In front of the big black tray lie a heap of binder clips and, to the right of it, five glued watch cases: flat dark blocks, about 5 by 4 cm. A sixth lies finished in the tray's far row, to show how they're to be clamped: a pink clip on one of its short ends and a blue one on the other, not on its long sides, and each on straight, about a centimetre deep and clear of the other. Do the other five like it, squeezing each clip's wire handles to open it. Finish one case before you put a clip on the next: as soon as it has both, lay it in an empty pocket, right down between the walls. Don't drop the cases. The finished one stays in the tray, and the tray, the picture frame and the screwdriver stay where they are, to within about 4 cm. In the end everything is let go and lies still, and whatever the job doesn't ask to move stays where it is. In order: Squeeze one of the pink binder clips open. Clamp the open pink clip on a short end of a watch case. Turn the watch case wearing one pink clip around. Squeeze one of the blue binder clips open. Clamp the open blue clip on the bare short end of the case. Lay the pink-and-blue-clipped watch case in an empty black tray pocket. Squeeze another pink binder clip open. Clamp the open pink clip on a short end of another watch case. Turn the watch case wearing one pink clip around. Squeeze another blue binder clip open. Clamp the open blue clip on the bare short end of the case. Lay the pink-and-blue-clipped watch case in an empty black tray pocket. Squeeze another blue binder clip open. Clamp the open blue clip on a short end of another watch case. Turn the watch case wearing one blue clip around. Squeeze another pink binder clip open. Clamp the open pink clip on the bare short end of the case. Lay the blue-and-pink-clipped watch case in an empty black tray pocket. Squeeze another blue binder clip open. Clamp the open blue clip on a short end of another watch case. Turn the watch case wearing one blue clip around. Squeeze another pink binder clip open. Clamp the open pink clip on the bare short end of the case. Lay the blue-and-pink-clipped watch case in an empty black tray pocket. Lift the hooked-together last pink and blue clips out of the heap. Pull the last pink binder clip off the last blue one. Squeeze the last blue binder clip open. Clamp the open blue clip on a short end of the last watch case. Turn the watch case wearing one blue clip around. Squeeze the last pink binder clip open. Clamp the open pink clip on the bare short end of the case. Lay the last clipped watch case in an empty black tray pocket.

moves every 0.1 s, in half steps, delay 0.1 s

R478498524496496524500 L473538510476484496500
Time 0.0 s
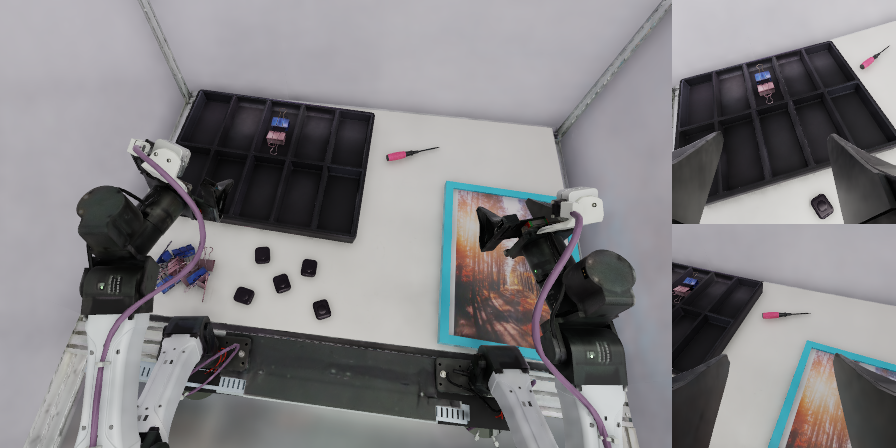C562 R571639335482503598598501518088 L443638351541510591590512458088

R454496550491492547500 L445578520449466492500
R403510571479482568500 L408618527425446490500
R366522582468474581500 L378636527411430489500
R342528566462474583500 L366642502405424491500
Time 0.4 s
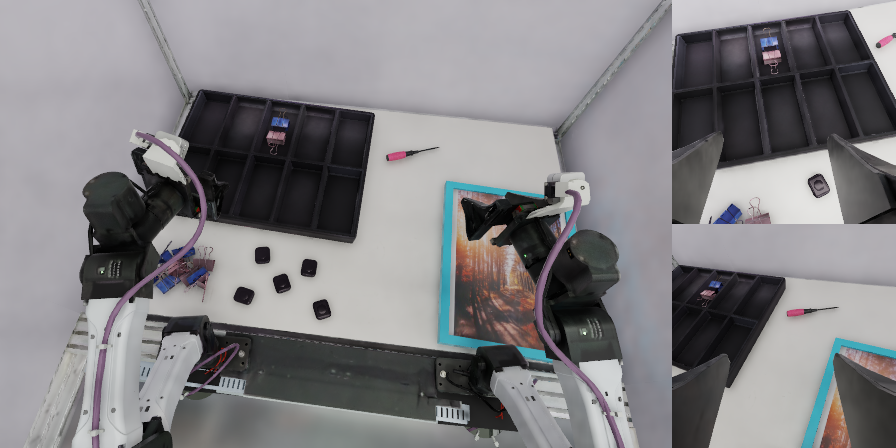C562 R559644344471510595593526526088 L433652356525535590596499474088

R337526550458478583500 L366638476405424493500
R335522526458482579500 L373628441403424493500
R334516510458484577500 L378620417401424493500
R335518494455488574500 L391602388399428493500
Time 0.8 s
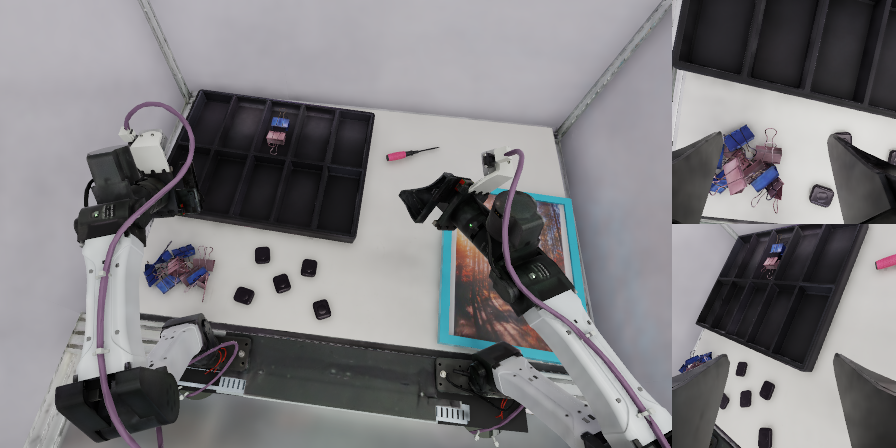C562 R531655349452524584574562525088 L414675353498576565599491514088

R336524484453490568500 L406588369397432492500
R343530468450492560500 L433560385417448492500
R350534457452492552500 L455536409439462492500
R390528456462492535500 L482510453474482496500
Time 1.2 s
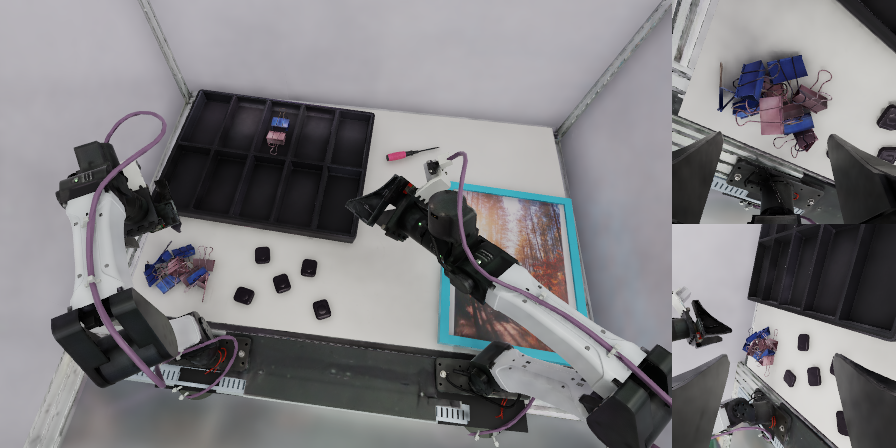C562 R506665343438533571555583509088 L401688339489597523590499543088

R427522457475492520500 L495496486496494500500
R466502476489496511500 L500490500
R485490489497498508500 L500490502
R492488499 L500490500
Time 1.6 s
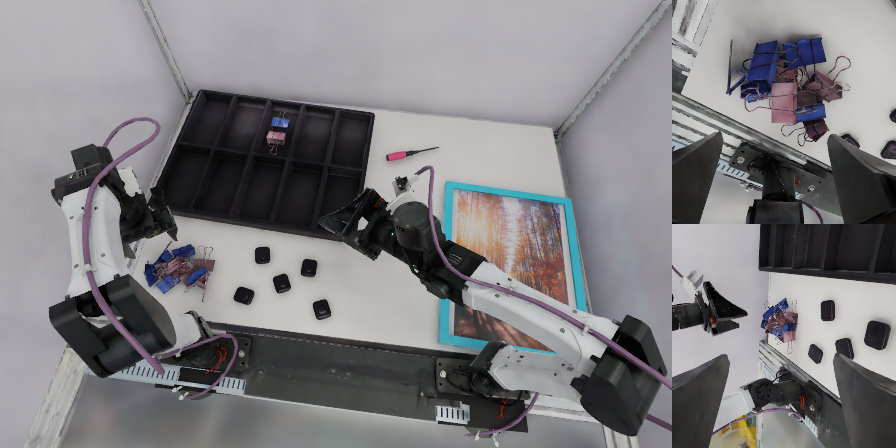C562 R497669338433537564549587501088 L400688337490598519589500545088

R494490498 L500490500
R494490500 L498490500
R494490500 L498490500
R494490500 L498492500
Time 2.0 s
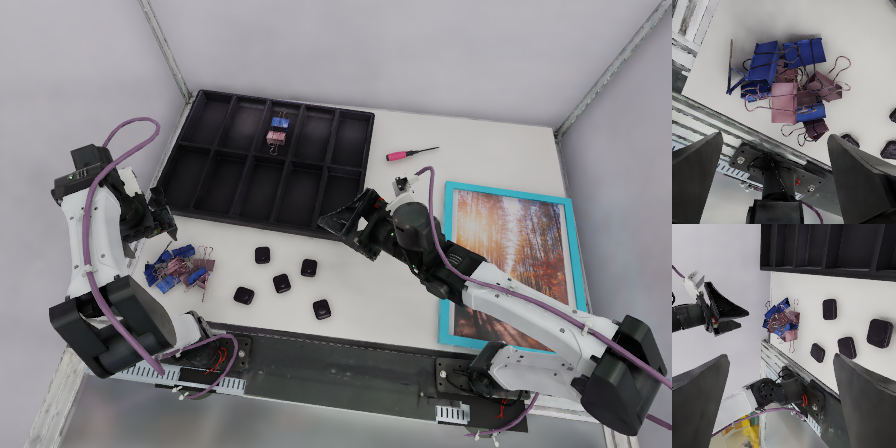C562 R497669338433537564548587500088 L400688337489597520589500545088

R496490498 L500494502
R496492498 L500496502
R496494498
R498496498
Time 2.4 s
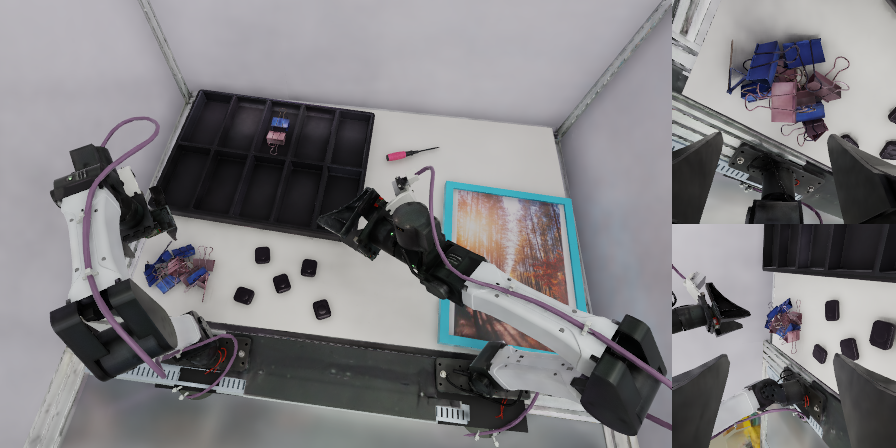C562 R496668338433536565548588501088 L400688337489597521589500546088

hold
hold
hold
hold
hold
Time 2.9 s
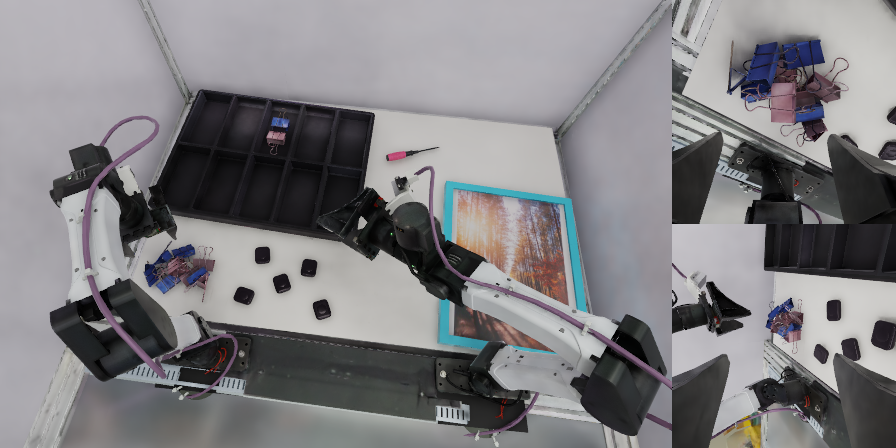C562 R496668338432535565547588501088 L400687338489597521589500546088

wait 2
L507504483486532505500
L514508469473562510500
L529510462463600517463
L541512459455626519463
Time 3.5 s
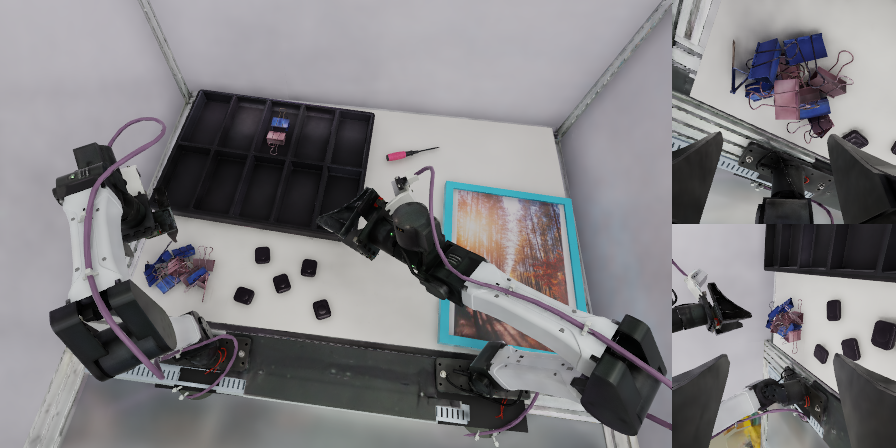C562 R496668338432535565547588501088 L402687336489598518596506528078

L545512461453642522473
L545514457453648522500
L541518453451648522500
L538520449452648524500
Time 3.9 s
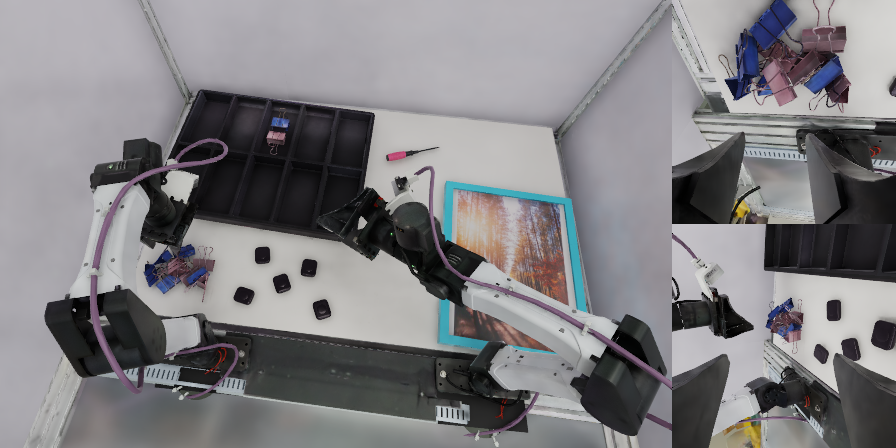C562 R496668338432535565547588501088 L411688335487599510590516459052

L536518449450648524500
L534518451450648526500
L531518454450648526500
L527518452450646528500
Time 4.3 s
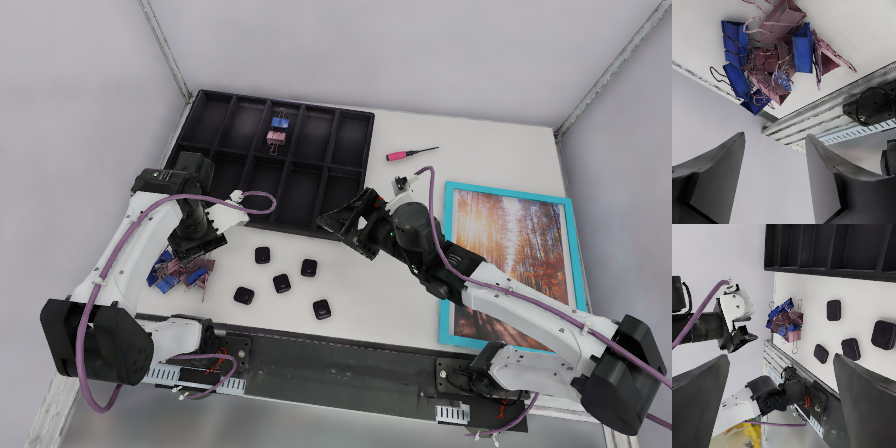C562 R496668338432535565547588501088 L420689331481598505537512408052

L529522464456640527500
L534526473462634525500
L525542484471598518500
L513554489481566513500
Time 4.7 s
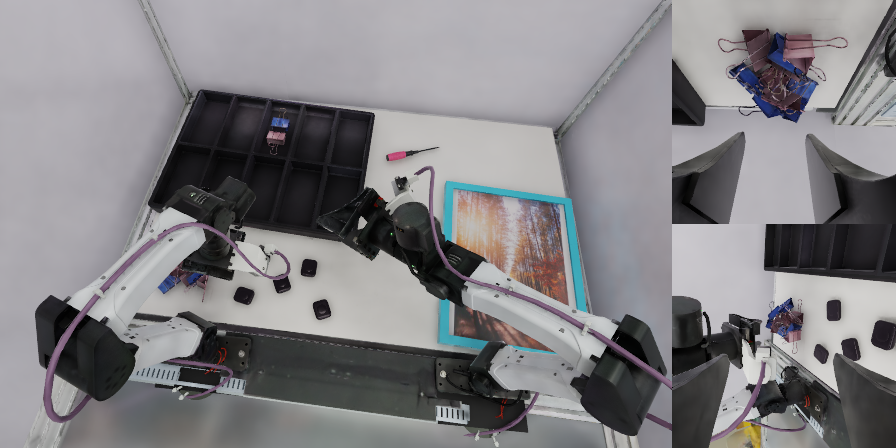C562 R496668338432535565547588501088 L429692328475597507472500404052

L495550482483530509500
L484538477484510507500
L484522479486504505500
L486516479488504505500
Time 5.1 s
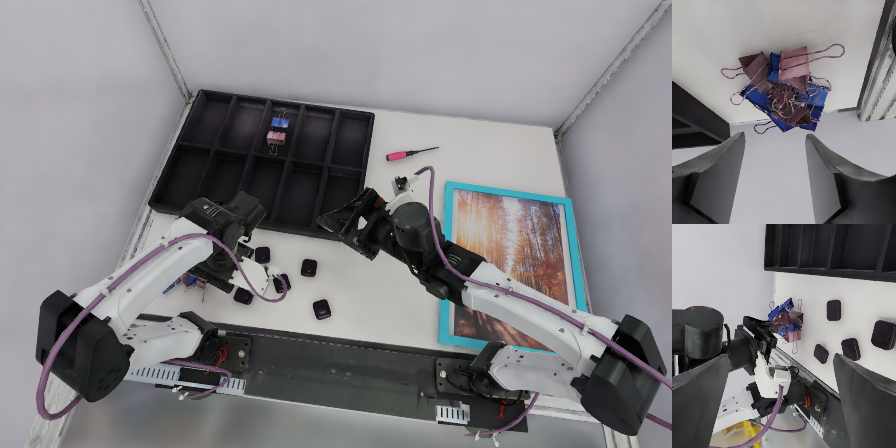C562 R496668338432535565547588501088 L429697328474596506463496407052

L489516481488504505500
L489516481488504505500
L489516481488504505500
L488516479488504505500
L489512481488504505500
L493506486492502503500
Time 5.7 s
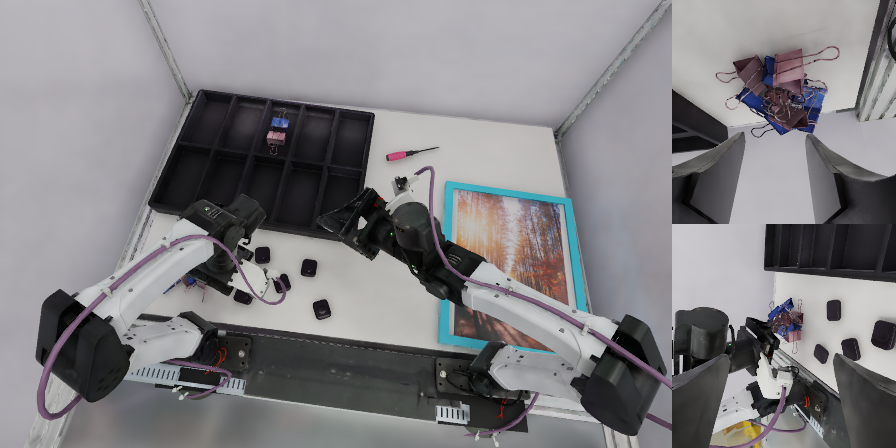C562 R496668338432535565547588501088 L428698326472596504462493408052

L495502492494502502500
L495502492
L495502492
L498500494
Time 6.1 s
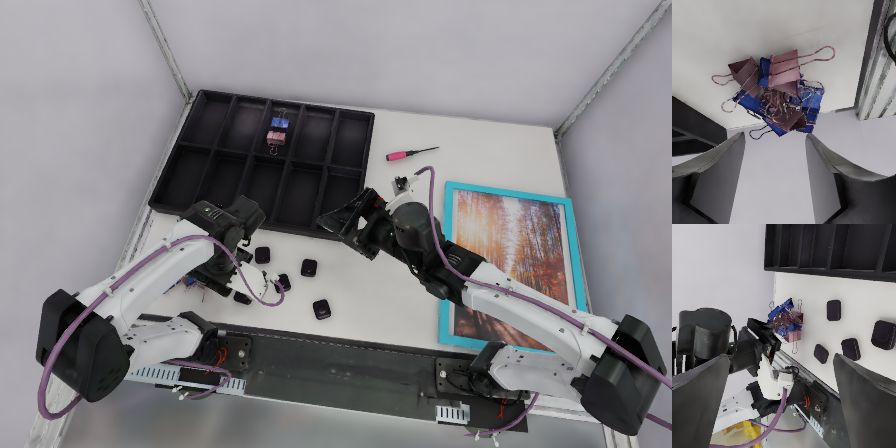C562 R496668338432535565547588501088 L427699326472596503461491408052

L500500496
hold
hold
hold
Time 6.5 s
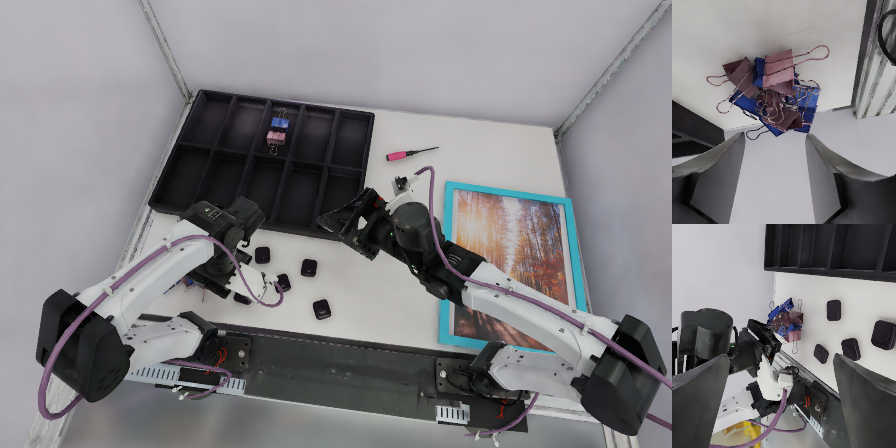C562 R496668338432535565547588501088 L427699325471596501461490408052

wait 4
L505518510508500495500
L509538517512502493500
L505558516512504493500
L503564518512504493500
L503554520512504493500
L502546522512502493500
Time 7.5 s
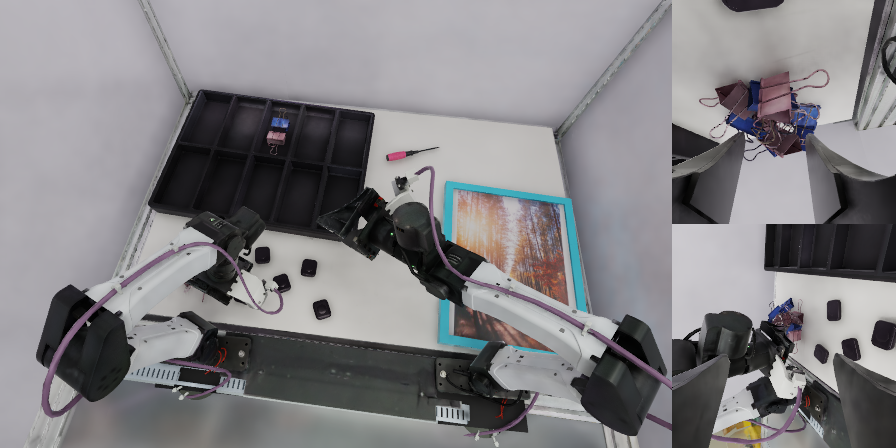C562 R496668338432535565547588501088 L426708324471596501460489409052

L501538520510502495500
L499538516508502497500
L499528510
L499520508504500498500
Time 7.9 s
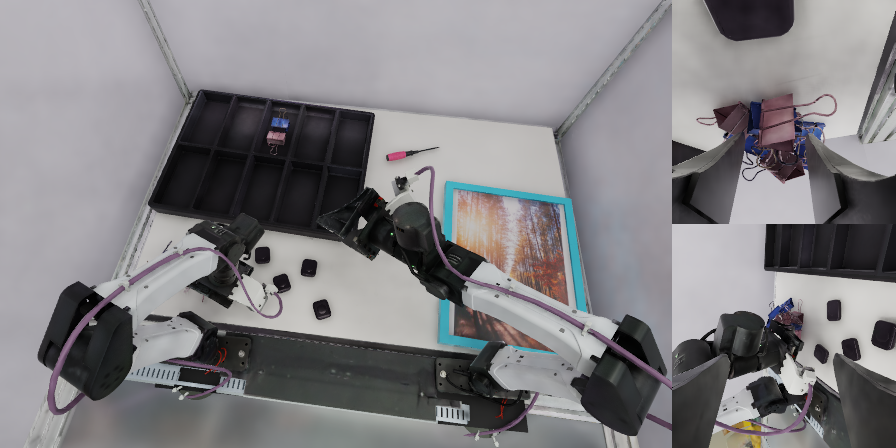C562 R496668338432535565547588501088 L425714324472596502460490409052

L496506506504500500500
L496498502502498500500
hold
hold
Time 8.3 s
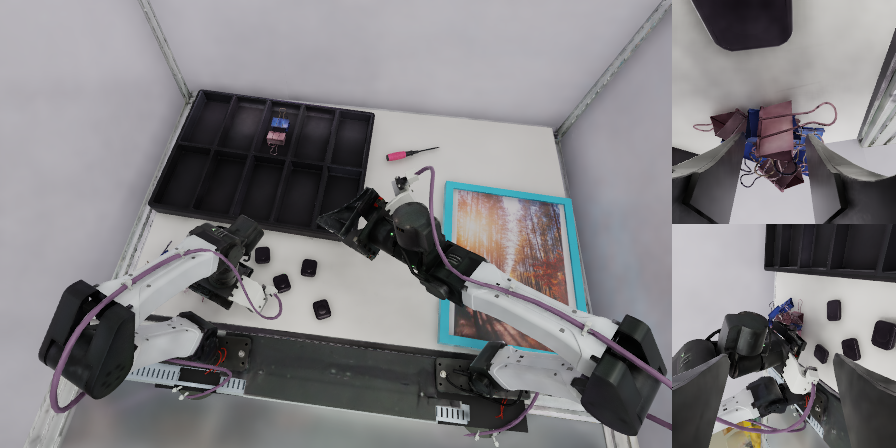C562 R496668338432535565547588501088 L425714324472596502461491409052

L498498502500500500464
L498498502500500500464
L498498502500500500474
L498498502500500500489
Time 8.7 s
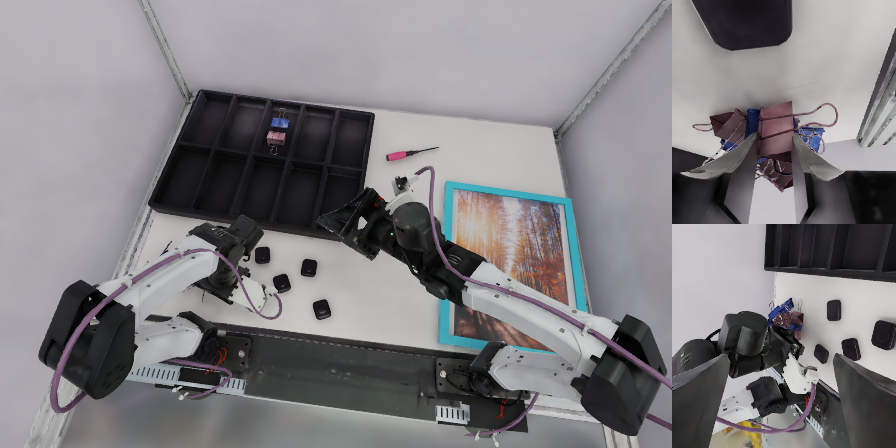C562 R496668338432535565547588501088 L425714324472596502461491408028

L500498502500502500489
L500498502502502500489
hold
hold
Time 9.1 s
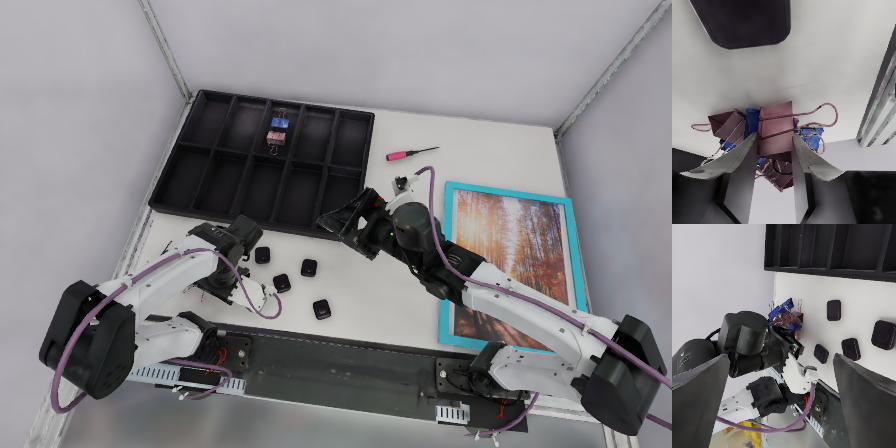C562 R496668338432535565547588501088 L425714324472596502461491408028

hold
hold
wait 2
L507482487496494502490
L514462475494490502490
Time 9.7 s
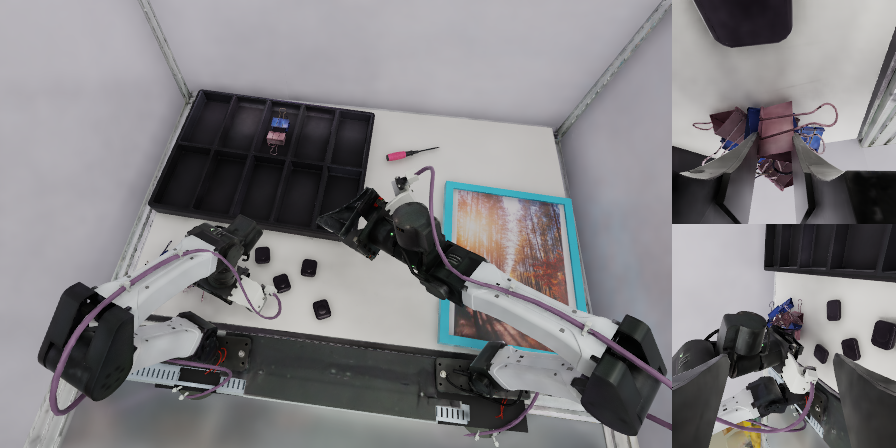C562 R496668338432535565547588501088 L425714324472596502461491408028

L528436470494490502490
L538418471498490500490
L534404475500484496490
L522400478498478494490
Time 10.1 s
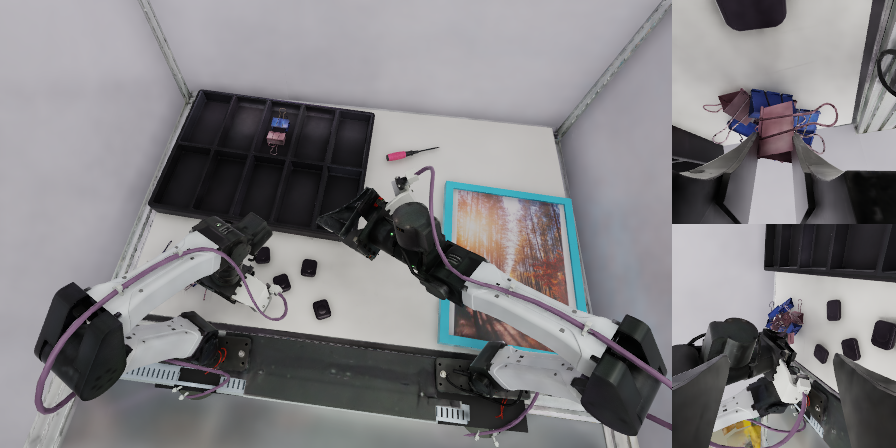C562 R496668338432535565547588501088 L431703322472596504459492409028

L543418517512450473490
L572438553527428452490
R498496506508502497500 L594458583535406433490
R497492510516502497500 L610470602538392421490
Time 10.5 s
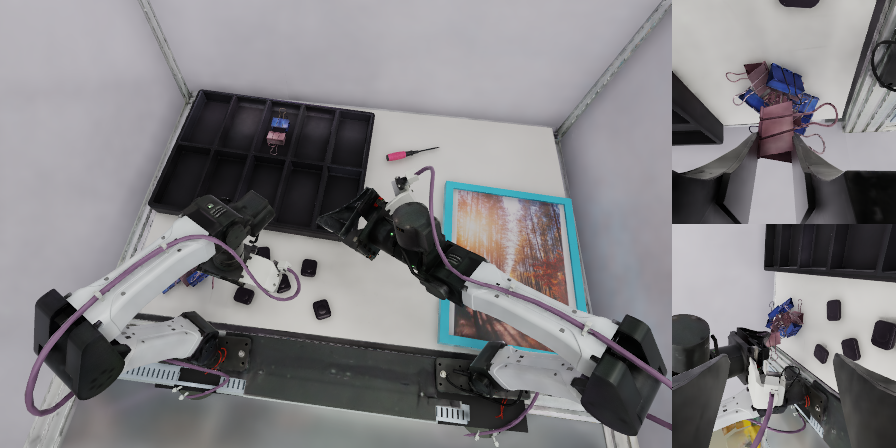C562 R496668338432535565547588501088 L437691328485599508483505402028

R489494519537500485500 L610470606534386415490
R484496529554500476500 L610464606532386411490
R470520530579496454492 L606456602525386408490
R460550529595494433492 L604452601523388404490
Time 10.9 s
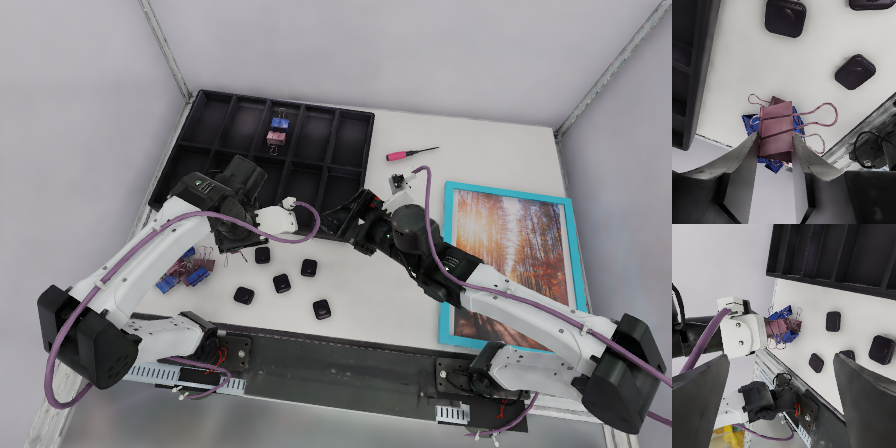C562 R494665340433527569553582520086 L448687340511597523538517409028

R453574522608492414494 L599460585516406413490
R453576518615494405500 L593466569512424423490
R451556520621498405500 L573478539506456449490
R449538522626502408500 L551490514502480474490
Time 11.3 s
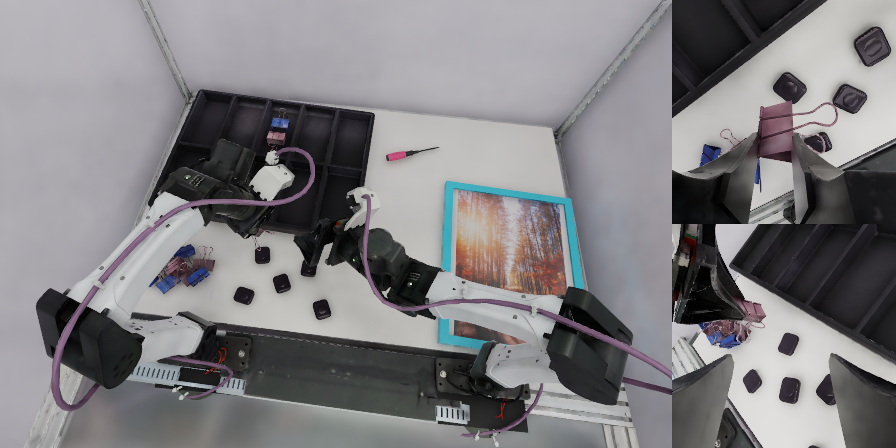C562 R483678339435519573575535557081 L457684348528589536574503433028

R449528518626504412500 L530496504501494488490
R449520514624508415500 L518498503502498494490
R464512507595502435500 L513498507502498494490
R474504500567498453500 L511498509502498494490
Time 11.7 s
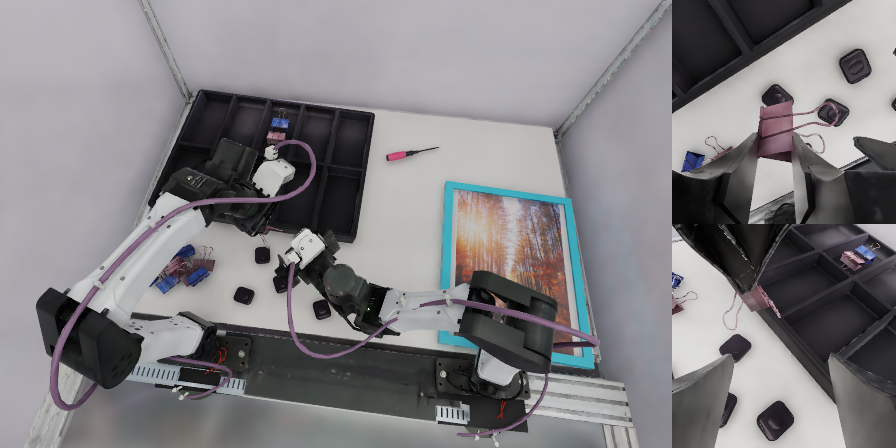C562 R473690338436508576570466563081 L459684347529589535575501434028

R492482503538500477500 L511498509504498494490
R499476508521502492500 L513498511504498494490
R500486506512504499500 L513498511504498494490
R500496504506502500500 L513498511504498494490
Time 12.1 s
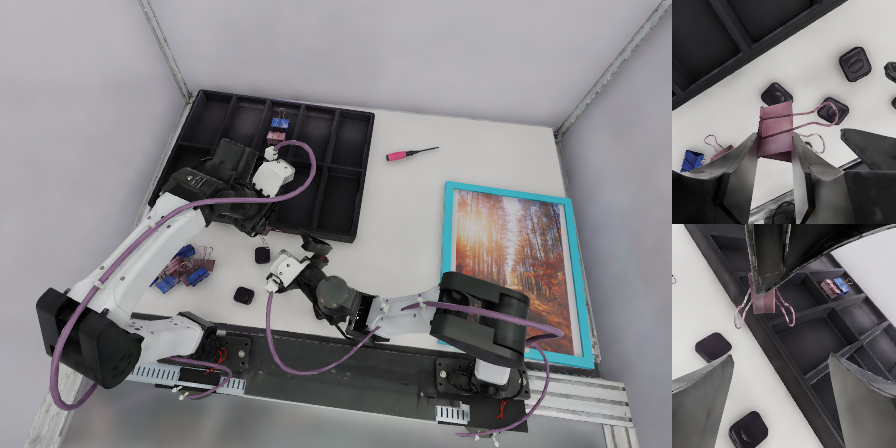C562 R472688338435503576565450557081 L459684347529589535575501434028

R500498504 L513498511504498494490
L511498511504498494490
L511498509504498494490
R498504502 L506500506
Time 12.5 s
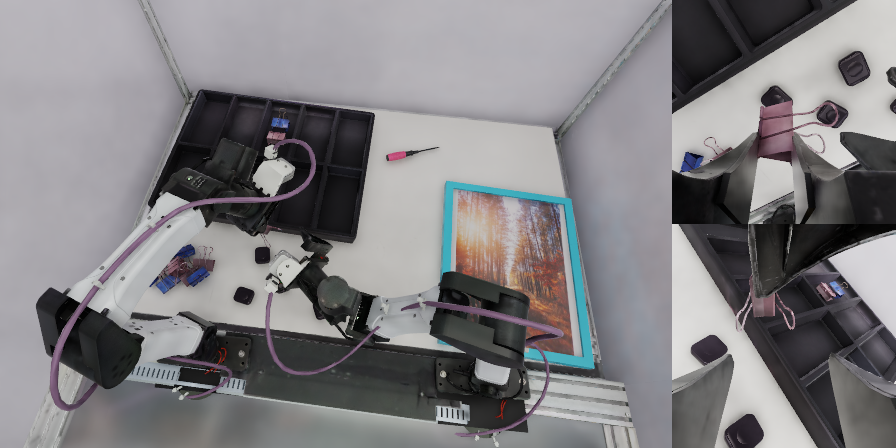C562 R472687338435501576565449556081 L459684348530588536576501435028

R498504502 L504500502
hold
hold
hold
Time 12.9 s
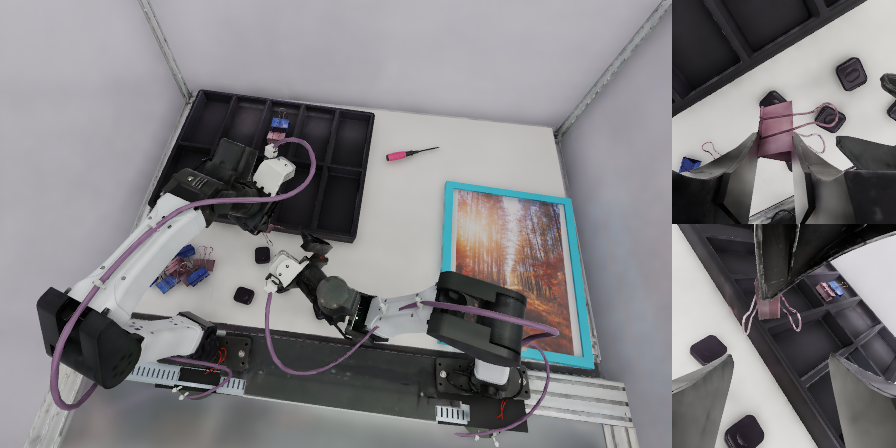C562 R472687339436501577566449556081 L460684348531588537576500435028

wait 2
L510498493500504502490
L517498489500510502490
L533498480500516502490
L540498475500520502490
L544498471500522502490
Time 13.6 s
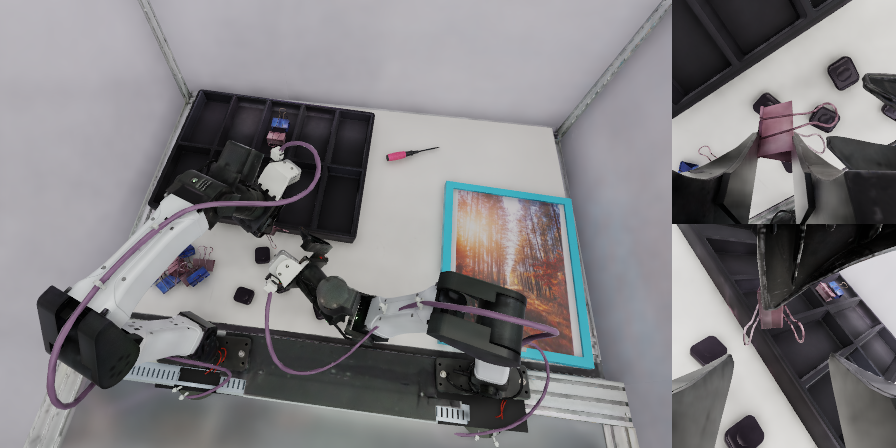C562 R472687339436501577566449556081 L464684346534588534571500430028

L542500469500522502490
L530500478500516502490
L519500485500512502490
R500502500500500500460 L508500493
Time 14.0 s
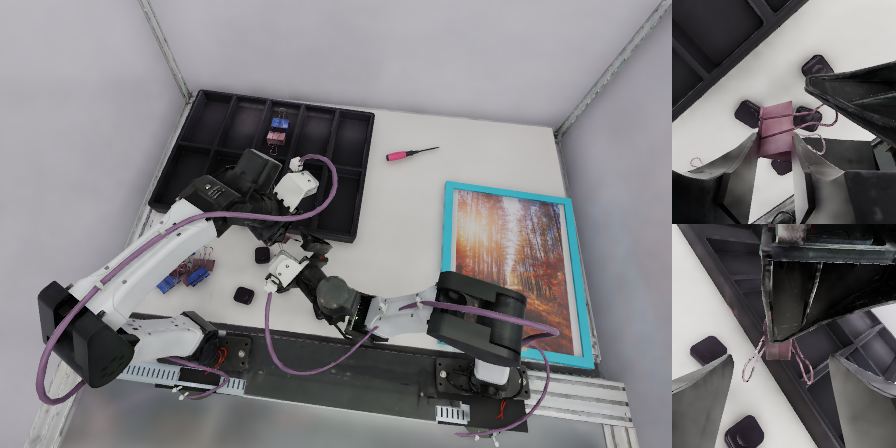C562 R472687339436501577566449556081 L471684342538587531564500423028

R500500500500500500460
R500502500500500500468
R502500500500502500491
R500500500500502502491
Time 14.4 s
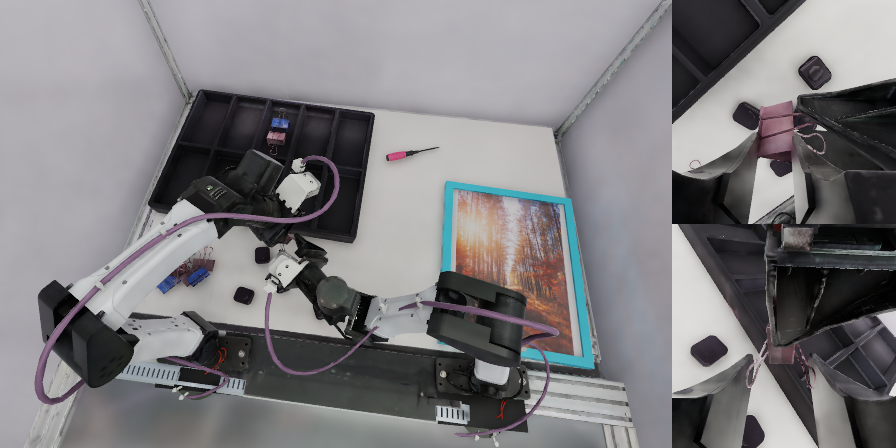C562 R472687338436501576565449556047 L471684342538587531564500423028

R500500500500502502491
hold
hold
hold
hold
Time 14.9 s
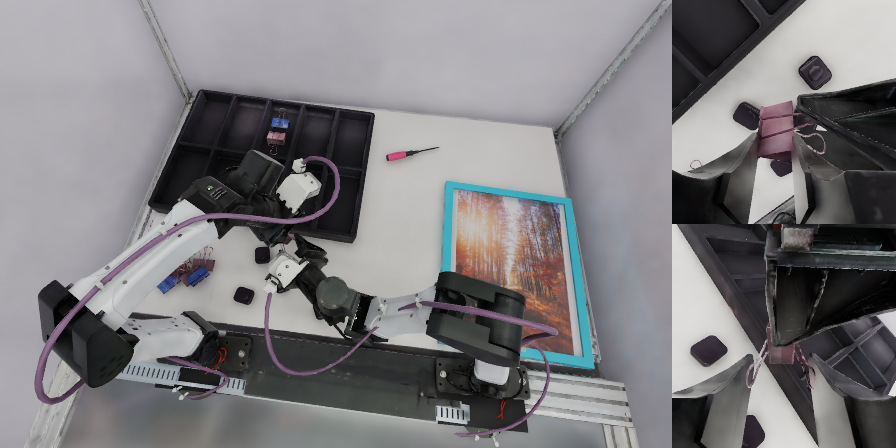C562 R472688338436501577566449556047 L471684342538587531563500422028

L498500498498500500517
L498498498498500500517
L498498498500500500515
R500498500500498500467 L500496502
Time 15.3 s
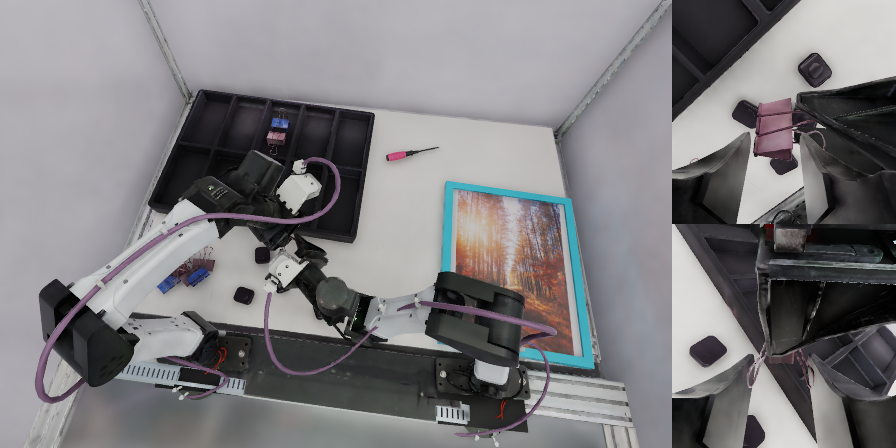C562 R472687339437501577567450555045 L470684341537588529563500422044

R500500498500498500467 L502494504
R500500500500498498471 L502494504
R500500500500498498489 L502494504
R500500500500498498490 L502494504
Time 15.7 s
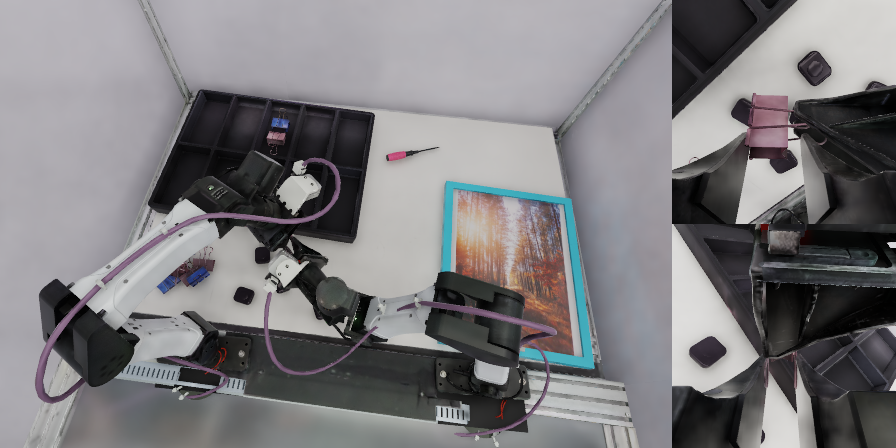C562 R472687339437501577567450555023 L470684341537588529563500422044

R500500500500498498490 L502494504
R502500500500500498490 L502494504
L502496504
L502496504
L502496504
L502496504
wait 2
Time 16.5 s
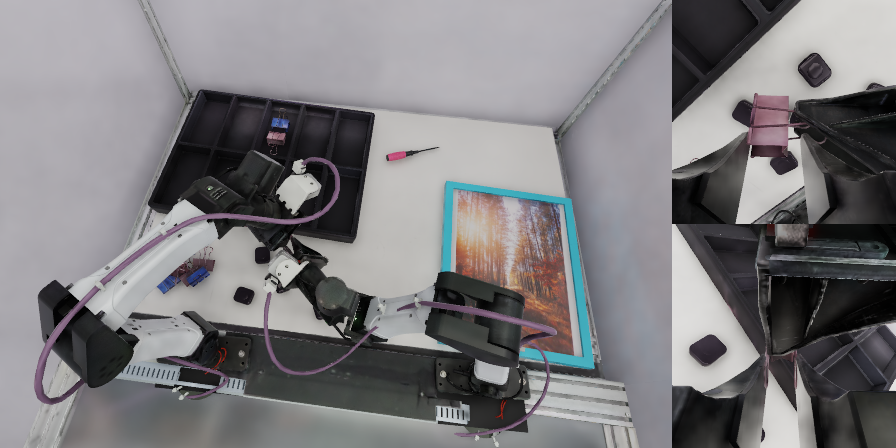C562 R472688339437502577566449555023 L471684341537588530563500422044

hold
R500496500
R500496500
R500496500
R500496500
R500496500
R500496500
R500496500 L489484491496502502500
R500496500 L477468482494506502500
R504494498 L462450469494508504500
R508492497500500502490 L449444456490510507500
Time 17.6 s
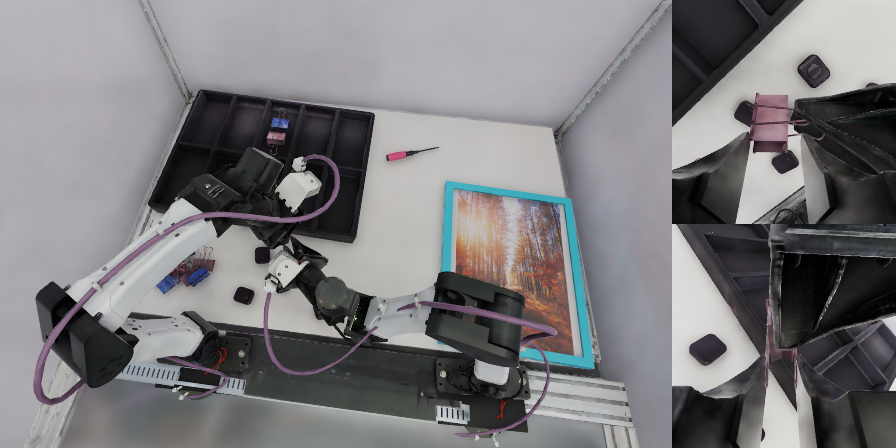C562 R472688339437502577566449555023 L470679341539587531561500421044

R523492490500504500490 L433472439487522515500
R539496483500508498490 L426504425482536523500
R575496450498508494490 L415564406476570532518
R600496420497508492490 L406604391473596536518
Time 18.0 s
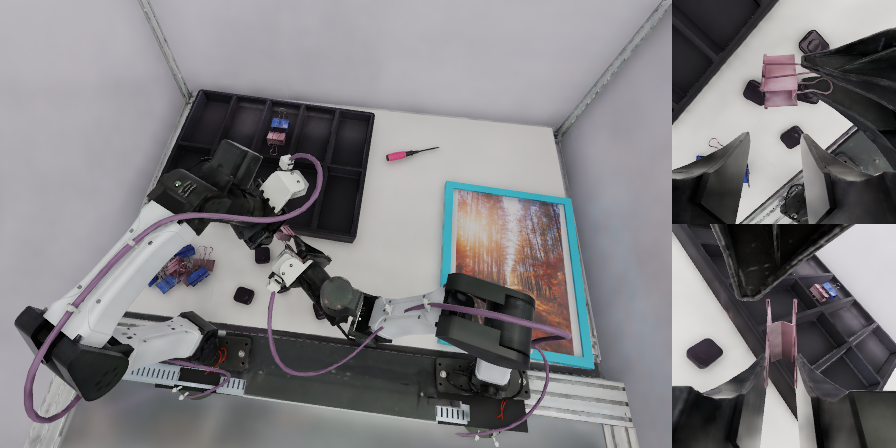C562 R476684337438500578568450554023 L462674335538589526550503414048

R590494413498504494490 L401624387474614528513
R563492429500502498490 L406620391477622516500
R526508466500500496490 L422600420490618499500
R503532490497500490490 L435590441497612488500
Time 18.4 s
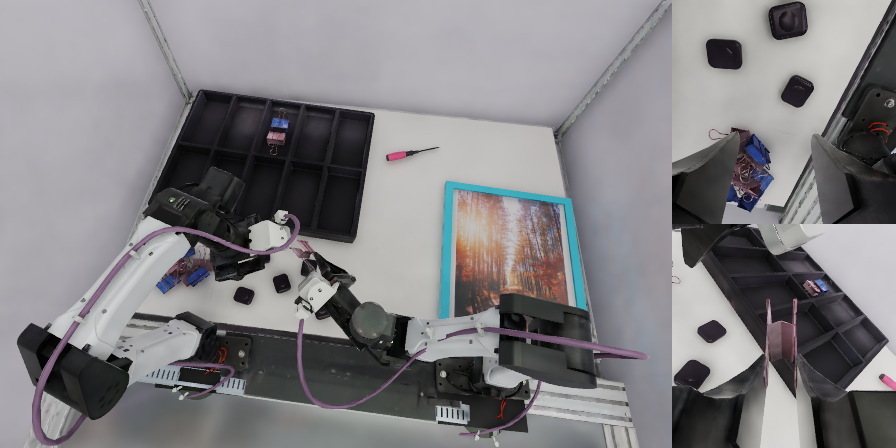C562 R486677324436497577568452555023 L447691323533594501504499400061

R500538500497500490490 L460582469503586488500
R500536500497502490490 L479578490507562491500
R500536500497502490490 L497556484498536494500
R500536500497502490490 L502538476490516499500
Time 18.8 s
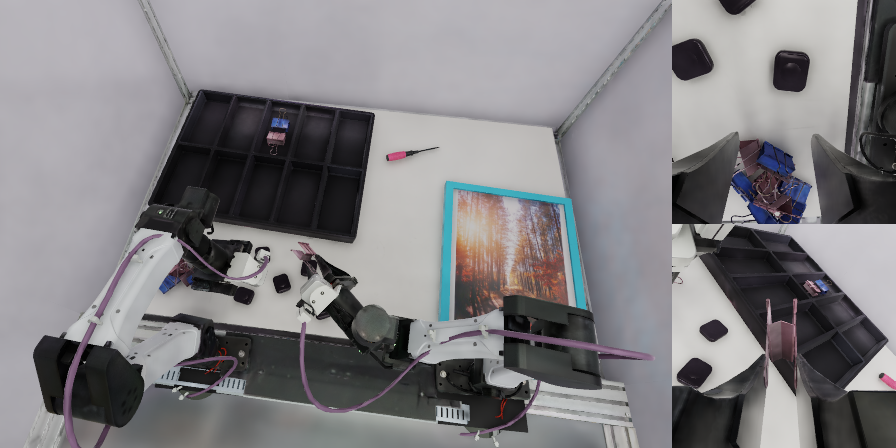C562 R486678324436497577568452555023 L441702322535594494472505404061

R500536500497502490490 L504522472486506499500
R500536500497502490490 L501520466482502501500
R500532500499502490490 L499520464482500501500
R502518500 L499520464482500501500
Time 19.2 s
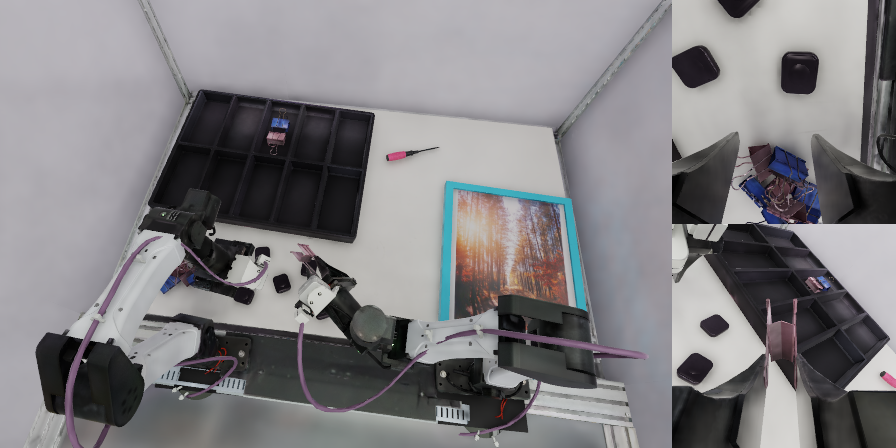C562 R486681324436500577566450556023 L442702323535594496470507405061

R504508500 L497520462480500501500
R504502498 L497518464480498501500
L500514468484498501500
L500508474486498499500
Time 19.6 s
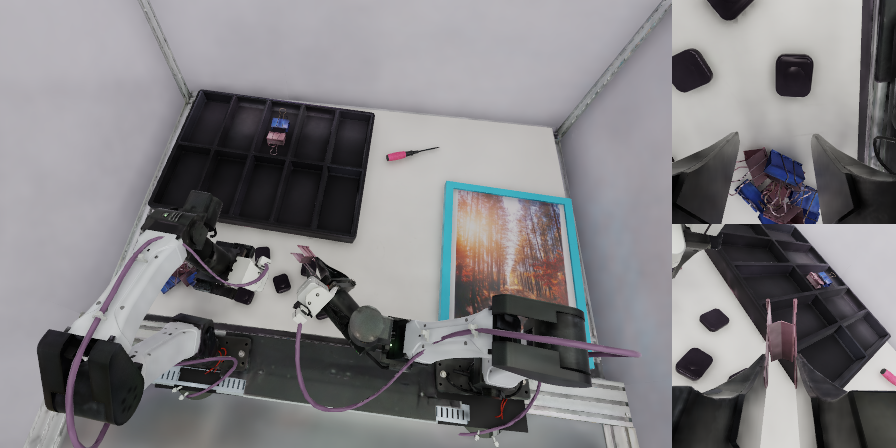C562 R486682324436501577566449555023 L442704321534594492469503405061

L501504480490500499500
L499500488494498498500
L499500492
hold
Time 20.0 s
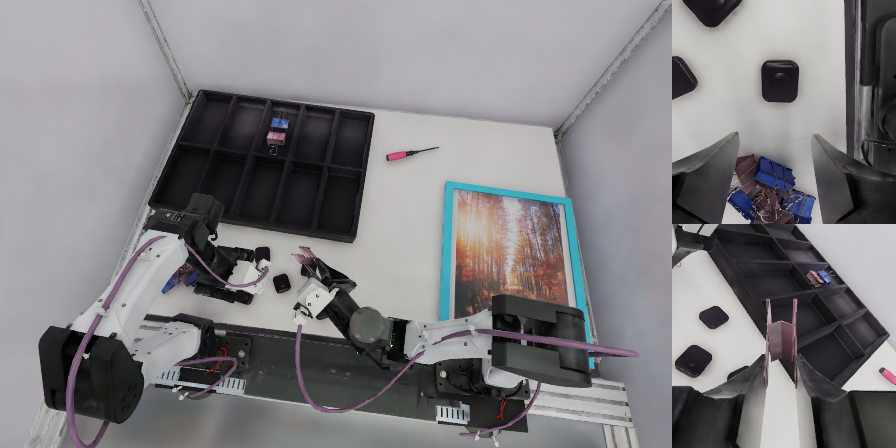C562 R486683324436501577566449555023 L442704319535593488469500405061

hold
hold
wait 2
L511512509503504488500
L523524514504508476500
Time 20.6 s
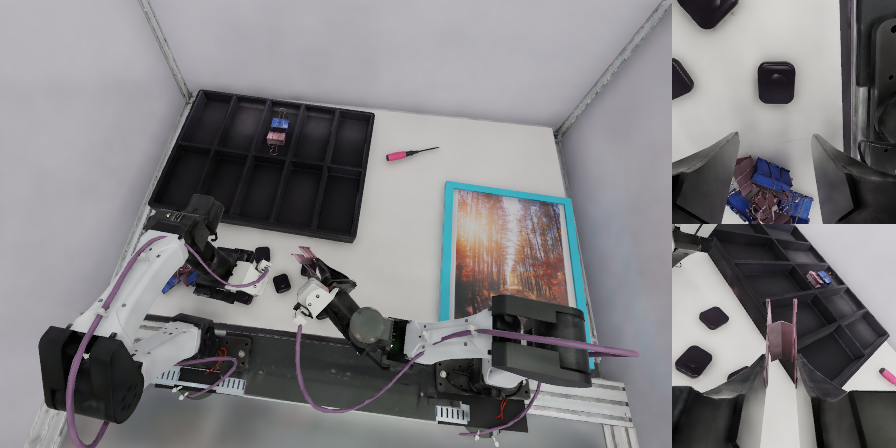C562 R486682324436501577566449555023 L442705318535593487469499405061

L524538520504506470500
L524546528508504467500
L520552527508500479500
L518552525511498489500
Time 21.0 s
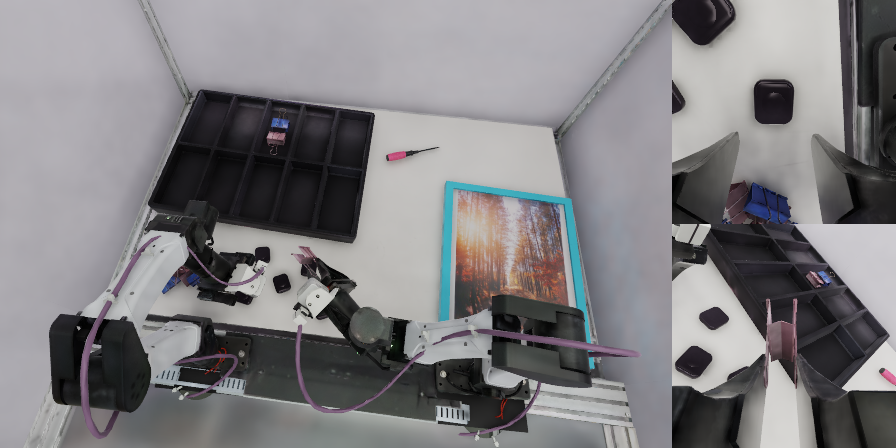C562 R486682324436501577566449555023 L444712317547587484471498404061

L517546519510500497500
L513538517508500499500
L511524513
L507514510504500500500
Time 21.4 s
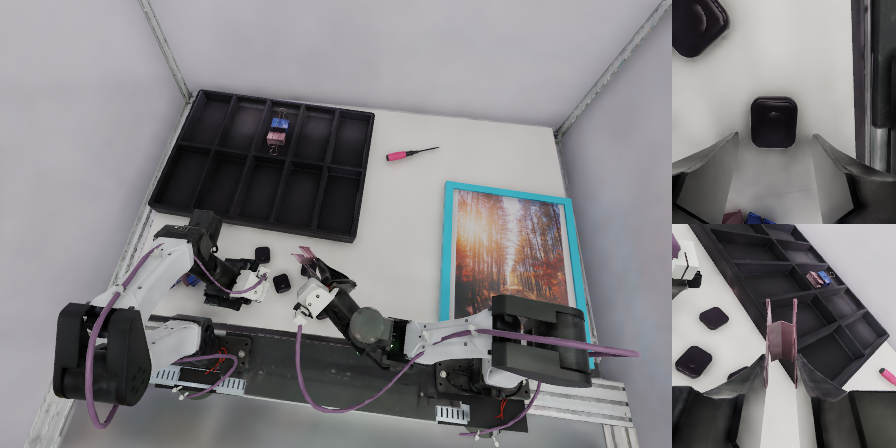C562 R486682324436501577566449555023 L445718317547587485471500404061

L502504506502500500500
L502498502500502500500
hold
hold
L500498502500502500463
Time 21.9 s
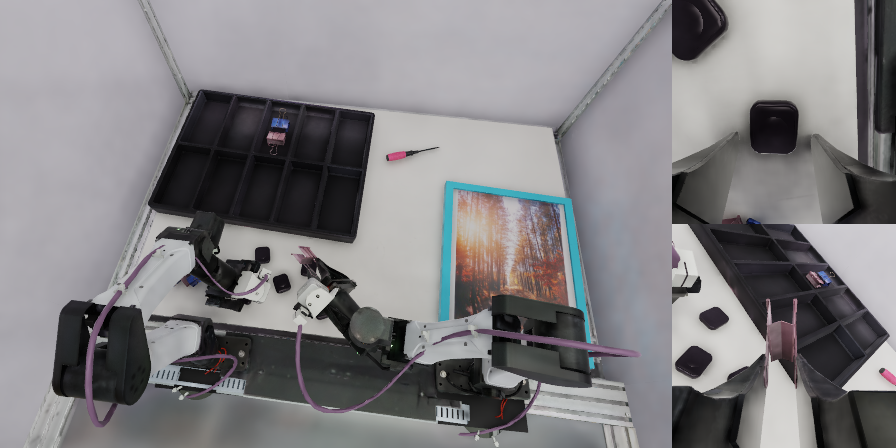C562 R486682324436501577566449555023 L446719317547587485471500404061

L502498502500502500463
L502498502500502500473
L500498504500500500488
L500498504500500500488
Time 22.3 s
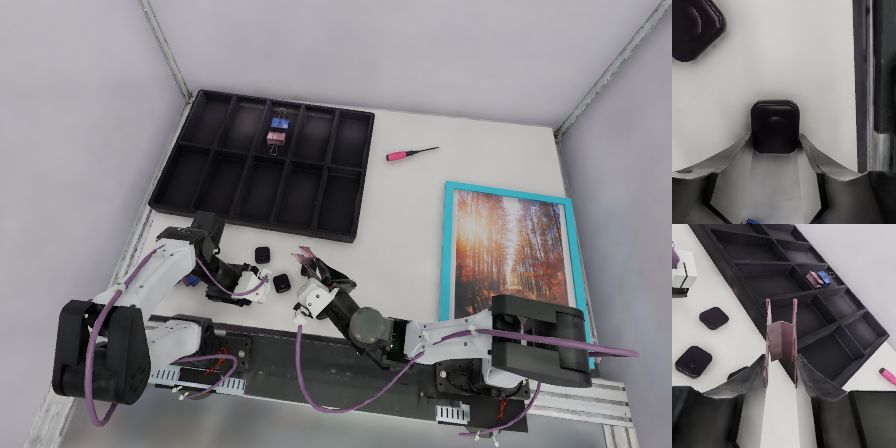C562 R486682324436501577566449555023 L446719317547587485470499405037

L500498504500500500488
R484500495480484524490 L501468508502496502490
R467498490461468545490 L503438510504494502490
R456494503435458571490 L513396561532488496490
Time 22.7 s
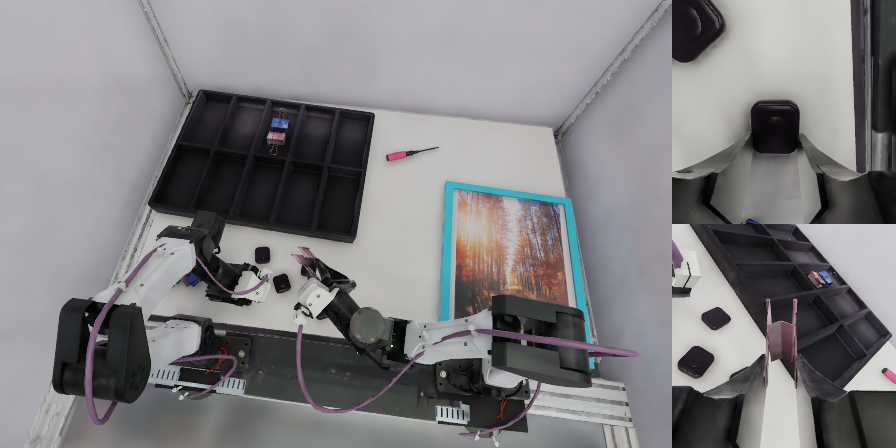C562 R484683323433501574566455561023 L446716317547587485470499404037

R451482518418454588490 L520370605555482490490
R448478524403452595490 L526352634573478485490
R441474518395446598490 L531344648581476478490
R437486511388440591490 L536362630572482477490
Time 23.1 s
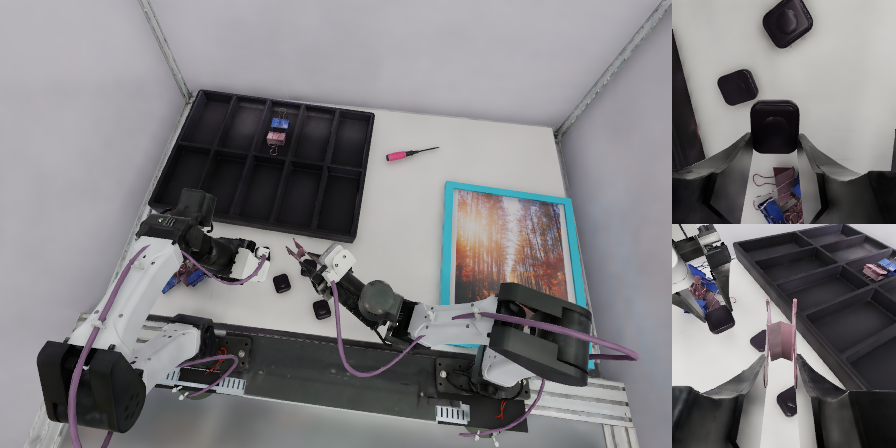C562 R481683329422499563562509578023 L449696333552584514478529407037

R432492509382436583490 L539378613564486477490
R438490505379436575490 L537432565537498485490
R446488500377436569490 L534472528518506493490
R466494503405458549490 L519492509506506498490
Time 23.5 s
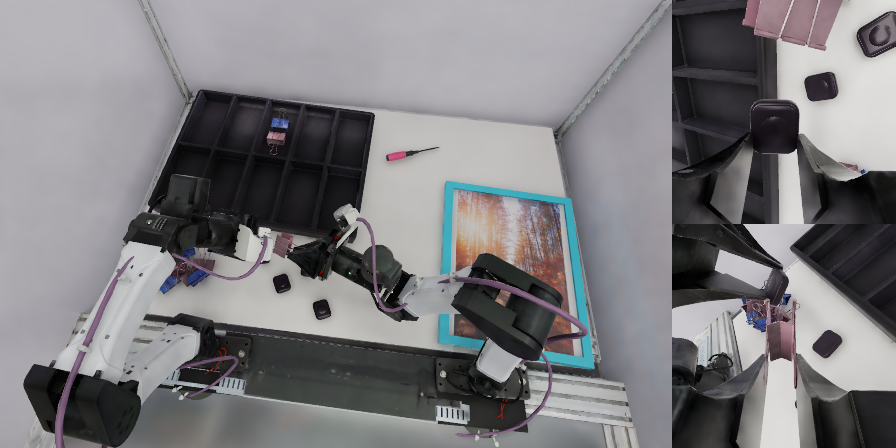C562 R473687334410500544532569565023 L454686342557577531482548414037

R484502507434478529490 L508498505504502500490
R494494504463490515490 L501496510
R494484506483494509490 L501494510506498500490
R495486508490496507490 L499494512506498498490
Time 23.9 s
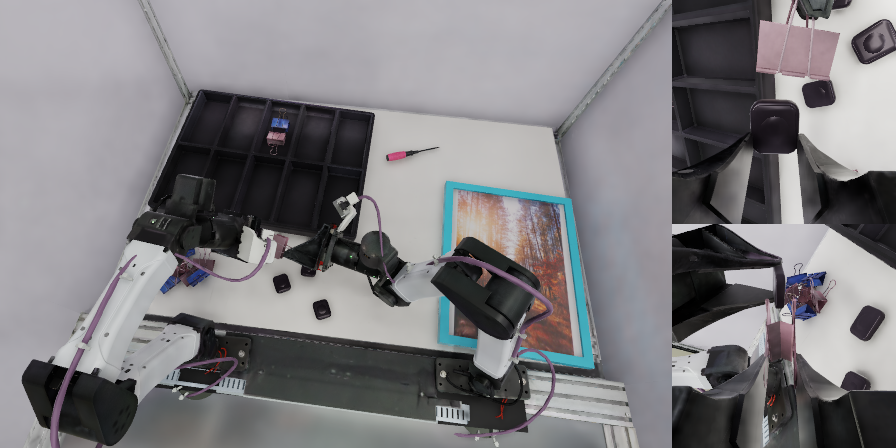C562 R472689334407501537519587546024 L455686341557577528480546414037

R495486510494498504490 L499494512506498498490
R495488512 L501494512506498498490
R495488514 L503492512508498497490
R495490512 L503494512508498497490
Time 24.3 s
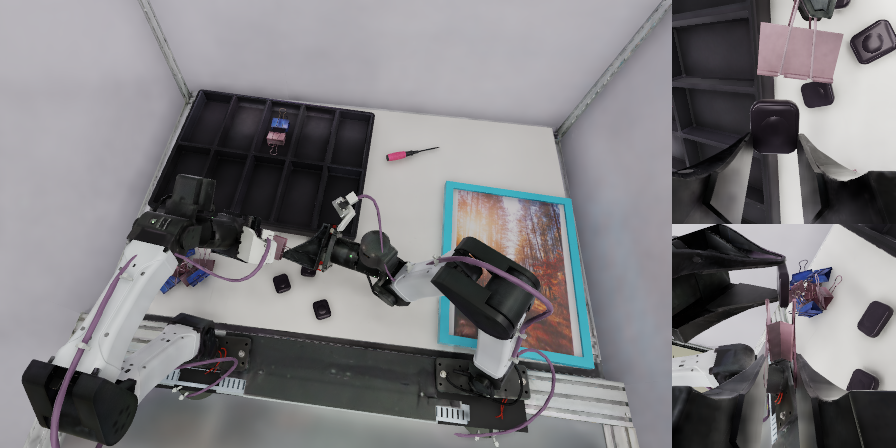C562 R471688333407500536517588544024 L455686341557577528480546413037

R499498510 L501494512508498499490
R500504504 L501494510506498500490
R500508502 L500498506
R500506500
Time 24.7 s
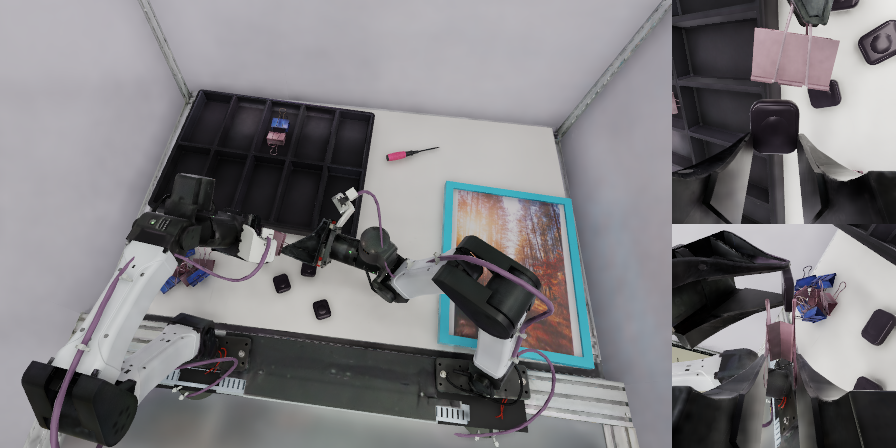C562 R471687335407500536517588544024 L455685342558576531481549415037

R500504500
L496504500
L496502500
hold
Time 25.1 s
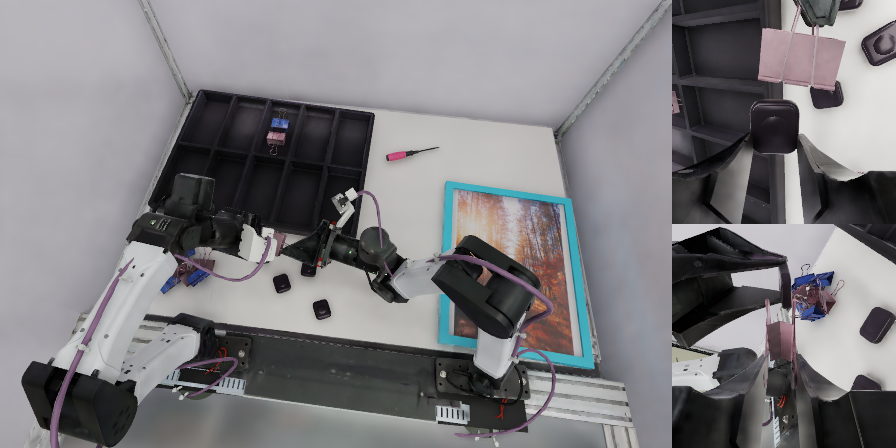C562 R471688335407500536517588544024 L455685342558576531482549415037

L503502490498506502490
L511502481496514502490
L511502483496512502490
L509504485496510502490
L505502490496508500490
L503502492498506500490
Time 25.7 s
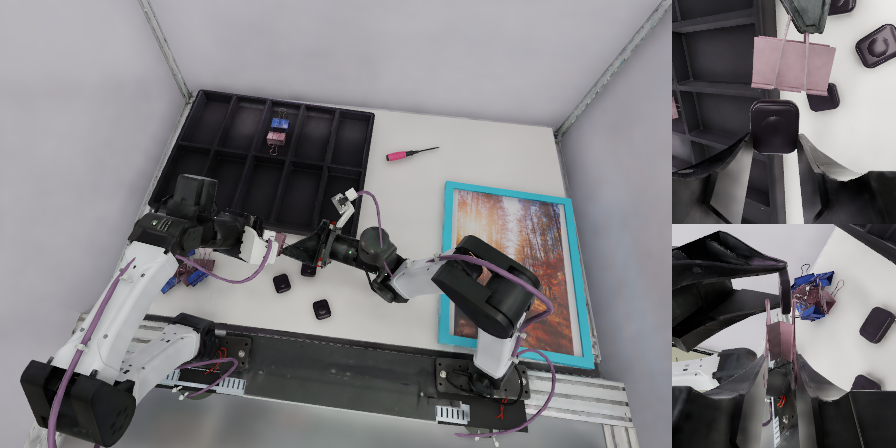C562 R471688335407500536517588544024 L456686341558576529479548415037

L503500492498506500490
L503502492498506500490
L504500494
L504500494
L504498496
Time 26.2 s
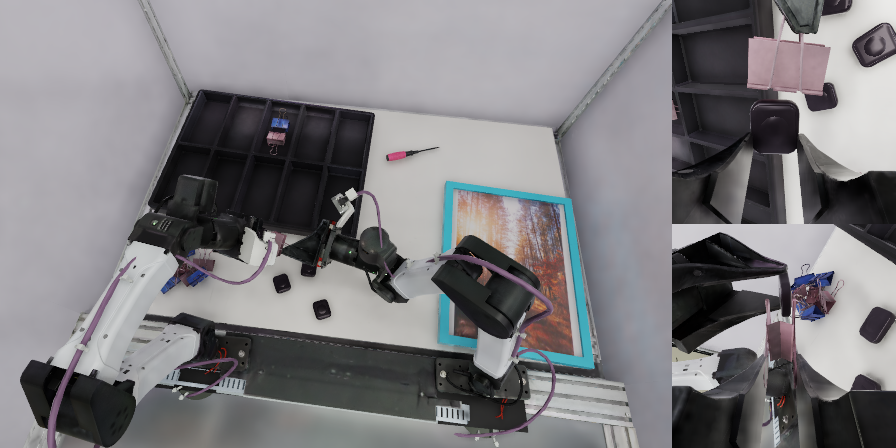C562 R471688335407500536517588544024 L456686341558577528478548415037

L504498498
L504496500
L502496502
L502496502
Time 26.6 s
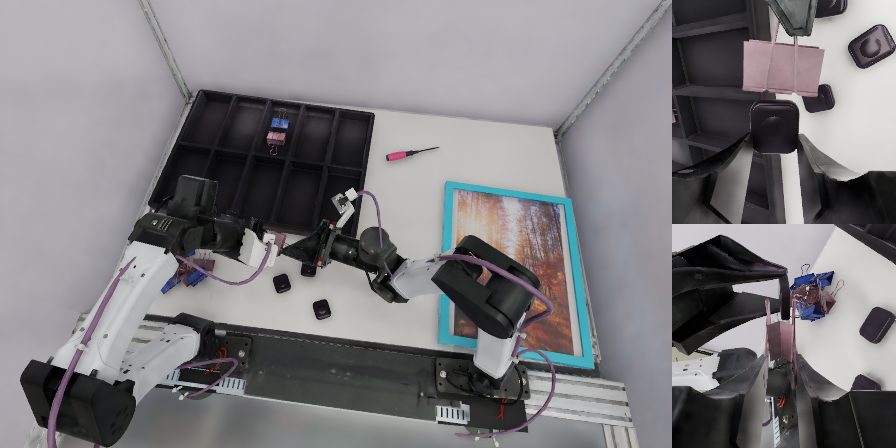C562 R471688335407500536517588544024 L456686340559577527477547415037

L500496502
L500496502
L500496502
L500496502
L506496500500504500490
L514496495500506500490
L523498488500512500490
L529500484500516500490
L521500486500512500490
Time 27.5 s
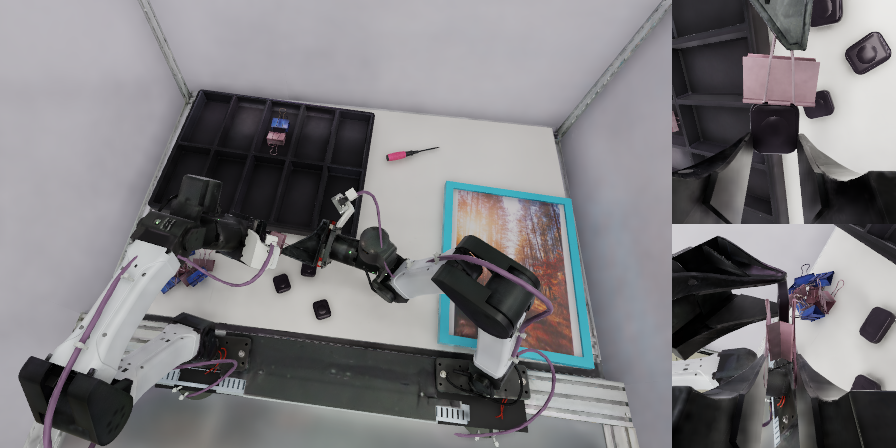C562 R471688335407500536517588544024 L460686339560576523472547416037

L513500491500508500490
L506500496
hold
hold
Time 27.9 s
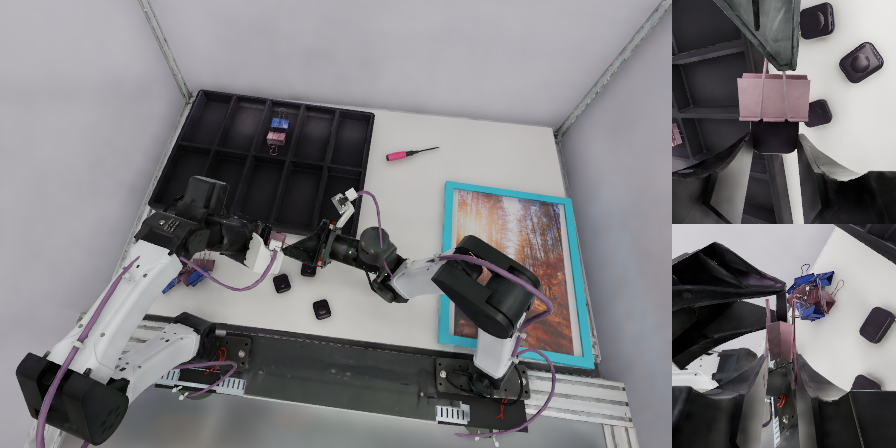C562 R471688335407500536517588544024 L461686337561576521470547417037

hold
hold
R500500500502500500540
R500500500502500500540
R500500500502500500540
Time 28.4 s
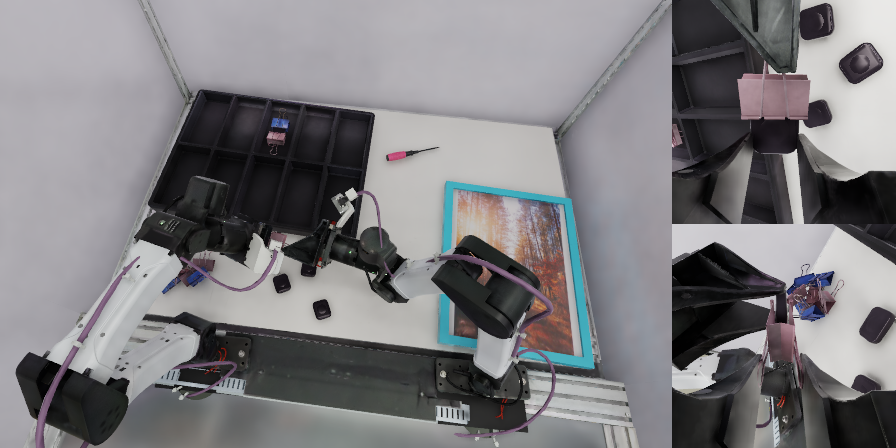C562 R471687335407500536517588544061 L461686337561576521469547417037

R500502500500500500520
R500502500500500500516
R500502500500500500507
hold
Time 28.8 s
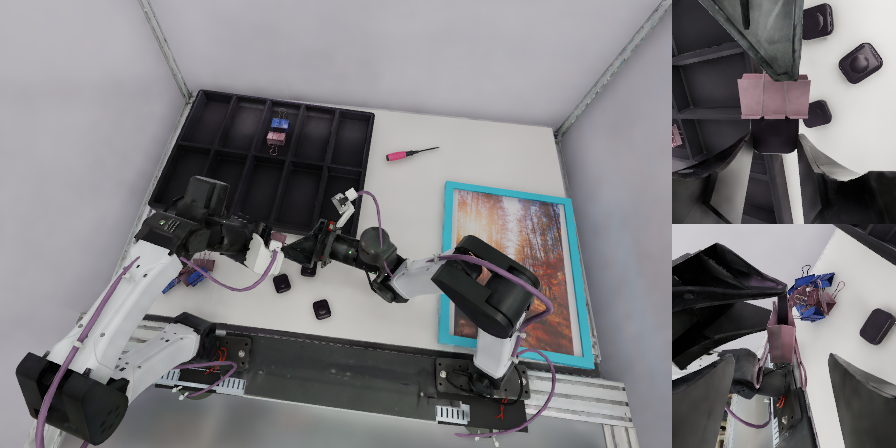C562 R471687335407500536517588545080 L461686337561576521469547417037

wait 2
R527486514497508492500 L486498501498506500490
R556472528497516482500 L474496500496512498490
R596432553496528476500 L454506524494496502490
R625390567498536476500 L439518545494476504490
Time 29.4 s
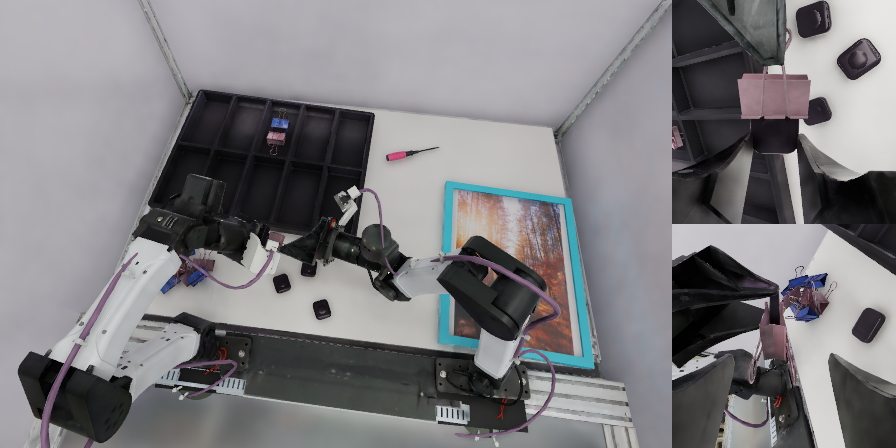C562 R476684338409504540523587543080 L458685339561577520468546417037

R640392572494538472500 L487536537488464507490
R639424568483536465500 L534546530487454509490
R635466562469534458500 L587560512478444506490
R634496554457532455500 L610576498470432500490
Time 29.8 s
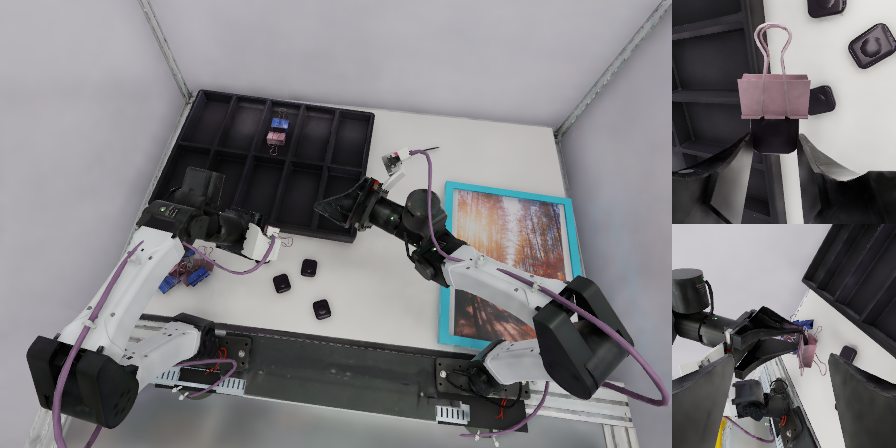C562 R497661352420508559538583540080 L462690341556580520475540412037

R611520534455526461500 L618584495465412493490
R588530518458520469500 L626582499467400484490
R544538497469510482500 L640580494466394472490
R515534489481504491500 L652574489465392462490
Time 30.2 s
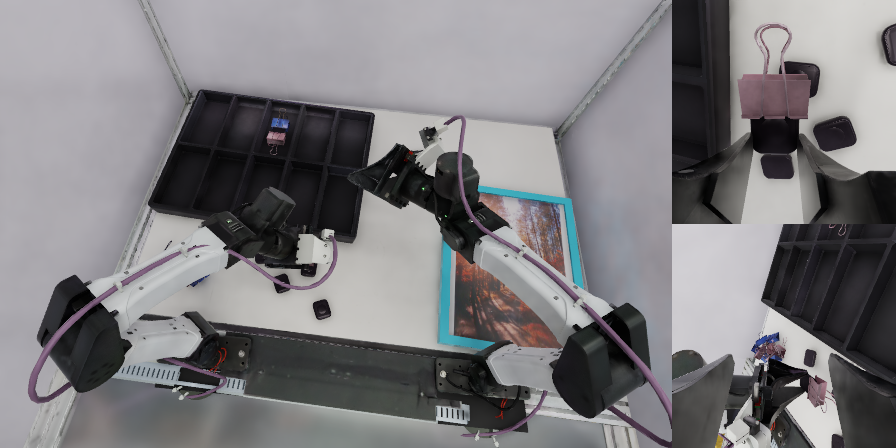C562 R512661360431529567554582520080 L483704334549585518501520402037

R503520488490500497500 L636564492471404456490
R501510492 L622550497474420452490
R503510492 L571538507487446465490
R503510492 L535528513496470476490
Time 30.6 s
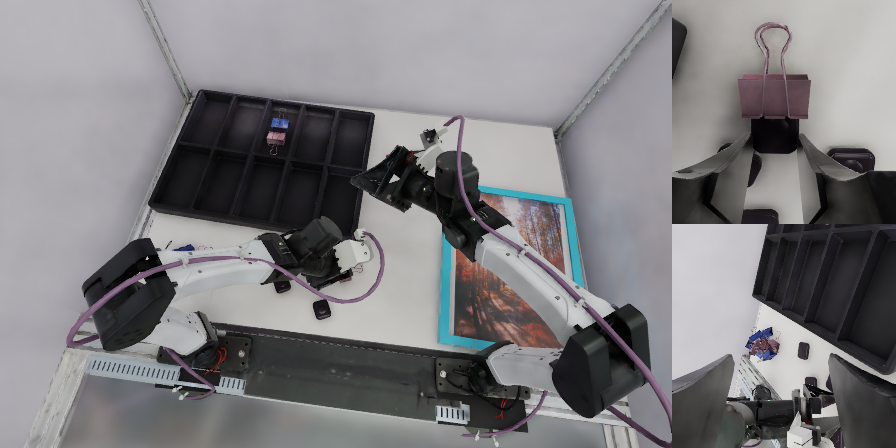C562 R512663360431531566555582519080 L501716328554582520534501406037

R503510492 L505518516501482490490
R501510492 L493514511502488498490
R501510492 L491512511502490500490
R502508494 L491510513502490500490
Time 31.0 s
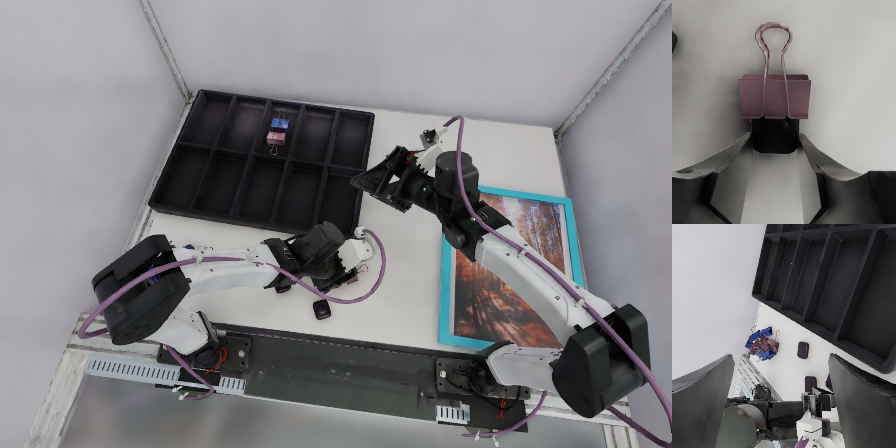C562 R512663359432532566555582518080 L502717328556580521537500407037

R502506494 L491510513502490502490
R502504496 L491510513502490502490
R502502496 L491510513504490500490
L491508513504490500490
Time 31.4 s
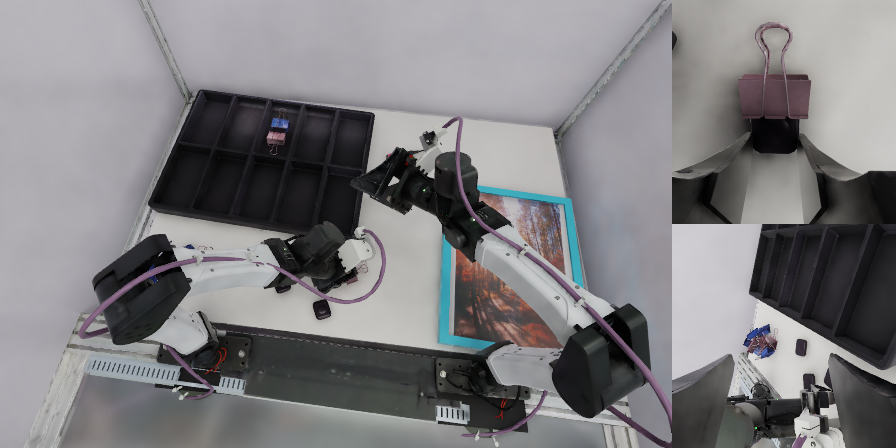C562 R513665359432533565556581516080 L502717328555581521537499407037

R500496498 L491508513504490500490
R500494500 L495504512502492500490
R500492500 L497502512502494500490
R500494500 L499502508
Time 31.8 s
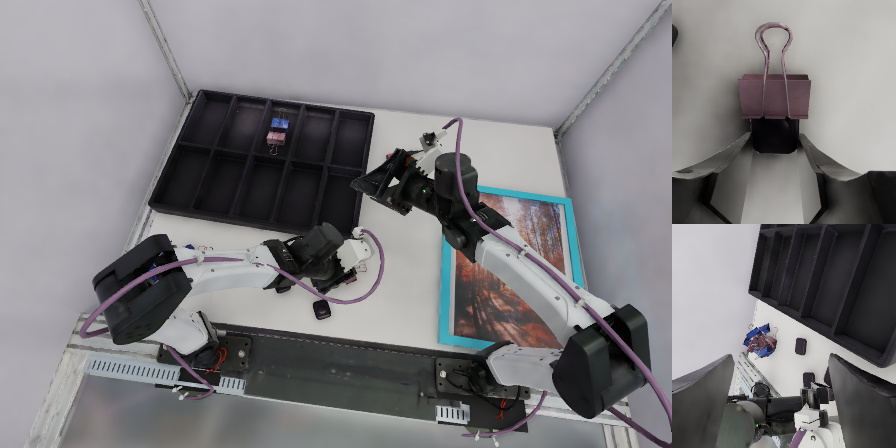C562 R513664359432533565555582516080 L501718329555580524540500408037

R500496500
hold
hold
hold
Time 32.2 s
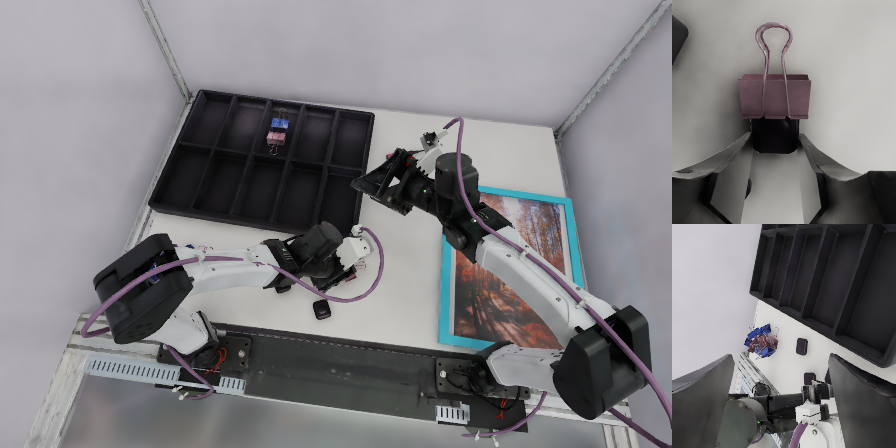C562 R513664359432533565555582516080 L501718330554580525541500409037

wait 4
L500500498500500500516
L500500498500500500516
L500500498500500500514
hold
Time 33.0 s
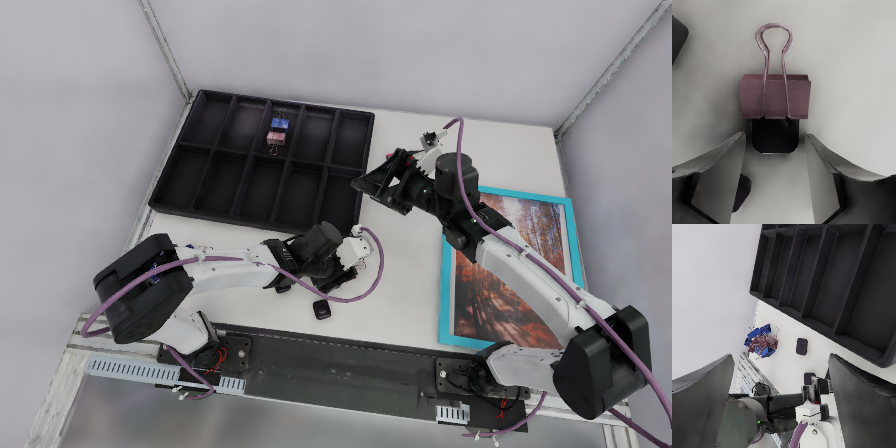C562 R513664359432533565555582516080 L501718330554580525541501409052

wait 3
L484480495498496504500
L467460490495490508500
L441436490493472509500
L425410496494456506500
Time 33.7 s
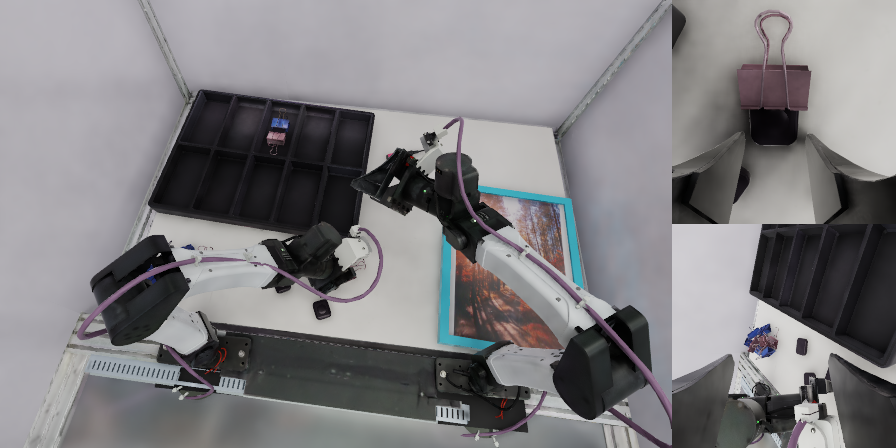C562 R513664359432533565555582516080 L497717328551582524543499410052

L384410501490422507490
L342422502485394511490
L311436496475372514492
L298446485469362512500
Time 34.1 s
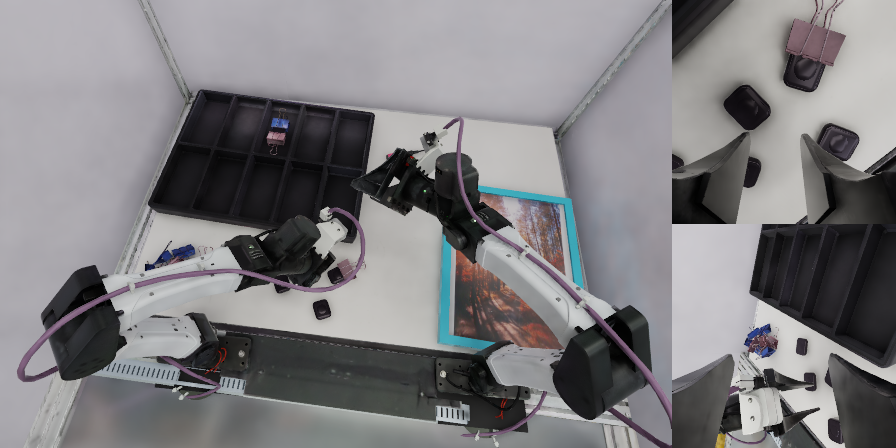C562 R513664359432533565555582516080 L481702329540583540575495434043

L297452471463362513500
L297452463463364513500
L298454453461368515500
L301456443459372515500
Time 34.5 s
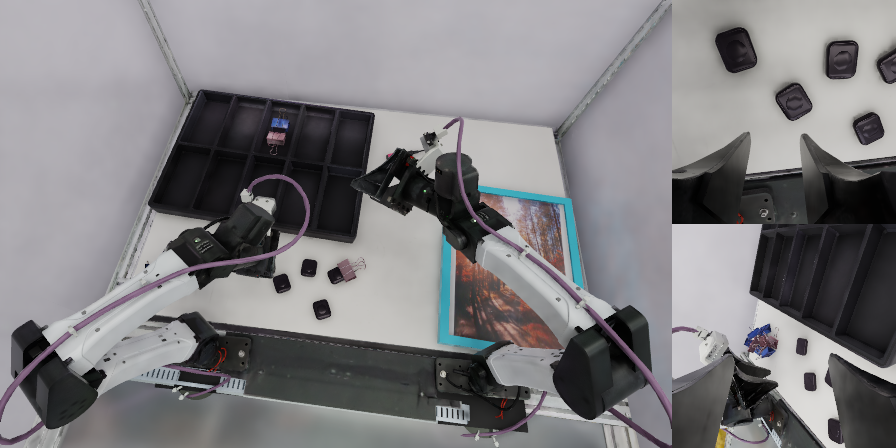C562 R513664359432533565555582516080 L453695328510589544600490498043

L311464446461382513500
L324468453465392511500
L370496476479424508500
L413518496492452505500
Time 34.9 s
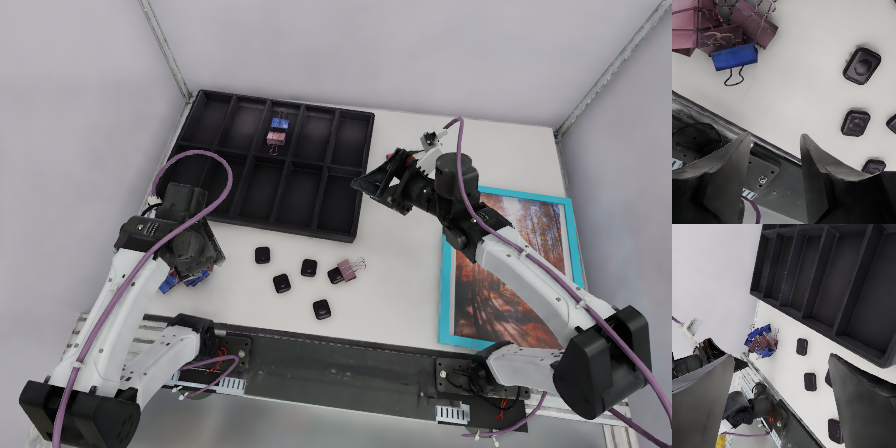C562 R513664359432533565555582516080 L424690325482594529579496561043

L464526495494484502500
L487526489492498503500
L495512486492502503500
L497506488494504502500
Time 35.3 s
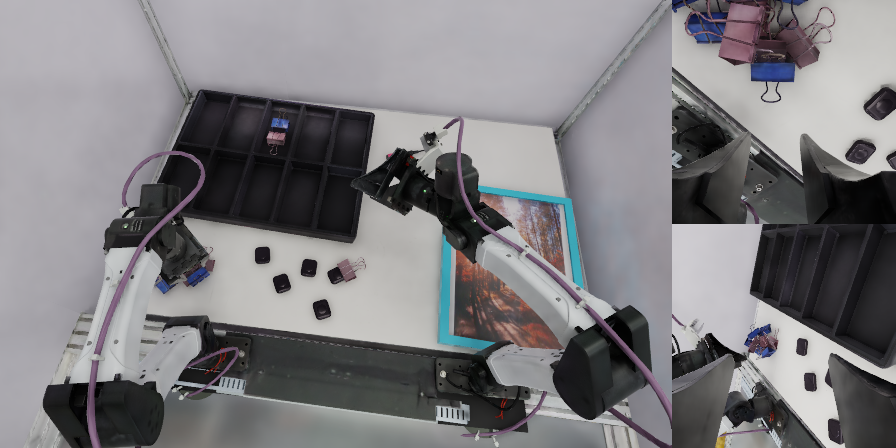C562 R513664359432533565555582516080 L421694325480595525574498567043

L497504490494504502500
L497502490494504502500
L497500490
L497500490
L497500490
L497500490
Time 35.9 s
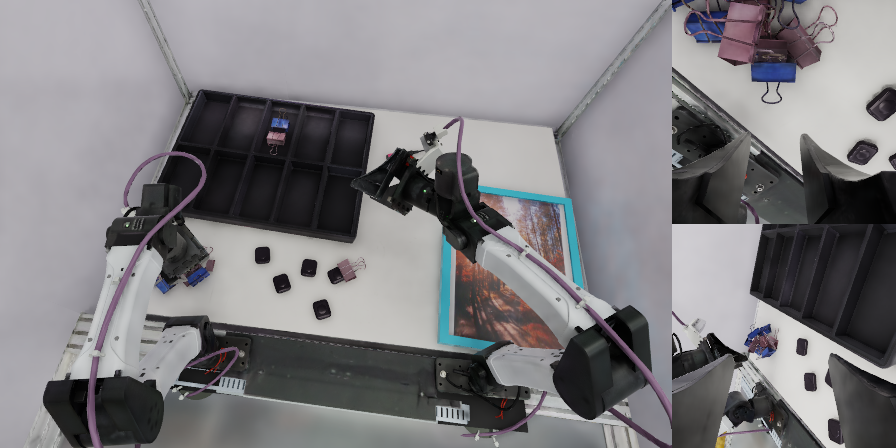C562 R513664359432533565555582516080 L421695325480595524575499567043

L497500490
L497500492
L498500494
L498500496
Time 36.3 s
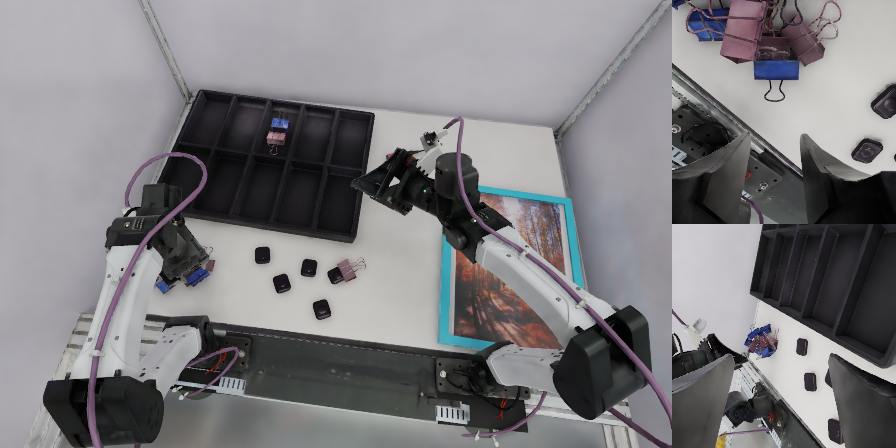C562 R513664359432533565555582516080 L421695324480595522575500566043

hold
hold
hold
hold
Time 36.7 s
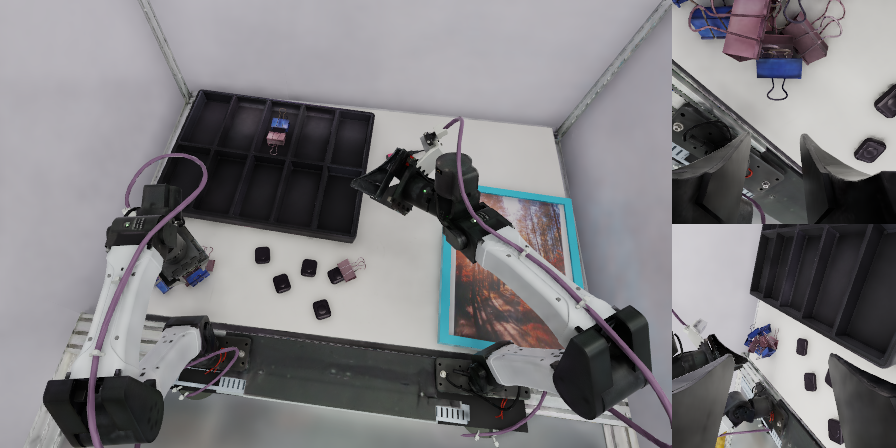C562 R513664359432533565555582516080 L420695324479595522576501565043

L497514518508502497500
L495532534514506497500
L491550537514506497500
L491558537514504497500
L494550533512502497500
L496542530512500497500
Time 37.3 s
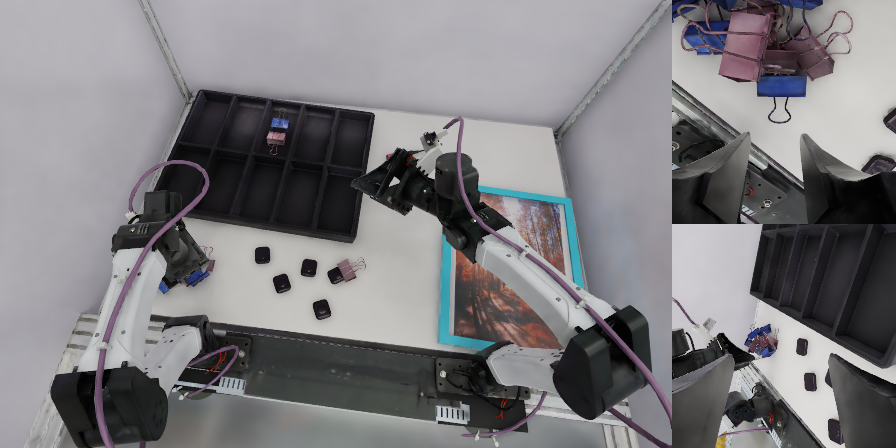C562 R513664359432533565555582516080 L418703325479595523576501565043

L498536526510500495500
L500536522508500495500
L501528516506500496500
L505520512504500496500
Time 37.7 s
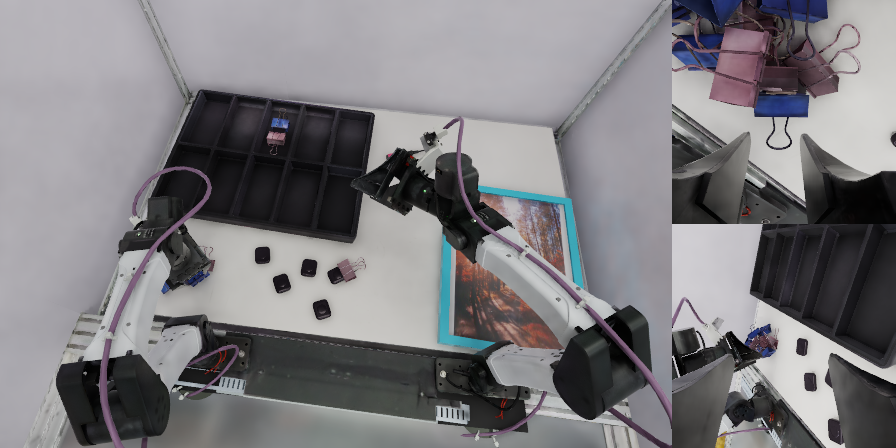C562 R513664359432533565555582516080 L417709326478595523576501565043

L507508508504500494500
L506504502502500494500
L506504502
L506504502
L508504501502500494467
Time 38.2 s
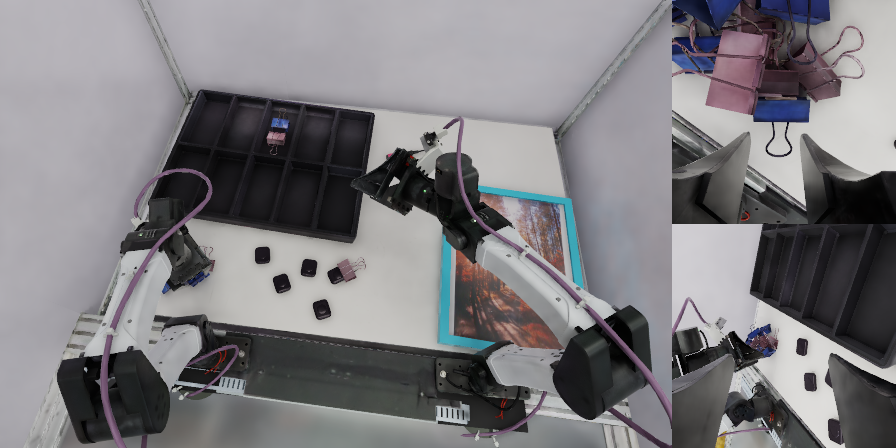C562 R513664359432533565555582516080 L417709326478595523576501565043

L508504501502500494467
L508504501502500494477
L506504502502500496489
L506504502502500496489
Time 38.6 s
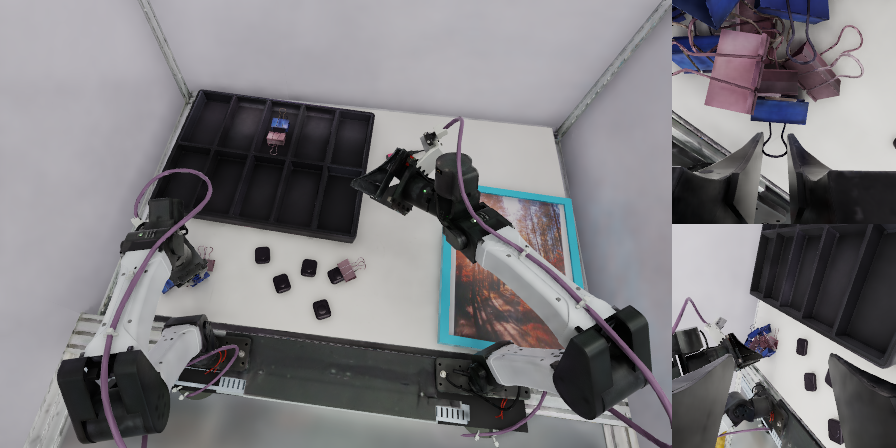C562 R513664359432533565555582516080 L417709326479595523576501565021

L506504502500500496489
L504504502
L504502502
L504502502
L504502502
L504502502
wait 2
L503474490498500498490
L506448479492500497490
L508416479492506497490
L503386482492508501490
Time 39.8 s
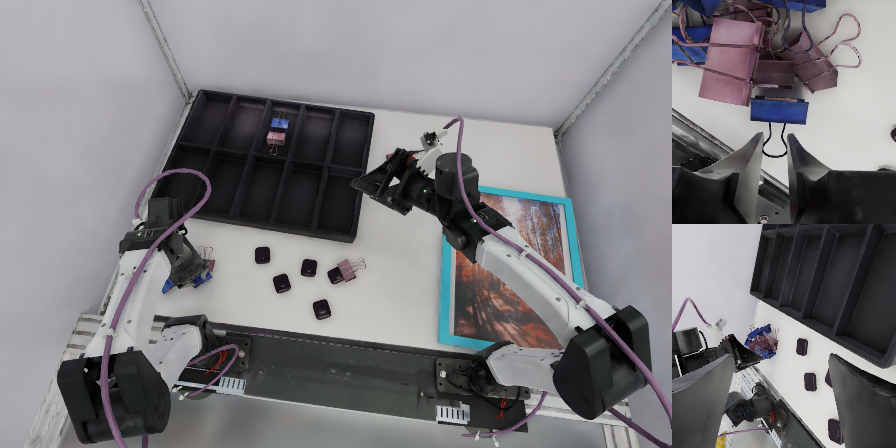C562 R513664359432533565555582516080 L419706325484596521576499565021

L505398488496528502490
L511424483494546502490
L523488486498584504490
L532530498505612508490
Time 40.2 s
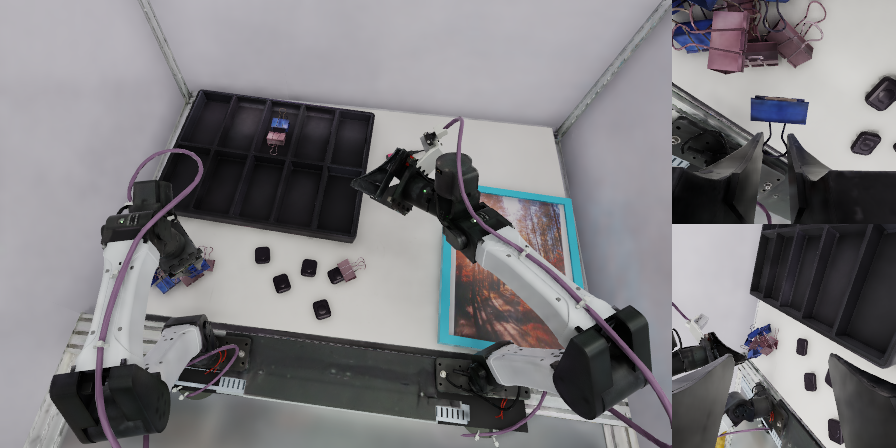C562 R513664359432533565555582516080 L422695326490596524585495553021

L528556500507612510490
L520564501507600514490
L501548508507558514490
L487536513507526514490
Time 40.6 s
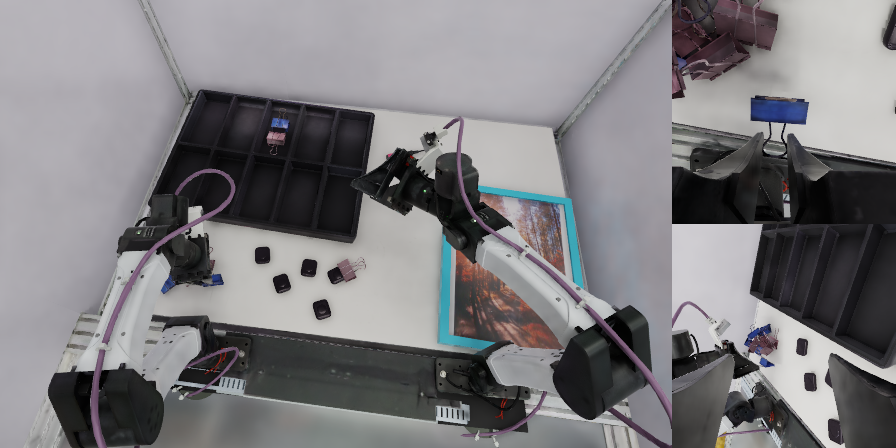C562 R513664359432533565555582516080 L427706322502597524600496507021

L482516507505506512490
L484504499501500510490
L484496497501500510490
L484494497501500510490
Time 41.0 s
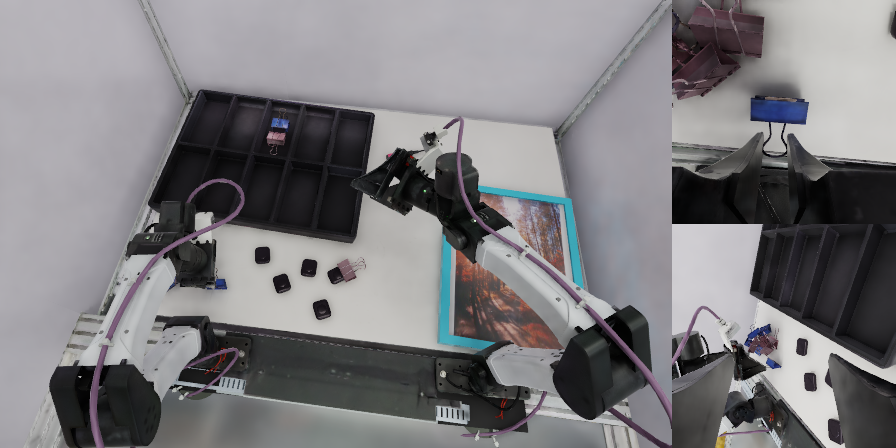C562 R513664359432533565555582516080 L427709323503597524600496504021

L484494499501500510490
L484494499501500510490
L484494497501500510490
L484494497501500510490
L486494499501500508490
L488494499501500508490
L492496497
L494496498
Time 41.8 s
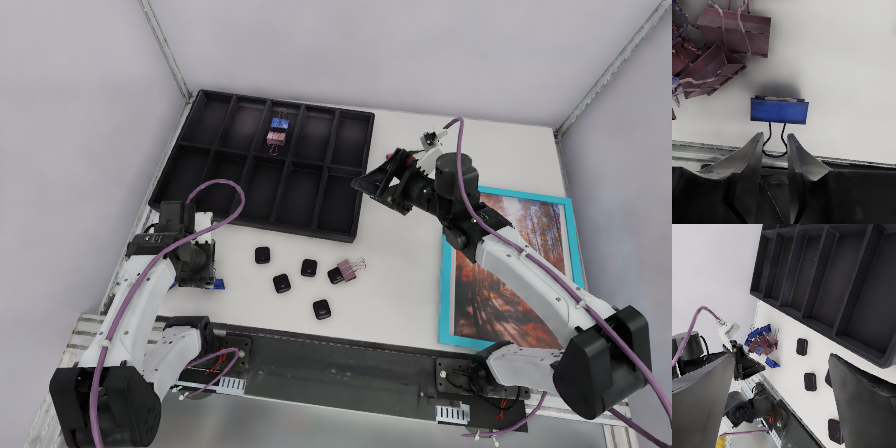C562 R513664359432533565555582516080 L426709322499597525600499504021

L498496500
hold
L500496502
L502496504
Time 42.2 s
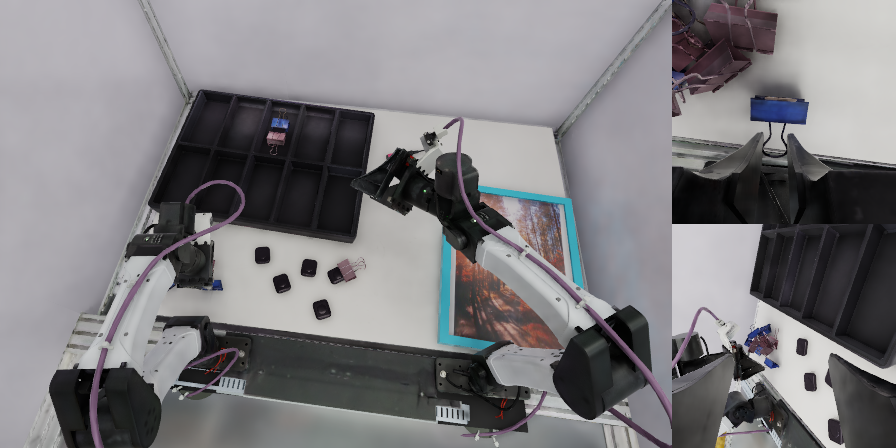C562 R513664359432533565555582516080 L425709322498597524600501504021

L502496504
L502496504
L502496504
L502496504
L502498504
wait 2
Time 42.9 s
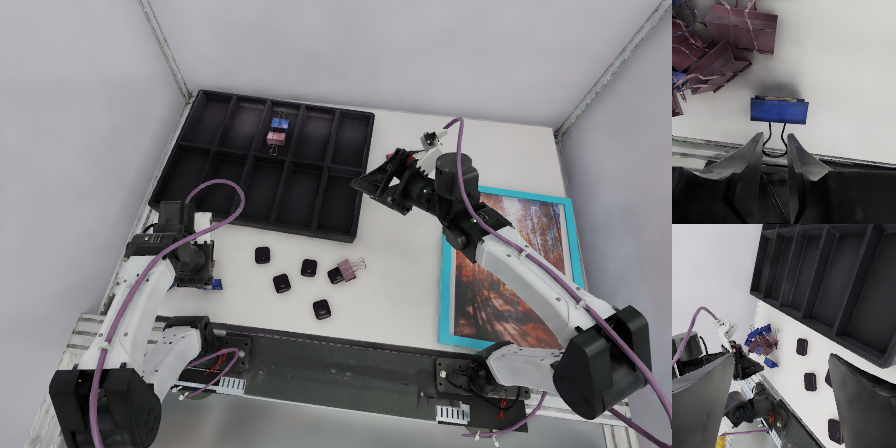C562 R513664359432533565555582516080 L425708322498597525600501504021

L500500500500500498540
L500500500500500498540
L502500500500500498538
L500502500500500500508
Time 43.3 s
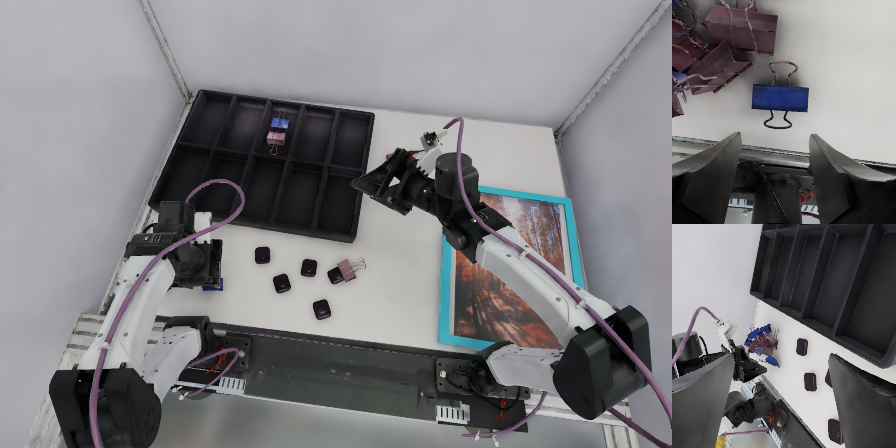C562 R513664359432533565555582516080 L425708322498597525600501504061

hold
hold
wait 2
L501478490496500500500
L501454480492500499500
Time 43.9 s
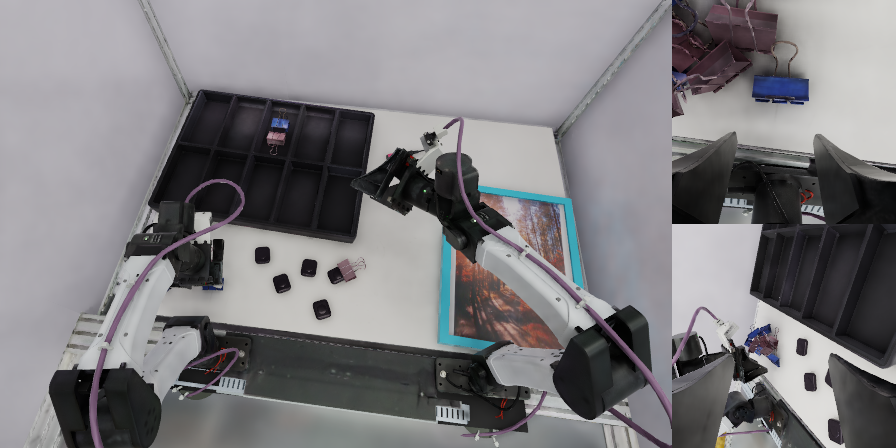C562 R513664359432533565555582516080 L425708322498597525600501504065

L498422494496498500500
L493404511502496500500
L476402558516488501500
L463406599528482502500
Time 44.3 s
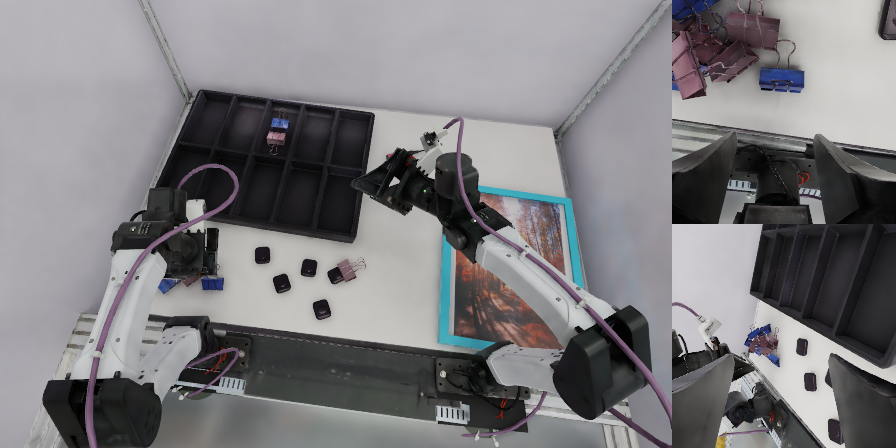C562 R513664359432533565555582516080 L424693326497595531600501507065

L464442581520484503500
L474472550510488501500
L487494519504494500500
L494494506
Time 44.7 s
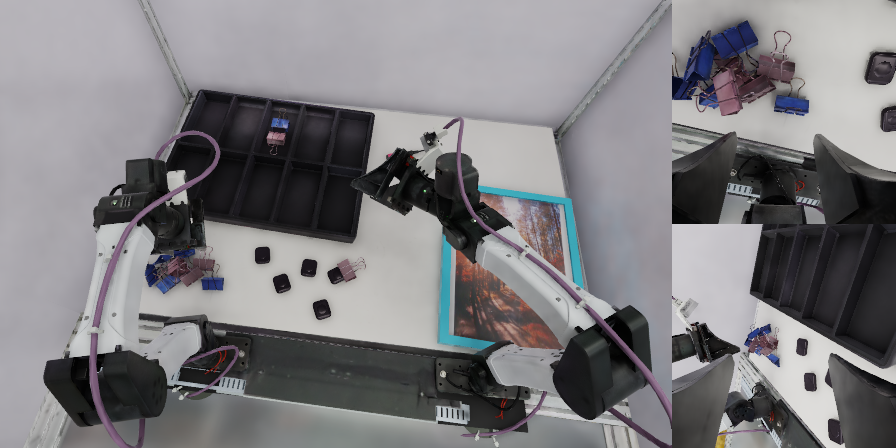C562 R513664359432533565555582516080 L419687335494594534599501515065

L498494506
L500494506
L498494506
L498494506
L500494506
L500494506
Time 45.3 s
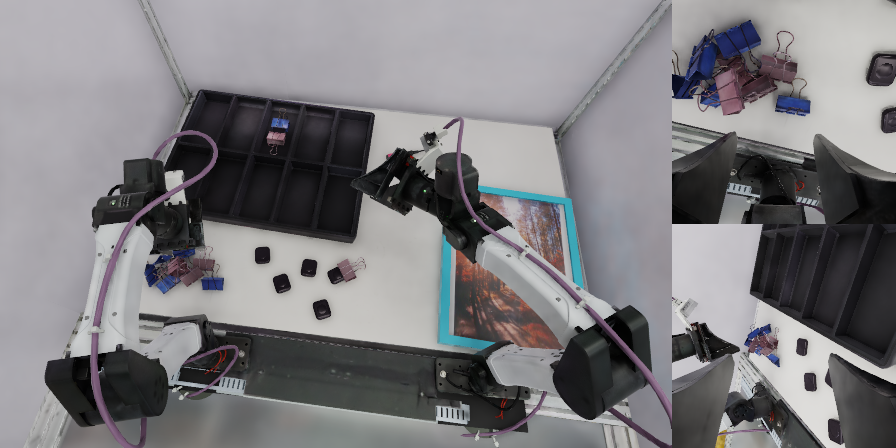C562 R513664359432533565555582516080 L419687335494594535599500516065

L500494506
L500496506
L500498504
hold
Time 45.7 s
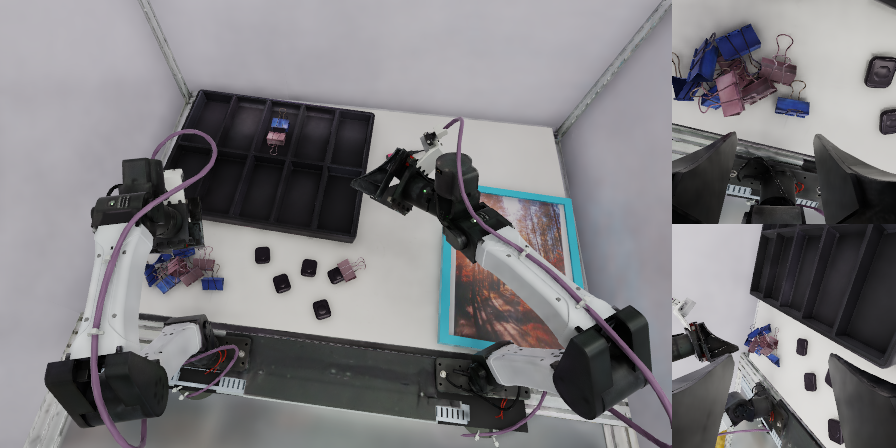C562 R513664359432533565555582516080 L419686336494593536599500516065

hold
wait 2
L512508479472512496500
L525514458445524492500
L537528453423532488477
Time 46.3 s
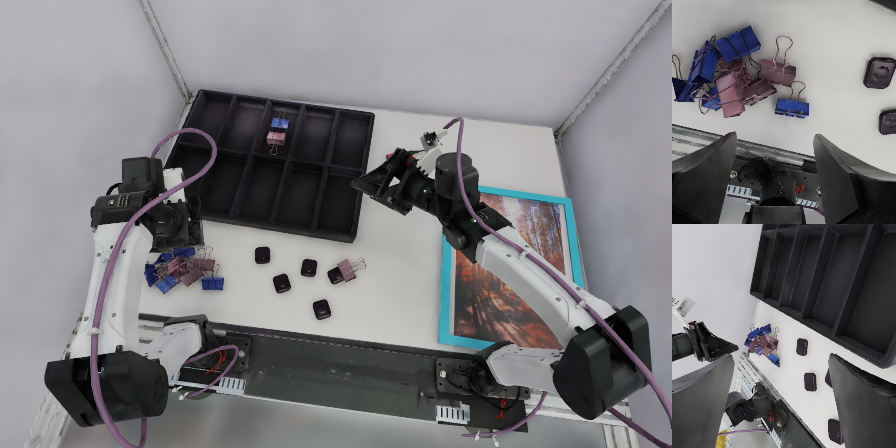C562 R513664359432533565555582516080 L419685336495594533599500513065

L542544447411536487477
L533562459435526491483
L520564474466516497500
L508540475486506501500
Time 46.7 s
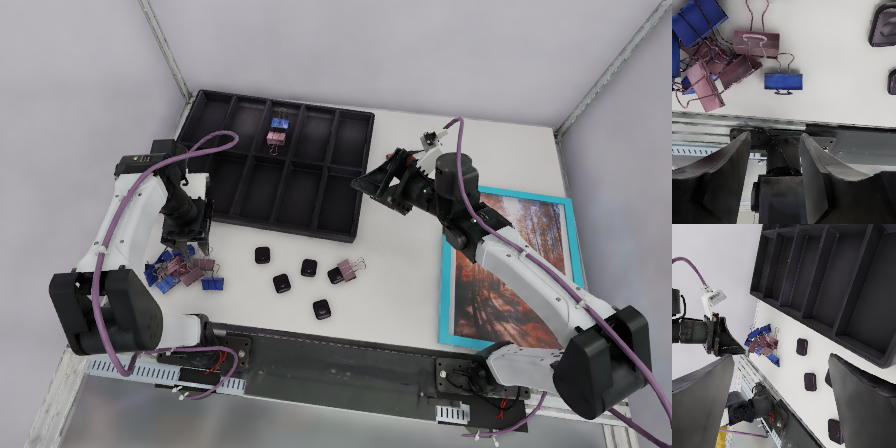C562 R513664359432533565555582516080 L424693335503600501600497500043

L504528468488502501500
L502516470488500501500
L502510472490500501500
L502510472490500501500
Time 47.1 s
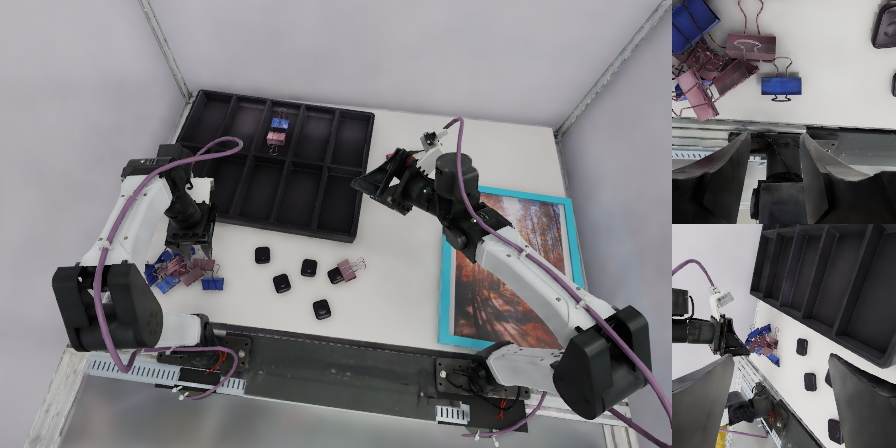C562 R513664359432533565555582516080 L424696335503600500600497499043

L502510472490500501500
L502510472490500501500
L502510472488500501500
L502508476490500501500
L501504482492500501500
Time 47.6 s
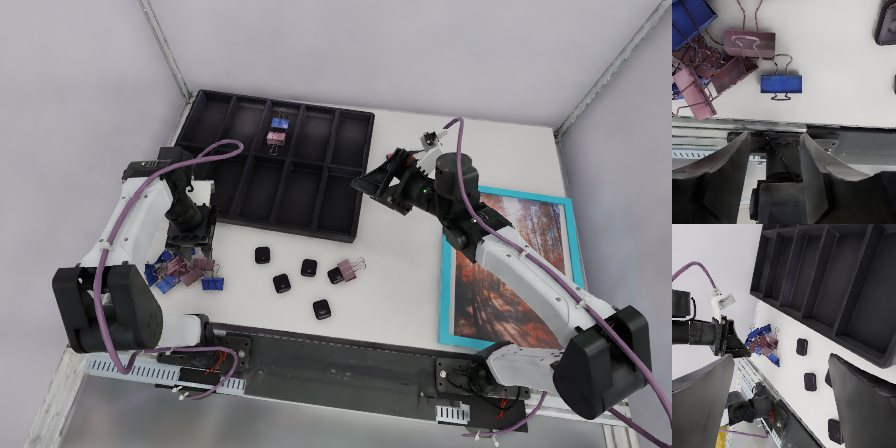C562 R513664359432533565555582516080 L424697333503600499600497499043

L501502488
L501500490
L502500494
L500500496
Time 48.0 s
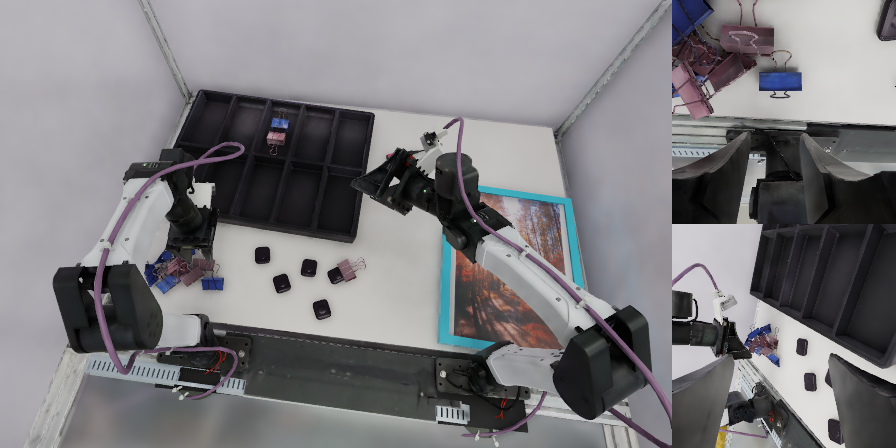C562 R513664359432533565555582516080 L425697332503600497600497499043

hold
hold
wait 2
L501520510506498502500
L504540522512498503500
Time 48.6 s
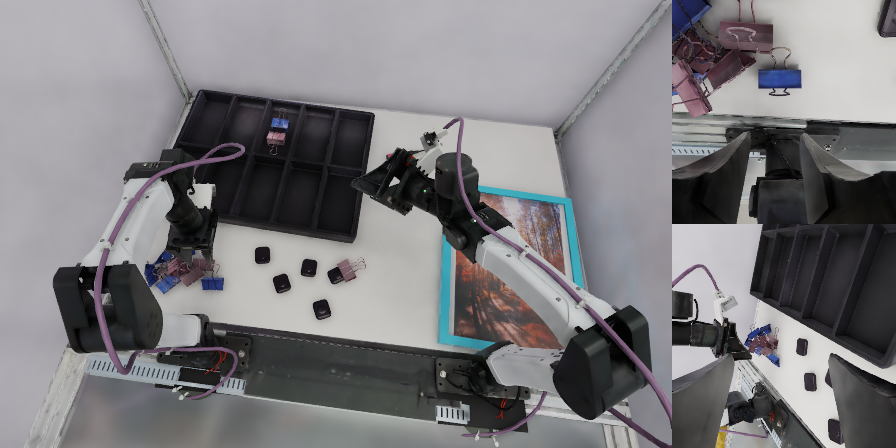C562 R513664359432533565555582516080 L425697332503600496600497499043

L506556522514498503500
L506560526516498503500
L502552528514500503500
L498544526512500503500
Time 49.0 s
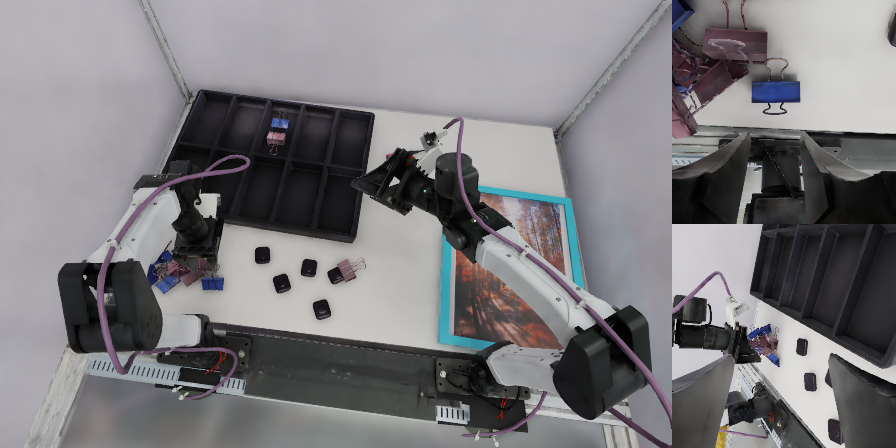C562 R513664359432533565555582516080 L426706330503600496600497499043

L498538526510500503500
L497538520508500501500
L497530514504500502500
L499522510
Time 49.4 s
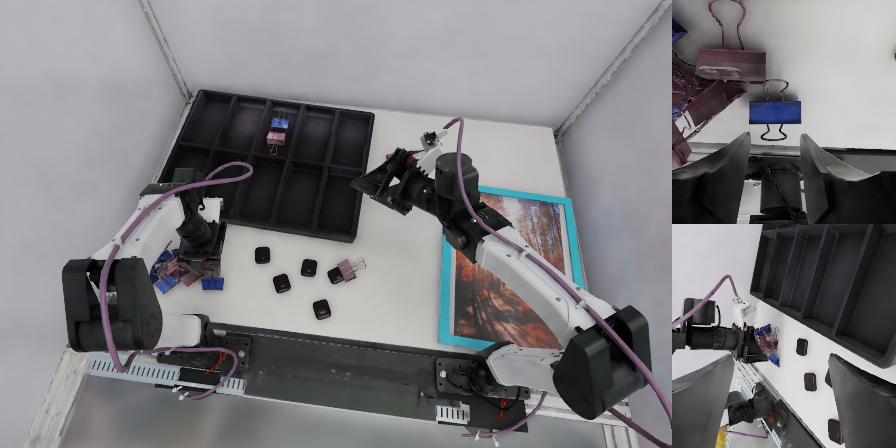C562 R513664359432533565555582516080 L426711330503600498600497499043

L499510508500500502500
L498504502
L498502504
L498502504
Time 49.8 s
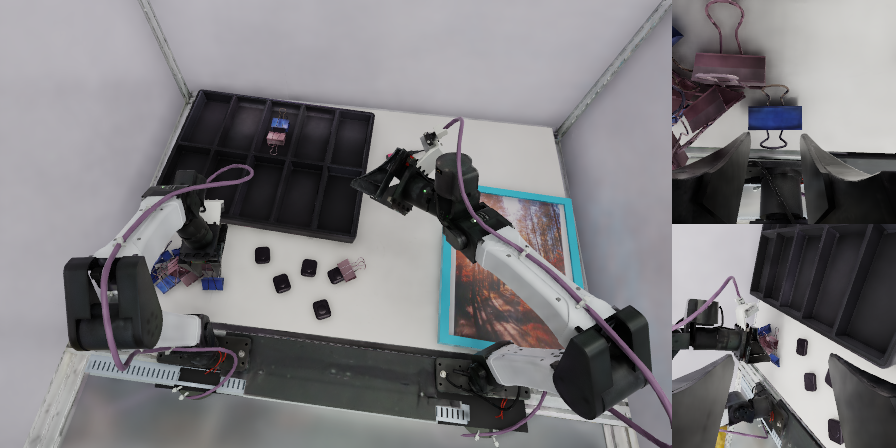C562 R513664359432533565555582516080 L426712330503600498600497499043

L498502504498500502467
L498504506500500502467
L498504506500500502476
L498502506500500502489
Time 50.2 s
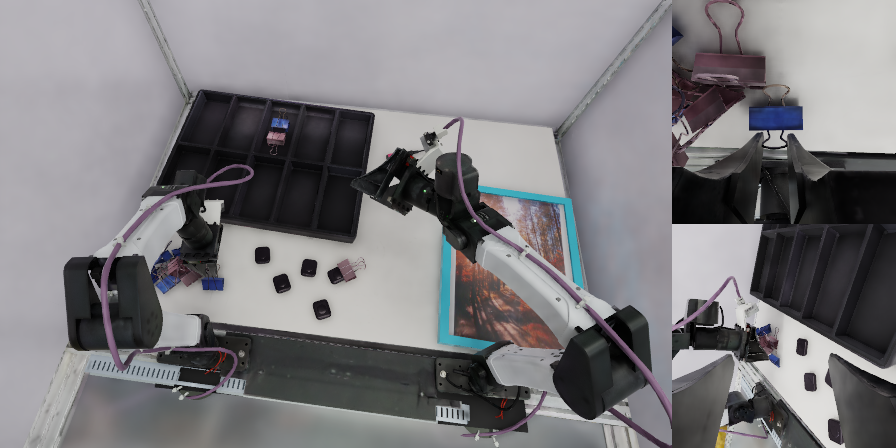C562 R513664359432533565555582516080 L426712330503600498600497499021

L498502506500500502489
L498502504500500502489
L498502504
L498502502
L498502504
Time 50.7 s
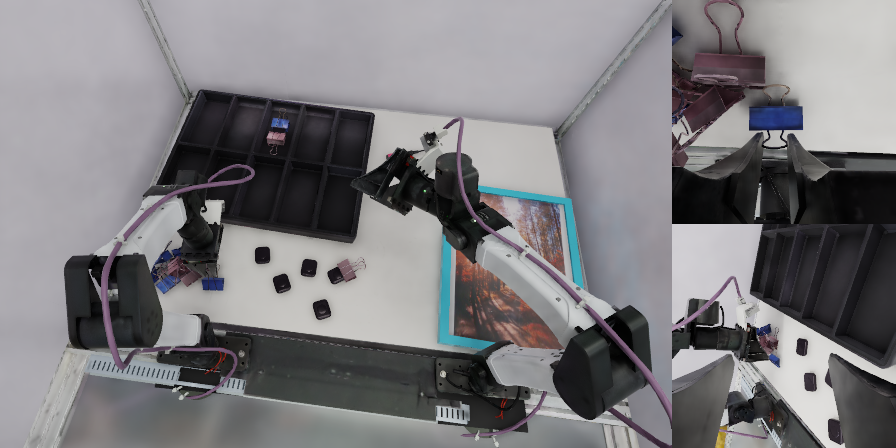C562 R513664359432533565555582516080 L426712330502600497600498499021

L498502504
L498502504
L498502502
L498502504
L498502502
L498502502
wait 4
L498474494496500500490
L499446486494500500490
L497416482492504501490
L497390480492510501490
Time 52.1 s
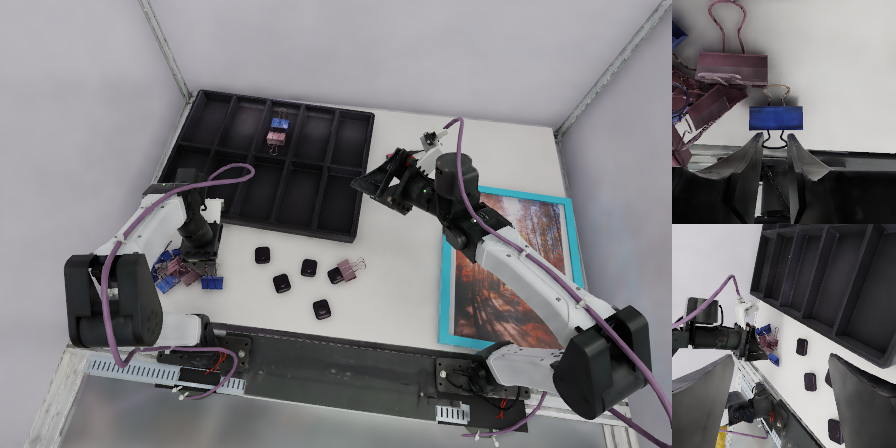C562 R513664359432533565555582516080 L425709331500600497600500499021

L501402484494530502490
L503422488494548506490
L518466493493586513490
L528498502493614515490
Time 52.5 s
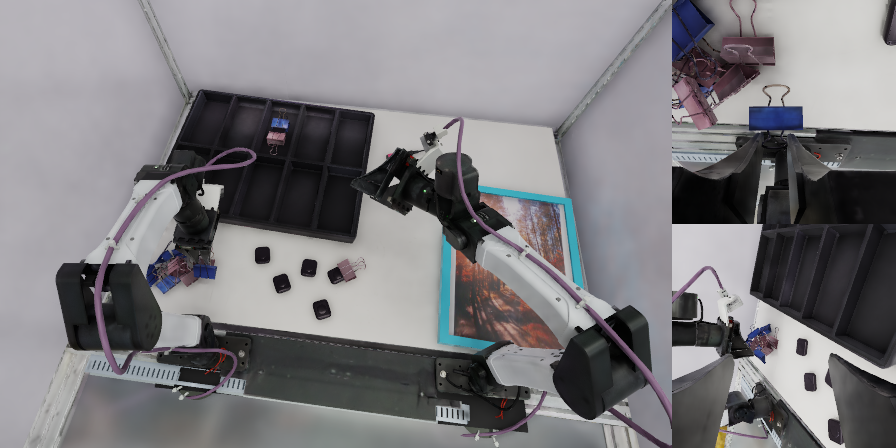C562 R513664359432533565555582516080 L426698334496600499598504482021

L536510503489634517490
L538514501487640519490
L534512497486640521490
L534508497488640521490
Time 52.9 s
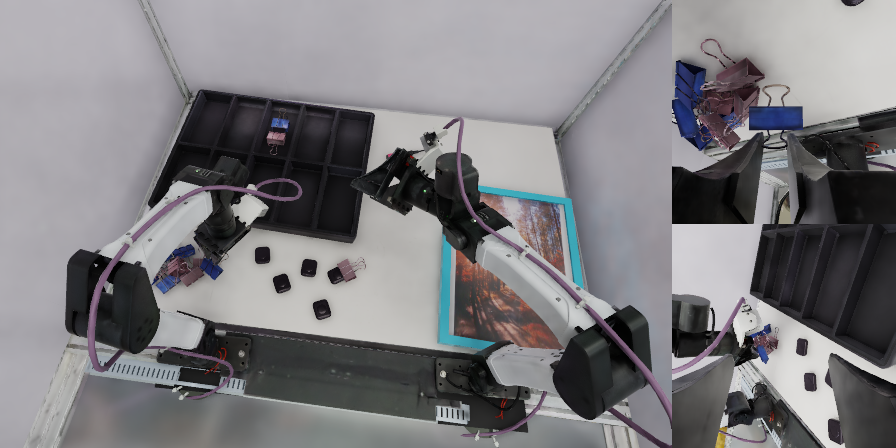C562 R513664359432533565555582516080 L434701334486599501565510425021

L530508498486640523490
L530508498486640523490
L532514500486634523490
L534518501488626521490
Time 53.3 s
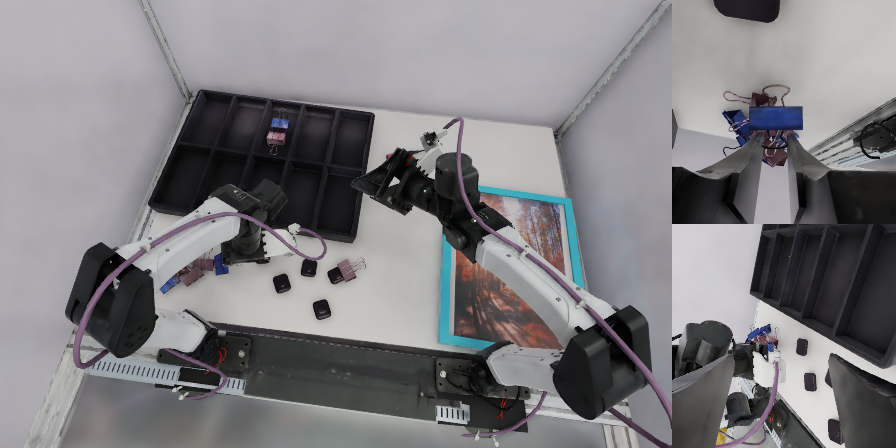C562 R513664359432533565555582516080 L441705334478597508502509400021

L526532500491590513490
L520544501494556504490
L506544498494524500490
L500538494494508498490
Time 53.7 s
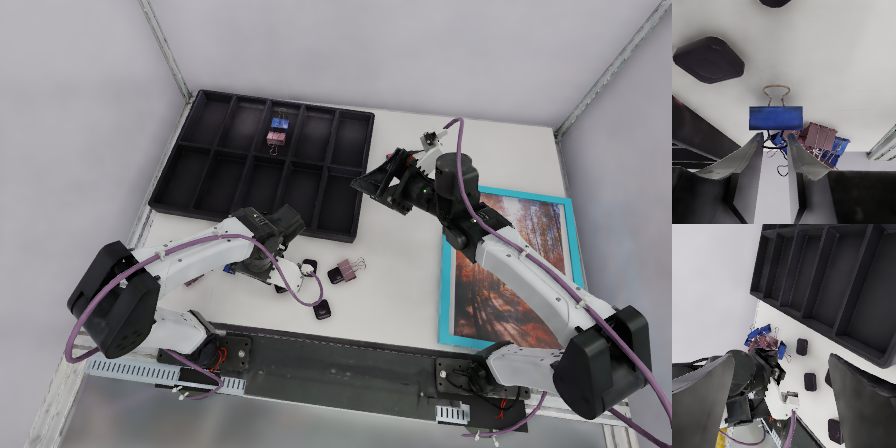C562 R513664359432533565555582516080 L445712333477596513466505406021

L493520488492502501490
L489504481490502503490
L486502477488502505490
L486504477488502505490
L488504479488502503490
L488504479490502503490
L488504479490502503490
L488504479490502503490
L489504481490502503490
L489504481490502503490
L491504481490502503490
L491504481490502503490
L491502483490500503490
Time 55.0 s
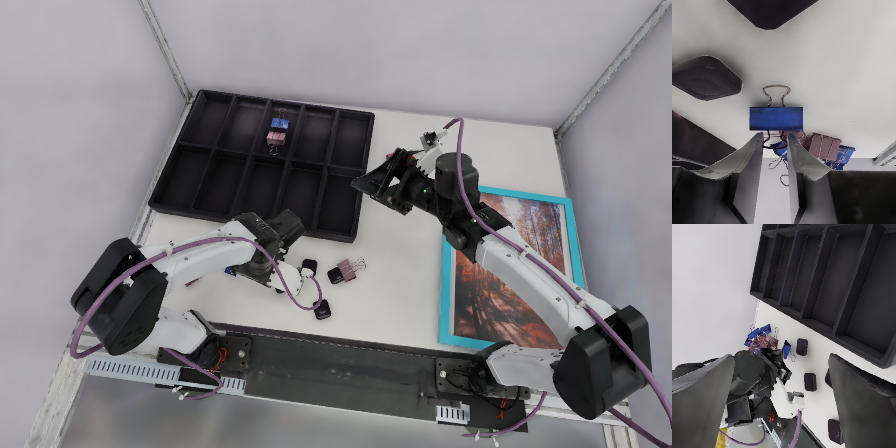C562 R513664359432533565555582516080 L445714333477596513465504406021

L489502483490500503490
L489502483490500503490
L491502483490500503490
L491502485492500503490
L491502485492498503490
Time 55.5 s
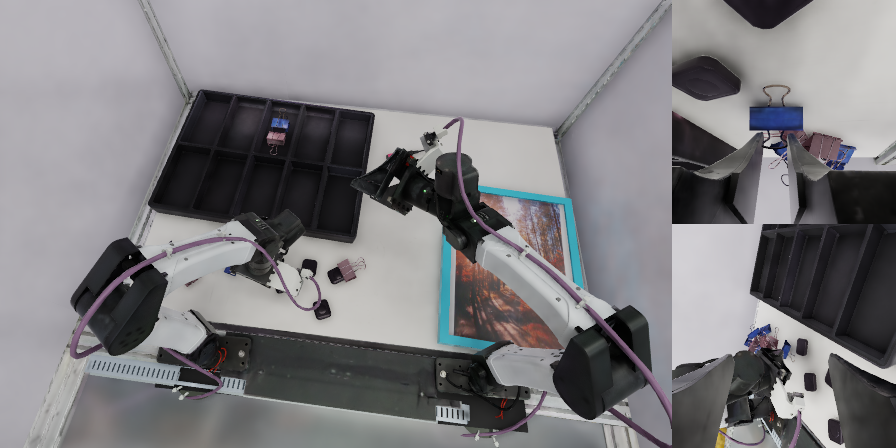C562 R513664359432533565555582516080 L444714333476596513465504407021

L491502485492498503490
L491502485492498503490
L491502485492498503490
L491502485492498503490
L493502486492498503490
L495502488494498500490
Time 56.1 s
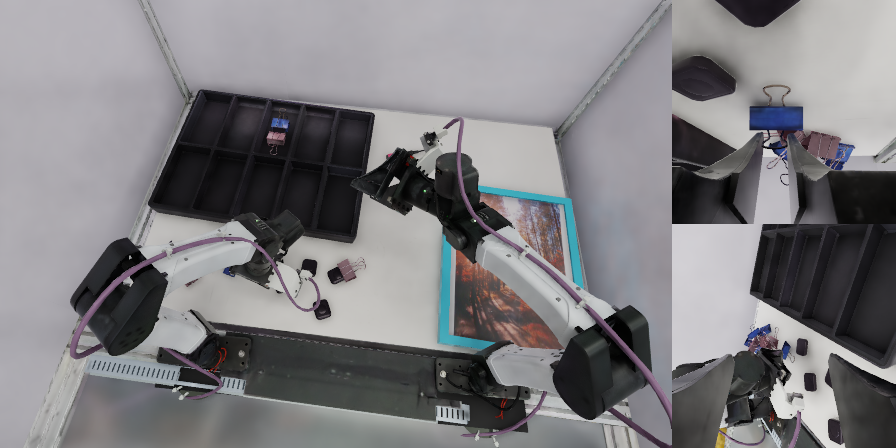C562 R513664359432533565555582516080 L443714332475596511464502407021

L500500494
hold
L504500500
hold
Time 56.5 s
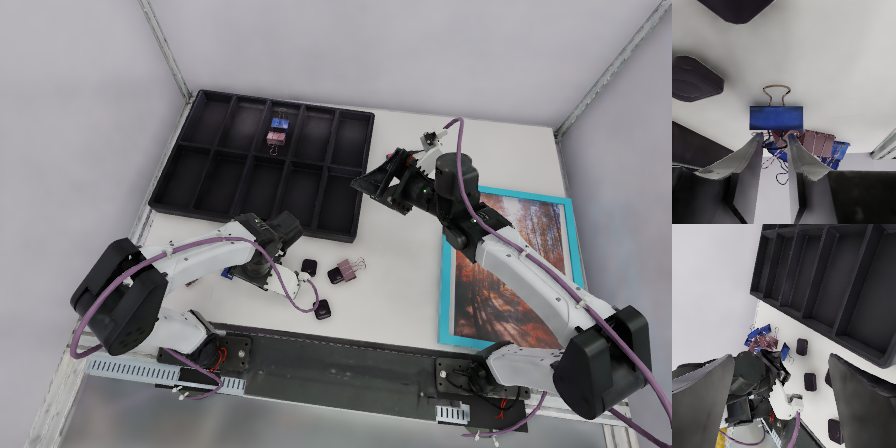C562 R513664359432533565555582516080 L443714331474596510464500407021

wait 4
L504500500
hold
L504500500
L504500500500498498524
L504500500500498498524
L504500502502498498521
L507494516508500497500
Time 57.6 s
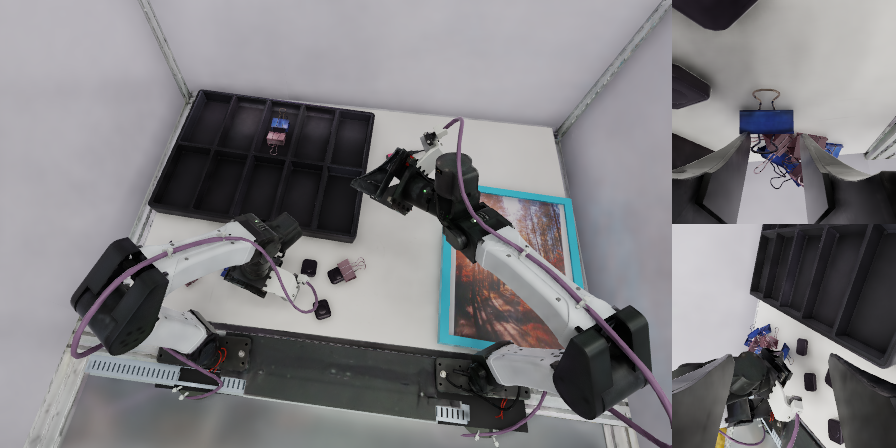C562 R513664359432533565555582516080 L442715329475597505465495406044

L508492521512500499500
L508494521512500499500
L509494519510500499500
L507464510508498499500
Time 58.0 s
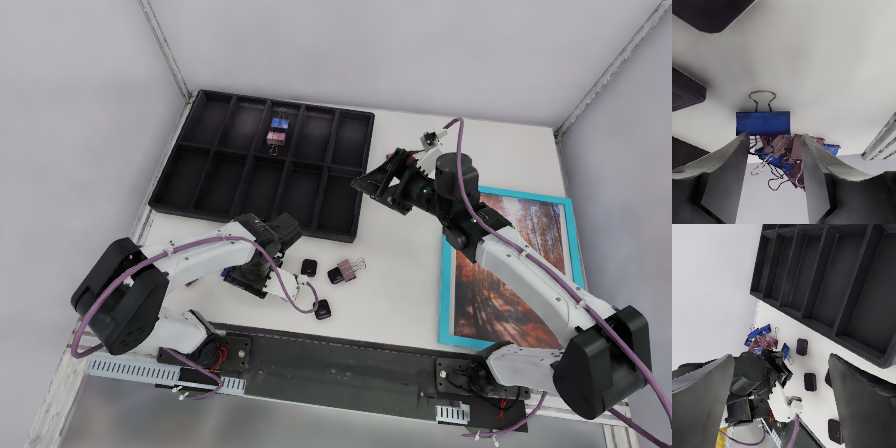C562 R513664359432533565555582516080 L442715329475597505466496406044

L502436500502496504500
L504410496504482502500
L501398490506470502500
L502426498514438495530
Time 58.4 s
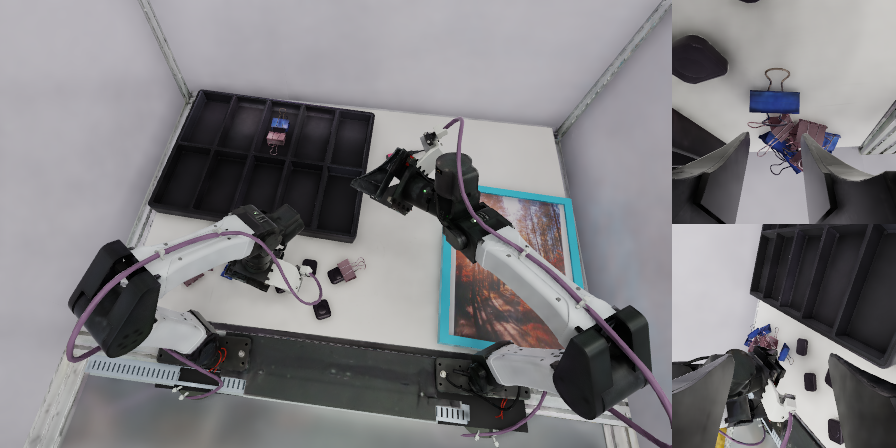C562 R513664359432533565555582516080 L445705331476597508473501404044

L504458506519410491530
L501484514527380484522
L499498518529362482500
L495498516531352480500
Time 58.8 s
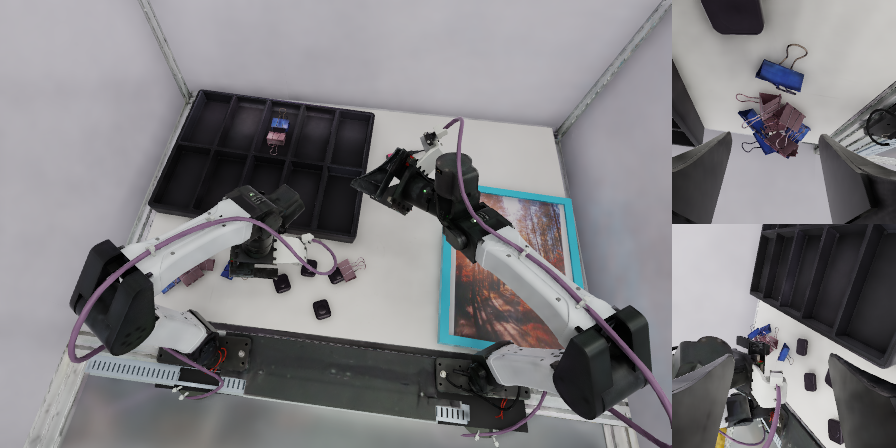C562 R513664359432533565555582516080 L444700333477597507520512403074

L499496514533348480500
L497492510535346479500
L497492508533346480500
L494494502531346482500
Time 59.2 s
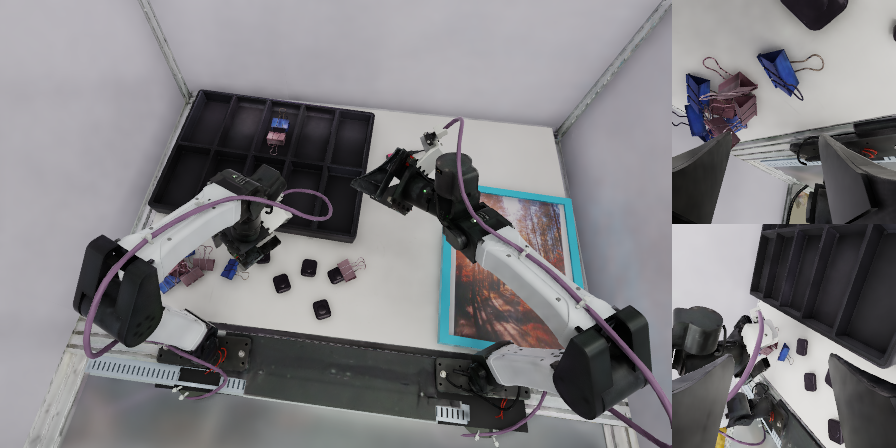C562 R513664359432533565555582516080 L440700335478598505580521444074

L494494500531346484500
L494492500533346484500
L494490500533346486500
L492494497531346486500
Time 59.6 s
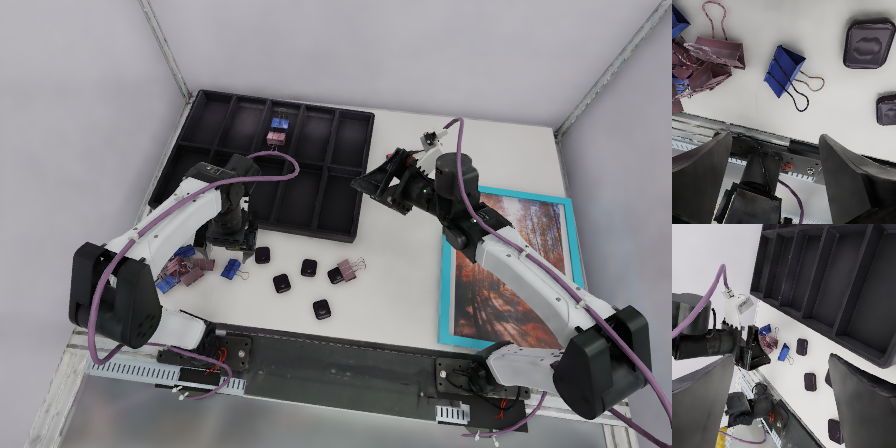C562 R513664359432533565555582516080 L437699335481598505597518517074

L489498493527346486500
L490504501531348484500
L493506515535348483500
L495524518527386488500
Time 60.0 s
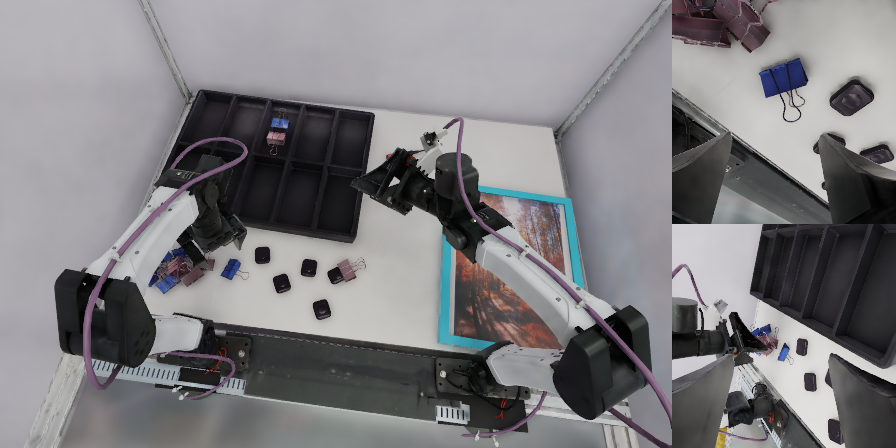C562 R513664359432533565555582516080 L434699334483598505561506579074

L495538520519422491500
L497540508508462495500
L498530496498488498500
L500516496
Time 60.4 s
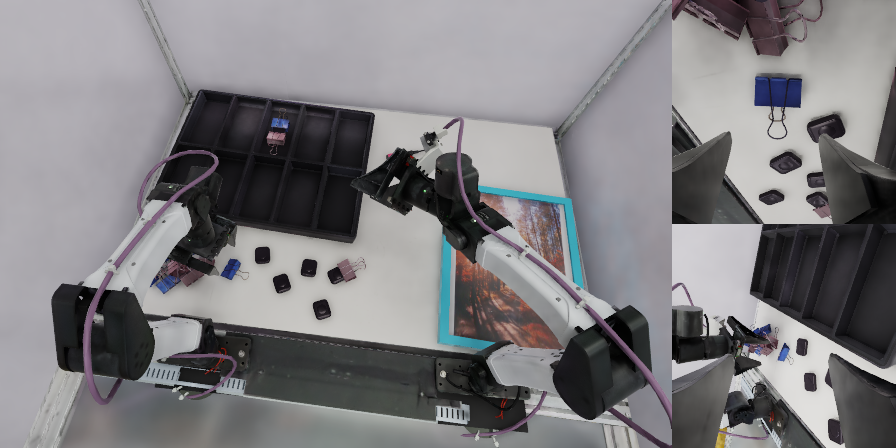C562 R513664359432533565555582516080 L433704334483598505534501594074

L500510498
L500508498
L500508498
L502508498
L502506498
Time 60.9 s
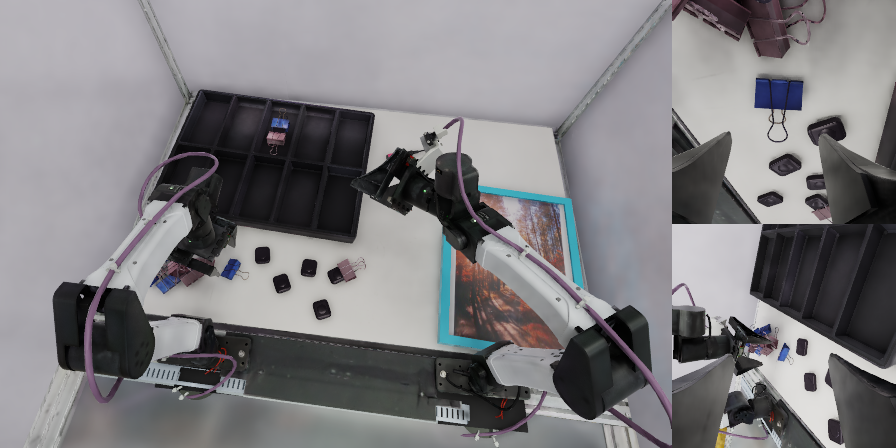C562 R513664359432533565555582516080 L433705334483598504534502594074

hold
hold
hold
hold
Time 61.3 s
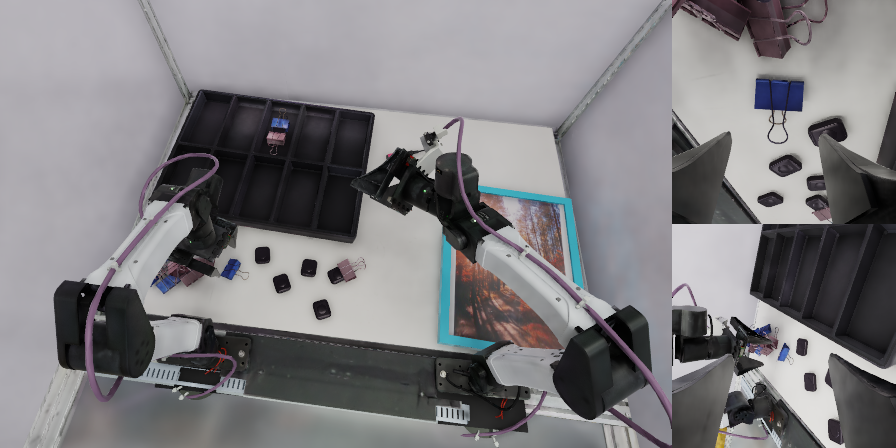C562 R513664359432533565555582516080 L433705334483599504534502594074

hold
L501518512504506500500
L502536524506510500500
L500554526506512500500
L500560526506510500500
L498554522508506499500
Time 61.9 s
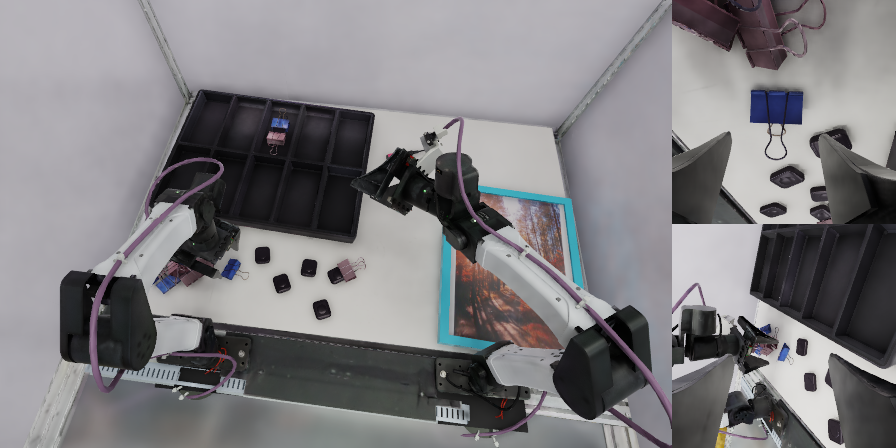C562 R513664359432533565555582516080 L433712335484599504538503592074

L495546518508502499500
L495534514506500500500
L497528510
L498516506502498500500
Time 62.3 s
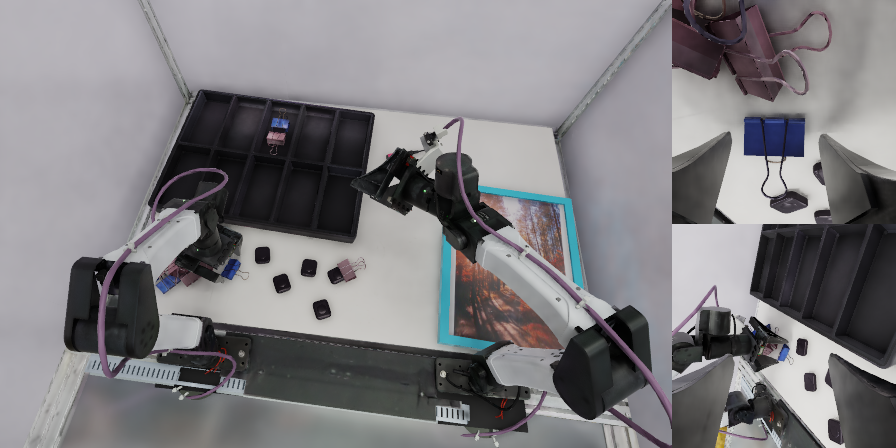C562 R513664359432533565555582516080 L432719335484599505539502592074

L498508502
L498498500500498500500
L498496496498498500500
L498496496
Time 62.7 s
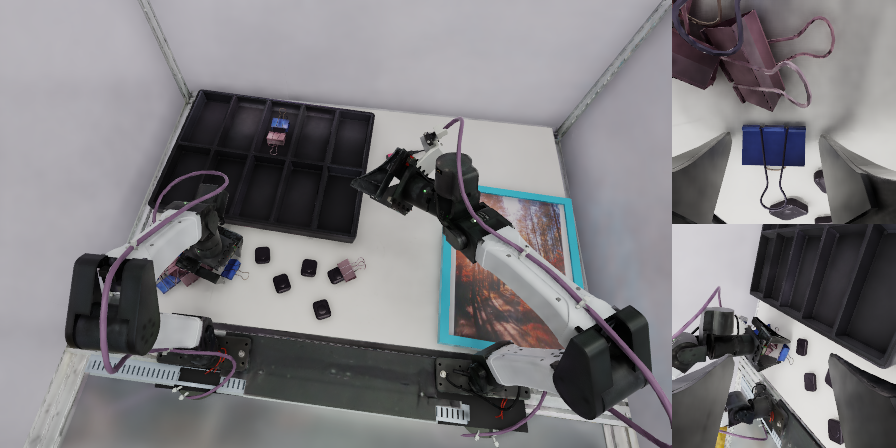C562 R513664359432533565555582516080 L432720335484599504539502592074

L498496496
L498496498498498500461
L498496500500498500461
L500496500500498500472
L500496500500498500488
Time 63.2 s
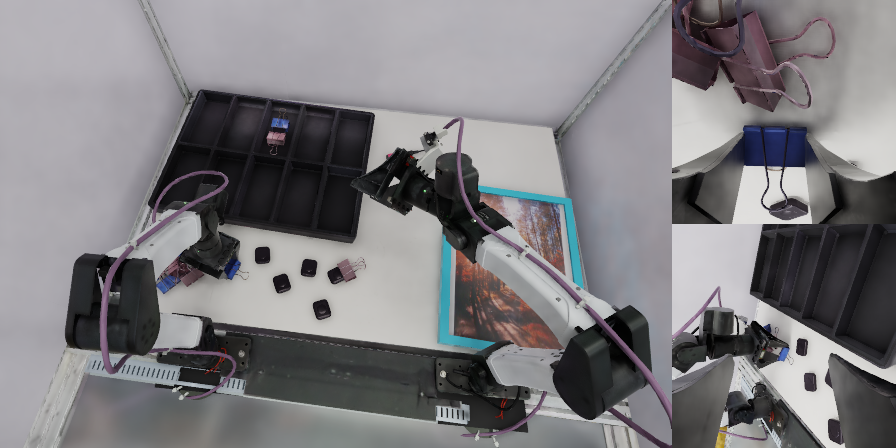C562 R513664359432533565555582516080 L432720335484599504539502592048

L500496500500498500488
L500496500500498500488
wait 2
L500496502
L500496504
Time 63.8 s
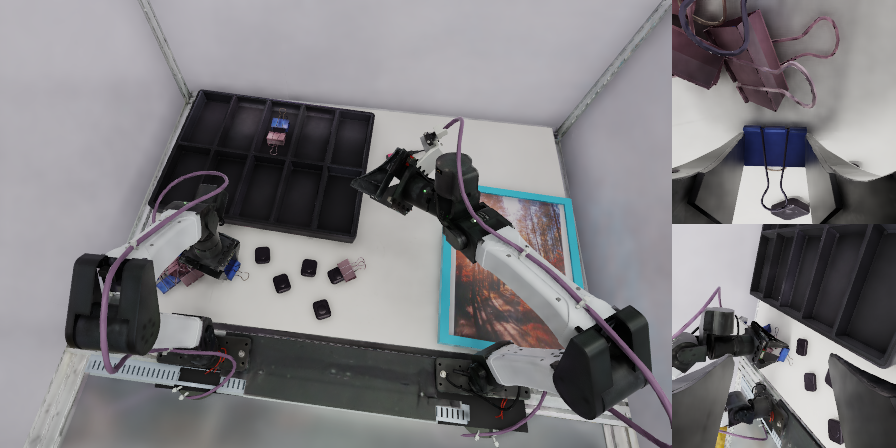C562 R513664359432533565555582516080 L432720334484599503539503592048

L500496504
L500496506
L500496506
L500496506
L500498506
L500498504
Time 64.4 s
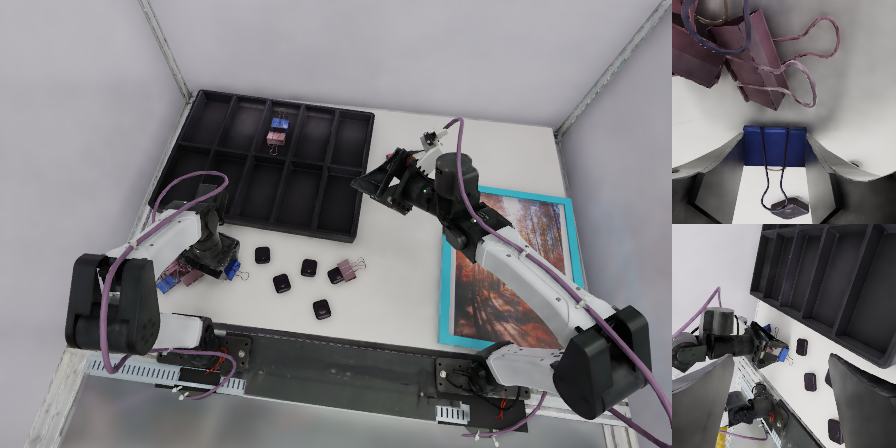C562 R513664359432533565555582516080 L432720335484599504538503592048

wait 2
R475516512505514508500 L498474496498500502490
R450532524507526516500 L495450490496500504490
R396566510508530525500 L494420502503502508490
R359594492503528534500 L493406513507502514490
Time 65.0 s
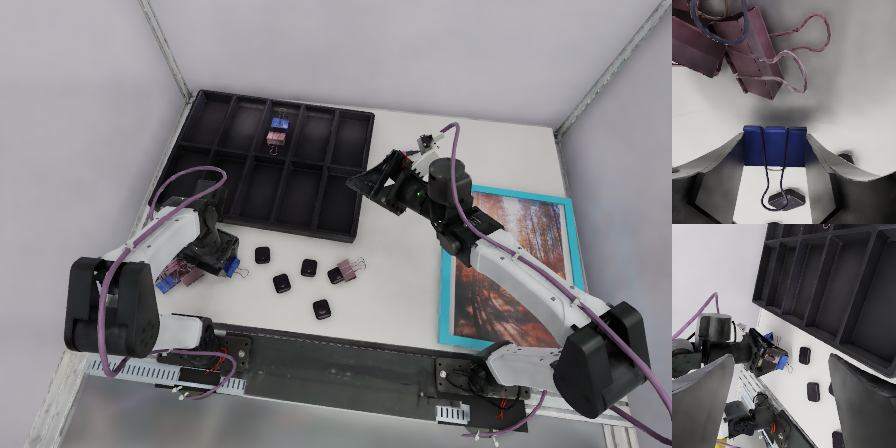C562 R506668359434529570553583516080 L432714336484599506538501593048

R339580490507530546500 L506398554528512522490
R335542496514532559500 L517394593544520531490
R348504503519534573500 L537392616557530532490
R358484501522532581500 L546388627563532531490
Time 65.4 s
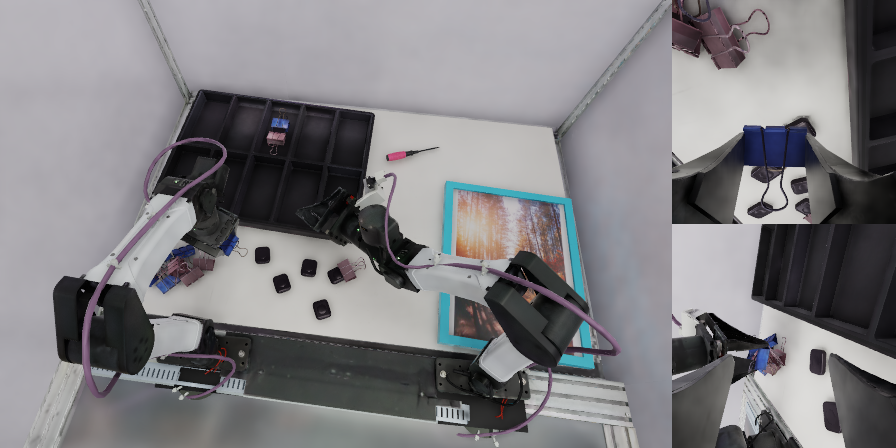C562 R478690353436522573544589511080 L436697347477594525546488588048

R387458496519522573500 L552408604554530524490
R415440490517512561500 L556428582544528519490
R465444493509504535500 L541474535519522513490
R492462497505500514500 L528508502501516510490
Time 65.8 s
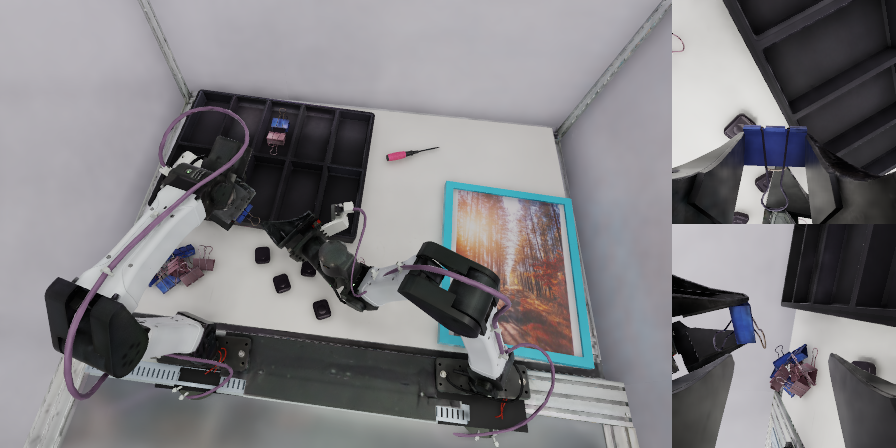C562 R462690350437502578522596515080 L446684358478585548559472576048

R502486500 L512518495497510508490
R504494500 L506518498497506508490
R504494500 L500518500497504508490
R504492498 L500518500497504508490
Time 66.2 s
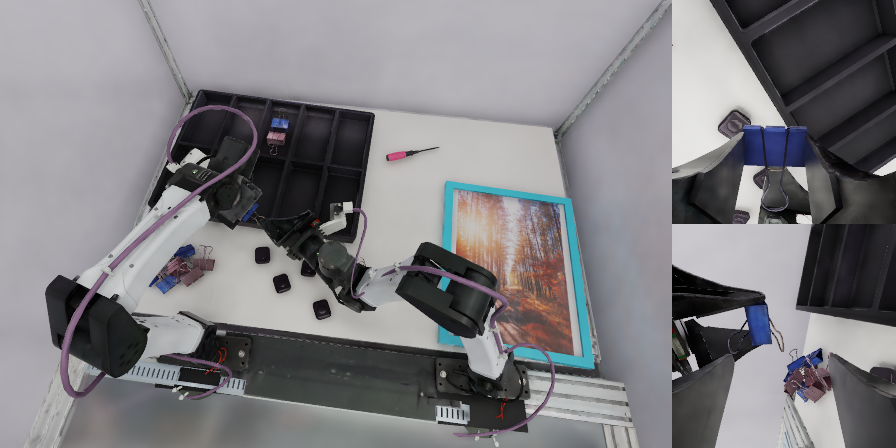C562 R462690350437501578521596516080 L447685358478585548561473575048

R504492498 L500516500499504508490
R502492498 L500516502498504506490
R504494498 L498514502498504506490
R504494498 L496512502498502506490
R504494498 L496506504
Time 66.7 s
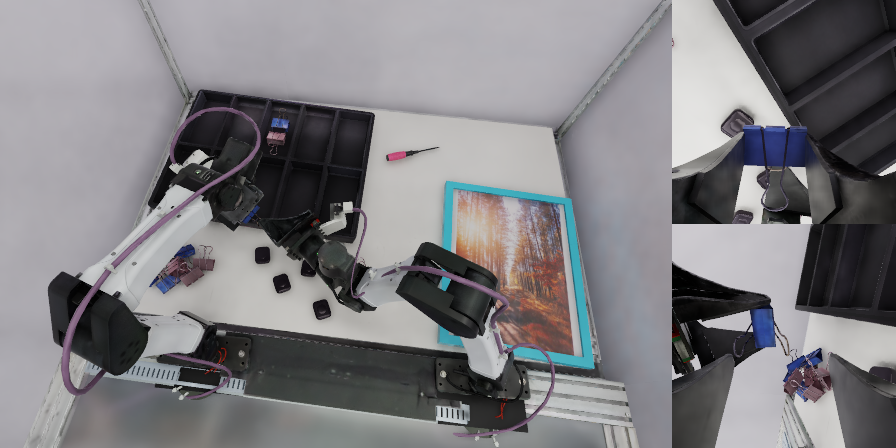C562 R462689350437501578521596516080 L447686357477585547562476574048

L498500506
L500498504
R500506500
R500504500
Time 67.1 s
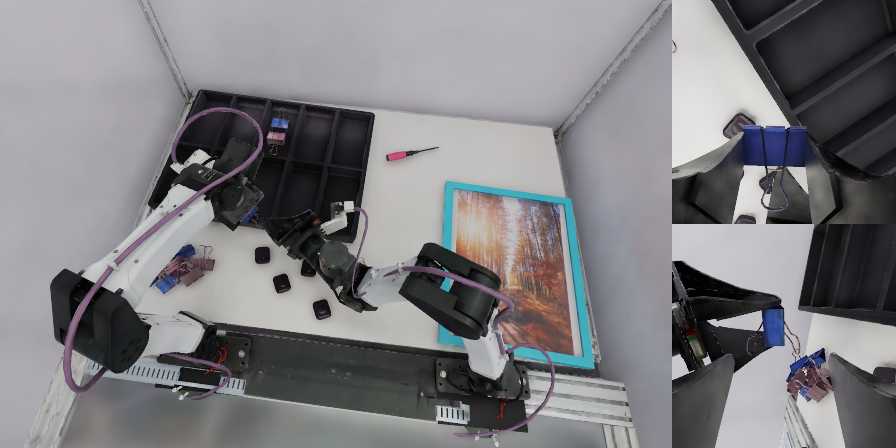C562 R462688350437501578521597516080 L447687358476585547563476574048

hold
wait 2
L512502499496510498490
L524506498492518497490
L538510493490524497490
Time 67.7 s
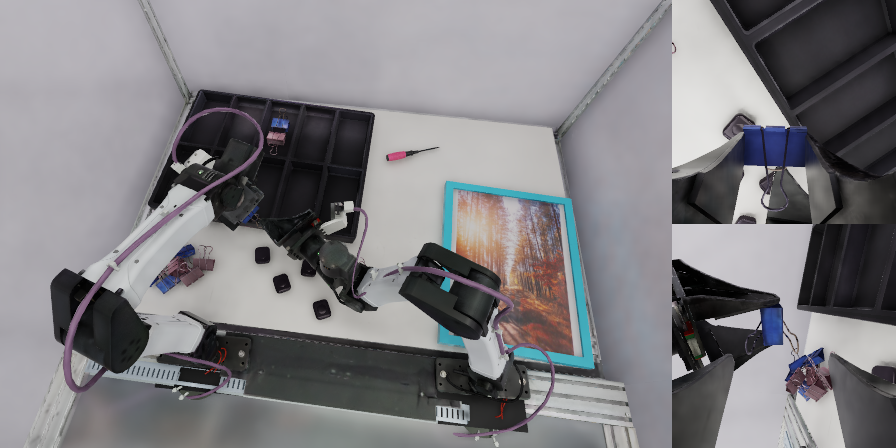C562 R462689350437501578521596516080 L447687358476585547565477573048

L549512488490528495490
L557504486494526494490
L557498482498522494490
L549498484500516494490
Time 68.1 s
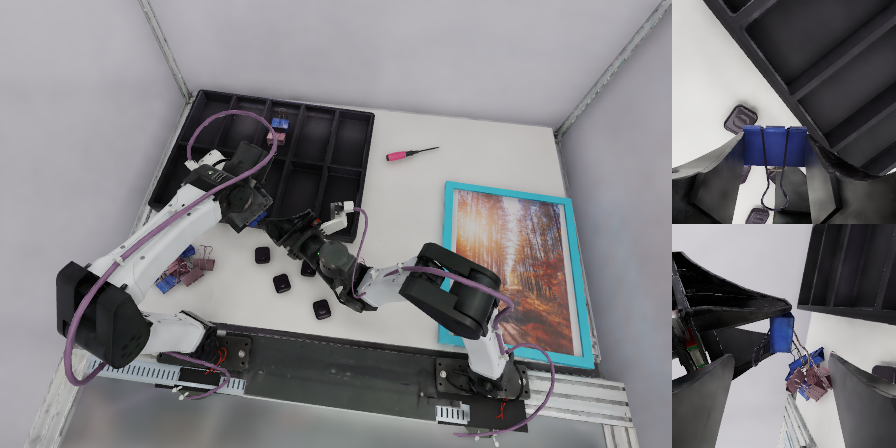C562 R462689350437501578521596516080 L453689356481586547573480565048

L539498487500512494490
L522498494500506494490
L510498499
R498502500500500500460 L504498500
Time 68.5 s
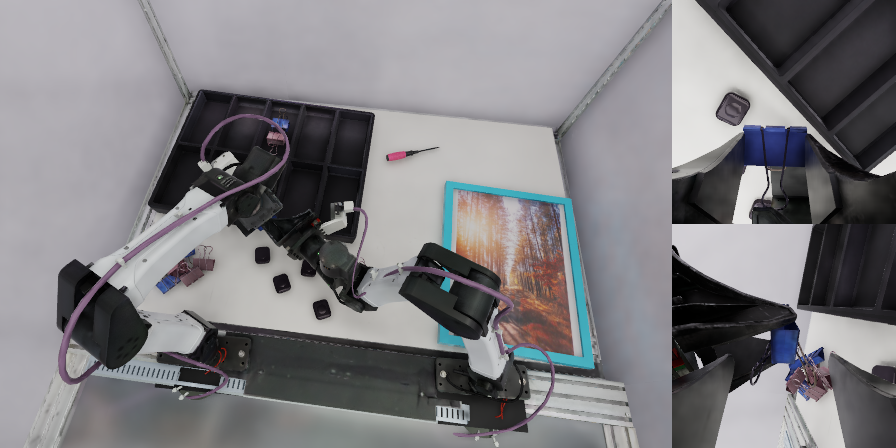C562 R462689350437501578521596516080 L457688354484586548577480561048

R500502500500500500460 L504498500
R500500500500500500466 L506498498
R500498500500500502490 L508500497
R498496500500500502490 L508498497
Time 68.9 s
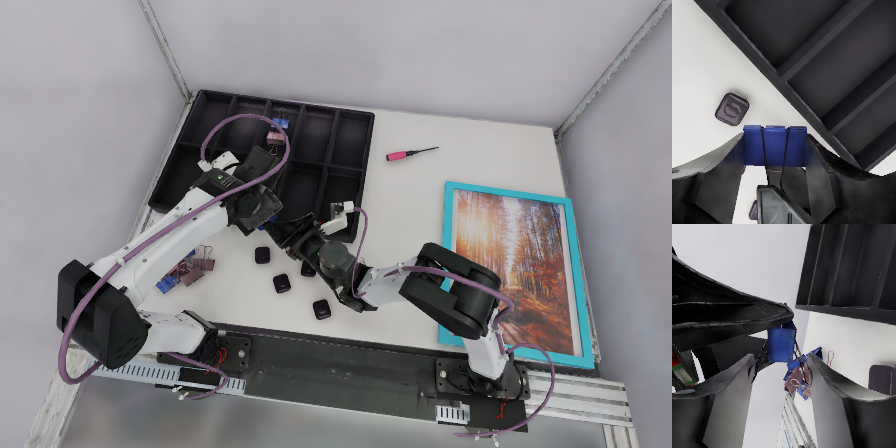C562 R462689350437502578522596515046 L457688354484586548577480561048

R498498500500500502491 L506498498
L506498498
L508498497
L508500497
L508500497
L506498498
L506498498
L506498500
L506498500
L504498500
L504498500
L504498498
L504498500
L504498500
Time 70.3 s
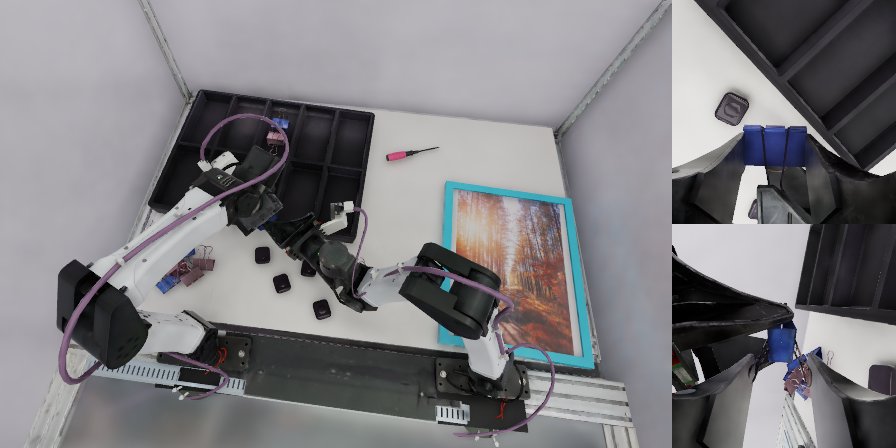C562 R462689350437502578522596516045 L457689354485586548577480561048

L504498500
hold
L502498500500498500516
L500498500500498500516
L500498500500498500514
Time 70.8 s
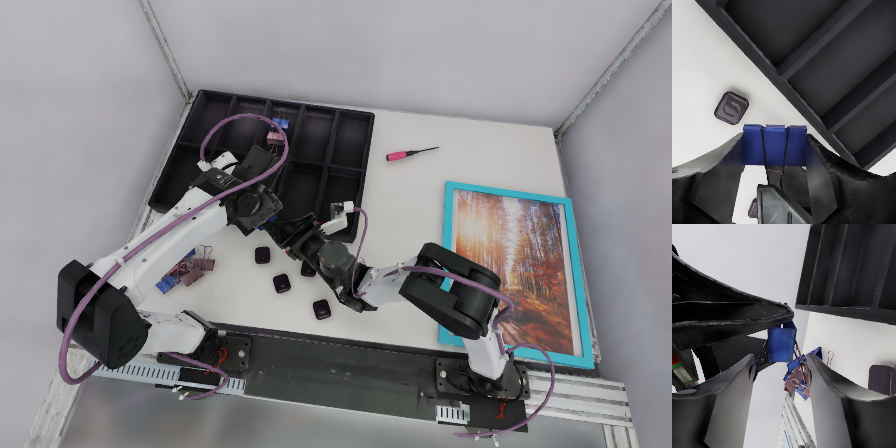C562 R462688350437501578520597516042 L459689354489588546577478560062

R500504500500500498471 L490496507504496506500
R500508502500500496471 L487496509505494508500
R500508502500500496476 L487496509505496508500
R500508500500500496490 L487496509505496508500
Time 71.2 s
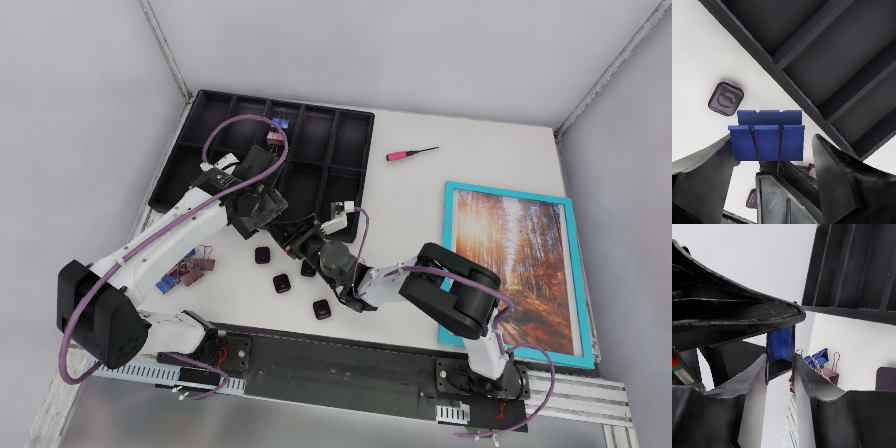C562 R462688350437500578519597516022 L459689354490588546576478560063

R500506500500500496491 L486496507505496508500
R500506500500500498491 L490498505502498506500
R500506500 L494500500
R500504500
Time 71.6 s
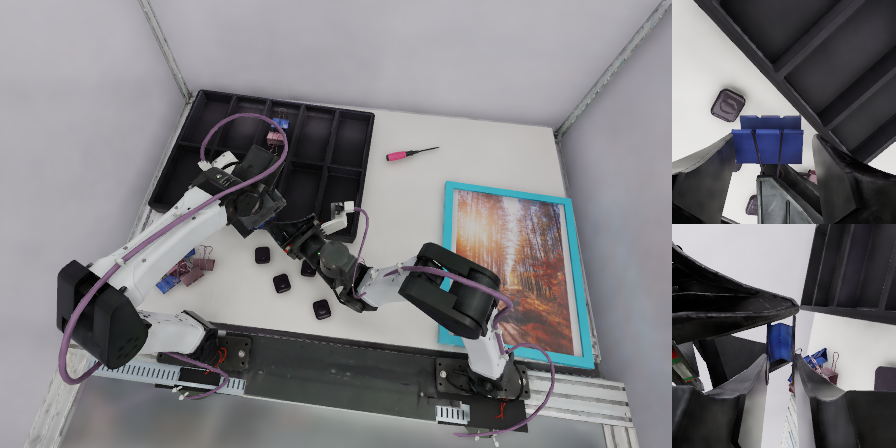C562 R462688350437500578520597516022 L458688355486587548576478561063

L498502498
L500502498
L500504496
L500502496
L500504498
L500502498
L500502498
L500502498
hold
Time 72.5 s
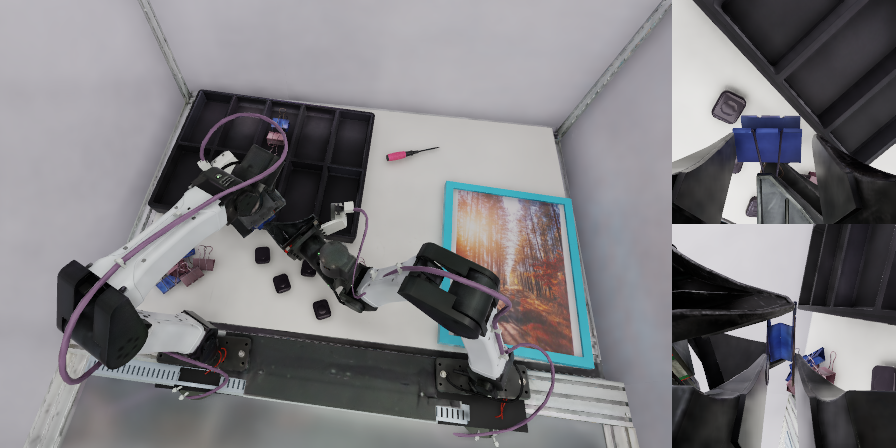C562 R462689350437501578521597516022 L458688355486587548576479561063

hold
R509488491502502502490 L495486492496502500500
R521478482504504506490 L491468487494506502500
R536492471502502496490 L483452493494506500500
R553506460499498486490 L480444501494508500500
R578480464500496478490 L475460512496504500500
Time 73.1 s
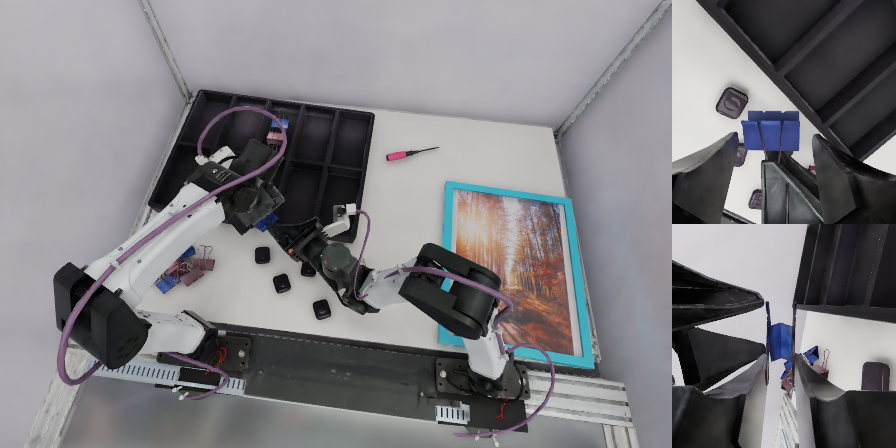C562 R466692348437504578525596515022 L457682355486587548577479560063

R598452473502494474490 L477474516500504500500
R626426493502496470490 L491500509498506500500
R645418511502498468490 L502512504498508500500
R652428525497500464490 L524518500498522498500
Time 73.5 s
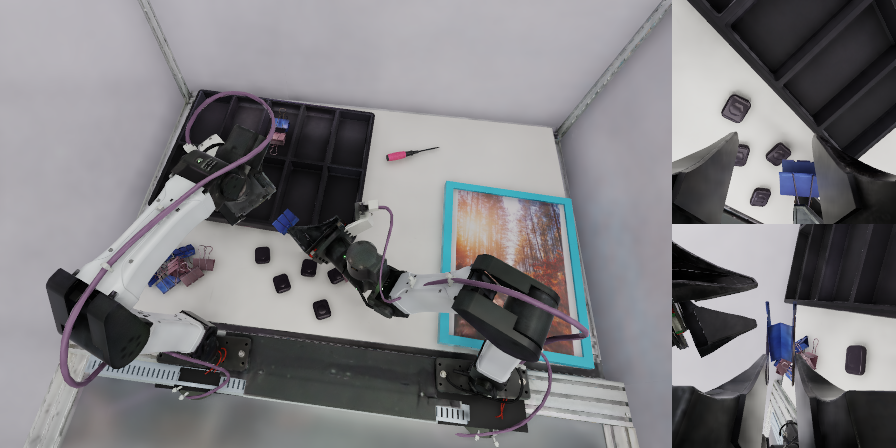C562 R482677347438507578533593518022 L454678357486586548577479560063

R648450523493498460490 L538522499498534498500
R646482517483496455490 L575536486494570502510
R644496515475494454490 L608548472492600507510
R644490515471494458490 L635558458495626510507
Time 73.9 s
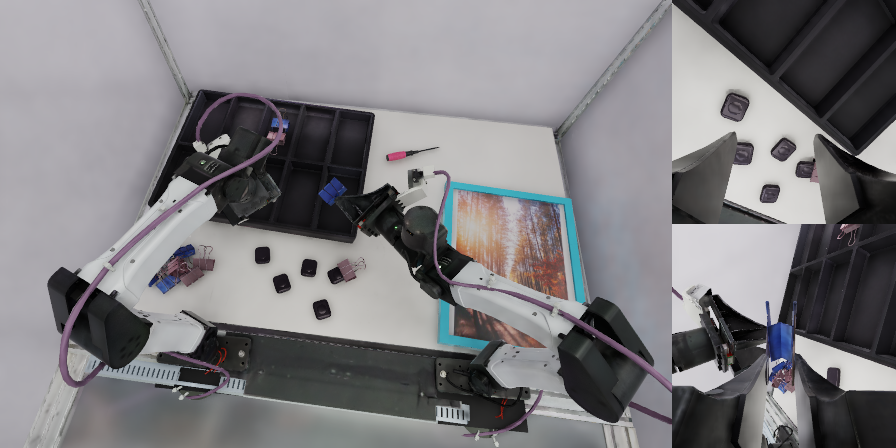C562 R507664355445516582547587515022 L460681355496587549589481542072

R643484511469492464490 L645562451497640512500
R639494506464492473490 L642560447505644512500
R635506502460490479490 L642554445509646511500
R608512500467494486490 L642554441515648509500
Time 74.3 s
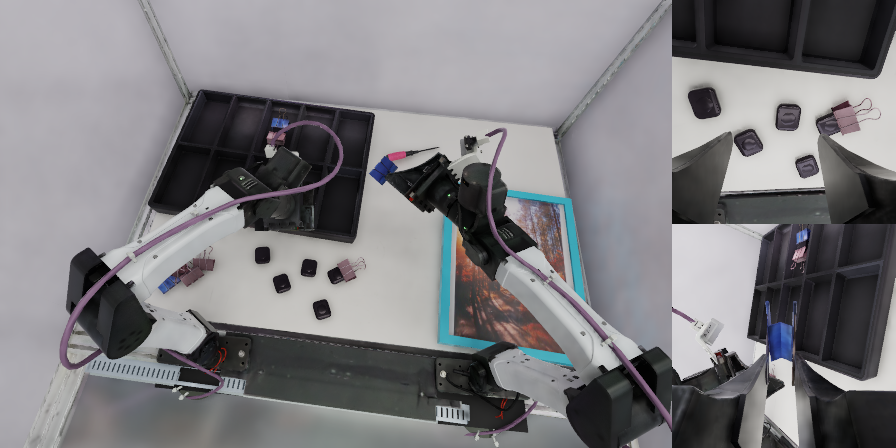C562 R533657363452531582559581503022 L481689346520589541597489478072

R582512500475498492490 L642552441519648507500
R538520497484498495490 L630554442522640504500
R508522497490500501490 L620556445524632500500
R496514498 L588558463518594499500
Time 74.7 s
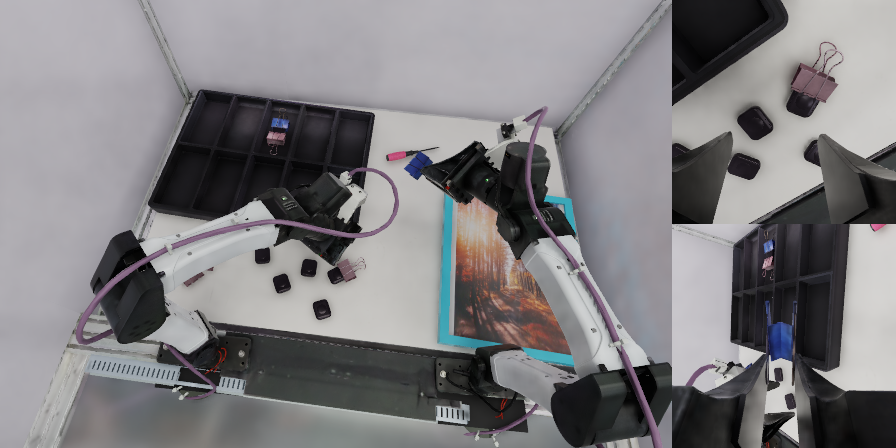C562 R545658364456540581562578494022 L499697337537589527562497422072

R496508500 L561560479512560497500
R496508500 L525548492504528500500
R496508500 L502534496500508502500
R496508500 L500520496
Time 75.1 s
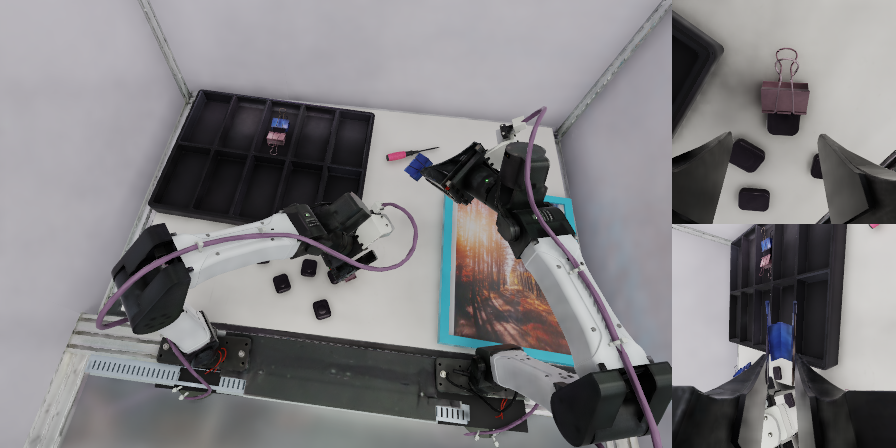C562 R545658364456540581562578494022 L505704334540589521543501410072

R496508500 L502514496
R496508500 L502514496
R496508500 L502512496
R498508500 L502512496
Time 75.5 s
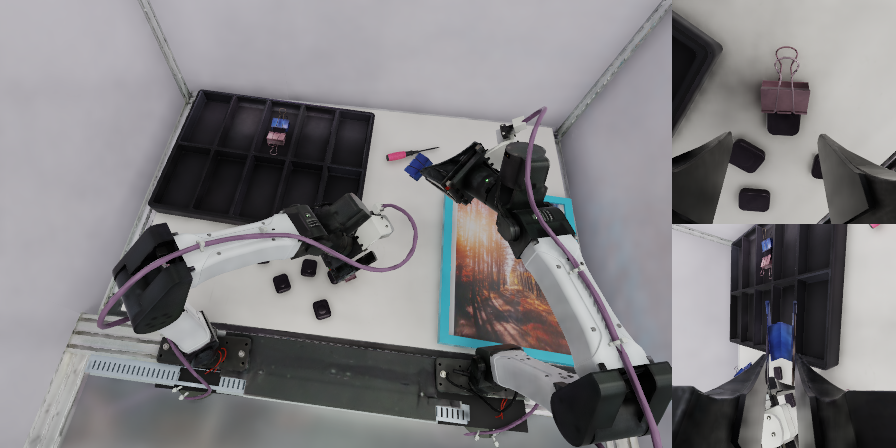C562 R545658364456540581561579494022 L505704334540589521543501410072

R498508498 L504512496
R498504498 L504510496
L506506498
L506502500
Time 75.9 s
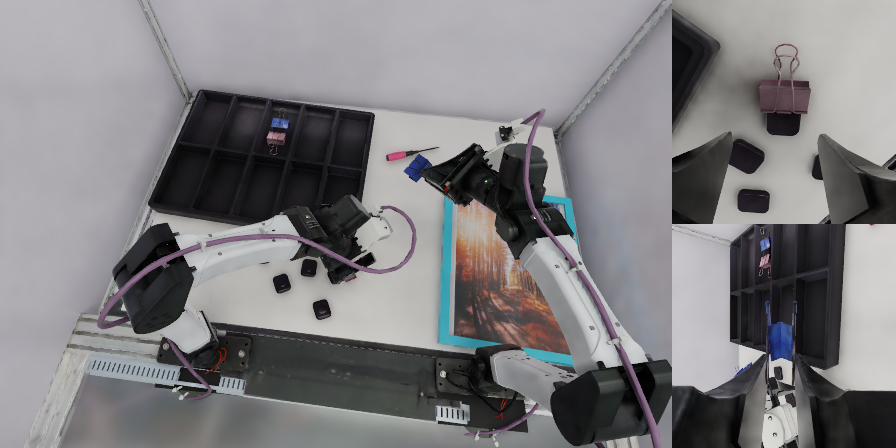C562 R545659364456541580561579493022 L504705333540589521543501410072

L504502500
hold
hold
hold
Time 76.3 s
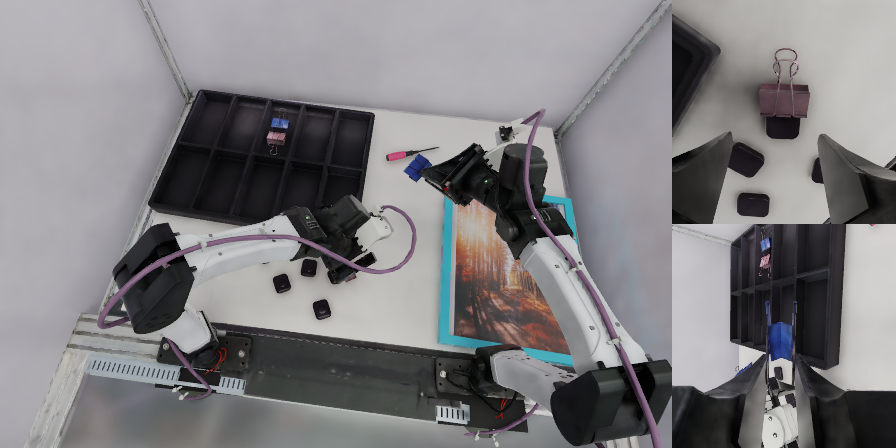C562 R545659364456540580561579493022 L505705334541589521543501410072

hold
hold
hold
L512512505504500496500
L525522508507500491500
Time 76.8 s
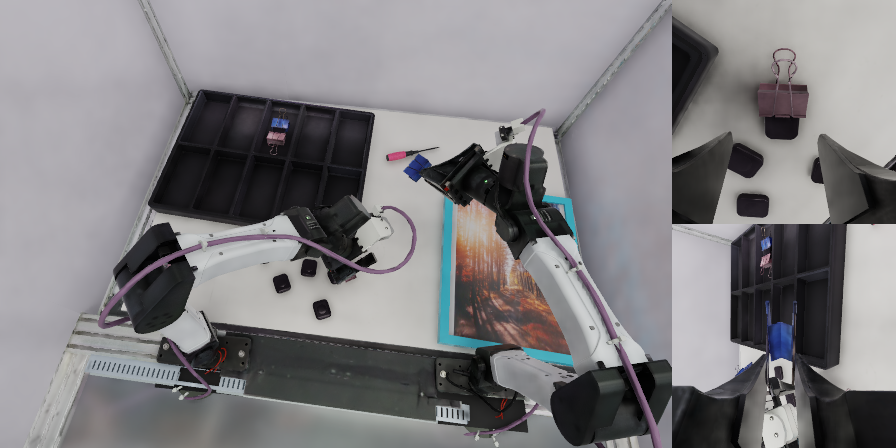C562 R545659364456540580561579493022 L505705333541589520543501410072

L531540510507500489500
L531548510507500491500
L529546510506500494500
L525540510504500494500
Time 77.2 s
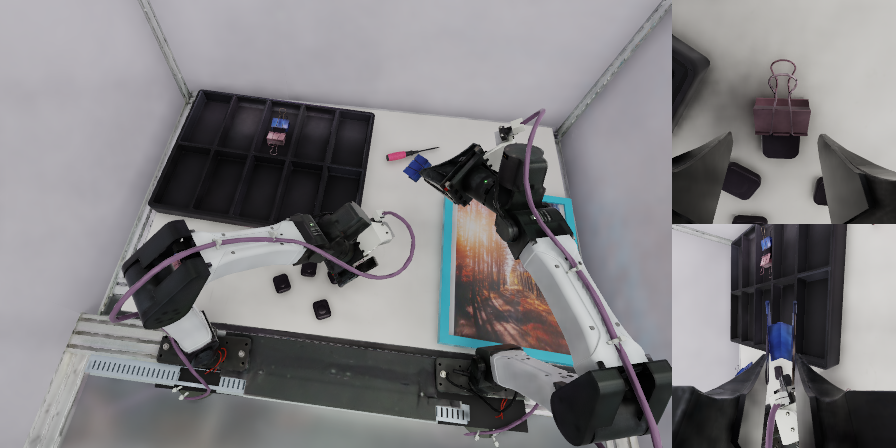C562 R544659364456540580561579493022 L507714334543588521542501409072

L519530511504498496500
L515522511
L509512507502498498500
L504506504
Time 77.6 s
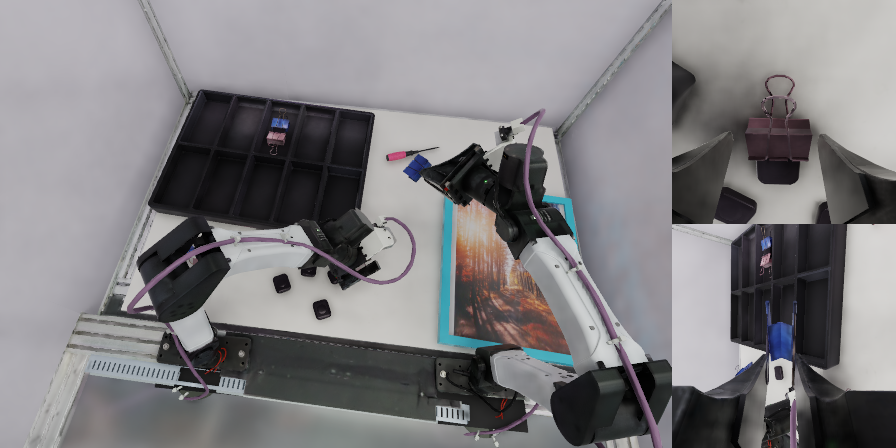C562 R544659364456540580561579493022 L509719335543588521542501409072

L498500500500498502500
L494500498
L494498498
L496498498
L494498498
L494498498
L496498498
L494498498
L496498498500498502463
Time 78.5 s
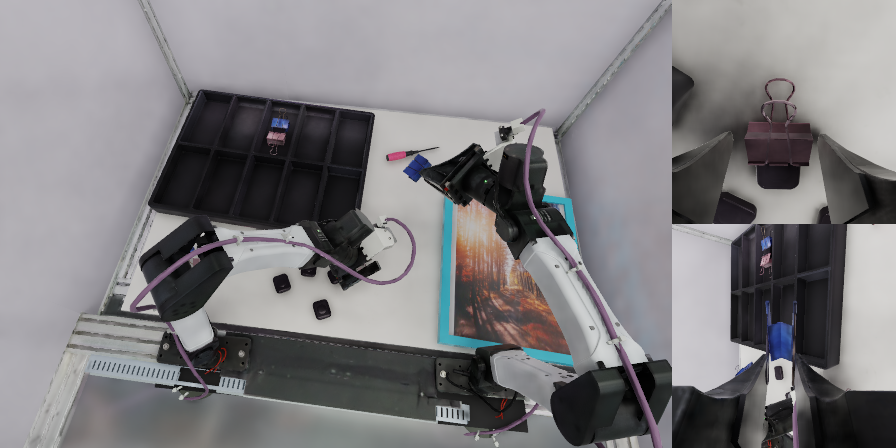C562 R544659364456540580561579493022 L509719335543588521542501409072

L496498498498498502463
L498498498498498500473
L498498500500498500488
L498498500500498500488
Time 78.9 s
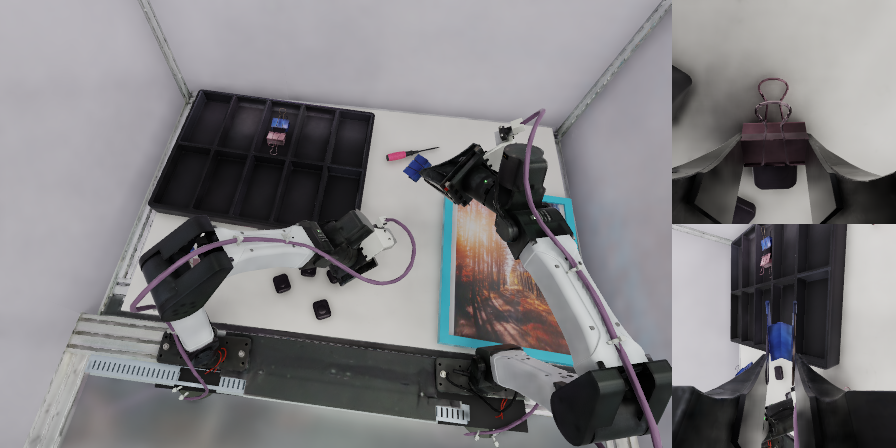C562 R544659364456540580561579493022 L509719334543588520542501409048

L500498500500498500488
L484472501498494506490
L468446504499488512490
L438412525505472516490
L422380552513458513490
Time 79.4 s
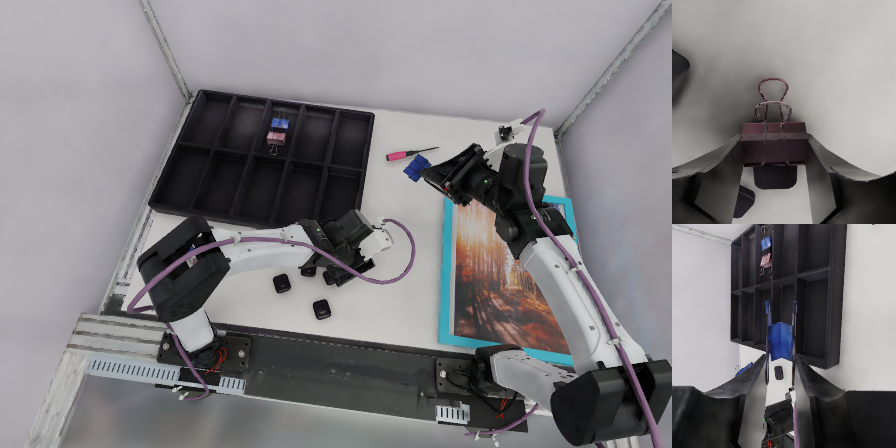C562 R544659364456540580561579493022 L505716333536591520544502410048

R500492506506504502490 L395372570515440513490
R503484510510508503490 L368380580511422515490
R482490507516512505490 L363406570499400510490
R464498505521518508490 L370426556488386501490
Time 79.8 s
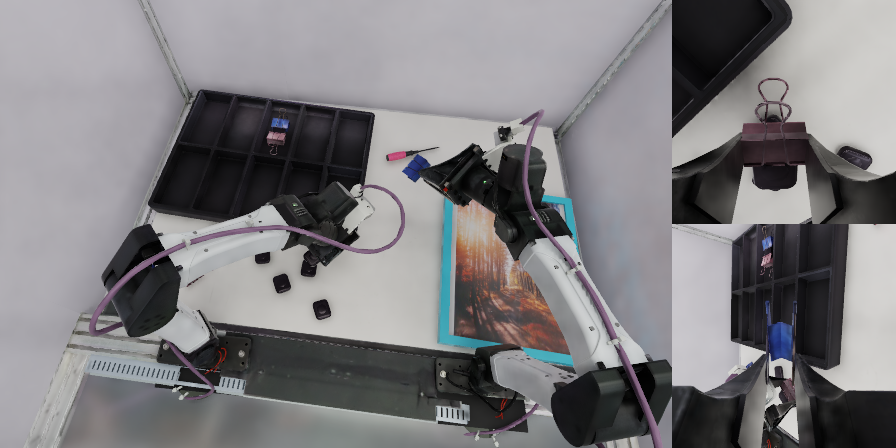C562 R544659364456539581561579495022 L489698344523591535570509429048

R413526484519514517490 L385434547485370487490
R375546469518510525490 L397436546488360477490
R353548465518508533490 L403430545496354470490
R351536469521508539490 L407428545502350468490
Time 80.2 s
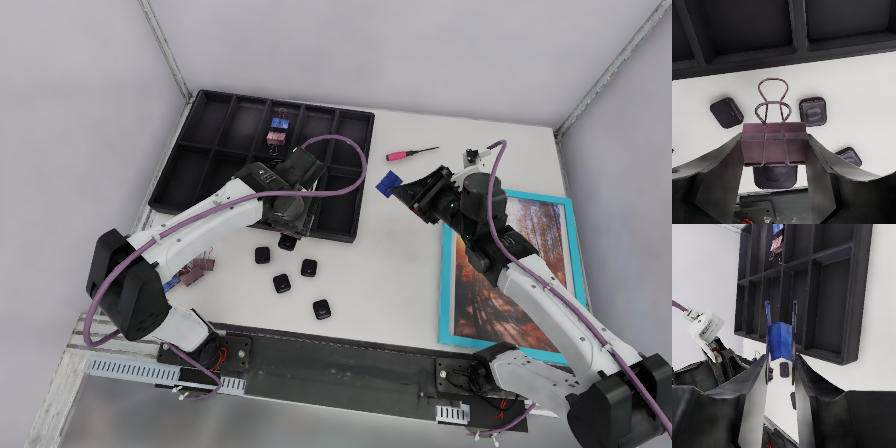C562 R523670354450534580557582501022 L472690351506593536599500485048

R354516483524512546490 L409428547507348465490
R355510487524514554490 L409430547511346465490
R350490479523510564490 L429438545514366469490
R349468471524504574490 L449446540514386471490
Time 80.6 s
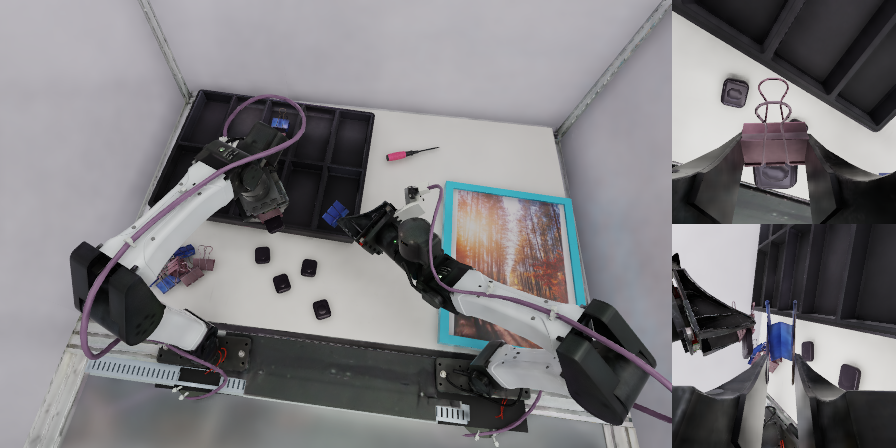C562 R496682345441523578545589508022 L459681356493593537583485554048

R388456474519498561490 L486468527513434481490
R426454479515496545490 L511486517509474489490
R470442500512502533490 L513492511508494495490
R489442513510506525490 L507492512506498500490
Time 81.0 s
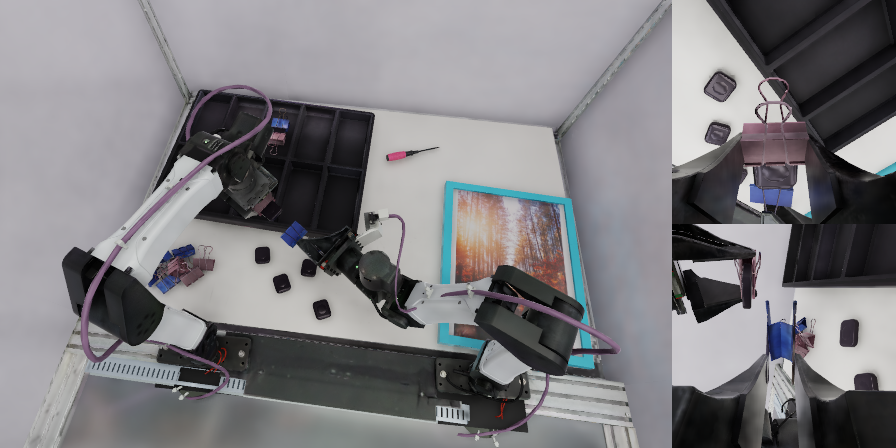C562 R480683338433508574527595515022 L458679358490592537566478572048

R495460516505508518490 L505494514506498500490
R495474514503506512490 L503492514506498500490
R495480514503506510490 L501492514506498500490
R495482514501506510490 L501492514506500500490
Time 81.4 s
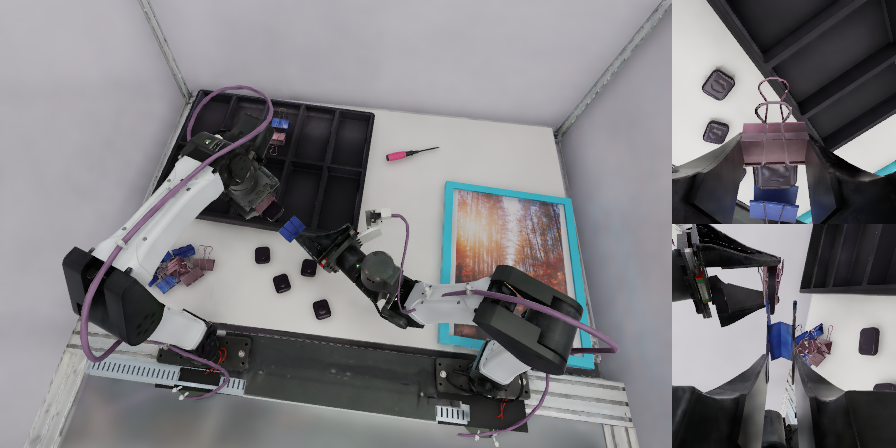C562 R480680339434503575523596516022 L458679358490592537566478572048

R495484512501506508490 L501492514506500500490
R497490508500504506490 L501494514506500500490
R500494504 L501494512
L501494510
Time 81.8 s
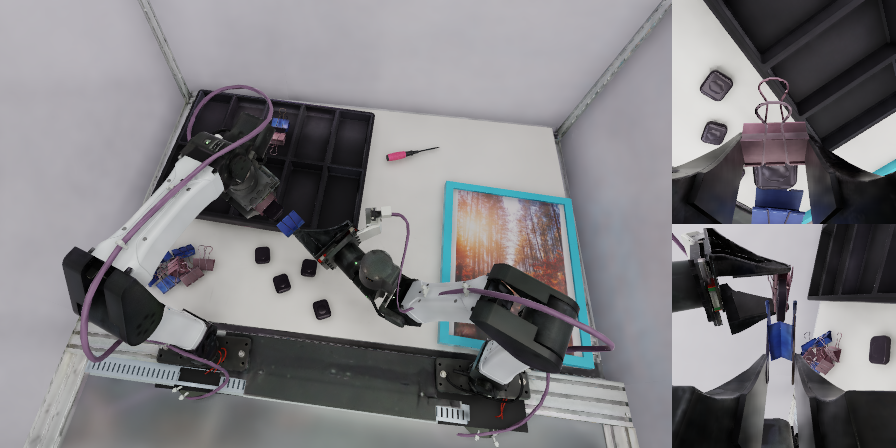C562 R480677340436500577520597517022 L458679359491592538566477572048

L500496506
L500496504
hold
R500504500
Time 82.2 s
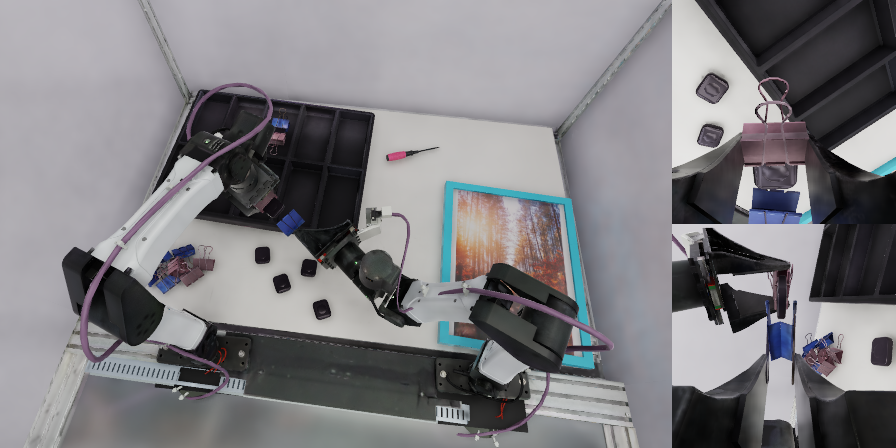C562 R480677340436500577520597517022 L459678360491591540566475571048

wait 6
L512500497504506494490
L524496496509514487490
L519502489507512489490
L512508477501510492490
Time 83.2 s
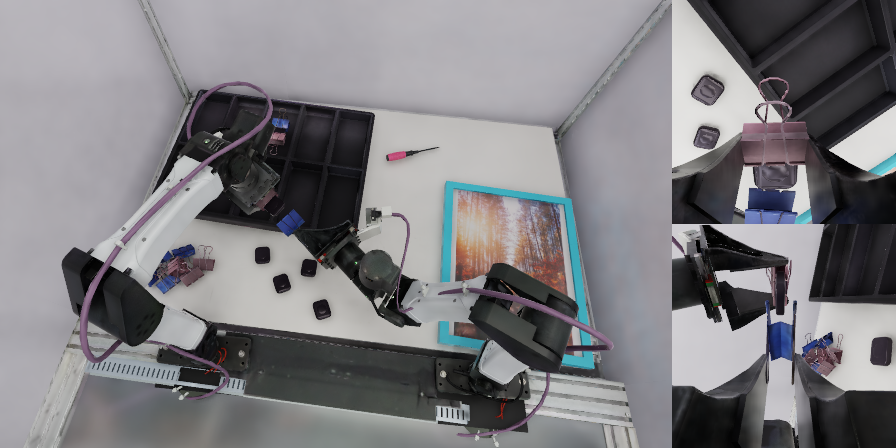C562 R480677340436500577520597516022 L460678361493590543566472570048

L508508477500508494490
L507508481498506496490
L507508483498506496490
L507506485498506496490
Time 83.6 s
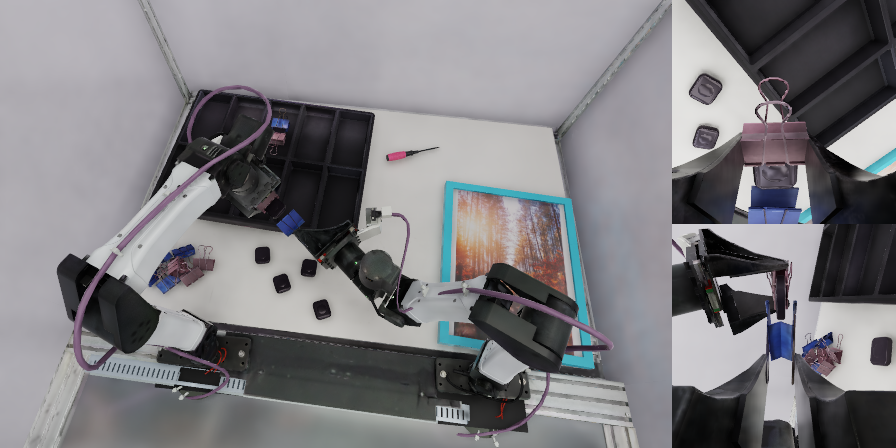C562 R480677340436500577520597516022 L460678359494590543567471569048

L507506485498506496490
L507506485498506496490
L505504488498506496490
L505502492
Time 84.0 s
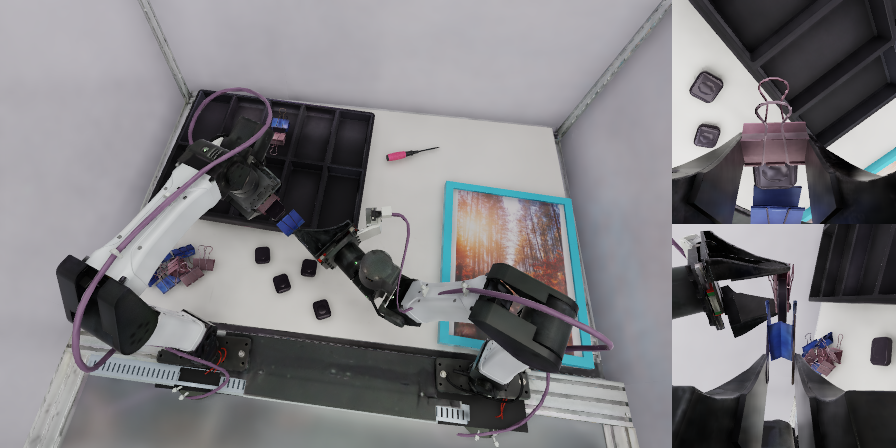C562 R480677340436500577520597516022 L460678358495590543567471568048

L504500498
hold
hold
hold
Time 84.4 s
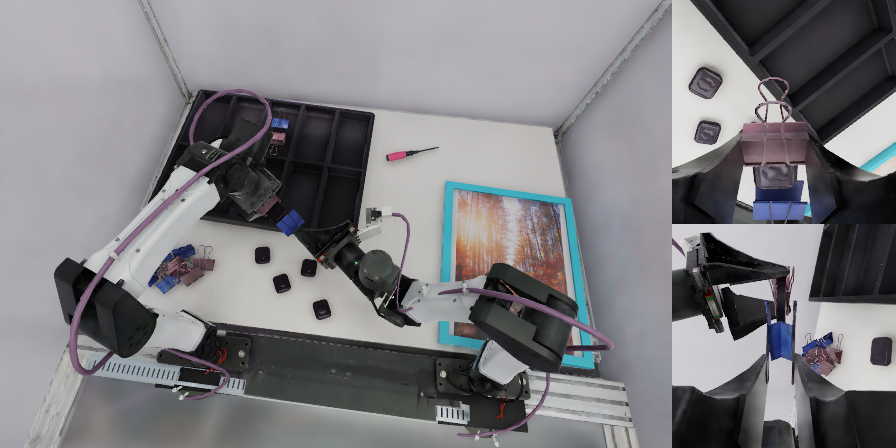C562 R480677340436500577520597516022 L461678357497590543568471567048

hold
L506502498
L512502493500504500490
L523502488500508500490
L529502484500510500490
L525500486500508500490
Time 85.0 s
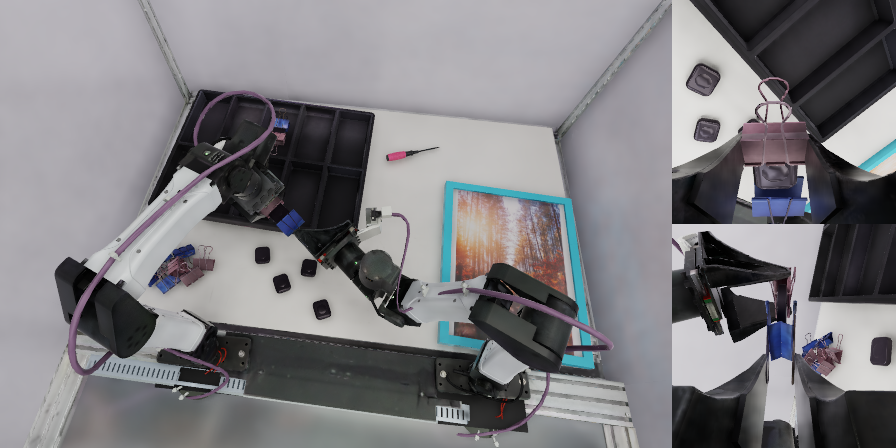C562 R480677340436500577520597516022 L464678356499590543571471564048

L515500491500506500490
L506500498
hold
hold
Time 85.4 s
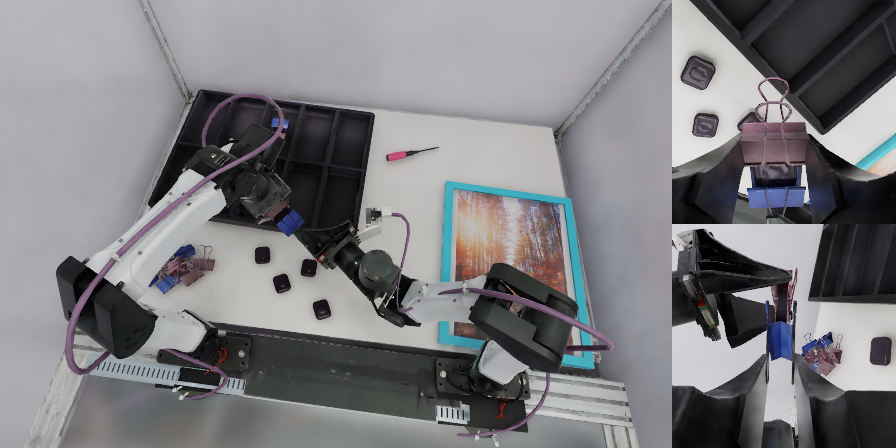C562 R480677340436500577520597516022 L466678355500590543573471562048

hold
R500500500500500500540
R500500500500500500540
R500500500500500500540
R500500500500500500521
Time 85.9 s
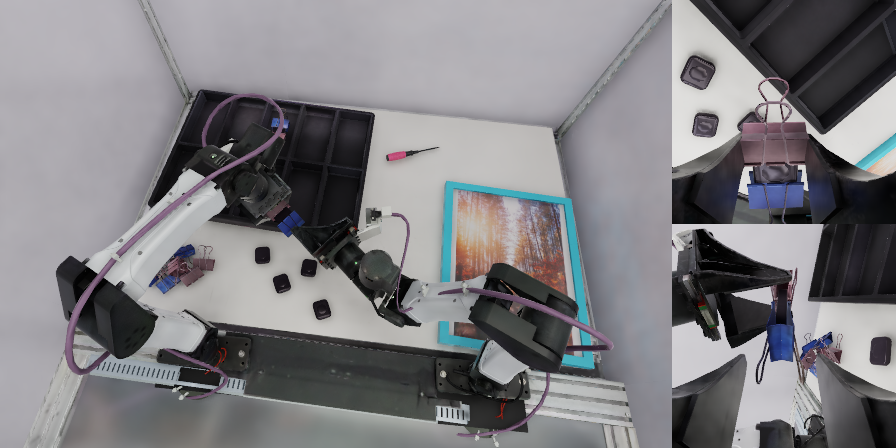C562 R480677340436500577520597516063 L466678355500590543573471562048

R500500500500500500517
R500500500500500500508
hold
hold
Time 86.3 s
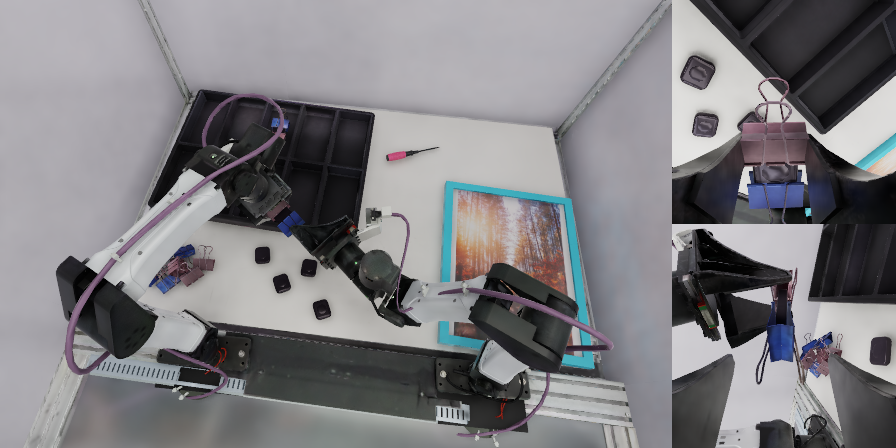C562 R480677340436500577520597516079 L466678355500590543573471562048

hold
L498494528504508498490
L496488554506516496490
L483498592504528500490
L469508623504538504490
L465538647501566514490
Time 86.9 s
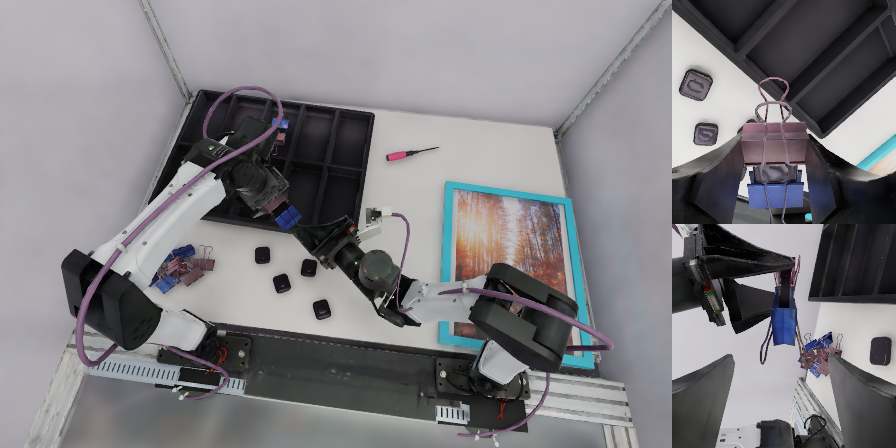C562 R480677340436500577520597516079 L463680364503591542577471557048

L468566657496594524490
L467582655496618532490
L463590649497634534490
L463576625504622530490
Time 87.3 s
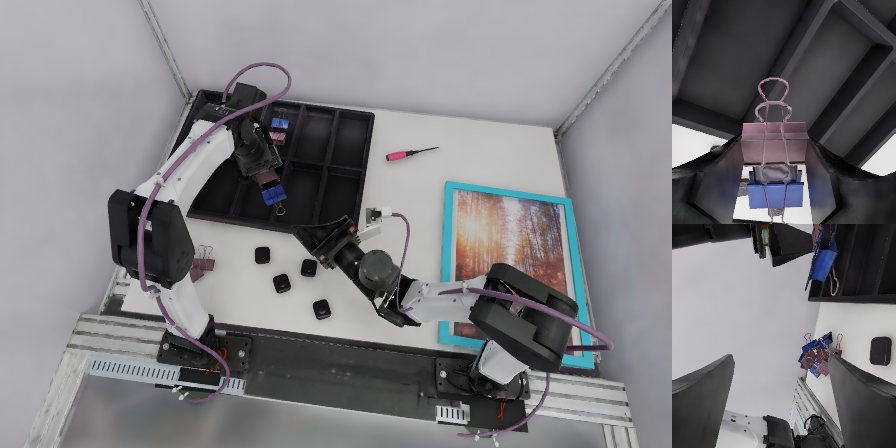C562 R480677340436500577520597516079 L457694388507594533597485521048

L462560609512604525490
L472552560511564515490
L486548527511532507490
L495548510508512501490
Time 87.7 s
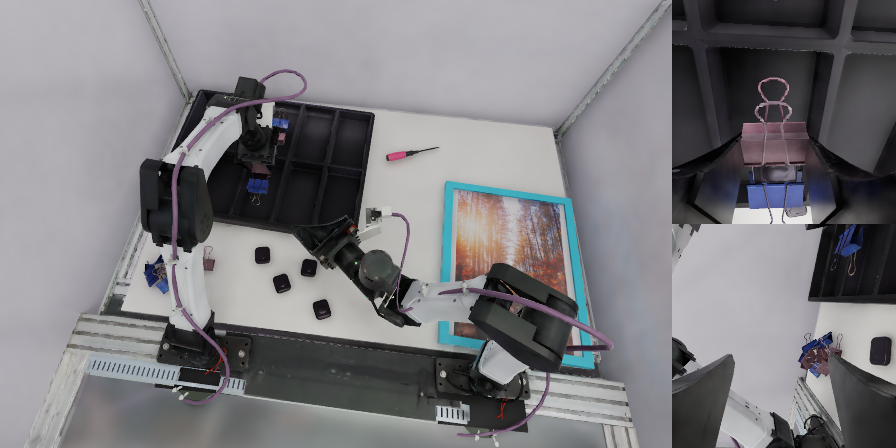C562 R480677340436500577520597516079 L452705399509594532599496484048

L496552502
L496538504504502498490
L499528508
L496518502500502500490
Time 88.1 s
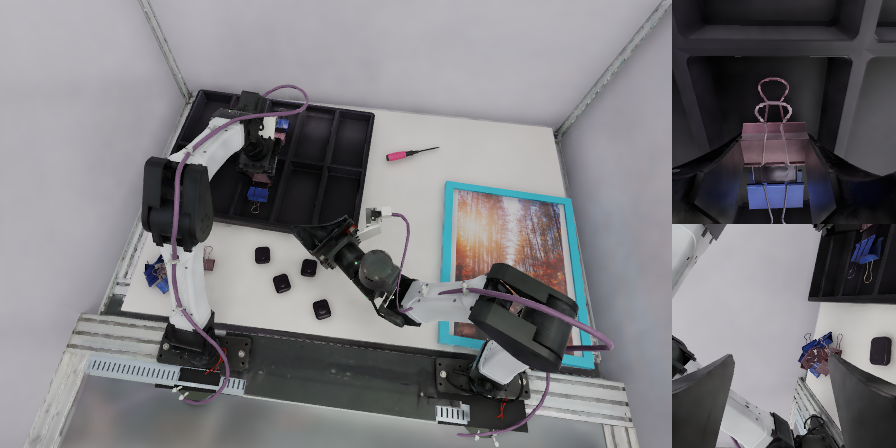C562 R480677340436500577520597516079 L452713398509595531598496483048

L495512492496502500490
L496504494
L496504494
L496504494
L496504494
L496504494
L496504494
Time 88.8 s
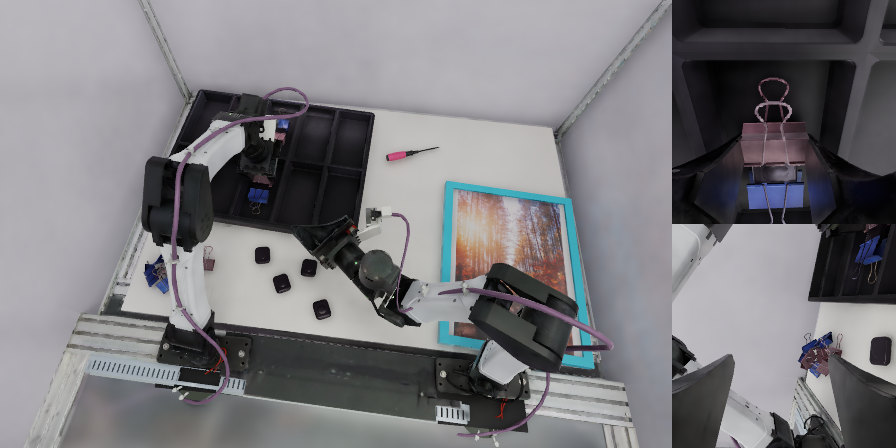C562 R480677340436500577520597516079 L452714398509595531598496482048

L496504494
L496502496
L498502498
hold
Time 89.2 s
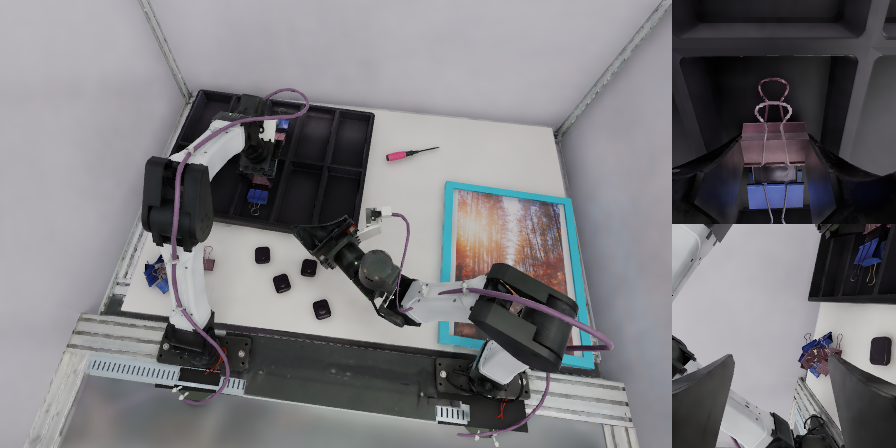C562 R480677340436500577520597516079 L452714397509595530598496482048

hold
hold
hold
L500500502500500500514
L500500502500500500512
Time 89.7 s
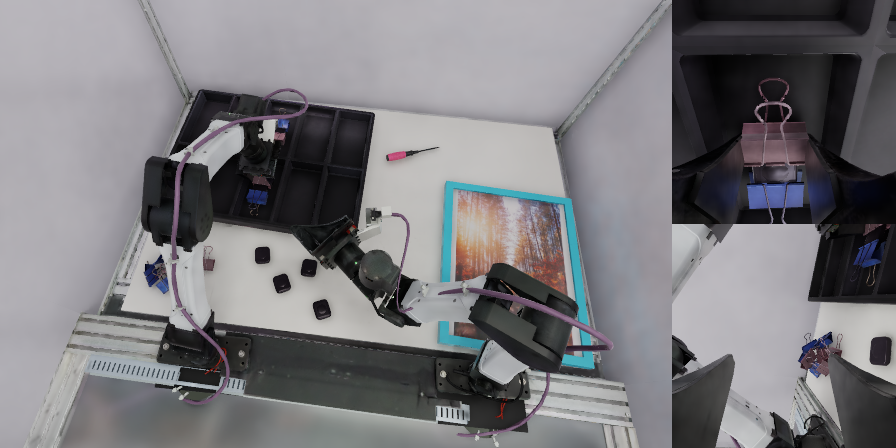C562 R480677340436500577520597516079 L451714397509595529598496482049

L500500502500500500510
hold
L500496504
L500496502
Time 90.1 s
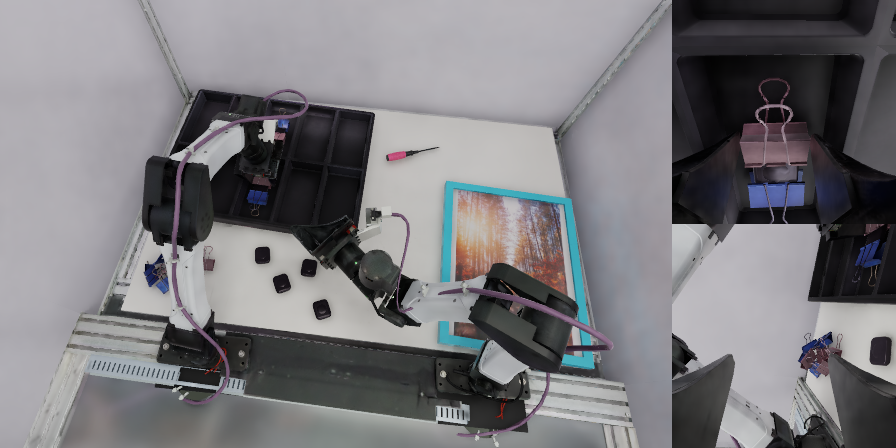C562 R480677340436500577520597516079 L451715397509595529598496482060

L498474494
L495454484498500500500
L494426474496498500500
L492402469496496498500
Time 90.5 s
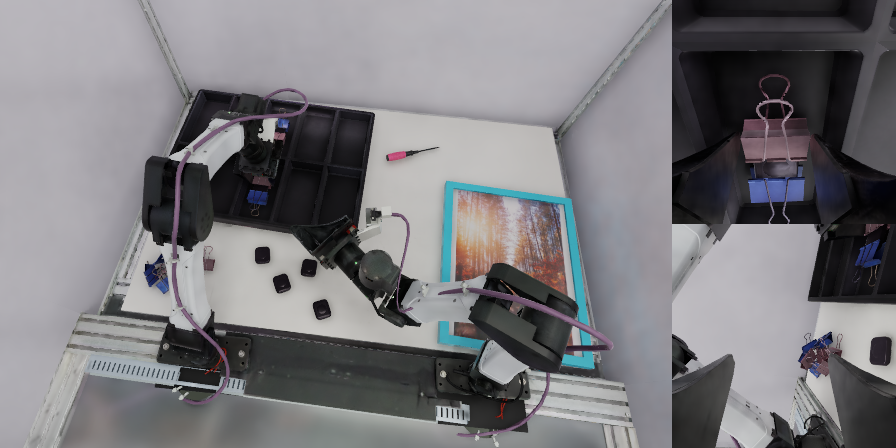C562 R480677340436500577520597516079 L451713396509596527598496482060

L488388453498490494500
L485382439499484488500
L466402414505466480491
L448424396510452471491
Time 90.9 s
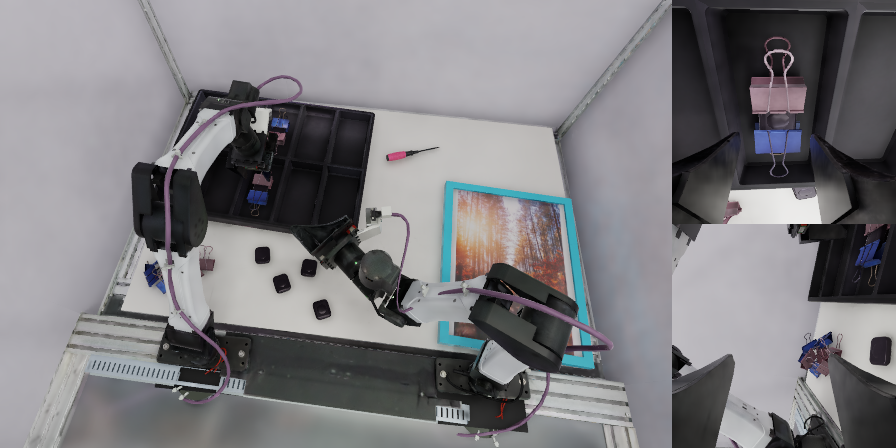C562 R480677340436500577520597516079 L449698391511596527599493486057

L428458361505440466494
L421472353507434463500
L427478349505434464500
L432482339503436464500
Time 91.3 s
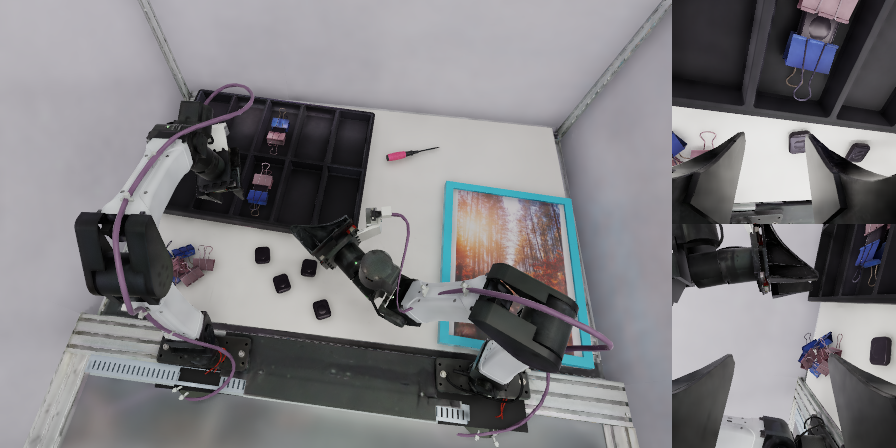C562 R480677340436500577520597516079 L434693365515594531596479517051

L440486340505444464500
L444490336505452466500
L450494341510454467500
L455496349514458467500
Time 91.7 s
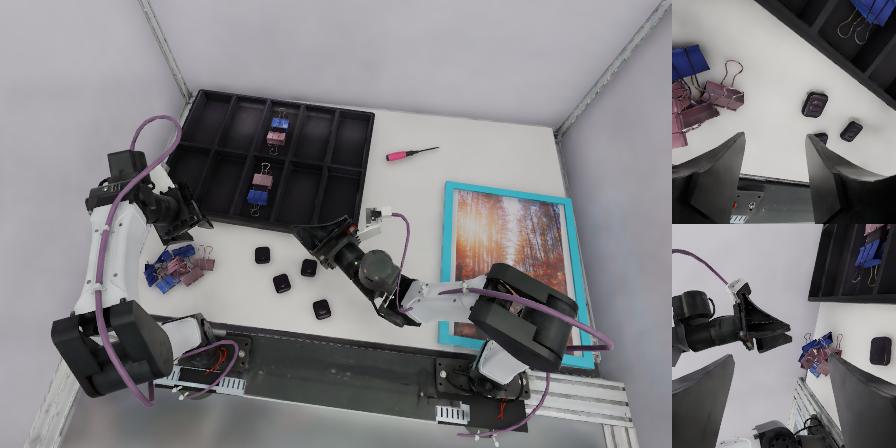C562 R480677340436500577520597516079 L420689341516589543581463546051

L450500371518456475500
L446504392521458480500
L451522437517466491500
L456538477514476501500
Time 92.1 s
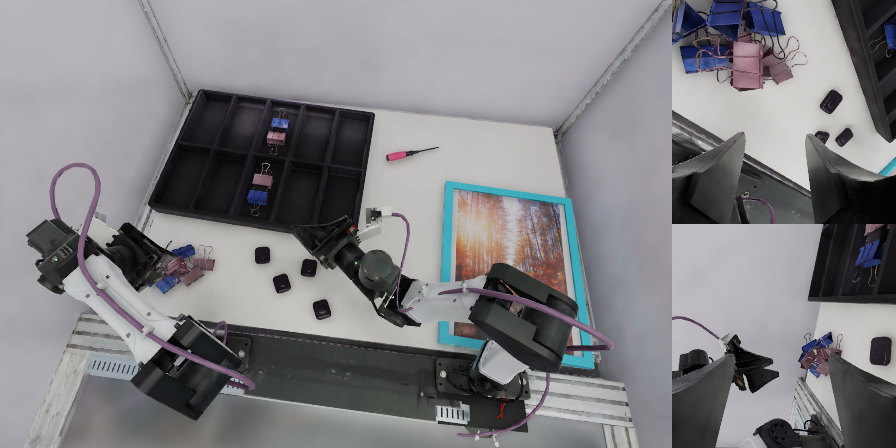C562 R480677340436500577520597516079 L405688322502583555557453568051

L492540503506496500500
L509534513502504498500
L511520511502506498500
L511516509
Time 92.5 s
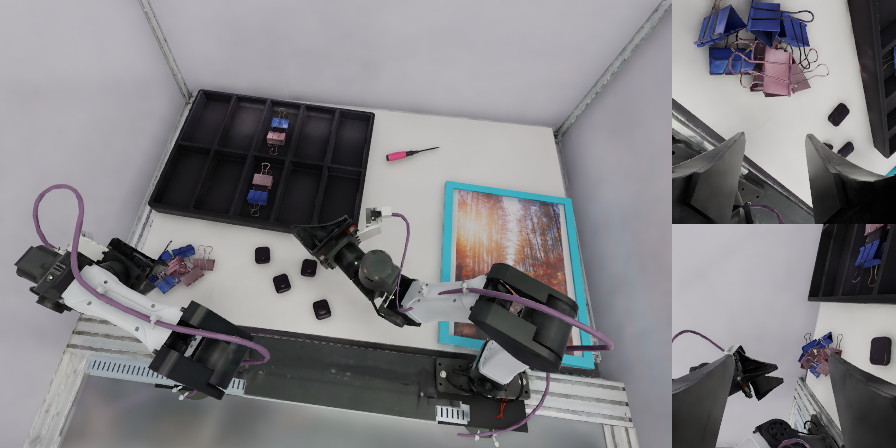C562 R480677340436500577520597516079 L404692322503583556557453568051

L506514504
L506514504
L506514504
L506514504
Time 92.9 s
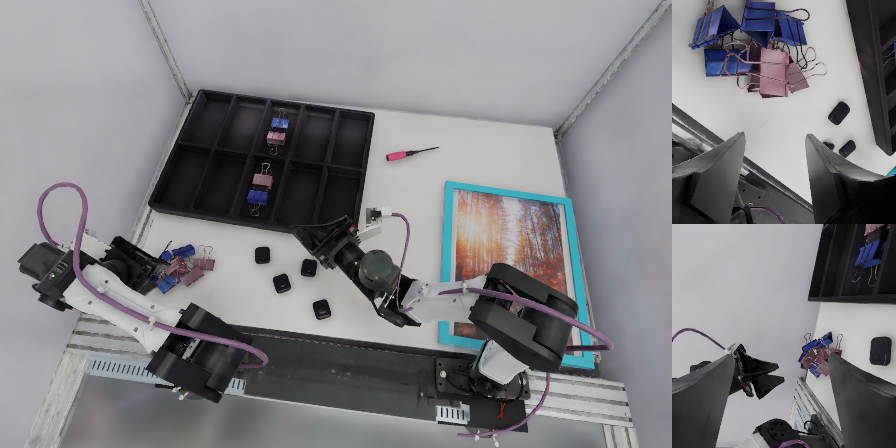C562 R480677340436500577520597516079 L404693322503583556557453567051

L506512504
L502506504
L502502504
hold
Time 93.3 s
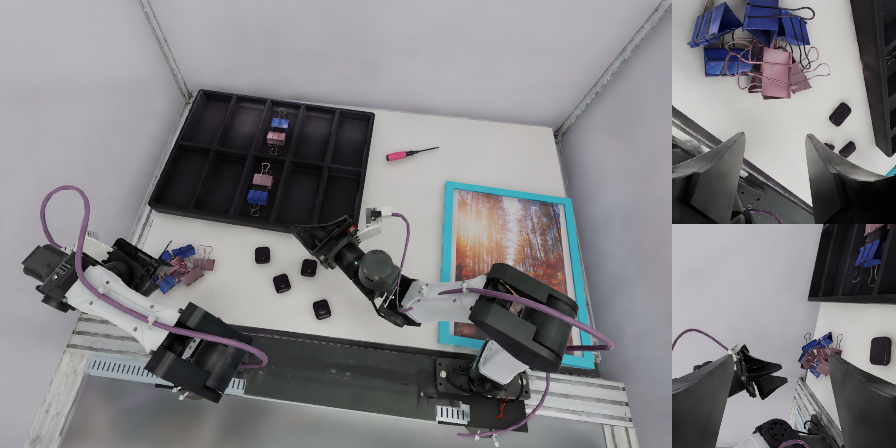C562 R480677340436500577520597516079 L405694322503583556556452568051

hold
hold
hold
L487514513502496504500
L470530526503490510500
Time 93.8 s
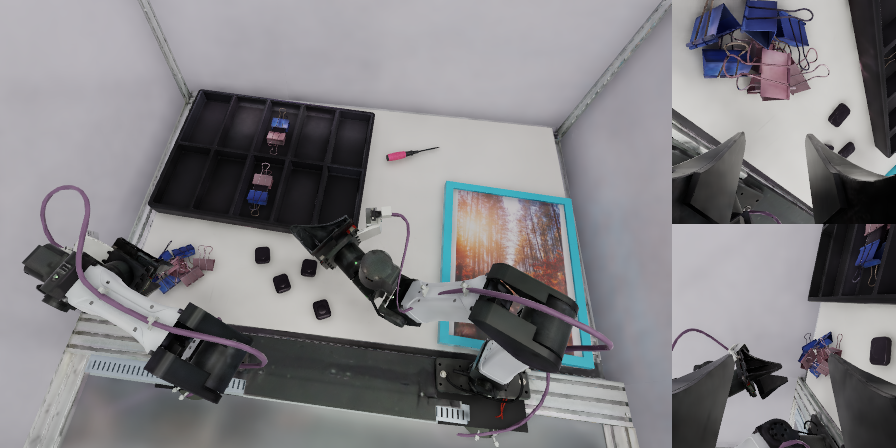C562 R480677340436500577520597516079 L405694323503583556556452568051

L473544536503490510500
L473548540503490510500
L478542534501492510500
L482536527499492508500
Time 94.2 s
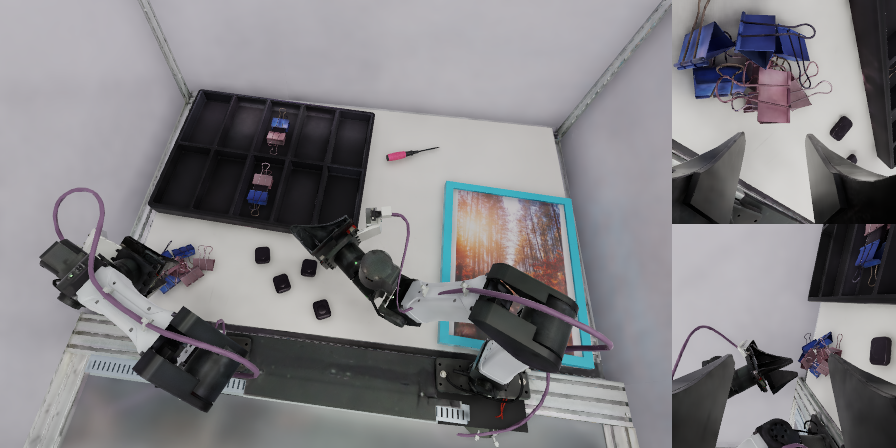C562 R480677340436500577520597516079 L405702328503582558555450567051

L486530521499492508500
L487530519498494506500
L491524513496496504500
L492518507
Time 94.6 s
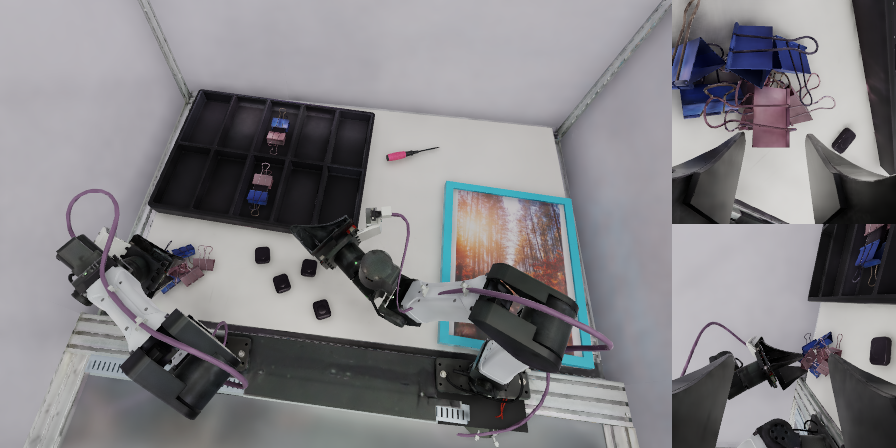C562 R480677340436500577520597516079 L406707330504582558555450567051

L494508500496498502500
L497504492494498502500
L495502492494498502500
L495502492494498502500
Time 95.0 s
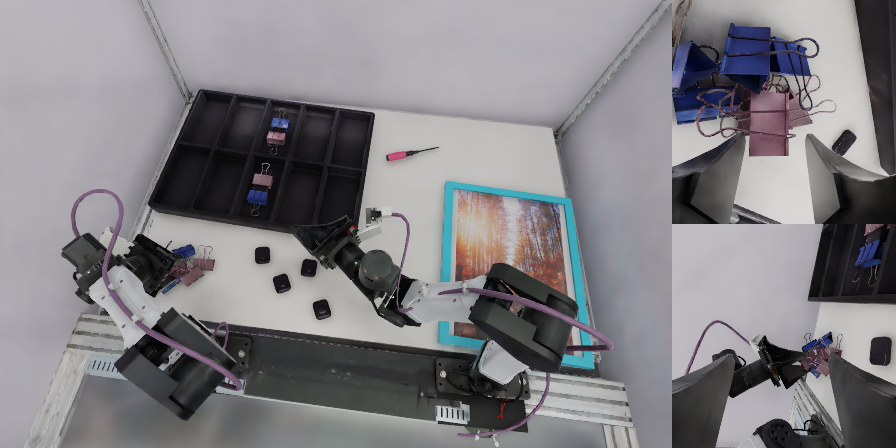C562 R480677340436500577520597516079 L407707331504582558555450567051

L493502492494498502465
L493502492494498502465
L493502492494498502474
L495500492494498502488
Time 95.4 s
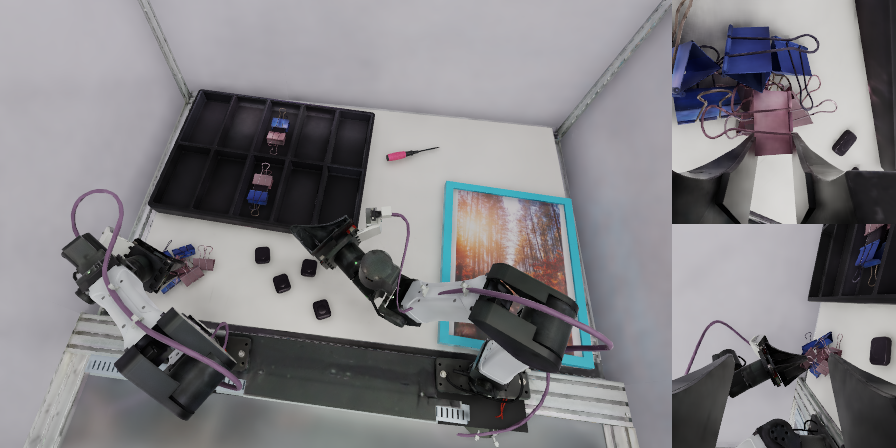C562 R480677340436500577520597516079 L406707331504582557555450567028

L495500492496498502488
L496500494496498502488
L496500494
L500500496
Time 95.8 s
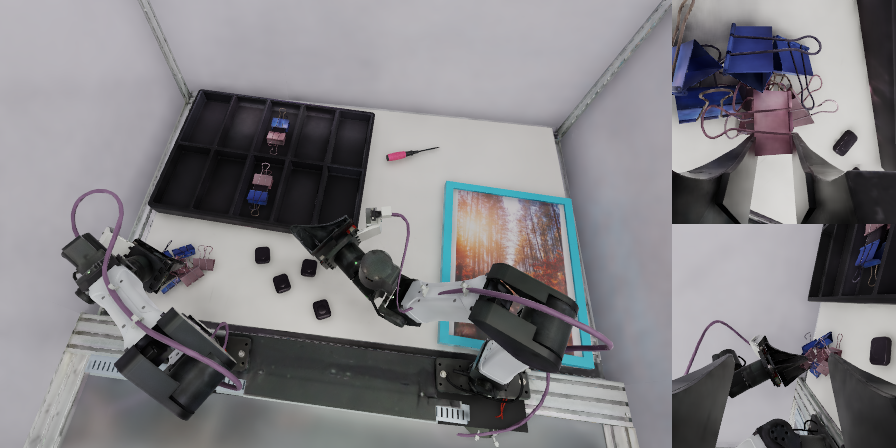C562 R480677340436500577520597516079 L406707331504582557555451568028

hold
hold
hold
hold
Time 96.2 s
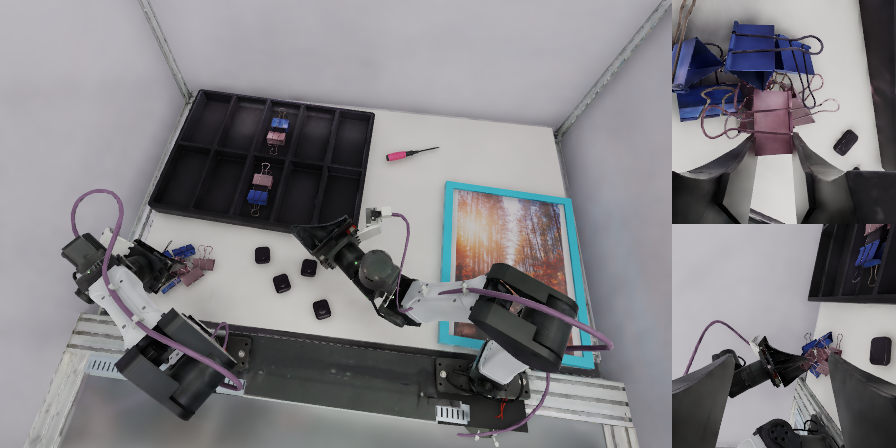C562 R480677340436500577520597516079 L406707330504583556555451568028

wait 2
R497508512516516475500 L506476496498500496490
R494514525532530449500 L511454489496500494490
R475522520550540420500 L520424497497498486490
R461528509559544399500 L527404506503494480490
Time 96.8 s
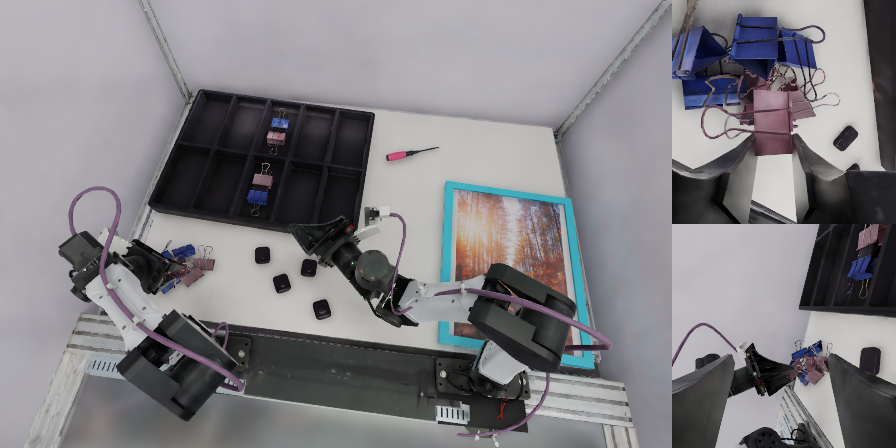C562 R478677342442500582535590525080 L407703329504585553554454570028

R460538501559548381500 L548400527503484458490
R468542500558552369500 L571402541501474436490
R478544504554556362500 L605420566493462406490
R482544505549558356500 L625430585486452389490
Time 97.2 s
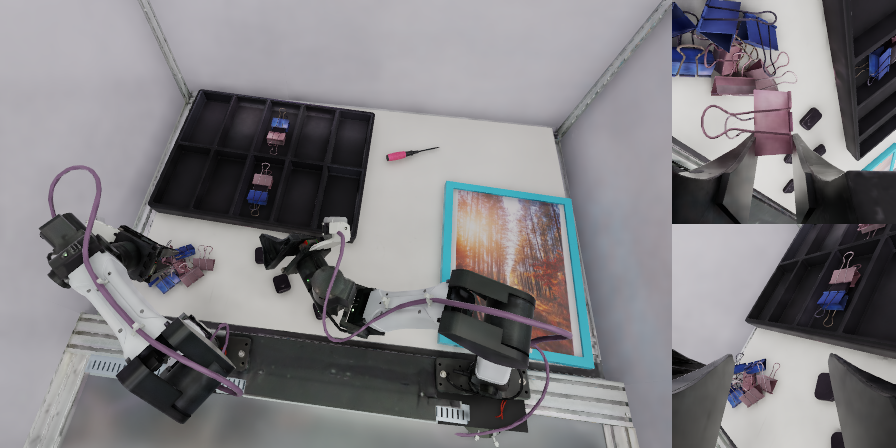C562 R467681341459499591578551536080 L412688333513584553540446574028

R490544501541556355500 L632448599473444382490
R496542496533554355500 L628452609463440382490
R502530494522540386500 L624458607448436392490
R503518492514524419500 L622462607438434396490
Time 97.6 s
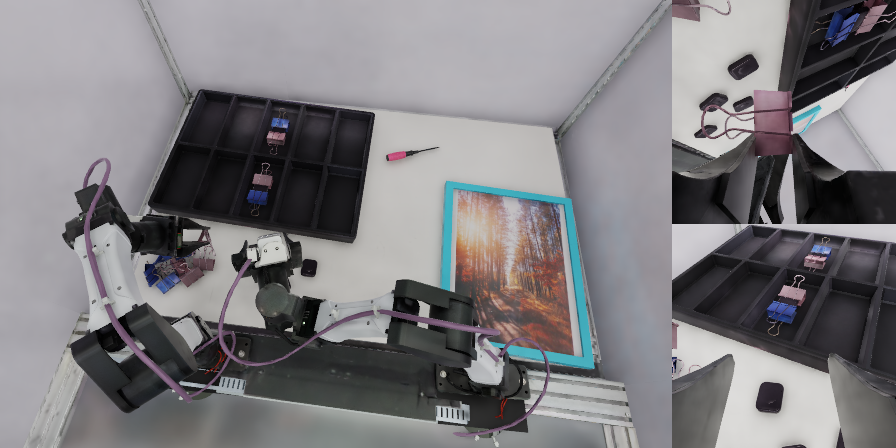C562 R460686341480499598597490520080 L432687344545580541496456590028

R510508493507510455500 L618476581429442411490
R508504495503502482500 L613486558424450425490
R504504494 L580488526448470452490
R502504494 L550488502472488472490
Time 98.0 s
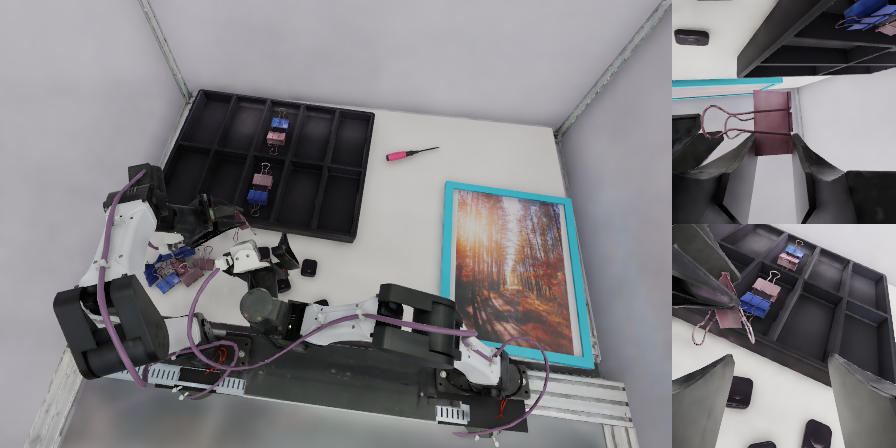C562 R461687341484499599595473516080 L449688351562575523469497595028

R502504494 L524484498491496485490
R502504494 L512484501499498486490
R502506494 L512482501499498488490
R502506494 L510482503501498488490
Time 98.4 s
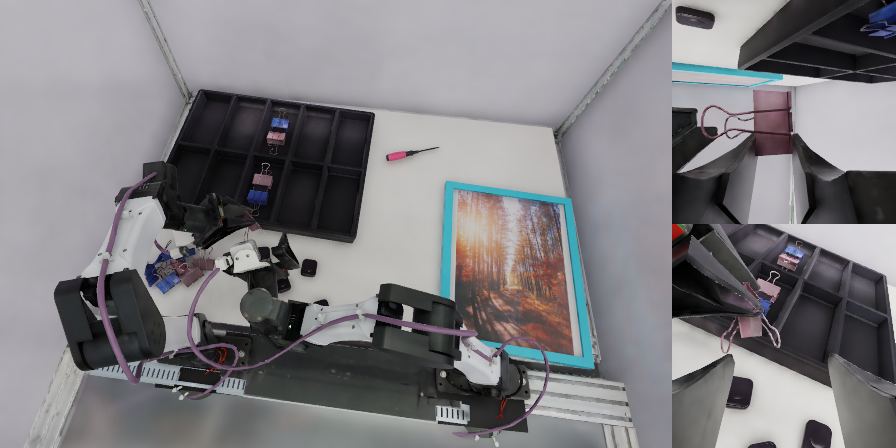C562 R461687341484499599595473516080 L451688351563575522467500594028

R502506494 L512482501501498488490
R502506496 L510482501501498488490
R502504496 L510484501501498488490
L508486501501500490490
L506492500502500494490
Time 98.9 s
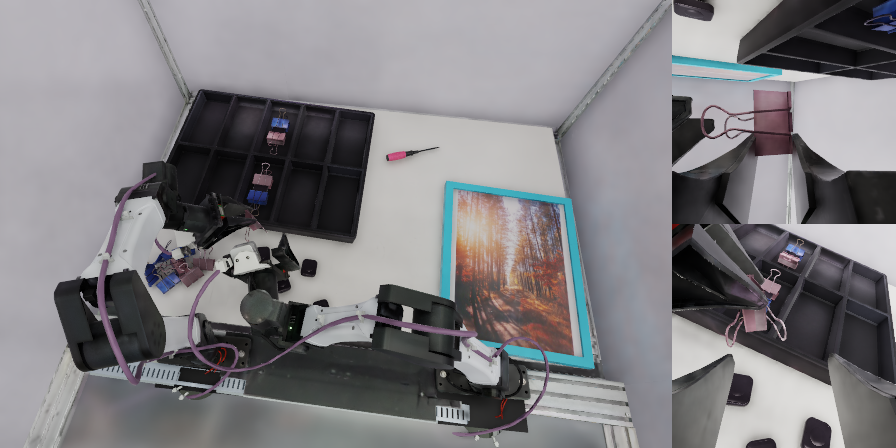C562 R461687340483500599595472516080 L452687351566572522466502594028

L504496500
hold
hold
L498504500
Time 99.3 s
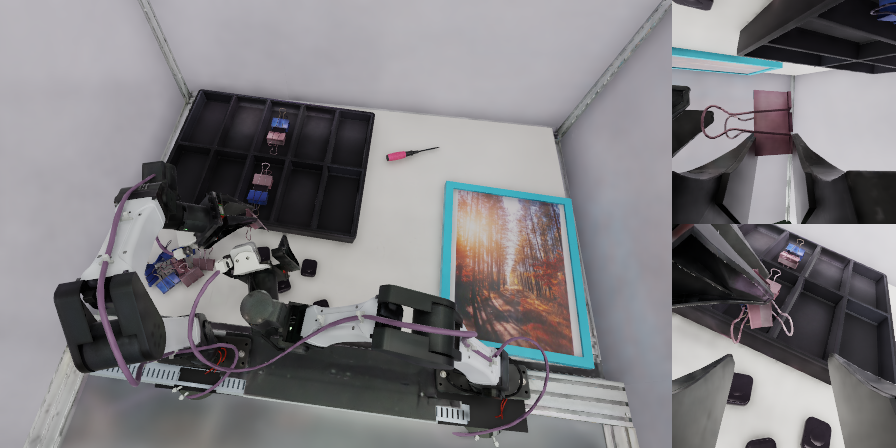C562 R461688340483500599595472516080 L452686351567571522466502594028

L498504500
L498504500
L500504500
L500504500
L500504500
L498504500
L498504498
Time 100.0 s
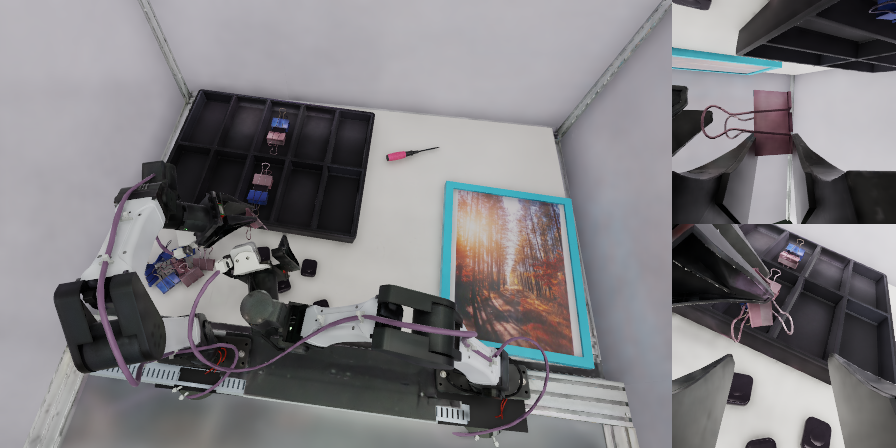C562 R461688340483500599595472516080 L452686351567571523466502594028

L498504498
L509504483498508500490
L518502471498514500490
L529500456496522498490
L536498445496526498490
L540496443498528498490
L538496443498528498490
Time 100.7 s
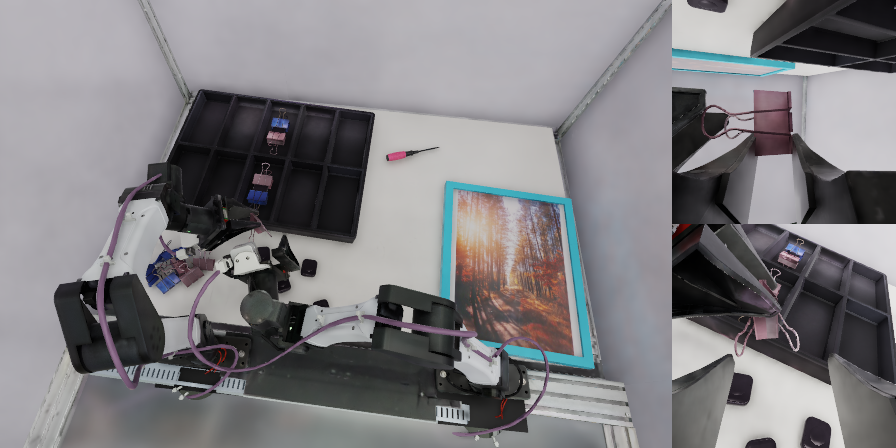C562 R461688340483500599595472516080 L456686347568571516476501597028

L529496458498522498490
L520498470498516498490
L509498485498508498490
L504500494498502498490
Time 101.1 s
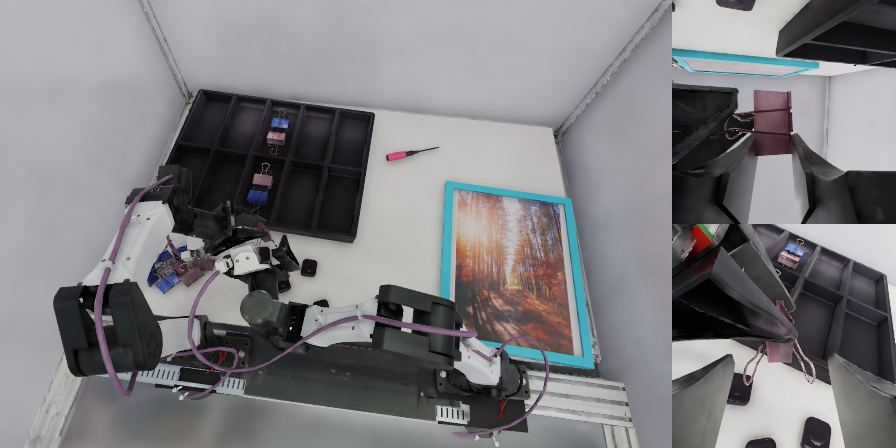C562 R461688340483500599595472516080 L460686343569571511483501599028

R500498500500500500460 L502498496
R500498500500500500460 L502498496
R500498500500500500468 L502498494
R500498500500500502491 L502500494
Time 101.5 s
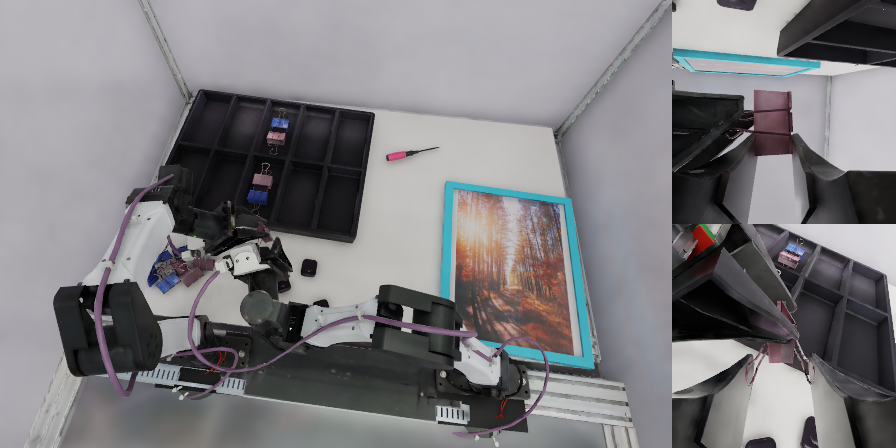C562 R461688340483500599595472516047 L460686343569571511483501599029

R500498500500500502491 L502500494
R500498500500500500491 L502498496
L502500496
L502500496
L502500496
L502500496
L502500496
L502498496
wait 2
L502500498500500498517
L502500498500500498517
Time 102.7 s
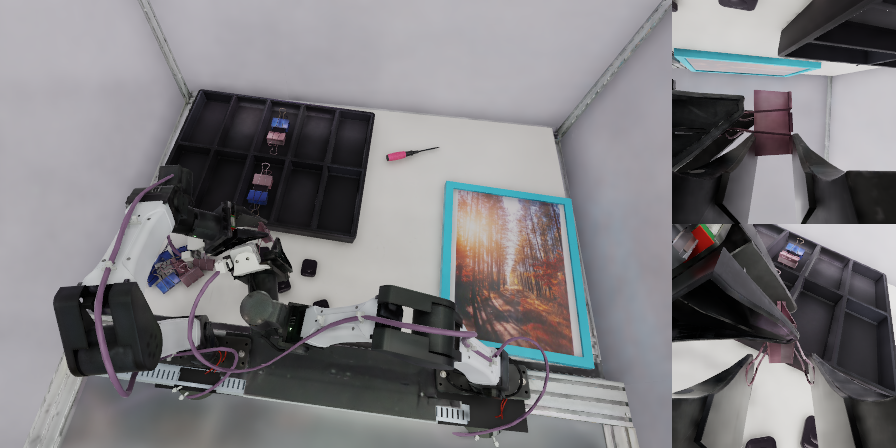C562 R461688339483500599595472516047 L460686343570571511484501599029

L502500498500500498515
R498498502500500502468
R498496502500500502468 L496502506
R498496502500500502472 L496502506
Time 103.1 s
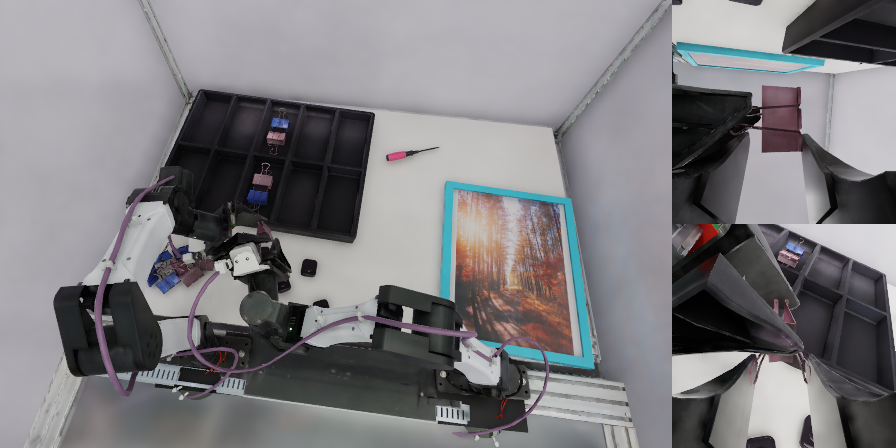C562 R461688339483500599594471516024 L460685342571570509484503599044

R500496504500500504488 L496502504
R500496502500500504490 L496504504
R500496502500500504490 L496504504
R498496500500500502490 L496502504
R500496502 L492490497498504502500
L483478489494508502500
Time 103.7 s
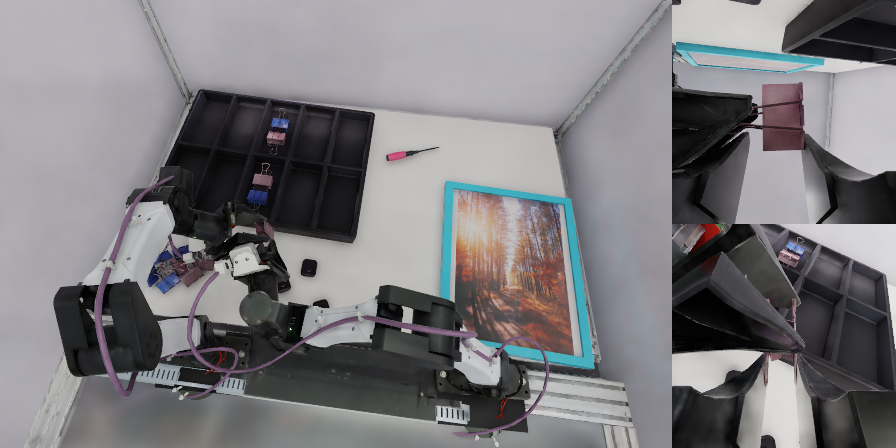C562 R461688339483500599594471516023 L460685342571570509485502599044

R498496500500498504490 L465462491496508504500
R498496500 L451450492496508506500
R498494502496492504490 L445462486499518516500
R500494504494488506490 L446478476500528526500
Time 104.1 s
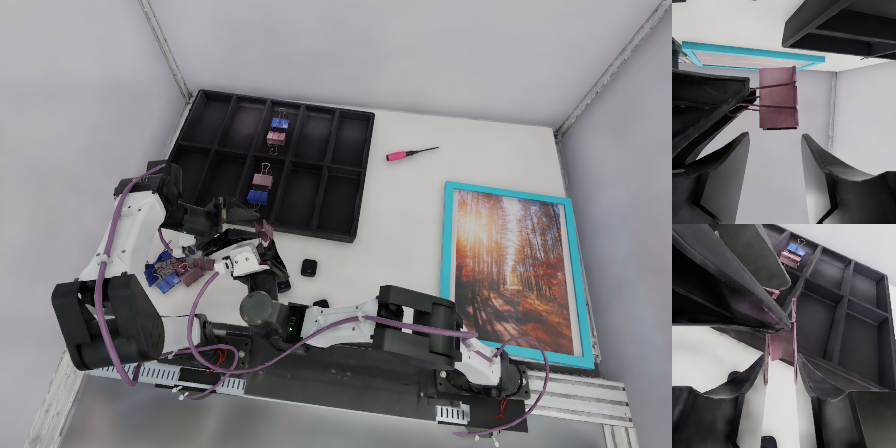C562 R461687339482500598595473517023 L454680343569571509487501599044

R526484522487480511490 L468516478513558545517
R553480542479474516490 L487546485529582560517
R585466570470474528490 L509570485537604569513
R599450585463474541490 L521582486542614573500
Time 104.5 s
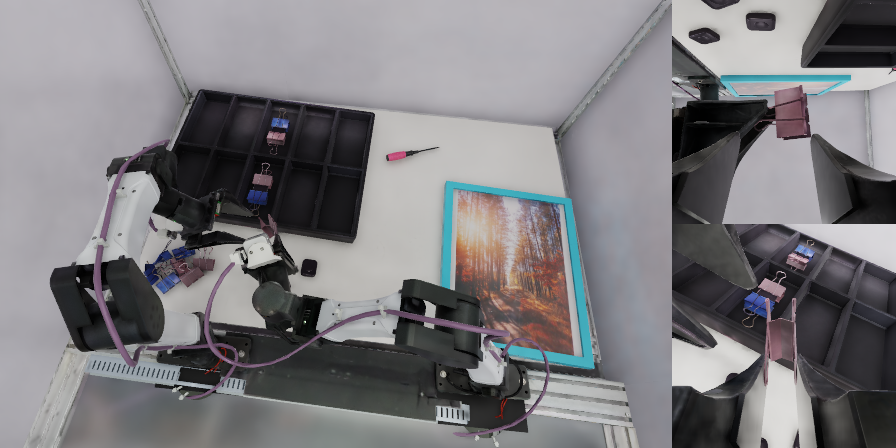C562 R469682344474505596595482527023 L453683340553585495522493597061

R591440588456474549490 L521584488546614573500
R580444584452470550490 L520584493550612573500
R570468573443468542490 L522580494551606566500
R567496565436464535490 L524580494551600564500
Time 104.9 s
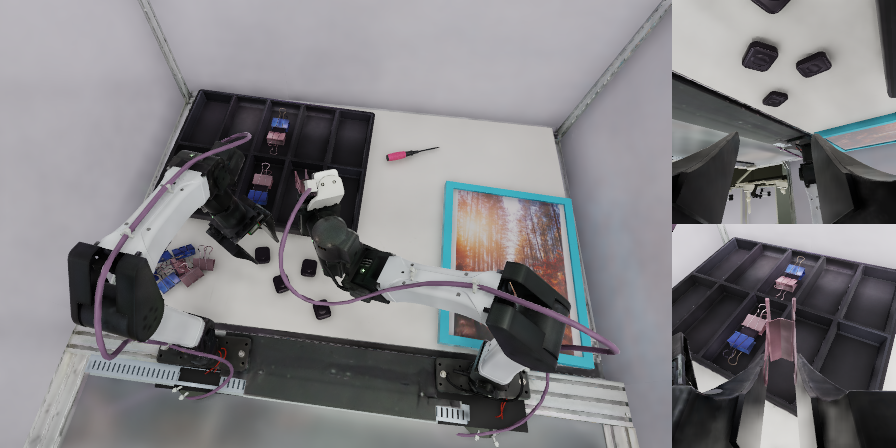C562 R488664362466510593593516533023 L462695333519598491576491564061

R548514553446470524490 L518578495537570545500
R531512540457476519490 L514570499526544528500
R503520516477486508490 L500546502511516513500
R486524503492492499490 L492526501501500508500
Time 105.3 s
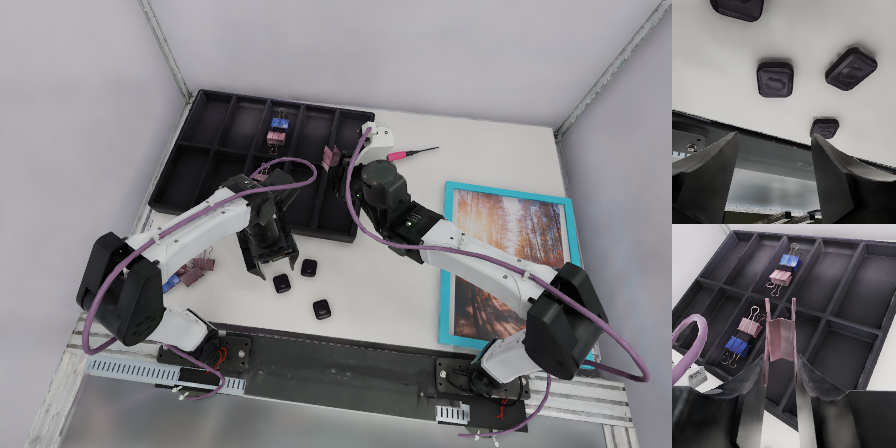C562 R499664372458525587588533533023 L466705327501600498594500534061

R484516501 L494510504500496504500
R484512503 L494506506
R484512503 L496506504
R484512503 L496506506
R484512503 L496506506
R484512503 L496504506
R484512503 L496504506
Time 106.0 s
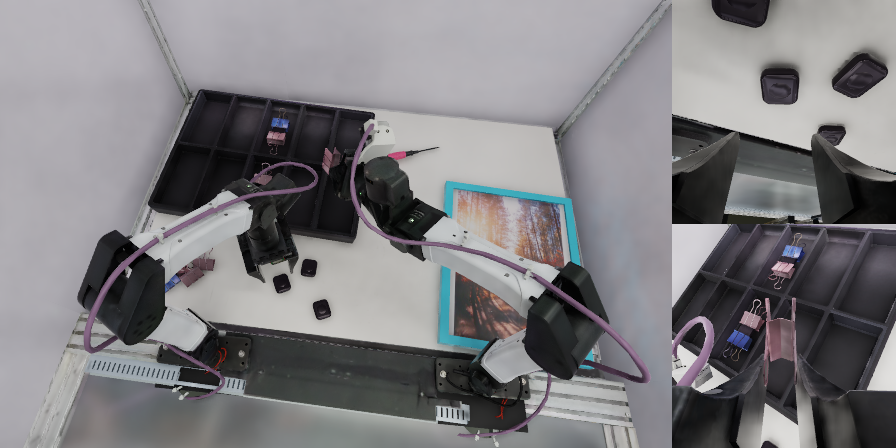C562 R499665371457526587588534533023 L465706327501600497594500534061

R488512503 L496504506
R492508505 L496502506
R498500504 L496502504
R500494502 L498500504
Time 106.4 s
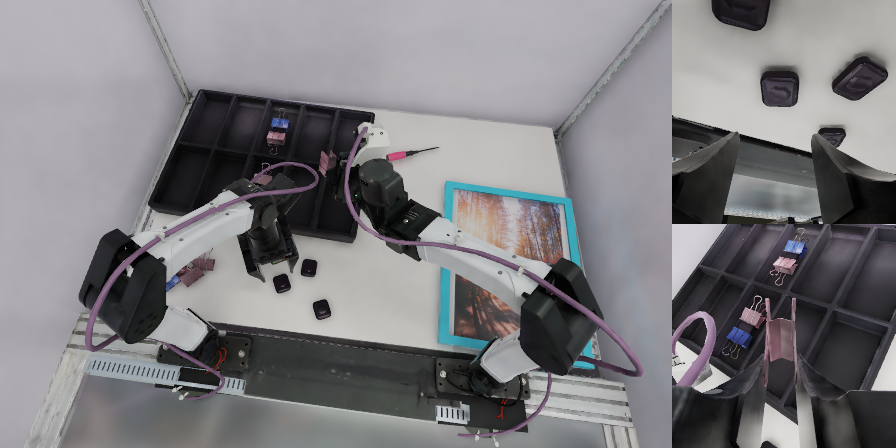C562 R497667372457526586588532534023 L465706328500600498594501534061

R500492502
R500494502
R500494502
R500494500
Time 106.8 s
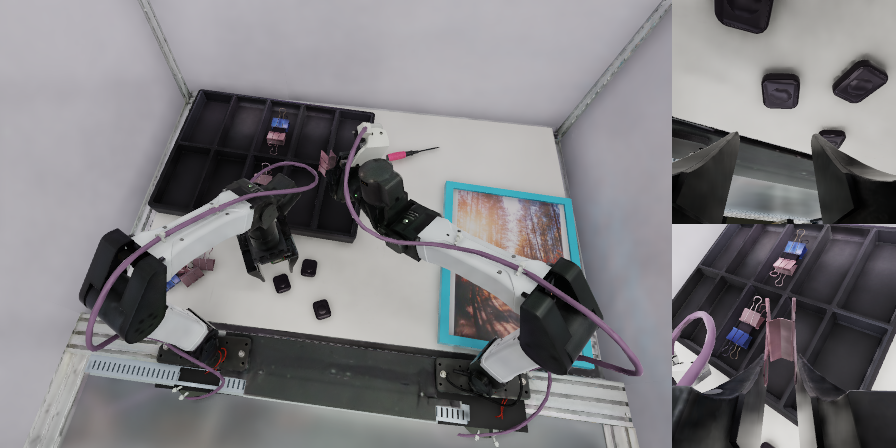C562 R497667372457526586588532535023 L465706328499600498594501535061

R500494502
hold
hold
hold
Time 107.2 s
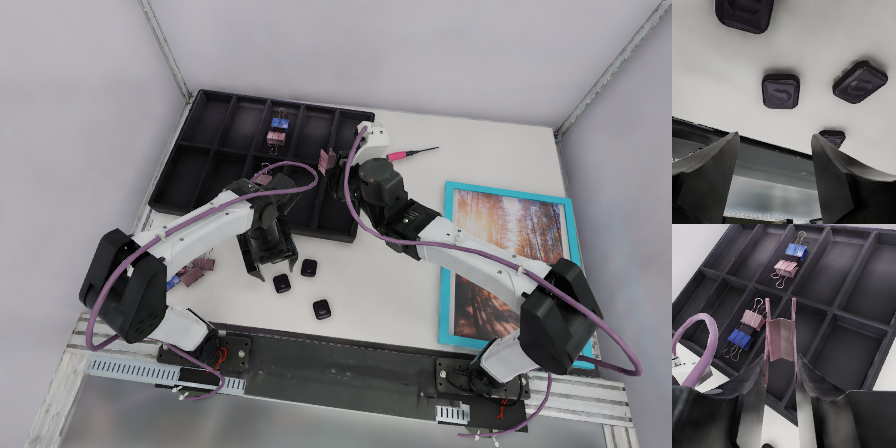C562 R497666372457525586588532535023 L465706328499600498593501535061

hold
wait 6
L509518509504500498500
L517536517508498495500
L519556517508500495500
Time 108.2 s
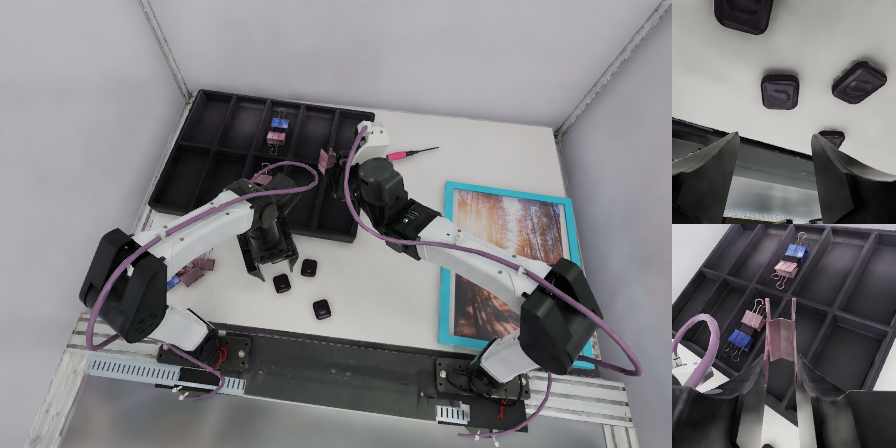C562 R497666372456525586588532535023 L466708329500600499593500536061

L515568509506500496500
L510564505
L506556504504502498500
L506544502
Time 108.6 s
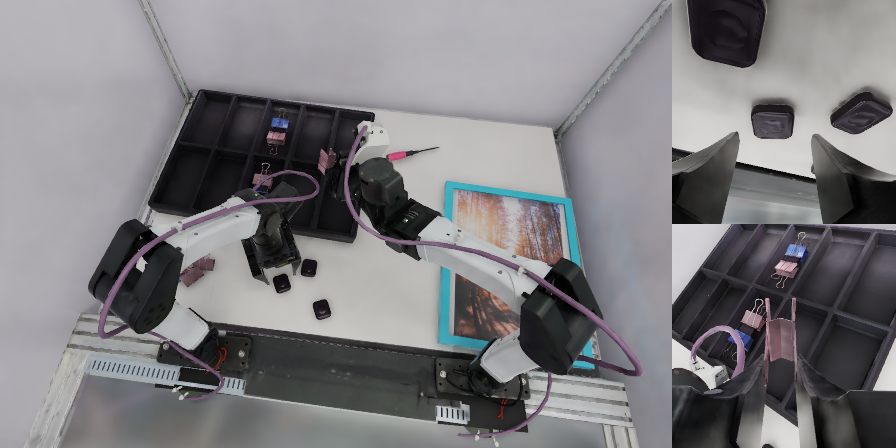C562 R497666372457525586588532535023 L466717329500600499593500536061

L504536498502502500500
L502522494
L499514492498502502500
L495506490
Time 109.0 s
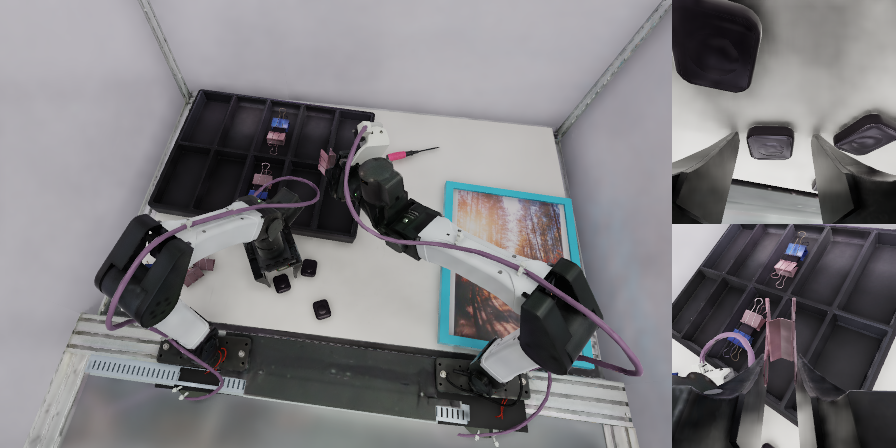C562 R497666372457526586588532535023 L466721329500600500593500537061

L493502486496502504500
L495502486
L495502486
L497502490498502502463
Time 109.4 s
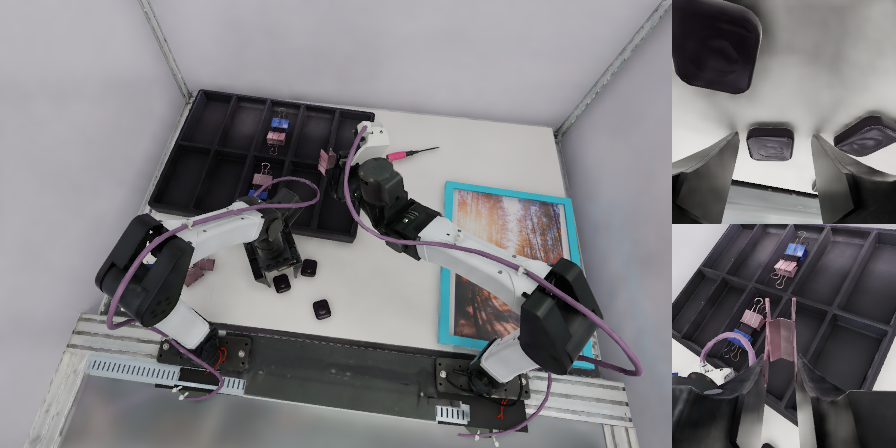C562 R497666372457526586588532535023 L466721329500600499593500537061

L495502490498502502463
L495502490498502502473
L497502490498502502488
L497502490498502502488
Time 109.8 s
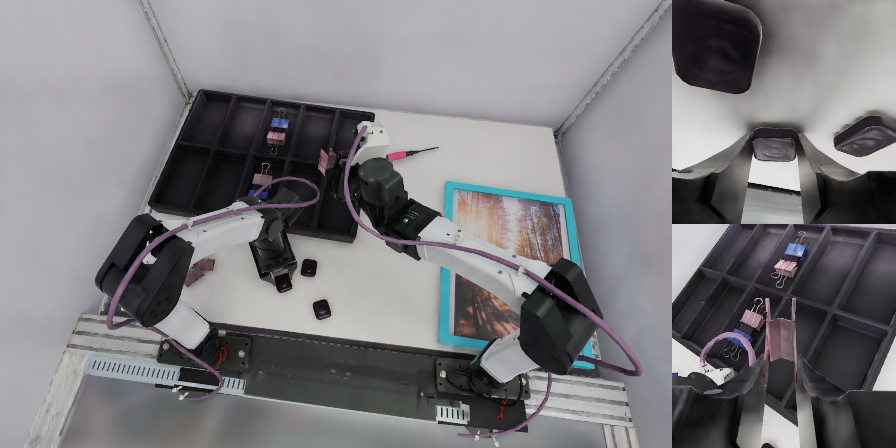C562 R497666372457526586588532535023 L466721329500600499593500537037

L495502492498502502488
R494494476498506530490 L493474486494498502490
R487486455498512558490 L491446483492494503490
R475508412490514583490 L490406497494484496490
R465520374485512599490 L498368522503472486490
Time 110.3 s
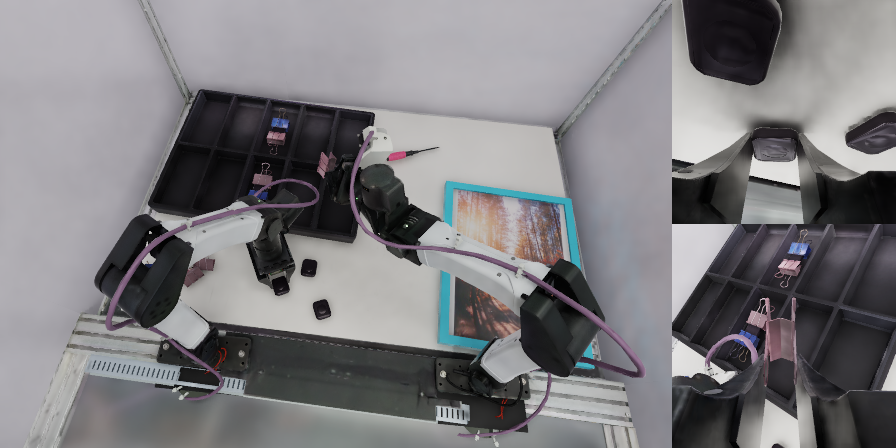C562 R496670367457523587584545530023 L464718326497600495593505538037

R452520361480508612490 L498342550512456475490
R446518364477508620490 L486336559512442471490
R444496374473504626490 L481340562512438471490
R445482378472500630490 L481346564512440471490
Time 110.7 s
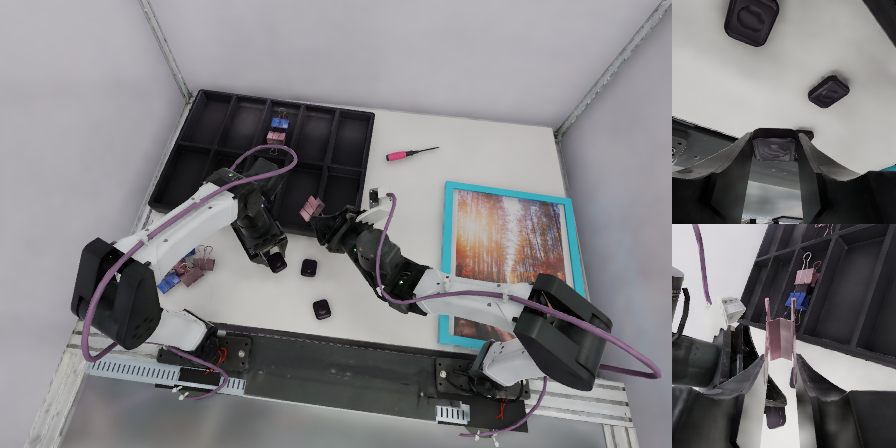C562 R486679344449512585554581521023 L462695337508599506580490559037

R457478405476496604490 L494372557512452475490
R471474430484494575490 L504394548512464477490
R491474467493496541490 L516440527509486485490
R501486486499498514490 L519474513507500491490
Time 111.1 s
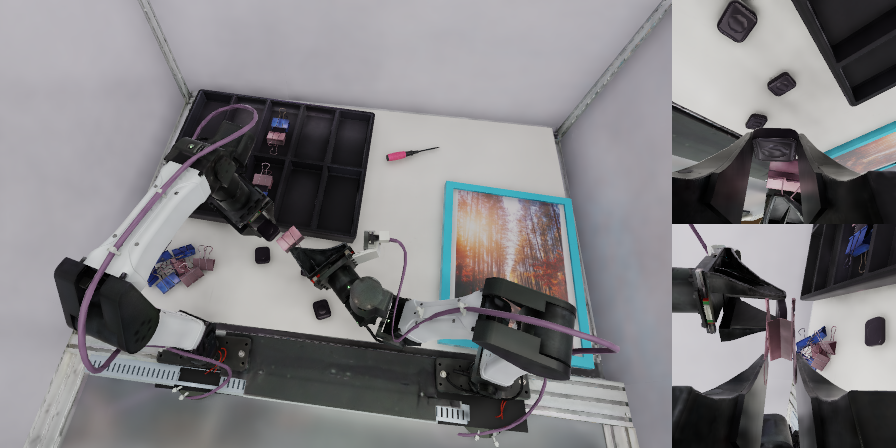C562 R478677331443499582518597513023 L460680345514598515566480573037

R505506492 L516490505506504494490
R505514492 L514492505504504494490
R505514492 L513492507504504494490
R505514492 L513492507503504492490
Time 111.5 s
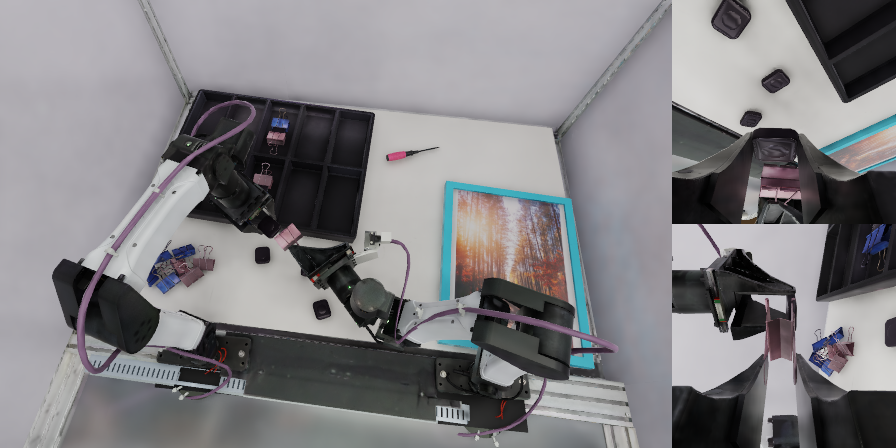C562 R478676331443498582516598514023 L461679345514598515566480572037

R506514494 L513492507503502492490
R504512494 L513492507503502492490
R502506494 L511492507504502494490
R500502496 L509492509504502496490
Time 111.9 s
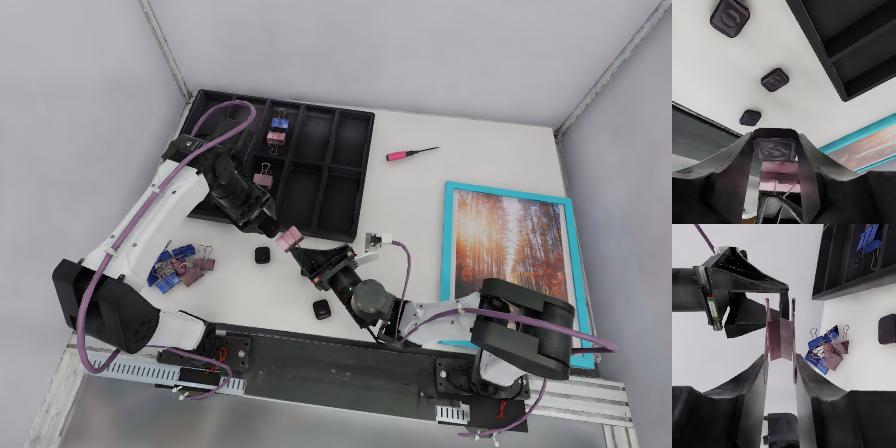C562 R479678330443499582518598513023 L461679345515598515566479572037

L507494508
L505494508
L502494506
L500496506
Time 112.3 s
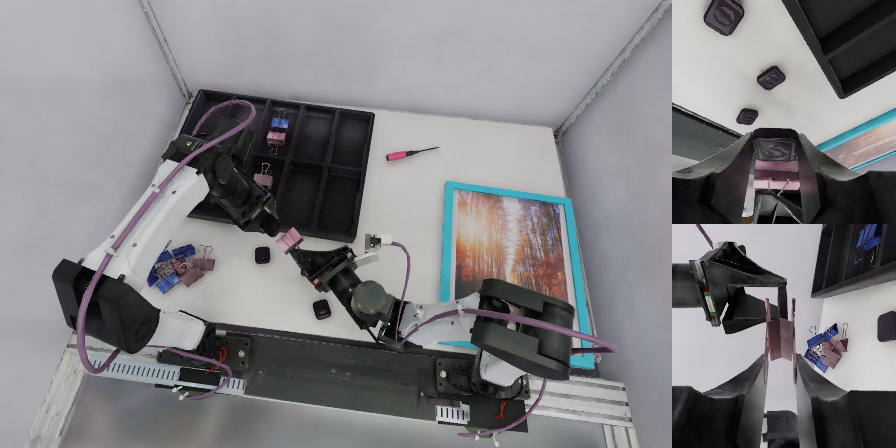C562 R478678330442499582518598513023 L462679346516597516566477572037

L500496504
L500496504
hold
hold
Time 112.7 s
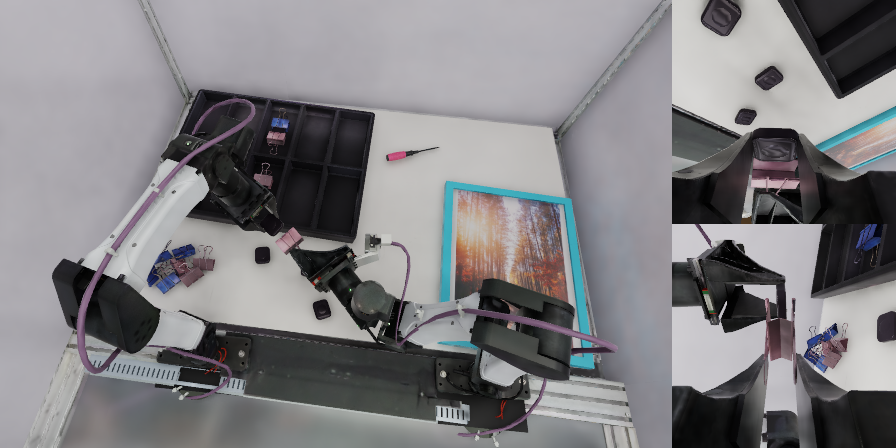C562 R478678330442499582518597513023 L462678346517597516566477572037

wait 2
L508500493500504500490
L517500487500508500490
L530500478500514500490
L538500473500518500490
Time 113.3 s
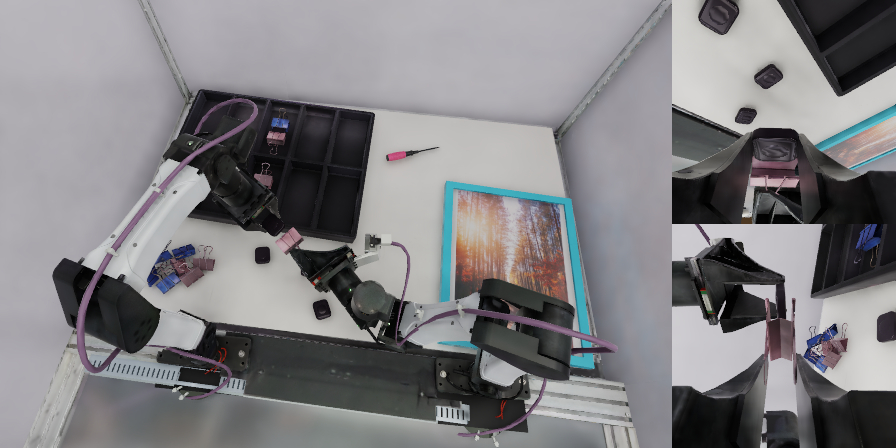C562 R478678330442499582518597513023 L464678345517597516568477569037

L530500478500516500490
L521500482500510500490
L509500491
L504500496
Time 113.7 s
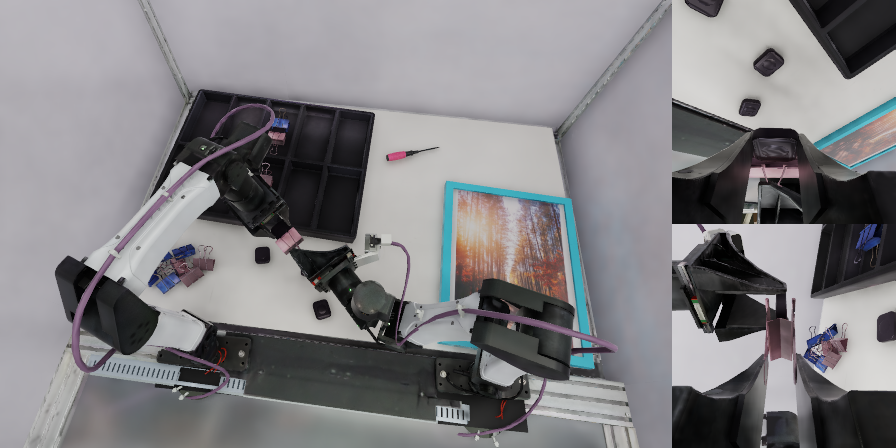C562 R478678330442499582518597513023 L469678342518597515573477564037

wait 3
L502500498
L502500496
L502500496
hold
hold
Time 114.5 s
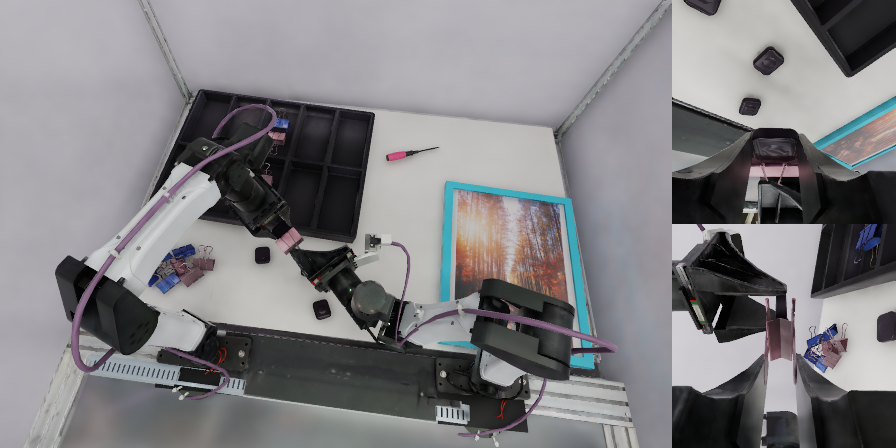C562 R478678330442499582518597513023 L469678342519597514574476563037

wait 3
L502502498500502500490
L504500496
L504500496
L502500496
L500500498
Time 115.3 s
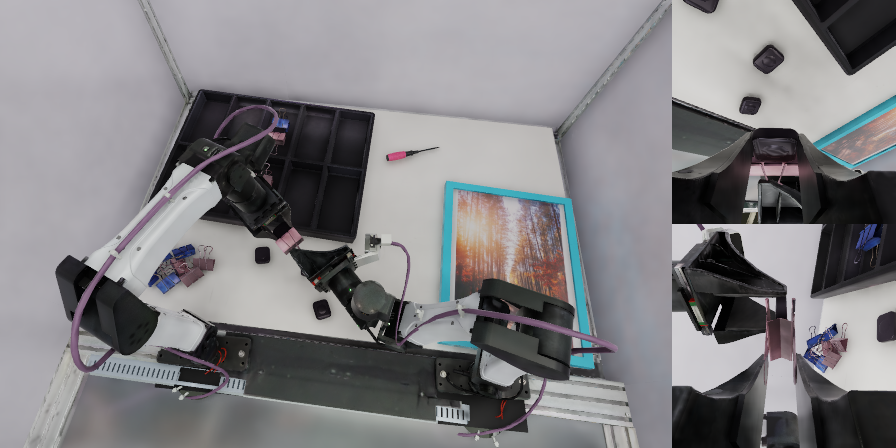C562 R479678330442499582518597513023 L470678341519597514574476562037

hold
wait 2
R500500500500500500540
R500500500500500500540
R500500500500500500540
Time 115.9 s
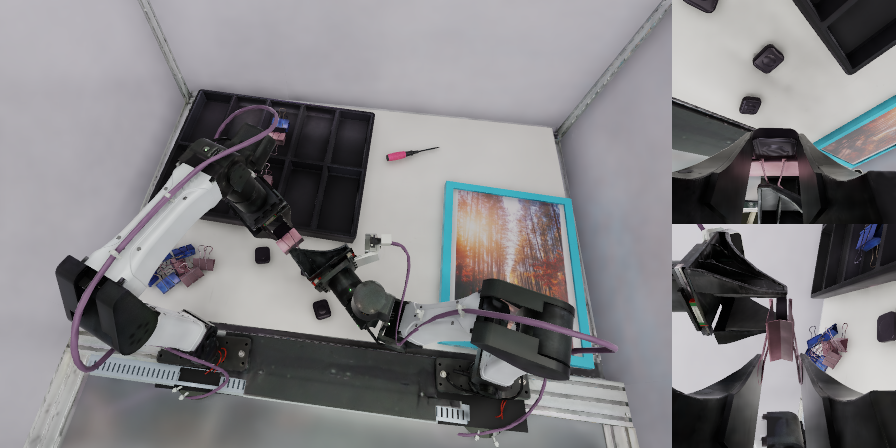C562 R479678330442499582518597513060 L470678341519597514574476563037

R500500500500500500520
R500500500500500500516
R500500500500500500507
hold
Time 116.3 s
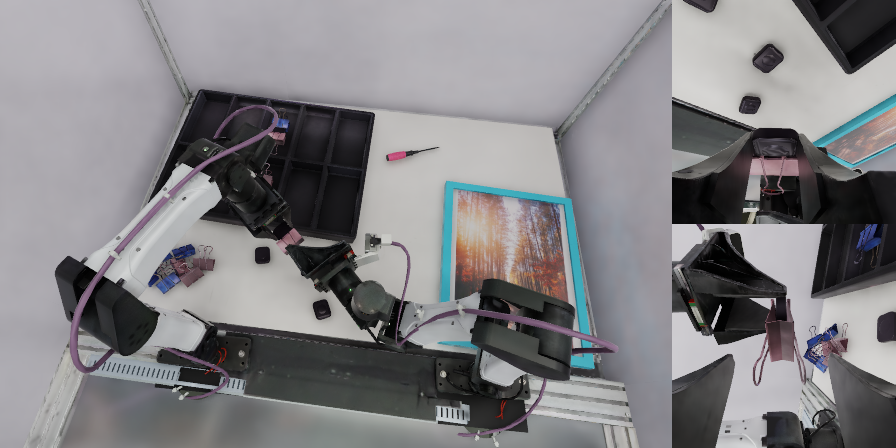C562 R479678330442499582518597513080 L470678341519597515574476563037

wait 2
R529498486498504496500 L489500517500508500490
R556498470497510492500 L479498536500516500490
R582492442497510492500 L460518549500532506490
R588486419499508492500 L446538558503544516490
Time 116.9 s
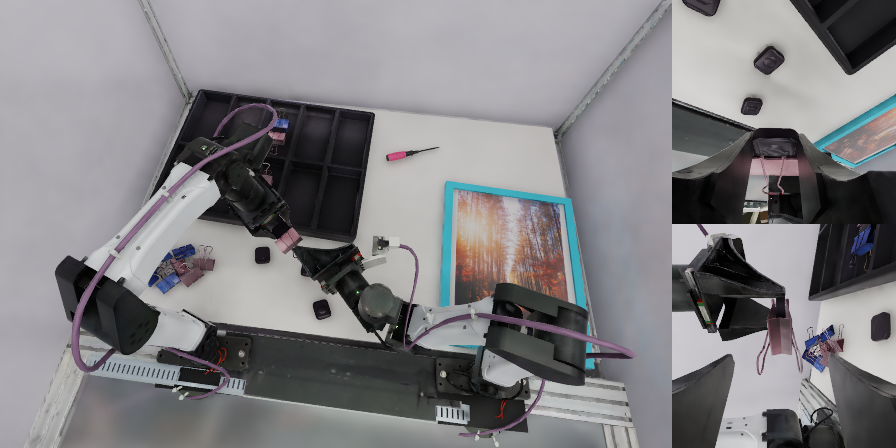C562 R486675326445499583518597513080 L467678344519597514576476560037

R563494425498502494500 L460566525502582526490
R538502443497498492500 L480582495504614532490
R504514474497498492500 L492594471503638534490
R487528487497496490500 L495606454499650536490
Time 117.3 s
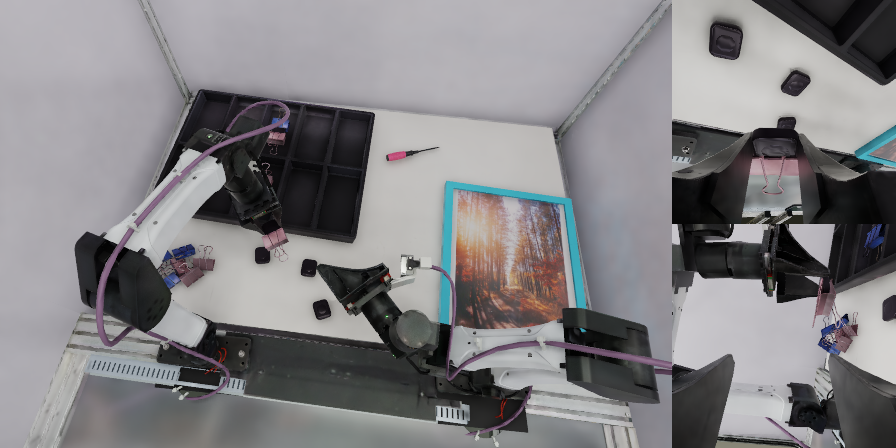C562 R494668315444496583513598514080 L464689345512599507596486525037

R484530495499496490500 L493606454497656534490
R486528495499496490500 L491604459496656532490
R488518495500496494500 L493600458494656531490
R490514495500496496500 L495598458492656527490
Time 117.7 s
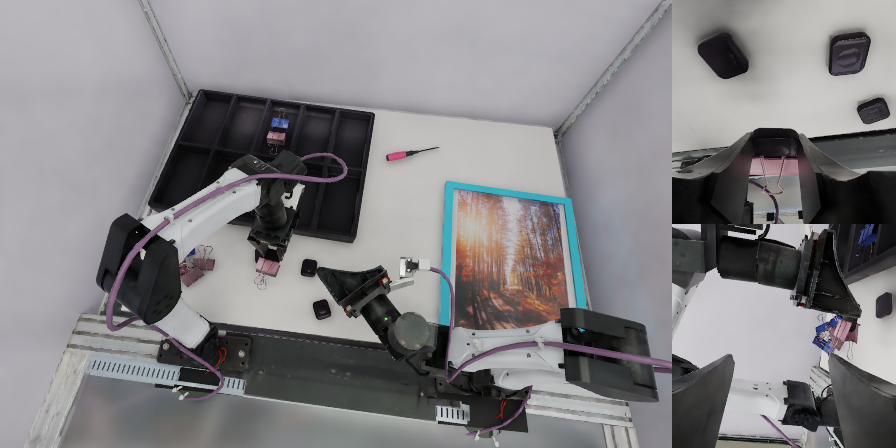C562 R493671315444498583516598514080 L465704334500600498589499454037

R490514495500496496500 L497594464492636523490
R490514495500496494500 L498588468491616519490
R492514495500496494500 L497570484493570511490
R492508495 L498554496494534506490
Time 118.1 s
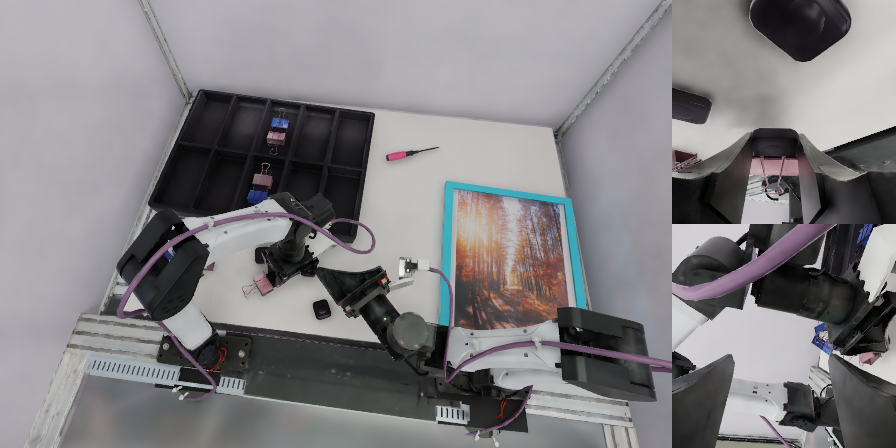C562 R493672316444498583516598513080 L466717326490599496547501412037

R494506494 L492530503496512506490
R494504496 L484514497495502508490
R496502496 L481506493493502509490
L479506494493502509490
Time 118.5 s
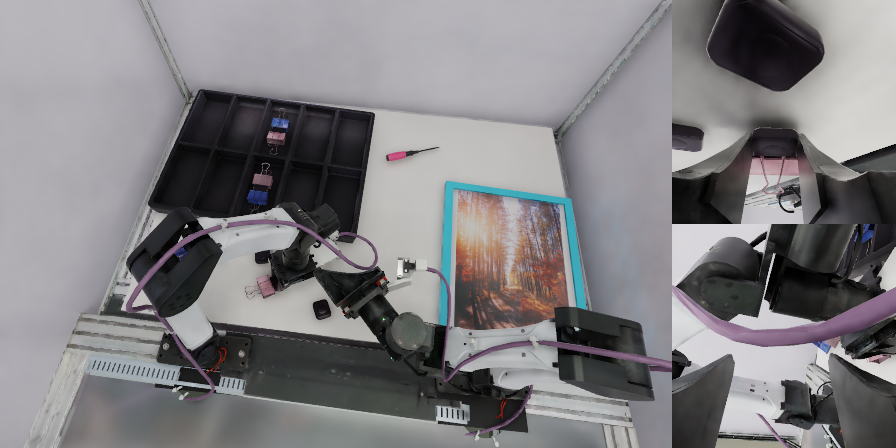C562 R492672315443499582517598514080 L467720326490599496544501410037

L479506494493502509490
L479504494493502509490
L481504493493502509490
L481504493493502509490
L481504493495502508490
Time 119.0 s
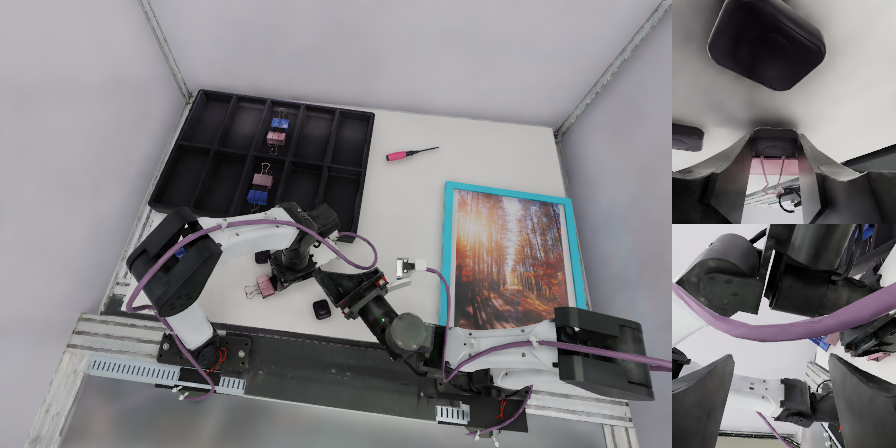C562 R492673315443499582518597514080 L467720326489599495544501410037

L485504493495502508490
L490500495496502506490
L494500498
hold
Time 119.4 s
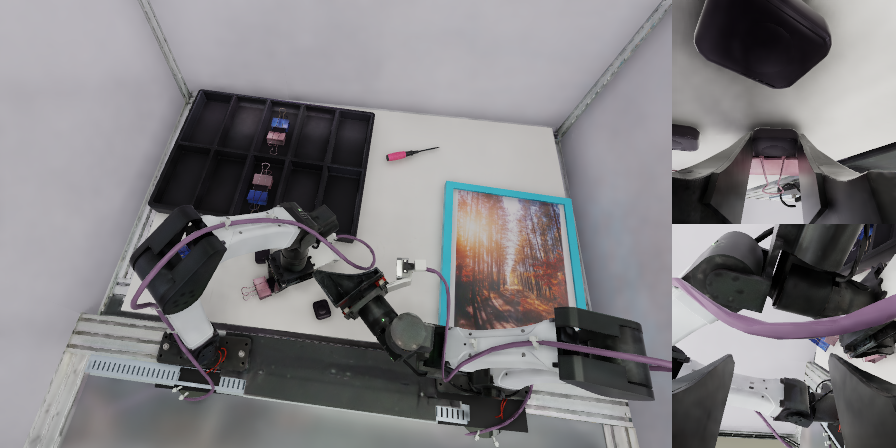C562 R492673315443499582518597514080 L465721325486599492543499410037

hold
L502498504
L502498504
L504498504
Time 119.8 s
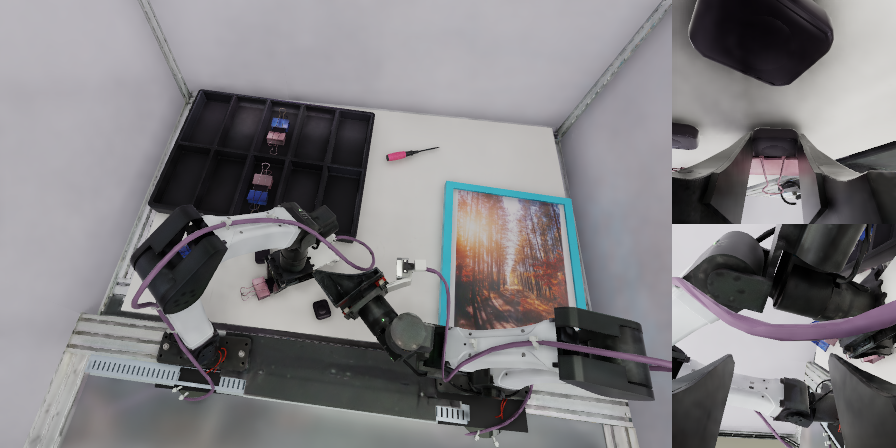C562 R492673315443499582518597514080 L464721325485599493543500410037

L504498504
L504498502
L504500502
L504498502
L504498502
L504498502
L504500502502500498516
L502500502502500498516
L502500502502500498514
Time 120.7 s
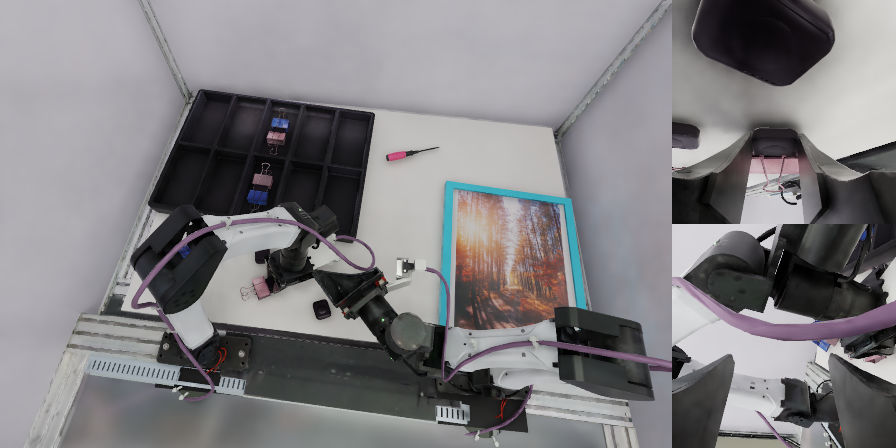C562 R492673315443499582518597514080 L465721325485599493543500410051

hold
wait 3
L500472498500496500500
L496446494498494500500
L481424489498482494500
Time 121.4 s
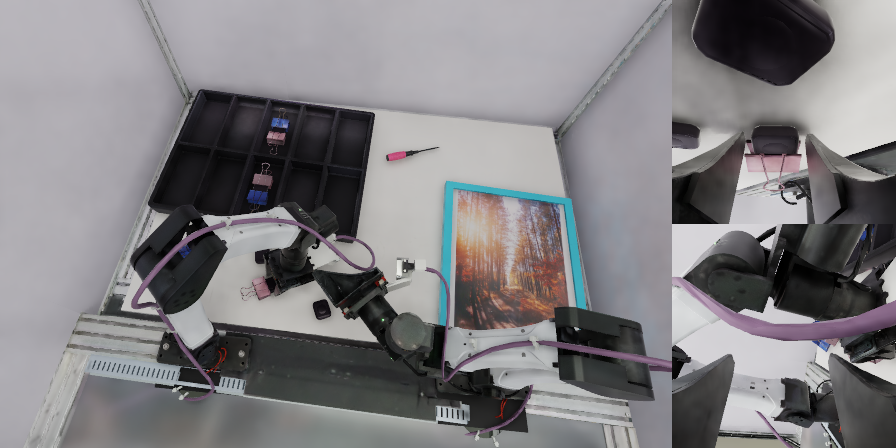C562 R492673315443499582518597514080 L465719325485599493543500410052

L467414482499470488500
L427426493510436473491
L400442505519408462491
L366456510525390460493
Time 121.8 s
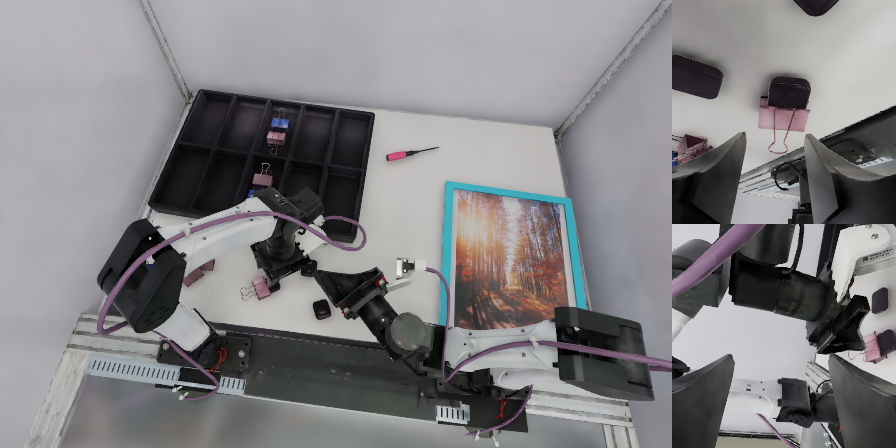C562 R492673315443499582518597514080 L456707328498600499563501423044

L359460515529386460500
L359460524535388463500
L358460531540390467500
L350456535546388475500
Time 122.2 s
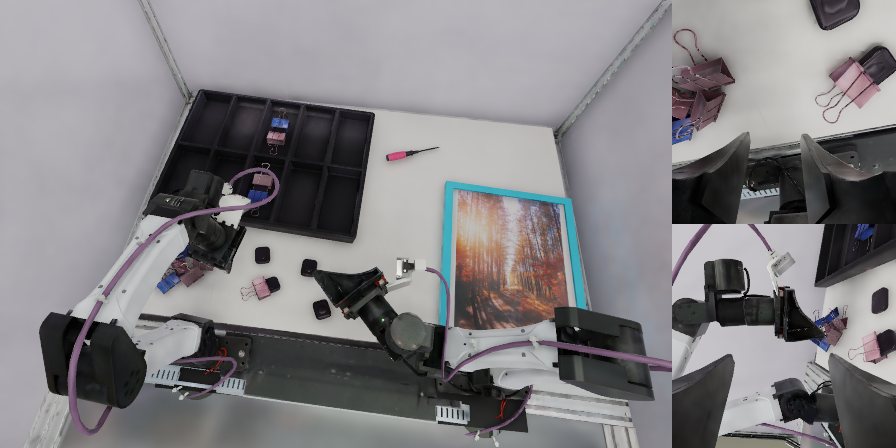C562 R492673315443499582518597514080 L429698331507597523598498478043

L341452542555386480500
L340460536553392490500
L342468532552398496500
L386500529536428499500
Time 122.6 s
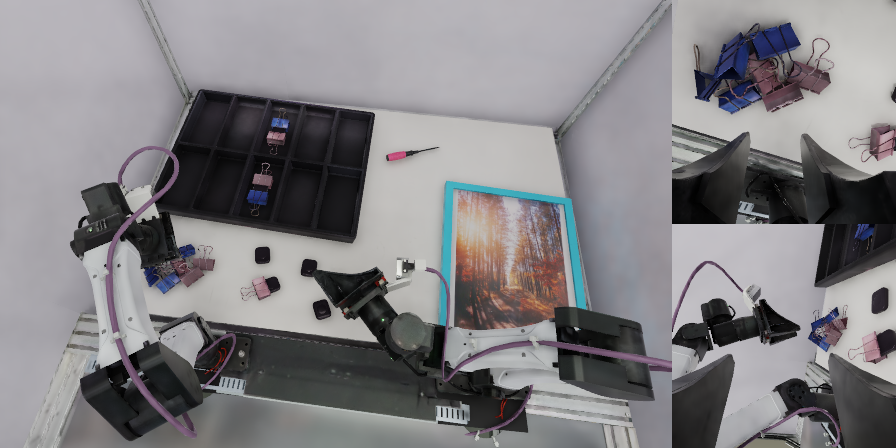C562 R492673315443499582518597514080 L402692332488589544591492540043

L426526526522454498500
L477536520508484495500
L503534512500498494500
L507518512
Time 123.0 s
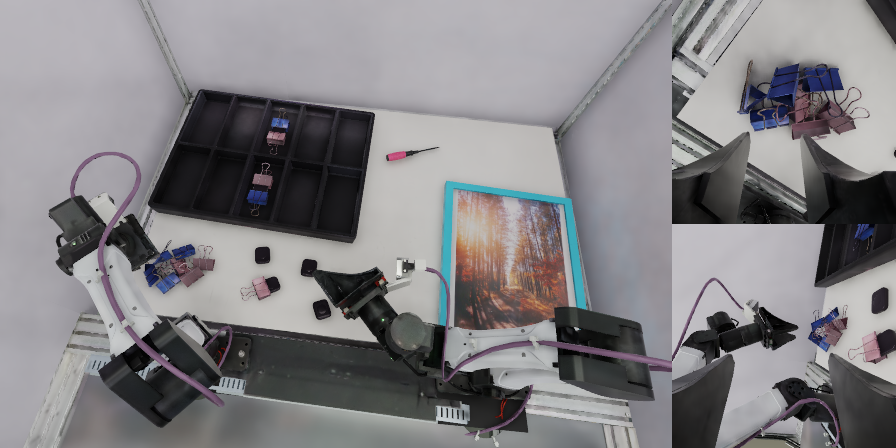C562 R492673315443499582518597514080 L394695332481587545582489556043

L503510512
L501508512
L499508510
L499508510
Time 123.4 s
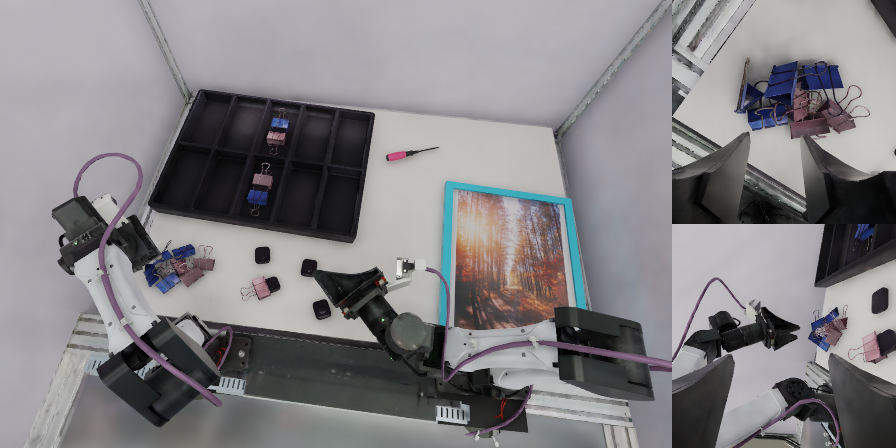C562 R492673315443499582518597514080 L395696332482588545583489555043

L499508510
L499506510
L499504510
L499500508
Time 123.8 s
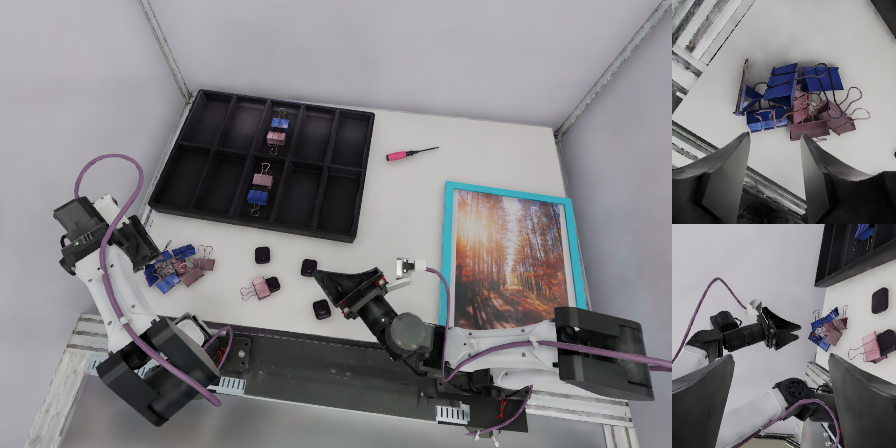C562 R492673315443499582518597514080 L395697332482587545582488555043

L498500504
hold
hold
hold
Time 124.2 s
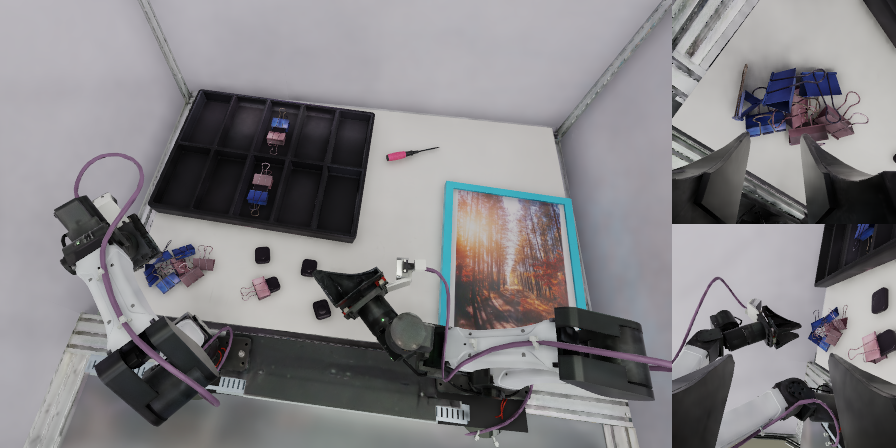C562 R492673315443499582518597514080 L395697333481587546582488555043

hold
L491512515506500500500
L482526531510500503500
L481540538510500503500
L481544538508500503500
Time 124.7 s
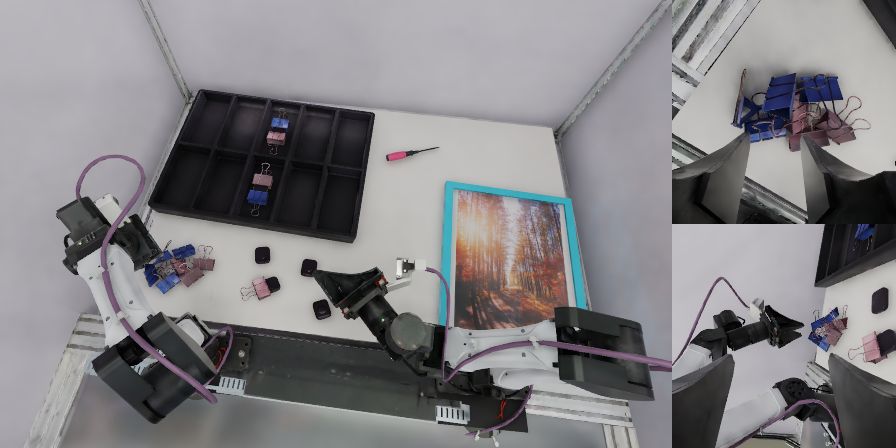C562 R492673315443499582518597514080 L394701335482587547582487555043

L484534533508498503500
L488528529506500506500
L492524523506500504500
L493526519
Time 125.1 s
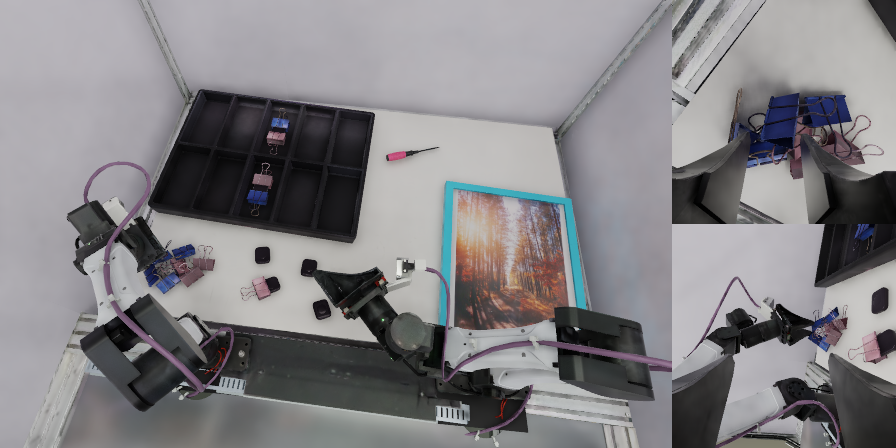C562 R492673315443499582518597514080 L393708338482586548582487555043

L495520512502500502500
L498520504
L506520494494502498500
L509520487492502497500
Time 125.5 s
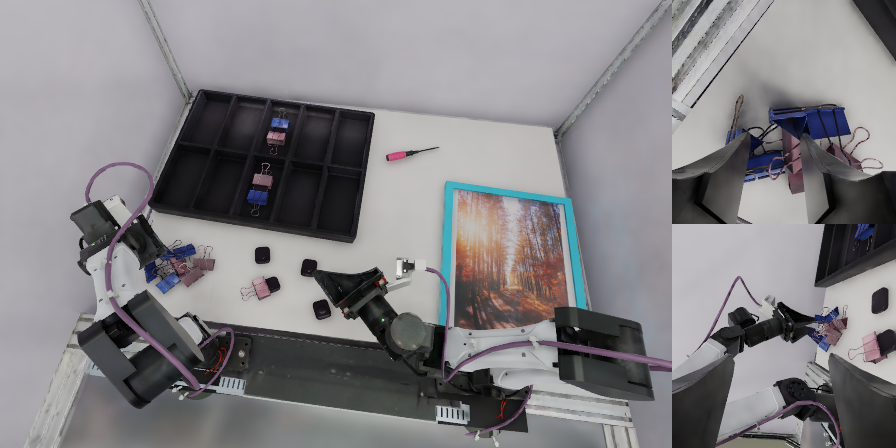C562 R492673315443499582518597514080 L392708340481584550583486555043

L509520485490502495500
L509520485492500495500
L509520485492500495473
L509518487492500497473
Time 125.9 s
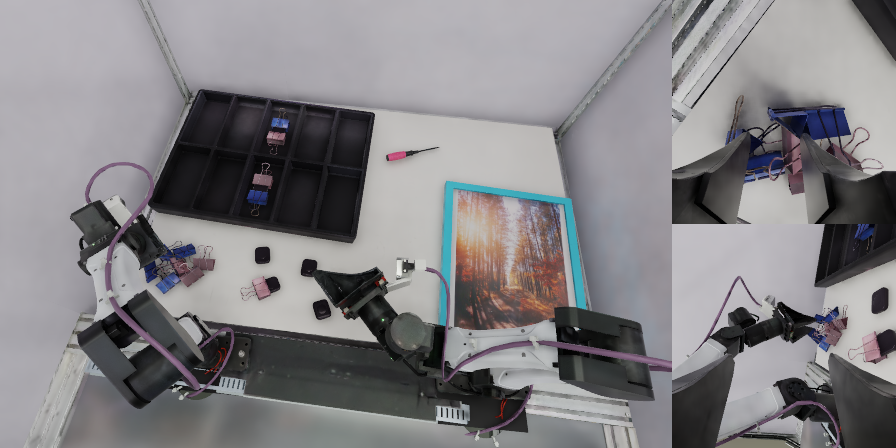C562 R492673315443499582518597514080 L392708340481584550583486555037

L511520485490502495480
L517520483489502493500
L519520483491502491500
L519520483491502491500
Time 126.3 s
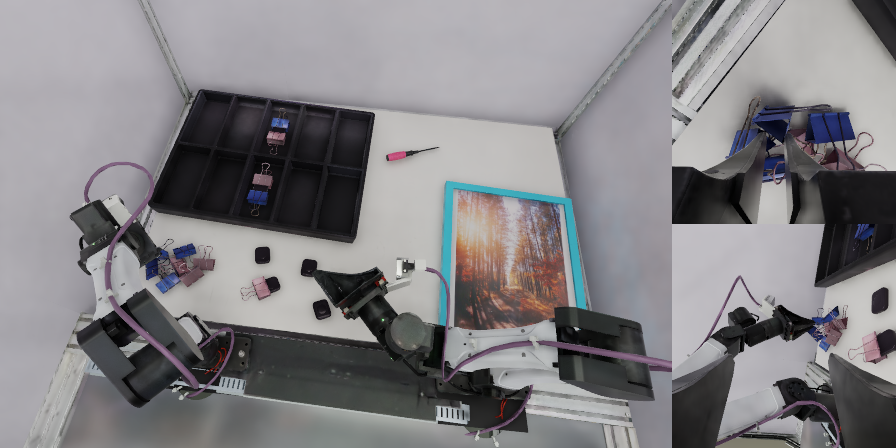C562 R492673315443499582518597514080 L391708340479584550582488555017

L519520485491502491500
L519518485491502491500
L517518485491502493500
L517516485491502493500
L517516485491502493500
L517516485491502493500
L517516485491502493500
L517516485491502493500
L517516485491502493500
L517516485491502493500
L517516485491502493500
L517516485491502493500
L517516485491502493500
L517516485491502493500
L517516485491502493526
L517516485491502493526
L515516483491500493520
L503516482492498497500
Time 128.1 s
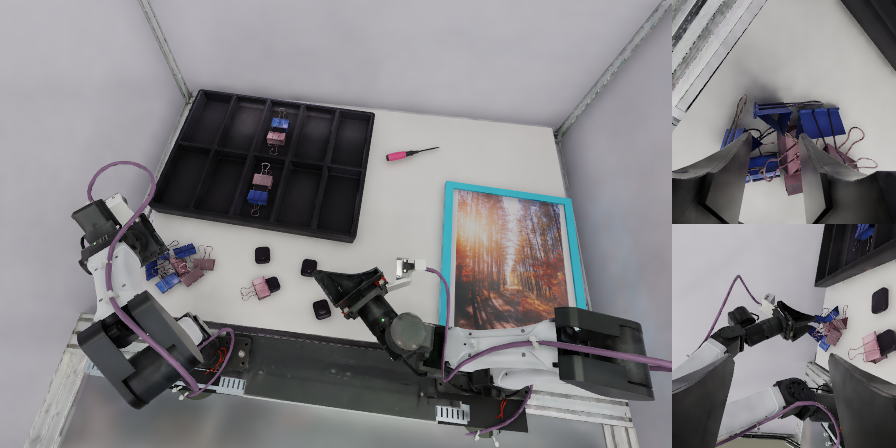C562 R492673315443499582518597514080 L393708341483584552584485552042

L503514482492498499500
L503516482490498499500
L503514482490496499500
L510492467488500495500
L517468455485502493500
L520440444485502493500
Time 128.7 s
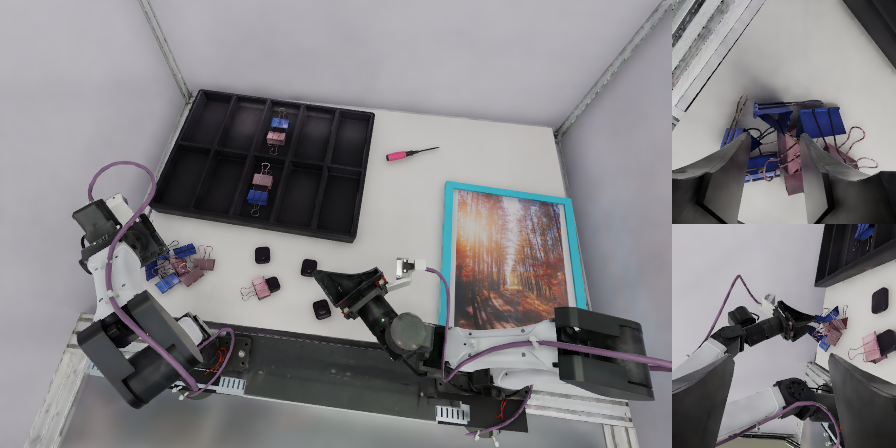C562 R492673315443499582518597514080 L394708340484585549584485553042

L520414444490502495500
L500416468500500504500
L483430493507496510500
L480458503507498510500
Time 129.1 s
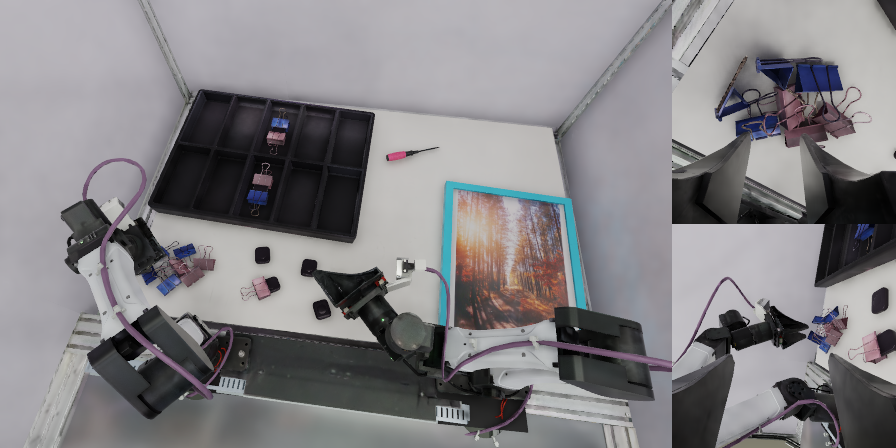C562 R492673315443499582518597514080 L397701333487589544582485554042

L480468507507498510500
L477466512509498511500
L477466514509500511500
L475466514511500513500
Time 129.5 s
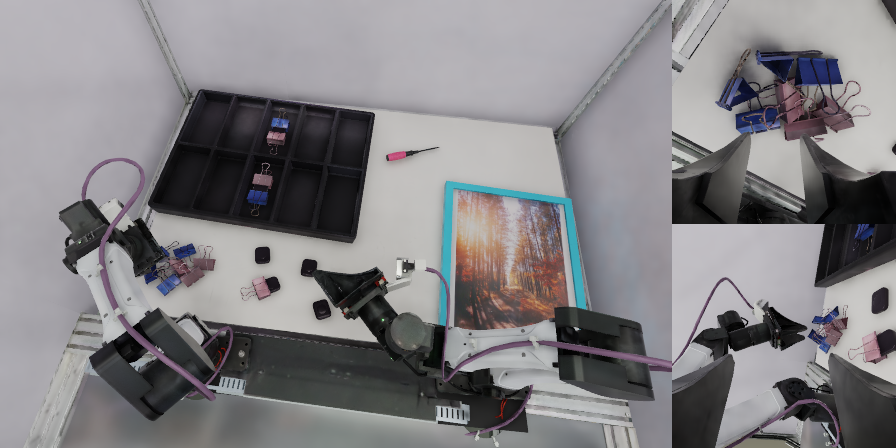C562 R492673315443499582518597514080 L397701332488589543582485555042

L475466514511498513500
L477468514509500511500
L483474511509500509500
L488484507505500508500
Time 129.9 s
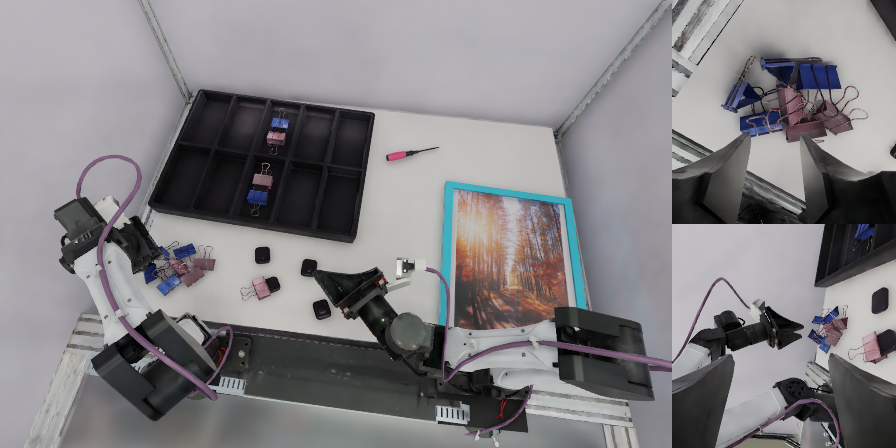C562 R492673315443499582518597514080 L395697333485588546583486555042

L494496502
L496500502
hold
hold
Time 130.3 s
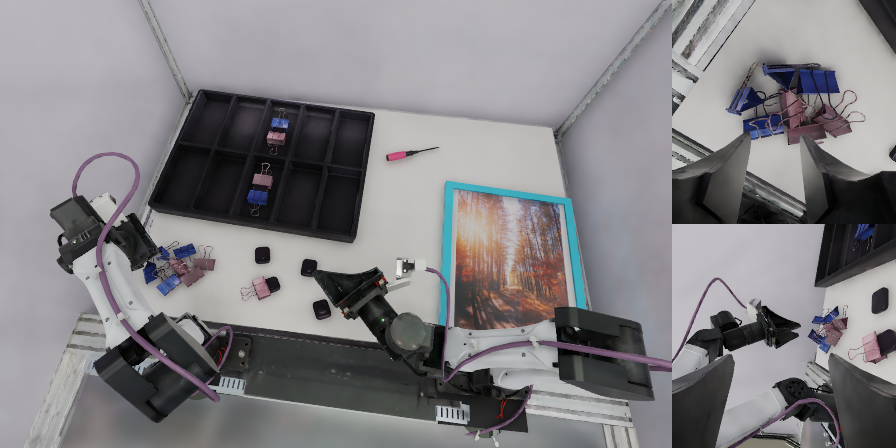C562 R492673315443499582518597514080 L395696334484587547583486555042

hold
hold
hold
L502504500
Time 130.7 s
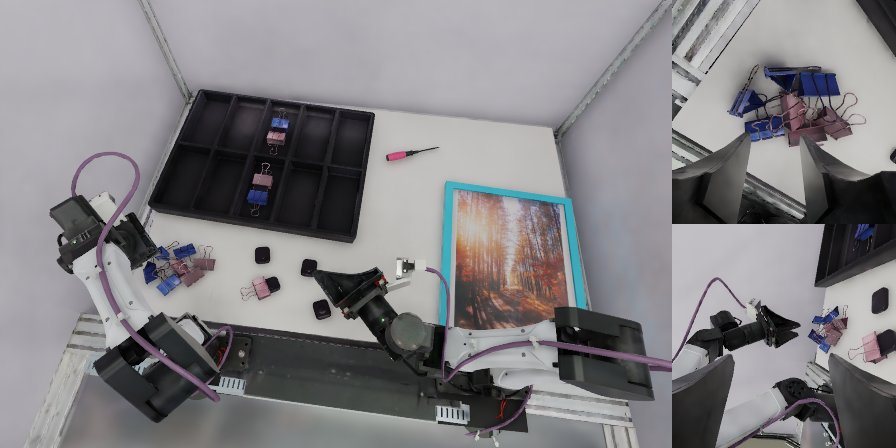C562 R492673315443499582518597514080 L394696334483586547583486555042

L504504500
L498494496476516500500
L491486491452532502500
L489476511438552503508
L492480521432566503508
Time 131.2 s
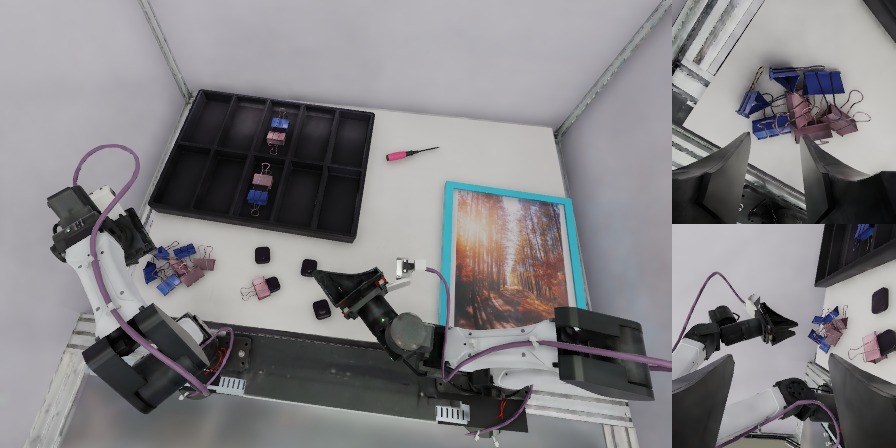C562 R492673315443499582518597514080 L391693337486592538589495546044

L501512520452550504506
L503530518478532506500
L510532493490512501500
L511526483494500494500
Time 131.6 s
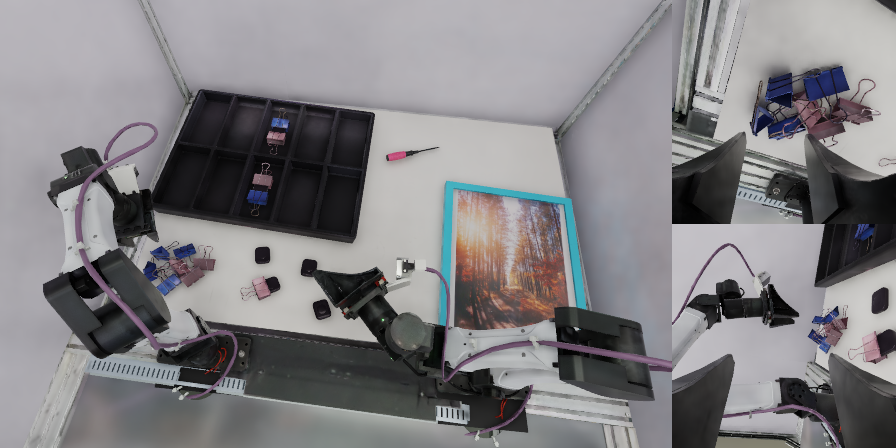C562 R492673315443499582518597514080 L392696343491596525597503526050

L511516483496498494500
L509510485496498494500
L509510485496498494500
L507508485496498496500
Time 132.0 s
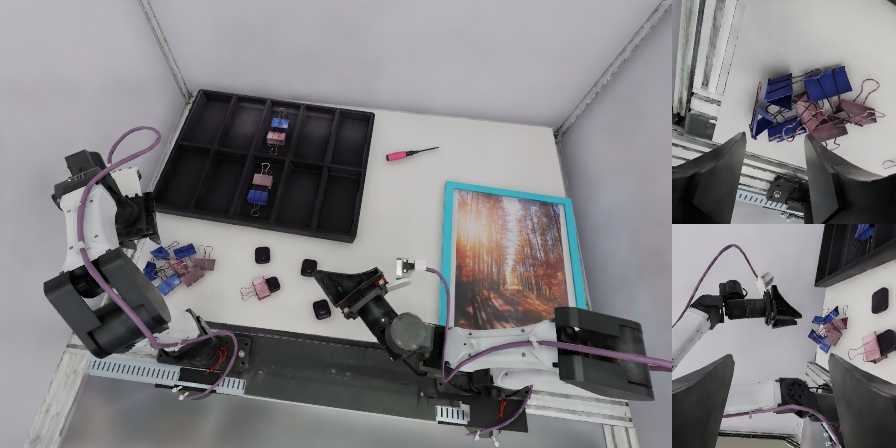C562 R492673315443499582518597514080 L392697343491597524597502526050

L507508485496498496500
L507508485496498496500
L507506487
L505502490
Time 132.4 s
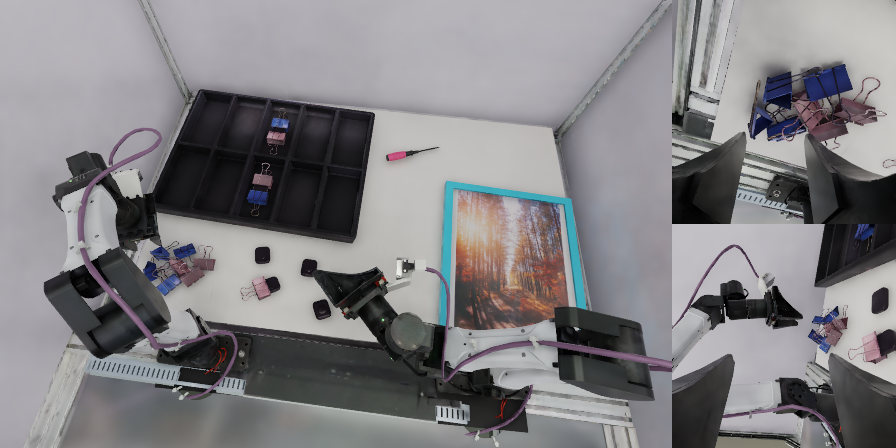C562 R492673315443499582518597514080 L392698342492597523597502526050

L503500492
L504500494
L504498496
L504498496
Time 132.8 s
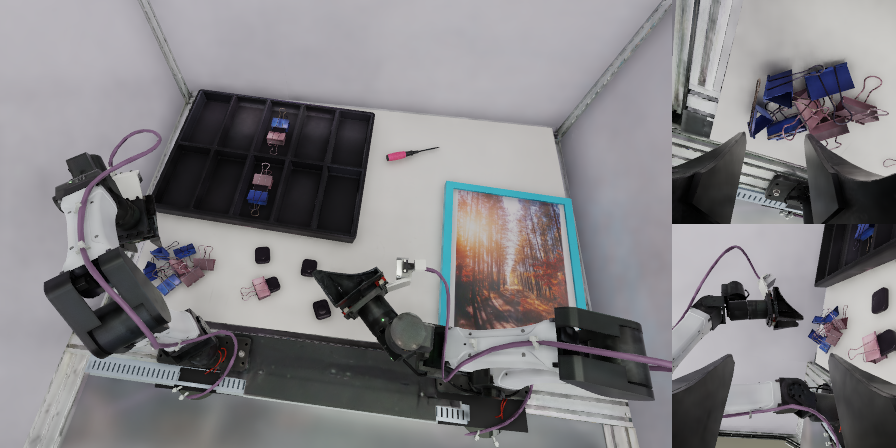C562 R492673315443499582518597514080 L392698342492597522597502526050

L504498498
hold
hold
hold
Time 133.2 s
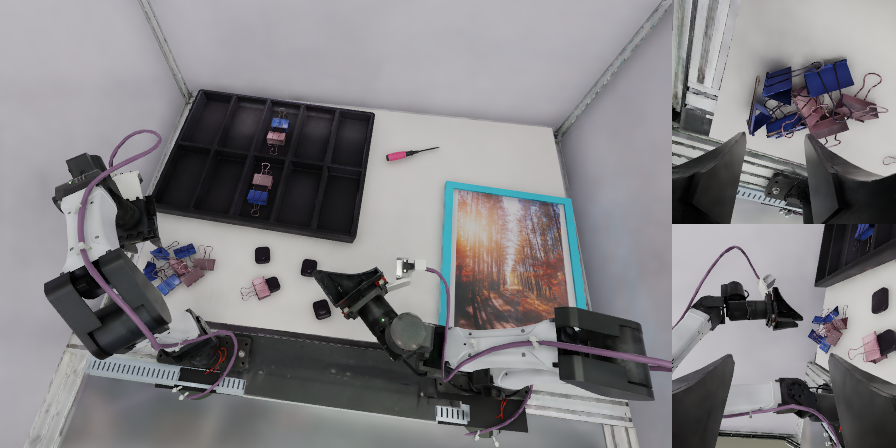C562 R492673315443499582518597514080 L393698341492597522597502526050

hold
L493518517504500502500
L484536533510502503500
L483552537510502505500
L483562539508502503500
L484558533506500504500
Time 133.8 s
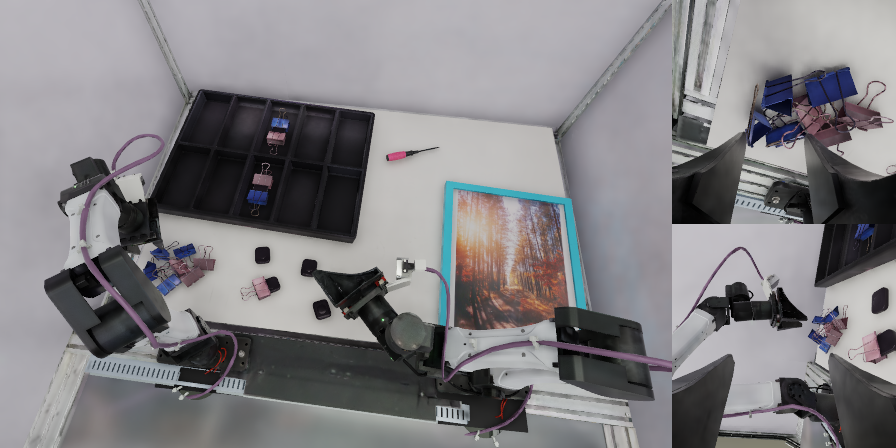C562 R492673315443499582518597514080 L392704342492597523597502526050

L488550529506500504500
L490542525506500504500
L492538523
L493532519502500502500
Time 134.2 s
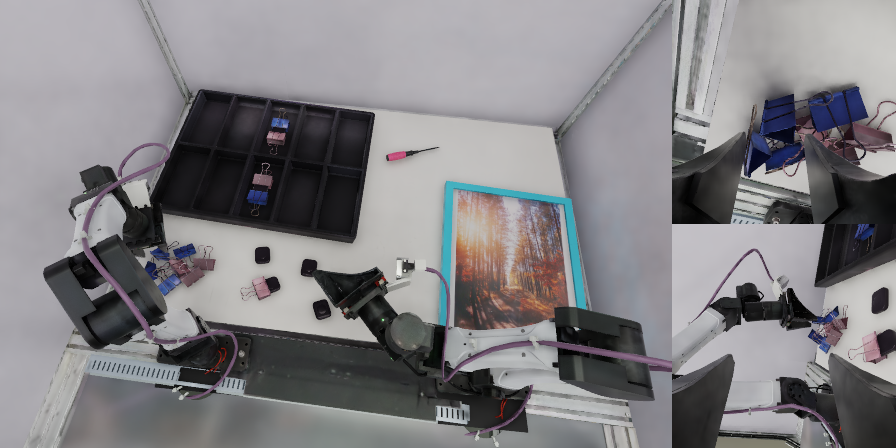C562 R492673315443499582518597514080 L391710343492597524597502526050

L497526514
L499514510500500498500
L502508504498500498500
L500506504
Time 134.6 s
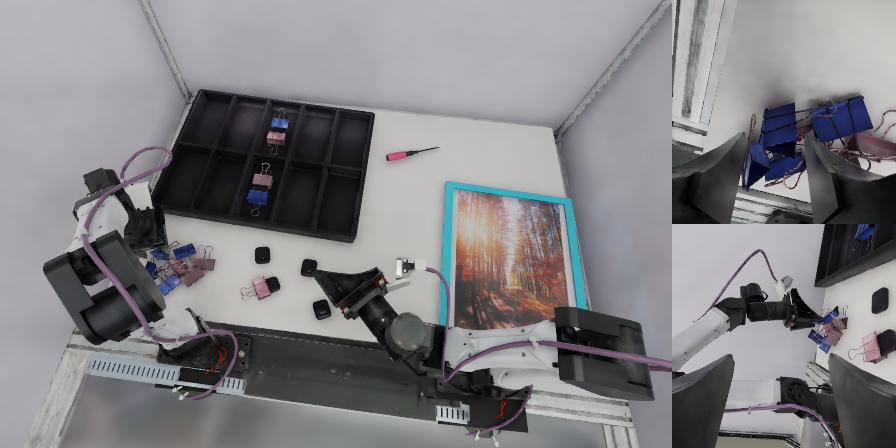C562 R492673315443499582518597514080 L391712344492597523596502526050

L502506506
L502506504
L502506506
L502506504498502498466
L502506504498502498466
L500506504498500498475
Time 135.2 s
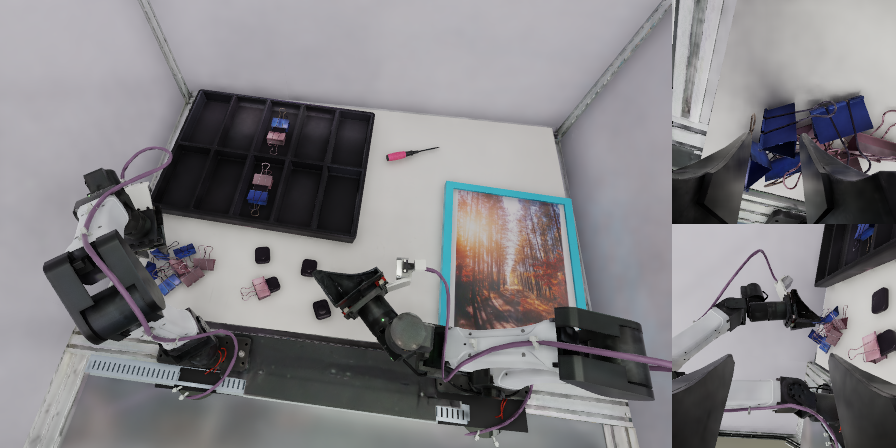C562 R492673315443499582518597514080 L391712343492597523597502526028

L500504504500500500489
L498504504500500500489
L498504504500500500489
L498504504
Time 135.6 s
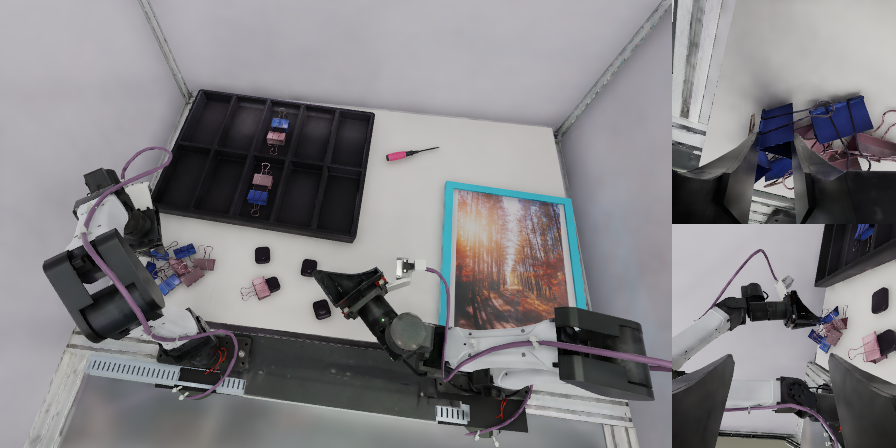C562 R492673315443499582518597514080 L391712344493597522597501526028

L498504504
L498504504
L498504504
L498504502
L498504502
L498504504
L500504502
L498504502
L498504502
L500504502
L500504502
L498502502
R466496501519488489500 L504478496498500498490
R432494501536474475500 L507452487496500496490
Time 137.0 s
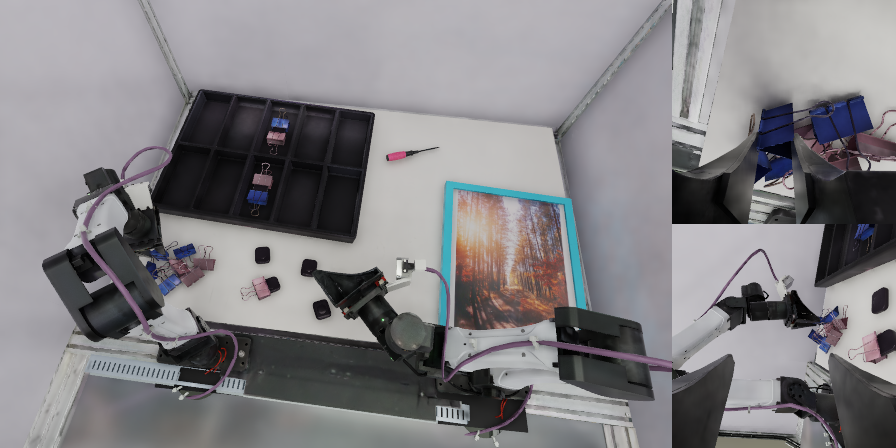C562 R492673315442499582518597515080 L391712344493597522596501526028

R399518522559468452500 L511422487494498496490
R385536541574466438500 L513396489
R381556551587464427500 L536398495492504497490
R383568547594462421500 L560412496488510495490
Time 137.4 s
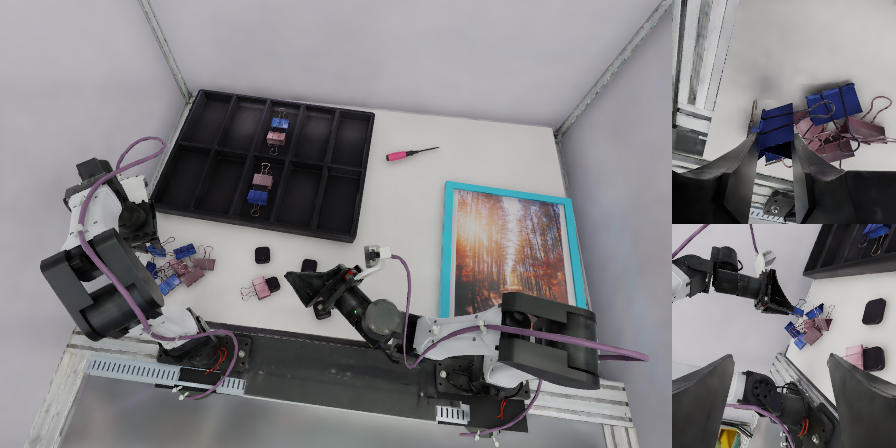C562 R475682321431498572541581541080 L392703345494598520596500526028

R395564544599462422500 L606442498480524495490
R405558545601466426500 L638464500476534496490
R437542537578476444500 L660476490472542498490
R464528527555486462500 L661478480472544502490
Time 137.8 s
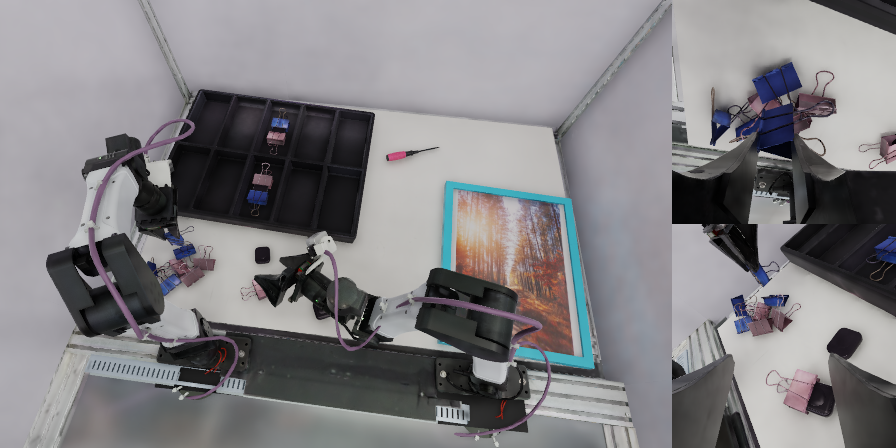C562 R460695328419500559555538574080 L412698349502599512600498506028

R495510514527494480500 L652474465474544506490
R509500509510502493500 L645470453477546510490
R511498509 L628470446481544511490
R511498509 L614472443487544511490
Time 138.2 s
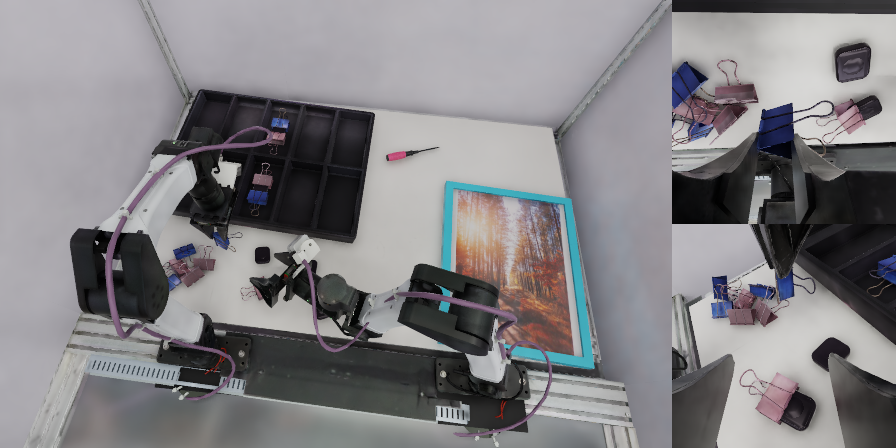C562 R458697328418501557555526579080 L439697346502600501597498475028

R511498507 L571480459495532508490
R511498507 L538484475500522504490
R511498507 L505484490502508504490
R509498507 L492484495
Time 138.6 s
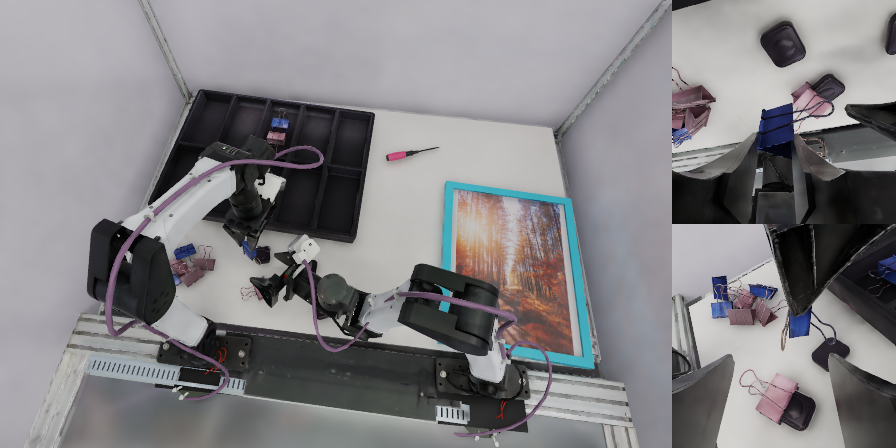C562 R459697329418501557555526579080 L451697341501600498592498460028

R508498505 L490484495
R504494502 L488484497
R502494500 L490484495
R500490500 L490484495
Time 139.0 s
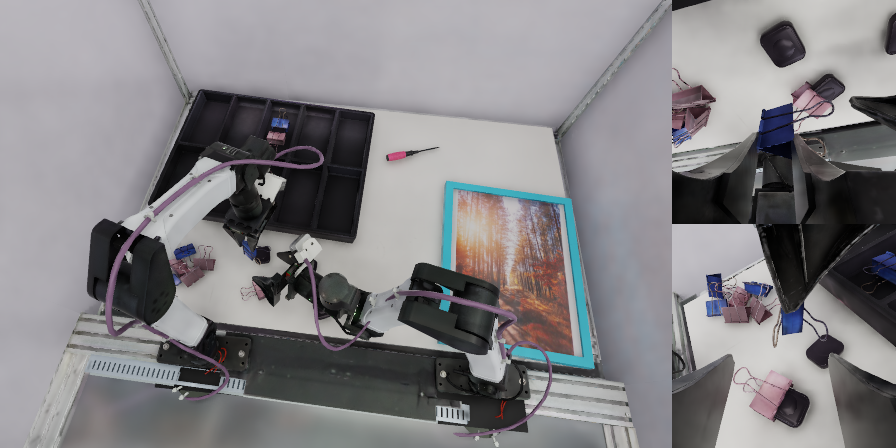C562 R460698329418502558556526578080 L451697341501600498592498460028

R500490500 L490484497
R500490500 L492486497
R500492500 L496486498
R500496500 L498490498
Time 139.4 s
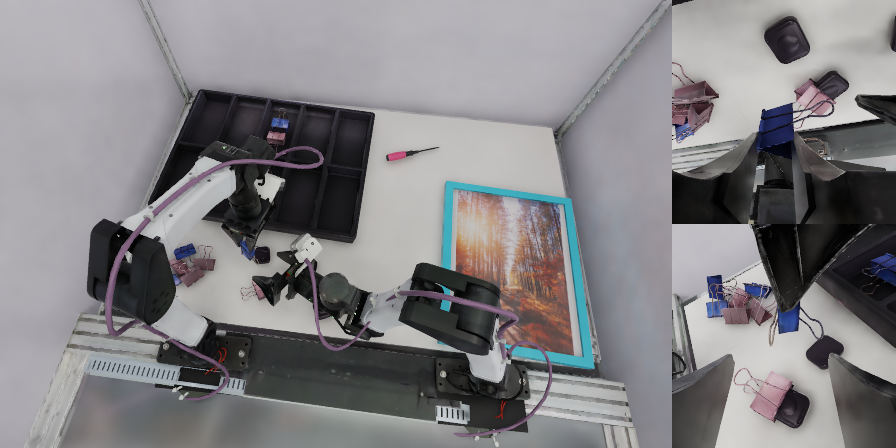C562 R460697330419501558556526578080 L450696341499600498592500460028

R500498500 L500492500
hold
hold
hold
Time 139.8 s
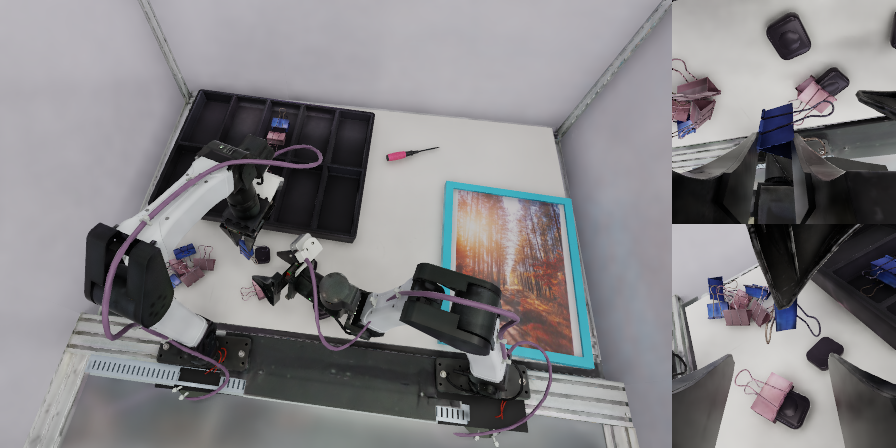C562 R460697330419501558556526578080 L450694340499600499592500460028

hold
L503500492498508498490
L507498481498514496490
L518498473498522496490
L530498466498528496490
L539504463496530498490
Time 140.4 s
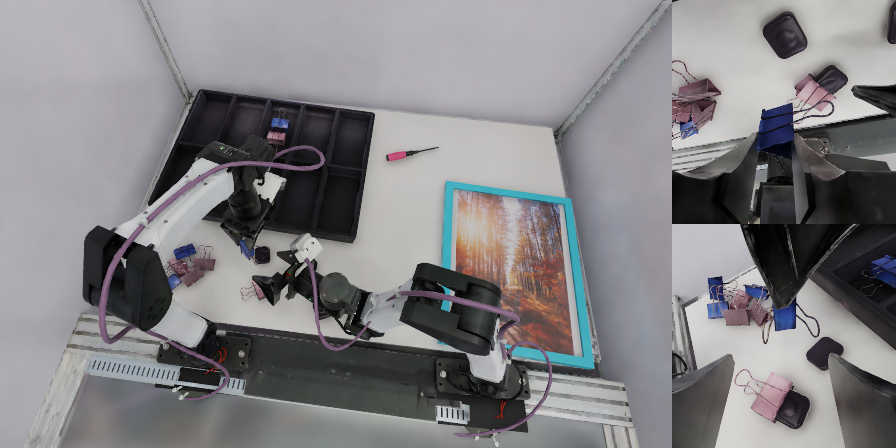C562 R460697330419501558556526578080 L452693339500600501589500454028

L543512463494528500490
L534514467492522501490
L524514474494516500490
R500500500500498500460 L511514481492508503490
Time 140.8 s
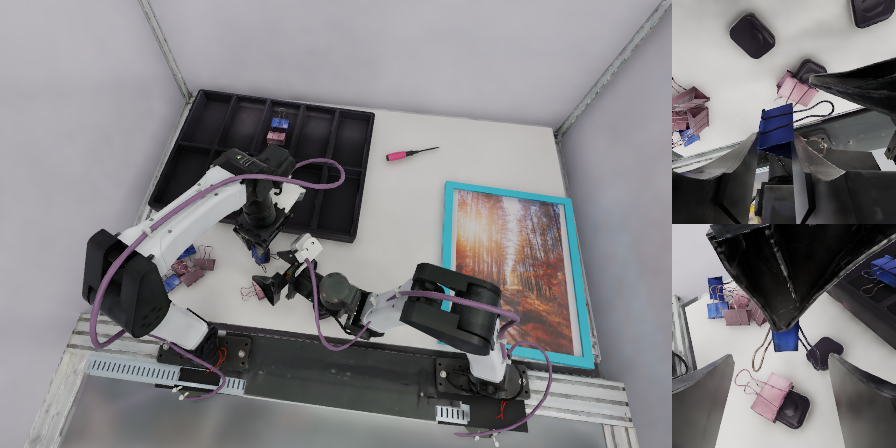C562 R460697330419501558556526578080 L459692335501600501581500442028

R500500498500498500460 L503514486492504503490
R498500498500498500466 L499514488492502503490
R498498498500498500490 L499514490494502500490
R498498498500500500490 L499514492494502500490
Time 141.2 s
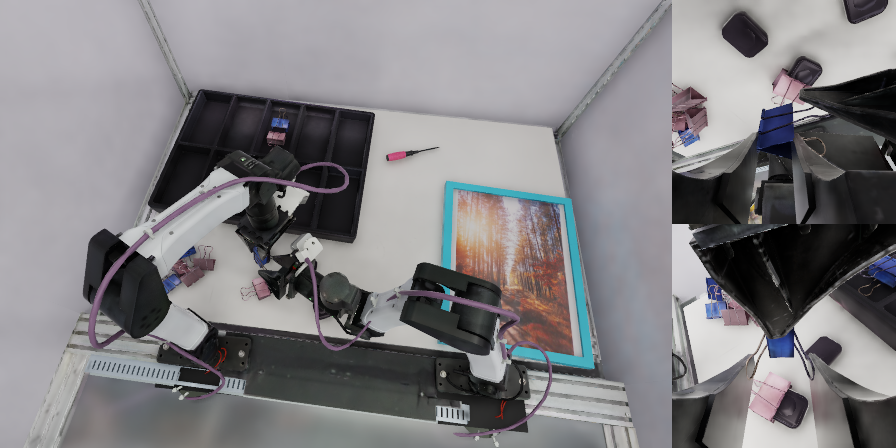C562 R460697330419501558557526578046 L459692335500600501581500441028

R498498498500498500491 L499514492494502500490
L499514490494502500490
L497514492494502502490
R498496498 L497512492
R496492500 L498508494
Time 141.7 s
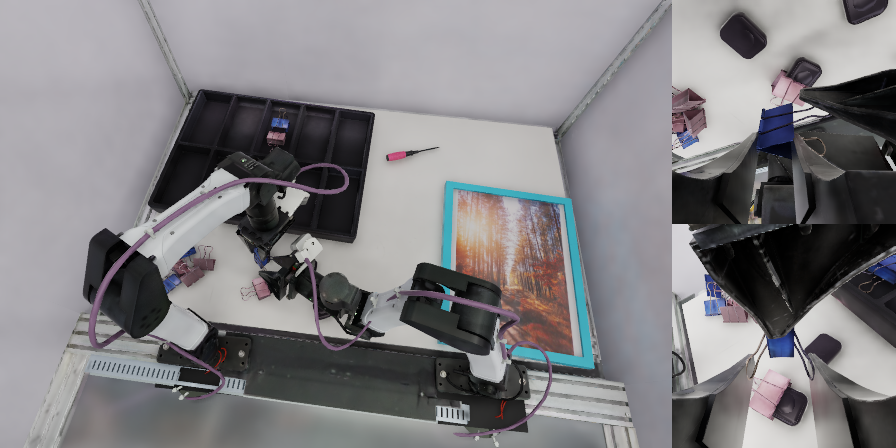C562 R460698330419503558557526578046 L459693335501600500581500441028

R496492500 L498506494
R498490500 L498504496
R496490500 L498504496
R496488500 L498502496
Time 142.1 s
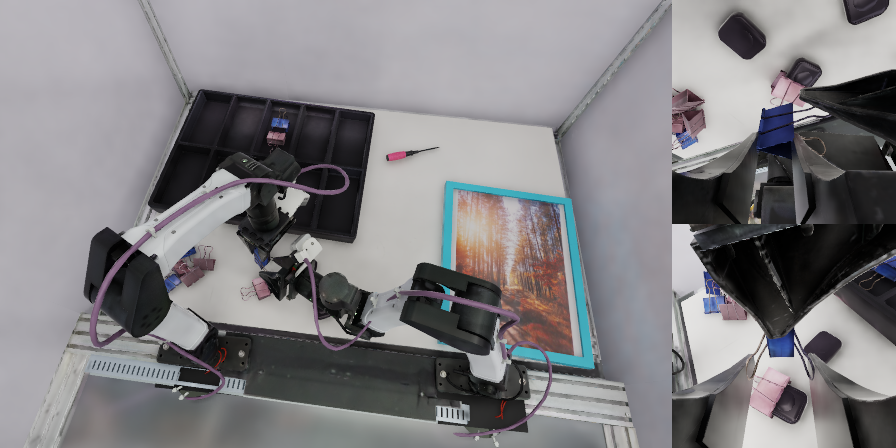C562 R460699329419504558557526578046 L459694334500600500581500441028

R496488500 L498502496
R496486500 L498500496
R496486500 L498500496
R496486500 L498500496
R496486502 L498500496
R498488502 L498500496
R498488502
R498488502
R498488502 L498500496498500500517
R498488502 L498500496498500500517
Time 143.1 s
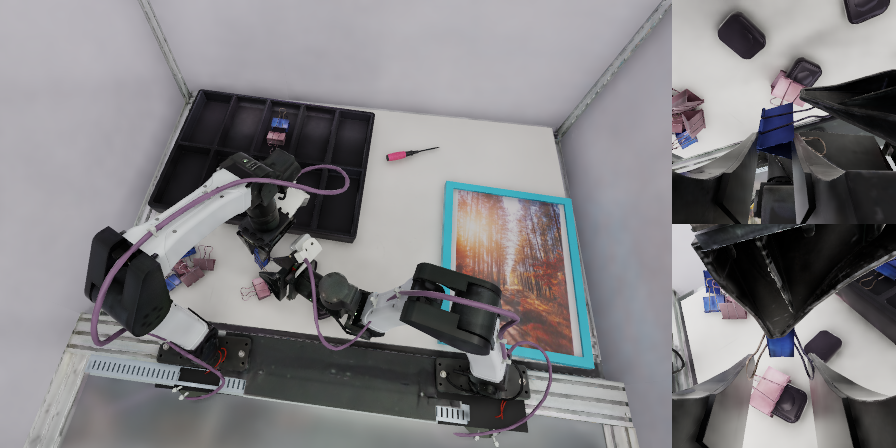C562 R460699329418503557556526579045 L459694334500600499581500441030

R498490502 L500500498500500500514
R502514502498504494471 L507494510506496496500
R504526504495504490471 L509492513508496495500
R504524504495504490473 L509492513508496495500
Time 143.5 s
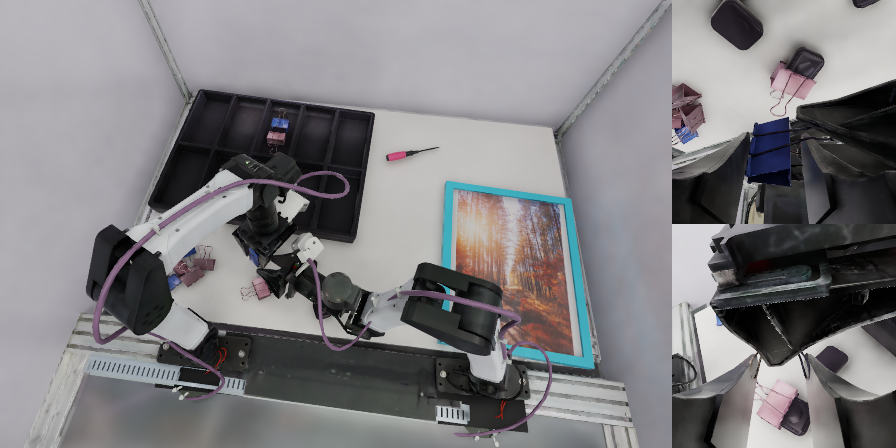C562 R459694329417497556554527580039 L457695332497600495579499439044

R502524502495504490474 L509492513508496495500
R502524502495504490474 L509492513508496495500
R504524502495504490490 L509492511508496495500
R504524502495502492490 L503476508504498496500
R504522502495502492490 L494460504500500498500
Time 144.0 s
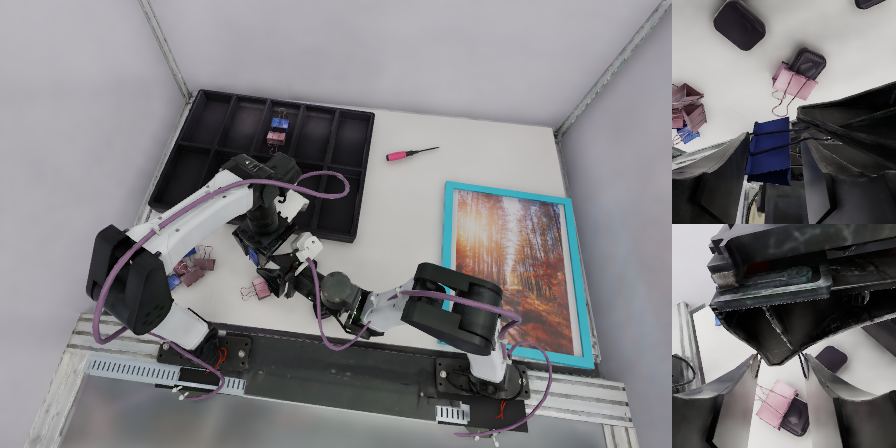C562 R459694330418498557555527579039 L457695333497600496579500439044

R504520498498502494490 L490440501
R504522494498498494477 L485426493
R511500491500500502491 L485442491500510496500
R519484489502500506491 L492458495505518490500
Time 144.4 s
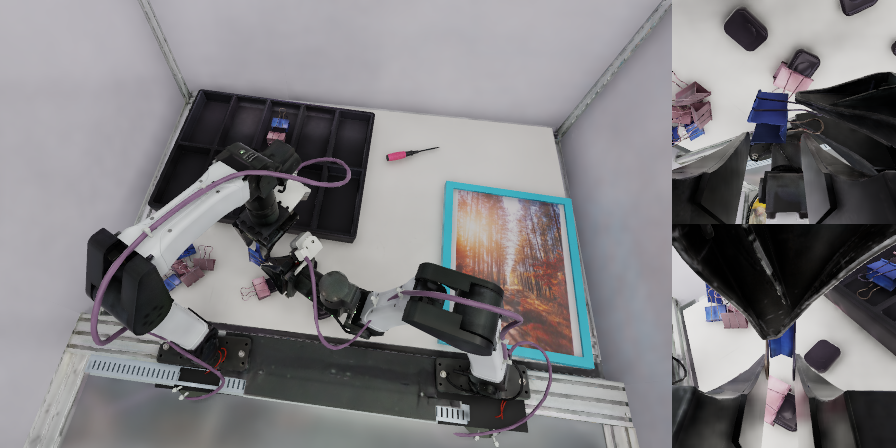C562 R460696330419501559557526578022 L459686335501600500580500439044

R556474466502500506491 L490510477515544481528
R590466447502502504490 L485550457522566476528
R625462423500502502490 L477594440526580476521
R636462410500500500490 L484610445532584476500
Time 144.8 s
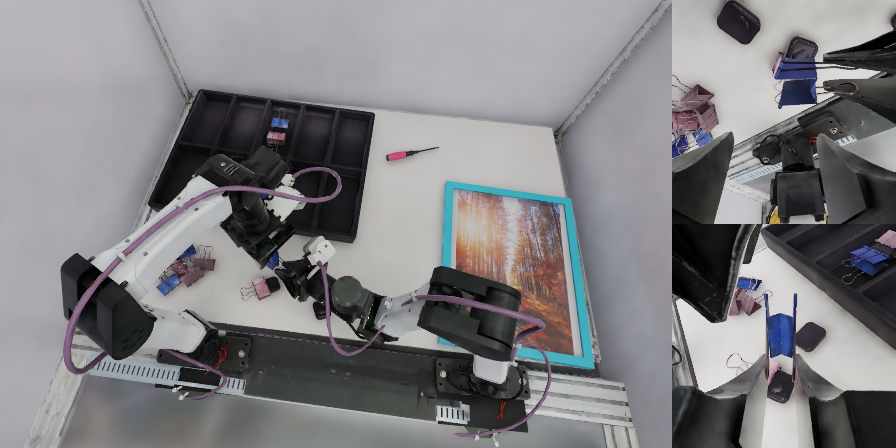C562 R472695326421504562560525576022 L454690326510599505565497424071

R633472406 L500596478527564482500
R626486412500498494490 L510578505519540491500
R581488432500494500490 L511548515506518500500
R542488447500490502490 L502534506496506504500
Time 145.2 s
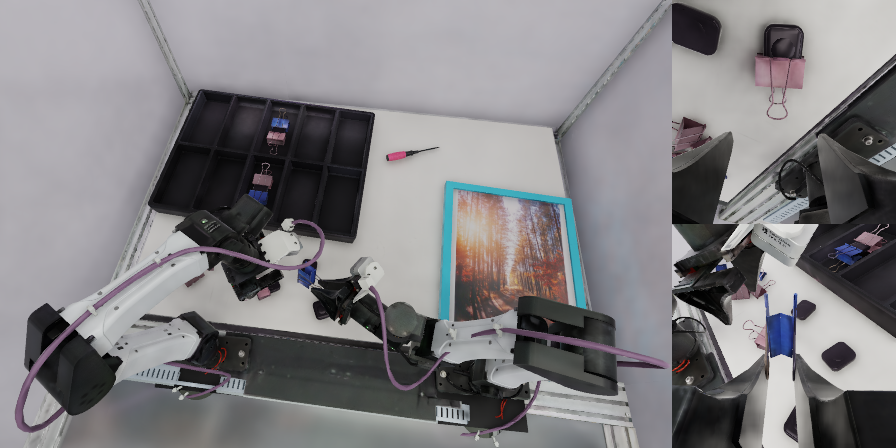C562 R492686312421500561559526576022 L453702321518598510546501411072

R514504469500492500490 L496524498494502506500
R505524480500492494490 L494518496496502504500
R503530484498494494490 L494516496496502504500
R503526486500494494490 L494516496
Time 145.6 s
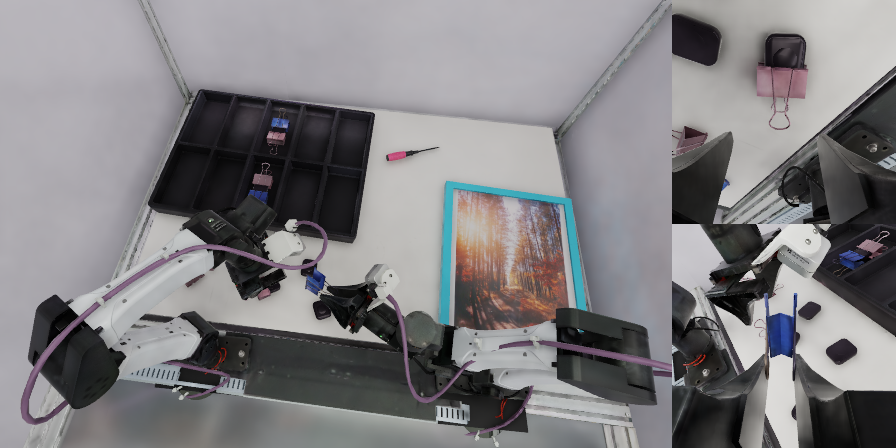C562 R493683310420499560558527577022 L453703322517598509546500411072

R503524486500494496490 L494516496
R503524486500494496490 L494516496
R501518488500494498490 L496514496
R497506492 L498508500
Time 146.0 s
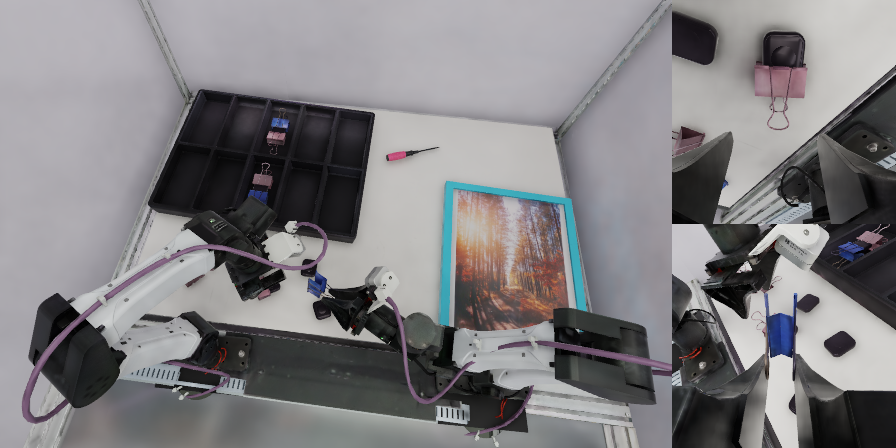C562 R494687309420502560558525577022 L453704321516598507546499411072

R496492494 L500504502
R496490496
R498492496
hold
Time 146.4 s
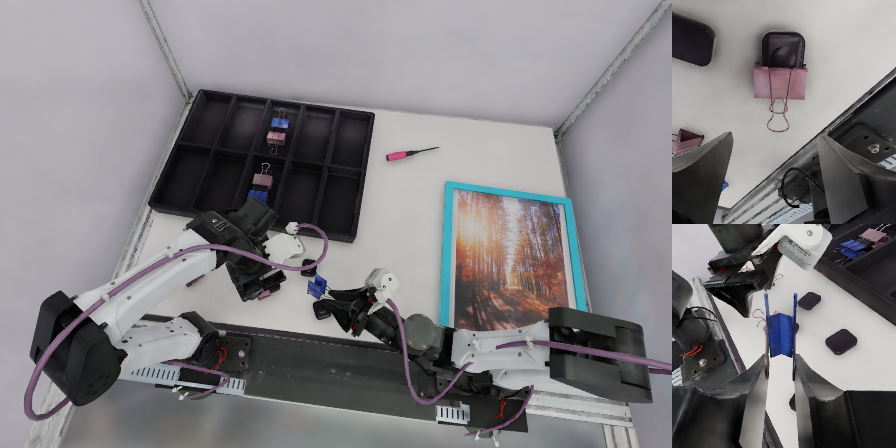C562 R494686309419500559557526578022 L453705321516598507545499411072

hold
hold
hold
hold
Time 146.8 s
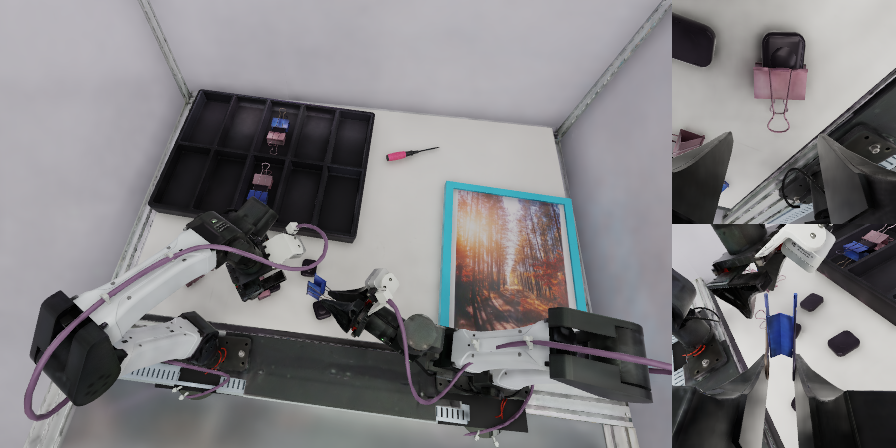C562 R493686308419500558556526578022 L453705321516598507545499411072

L509510507502498498500
L519520515506498496500
L527532518506498496500
L534538520506500494500
L533542518506498494500
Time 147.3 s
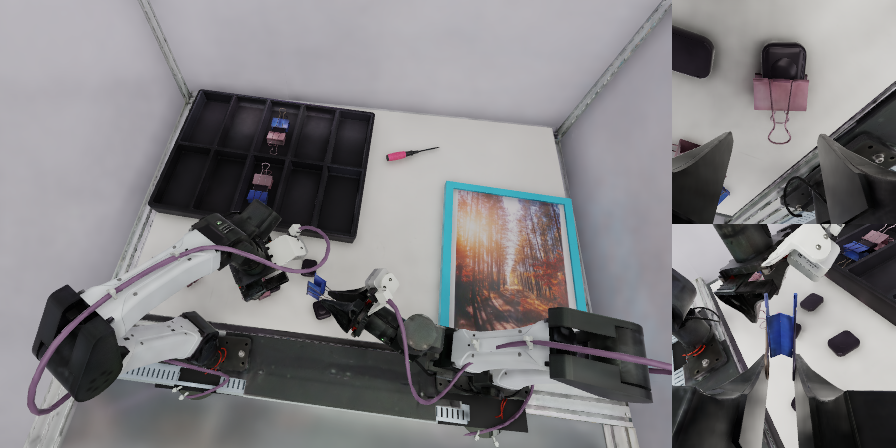C562 R493686308419500558556526578022 L455709322516598508543500410072

L529544518506498494500
L523544514506496496500
L517544513504496496500
L513536509504496498500
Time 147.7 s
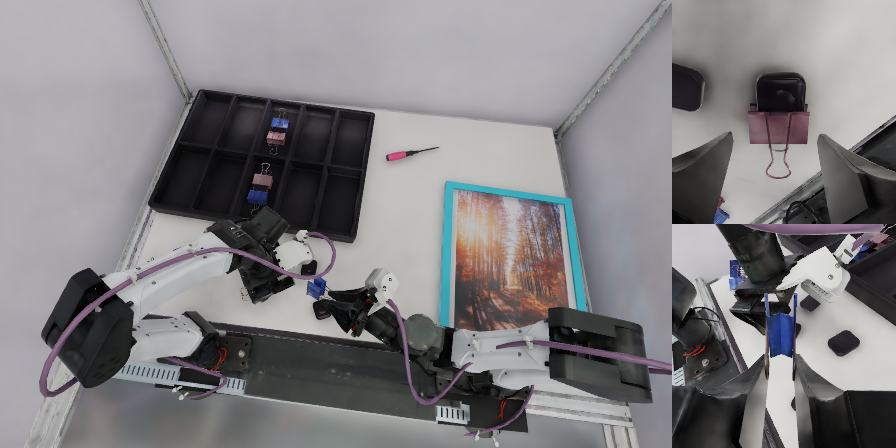C562 R493686308419500558556526578022 L457717323517598507542500409072

L508528505502496498500
L506516504
L504508500500496498500
L500500496498496500500
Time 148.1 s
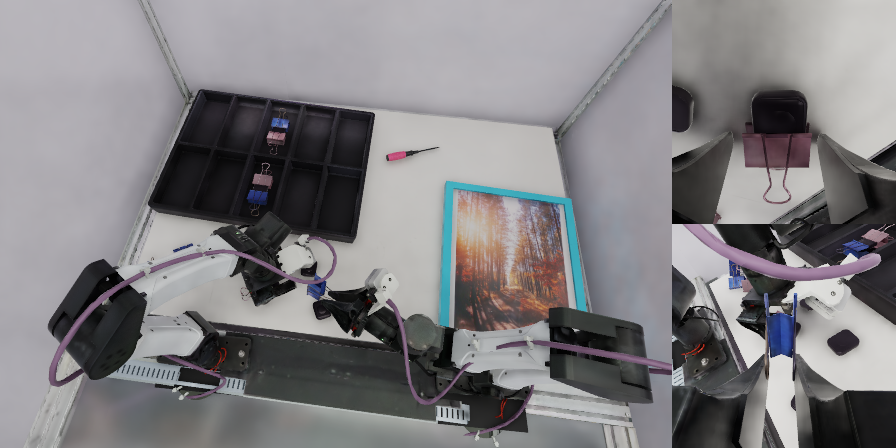C562 R494686308419500558556526578022 L457720323516598507541500409072

L498500494496496502500
L498500494
L498498494
L498498494496496502464
L498500494496496502464
L498500494496496500473
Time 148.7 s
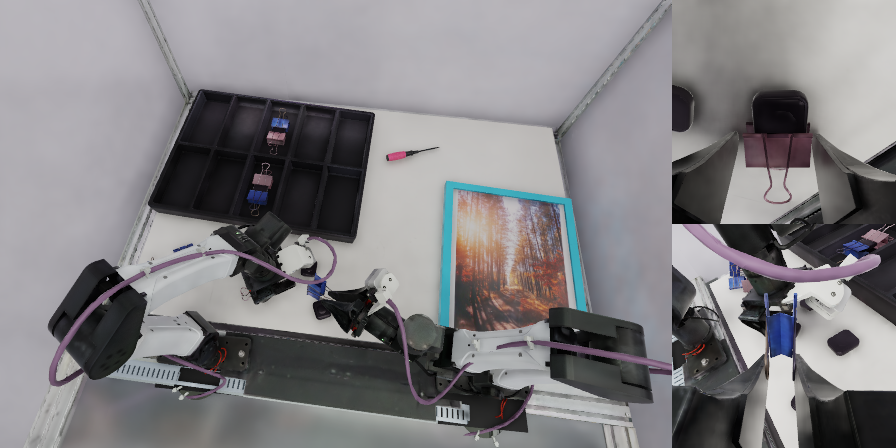C562 R494686308419500558556526578022 L457720323516598508541500409048

L500498494496496500488
L500498494496496500488
L500498494496496500488
R483486491495490508490 L495468490494504500490
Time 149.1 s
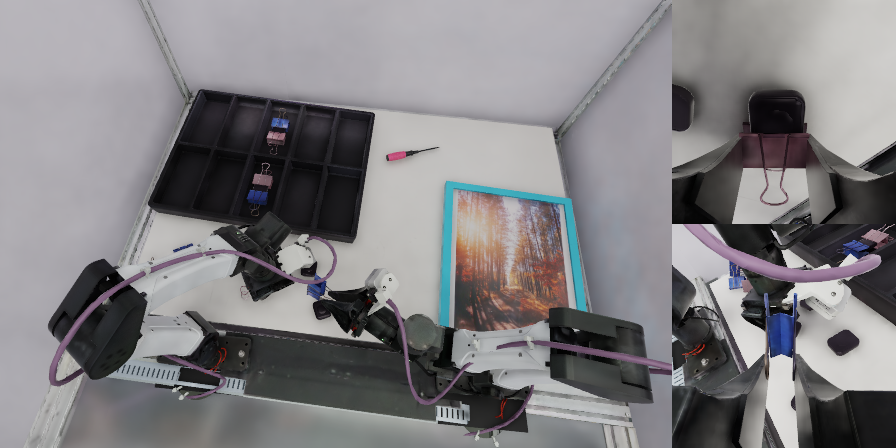C562 R494686308419500558556526578022 L457720323516598508542500409048

R467472482487480519490 L491440489492512501490
R447468514466470535490 L487396519503526492490
R431464549449466546490 L488366551518540479490
R415476601418456552490 L475350592536550475490
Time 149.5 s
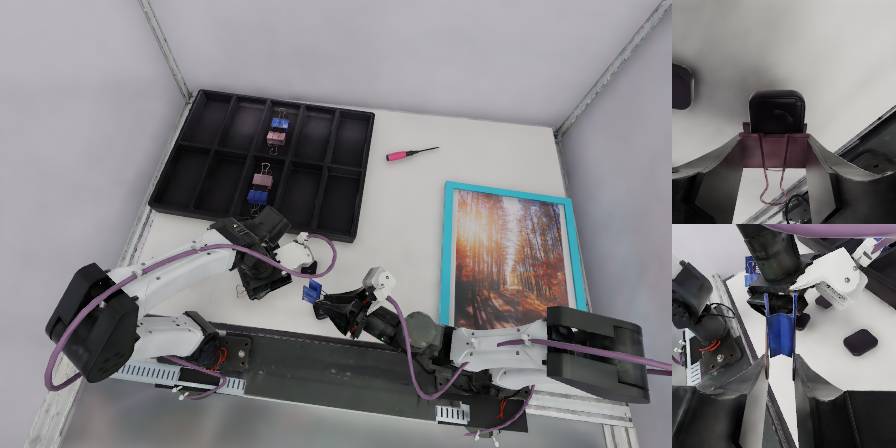C562 R490687310415501552548538579022 L455710324518598506538499407048

R404482613398440558490 L464350613549560478490
R401492602374426556490 L468374607549562488490
R410504579359418549490 L477396598548562496490
R439494539390432536490 L500442556532548500490
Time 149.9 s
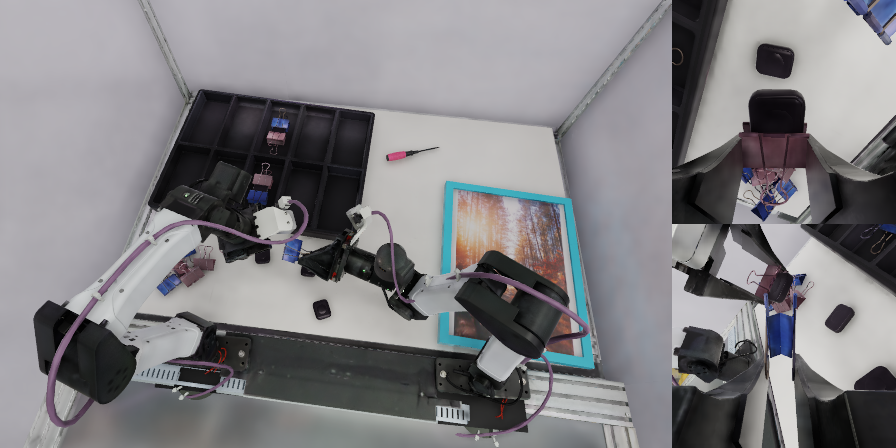C562 R477690336407502536522582553022 L449690341528593522521517404048

R467488514426454524490 L516476527520534501490
R491486489457472511490 L519496511510520499490
R495484490477484508490 L515496509508514497490
R496488500486490505490 L511496509508510497490
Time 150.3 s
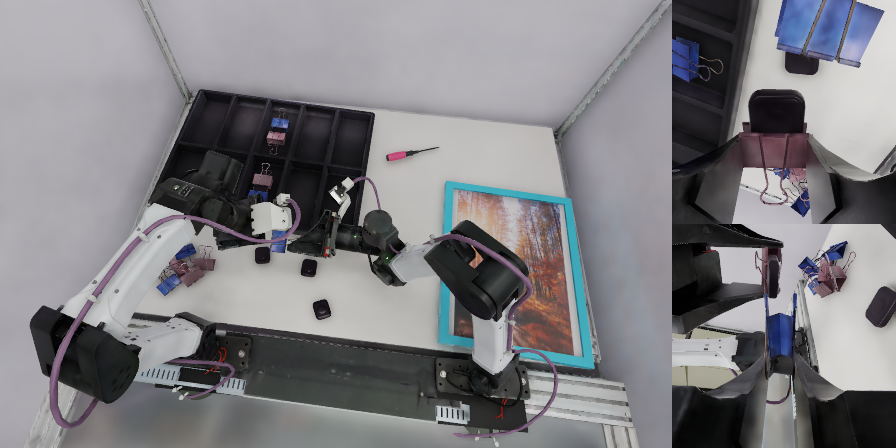C562 R473690336402501518506596528022 L450688343530592524510522403048

R496490506492494505490 L509496509508508497490
R495492510496498502490 L509496509508508497490
R497494512 L509496509508508497490
R497496512 L509496509508506497490
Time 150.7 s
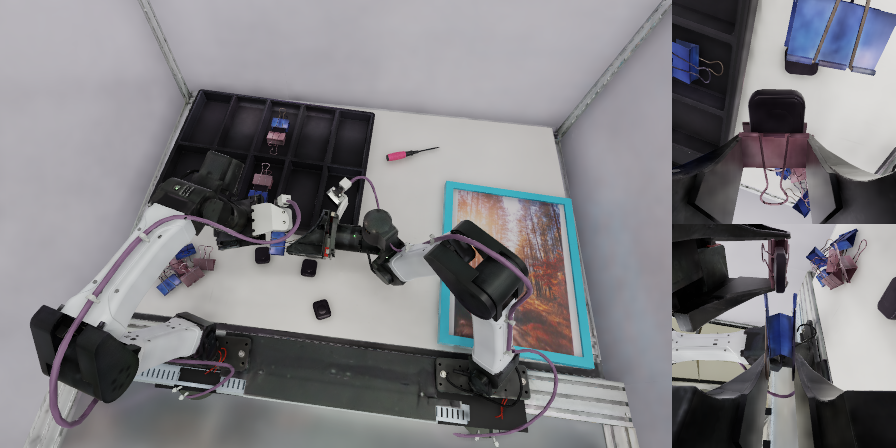C562 R472688336401500515504596527022 L450688343530592524509522403048

R501502510 L509496509506504498490
R500506506 L507494508506502496490
R500506502 L504494504
L502496502
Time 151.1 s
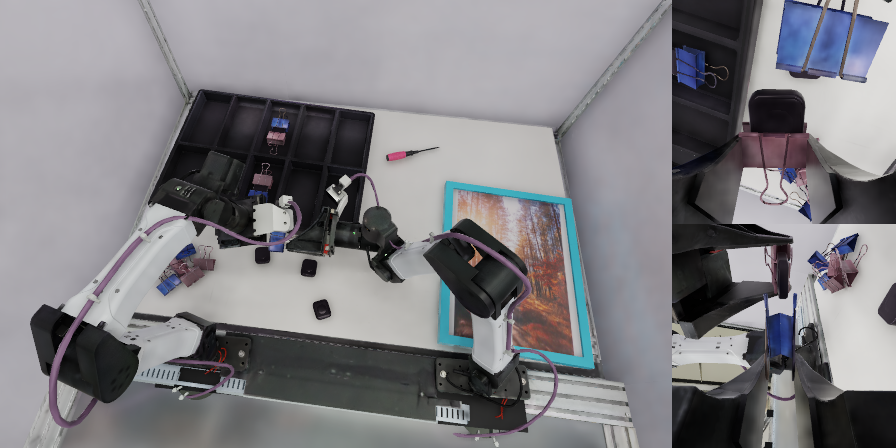C562 R472688337401501516505597525022 L451688344531592525507524403048

hold
hold
hold
hold
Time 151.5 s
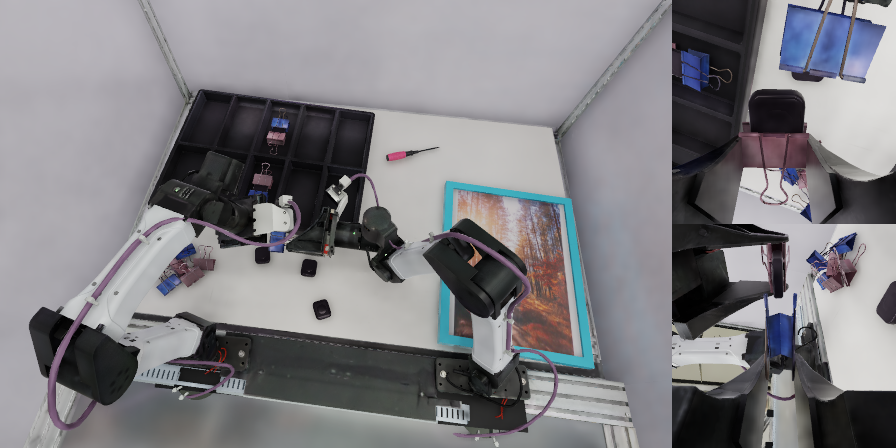C562 R472689337401501516505597525022 L451687344532591526507525403048

L504506496498506502490
L510512493500512504490
L513514489498514504490
L515512487498512504490
L510504493498506502490
L504502498
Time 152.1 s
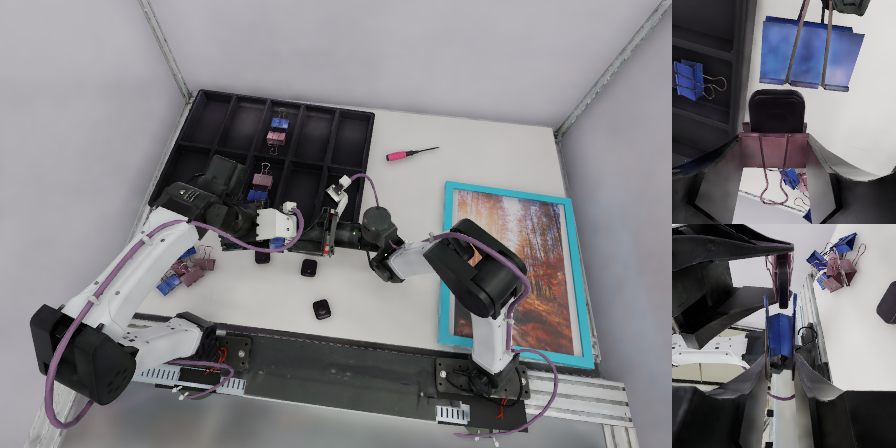C562 R472689337401501516505597525022 L453689343533592523501524403048

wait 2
L506502496500504502490
L512502493500506502490
L521502488500512502490
L529500484500516502490
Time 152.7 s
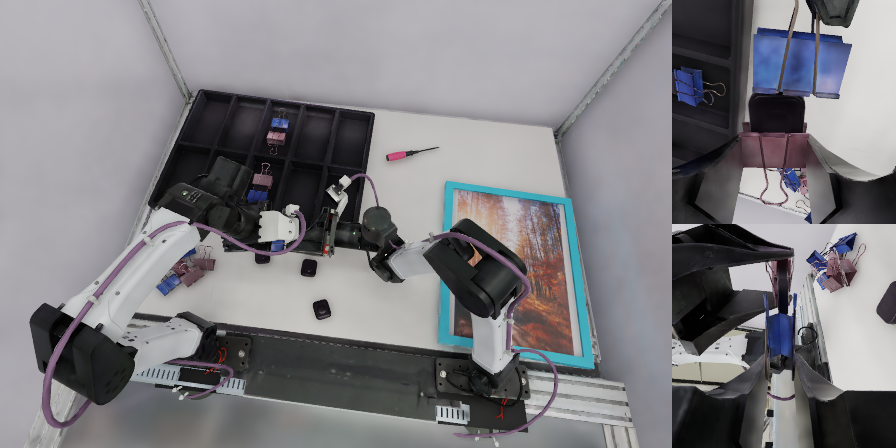C562 R472689337401501516505597525022 L455689342533592522498524403048

L523500486500512502490
L515500491500508502490
L504502498
hold
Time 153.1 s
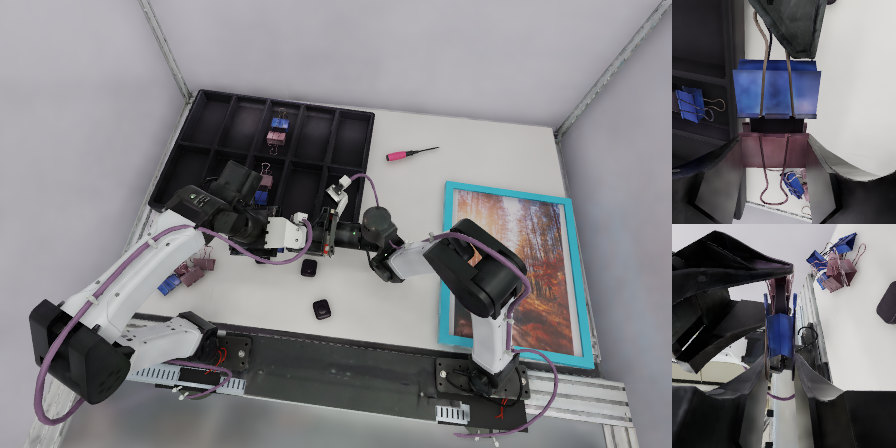C562 R472689337401501516505597525022 L459689340535592520492524403048

hold
hold
R500500500500500502540
R500500500500500502540
R500500500500500502540
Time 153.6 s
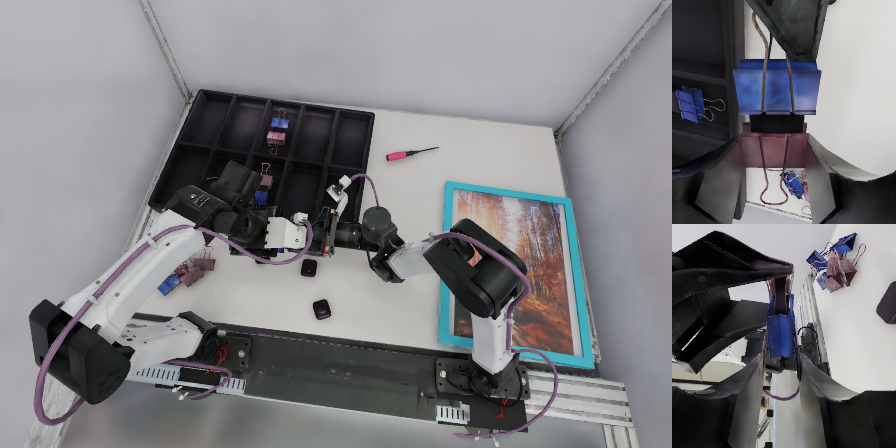C562 R472688337401500516504597526059 L459689340535592520492524403048

R500500500498500500522
R500502500498500500518
R500504500498498500509
hold
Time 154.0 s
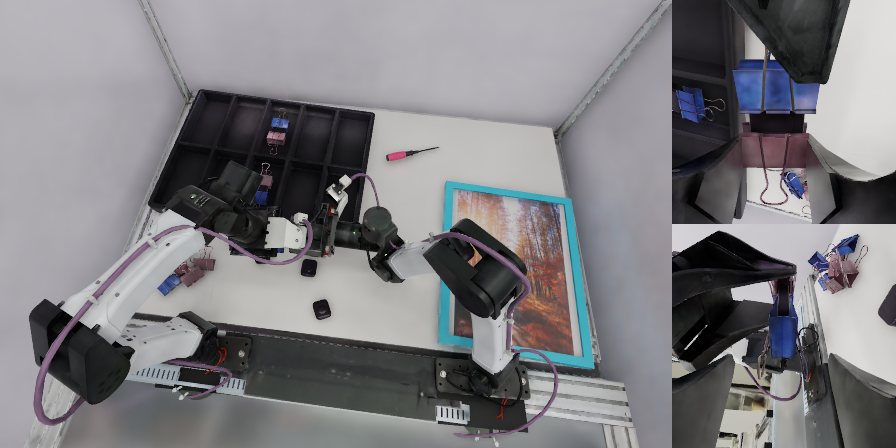C562 R472688337401500516504596526080 L459689340534592520492525403048

hold
hold
L482502497496506500490
L463504493494510498490
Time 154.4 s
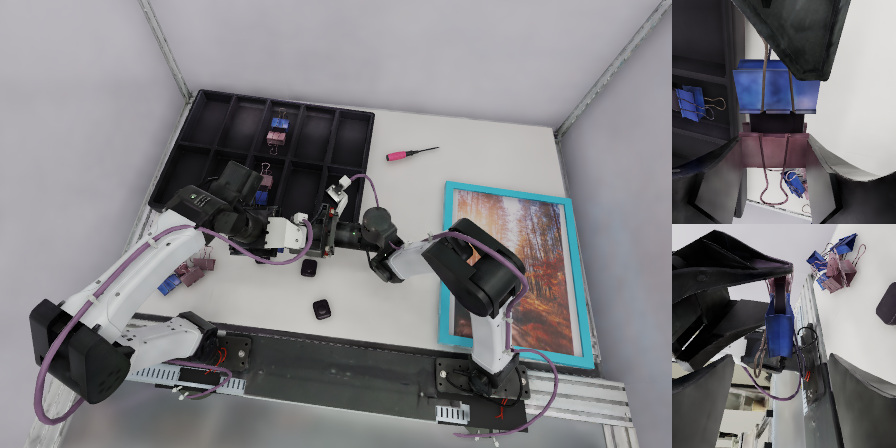C562 R472689337401500516504597526080 L458689340534592520491525404048

L434500533496484496490
L415498568498458494490
L413504619495420492490
L420508658493394490490
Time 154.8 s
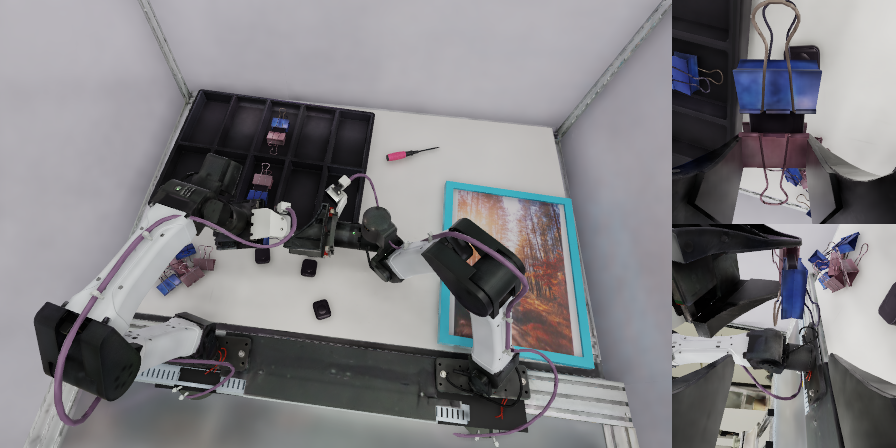C562 R472688337401500515504597525080 L445692347529593522509520402048

L425508680495374486490
L419510678495360484490
L416510663495354482490
L415510653495350480490
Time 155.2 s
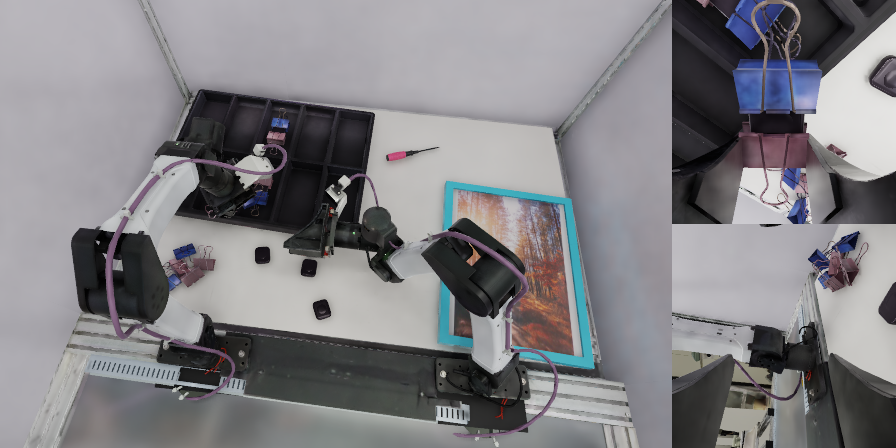C562 R472689337401500515504597525080 L433698372516595527564511424048

L424514636500360478490
L433518619504372478490
L459530571507414483490
L483540539507452487490
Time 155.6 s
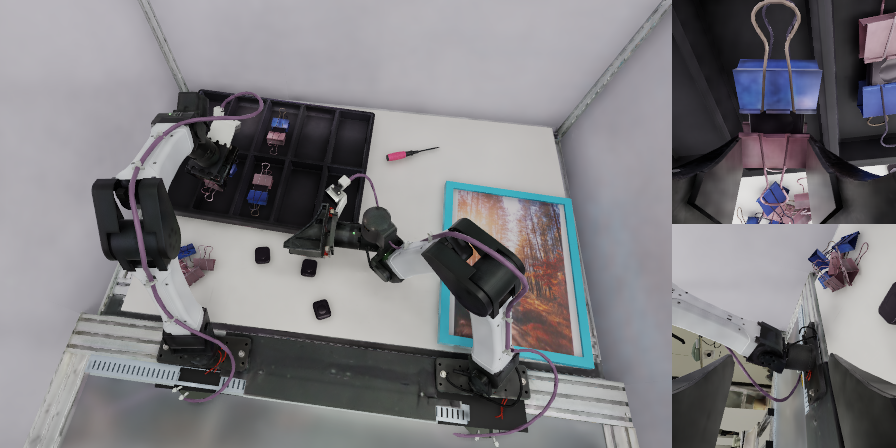C562 R472689337401500515504597525080 L423705390505595531597503475048

L497542516508482493490
L501548508506496498490
L498544506
L499538508504498498490
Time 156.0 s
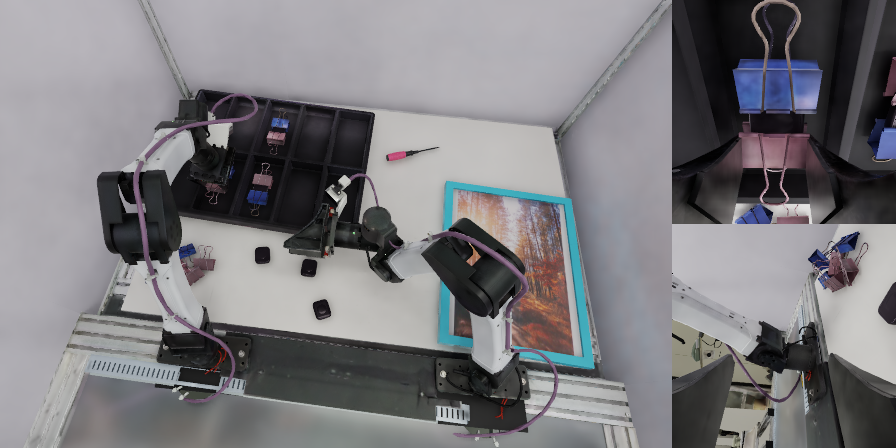C562 R472689337401500515504597525080 L423713390504595531598502481048

L498520502502498498490
L500506498498498498490
hold
hold
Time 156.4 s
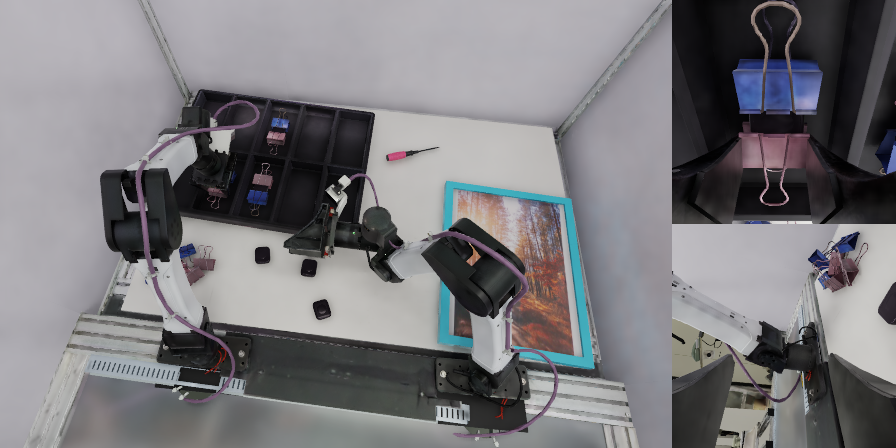C562 R472689337401500515504597525080 L423715389504595531598502481048

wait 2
L500500498498498498514
L500500498498498498512
L500500498498498498510
hold
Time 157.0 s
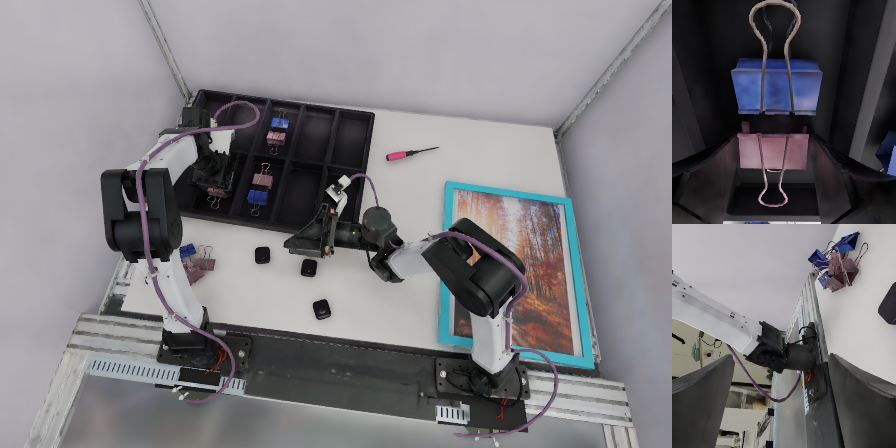C562 R472689337401500515504597525080 L423716389505595530598501481059

L498496502
L498494504
L498472496
L497450490500500500500
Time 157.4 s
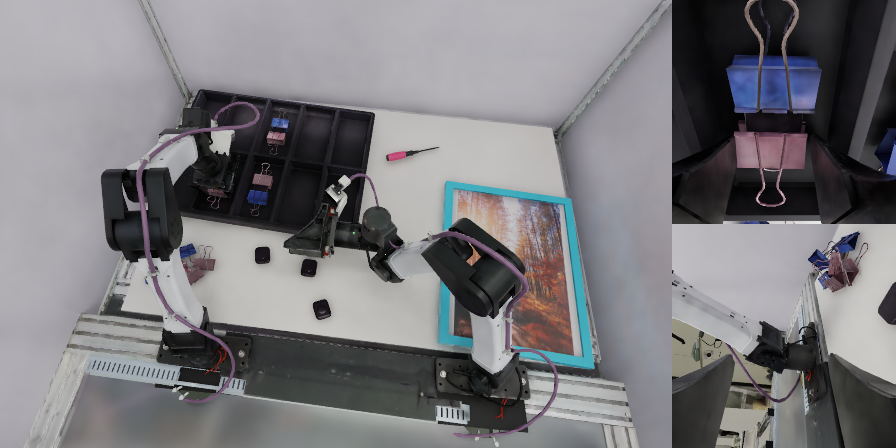C562 R472689337401500515504597525080 L423716388505596529598500482059

L492424477496496500500
L490400469496492502500
L478390447495478510500
L467392428491466517500
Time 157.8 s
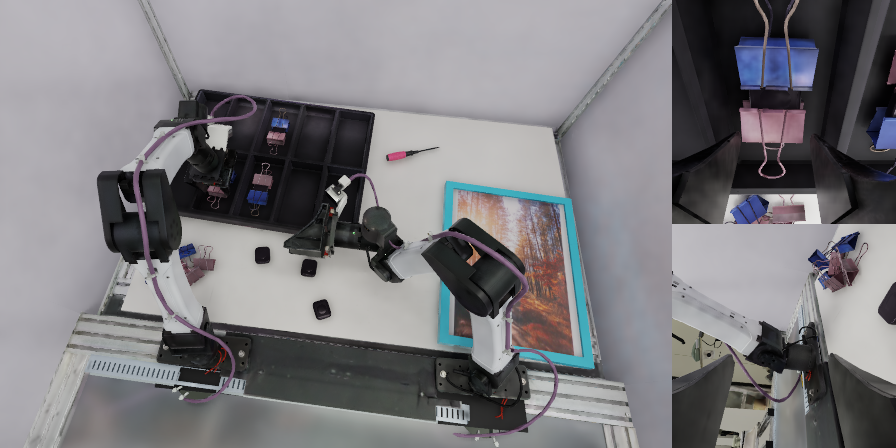C562 R472689337401500515504597525080 L423707386505596526599499484059

L450420393490436529492
L434446371489412541492
L420468341496390552494
L413480324500376560500
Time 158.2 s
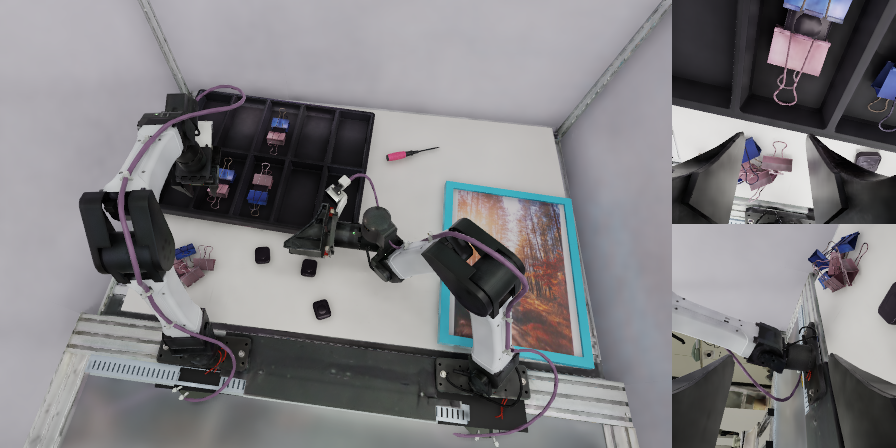C562 R472689337401500515504597525080 L417697371485597520598512516052

L408482320515372571500
L405478325528374580500
L401476351550380583500
L399476377567390585500
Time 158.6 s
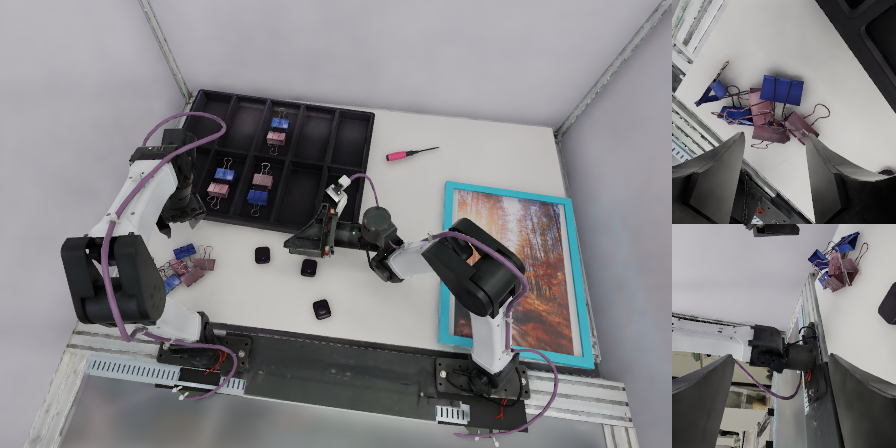C562 R472689337401500515504597525080 L406696344450586506565534568052

L414494424557424568500
L431510461540456547500
L455518485516482527500
L471518488499494514500
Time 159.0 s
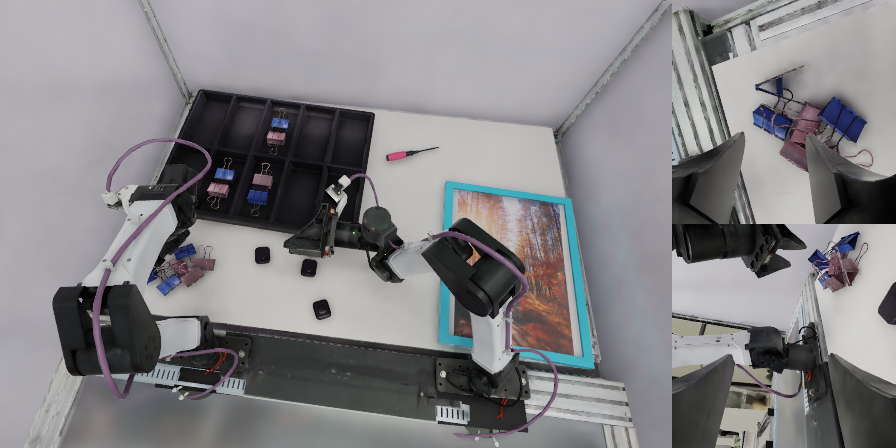C562 R472689337401500515504597525080 L398698334431572504535529589052

L479508490497496510500
L483504489495498510500
L485504489495500510500
L485502489495500510500
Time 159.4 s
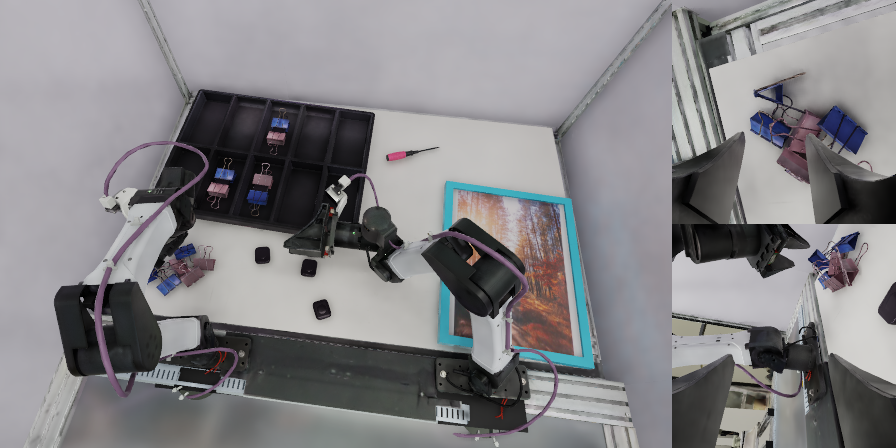C562 R472689337401500515504597525080 L397698334431572503534529590052

L485502489495500510500
L485502487495500510500
L485500489495500510500
L487498491495500510500
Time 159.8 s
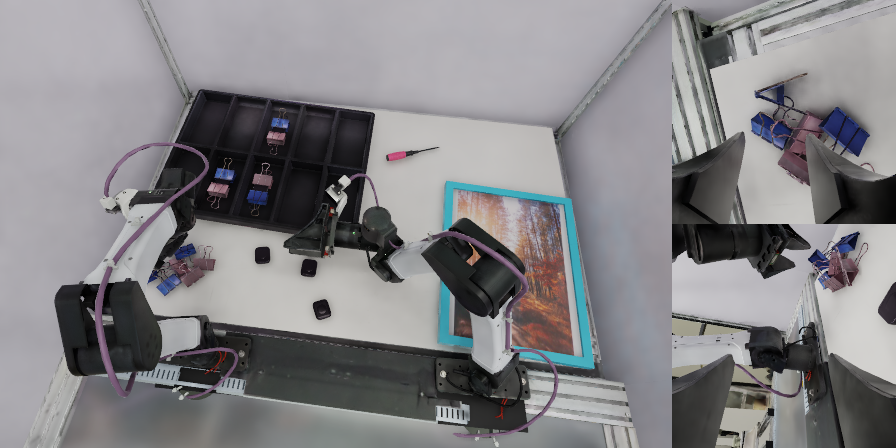C562 R472689337401500515504597525080 L397699333430571502533530590052

L492496497497502508500
L496498498
hold
hold
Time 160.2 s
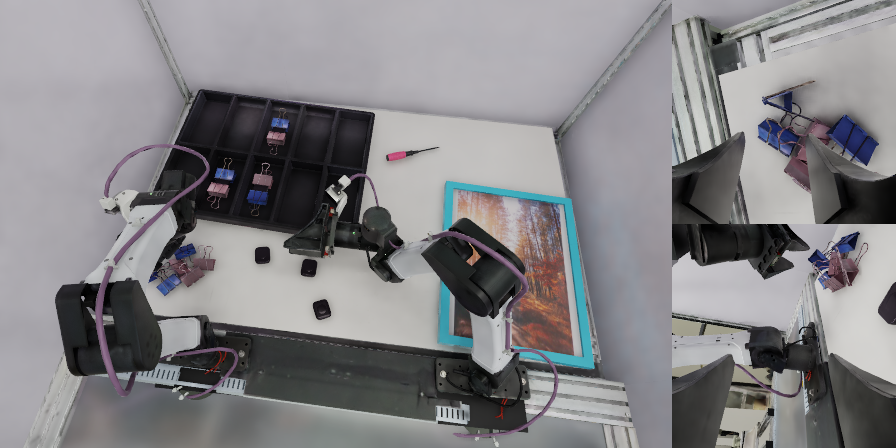C562 R472689337401500515504597525080 L395699333427568501531532589052

hold
hold
L493514515504504496500
L484526527510508493500
L474538526510508493500
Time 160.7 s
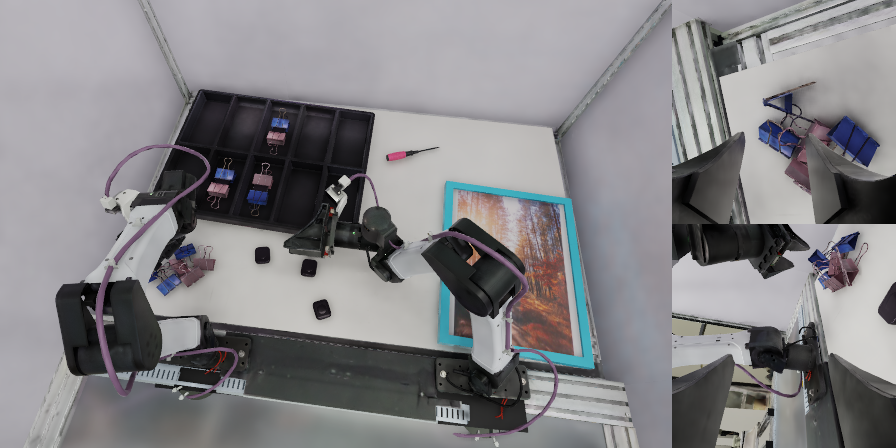C562 R472689337401500515504597525080 L394700333427568502533533589052

L468542522510506493500
L473540518508506493500
L477538516508506493500
L483536513506504494500
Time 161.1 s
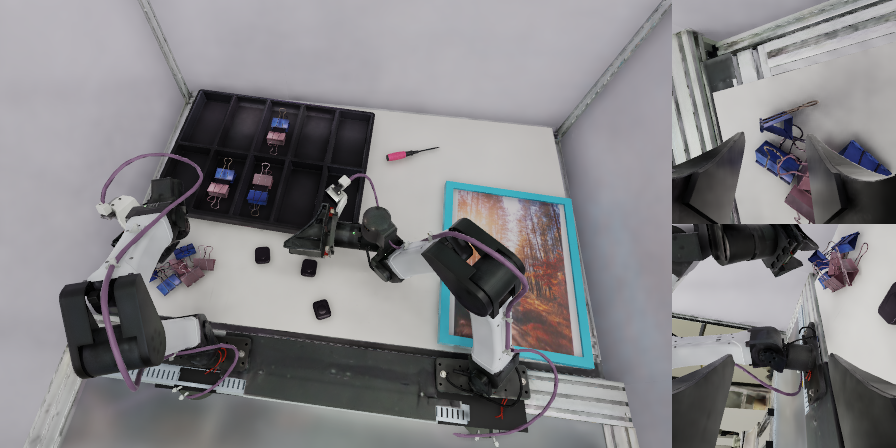C562 R472689337401500515504597525080 L389706333427568502533533589052

L485534509506504494500
L490526507504502494500
L494520504504502494500
L502510504504500494500
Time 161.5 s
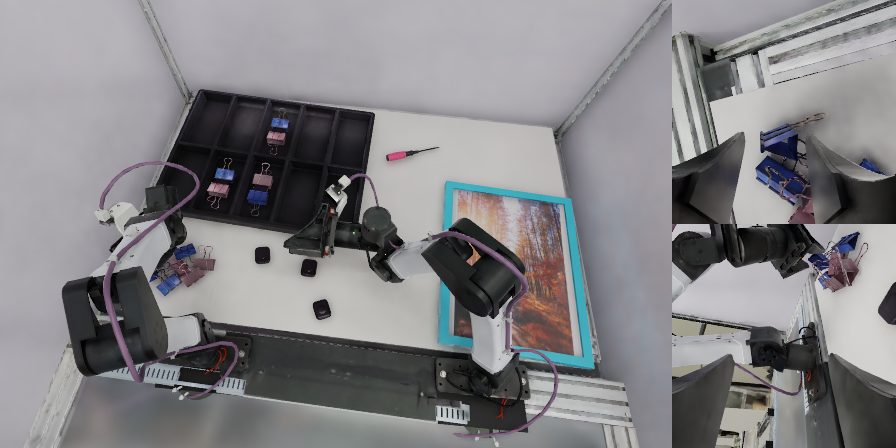C562 R472689337401500515504597525080 L386710331426568501533534588052

L506506502503500492500
L508504501503498492500
L508504501503500492500
L508504503503500492464
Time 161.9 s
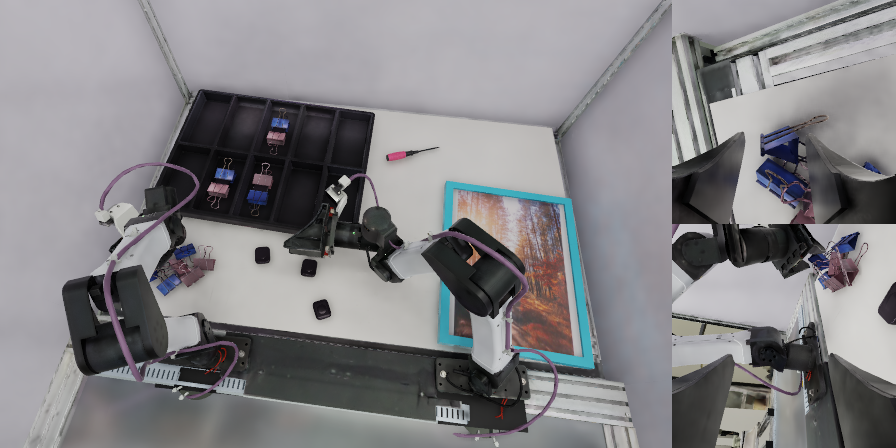C562 R472689337401500515504597525080 L386710331426568501533534588052

L508504503503500492464
L508504501503498492474
L508504503503498492489
L508504503503500492488
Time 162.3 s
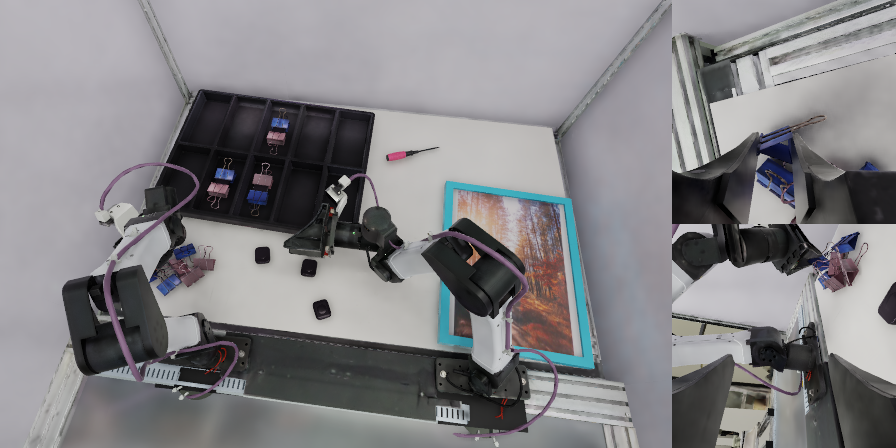C562 R472689337401500515504597525080 L386710331426568501533534588028

L506504504503500492488
L506504504504500494490
L508504503502500494490
L508504503
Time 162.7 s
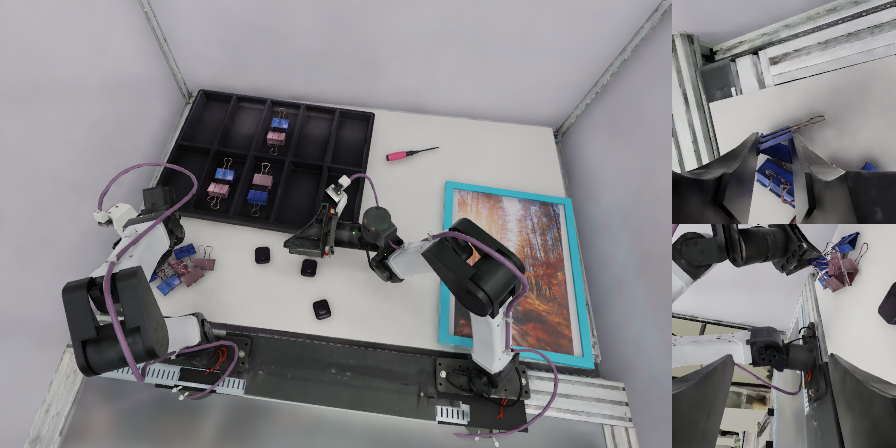C562 R472689337401500515504597525080 L386710331427568501532533589028

L506502504
L504502502
hold
hold
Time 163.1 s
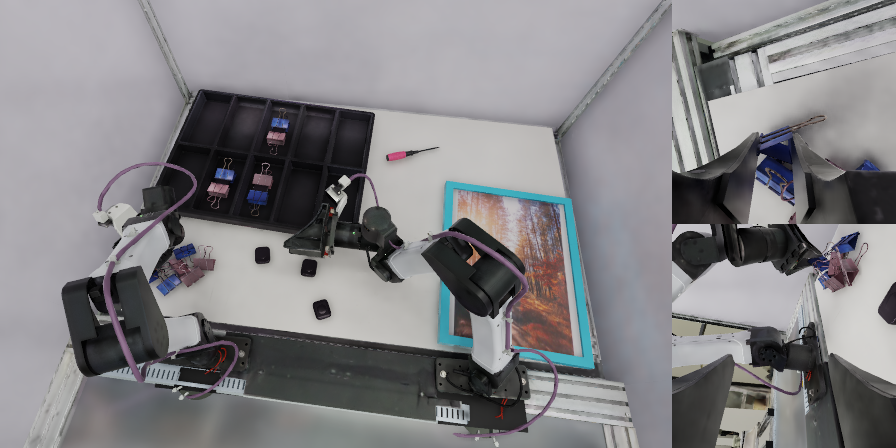C562 R472689337401500515504597525080 L386710331428569501533533589028

hold
R489506517526514494500 L506476494496500498490
R478512534551526490500 L507452487492502497490
R463522539579534482500 L514420495493508492490
R451528536598538475500 L514394503500512494490
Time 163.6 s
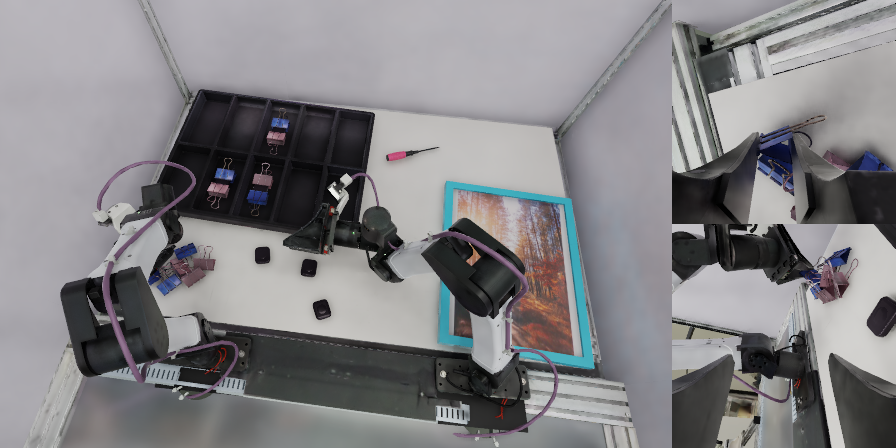C562 R471689341403499523509591540080 L389707331433574500536533587028

R443538522606536466500 L545382513497532482490
R447544516609534460500 L579386516490550471490
R462536507584524468500 L620410517477578458490
R476526500558514476500 L646434515468596452490
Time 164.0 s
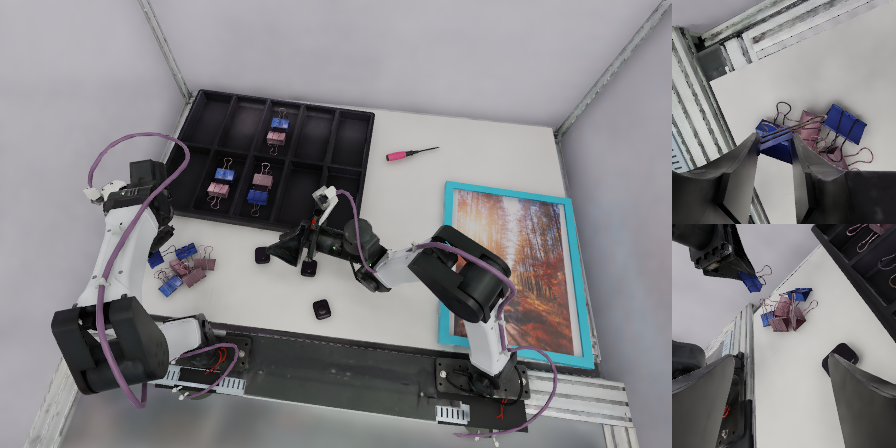C562 R462695341406500534527560575080 L399690337446583514556523580028

R490514495527504488500 L661464540476610452490
R497506492510500495500 L670482572490616451490
R497504490 L675514581498616448490
R497504488 L676532581504616448490
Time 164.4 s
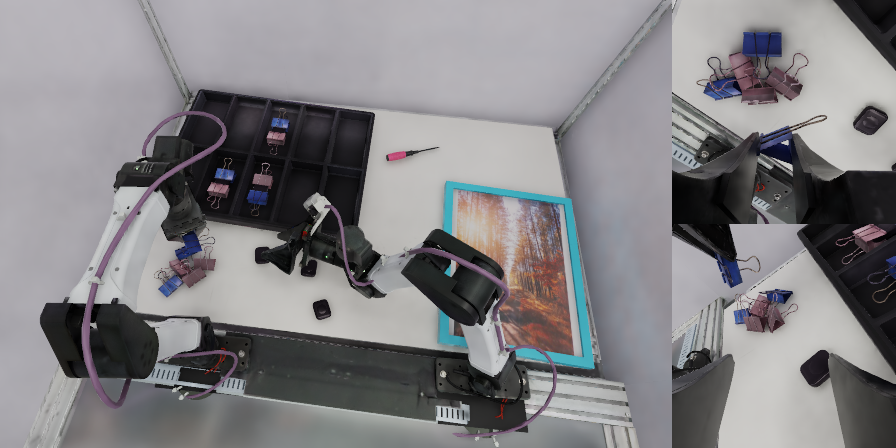C562 R462697342407500536531551580080 L425687344483596524592507538028

R497504488 L657542563507602453490
R497504488 L638542548509588461490
R497504490 L582526524509556483490
R497504488 L536512503506530500490
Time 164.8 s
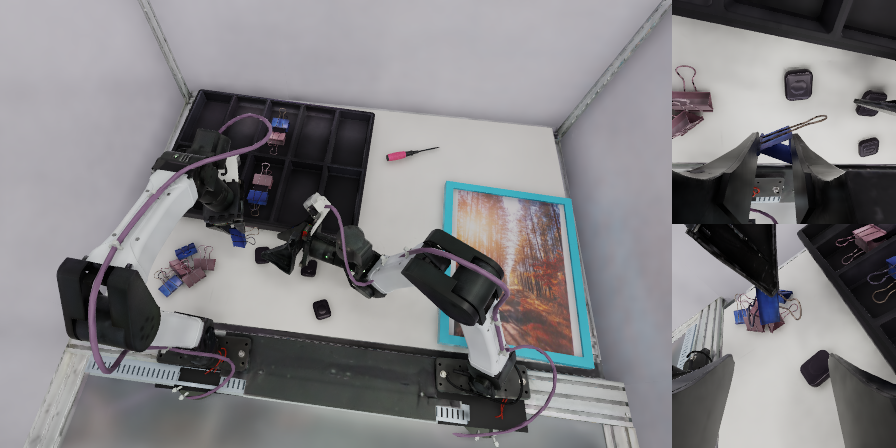C562 R462697342407500536531551580080 L447694349516597520599485497028

R497504488 L504502502509514507490
R497504490 L490500507509508509490
R499504492 L487500509509506509490
R502504496 L485500509509504509490
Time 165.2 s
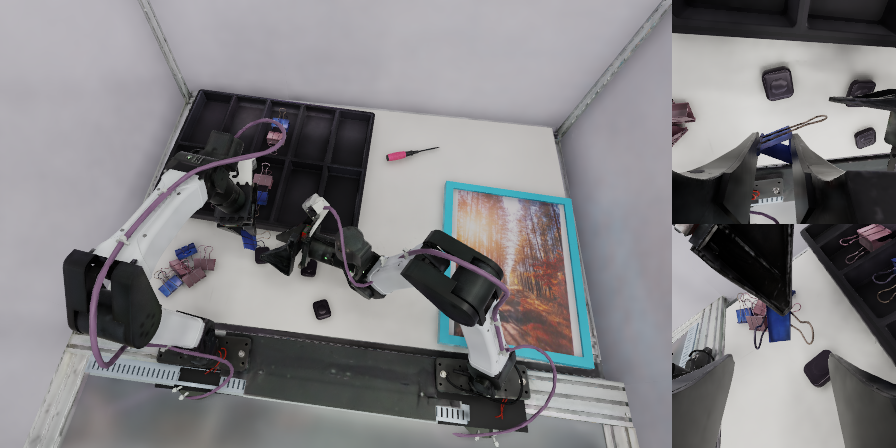C562 R461696340406500535530551581080 L450694349517597519598484493028

R502504500 L485500509509504509490
R504506500 L485500509509504509490
R502504500 L487500509509504507490
R502504500 L489500509508504505490
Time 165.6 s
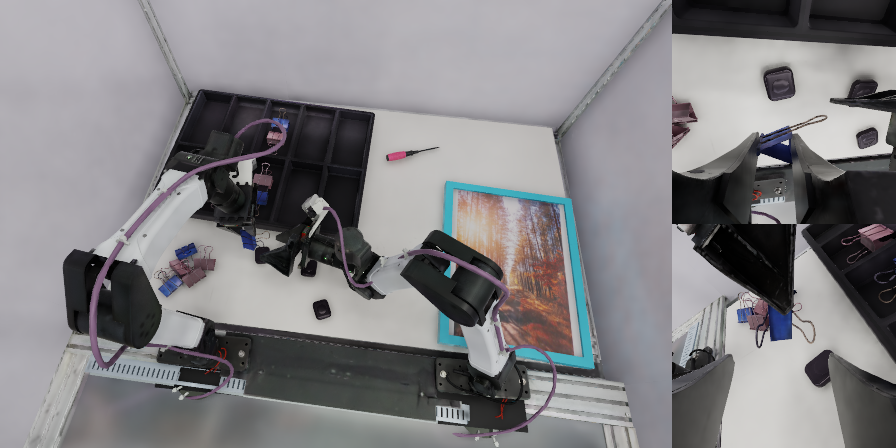C562 R461697340406500535531551581080 L449694349516597519599486491028

L493498509508502503490
L497496508506502502490
L501496508
L502498506
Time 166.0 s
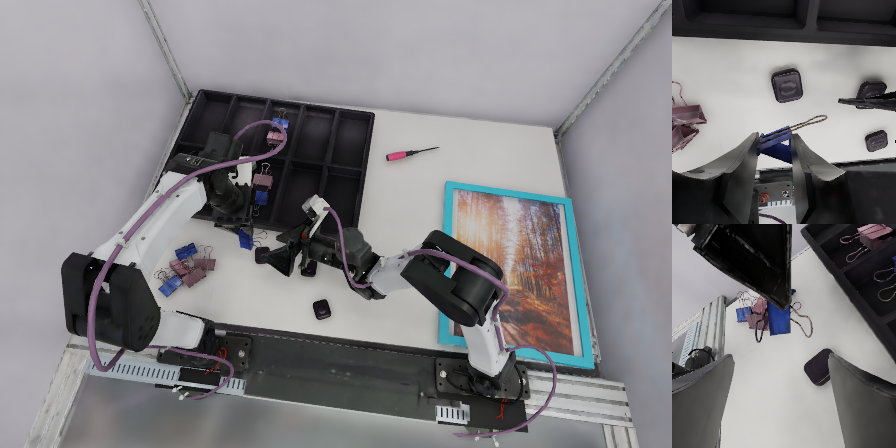C562 R461697340407500536531551581080 L448694349514597522599488489028

L502500504
hold
hold
hold
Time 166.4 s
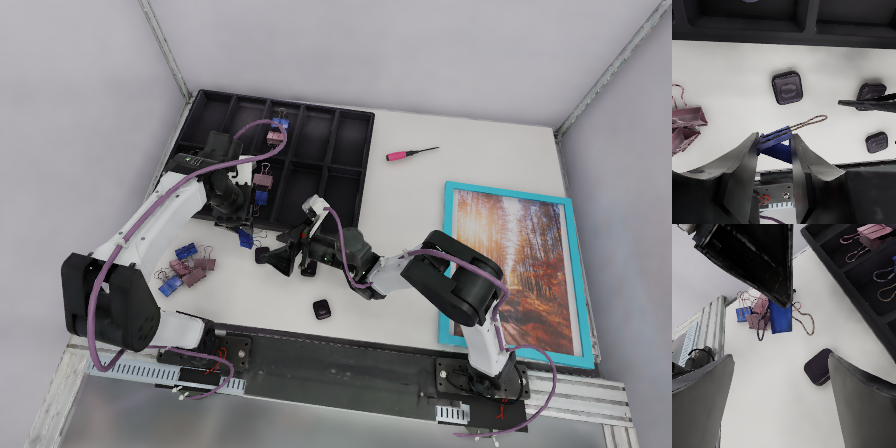C562 R461697340407500536531551581080 L448694350514596522599488489028

hold
L502498502499508508490
L504496504497516518490
L522496502498526522490
L538496497498532522490
L547502482497530512490
L550504472496526504490
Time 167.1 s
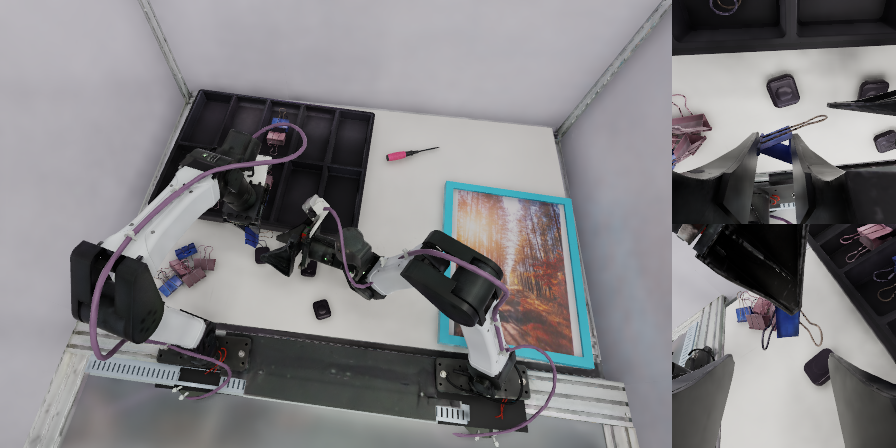C562 R461697340407500536531551581080 L455694350510597521596496474028

L538502473496518502490
L528502478496514500490
L513502485496506502490
L501502492
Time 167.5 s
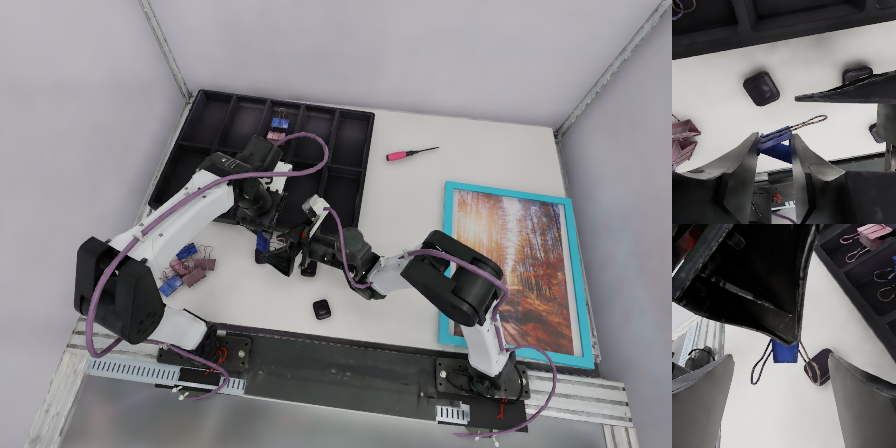C562 R461697340407500536531551581080 L460694347512597520594496465028

R500502500500500500460 L498502494
R500502500500500500460 L496502494
R500502500500500500466 L496502494
R500498498500498500490 L498502496
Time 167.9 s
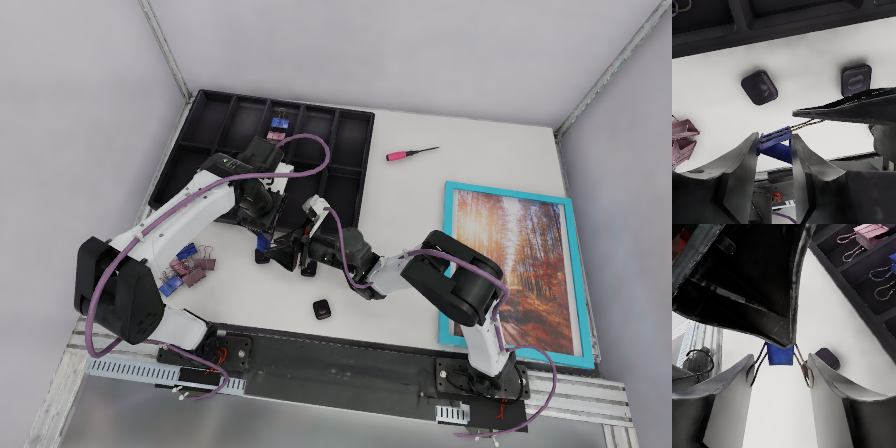C562 R461697341407501536532551580046 L460694347512597520594496465028

R500498498500498500491 L498502496
R500498498500498500491 L498502494
L498502496
L498502496
L498502496
L498502496
L498502496
L498502496
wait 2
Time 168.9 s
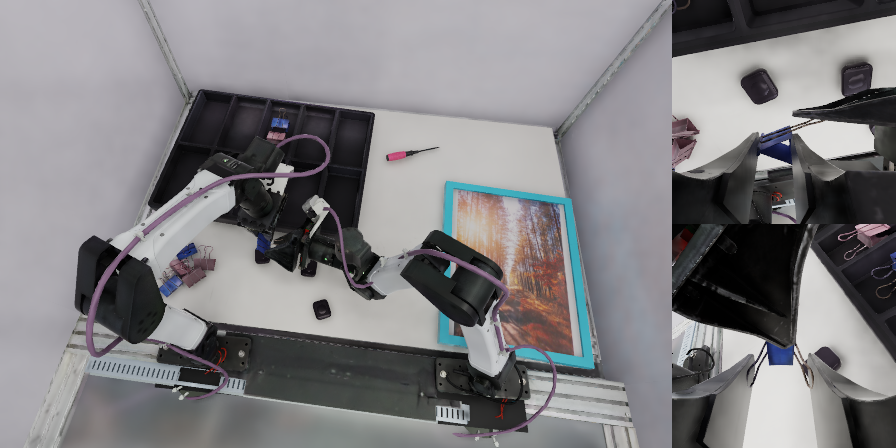C562 R461698340407501536531551580045 L460695346511598519594496465028

hold
R500496502
R500496502
R500496502
R500496502
R500496502 L500498500500500500517
R500496502 L500498500500500500517
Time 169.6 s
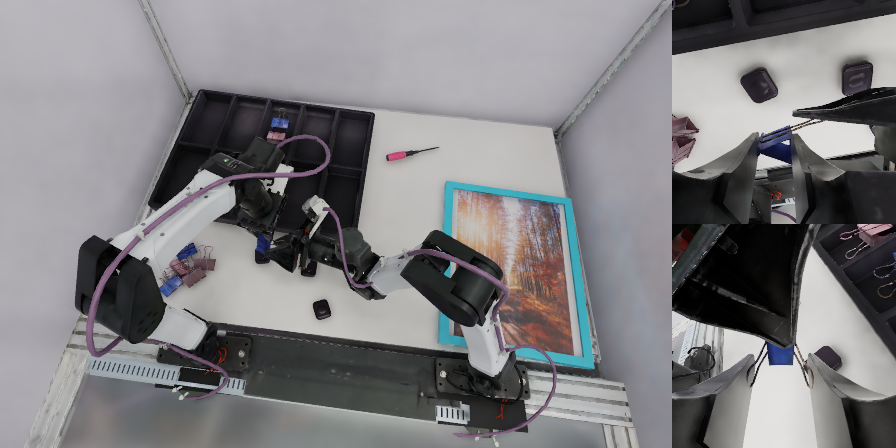C562 R461698340406501535531551580045 L460695346511598518594496465029

R500496504 L500498502500500500515
R500496504500502500471 L502498504
R500496504500502500471 L504498506
R500496502500502502477 L504498506
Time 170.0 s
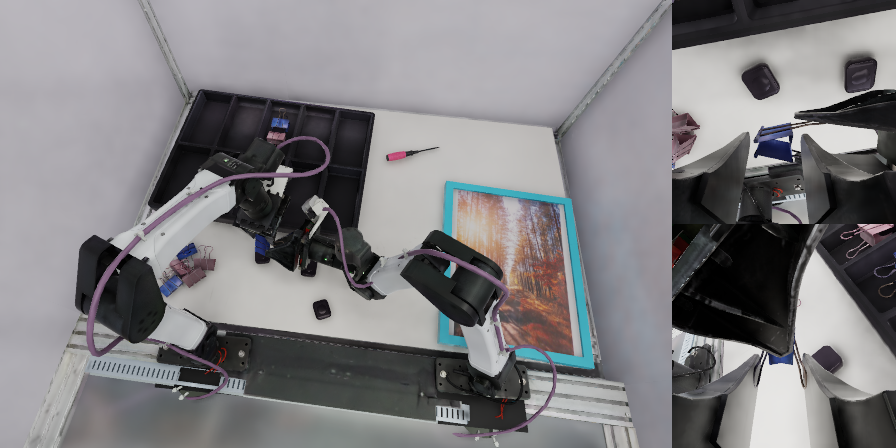C562 R461698340406502535531551580023 L459695346510598517594497466044

R500496502500502502490 L504498506
R500494504500502502490 L504498506
R500494504500502502490 L504498506
R500494502 L496480498500502498500
R500494500 L485460489498504498500
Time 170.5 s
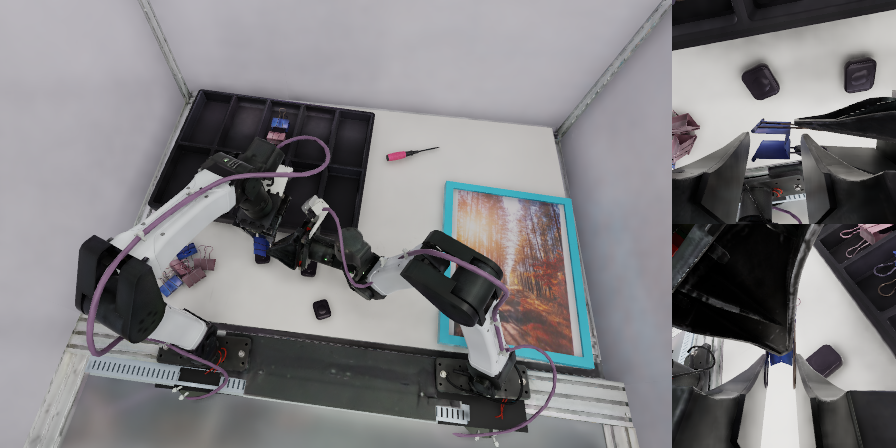C562 R461698340406502535531551580023 L460694346510598518594497465044

R502490500502500504490 L477440482498498500500
R504484498 L470430472496492502500
R517474489504498506490 L471456486500474502500
R530466478505496508490 L474484504506460502500
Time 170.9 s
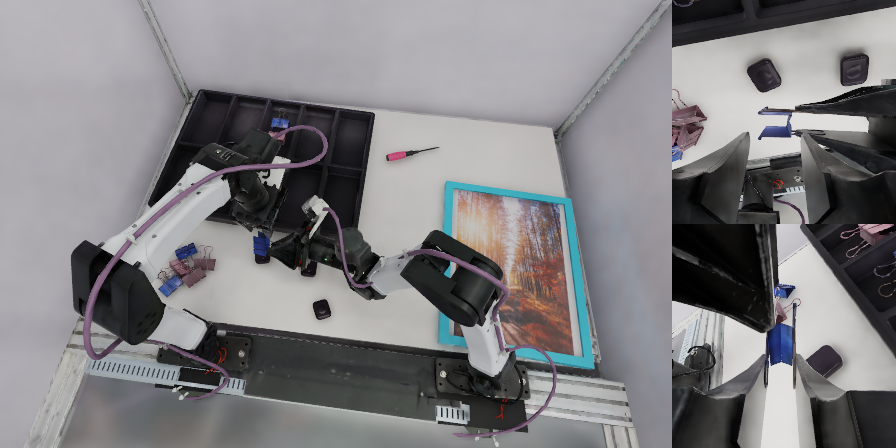C562 R461698340406502535531551580023 L459686346511597520594496467044

R573454460507494508490 L471556512504428504518
R606440446507494510490 L465612517504404506518
R605448454504496506490 L471628508500418504513
R582458470504498506490 L481610509502440502500
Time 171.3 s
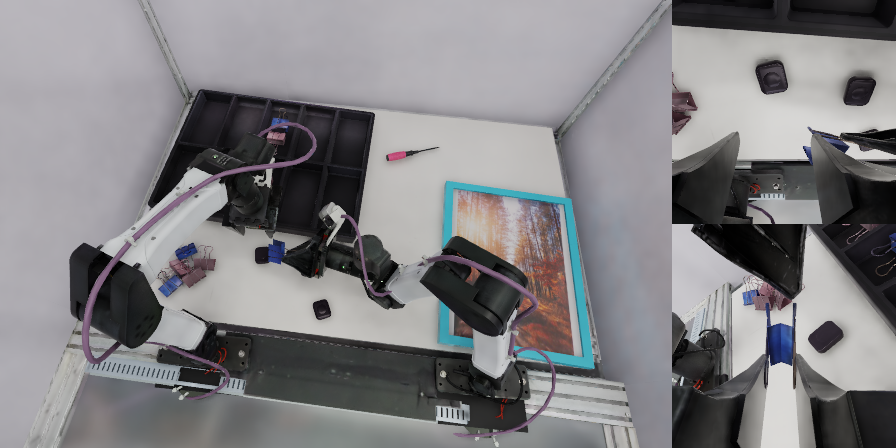C562 R476694333406502535531551580023 L454697345500598520600500500061

R533480490502500504490 L493562509502470500500
R506512498498500498490 L494534496498490500500
R496520500496500496490 L491518489
R496518500 L489516487494498502500
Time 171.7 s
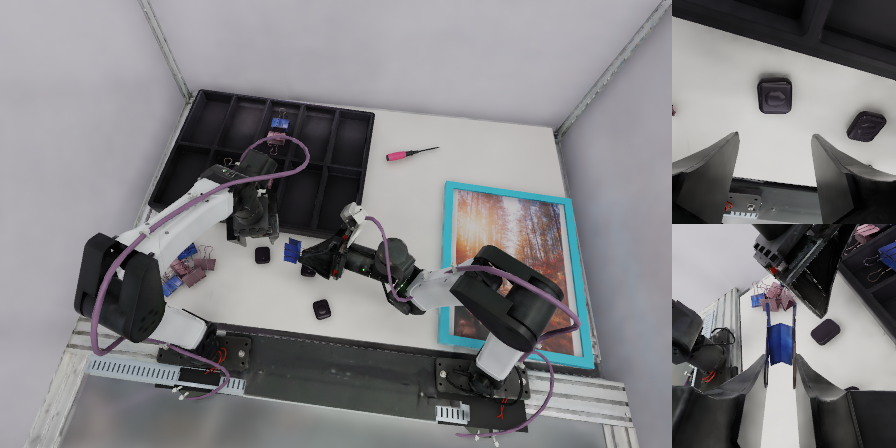C562 R480689332407499536530550581023 L454703347498598521600500509061

R496518502 L489514485494498502500
R496518502 L489514487494498502500
R496518502 L489514485494498502500
R496518502 L489514487494498502500
R496516502 L491514487
R498508502 L493508490
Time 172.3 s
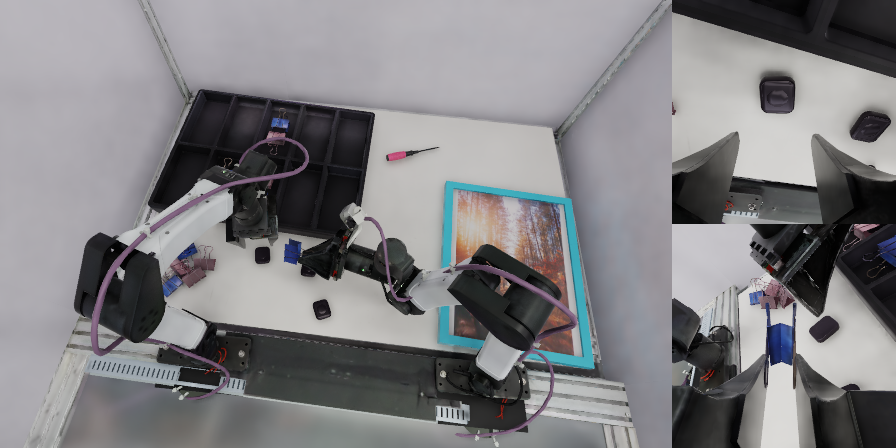C562 R480692332407501536531551580023 L453705346497598519599501510061

L498504496
R498496502
R498494500
R498496500
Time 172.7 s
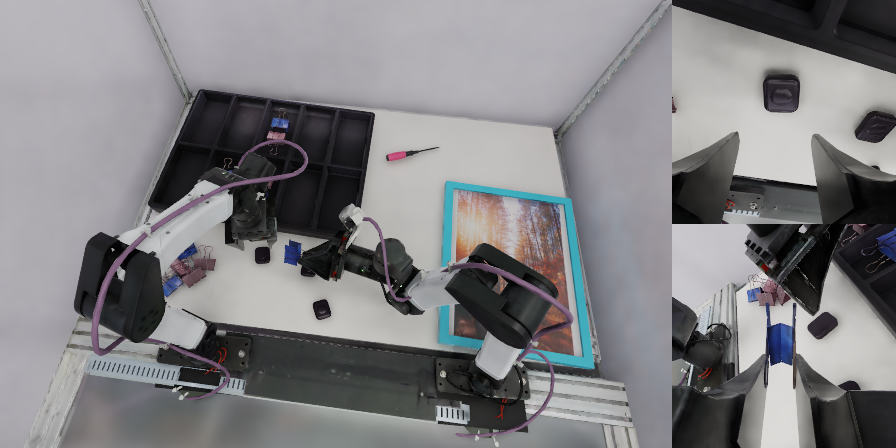C562 R480692332407501536531551580023 L453705345497598518599501510061

hold
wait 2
L507516514506498498500
L514534527510496495500
L516552529510496495500
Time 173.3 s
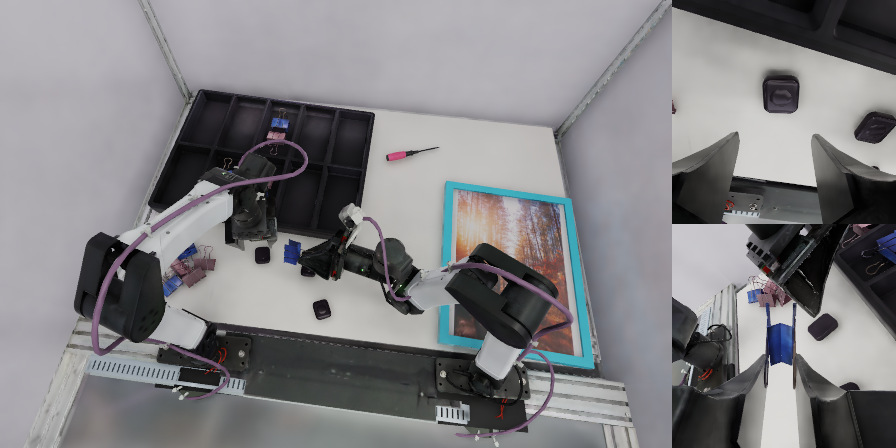C562 R480692332407501536531551580023 L453706346498598519599500510061

L516562529508498495500
L512558523508500497500
L507550520506500498500
L505538516
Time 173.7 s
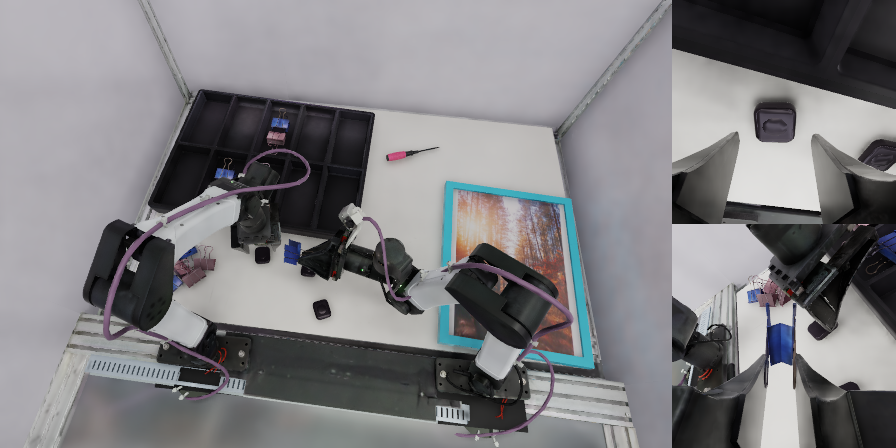C562 R480692332407501536531551580023 L454716347498598519599500511061

L503530512
L500518506502500500500
L500510502
L500504500498500500500
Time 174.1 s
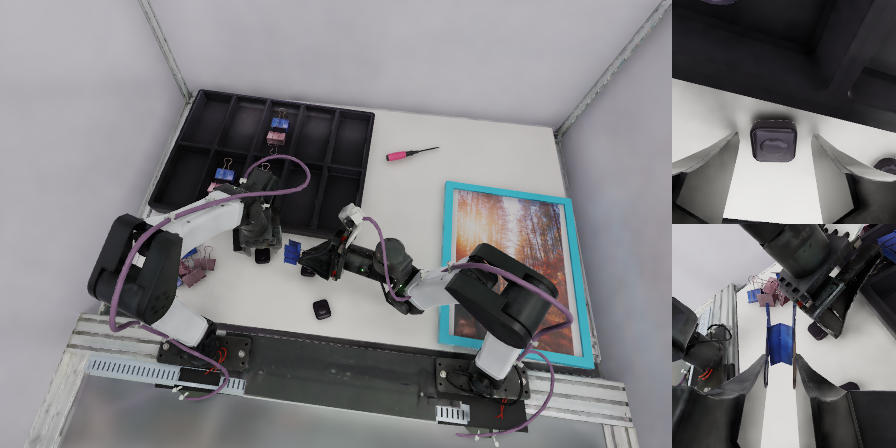C562 R480692332407501536531551580023 L454720347498598520599500511061

L498500496
hold
hold
L500500496498500500463
L500500496498500502463
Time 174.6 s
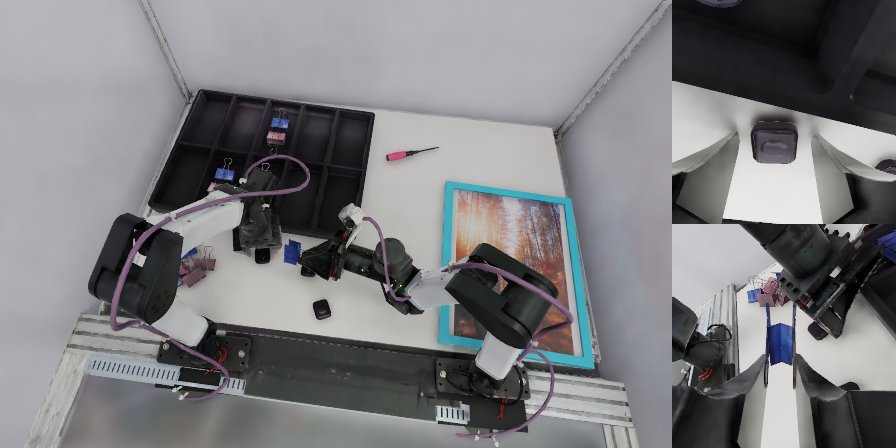C562 R480692332407501536531551580023 L454720347498598520599500511052

L500500496498500502473
L500500498498500500488
L500500498498500500488
L500500498498500500488
R490490521477520512490 L499472492496492500490
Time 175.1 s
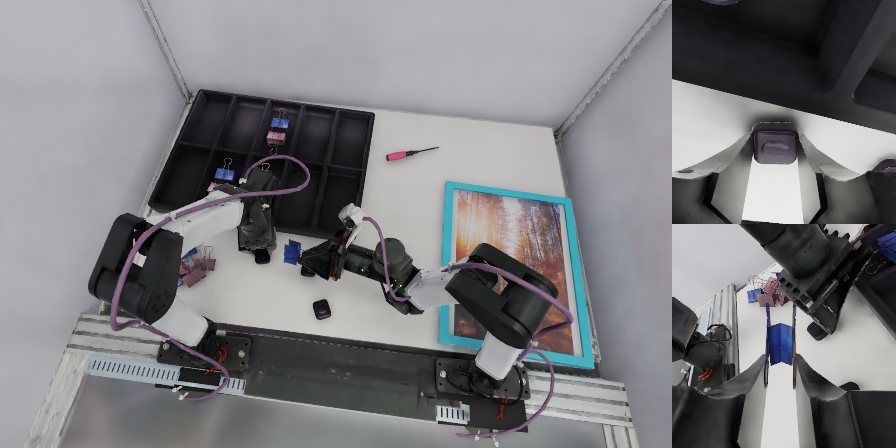C562 R480692332407501536531551580023 L453720347497598519599500511037

R479484542454540524490 L497444488494486498490
R466478555431560541490 L496398502499458488490
R458486555416572554490 L498360524510434479490
R462500553411580567490 L489336539518402471490
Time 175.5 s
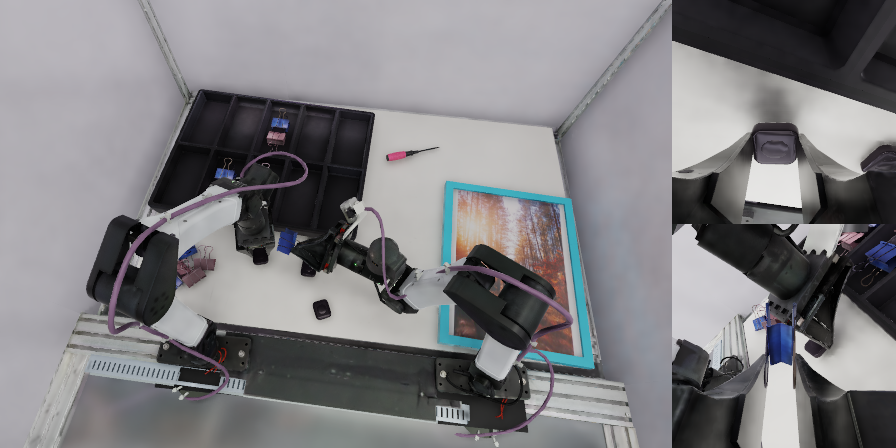C562 R474686338415497553535572560023 L452711347497599517597499524037

R472504556409584575490 L481334542519384464490
R487502547432570561490 L489364535515394465490
R501500538455554545490 L500392530514410467490
R512508521478532522490 L517444517508452479490
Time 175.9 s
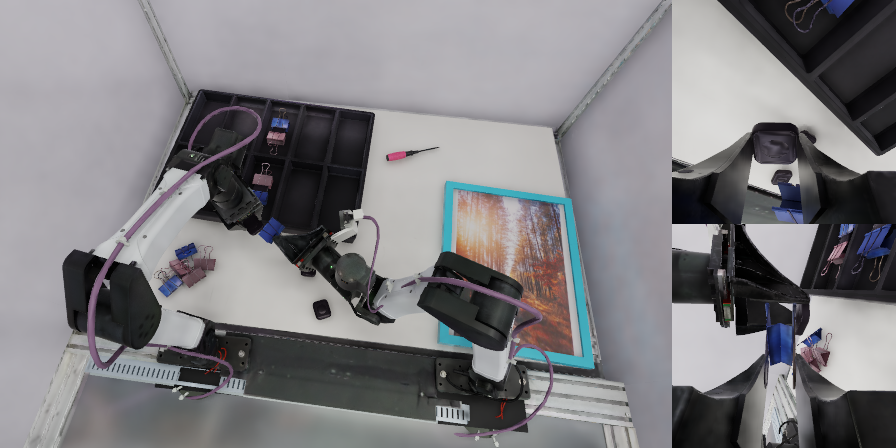C562 R468685342437498577522596520023 L450689355500596528572480567037

R513520507492512503490 L523480510505484490490
R508526497498502494490 L519494507506498496490
R503526492497500492490 L515494507506502498490
R503526492497500492490 L513494507506502498490
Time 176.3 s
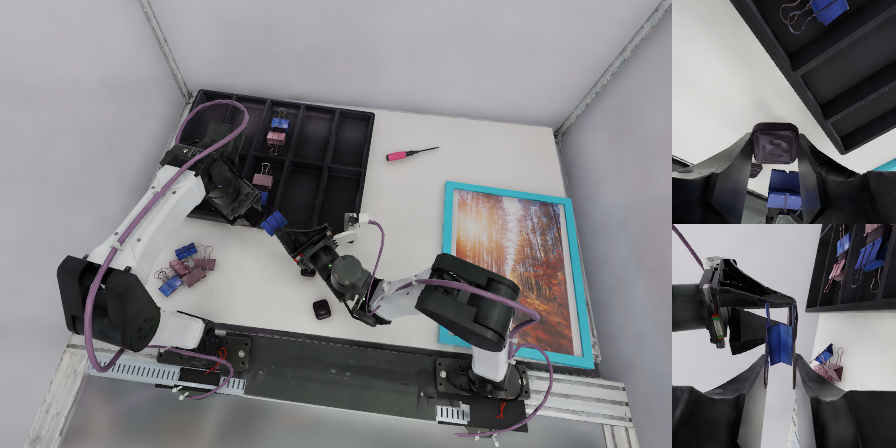C562 R469684344442497581518597516023 L451687355501596528566478572037

R504526494498500494490 L509494507
R504526494497500492490 L509494507
R503526492497500492490 L509494507
R503526492497500492490 L507494508
R504524494498500494490 L505494508
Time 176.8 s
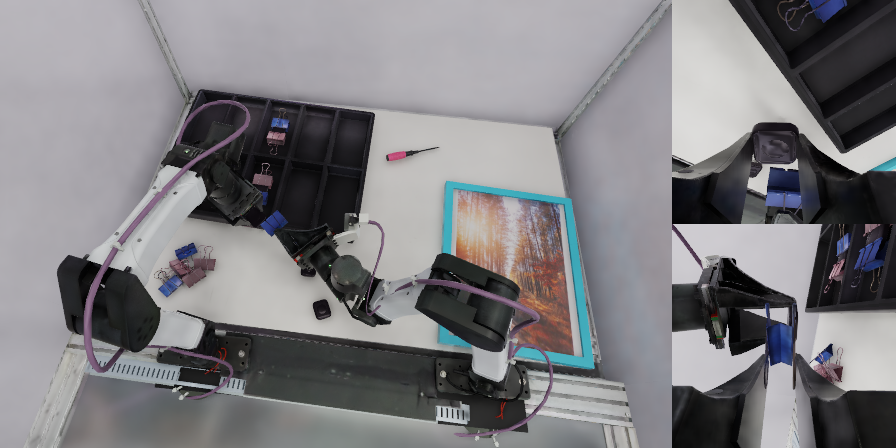C562 R469684344442498581519597516023 L452687355502596529566477572037

R504522496500500494490 L502496506
R502514498 L502496504
hold
R500494500
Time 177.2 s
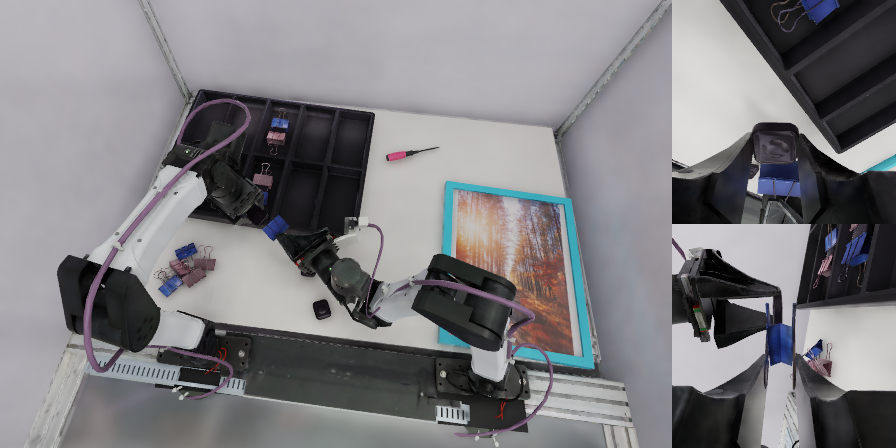C562 R469688343442501581522597515023 L452687356502595530566476571037

R500492500
R500492500
R500492500
R500492500
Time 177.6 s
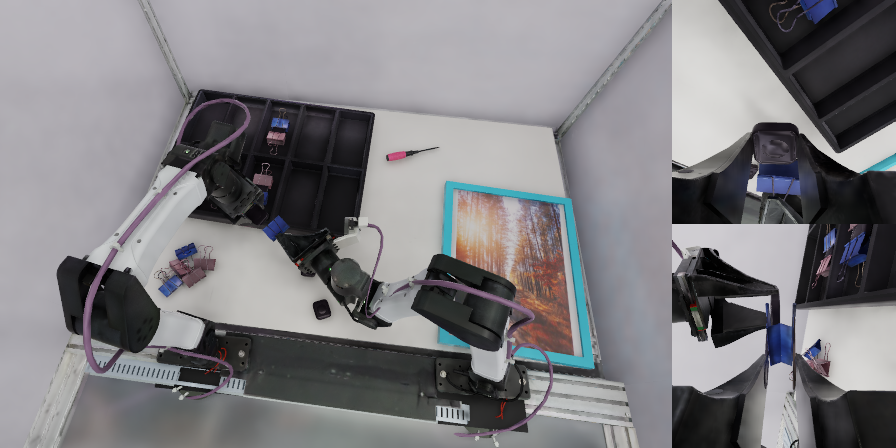C562 R469688343442501581522596515023 L452687356502595531566476571037

R500492500
R500492500
R500494500
R500494500
R500496500
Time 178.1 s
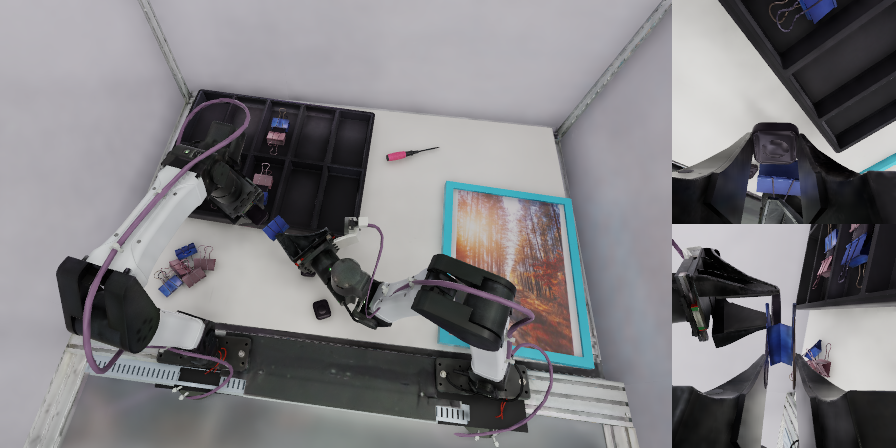C562 R469688343442500581522596516023 L452687356502595531566475571037

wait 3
L508502495500504500490
L517502491500508500490
L531500486500512500490
L539500483500516500490
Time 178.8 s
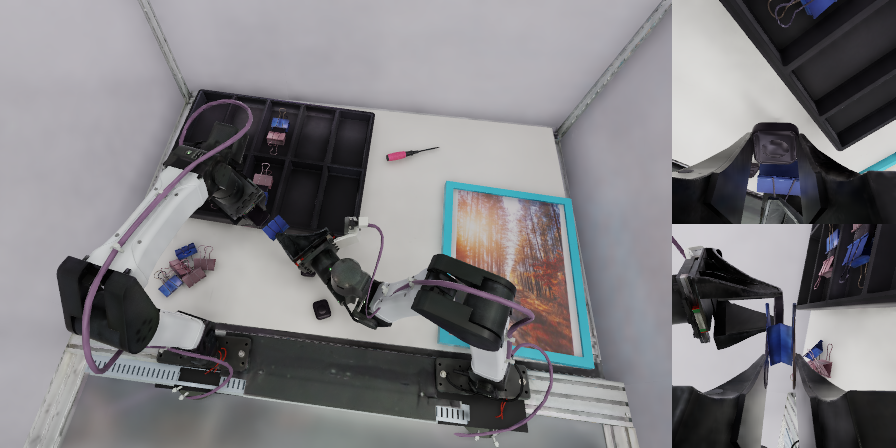C562 R469687343442500581522596516023 L454687355503595530568476569037

L533498488500514500490
L521498490500508500490
L510500497
hold
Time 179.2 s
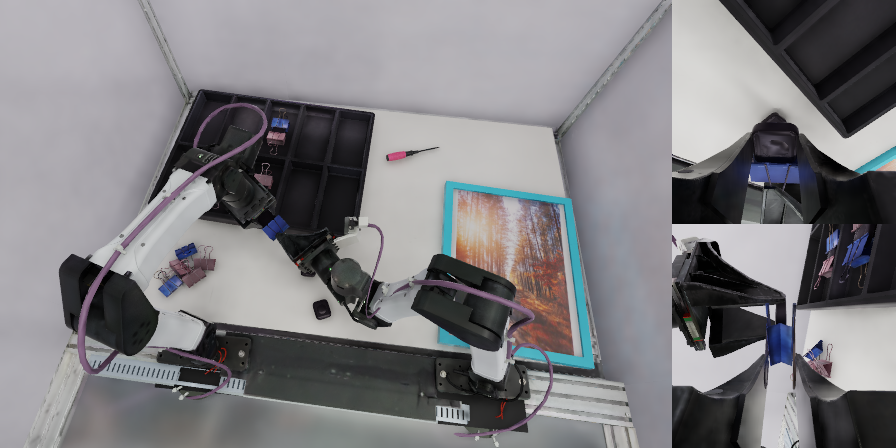C562 R469687343442500581522596516023 L459687353505595530572476565037

hold
hold
hold
R500498500500500500540
R500498500500500500540
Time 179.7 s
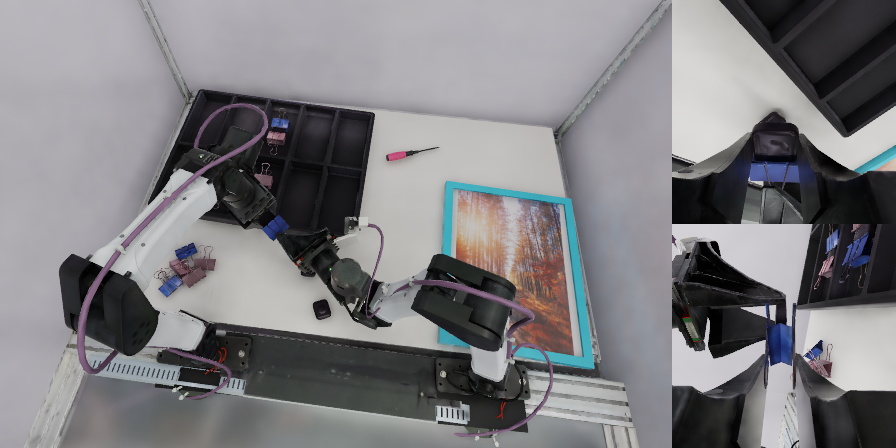C562 R469687343442500581522596516030 L459687353505595530572476565037

R500498500500500500540
R500500500500500500521
R500500500500500500516
R500500500500500500508
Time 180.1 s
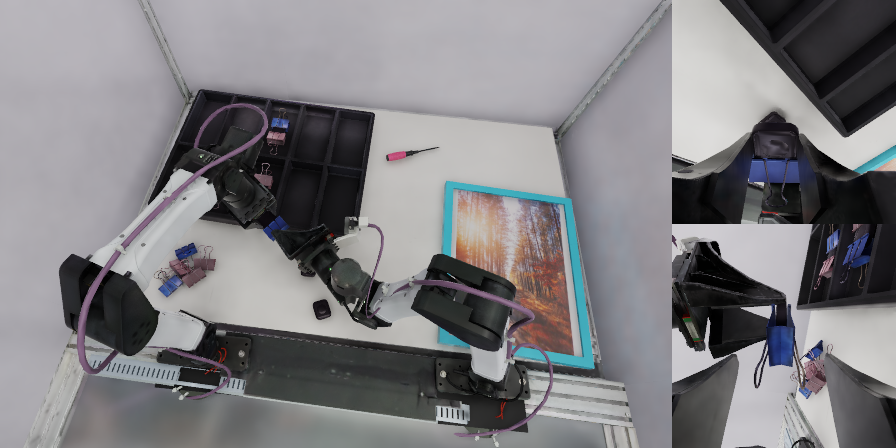C562 R469687343442500581521596516079 L459687353505595530572476565037

hold
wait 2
R525488482500502502500 L492494525502508500490
R549474464500506502500 L485490547506514498490
R577468436500506500500 L471508548502530502490
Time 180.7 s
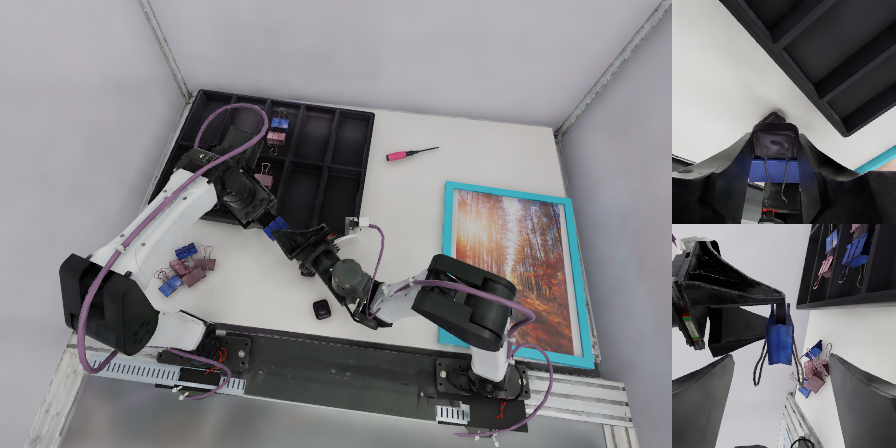C562 R472688341442501581523596515080 L459687354505595530573476564037

R586456419500506502500 L461528543498544506490
R565466431500504502500 L482556497491578517490
R542486449500502500500 L509572459488608523490
R510510479498500496500 L529586430486632525490
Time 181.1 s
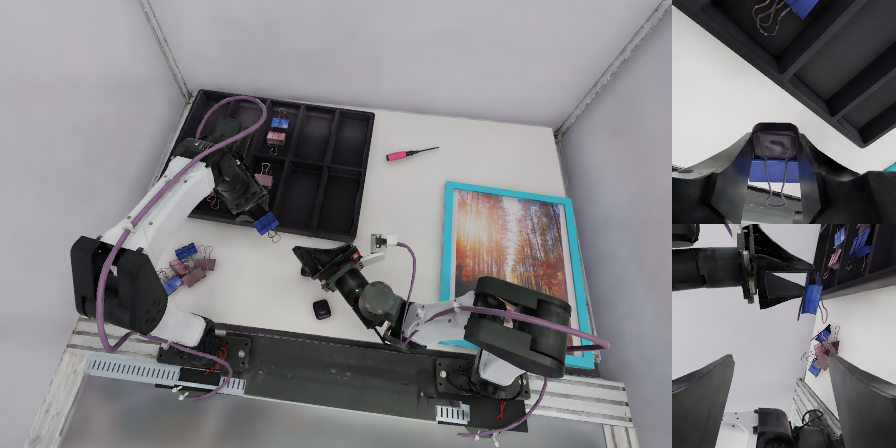C562 R483678328442496581518597517080 L454693358505597525587483546037

R498528496495498492500 L536596411484644527490
R494522502498498494500 L534598411486648525490
R494520504498498494500 L532596417488650521490
R494522504498500494500 L527588434489628515490
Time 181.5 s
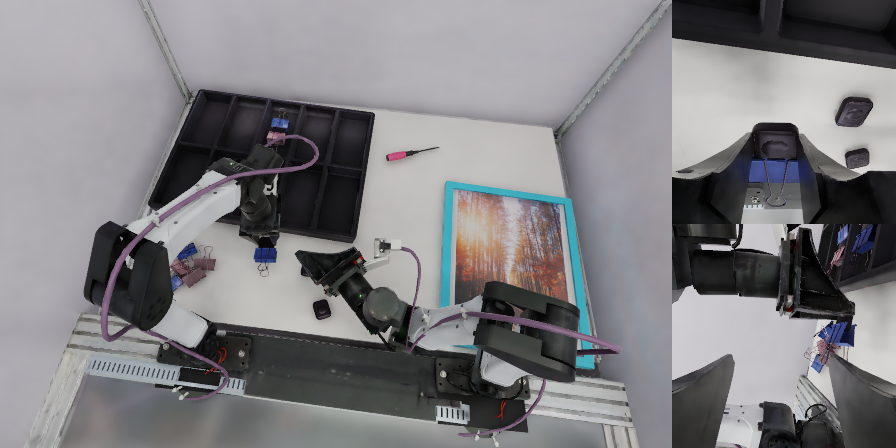C562 R483679327442497581519597517080 L460707343505599511598497481037

R494522504498500494500 L526582448491604511490
R494520504498500494500 L514566471494562504490
R496520504498500494500 L505552486498528500490
R496514504 L493528492496510500490
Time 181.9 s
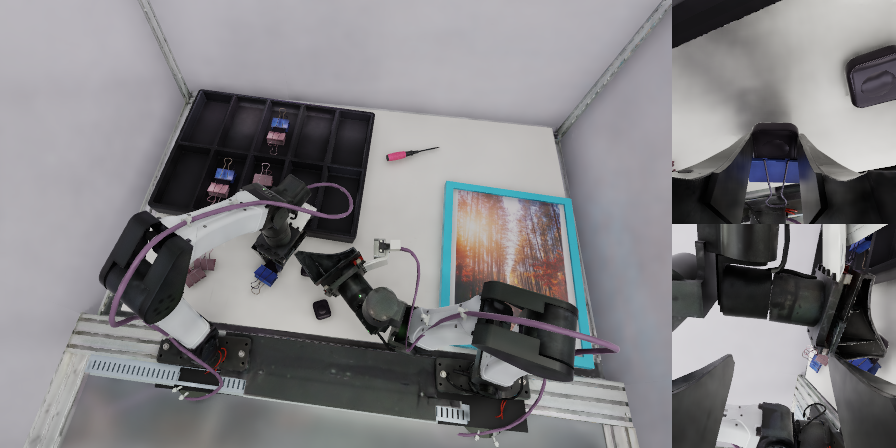C562 R483681328442498581520597517080 L464717336503600505583500444037

R496510504 L489514489494502502490
R496504502 L489508487492502503490
R496502500 L489508487492502503490
R496498500 L489508487492502503490
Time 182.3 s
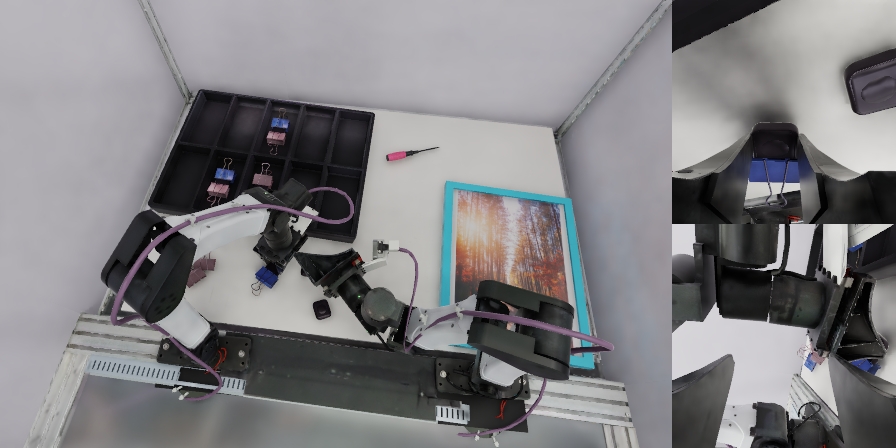C562 R483682328442499581521596516080 L464718337504600506583500444037

R496496500 L489508487492502503490
R498498500 L489508487492502503490
L489508487492502503490
L489506487492502503490
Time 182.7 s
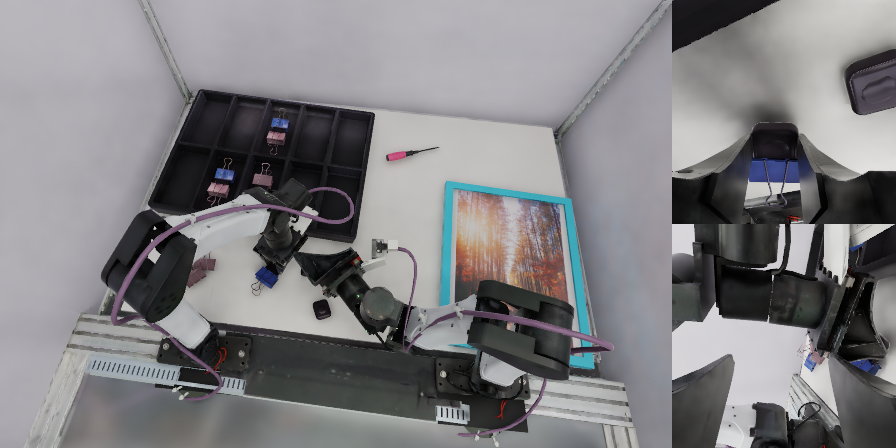C562 R482682328442499581521596516080 L464718336503600505583500444037

L489506489494502502490
L493504490
L497502492
L500500496
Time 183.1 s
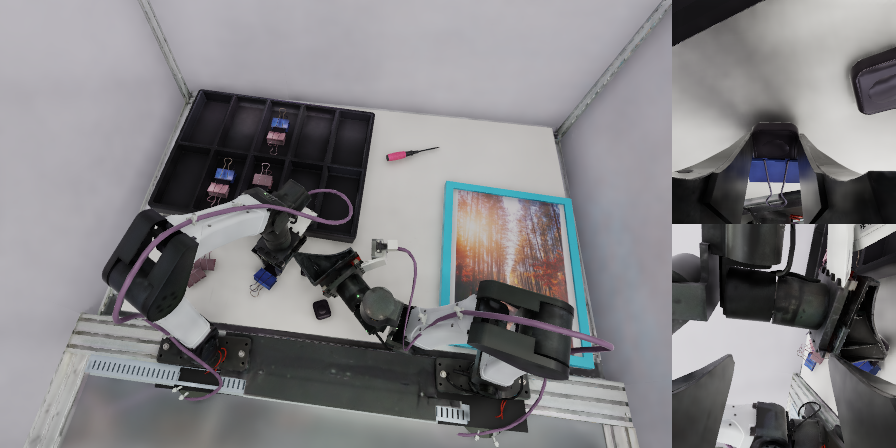C562 R482682328441499581521596516080 L463719336503600504583500444037

hold
hold
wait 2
L500500500500500500515
L500500500500500500515
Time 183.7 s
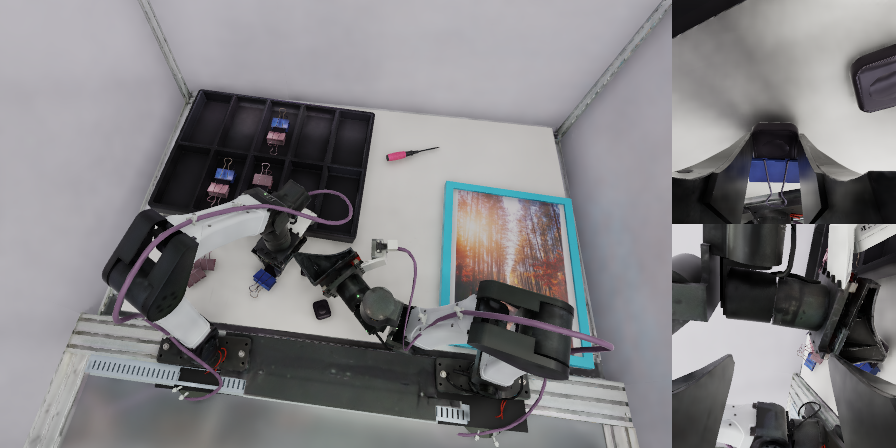C562 R482682328441499581521596516080 L463719335503600503582500443038

L500500500500500500514
hold
hold
hold
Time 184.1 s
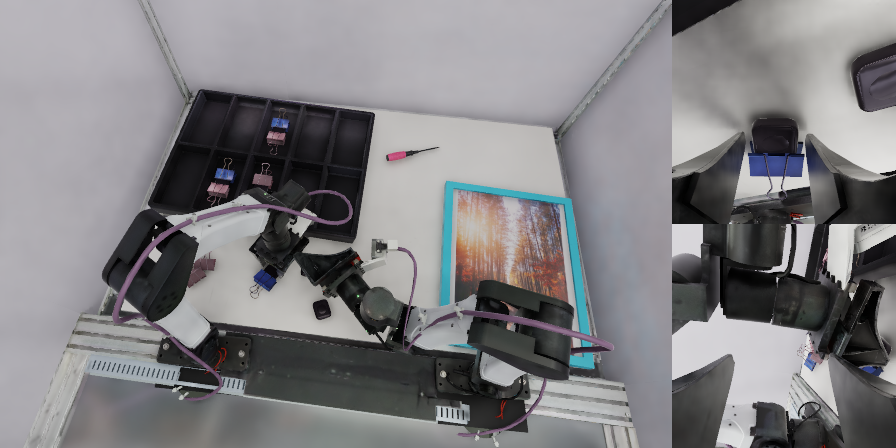C562 R482682328441499581521596516080 L463719335503600503582500443051

hold
L494472496498496502500
L485446491498492506500
L465422489501478510500
L451402494511462511500
L413404496523426514490
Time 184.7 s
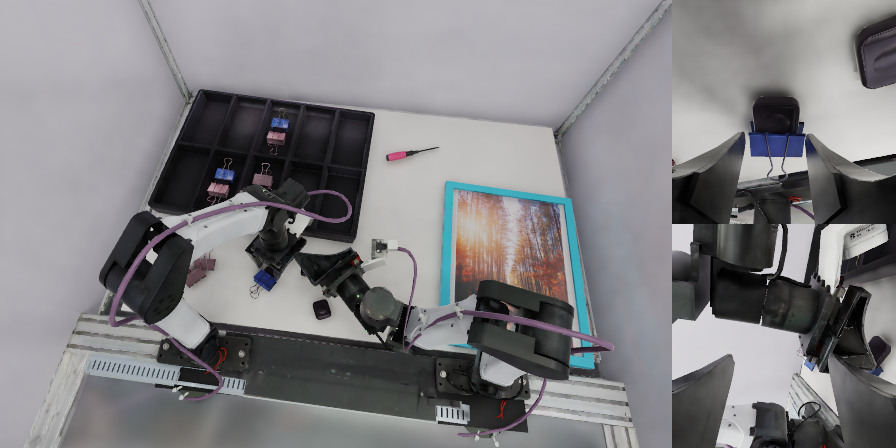C562 R482682328441499581521596516080 L460713333500600500585500447051

L379416495532396522490
L357426495536372525492
L349434489536362527500
L351434491538360525500
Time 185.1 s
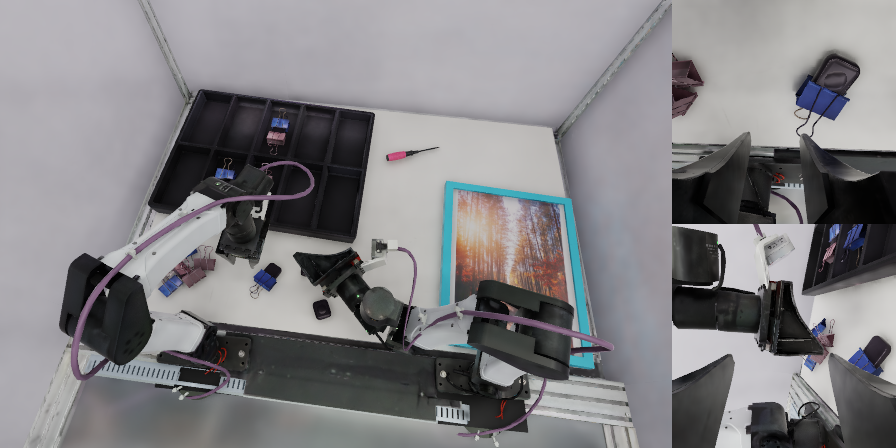C562 R482682328441499581521596516080 L442700332489599513599511498042

L353432495542362523500
L362444504544370521500
L371454514546380521500
L403484523535416515500
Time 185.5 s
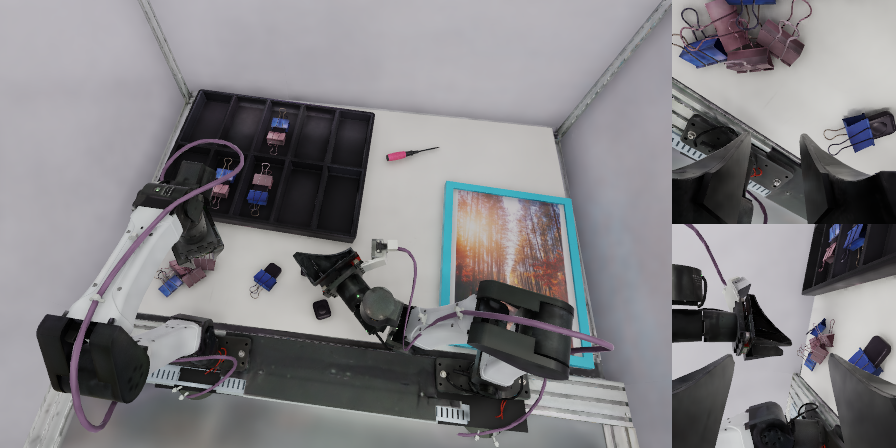C562 R482682328441499581521596516080 L421692331471594516578513561042

L432508531527448512500
L465518521515476507500
L483520509504490506500
L489506509504494506500
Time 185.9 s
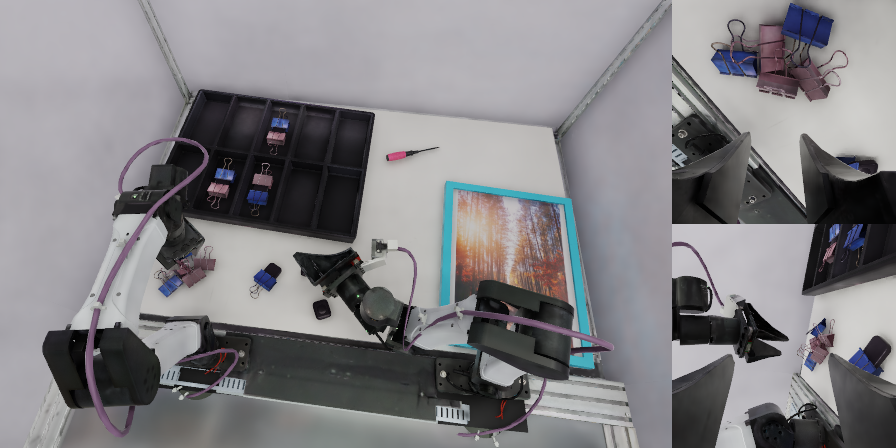C562 R482682328441499581521596516080 L415695331466593515565512575042

L489502511504494506500
L489500513506494506500
L489498513506494506500
L489498513506494506500
L489498513506494506500
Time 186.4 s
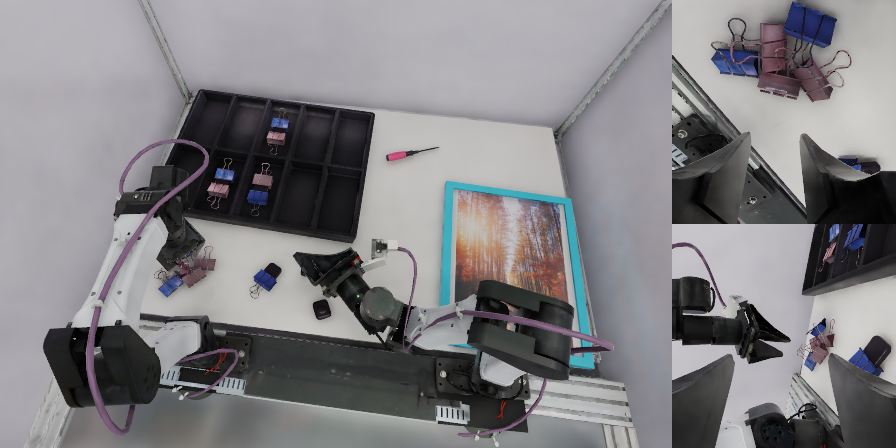C562 R482682328441499581521596516080 L415695331466593514565512575042

L491498511506494506500
L491498509504496504500
L492498505
L496498502
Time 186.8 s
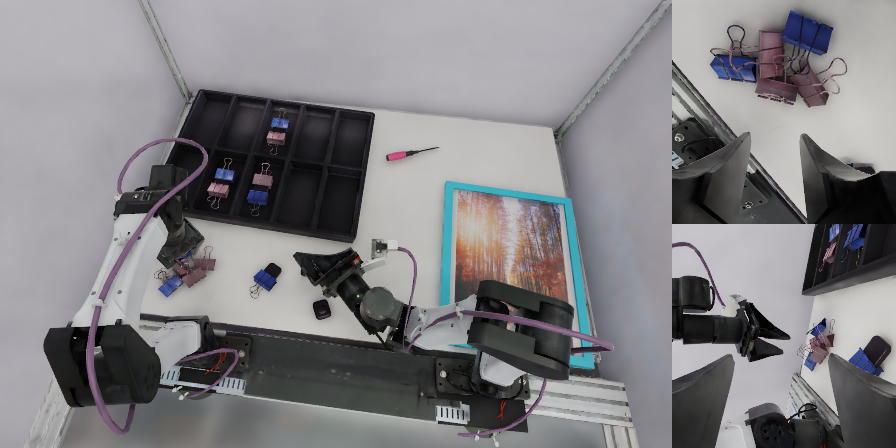C562 R482682328441499581521596516080 L414695332465592516563511577042

hold
hold
hold
hold
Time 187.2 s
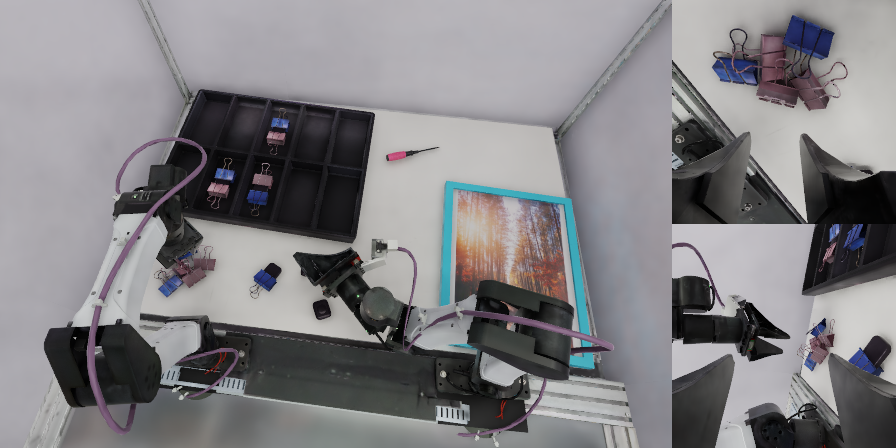C562 R482682328441499581521596516080 L413695332464592516563512577042

L495514510508502501500
L488528523514504503500
L482546521514504503500
L479550520512504503500
L481542517510506503500
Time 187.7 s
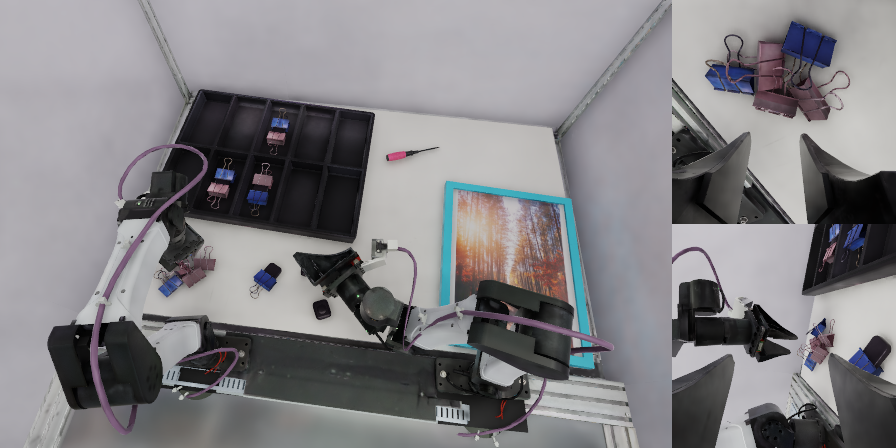C562 R482682328441499581521596516080 L412702333463591517562510578042

L485536517508506501500
L487530515506506502500
L489530513504504500500
L492524507
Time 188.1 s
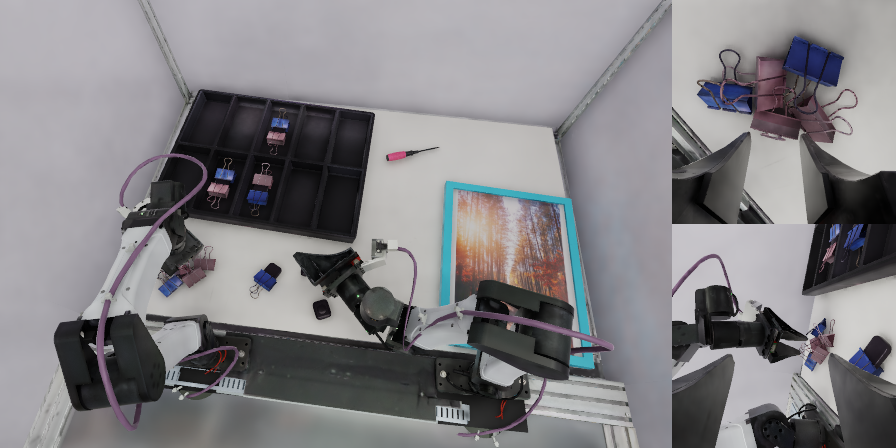C562 R482682328441499581521596516080 L409708334462591519561509578042

L496518502500504498500
L500506498498504498500
L504500494496504498500
L504500494496504498500
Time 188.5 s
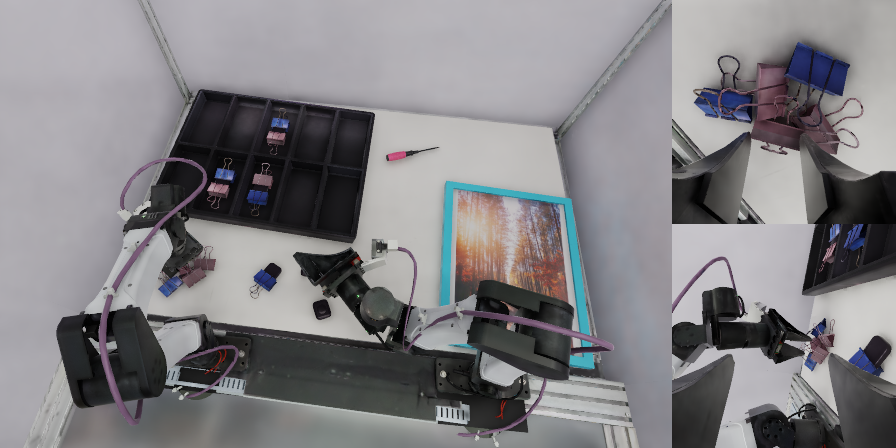C562 R482682328441499581521596516080 L409709333462591518561510579042

L504500494496504498500
L504500494496504498468
L504500494496504498468
L504500494496504498477
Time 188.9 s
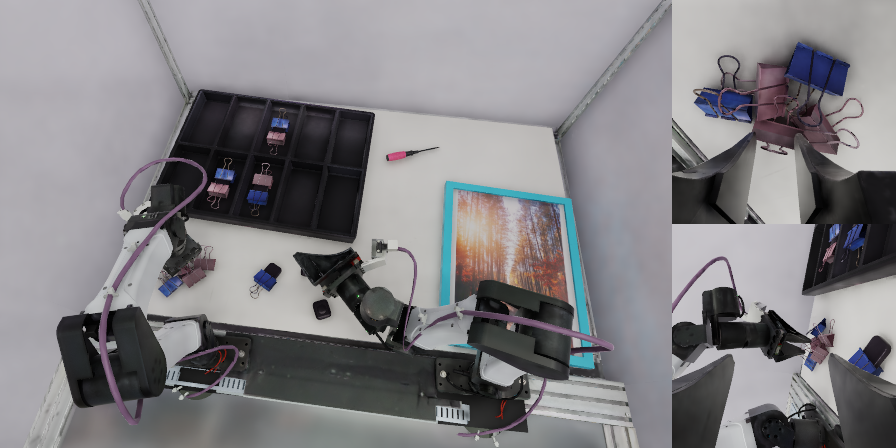C562 R482682328441499581521596516080 L409709333462591518561510579022

L504500494496504498489
L504500494496504498489
L504500496498504498489
L504498498
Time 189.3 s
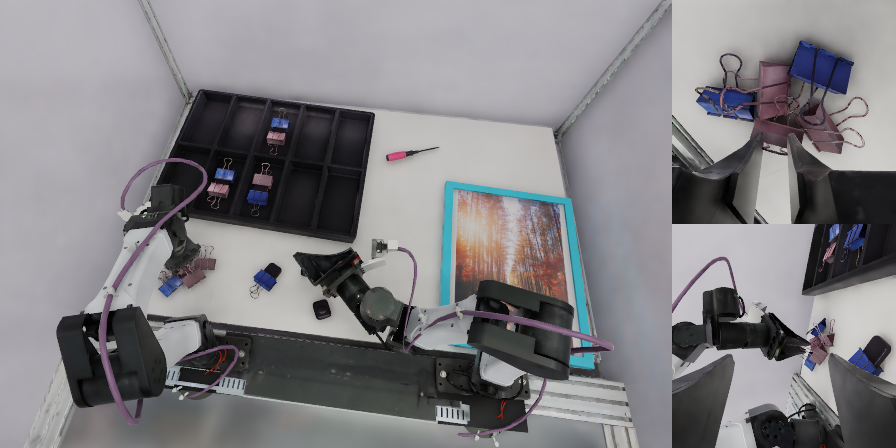C562 R482682328441499581521596516080 L409710333462591517561511578022

hold
hold
hold
hold
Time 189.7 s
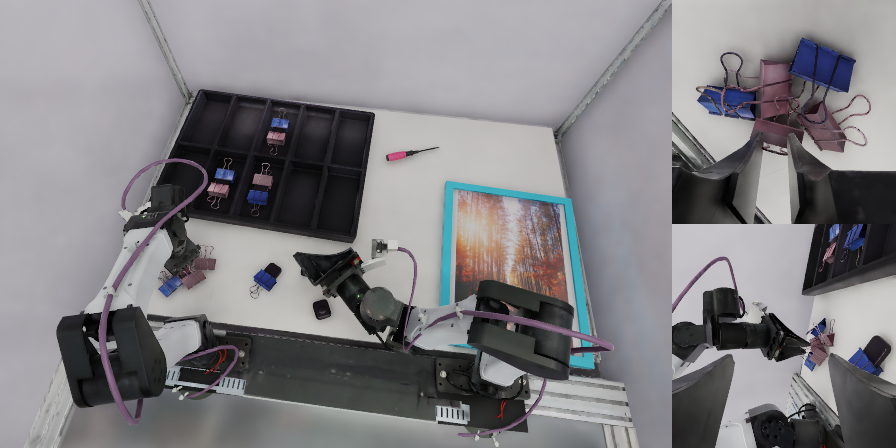C562 R482682328441499581521596516080 L409710332463591517562511577022

L502498504
L500498504
L500498504
L500498504
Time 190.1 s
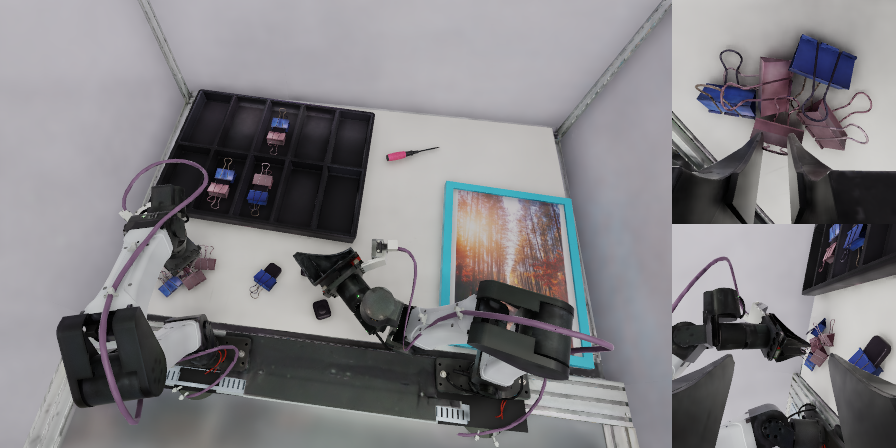C562 R482682328441499581521596516080 L409710332463591517563511577022

L500498504
L500498504
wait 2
L505476488498496500490
L510454471494494500490
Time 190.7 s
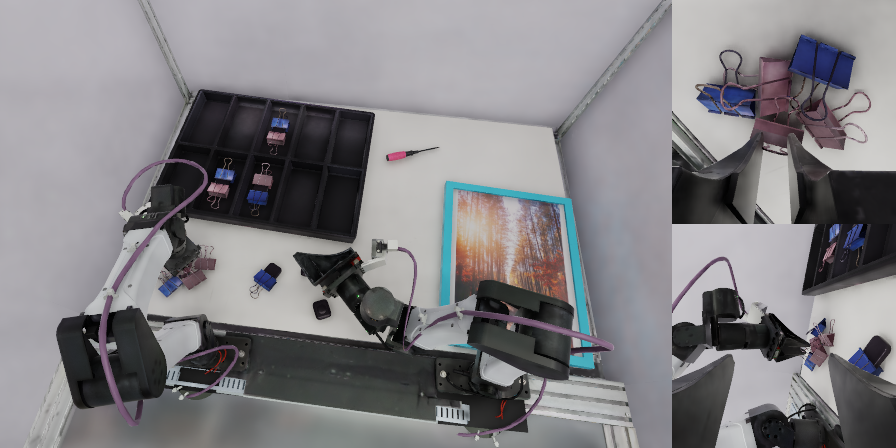C562 R482682328441499581521596516080 L409709332463591517563511577022

L517428465492500499490
L523412462490506499490
L530430476482528497490
L535452491476546496490
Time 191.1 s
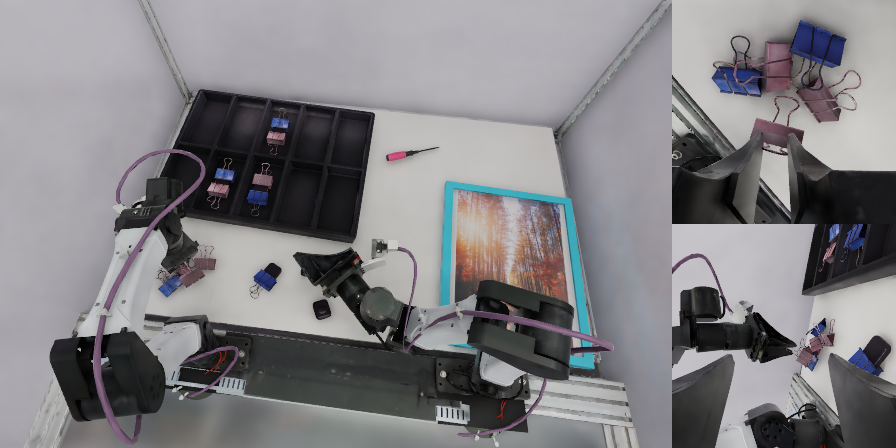C562 R482682328441499581521596516080 L412697331464591519566510575022

L551488514467580494490
L563510535466606495490
L573522539464628497490
L577520536464636497490
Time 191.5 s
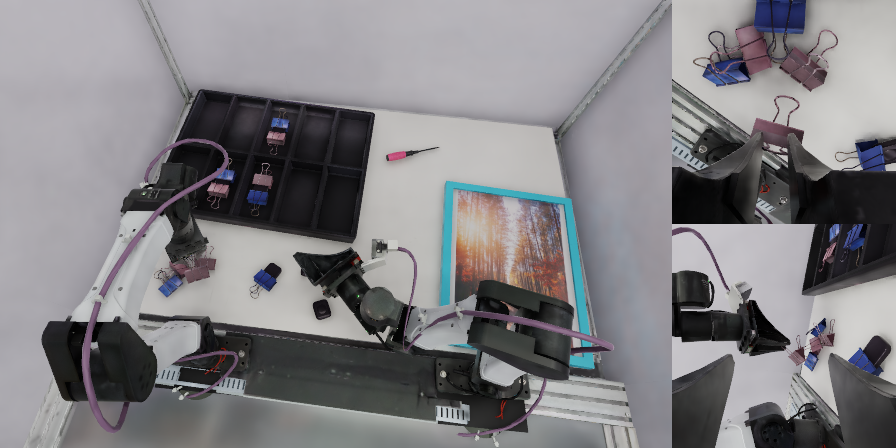C562 R482682328441499581521596516080 L421697334475595517591518538022

L577514532467640494490
L574512531467642494490
L574514525469642494490
L574516521469644492490
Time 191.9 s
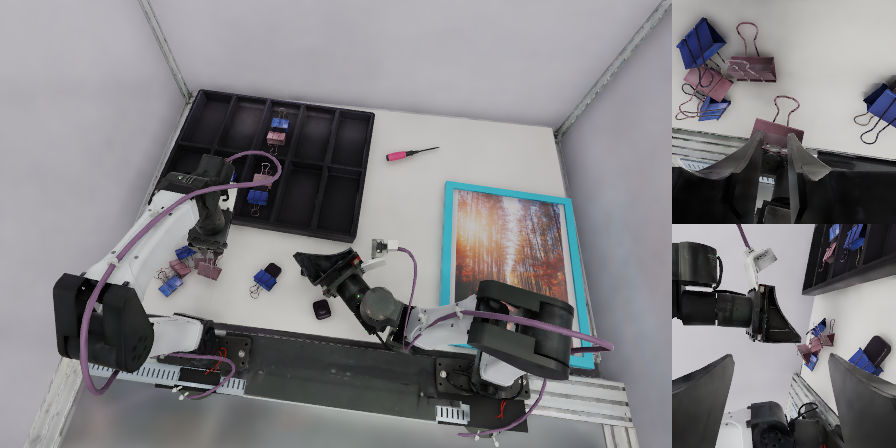C562 R482682328441499581521596516080 L432699338487598512594516470022

L574516519471644490490
L574514519473646490490
L570524523481640489490
L568536525485636489490
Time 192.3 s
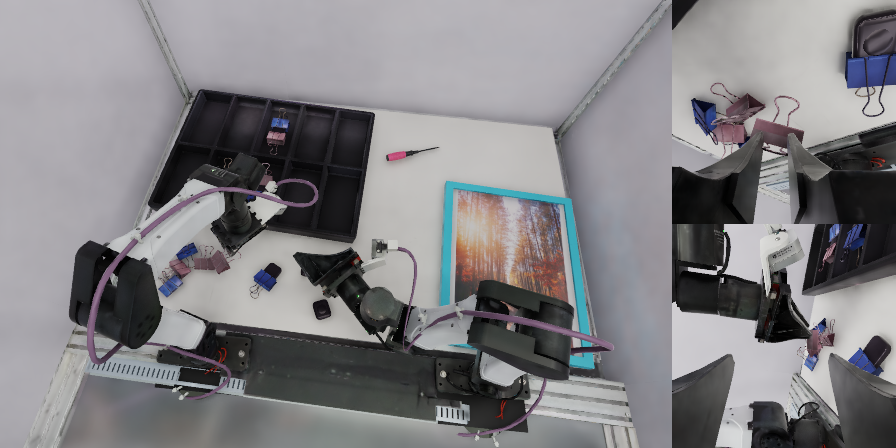C562 R482682328441499581521596516080 L443702341496600505554506416022

L546550523491598491490
L530562522498562494490
L511562509500528498490
L502560496498508500490
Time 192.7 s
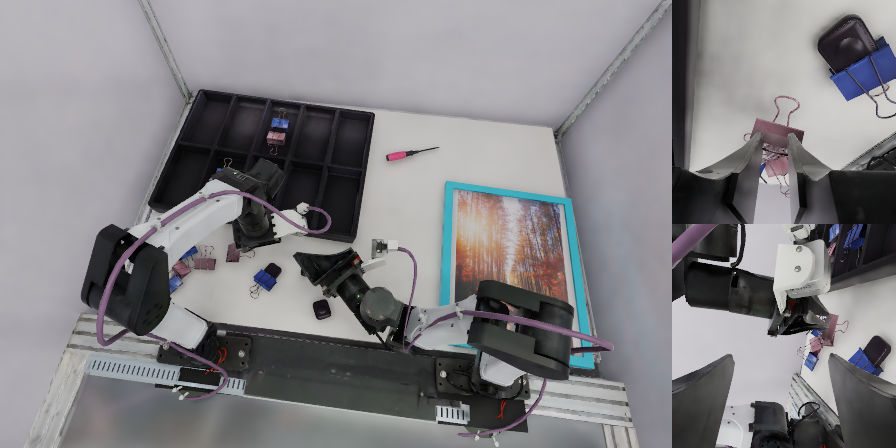C562 R482682328441499581521596516080 L449708343500600503518503402022

L495538488494502502490
L493522484490500503490
L493514484490500503490
L493512484490500503490
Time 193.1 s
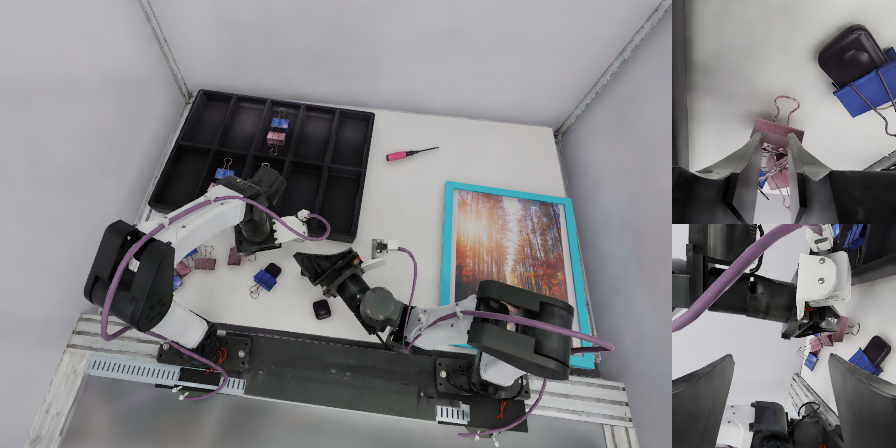C562 R482682328441499581521596516080 L448712343500600503518503402022

L495512484492502503490
L495510484492502503490
L495510484492502503490
L495510484492502503490
L495510484492502503490
L497510486492502503490
L497506492
L500502494
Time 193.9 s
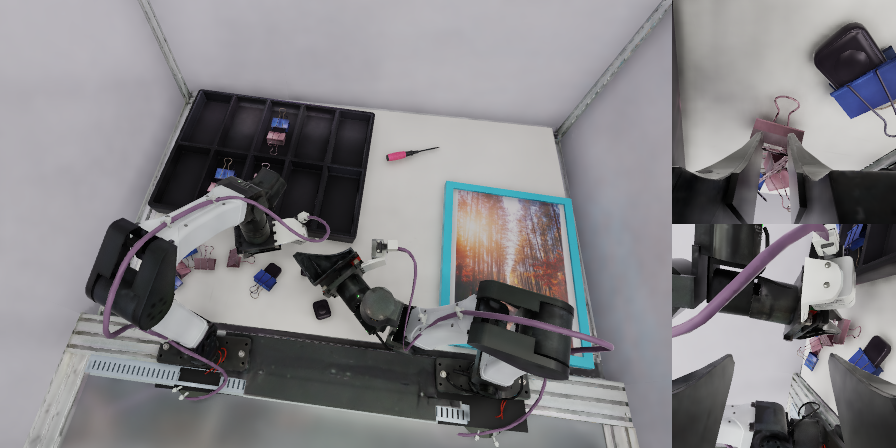C562 R482682328441499581521596516080 L448713342499600501517501401022

L500500496
hold
hold
hold
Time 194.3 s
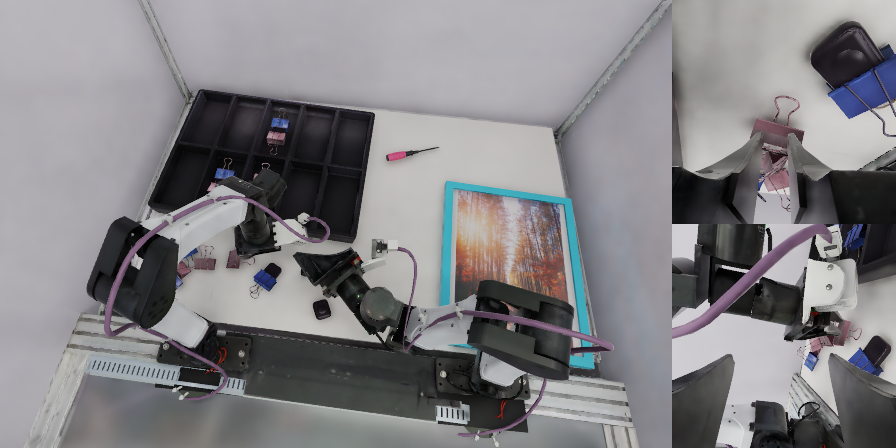C562 R482682328441499581521596516080 L448713342499600500517500401022

hold
hold
hold
L500500502502500500524
L500500502502500500524
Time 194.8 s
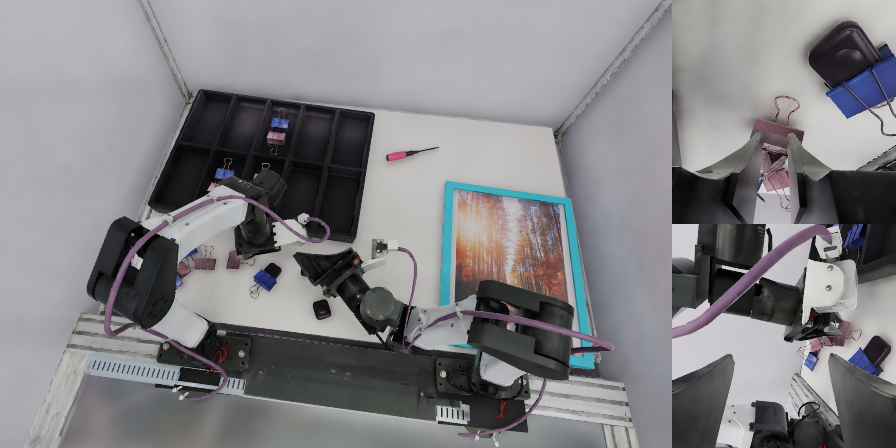C562 R482682328441499581521596516080 L448713341499600499517499401024

L500500502502498500521
hold
hold
hold
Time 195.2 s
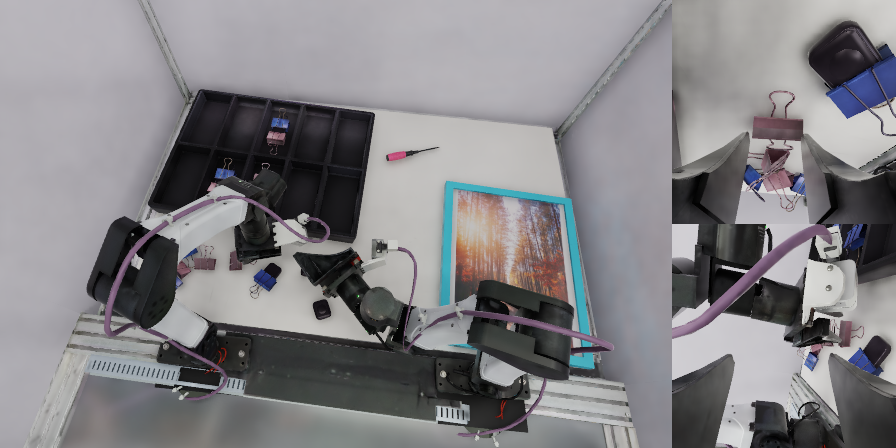C562 R482682328441499581521596516080 L448713341499600499517499401044

hold
L495470492498496502500
L491440485494492502500
L493412486494478502500
L496392494498466502500
L500418504502432500530
L497452508502402500530
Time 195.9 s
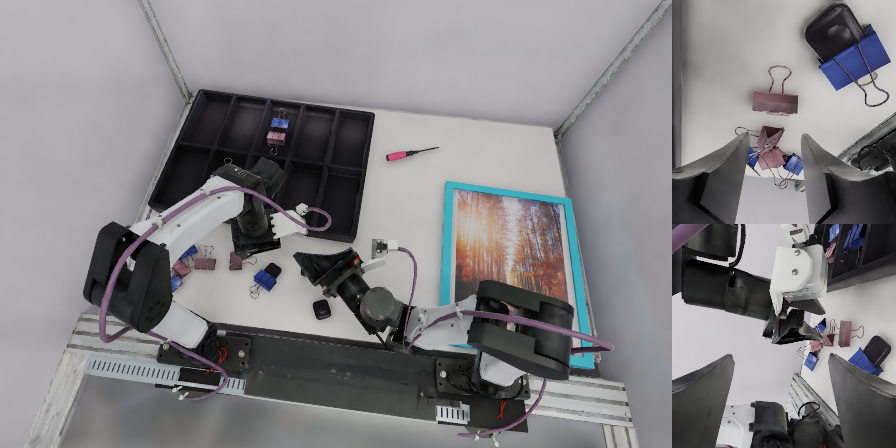C562 R482682328441499581521596516080 L448701342499600499527499404052

L491480511502372500522
L491494517502354498500
L491498511502344500500
L490496505502340500500
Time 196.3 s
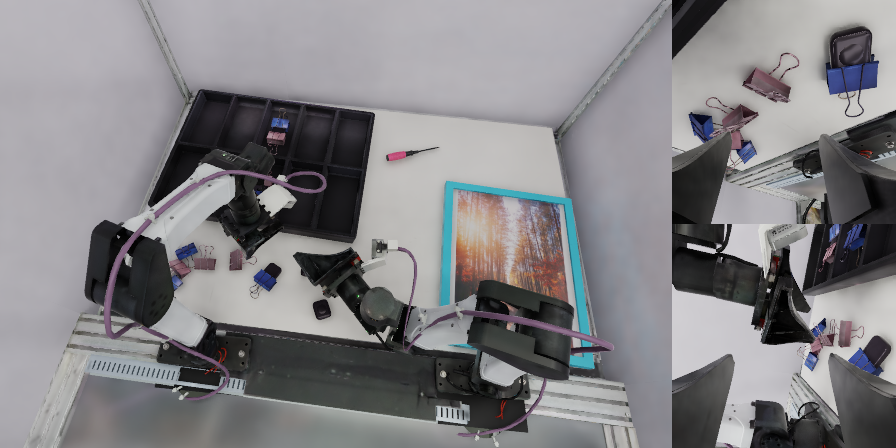C562 R482682328441499581521596516080 L445700342499600498578500437074

L492494505504338500500
L490492505504336500500
L490492503504336500500
L488492497502336500500
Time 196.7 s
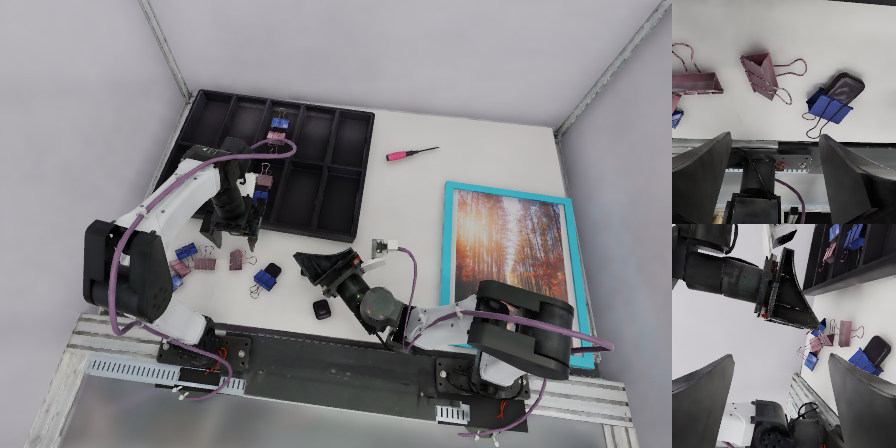C562 R482682328441499581521596516080 L442700342499600497600501508074

L490490495502336500500
L490492495502336500500
L489492493502336502500
L489494491500336502500
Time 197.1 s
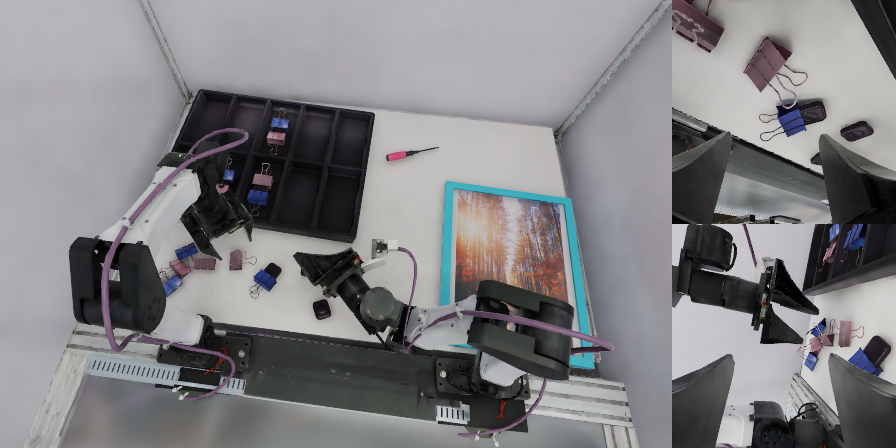C562 R482682328441499581521596516080 L440700340501600498567501574074

L490498505504338500500
L489502519508338497500
L492520525508374497500
L494534529508410499500
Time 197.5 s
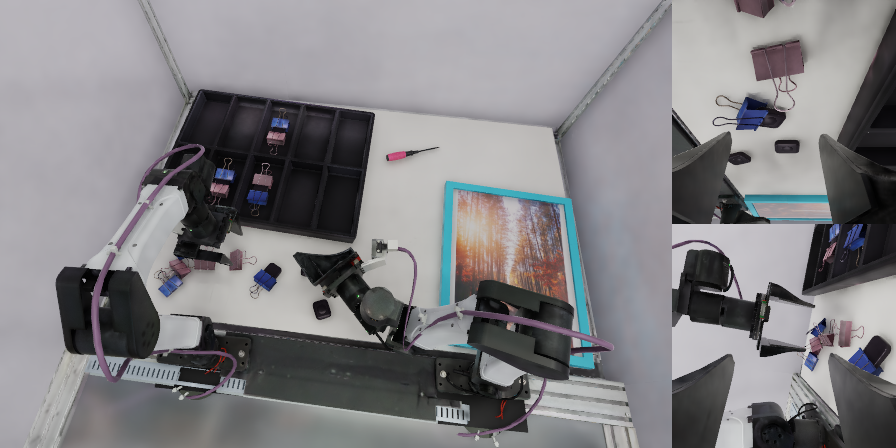C562 R482682328441499581521596516080 L439701338501600499502500600074

L493534517502452500500
L494526504496480502500
L494512502498492502500
L494508502
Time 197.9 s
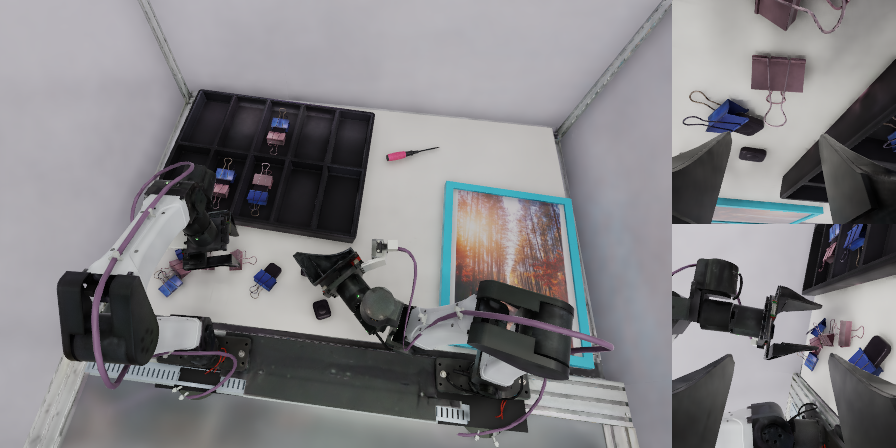C562 R482682328441499581521596516080 L439705339502600500486501599074

L494504502
L494504502
L494502502
L494502502
L494502502
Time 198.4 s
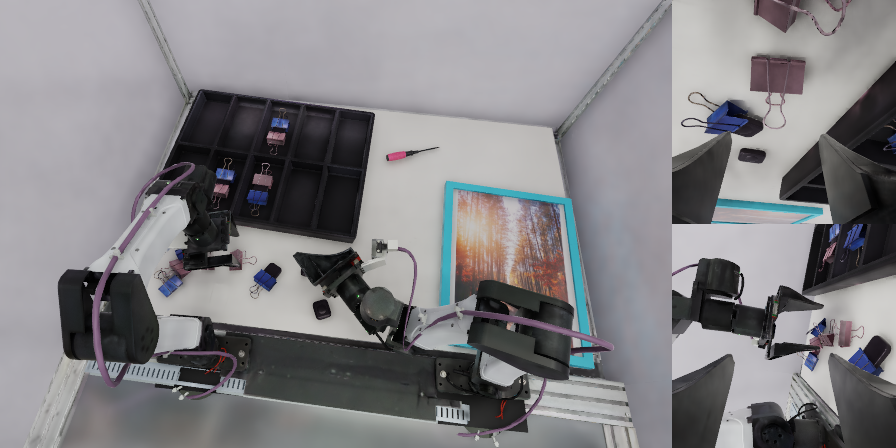C562 R482682328441499581521596516080 L439705339502600500485501599074

L494502502
L496502502
L496502502
hold
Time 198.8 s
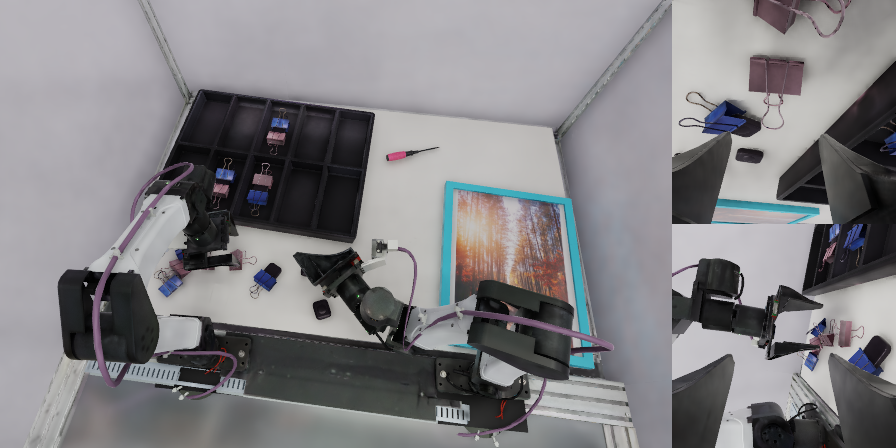C562 R482682328441499581521596516080 L439705339502600500484501599074

hold
hold
hold
hold
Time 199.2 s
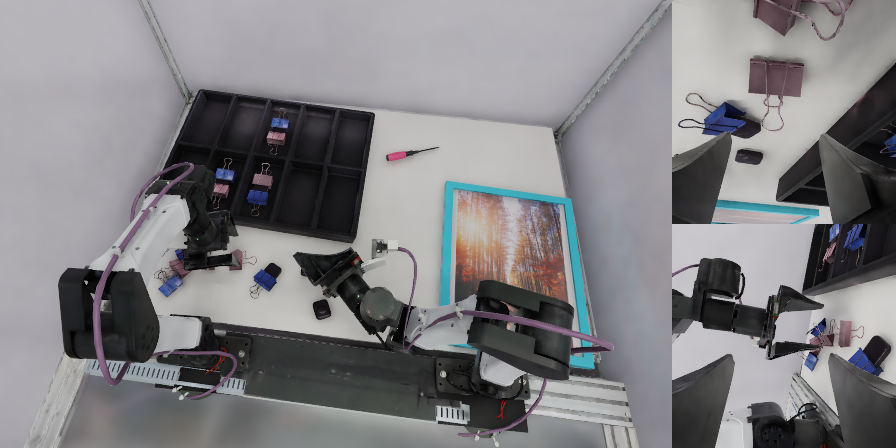C562 R482682328441499581521596516080 L439706339501600499484501599074

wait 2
L499514510506510500500
L495530518510518499500
L493550517510522499500
L495560512510524499500
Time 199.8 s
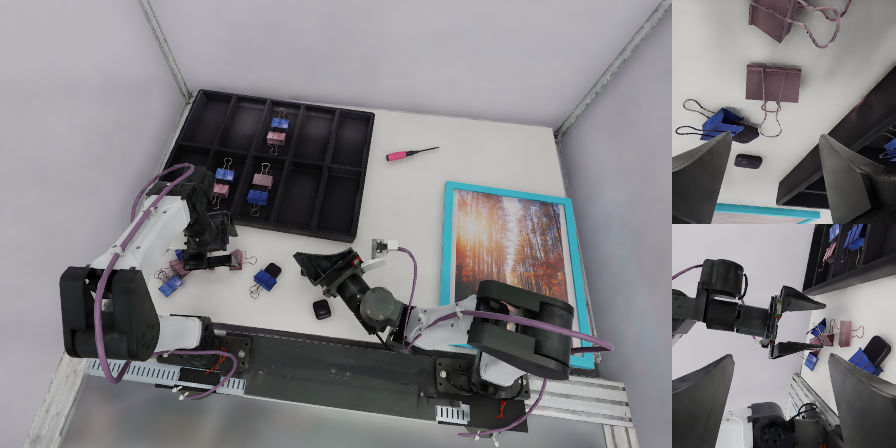C562 R482682328441499581521596516080 L437709340501600500486500599074

L499558510508518499500
L503552510508510499500
L503540508506506500500
L502532504504504500500
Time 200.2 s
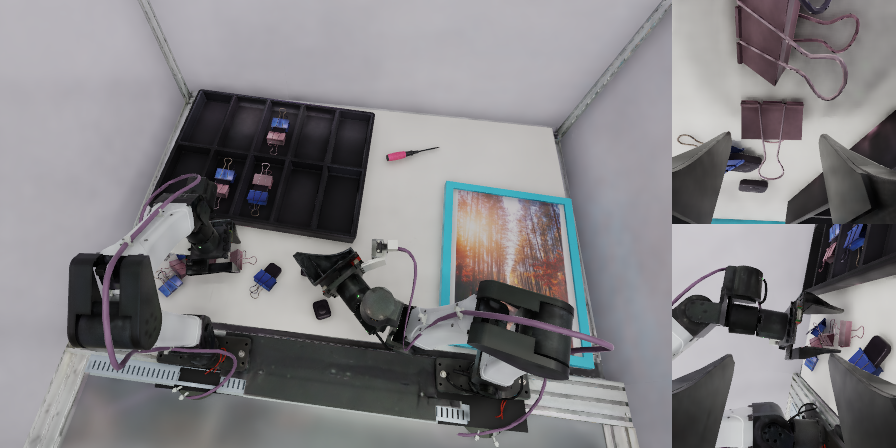C562 R482682328441499581521596516080 L437718339501600501491499600074

L502518502502504500500
L502510498500504500500
L504504494498504500500
L503500488496504500500
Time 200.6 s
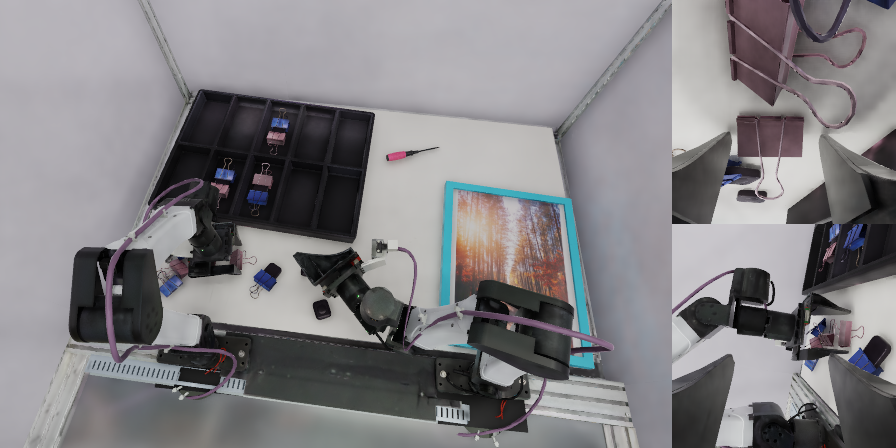C562 R482682328441499581521596516080 L437720340501600501491499600074

L503500488496504500500
L503500490
L503500492498504500461
L503500492498504500461
L501500492498504500471
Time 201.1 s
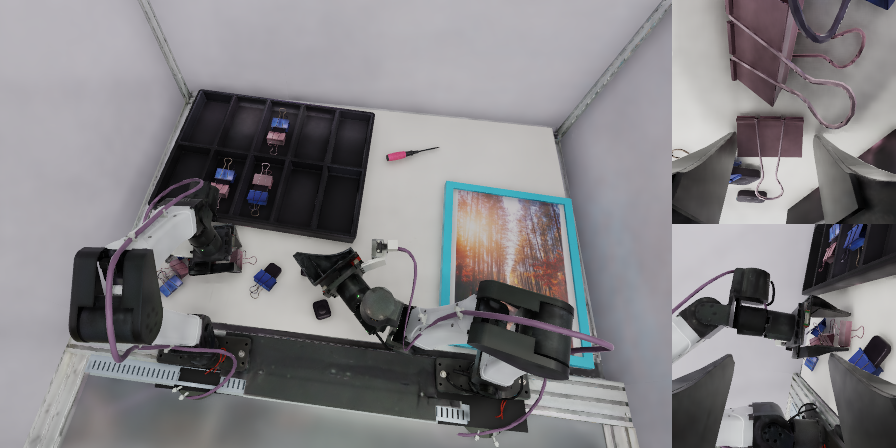C562 R482682328441499581521596516080 L437720340501600501491499600048

L502500494498504500488
L502500494498502500488
L502500494498502500488
hold
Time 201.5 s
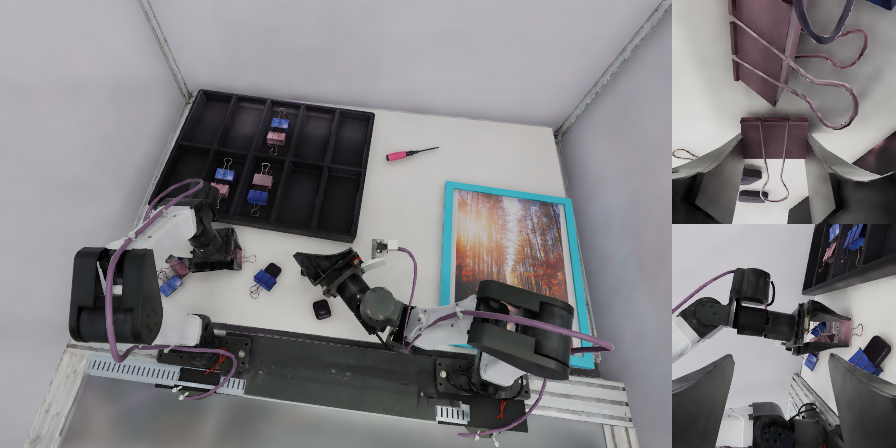C562 R482682328441499581521596516080 L437720339501600501491500600048

hold
hold
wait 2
R459508515498494500500 L500476494498502500490
R420514530496486498500 L497454488496506502490
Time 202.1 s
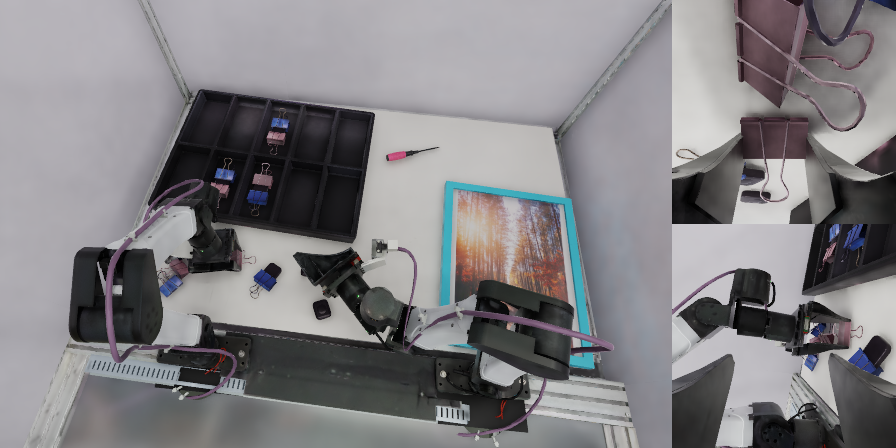C562 R482682328441499581521596516080 L437720338501600499492501600048

R380526557496484498500 L494424494500514506490
R363540572494482496500 L491402509507520512490
R398538562496488494500 L496386532524544524490
R433530541496492494500 L503382544537566535490
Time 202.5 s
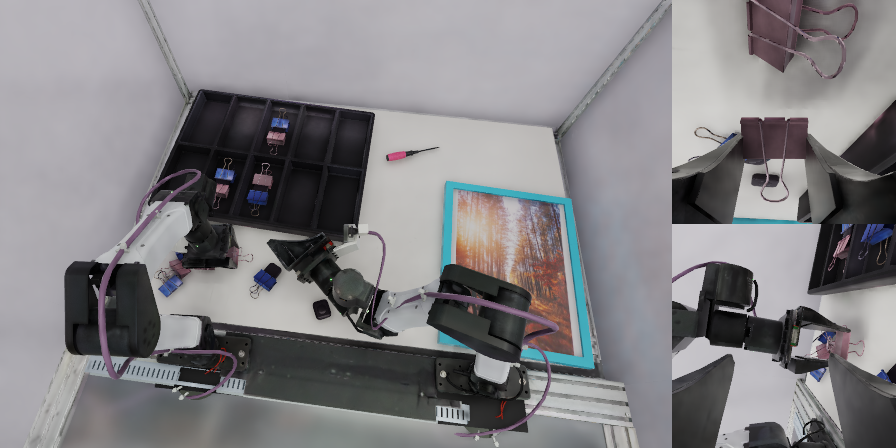C562 R464685338437500578520597516080 L436709339496600503501497600048

R477514516498498496500 L518378555547584541490
R496504504 L527372566553592544490
R502506504 L538392555549580534490
R502506504 L547412545540568527490
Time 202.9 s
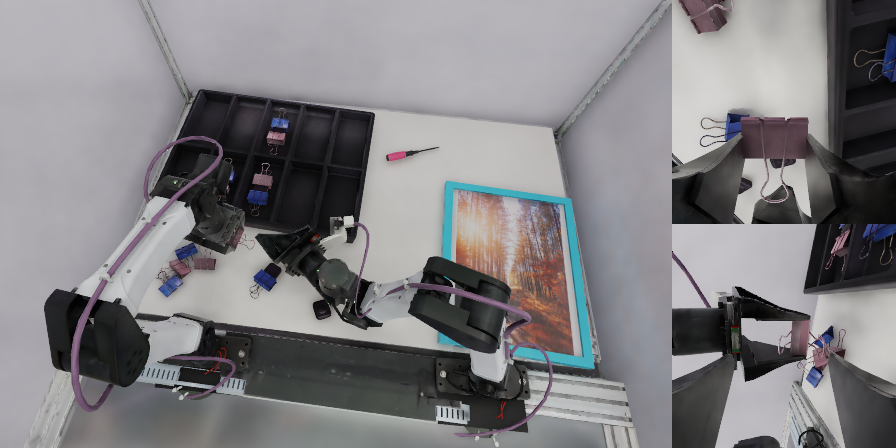C562 R462686340436501577521597516080 L443692345486595529546480587048

R502508502 L542456523523542512490
R502508502 L535486513510522501490
R502506504 L519494515506506498490
R502508504 L511494519506500496490
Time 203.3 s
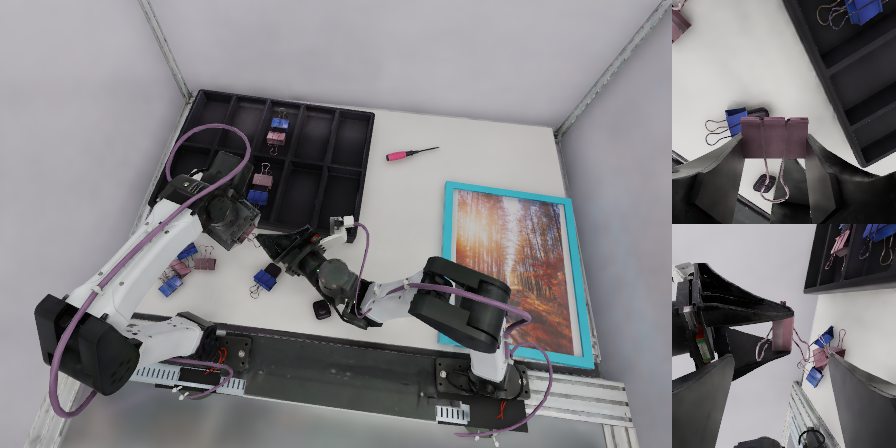C562 R462686340436501577521597516080 L448688345488593536563479575048

R502506502 L509494519506500496490
R502506502 L509494519506498496490
R500506500 L509494519506500496490
R500506500 L509494519506500496490
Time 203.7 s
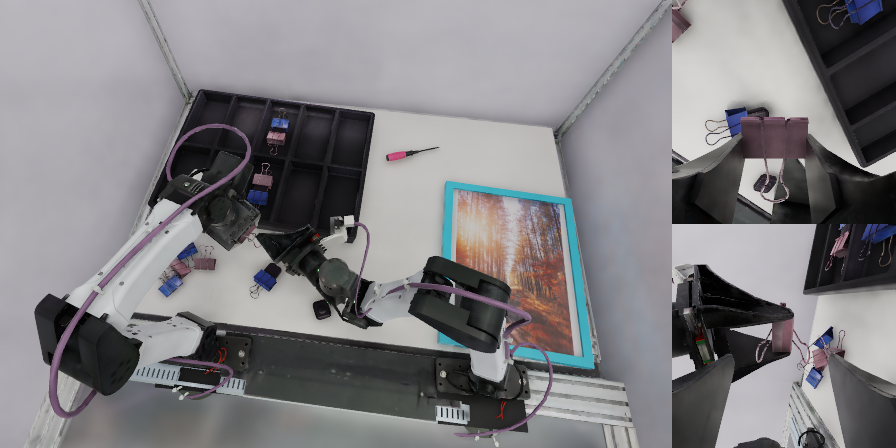C562 R462686340437501577521597516080 L448688345488593536563479575048

R500506500 L509492519508498495490
R500506500 L509490517508500495490
R500506500 L509490513506500496490
R500506500 L505492510
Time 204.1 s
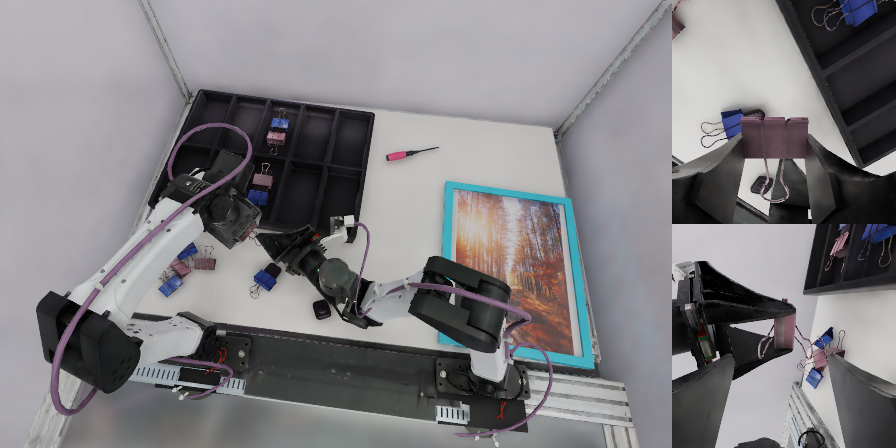C562 R462686340437501577521597516080 L449688346488592537563478575048

R500506500 L504492506
R500506500 L502494504
R500504500
hold
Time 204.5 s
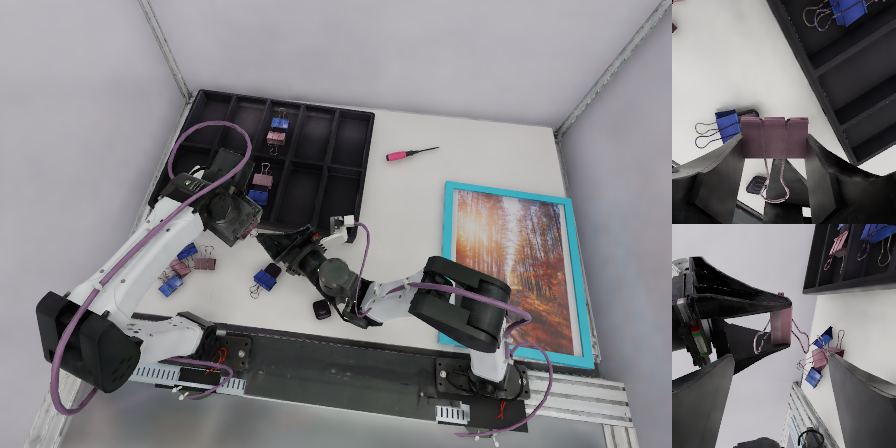C562 R462686340436501577521597516080 L449687347490592539562476574048

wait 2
L508500495500502502490
L516500493500506502490
L531500486500514502490
L541502481500518502490
L544502477500520502490
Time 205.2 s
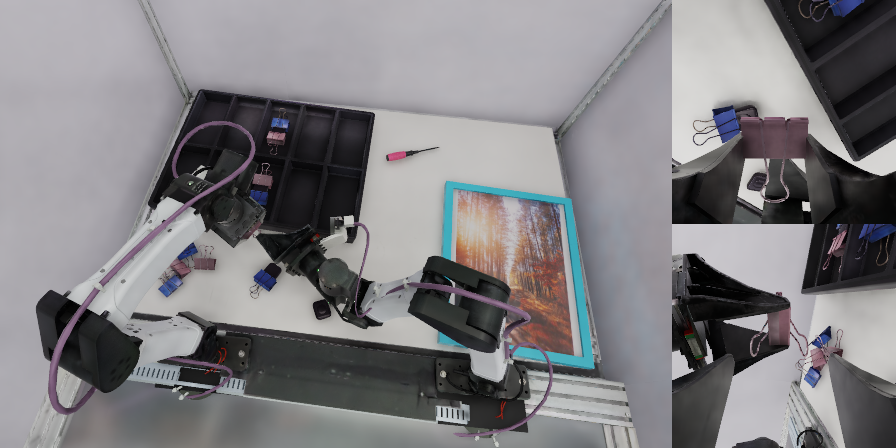C562 R462687340436502577521597515080 L453687346492592539567476571048

L542502475500520502490
L531502482500514502490
L519502487500510502490
R500500500500502502460 L508500493
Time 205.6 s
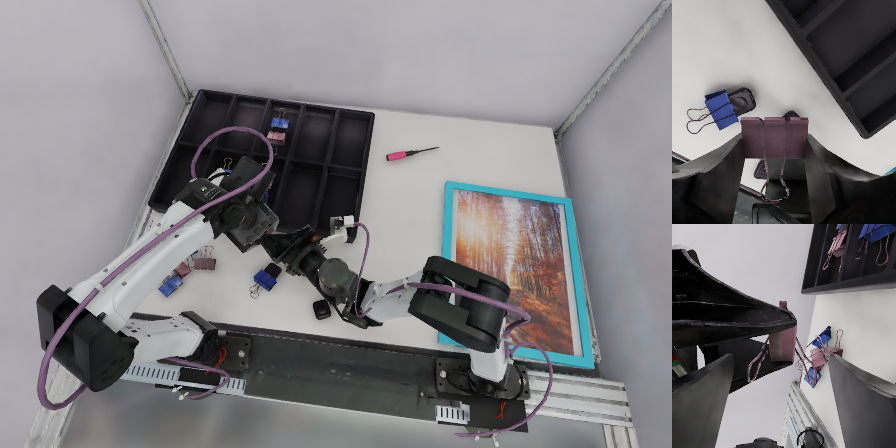C562 R462687340436502577521597515080 L459687343496592540574476563048

R500500500500502502460 L502500496
R500500500500500502468
R500496500502500502492
R500496500502500502492
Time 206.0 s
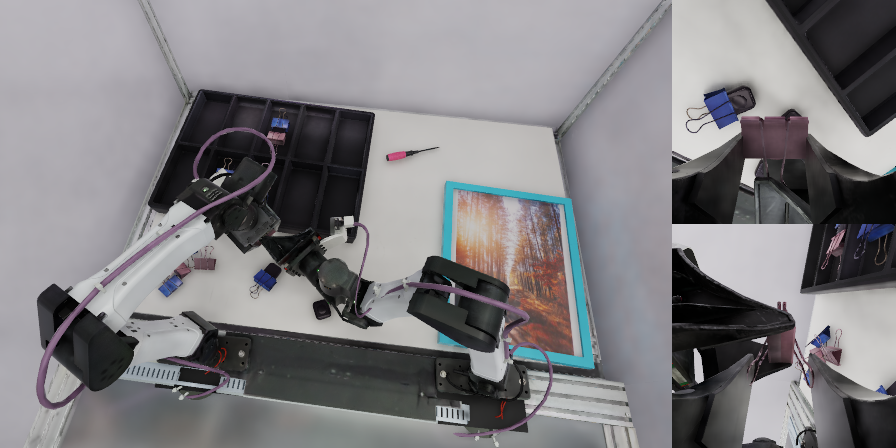C562 R462687340436502577521597515046 L459688343496592540574476563048

R500496500502502502492
hold
hold
hold
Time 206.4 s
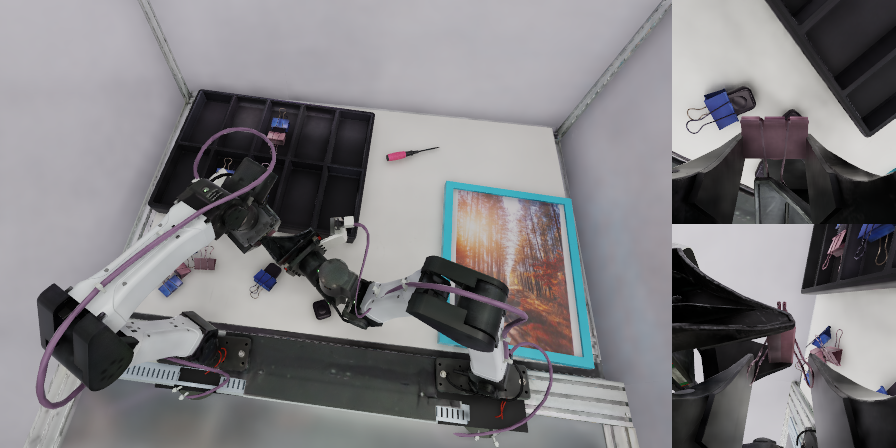C562 R462687340436501577521597515046 L459687343495592540574476563048

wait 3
R500496502
R500496502
R500496502
R500496502
R500498502
R500498502
R500498502
R500496502500500500467 L500502498498500498516
R500498502 L500502498498500498516
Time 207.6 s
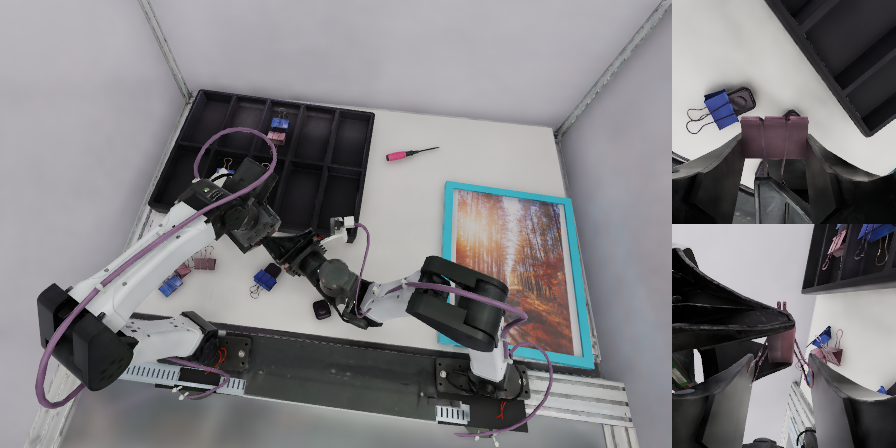C562 R462687340437501577521597516045 L459687343495591540574476563049

R500498502500500500468 L500502498498500498514
R498498498500498500483
R496498496500496500490 L496500504
R496498496500496500490 L496500504
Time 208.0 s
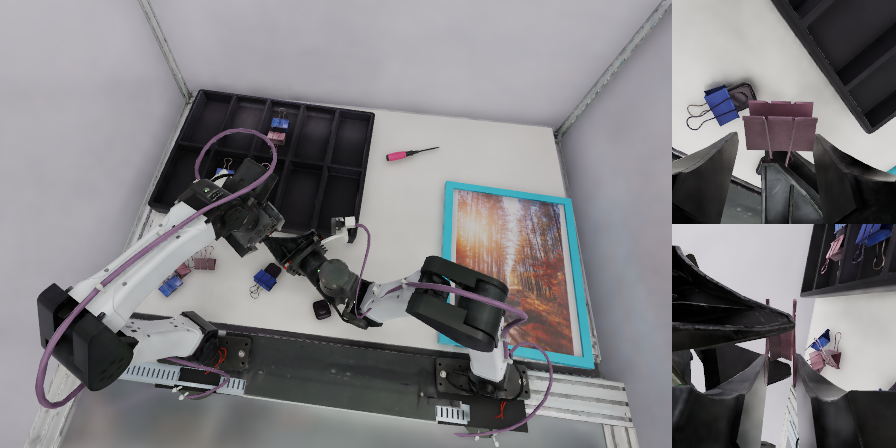C562 R463687340438501578521597515023 L460688342497592539574477563063

R496498496500496500490 L496500504
R505488490500498504490 L492482497500502502500
R515478483503500508490 L487466489496506502500
R528478474502502506490 L479452494496512502500
R540476465502502506490 L472444502496518502500
R554470450500504504490 L474478500493540509500
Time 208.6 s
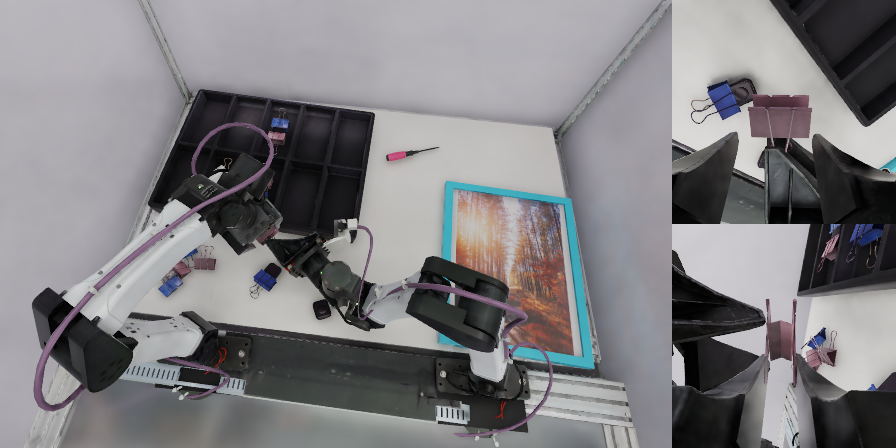C562 R466689339438503578523596515023 L458682342498592539575476561063

R568464439500506502490 L481512493491562513500
R593460423500508498490 L498548468486598521510
R612458411500510496490 L506570449484624527510
R615462407500508496490 L512580439486640529507
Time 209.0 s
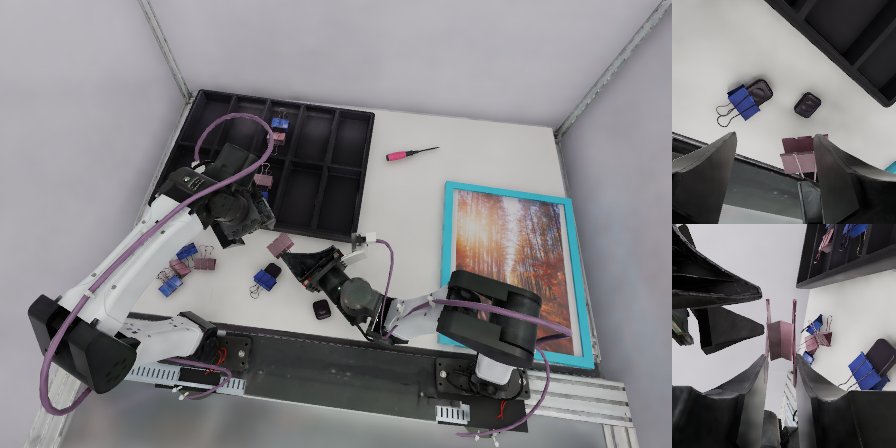C562 R477684327439503579523596515023 L456684339503594533593485535072

R611468407500506494490 L513578437490648527500
R579482426500502494490 L516576443494648523500
R550494444498500494490 L514574451497644518500
R518508471498498494490 L512570473501606512500
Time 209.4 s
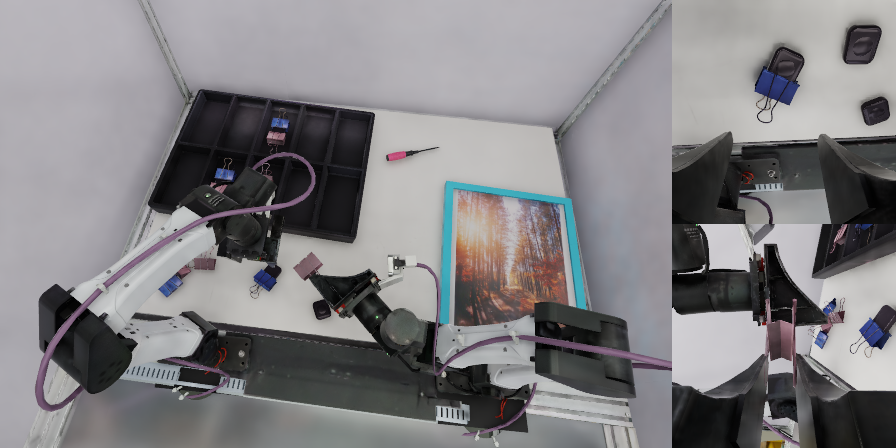C562 R490674313438498578518597517023 L457696328509598520595497469072

R499522486497496492490 L511566491503568508500
R498526496497498492490 L504546500502532504500
R500524496497498492490 L496532498498510504500
R502518498 L496520498
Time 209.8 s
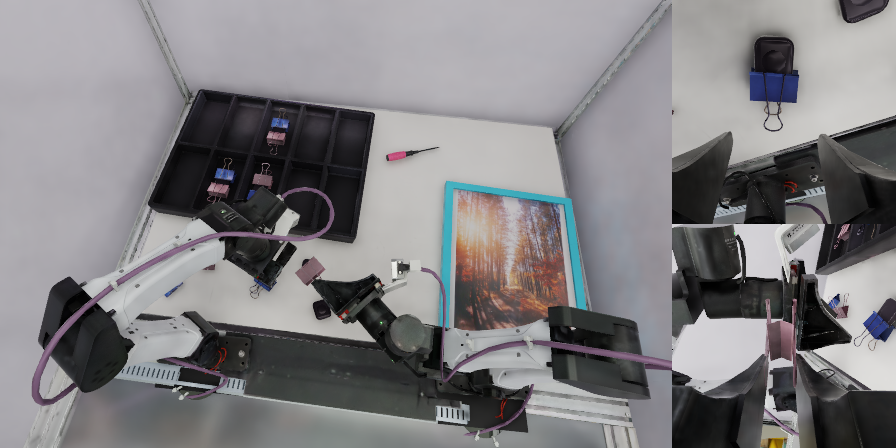C562 R490674312437499578519597516023 L458703326511598517584500446072

R502516498 L496516498
R502516498 L498516498
R502514498 L496516498
R502514498 L496516498
R502514498 L498514498
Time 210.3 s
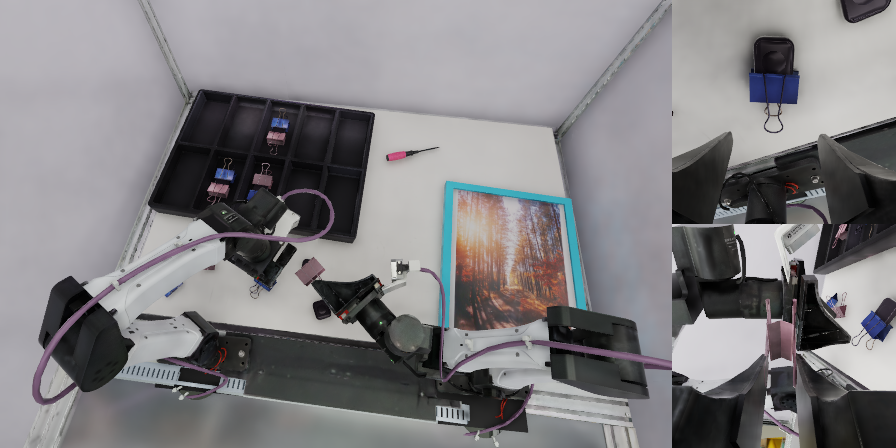C562 R490675312437500578520597516023 L457704325510598516584500446072

R502510498 L500508500
R502506498
R500504498
hold
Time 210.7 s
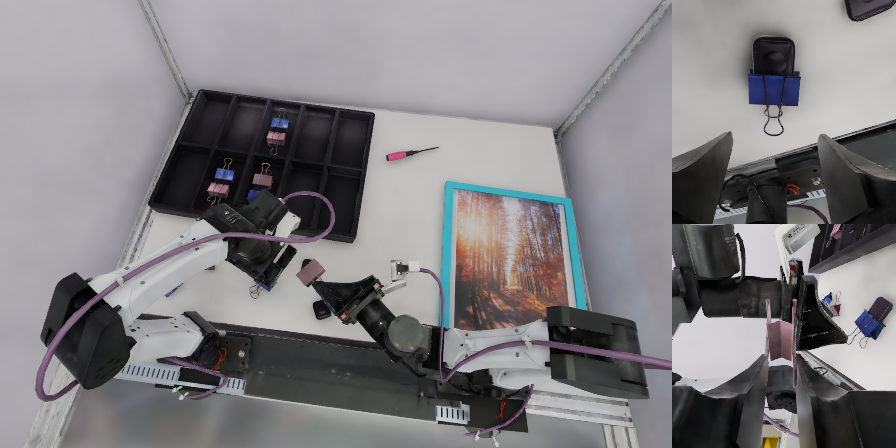C562 R490676312437501578522596516023 L457705326510598516584500445072

hold
hold
L505516516504502498500
L514534531510502495500
L517552535510502495500
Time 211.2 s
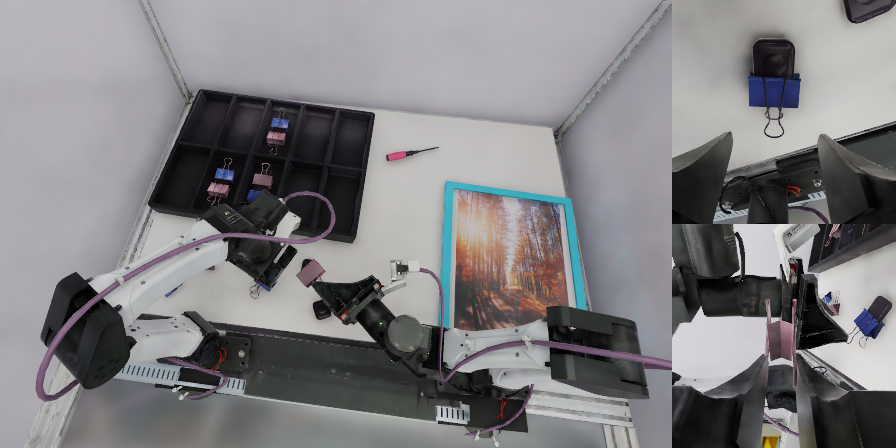C562 R490676312437501578521596516023 L458707326510598516583501444072

L515560535510500495500
L512552529508498495500
L510546523508496495500
L507534518506496498500
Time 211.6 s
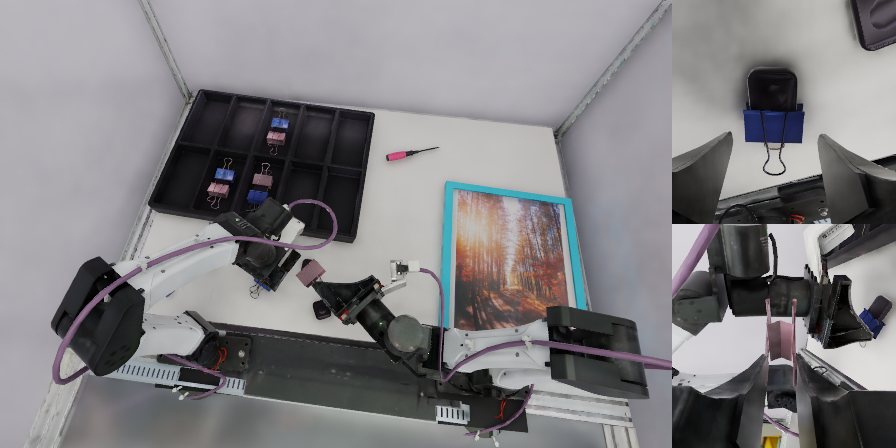C562 R490676312437501578521596516023 L459716328510598516582501443072

L503528512
L501516508502496500500
L498506506
L496500502498496502500
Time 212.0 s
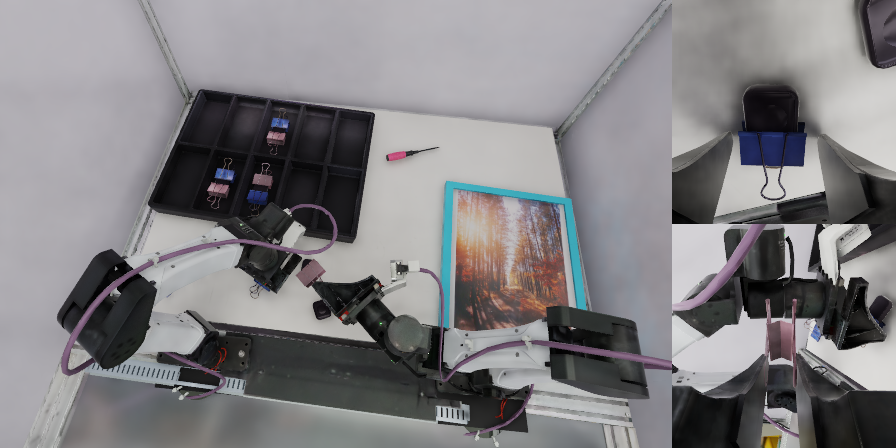C562 R490676312437501578521596516023 L459720328510598517582501443072

L494496498
L494496498
L494496500
L494496500498496502463
L494496498498496502463
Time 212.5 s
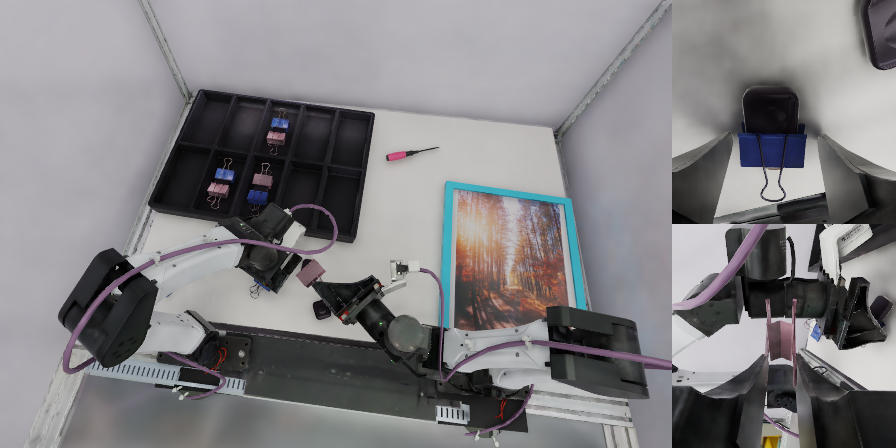C562 R490677312437501578521596516023 L459720328510598517582501443062

L494496500498496502473
L494496498498496502488
L494496498498496502488
L494496498498496502488
L496494498
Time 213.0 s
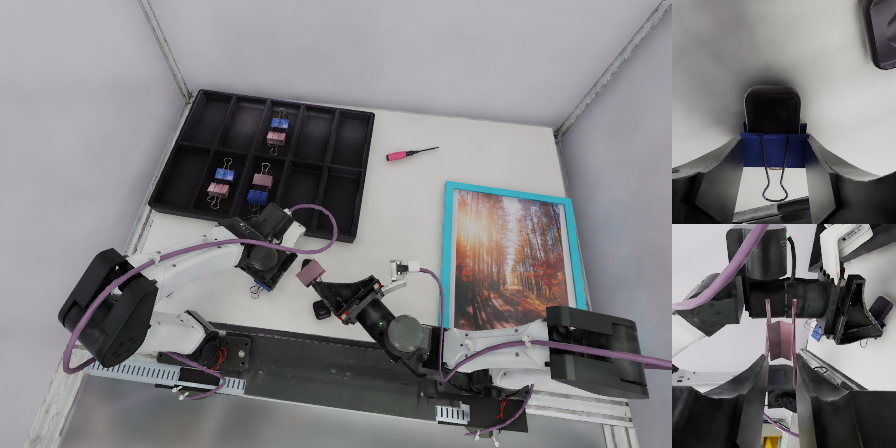C562 R490676312437501578521597516023 L458720328510598516583501444048

L498492500
L498482498498502502490
L502472498498506500490
L508448497498522498490
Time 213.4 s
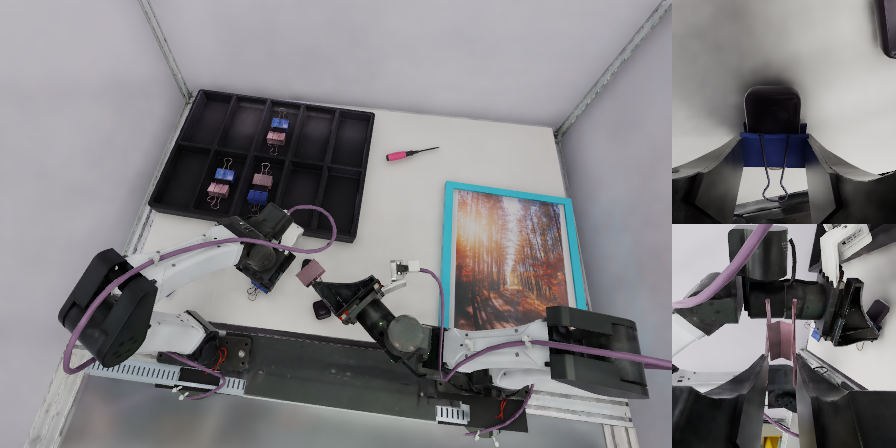C562 R490676312437501578521597516023 L457719327507599513583502444048

L514426495498536494490
L530404496499568488490
L544394495501596482490
L552394492503622480490
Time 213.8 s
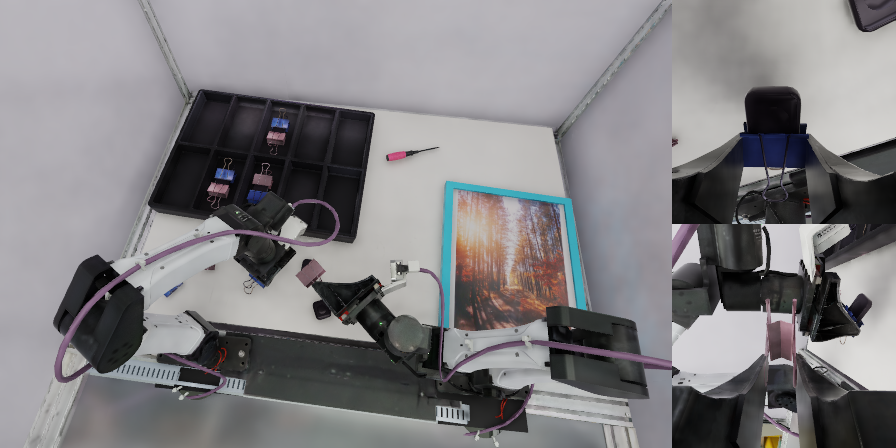C562 R490676312437501578521597516023 L459707329511599512571501429048

L553398488506640477490
L549400488514648477490
L549400488520652472490
L550398492526652470490
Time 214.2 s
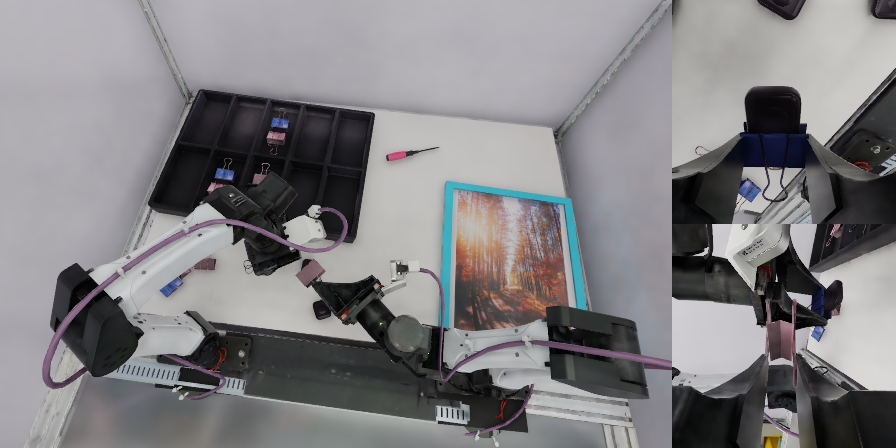C562 R490676312437501578521597516023 L465692329525597505517501401048

L554400494532652468490
L558412494536644467490
L562426491538634469490
L553456490526594478490
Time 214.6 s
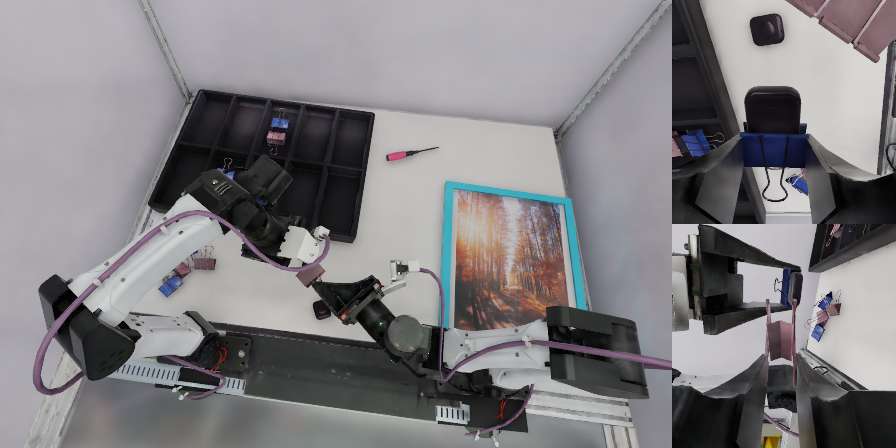C562 R490676312437501578521597516023 L470679331536593499455517412048

L545480491517556485490
L535492491509530489490
L529494492503518490490
L524494494503512490490
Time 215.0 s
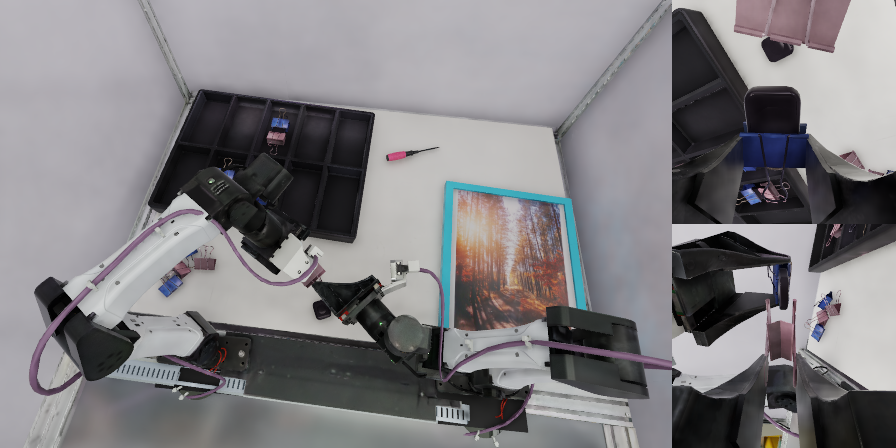C562 R490676312437501578521597516023 L473678330538592497439522424048

L522494496501510490490
L522494496501508490490
L522494496501508490490
L522494496501508490490
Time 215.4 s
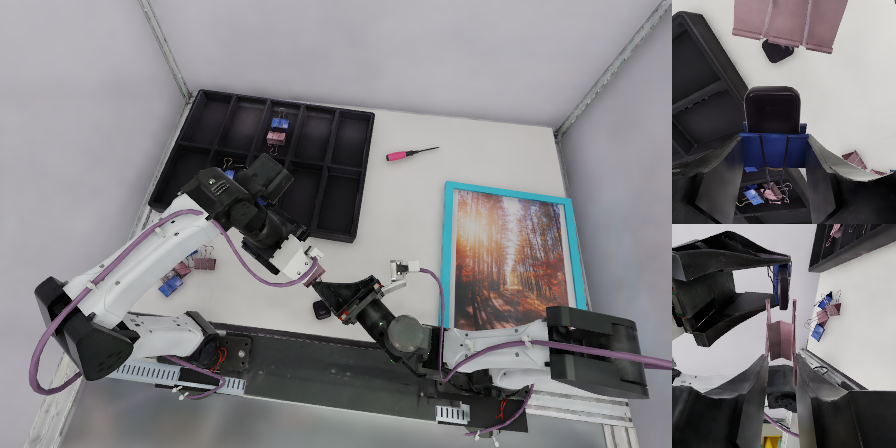C562 R490676312437501578521597516023 L473678330538592497438523425048

L520496497501506492490
L514496499502504494490
L506498500
hold
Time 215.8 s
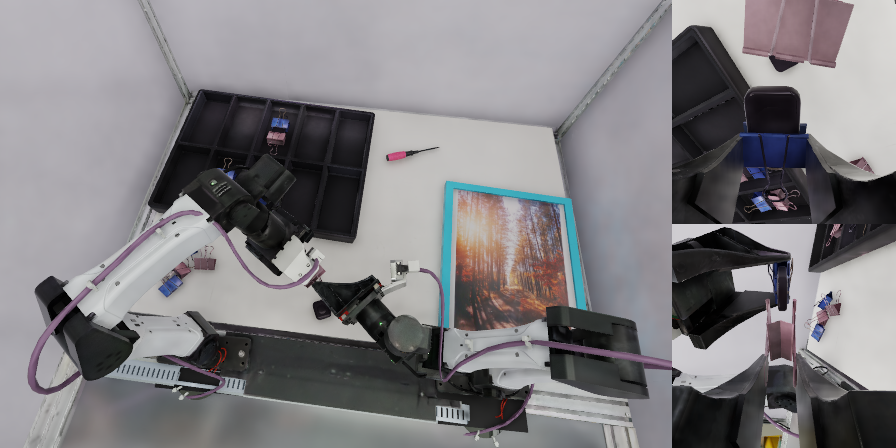C562 R490676312437501578521597516023 L476677330542591496437526427048

hold
hold
hold
hold
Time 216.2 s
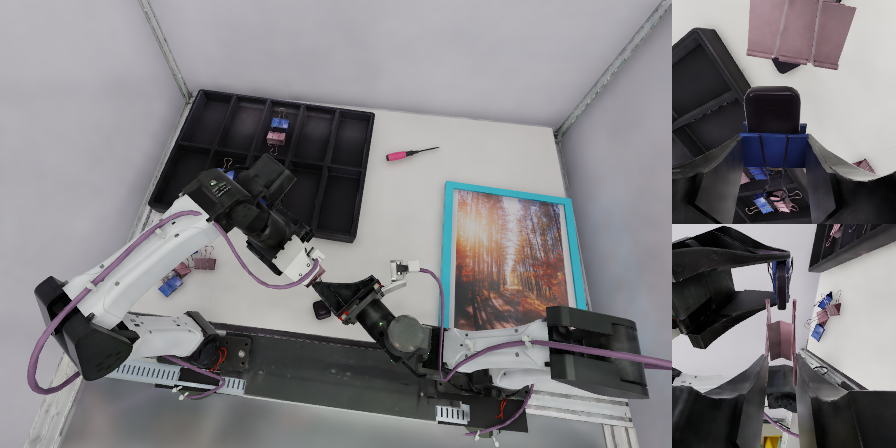C562 R490676312437501578521597516023 L476677330542591496437526427048

L498502498
L498504500
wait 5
L505502492500504500490
L513502483500510500490
L524500470500516500490
L531498462500522500490
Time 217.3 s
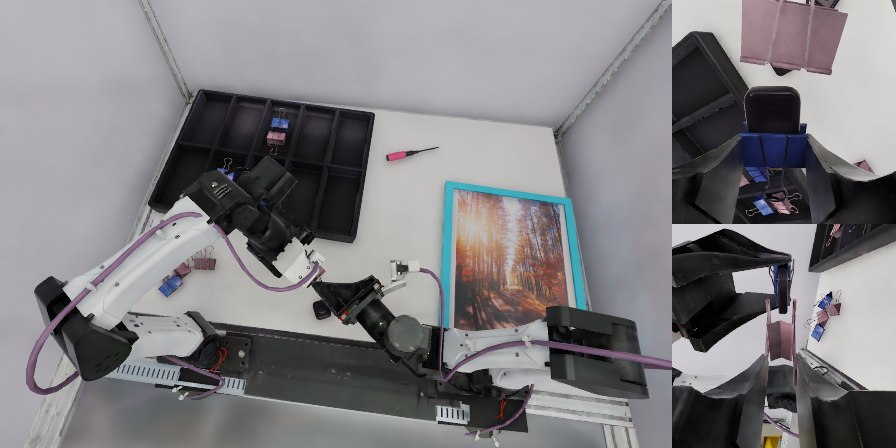C562 R490676312437501578521597516023 L477677327542591494434526429048

L528498468500518500490
L518498477500512500490
L509498489
L506498496
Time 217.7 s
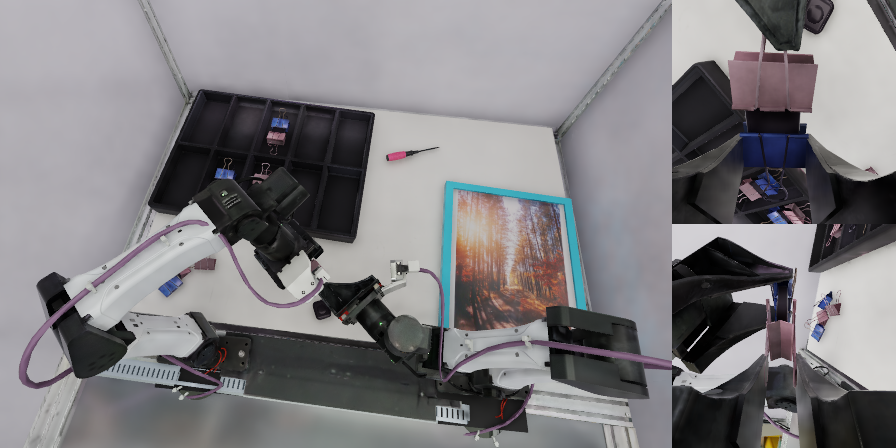C562 R490676312437501578521597516023 L481677323541591491428526435048

hold
hold
hold
R500500500500500500540
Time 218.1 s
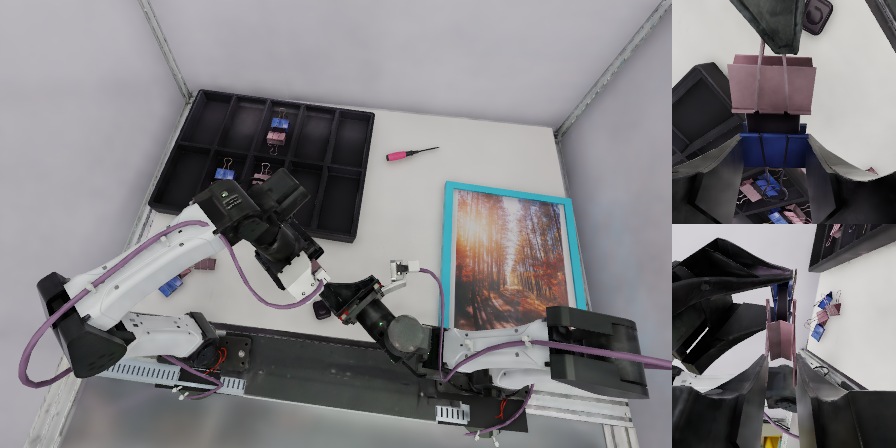C562 R490676312437501578521597516023 L481677323541591490428526436048

R500500500500500500540
R500500500500500500540
R500500500500500500520
R500500500500500500516
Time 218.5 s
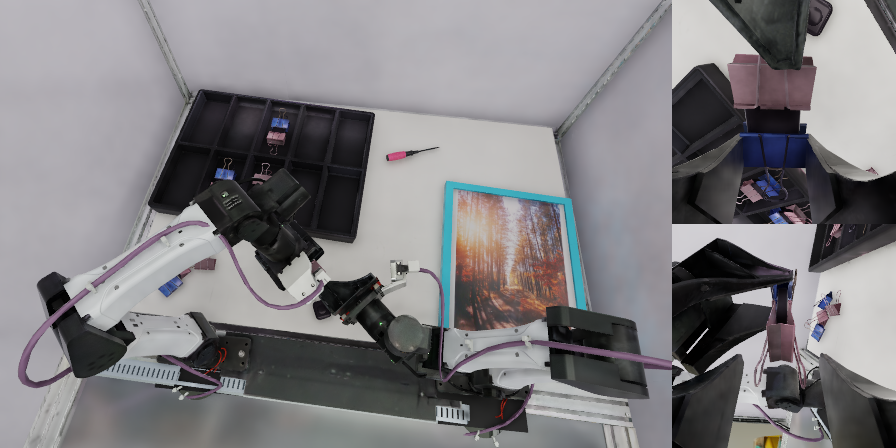C562 R490676312437501578521597516073 L481677322541591490428526436048

R500500500500500500507
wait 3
L487496513500504498490
L472496524498510498490
L444508560496490500490
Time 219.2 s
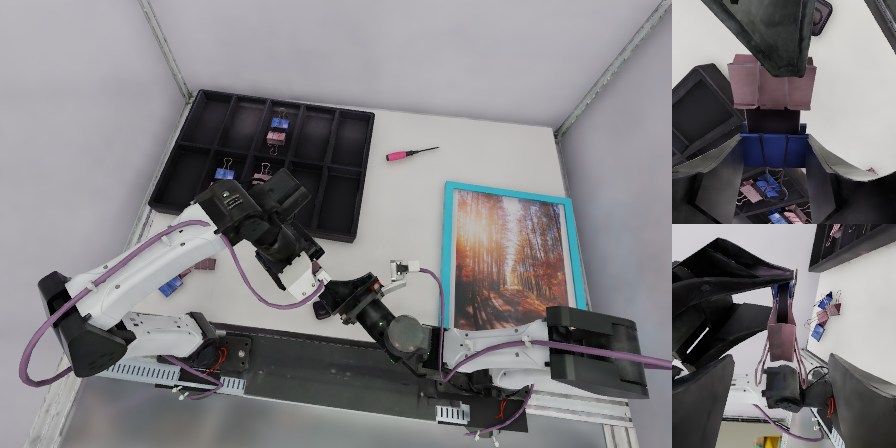C562 R490676312437501578521597516080 L480677324541591490428526436048

L421518592494468504490
L394528616492430507490
L381530629492404507490
L370528636492386505490
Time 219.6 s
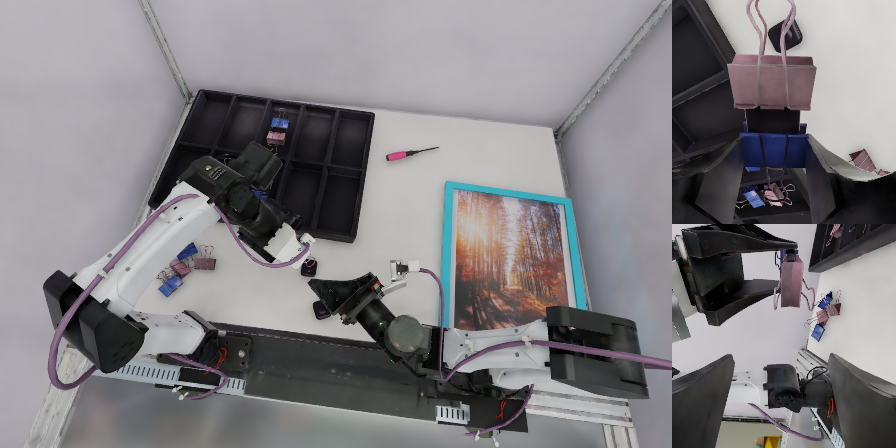C562 R490676312437501578521597516080 L466681341540592499450521416048

L362530643492376505490
L358532641492374503490
L354532637492372503490
L351532631492372501490
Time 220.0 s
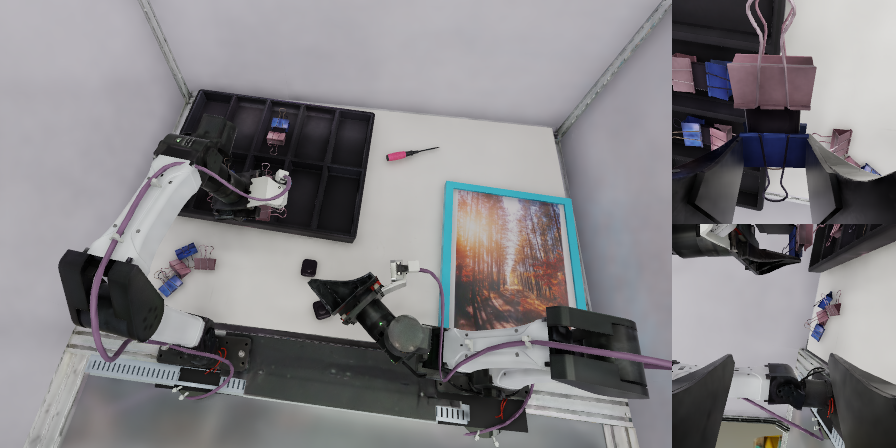C562 R490676312437501578521597516080 L444687362532593516509514401048

L347532628492372499490
L345532622494372496490
L344534614494372496490
L345534606496370494490
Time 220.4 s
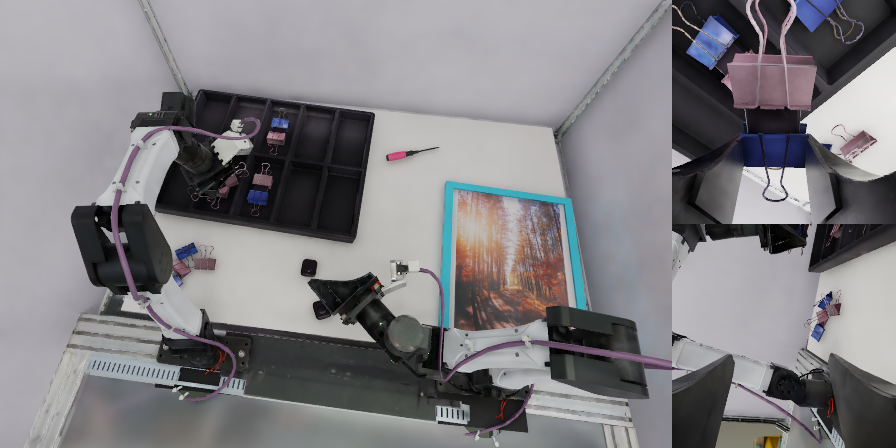C562 R490676312437501578521597516080 L420693381519595526566507425048

L349534601495370492490
L368536586499388492490
L387538573504406494490
L437548537504444496490
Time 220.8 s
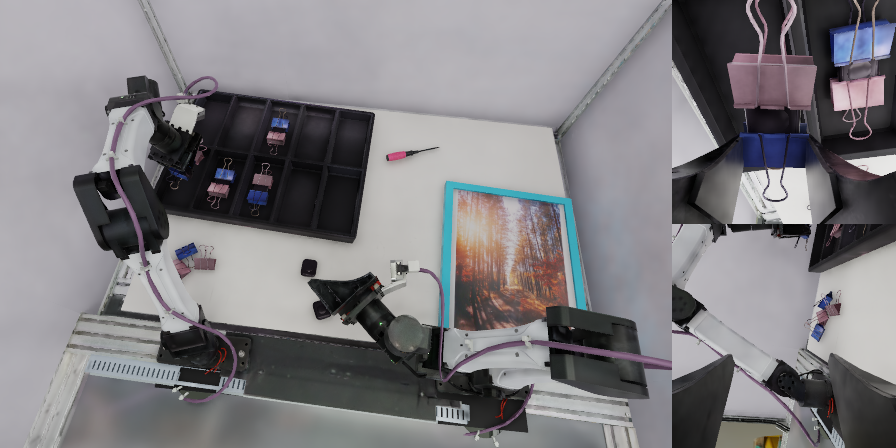C562 R490676312437501578521597516080 L400700396506595531596503472048

L475554512504476498490
L494554500504494502490
L496560494
L496546498504500502490
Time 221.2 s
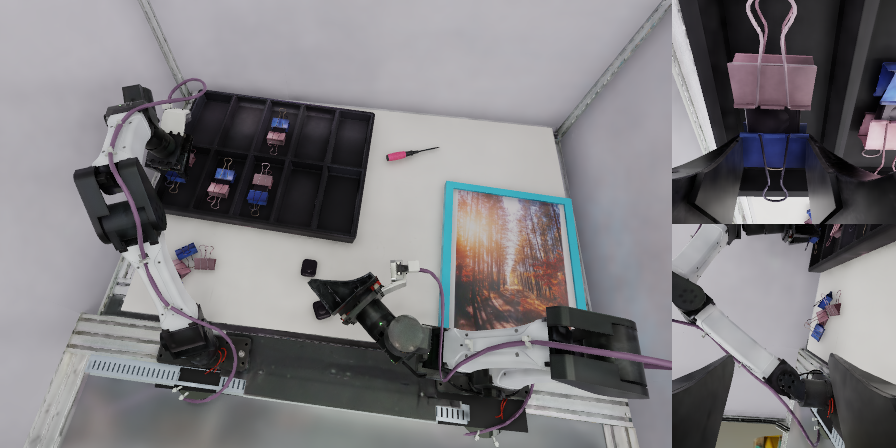C562 R490676312437501578521597516080 L397710396505595529598500482048

L492536503504500504490
L494524496500500502490
L497518486496500500490
L497514484
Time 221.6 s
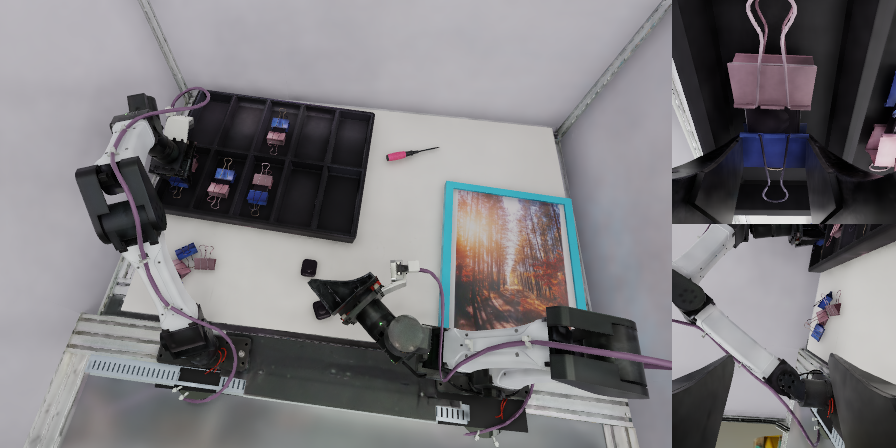C562 R490676312437501578521597516080 L397713396505595531598501482048

L497514484
L499514484
L499514484
L499514484
L499512486
L497506492
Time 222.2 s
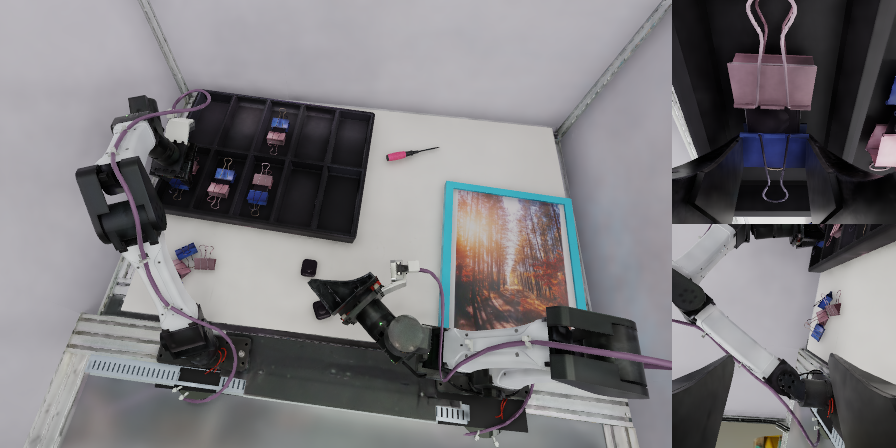C562 R490676312437501578521597516080 L397714395505595529598500482048

L498504494
L500502496
L500500496
L500500496
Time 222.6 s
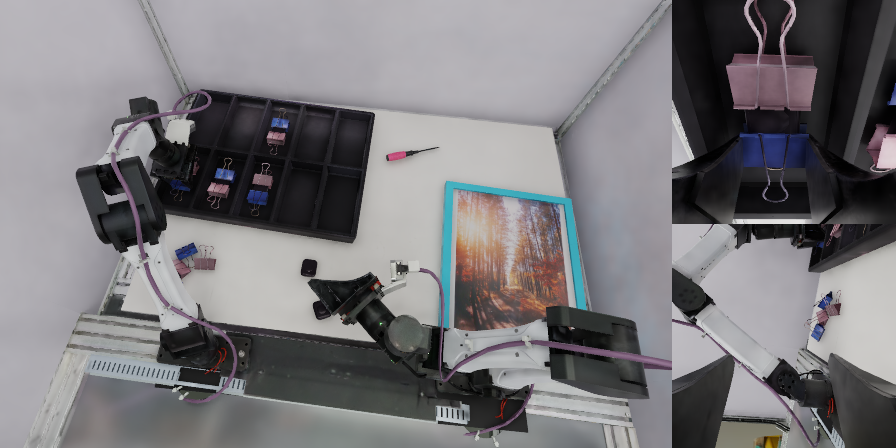C562 R490676312437501578521597516080 L397715395505596529598500482048

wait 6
L500498498500500500514
L500498498500500500512
L500498498500500500510
L498496502
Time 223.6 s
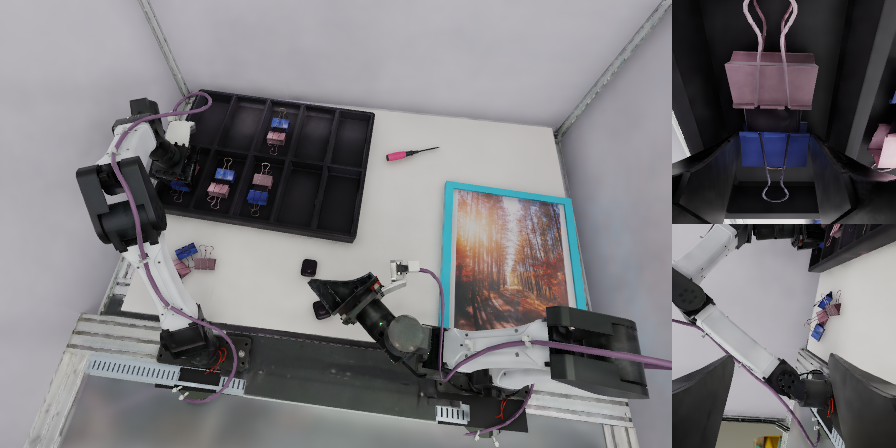C562 R490676312437501578521597516080 L397715394505596528598500482059

L498494504
L498494504
L500472496500502500500
L501448490
L500420478496498500500
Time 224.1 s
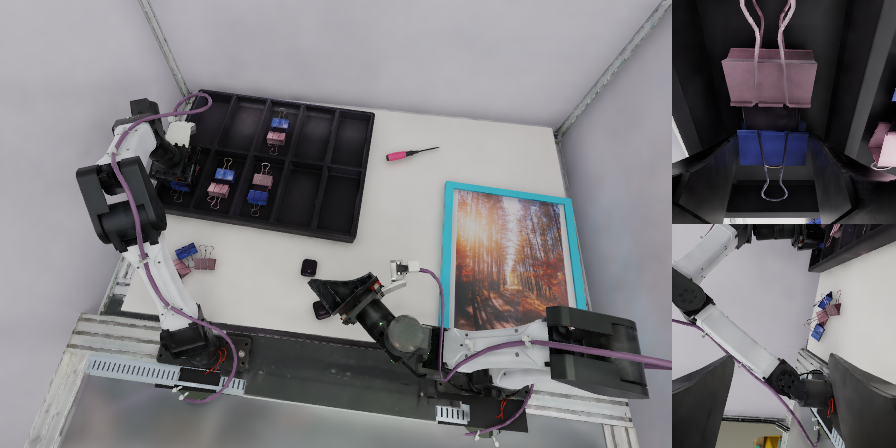C562 R490676312437501578521597516080 L398715392506597525598499482059

L498392476498494500500
L499384462498484502500
L500392442494474502500
L508430397484448505515
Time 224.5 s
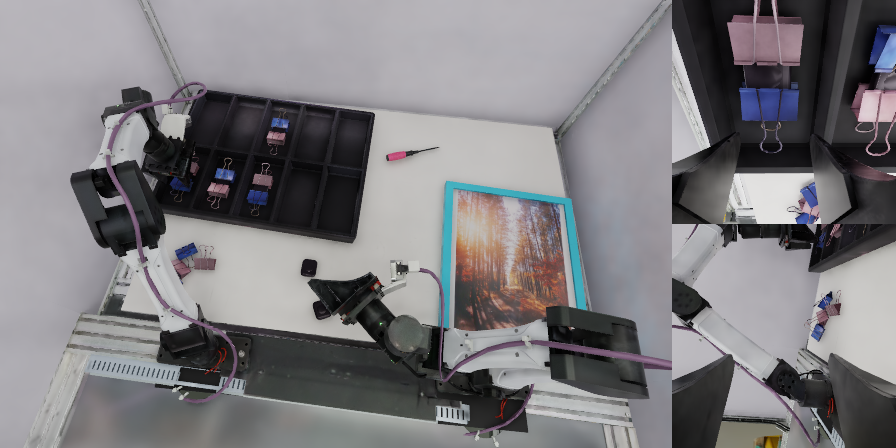C562 R490676312437501578521597516080 L398702388504597524599500484059

L516462366480428505515
L526492336475410508511
L531504325473402508500
L529510355485404511500
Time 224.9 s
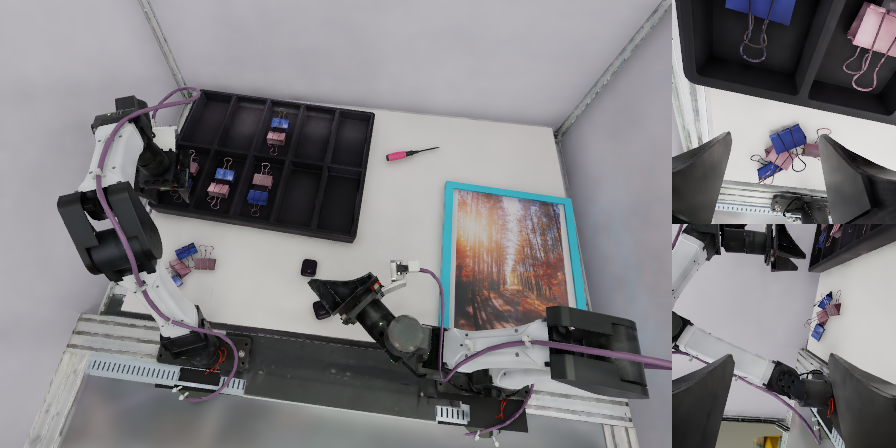C562 R490676312437501578521597516080 L402698365496599512598502517074

L523514382493408513500
L515528431501432510500
L504538476507456508500
L500538500502478504500
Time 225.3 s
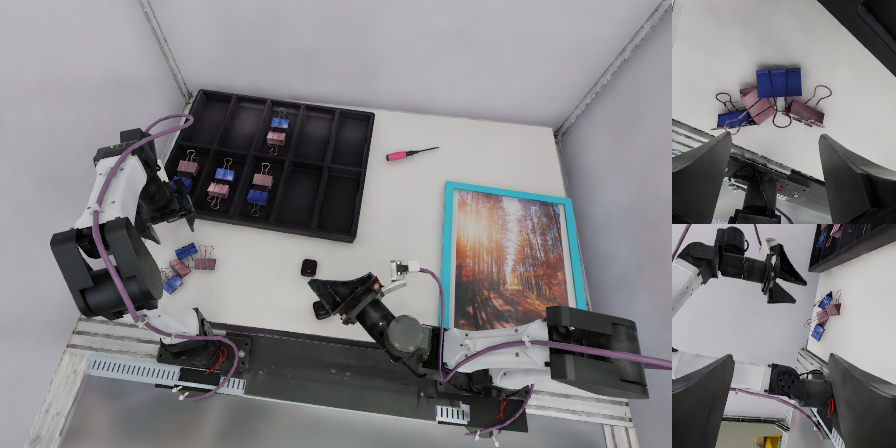C562 R490676312437501578521597516080 L406701348489599504587508549074

L500532506498492500500
L499518508
L498516506
L498514506
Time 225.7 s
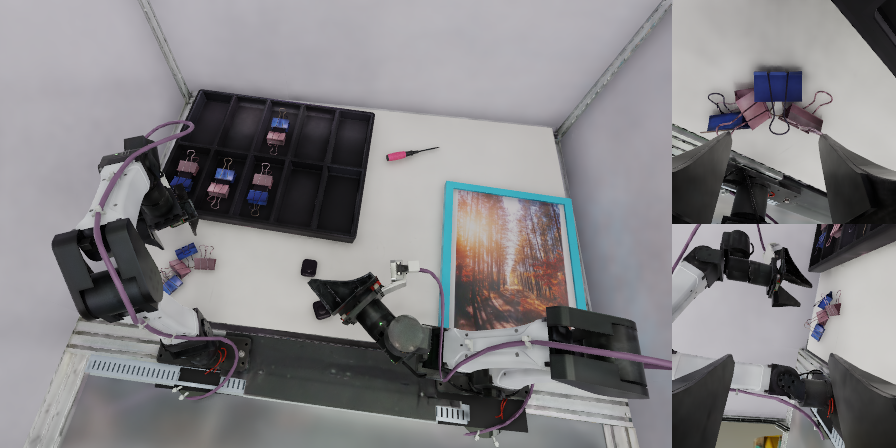C562 R490676312437501578521597516080 L406703348489599504586508551074

L498512506
L498512506
L498512506
L498510506
L500506504
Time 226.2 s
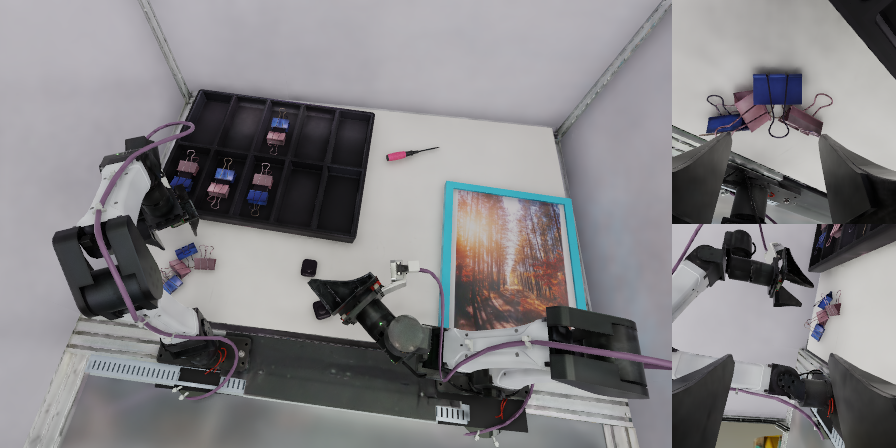C562 R490676312437501578521597516080 L406704348489599503586508551074

hold
hold
hold
hold
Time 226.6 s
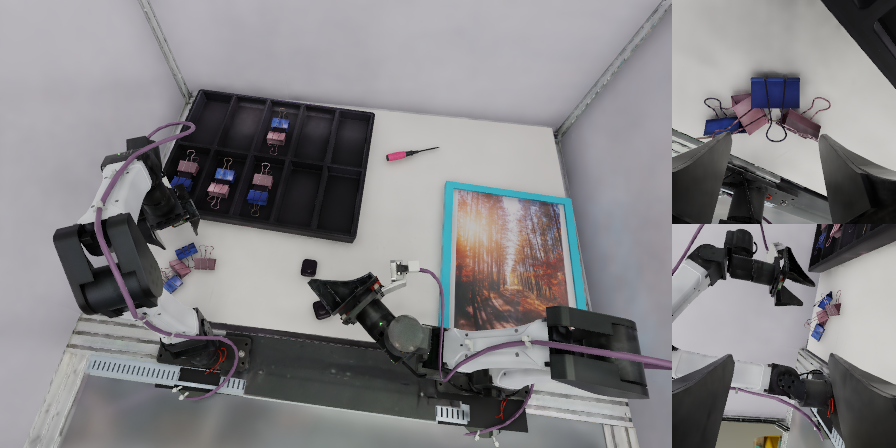C562 R490676312437501578521597516080 L406705349489599503585508552074

hold
L498504496492500497500
L498510494483498493500
L496524496477496492500
L494528502475496490500
L491538509483498493500
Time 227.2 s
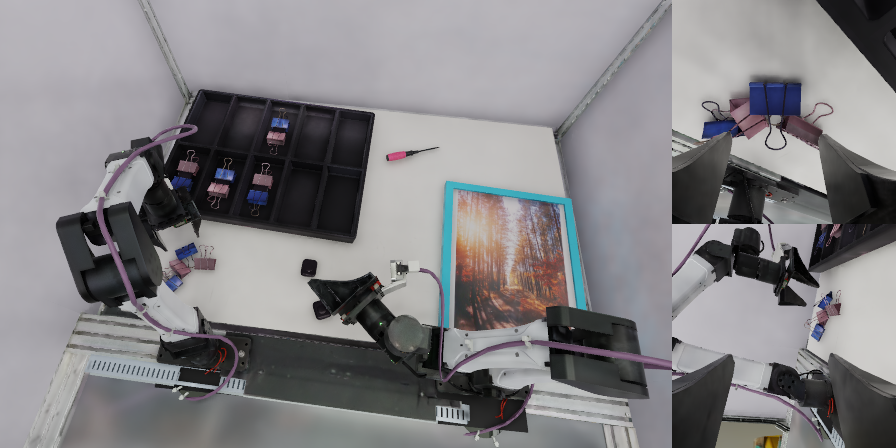C562 R490676312437501578521597516080 L406709349491599494585511551074

L487546513492498497500
L487546509
L487544509506498500500
L490538501
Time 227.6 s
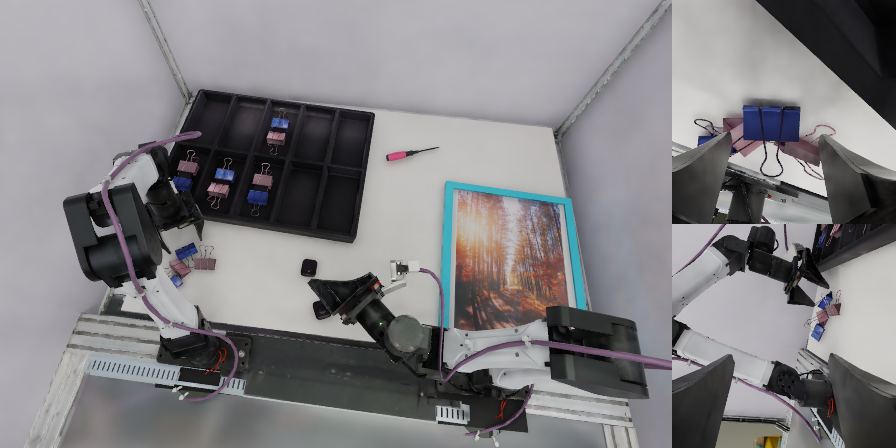C562 R490676312437501578521597516080 L405716350492599490585512551074

L492532495502500498500
L494518494500500498500
L496510494498500498500
L497502490496500496500
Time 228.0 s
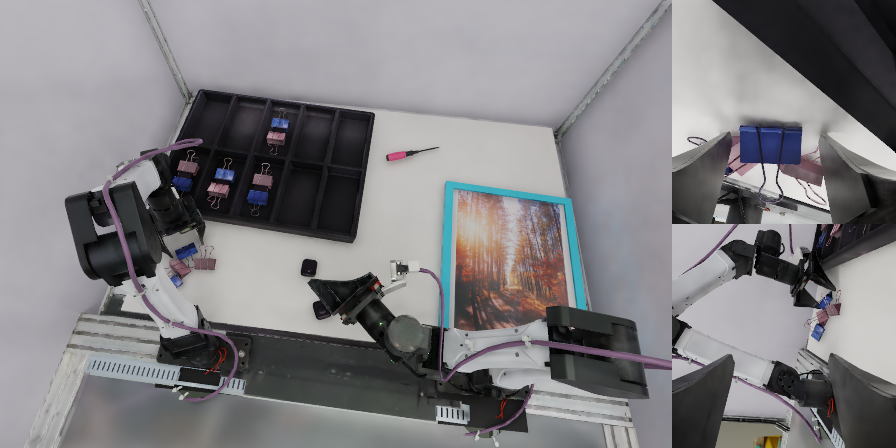C562 R490676312437501578521597516080 L405720349492599490585512552074

L499498488494500496500
L499498488494500496500
L499498490496500496500
L497498490496500496462
L497498492496500496462
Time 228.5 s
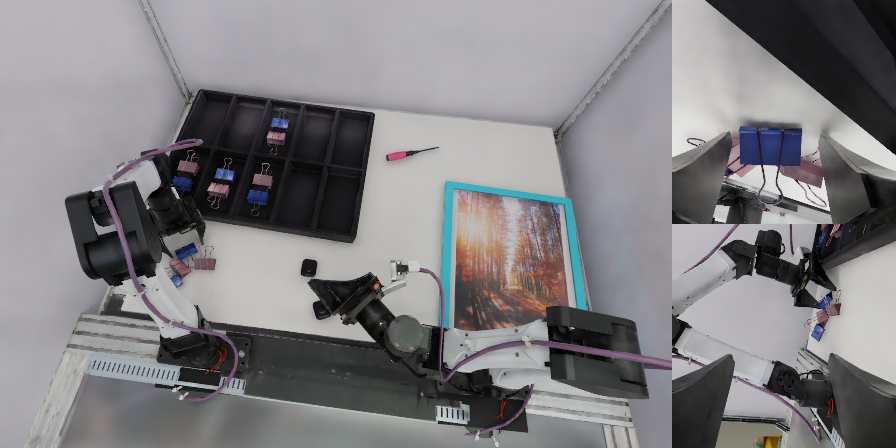C562 R490676312437501578521597516080 L405720349492599490585512552064

L497498492496500496472
L497498492496500496488
L499498492496500496487
L499498492496500496487
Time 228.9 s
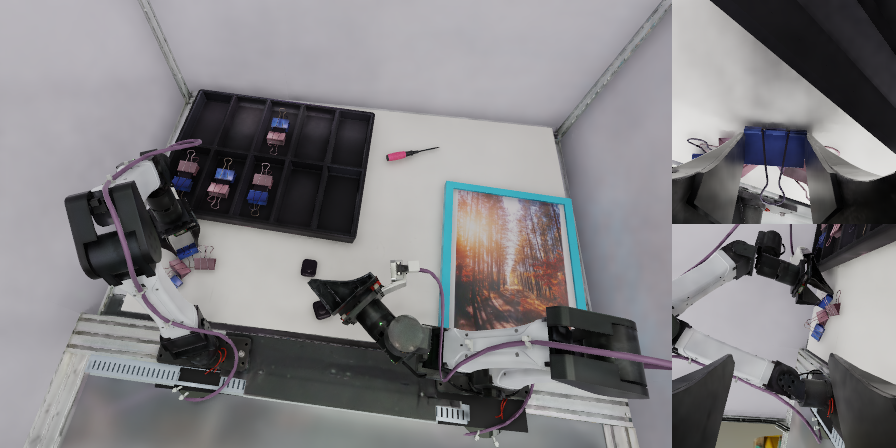C562 R490676312437501578521597516080 L405720349493599490585511552049

L499498492
L500498494
L502498494
L502498496
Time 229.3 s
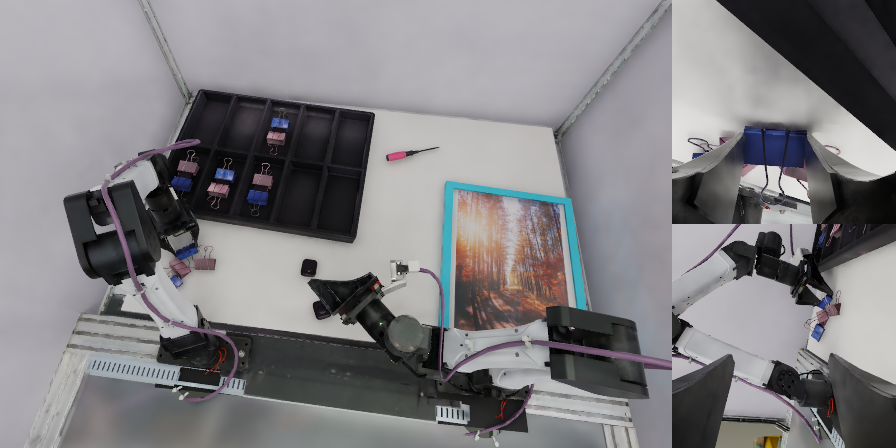C562 R490676312437501578521597516080 L404720349494599489585511552049

L502498496
hold
hold
L498500506
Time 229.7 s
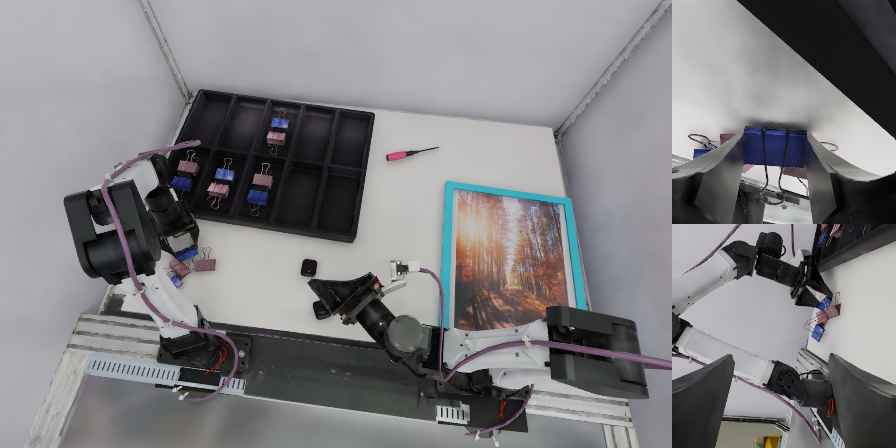C562 R490676312437501578521597516080 L405720347495599487585511552049

L498500506
L498500506
L498500506
L498500506
L498500506
R469488514503492508500 L489488517500502502490
R436476529505486516500 L480478526498504500490
R405490571505484514500 L473458536496500500490
R390492608507488514500 L469448536492496501490
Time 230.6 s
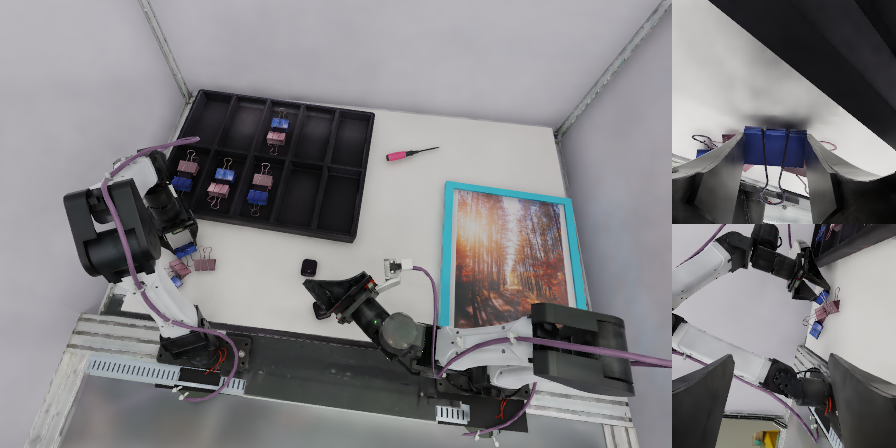C562 R484680315435502576521596516080 L403717352494599489585511551049

R391504630505492512500 L487426519496490504490
R398518636502494506500 L508410501501484508490
R409522629502496502500 L552410502523474516490
R419520626500498502500 L588408520546464523490
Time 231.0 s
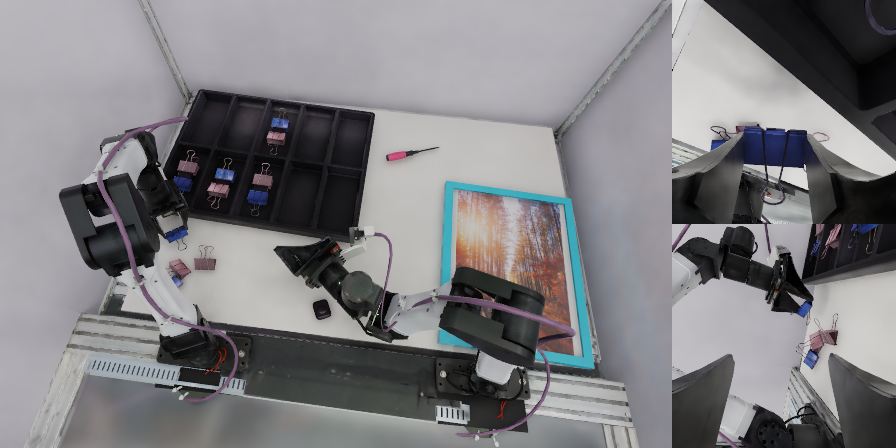C562 R468686337435502576521597515080 L400708356492599490582513556049

R445508596502500502500 L629406533566458521490
R469502570502502502500 L649414535573452513490
R492496533 L653426535574446497490
R505490516502502502500 L653432535571442483490
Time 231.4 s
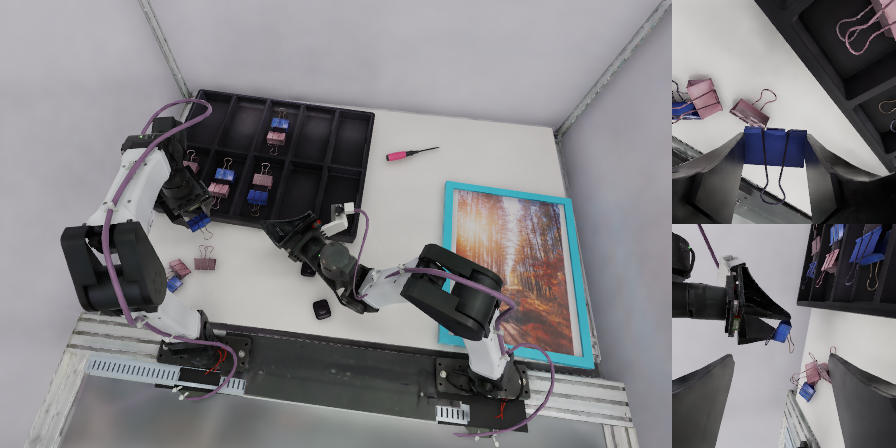C562 R462689349436502577521597515080 L423694358483597519574500567049

R505488512 L640444526558452476490
R505488512 L630454518546464473490
R505488512 L587480506523482482490
R505488512 L552500496505496492490
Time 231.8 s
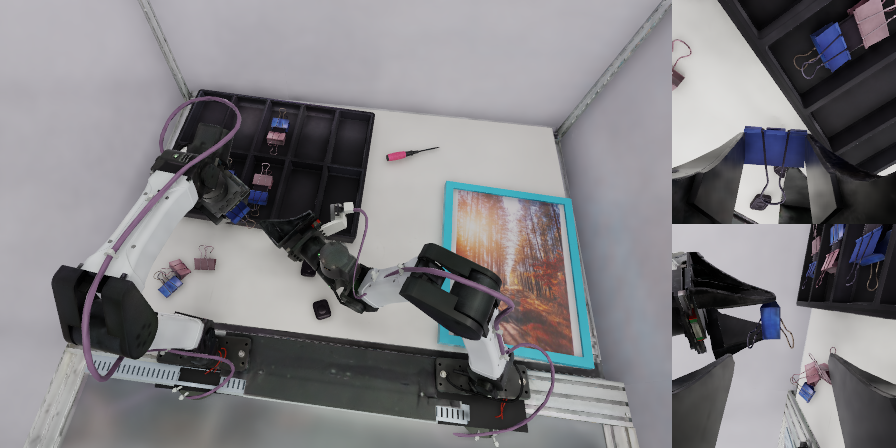C562 R462689349436502577521597515080 L445686358490592538565477572049

R505488512 L520506499
R505488512 L506506502
R505490510 L504506502
R500488506 L502506502
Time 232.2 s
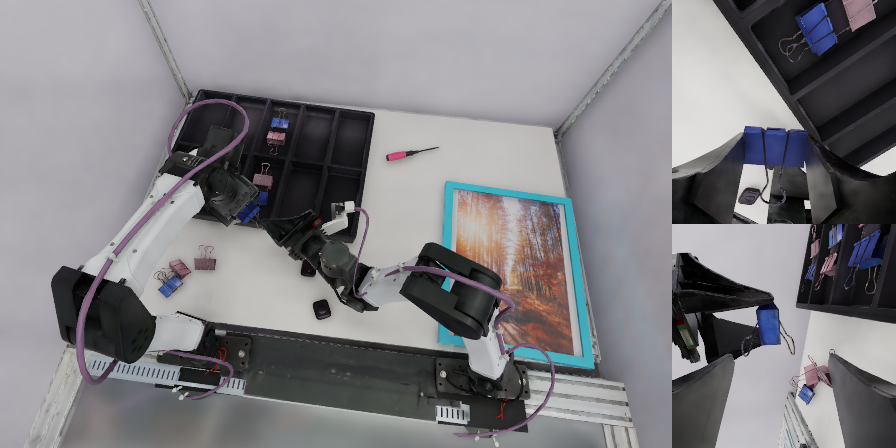C562 R463689350437502577521597515080 L447686358490592539565476573049

R498490500 L502506502
R496490498 L502506502
R496490498 L502506502
R496490498 L502506502
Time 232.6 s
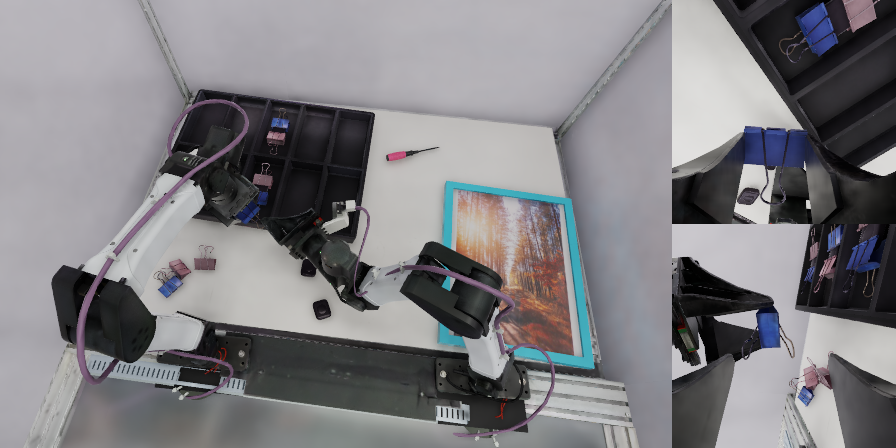C562 R463689350437502577521597515080 L447687358490592538564476573049

R498490498 L502504502
R498490498
R498490500
R498490500
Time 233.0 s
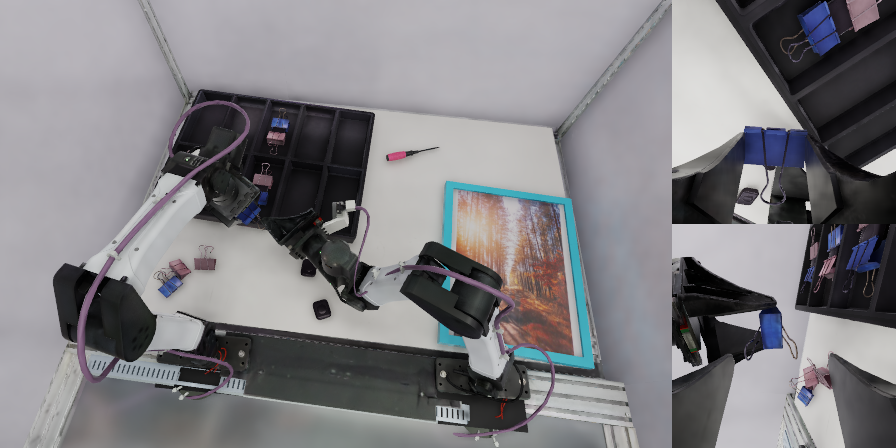C562 R463689350437502577521597515080 L447687358490592538563477574049

R498490500
R500494500
R500494500
R500496500
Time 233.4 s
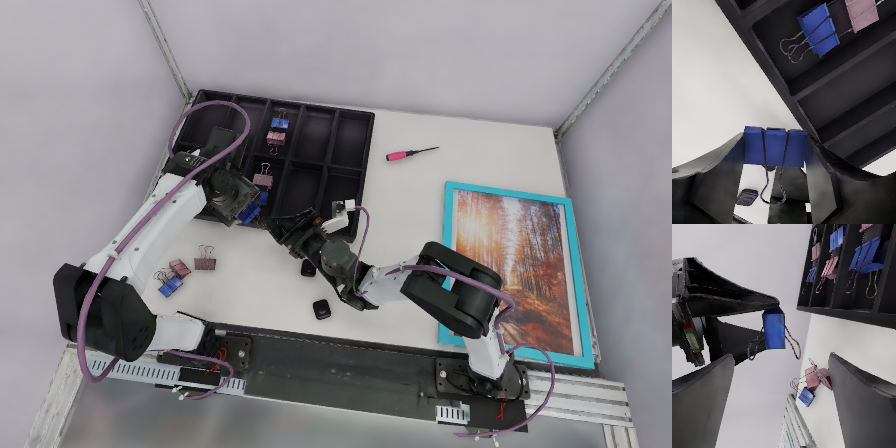C562 R463688351437501577521597515080 L447687358490592538563477574049

R500496500
R500496500
R500496500
hold
hold
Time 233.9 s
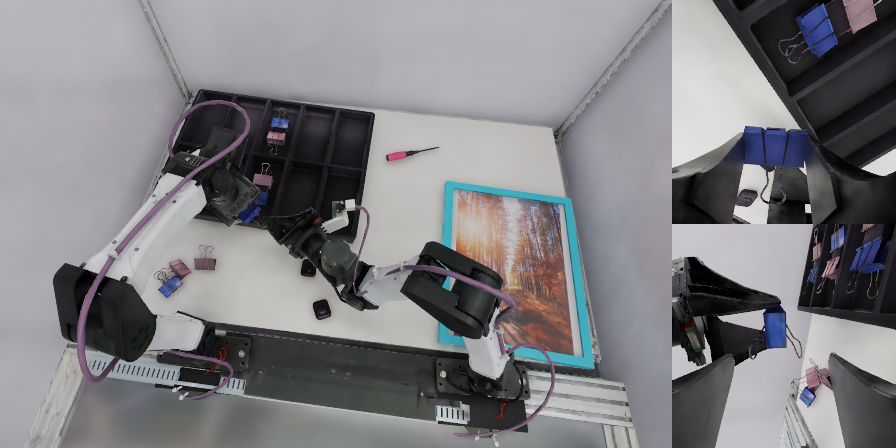C562 R463688351437501577521597516080 L447687358490592538563476574049

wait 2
L504498498496502504490
L508494495493502511490
L524494494493510513490
L538486493493514511490
L545484489498516504490
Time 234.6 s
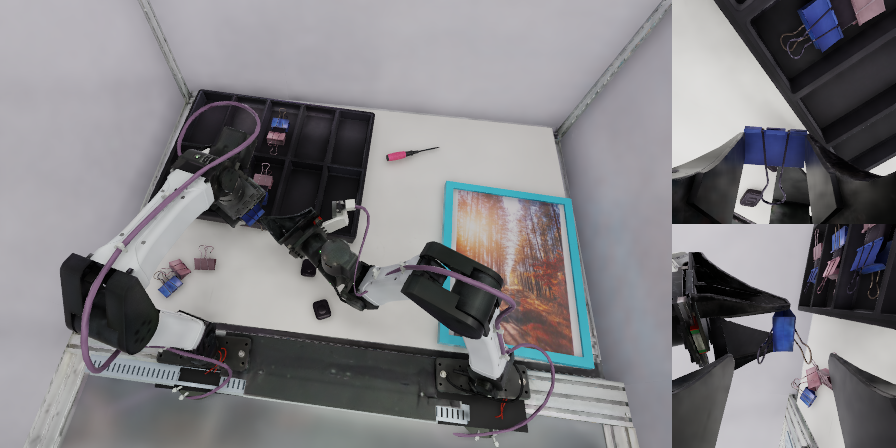C562 R463688351437501577520597516080 L451689358487593536568482571049

L547486484500518500490
L535490483500514498490
L523490486500510498490
L510490493
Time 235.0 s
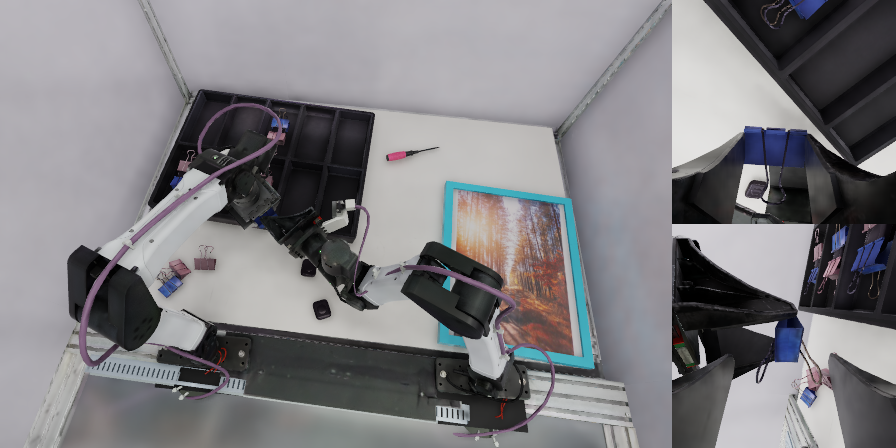C562 R463688351437501577520597516080 L458688356490593536575483564049

L502490496500500498490
R502500500500502498460 L500490498
R500500500500502500460 L500490498
R502500500500502500466 L500490498
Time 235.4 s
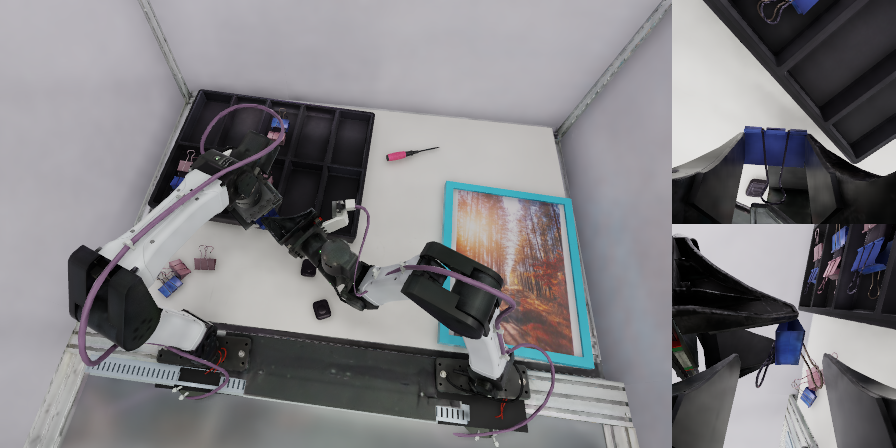C562 R463689351437502578522596515046 L458688356490593537575483564049

R500492500500500504490 L502490498
R500492500500500504491 L502490498
R500494500500500502491 L502490498
R500494500 L502492498
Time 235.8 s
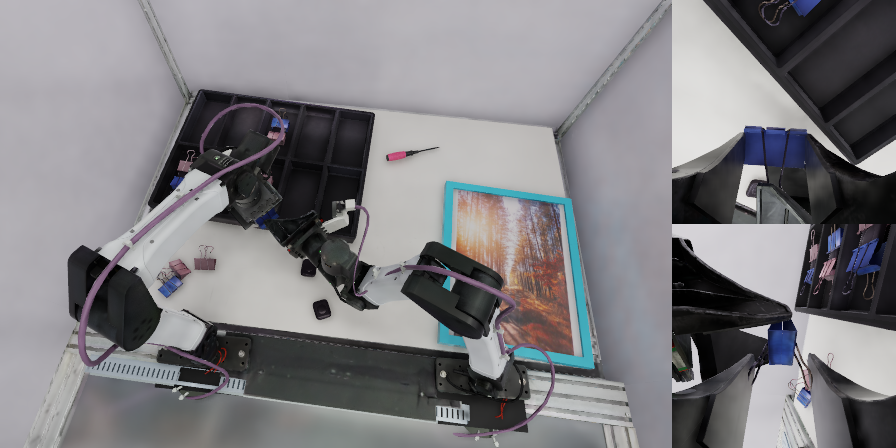C562 R463688351437502578522596516045 L458688356490592537575483564048

L504494496
L504496496
L504498496
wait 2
L502498498500500500516
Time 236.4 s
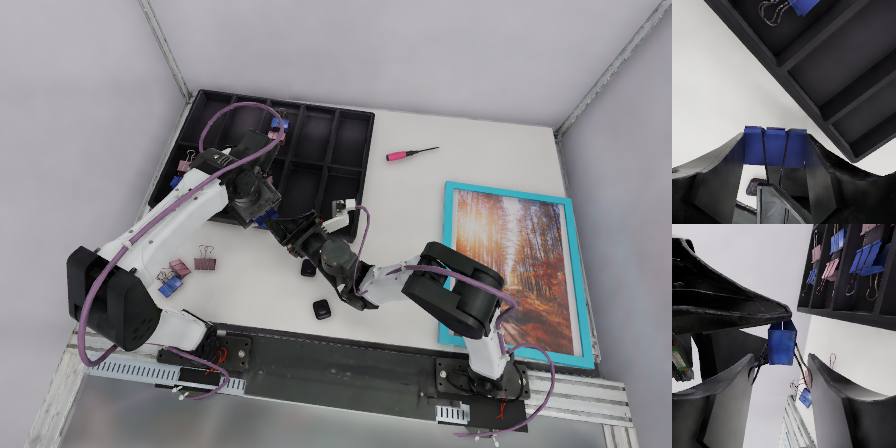C562 R463688351437501578521596516045 L458687355490592537575483564048

L502500498500500500516
L502500500500500500514
R500504500498500500471 L496500504
R500506500498500500471 L494500506
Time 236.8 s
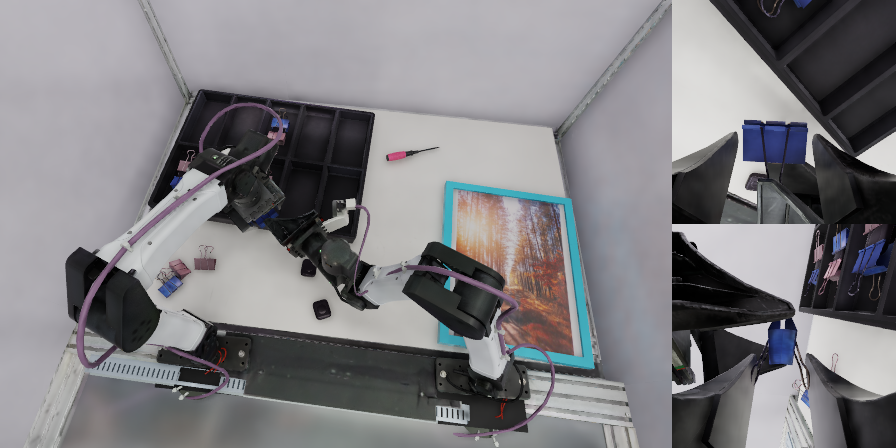C562 R463687351437501578520597516037 L459687355492593535575482564063

R500506500500500498476 L494500506
R500506500500500498491 L496500504
R500506500500500498491 L496500504
R500506500500500498491 L496500504
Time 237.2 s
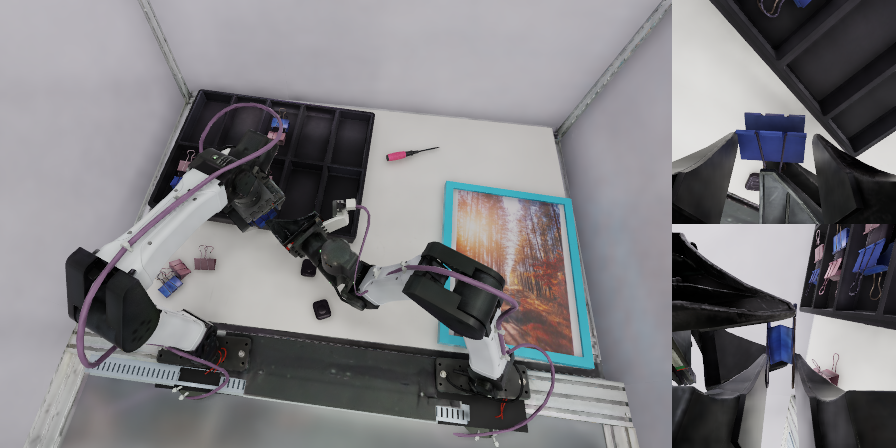C562 R463687351437501578520597515022 L458687355492593536575482564063

R509496491502500502490 L490484501500502504500
R519484483504502506490 L485468493496506504500
R530500470502498494490 L478450500496506502500
R541518459499496484490 L472446504494508502500
R555504462500490474490 L465460513494504502500
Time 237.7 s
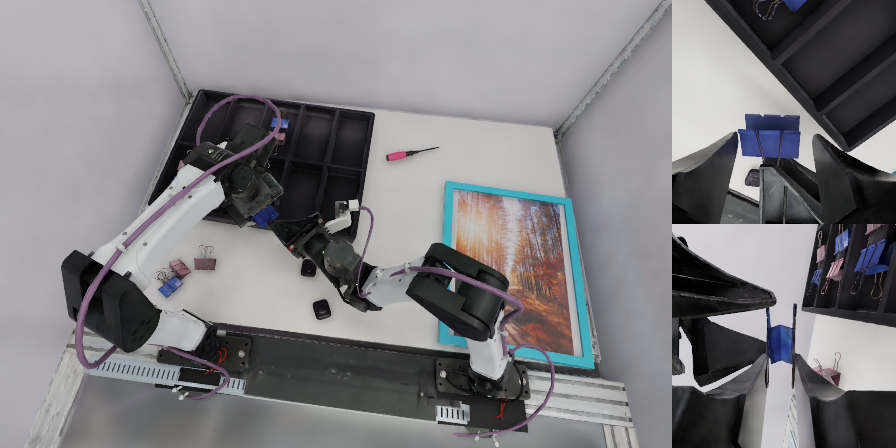C562 R466685349437500578520597516022 L457680356492592538575480563063

R568490471501484466490 L467478514494504502500
R594450499505484458490 L484506505492506503500
R618420527507484455490 L498524498490506503500
R638432548500488448490 L516534493490516501500
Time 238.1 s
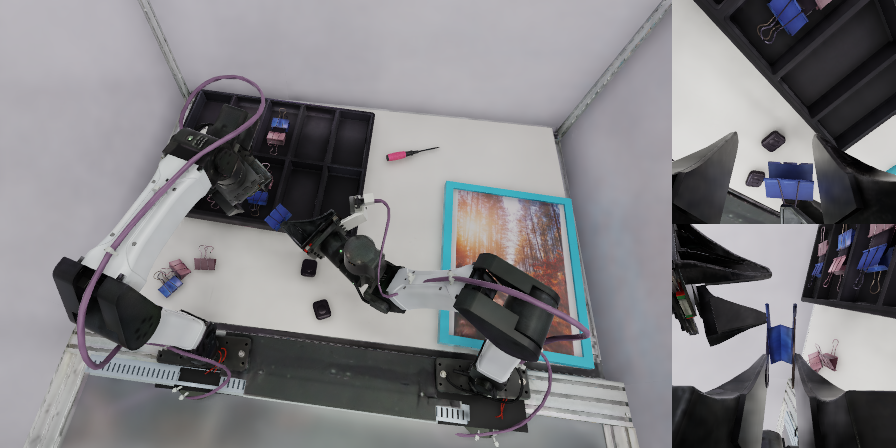C562 R478671348434503575528594521022 L453675359491591540574480564063

R642464546492486440490 L527540492490524501500
R629506537477482438490 L560568469482552505500
R624534527465478438490 L590588447477576510500
R604560518460484449490 L621608423471598514500
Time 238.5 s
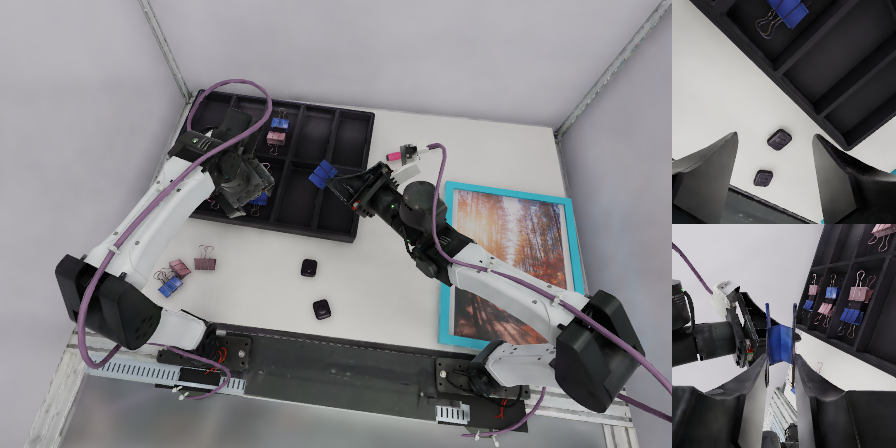C562 R502654359436513576545587522022 L458680356494593537584484552063

R583568514461490459490 L630614412469608516500
R542570503472496474490 L626612414473606516500
R514562499481498485490 L618608417477600514500
R500548500489498493490 L584596442485572509500
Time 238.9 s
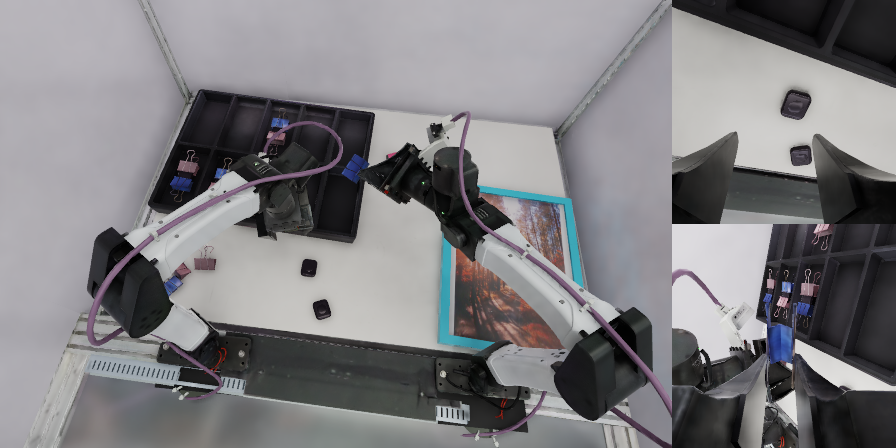C562 R513658363440531574556582511022 L478695343502597526600497505063

R496540502494498494490 L553586462490548507500
R496540502494498494490 L512562479492520505500
R496540502494498494490 L489542489490504507500
R496540502494498494490 L487528489490500505500
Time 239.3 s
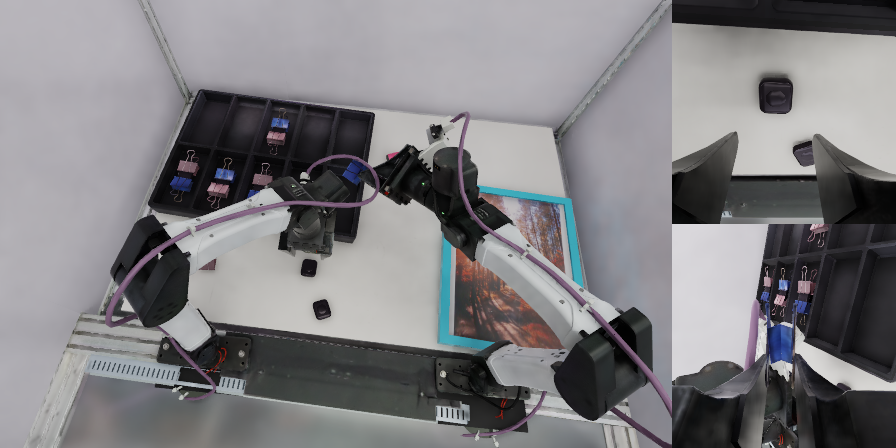C562 R513659363440531574556582511022 L484703338503597522599500487063

R496540502494498494490 L489522489492502505500
R496538502494498494490 L489522489492502505500
R498532500494498496490 L489524489492502505500
R498516500 L489522489492502505500
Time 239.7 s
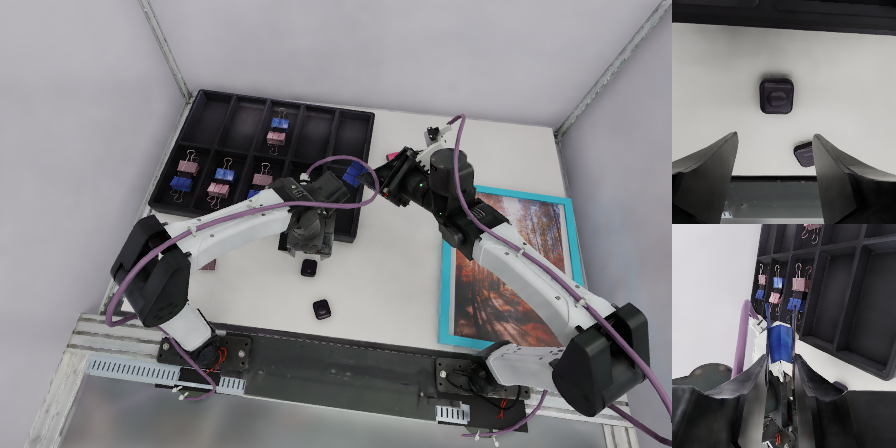C562 R513663363440535572558581509022 L484703338503597522599500487063

L489522489492502505500
R498494500 L491520491492502505500
R498496500 L496514494494502502500
R500496500 L500510498
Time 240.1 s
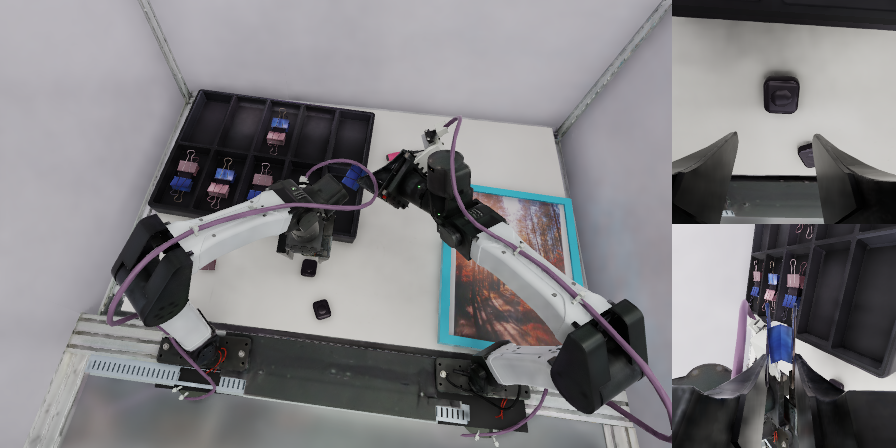C562 R513664363440535572558581509022 L482705337501598520599502487063

L502504498
hold
hold
hold
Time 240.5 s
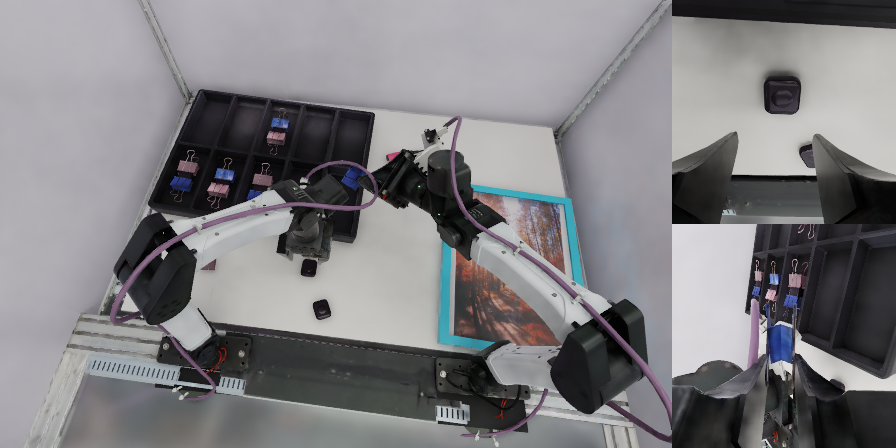C562 R513664363440535572557581509022 L483706337501598519599501486063

hold
L511516509504500496500
L519534517506502494500
L521552518506502494500
L519560519506502494500
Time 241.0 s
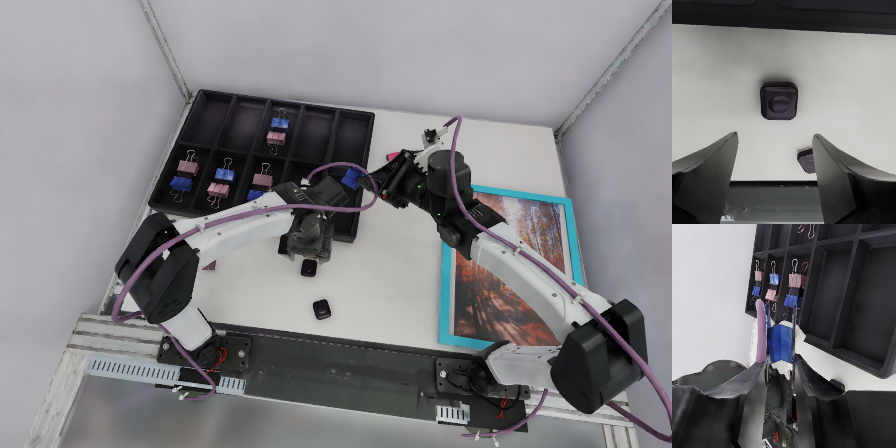C562 R513664363440535572557581509022 L484710338502598519599501486063

L513554517504502496500
L509546515504500496500
L507534514
L505526508502498498500
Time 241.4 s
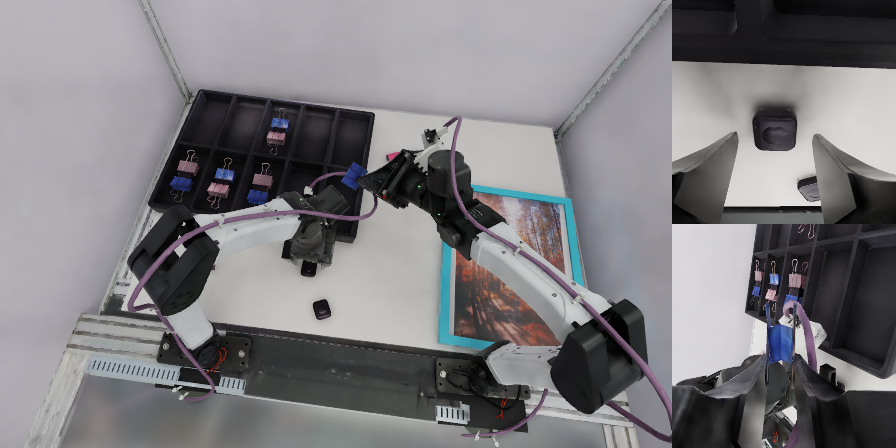C562 R513664363440535572557581509022 L484718339502598519599500485063

L502514504
L502506502500500500500
L498500498
L494498496498498502500
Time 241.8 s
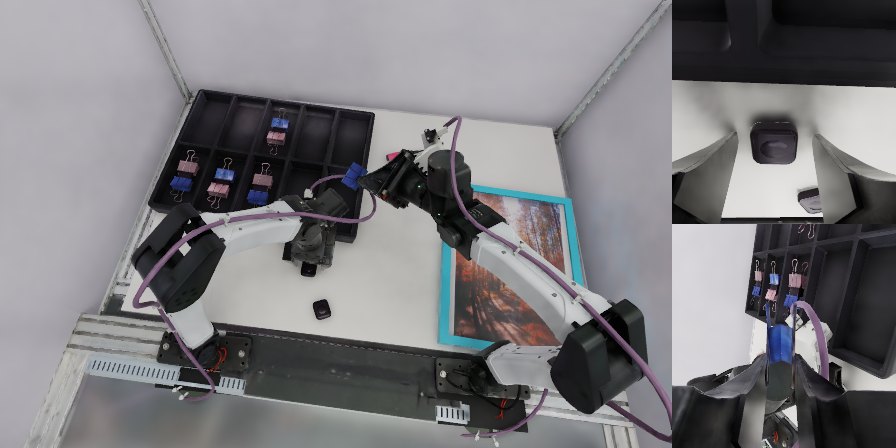C562 R513664363440535572557581509022 L484720339503598520599500485063

L494498496
L496498496
L496498496
L496498496
L496498496498498502461
L496498496498500502461
L498498498500500502472
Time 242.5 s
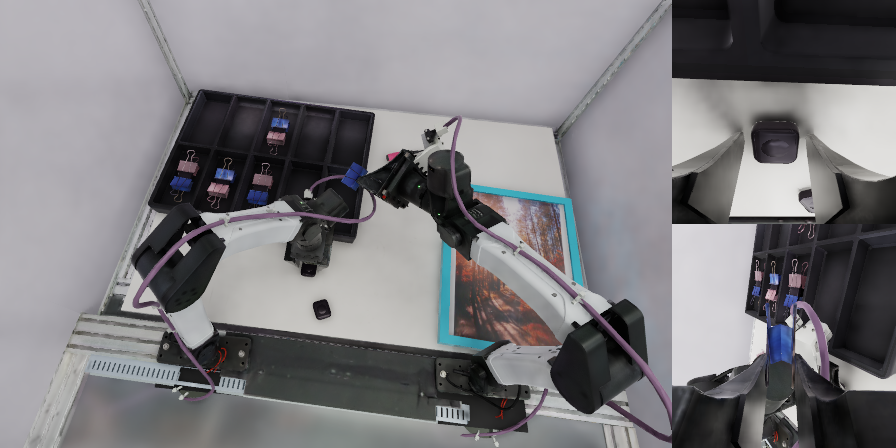C562 R513664363440535572557581509022 L484720338502598519599501485037

L498498500500500500488
L500498502500500500488
L502498502500500500488
L494470498500492500490
L488442495498486502490
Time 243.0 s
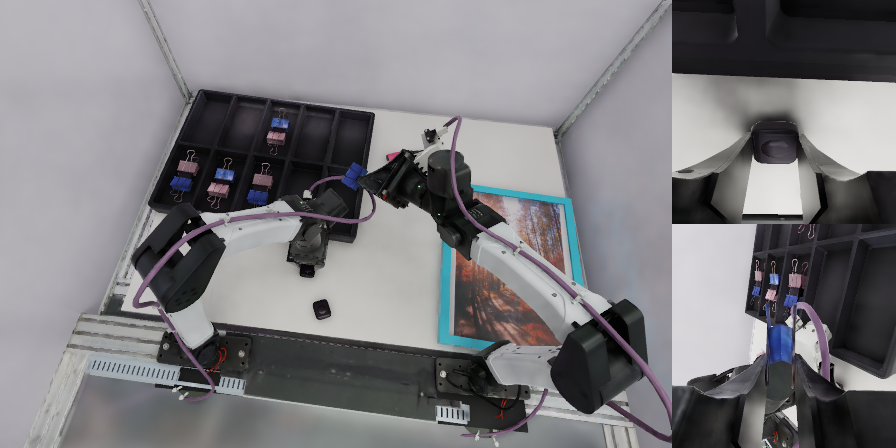C562 R513664363440535572557581509022 L483720338501598518599502485037

R500490504504504504490 L472400502502462496490
R500484506508506505490 L461364513507440485490
R494484502513514511490 L438342525512410477490
R488486497515522515490 L418338528514390475490
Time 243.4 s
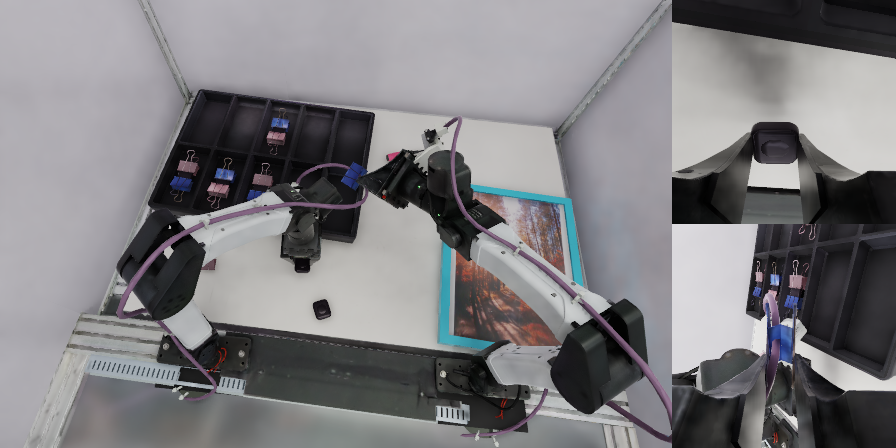C562 R513664363440533573557582510022 L478705339501598519600498508037

R451516460514522525490 L407348523512380475490
R419540430510518531490 L405358517508378475490
R397550407509516543490 L425380514508396477490
R391538410512518551490 L443396514508414479490
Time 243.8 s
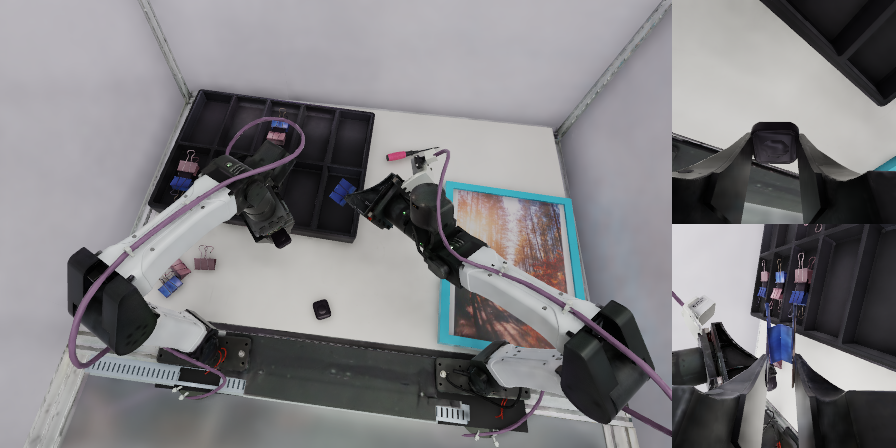C562 R502674350440527575551585510022 L464683344502596527578482560037

R396506423515522565490 L482442507507454487490
R401486433515526573490 L510476505506484494490
R422470446513516561490 L514498503
R439458456511504545490 L511502507
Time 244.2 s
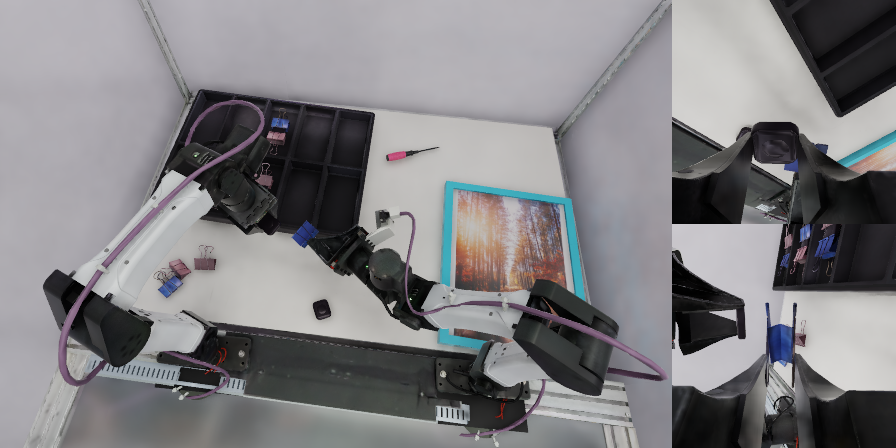C562 R483683333436511576533594513022 L462676345502596528566478572037

R473452484508504531490 L507502510
R492462501506506522490 L507502510
R498484506501506512490 L507502510
R496496504498504506490 L507502510
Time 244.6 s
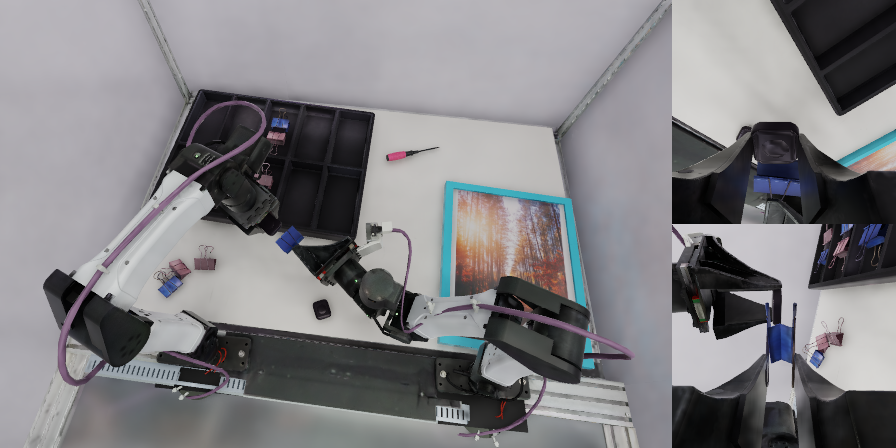C562 R480676331436499577521596518022 L462676345502596528566478572037

R496504502 L505502510
R496508502 L507502510
R496508502 L505502510
R496504500 L504502506
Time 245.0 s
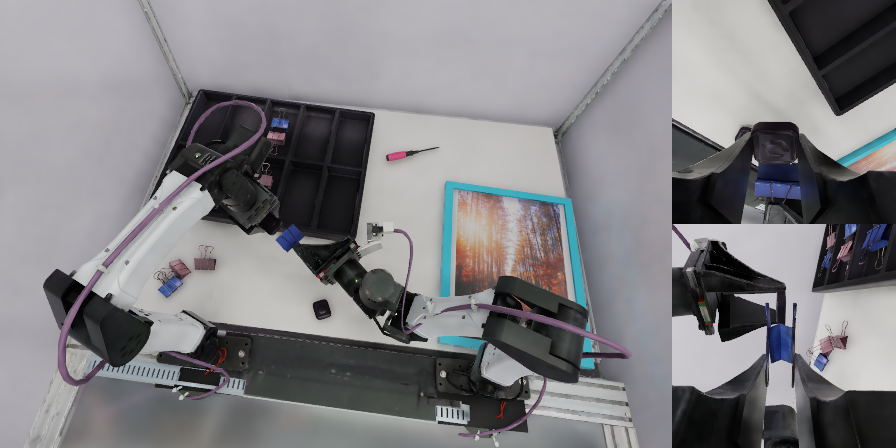C562 R480677332437500577520596517022 L463676345502596529566476572037

R496498498 L500502504
R496494498
R496494500
R498494502
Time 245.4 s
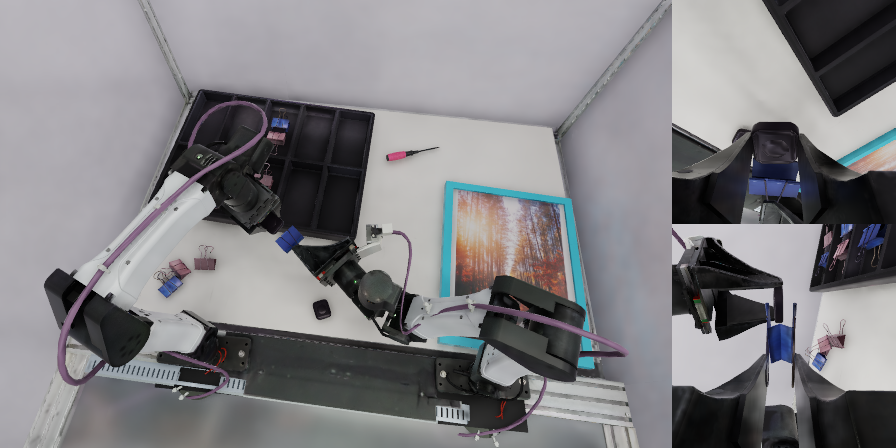C562 R479677331437500578520597516022 L463677346502595530565476572037

R498494502
R498494502
R498496502
hold
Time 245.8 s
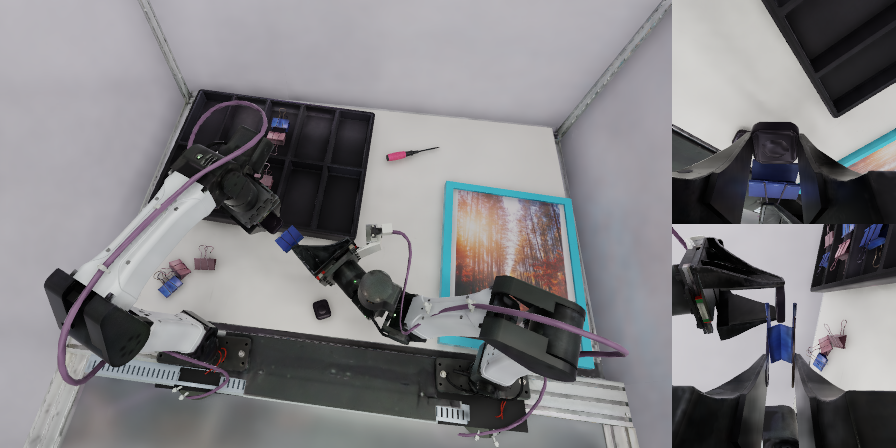C562 R479677331437500578520597516022 L463677346502595531565476572037

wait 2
L510500493500506500490
L517500489500510500490
L529500480500516502490
L536500475500518500490
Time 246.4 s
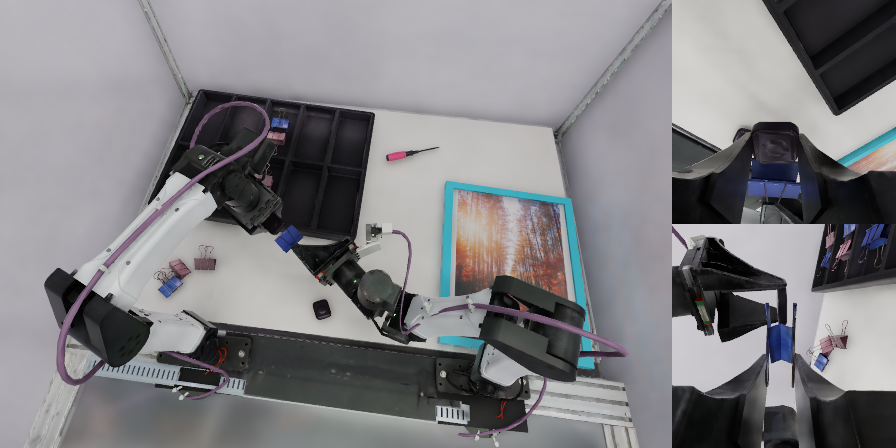C562 R479677331437500578520597516022 L465677345503595531568476569037

L530500478500516500490
L521500484500512500490
L510500493
L506500496
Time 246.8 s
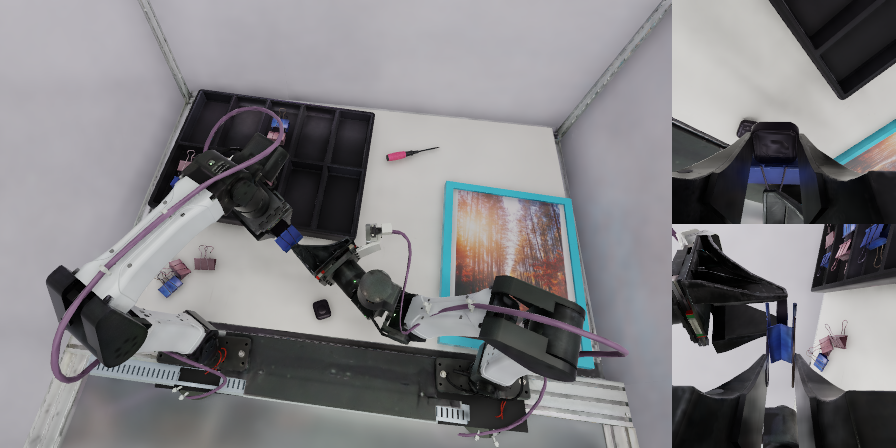C562 R479677331437500578520597516022 L469677342505595530573476564037

hold
hold
hold
hold
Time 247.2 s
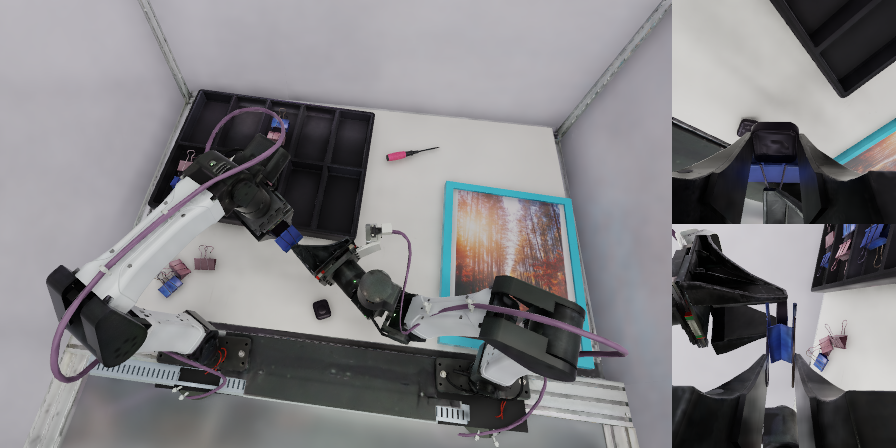C562 R479677331437500578520597516022 L469677342505595530573476564037

R500500500500500500540
R500500500500500500540
R500500500500500500540
R500502500500500498521
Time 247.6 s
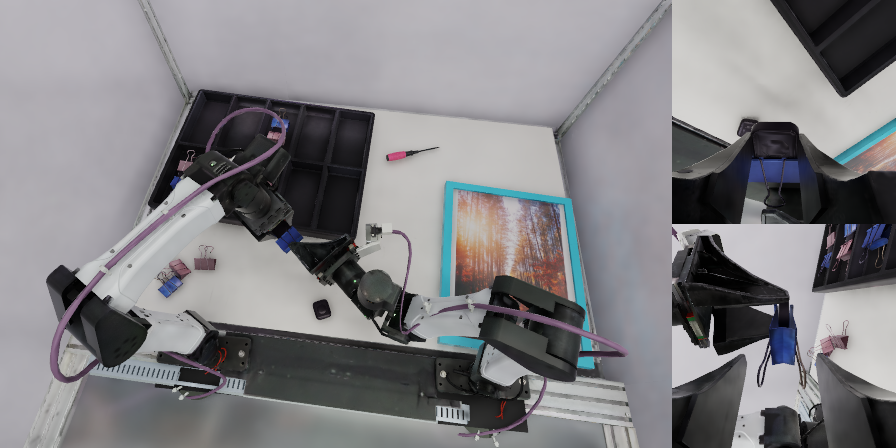C562 R479676331437499578519597517063 L469677341505595530573476564037

R500504500500500498517
R500504500500500498508
hold
hold
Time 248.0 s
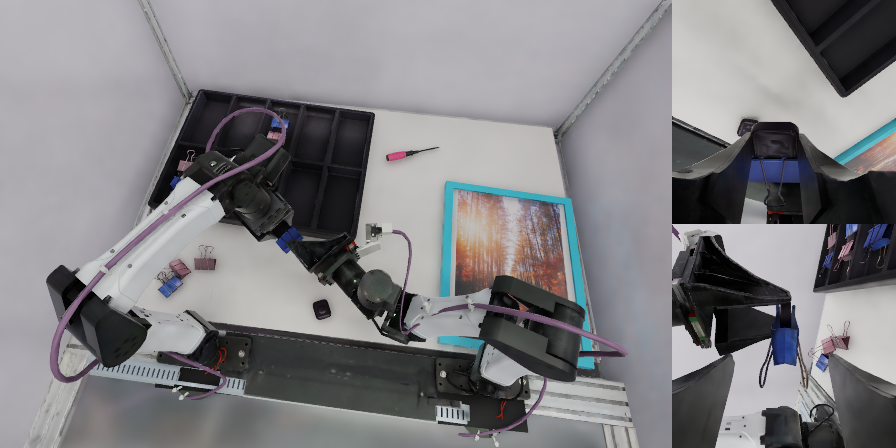C562 R479676332437499578519597517080 L469677341505595530573476564037

hold
R525502482498504496500 L496496522502508498490
R550500466497506492500 L491494543504516496490
R559496454498504494500 L476514556502528500490
R558490448 L464530561500540504490
R532496468500500498500 L480562528495574512490
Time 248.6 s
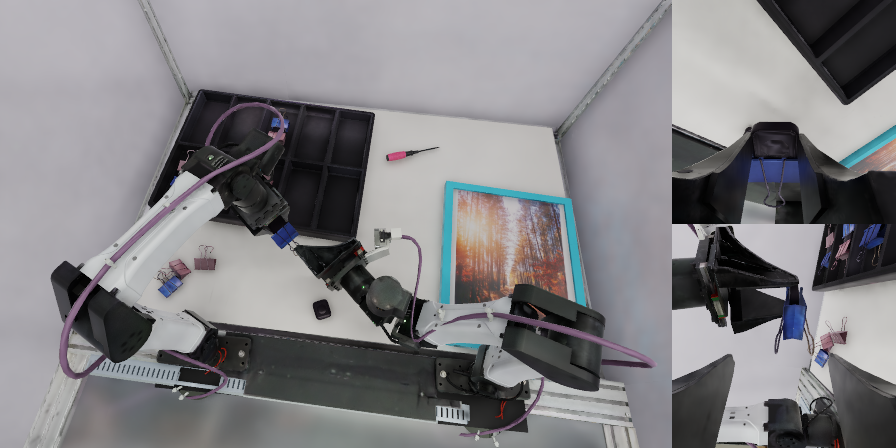C562 R485672326438498578518597517080 L465679347505595529578478559037

R511512483498498496500 L495592492492604521490
R502526494497498492500 L509618463486630525490
R502526494497498492500 L515624455486644525490
R504526494497498492500 L515618459487650519490
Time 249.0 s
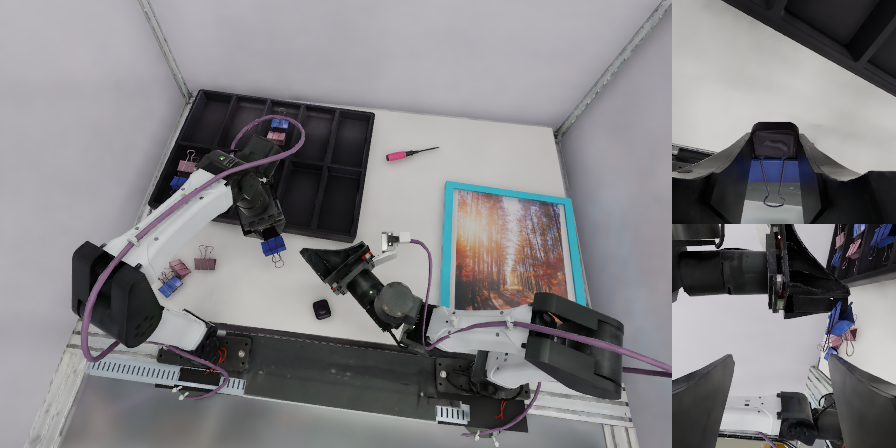C562 R486671325437497578517597517080 L463696344504598518599493516037

R504522496498500494500 L513616461489652515490
R506520496498500494500 L510602467491630509490
R506520496498500494500 L510592473492608507490
R504520494498498494500 L507566487496564500490
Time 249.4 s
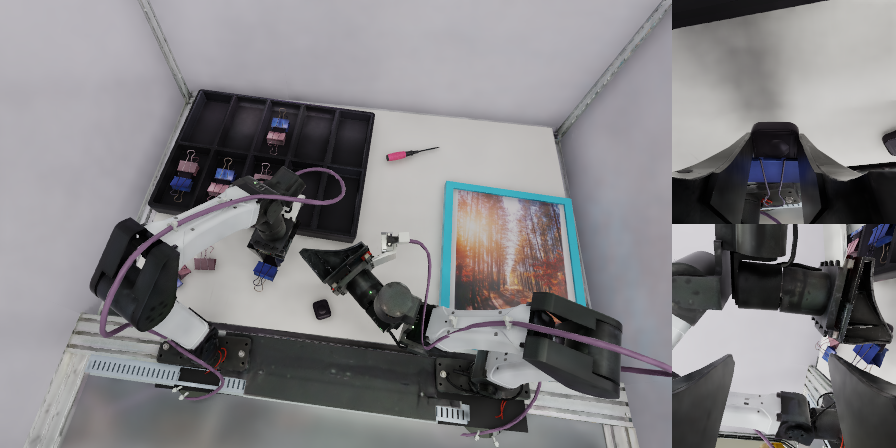C562 R486672325437497578517597517080 L463714336502600507589502454037

R504518494 L506546498498530498490
R504514496 L500522498496510498490
R502508498 L497506492494502498490
L497502488492502501490
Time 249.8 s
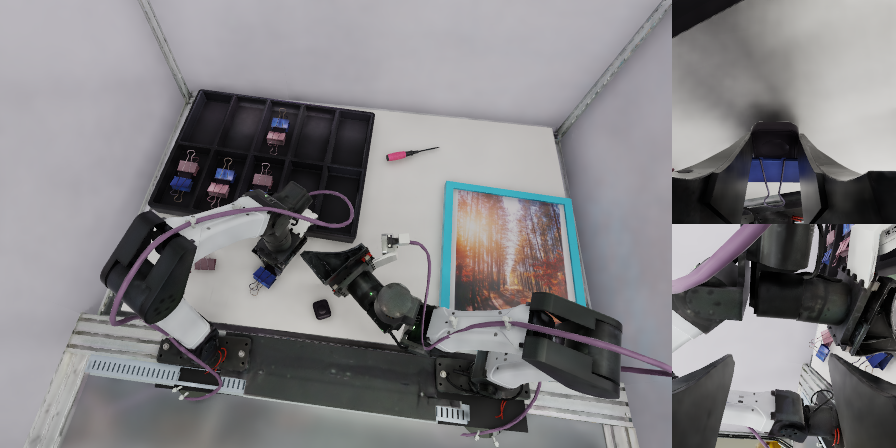C562 R486674325437500578520597516080 L463719336502600506582502443037

L497500488492500499490
R500496498 L497500488492500499490
R500496498 L497500488492500499490
R500496498 L497500488492500499490
R500496498 L497500488492500499490
R500496498 L495500488492500501490
R500496500 L495500490494500500490
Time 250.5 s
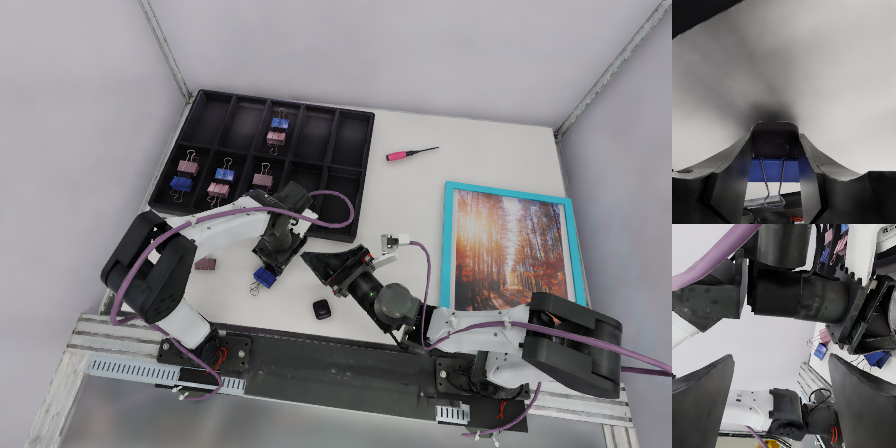C562 R486675325437500578520597516080 L463719336502600506582501443037

L496500494
R500496500
hold
hold
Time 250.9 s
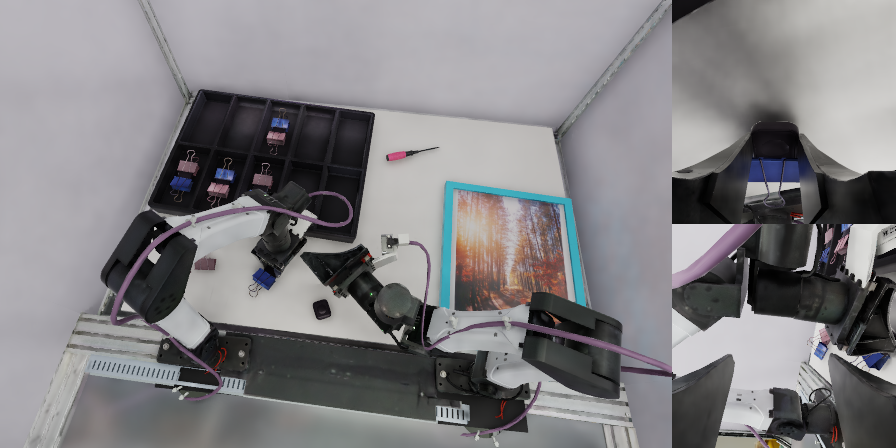C562 R486675325437500578520597516080 L463719335502600503582500443037

hold
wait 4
L502500502500500500516
L502500502502500500516
L502500502502500500514
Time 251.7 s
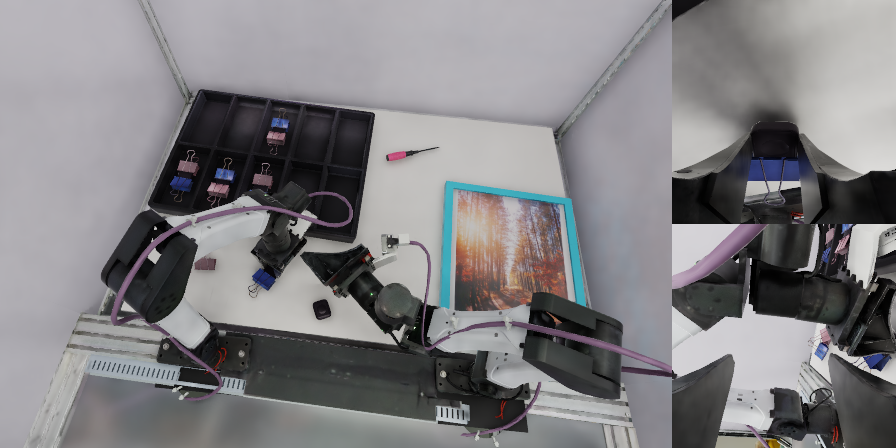C562 R486674325437500578520597516080 L463719334502600503582500443051

hold
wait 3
L498472494498500498500
L495448486
L487426493509496483500
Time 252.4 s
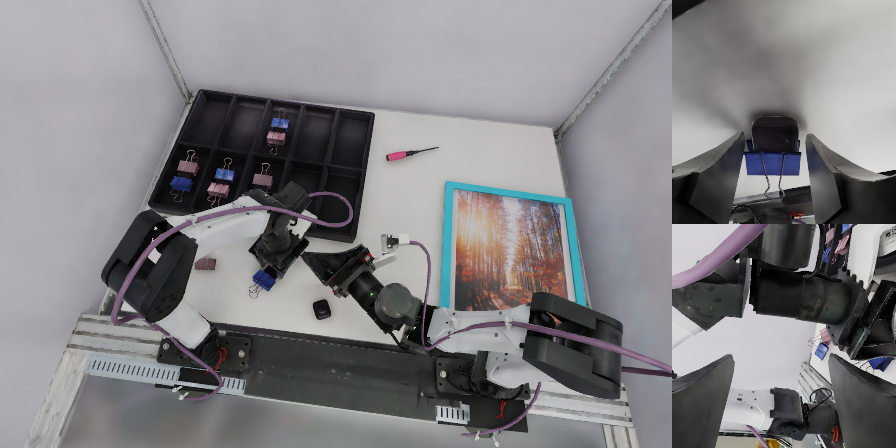C562 R486674325437500578520597516080 L462718334501600502582500443052

L482412499522492468500
L438426503542476451522
L395452496556462444522
L361470490573454450516
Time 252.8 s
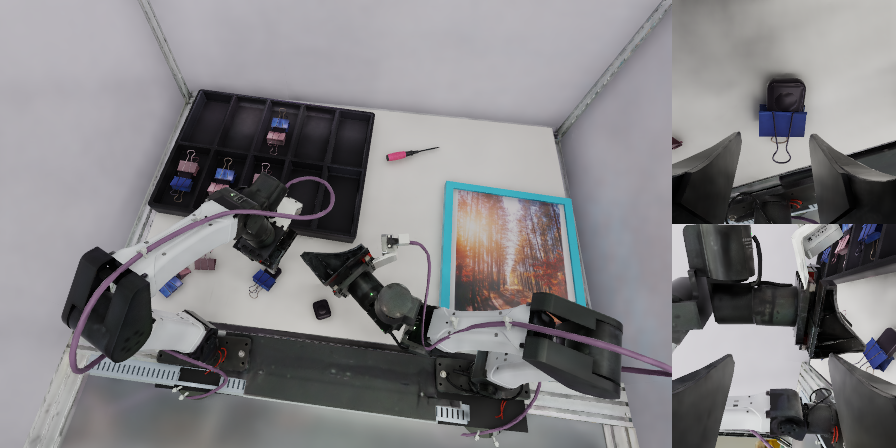C562 R486674325437500578520597516080 L453706332518596520588493454073

L362462502589452461500
L367452520601454486500
L364448528601454509500
L394474534569464517500
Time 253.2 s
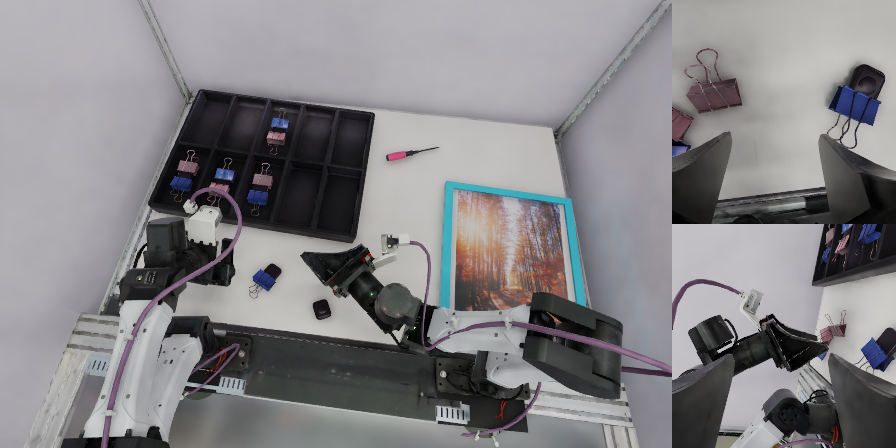C562 R486674325437500578520597516080 L427700330512571569599497487074

L422504536539472515500
L474522530512494505500
L501524520500504500500
L505508518502506500500
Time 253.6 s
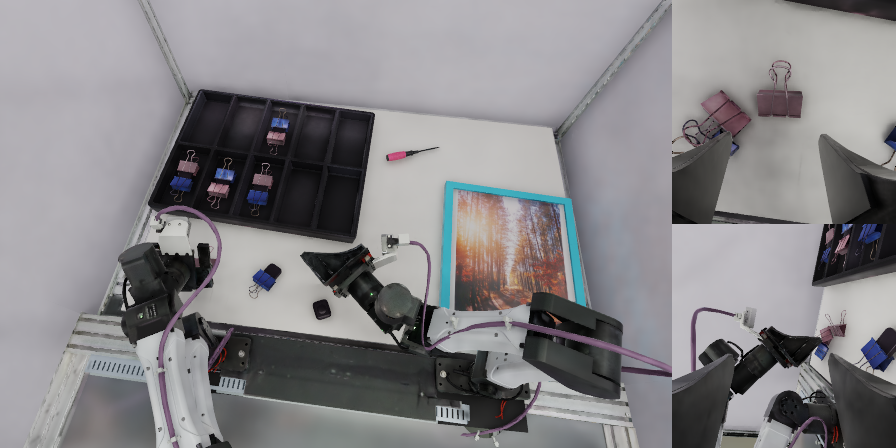C562 R486674325437500578520597516080 L419704331499565576600501500074

L501500516
L495496516506500502500
L495494516508500501500
L495494516508500501500
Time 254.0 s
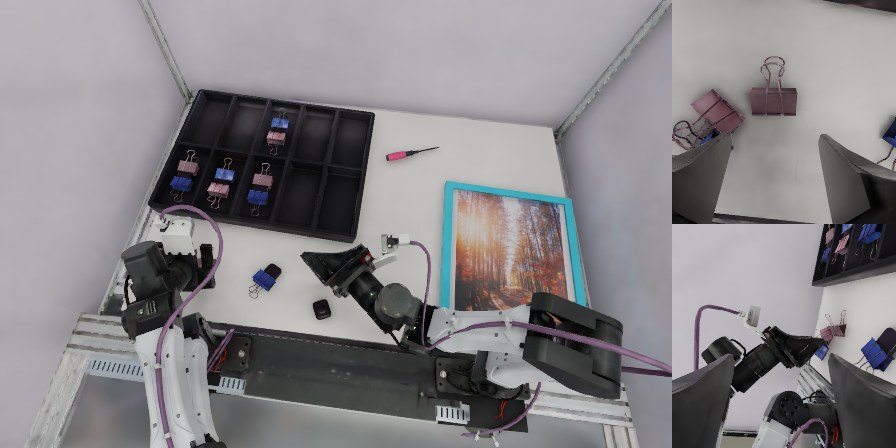C562 R486674325437500578520597516080 L420705331501566575600500498074

L495494518508500501500
L497494516508500501500
L497496512
L499496508
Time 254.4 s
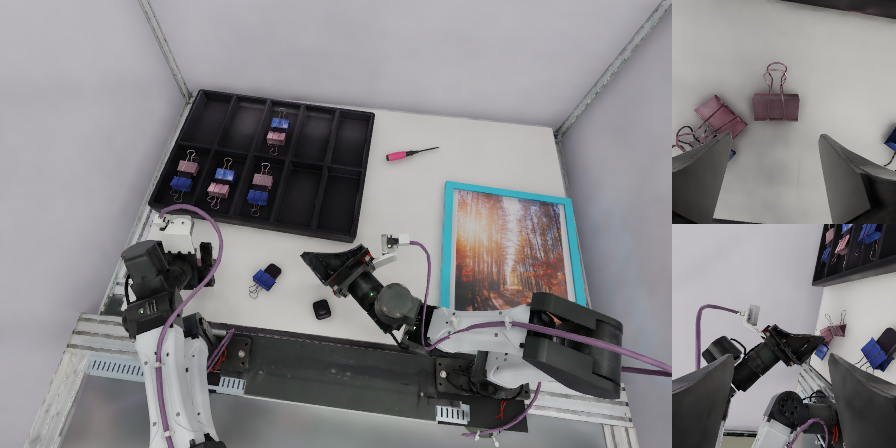C562 R486674325437500578520597516080 L419704333501564577600502498074

L500496504
hold
hold
hold
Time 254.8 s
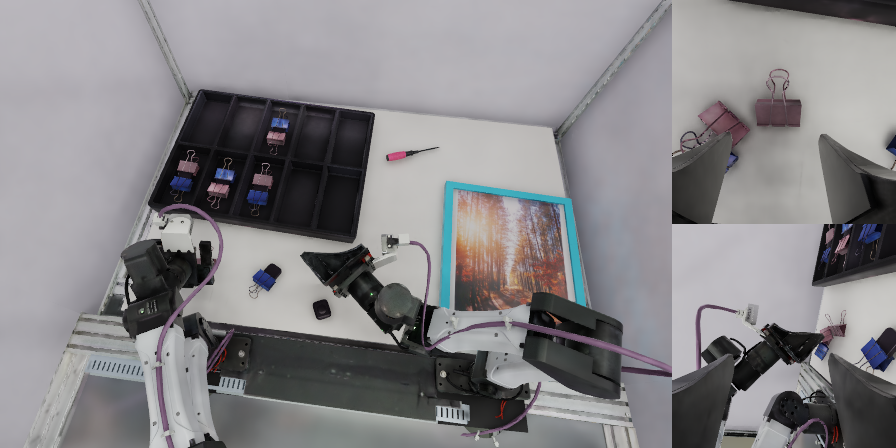C562 R486674325437500578520597516080 L419704334501563577600502498074

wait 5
L493508517504498502500
L486514533510494503500
L487534539510494503500
L487544541508492503500
L487536541508494505500
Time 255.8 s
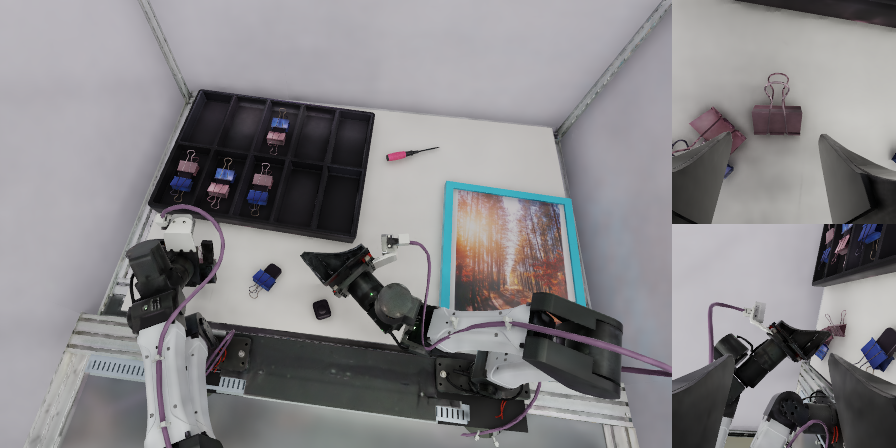C562 R486674325437500578520597516080 L419710336501563577600500498074

L485524543511494507500
L485514539513496507500
L486508533513496507500
L490504523508498505500
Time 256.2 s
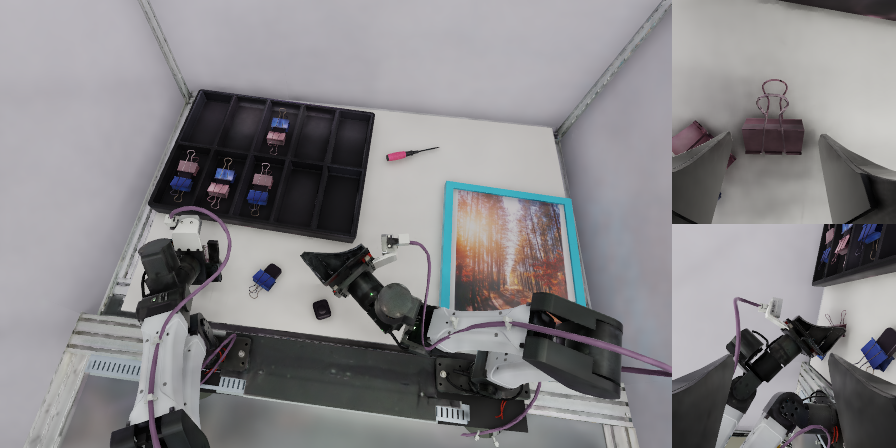C562 R486674325437500578520597516080 L419717340501564577600500498074

L493500515504498506500
L494498506502498504500
L496500498498498504500
L494500498
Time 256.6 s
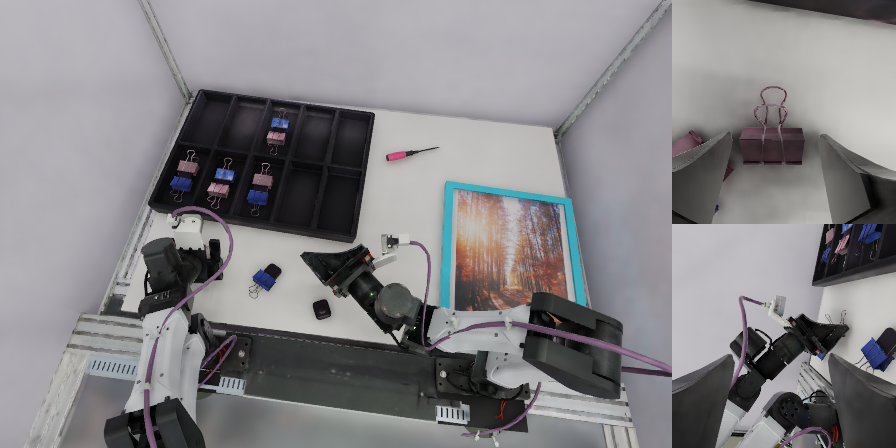C562 R486674325437500578520597516080 L420717341502563577600500497074

L492500499
L492500499500498504462
L492500499500498504462
L492500499500498504472
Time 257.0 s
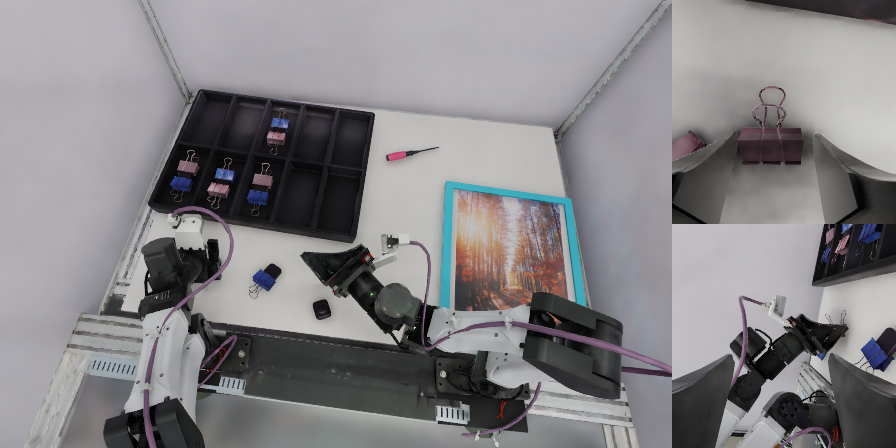C562 R486674325437500578520597516080 L420717341502563577600500497048

L494500498498498504488
L494500498500498502488
L496500498500498502488
L496500498
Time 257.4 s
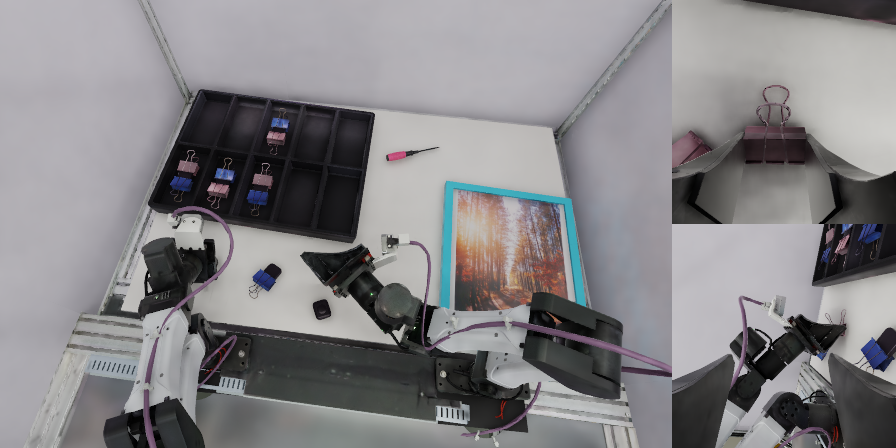C562 R486674325437500578520597516080 L420717341502563578600500497048

hold
L498502498
hold
hold
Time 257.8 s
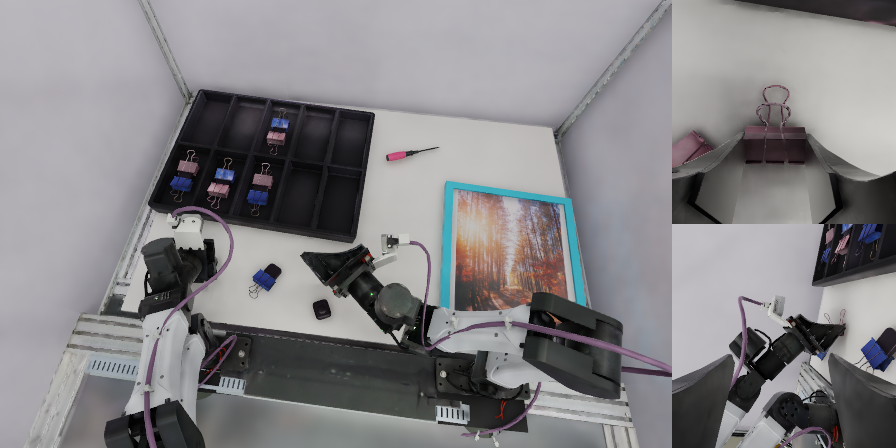C562 R486674325437500578520597516080 L420717341502563578600500498048

hold
R476494504512484499500 L501484492494502502490
R453488510522466496500 L503468486490504503490
R432510535531448488500 L507440489489514509490
R424532558539436479500 L512416497491524517490
R426552558540424475500 L543414509494558531490
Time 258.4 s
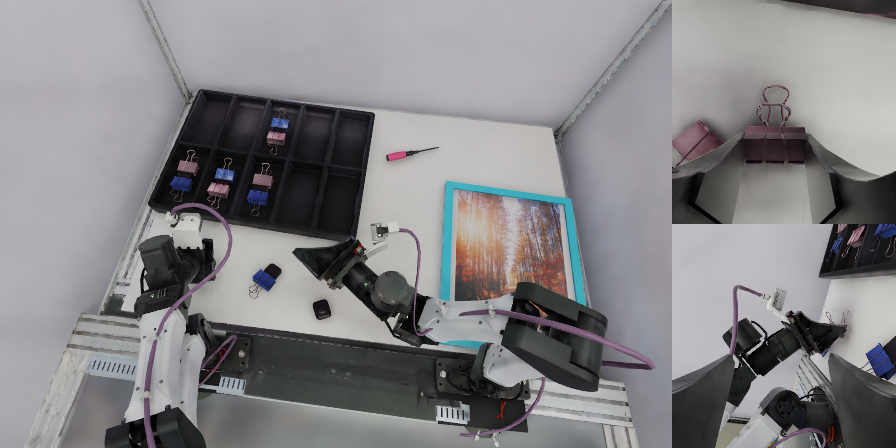C562 R480676332426497568520594527080 L419711339501566575600503495048

R429564541540412473500 L573424513493588543490
R447548514531424480500 L603436512494614549490
R466536497521440486500 L615438513498624550490
R486524479509466491500 L615432513508630548490
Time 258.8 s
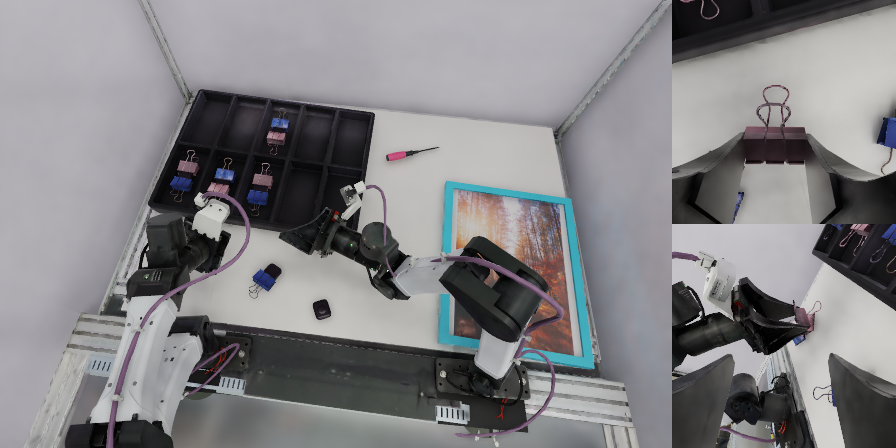C562 R472684342410499543519588544080 L433700342523571566583521449048

R497520480502484494500 L619430513513632543490
R501520490498494494500 L617428509521634539490
R504520496 L617430507525636536490
R504520498 L610436502528626528490
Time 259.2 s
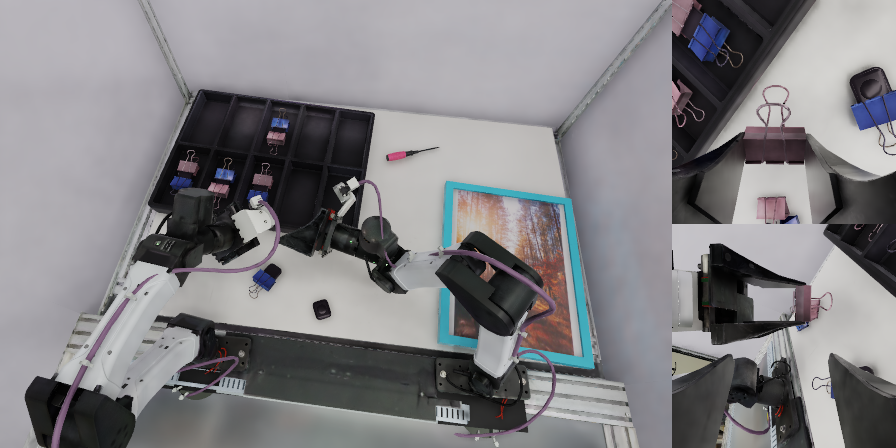C562 R471684340407498537517587546080 L450692345544576548530537412048

R504520498 L604444498528614522490
R504520498 L576460492523576510490
R504520498 L551476490514544503490
R502518496 L527486490508520499490
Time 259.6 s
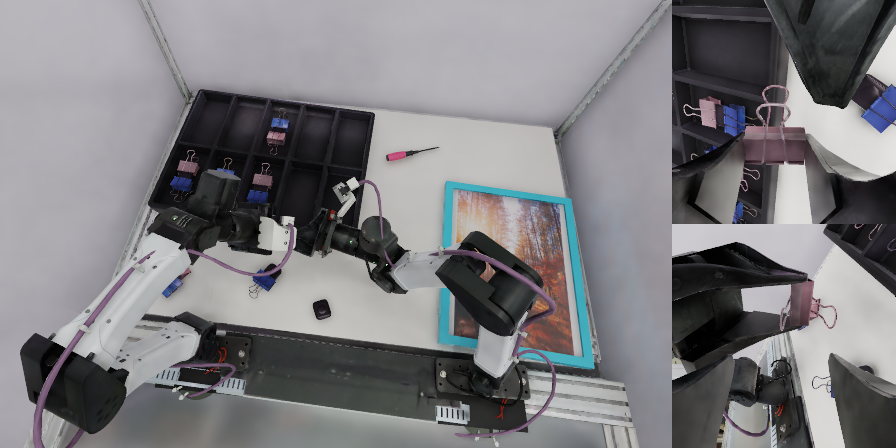C562 R471685340407499536517587546080 L462687345553578534488547413048

R502516496 L518488493504510496490
R502514498 L514488495502506496490
R502512500 L510488497502506496490
R502510500 L510488495502506496490
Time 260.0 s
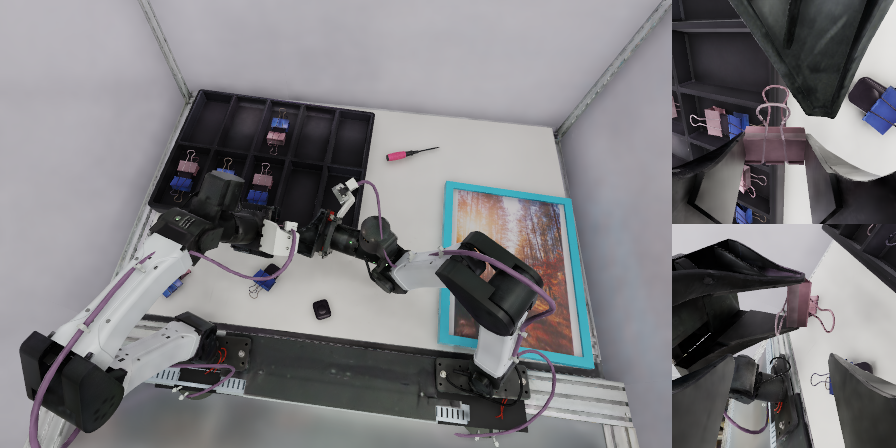C562 R472685339407500536518587546080 L463687345554578533486547413048

R500508498 L512488495502506496490
R500506500 L512488495502504496490
L510488497502504496490
L508490497
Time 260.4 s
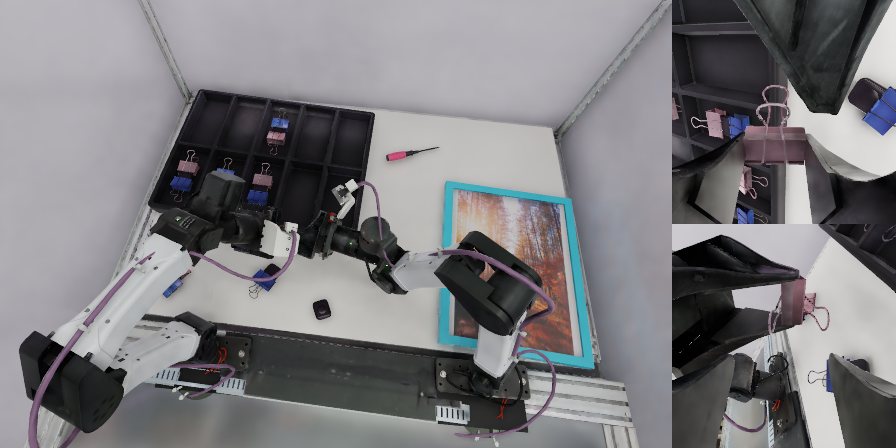C562 R472687339407501536518587545080 L464687345555577533484548414048

L504492500
L502492502
L500494502
hold
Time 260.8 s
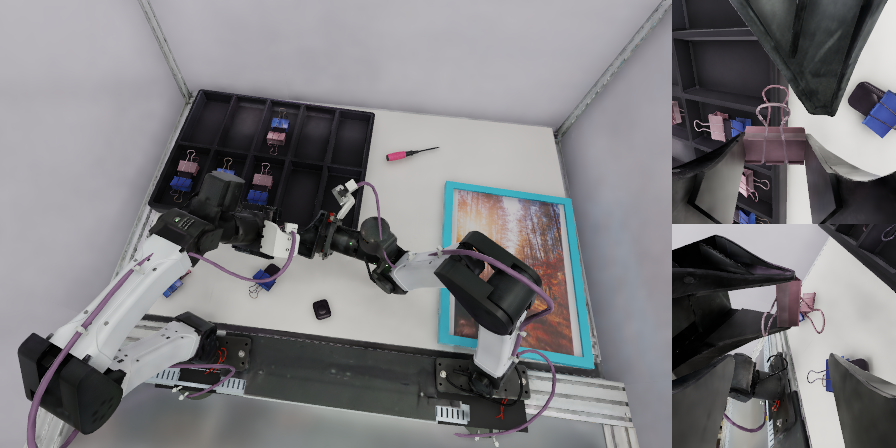C562 R472687339407501536518587545080 L464685345556576533484549414048

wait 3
L511502491498506500490
L523502484500512500490
L538502473500520500490
L549502464500524500490
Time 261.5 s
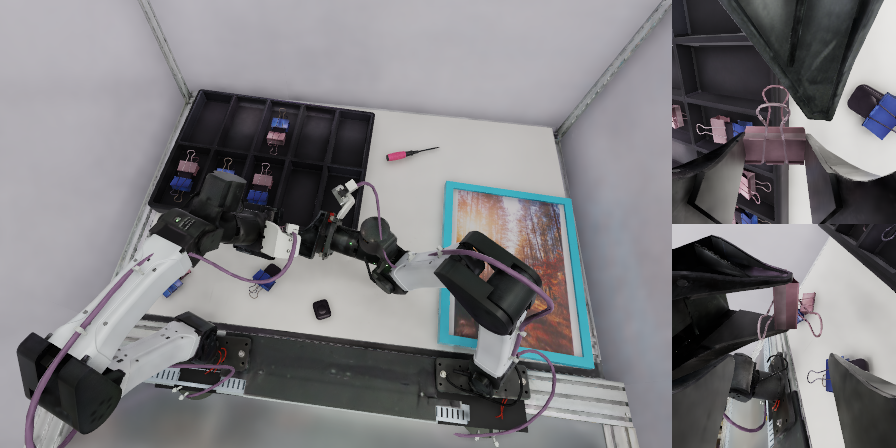C562 R472687339407501535518587545080 L467685343557576530480549415048

L542502467500520500490
L530502476500516500490
R500498500500500502460 L513502489500506500490
R500498500500500502460 L504502496
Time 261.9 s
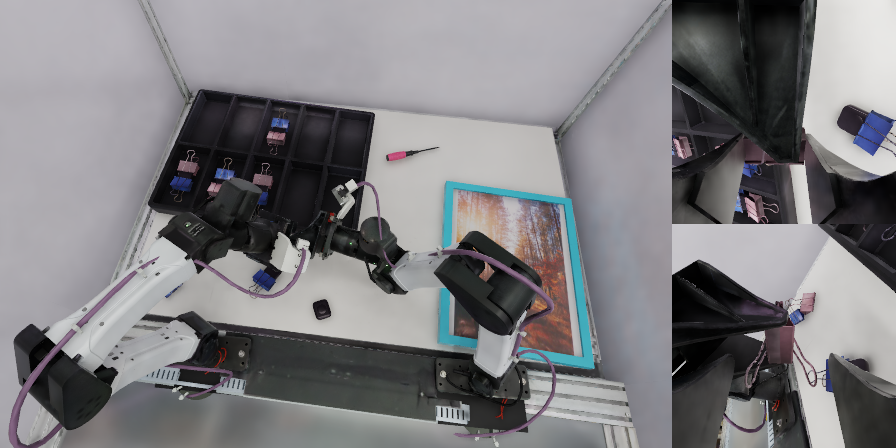C562 R472687339407501536518587545070 L473685338561576524471549418048

R500498500500500502468
R500496500500500502492
R500496500500500502492
R500496500500500502492
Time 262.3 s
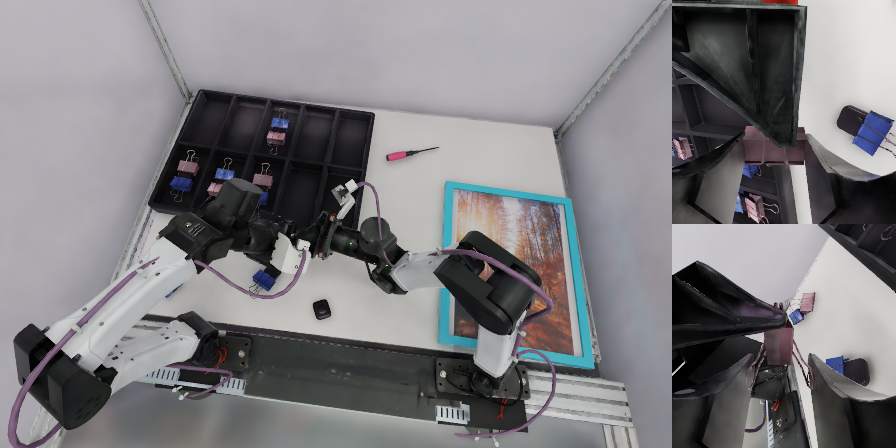C562 R472687339407501535518587546046 L473685338560576524471549418048

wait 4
R500498500500500500467 L500502502500500500516
L500502502500500500516
R500498500500500500469 L500502500500500500514
R500498500500500500483
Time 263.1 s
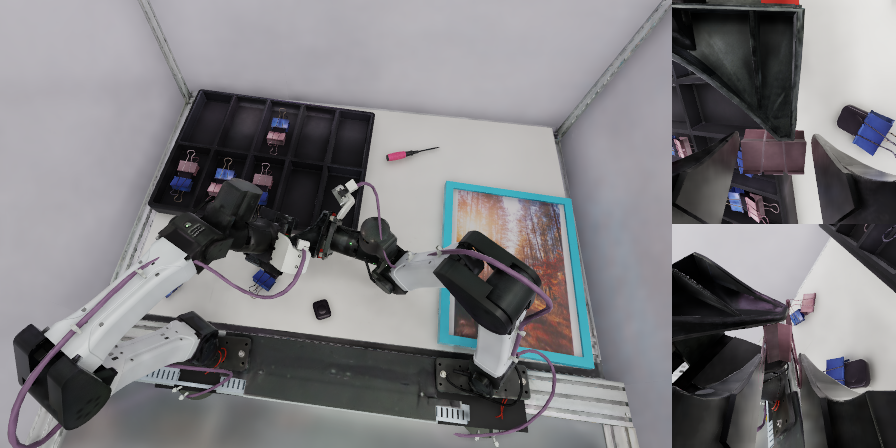C562 R472687339407501535518587546023 L473685338560576524471549418063

R500500500500500500490
R500500500500500500490
R500500500500500500490
R510492493502500502490 L489490487496506500500
R519484487504498504490 L476478474494512500500
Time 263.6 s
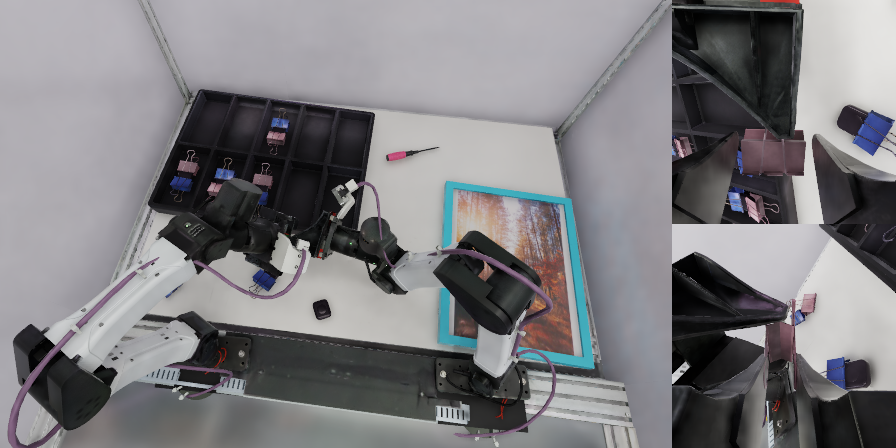C562 R472687339407501535518587546023 L473685338561576524471549418063

R533484480504496504490 L458466473492512501500
R542478477504496504490 L442454476494510500500
R558470468502494502490 L423468488482490505500
R569468457500492500490 L409490491471470510500
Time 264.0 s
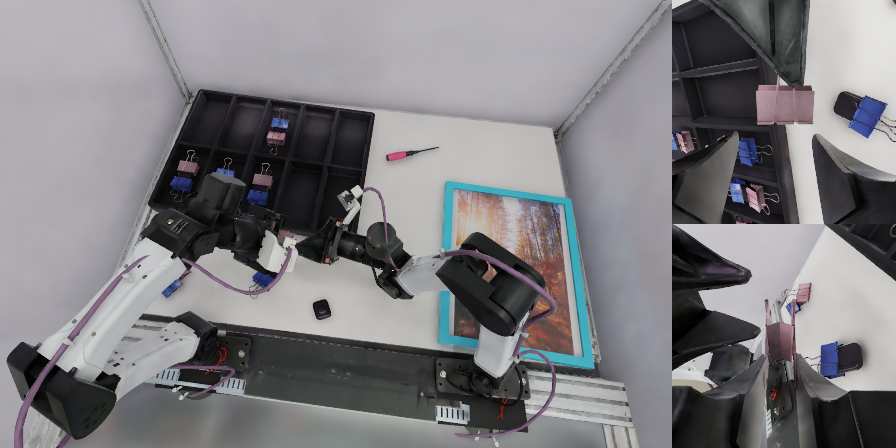C562 R477689336406503535519588544023 L465679337561576523472548417063

R600460438498492498490 L423520488453442520510
R625456425496492498490 L443542482442422526510
R614460441498496498490 L466562468432400529507
R588464463500500500490 L473572462430382531500
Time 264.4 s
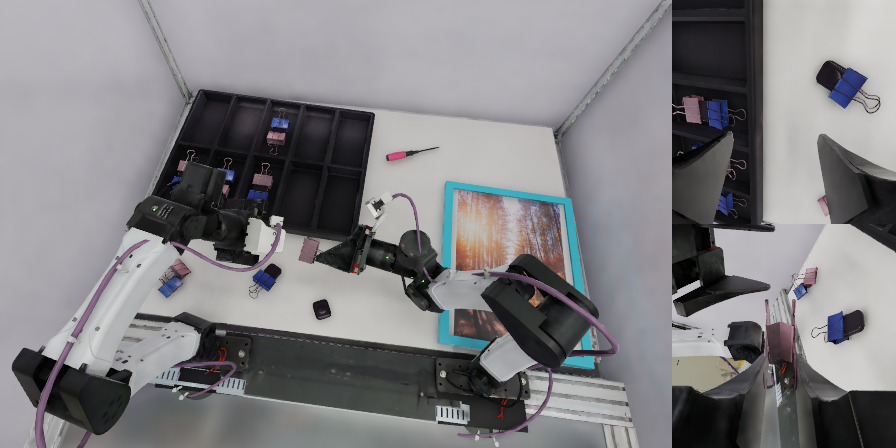C562 R495681327406501534518588545023 L458683337548585520494527404072

R537484491500500500490 L473572460440362531500
R510508503496502496490 L473570462450350530500
R498516506496502496490 L477572462464346527500
R496514504496500496490 L483574465476346524500
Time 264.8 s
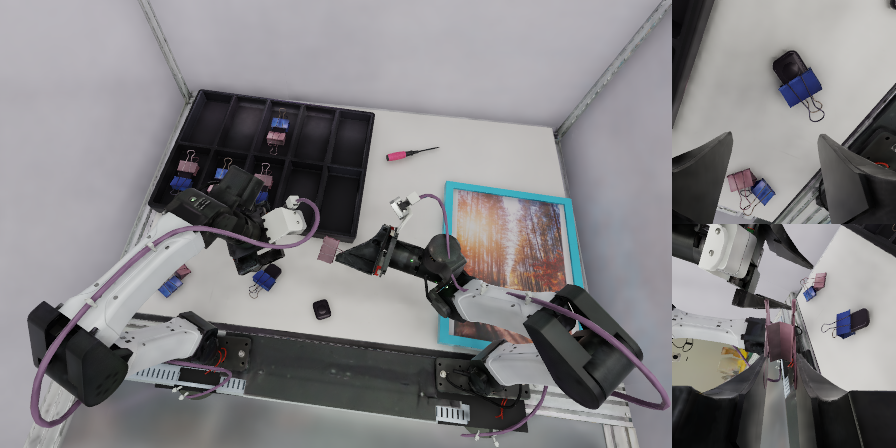C562 R499677327406499535517587547023 L457693331525596516548502412072

R498510504 L494568476487382515500
R498506502 L501564488495416508500
R498504502 L496544494496454506500
L489530491494480506500
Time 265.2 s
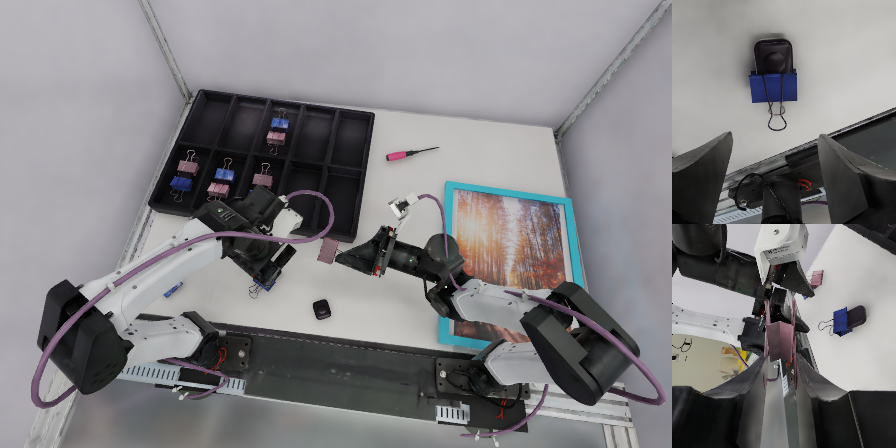C562 R499679327406500535517587546023 L458703326513598516581499441072

L488514495494490506500
L486510495497494508500
L488508495497496508500
L488508495497496508500
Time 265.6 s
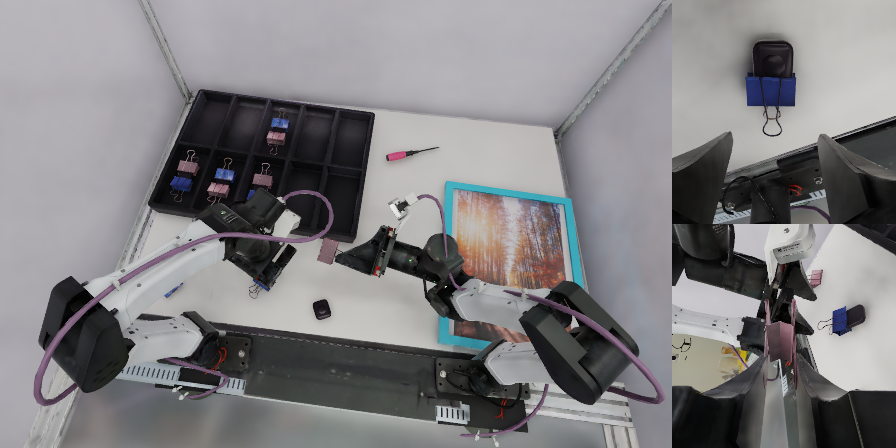C562 R499679327406500535517587546023 L458704326513598516582499443072

L486508495497496508500
L486508497497496508500
L488508495497496508500
L488506495498498506500
L490504497
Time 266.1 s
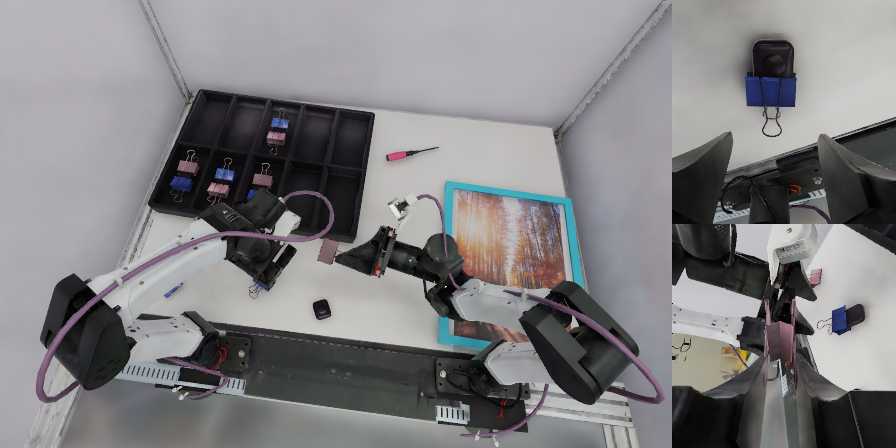C562 R499679327406501535518587545023 L457705326511598515583499444072

R500496502 L492502497
L494498498
L496498498
hold
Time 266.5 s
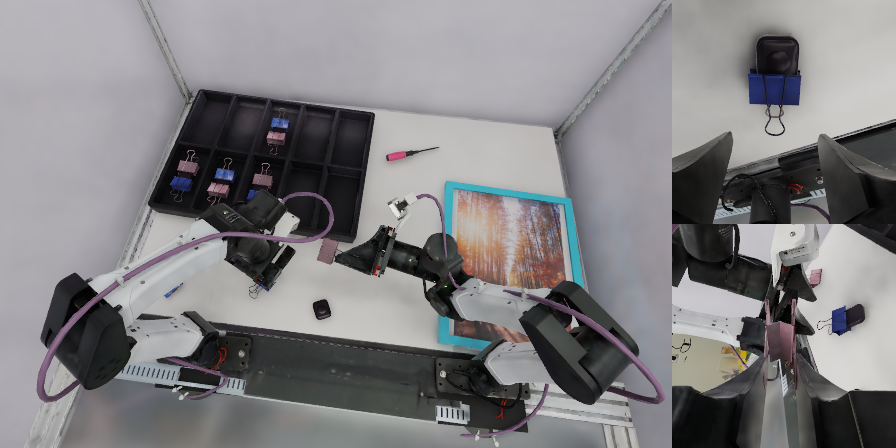C562 R499679327406501535518587545023 L456705325509599514583501444072

hold
hold
hold
L509514517508502497500
L518532533514502495500
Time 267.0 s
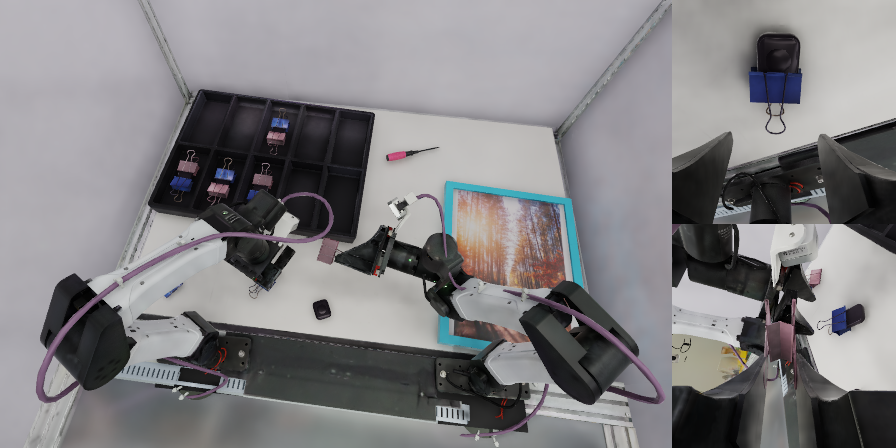C562 R499679327406501535518587545023 L456705325509599515583501444072

L523552540514502495500
L527560544514502493500
L525558536510502493500
L520552529508502493500
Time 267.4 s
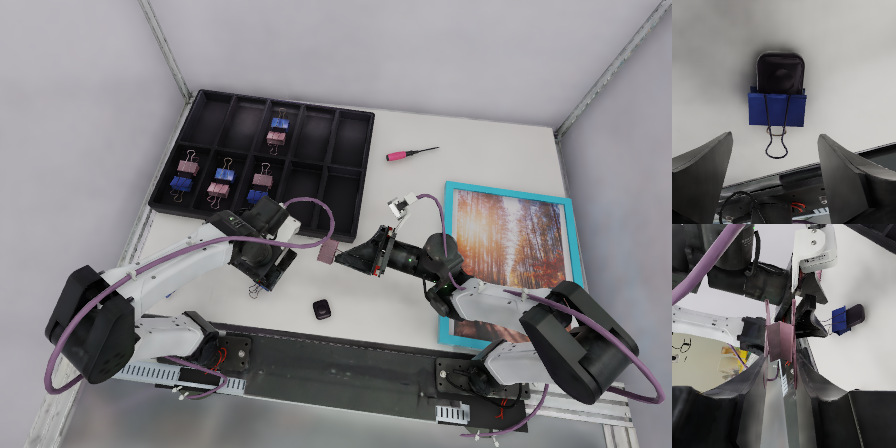C562 R499679327406501535518587545023 L457714327509598516583502444072

L516540523508502495500
L511534519506502496500
L509522515504502498500
L507514512
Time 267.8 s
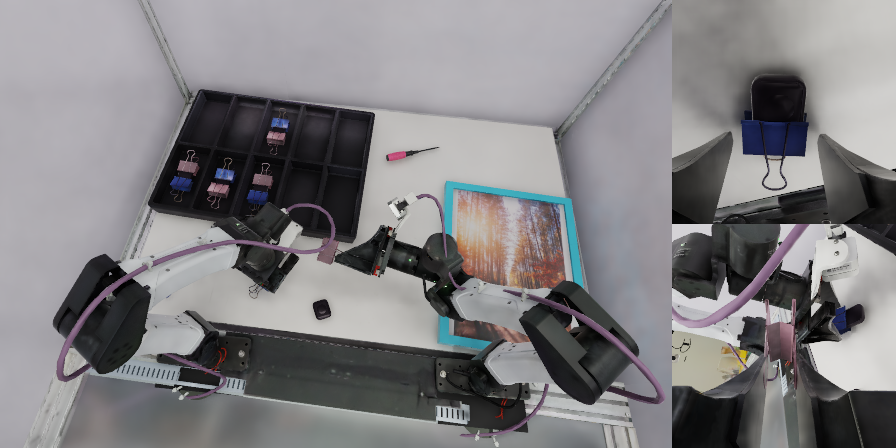C562 R499679327406501535518587545023 L457719327509598517583502444072

L505506508500502500500
L502502504
L502502504
L502502504
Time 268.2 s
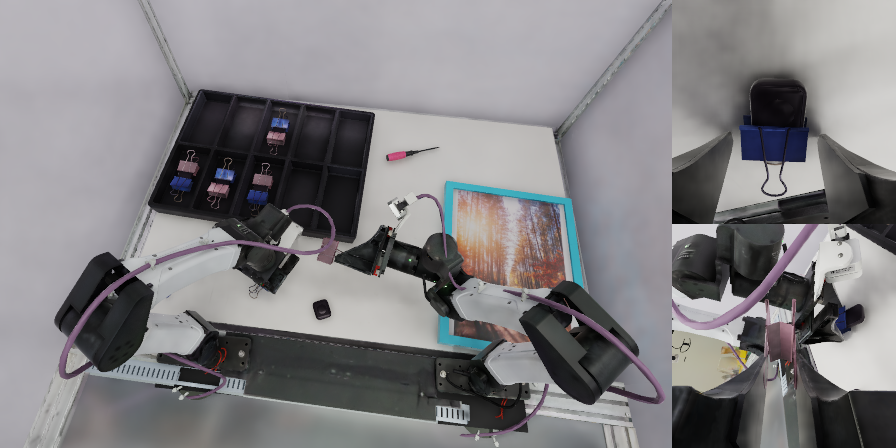C562 R499679327406501535518587546023 L457720328509598517583502444072

L502502504498502500463
L502502504498502500463
L502502504500502500473
L502502504500502500488
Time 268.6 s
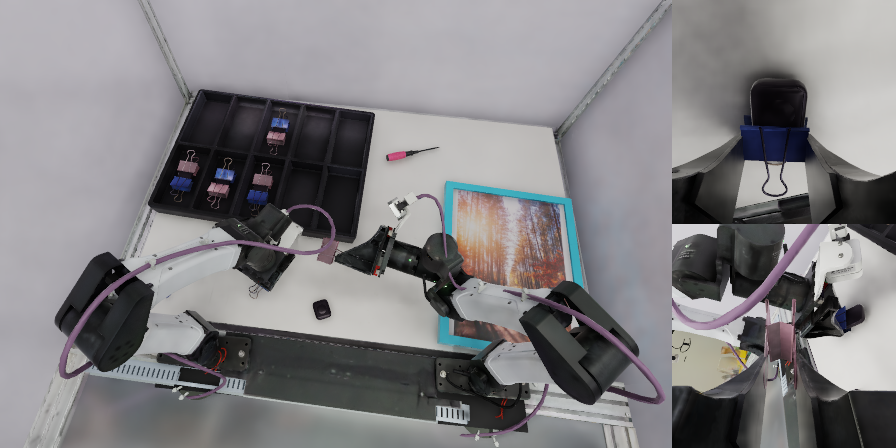C562 R499679327406500535518587546023 L457720328509598517583502444048

L502502504500502500488
L502502504500502500488
L500474498496510500490
L498446494492520501490
L513404509496544496490
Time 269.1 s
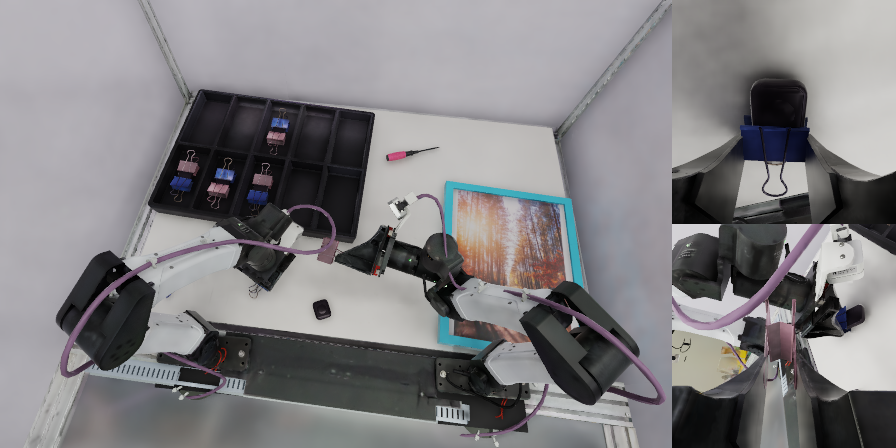C562 R499679327406500535518587546023 L456718328508599515581503442048

L528372526501566488490
L541354543511598483490
L542348547517620481490
R494492506494502504490 L538354547527636486490
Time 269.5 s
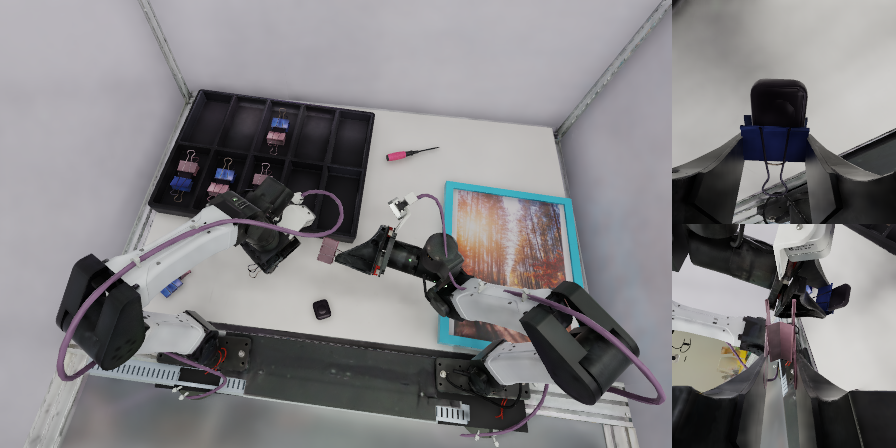C562 R499679327406500535518587546023 L463699336519597516556502417048

R489486515490504507490 L536360549533644488490
R468482532473504512490 L539386539538634493490
R449486546453504518490 L544404531538622495490
R449506540451502514490 L537448509526582498490
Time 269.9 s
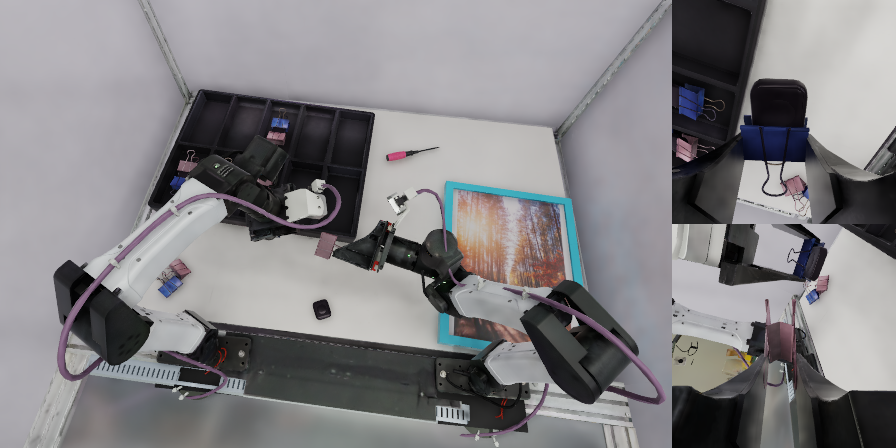C562 R496674331407497536513590542023 L468680346533593517499519402048

R460526523456500507490 L530478496514544497490
R476524502470498502490 L519494489506520498490
R486514497482500501490 L517496487502510496490
R490510497488500501490 L513496489500506496490
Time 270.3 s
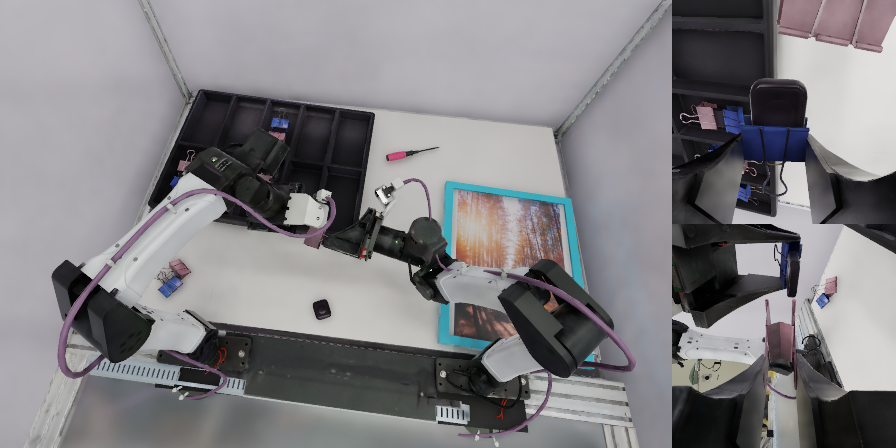C562 R492676334407500536511595528023 L470677347535592516482524405048

R490512497490500501490 L509496491500504496490
R492512497490500501490 L509496491500504496490
R492512497492500501490 L509496491500504494490
R492512497492500501490 L509496491
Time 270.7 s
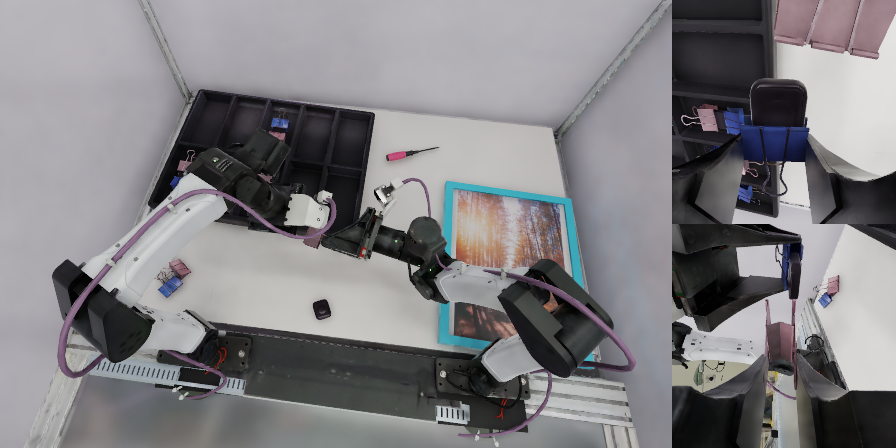C562 R492676334407501536510596526023 L470678347535592516481524405048

R494510498 L507496491
R498504500 L506496494
L504494498
R502494500 L502492500
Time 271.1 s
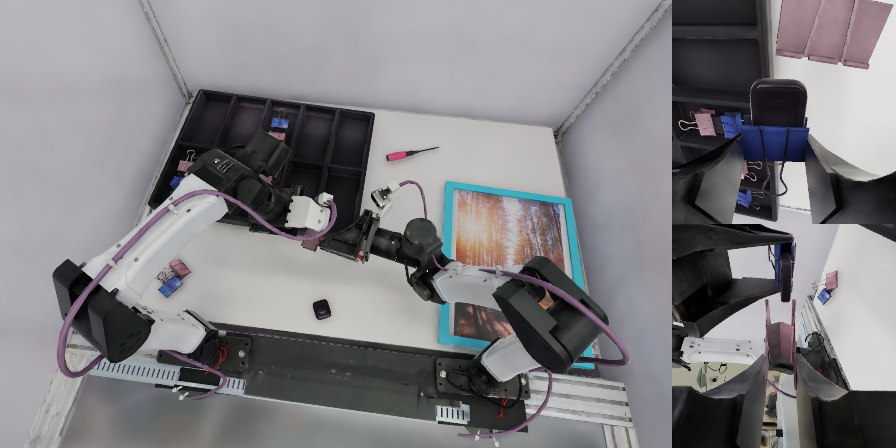C562 R491678334407502536511597522023 L471678346537592514480523405048

R502496500 L502494502
L502496502
hold
hold
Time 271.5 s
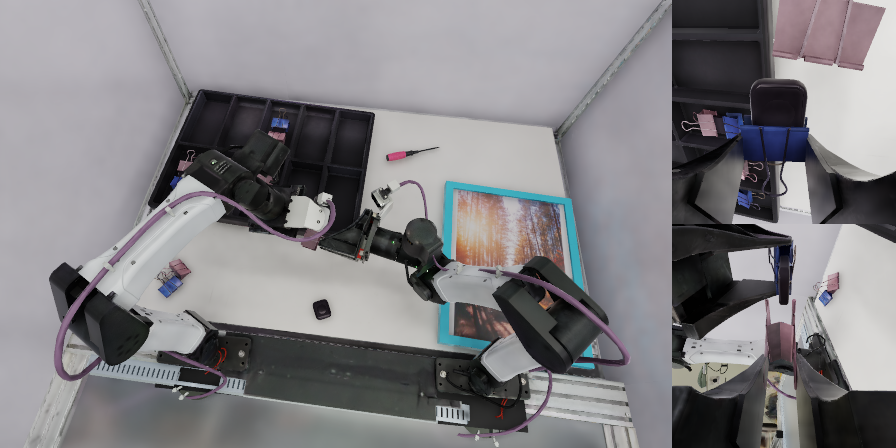C562 R491677334407501536510597523023 L471677346538591515480524405048

hold
hold
L504498500508504503490
L508496499514510505490
L509498491512512505490
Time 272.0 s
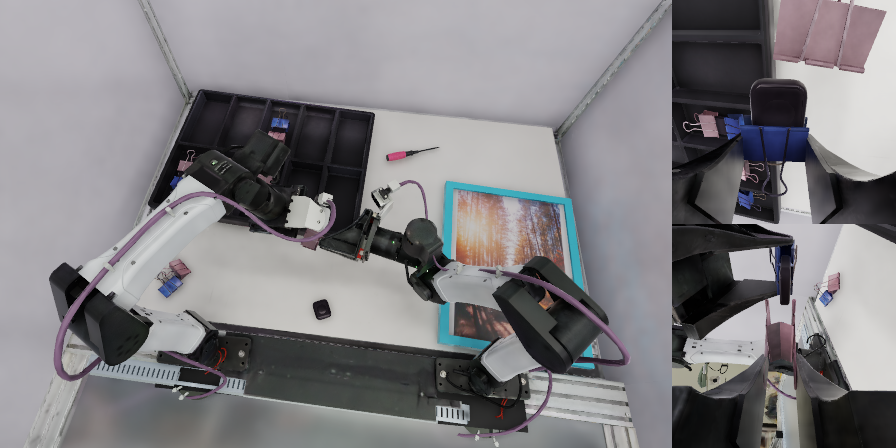C562 R491677334407501536510597523023 L473677345539591516478525406048

L505500490506508506490
L498502496504504506490
L494504502
L492504505
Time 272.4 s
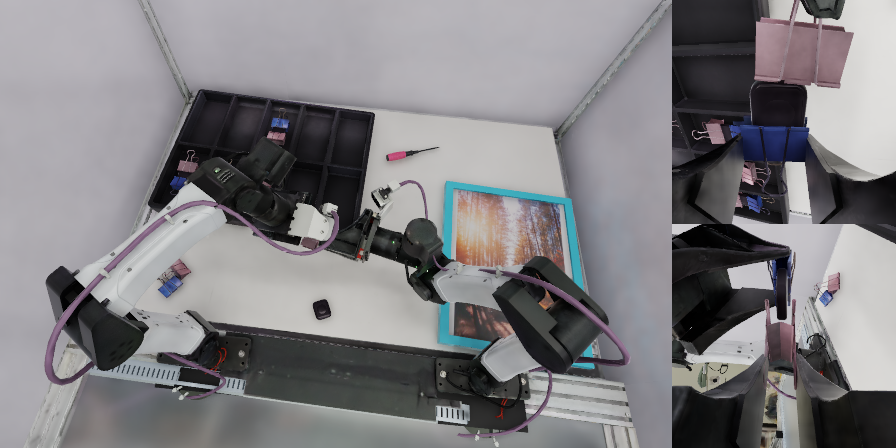C562 R491677334407501536510597523023 L474677343539591516474527407048

L490502505
L490502505
L492502505
L492502505
L494502502
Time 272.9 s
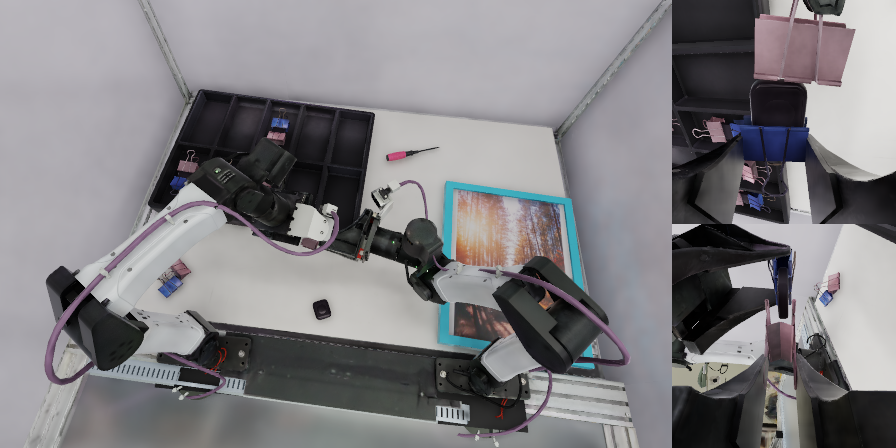C562 R491677334407501536510597523023 L474677344538591517474528408048

L496502500
hold
hold
hold
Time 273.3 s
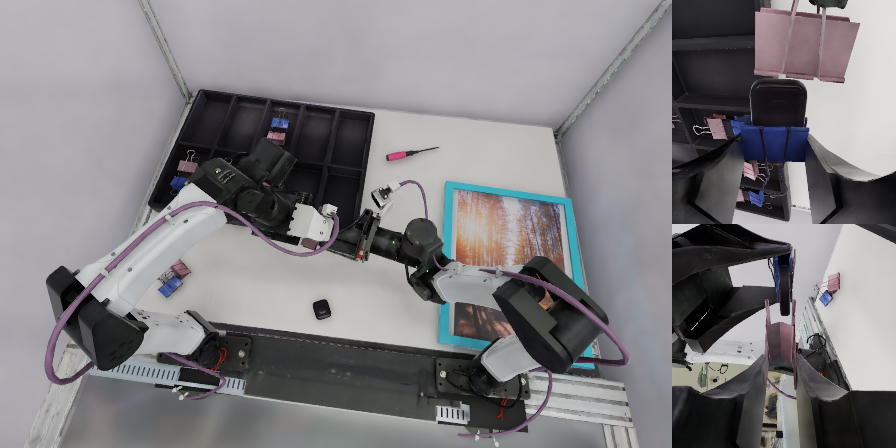C562 R491677334407501536510597523023 L473677344537591518474528408048

hold
L508500493498502498490
L513500489498506500490
L523500480498510500490
L528500474498514498490
L522500478498510500490
L515500485498506500490
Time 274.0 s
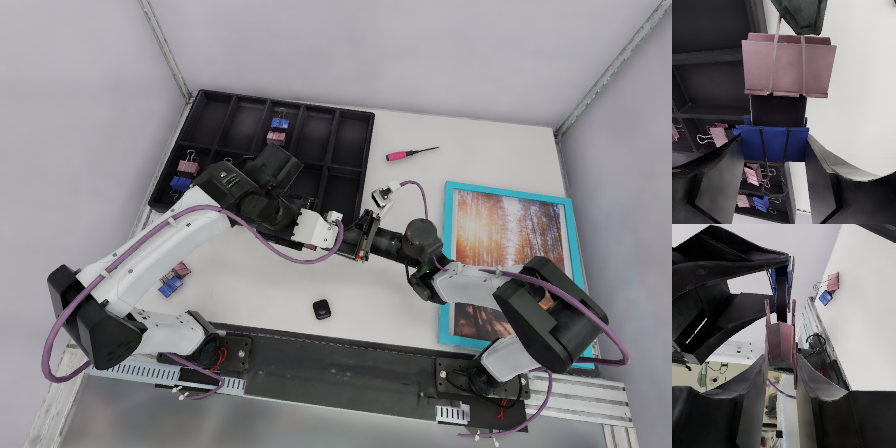C562 R491677334407501536510597523023 L477677341538591515468528410048

L508500493
hold
hold
hold
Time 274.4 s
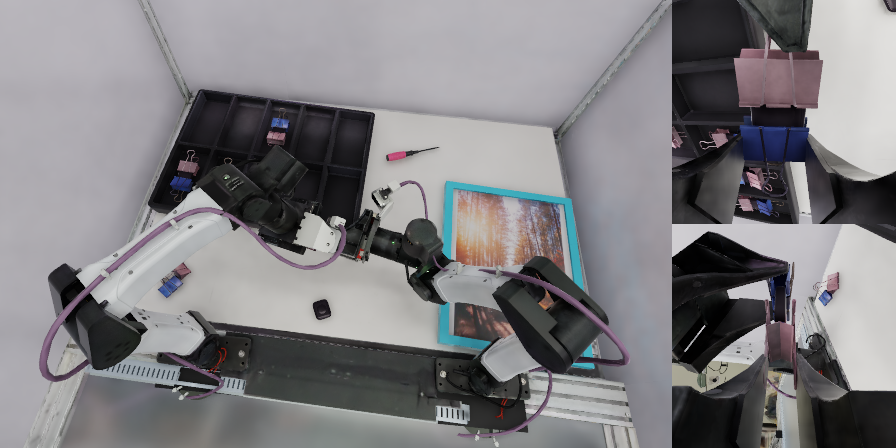C562 R491677334407501536510597523023 L478677340538591515466528410048

R500500500500500500540
R500500500500500500540
R500500500500500500540
R500500500500500500520
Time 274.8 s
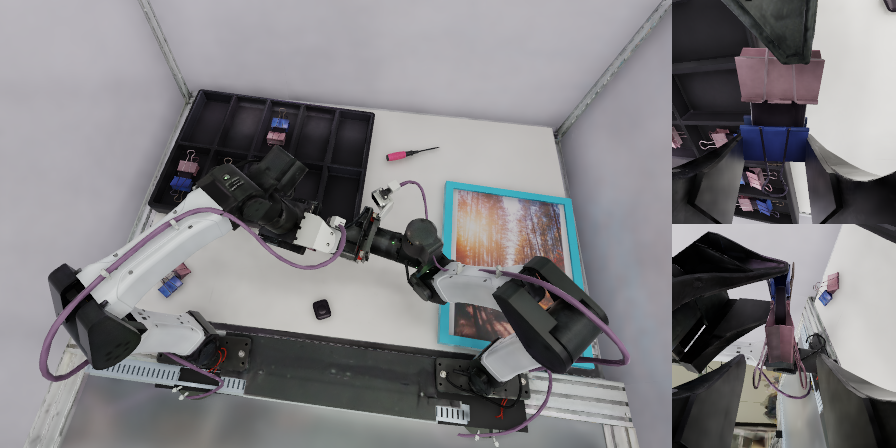C562 R491677334407501536510597523065 L478677340538591514466528410048

R500500500500500500516
R500500500500500500507
hold
hold
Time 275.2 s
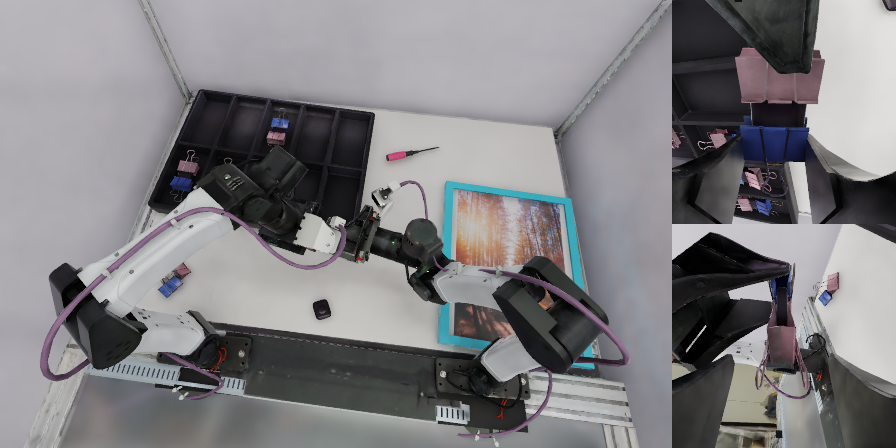C562 R491677334407501536510597523080 L478677340538592514466527410048

L502496500
L482500503498504498490
L464504507496506498490
L451504542496482496490
L440502577500456496490
L467518601494422496490
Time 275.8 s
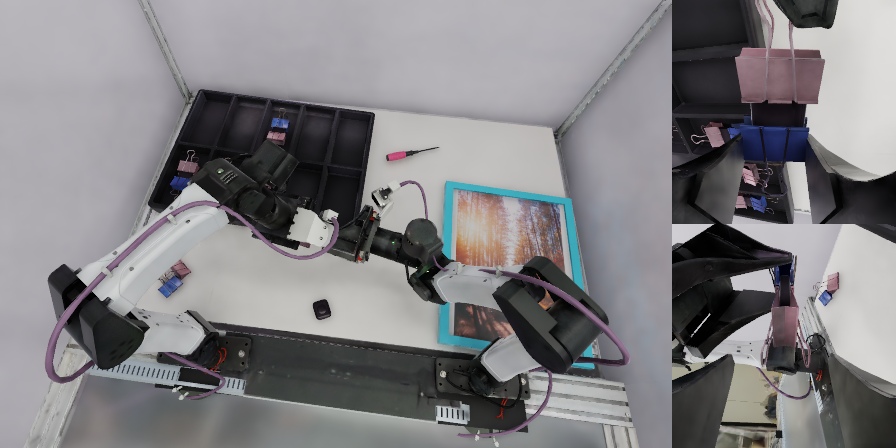C562 R491677334407501536510597523080 L471678344536592515474525407048

L497532619490398499490
L519546621486378497490
L519552617485362493490
L512550605489352489490
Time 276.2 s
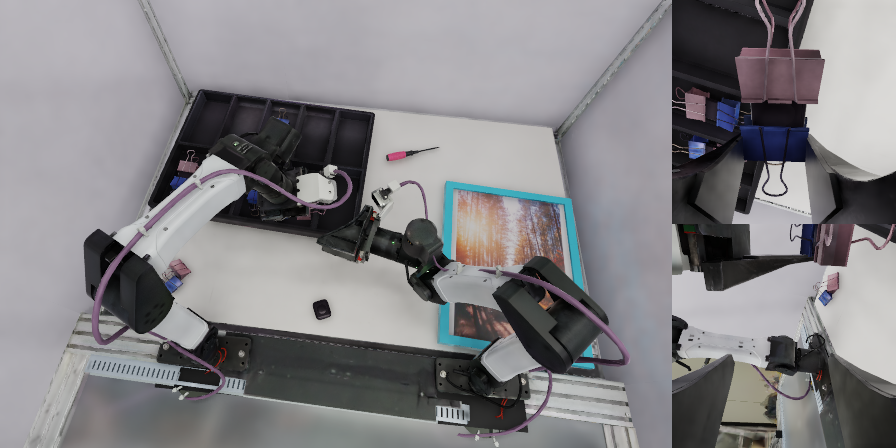C562 R491677334407501536510597523080 L472686360524595520521515403048

L506544602493346486490
L504544602497344484490
L506546602501344482490
L504552586503358482490
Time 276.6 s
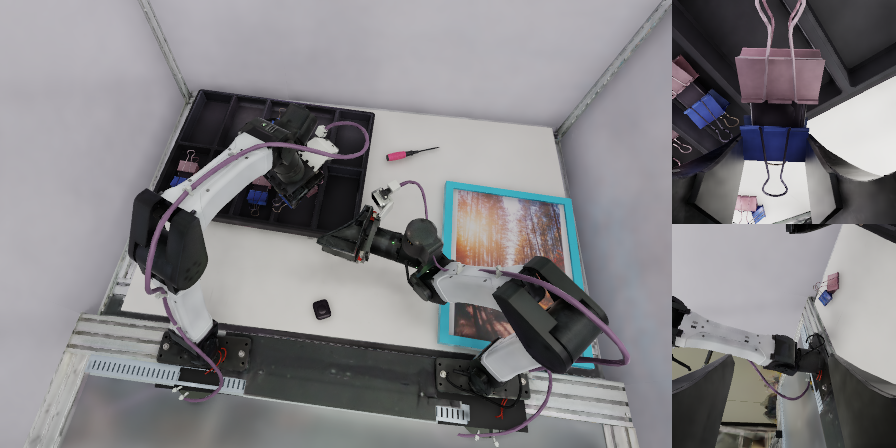C562 R491677334407501536510597523080 L474695374511596526579507440048

L505558572505372482490
L503558546507418485490
L506556532509456489490
L502554522510484493490
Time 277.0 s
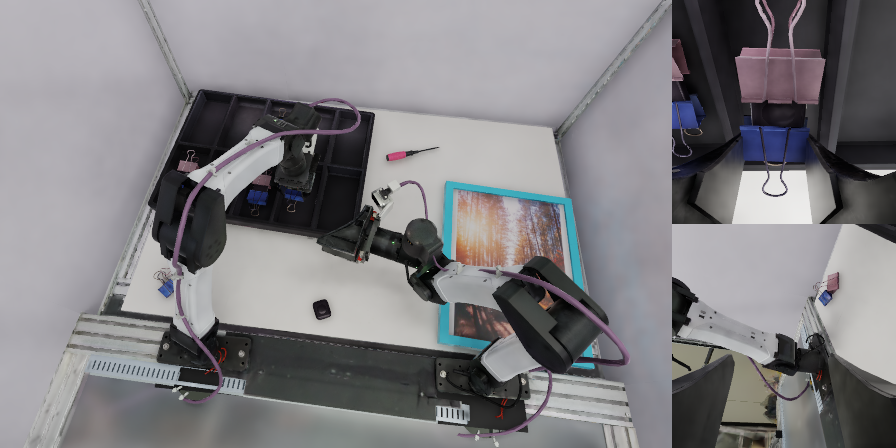C562 R491677334407501536510597523080 L476704380504596528598501482048

L495560512506496500490
L490556507
L490552505502498502490
L486538499500498504490
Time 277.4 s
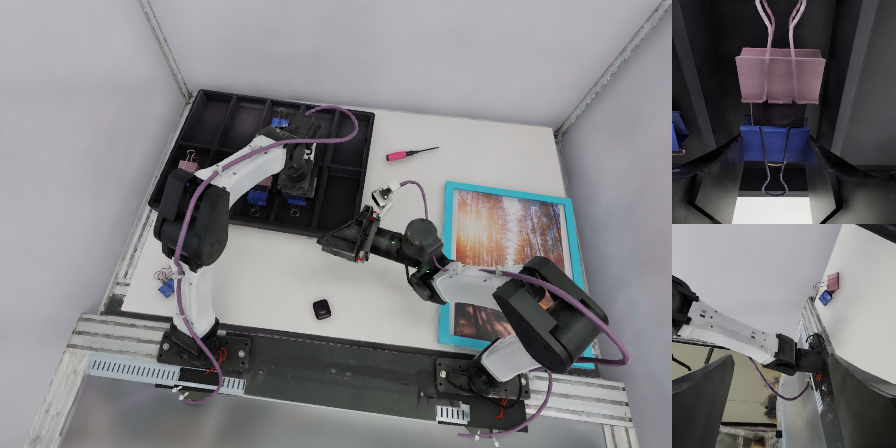C562 R491677334407501536510597523080 L475711380505596528599500483048

L484524495498498506490
L484516495
L484512495
L484512495
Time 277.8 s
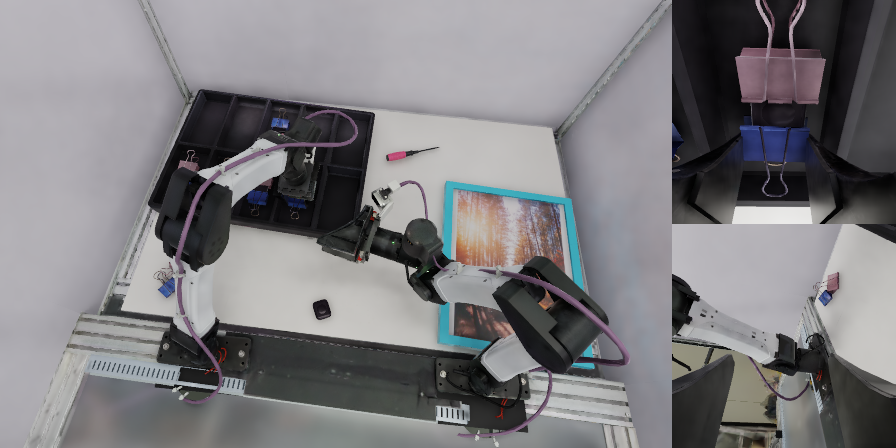C562 R491677334407501536510597523080 L475713379504596528599500483048

L484514495
L484514497
L484514495
L486510497
L486508499
L488502499
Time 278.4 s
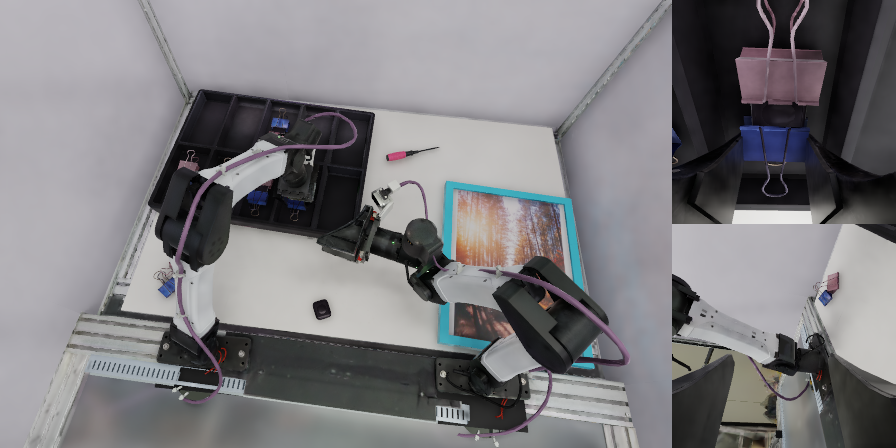C562 R491677334407501536510597523080 L475714379504596528599501483048

L490500501
L492498501
L496498500
L496498500
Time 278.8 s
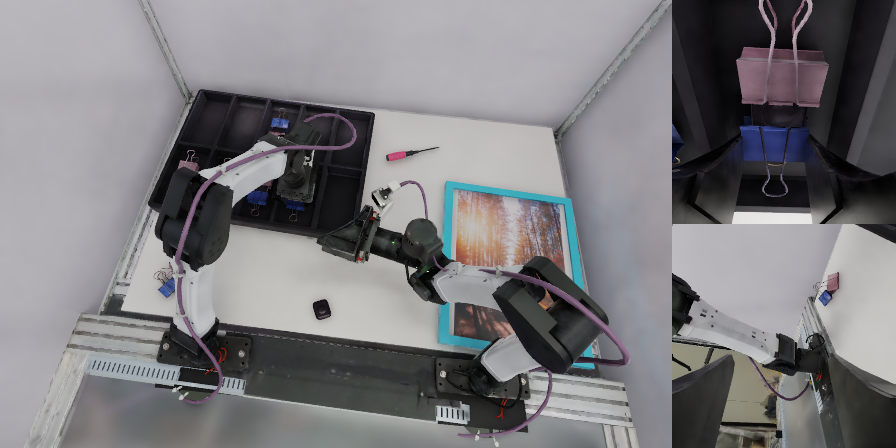C562 R491677334407501536510597523080 L474715379503596528599502484048

L496498500
L496498500
L496498500
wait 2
L508498499
L508498499
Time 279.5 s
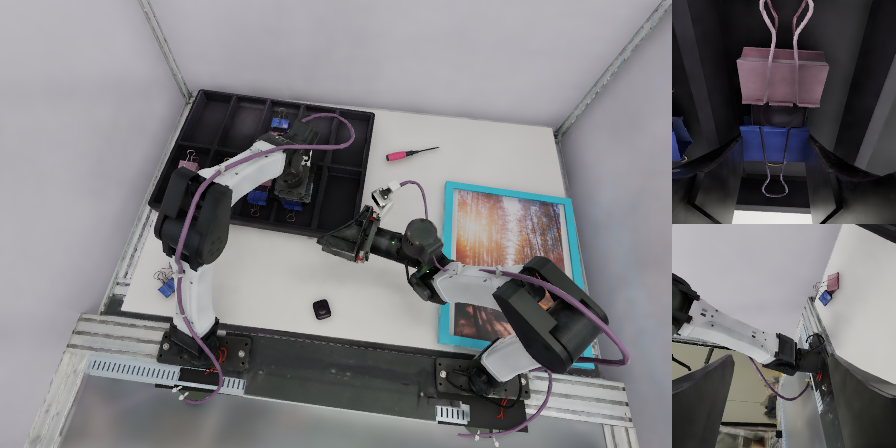C562 R491677334407501536510597523080 L472715379501596528599504485048

L508498499
L508498499500502496514
L508498499500502496512
L508498499500502496510
L508498499
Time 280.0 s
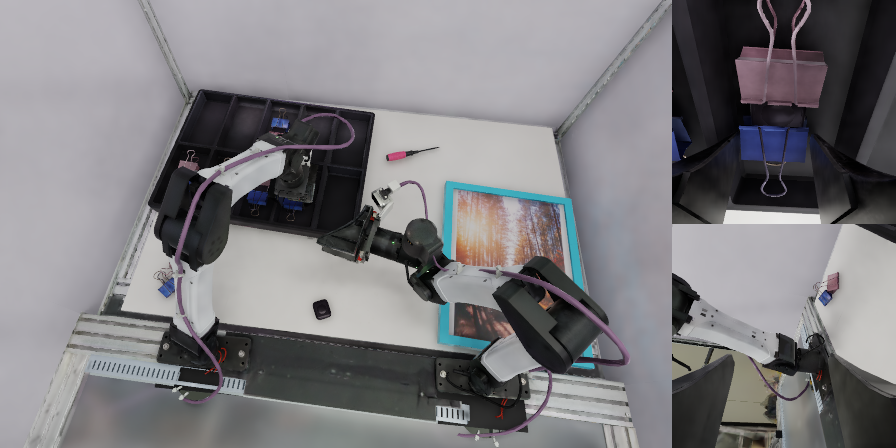C562 R491677334407501536510597523080 L473715379501596528599503485059

L508498499
L506498500
L501474492498502500500
L497448486496500500500
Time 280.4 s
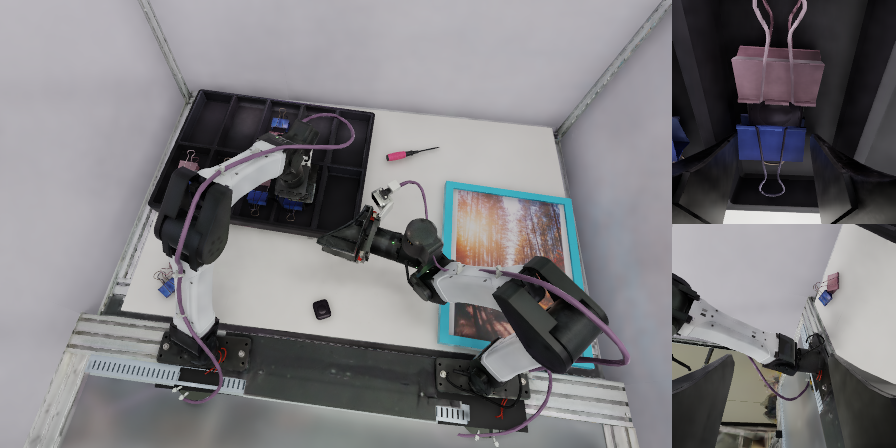C562 R491677334407501536510597523080 L473715379502596527599502485059

L490418477496502504500
L486394473496506504500
L467390458496512506500
L448400446493518511500
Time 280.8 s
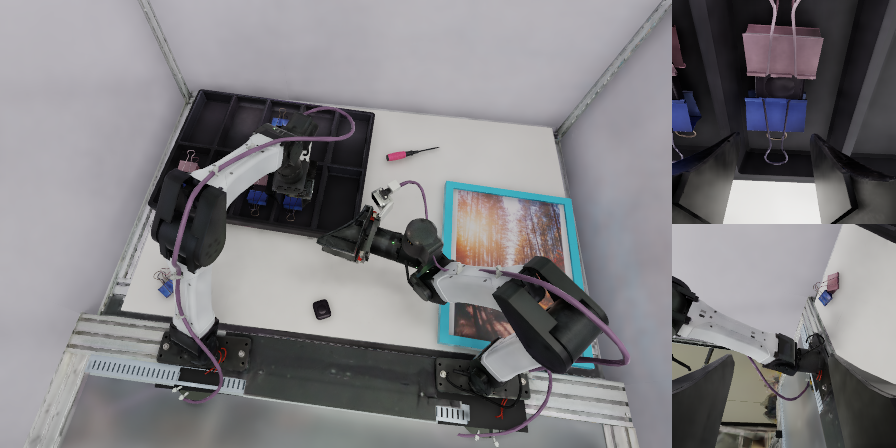C562 R491677334407501536510597523080 L472704377501597525599503484059

L408440421489530515515
L379474407483542519515
L348500393479546520512
L338510392475550518500
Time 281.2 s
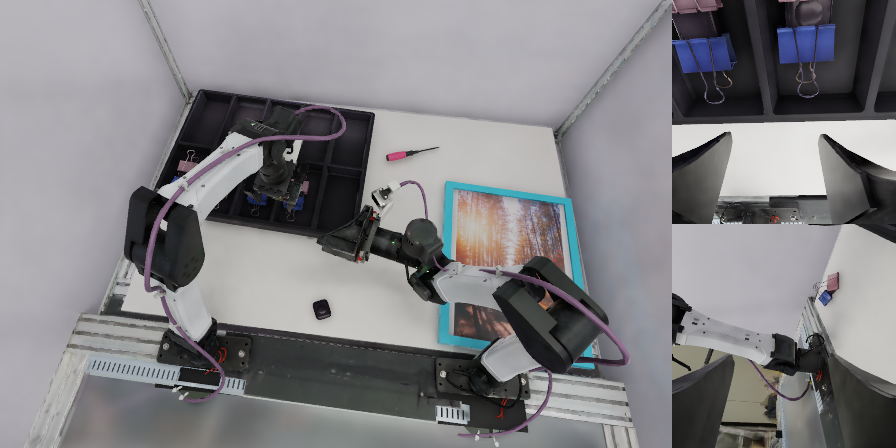C562 R491677334407501536510597523080 L457697364498598520595508469074

L342510395475552514500
L348510397475554510500
L350510397474556504500
L352512397474556502500
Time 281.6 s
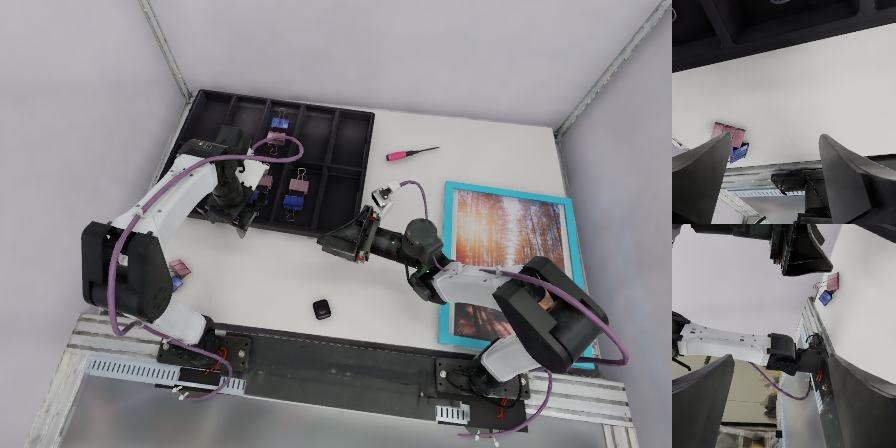C562 R491677334407501536510597523080 L433698349496599510587509451074

L353516415480558499500
L356520430486562499500
L391536458492548499500
L422550478494536500500
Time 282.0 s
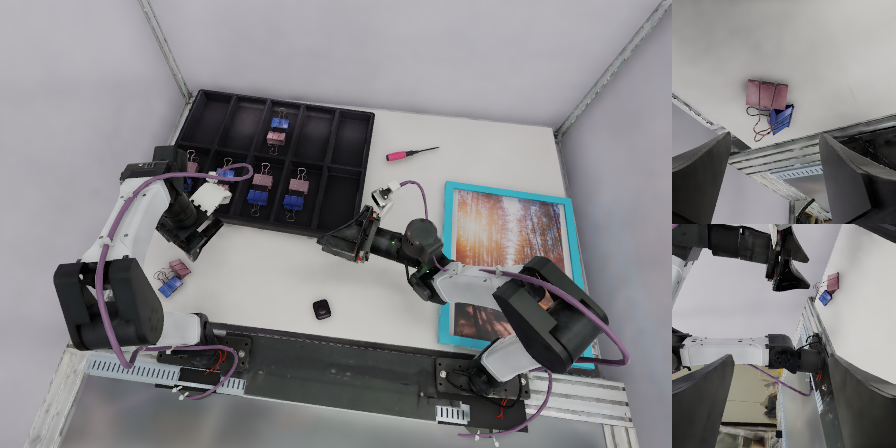C562 R491677334407501536510597523080 L409700337497600504577505437074

L469546488494522498500
L495534490492510499500
L503520492494504498500
L503516490494500498500
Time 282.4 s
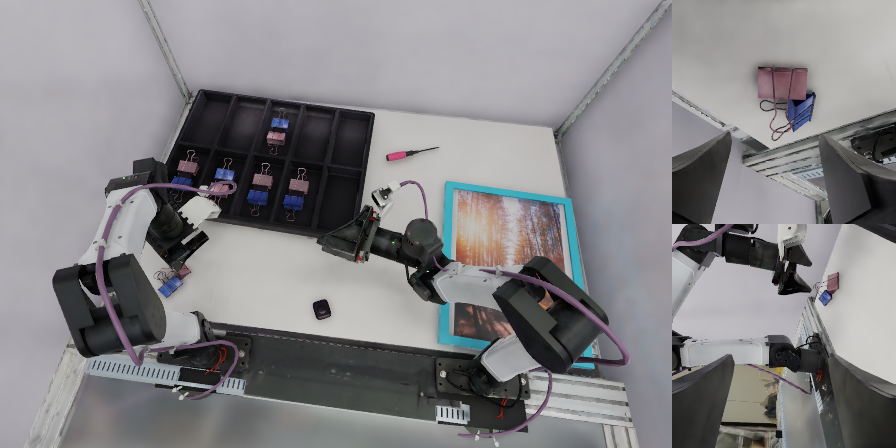C562 R491677334407501536510597523080 L405704336497600503572504431074

L503514490494500498500
L501514492494500498500
L503512492494500498500
L503512492494500498500
L503512492494500498500
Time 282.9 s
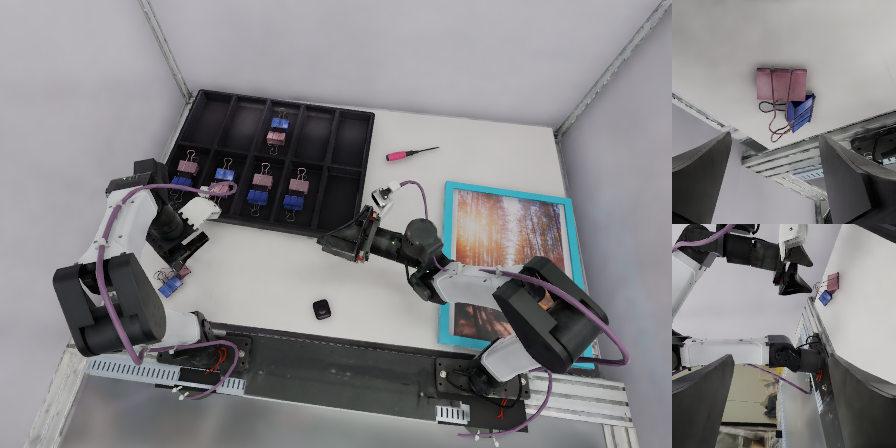C562 R491677334407501536510597523080 L405704336497600502572504431074

L502508494
L500504496
hold
hold
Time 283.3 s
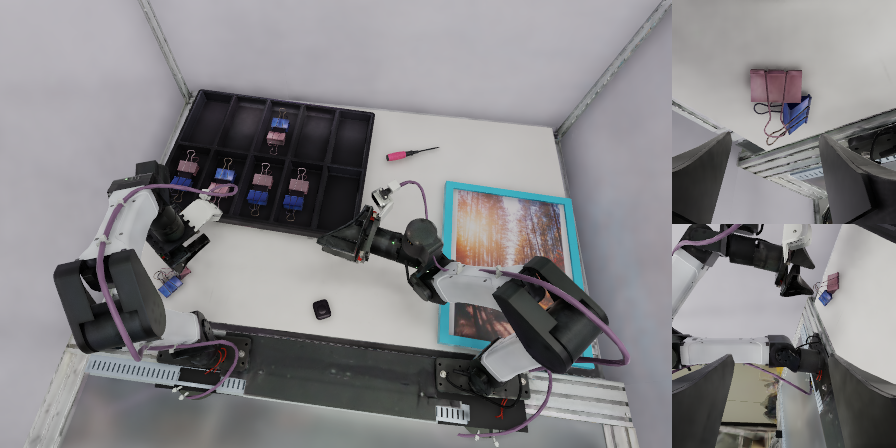C562 R491677334407501536510597523080 L406706335497600500572502431074

hold
L499518512504500500500
L496538524508500499500
L494556525508500499500
L494564525508500497500
L495556520508500499500
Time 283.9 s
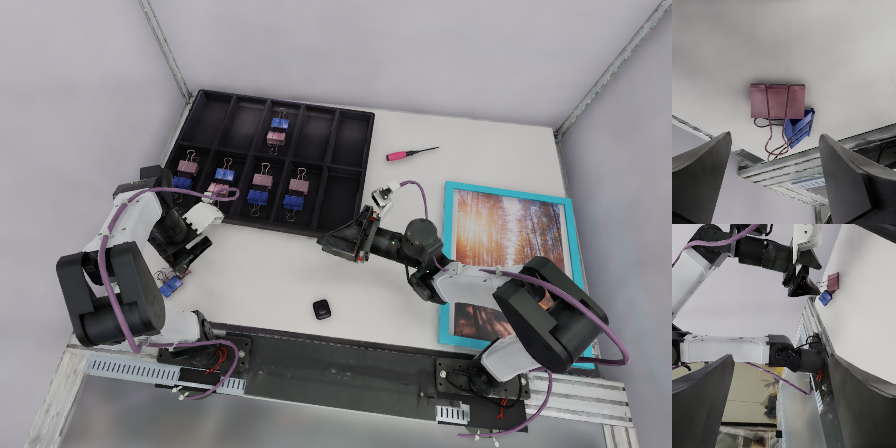C562 R491677334407501536510597523080 L405713336498600499572501430074

L495550516506500500500
L495538512
L497530508504500500500
L498516504502500500500
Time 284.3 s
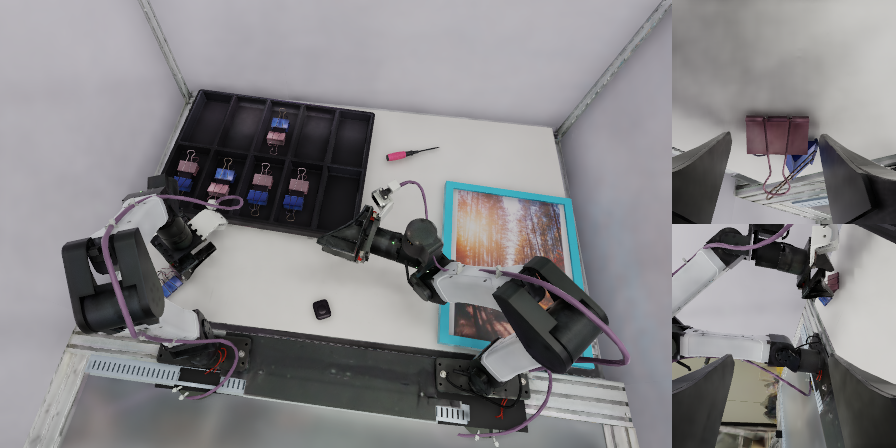C562 R491677334407501536510597523080 L405720336498600500572501430074

L498506502
L500500498498500498500
L500498494
L500498494
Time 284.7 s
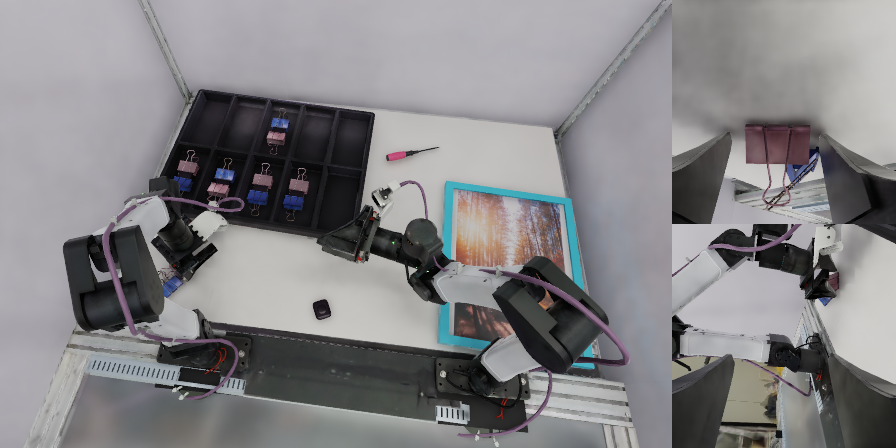C562 R491677334407501536510597523080 L405721336498600500572501430074

L500496496
L500496498498500498461
L500498498498500498461
L500498498498500498472
L498498498500500498488
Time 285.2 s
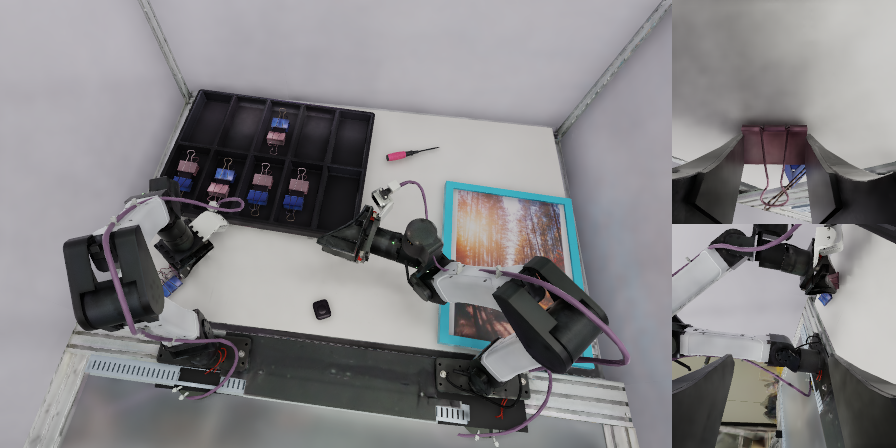C562 R491677334407501536510597523080 L406721336498600499572501431048

L498498500500500498488
L498498500500500498488
hold
hold
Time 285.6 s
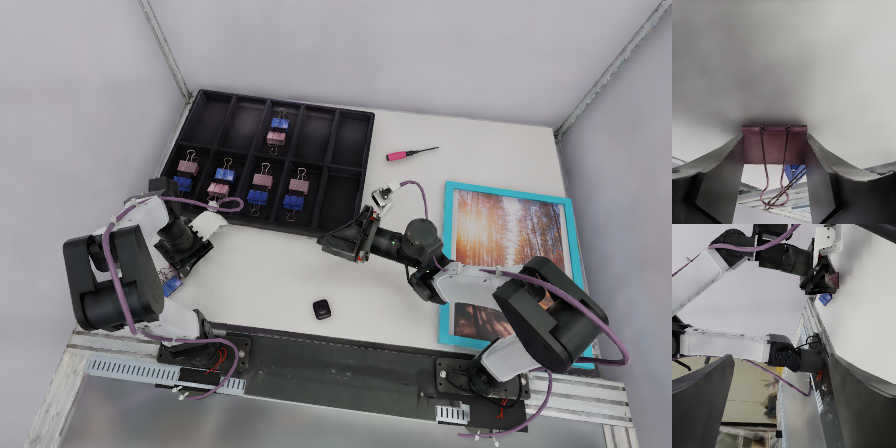C562 R491677334407501536510597523080 L406721336499600500572500431048

hold
hold
hold
hold
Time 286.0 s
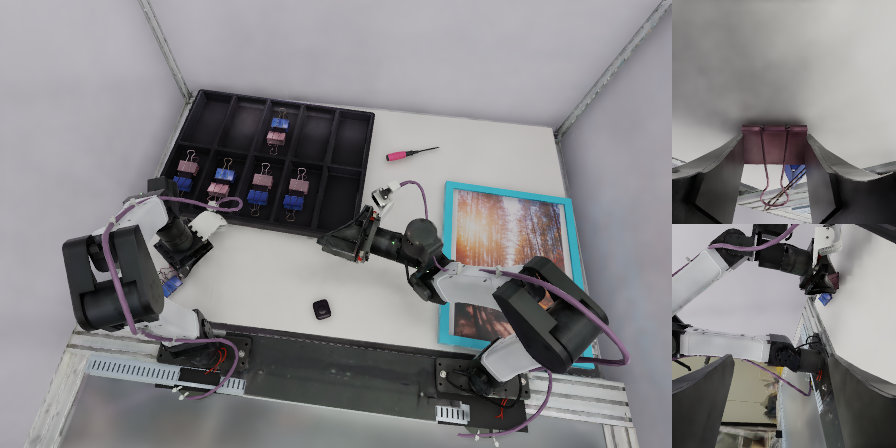C562 R491677334407501536510597523080 L406721336500600499572500430048

R491500515502520502500 L501480510496498500490
R482500529504540506500 L501464520492496501490
R460500535505560510500 L503438534492492503490
R443498536505570512500 L505420540496488504490
R437516543501582510500 L520410527503472508490
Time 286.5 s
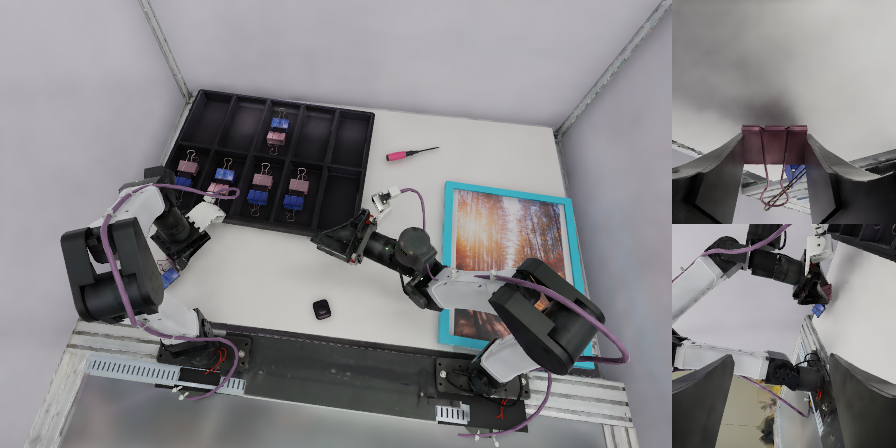C562 R485678334414499551513596524080 L404714342500600498573499432048

R440526553497592508500 L535408515509458511490
R448524560499600508500 L572426519523432512490
R458522559499606508500 L597434531539410511490
R481516548498588506500 L619436539550392502490
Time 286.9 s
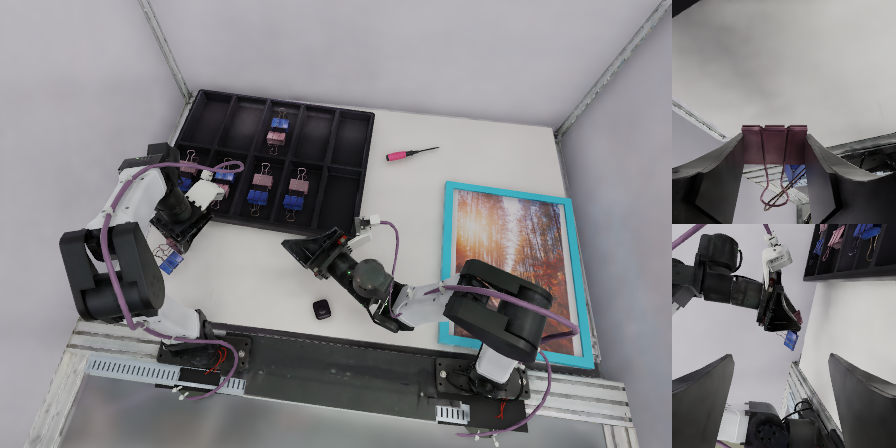C562 R472685337438500579522596517080 L413703346495600504585507447048

R499514534498568504500 L626436543556378494490
R516510523498540502500 L628436545559368480490
R511510511498518500500 L632434548562364469490
R504510506498506500500 L636438546559362458490
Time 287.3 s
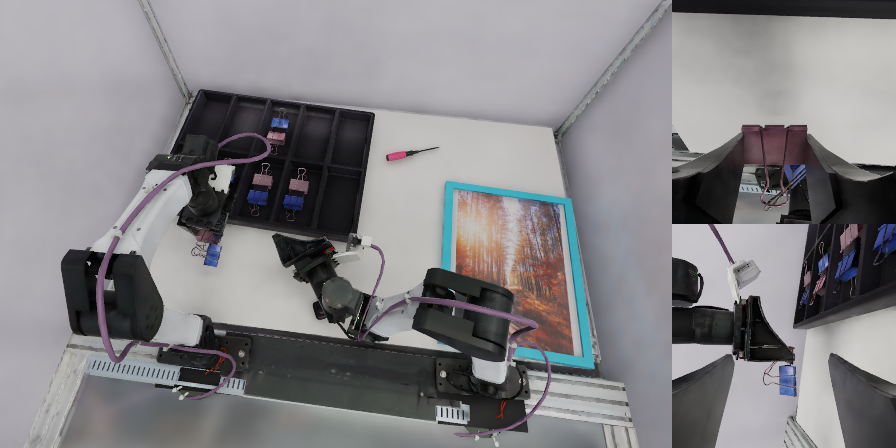C562 R472686340459499591524596512080 L431696348492598520599509495048

R496510500 L640438544558362448490
R496510500 L637442538552376442490
R496510500 L635444532546388440490
R496510500 L602462517529430458490
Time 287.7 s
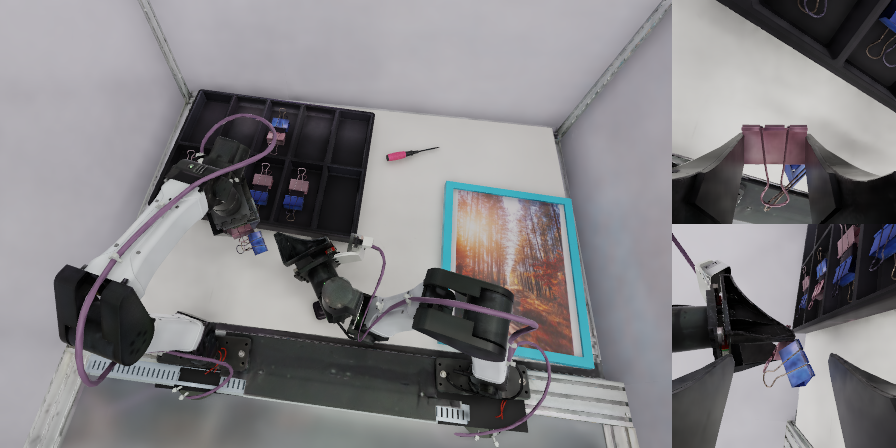C562 R472686340459499591524596512080 L451690349496594534588487545048

R496510500 L564482503514468477490
R496510500 L529492506509484489490
R496510500 L515492511508490495490
R496506500 L509492511508492495490
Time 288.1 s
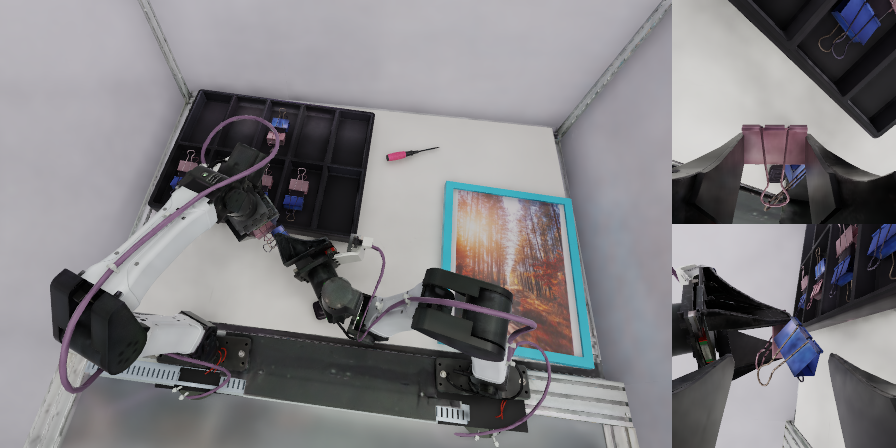C562 R472687340459500591525596511080 L458689348500593536581479555048

L507492512508494497490
R498494500 L509492511510494497490
R498494500 L509492511510496497490
R498494500 L507492512510496497490
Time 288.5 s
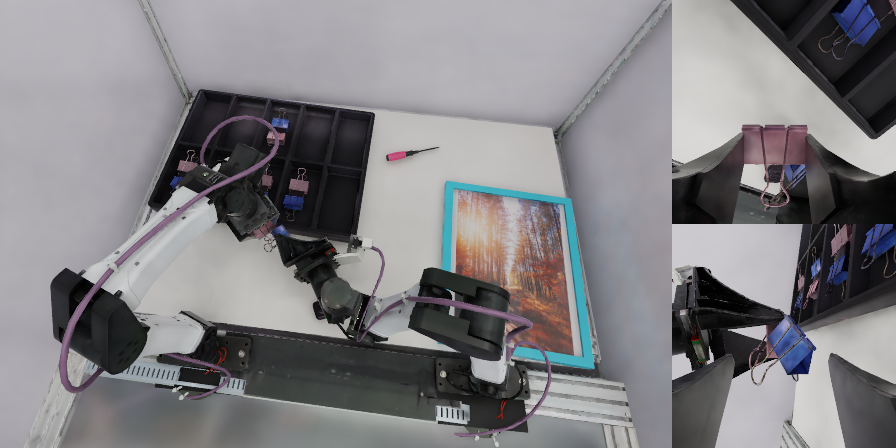C562 R472688340459501591525596510080 L458689348499593536580479556048

R496494498 L505492512508498497490
R498494498 L503494512508498497490
L503494508506498498490
L500496504
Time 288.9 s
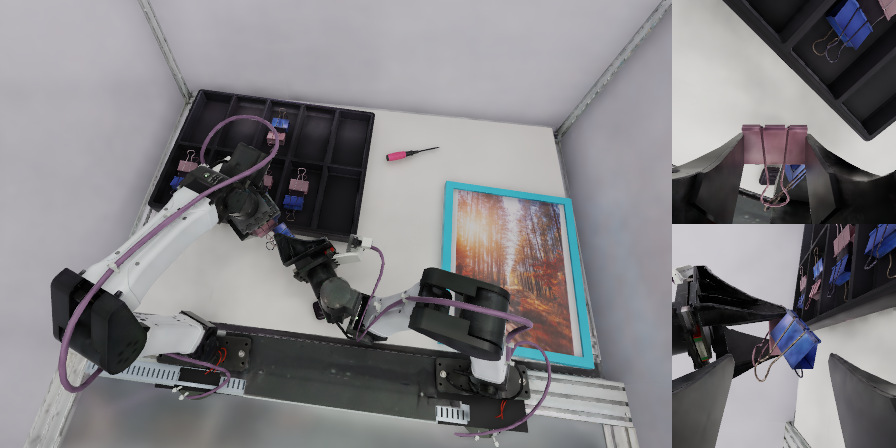C562 R472688340460500591524596511080 L459689350500592539579477556048

hold
hold
L500504496
L500506496
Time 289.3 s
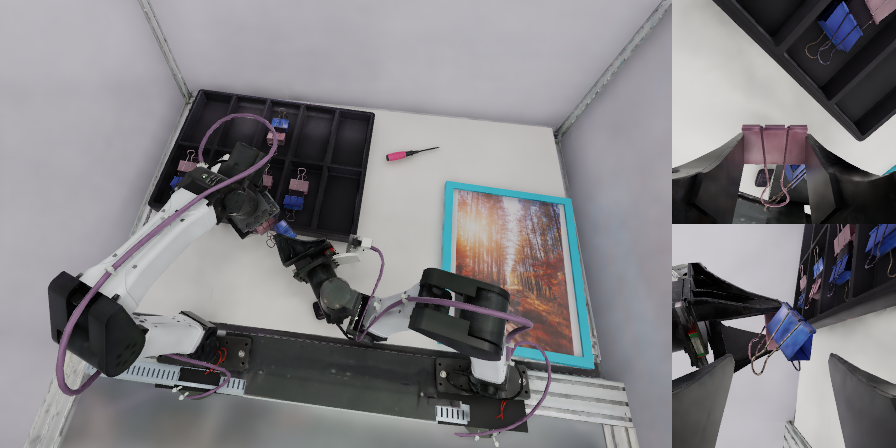C562 R472688340459500591524596511080 L459688350500592540579475556048

L500504496
L500504496
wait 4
L512502493498506502490
L523502486498512502490
L538502477498518502490
L548502470498522500490
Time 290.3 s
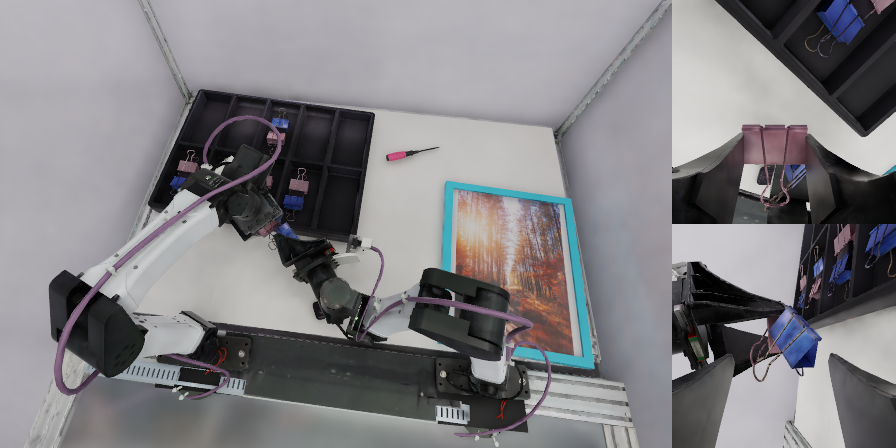C562 R472688340459500591524596511080 L462688348502592540582475552048

L538502475498520500490
L529502480498514502490
R500500500500500498460 L511502491498506502490
R500500500500500498460 L506502496
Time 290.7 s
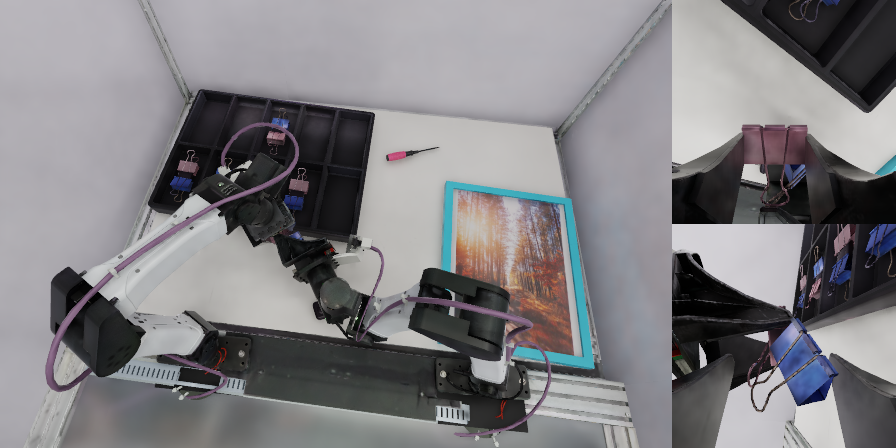C562 R472688340459500591524596511070 L468688345506592540586475544048

R500500500500500498468
R498498500500498500491
R498498500500498500491
R498498500500498500491
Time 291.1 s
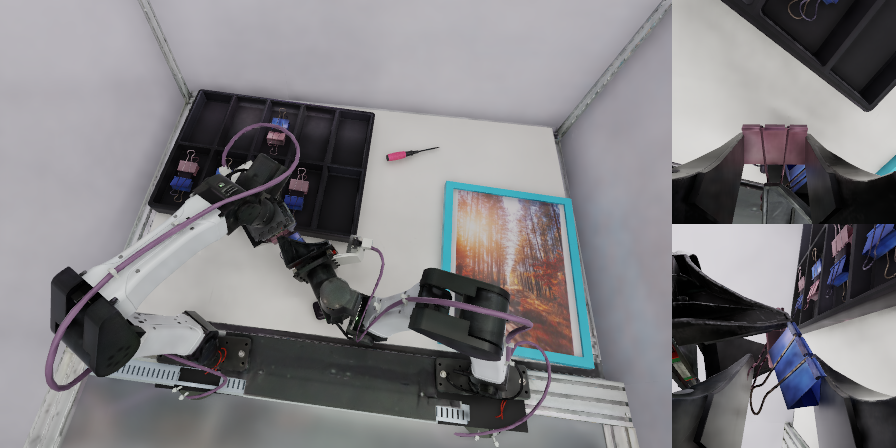C562 R472688340460501592525596510047 L468688345506592540586475544048

hold
hold
hold
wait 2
R500496500
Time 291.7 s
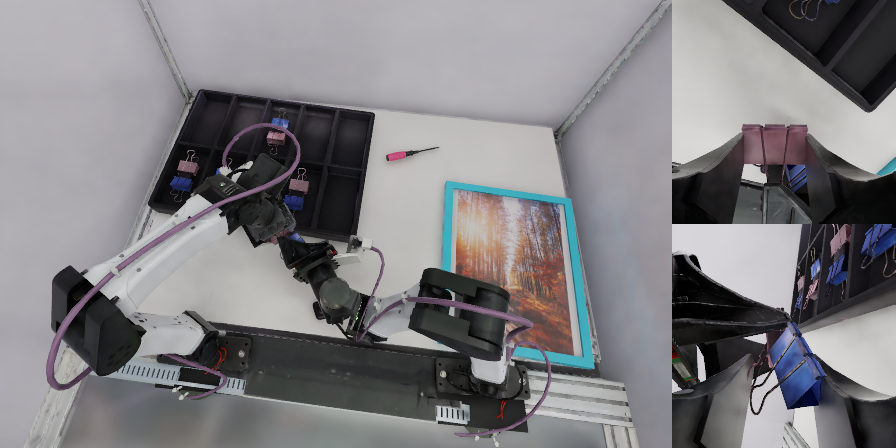C562 R472688340460501592524597509047 L468688345505592539586476544048

R500496500
R498496500
hold
hold
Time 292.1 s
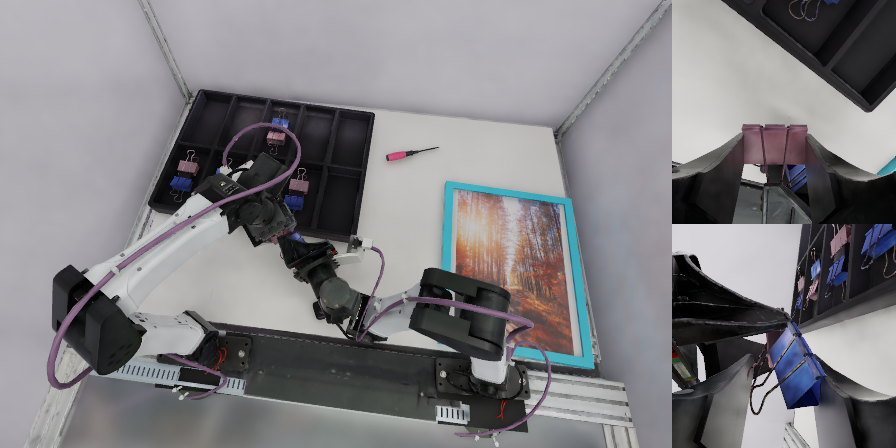C562 R472688340460501592524597509047 L468688345505592539586476545048

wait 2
L500500498500502500516
L500500498500502500516
L500500498500502500514
R504498502
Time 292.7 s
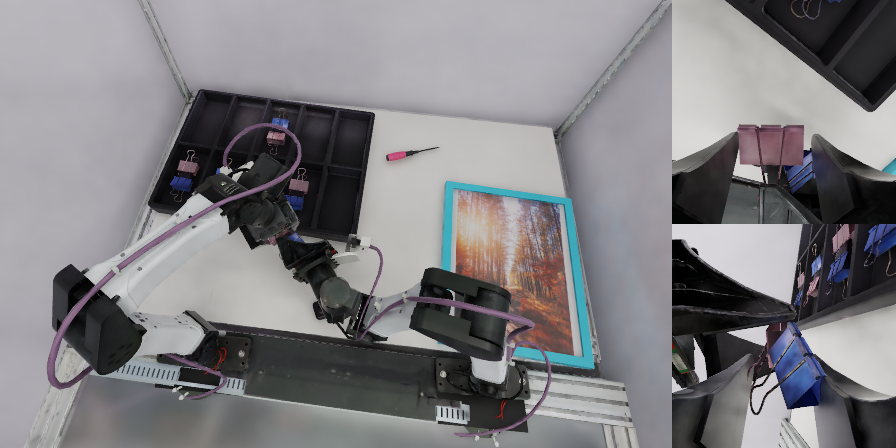C562 R471688340458501591527596512047 L468689344504592539587477545063

R506500504498506506490
R506498504498506506490
R506500504498506506490
R514492495499508508490 L494482498498504498500
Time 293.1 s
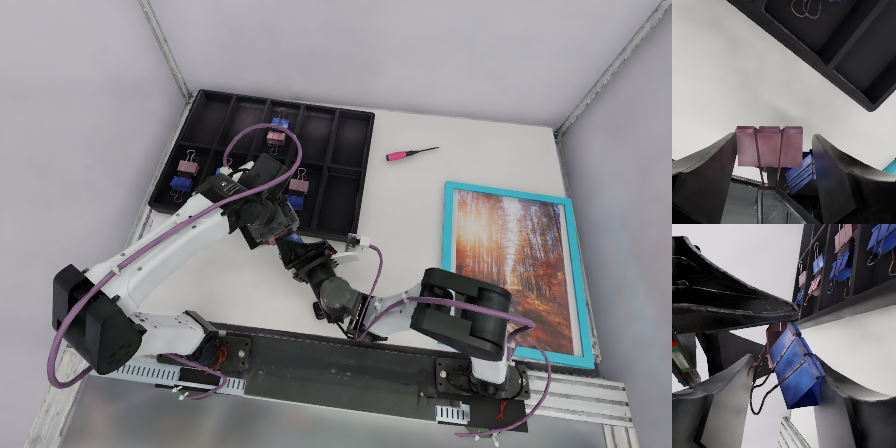C562 R471687340458500591526596512047 L468689344504592539587477545063

R523486486501508510490 L487464493496508500500
R524502470498502496490 L482446503496508500500
R523518456497492482490 L477436516498508498500
R532498470498482472490 L474450524500504498500
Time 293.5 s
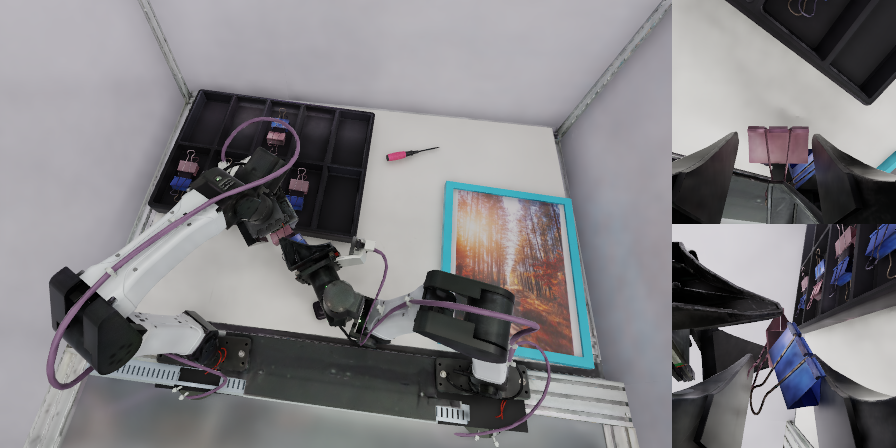C562 R474686337459500591525596511047 L467682346506592539587476543063

R543482487499476462490 L476472526498502500500
R570446529501472454490 L489500509494500500500
R593420567502472450490 L500512496492498499500
R609438586494470440490 L512524473486500497500
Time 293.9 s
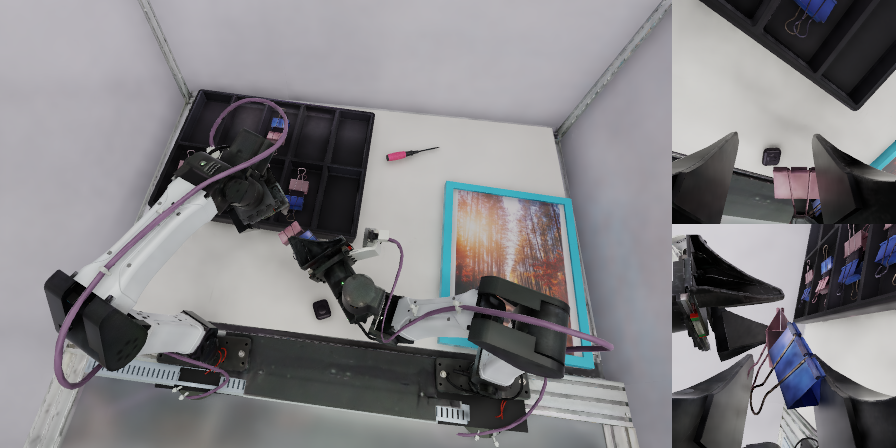C562 R484671340452501588532593517047 L464679349506592539587476544063

R606472582485466431490 L521534456478500496500
R589508564469456430490 L546558414462506499500
R584536550457450433490 L569578379448510500500
R570560531454456447490 L588588357442512506500
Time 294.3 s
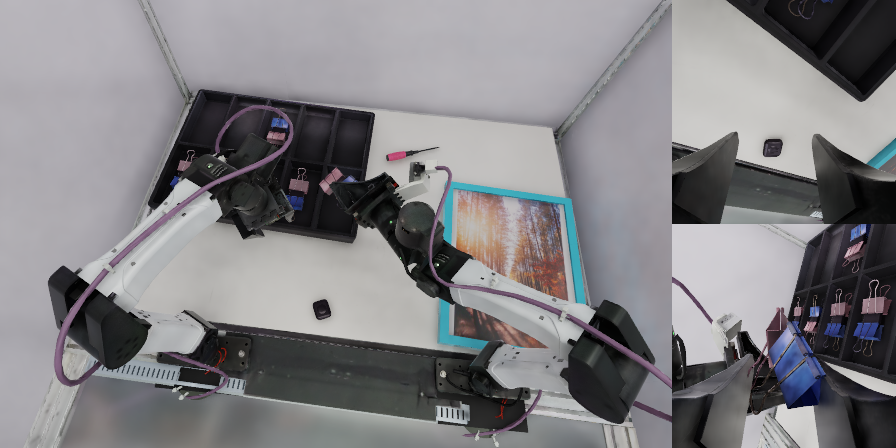C562 R505657359449514585551585517047 L469684341507595529588480542063

R555566516455464463490 L593588351441510510500
R522568498468478478490 L598584366453510512500
R498560496479488490490 L601584378461508511500
R490544497487494493490 L574580410475506508500
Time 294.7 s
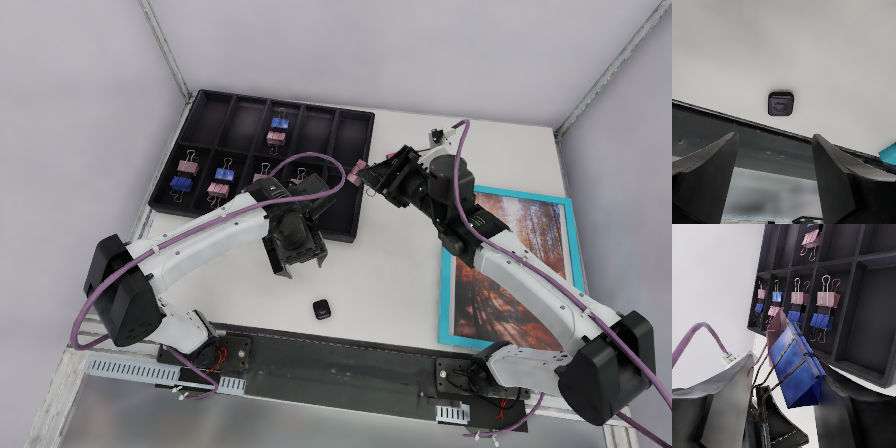C562 R514661363445532578559580509047 L485696321503600505594496533063

R490530499494496496490 L552574442486502503500
R492530499494496496490 L514550473492498503500
R492530499494496496490 L489528491496496504500
R492530499494496496490 L487514493496498504500
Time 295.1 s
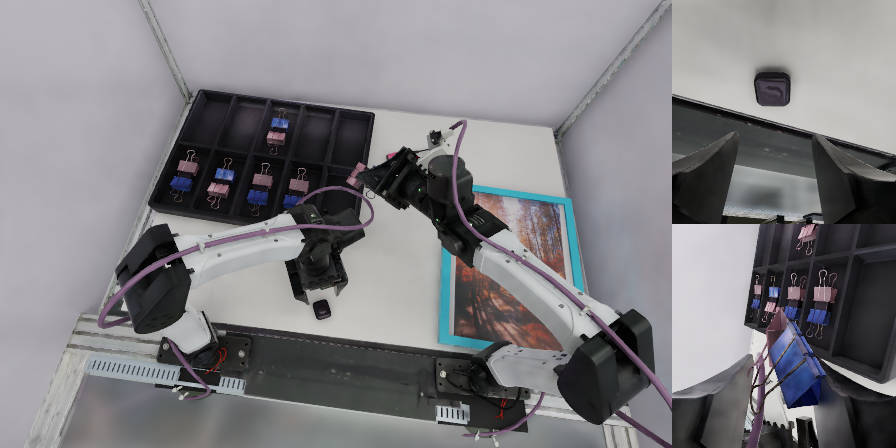C562 R514661363445532578559580509047 L491705314500600500596500529063

R492530499494496496490 L485512493496498504500
R492528499494496496490 L488510495496498504500
R492522499496496496490 L488510495496498504500
R494512498 L490508495496496504500
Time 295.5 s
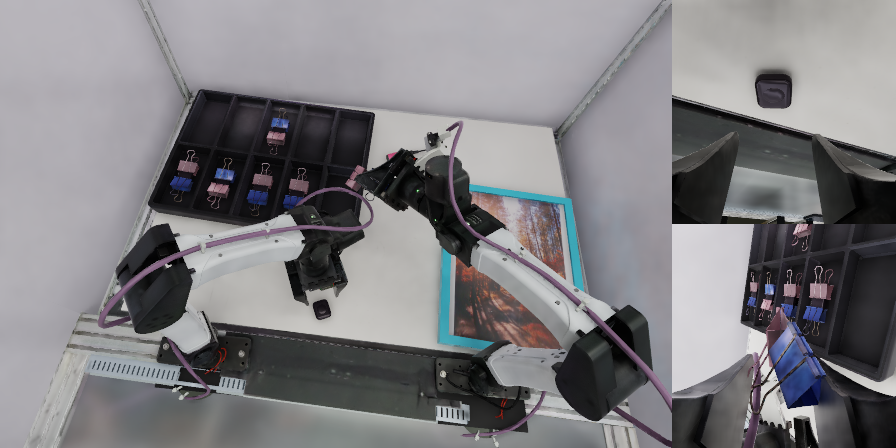C562 R513665363445535576560579507047 L491705314500600500596500529063

R496502498 L490508495496496504500
L490508495
L492506497
L496502498
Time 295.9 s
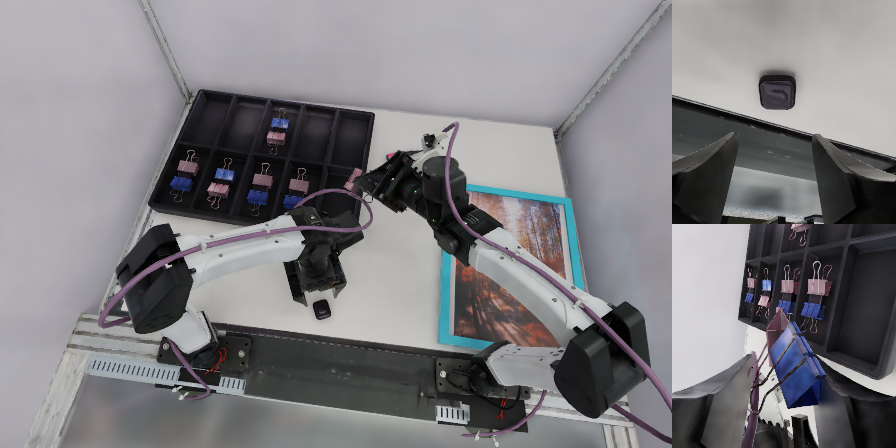C562 R513665362445535575561579508047 L490706313498600499595502530063

hold
hold
hold
hold
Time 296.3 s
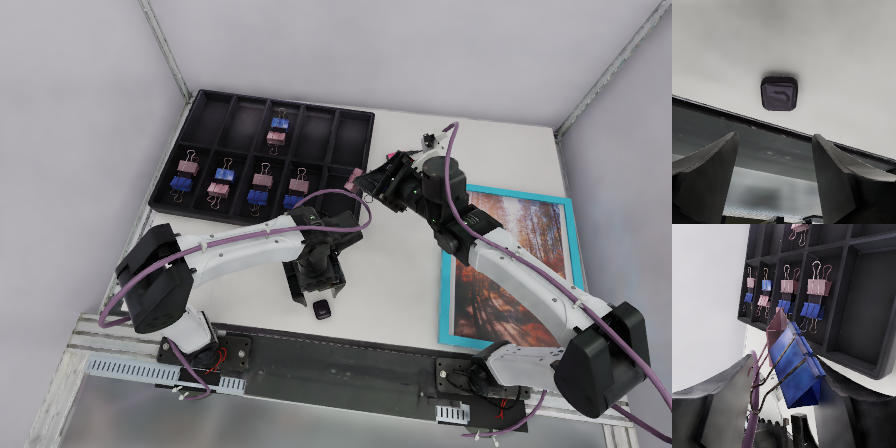C562 R513665362444535575561579508047 L490706313498600499595502531063

R498492502527500484490 L514480521494494474500
R496486502556496468490 L525460544488486451500
R485510485576490444490 L514434601493468426525
R480524473587488429490 L503410646503456412525
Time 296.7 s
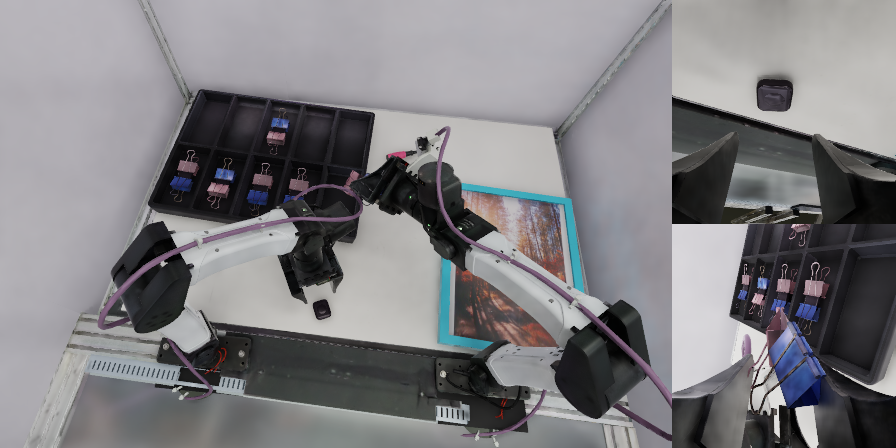C562 R510669360444532577569569522047 L489704319512599494590492543069

R473528464596486419490 L492396665513450409519
R469526460602484416490 L486396663517448410500
R467524462606488414490 L497416621517466429500
R467528464608490414490 L504434586518478447500
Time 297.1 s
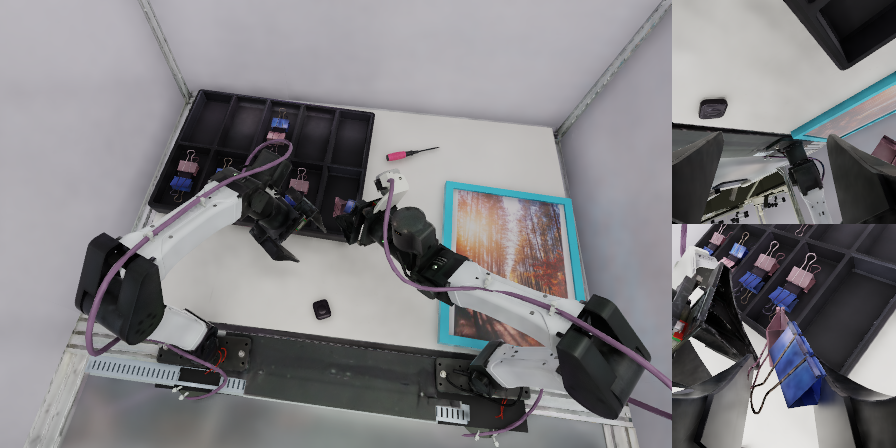C562 R502680349441522577580521556047 L482693346547588510560460569087

R463522463610496420490 L530460520512502471500
R465508460611498426490 L546482471505520490500
R468484470587496453490 L545488457504524496500
R468464480559494478490 L539490459504522498500
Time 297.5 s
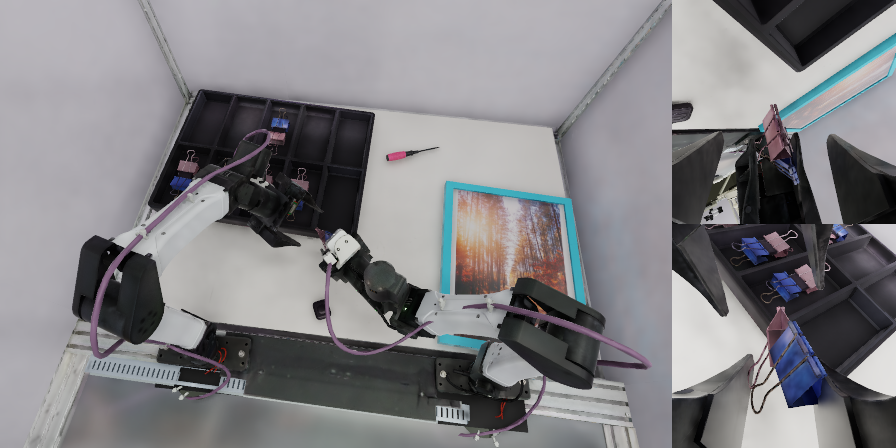C562 R493693338436512576566459563047 L485691347554583511557454568087

R488448501534500497490 L520490476504512498500
R499454510520506505490 L511490487504508498500
R503472512510508505490 L508490493504506498500
R503482510506506506490 L506490494504506496500
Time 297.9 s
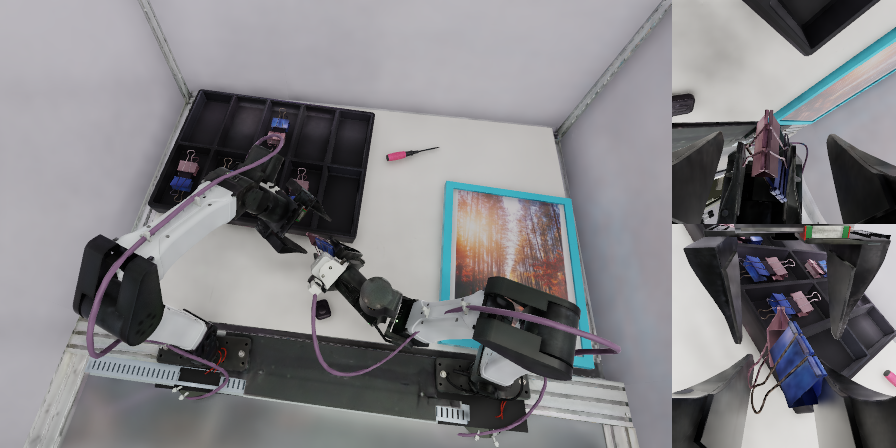C562 R491688337434503575564449558047 L487691344555583508559454566087

R503488508502506504490 L506488496504504496500
R503490508500506504490 L506488494504506496500
R502492506 L508490493504506496500
R500494506 L504490496504504498500
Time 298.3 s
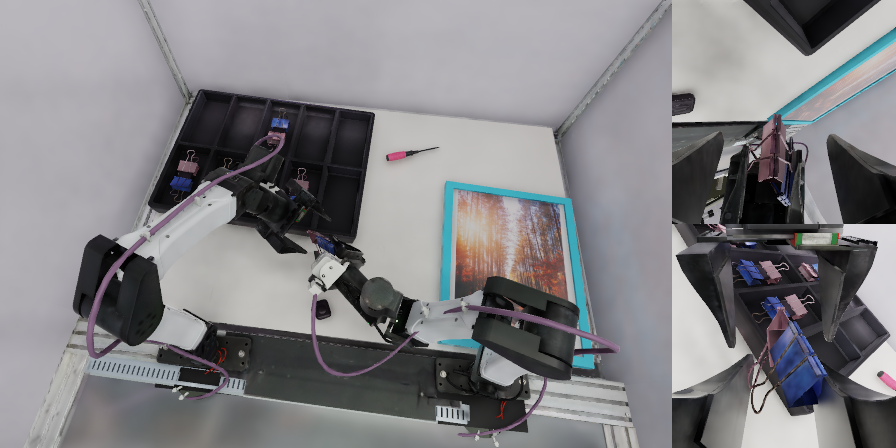C562 R491687338436502577565449556047 L487691344555583508559454566087

R498494504 L504490498504504498500
R496494502 L502492498
R496494500 L502494500
R496496500
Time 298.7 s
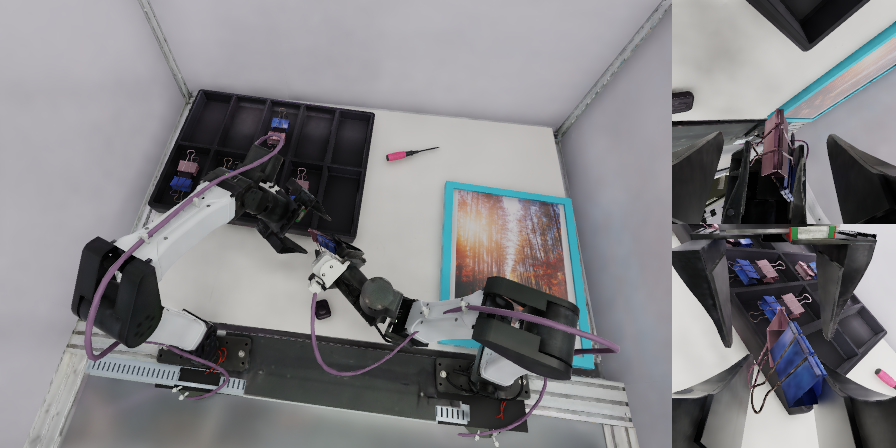C562 R492686338437501577566449555047 L488690344556583509560453565087

hold
hold
hold
hold
L508494495502504500500
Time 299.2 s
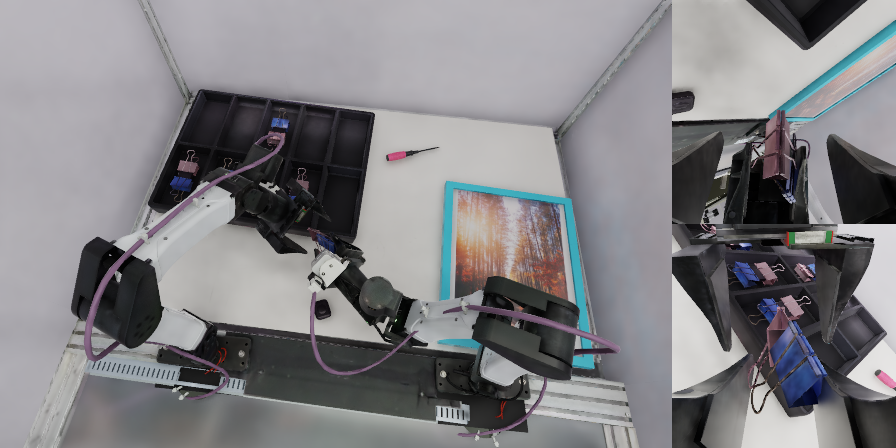C562 R491686338437501577567450555047 L488690344556583508560453564087

L513490491502508500500
L523490480502512500500
L528488476502514500500
L530494472502514500500
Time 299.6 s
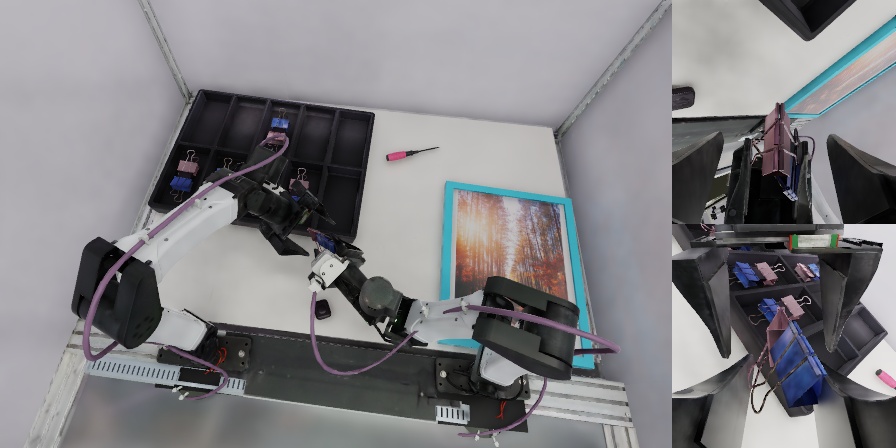C562 R491686338437501577567450555047 L490689341556583506564452561087

L528498470500514500500
L520500478500510500500
L515500487500506500500
L506500498
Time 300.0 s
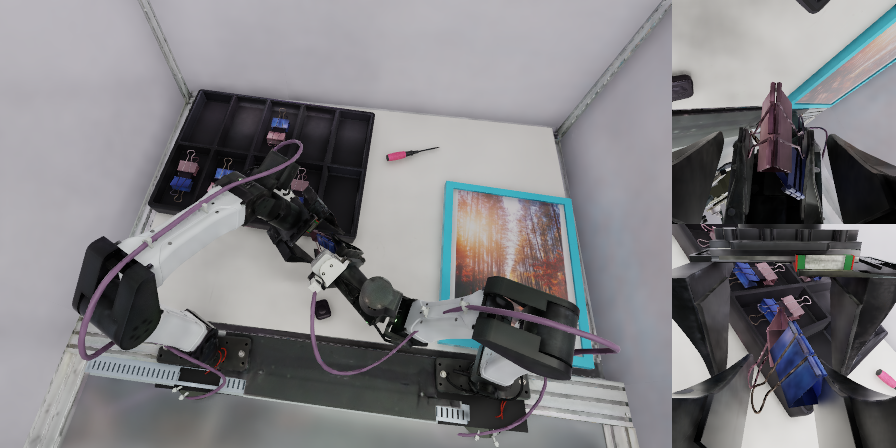C562 R491686338437501577567450555047 L494689336556583502568452556087

hold
L500500506500498500460
L500500506500498500460
L500500506500498500460
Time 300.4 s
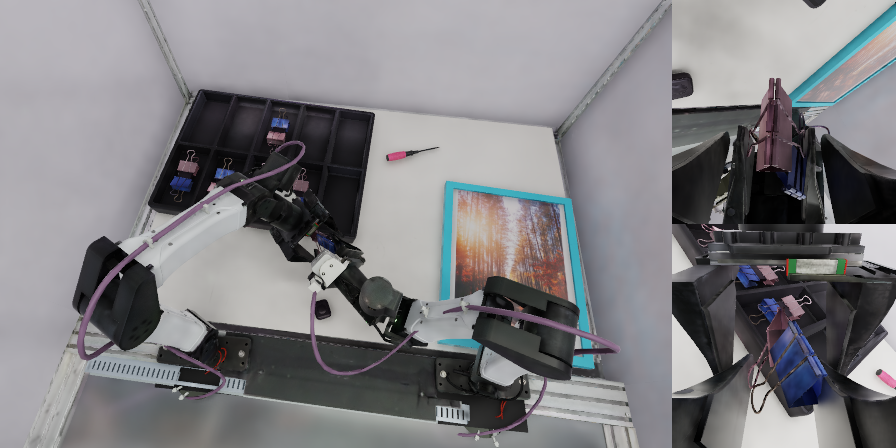C562 R491686338436501577567450555047 L495689336557582501568452556064

L500500504500498500463
L500500504500498500463
L500500504500498500463
L500500504
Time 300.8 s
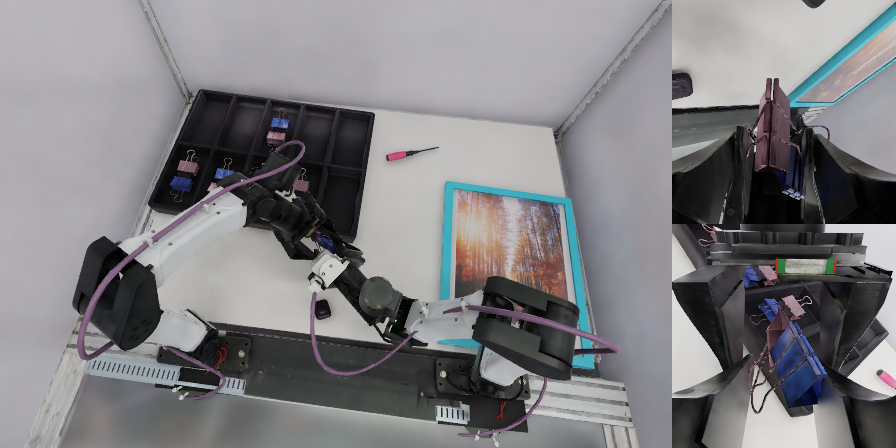C562 R491686338436501577567450555046 L495689336557582501568452556064

L500500504
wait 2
L500500502500500500524
L500500502500500500524
L500500502500500500523
hold
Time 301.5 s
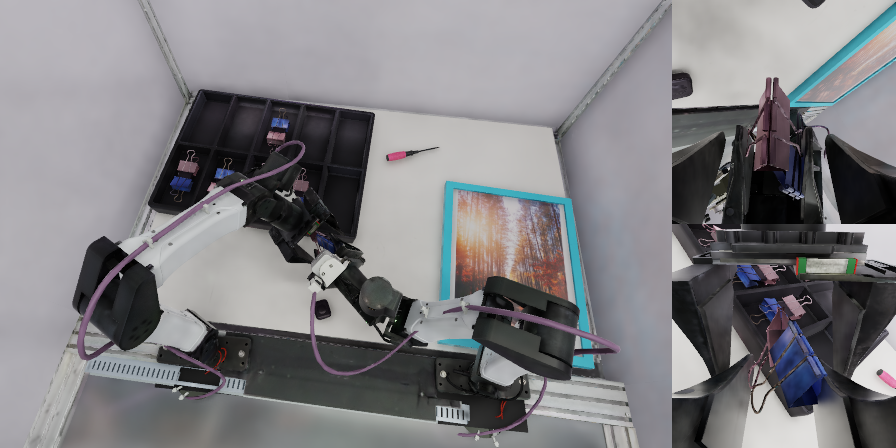C562 R491686338436501577566450555046 L495689336557582501568452556087

hold
hold
hold
L500502500500500500460
L500502500500500500460
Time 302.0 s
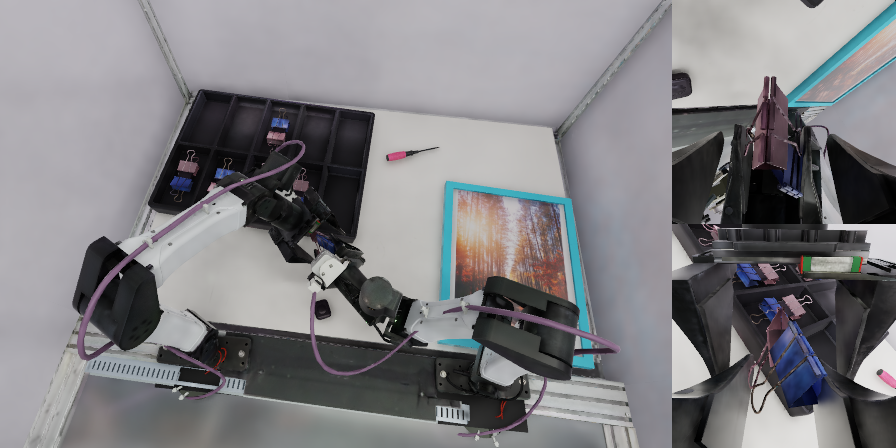C562 R491686338436501577566450555047 L495689336557582502568452556077

L500502500500500500460
L502502502500500500460
L502502500500500500460
L502502500500500500460
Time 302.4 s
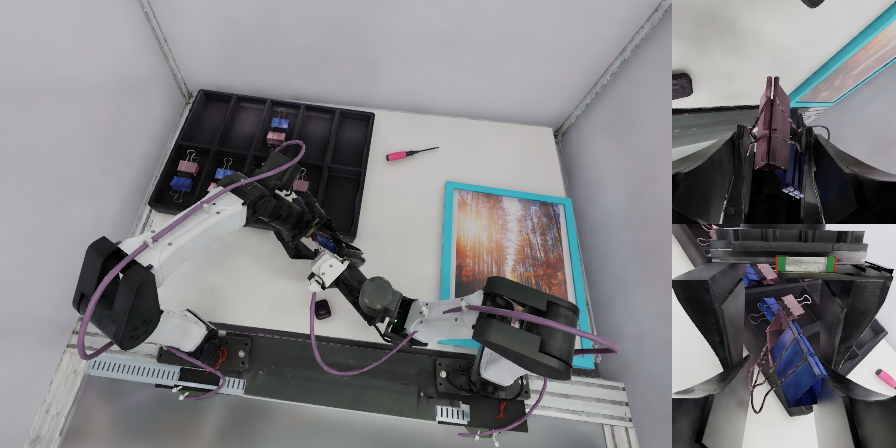C562 R491686338437501578567450555046 L495689336557582501568452555064

hold
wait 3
L500500502500498500525
L500500502500498500525
L500500502500498500524
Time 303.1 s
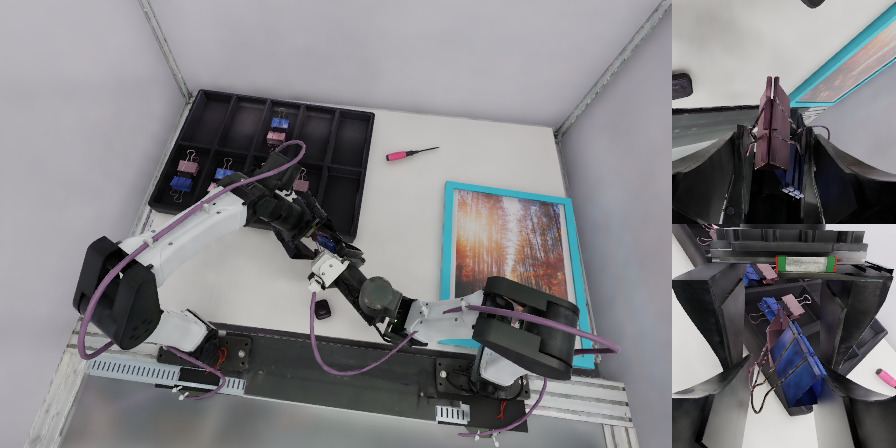C562 R491686338437501578567450555046 L495689336557582502568452555085

hold
hold
hold
hold
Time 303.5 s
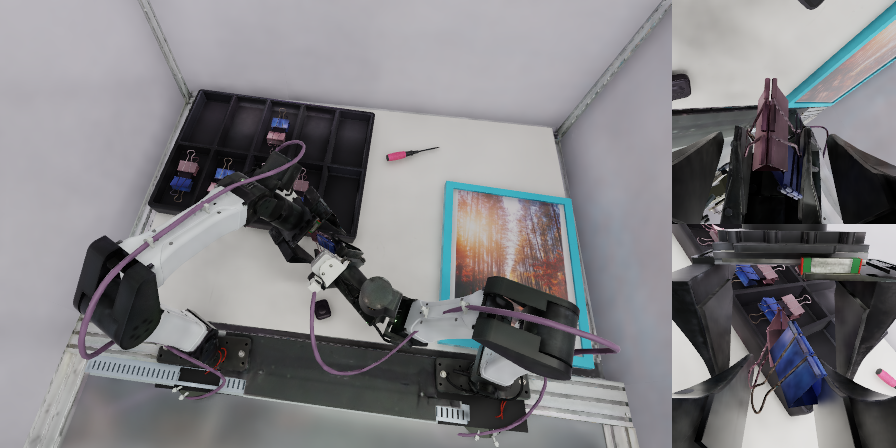C562 R491686338437501578567450555047 L495689336557582502568452556087

L483480489498504500500
L468458478496508502500
L450436474498508502500
L436418473502508504500
L404434473511506509500
L381460469517504519500
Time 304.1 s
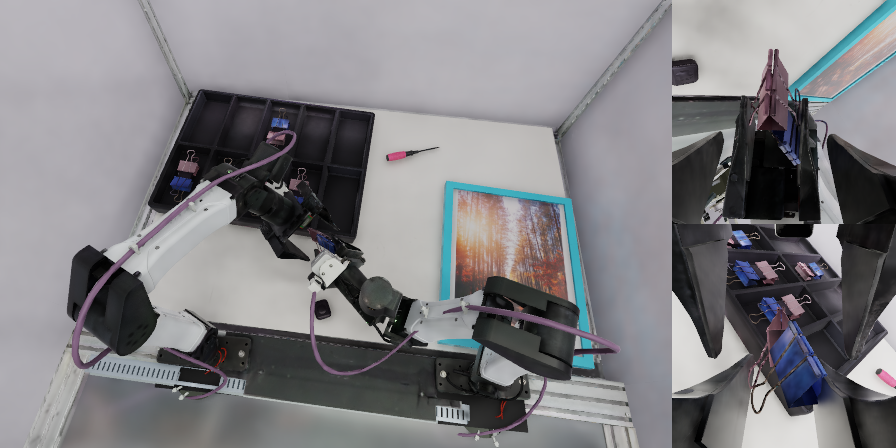C562 R491686338437501578567450555047 L488679336556583503568452555087

R498498500 L343490472528500530500
R496498500 L316508476539498539500
R482512497494494496490 L300518477542496547500
R467524492487488493490 L298520479538496553500
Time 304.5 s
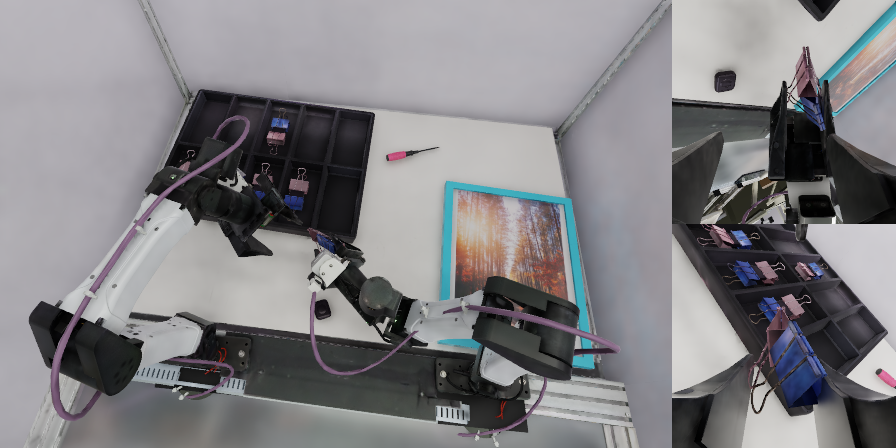C562 R491686338437501578567450555047 L464675336546586524569449551087

R415528484475478492490 L303514489532498558500
R370534476463468493490 L305510496527498562500
R329548467449460490490 L296508507521498569500
R314566456437456485490 L289500520520500575500
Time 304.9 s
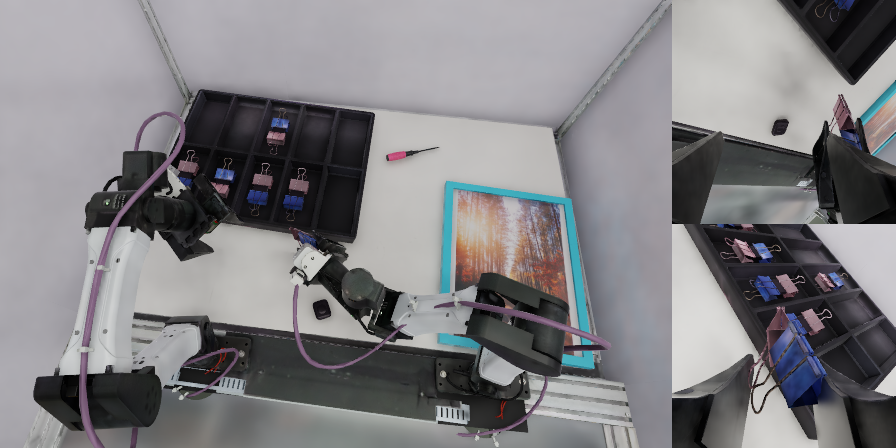C562 R474684338429507570561457566047 L435675337520588543575458552087

R322596451428458473490 L281492520512498579500
R334618446423462466490 L277490519504496580500
R350630445419468460490 L282490512494492575500
R361634442419472456490 L290488506489488571500
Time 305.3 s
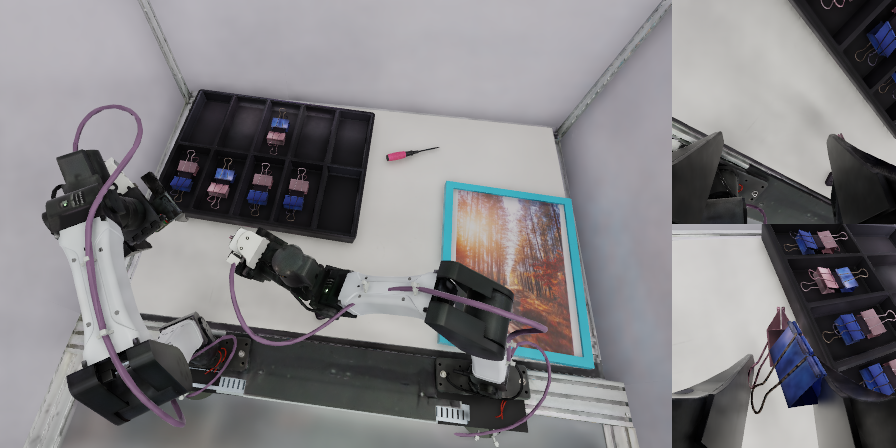C562 R443691335418528550545475586047 L403675339488588545579481558087

R382612449425480457490 L340490500488492553500
R400590453433484459490 L385492496489494539500
R443568460447490464490 L447496492491500519500
R474556468462494471490 L489498491494502504500
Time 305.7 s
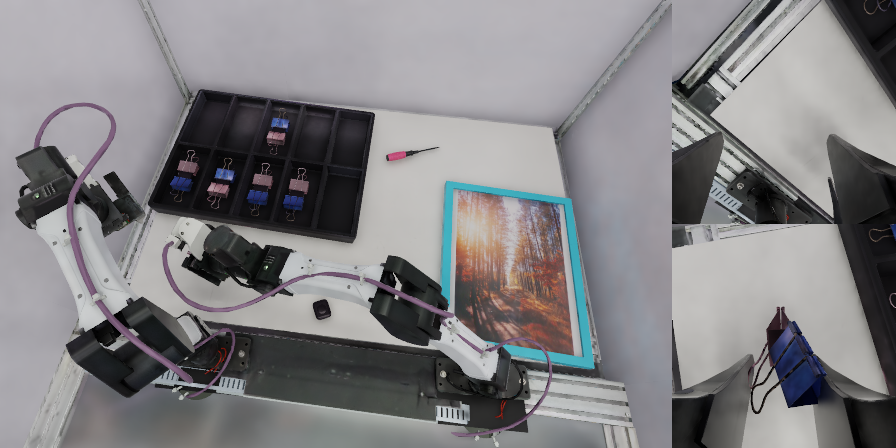C562 R419700333419549532535496594047 L385676339470587538578499563087

R504558478478498480490 L501498490
R507554489493500490490 L501496492
R510554493498500494490 L501496492
R508556493 L501496492
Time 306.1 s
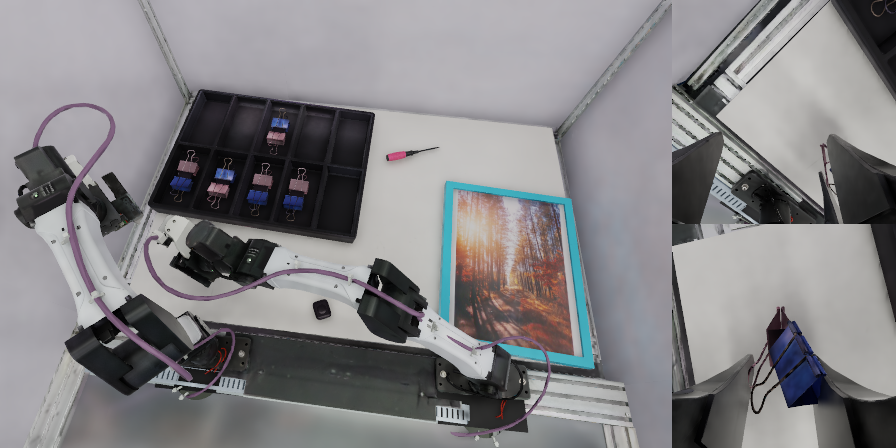C562 R419705332422555529534500594047 L385676339470588538578499563087

R510544493498500494490 L501496492
R511536491497500492490 L501496492
R509530491497500492490 L500496494
R510530493497500492490 L500496496
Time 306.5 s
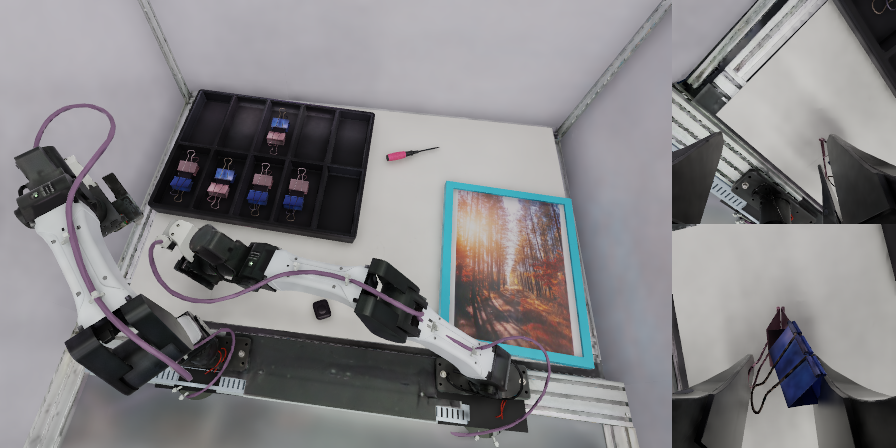C562 R419707332422556529534500594047 L385676339471588537578499563087

R509530491497500492490 L498494496
R509530491497500492490 L498496498
R509530491497500492490 L498496498
R509530491497500492490
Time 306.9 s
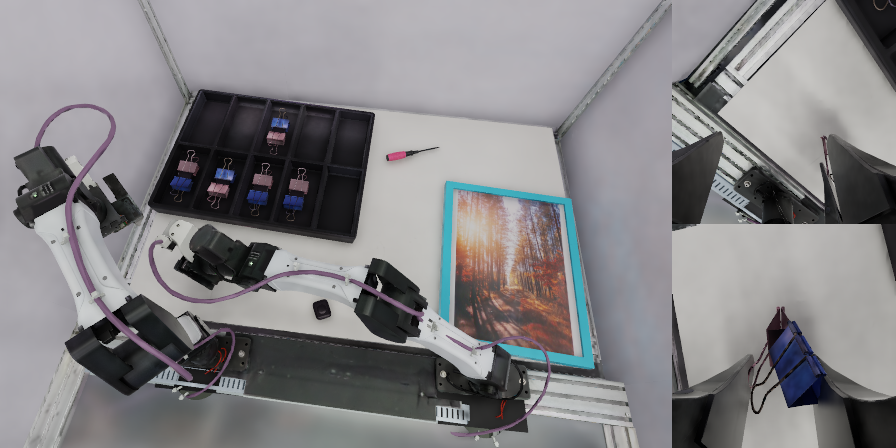C562 R419707332422556528534500594047 L385676338471588537578500562087

R509530491497500492490
R510528493498500494490
R508520495
R504508500
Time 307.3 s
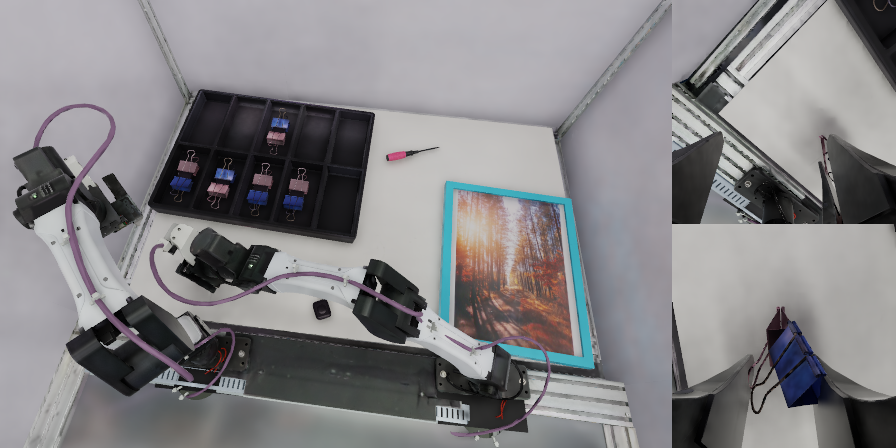C562 R421711330423558527534500594047 L385676338470588537578500562087

hold
R500500502500500500519
R500498502500500500519
R500500502500500500516
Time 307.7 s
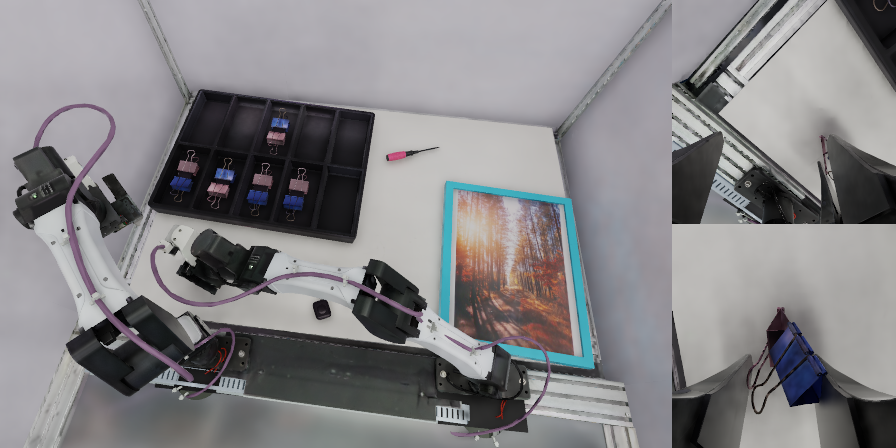C562 R421711330423558527534500594063 L385676338470588537578500562087

hold
hold
hold
hold
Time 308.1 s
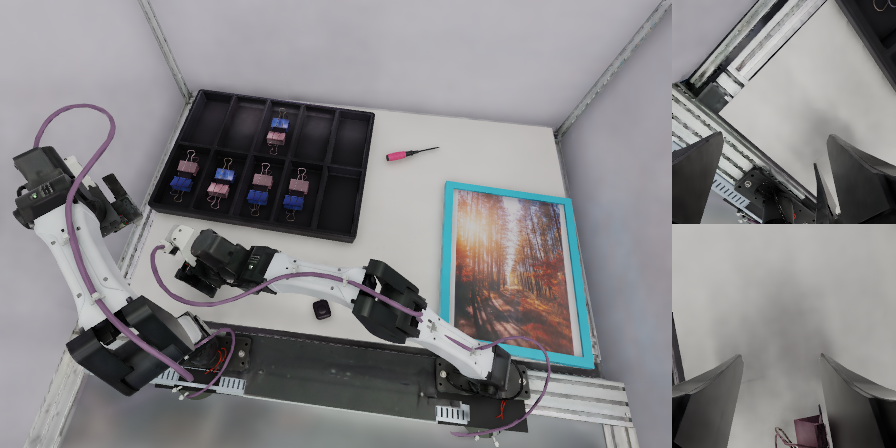C562 R421711330423558528534500594065 L385676338470588537578500562087

R506490500
R512480497498500498500
R520470495
R525458492
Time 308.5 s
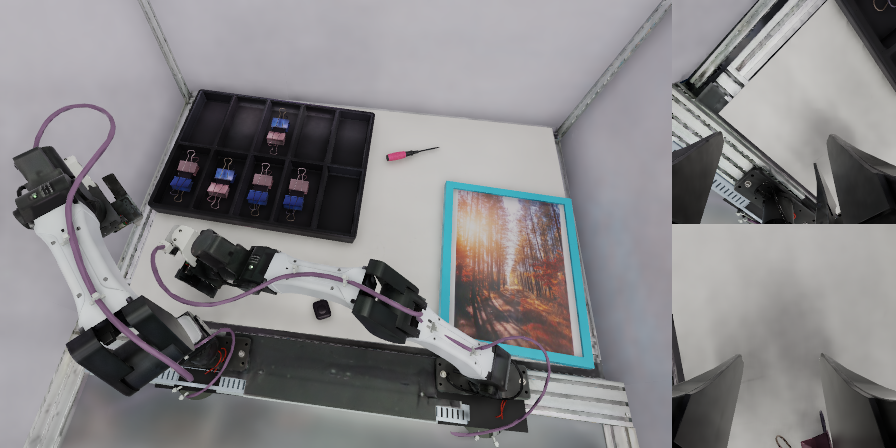C562 R421712330424558527534500594065 L385676338470588537578500562087

R535442491494502498500
R540428493492504501500
R553398512487512509500
R564370531481518517500
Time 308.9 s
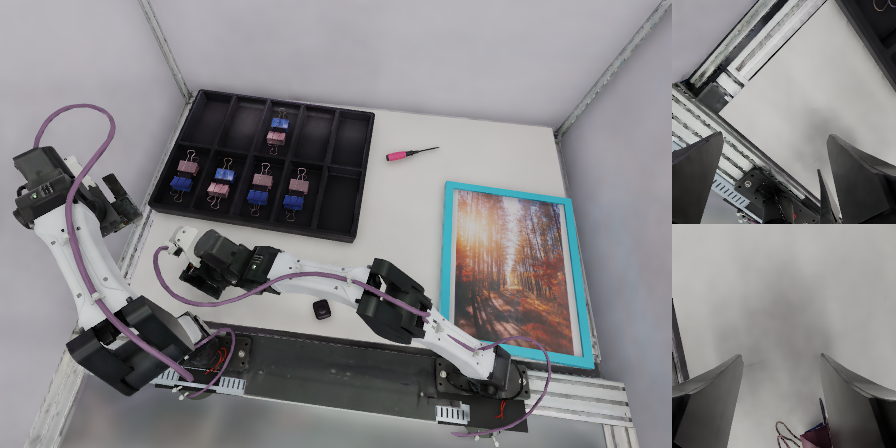C562 R426711328426562526535502594065 L385676338470588537578500562087

R585346562476528526500
R599332593474536534500
R618340602472540534500
R627358595470542534500
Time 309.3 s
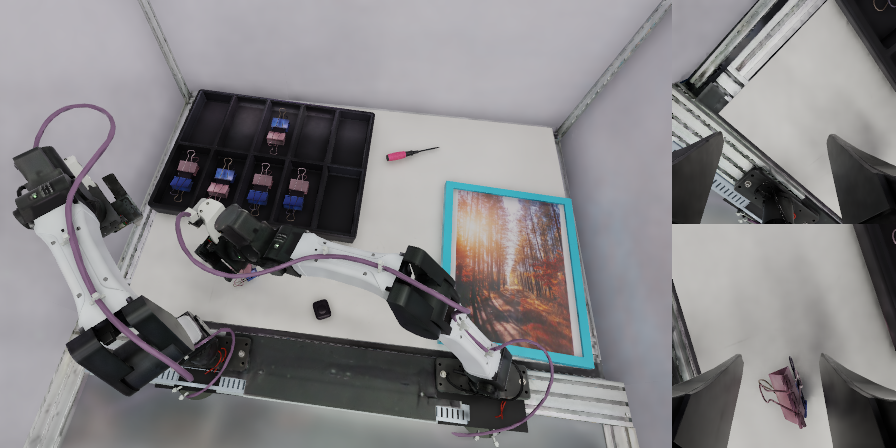C562 R440694340426559532549515586065 L385676338470588537578500562087

R630372575468540534500
R631380558468538534500
R632384548472536534500
R634388544474536534500
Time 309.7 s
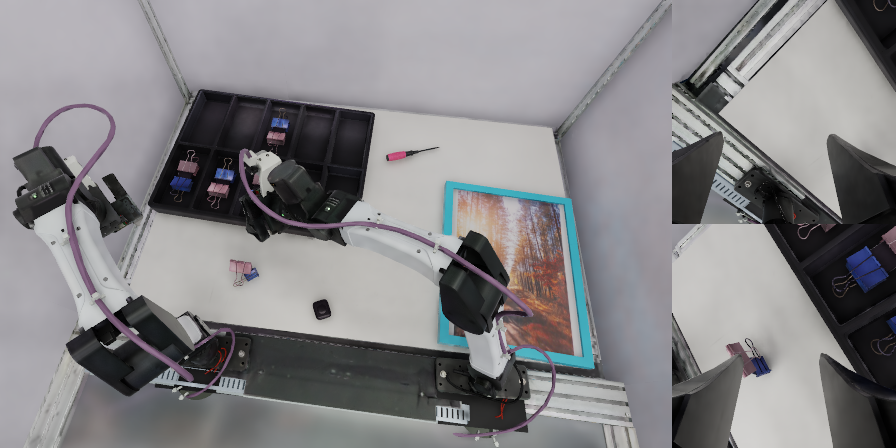C562 R461682352427556541564533569065 L385676338470588537578500562087

R607412536484528525500
R578438530493522517500
R539464511497510510500
R518482495496502506500
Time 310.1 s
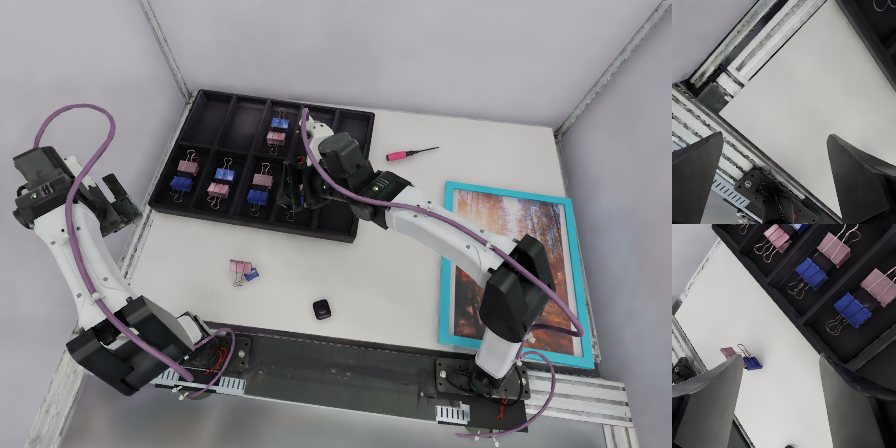C562 R475673360430552549570543557065 L385676338470588537578500562087

R510480493
R506472496502500506500
R506470494502500506500
R506470494502498506500
R508472495502500506500
R506474496
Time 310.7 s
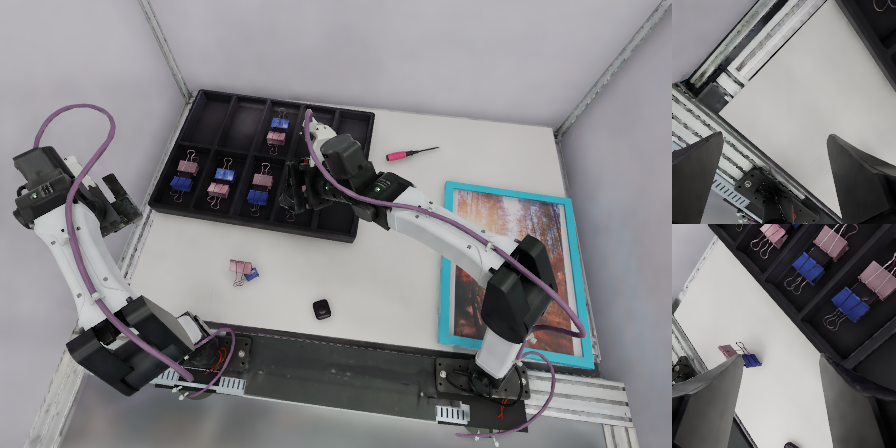C562 R476673359429552548570544556065 L385676338470588537578500562087

R504482496
R500494500
R500506502
R500508502
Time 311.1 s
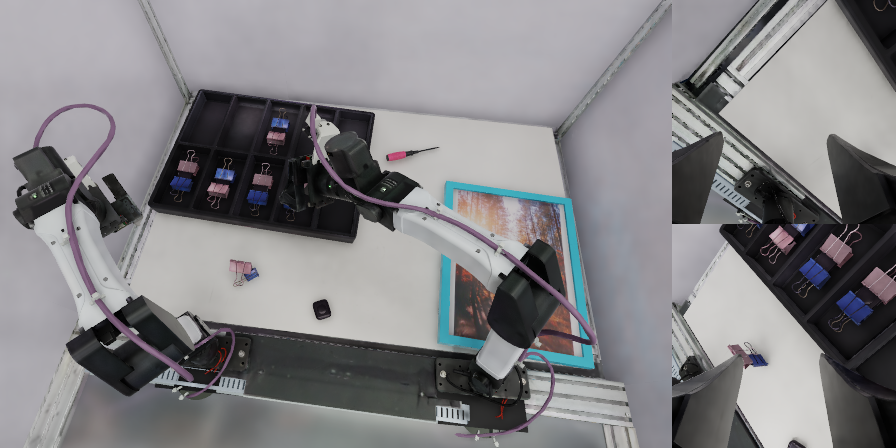C562 R476669358428550548569544557065 L385676338470588537578500562087

R498508502
R498508502
R500508502
R500508502
R500508502
R500508502
R500508502
R523500482498498498500 L541508485487508489500
R547492464 L580516468472516476500
R559484456 L628524462456530471487
R559458458 L659528460444542470487
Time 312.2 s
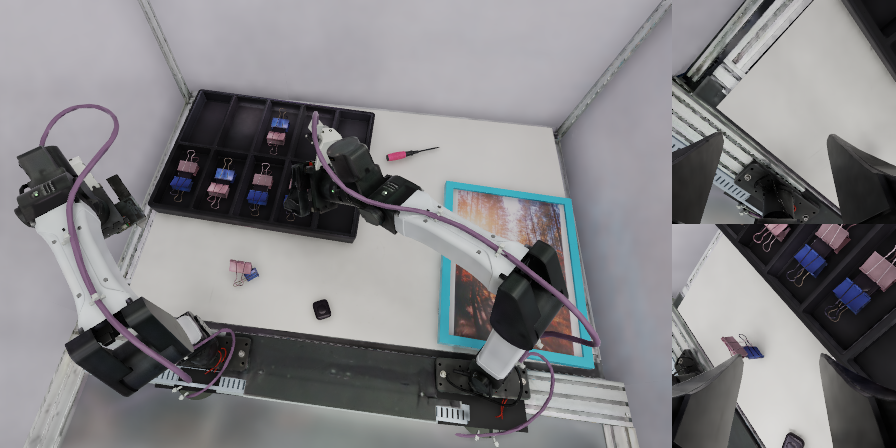C562 R481674355430554546571545555065 L392676337476591533582500557085

R530448478509498507500 L672534461434548477490
R508466495508500505500 L669536457429546485500
R498488502 L663534460432546497500
R496498502 L660530464434544509500
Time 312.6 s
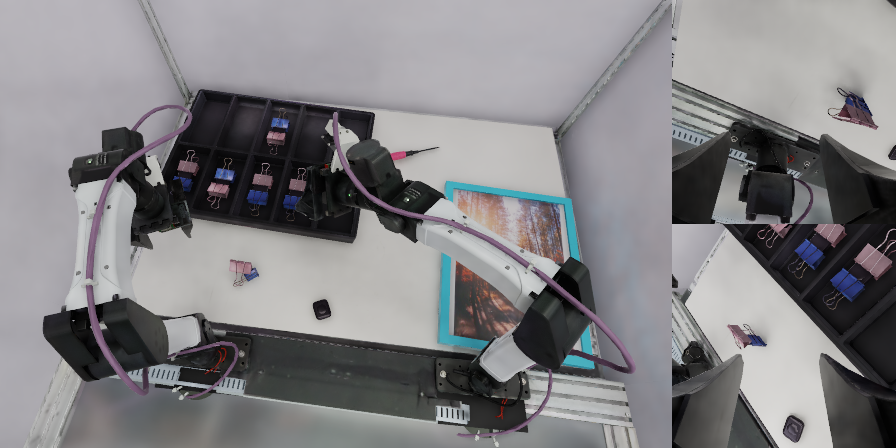C562 R485668352428550548569545556065 L419681337492599511596505526075

R496498502 L654534470445544516500
R496498502 L649536477455544521500
R496498504 L605550480471532516500
R496498504 L563558481485520509500
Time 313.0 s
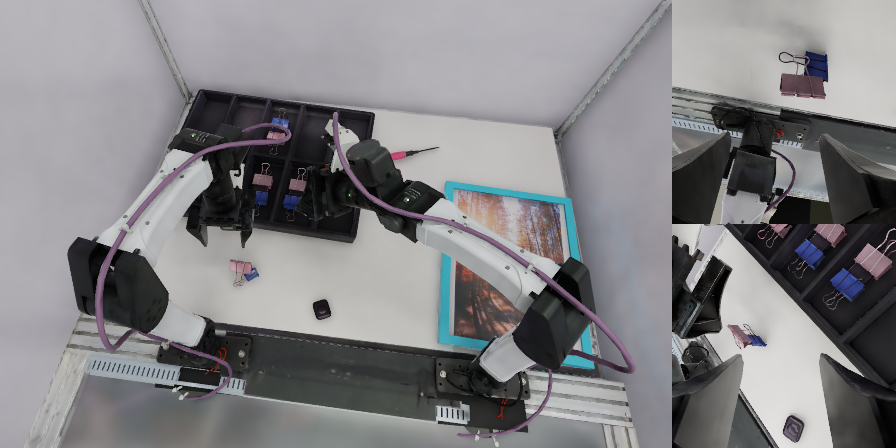C562 R485668352428550548569545556065 L446687337486599494599513493075

R496498504 L514542477488506505500
R498498504 L488528469488500505500
R498498504 L486512469486500505500
R498498504 L488508469488500505500
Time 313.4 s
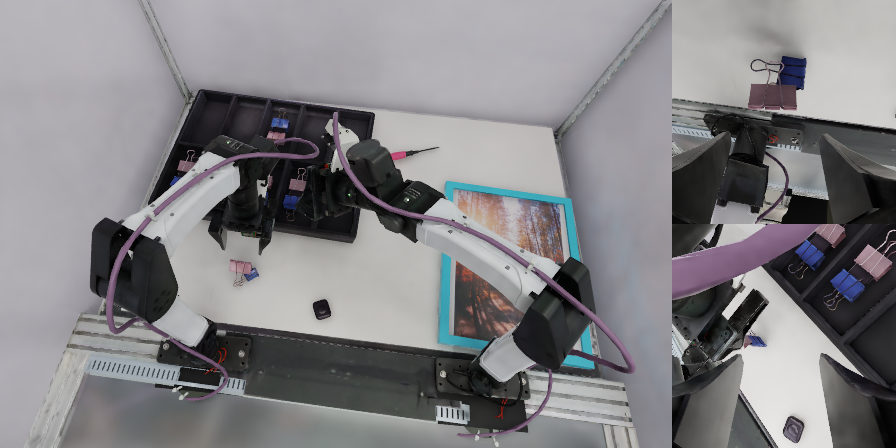C562 R484668353428550548569545556065 L448692337485599493599514490075

L488504473488500505500
L488504473488500505500
L488504473488500505500
L488504473488500505500
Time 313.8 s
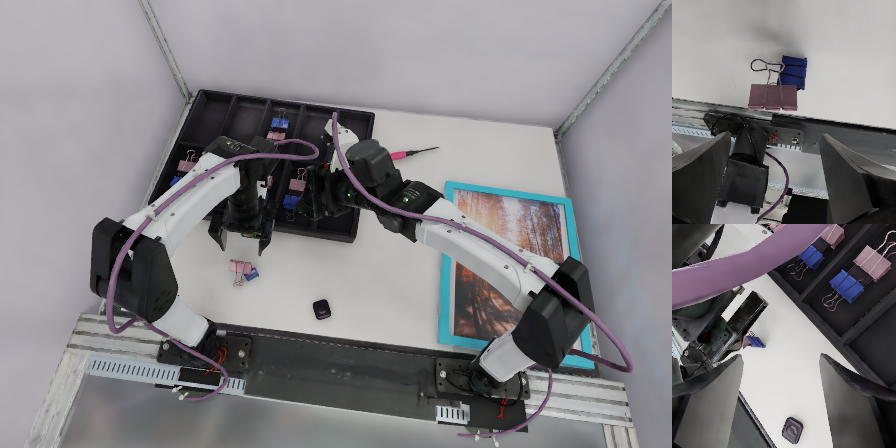C562 R484668353428550548569545556065 L448692337485599493599514490075

R500496500 L490502475490500505500
R500496500 L492498479492500505500
R500496500 L495496484494500502500
R500496500 L497496490
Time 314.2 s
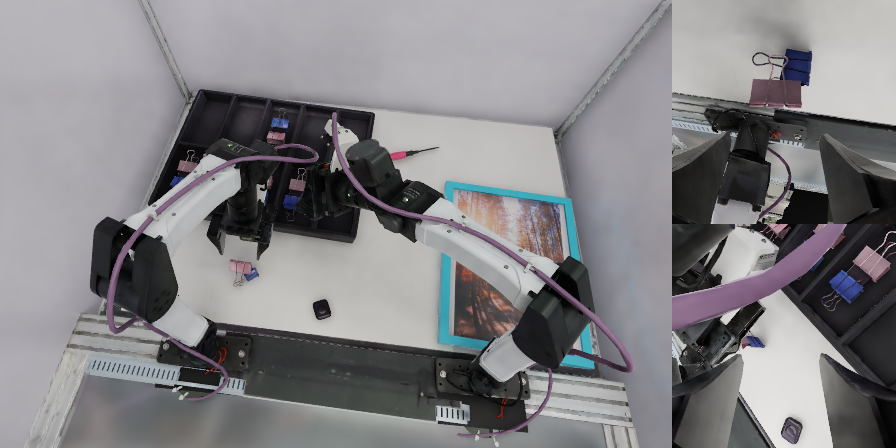C562 R484668353428550548569545557065 L447693334484598489598515490075

R500496500 L498498494
hold
hold
hold
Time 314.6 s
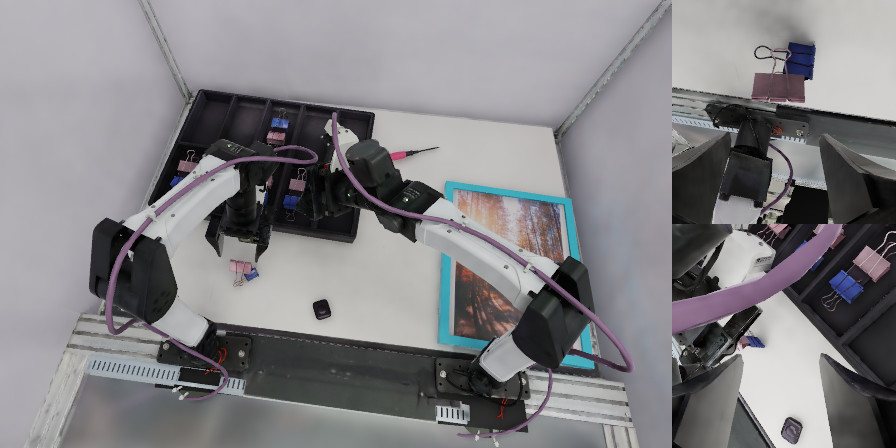C562 R484668353428550548569545557065 L447693333483598489598516490075

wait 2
L505522512504504496500
L510546521505508490500
L506564522505508490500
L504572526507506489500
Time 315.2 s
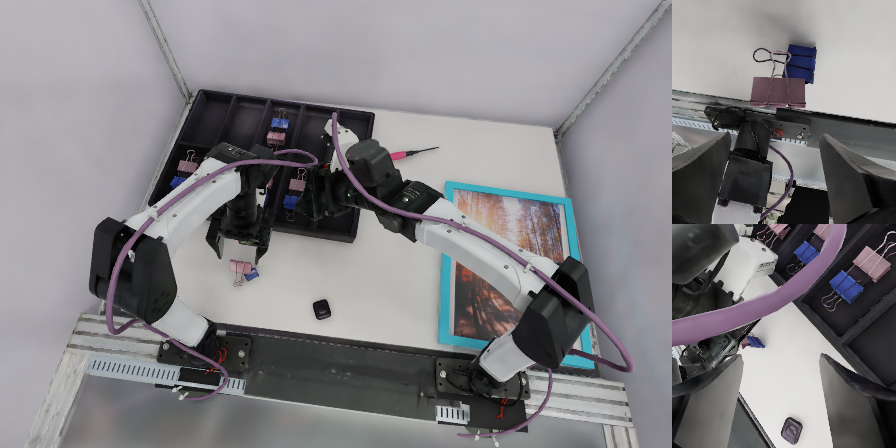C562 R484668353428550548569545557065 L446697333484598488598515489075

L502566524508504493500
L501560520506502496500
L503544514
L501534510502502498500
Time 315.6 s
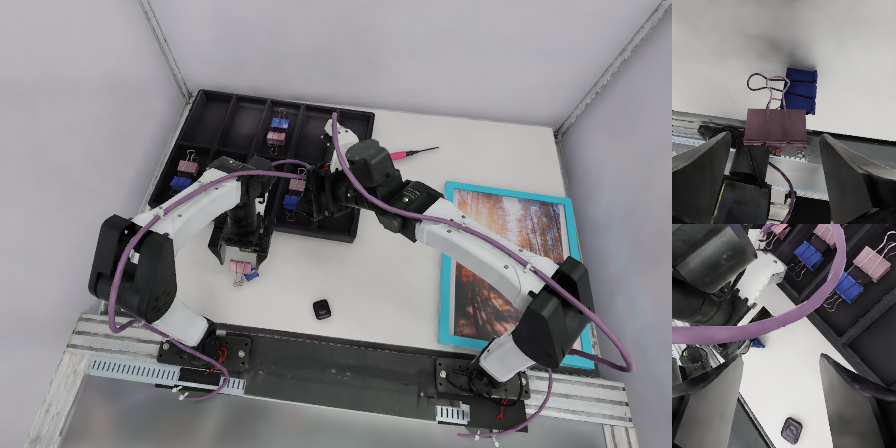C562 R484668353428550548569545557065 L445705333485598489598514489075

L500518506498502500500
L500506504
L500504504
L500504504
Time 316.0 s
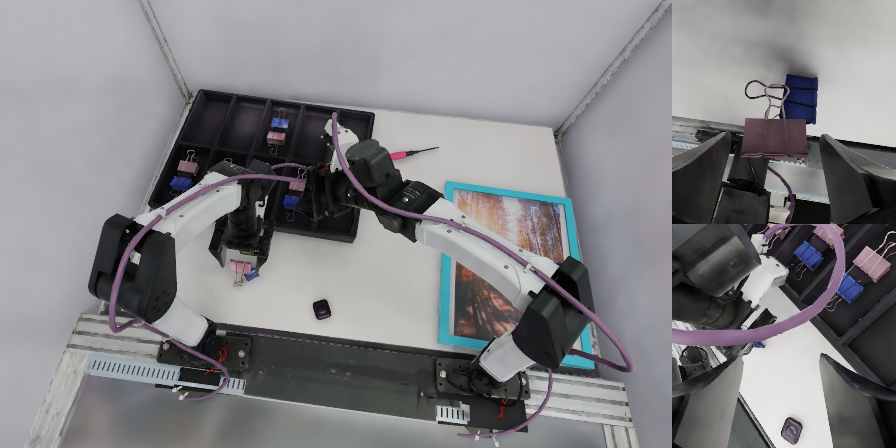C562 R484668353428550548569545557065 L445706332485598489598514489075

L500504504
L500504504
L500504504496502500460
L500504504496502500460
L500504504496502500471
L500502504498502500488
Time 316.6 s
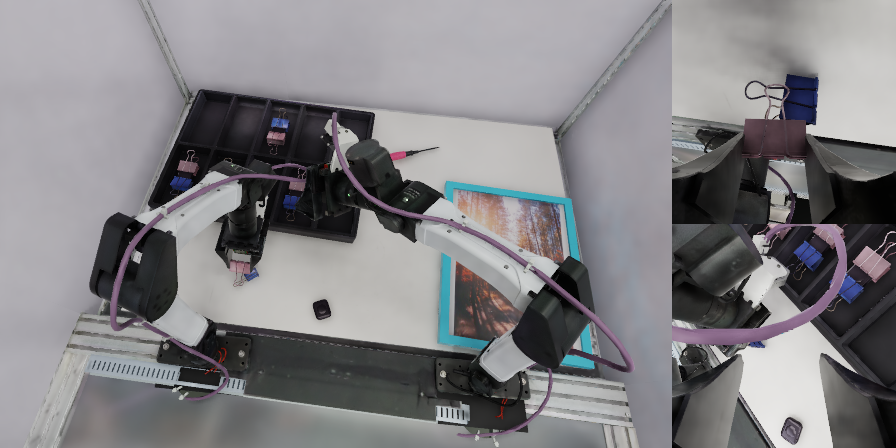C562 R484668353428550548569545557065 L445706332485598488598514489048

L502502504500500500488
L500502504500500500488
L500502504
hold
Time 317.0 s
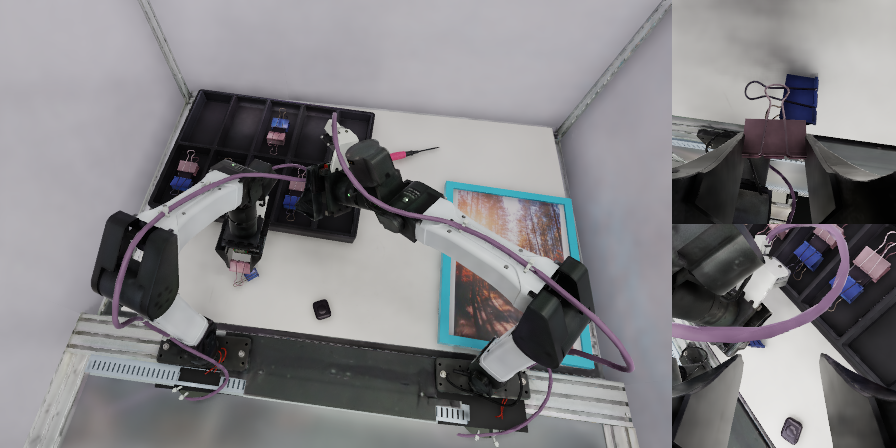C562 R484668353428550548569545557065 L445706332485598487598514488048

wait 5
L502478504498502500490
L502454506494504500490
L502442526506514494490
L499436536515522485490
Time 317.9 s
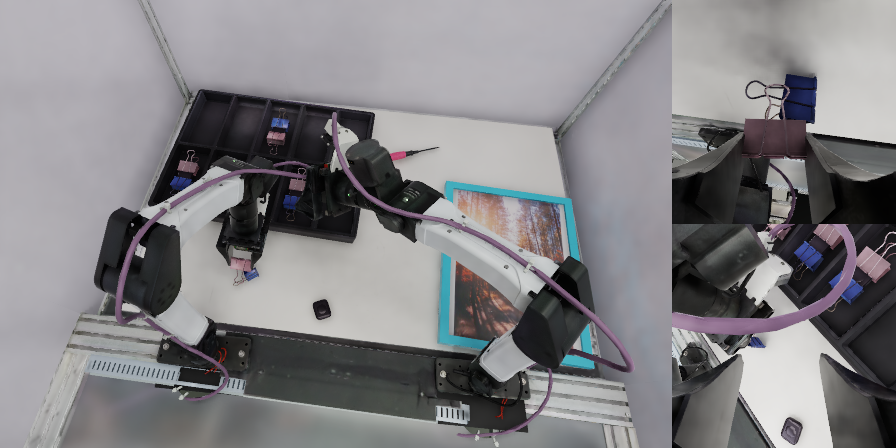C562 R484668353428550549569545557065 L446703336485598488598513487048

L448462526531534480490
L403482517544544477490
L358500511555556486490
L338512512560568500490
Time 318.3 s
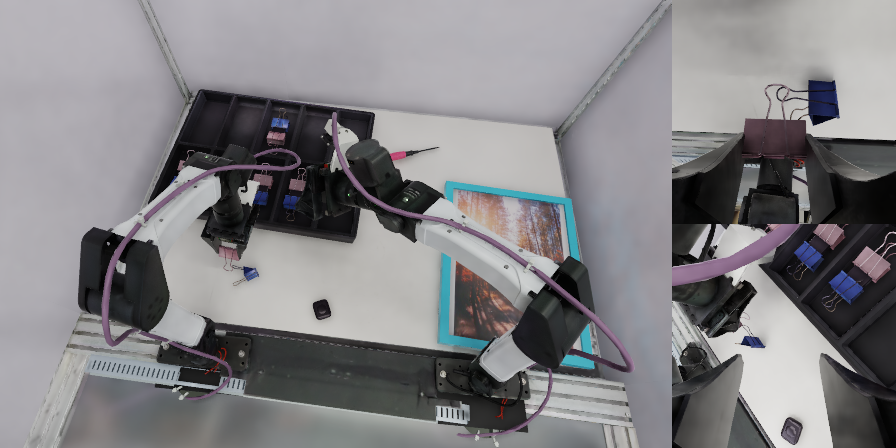C562 R484668353428550549569545557065 L433700337493600504597508478048

L364524526551566512490
L389532538544560519490
L444538534525542514490
L484544523510524505490
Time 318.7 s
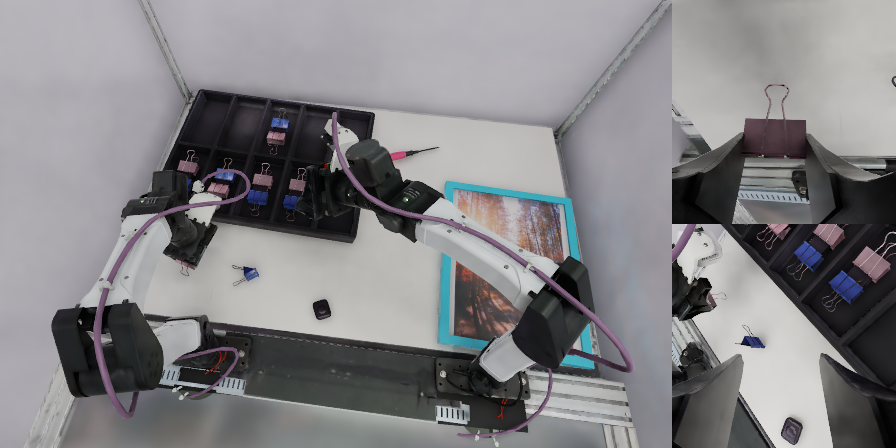C562 R484668353428550549569545557065 L412706336490597523590519461048

L507526510502512500490
L510514499498506496490
L510504497500504496490
L510500497
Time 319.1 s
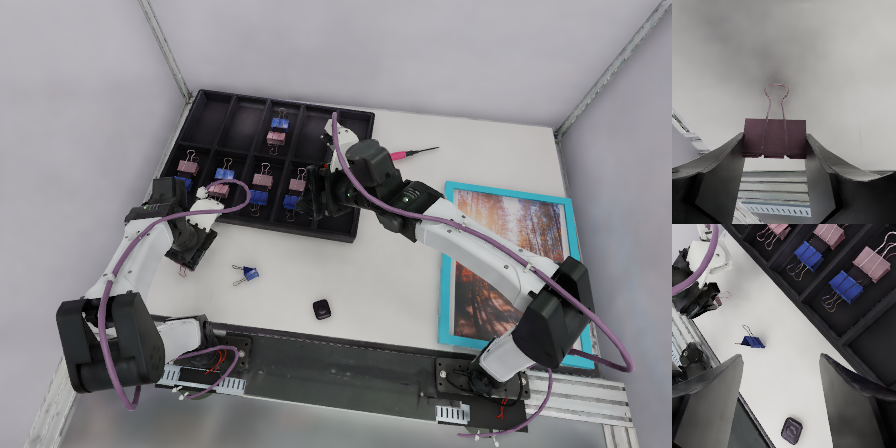C562 R484668353428550549569545557065 L412710336490597522589519458048

L512500499502506496490
L512500499502506496490
L512500497502504496490
L512500499502504496490
L510500497
L508500497
L504498498
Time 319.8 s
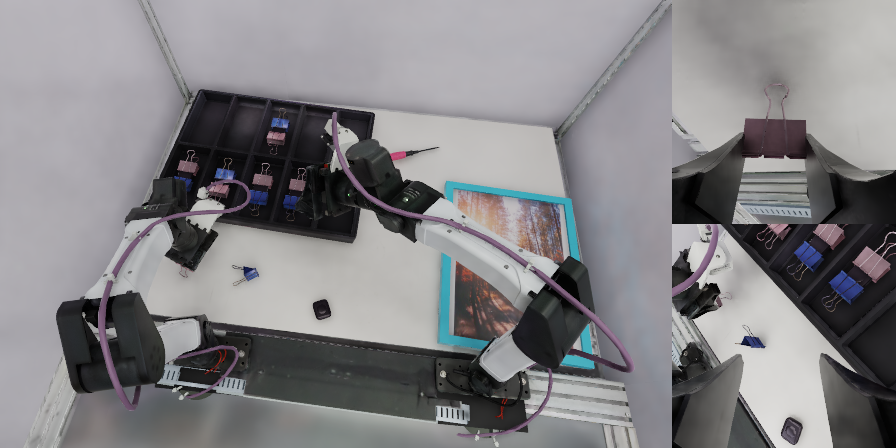C562 R484668353428550549569545557065 L412710336491597522589518457048

hold
hold
hold
L500500500500500500518
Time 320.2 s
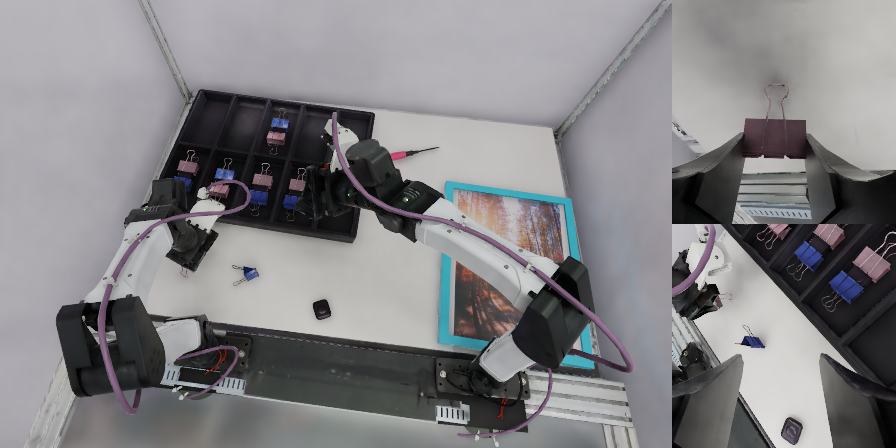C562 R484668353428550549569545557065 L413710336492597523588518457048

L500500500500500500518
L500500500500500500516
hold
hold
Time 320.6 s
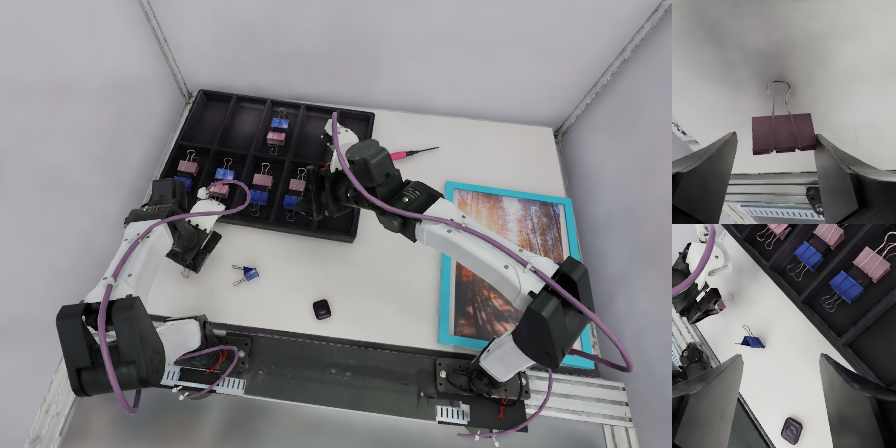C562 R484668353428550549569545557065 L413710336492597523588518457065

hold
hold
L503478490496498500500
L505456480494494498500
L507426485500486496500
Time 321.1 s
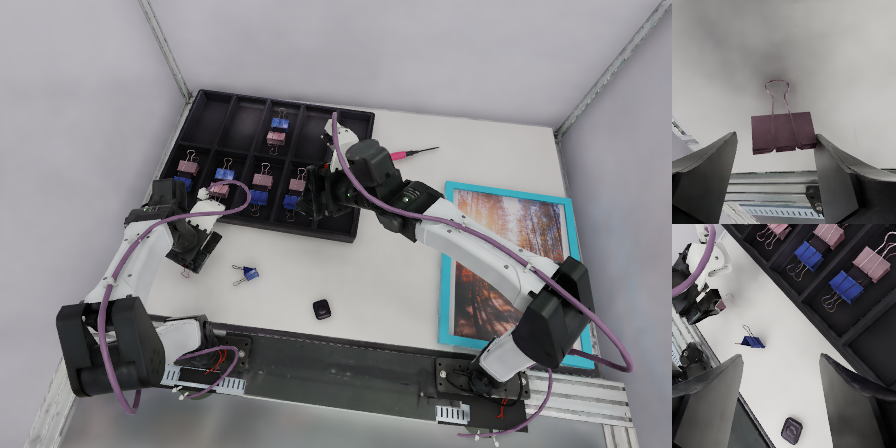C562 R484668353428550549569545557065 L413709334492598521588516456065

L504400500508476493500
L500392530519452487500
L498394552527432480500
L494426551525438482500
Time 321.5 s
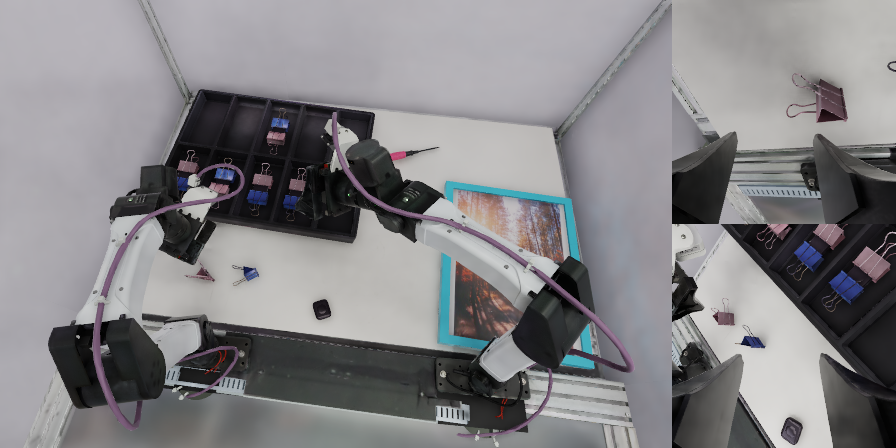C562 R484668353428550549569545557065 L414693338492595529594517469065

L487456541519450489500
L492484521510470493500
L493490517508480495500
L491490517508486497500
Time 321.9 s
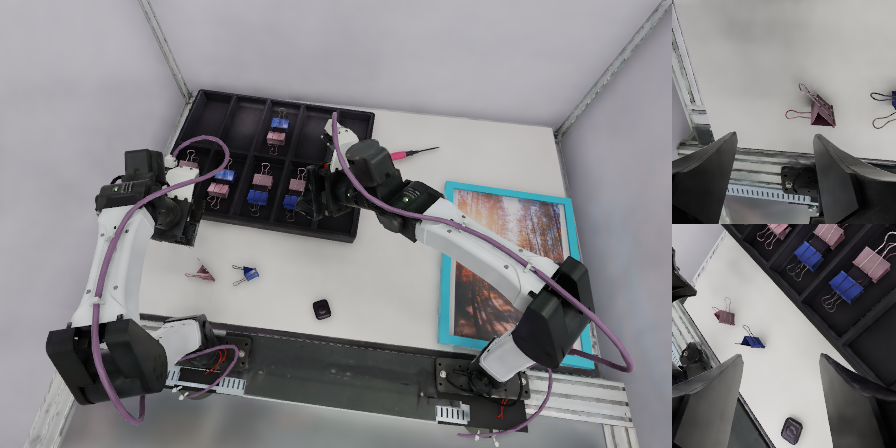C562 R484668353428550549569545557065 L413689341492594533598514486065

L491490517506488500500
L491490517506490500500
L493488517506490500500
L493488517506492500500
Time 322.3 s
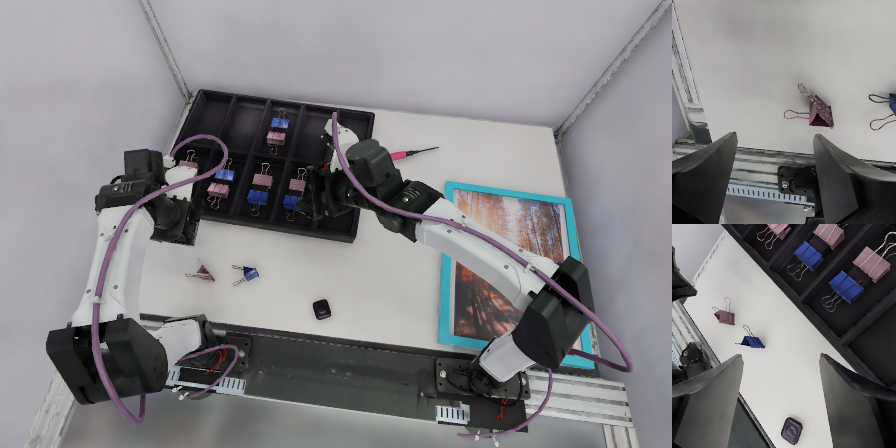C562 R484668353428550549569545557065 L413689341491594533598513488065

L493490515506494500500
L495494510
L496498506
hold
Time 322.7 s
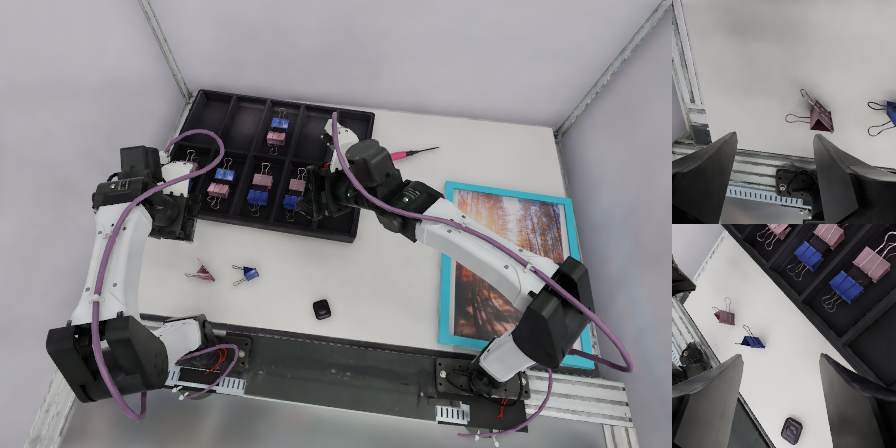C562 R484668353428550549569545557065 L412688343491593535599513492065

hold
hold
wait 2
L536502477485488489500
L575506454470474476500
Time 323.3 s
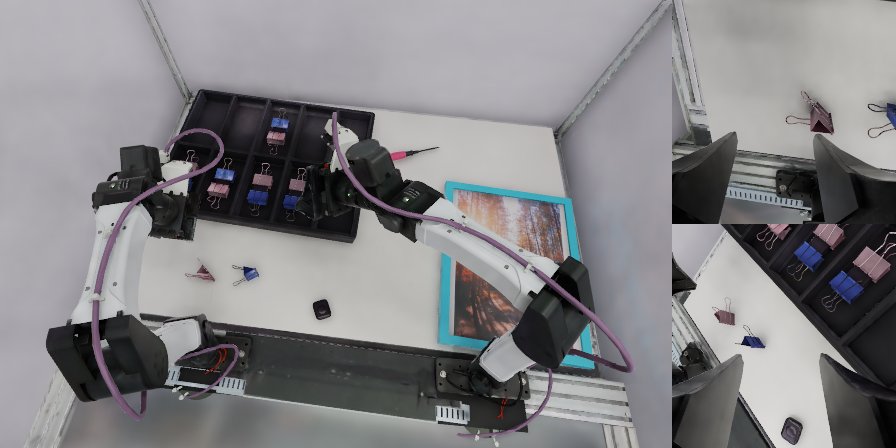C562 R484668353428550549569545557065 L412688343491593535599513493065

L624510437452464473486
L654516418438460475486
L665526422439452483489
L659530430445446492500
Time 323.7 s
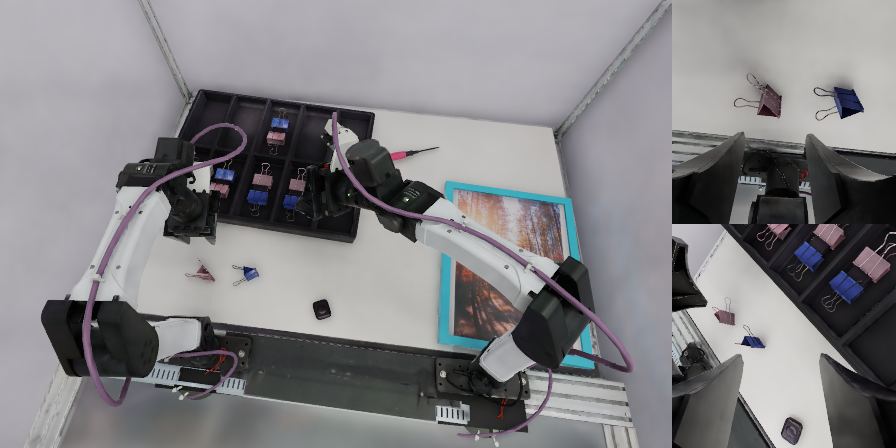C562 R484668353428550549569545557065 L433689339499599514600501501051

L619544453466454499500
L582554476484468499500
L532542478492482501500
L500532474490492503500
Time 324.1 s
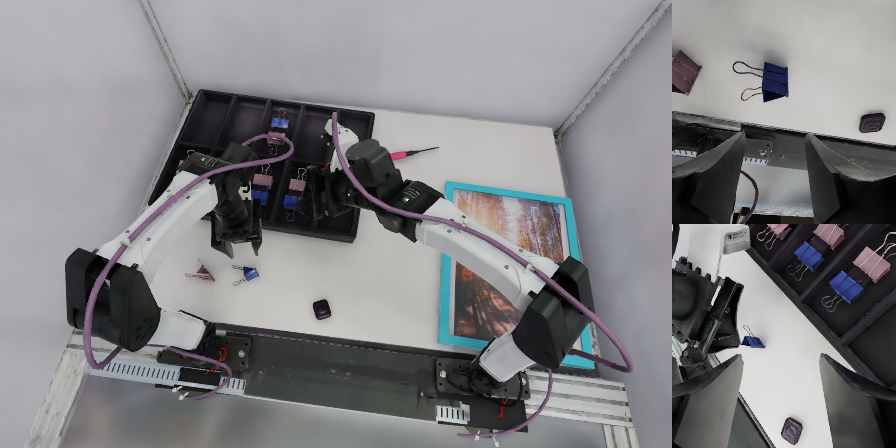C562 R484668353428550549569545557065 L450695336500600503599499515051

L492520473488498505500
L492514473490502505500
L492514473490502505500
L492514473490502505500
L492512473490502505500
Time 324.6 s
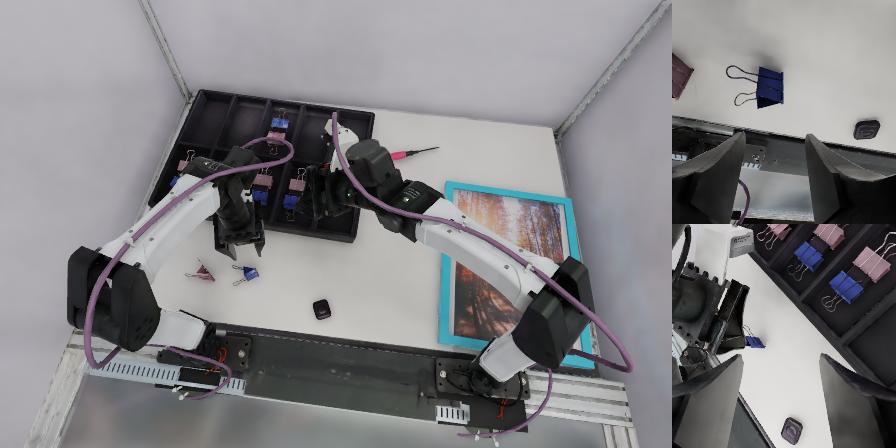C562 R484668353428550549569545557065 L450696335500600503599499516051

L492512473490502505500
L492510477490500505500
L493504482492500503500
L495500488
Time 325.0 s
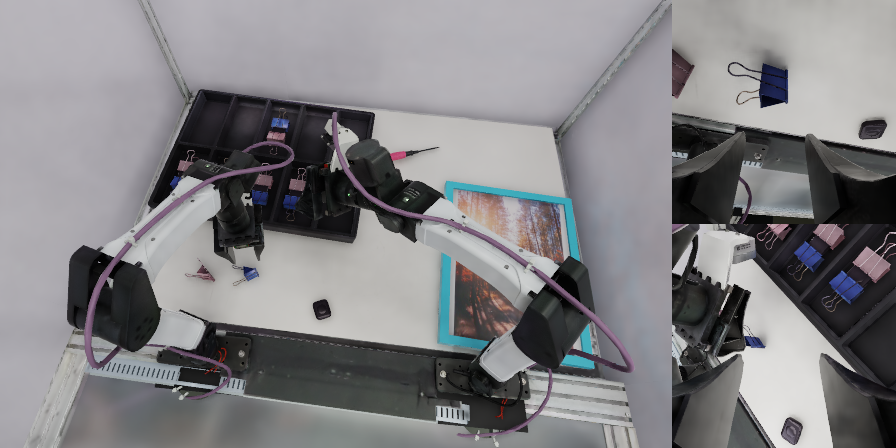C562 R484668353428550549569545557065 L449698334499600501599500516051

L495500492
L497500492
L498500494
hold
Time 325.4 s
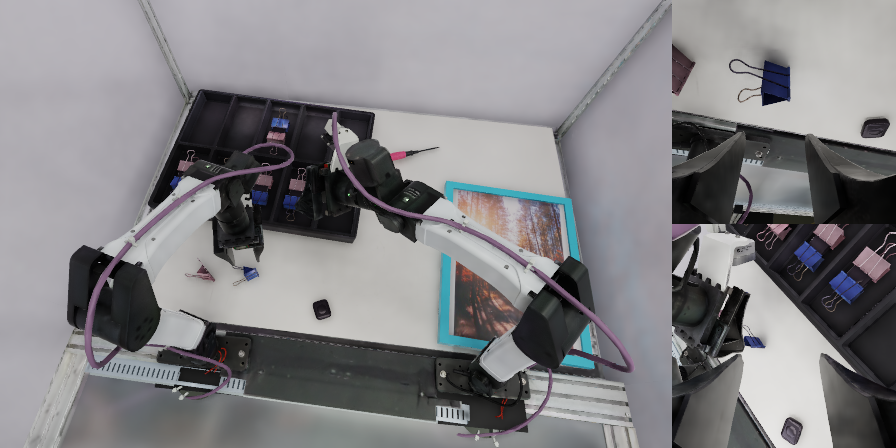C562 R484668353428550549569545557065 L449698333499600499599501516051

hold
hold
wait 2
L505520510506500498500
L509542519510502495500
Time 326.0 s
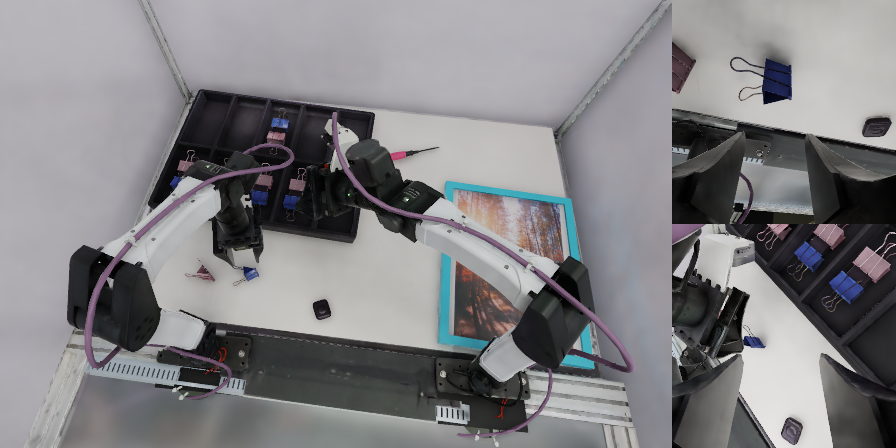C562 R484668353428550549569545557065 L448698332499600498599502516051

L509558519510502495500
L512560525512500495500
L512552527512500495500
L510548525510500495500
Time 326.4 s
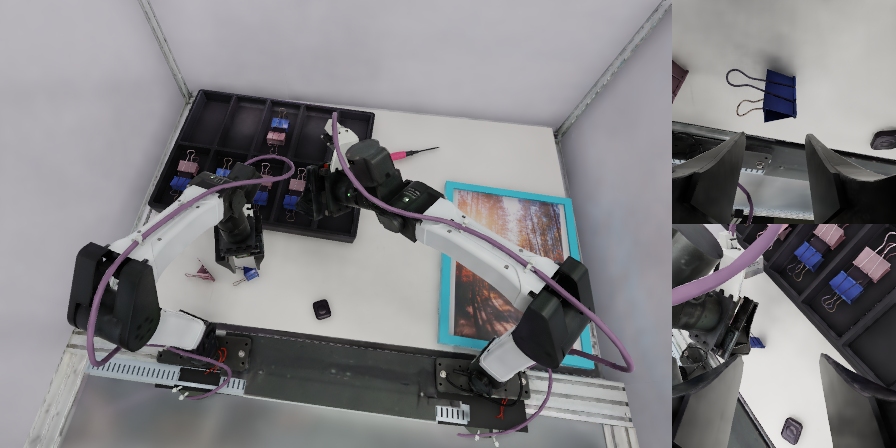C562 R484668353428550549569545557065 L448707331499600498599502516051

L508542521508500497500
L507540520506500498500
L507530514
L505522512502500498500
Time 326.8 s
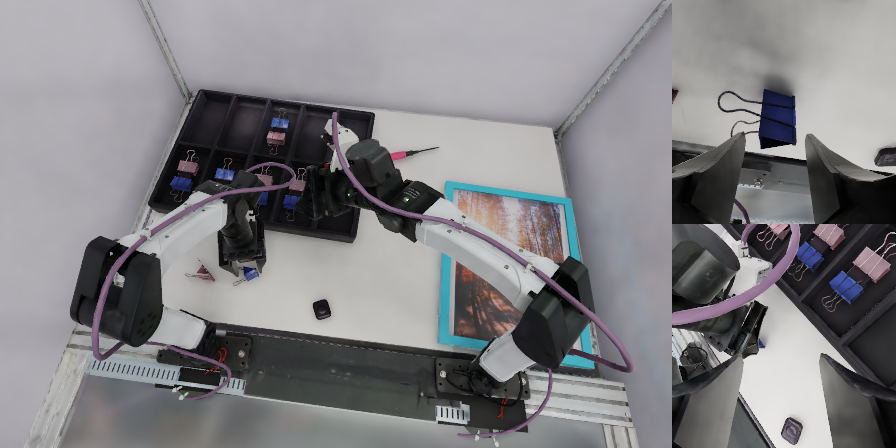C562 R484668353428550549569545557065 L448712331499600499599501516051

L503508508
L502502506500500500500
L502500504
L502500504
L502500506500500500465
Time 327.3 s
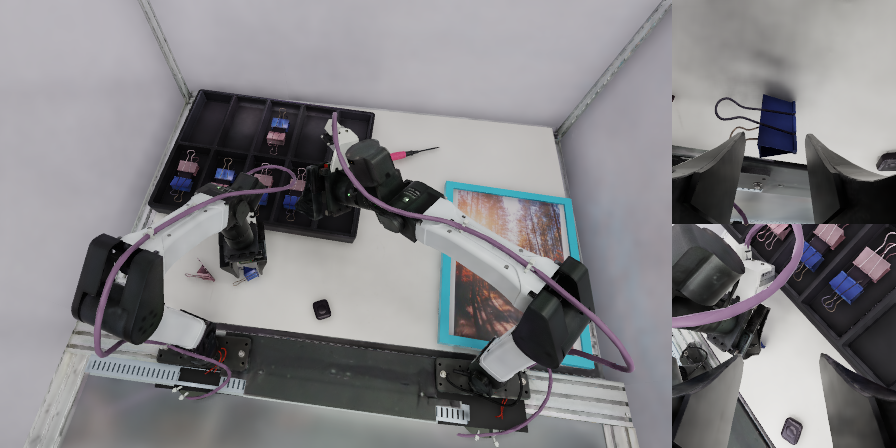C562 R484668353428550549569545557065 L448713331499600498599501516051

L503500508502500500465
L503500508502500500474
L503500508502500500489
L503500508502500500488
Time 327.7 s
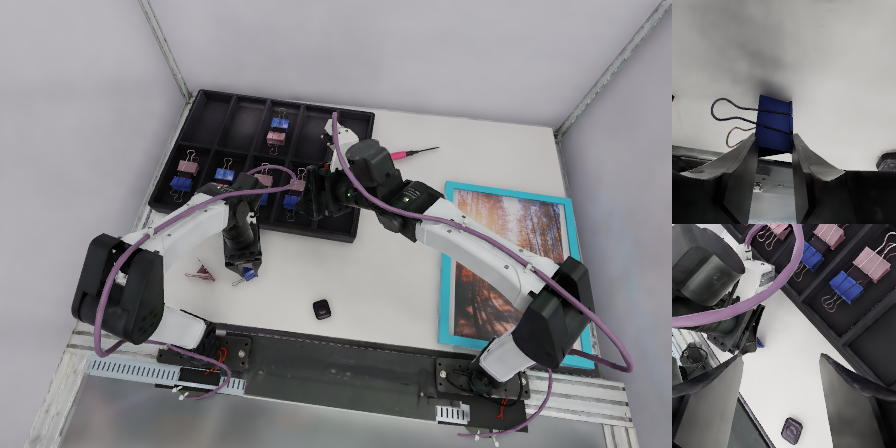C562 R484668353428550549569545557065 L448713331499600498599501516028

L503500508502500500488
L500500506
L500500506
L500500506
L500500504
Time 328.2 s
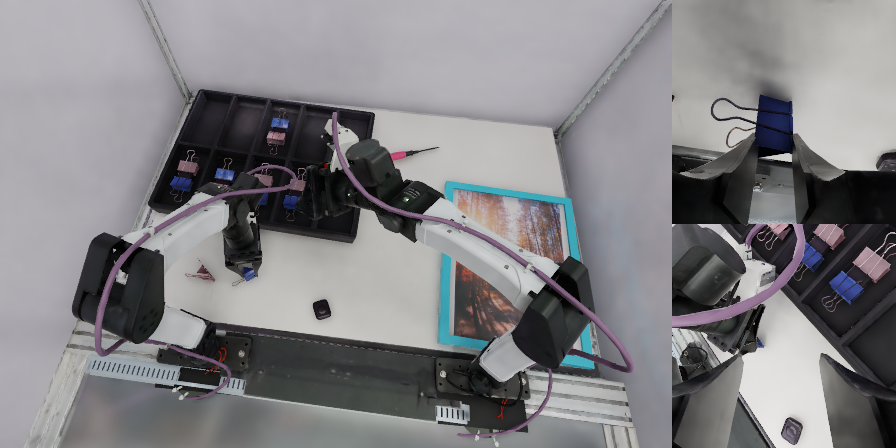C562 R484668353428550549569545557065 L448713331499600498599502516028

L500500504
L500500504
L500500504
L500500504
L500500504
L500500504
hold
L502500504
hold
L502472496498496498490
L503442488494492496490
L512416493491476487490
L519402489486462477490
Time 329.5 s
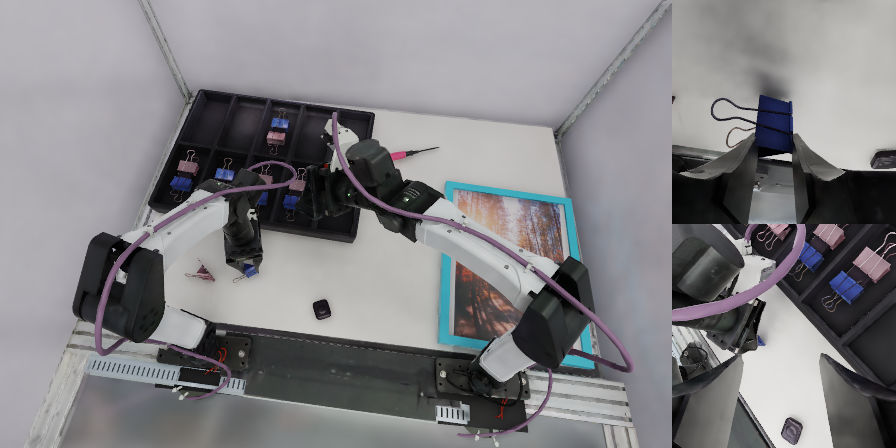C562 R484668353428550549569545557065 L450709334500600500598500517028

R501492514512504499500 L514416505481424459490
R502484526522508498500 L512432521476392448490
R492502521547506484500 L507448534471372438490
R480524507566502469500 L509450541471368430490
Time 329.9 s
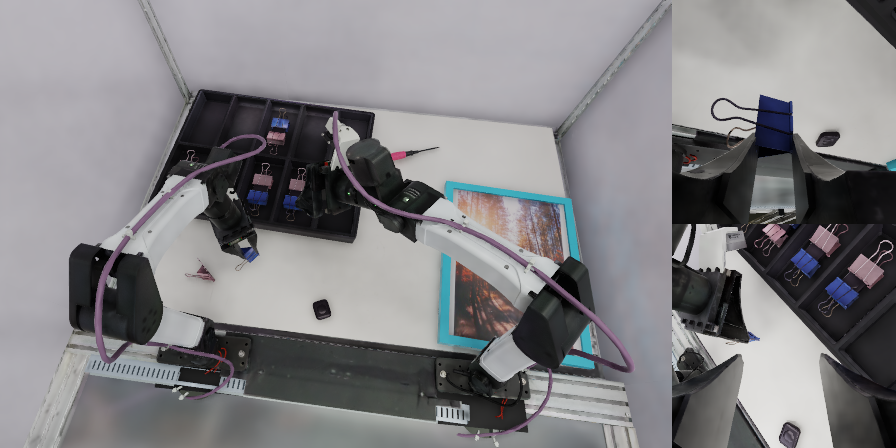C562 R485666356430546554571540557065 L448700340519598501580484558028

R460560475588506447515 L517444545470370424490
R445584456605512432515 L520438549470372420490
R433578459617530425511 L522434547468376414490
R424562474625546427500 L524430548465378408490
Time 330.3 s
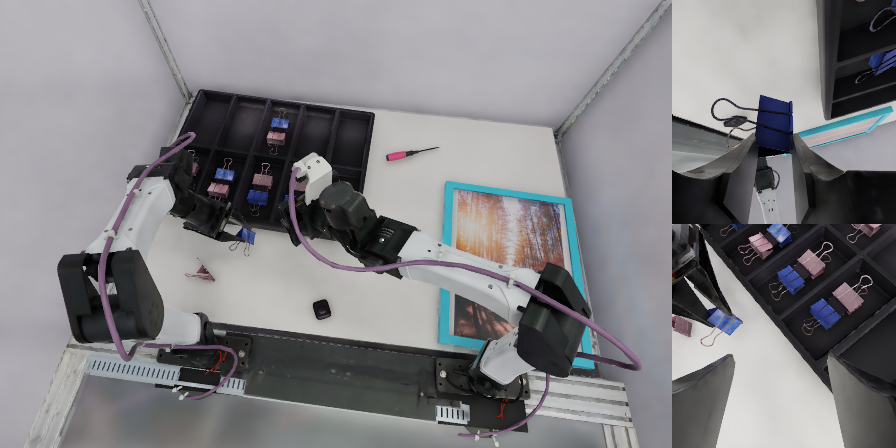C562 R474674346438535570573494568079 L446694348545589512522476595028

R437564483615570423500 L527436534459392413490
R458566477603590424500 L532440524456406415490
R485536481574578440500 L532460500464446443490
R505510484547560458500 L531482480474478468490
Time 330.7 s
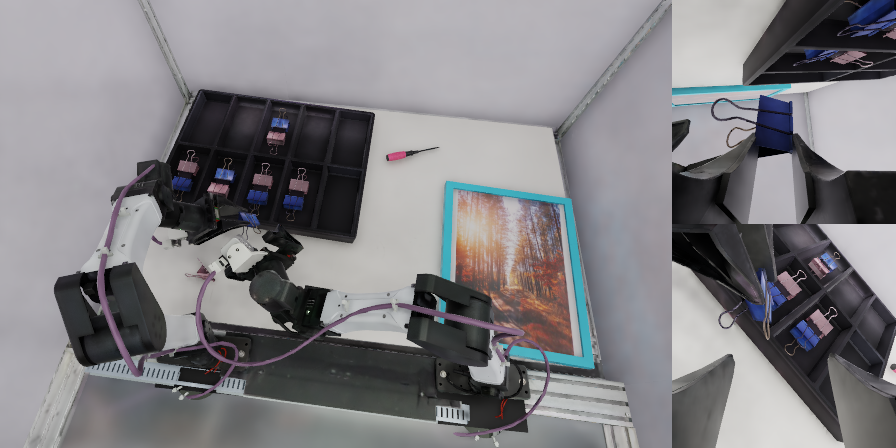C562 R457689340465507594572438532079 L448689353562574526469493595028

R532488496522540476500 L522490476483494481490
R531480506511528489500 L518494477487500487490
R520502505505516490500 L516494477489500487490
R514522501501508488500 L516494477489500487490
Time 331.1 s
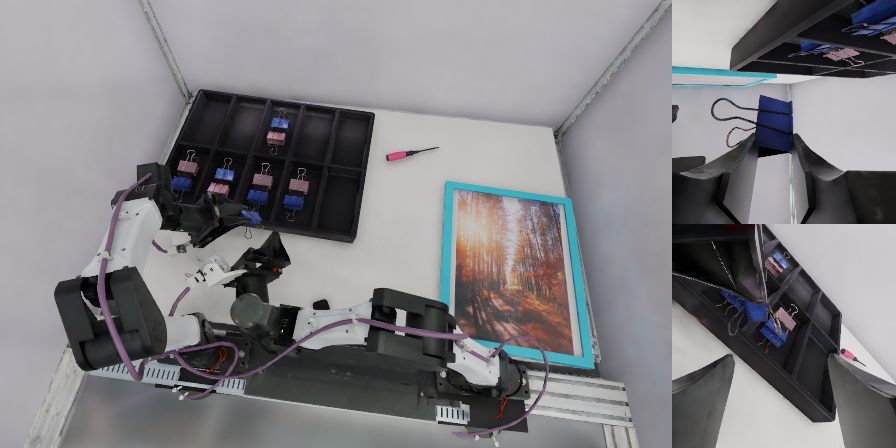C562 R460684339480499598572432514079 L448689353563574526466496594028

R508526501499504488500 L516494477489500487490
R506528500499502488500 L516492477489500487490
R504528500499502488500 L514494479491500489490
R502528500499502490500 L513494483493500490490
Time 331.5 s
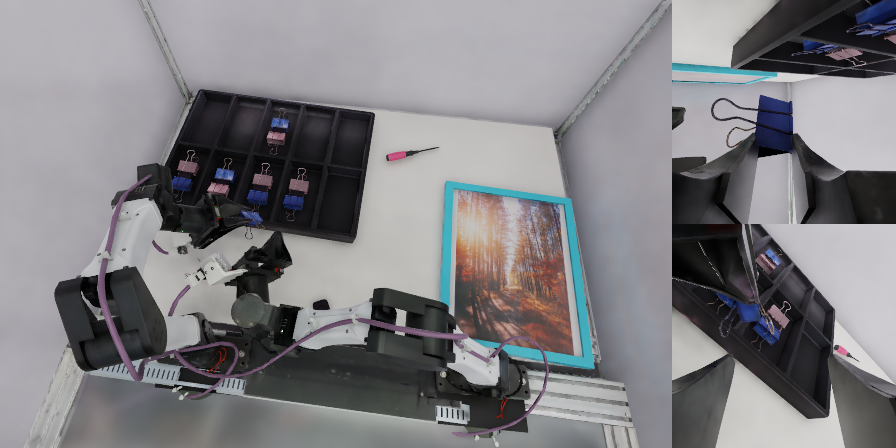C562 R461684339482499598571431512079 L449689351565572524466499594028

R500524500499500492500 L507494489498502494490
R500512500 L504496496
hold
hold
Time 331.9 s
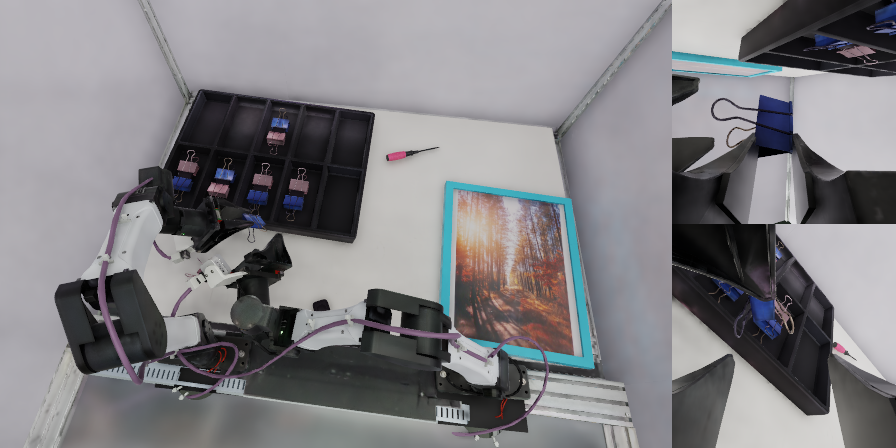C562 R461688339483500598568428512079 L451688350567571523466502594028

hold
L498500504
L498500504
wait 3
L509496487502506496490
L518492473503512490490
L527492460503518488490
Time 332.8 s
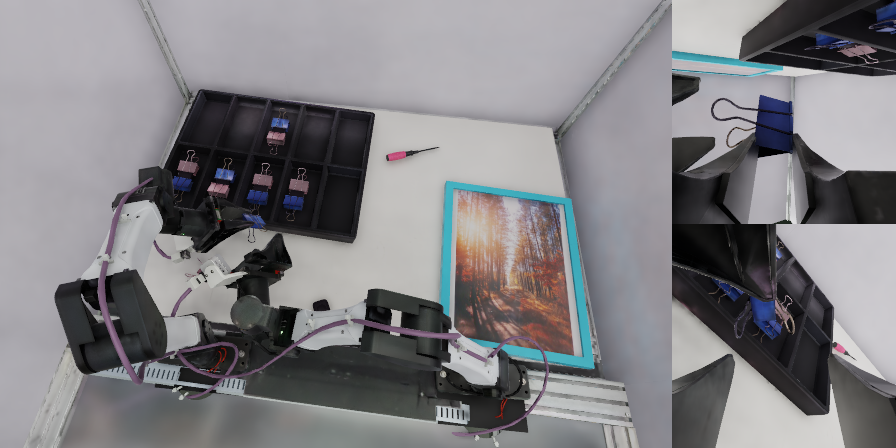C562 R461688339483500598568428512079 L451687349568570522467501595028

L536492447501522488490
L538496445500526494490
L536498447500526498490
R502496500 L527502462500520500490
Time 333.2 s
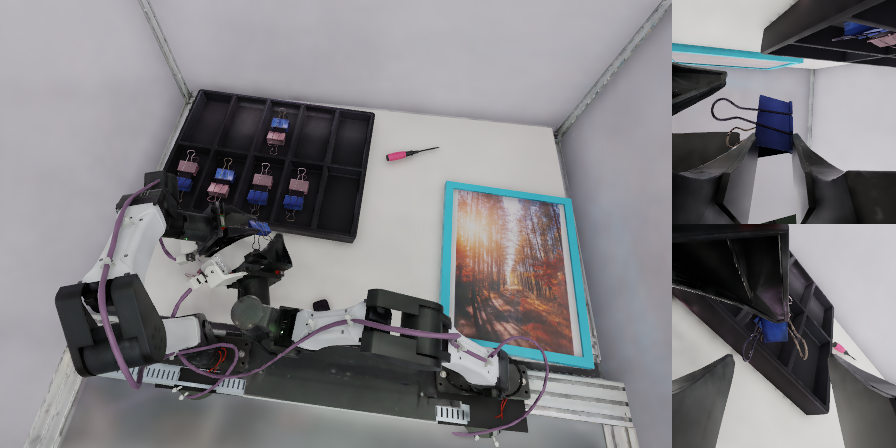C562 R461688339483500598568428512079 L456687344572568515479501598028

R500496500 L518502473500514500490
R500496500 L507502485498504500490
R500494500 L502504494
R500494500500500502460 L500502496
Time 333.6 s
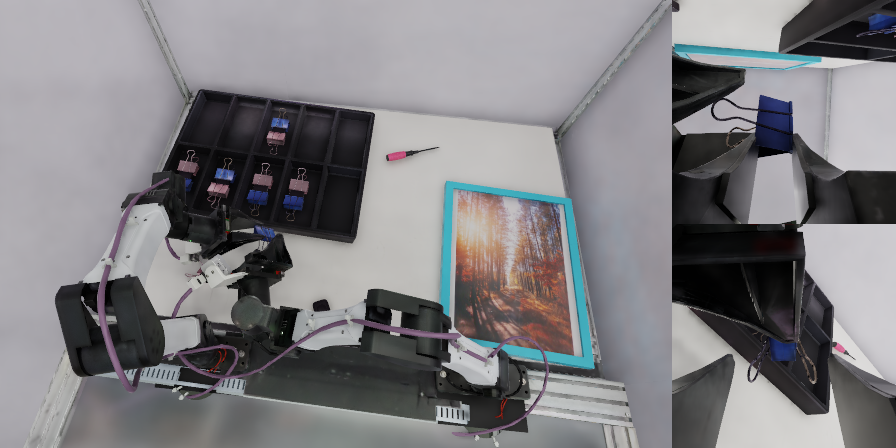C562 R461688339483500598568428512079 L458687342573568512484500599028

R500494500500500502460 L500502496
R500494500500500502467 L500502496
R498494500500500502490 L502502496
R498496500500500502491 L502502496
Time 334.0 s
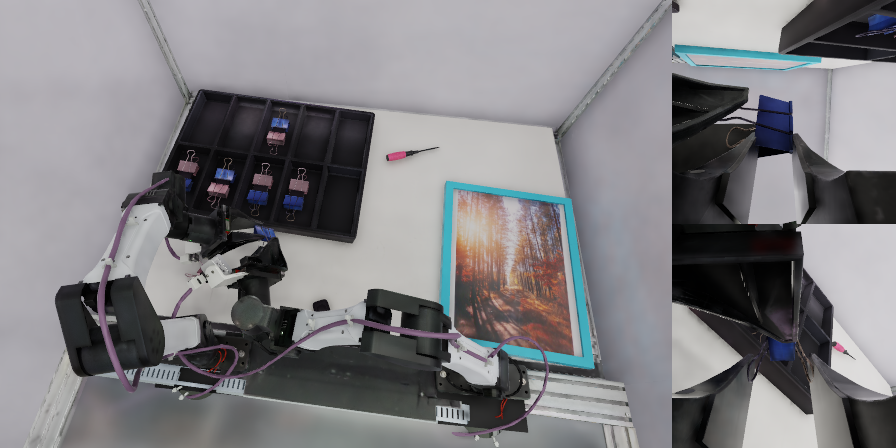C562 R461688339483500599568428512046 L458687342572568512484500599028

R498496500500500502491 L502502496
R500496500 L500502496
R500494500 L502502496
R498496500 L502502496
R500496500 L502502496
R500496500 L500502496
R500496500 L500502496
R500496500 L502502496
R500496500 L502502496
R500496500 L500502496
R498496500 L500502496
R498496500 L500502496
R498496500 L500502496
R498496502 L500502496
R498496500 L500502496498500500517
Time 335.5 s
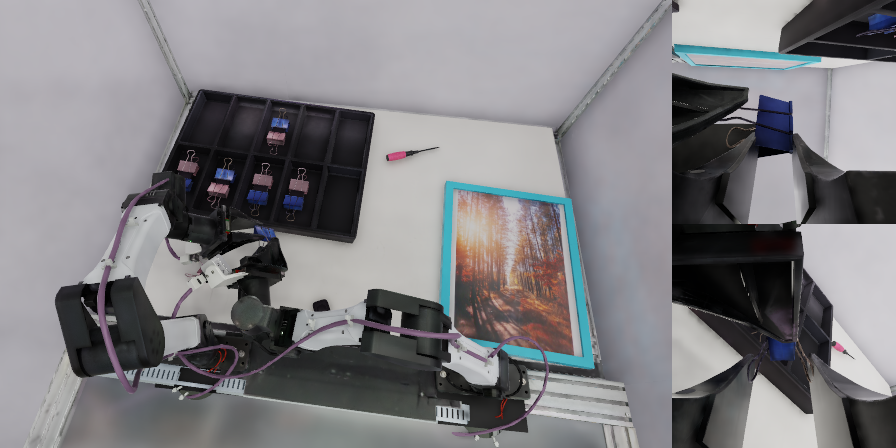C562 R461688339483500599568427512046 L458687342573568512483500599028

R498496500 L500502496498500500517
R498496500 L500502498498500500515
R498500500500500500471 L499496508
R498506502500500498471 L497496510506500502500
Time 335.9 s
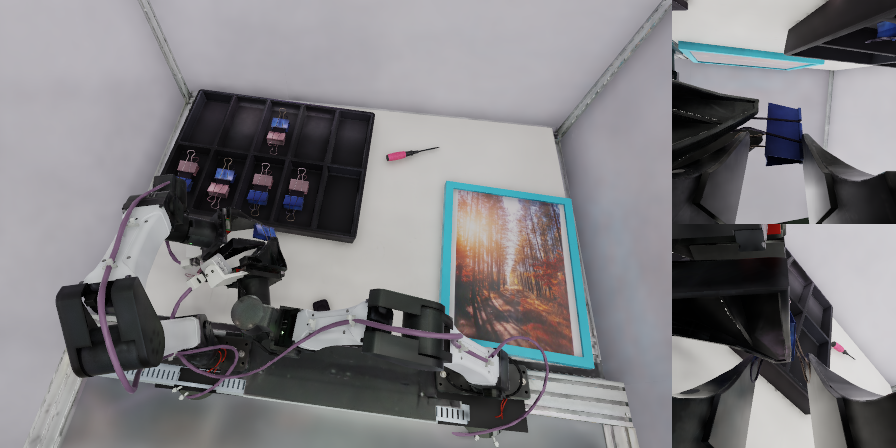C562 R461687339483500599569428512037 L458688340573567510483504598045

R498506502500500498476 L499496508506500502500
R496506502500498498490 L496500506506502504500
R496506502500498498490 L496500506506502504500
R498506502500500498490 L496500506506502504500
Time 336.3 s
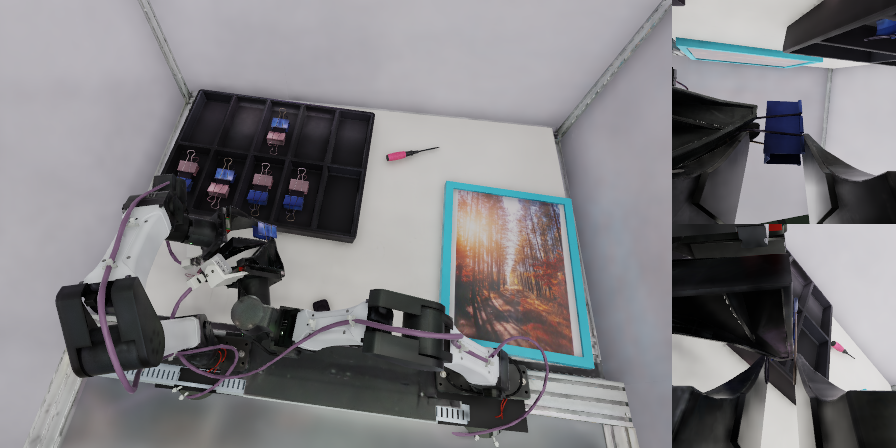C562 R461687339483500599569428512023 L458687340574567510483504598045

R498506502 L490488501504504504500
R498506502 L482476495500508502500
R498504502498498500490 L467460494498508502500
R500506502 L455452493498506500500
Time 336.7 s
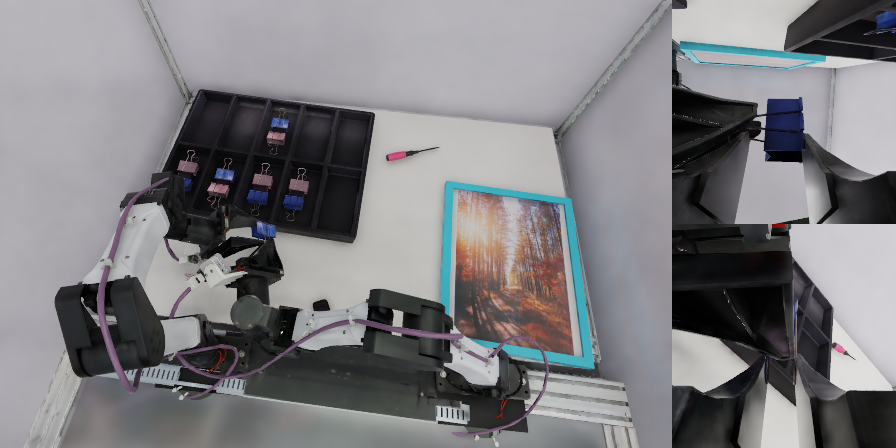C562 R461686339482500598569429512023 L457684341573568510486501599045

R502506506496494502490 L449454490
R505502508494488504490 L453458485494502498500
R532488526485482519490 L467474490496500496500
R563476543476476530490 L482488495498498496500
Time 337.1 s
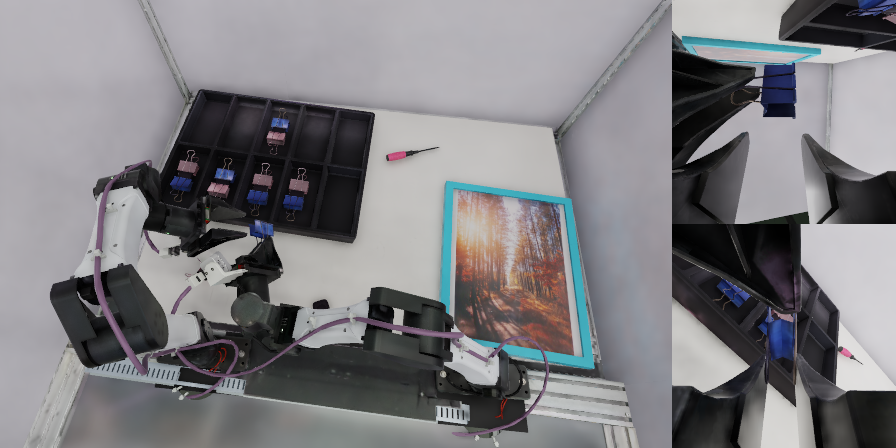C562 R460687340477501597571431517023 L448677341572568511485500599045

R595452567464476549490 L492502497498502502500
R608434582455478568490 L494510500498504506500
R605434586446480576490 L503526492498520522500
R594448581440478579490 L513538485499536534500
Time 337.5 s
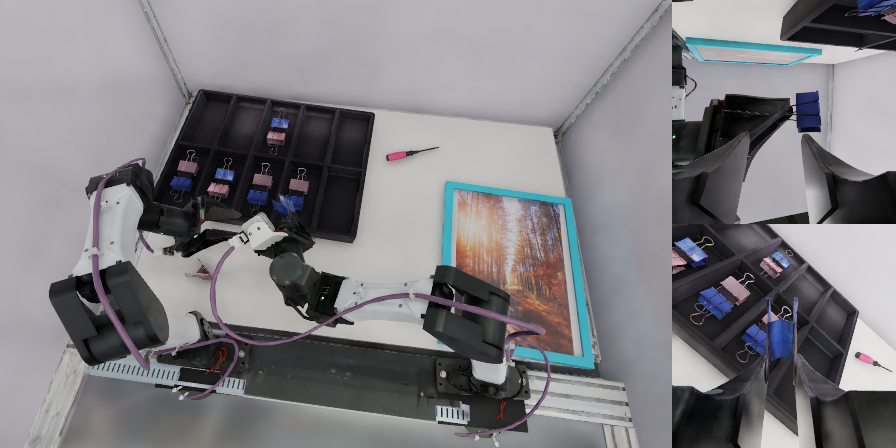C562 R478673355469508595586459531023 L447678340571570510487500599045

R579474570431476573490 L548550476504564552517
R573498563423474568490 L574558472509582562517
R554518546433478549490 L598566467521596569512
R535516534447484538490 L606570470531596570500
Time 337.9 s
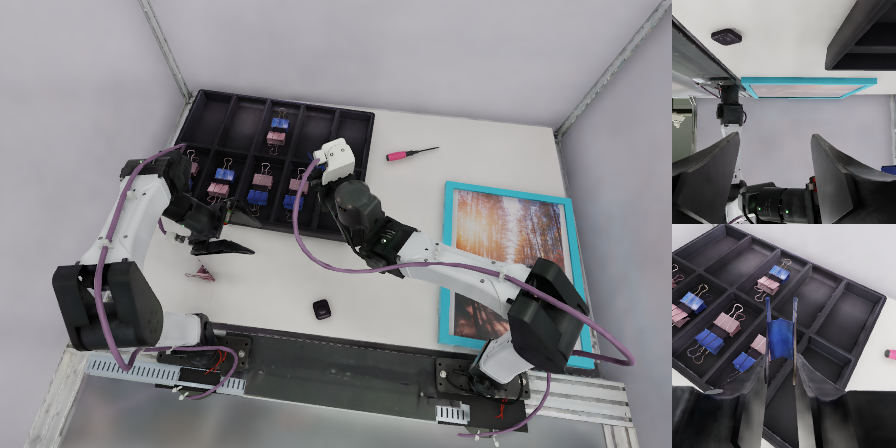C562 R496663372460519590592502540023 L460685334550585485531498595061

R509520509471490518490 L614572465545594565500
R491524493488494505490 L622570469556592558500
R489518491 L617574461564588549500
R491514493 L575554490551554532500
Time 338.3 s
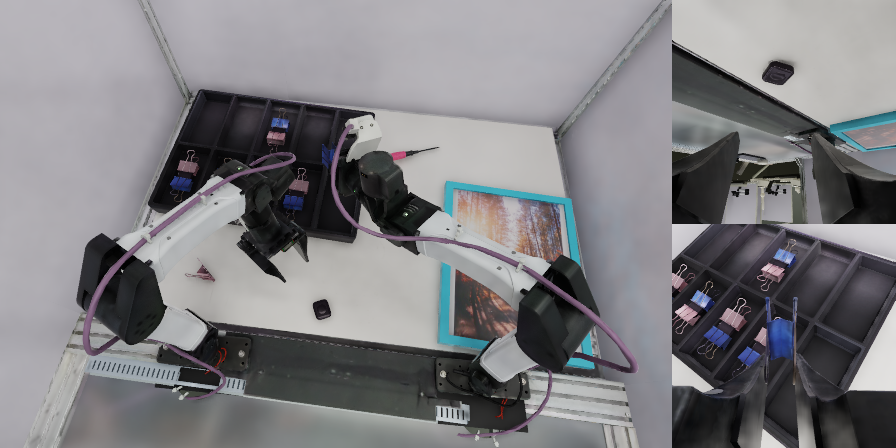C562 R498665375456526586590514541023 L481694321513598485581498558061

R491514493 L535534517535520517500
R491514493 L505514544523492506500
R491514493 L499506544516486503500
R491514493 L504504530510490501500
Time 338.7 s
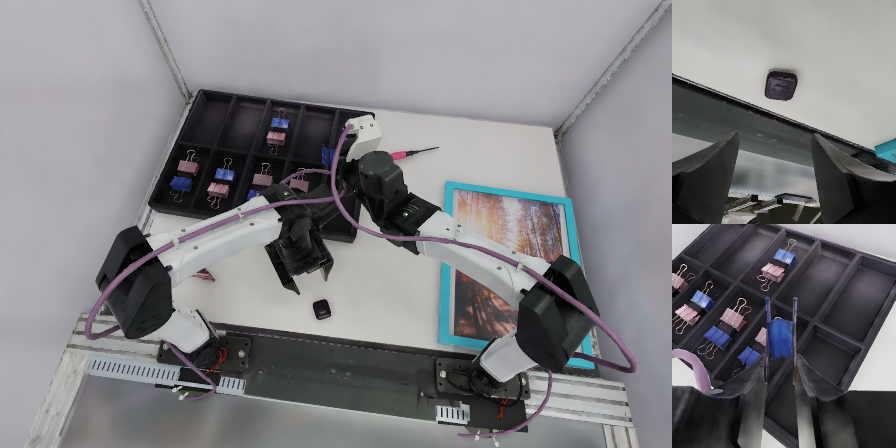C562 R498665375456526586590514541023 L485698319504600495589498546061

R494514494 L506504524508492499500
R496514496 L505502520506492500500
R500512500 L505502514504494500500
R502510502 L505500508
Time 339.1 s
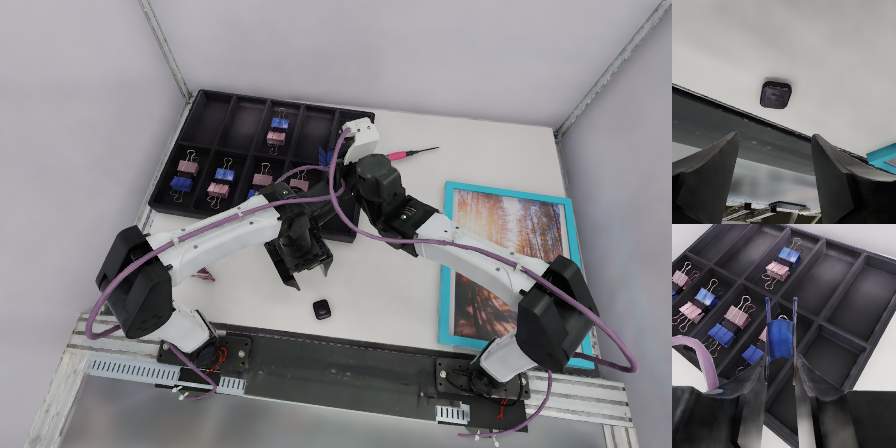C562 R497666373455525586589514543023 L485699322504600498587497549061

R502506504 L504500504
R502506502
R500506502
R500506502
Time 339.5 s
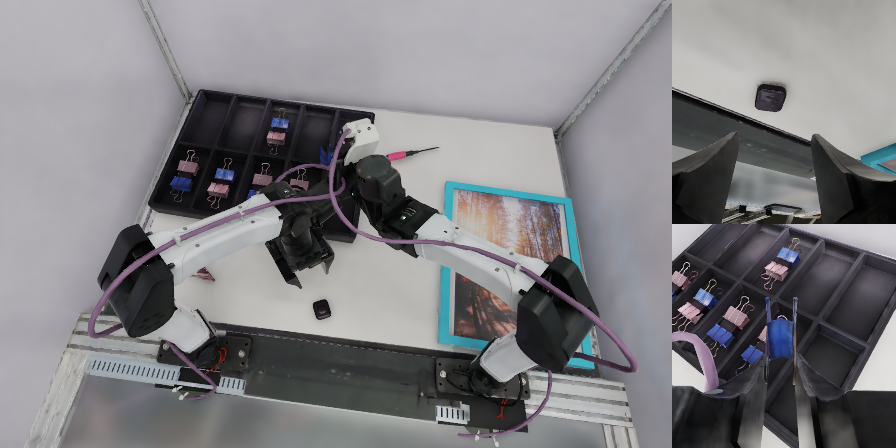C562 R497666374456525586590514542023 L486699323504600499587497550061

R500506502
hold
hold
hold
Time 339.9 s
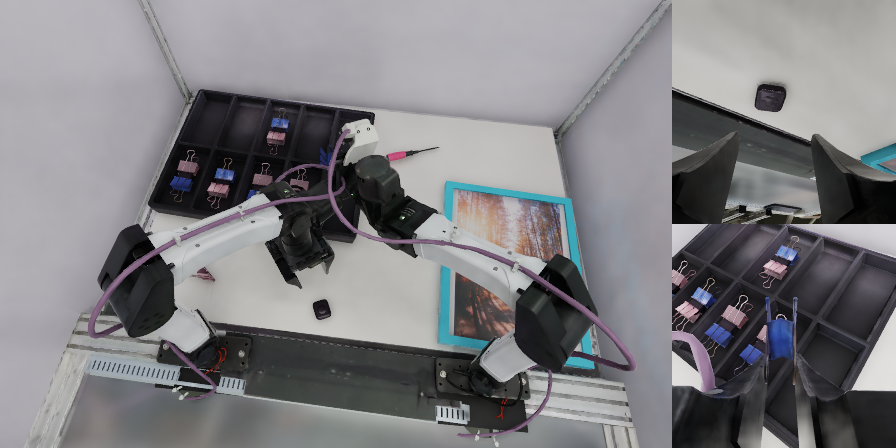C562 R497667374456526586590513542023 L486699323504600499587497550061

hold
L510510473500518504500
L520518450503536510500
L531536436505542510500
L535548431504542506500
L515542457500524504500
L490534475496510506500
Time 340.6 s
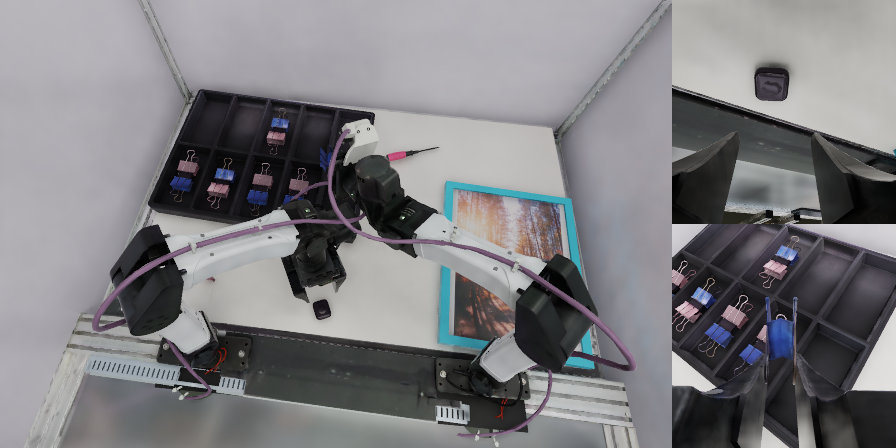C562 R497667374456526586590513542023 L492703312502600499595499532061

L481522491496504506500
L483516493498502506500
L483514493498502504500
L485514493498504504500
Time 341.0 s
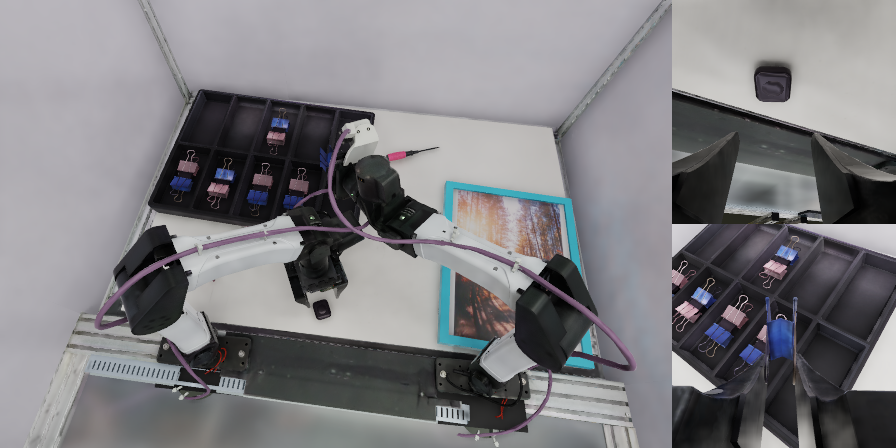C562 R497667374456526586590513542023 L491704312501600499595500532061

L485514491498504504500
L485512493
L487510493
L492504497
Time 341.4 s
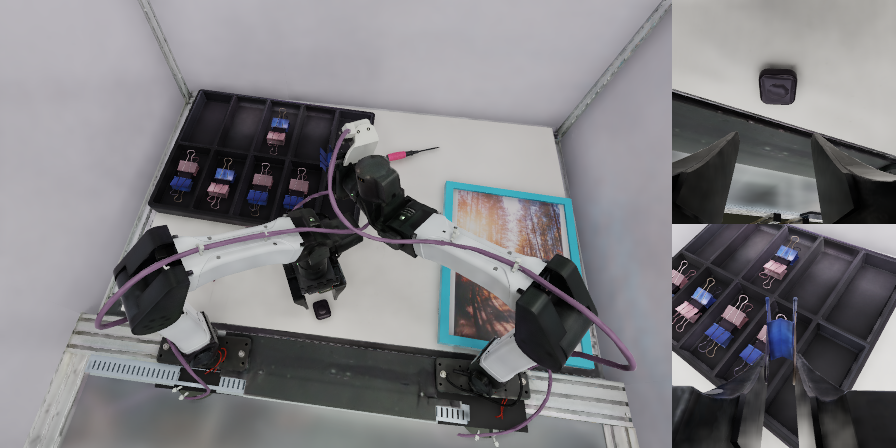C562 R497667374456526586590513542023 L490706311499600498595502532061

hold
hold
hold
hold
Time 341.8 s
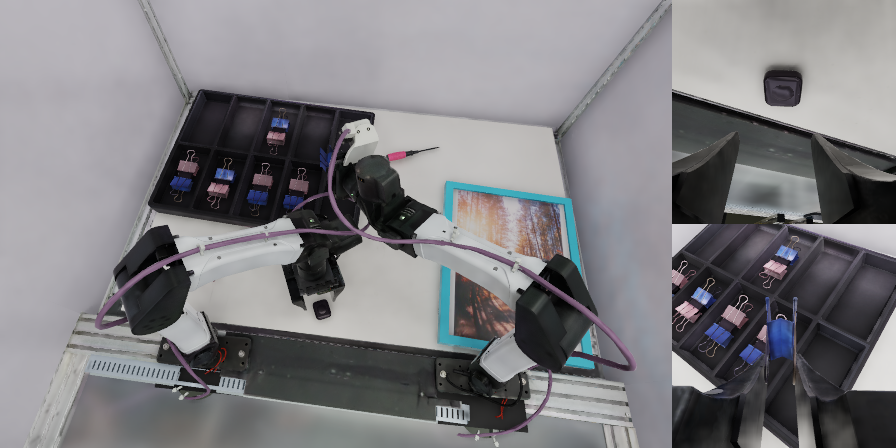C562 R497667374456526586590513542023 L489706311499600498595502531061

R526502470475494518490 L507508508502500498500
R552504442449488536490 L513518517506502496500
R574492440443492546490 L516528521506502496500
R589468453450502552490 L514538525506502496500
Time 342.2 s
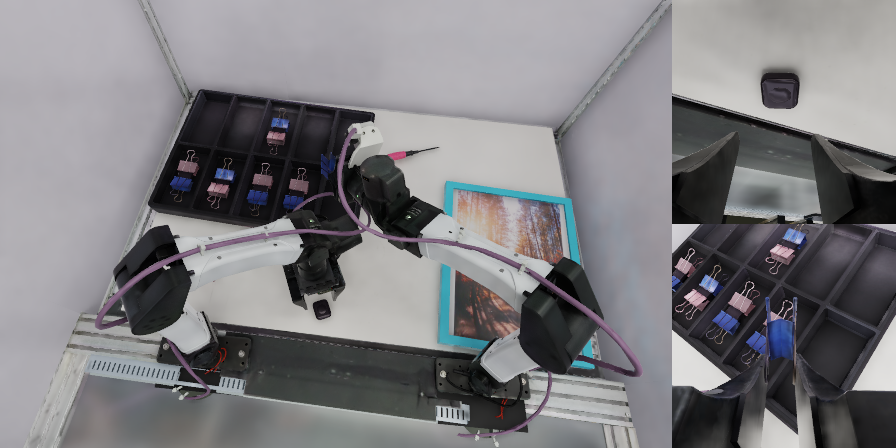C562 R503669370451535580587527541023 L490707312501600500595500530061

R555462480475506536490 L512548521
R518482497493504517490 L511554515502498498500
R498502502 L511554509
R492506501 L510552505
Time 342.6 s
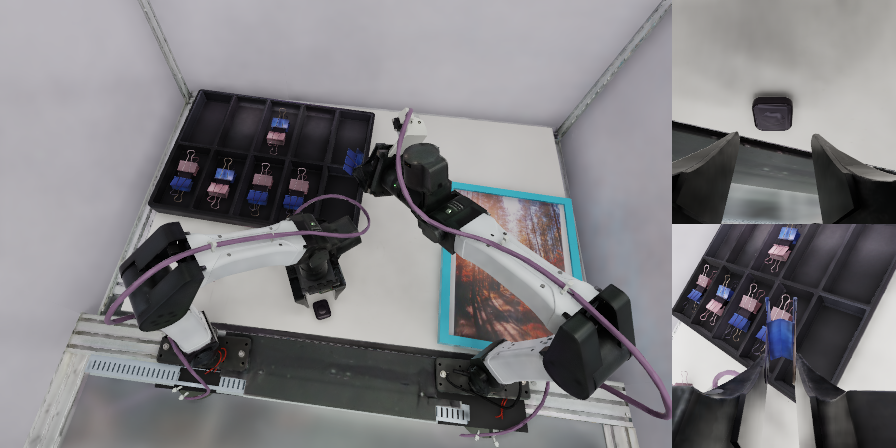C562 R511663370451533581584542534023 L490714314501600500595499530061

R492504499 L506542504500498500500
R492502499 L504536504
R492500499 L502524502498498502500
R492500497 L498516500
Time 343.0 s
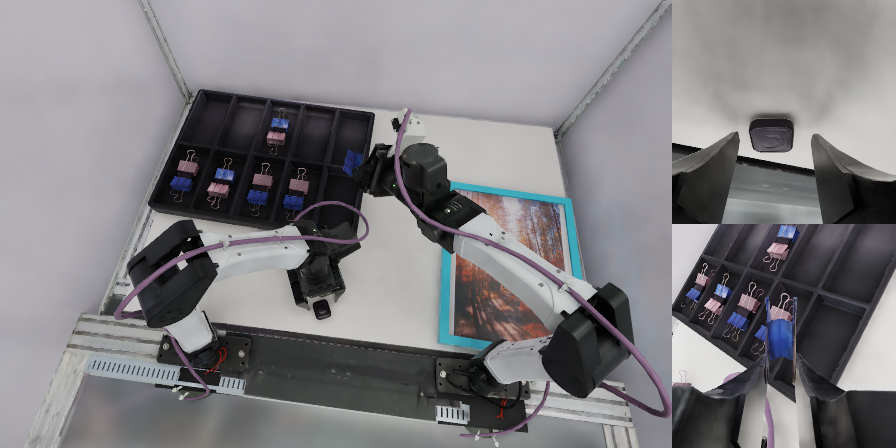C562 R511663370451534581585541534023 L491719314501600501596499530061

R494500498 L496508498496498504500
R494500498 L494506496496498506500
L494504496496498506500
L496504496496498504500
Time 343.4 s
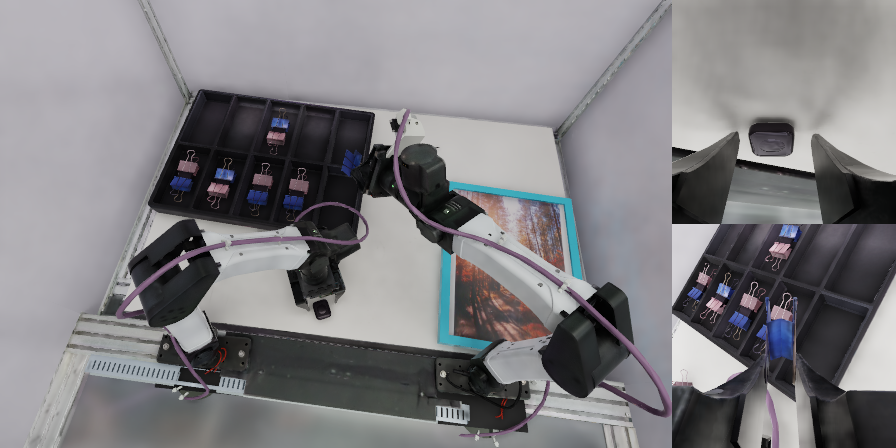C562 R510663370451533580584542534023 L490719314501600500595499530061

L498504498496498504463
L498504498496498504463
L498504498496498504473
L498504498496498504488
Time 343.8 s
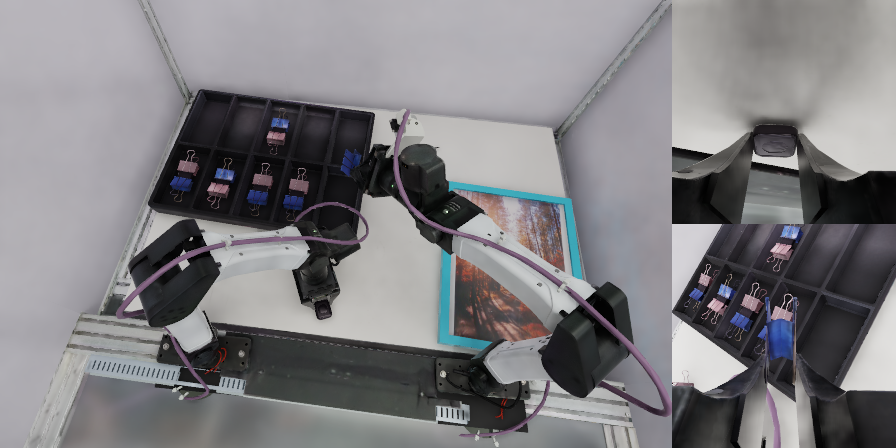C562 R510663370451533580584542534023 L490719314501600500596499530037

L498504498496498504488
L498504498498498504488
L492478497496498504490
L488452495
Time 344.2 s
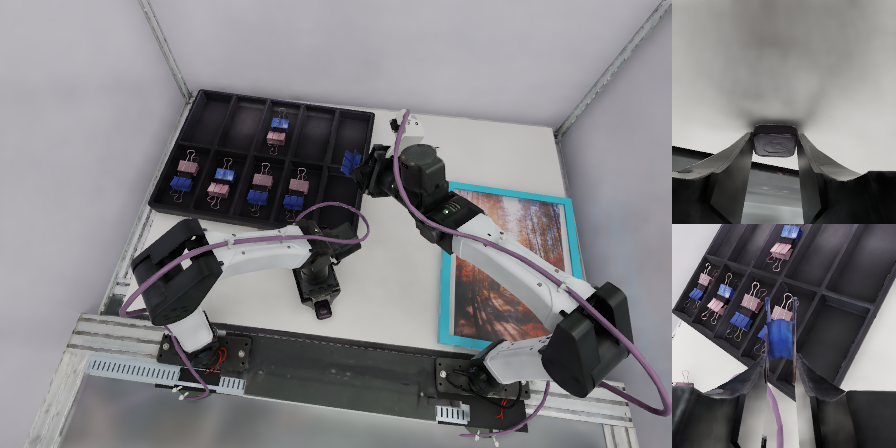C562 R510663369451533580584542534023 L490720314500600499595501530037

R500488500502502506490 L477418510496492498490
R498476502507506514490 L474390528499484490490
R493484484504510530490 L464370559505472480490
R485492465501516542490 L456362578508464473490
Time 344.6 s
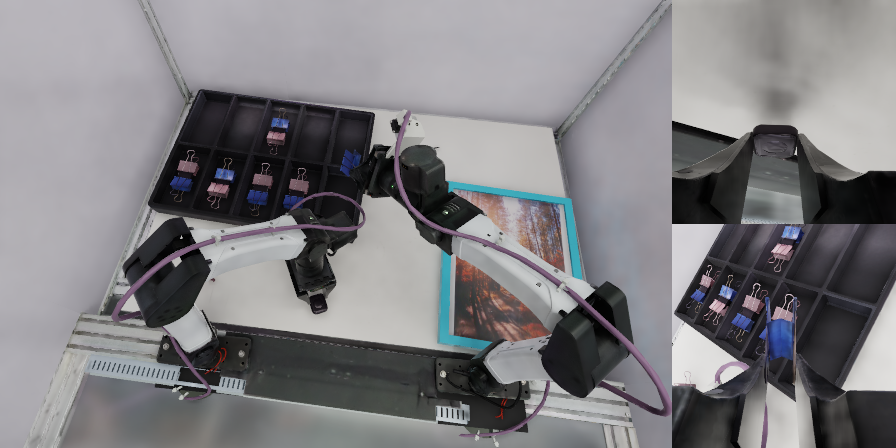C562 R509664369450531581583545533023 L486709319500600499592501538037

R474512424497518562490 L448366586510458473490
R462516397494522581490 L447372590510456475490
R449514385491520597490 L451378590512456477490
R440508392488520609490 L455382590512456477490
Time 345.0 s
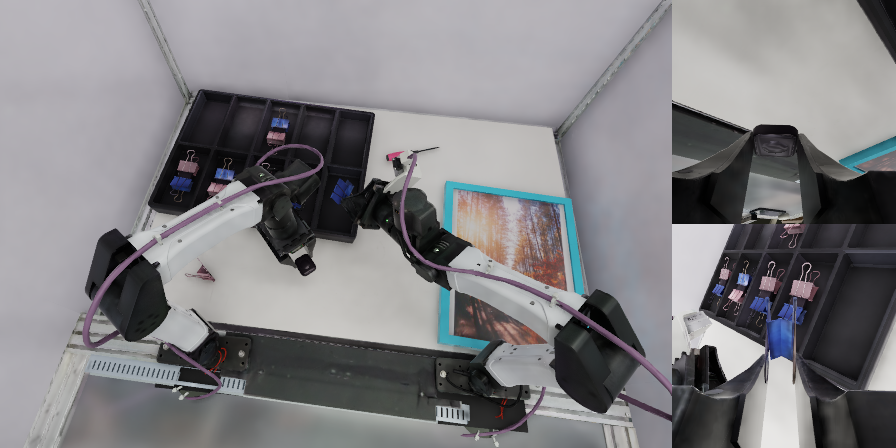C562 R503678351447527581571567524023 L477691336510599507578488562037

R435478403487516617490 L467398575514466479490
R433456409485510623490 L478412560515474483490
R443446432491502595490 L502448526511492487490
R456440453497496564490 L518476505509502491490
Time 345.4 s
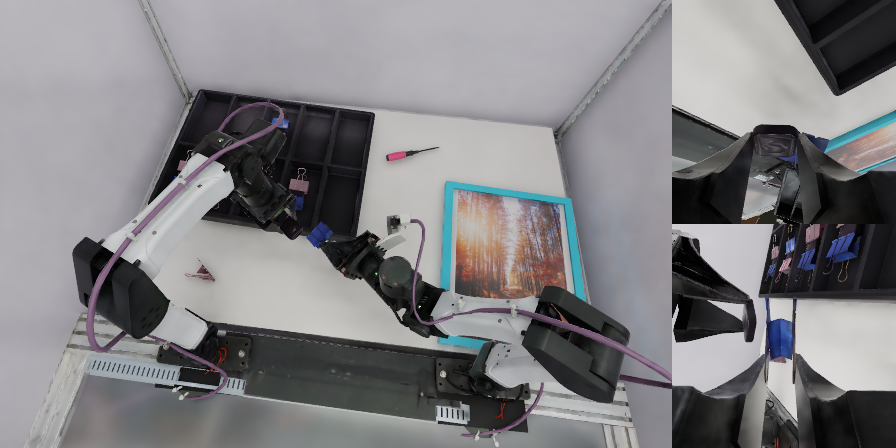C562 R490685332439511578535593514023 L471679347514598515566480572037

R481436485503500540490 L522490494505506492490
R494446500504502526490 L520492495504506494490
R500468506503504514490 L516492497504504494490
R500480506503504508490 L516492497504502494490
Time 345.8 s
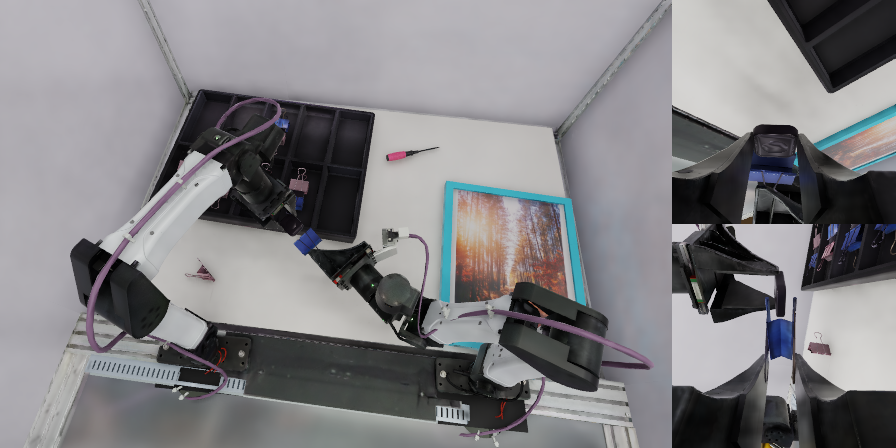C562 R488679330437501578520597515023 L472679347514598515567479572037

R500484506502504506490 L514492499504502494490
R500488506 L514492499503502492490
R500492504 L512492499504502494490
R500494502 L510492501506502494490
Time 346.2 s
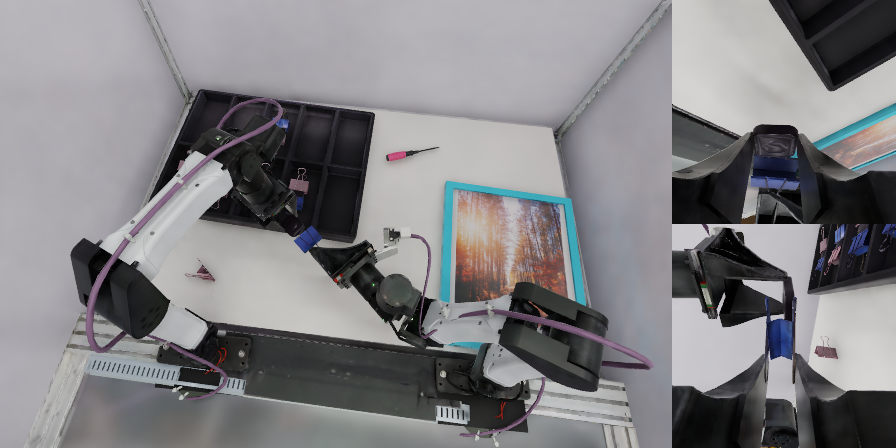C562 R488678331438499579518597515023 L472678347515598515567479571037

R498496502 L508494501506500496490
L504494502
L500494502
R498496500 L500494502
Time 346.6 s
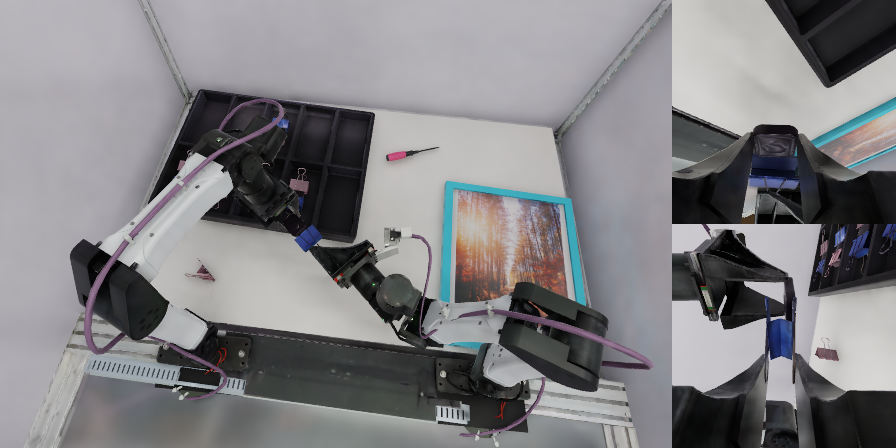C562 R488677331439499579518597515023 L474678347517597517567476570037

hold
hold
R498496500
hold
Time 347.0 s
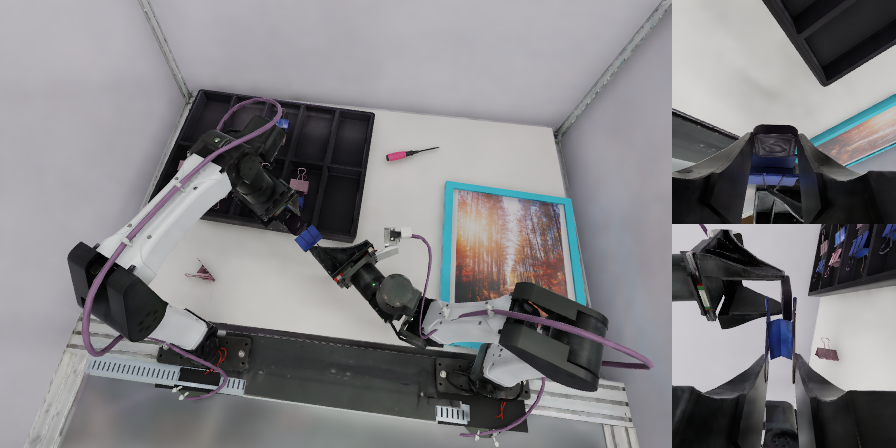C562 R488677331439499579518597515023 L474677347517597517567476571037

hold
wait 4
L498494494494504496490
L497486490490510495490
L494488494490506495490
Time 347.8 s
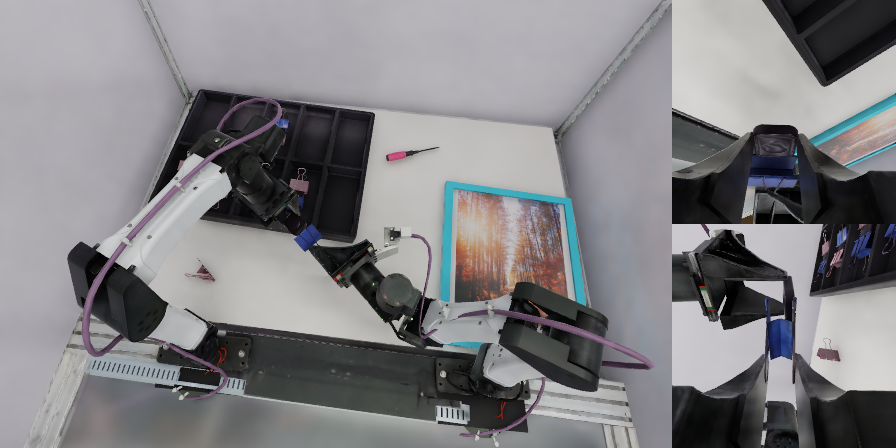C562 R488677331439499579518597515023 L474677346518597516567476570037

L492490503494504496490
L492496507
L494500504
L496500502
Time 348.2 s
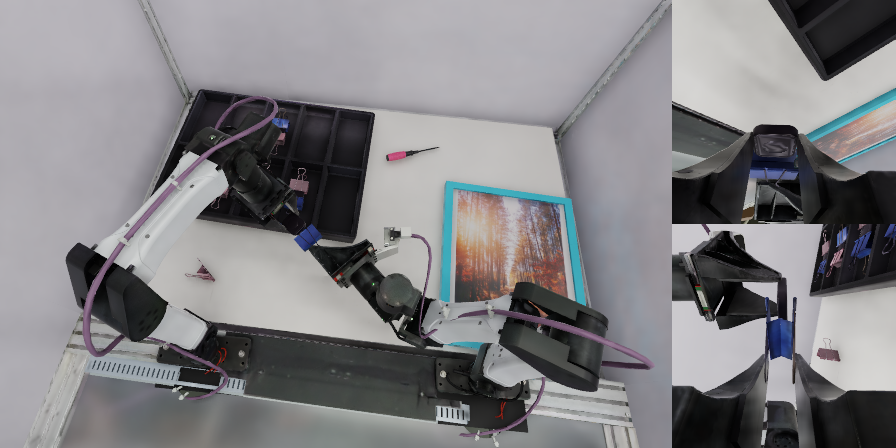C562 R488677331439499579518597515023 L473676346520597515566476571037

L496500502
L496500502
L496500502
hold
hold
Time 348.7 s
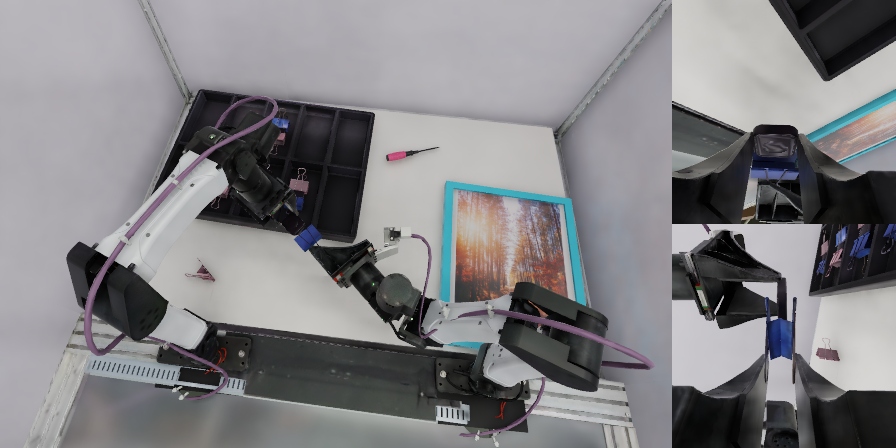C562 R488677331438499579518597515023 L473677347519597514567476570037

hold
hold
hold
hold
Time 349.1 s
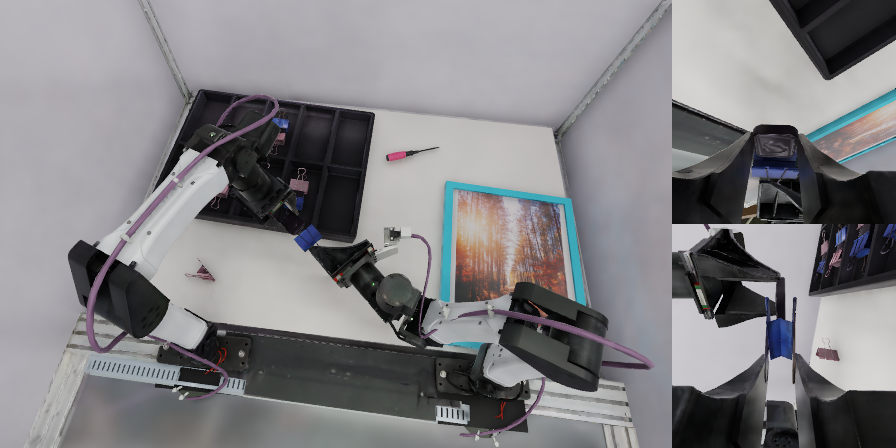C562 R488677331438499579518597515023 L473676346520597513568477570037

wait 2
L508500495500502500490
L513500491500506500490
L523500482500510500490
L530500476500514500490
L528500476500512500490
L523500482500510500490
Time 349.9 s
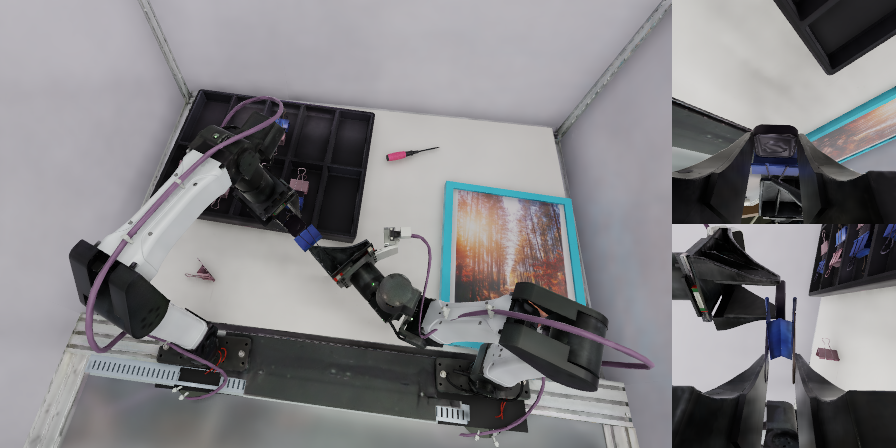C562 R488677331438499579518597515023 L476676344520597512571477566037

L511500491
L508500495
L506500496
L506500496
L506500496
L506500496
L506500496
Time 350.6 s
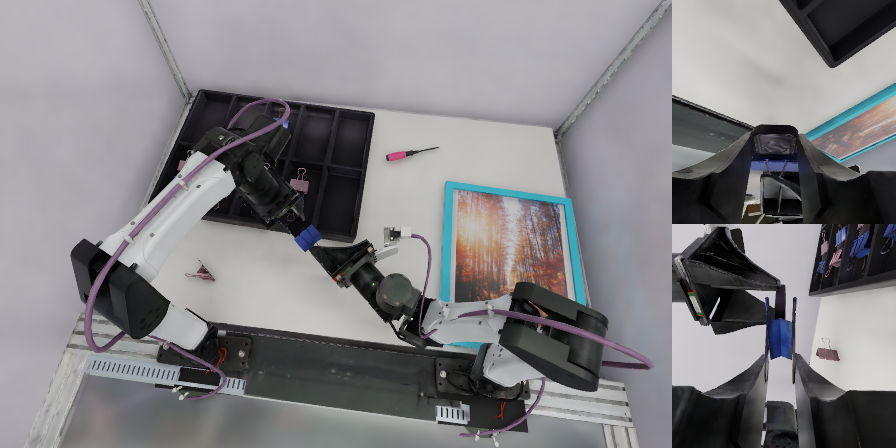C562 R488677331438499579518597515023 L477676344521597512572477565037

L504500496
L502500498
L500500500
hold
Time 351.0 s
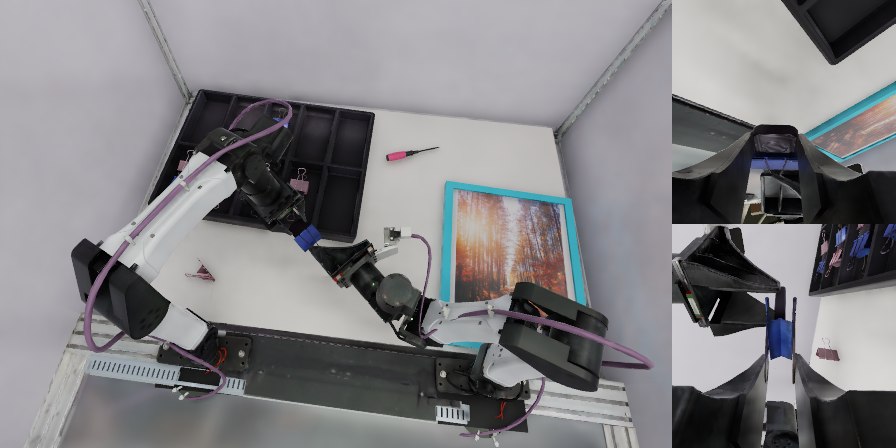C562 R488677331438499579518597515023 L477676343521597512573477565037

hold
R500500500500500500540
R500500500500500500540
R500500500500500500540
R500502500500500498521
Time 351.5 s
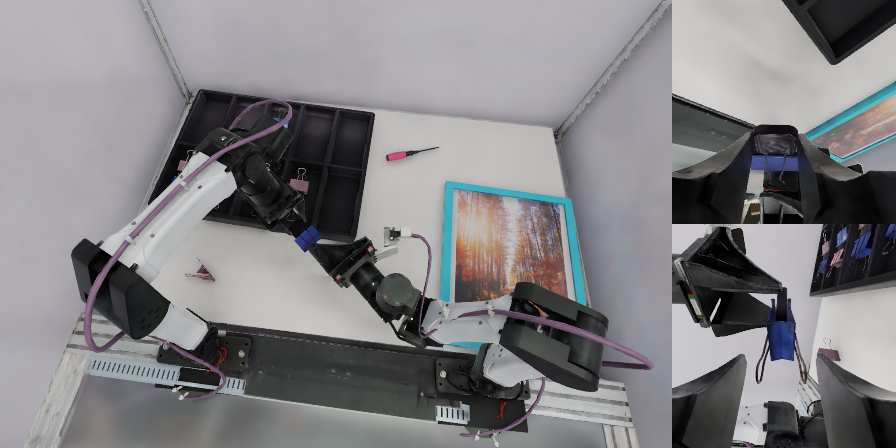C562 R488677331438499579518597515063 L477676343521597512573477565037

R500504500500500498517
R500504500500500498508
R500504500
R500504500
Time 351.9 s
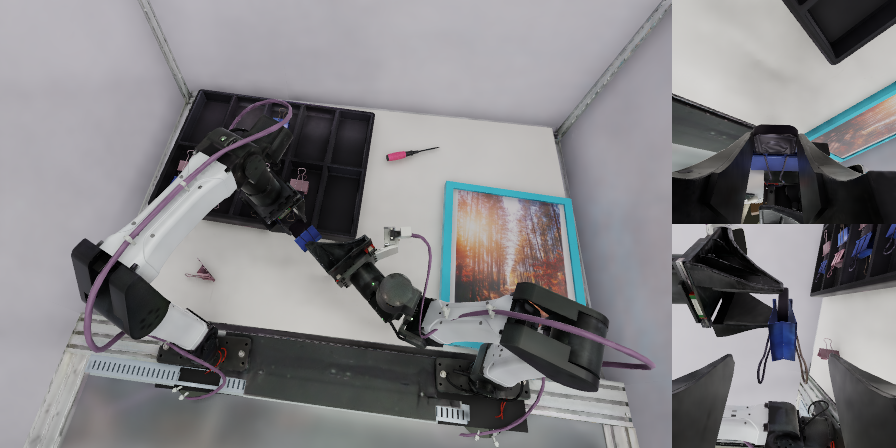C562 R488677331439499579518597515080 L477676343521597512573477565037

R500504500
R513508491498502496500 L487500517500506500490
R527510484498504496500 L476498534500514500490
R540510469498504494500 L455520545501530508490
R553518458495504490500 L436542551503542516490
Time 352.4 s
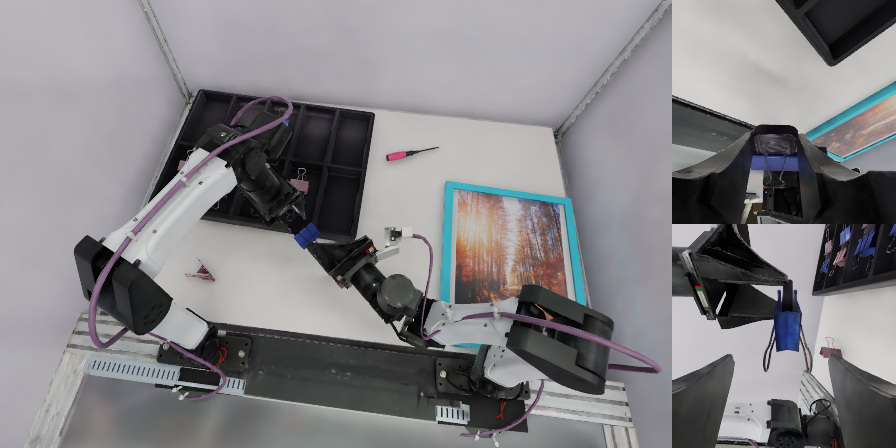C562 R489674329438497579516597516080 L475676347521597511574477563037

R547520462495504490500 L445572518504580526490
R536514473495502490500 L461588489506614532490
R519518489497502492500 L476598468505640534490
R508528499497500492500 L477606456503652536490
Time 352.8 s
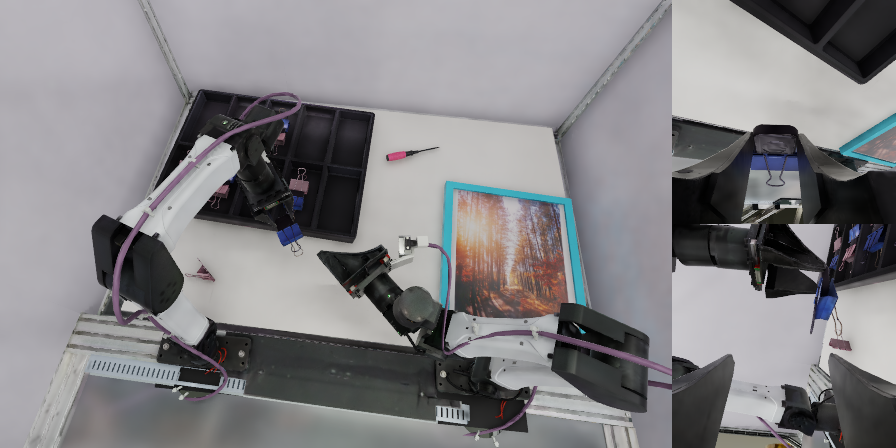C562 R494670323438496578514598517080 L469686348512599504595487529037

R502536500497500492500 L477608456498658532490
R502538500497500490500 L471606456498658530490
R504534502497502492500 L471604458494658527490
R506530500498500494500 L473604458492658525490
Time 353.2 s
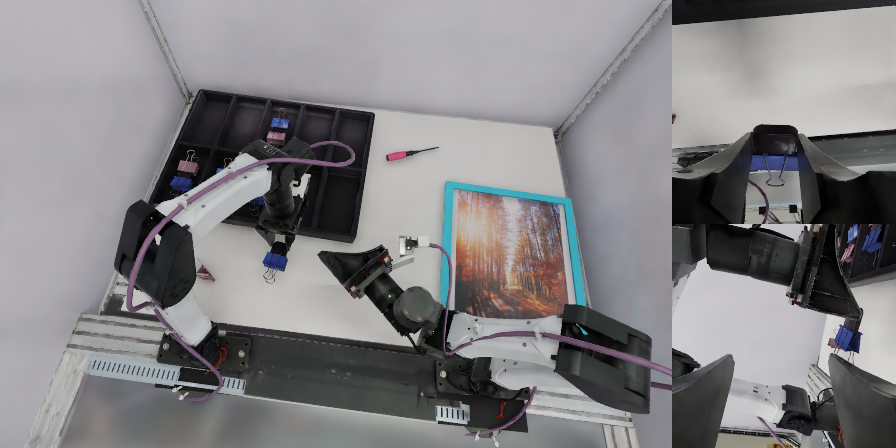C562 R494671324438497579516597517080 L468701339499600496590499457037

R506528500498500494500 L477596464490638521490
R504528500498500494500 L482592469489620517490
R504526500498502494500 L485572481493574509490
R504518502 L487558491496538504490
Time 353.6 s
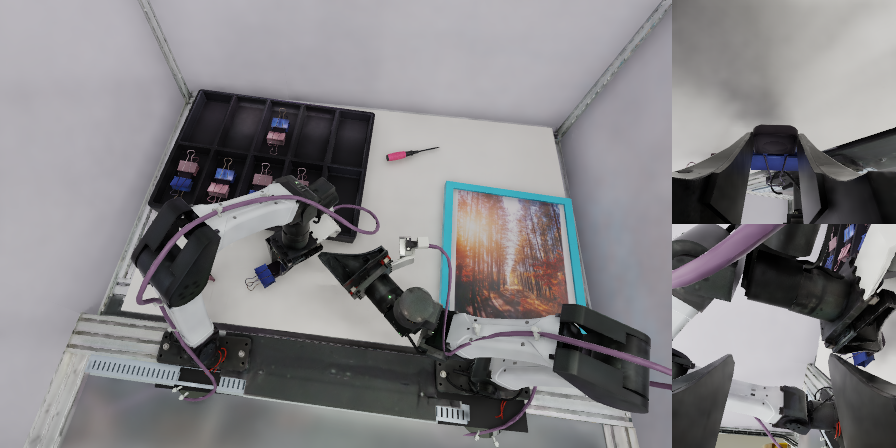C562 R494673323438498579518597516080 L468715333488599493550500413037

R504508502 L483532493496514504490
L479516490494504506490
L477508488495502508490
L477506486495502508490
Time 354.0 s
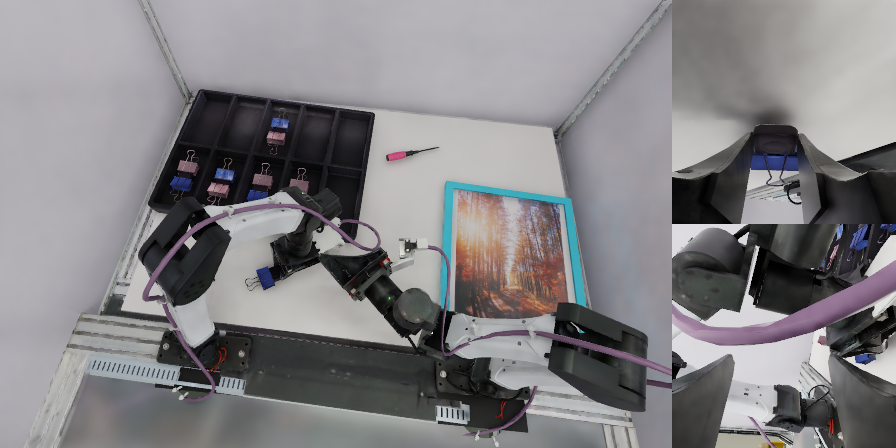C562 R494674323438499579518597515080 L469718333489599494546500411037

L477506486495502508490
L477506486495502508490
L477506486495502508490
L477506486495502508490
L477506488495502508490
L481504491496502506490
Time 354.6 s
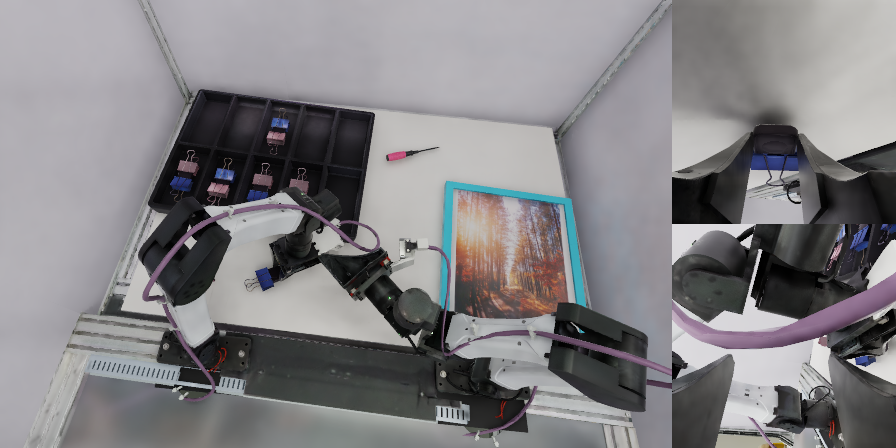C562 R495674323438499579518597515080 L467718332487599492546499411037

L488502495
L492500499
hold
hold
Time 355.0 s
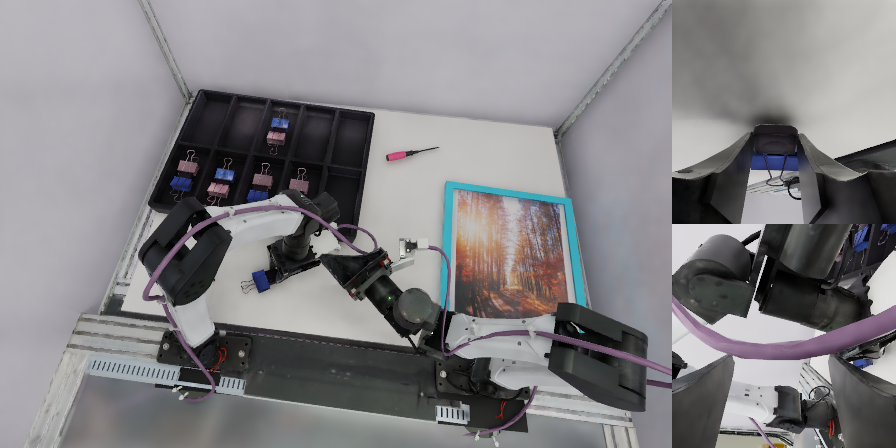C562 R495674324438499579518597515080 L466719331485599492545499411037

hold
hold
hold
L502500500500500500516
L502500500500500500516
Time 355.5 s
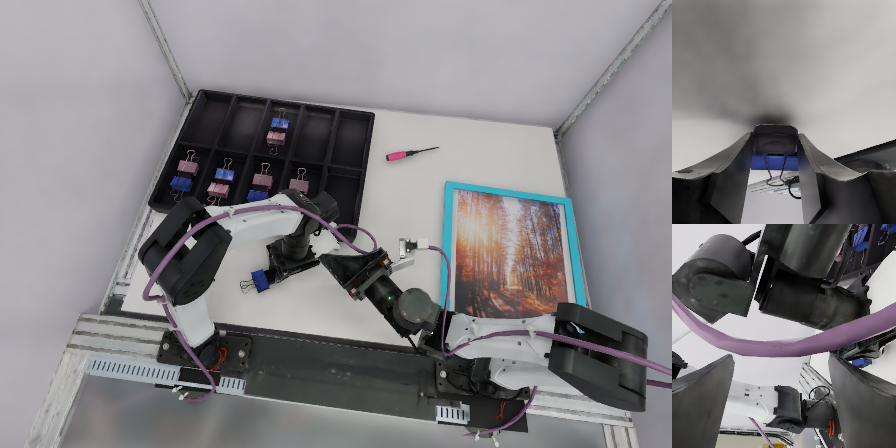C562 R495674324438499579518597515080 L465719331485598492545499411038

L502500500500500500514
hold
L504500502
L504500502
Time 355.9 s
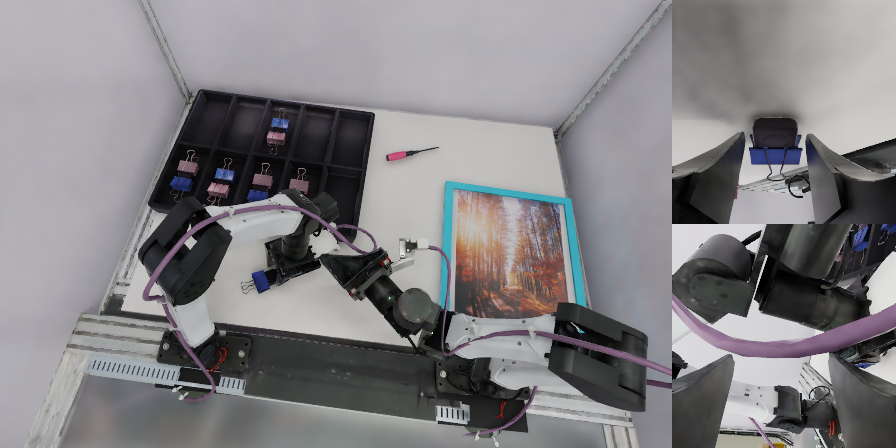C562 R495674324438499579518597515080 L465719331485598491545499411052

L504500502
L500472498498498500500
L496444494496496502500
L477418490496490500500
L463404485498486496500
L421404486503468490500
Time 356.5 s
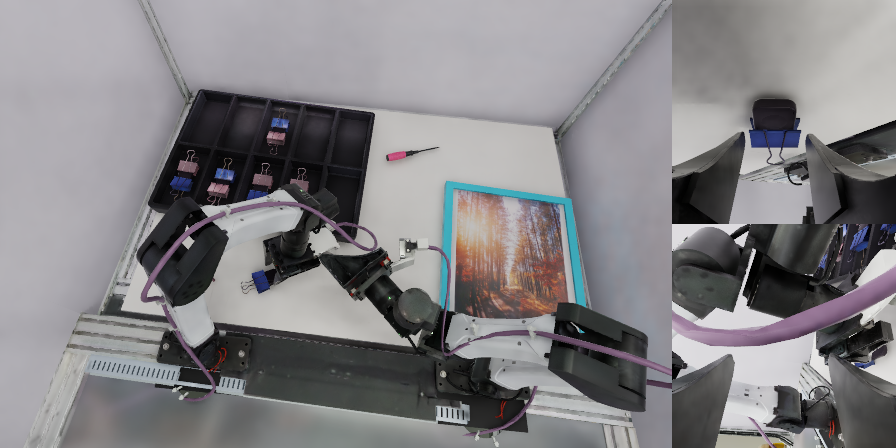C562 R495674324438499579518597515080 L463712330483598489547498412052

L389410488505454484500
L363422492509442483500
L353432487507440485500
L365448496511444487500
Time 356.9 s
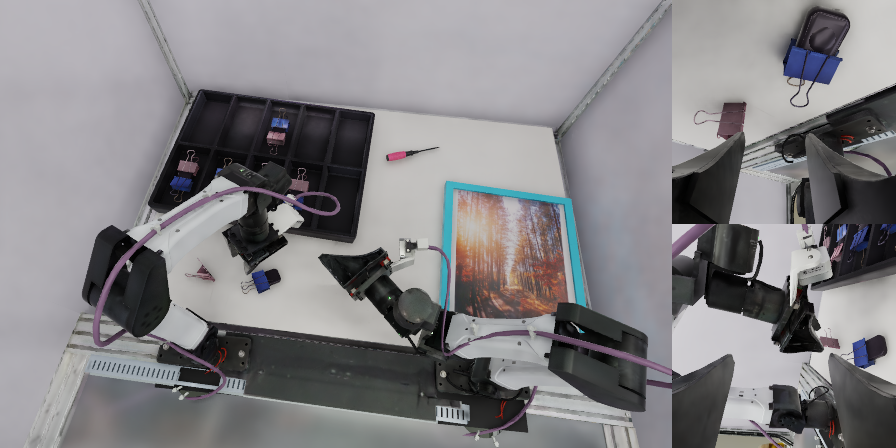C562 R495674324438499579518597515080 L442698331493600494572501430052

L376460505513446489500
L413496516513462491500
L448524524514476493500
L485532515508492495500
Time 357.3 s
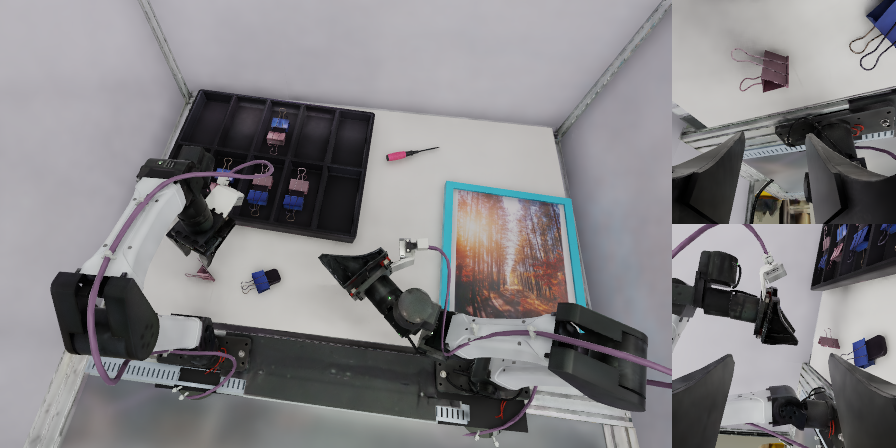C562 R495674324438499579518597515080 L424694331496600497589502454052

L504528506502498496500
L509514507
L509508509
L509508509
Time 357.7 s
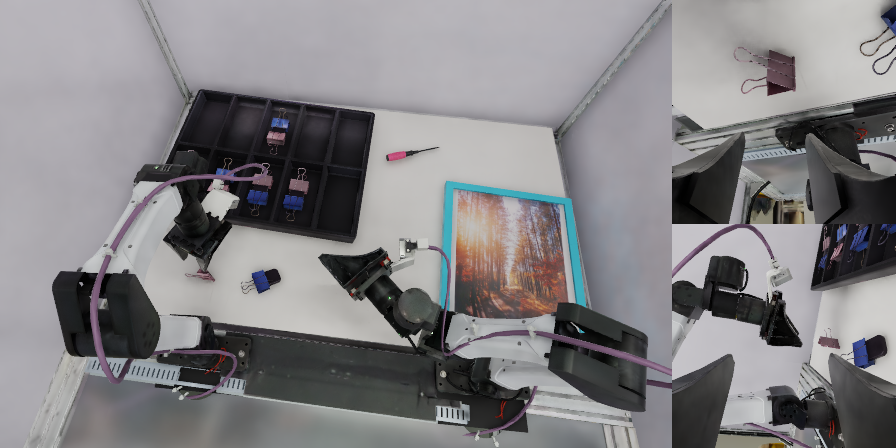C562 R495674324438499579518597515080 L423696331496600496589501454052

L509508509
L509508509504500496500
L509508509504500496500
L509506507
L506504506
L504502504
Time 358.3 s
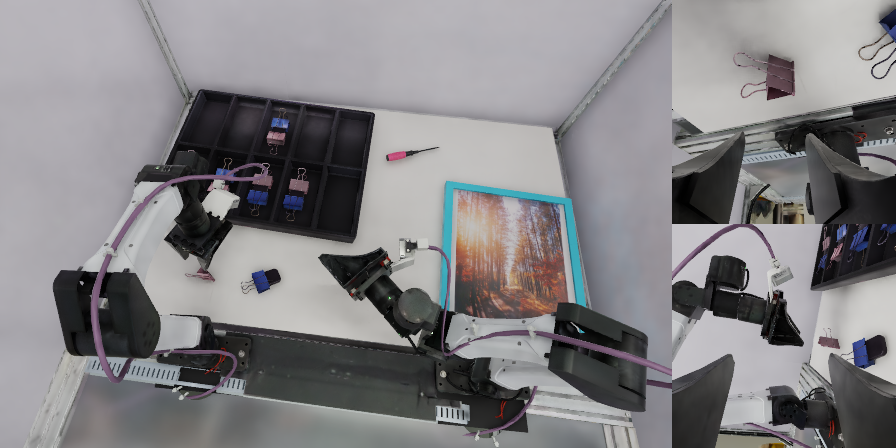C562 R495674324438499579518597515080 L424697332498600498589501454052

hold
hold
hold
hold
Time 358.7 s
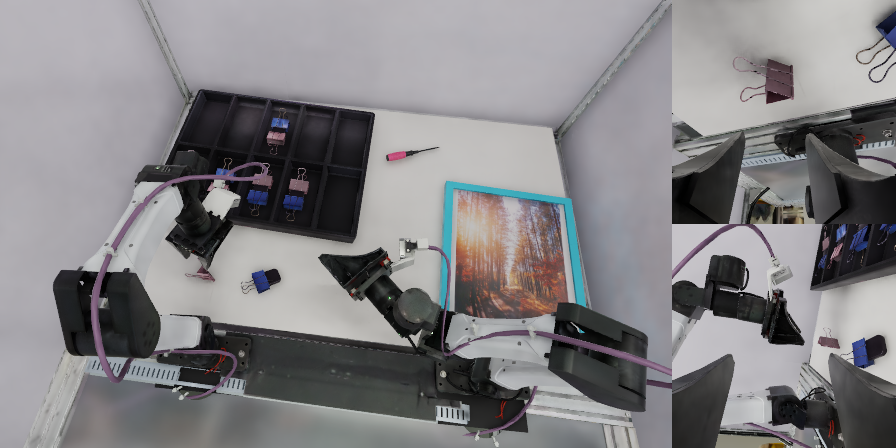C562 R495674324438499579518597515080 L424697332498600498589500454052

L501522508506500500500
L501544516512502499500
L501560514510502497500
L501560516512502499500
L499548518510500499500
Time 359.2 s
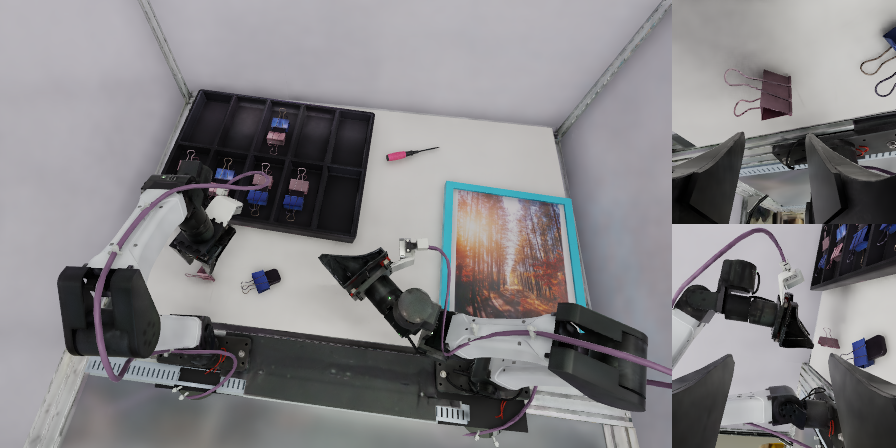C562 R495674324438499579518597515080 L424705331499600498589500454052

L499542516508500499500
L499536514506500500500
L499534510
L498524506504500500500
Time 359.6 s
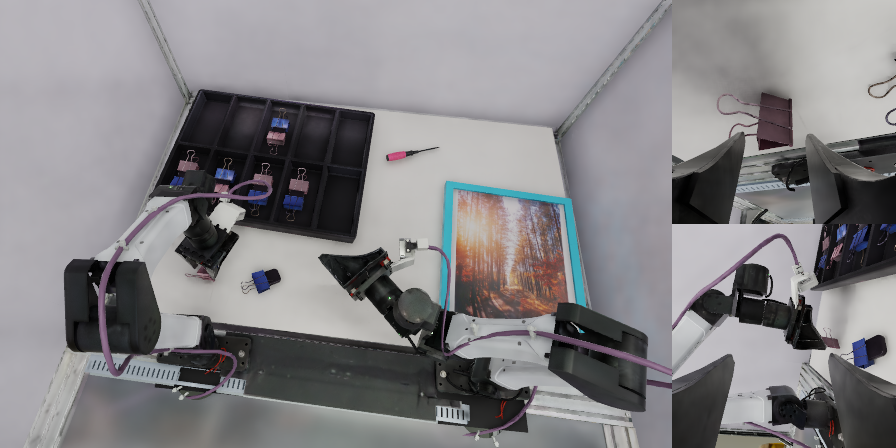C562 R495674324438499579518597515080 L425712331499600499589500454052

L498516504502500500500
L498504500500500500500
L498496496498500500500
L500494494
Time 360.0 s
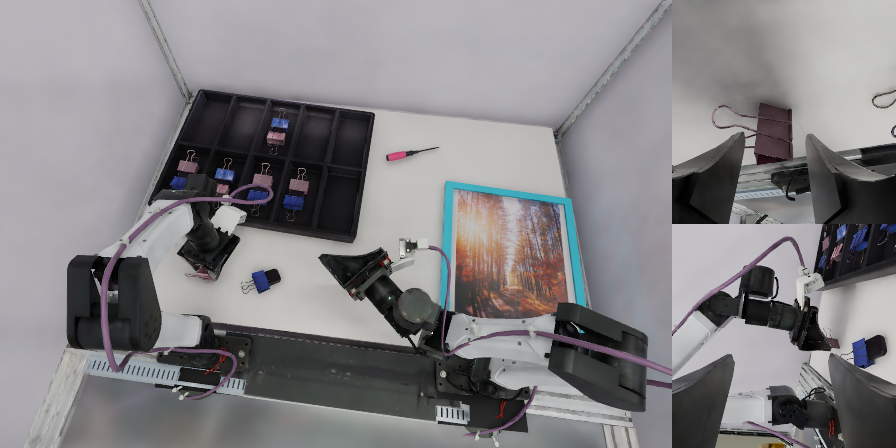C562 R495674324438499579518597515080 L425714331499600499589500454052

L498494494
L498494496498500500464
L498494498498500500464
L498496498498500500473
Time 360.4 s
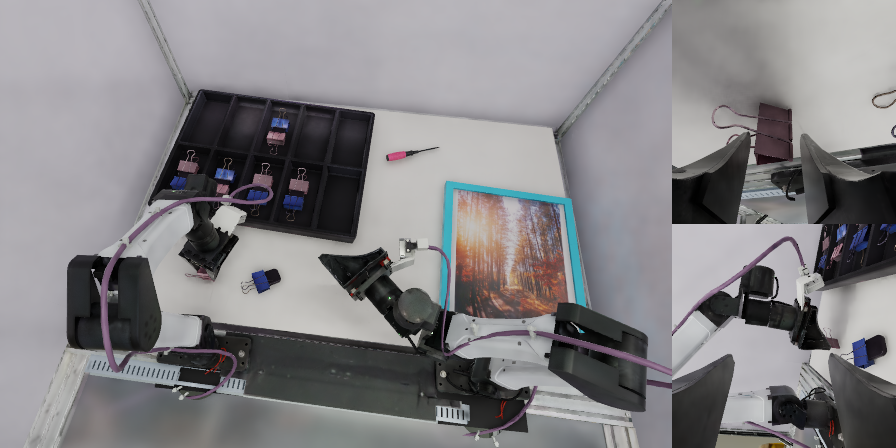C562 R495674324438499579518597515080 L425714331499600499589500454028

L498496498498500500489
L498496498498500500489
L498496500500500500489
L498496500
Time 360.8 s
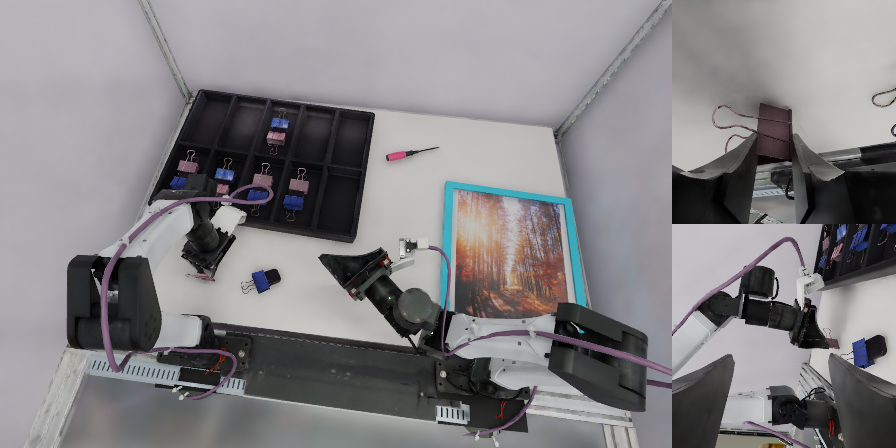C562 R495674324438499579518597515080 L425714331499600499589500454028

L498496502
L500496504
L500496504
L500496506
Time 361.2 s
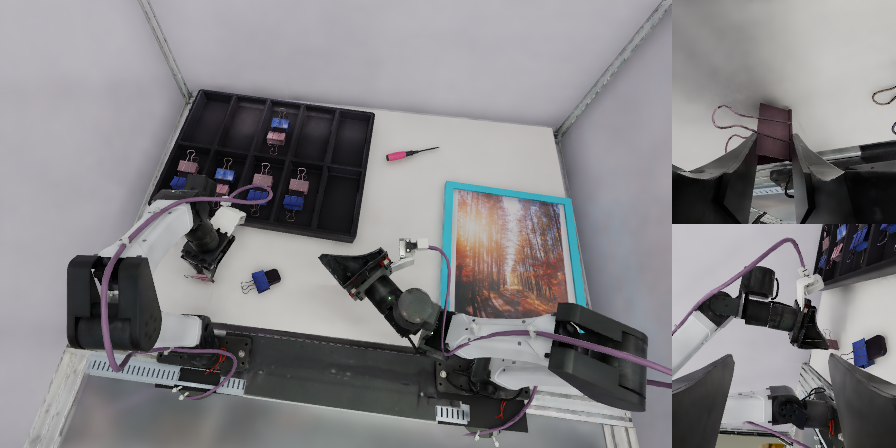C562 R495674323438499579518597515080 L424714331499600498589500454028

L500496506
L500496506
L500498504
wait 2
L500474494498504502490
L499446486494508502490
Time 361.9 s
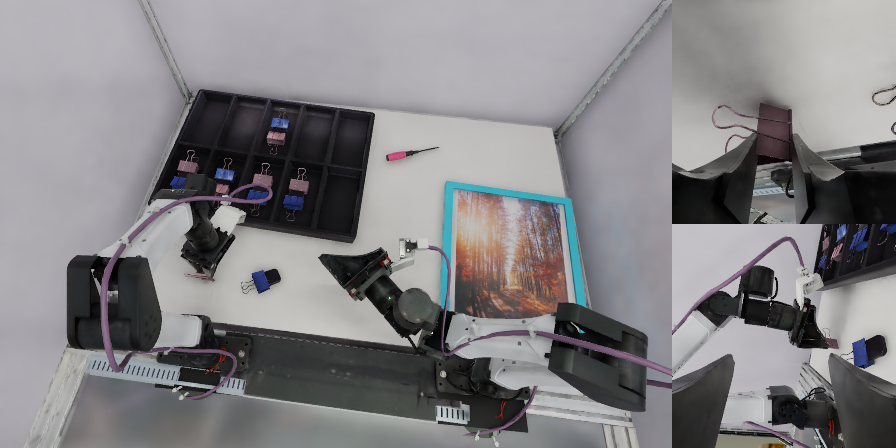C562 R495674323438499579518597515080 L424713331499600498589500454028

L497426484494520506490
L495418482495532508490
L506446471493568515490
L516470467490600521490
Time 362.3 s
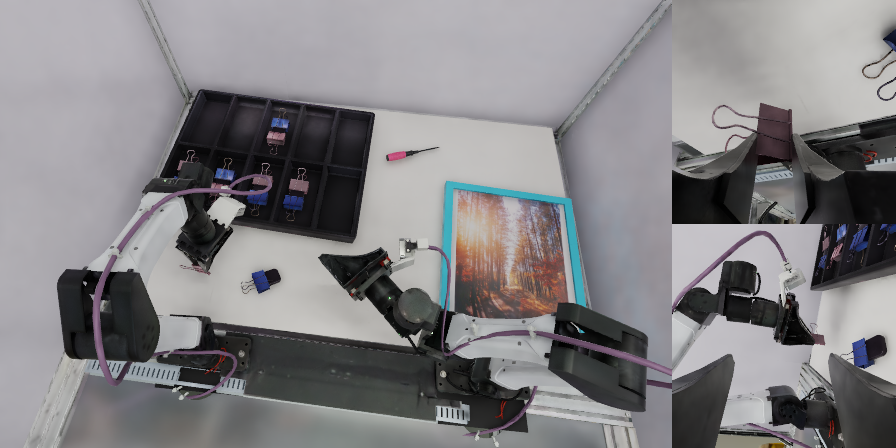C562 R495674323438499579518597515080 L425702332498600501582502443028

L526486466490624525490
L526492468490634527490
L522494468490636531490
L518492473492638531490
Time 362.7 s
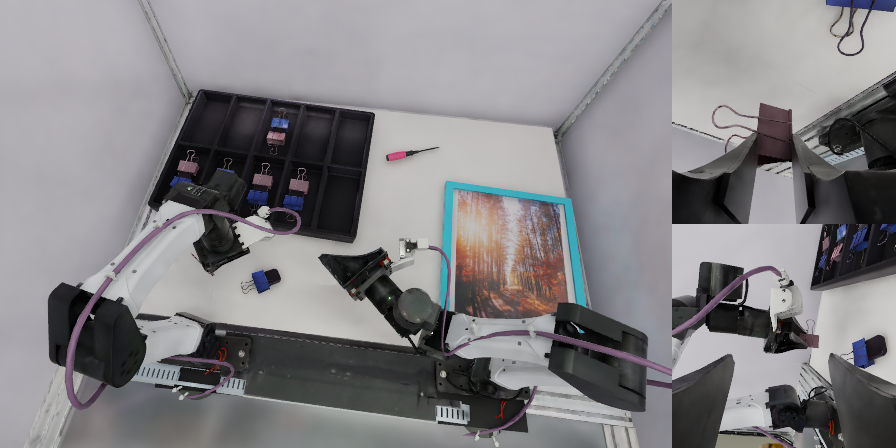C562 R495674323438499579518597515080 L433698328491600504531507405028

R494496496502496500500 L516490477492638533490
R490494495506492498500 L516490479495638534490
R477488494517482491500 L519492481495638536490
R465484493527472486500 L521492482497638536490
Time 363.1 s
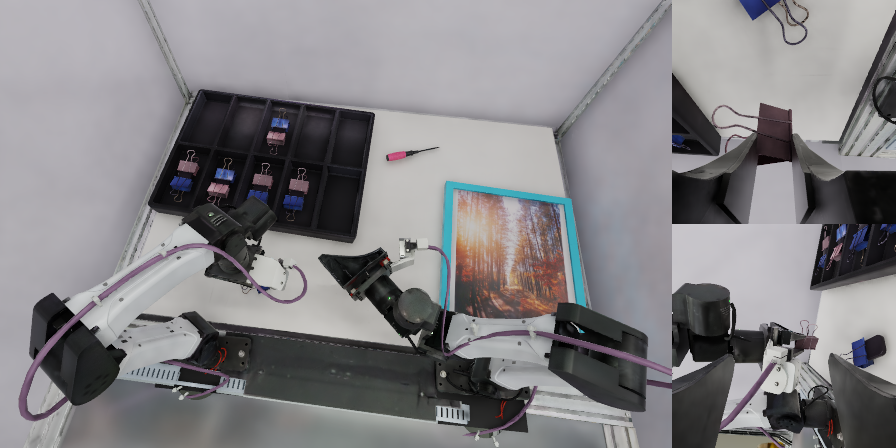C562 R494675323437499578520596517080 L441696324487598513461507408028

R444494506550454468500 L532494494500618530490
R427506519569438455500 L544496503504600524490
R412522525592420447500 L541504509503564516490
R405530513606404446500 L537508509503534510490
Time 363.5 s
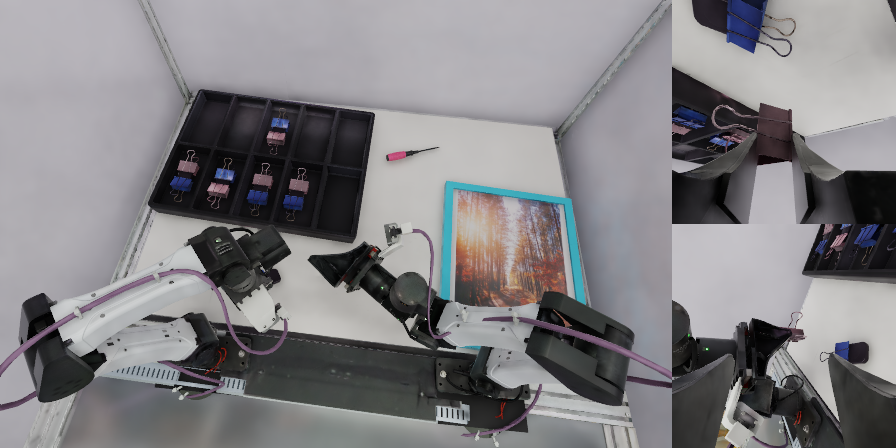C562 R488679329423499563534584542080 L448694322489597521418503442028

R403540495617394453500 L515510507501512508490
R409544485621388461500 L498510504500502506490
R416548478627386477500 L494506502
R424554480627384489500 L494504502
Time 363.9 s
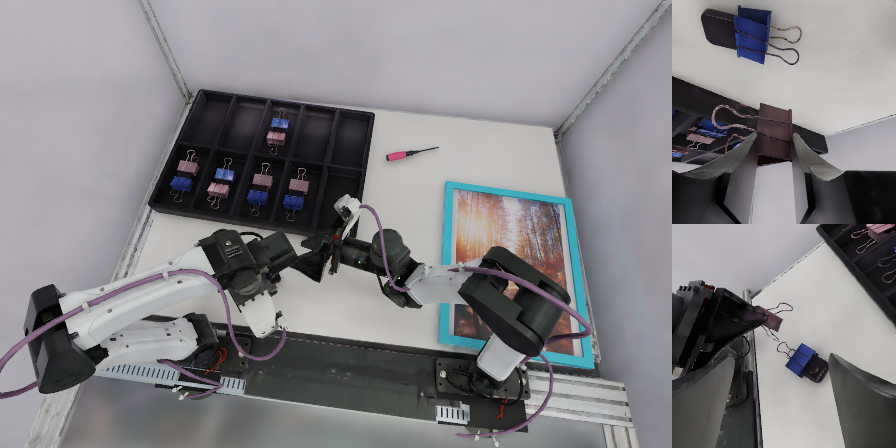C562 R473687333402500520518544588080 L450695323488597520416501446028

R438558479625388507500 L496504502
R450560476622390519500 L496504502
R470546476588418520500 L496506502
R486530479557446516500 L496504502
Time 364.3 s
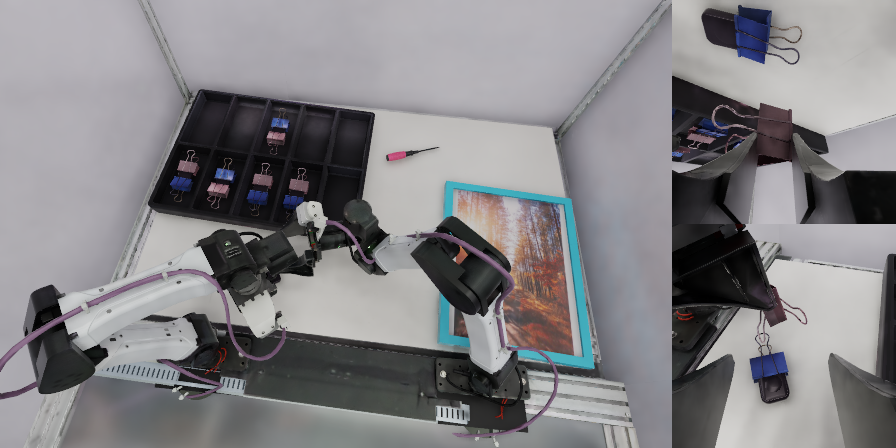C562 R463695333405499470470489595080 L450695323488597520416501446028

R501516482529470508500 L496506502
R501510492512484505500 L496504502
R500512498504492500500 L496506502
R500514500 L496506500
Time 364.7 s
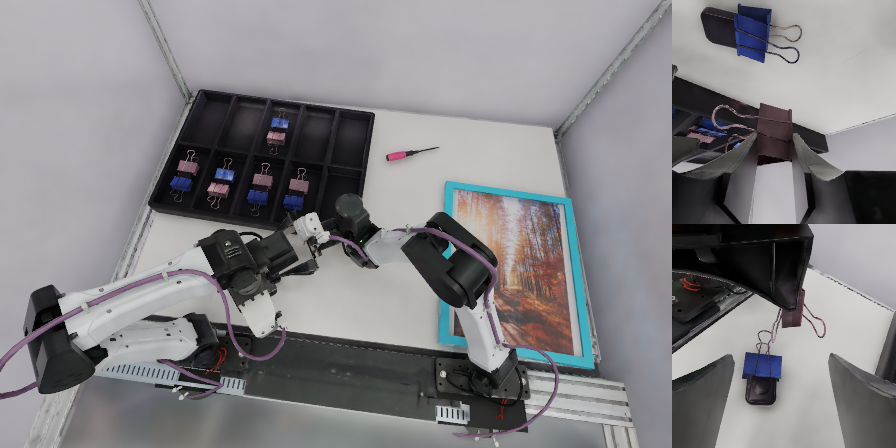C562 R463695330409500460461475589080 L449695323487597521416501446028

R500514502 L498504500
R500514502
R500514504
R500512504
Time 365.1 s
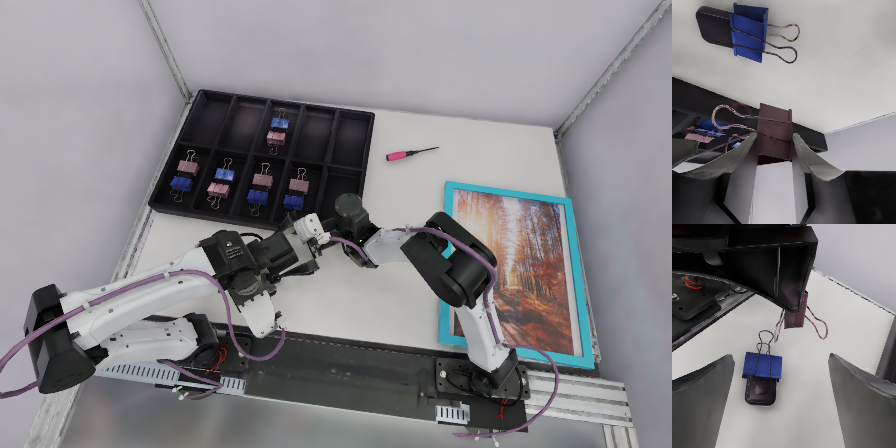C562 R462696330409500458460475588080 L449695323486597521416500446028

R502508502
hold
hold
hold
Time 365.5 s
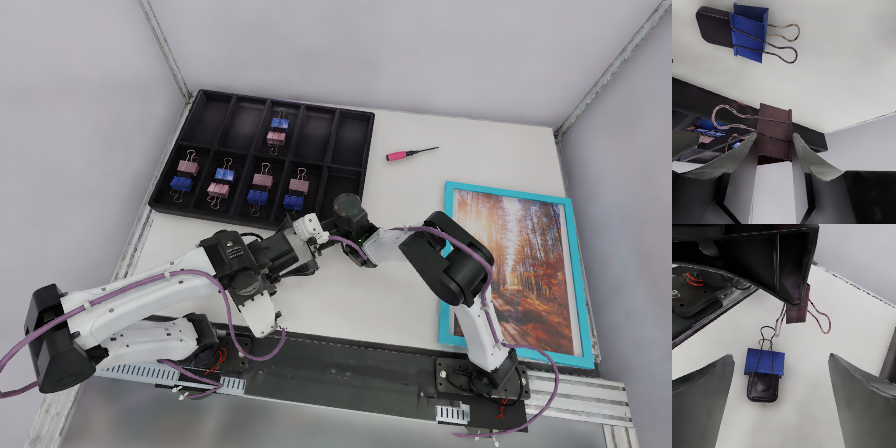C562 R463697330409500458459476588080 L449695323486597521416500446028

hold
L515500507508496499490
L529500514514496497490
L549500516516504497490
L561496517514510495490
L565494513508516495490
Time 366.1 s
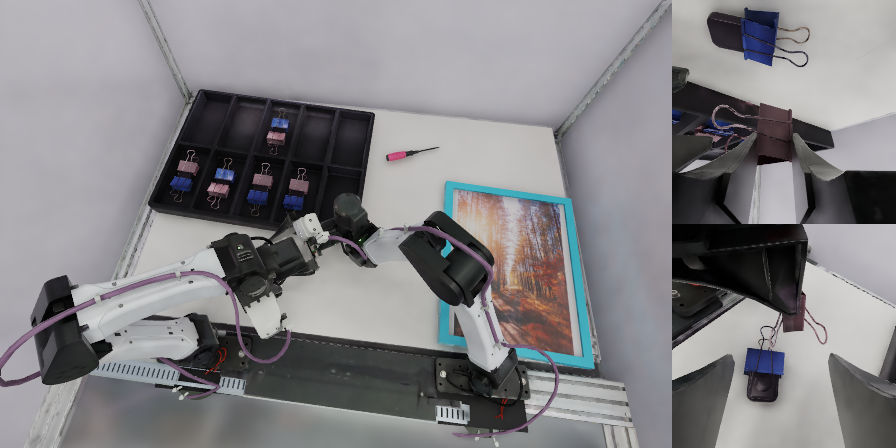C562 R463697330409500458459476588080 L454697324485596525414500450028

L565490511504518494490
L547490509502514494490
L528492504500510496490
L510494499500504500490
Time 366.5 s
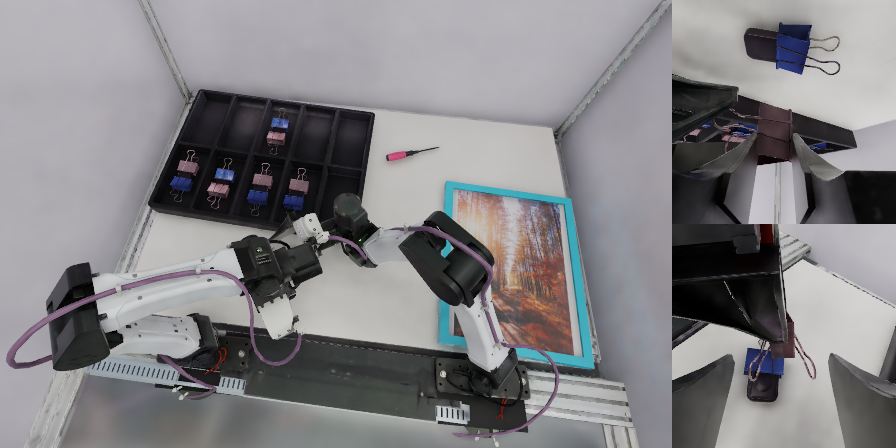C562 R463697330409500458459476588080 L460697325487595527411500455028

L500494496498500500490
R500498500500500500460 L500494496
R500498500500500502460 L498494498
R500498500500500500468 L498494498
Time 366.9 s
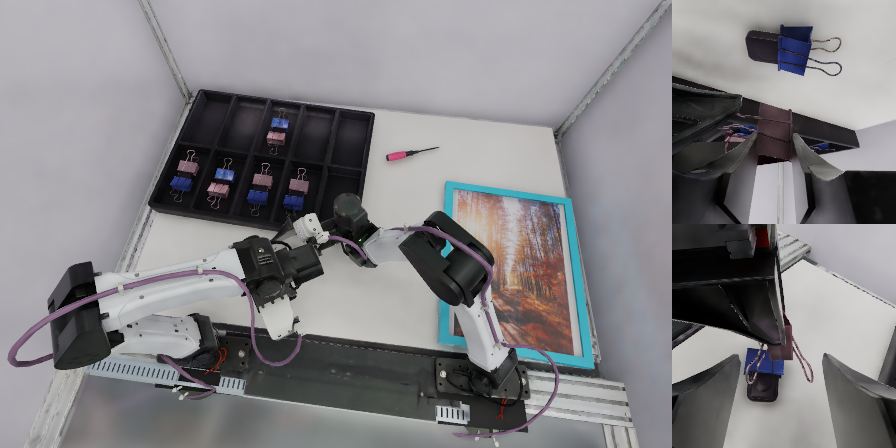C562 R463697330409500458459476588048 L460697324487595527410500456028

R498498502500500502490 L500494496
R500498502500500502491 L500494496
R500498502500500502491 L500494496
L500494496
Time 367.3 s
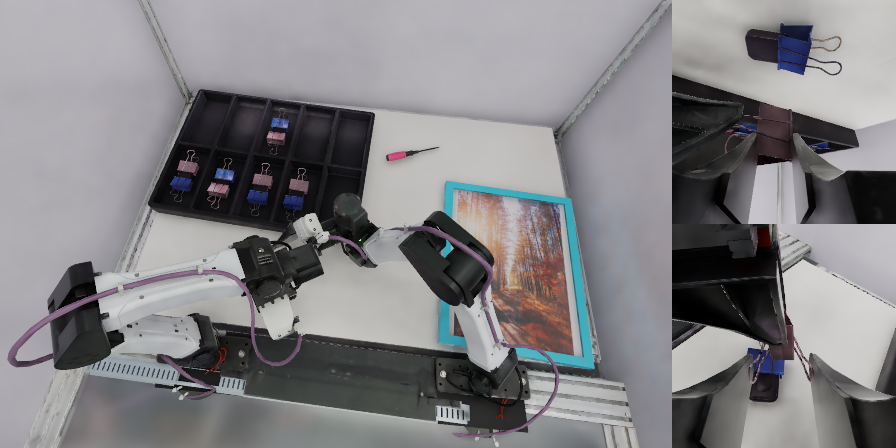C562 R463697330409500458459476588047 L460697324486595527410500456028

L500494496
L500496496
hold
hold
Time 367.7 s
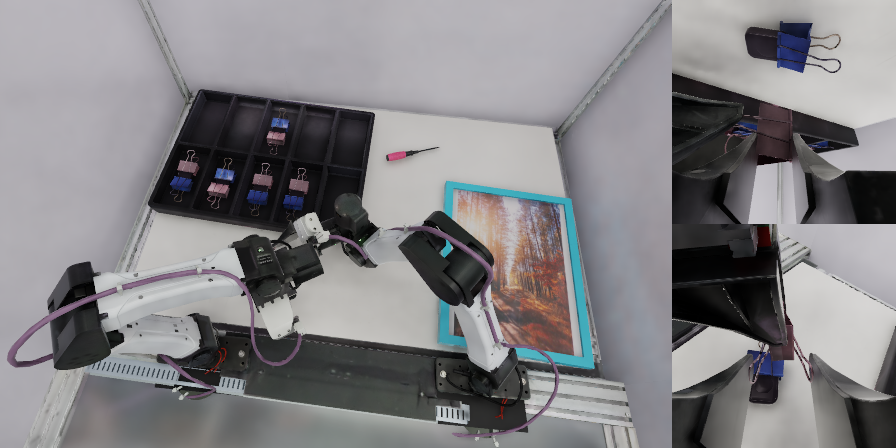C562 R463696330409499458459476588047 L460696324486595527410500456028

R500504502
R500504500
R500504500
R500504502
R500504500
R500504500
R500504500
R500504500
R500504500 L500500500500500500517
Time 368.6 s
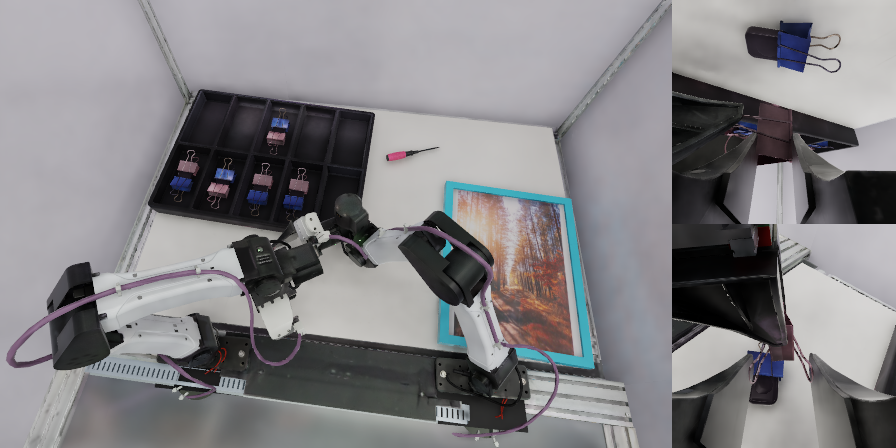C562 R463696330409499458459476588047 L460696324487595527410500456028

R500504502 L500500500500500500517
R500504502 L500500500500500500515
R498500498498500498467 L502500504
R498494494498500498467 L504502506
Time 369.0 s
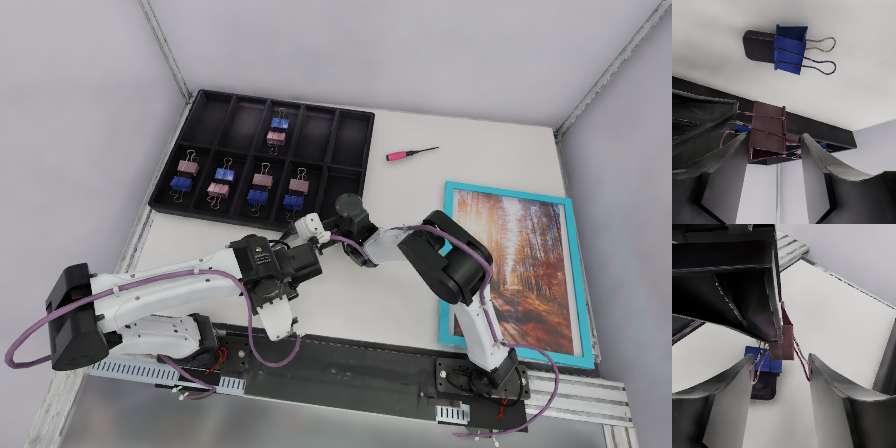C562 R463698331409500458460475588042 L459696323487596525410499456044

R498494494498498498471 L504502506
R498492496500500500488 L504502506
R498490498500500500490 L504502506
R498488498502500502490 L504502506
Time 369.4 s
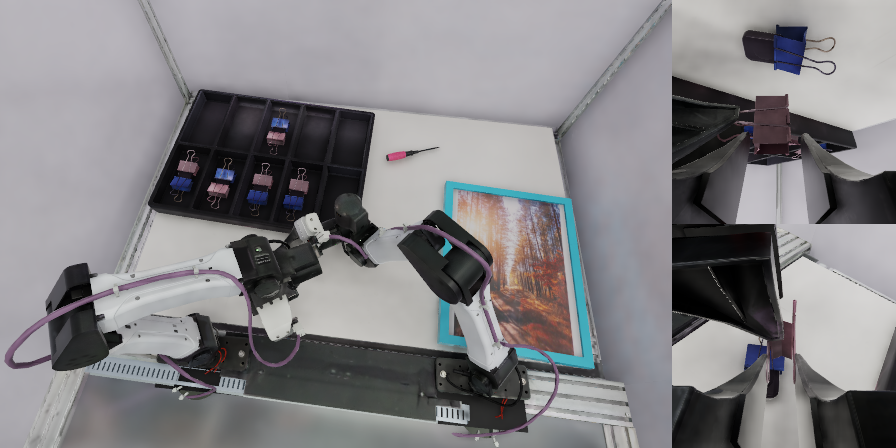C562 R463698331409500458459477589023 L460696323487596525410499456044

R498488500502500502490 L504502506
R498488500 L500500504
R498488500 L498496502
R498482504506504506490 L494488496502498502500
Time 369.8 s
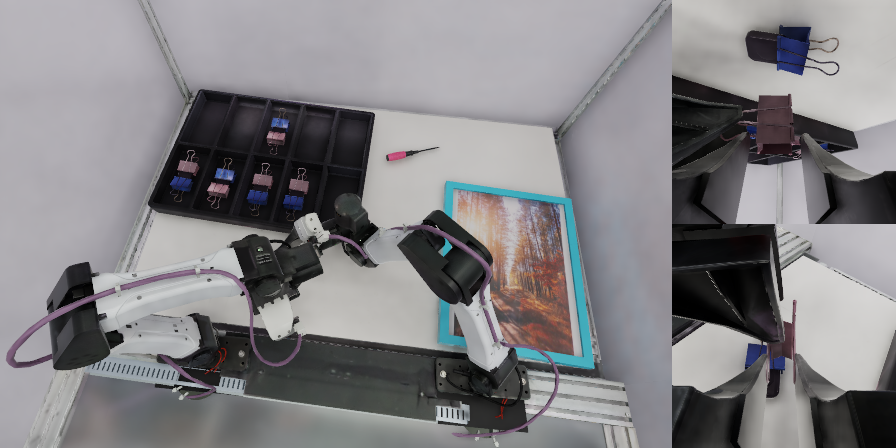C562 R463699331409501458459478589023 L460696324487596526410500456044

R501476508509506507490 L489478493
R515466515515520509490 L481460483500496504500
R532458520519532511490 L470444474497494508500
R589454513521556508490 L476434468496488504500
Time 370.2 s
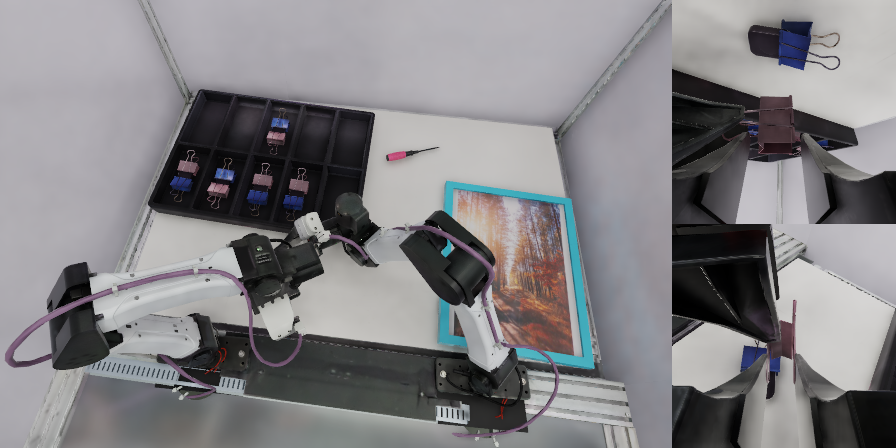C562 R464696331407500463464474590023 L460692323487596526410500455044

R637450510524572504490 L483432465494482502500
R676464517522590494490 L500450478491454487531
R685474532521598488490 L509474491486426473531
R633482536517580491490 L523498512483396459535
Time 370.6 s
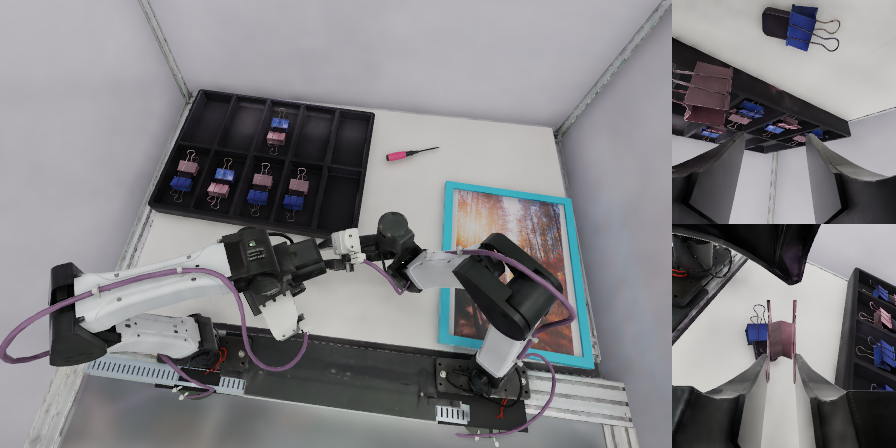C562 R488687330400502499498464593023 L464683321492597525417507444073

R588502530509558491490 L526508526482374449515
R534522524500528494490 L525510534480362447510
R509536511492510495490 L525508536480356445500
R500532506492502497490 L525506534478356445500
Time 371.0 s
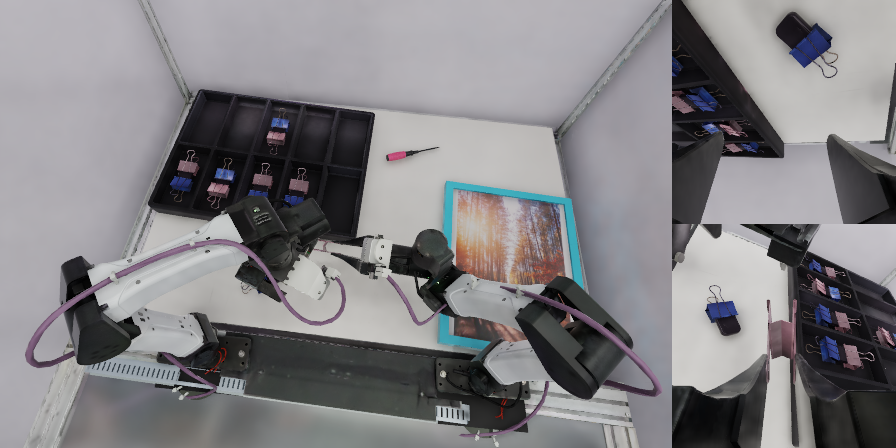C562 R496682332402502519516458589023 L464683329499599516469515406087

R500528504492500497490 L523504534478356445500
R502520502 L520504533476356446500
R502516502 L521504535474356446500
R502516504 L519506535472356446500
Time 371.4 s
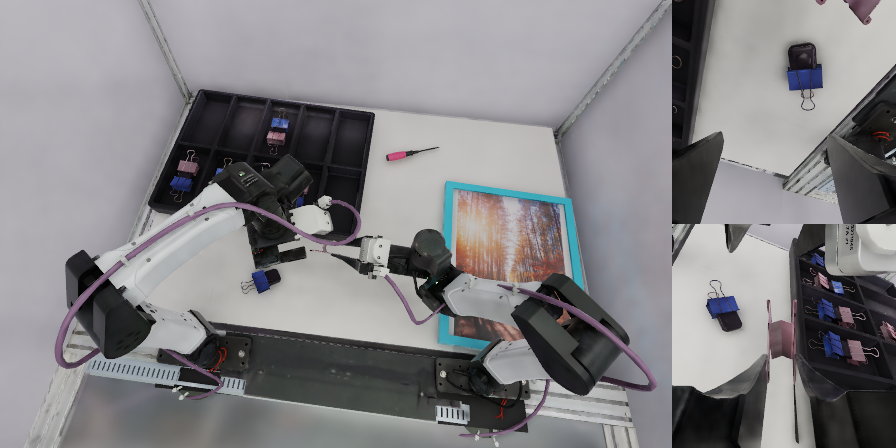C562 R496684332402503519516459590023 L463684336511599511541506409087

R502516504 L521506535470358444500
R502514506496502500490 L521500537470360442500
R501508508498504500490 L519498539469360438500
R496490522506512504490 L517502535467362438500
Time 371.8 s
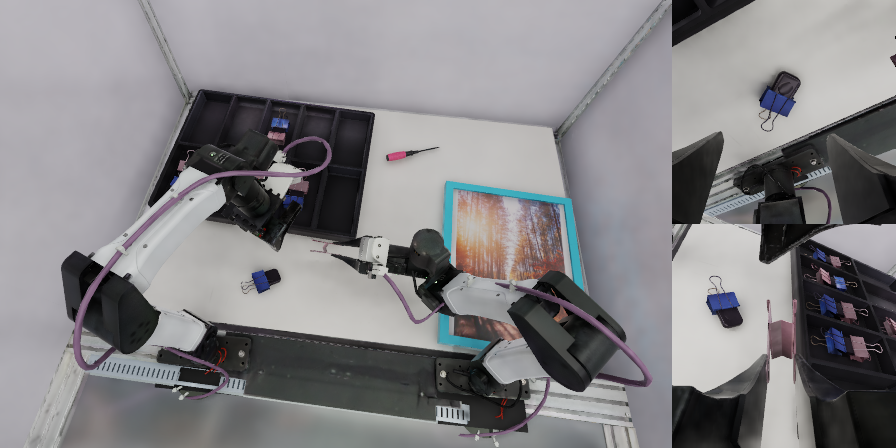C562 R496686333402505519516460590023 L461685342524596513589483458087

R491476537515522507490 L515500537469362434500
R453472542519534509490 L515494537471364432500
R415472540523542508490 L515490541471366430500
R374476533525556506490 L515488541471368428500
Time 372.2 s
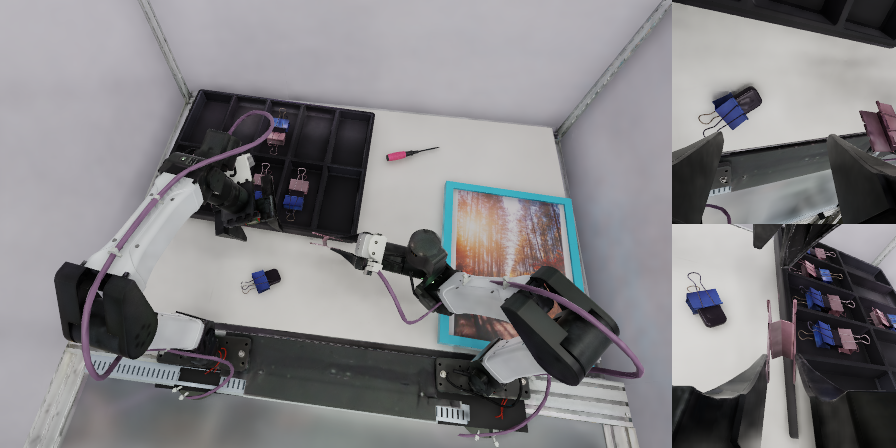C562 R492686337405503530526458587023 L458688346537591520587459527087

R364482538524572504490 L513488541468370426500
R403488539518572503490 L522490528467388432500
R445492538512564501490 L529488518467406440500
R494492529506542502490 L550492496477452462500
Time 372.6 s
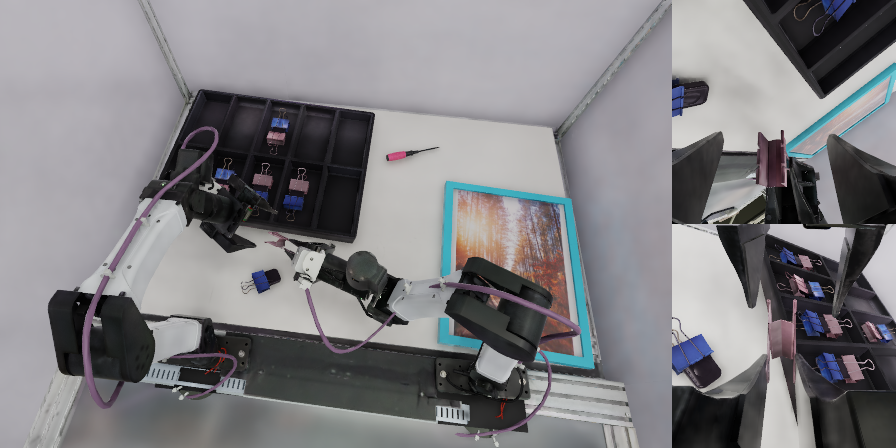C562 R470689336413503550542451576023 L459690349545584530544450575087

R511492517502520502490 L560498473482490479500
R510494505502506502490 L556498470491512491500
R504494498 L546500469496518494500
R502494496 L523500482498510494500
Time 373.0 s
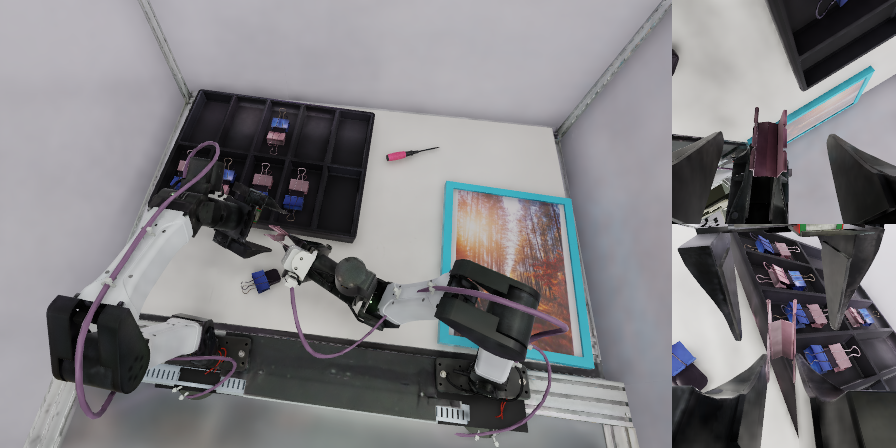C562 R471688339418502557549450572023 L466690345549583526540452578087

R502494494 L513500489498504494500
R502494494 L507500491498502494500
R502494494 L508500493
R502494494 L506500494
R504494496 L508500493
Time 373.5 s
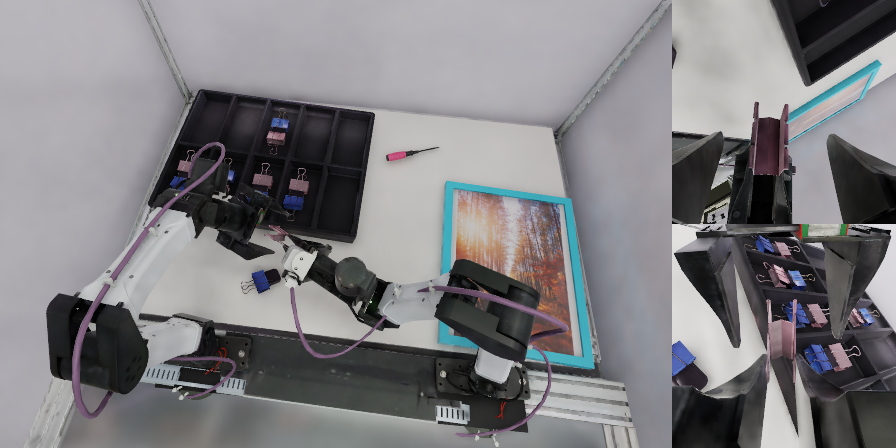C562 R471689339418502557549450572023 L467690345549583526540452578087

R502492498 L508500493
R502490500 L506500494
R500488500 L504502496
R500490500
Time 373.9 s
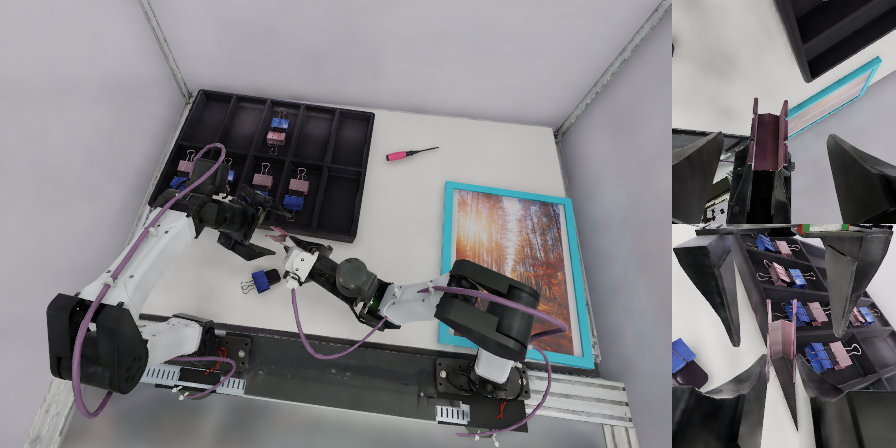C562 R472689339418502557549450572023 L467690344551583524539453579087

R500492500
R500494500
R500494500 L500496504
R500494500
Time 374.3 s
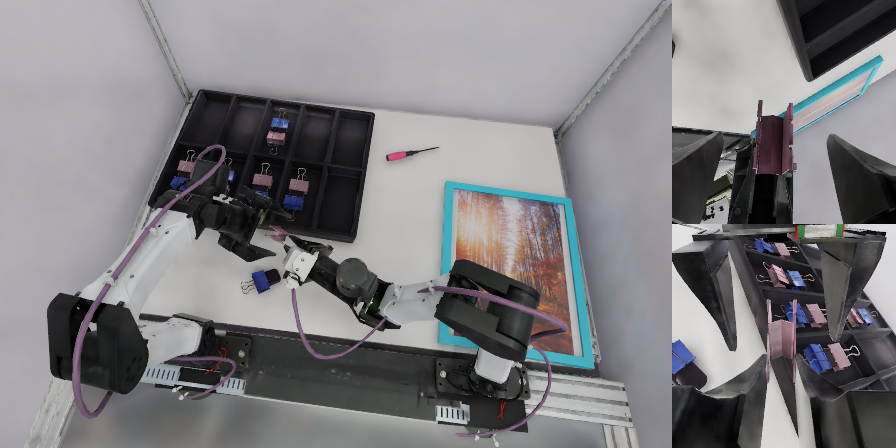C562 R472688339418501557549450571023 L467690344551582524539453579087

hold
hold
hold
hold
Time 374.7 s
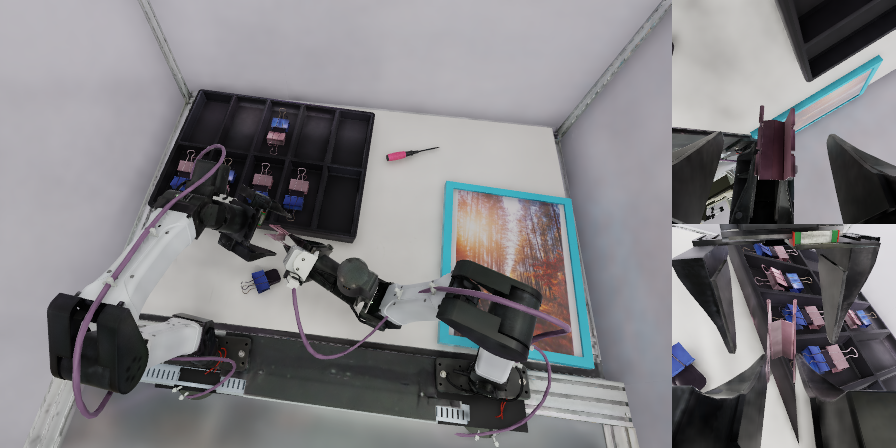C562 R472687339418501557549450571023 L467690344551582524539453579087

hold
R537498479498504496490 L487504487509526517500
R575492458495506492490 L474510474518552533500
R621488429495506488490 L459514463530588548485
R642484411495506488490 L449520456537614559485
R642480407497504492490 L444526452543632563489
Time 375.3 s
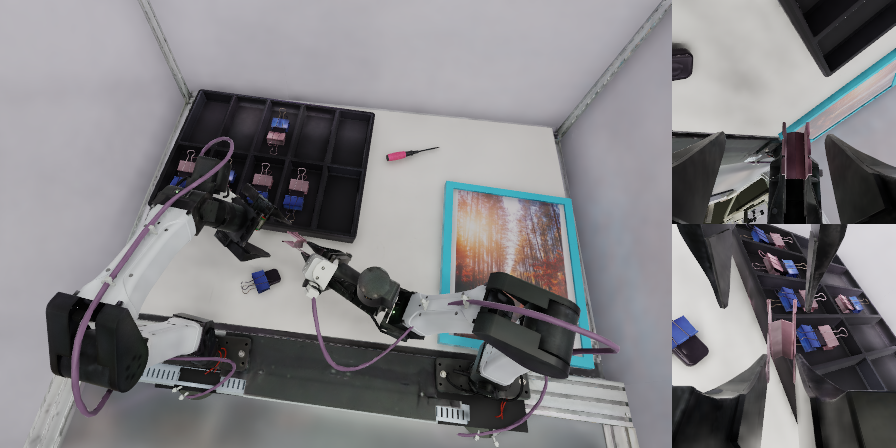C562 R488683330419502559550450570023 L465690341546586520566452558073

R634484410497504492490 L442528448545642563500
R595500433495502490490 L438530442543648561500
R563518451493500486490 L436532445539650559500
R518536479493500482490 L436530447536652557500
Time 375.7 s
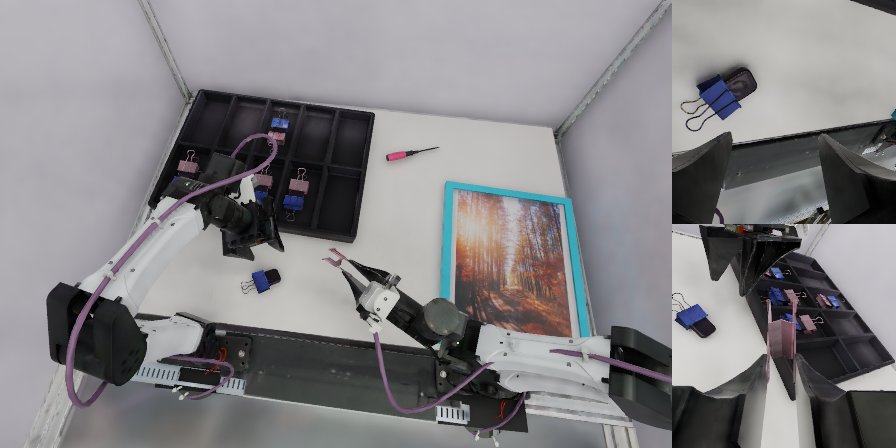C562 R506670317419491558555453569023 L460694334533593512594467492073

R491546493493498480490 L436526451536652555500
R484548499493498482490 L447526464538650549500
R486536499495498486490 L456530475537646545500
R492518499497498492490 L473542488527610534500
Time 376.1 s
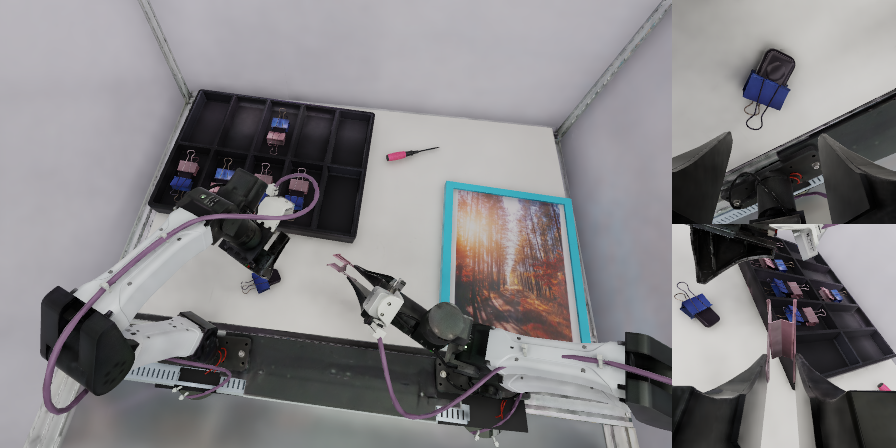C562 R505675317419499558551451570023 L457697327523597511568493427073

R494512498 L486554497518574523500
R494512498 L490546497505536514500
R494512498 L490532495497514508500
R494512498 L492516499496504506500
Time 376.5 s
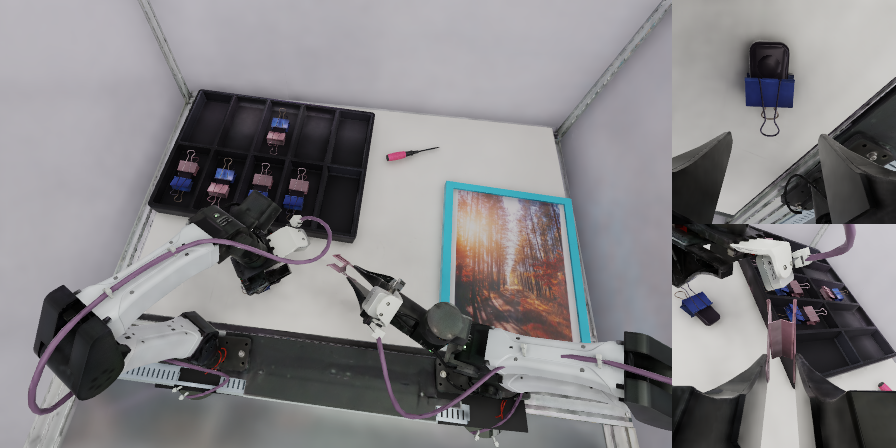C562 R505676317419499558551451570023 L456703324519598509545500410073

R494510498 L490512499496502506500
R494506498 L490510497496502506500
R496500498 L490510497496502506500
R496494500 L490510497496502506500
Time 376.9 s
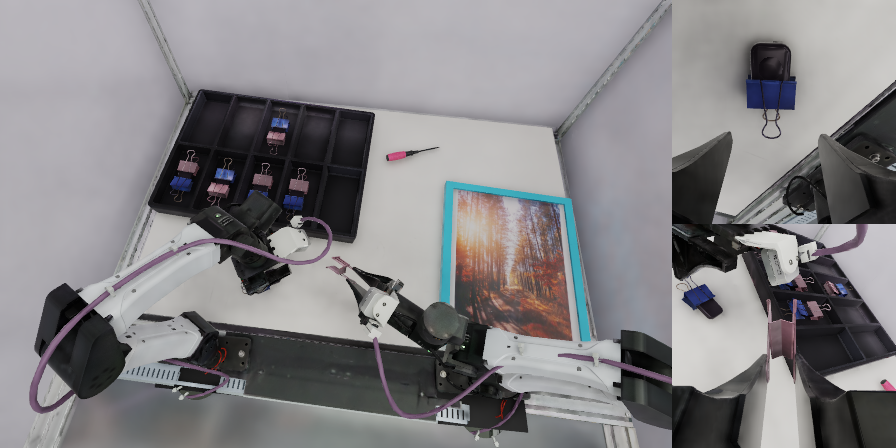C562 R505678317419502558549450571023 L456704325519598509545500410073

R496490500 L490510497496502506500
R498490500 L490508497498502506500
R498492500 L492504499
L494502500
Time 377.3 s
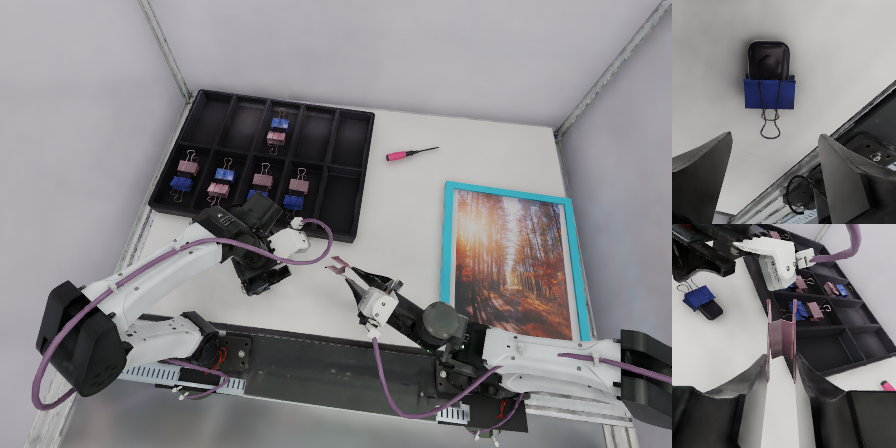C562 R505677317419502558550450571023 L455705324517598508544500410073

L496500500
hold
hold
hold
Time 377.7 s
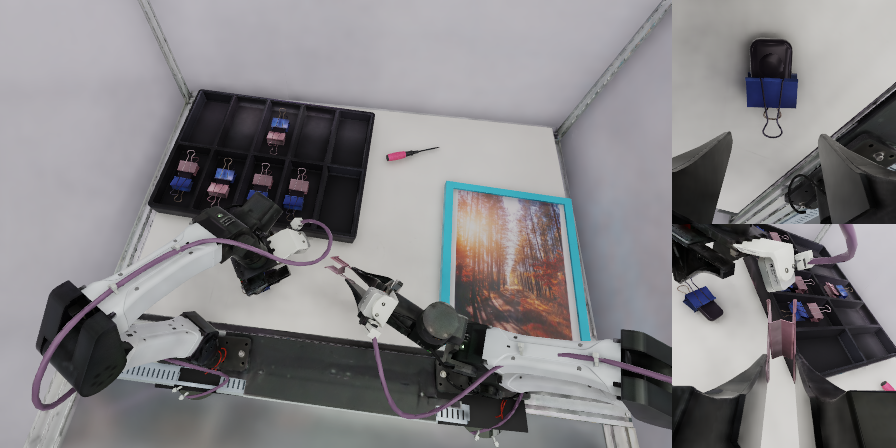C562 R505677316418501558549450571023 L455705324517598508544500410073

L509516511502500496500
L520530525505500490500
L522548530507498489500
L525556534509496489500
L524554528507498489500
L522550522507498491500
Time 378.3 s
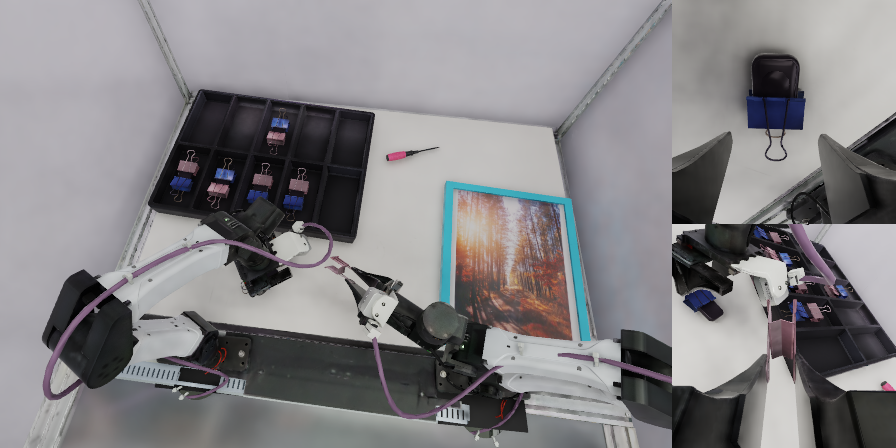C562 R505677316418501558549450571023 L455714326516598508544500410073

L517538517505498492500
L515530511504498494500
L513516509504498494500
L510508505502498496500
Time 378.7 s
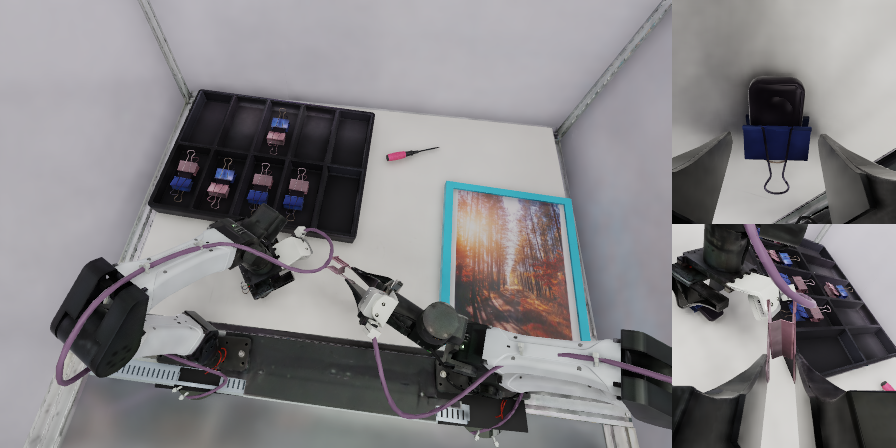C562 R505677316418501558549450571023 L456720327517598509544500410073

L506500500500498496500
L504496498498498498500
L504496498
L504496498
L504496498498498498462
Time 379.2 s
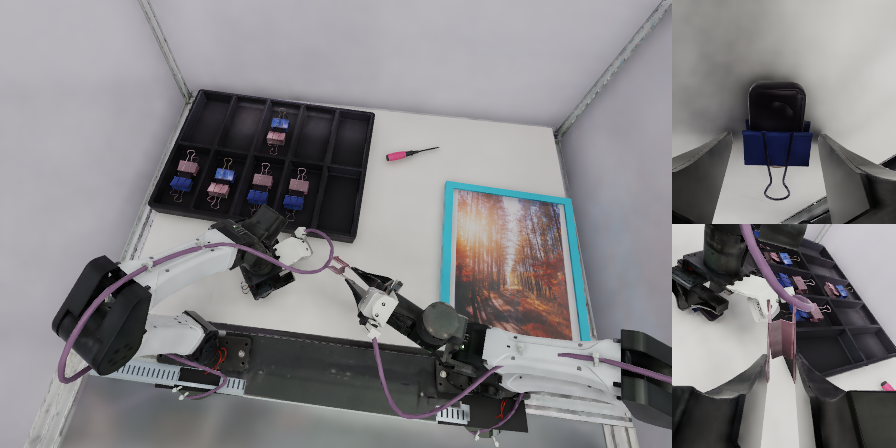C562 R505677316418501558549450571023 L456720327517598509544501410073

L504496498498498498462
L504496498498498498473
L504496498498498498488
L504496498498500498488
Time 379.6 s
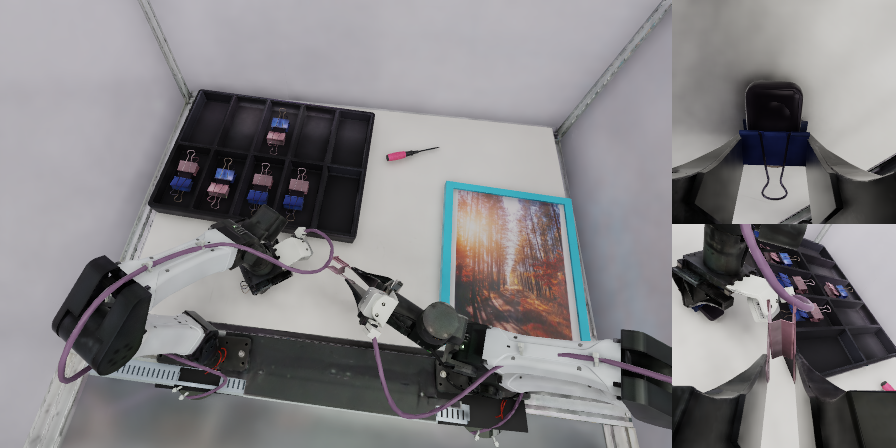C562 R505677316418501558549450571023 L456720327517598509544500410048

L504496498498500498488
R474482500480486524490 L500468494496506498490
R448466498461472545490 L497440490494514498490
R429470519434462559490 L491400515505526490490
R425480538413456567490 L483372539519538483490
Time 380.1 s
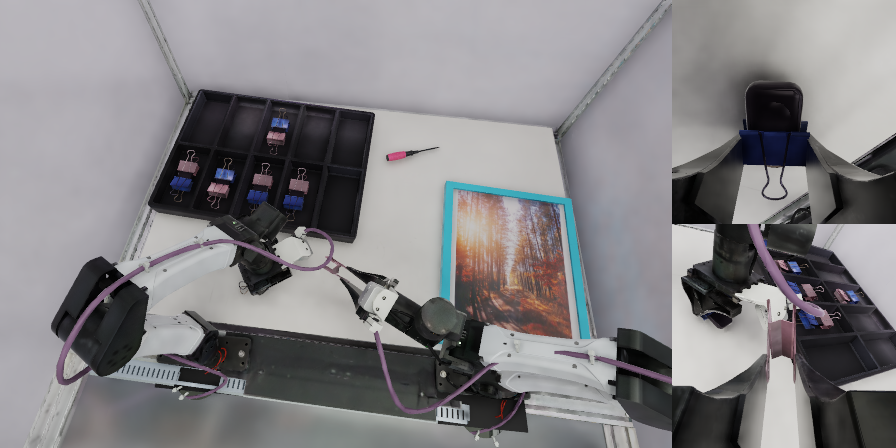C562 R499675318415498552550465579023 L456714326518598505542497409048

R427496542397450566490 L465358569537550481490
R426502534386444565490 L454358586547560482490
R425506522380442559490 L460382581548562492490
R429508517374440554490 L471404574546560499490
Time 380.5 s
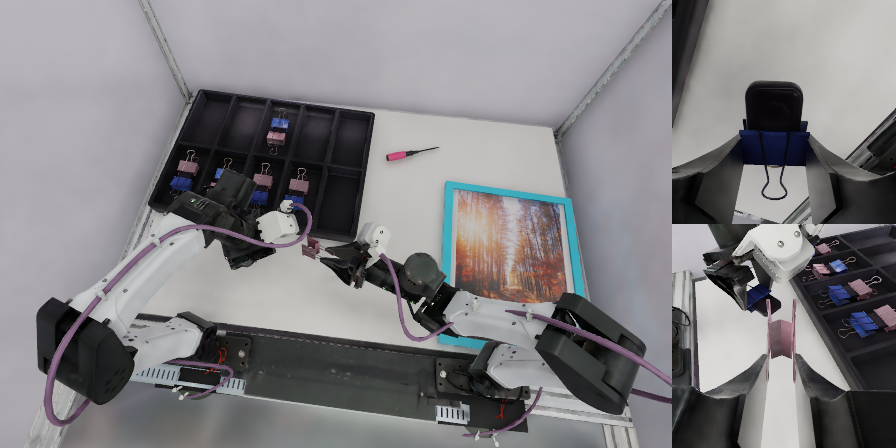C562 R489680330408498540539522590023 L449692339530593521527513405048

R433514517369442546490 L499450544530548504490
R441522518364444536490 L520484521518534503490
R449524520362452528490 L519500511510520501490
R455524521361458520490 L511504509506510500490
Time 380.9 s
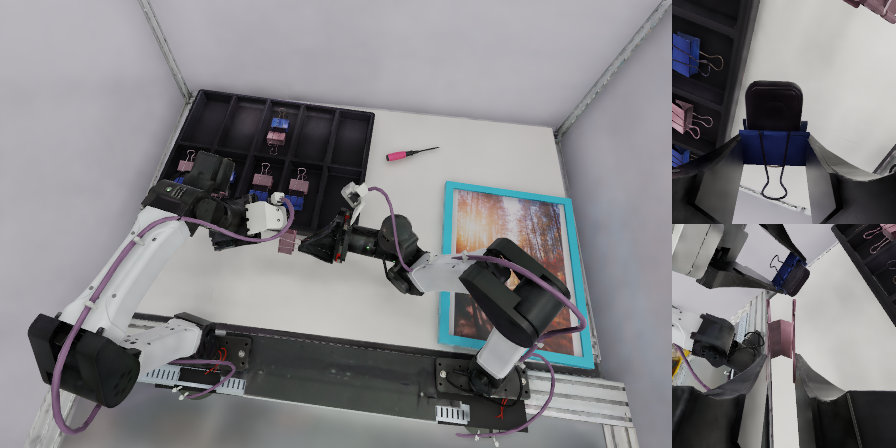C562 R477684337402497520511576564023 L449687343532591524511522403048

R475522516395474512490 L505504510506506500490
R491522511426488503490 L505504510506504500490
R506516502458496499490 L507504510506504500490
R508508503476500500490 L507504510506504500490
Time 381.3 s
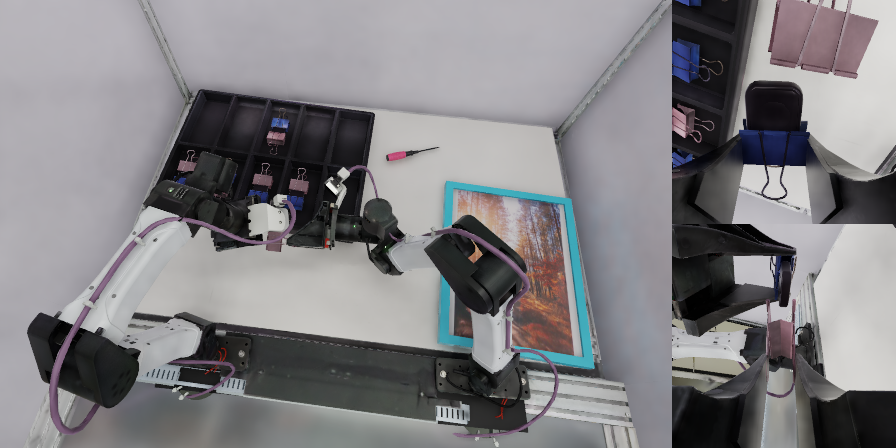C562 R473686339401499511502596529023 L449687343532592524510522403048

R508510505484500499490 L505504510506504500490
R508512505488500497490 L503504510506504500490
R508512505492500497490 L503502512506504500490
R508512505492500497490 L503500510506504500490
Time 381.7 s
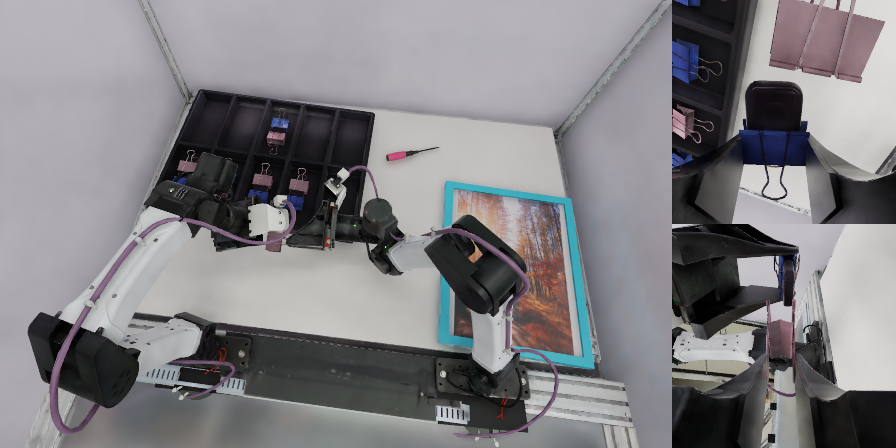C562 R473686339401499511501597526023 L449688343532591524510522403048

R508512505494500496490 L505498508506502500490
R506512506494500498490 L502498506
R504512502
R502510500
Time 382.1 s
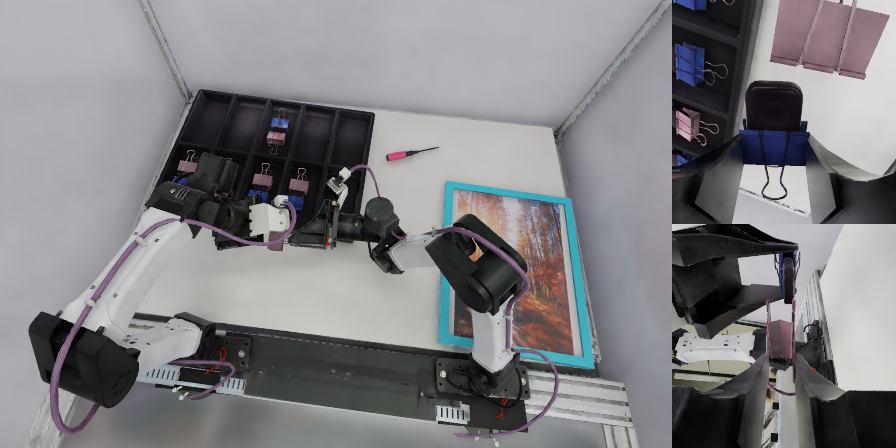C562 R474687340401500511502597523023 L450688344533591526509524403048

hold
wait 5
L505504492498506500490
L513508485496512500490
L515510485496512500490
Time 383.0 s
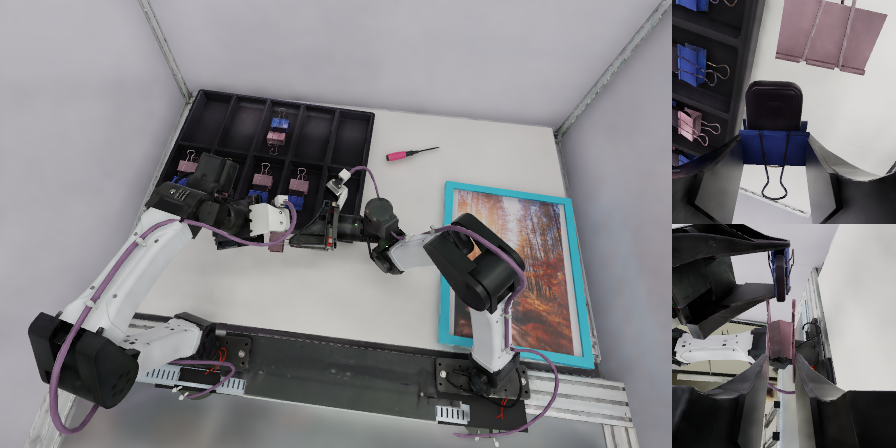C562 R474688339401500511502597522023 L450688344533591526508525403048

L511510485496510500490
L505510488496506500490
L501508490
L501508492
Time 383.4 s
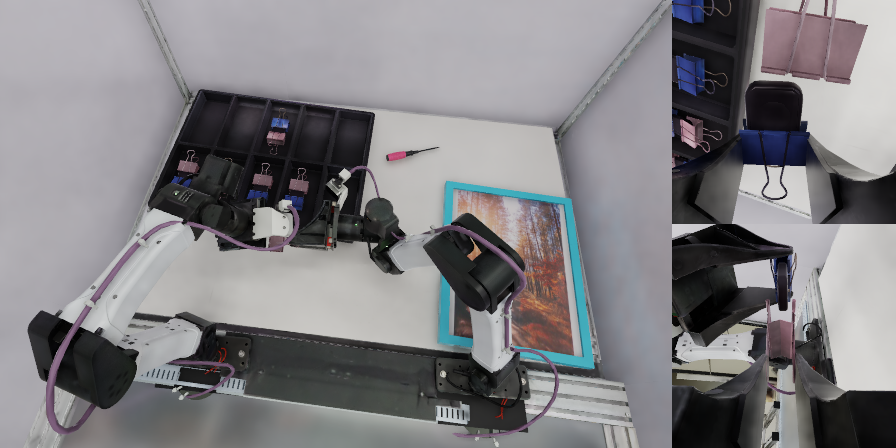C562 R474688339401500511502597523023 L452688343534591525504525403048

L501508492
L501508492
L501506492
L502504494
L502502496
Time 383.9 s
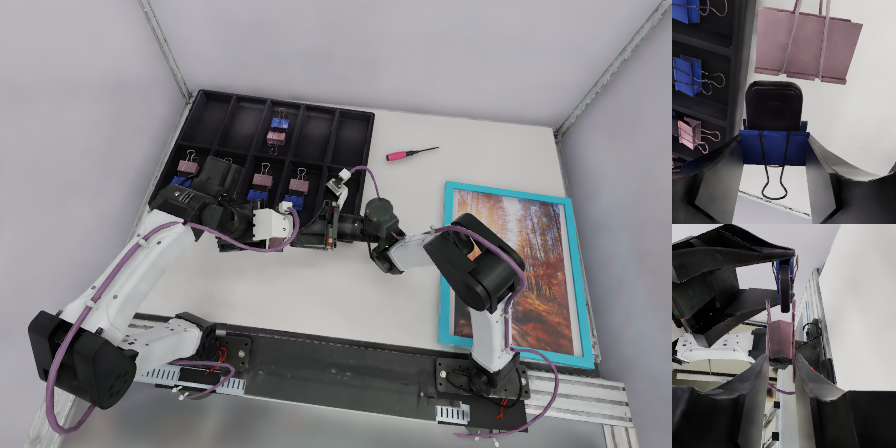C562 R474688339401500511502597523023 L451689342533591524503524403048

L502502496
hold
hold
hold
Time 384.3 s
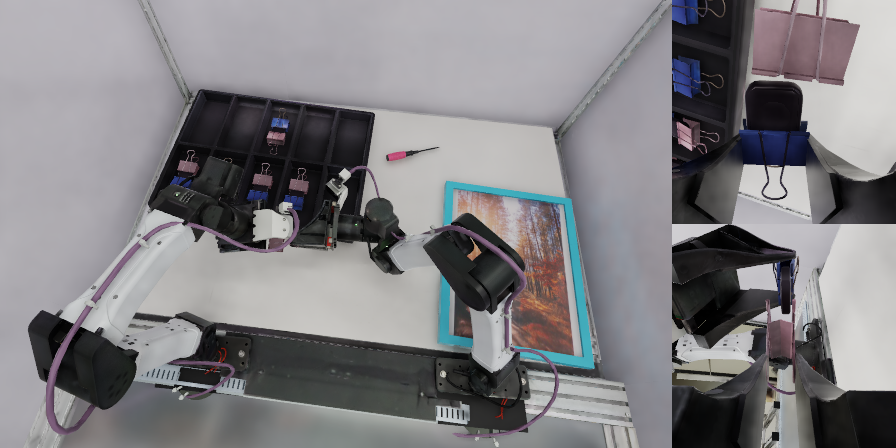C562 R474688339401500511502597523023 L452689342534591524503524403048

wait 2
L506500496498502500490
L514500493498506500490
L525500488500512500490
L533500484500516500490
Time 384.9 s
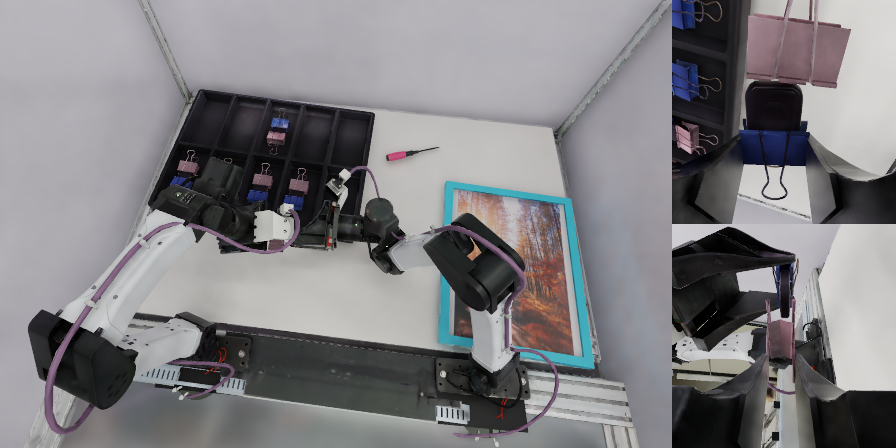C562 R474688339401500511502597522022 L453689341535591522500523403048

L527498488500512500490
L518500493500508500490
L506500498
hold
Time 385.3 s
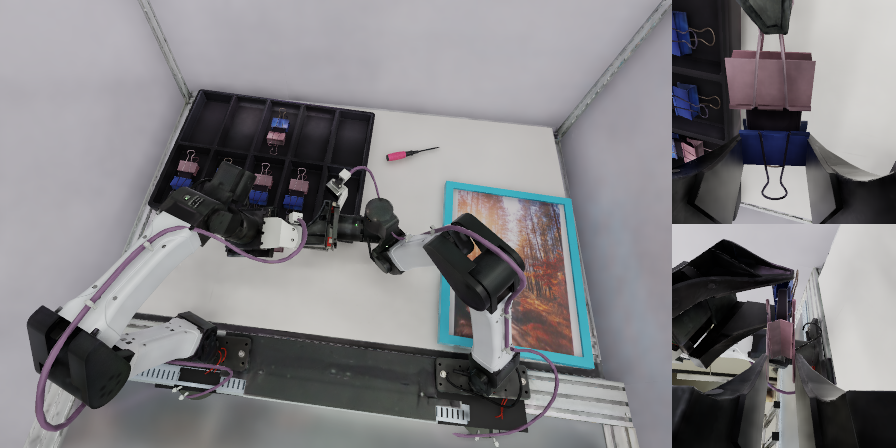C562 R474688339401500511502597522022 L457689339536591519493523403048

hold
hold
R500500500500502498540
R500498500500502500540
R500498500500502500540
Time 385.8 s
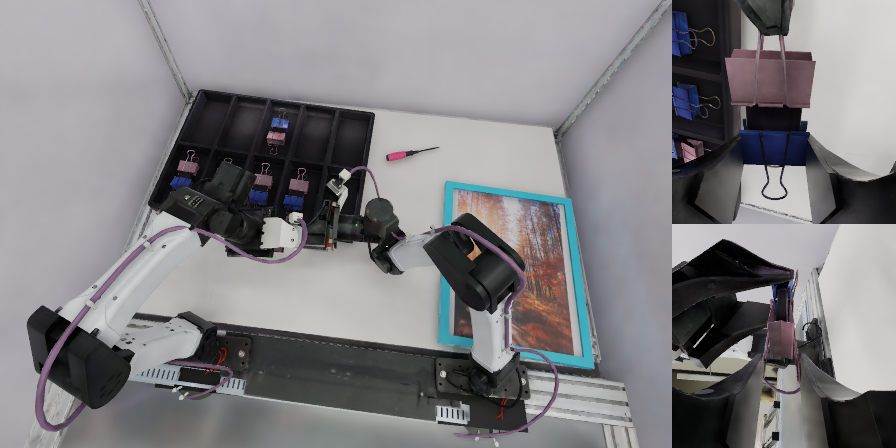C562 R474688339401500511502597522059 L457689339536591519493523403048

R498498500502500500521
R498496500502500500517
R498496500502500500508
R498496500
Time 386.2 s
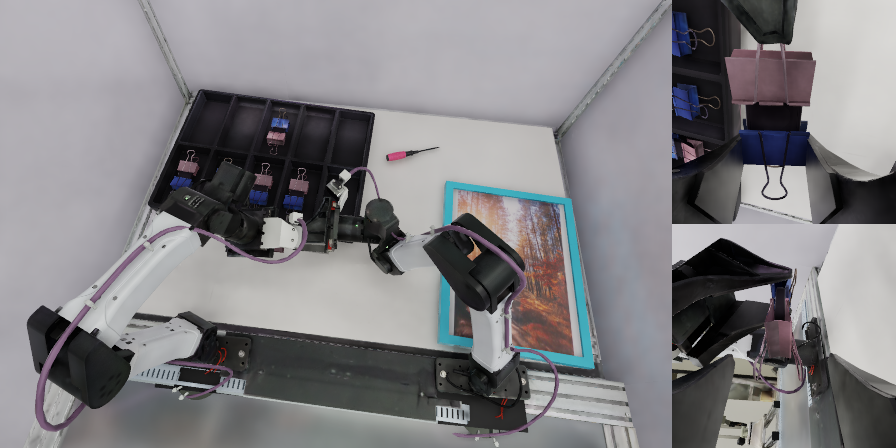C562 R474688339401500511503597522080 L457689339536591519493523403048

R498496500
hold
R525482484502494502500 L480502499498504498490
R552468468504490504500 L462504499496508498490
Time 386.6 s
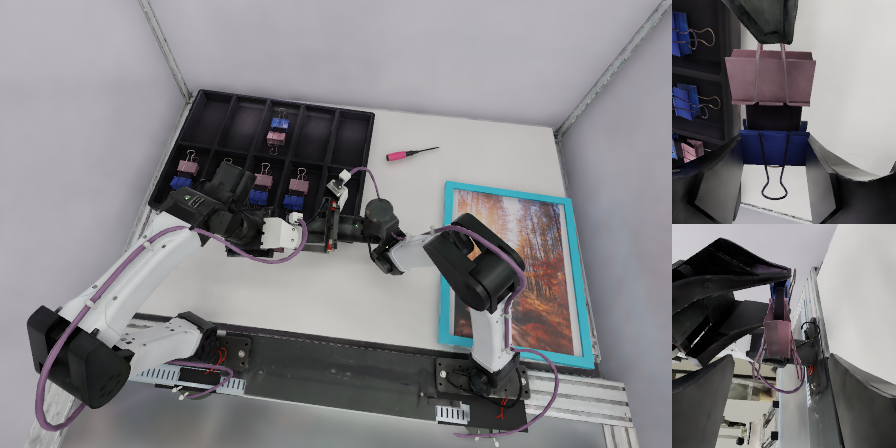C562 R474688339401500511503597522080 L457689339536591519493523403048

R595462451502488502500 L452502528496484500490
R622460445500486500500 L448498560498462502490
R631464452500490500500 L511502589496438504490
R625472461498492500500 L565502618494420506490
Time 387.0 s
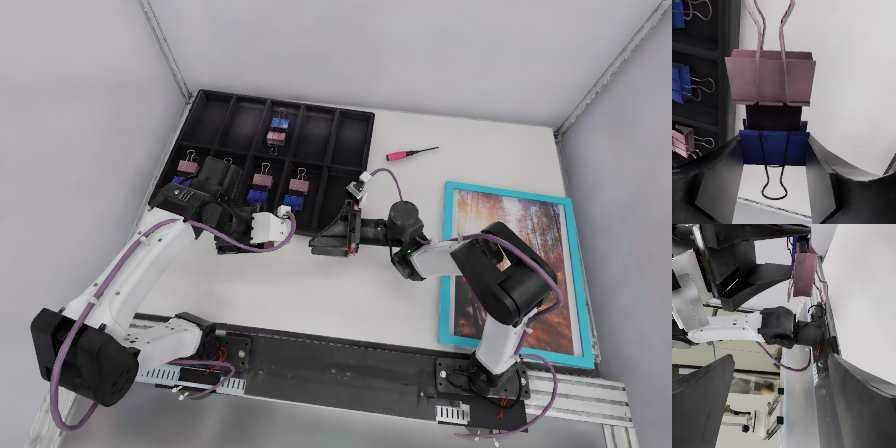C562 R491682334400500510502597523080 L450691343532593518505517402048

R593486477496494498500 L614504626492398507490
R565498487496498498500 L637510616490380503490
R526508498494498498500 L634514604492360503490
R506516502494500498500 L629516595494350500490
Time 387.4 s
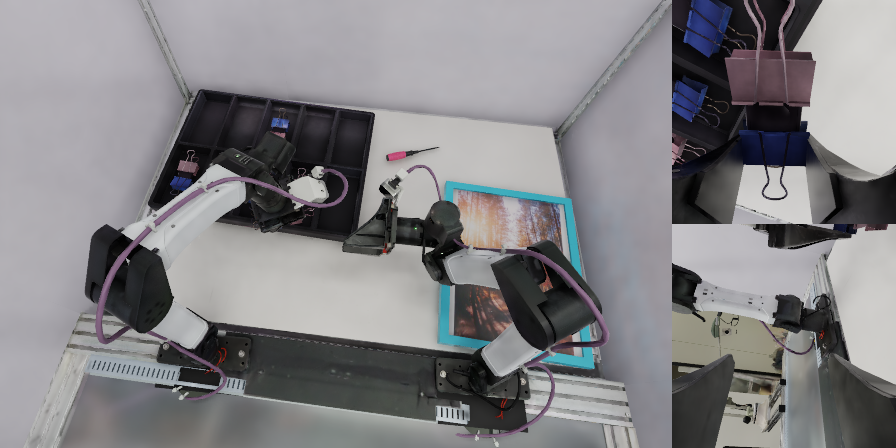C562 R503678333401499512502597525080 L471695359518596519545510411048

R496514500494498498500 L633516592502344494490
R496514500494498498500 L633518586507342489490
R498514502 L620520579512360479490
R498514502 L610522574518380473490
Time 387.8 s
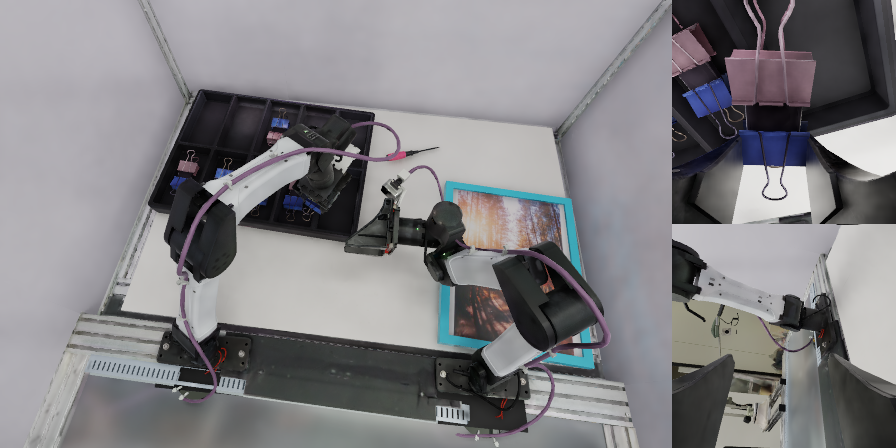C562 R503678333401499512502597525080 L495700372507596527590506457048

R498514502 L562536546514424479490
R498512502 L526546532513460487490
R498508502 L506548524512482493490
L495552520510492499490
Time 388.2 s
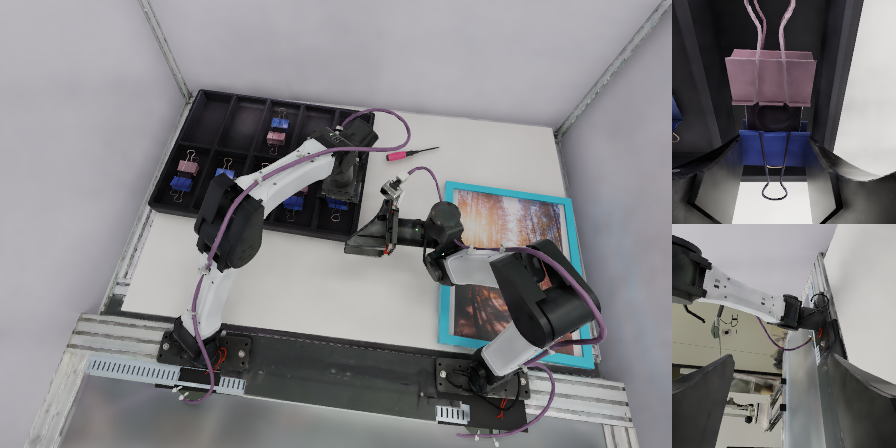C562 R503680333401500512503597523080 L501709374505596529599500483048

L498536524510494499490
R500496500 L500528526512494497490
R500496500 L495520518508496501490
L489514511504496506490
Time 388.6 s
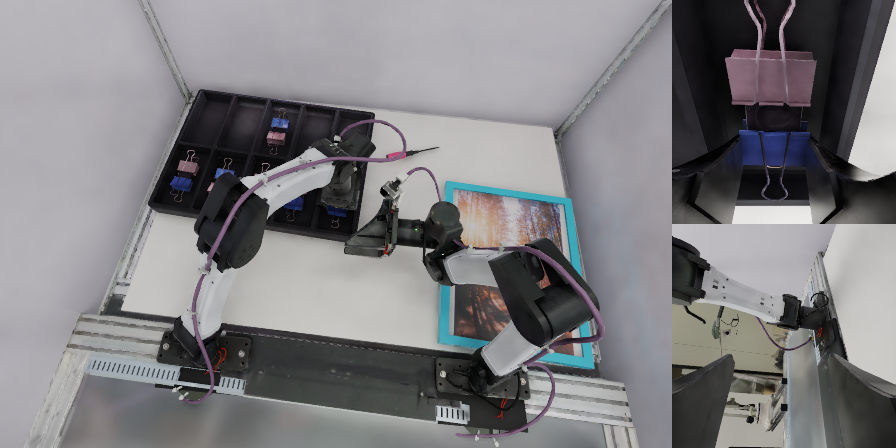C562 R503680333401500512503598522080 L501714373505595529599500483048

L489504511504496506490
L489504511504496506490
L489504511504496506490
L489504511504496506490
L487504513504494506490
L487504513504494506490
L489504511504496506490
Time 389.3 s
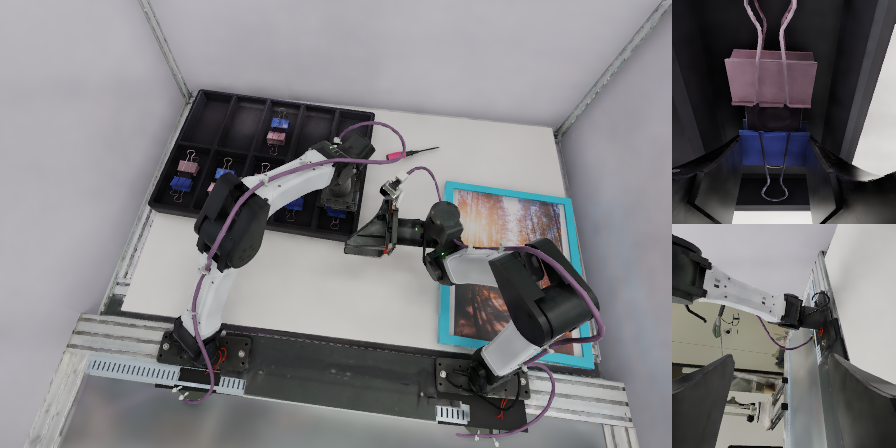C562 R503680333401500511502597522080 L501714374505595530599500484048

L493504509
L494504504
L496504504
hold
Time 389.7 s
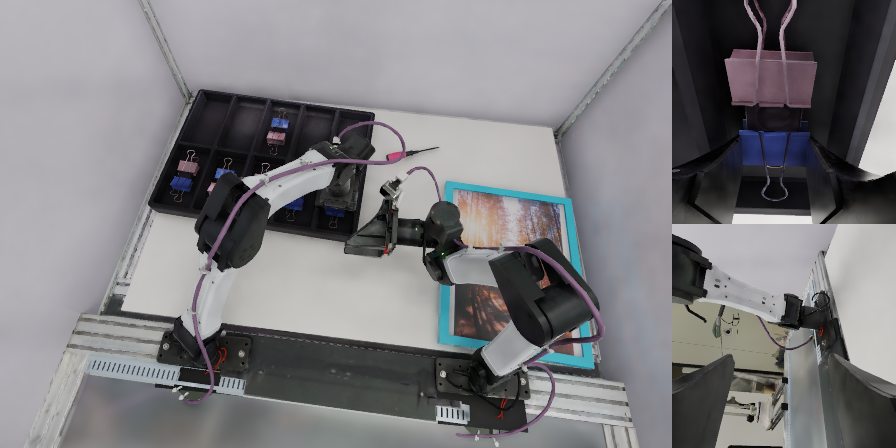C562 R503680333401500511502597522080 L500715374503595531599502484048

hold
L502500500500500498514
L502502502500500498512
L502502500500500500510
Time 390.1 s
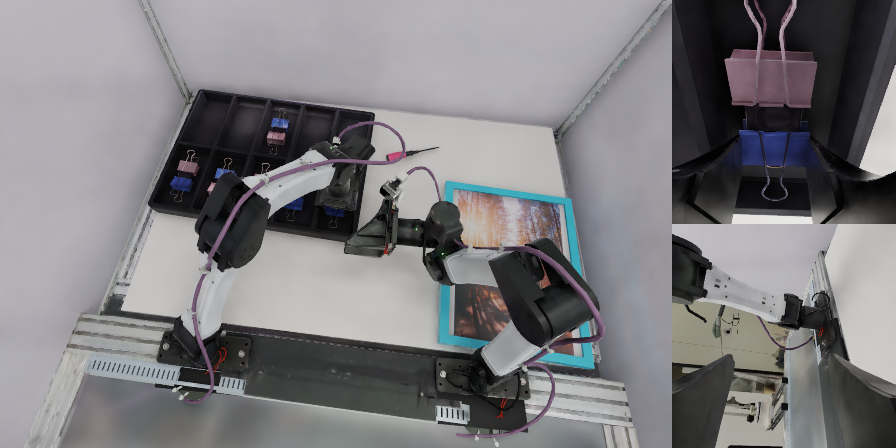C562 R503680333401500511502597522080 L500715374503595531599502485059

L502500500
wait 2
L500480496
L497460490498498500500
L493436482496498502500
L488414477494498502500
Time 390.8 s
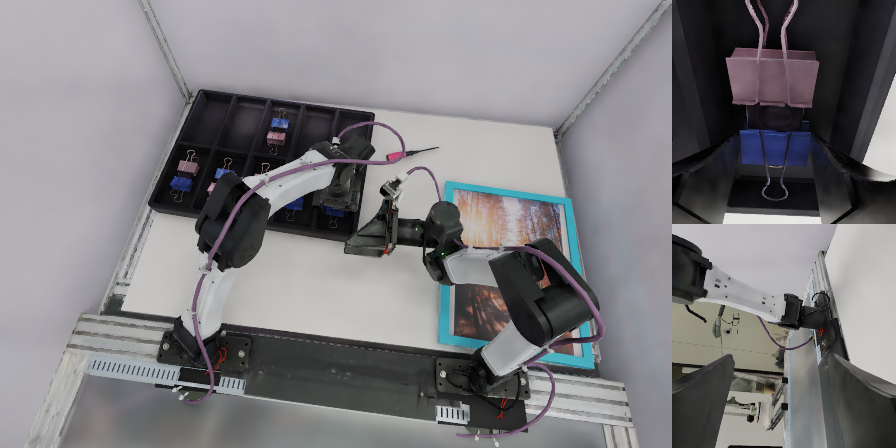C562 R503680333401500511502597522080 L499714374501595530599503485060

L486390471
L479374463
L468370450
L462370443
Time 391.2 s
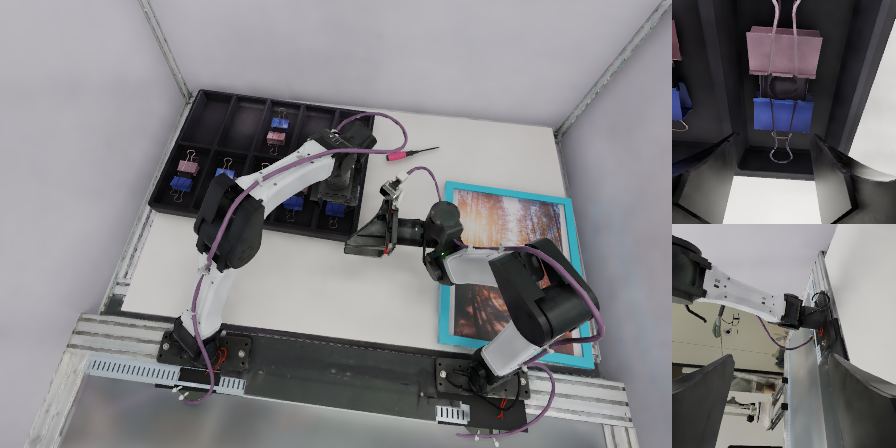C562 R503680333401500511502597522080 L498703372499596528599505487060

L471396454504502496500
L484426471506502494500
L491460483504502496500
L493478486
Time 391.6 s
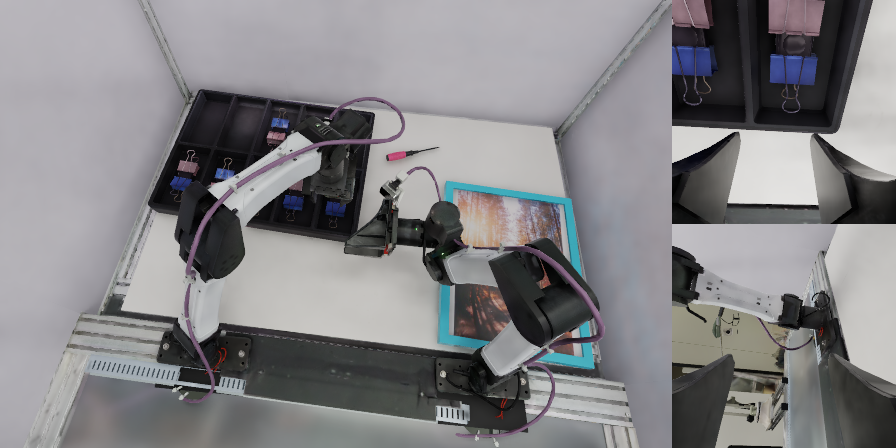C562 R503680333401500511502597522080 L495692368502595531599502487060

L493482486
L495480488
L495480488
L495478488
L497480488
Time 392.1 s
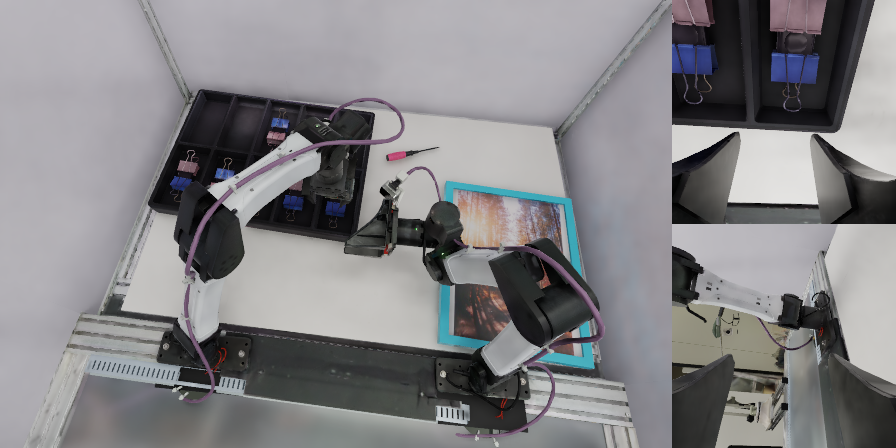C562 R503680333401500511502597522080 L495692368502595530599503487060

L497480490
L498488494
L498498496
L498506498
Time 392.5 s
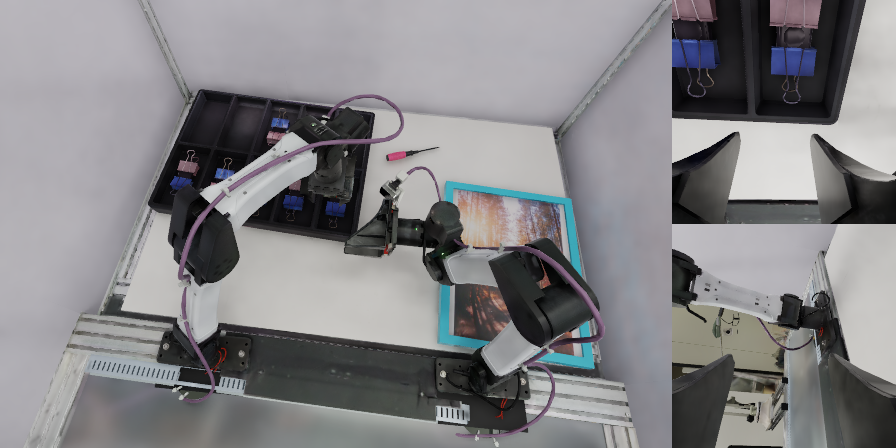C562 R503680333401500511502597522080 L495689367503595532599501486060

L500506500
L500506500
L502506502
L502506502
L502506502
L502506502
L502506502
L502504502
L502506502
L502506502
L502504502
L502504500
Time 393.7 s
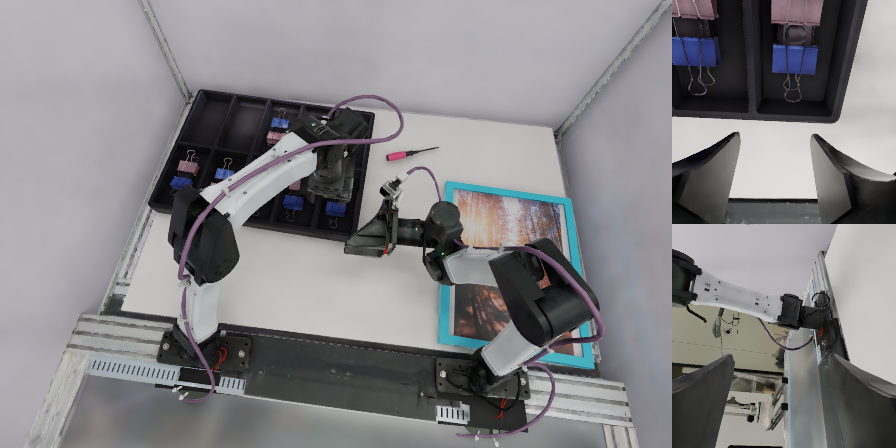C562 R503680333401500511502597522080 L495689366503595531599502486060

hold
hold
hold
hold
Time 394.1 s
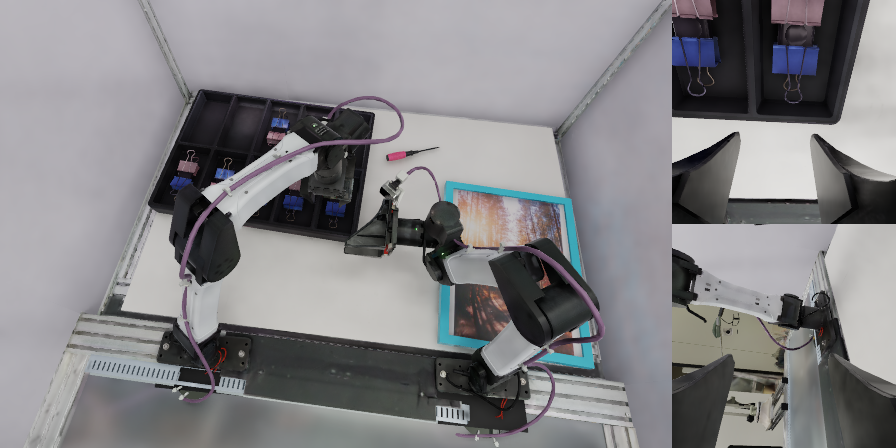C562 R503680333401500511502597522080 L495689366502595531599502486060

hold
hold
hold
hold
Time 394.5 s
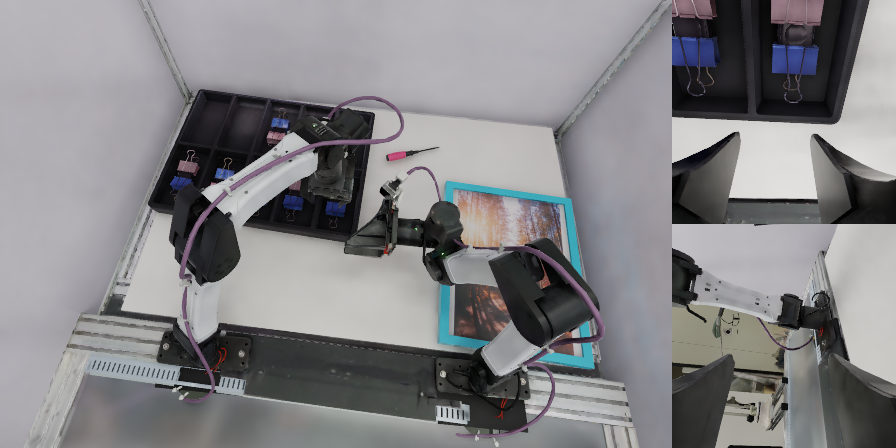C562 R503680333401500511502597522080 L495689366502595531599502486060

done
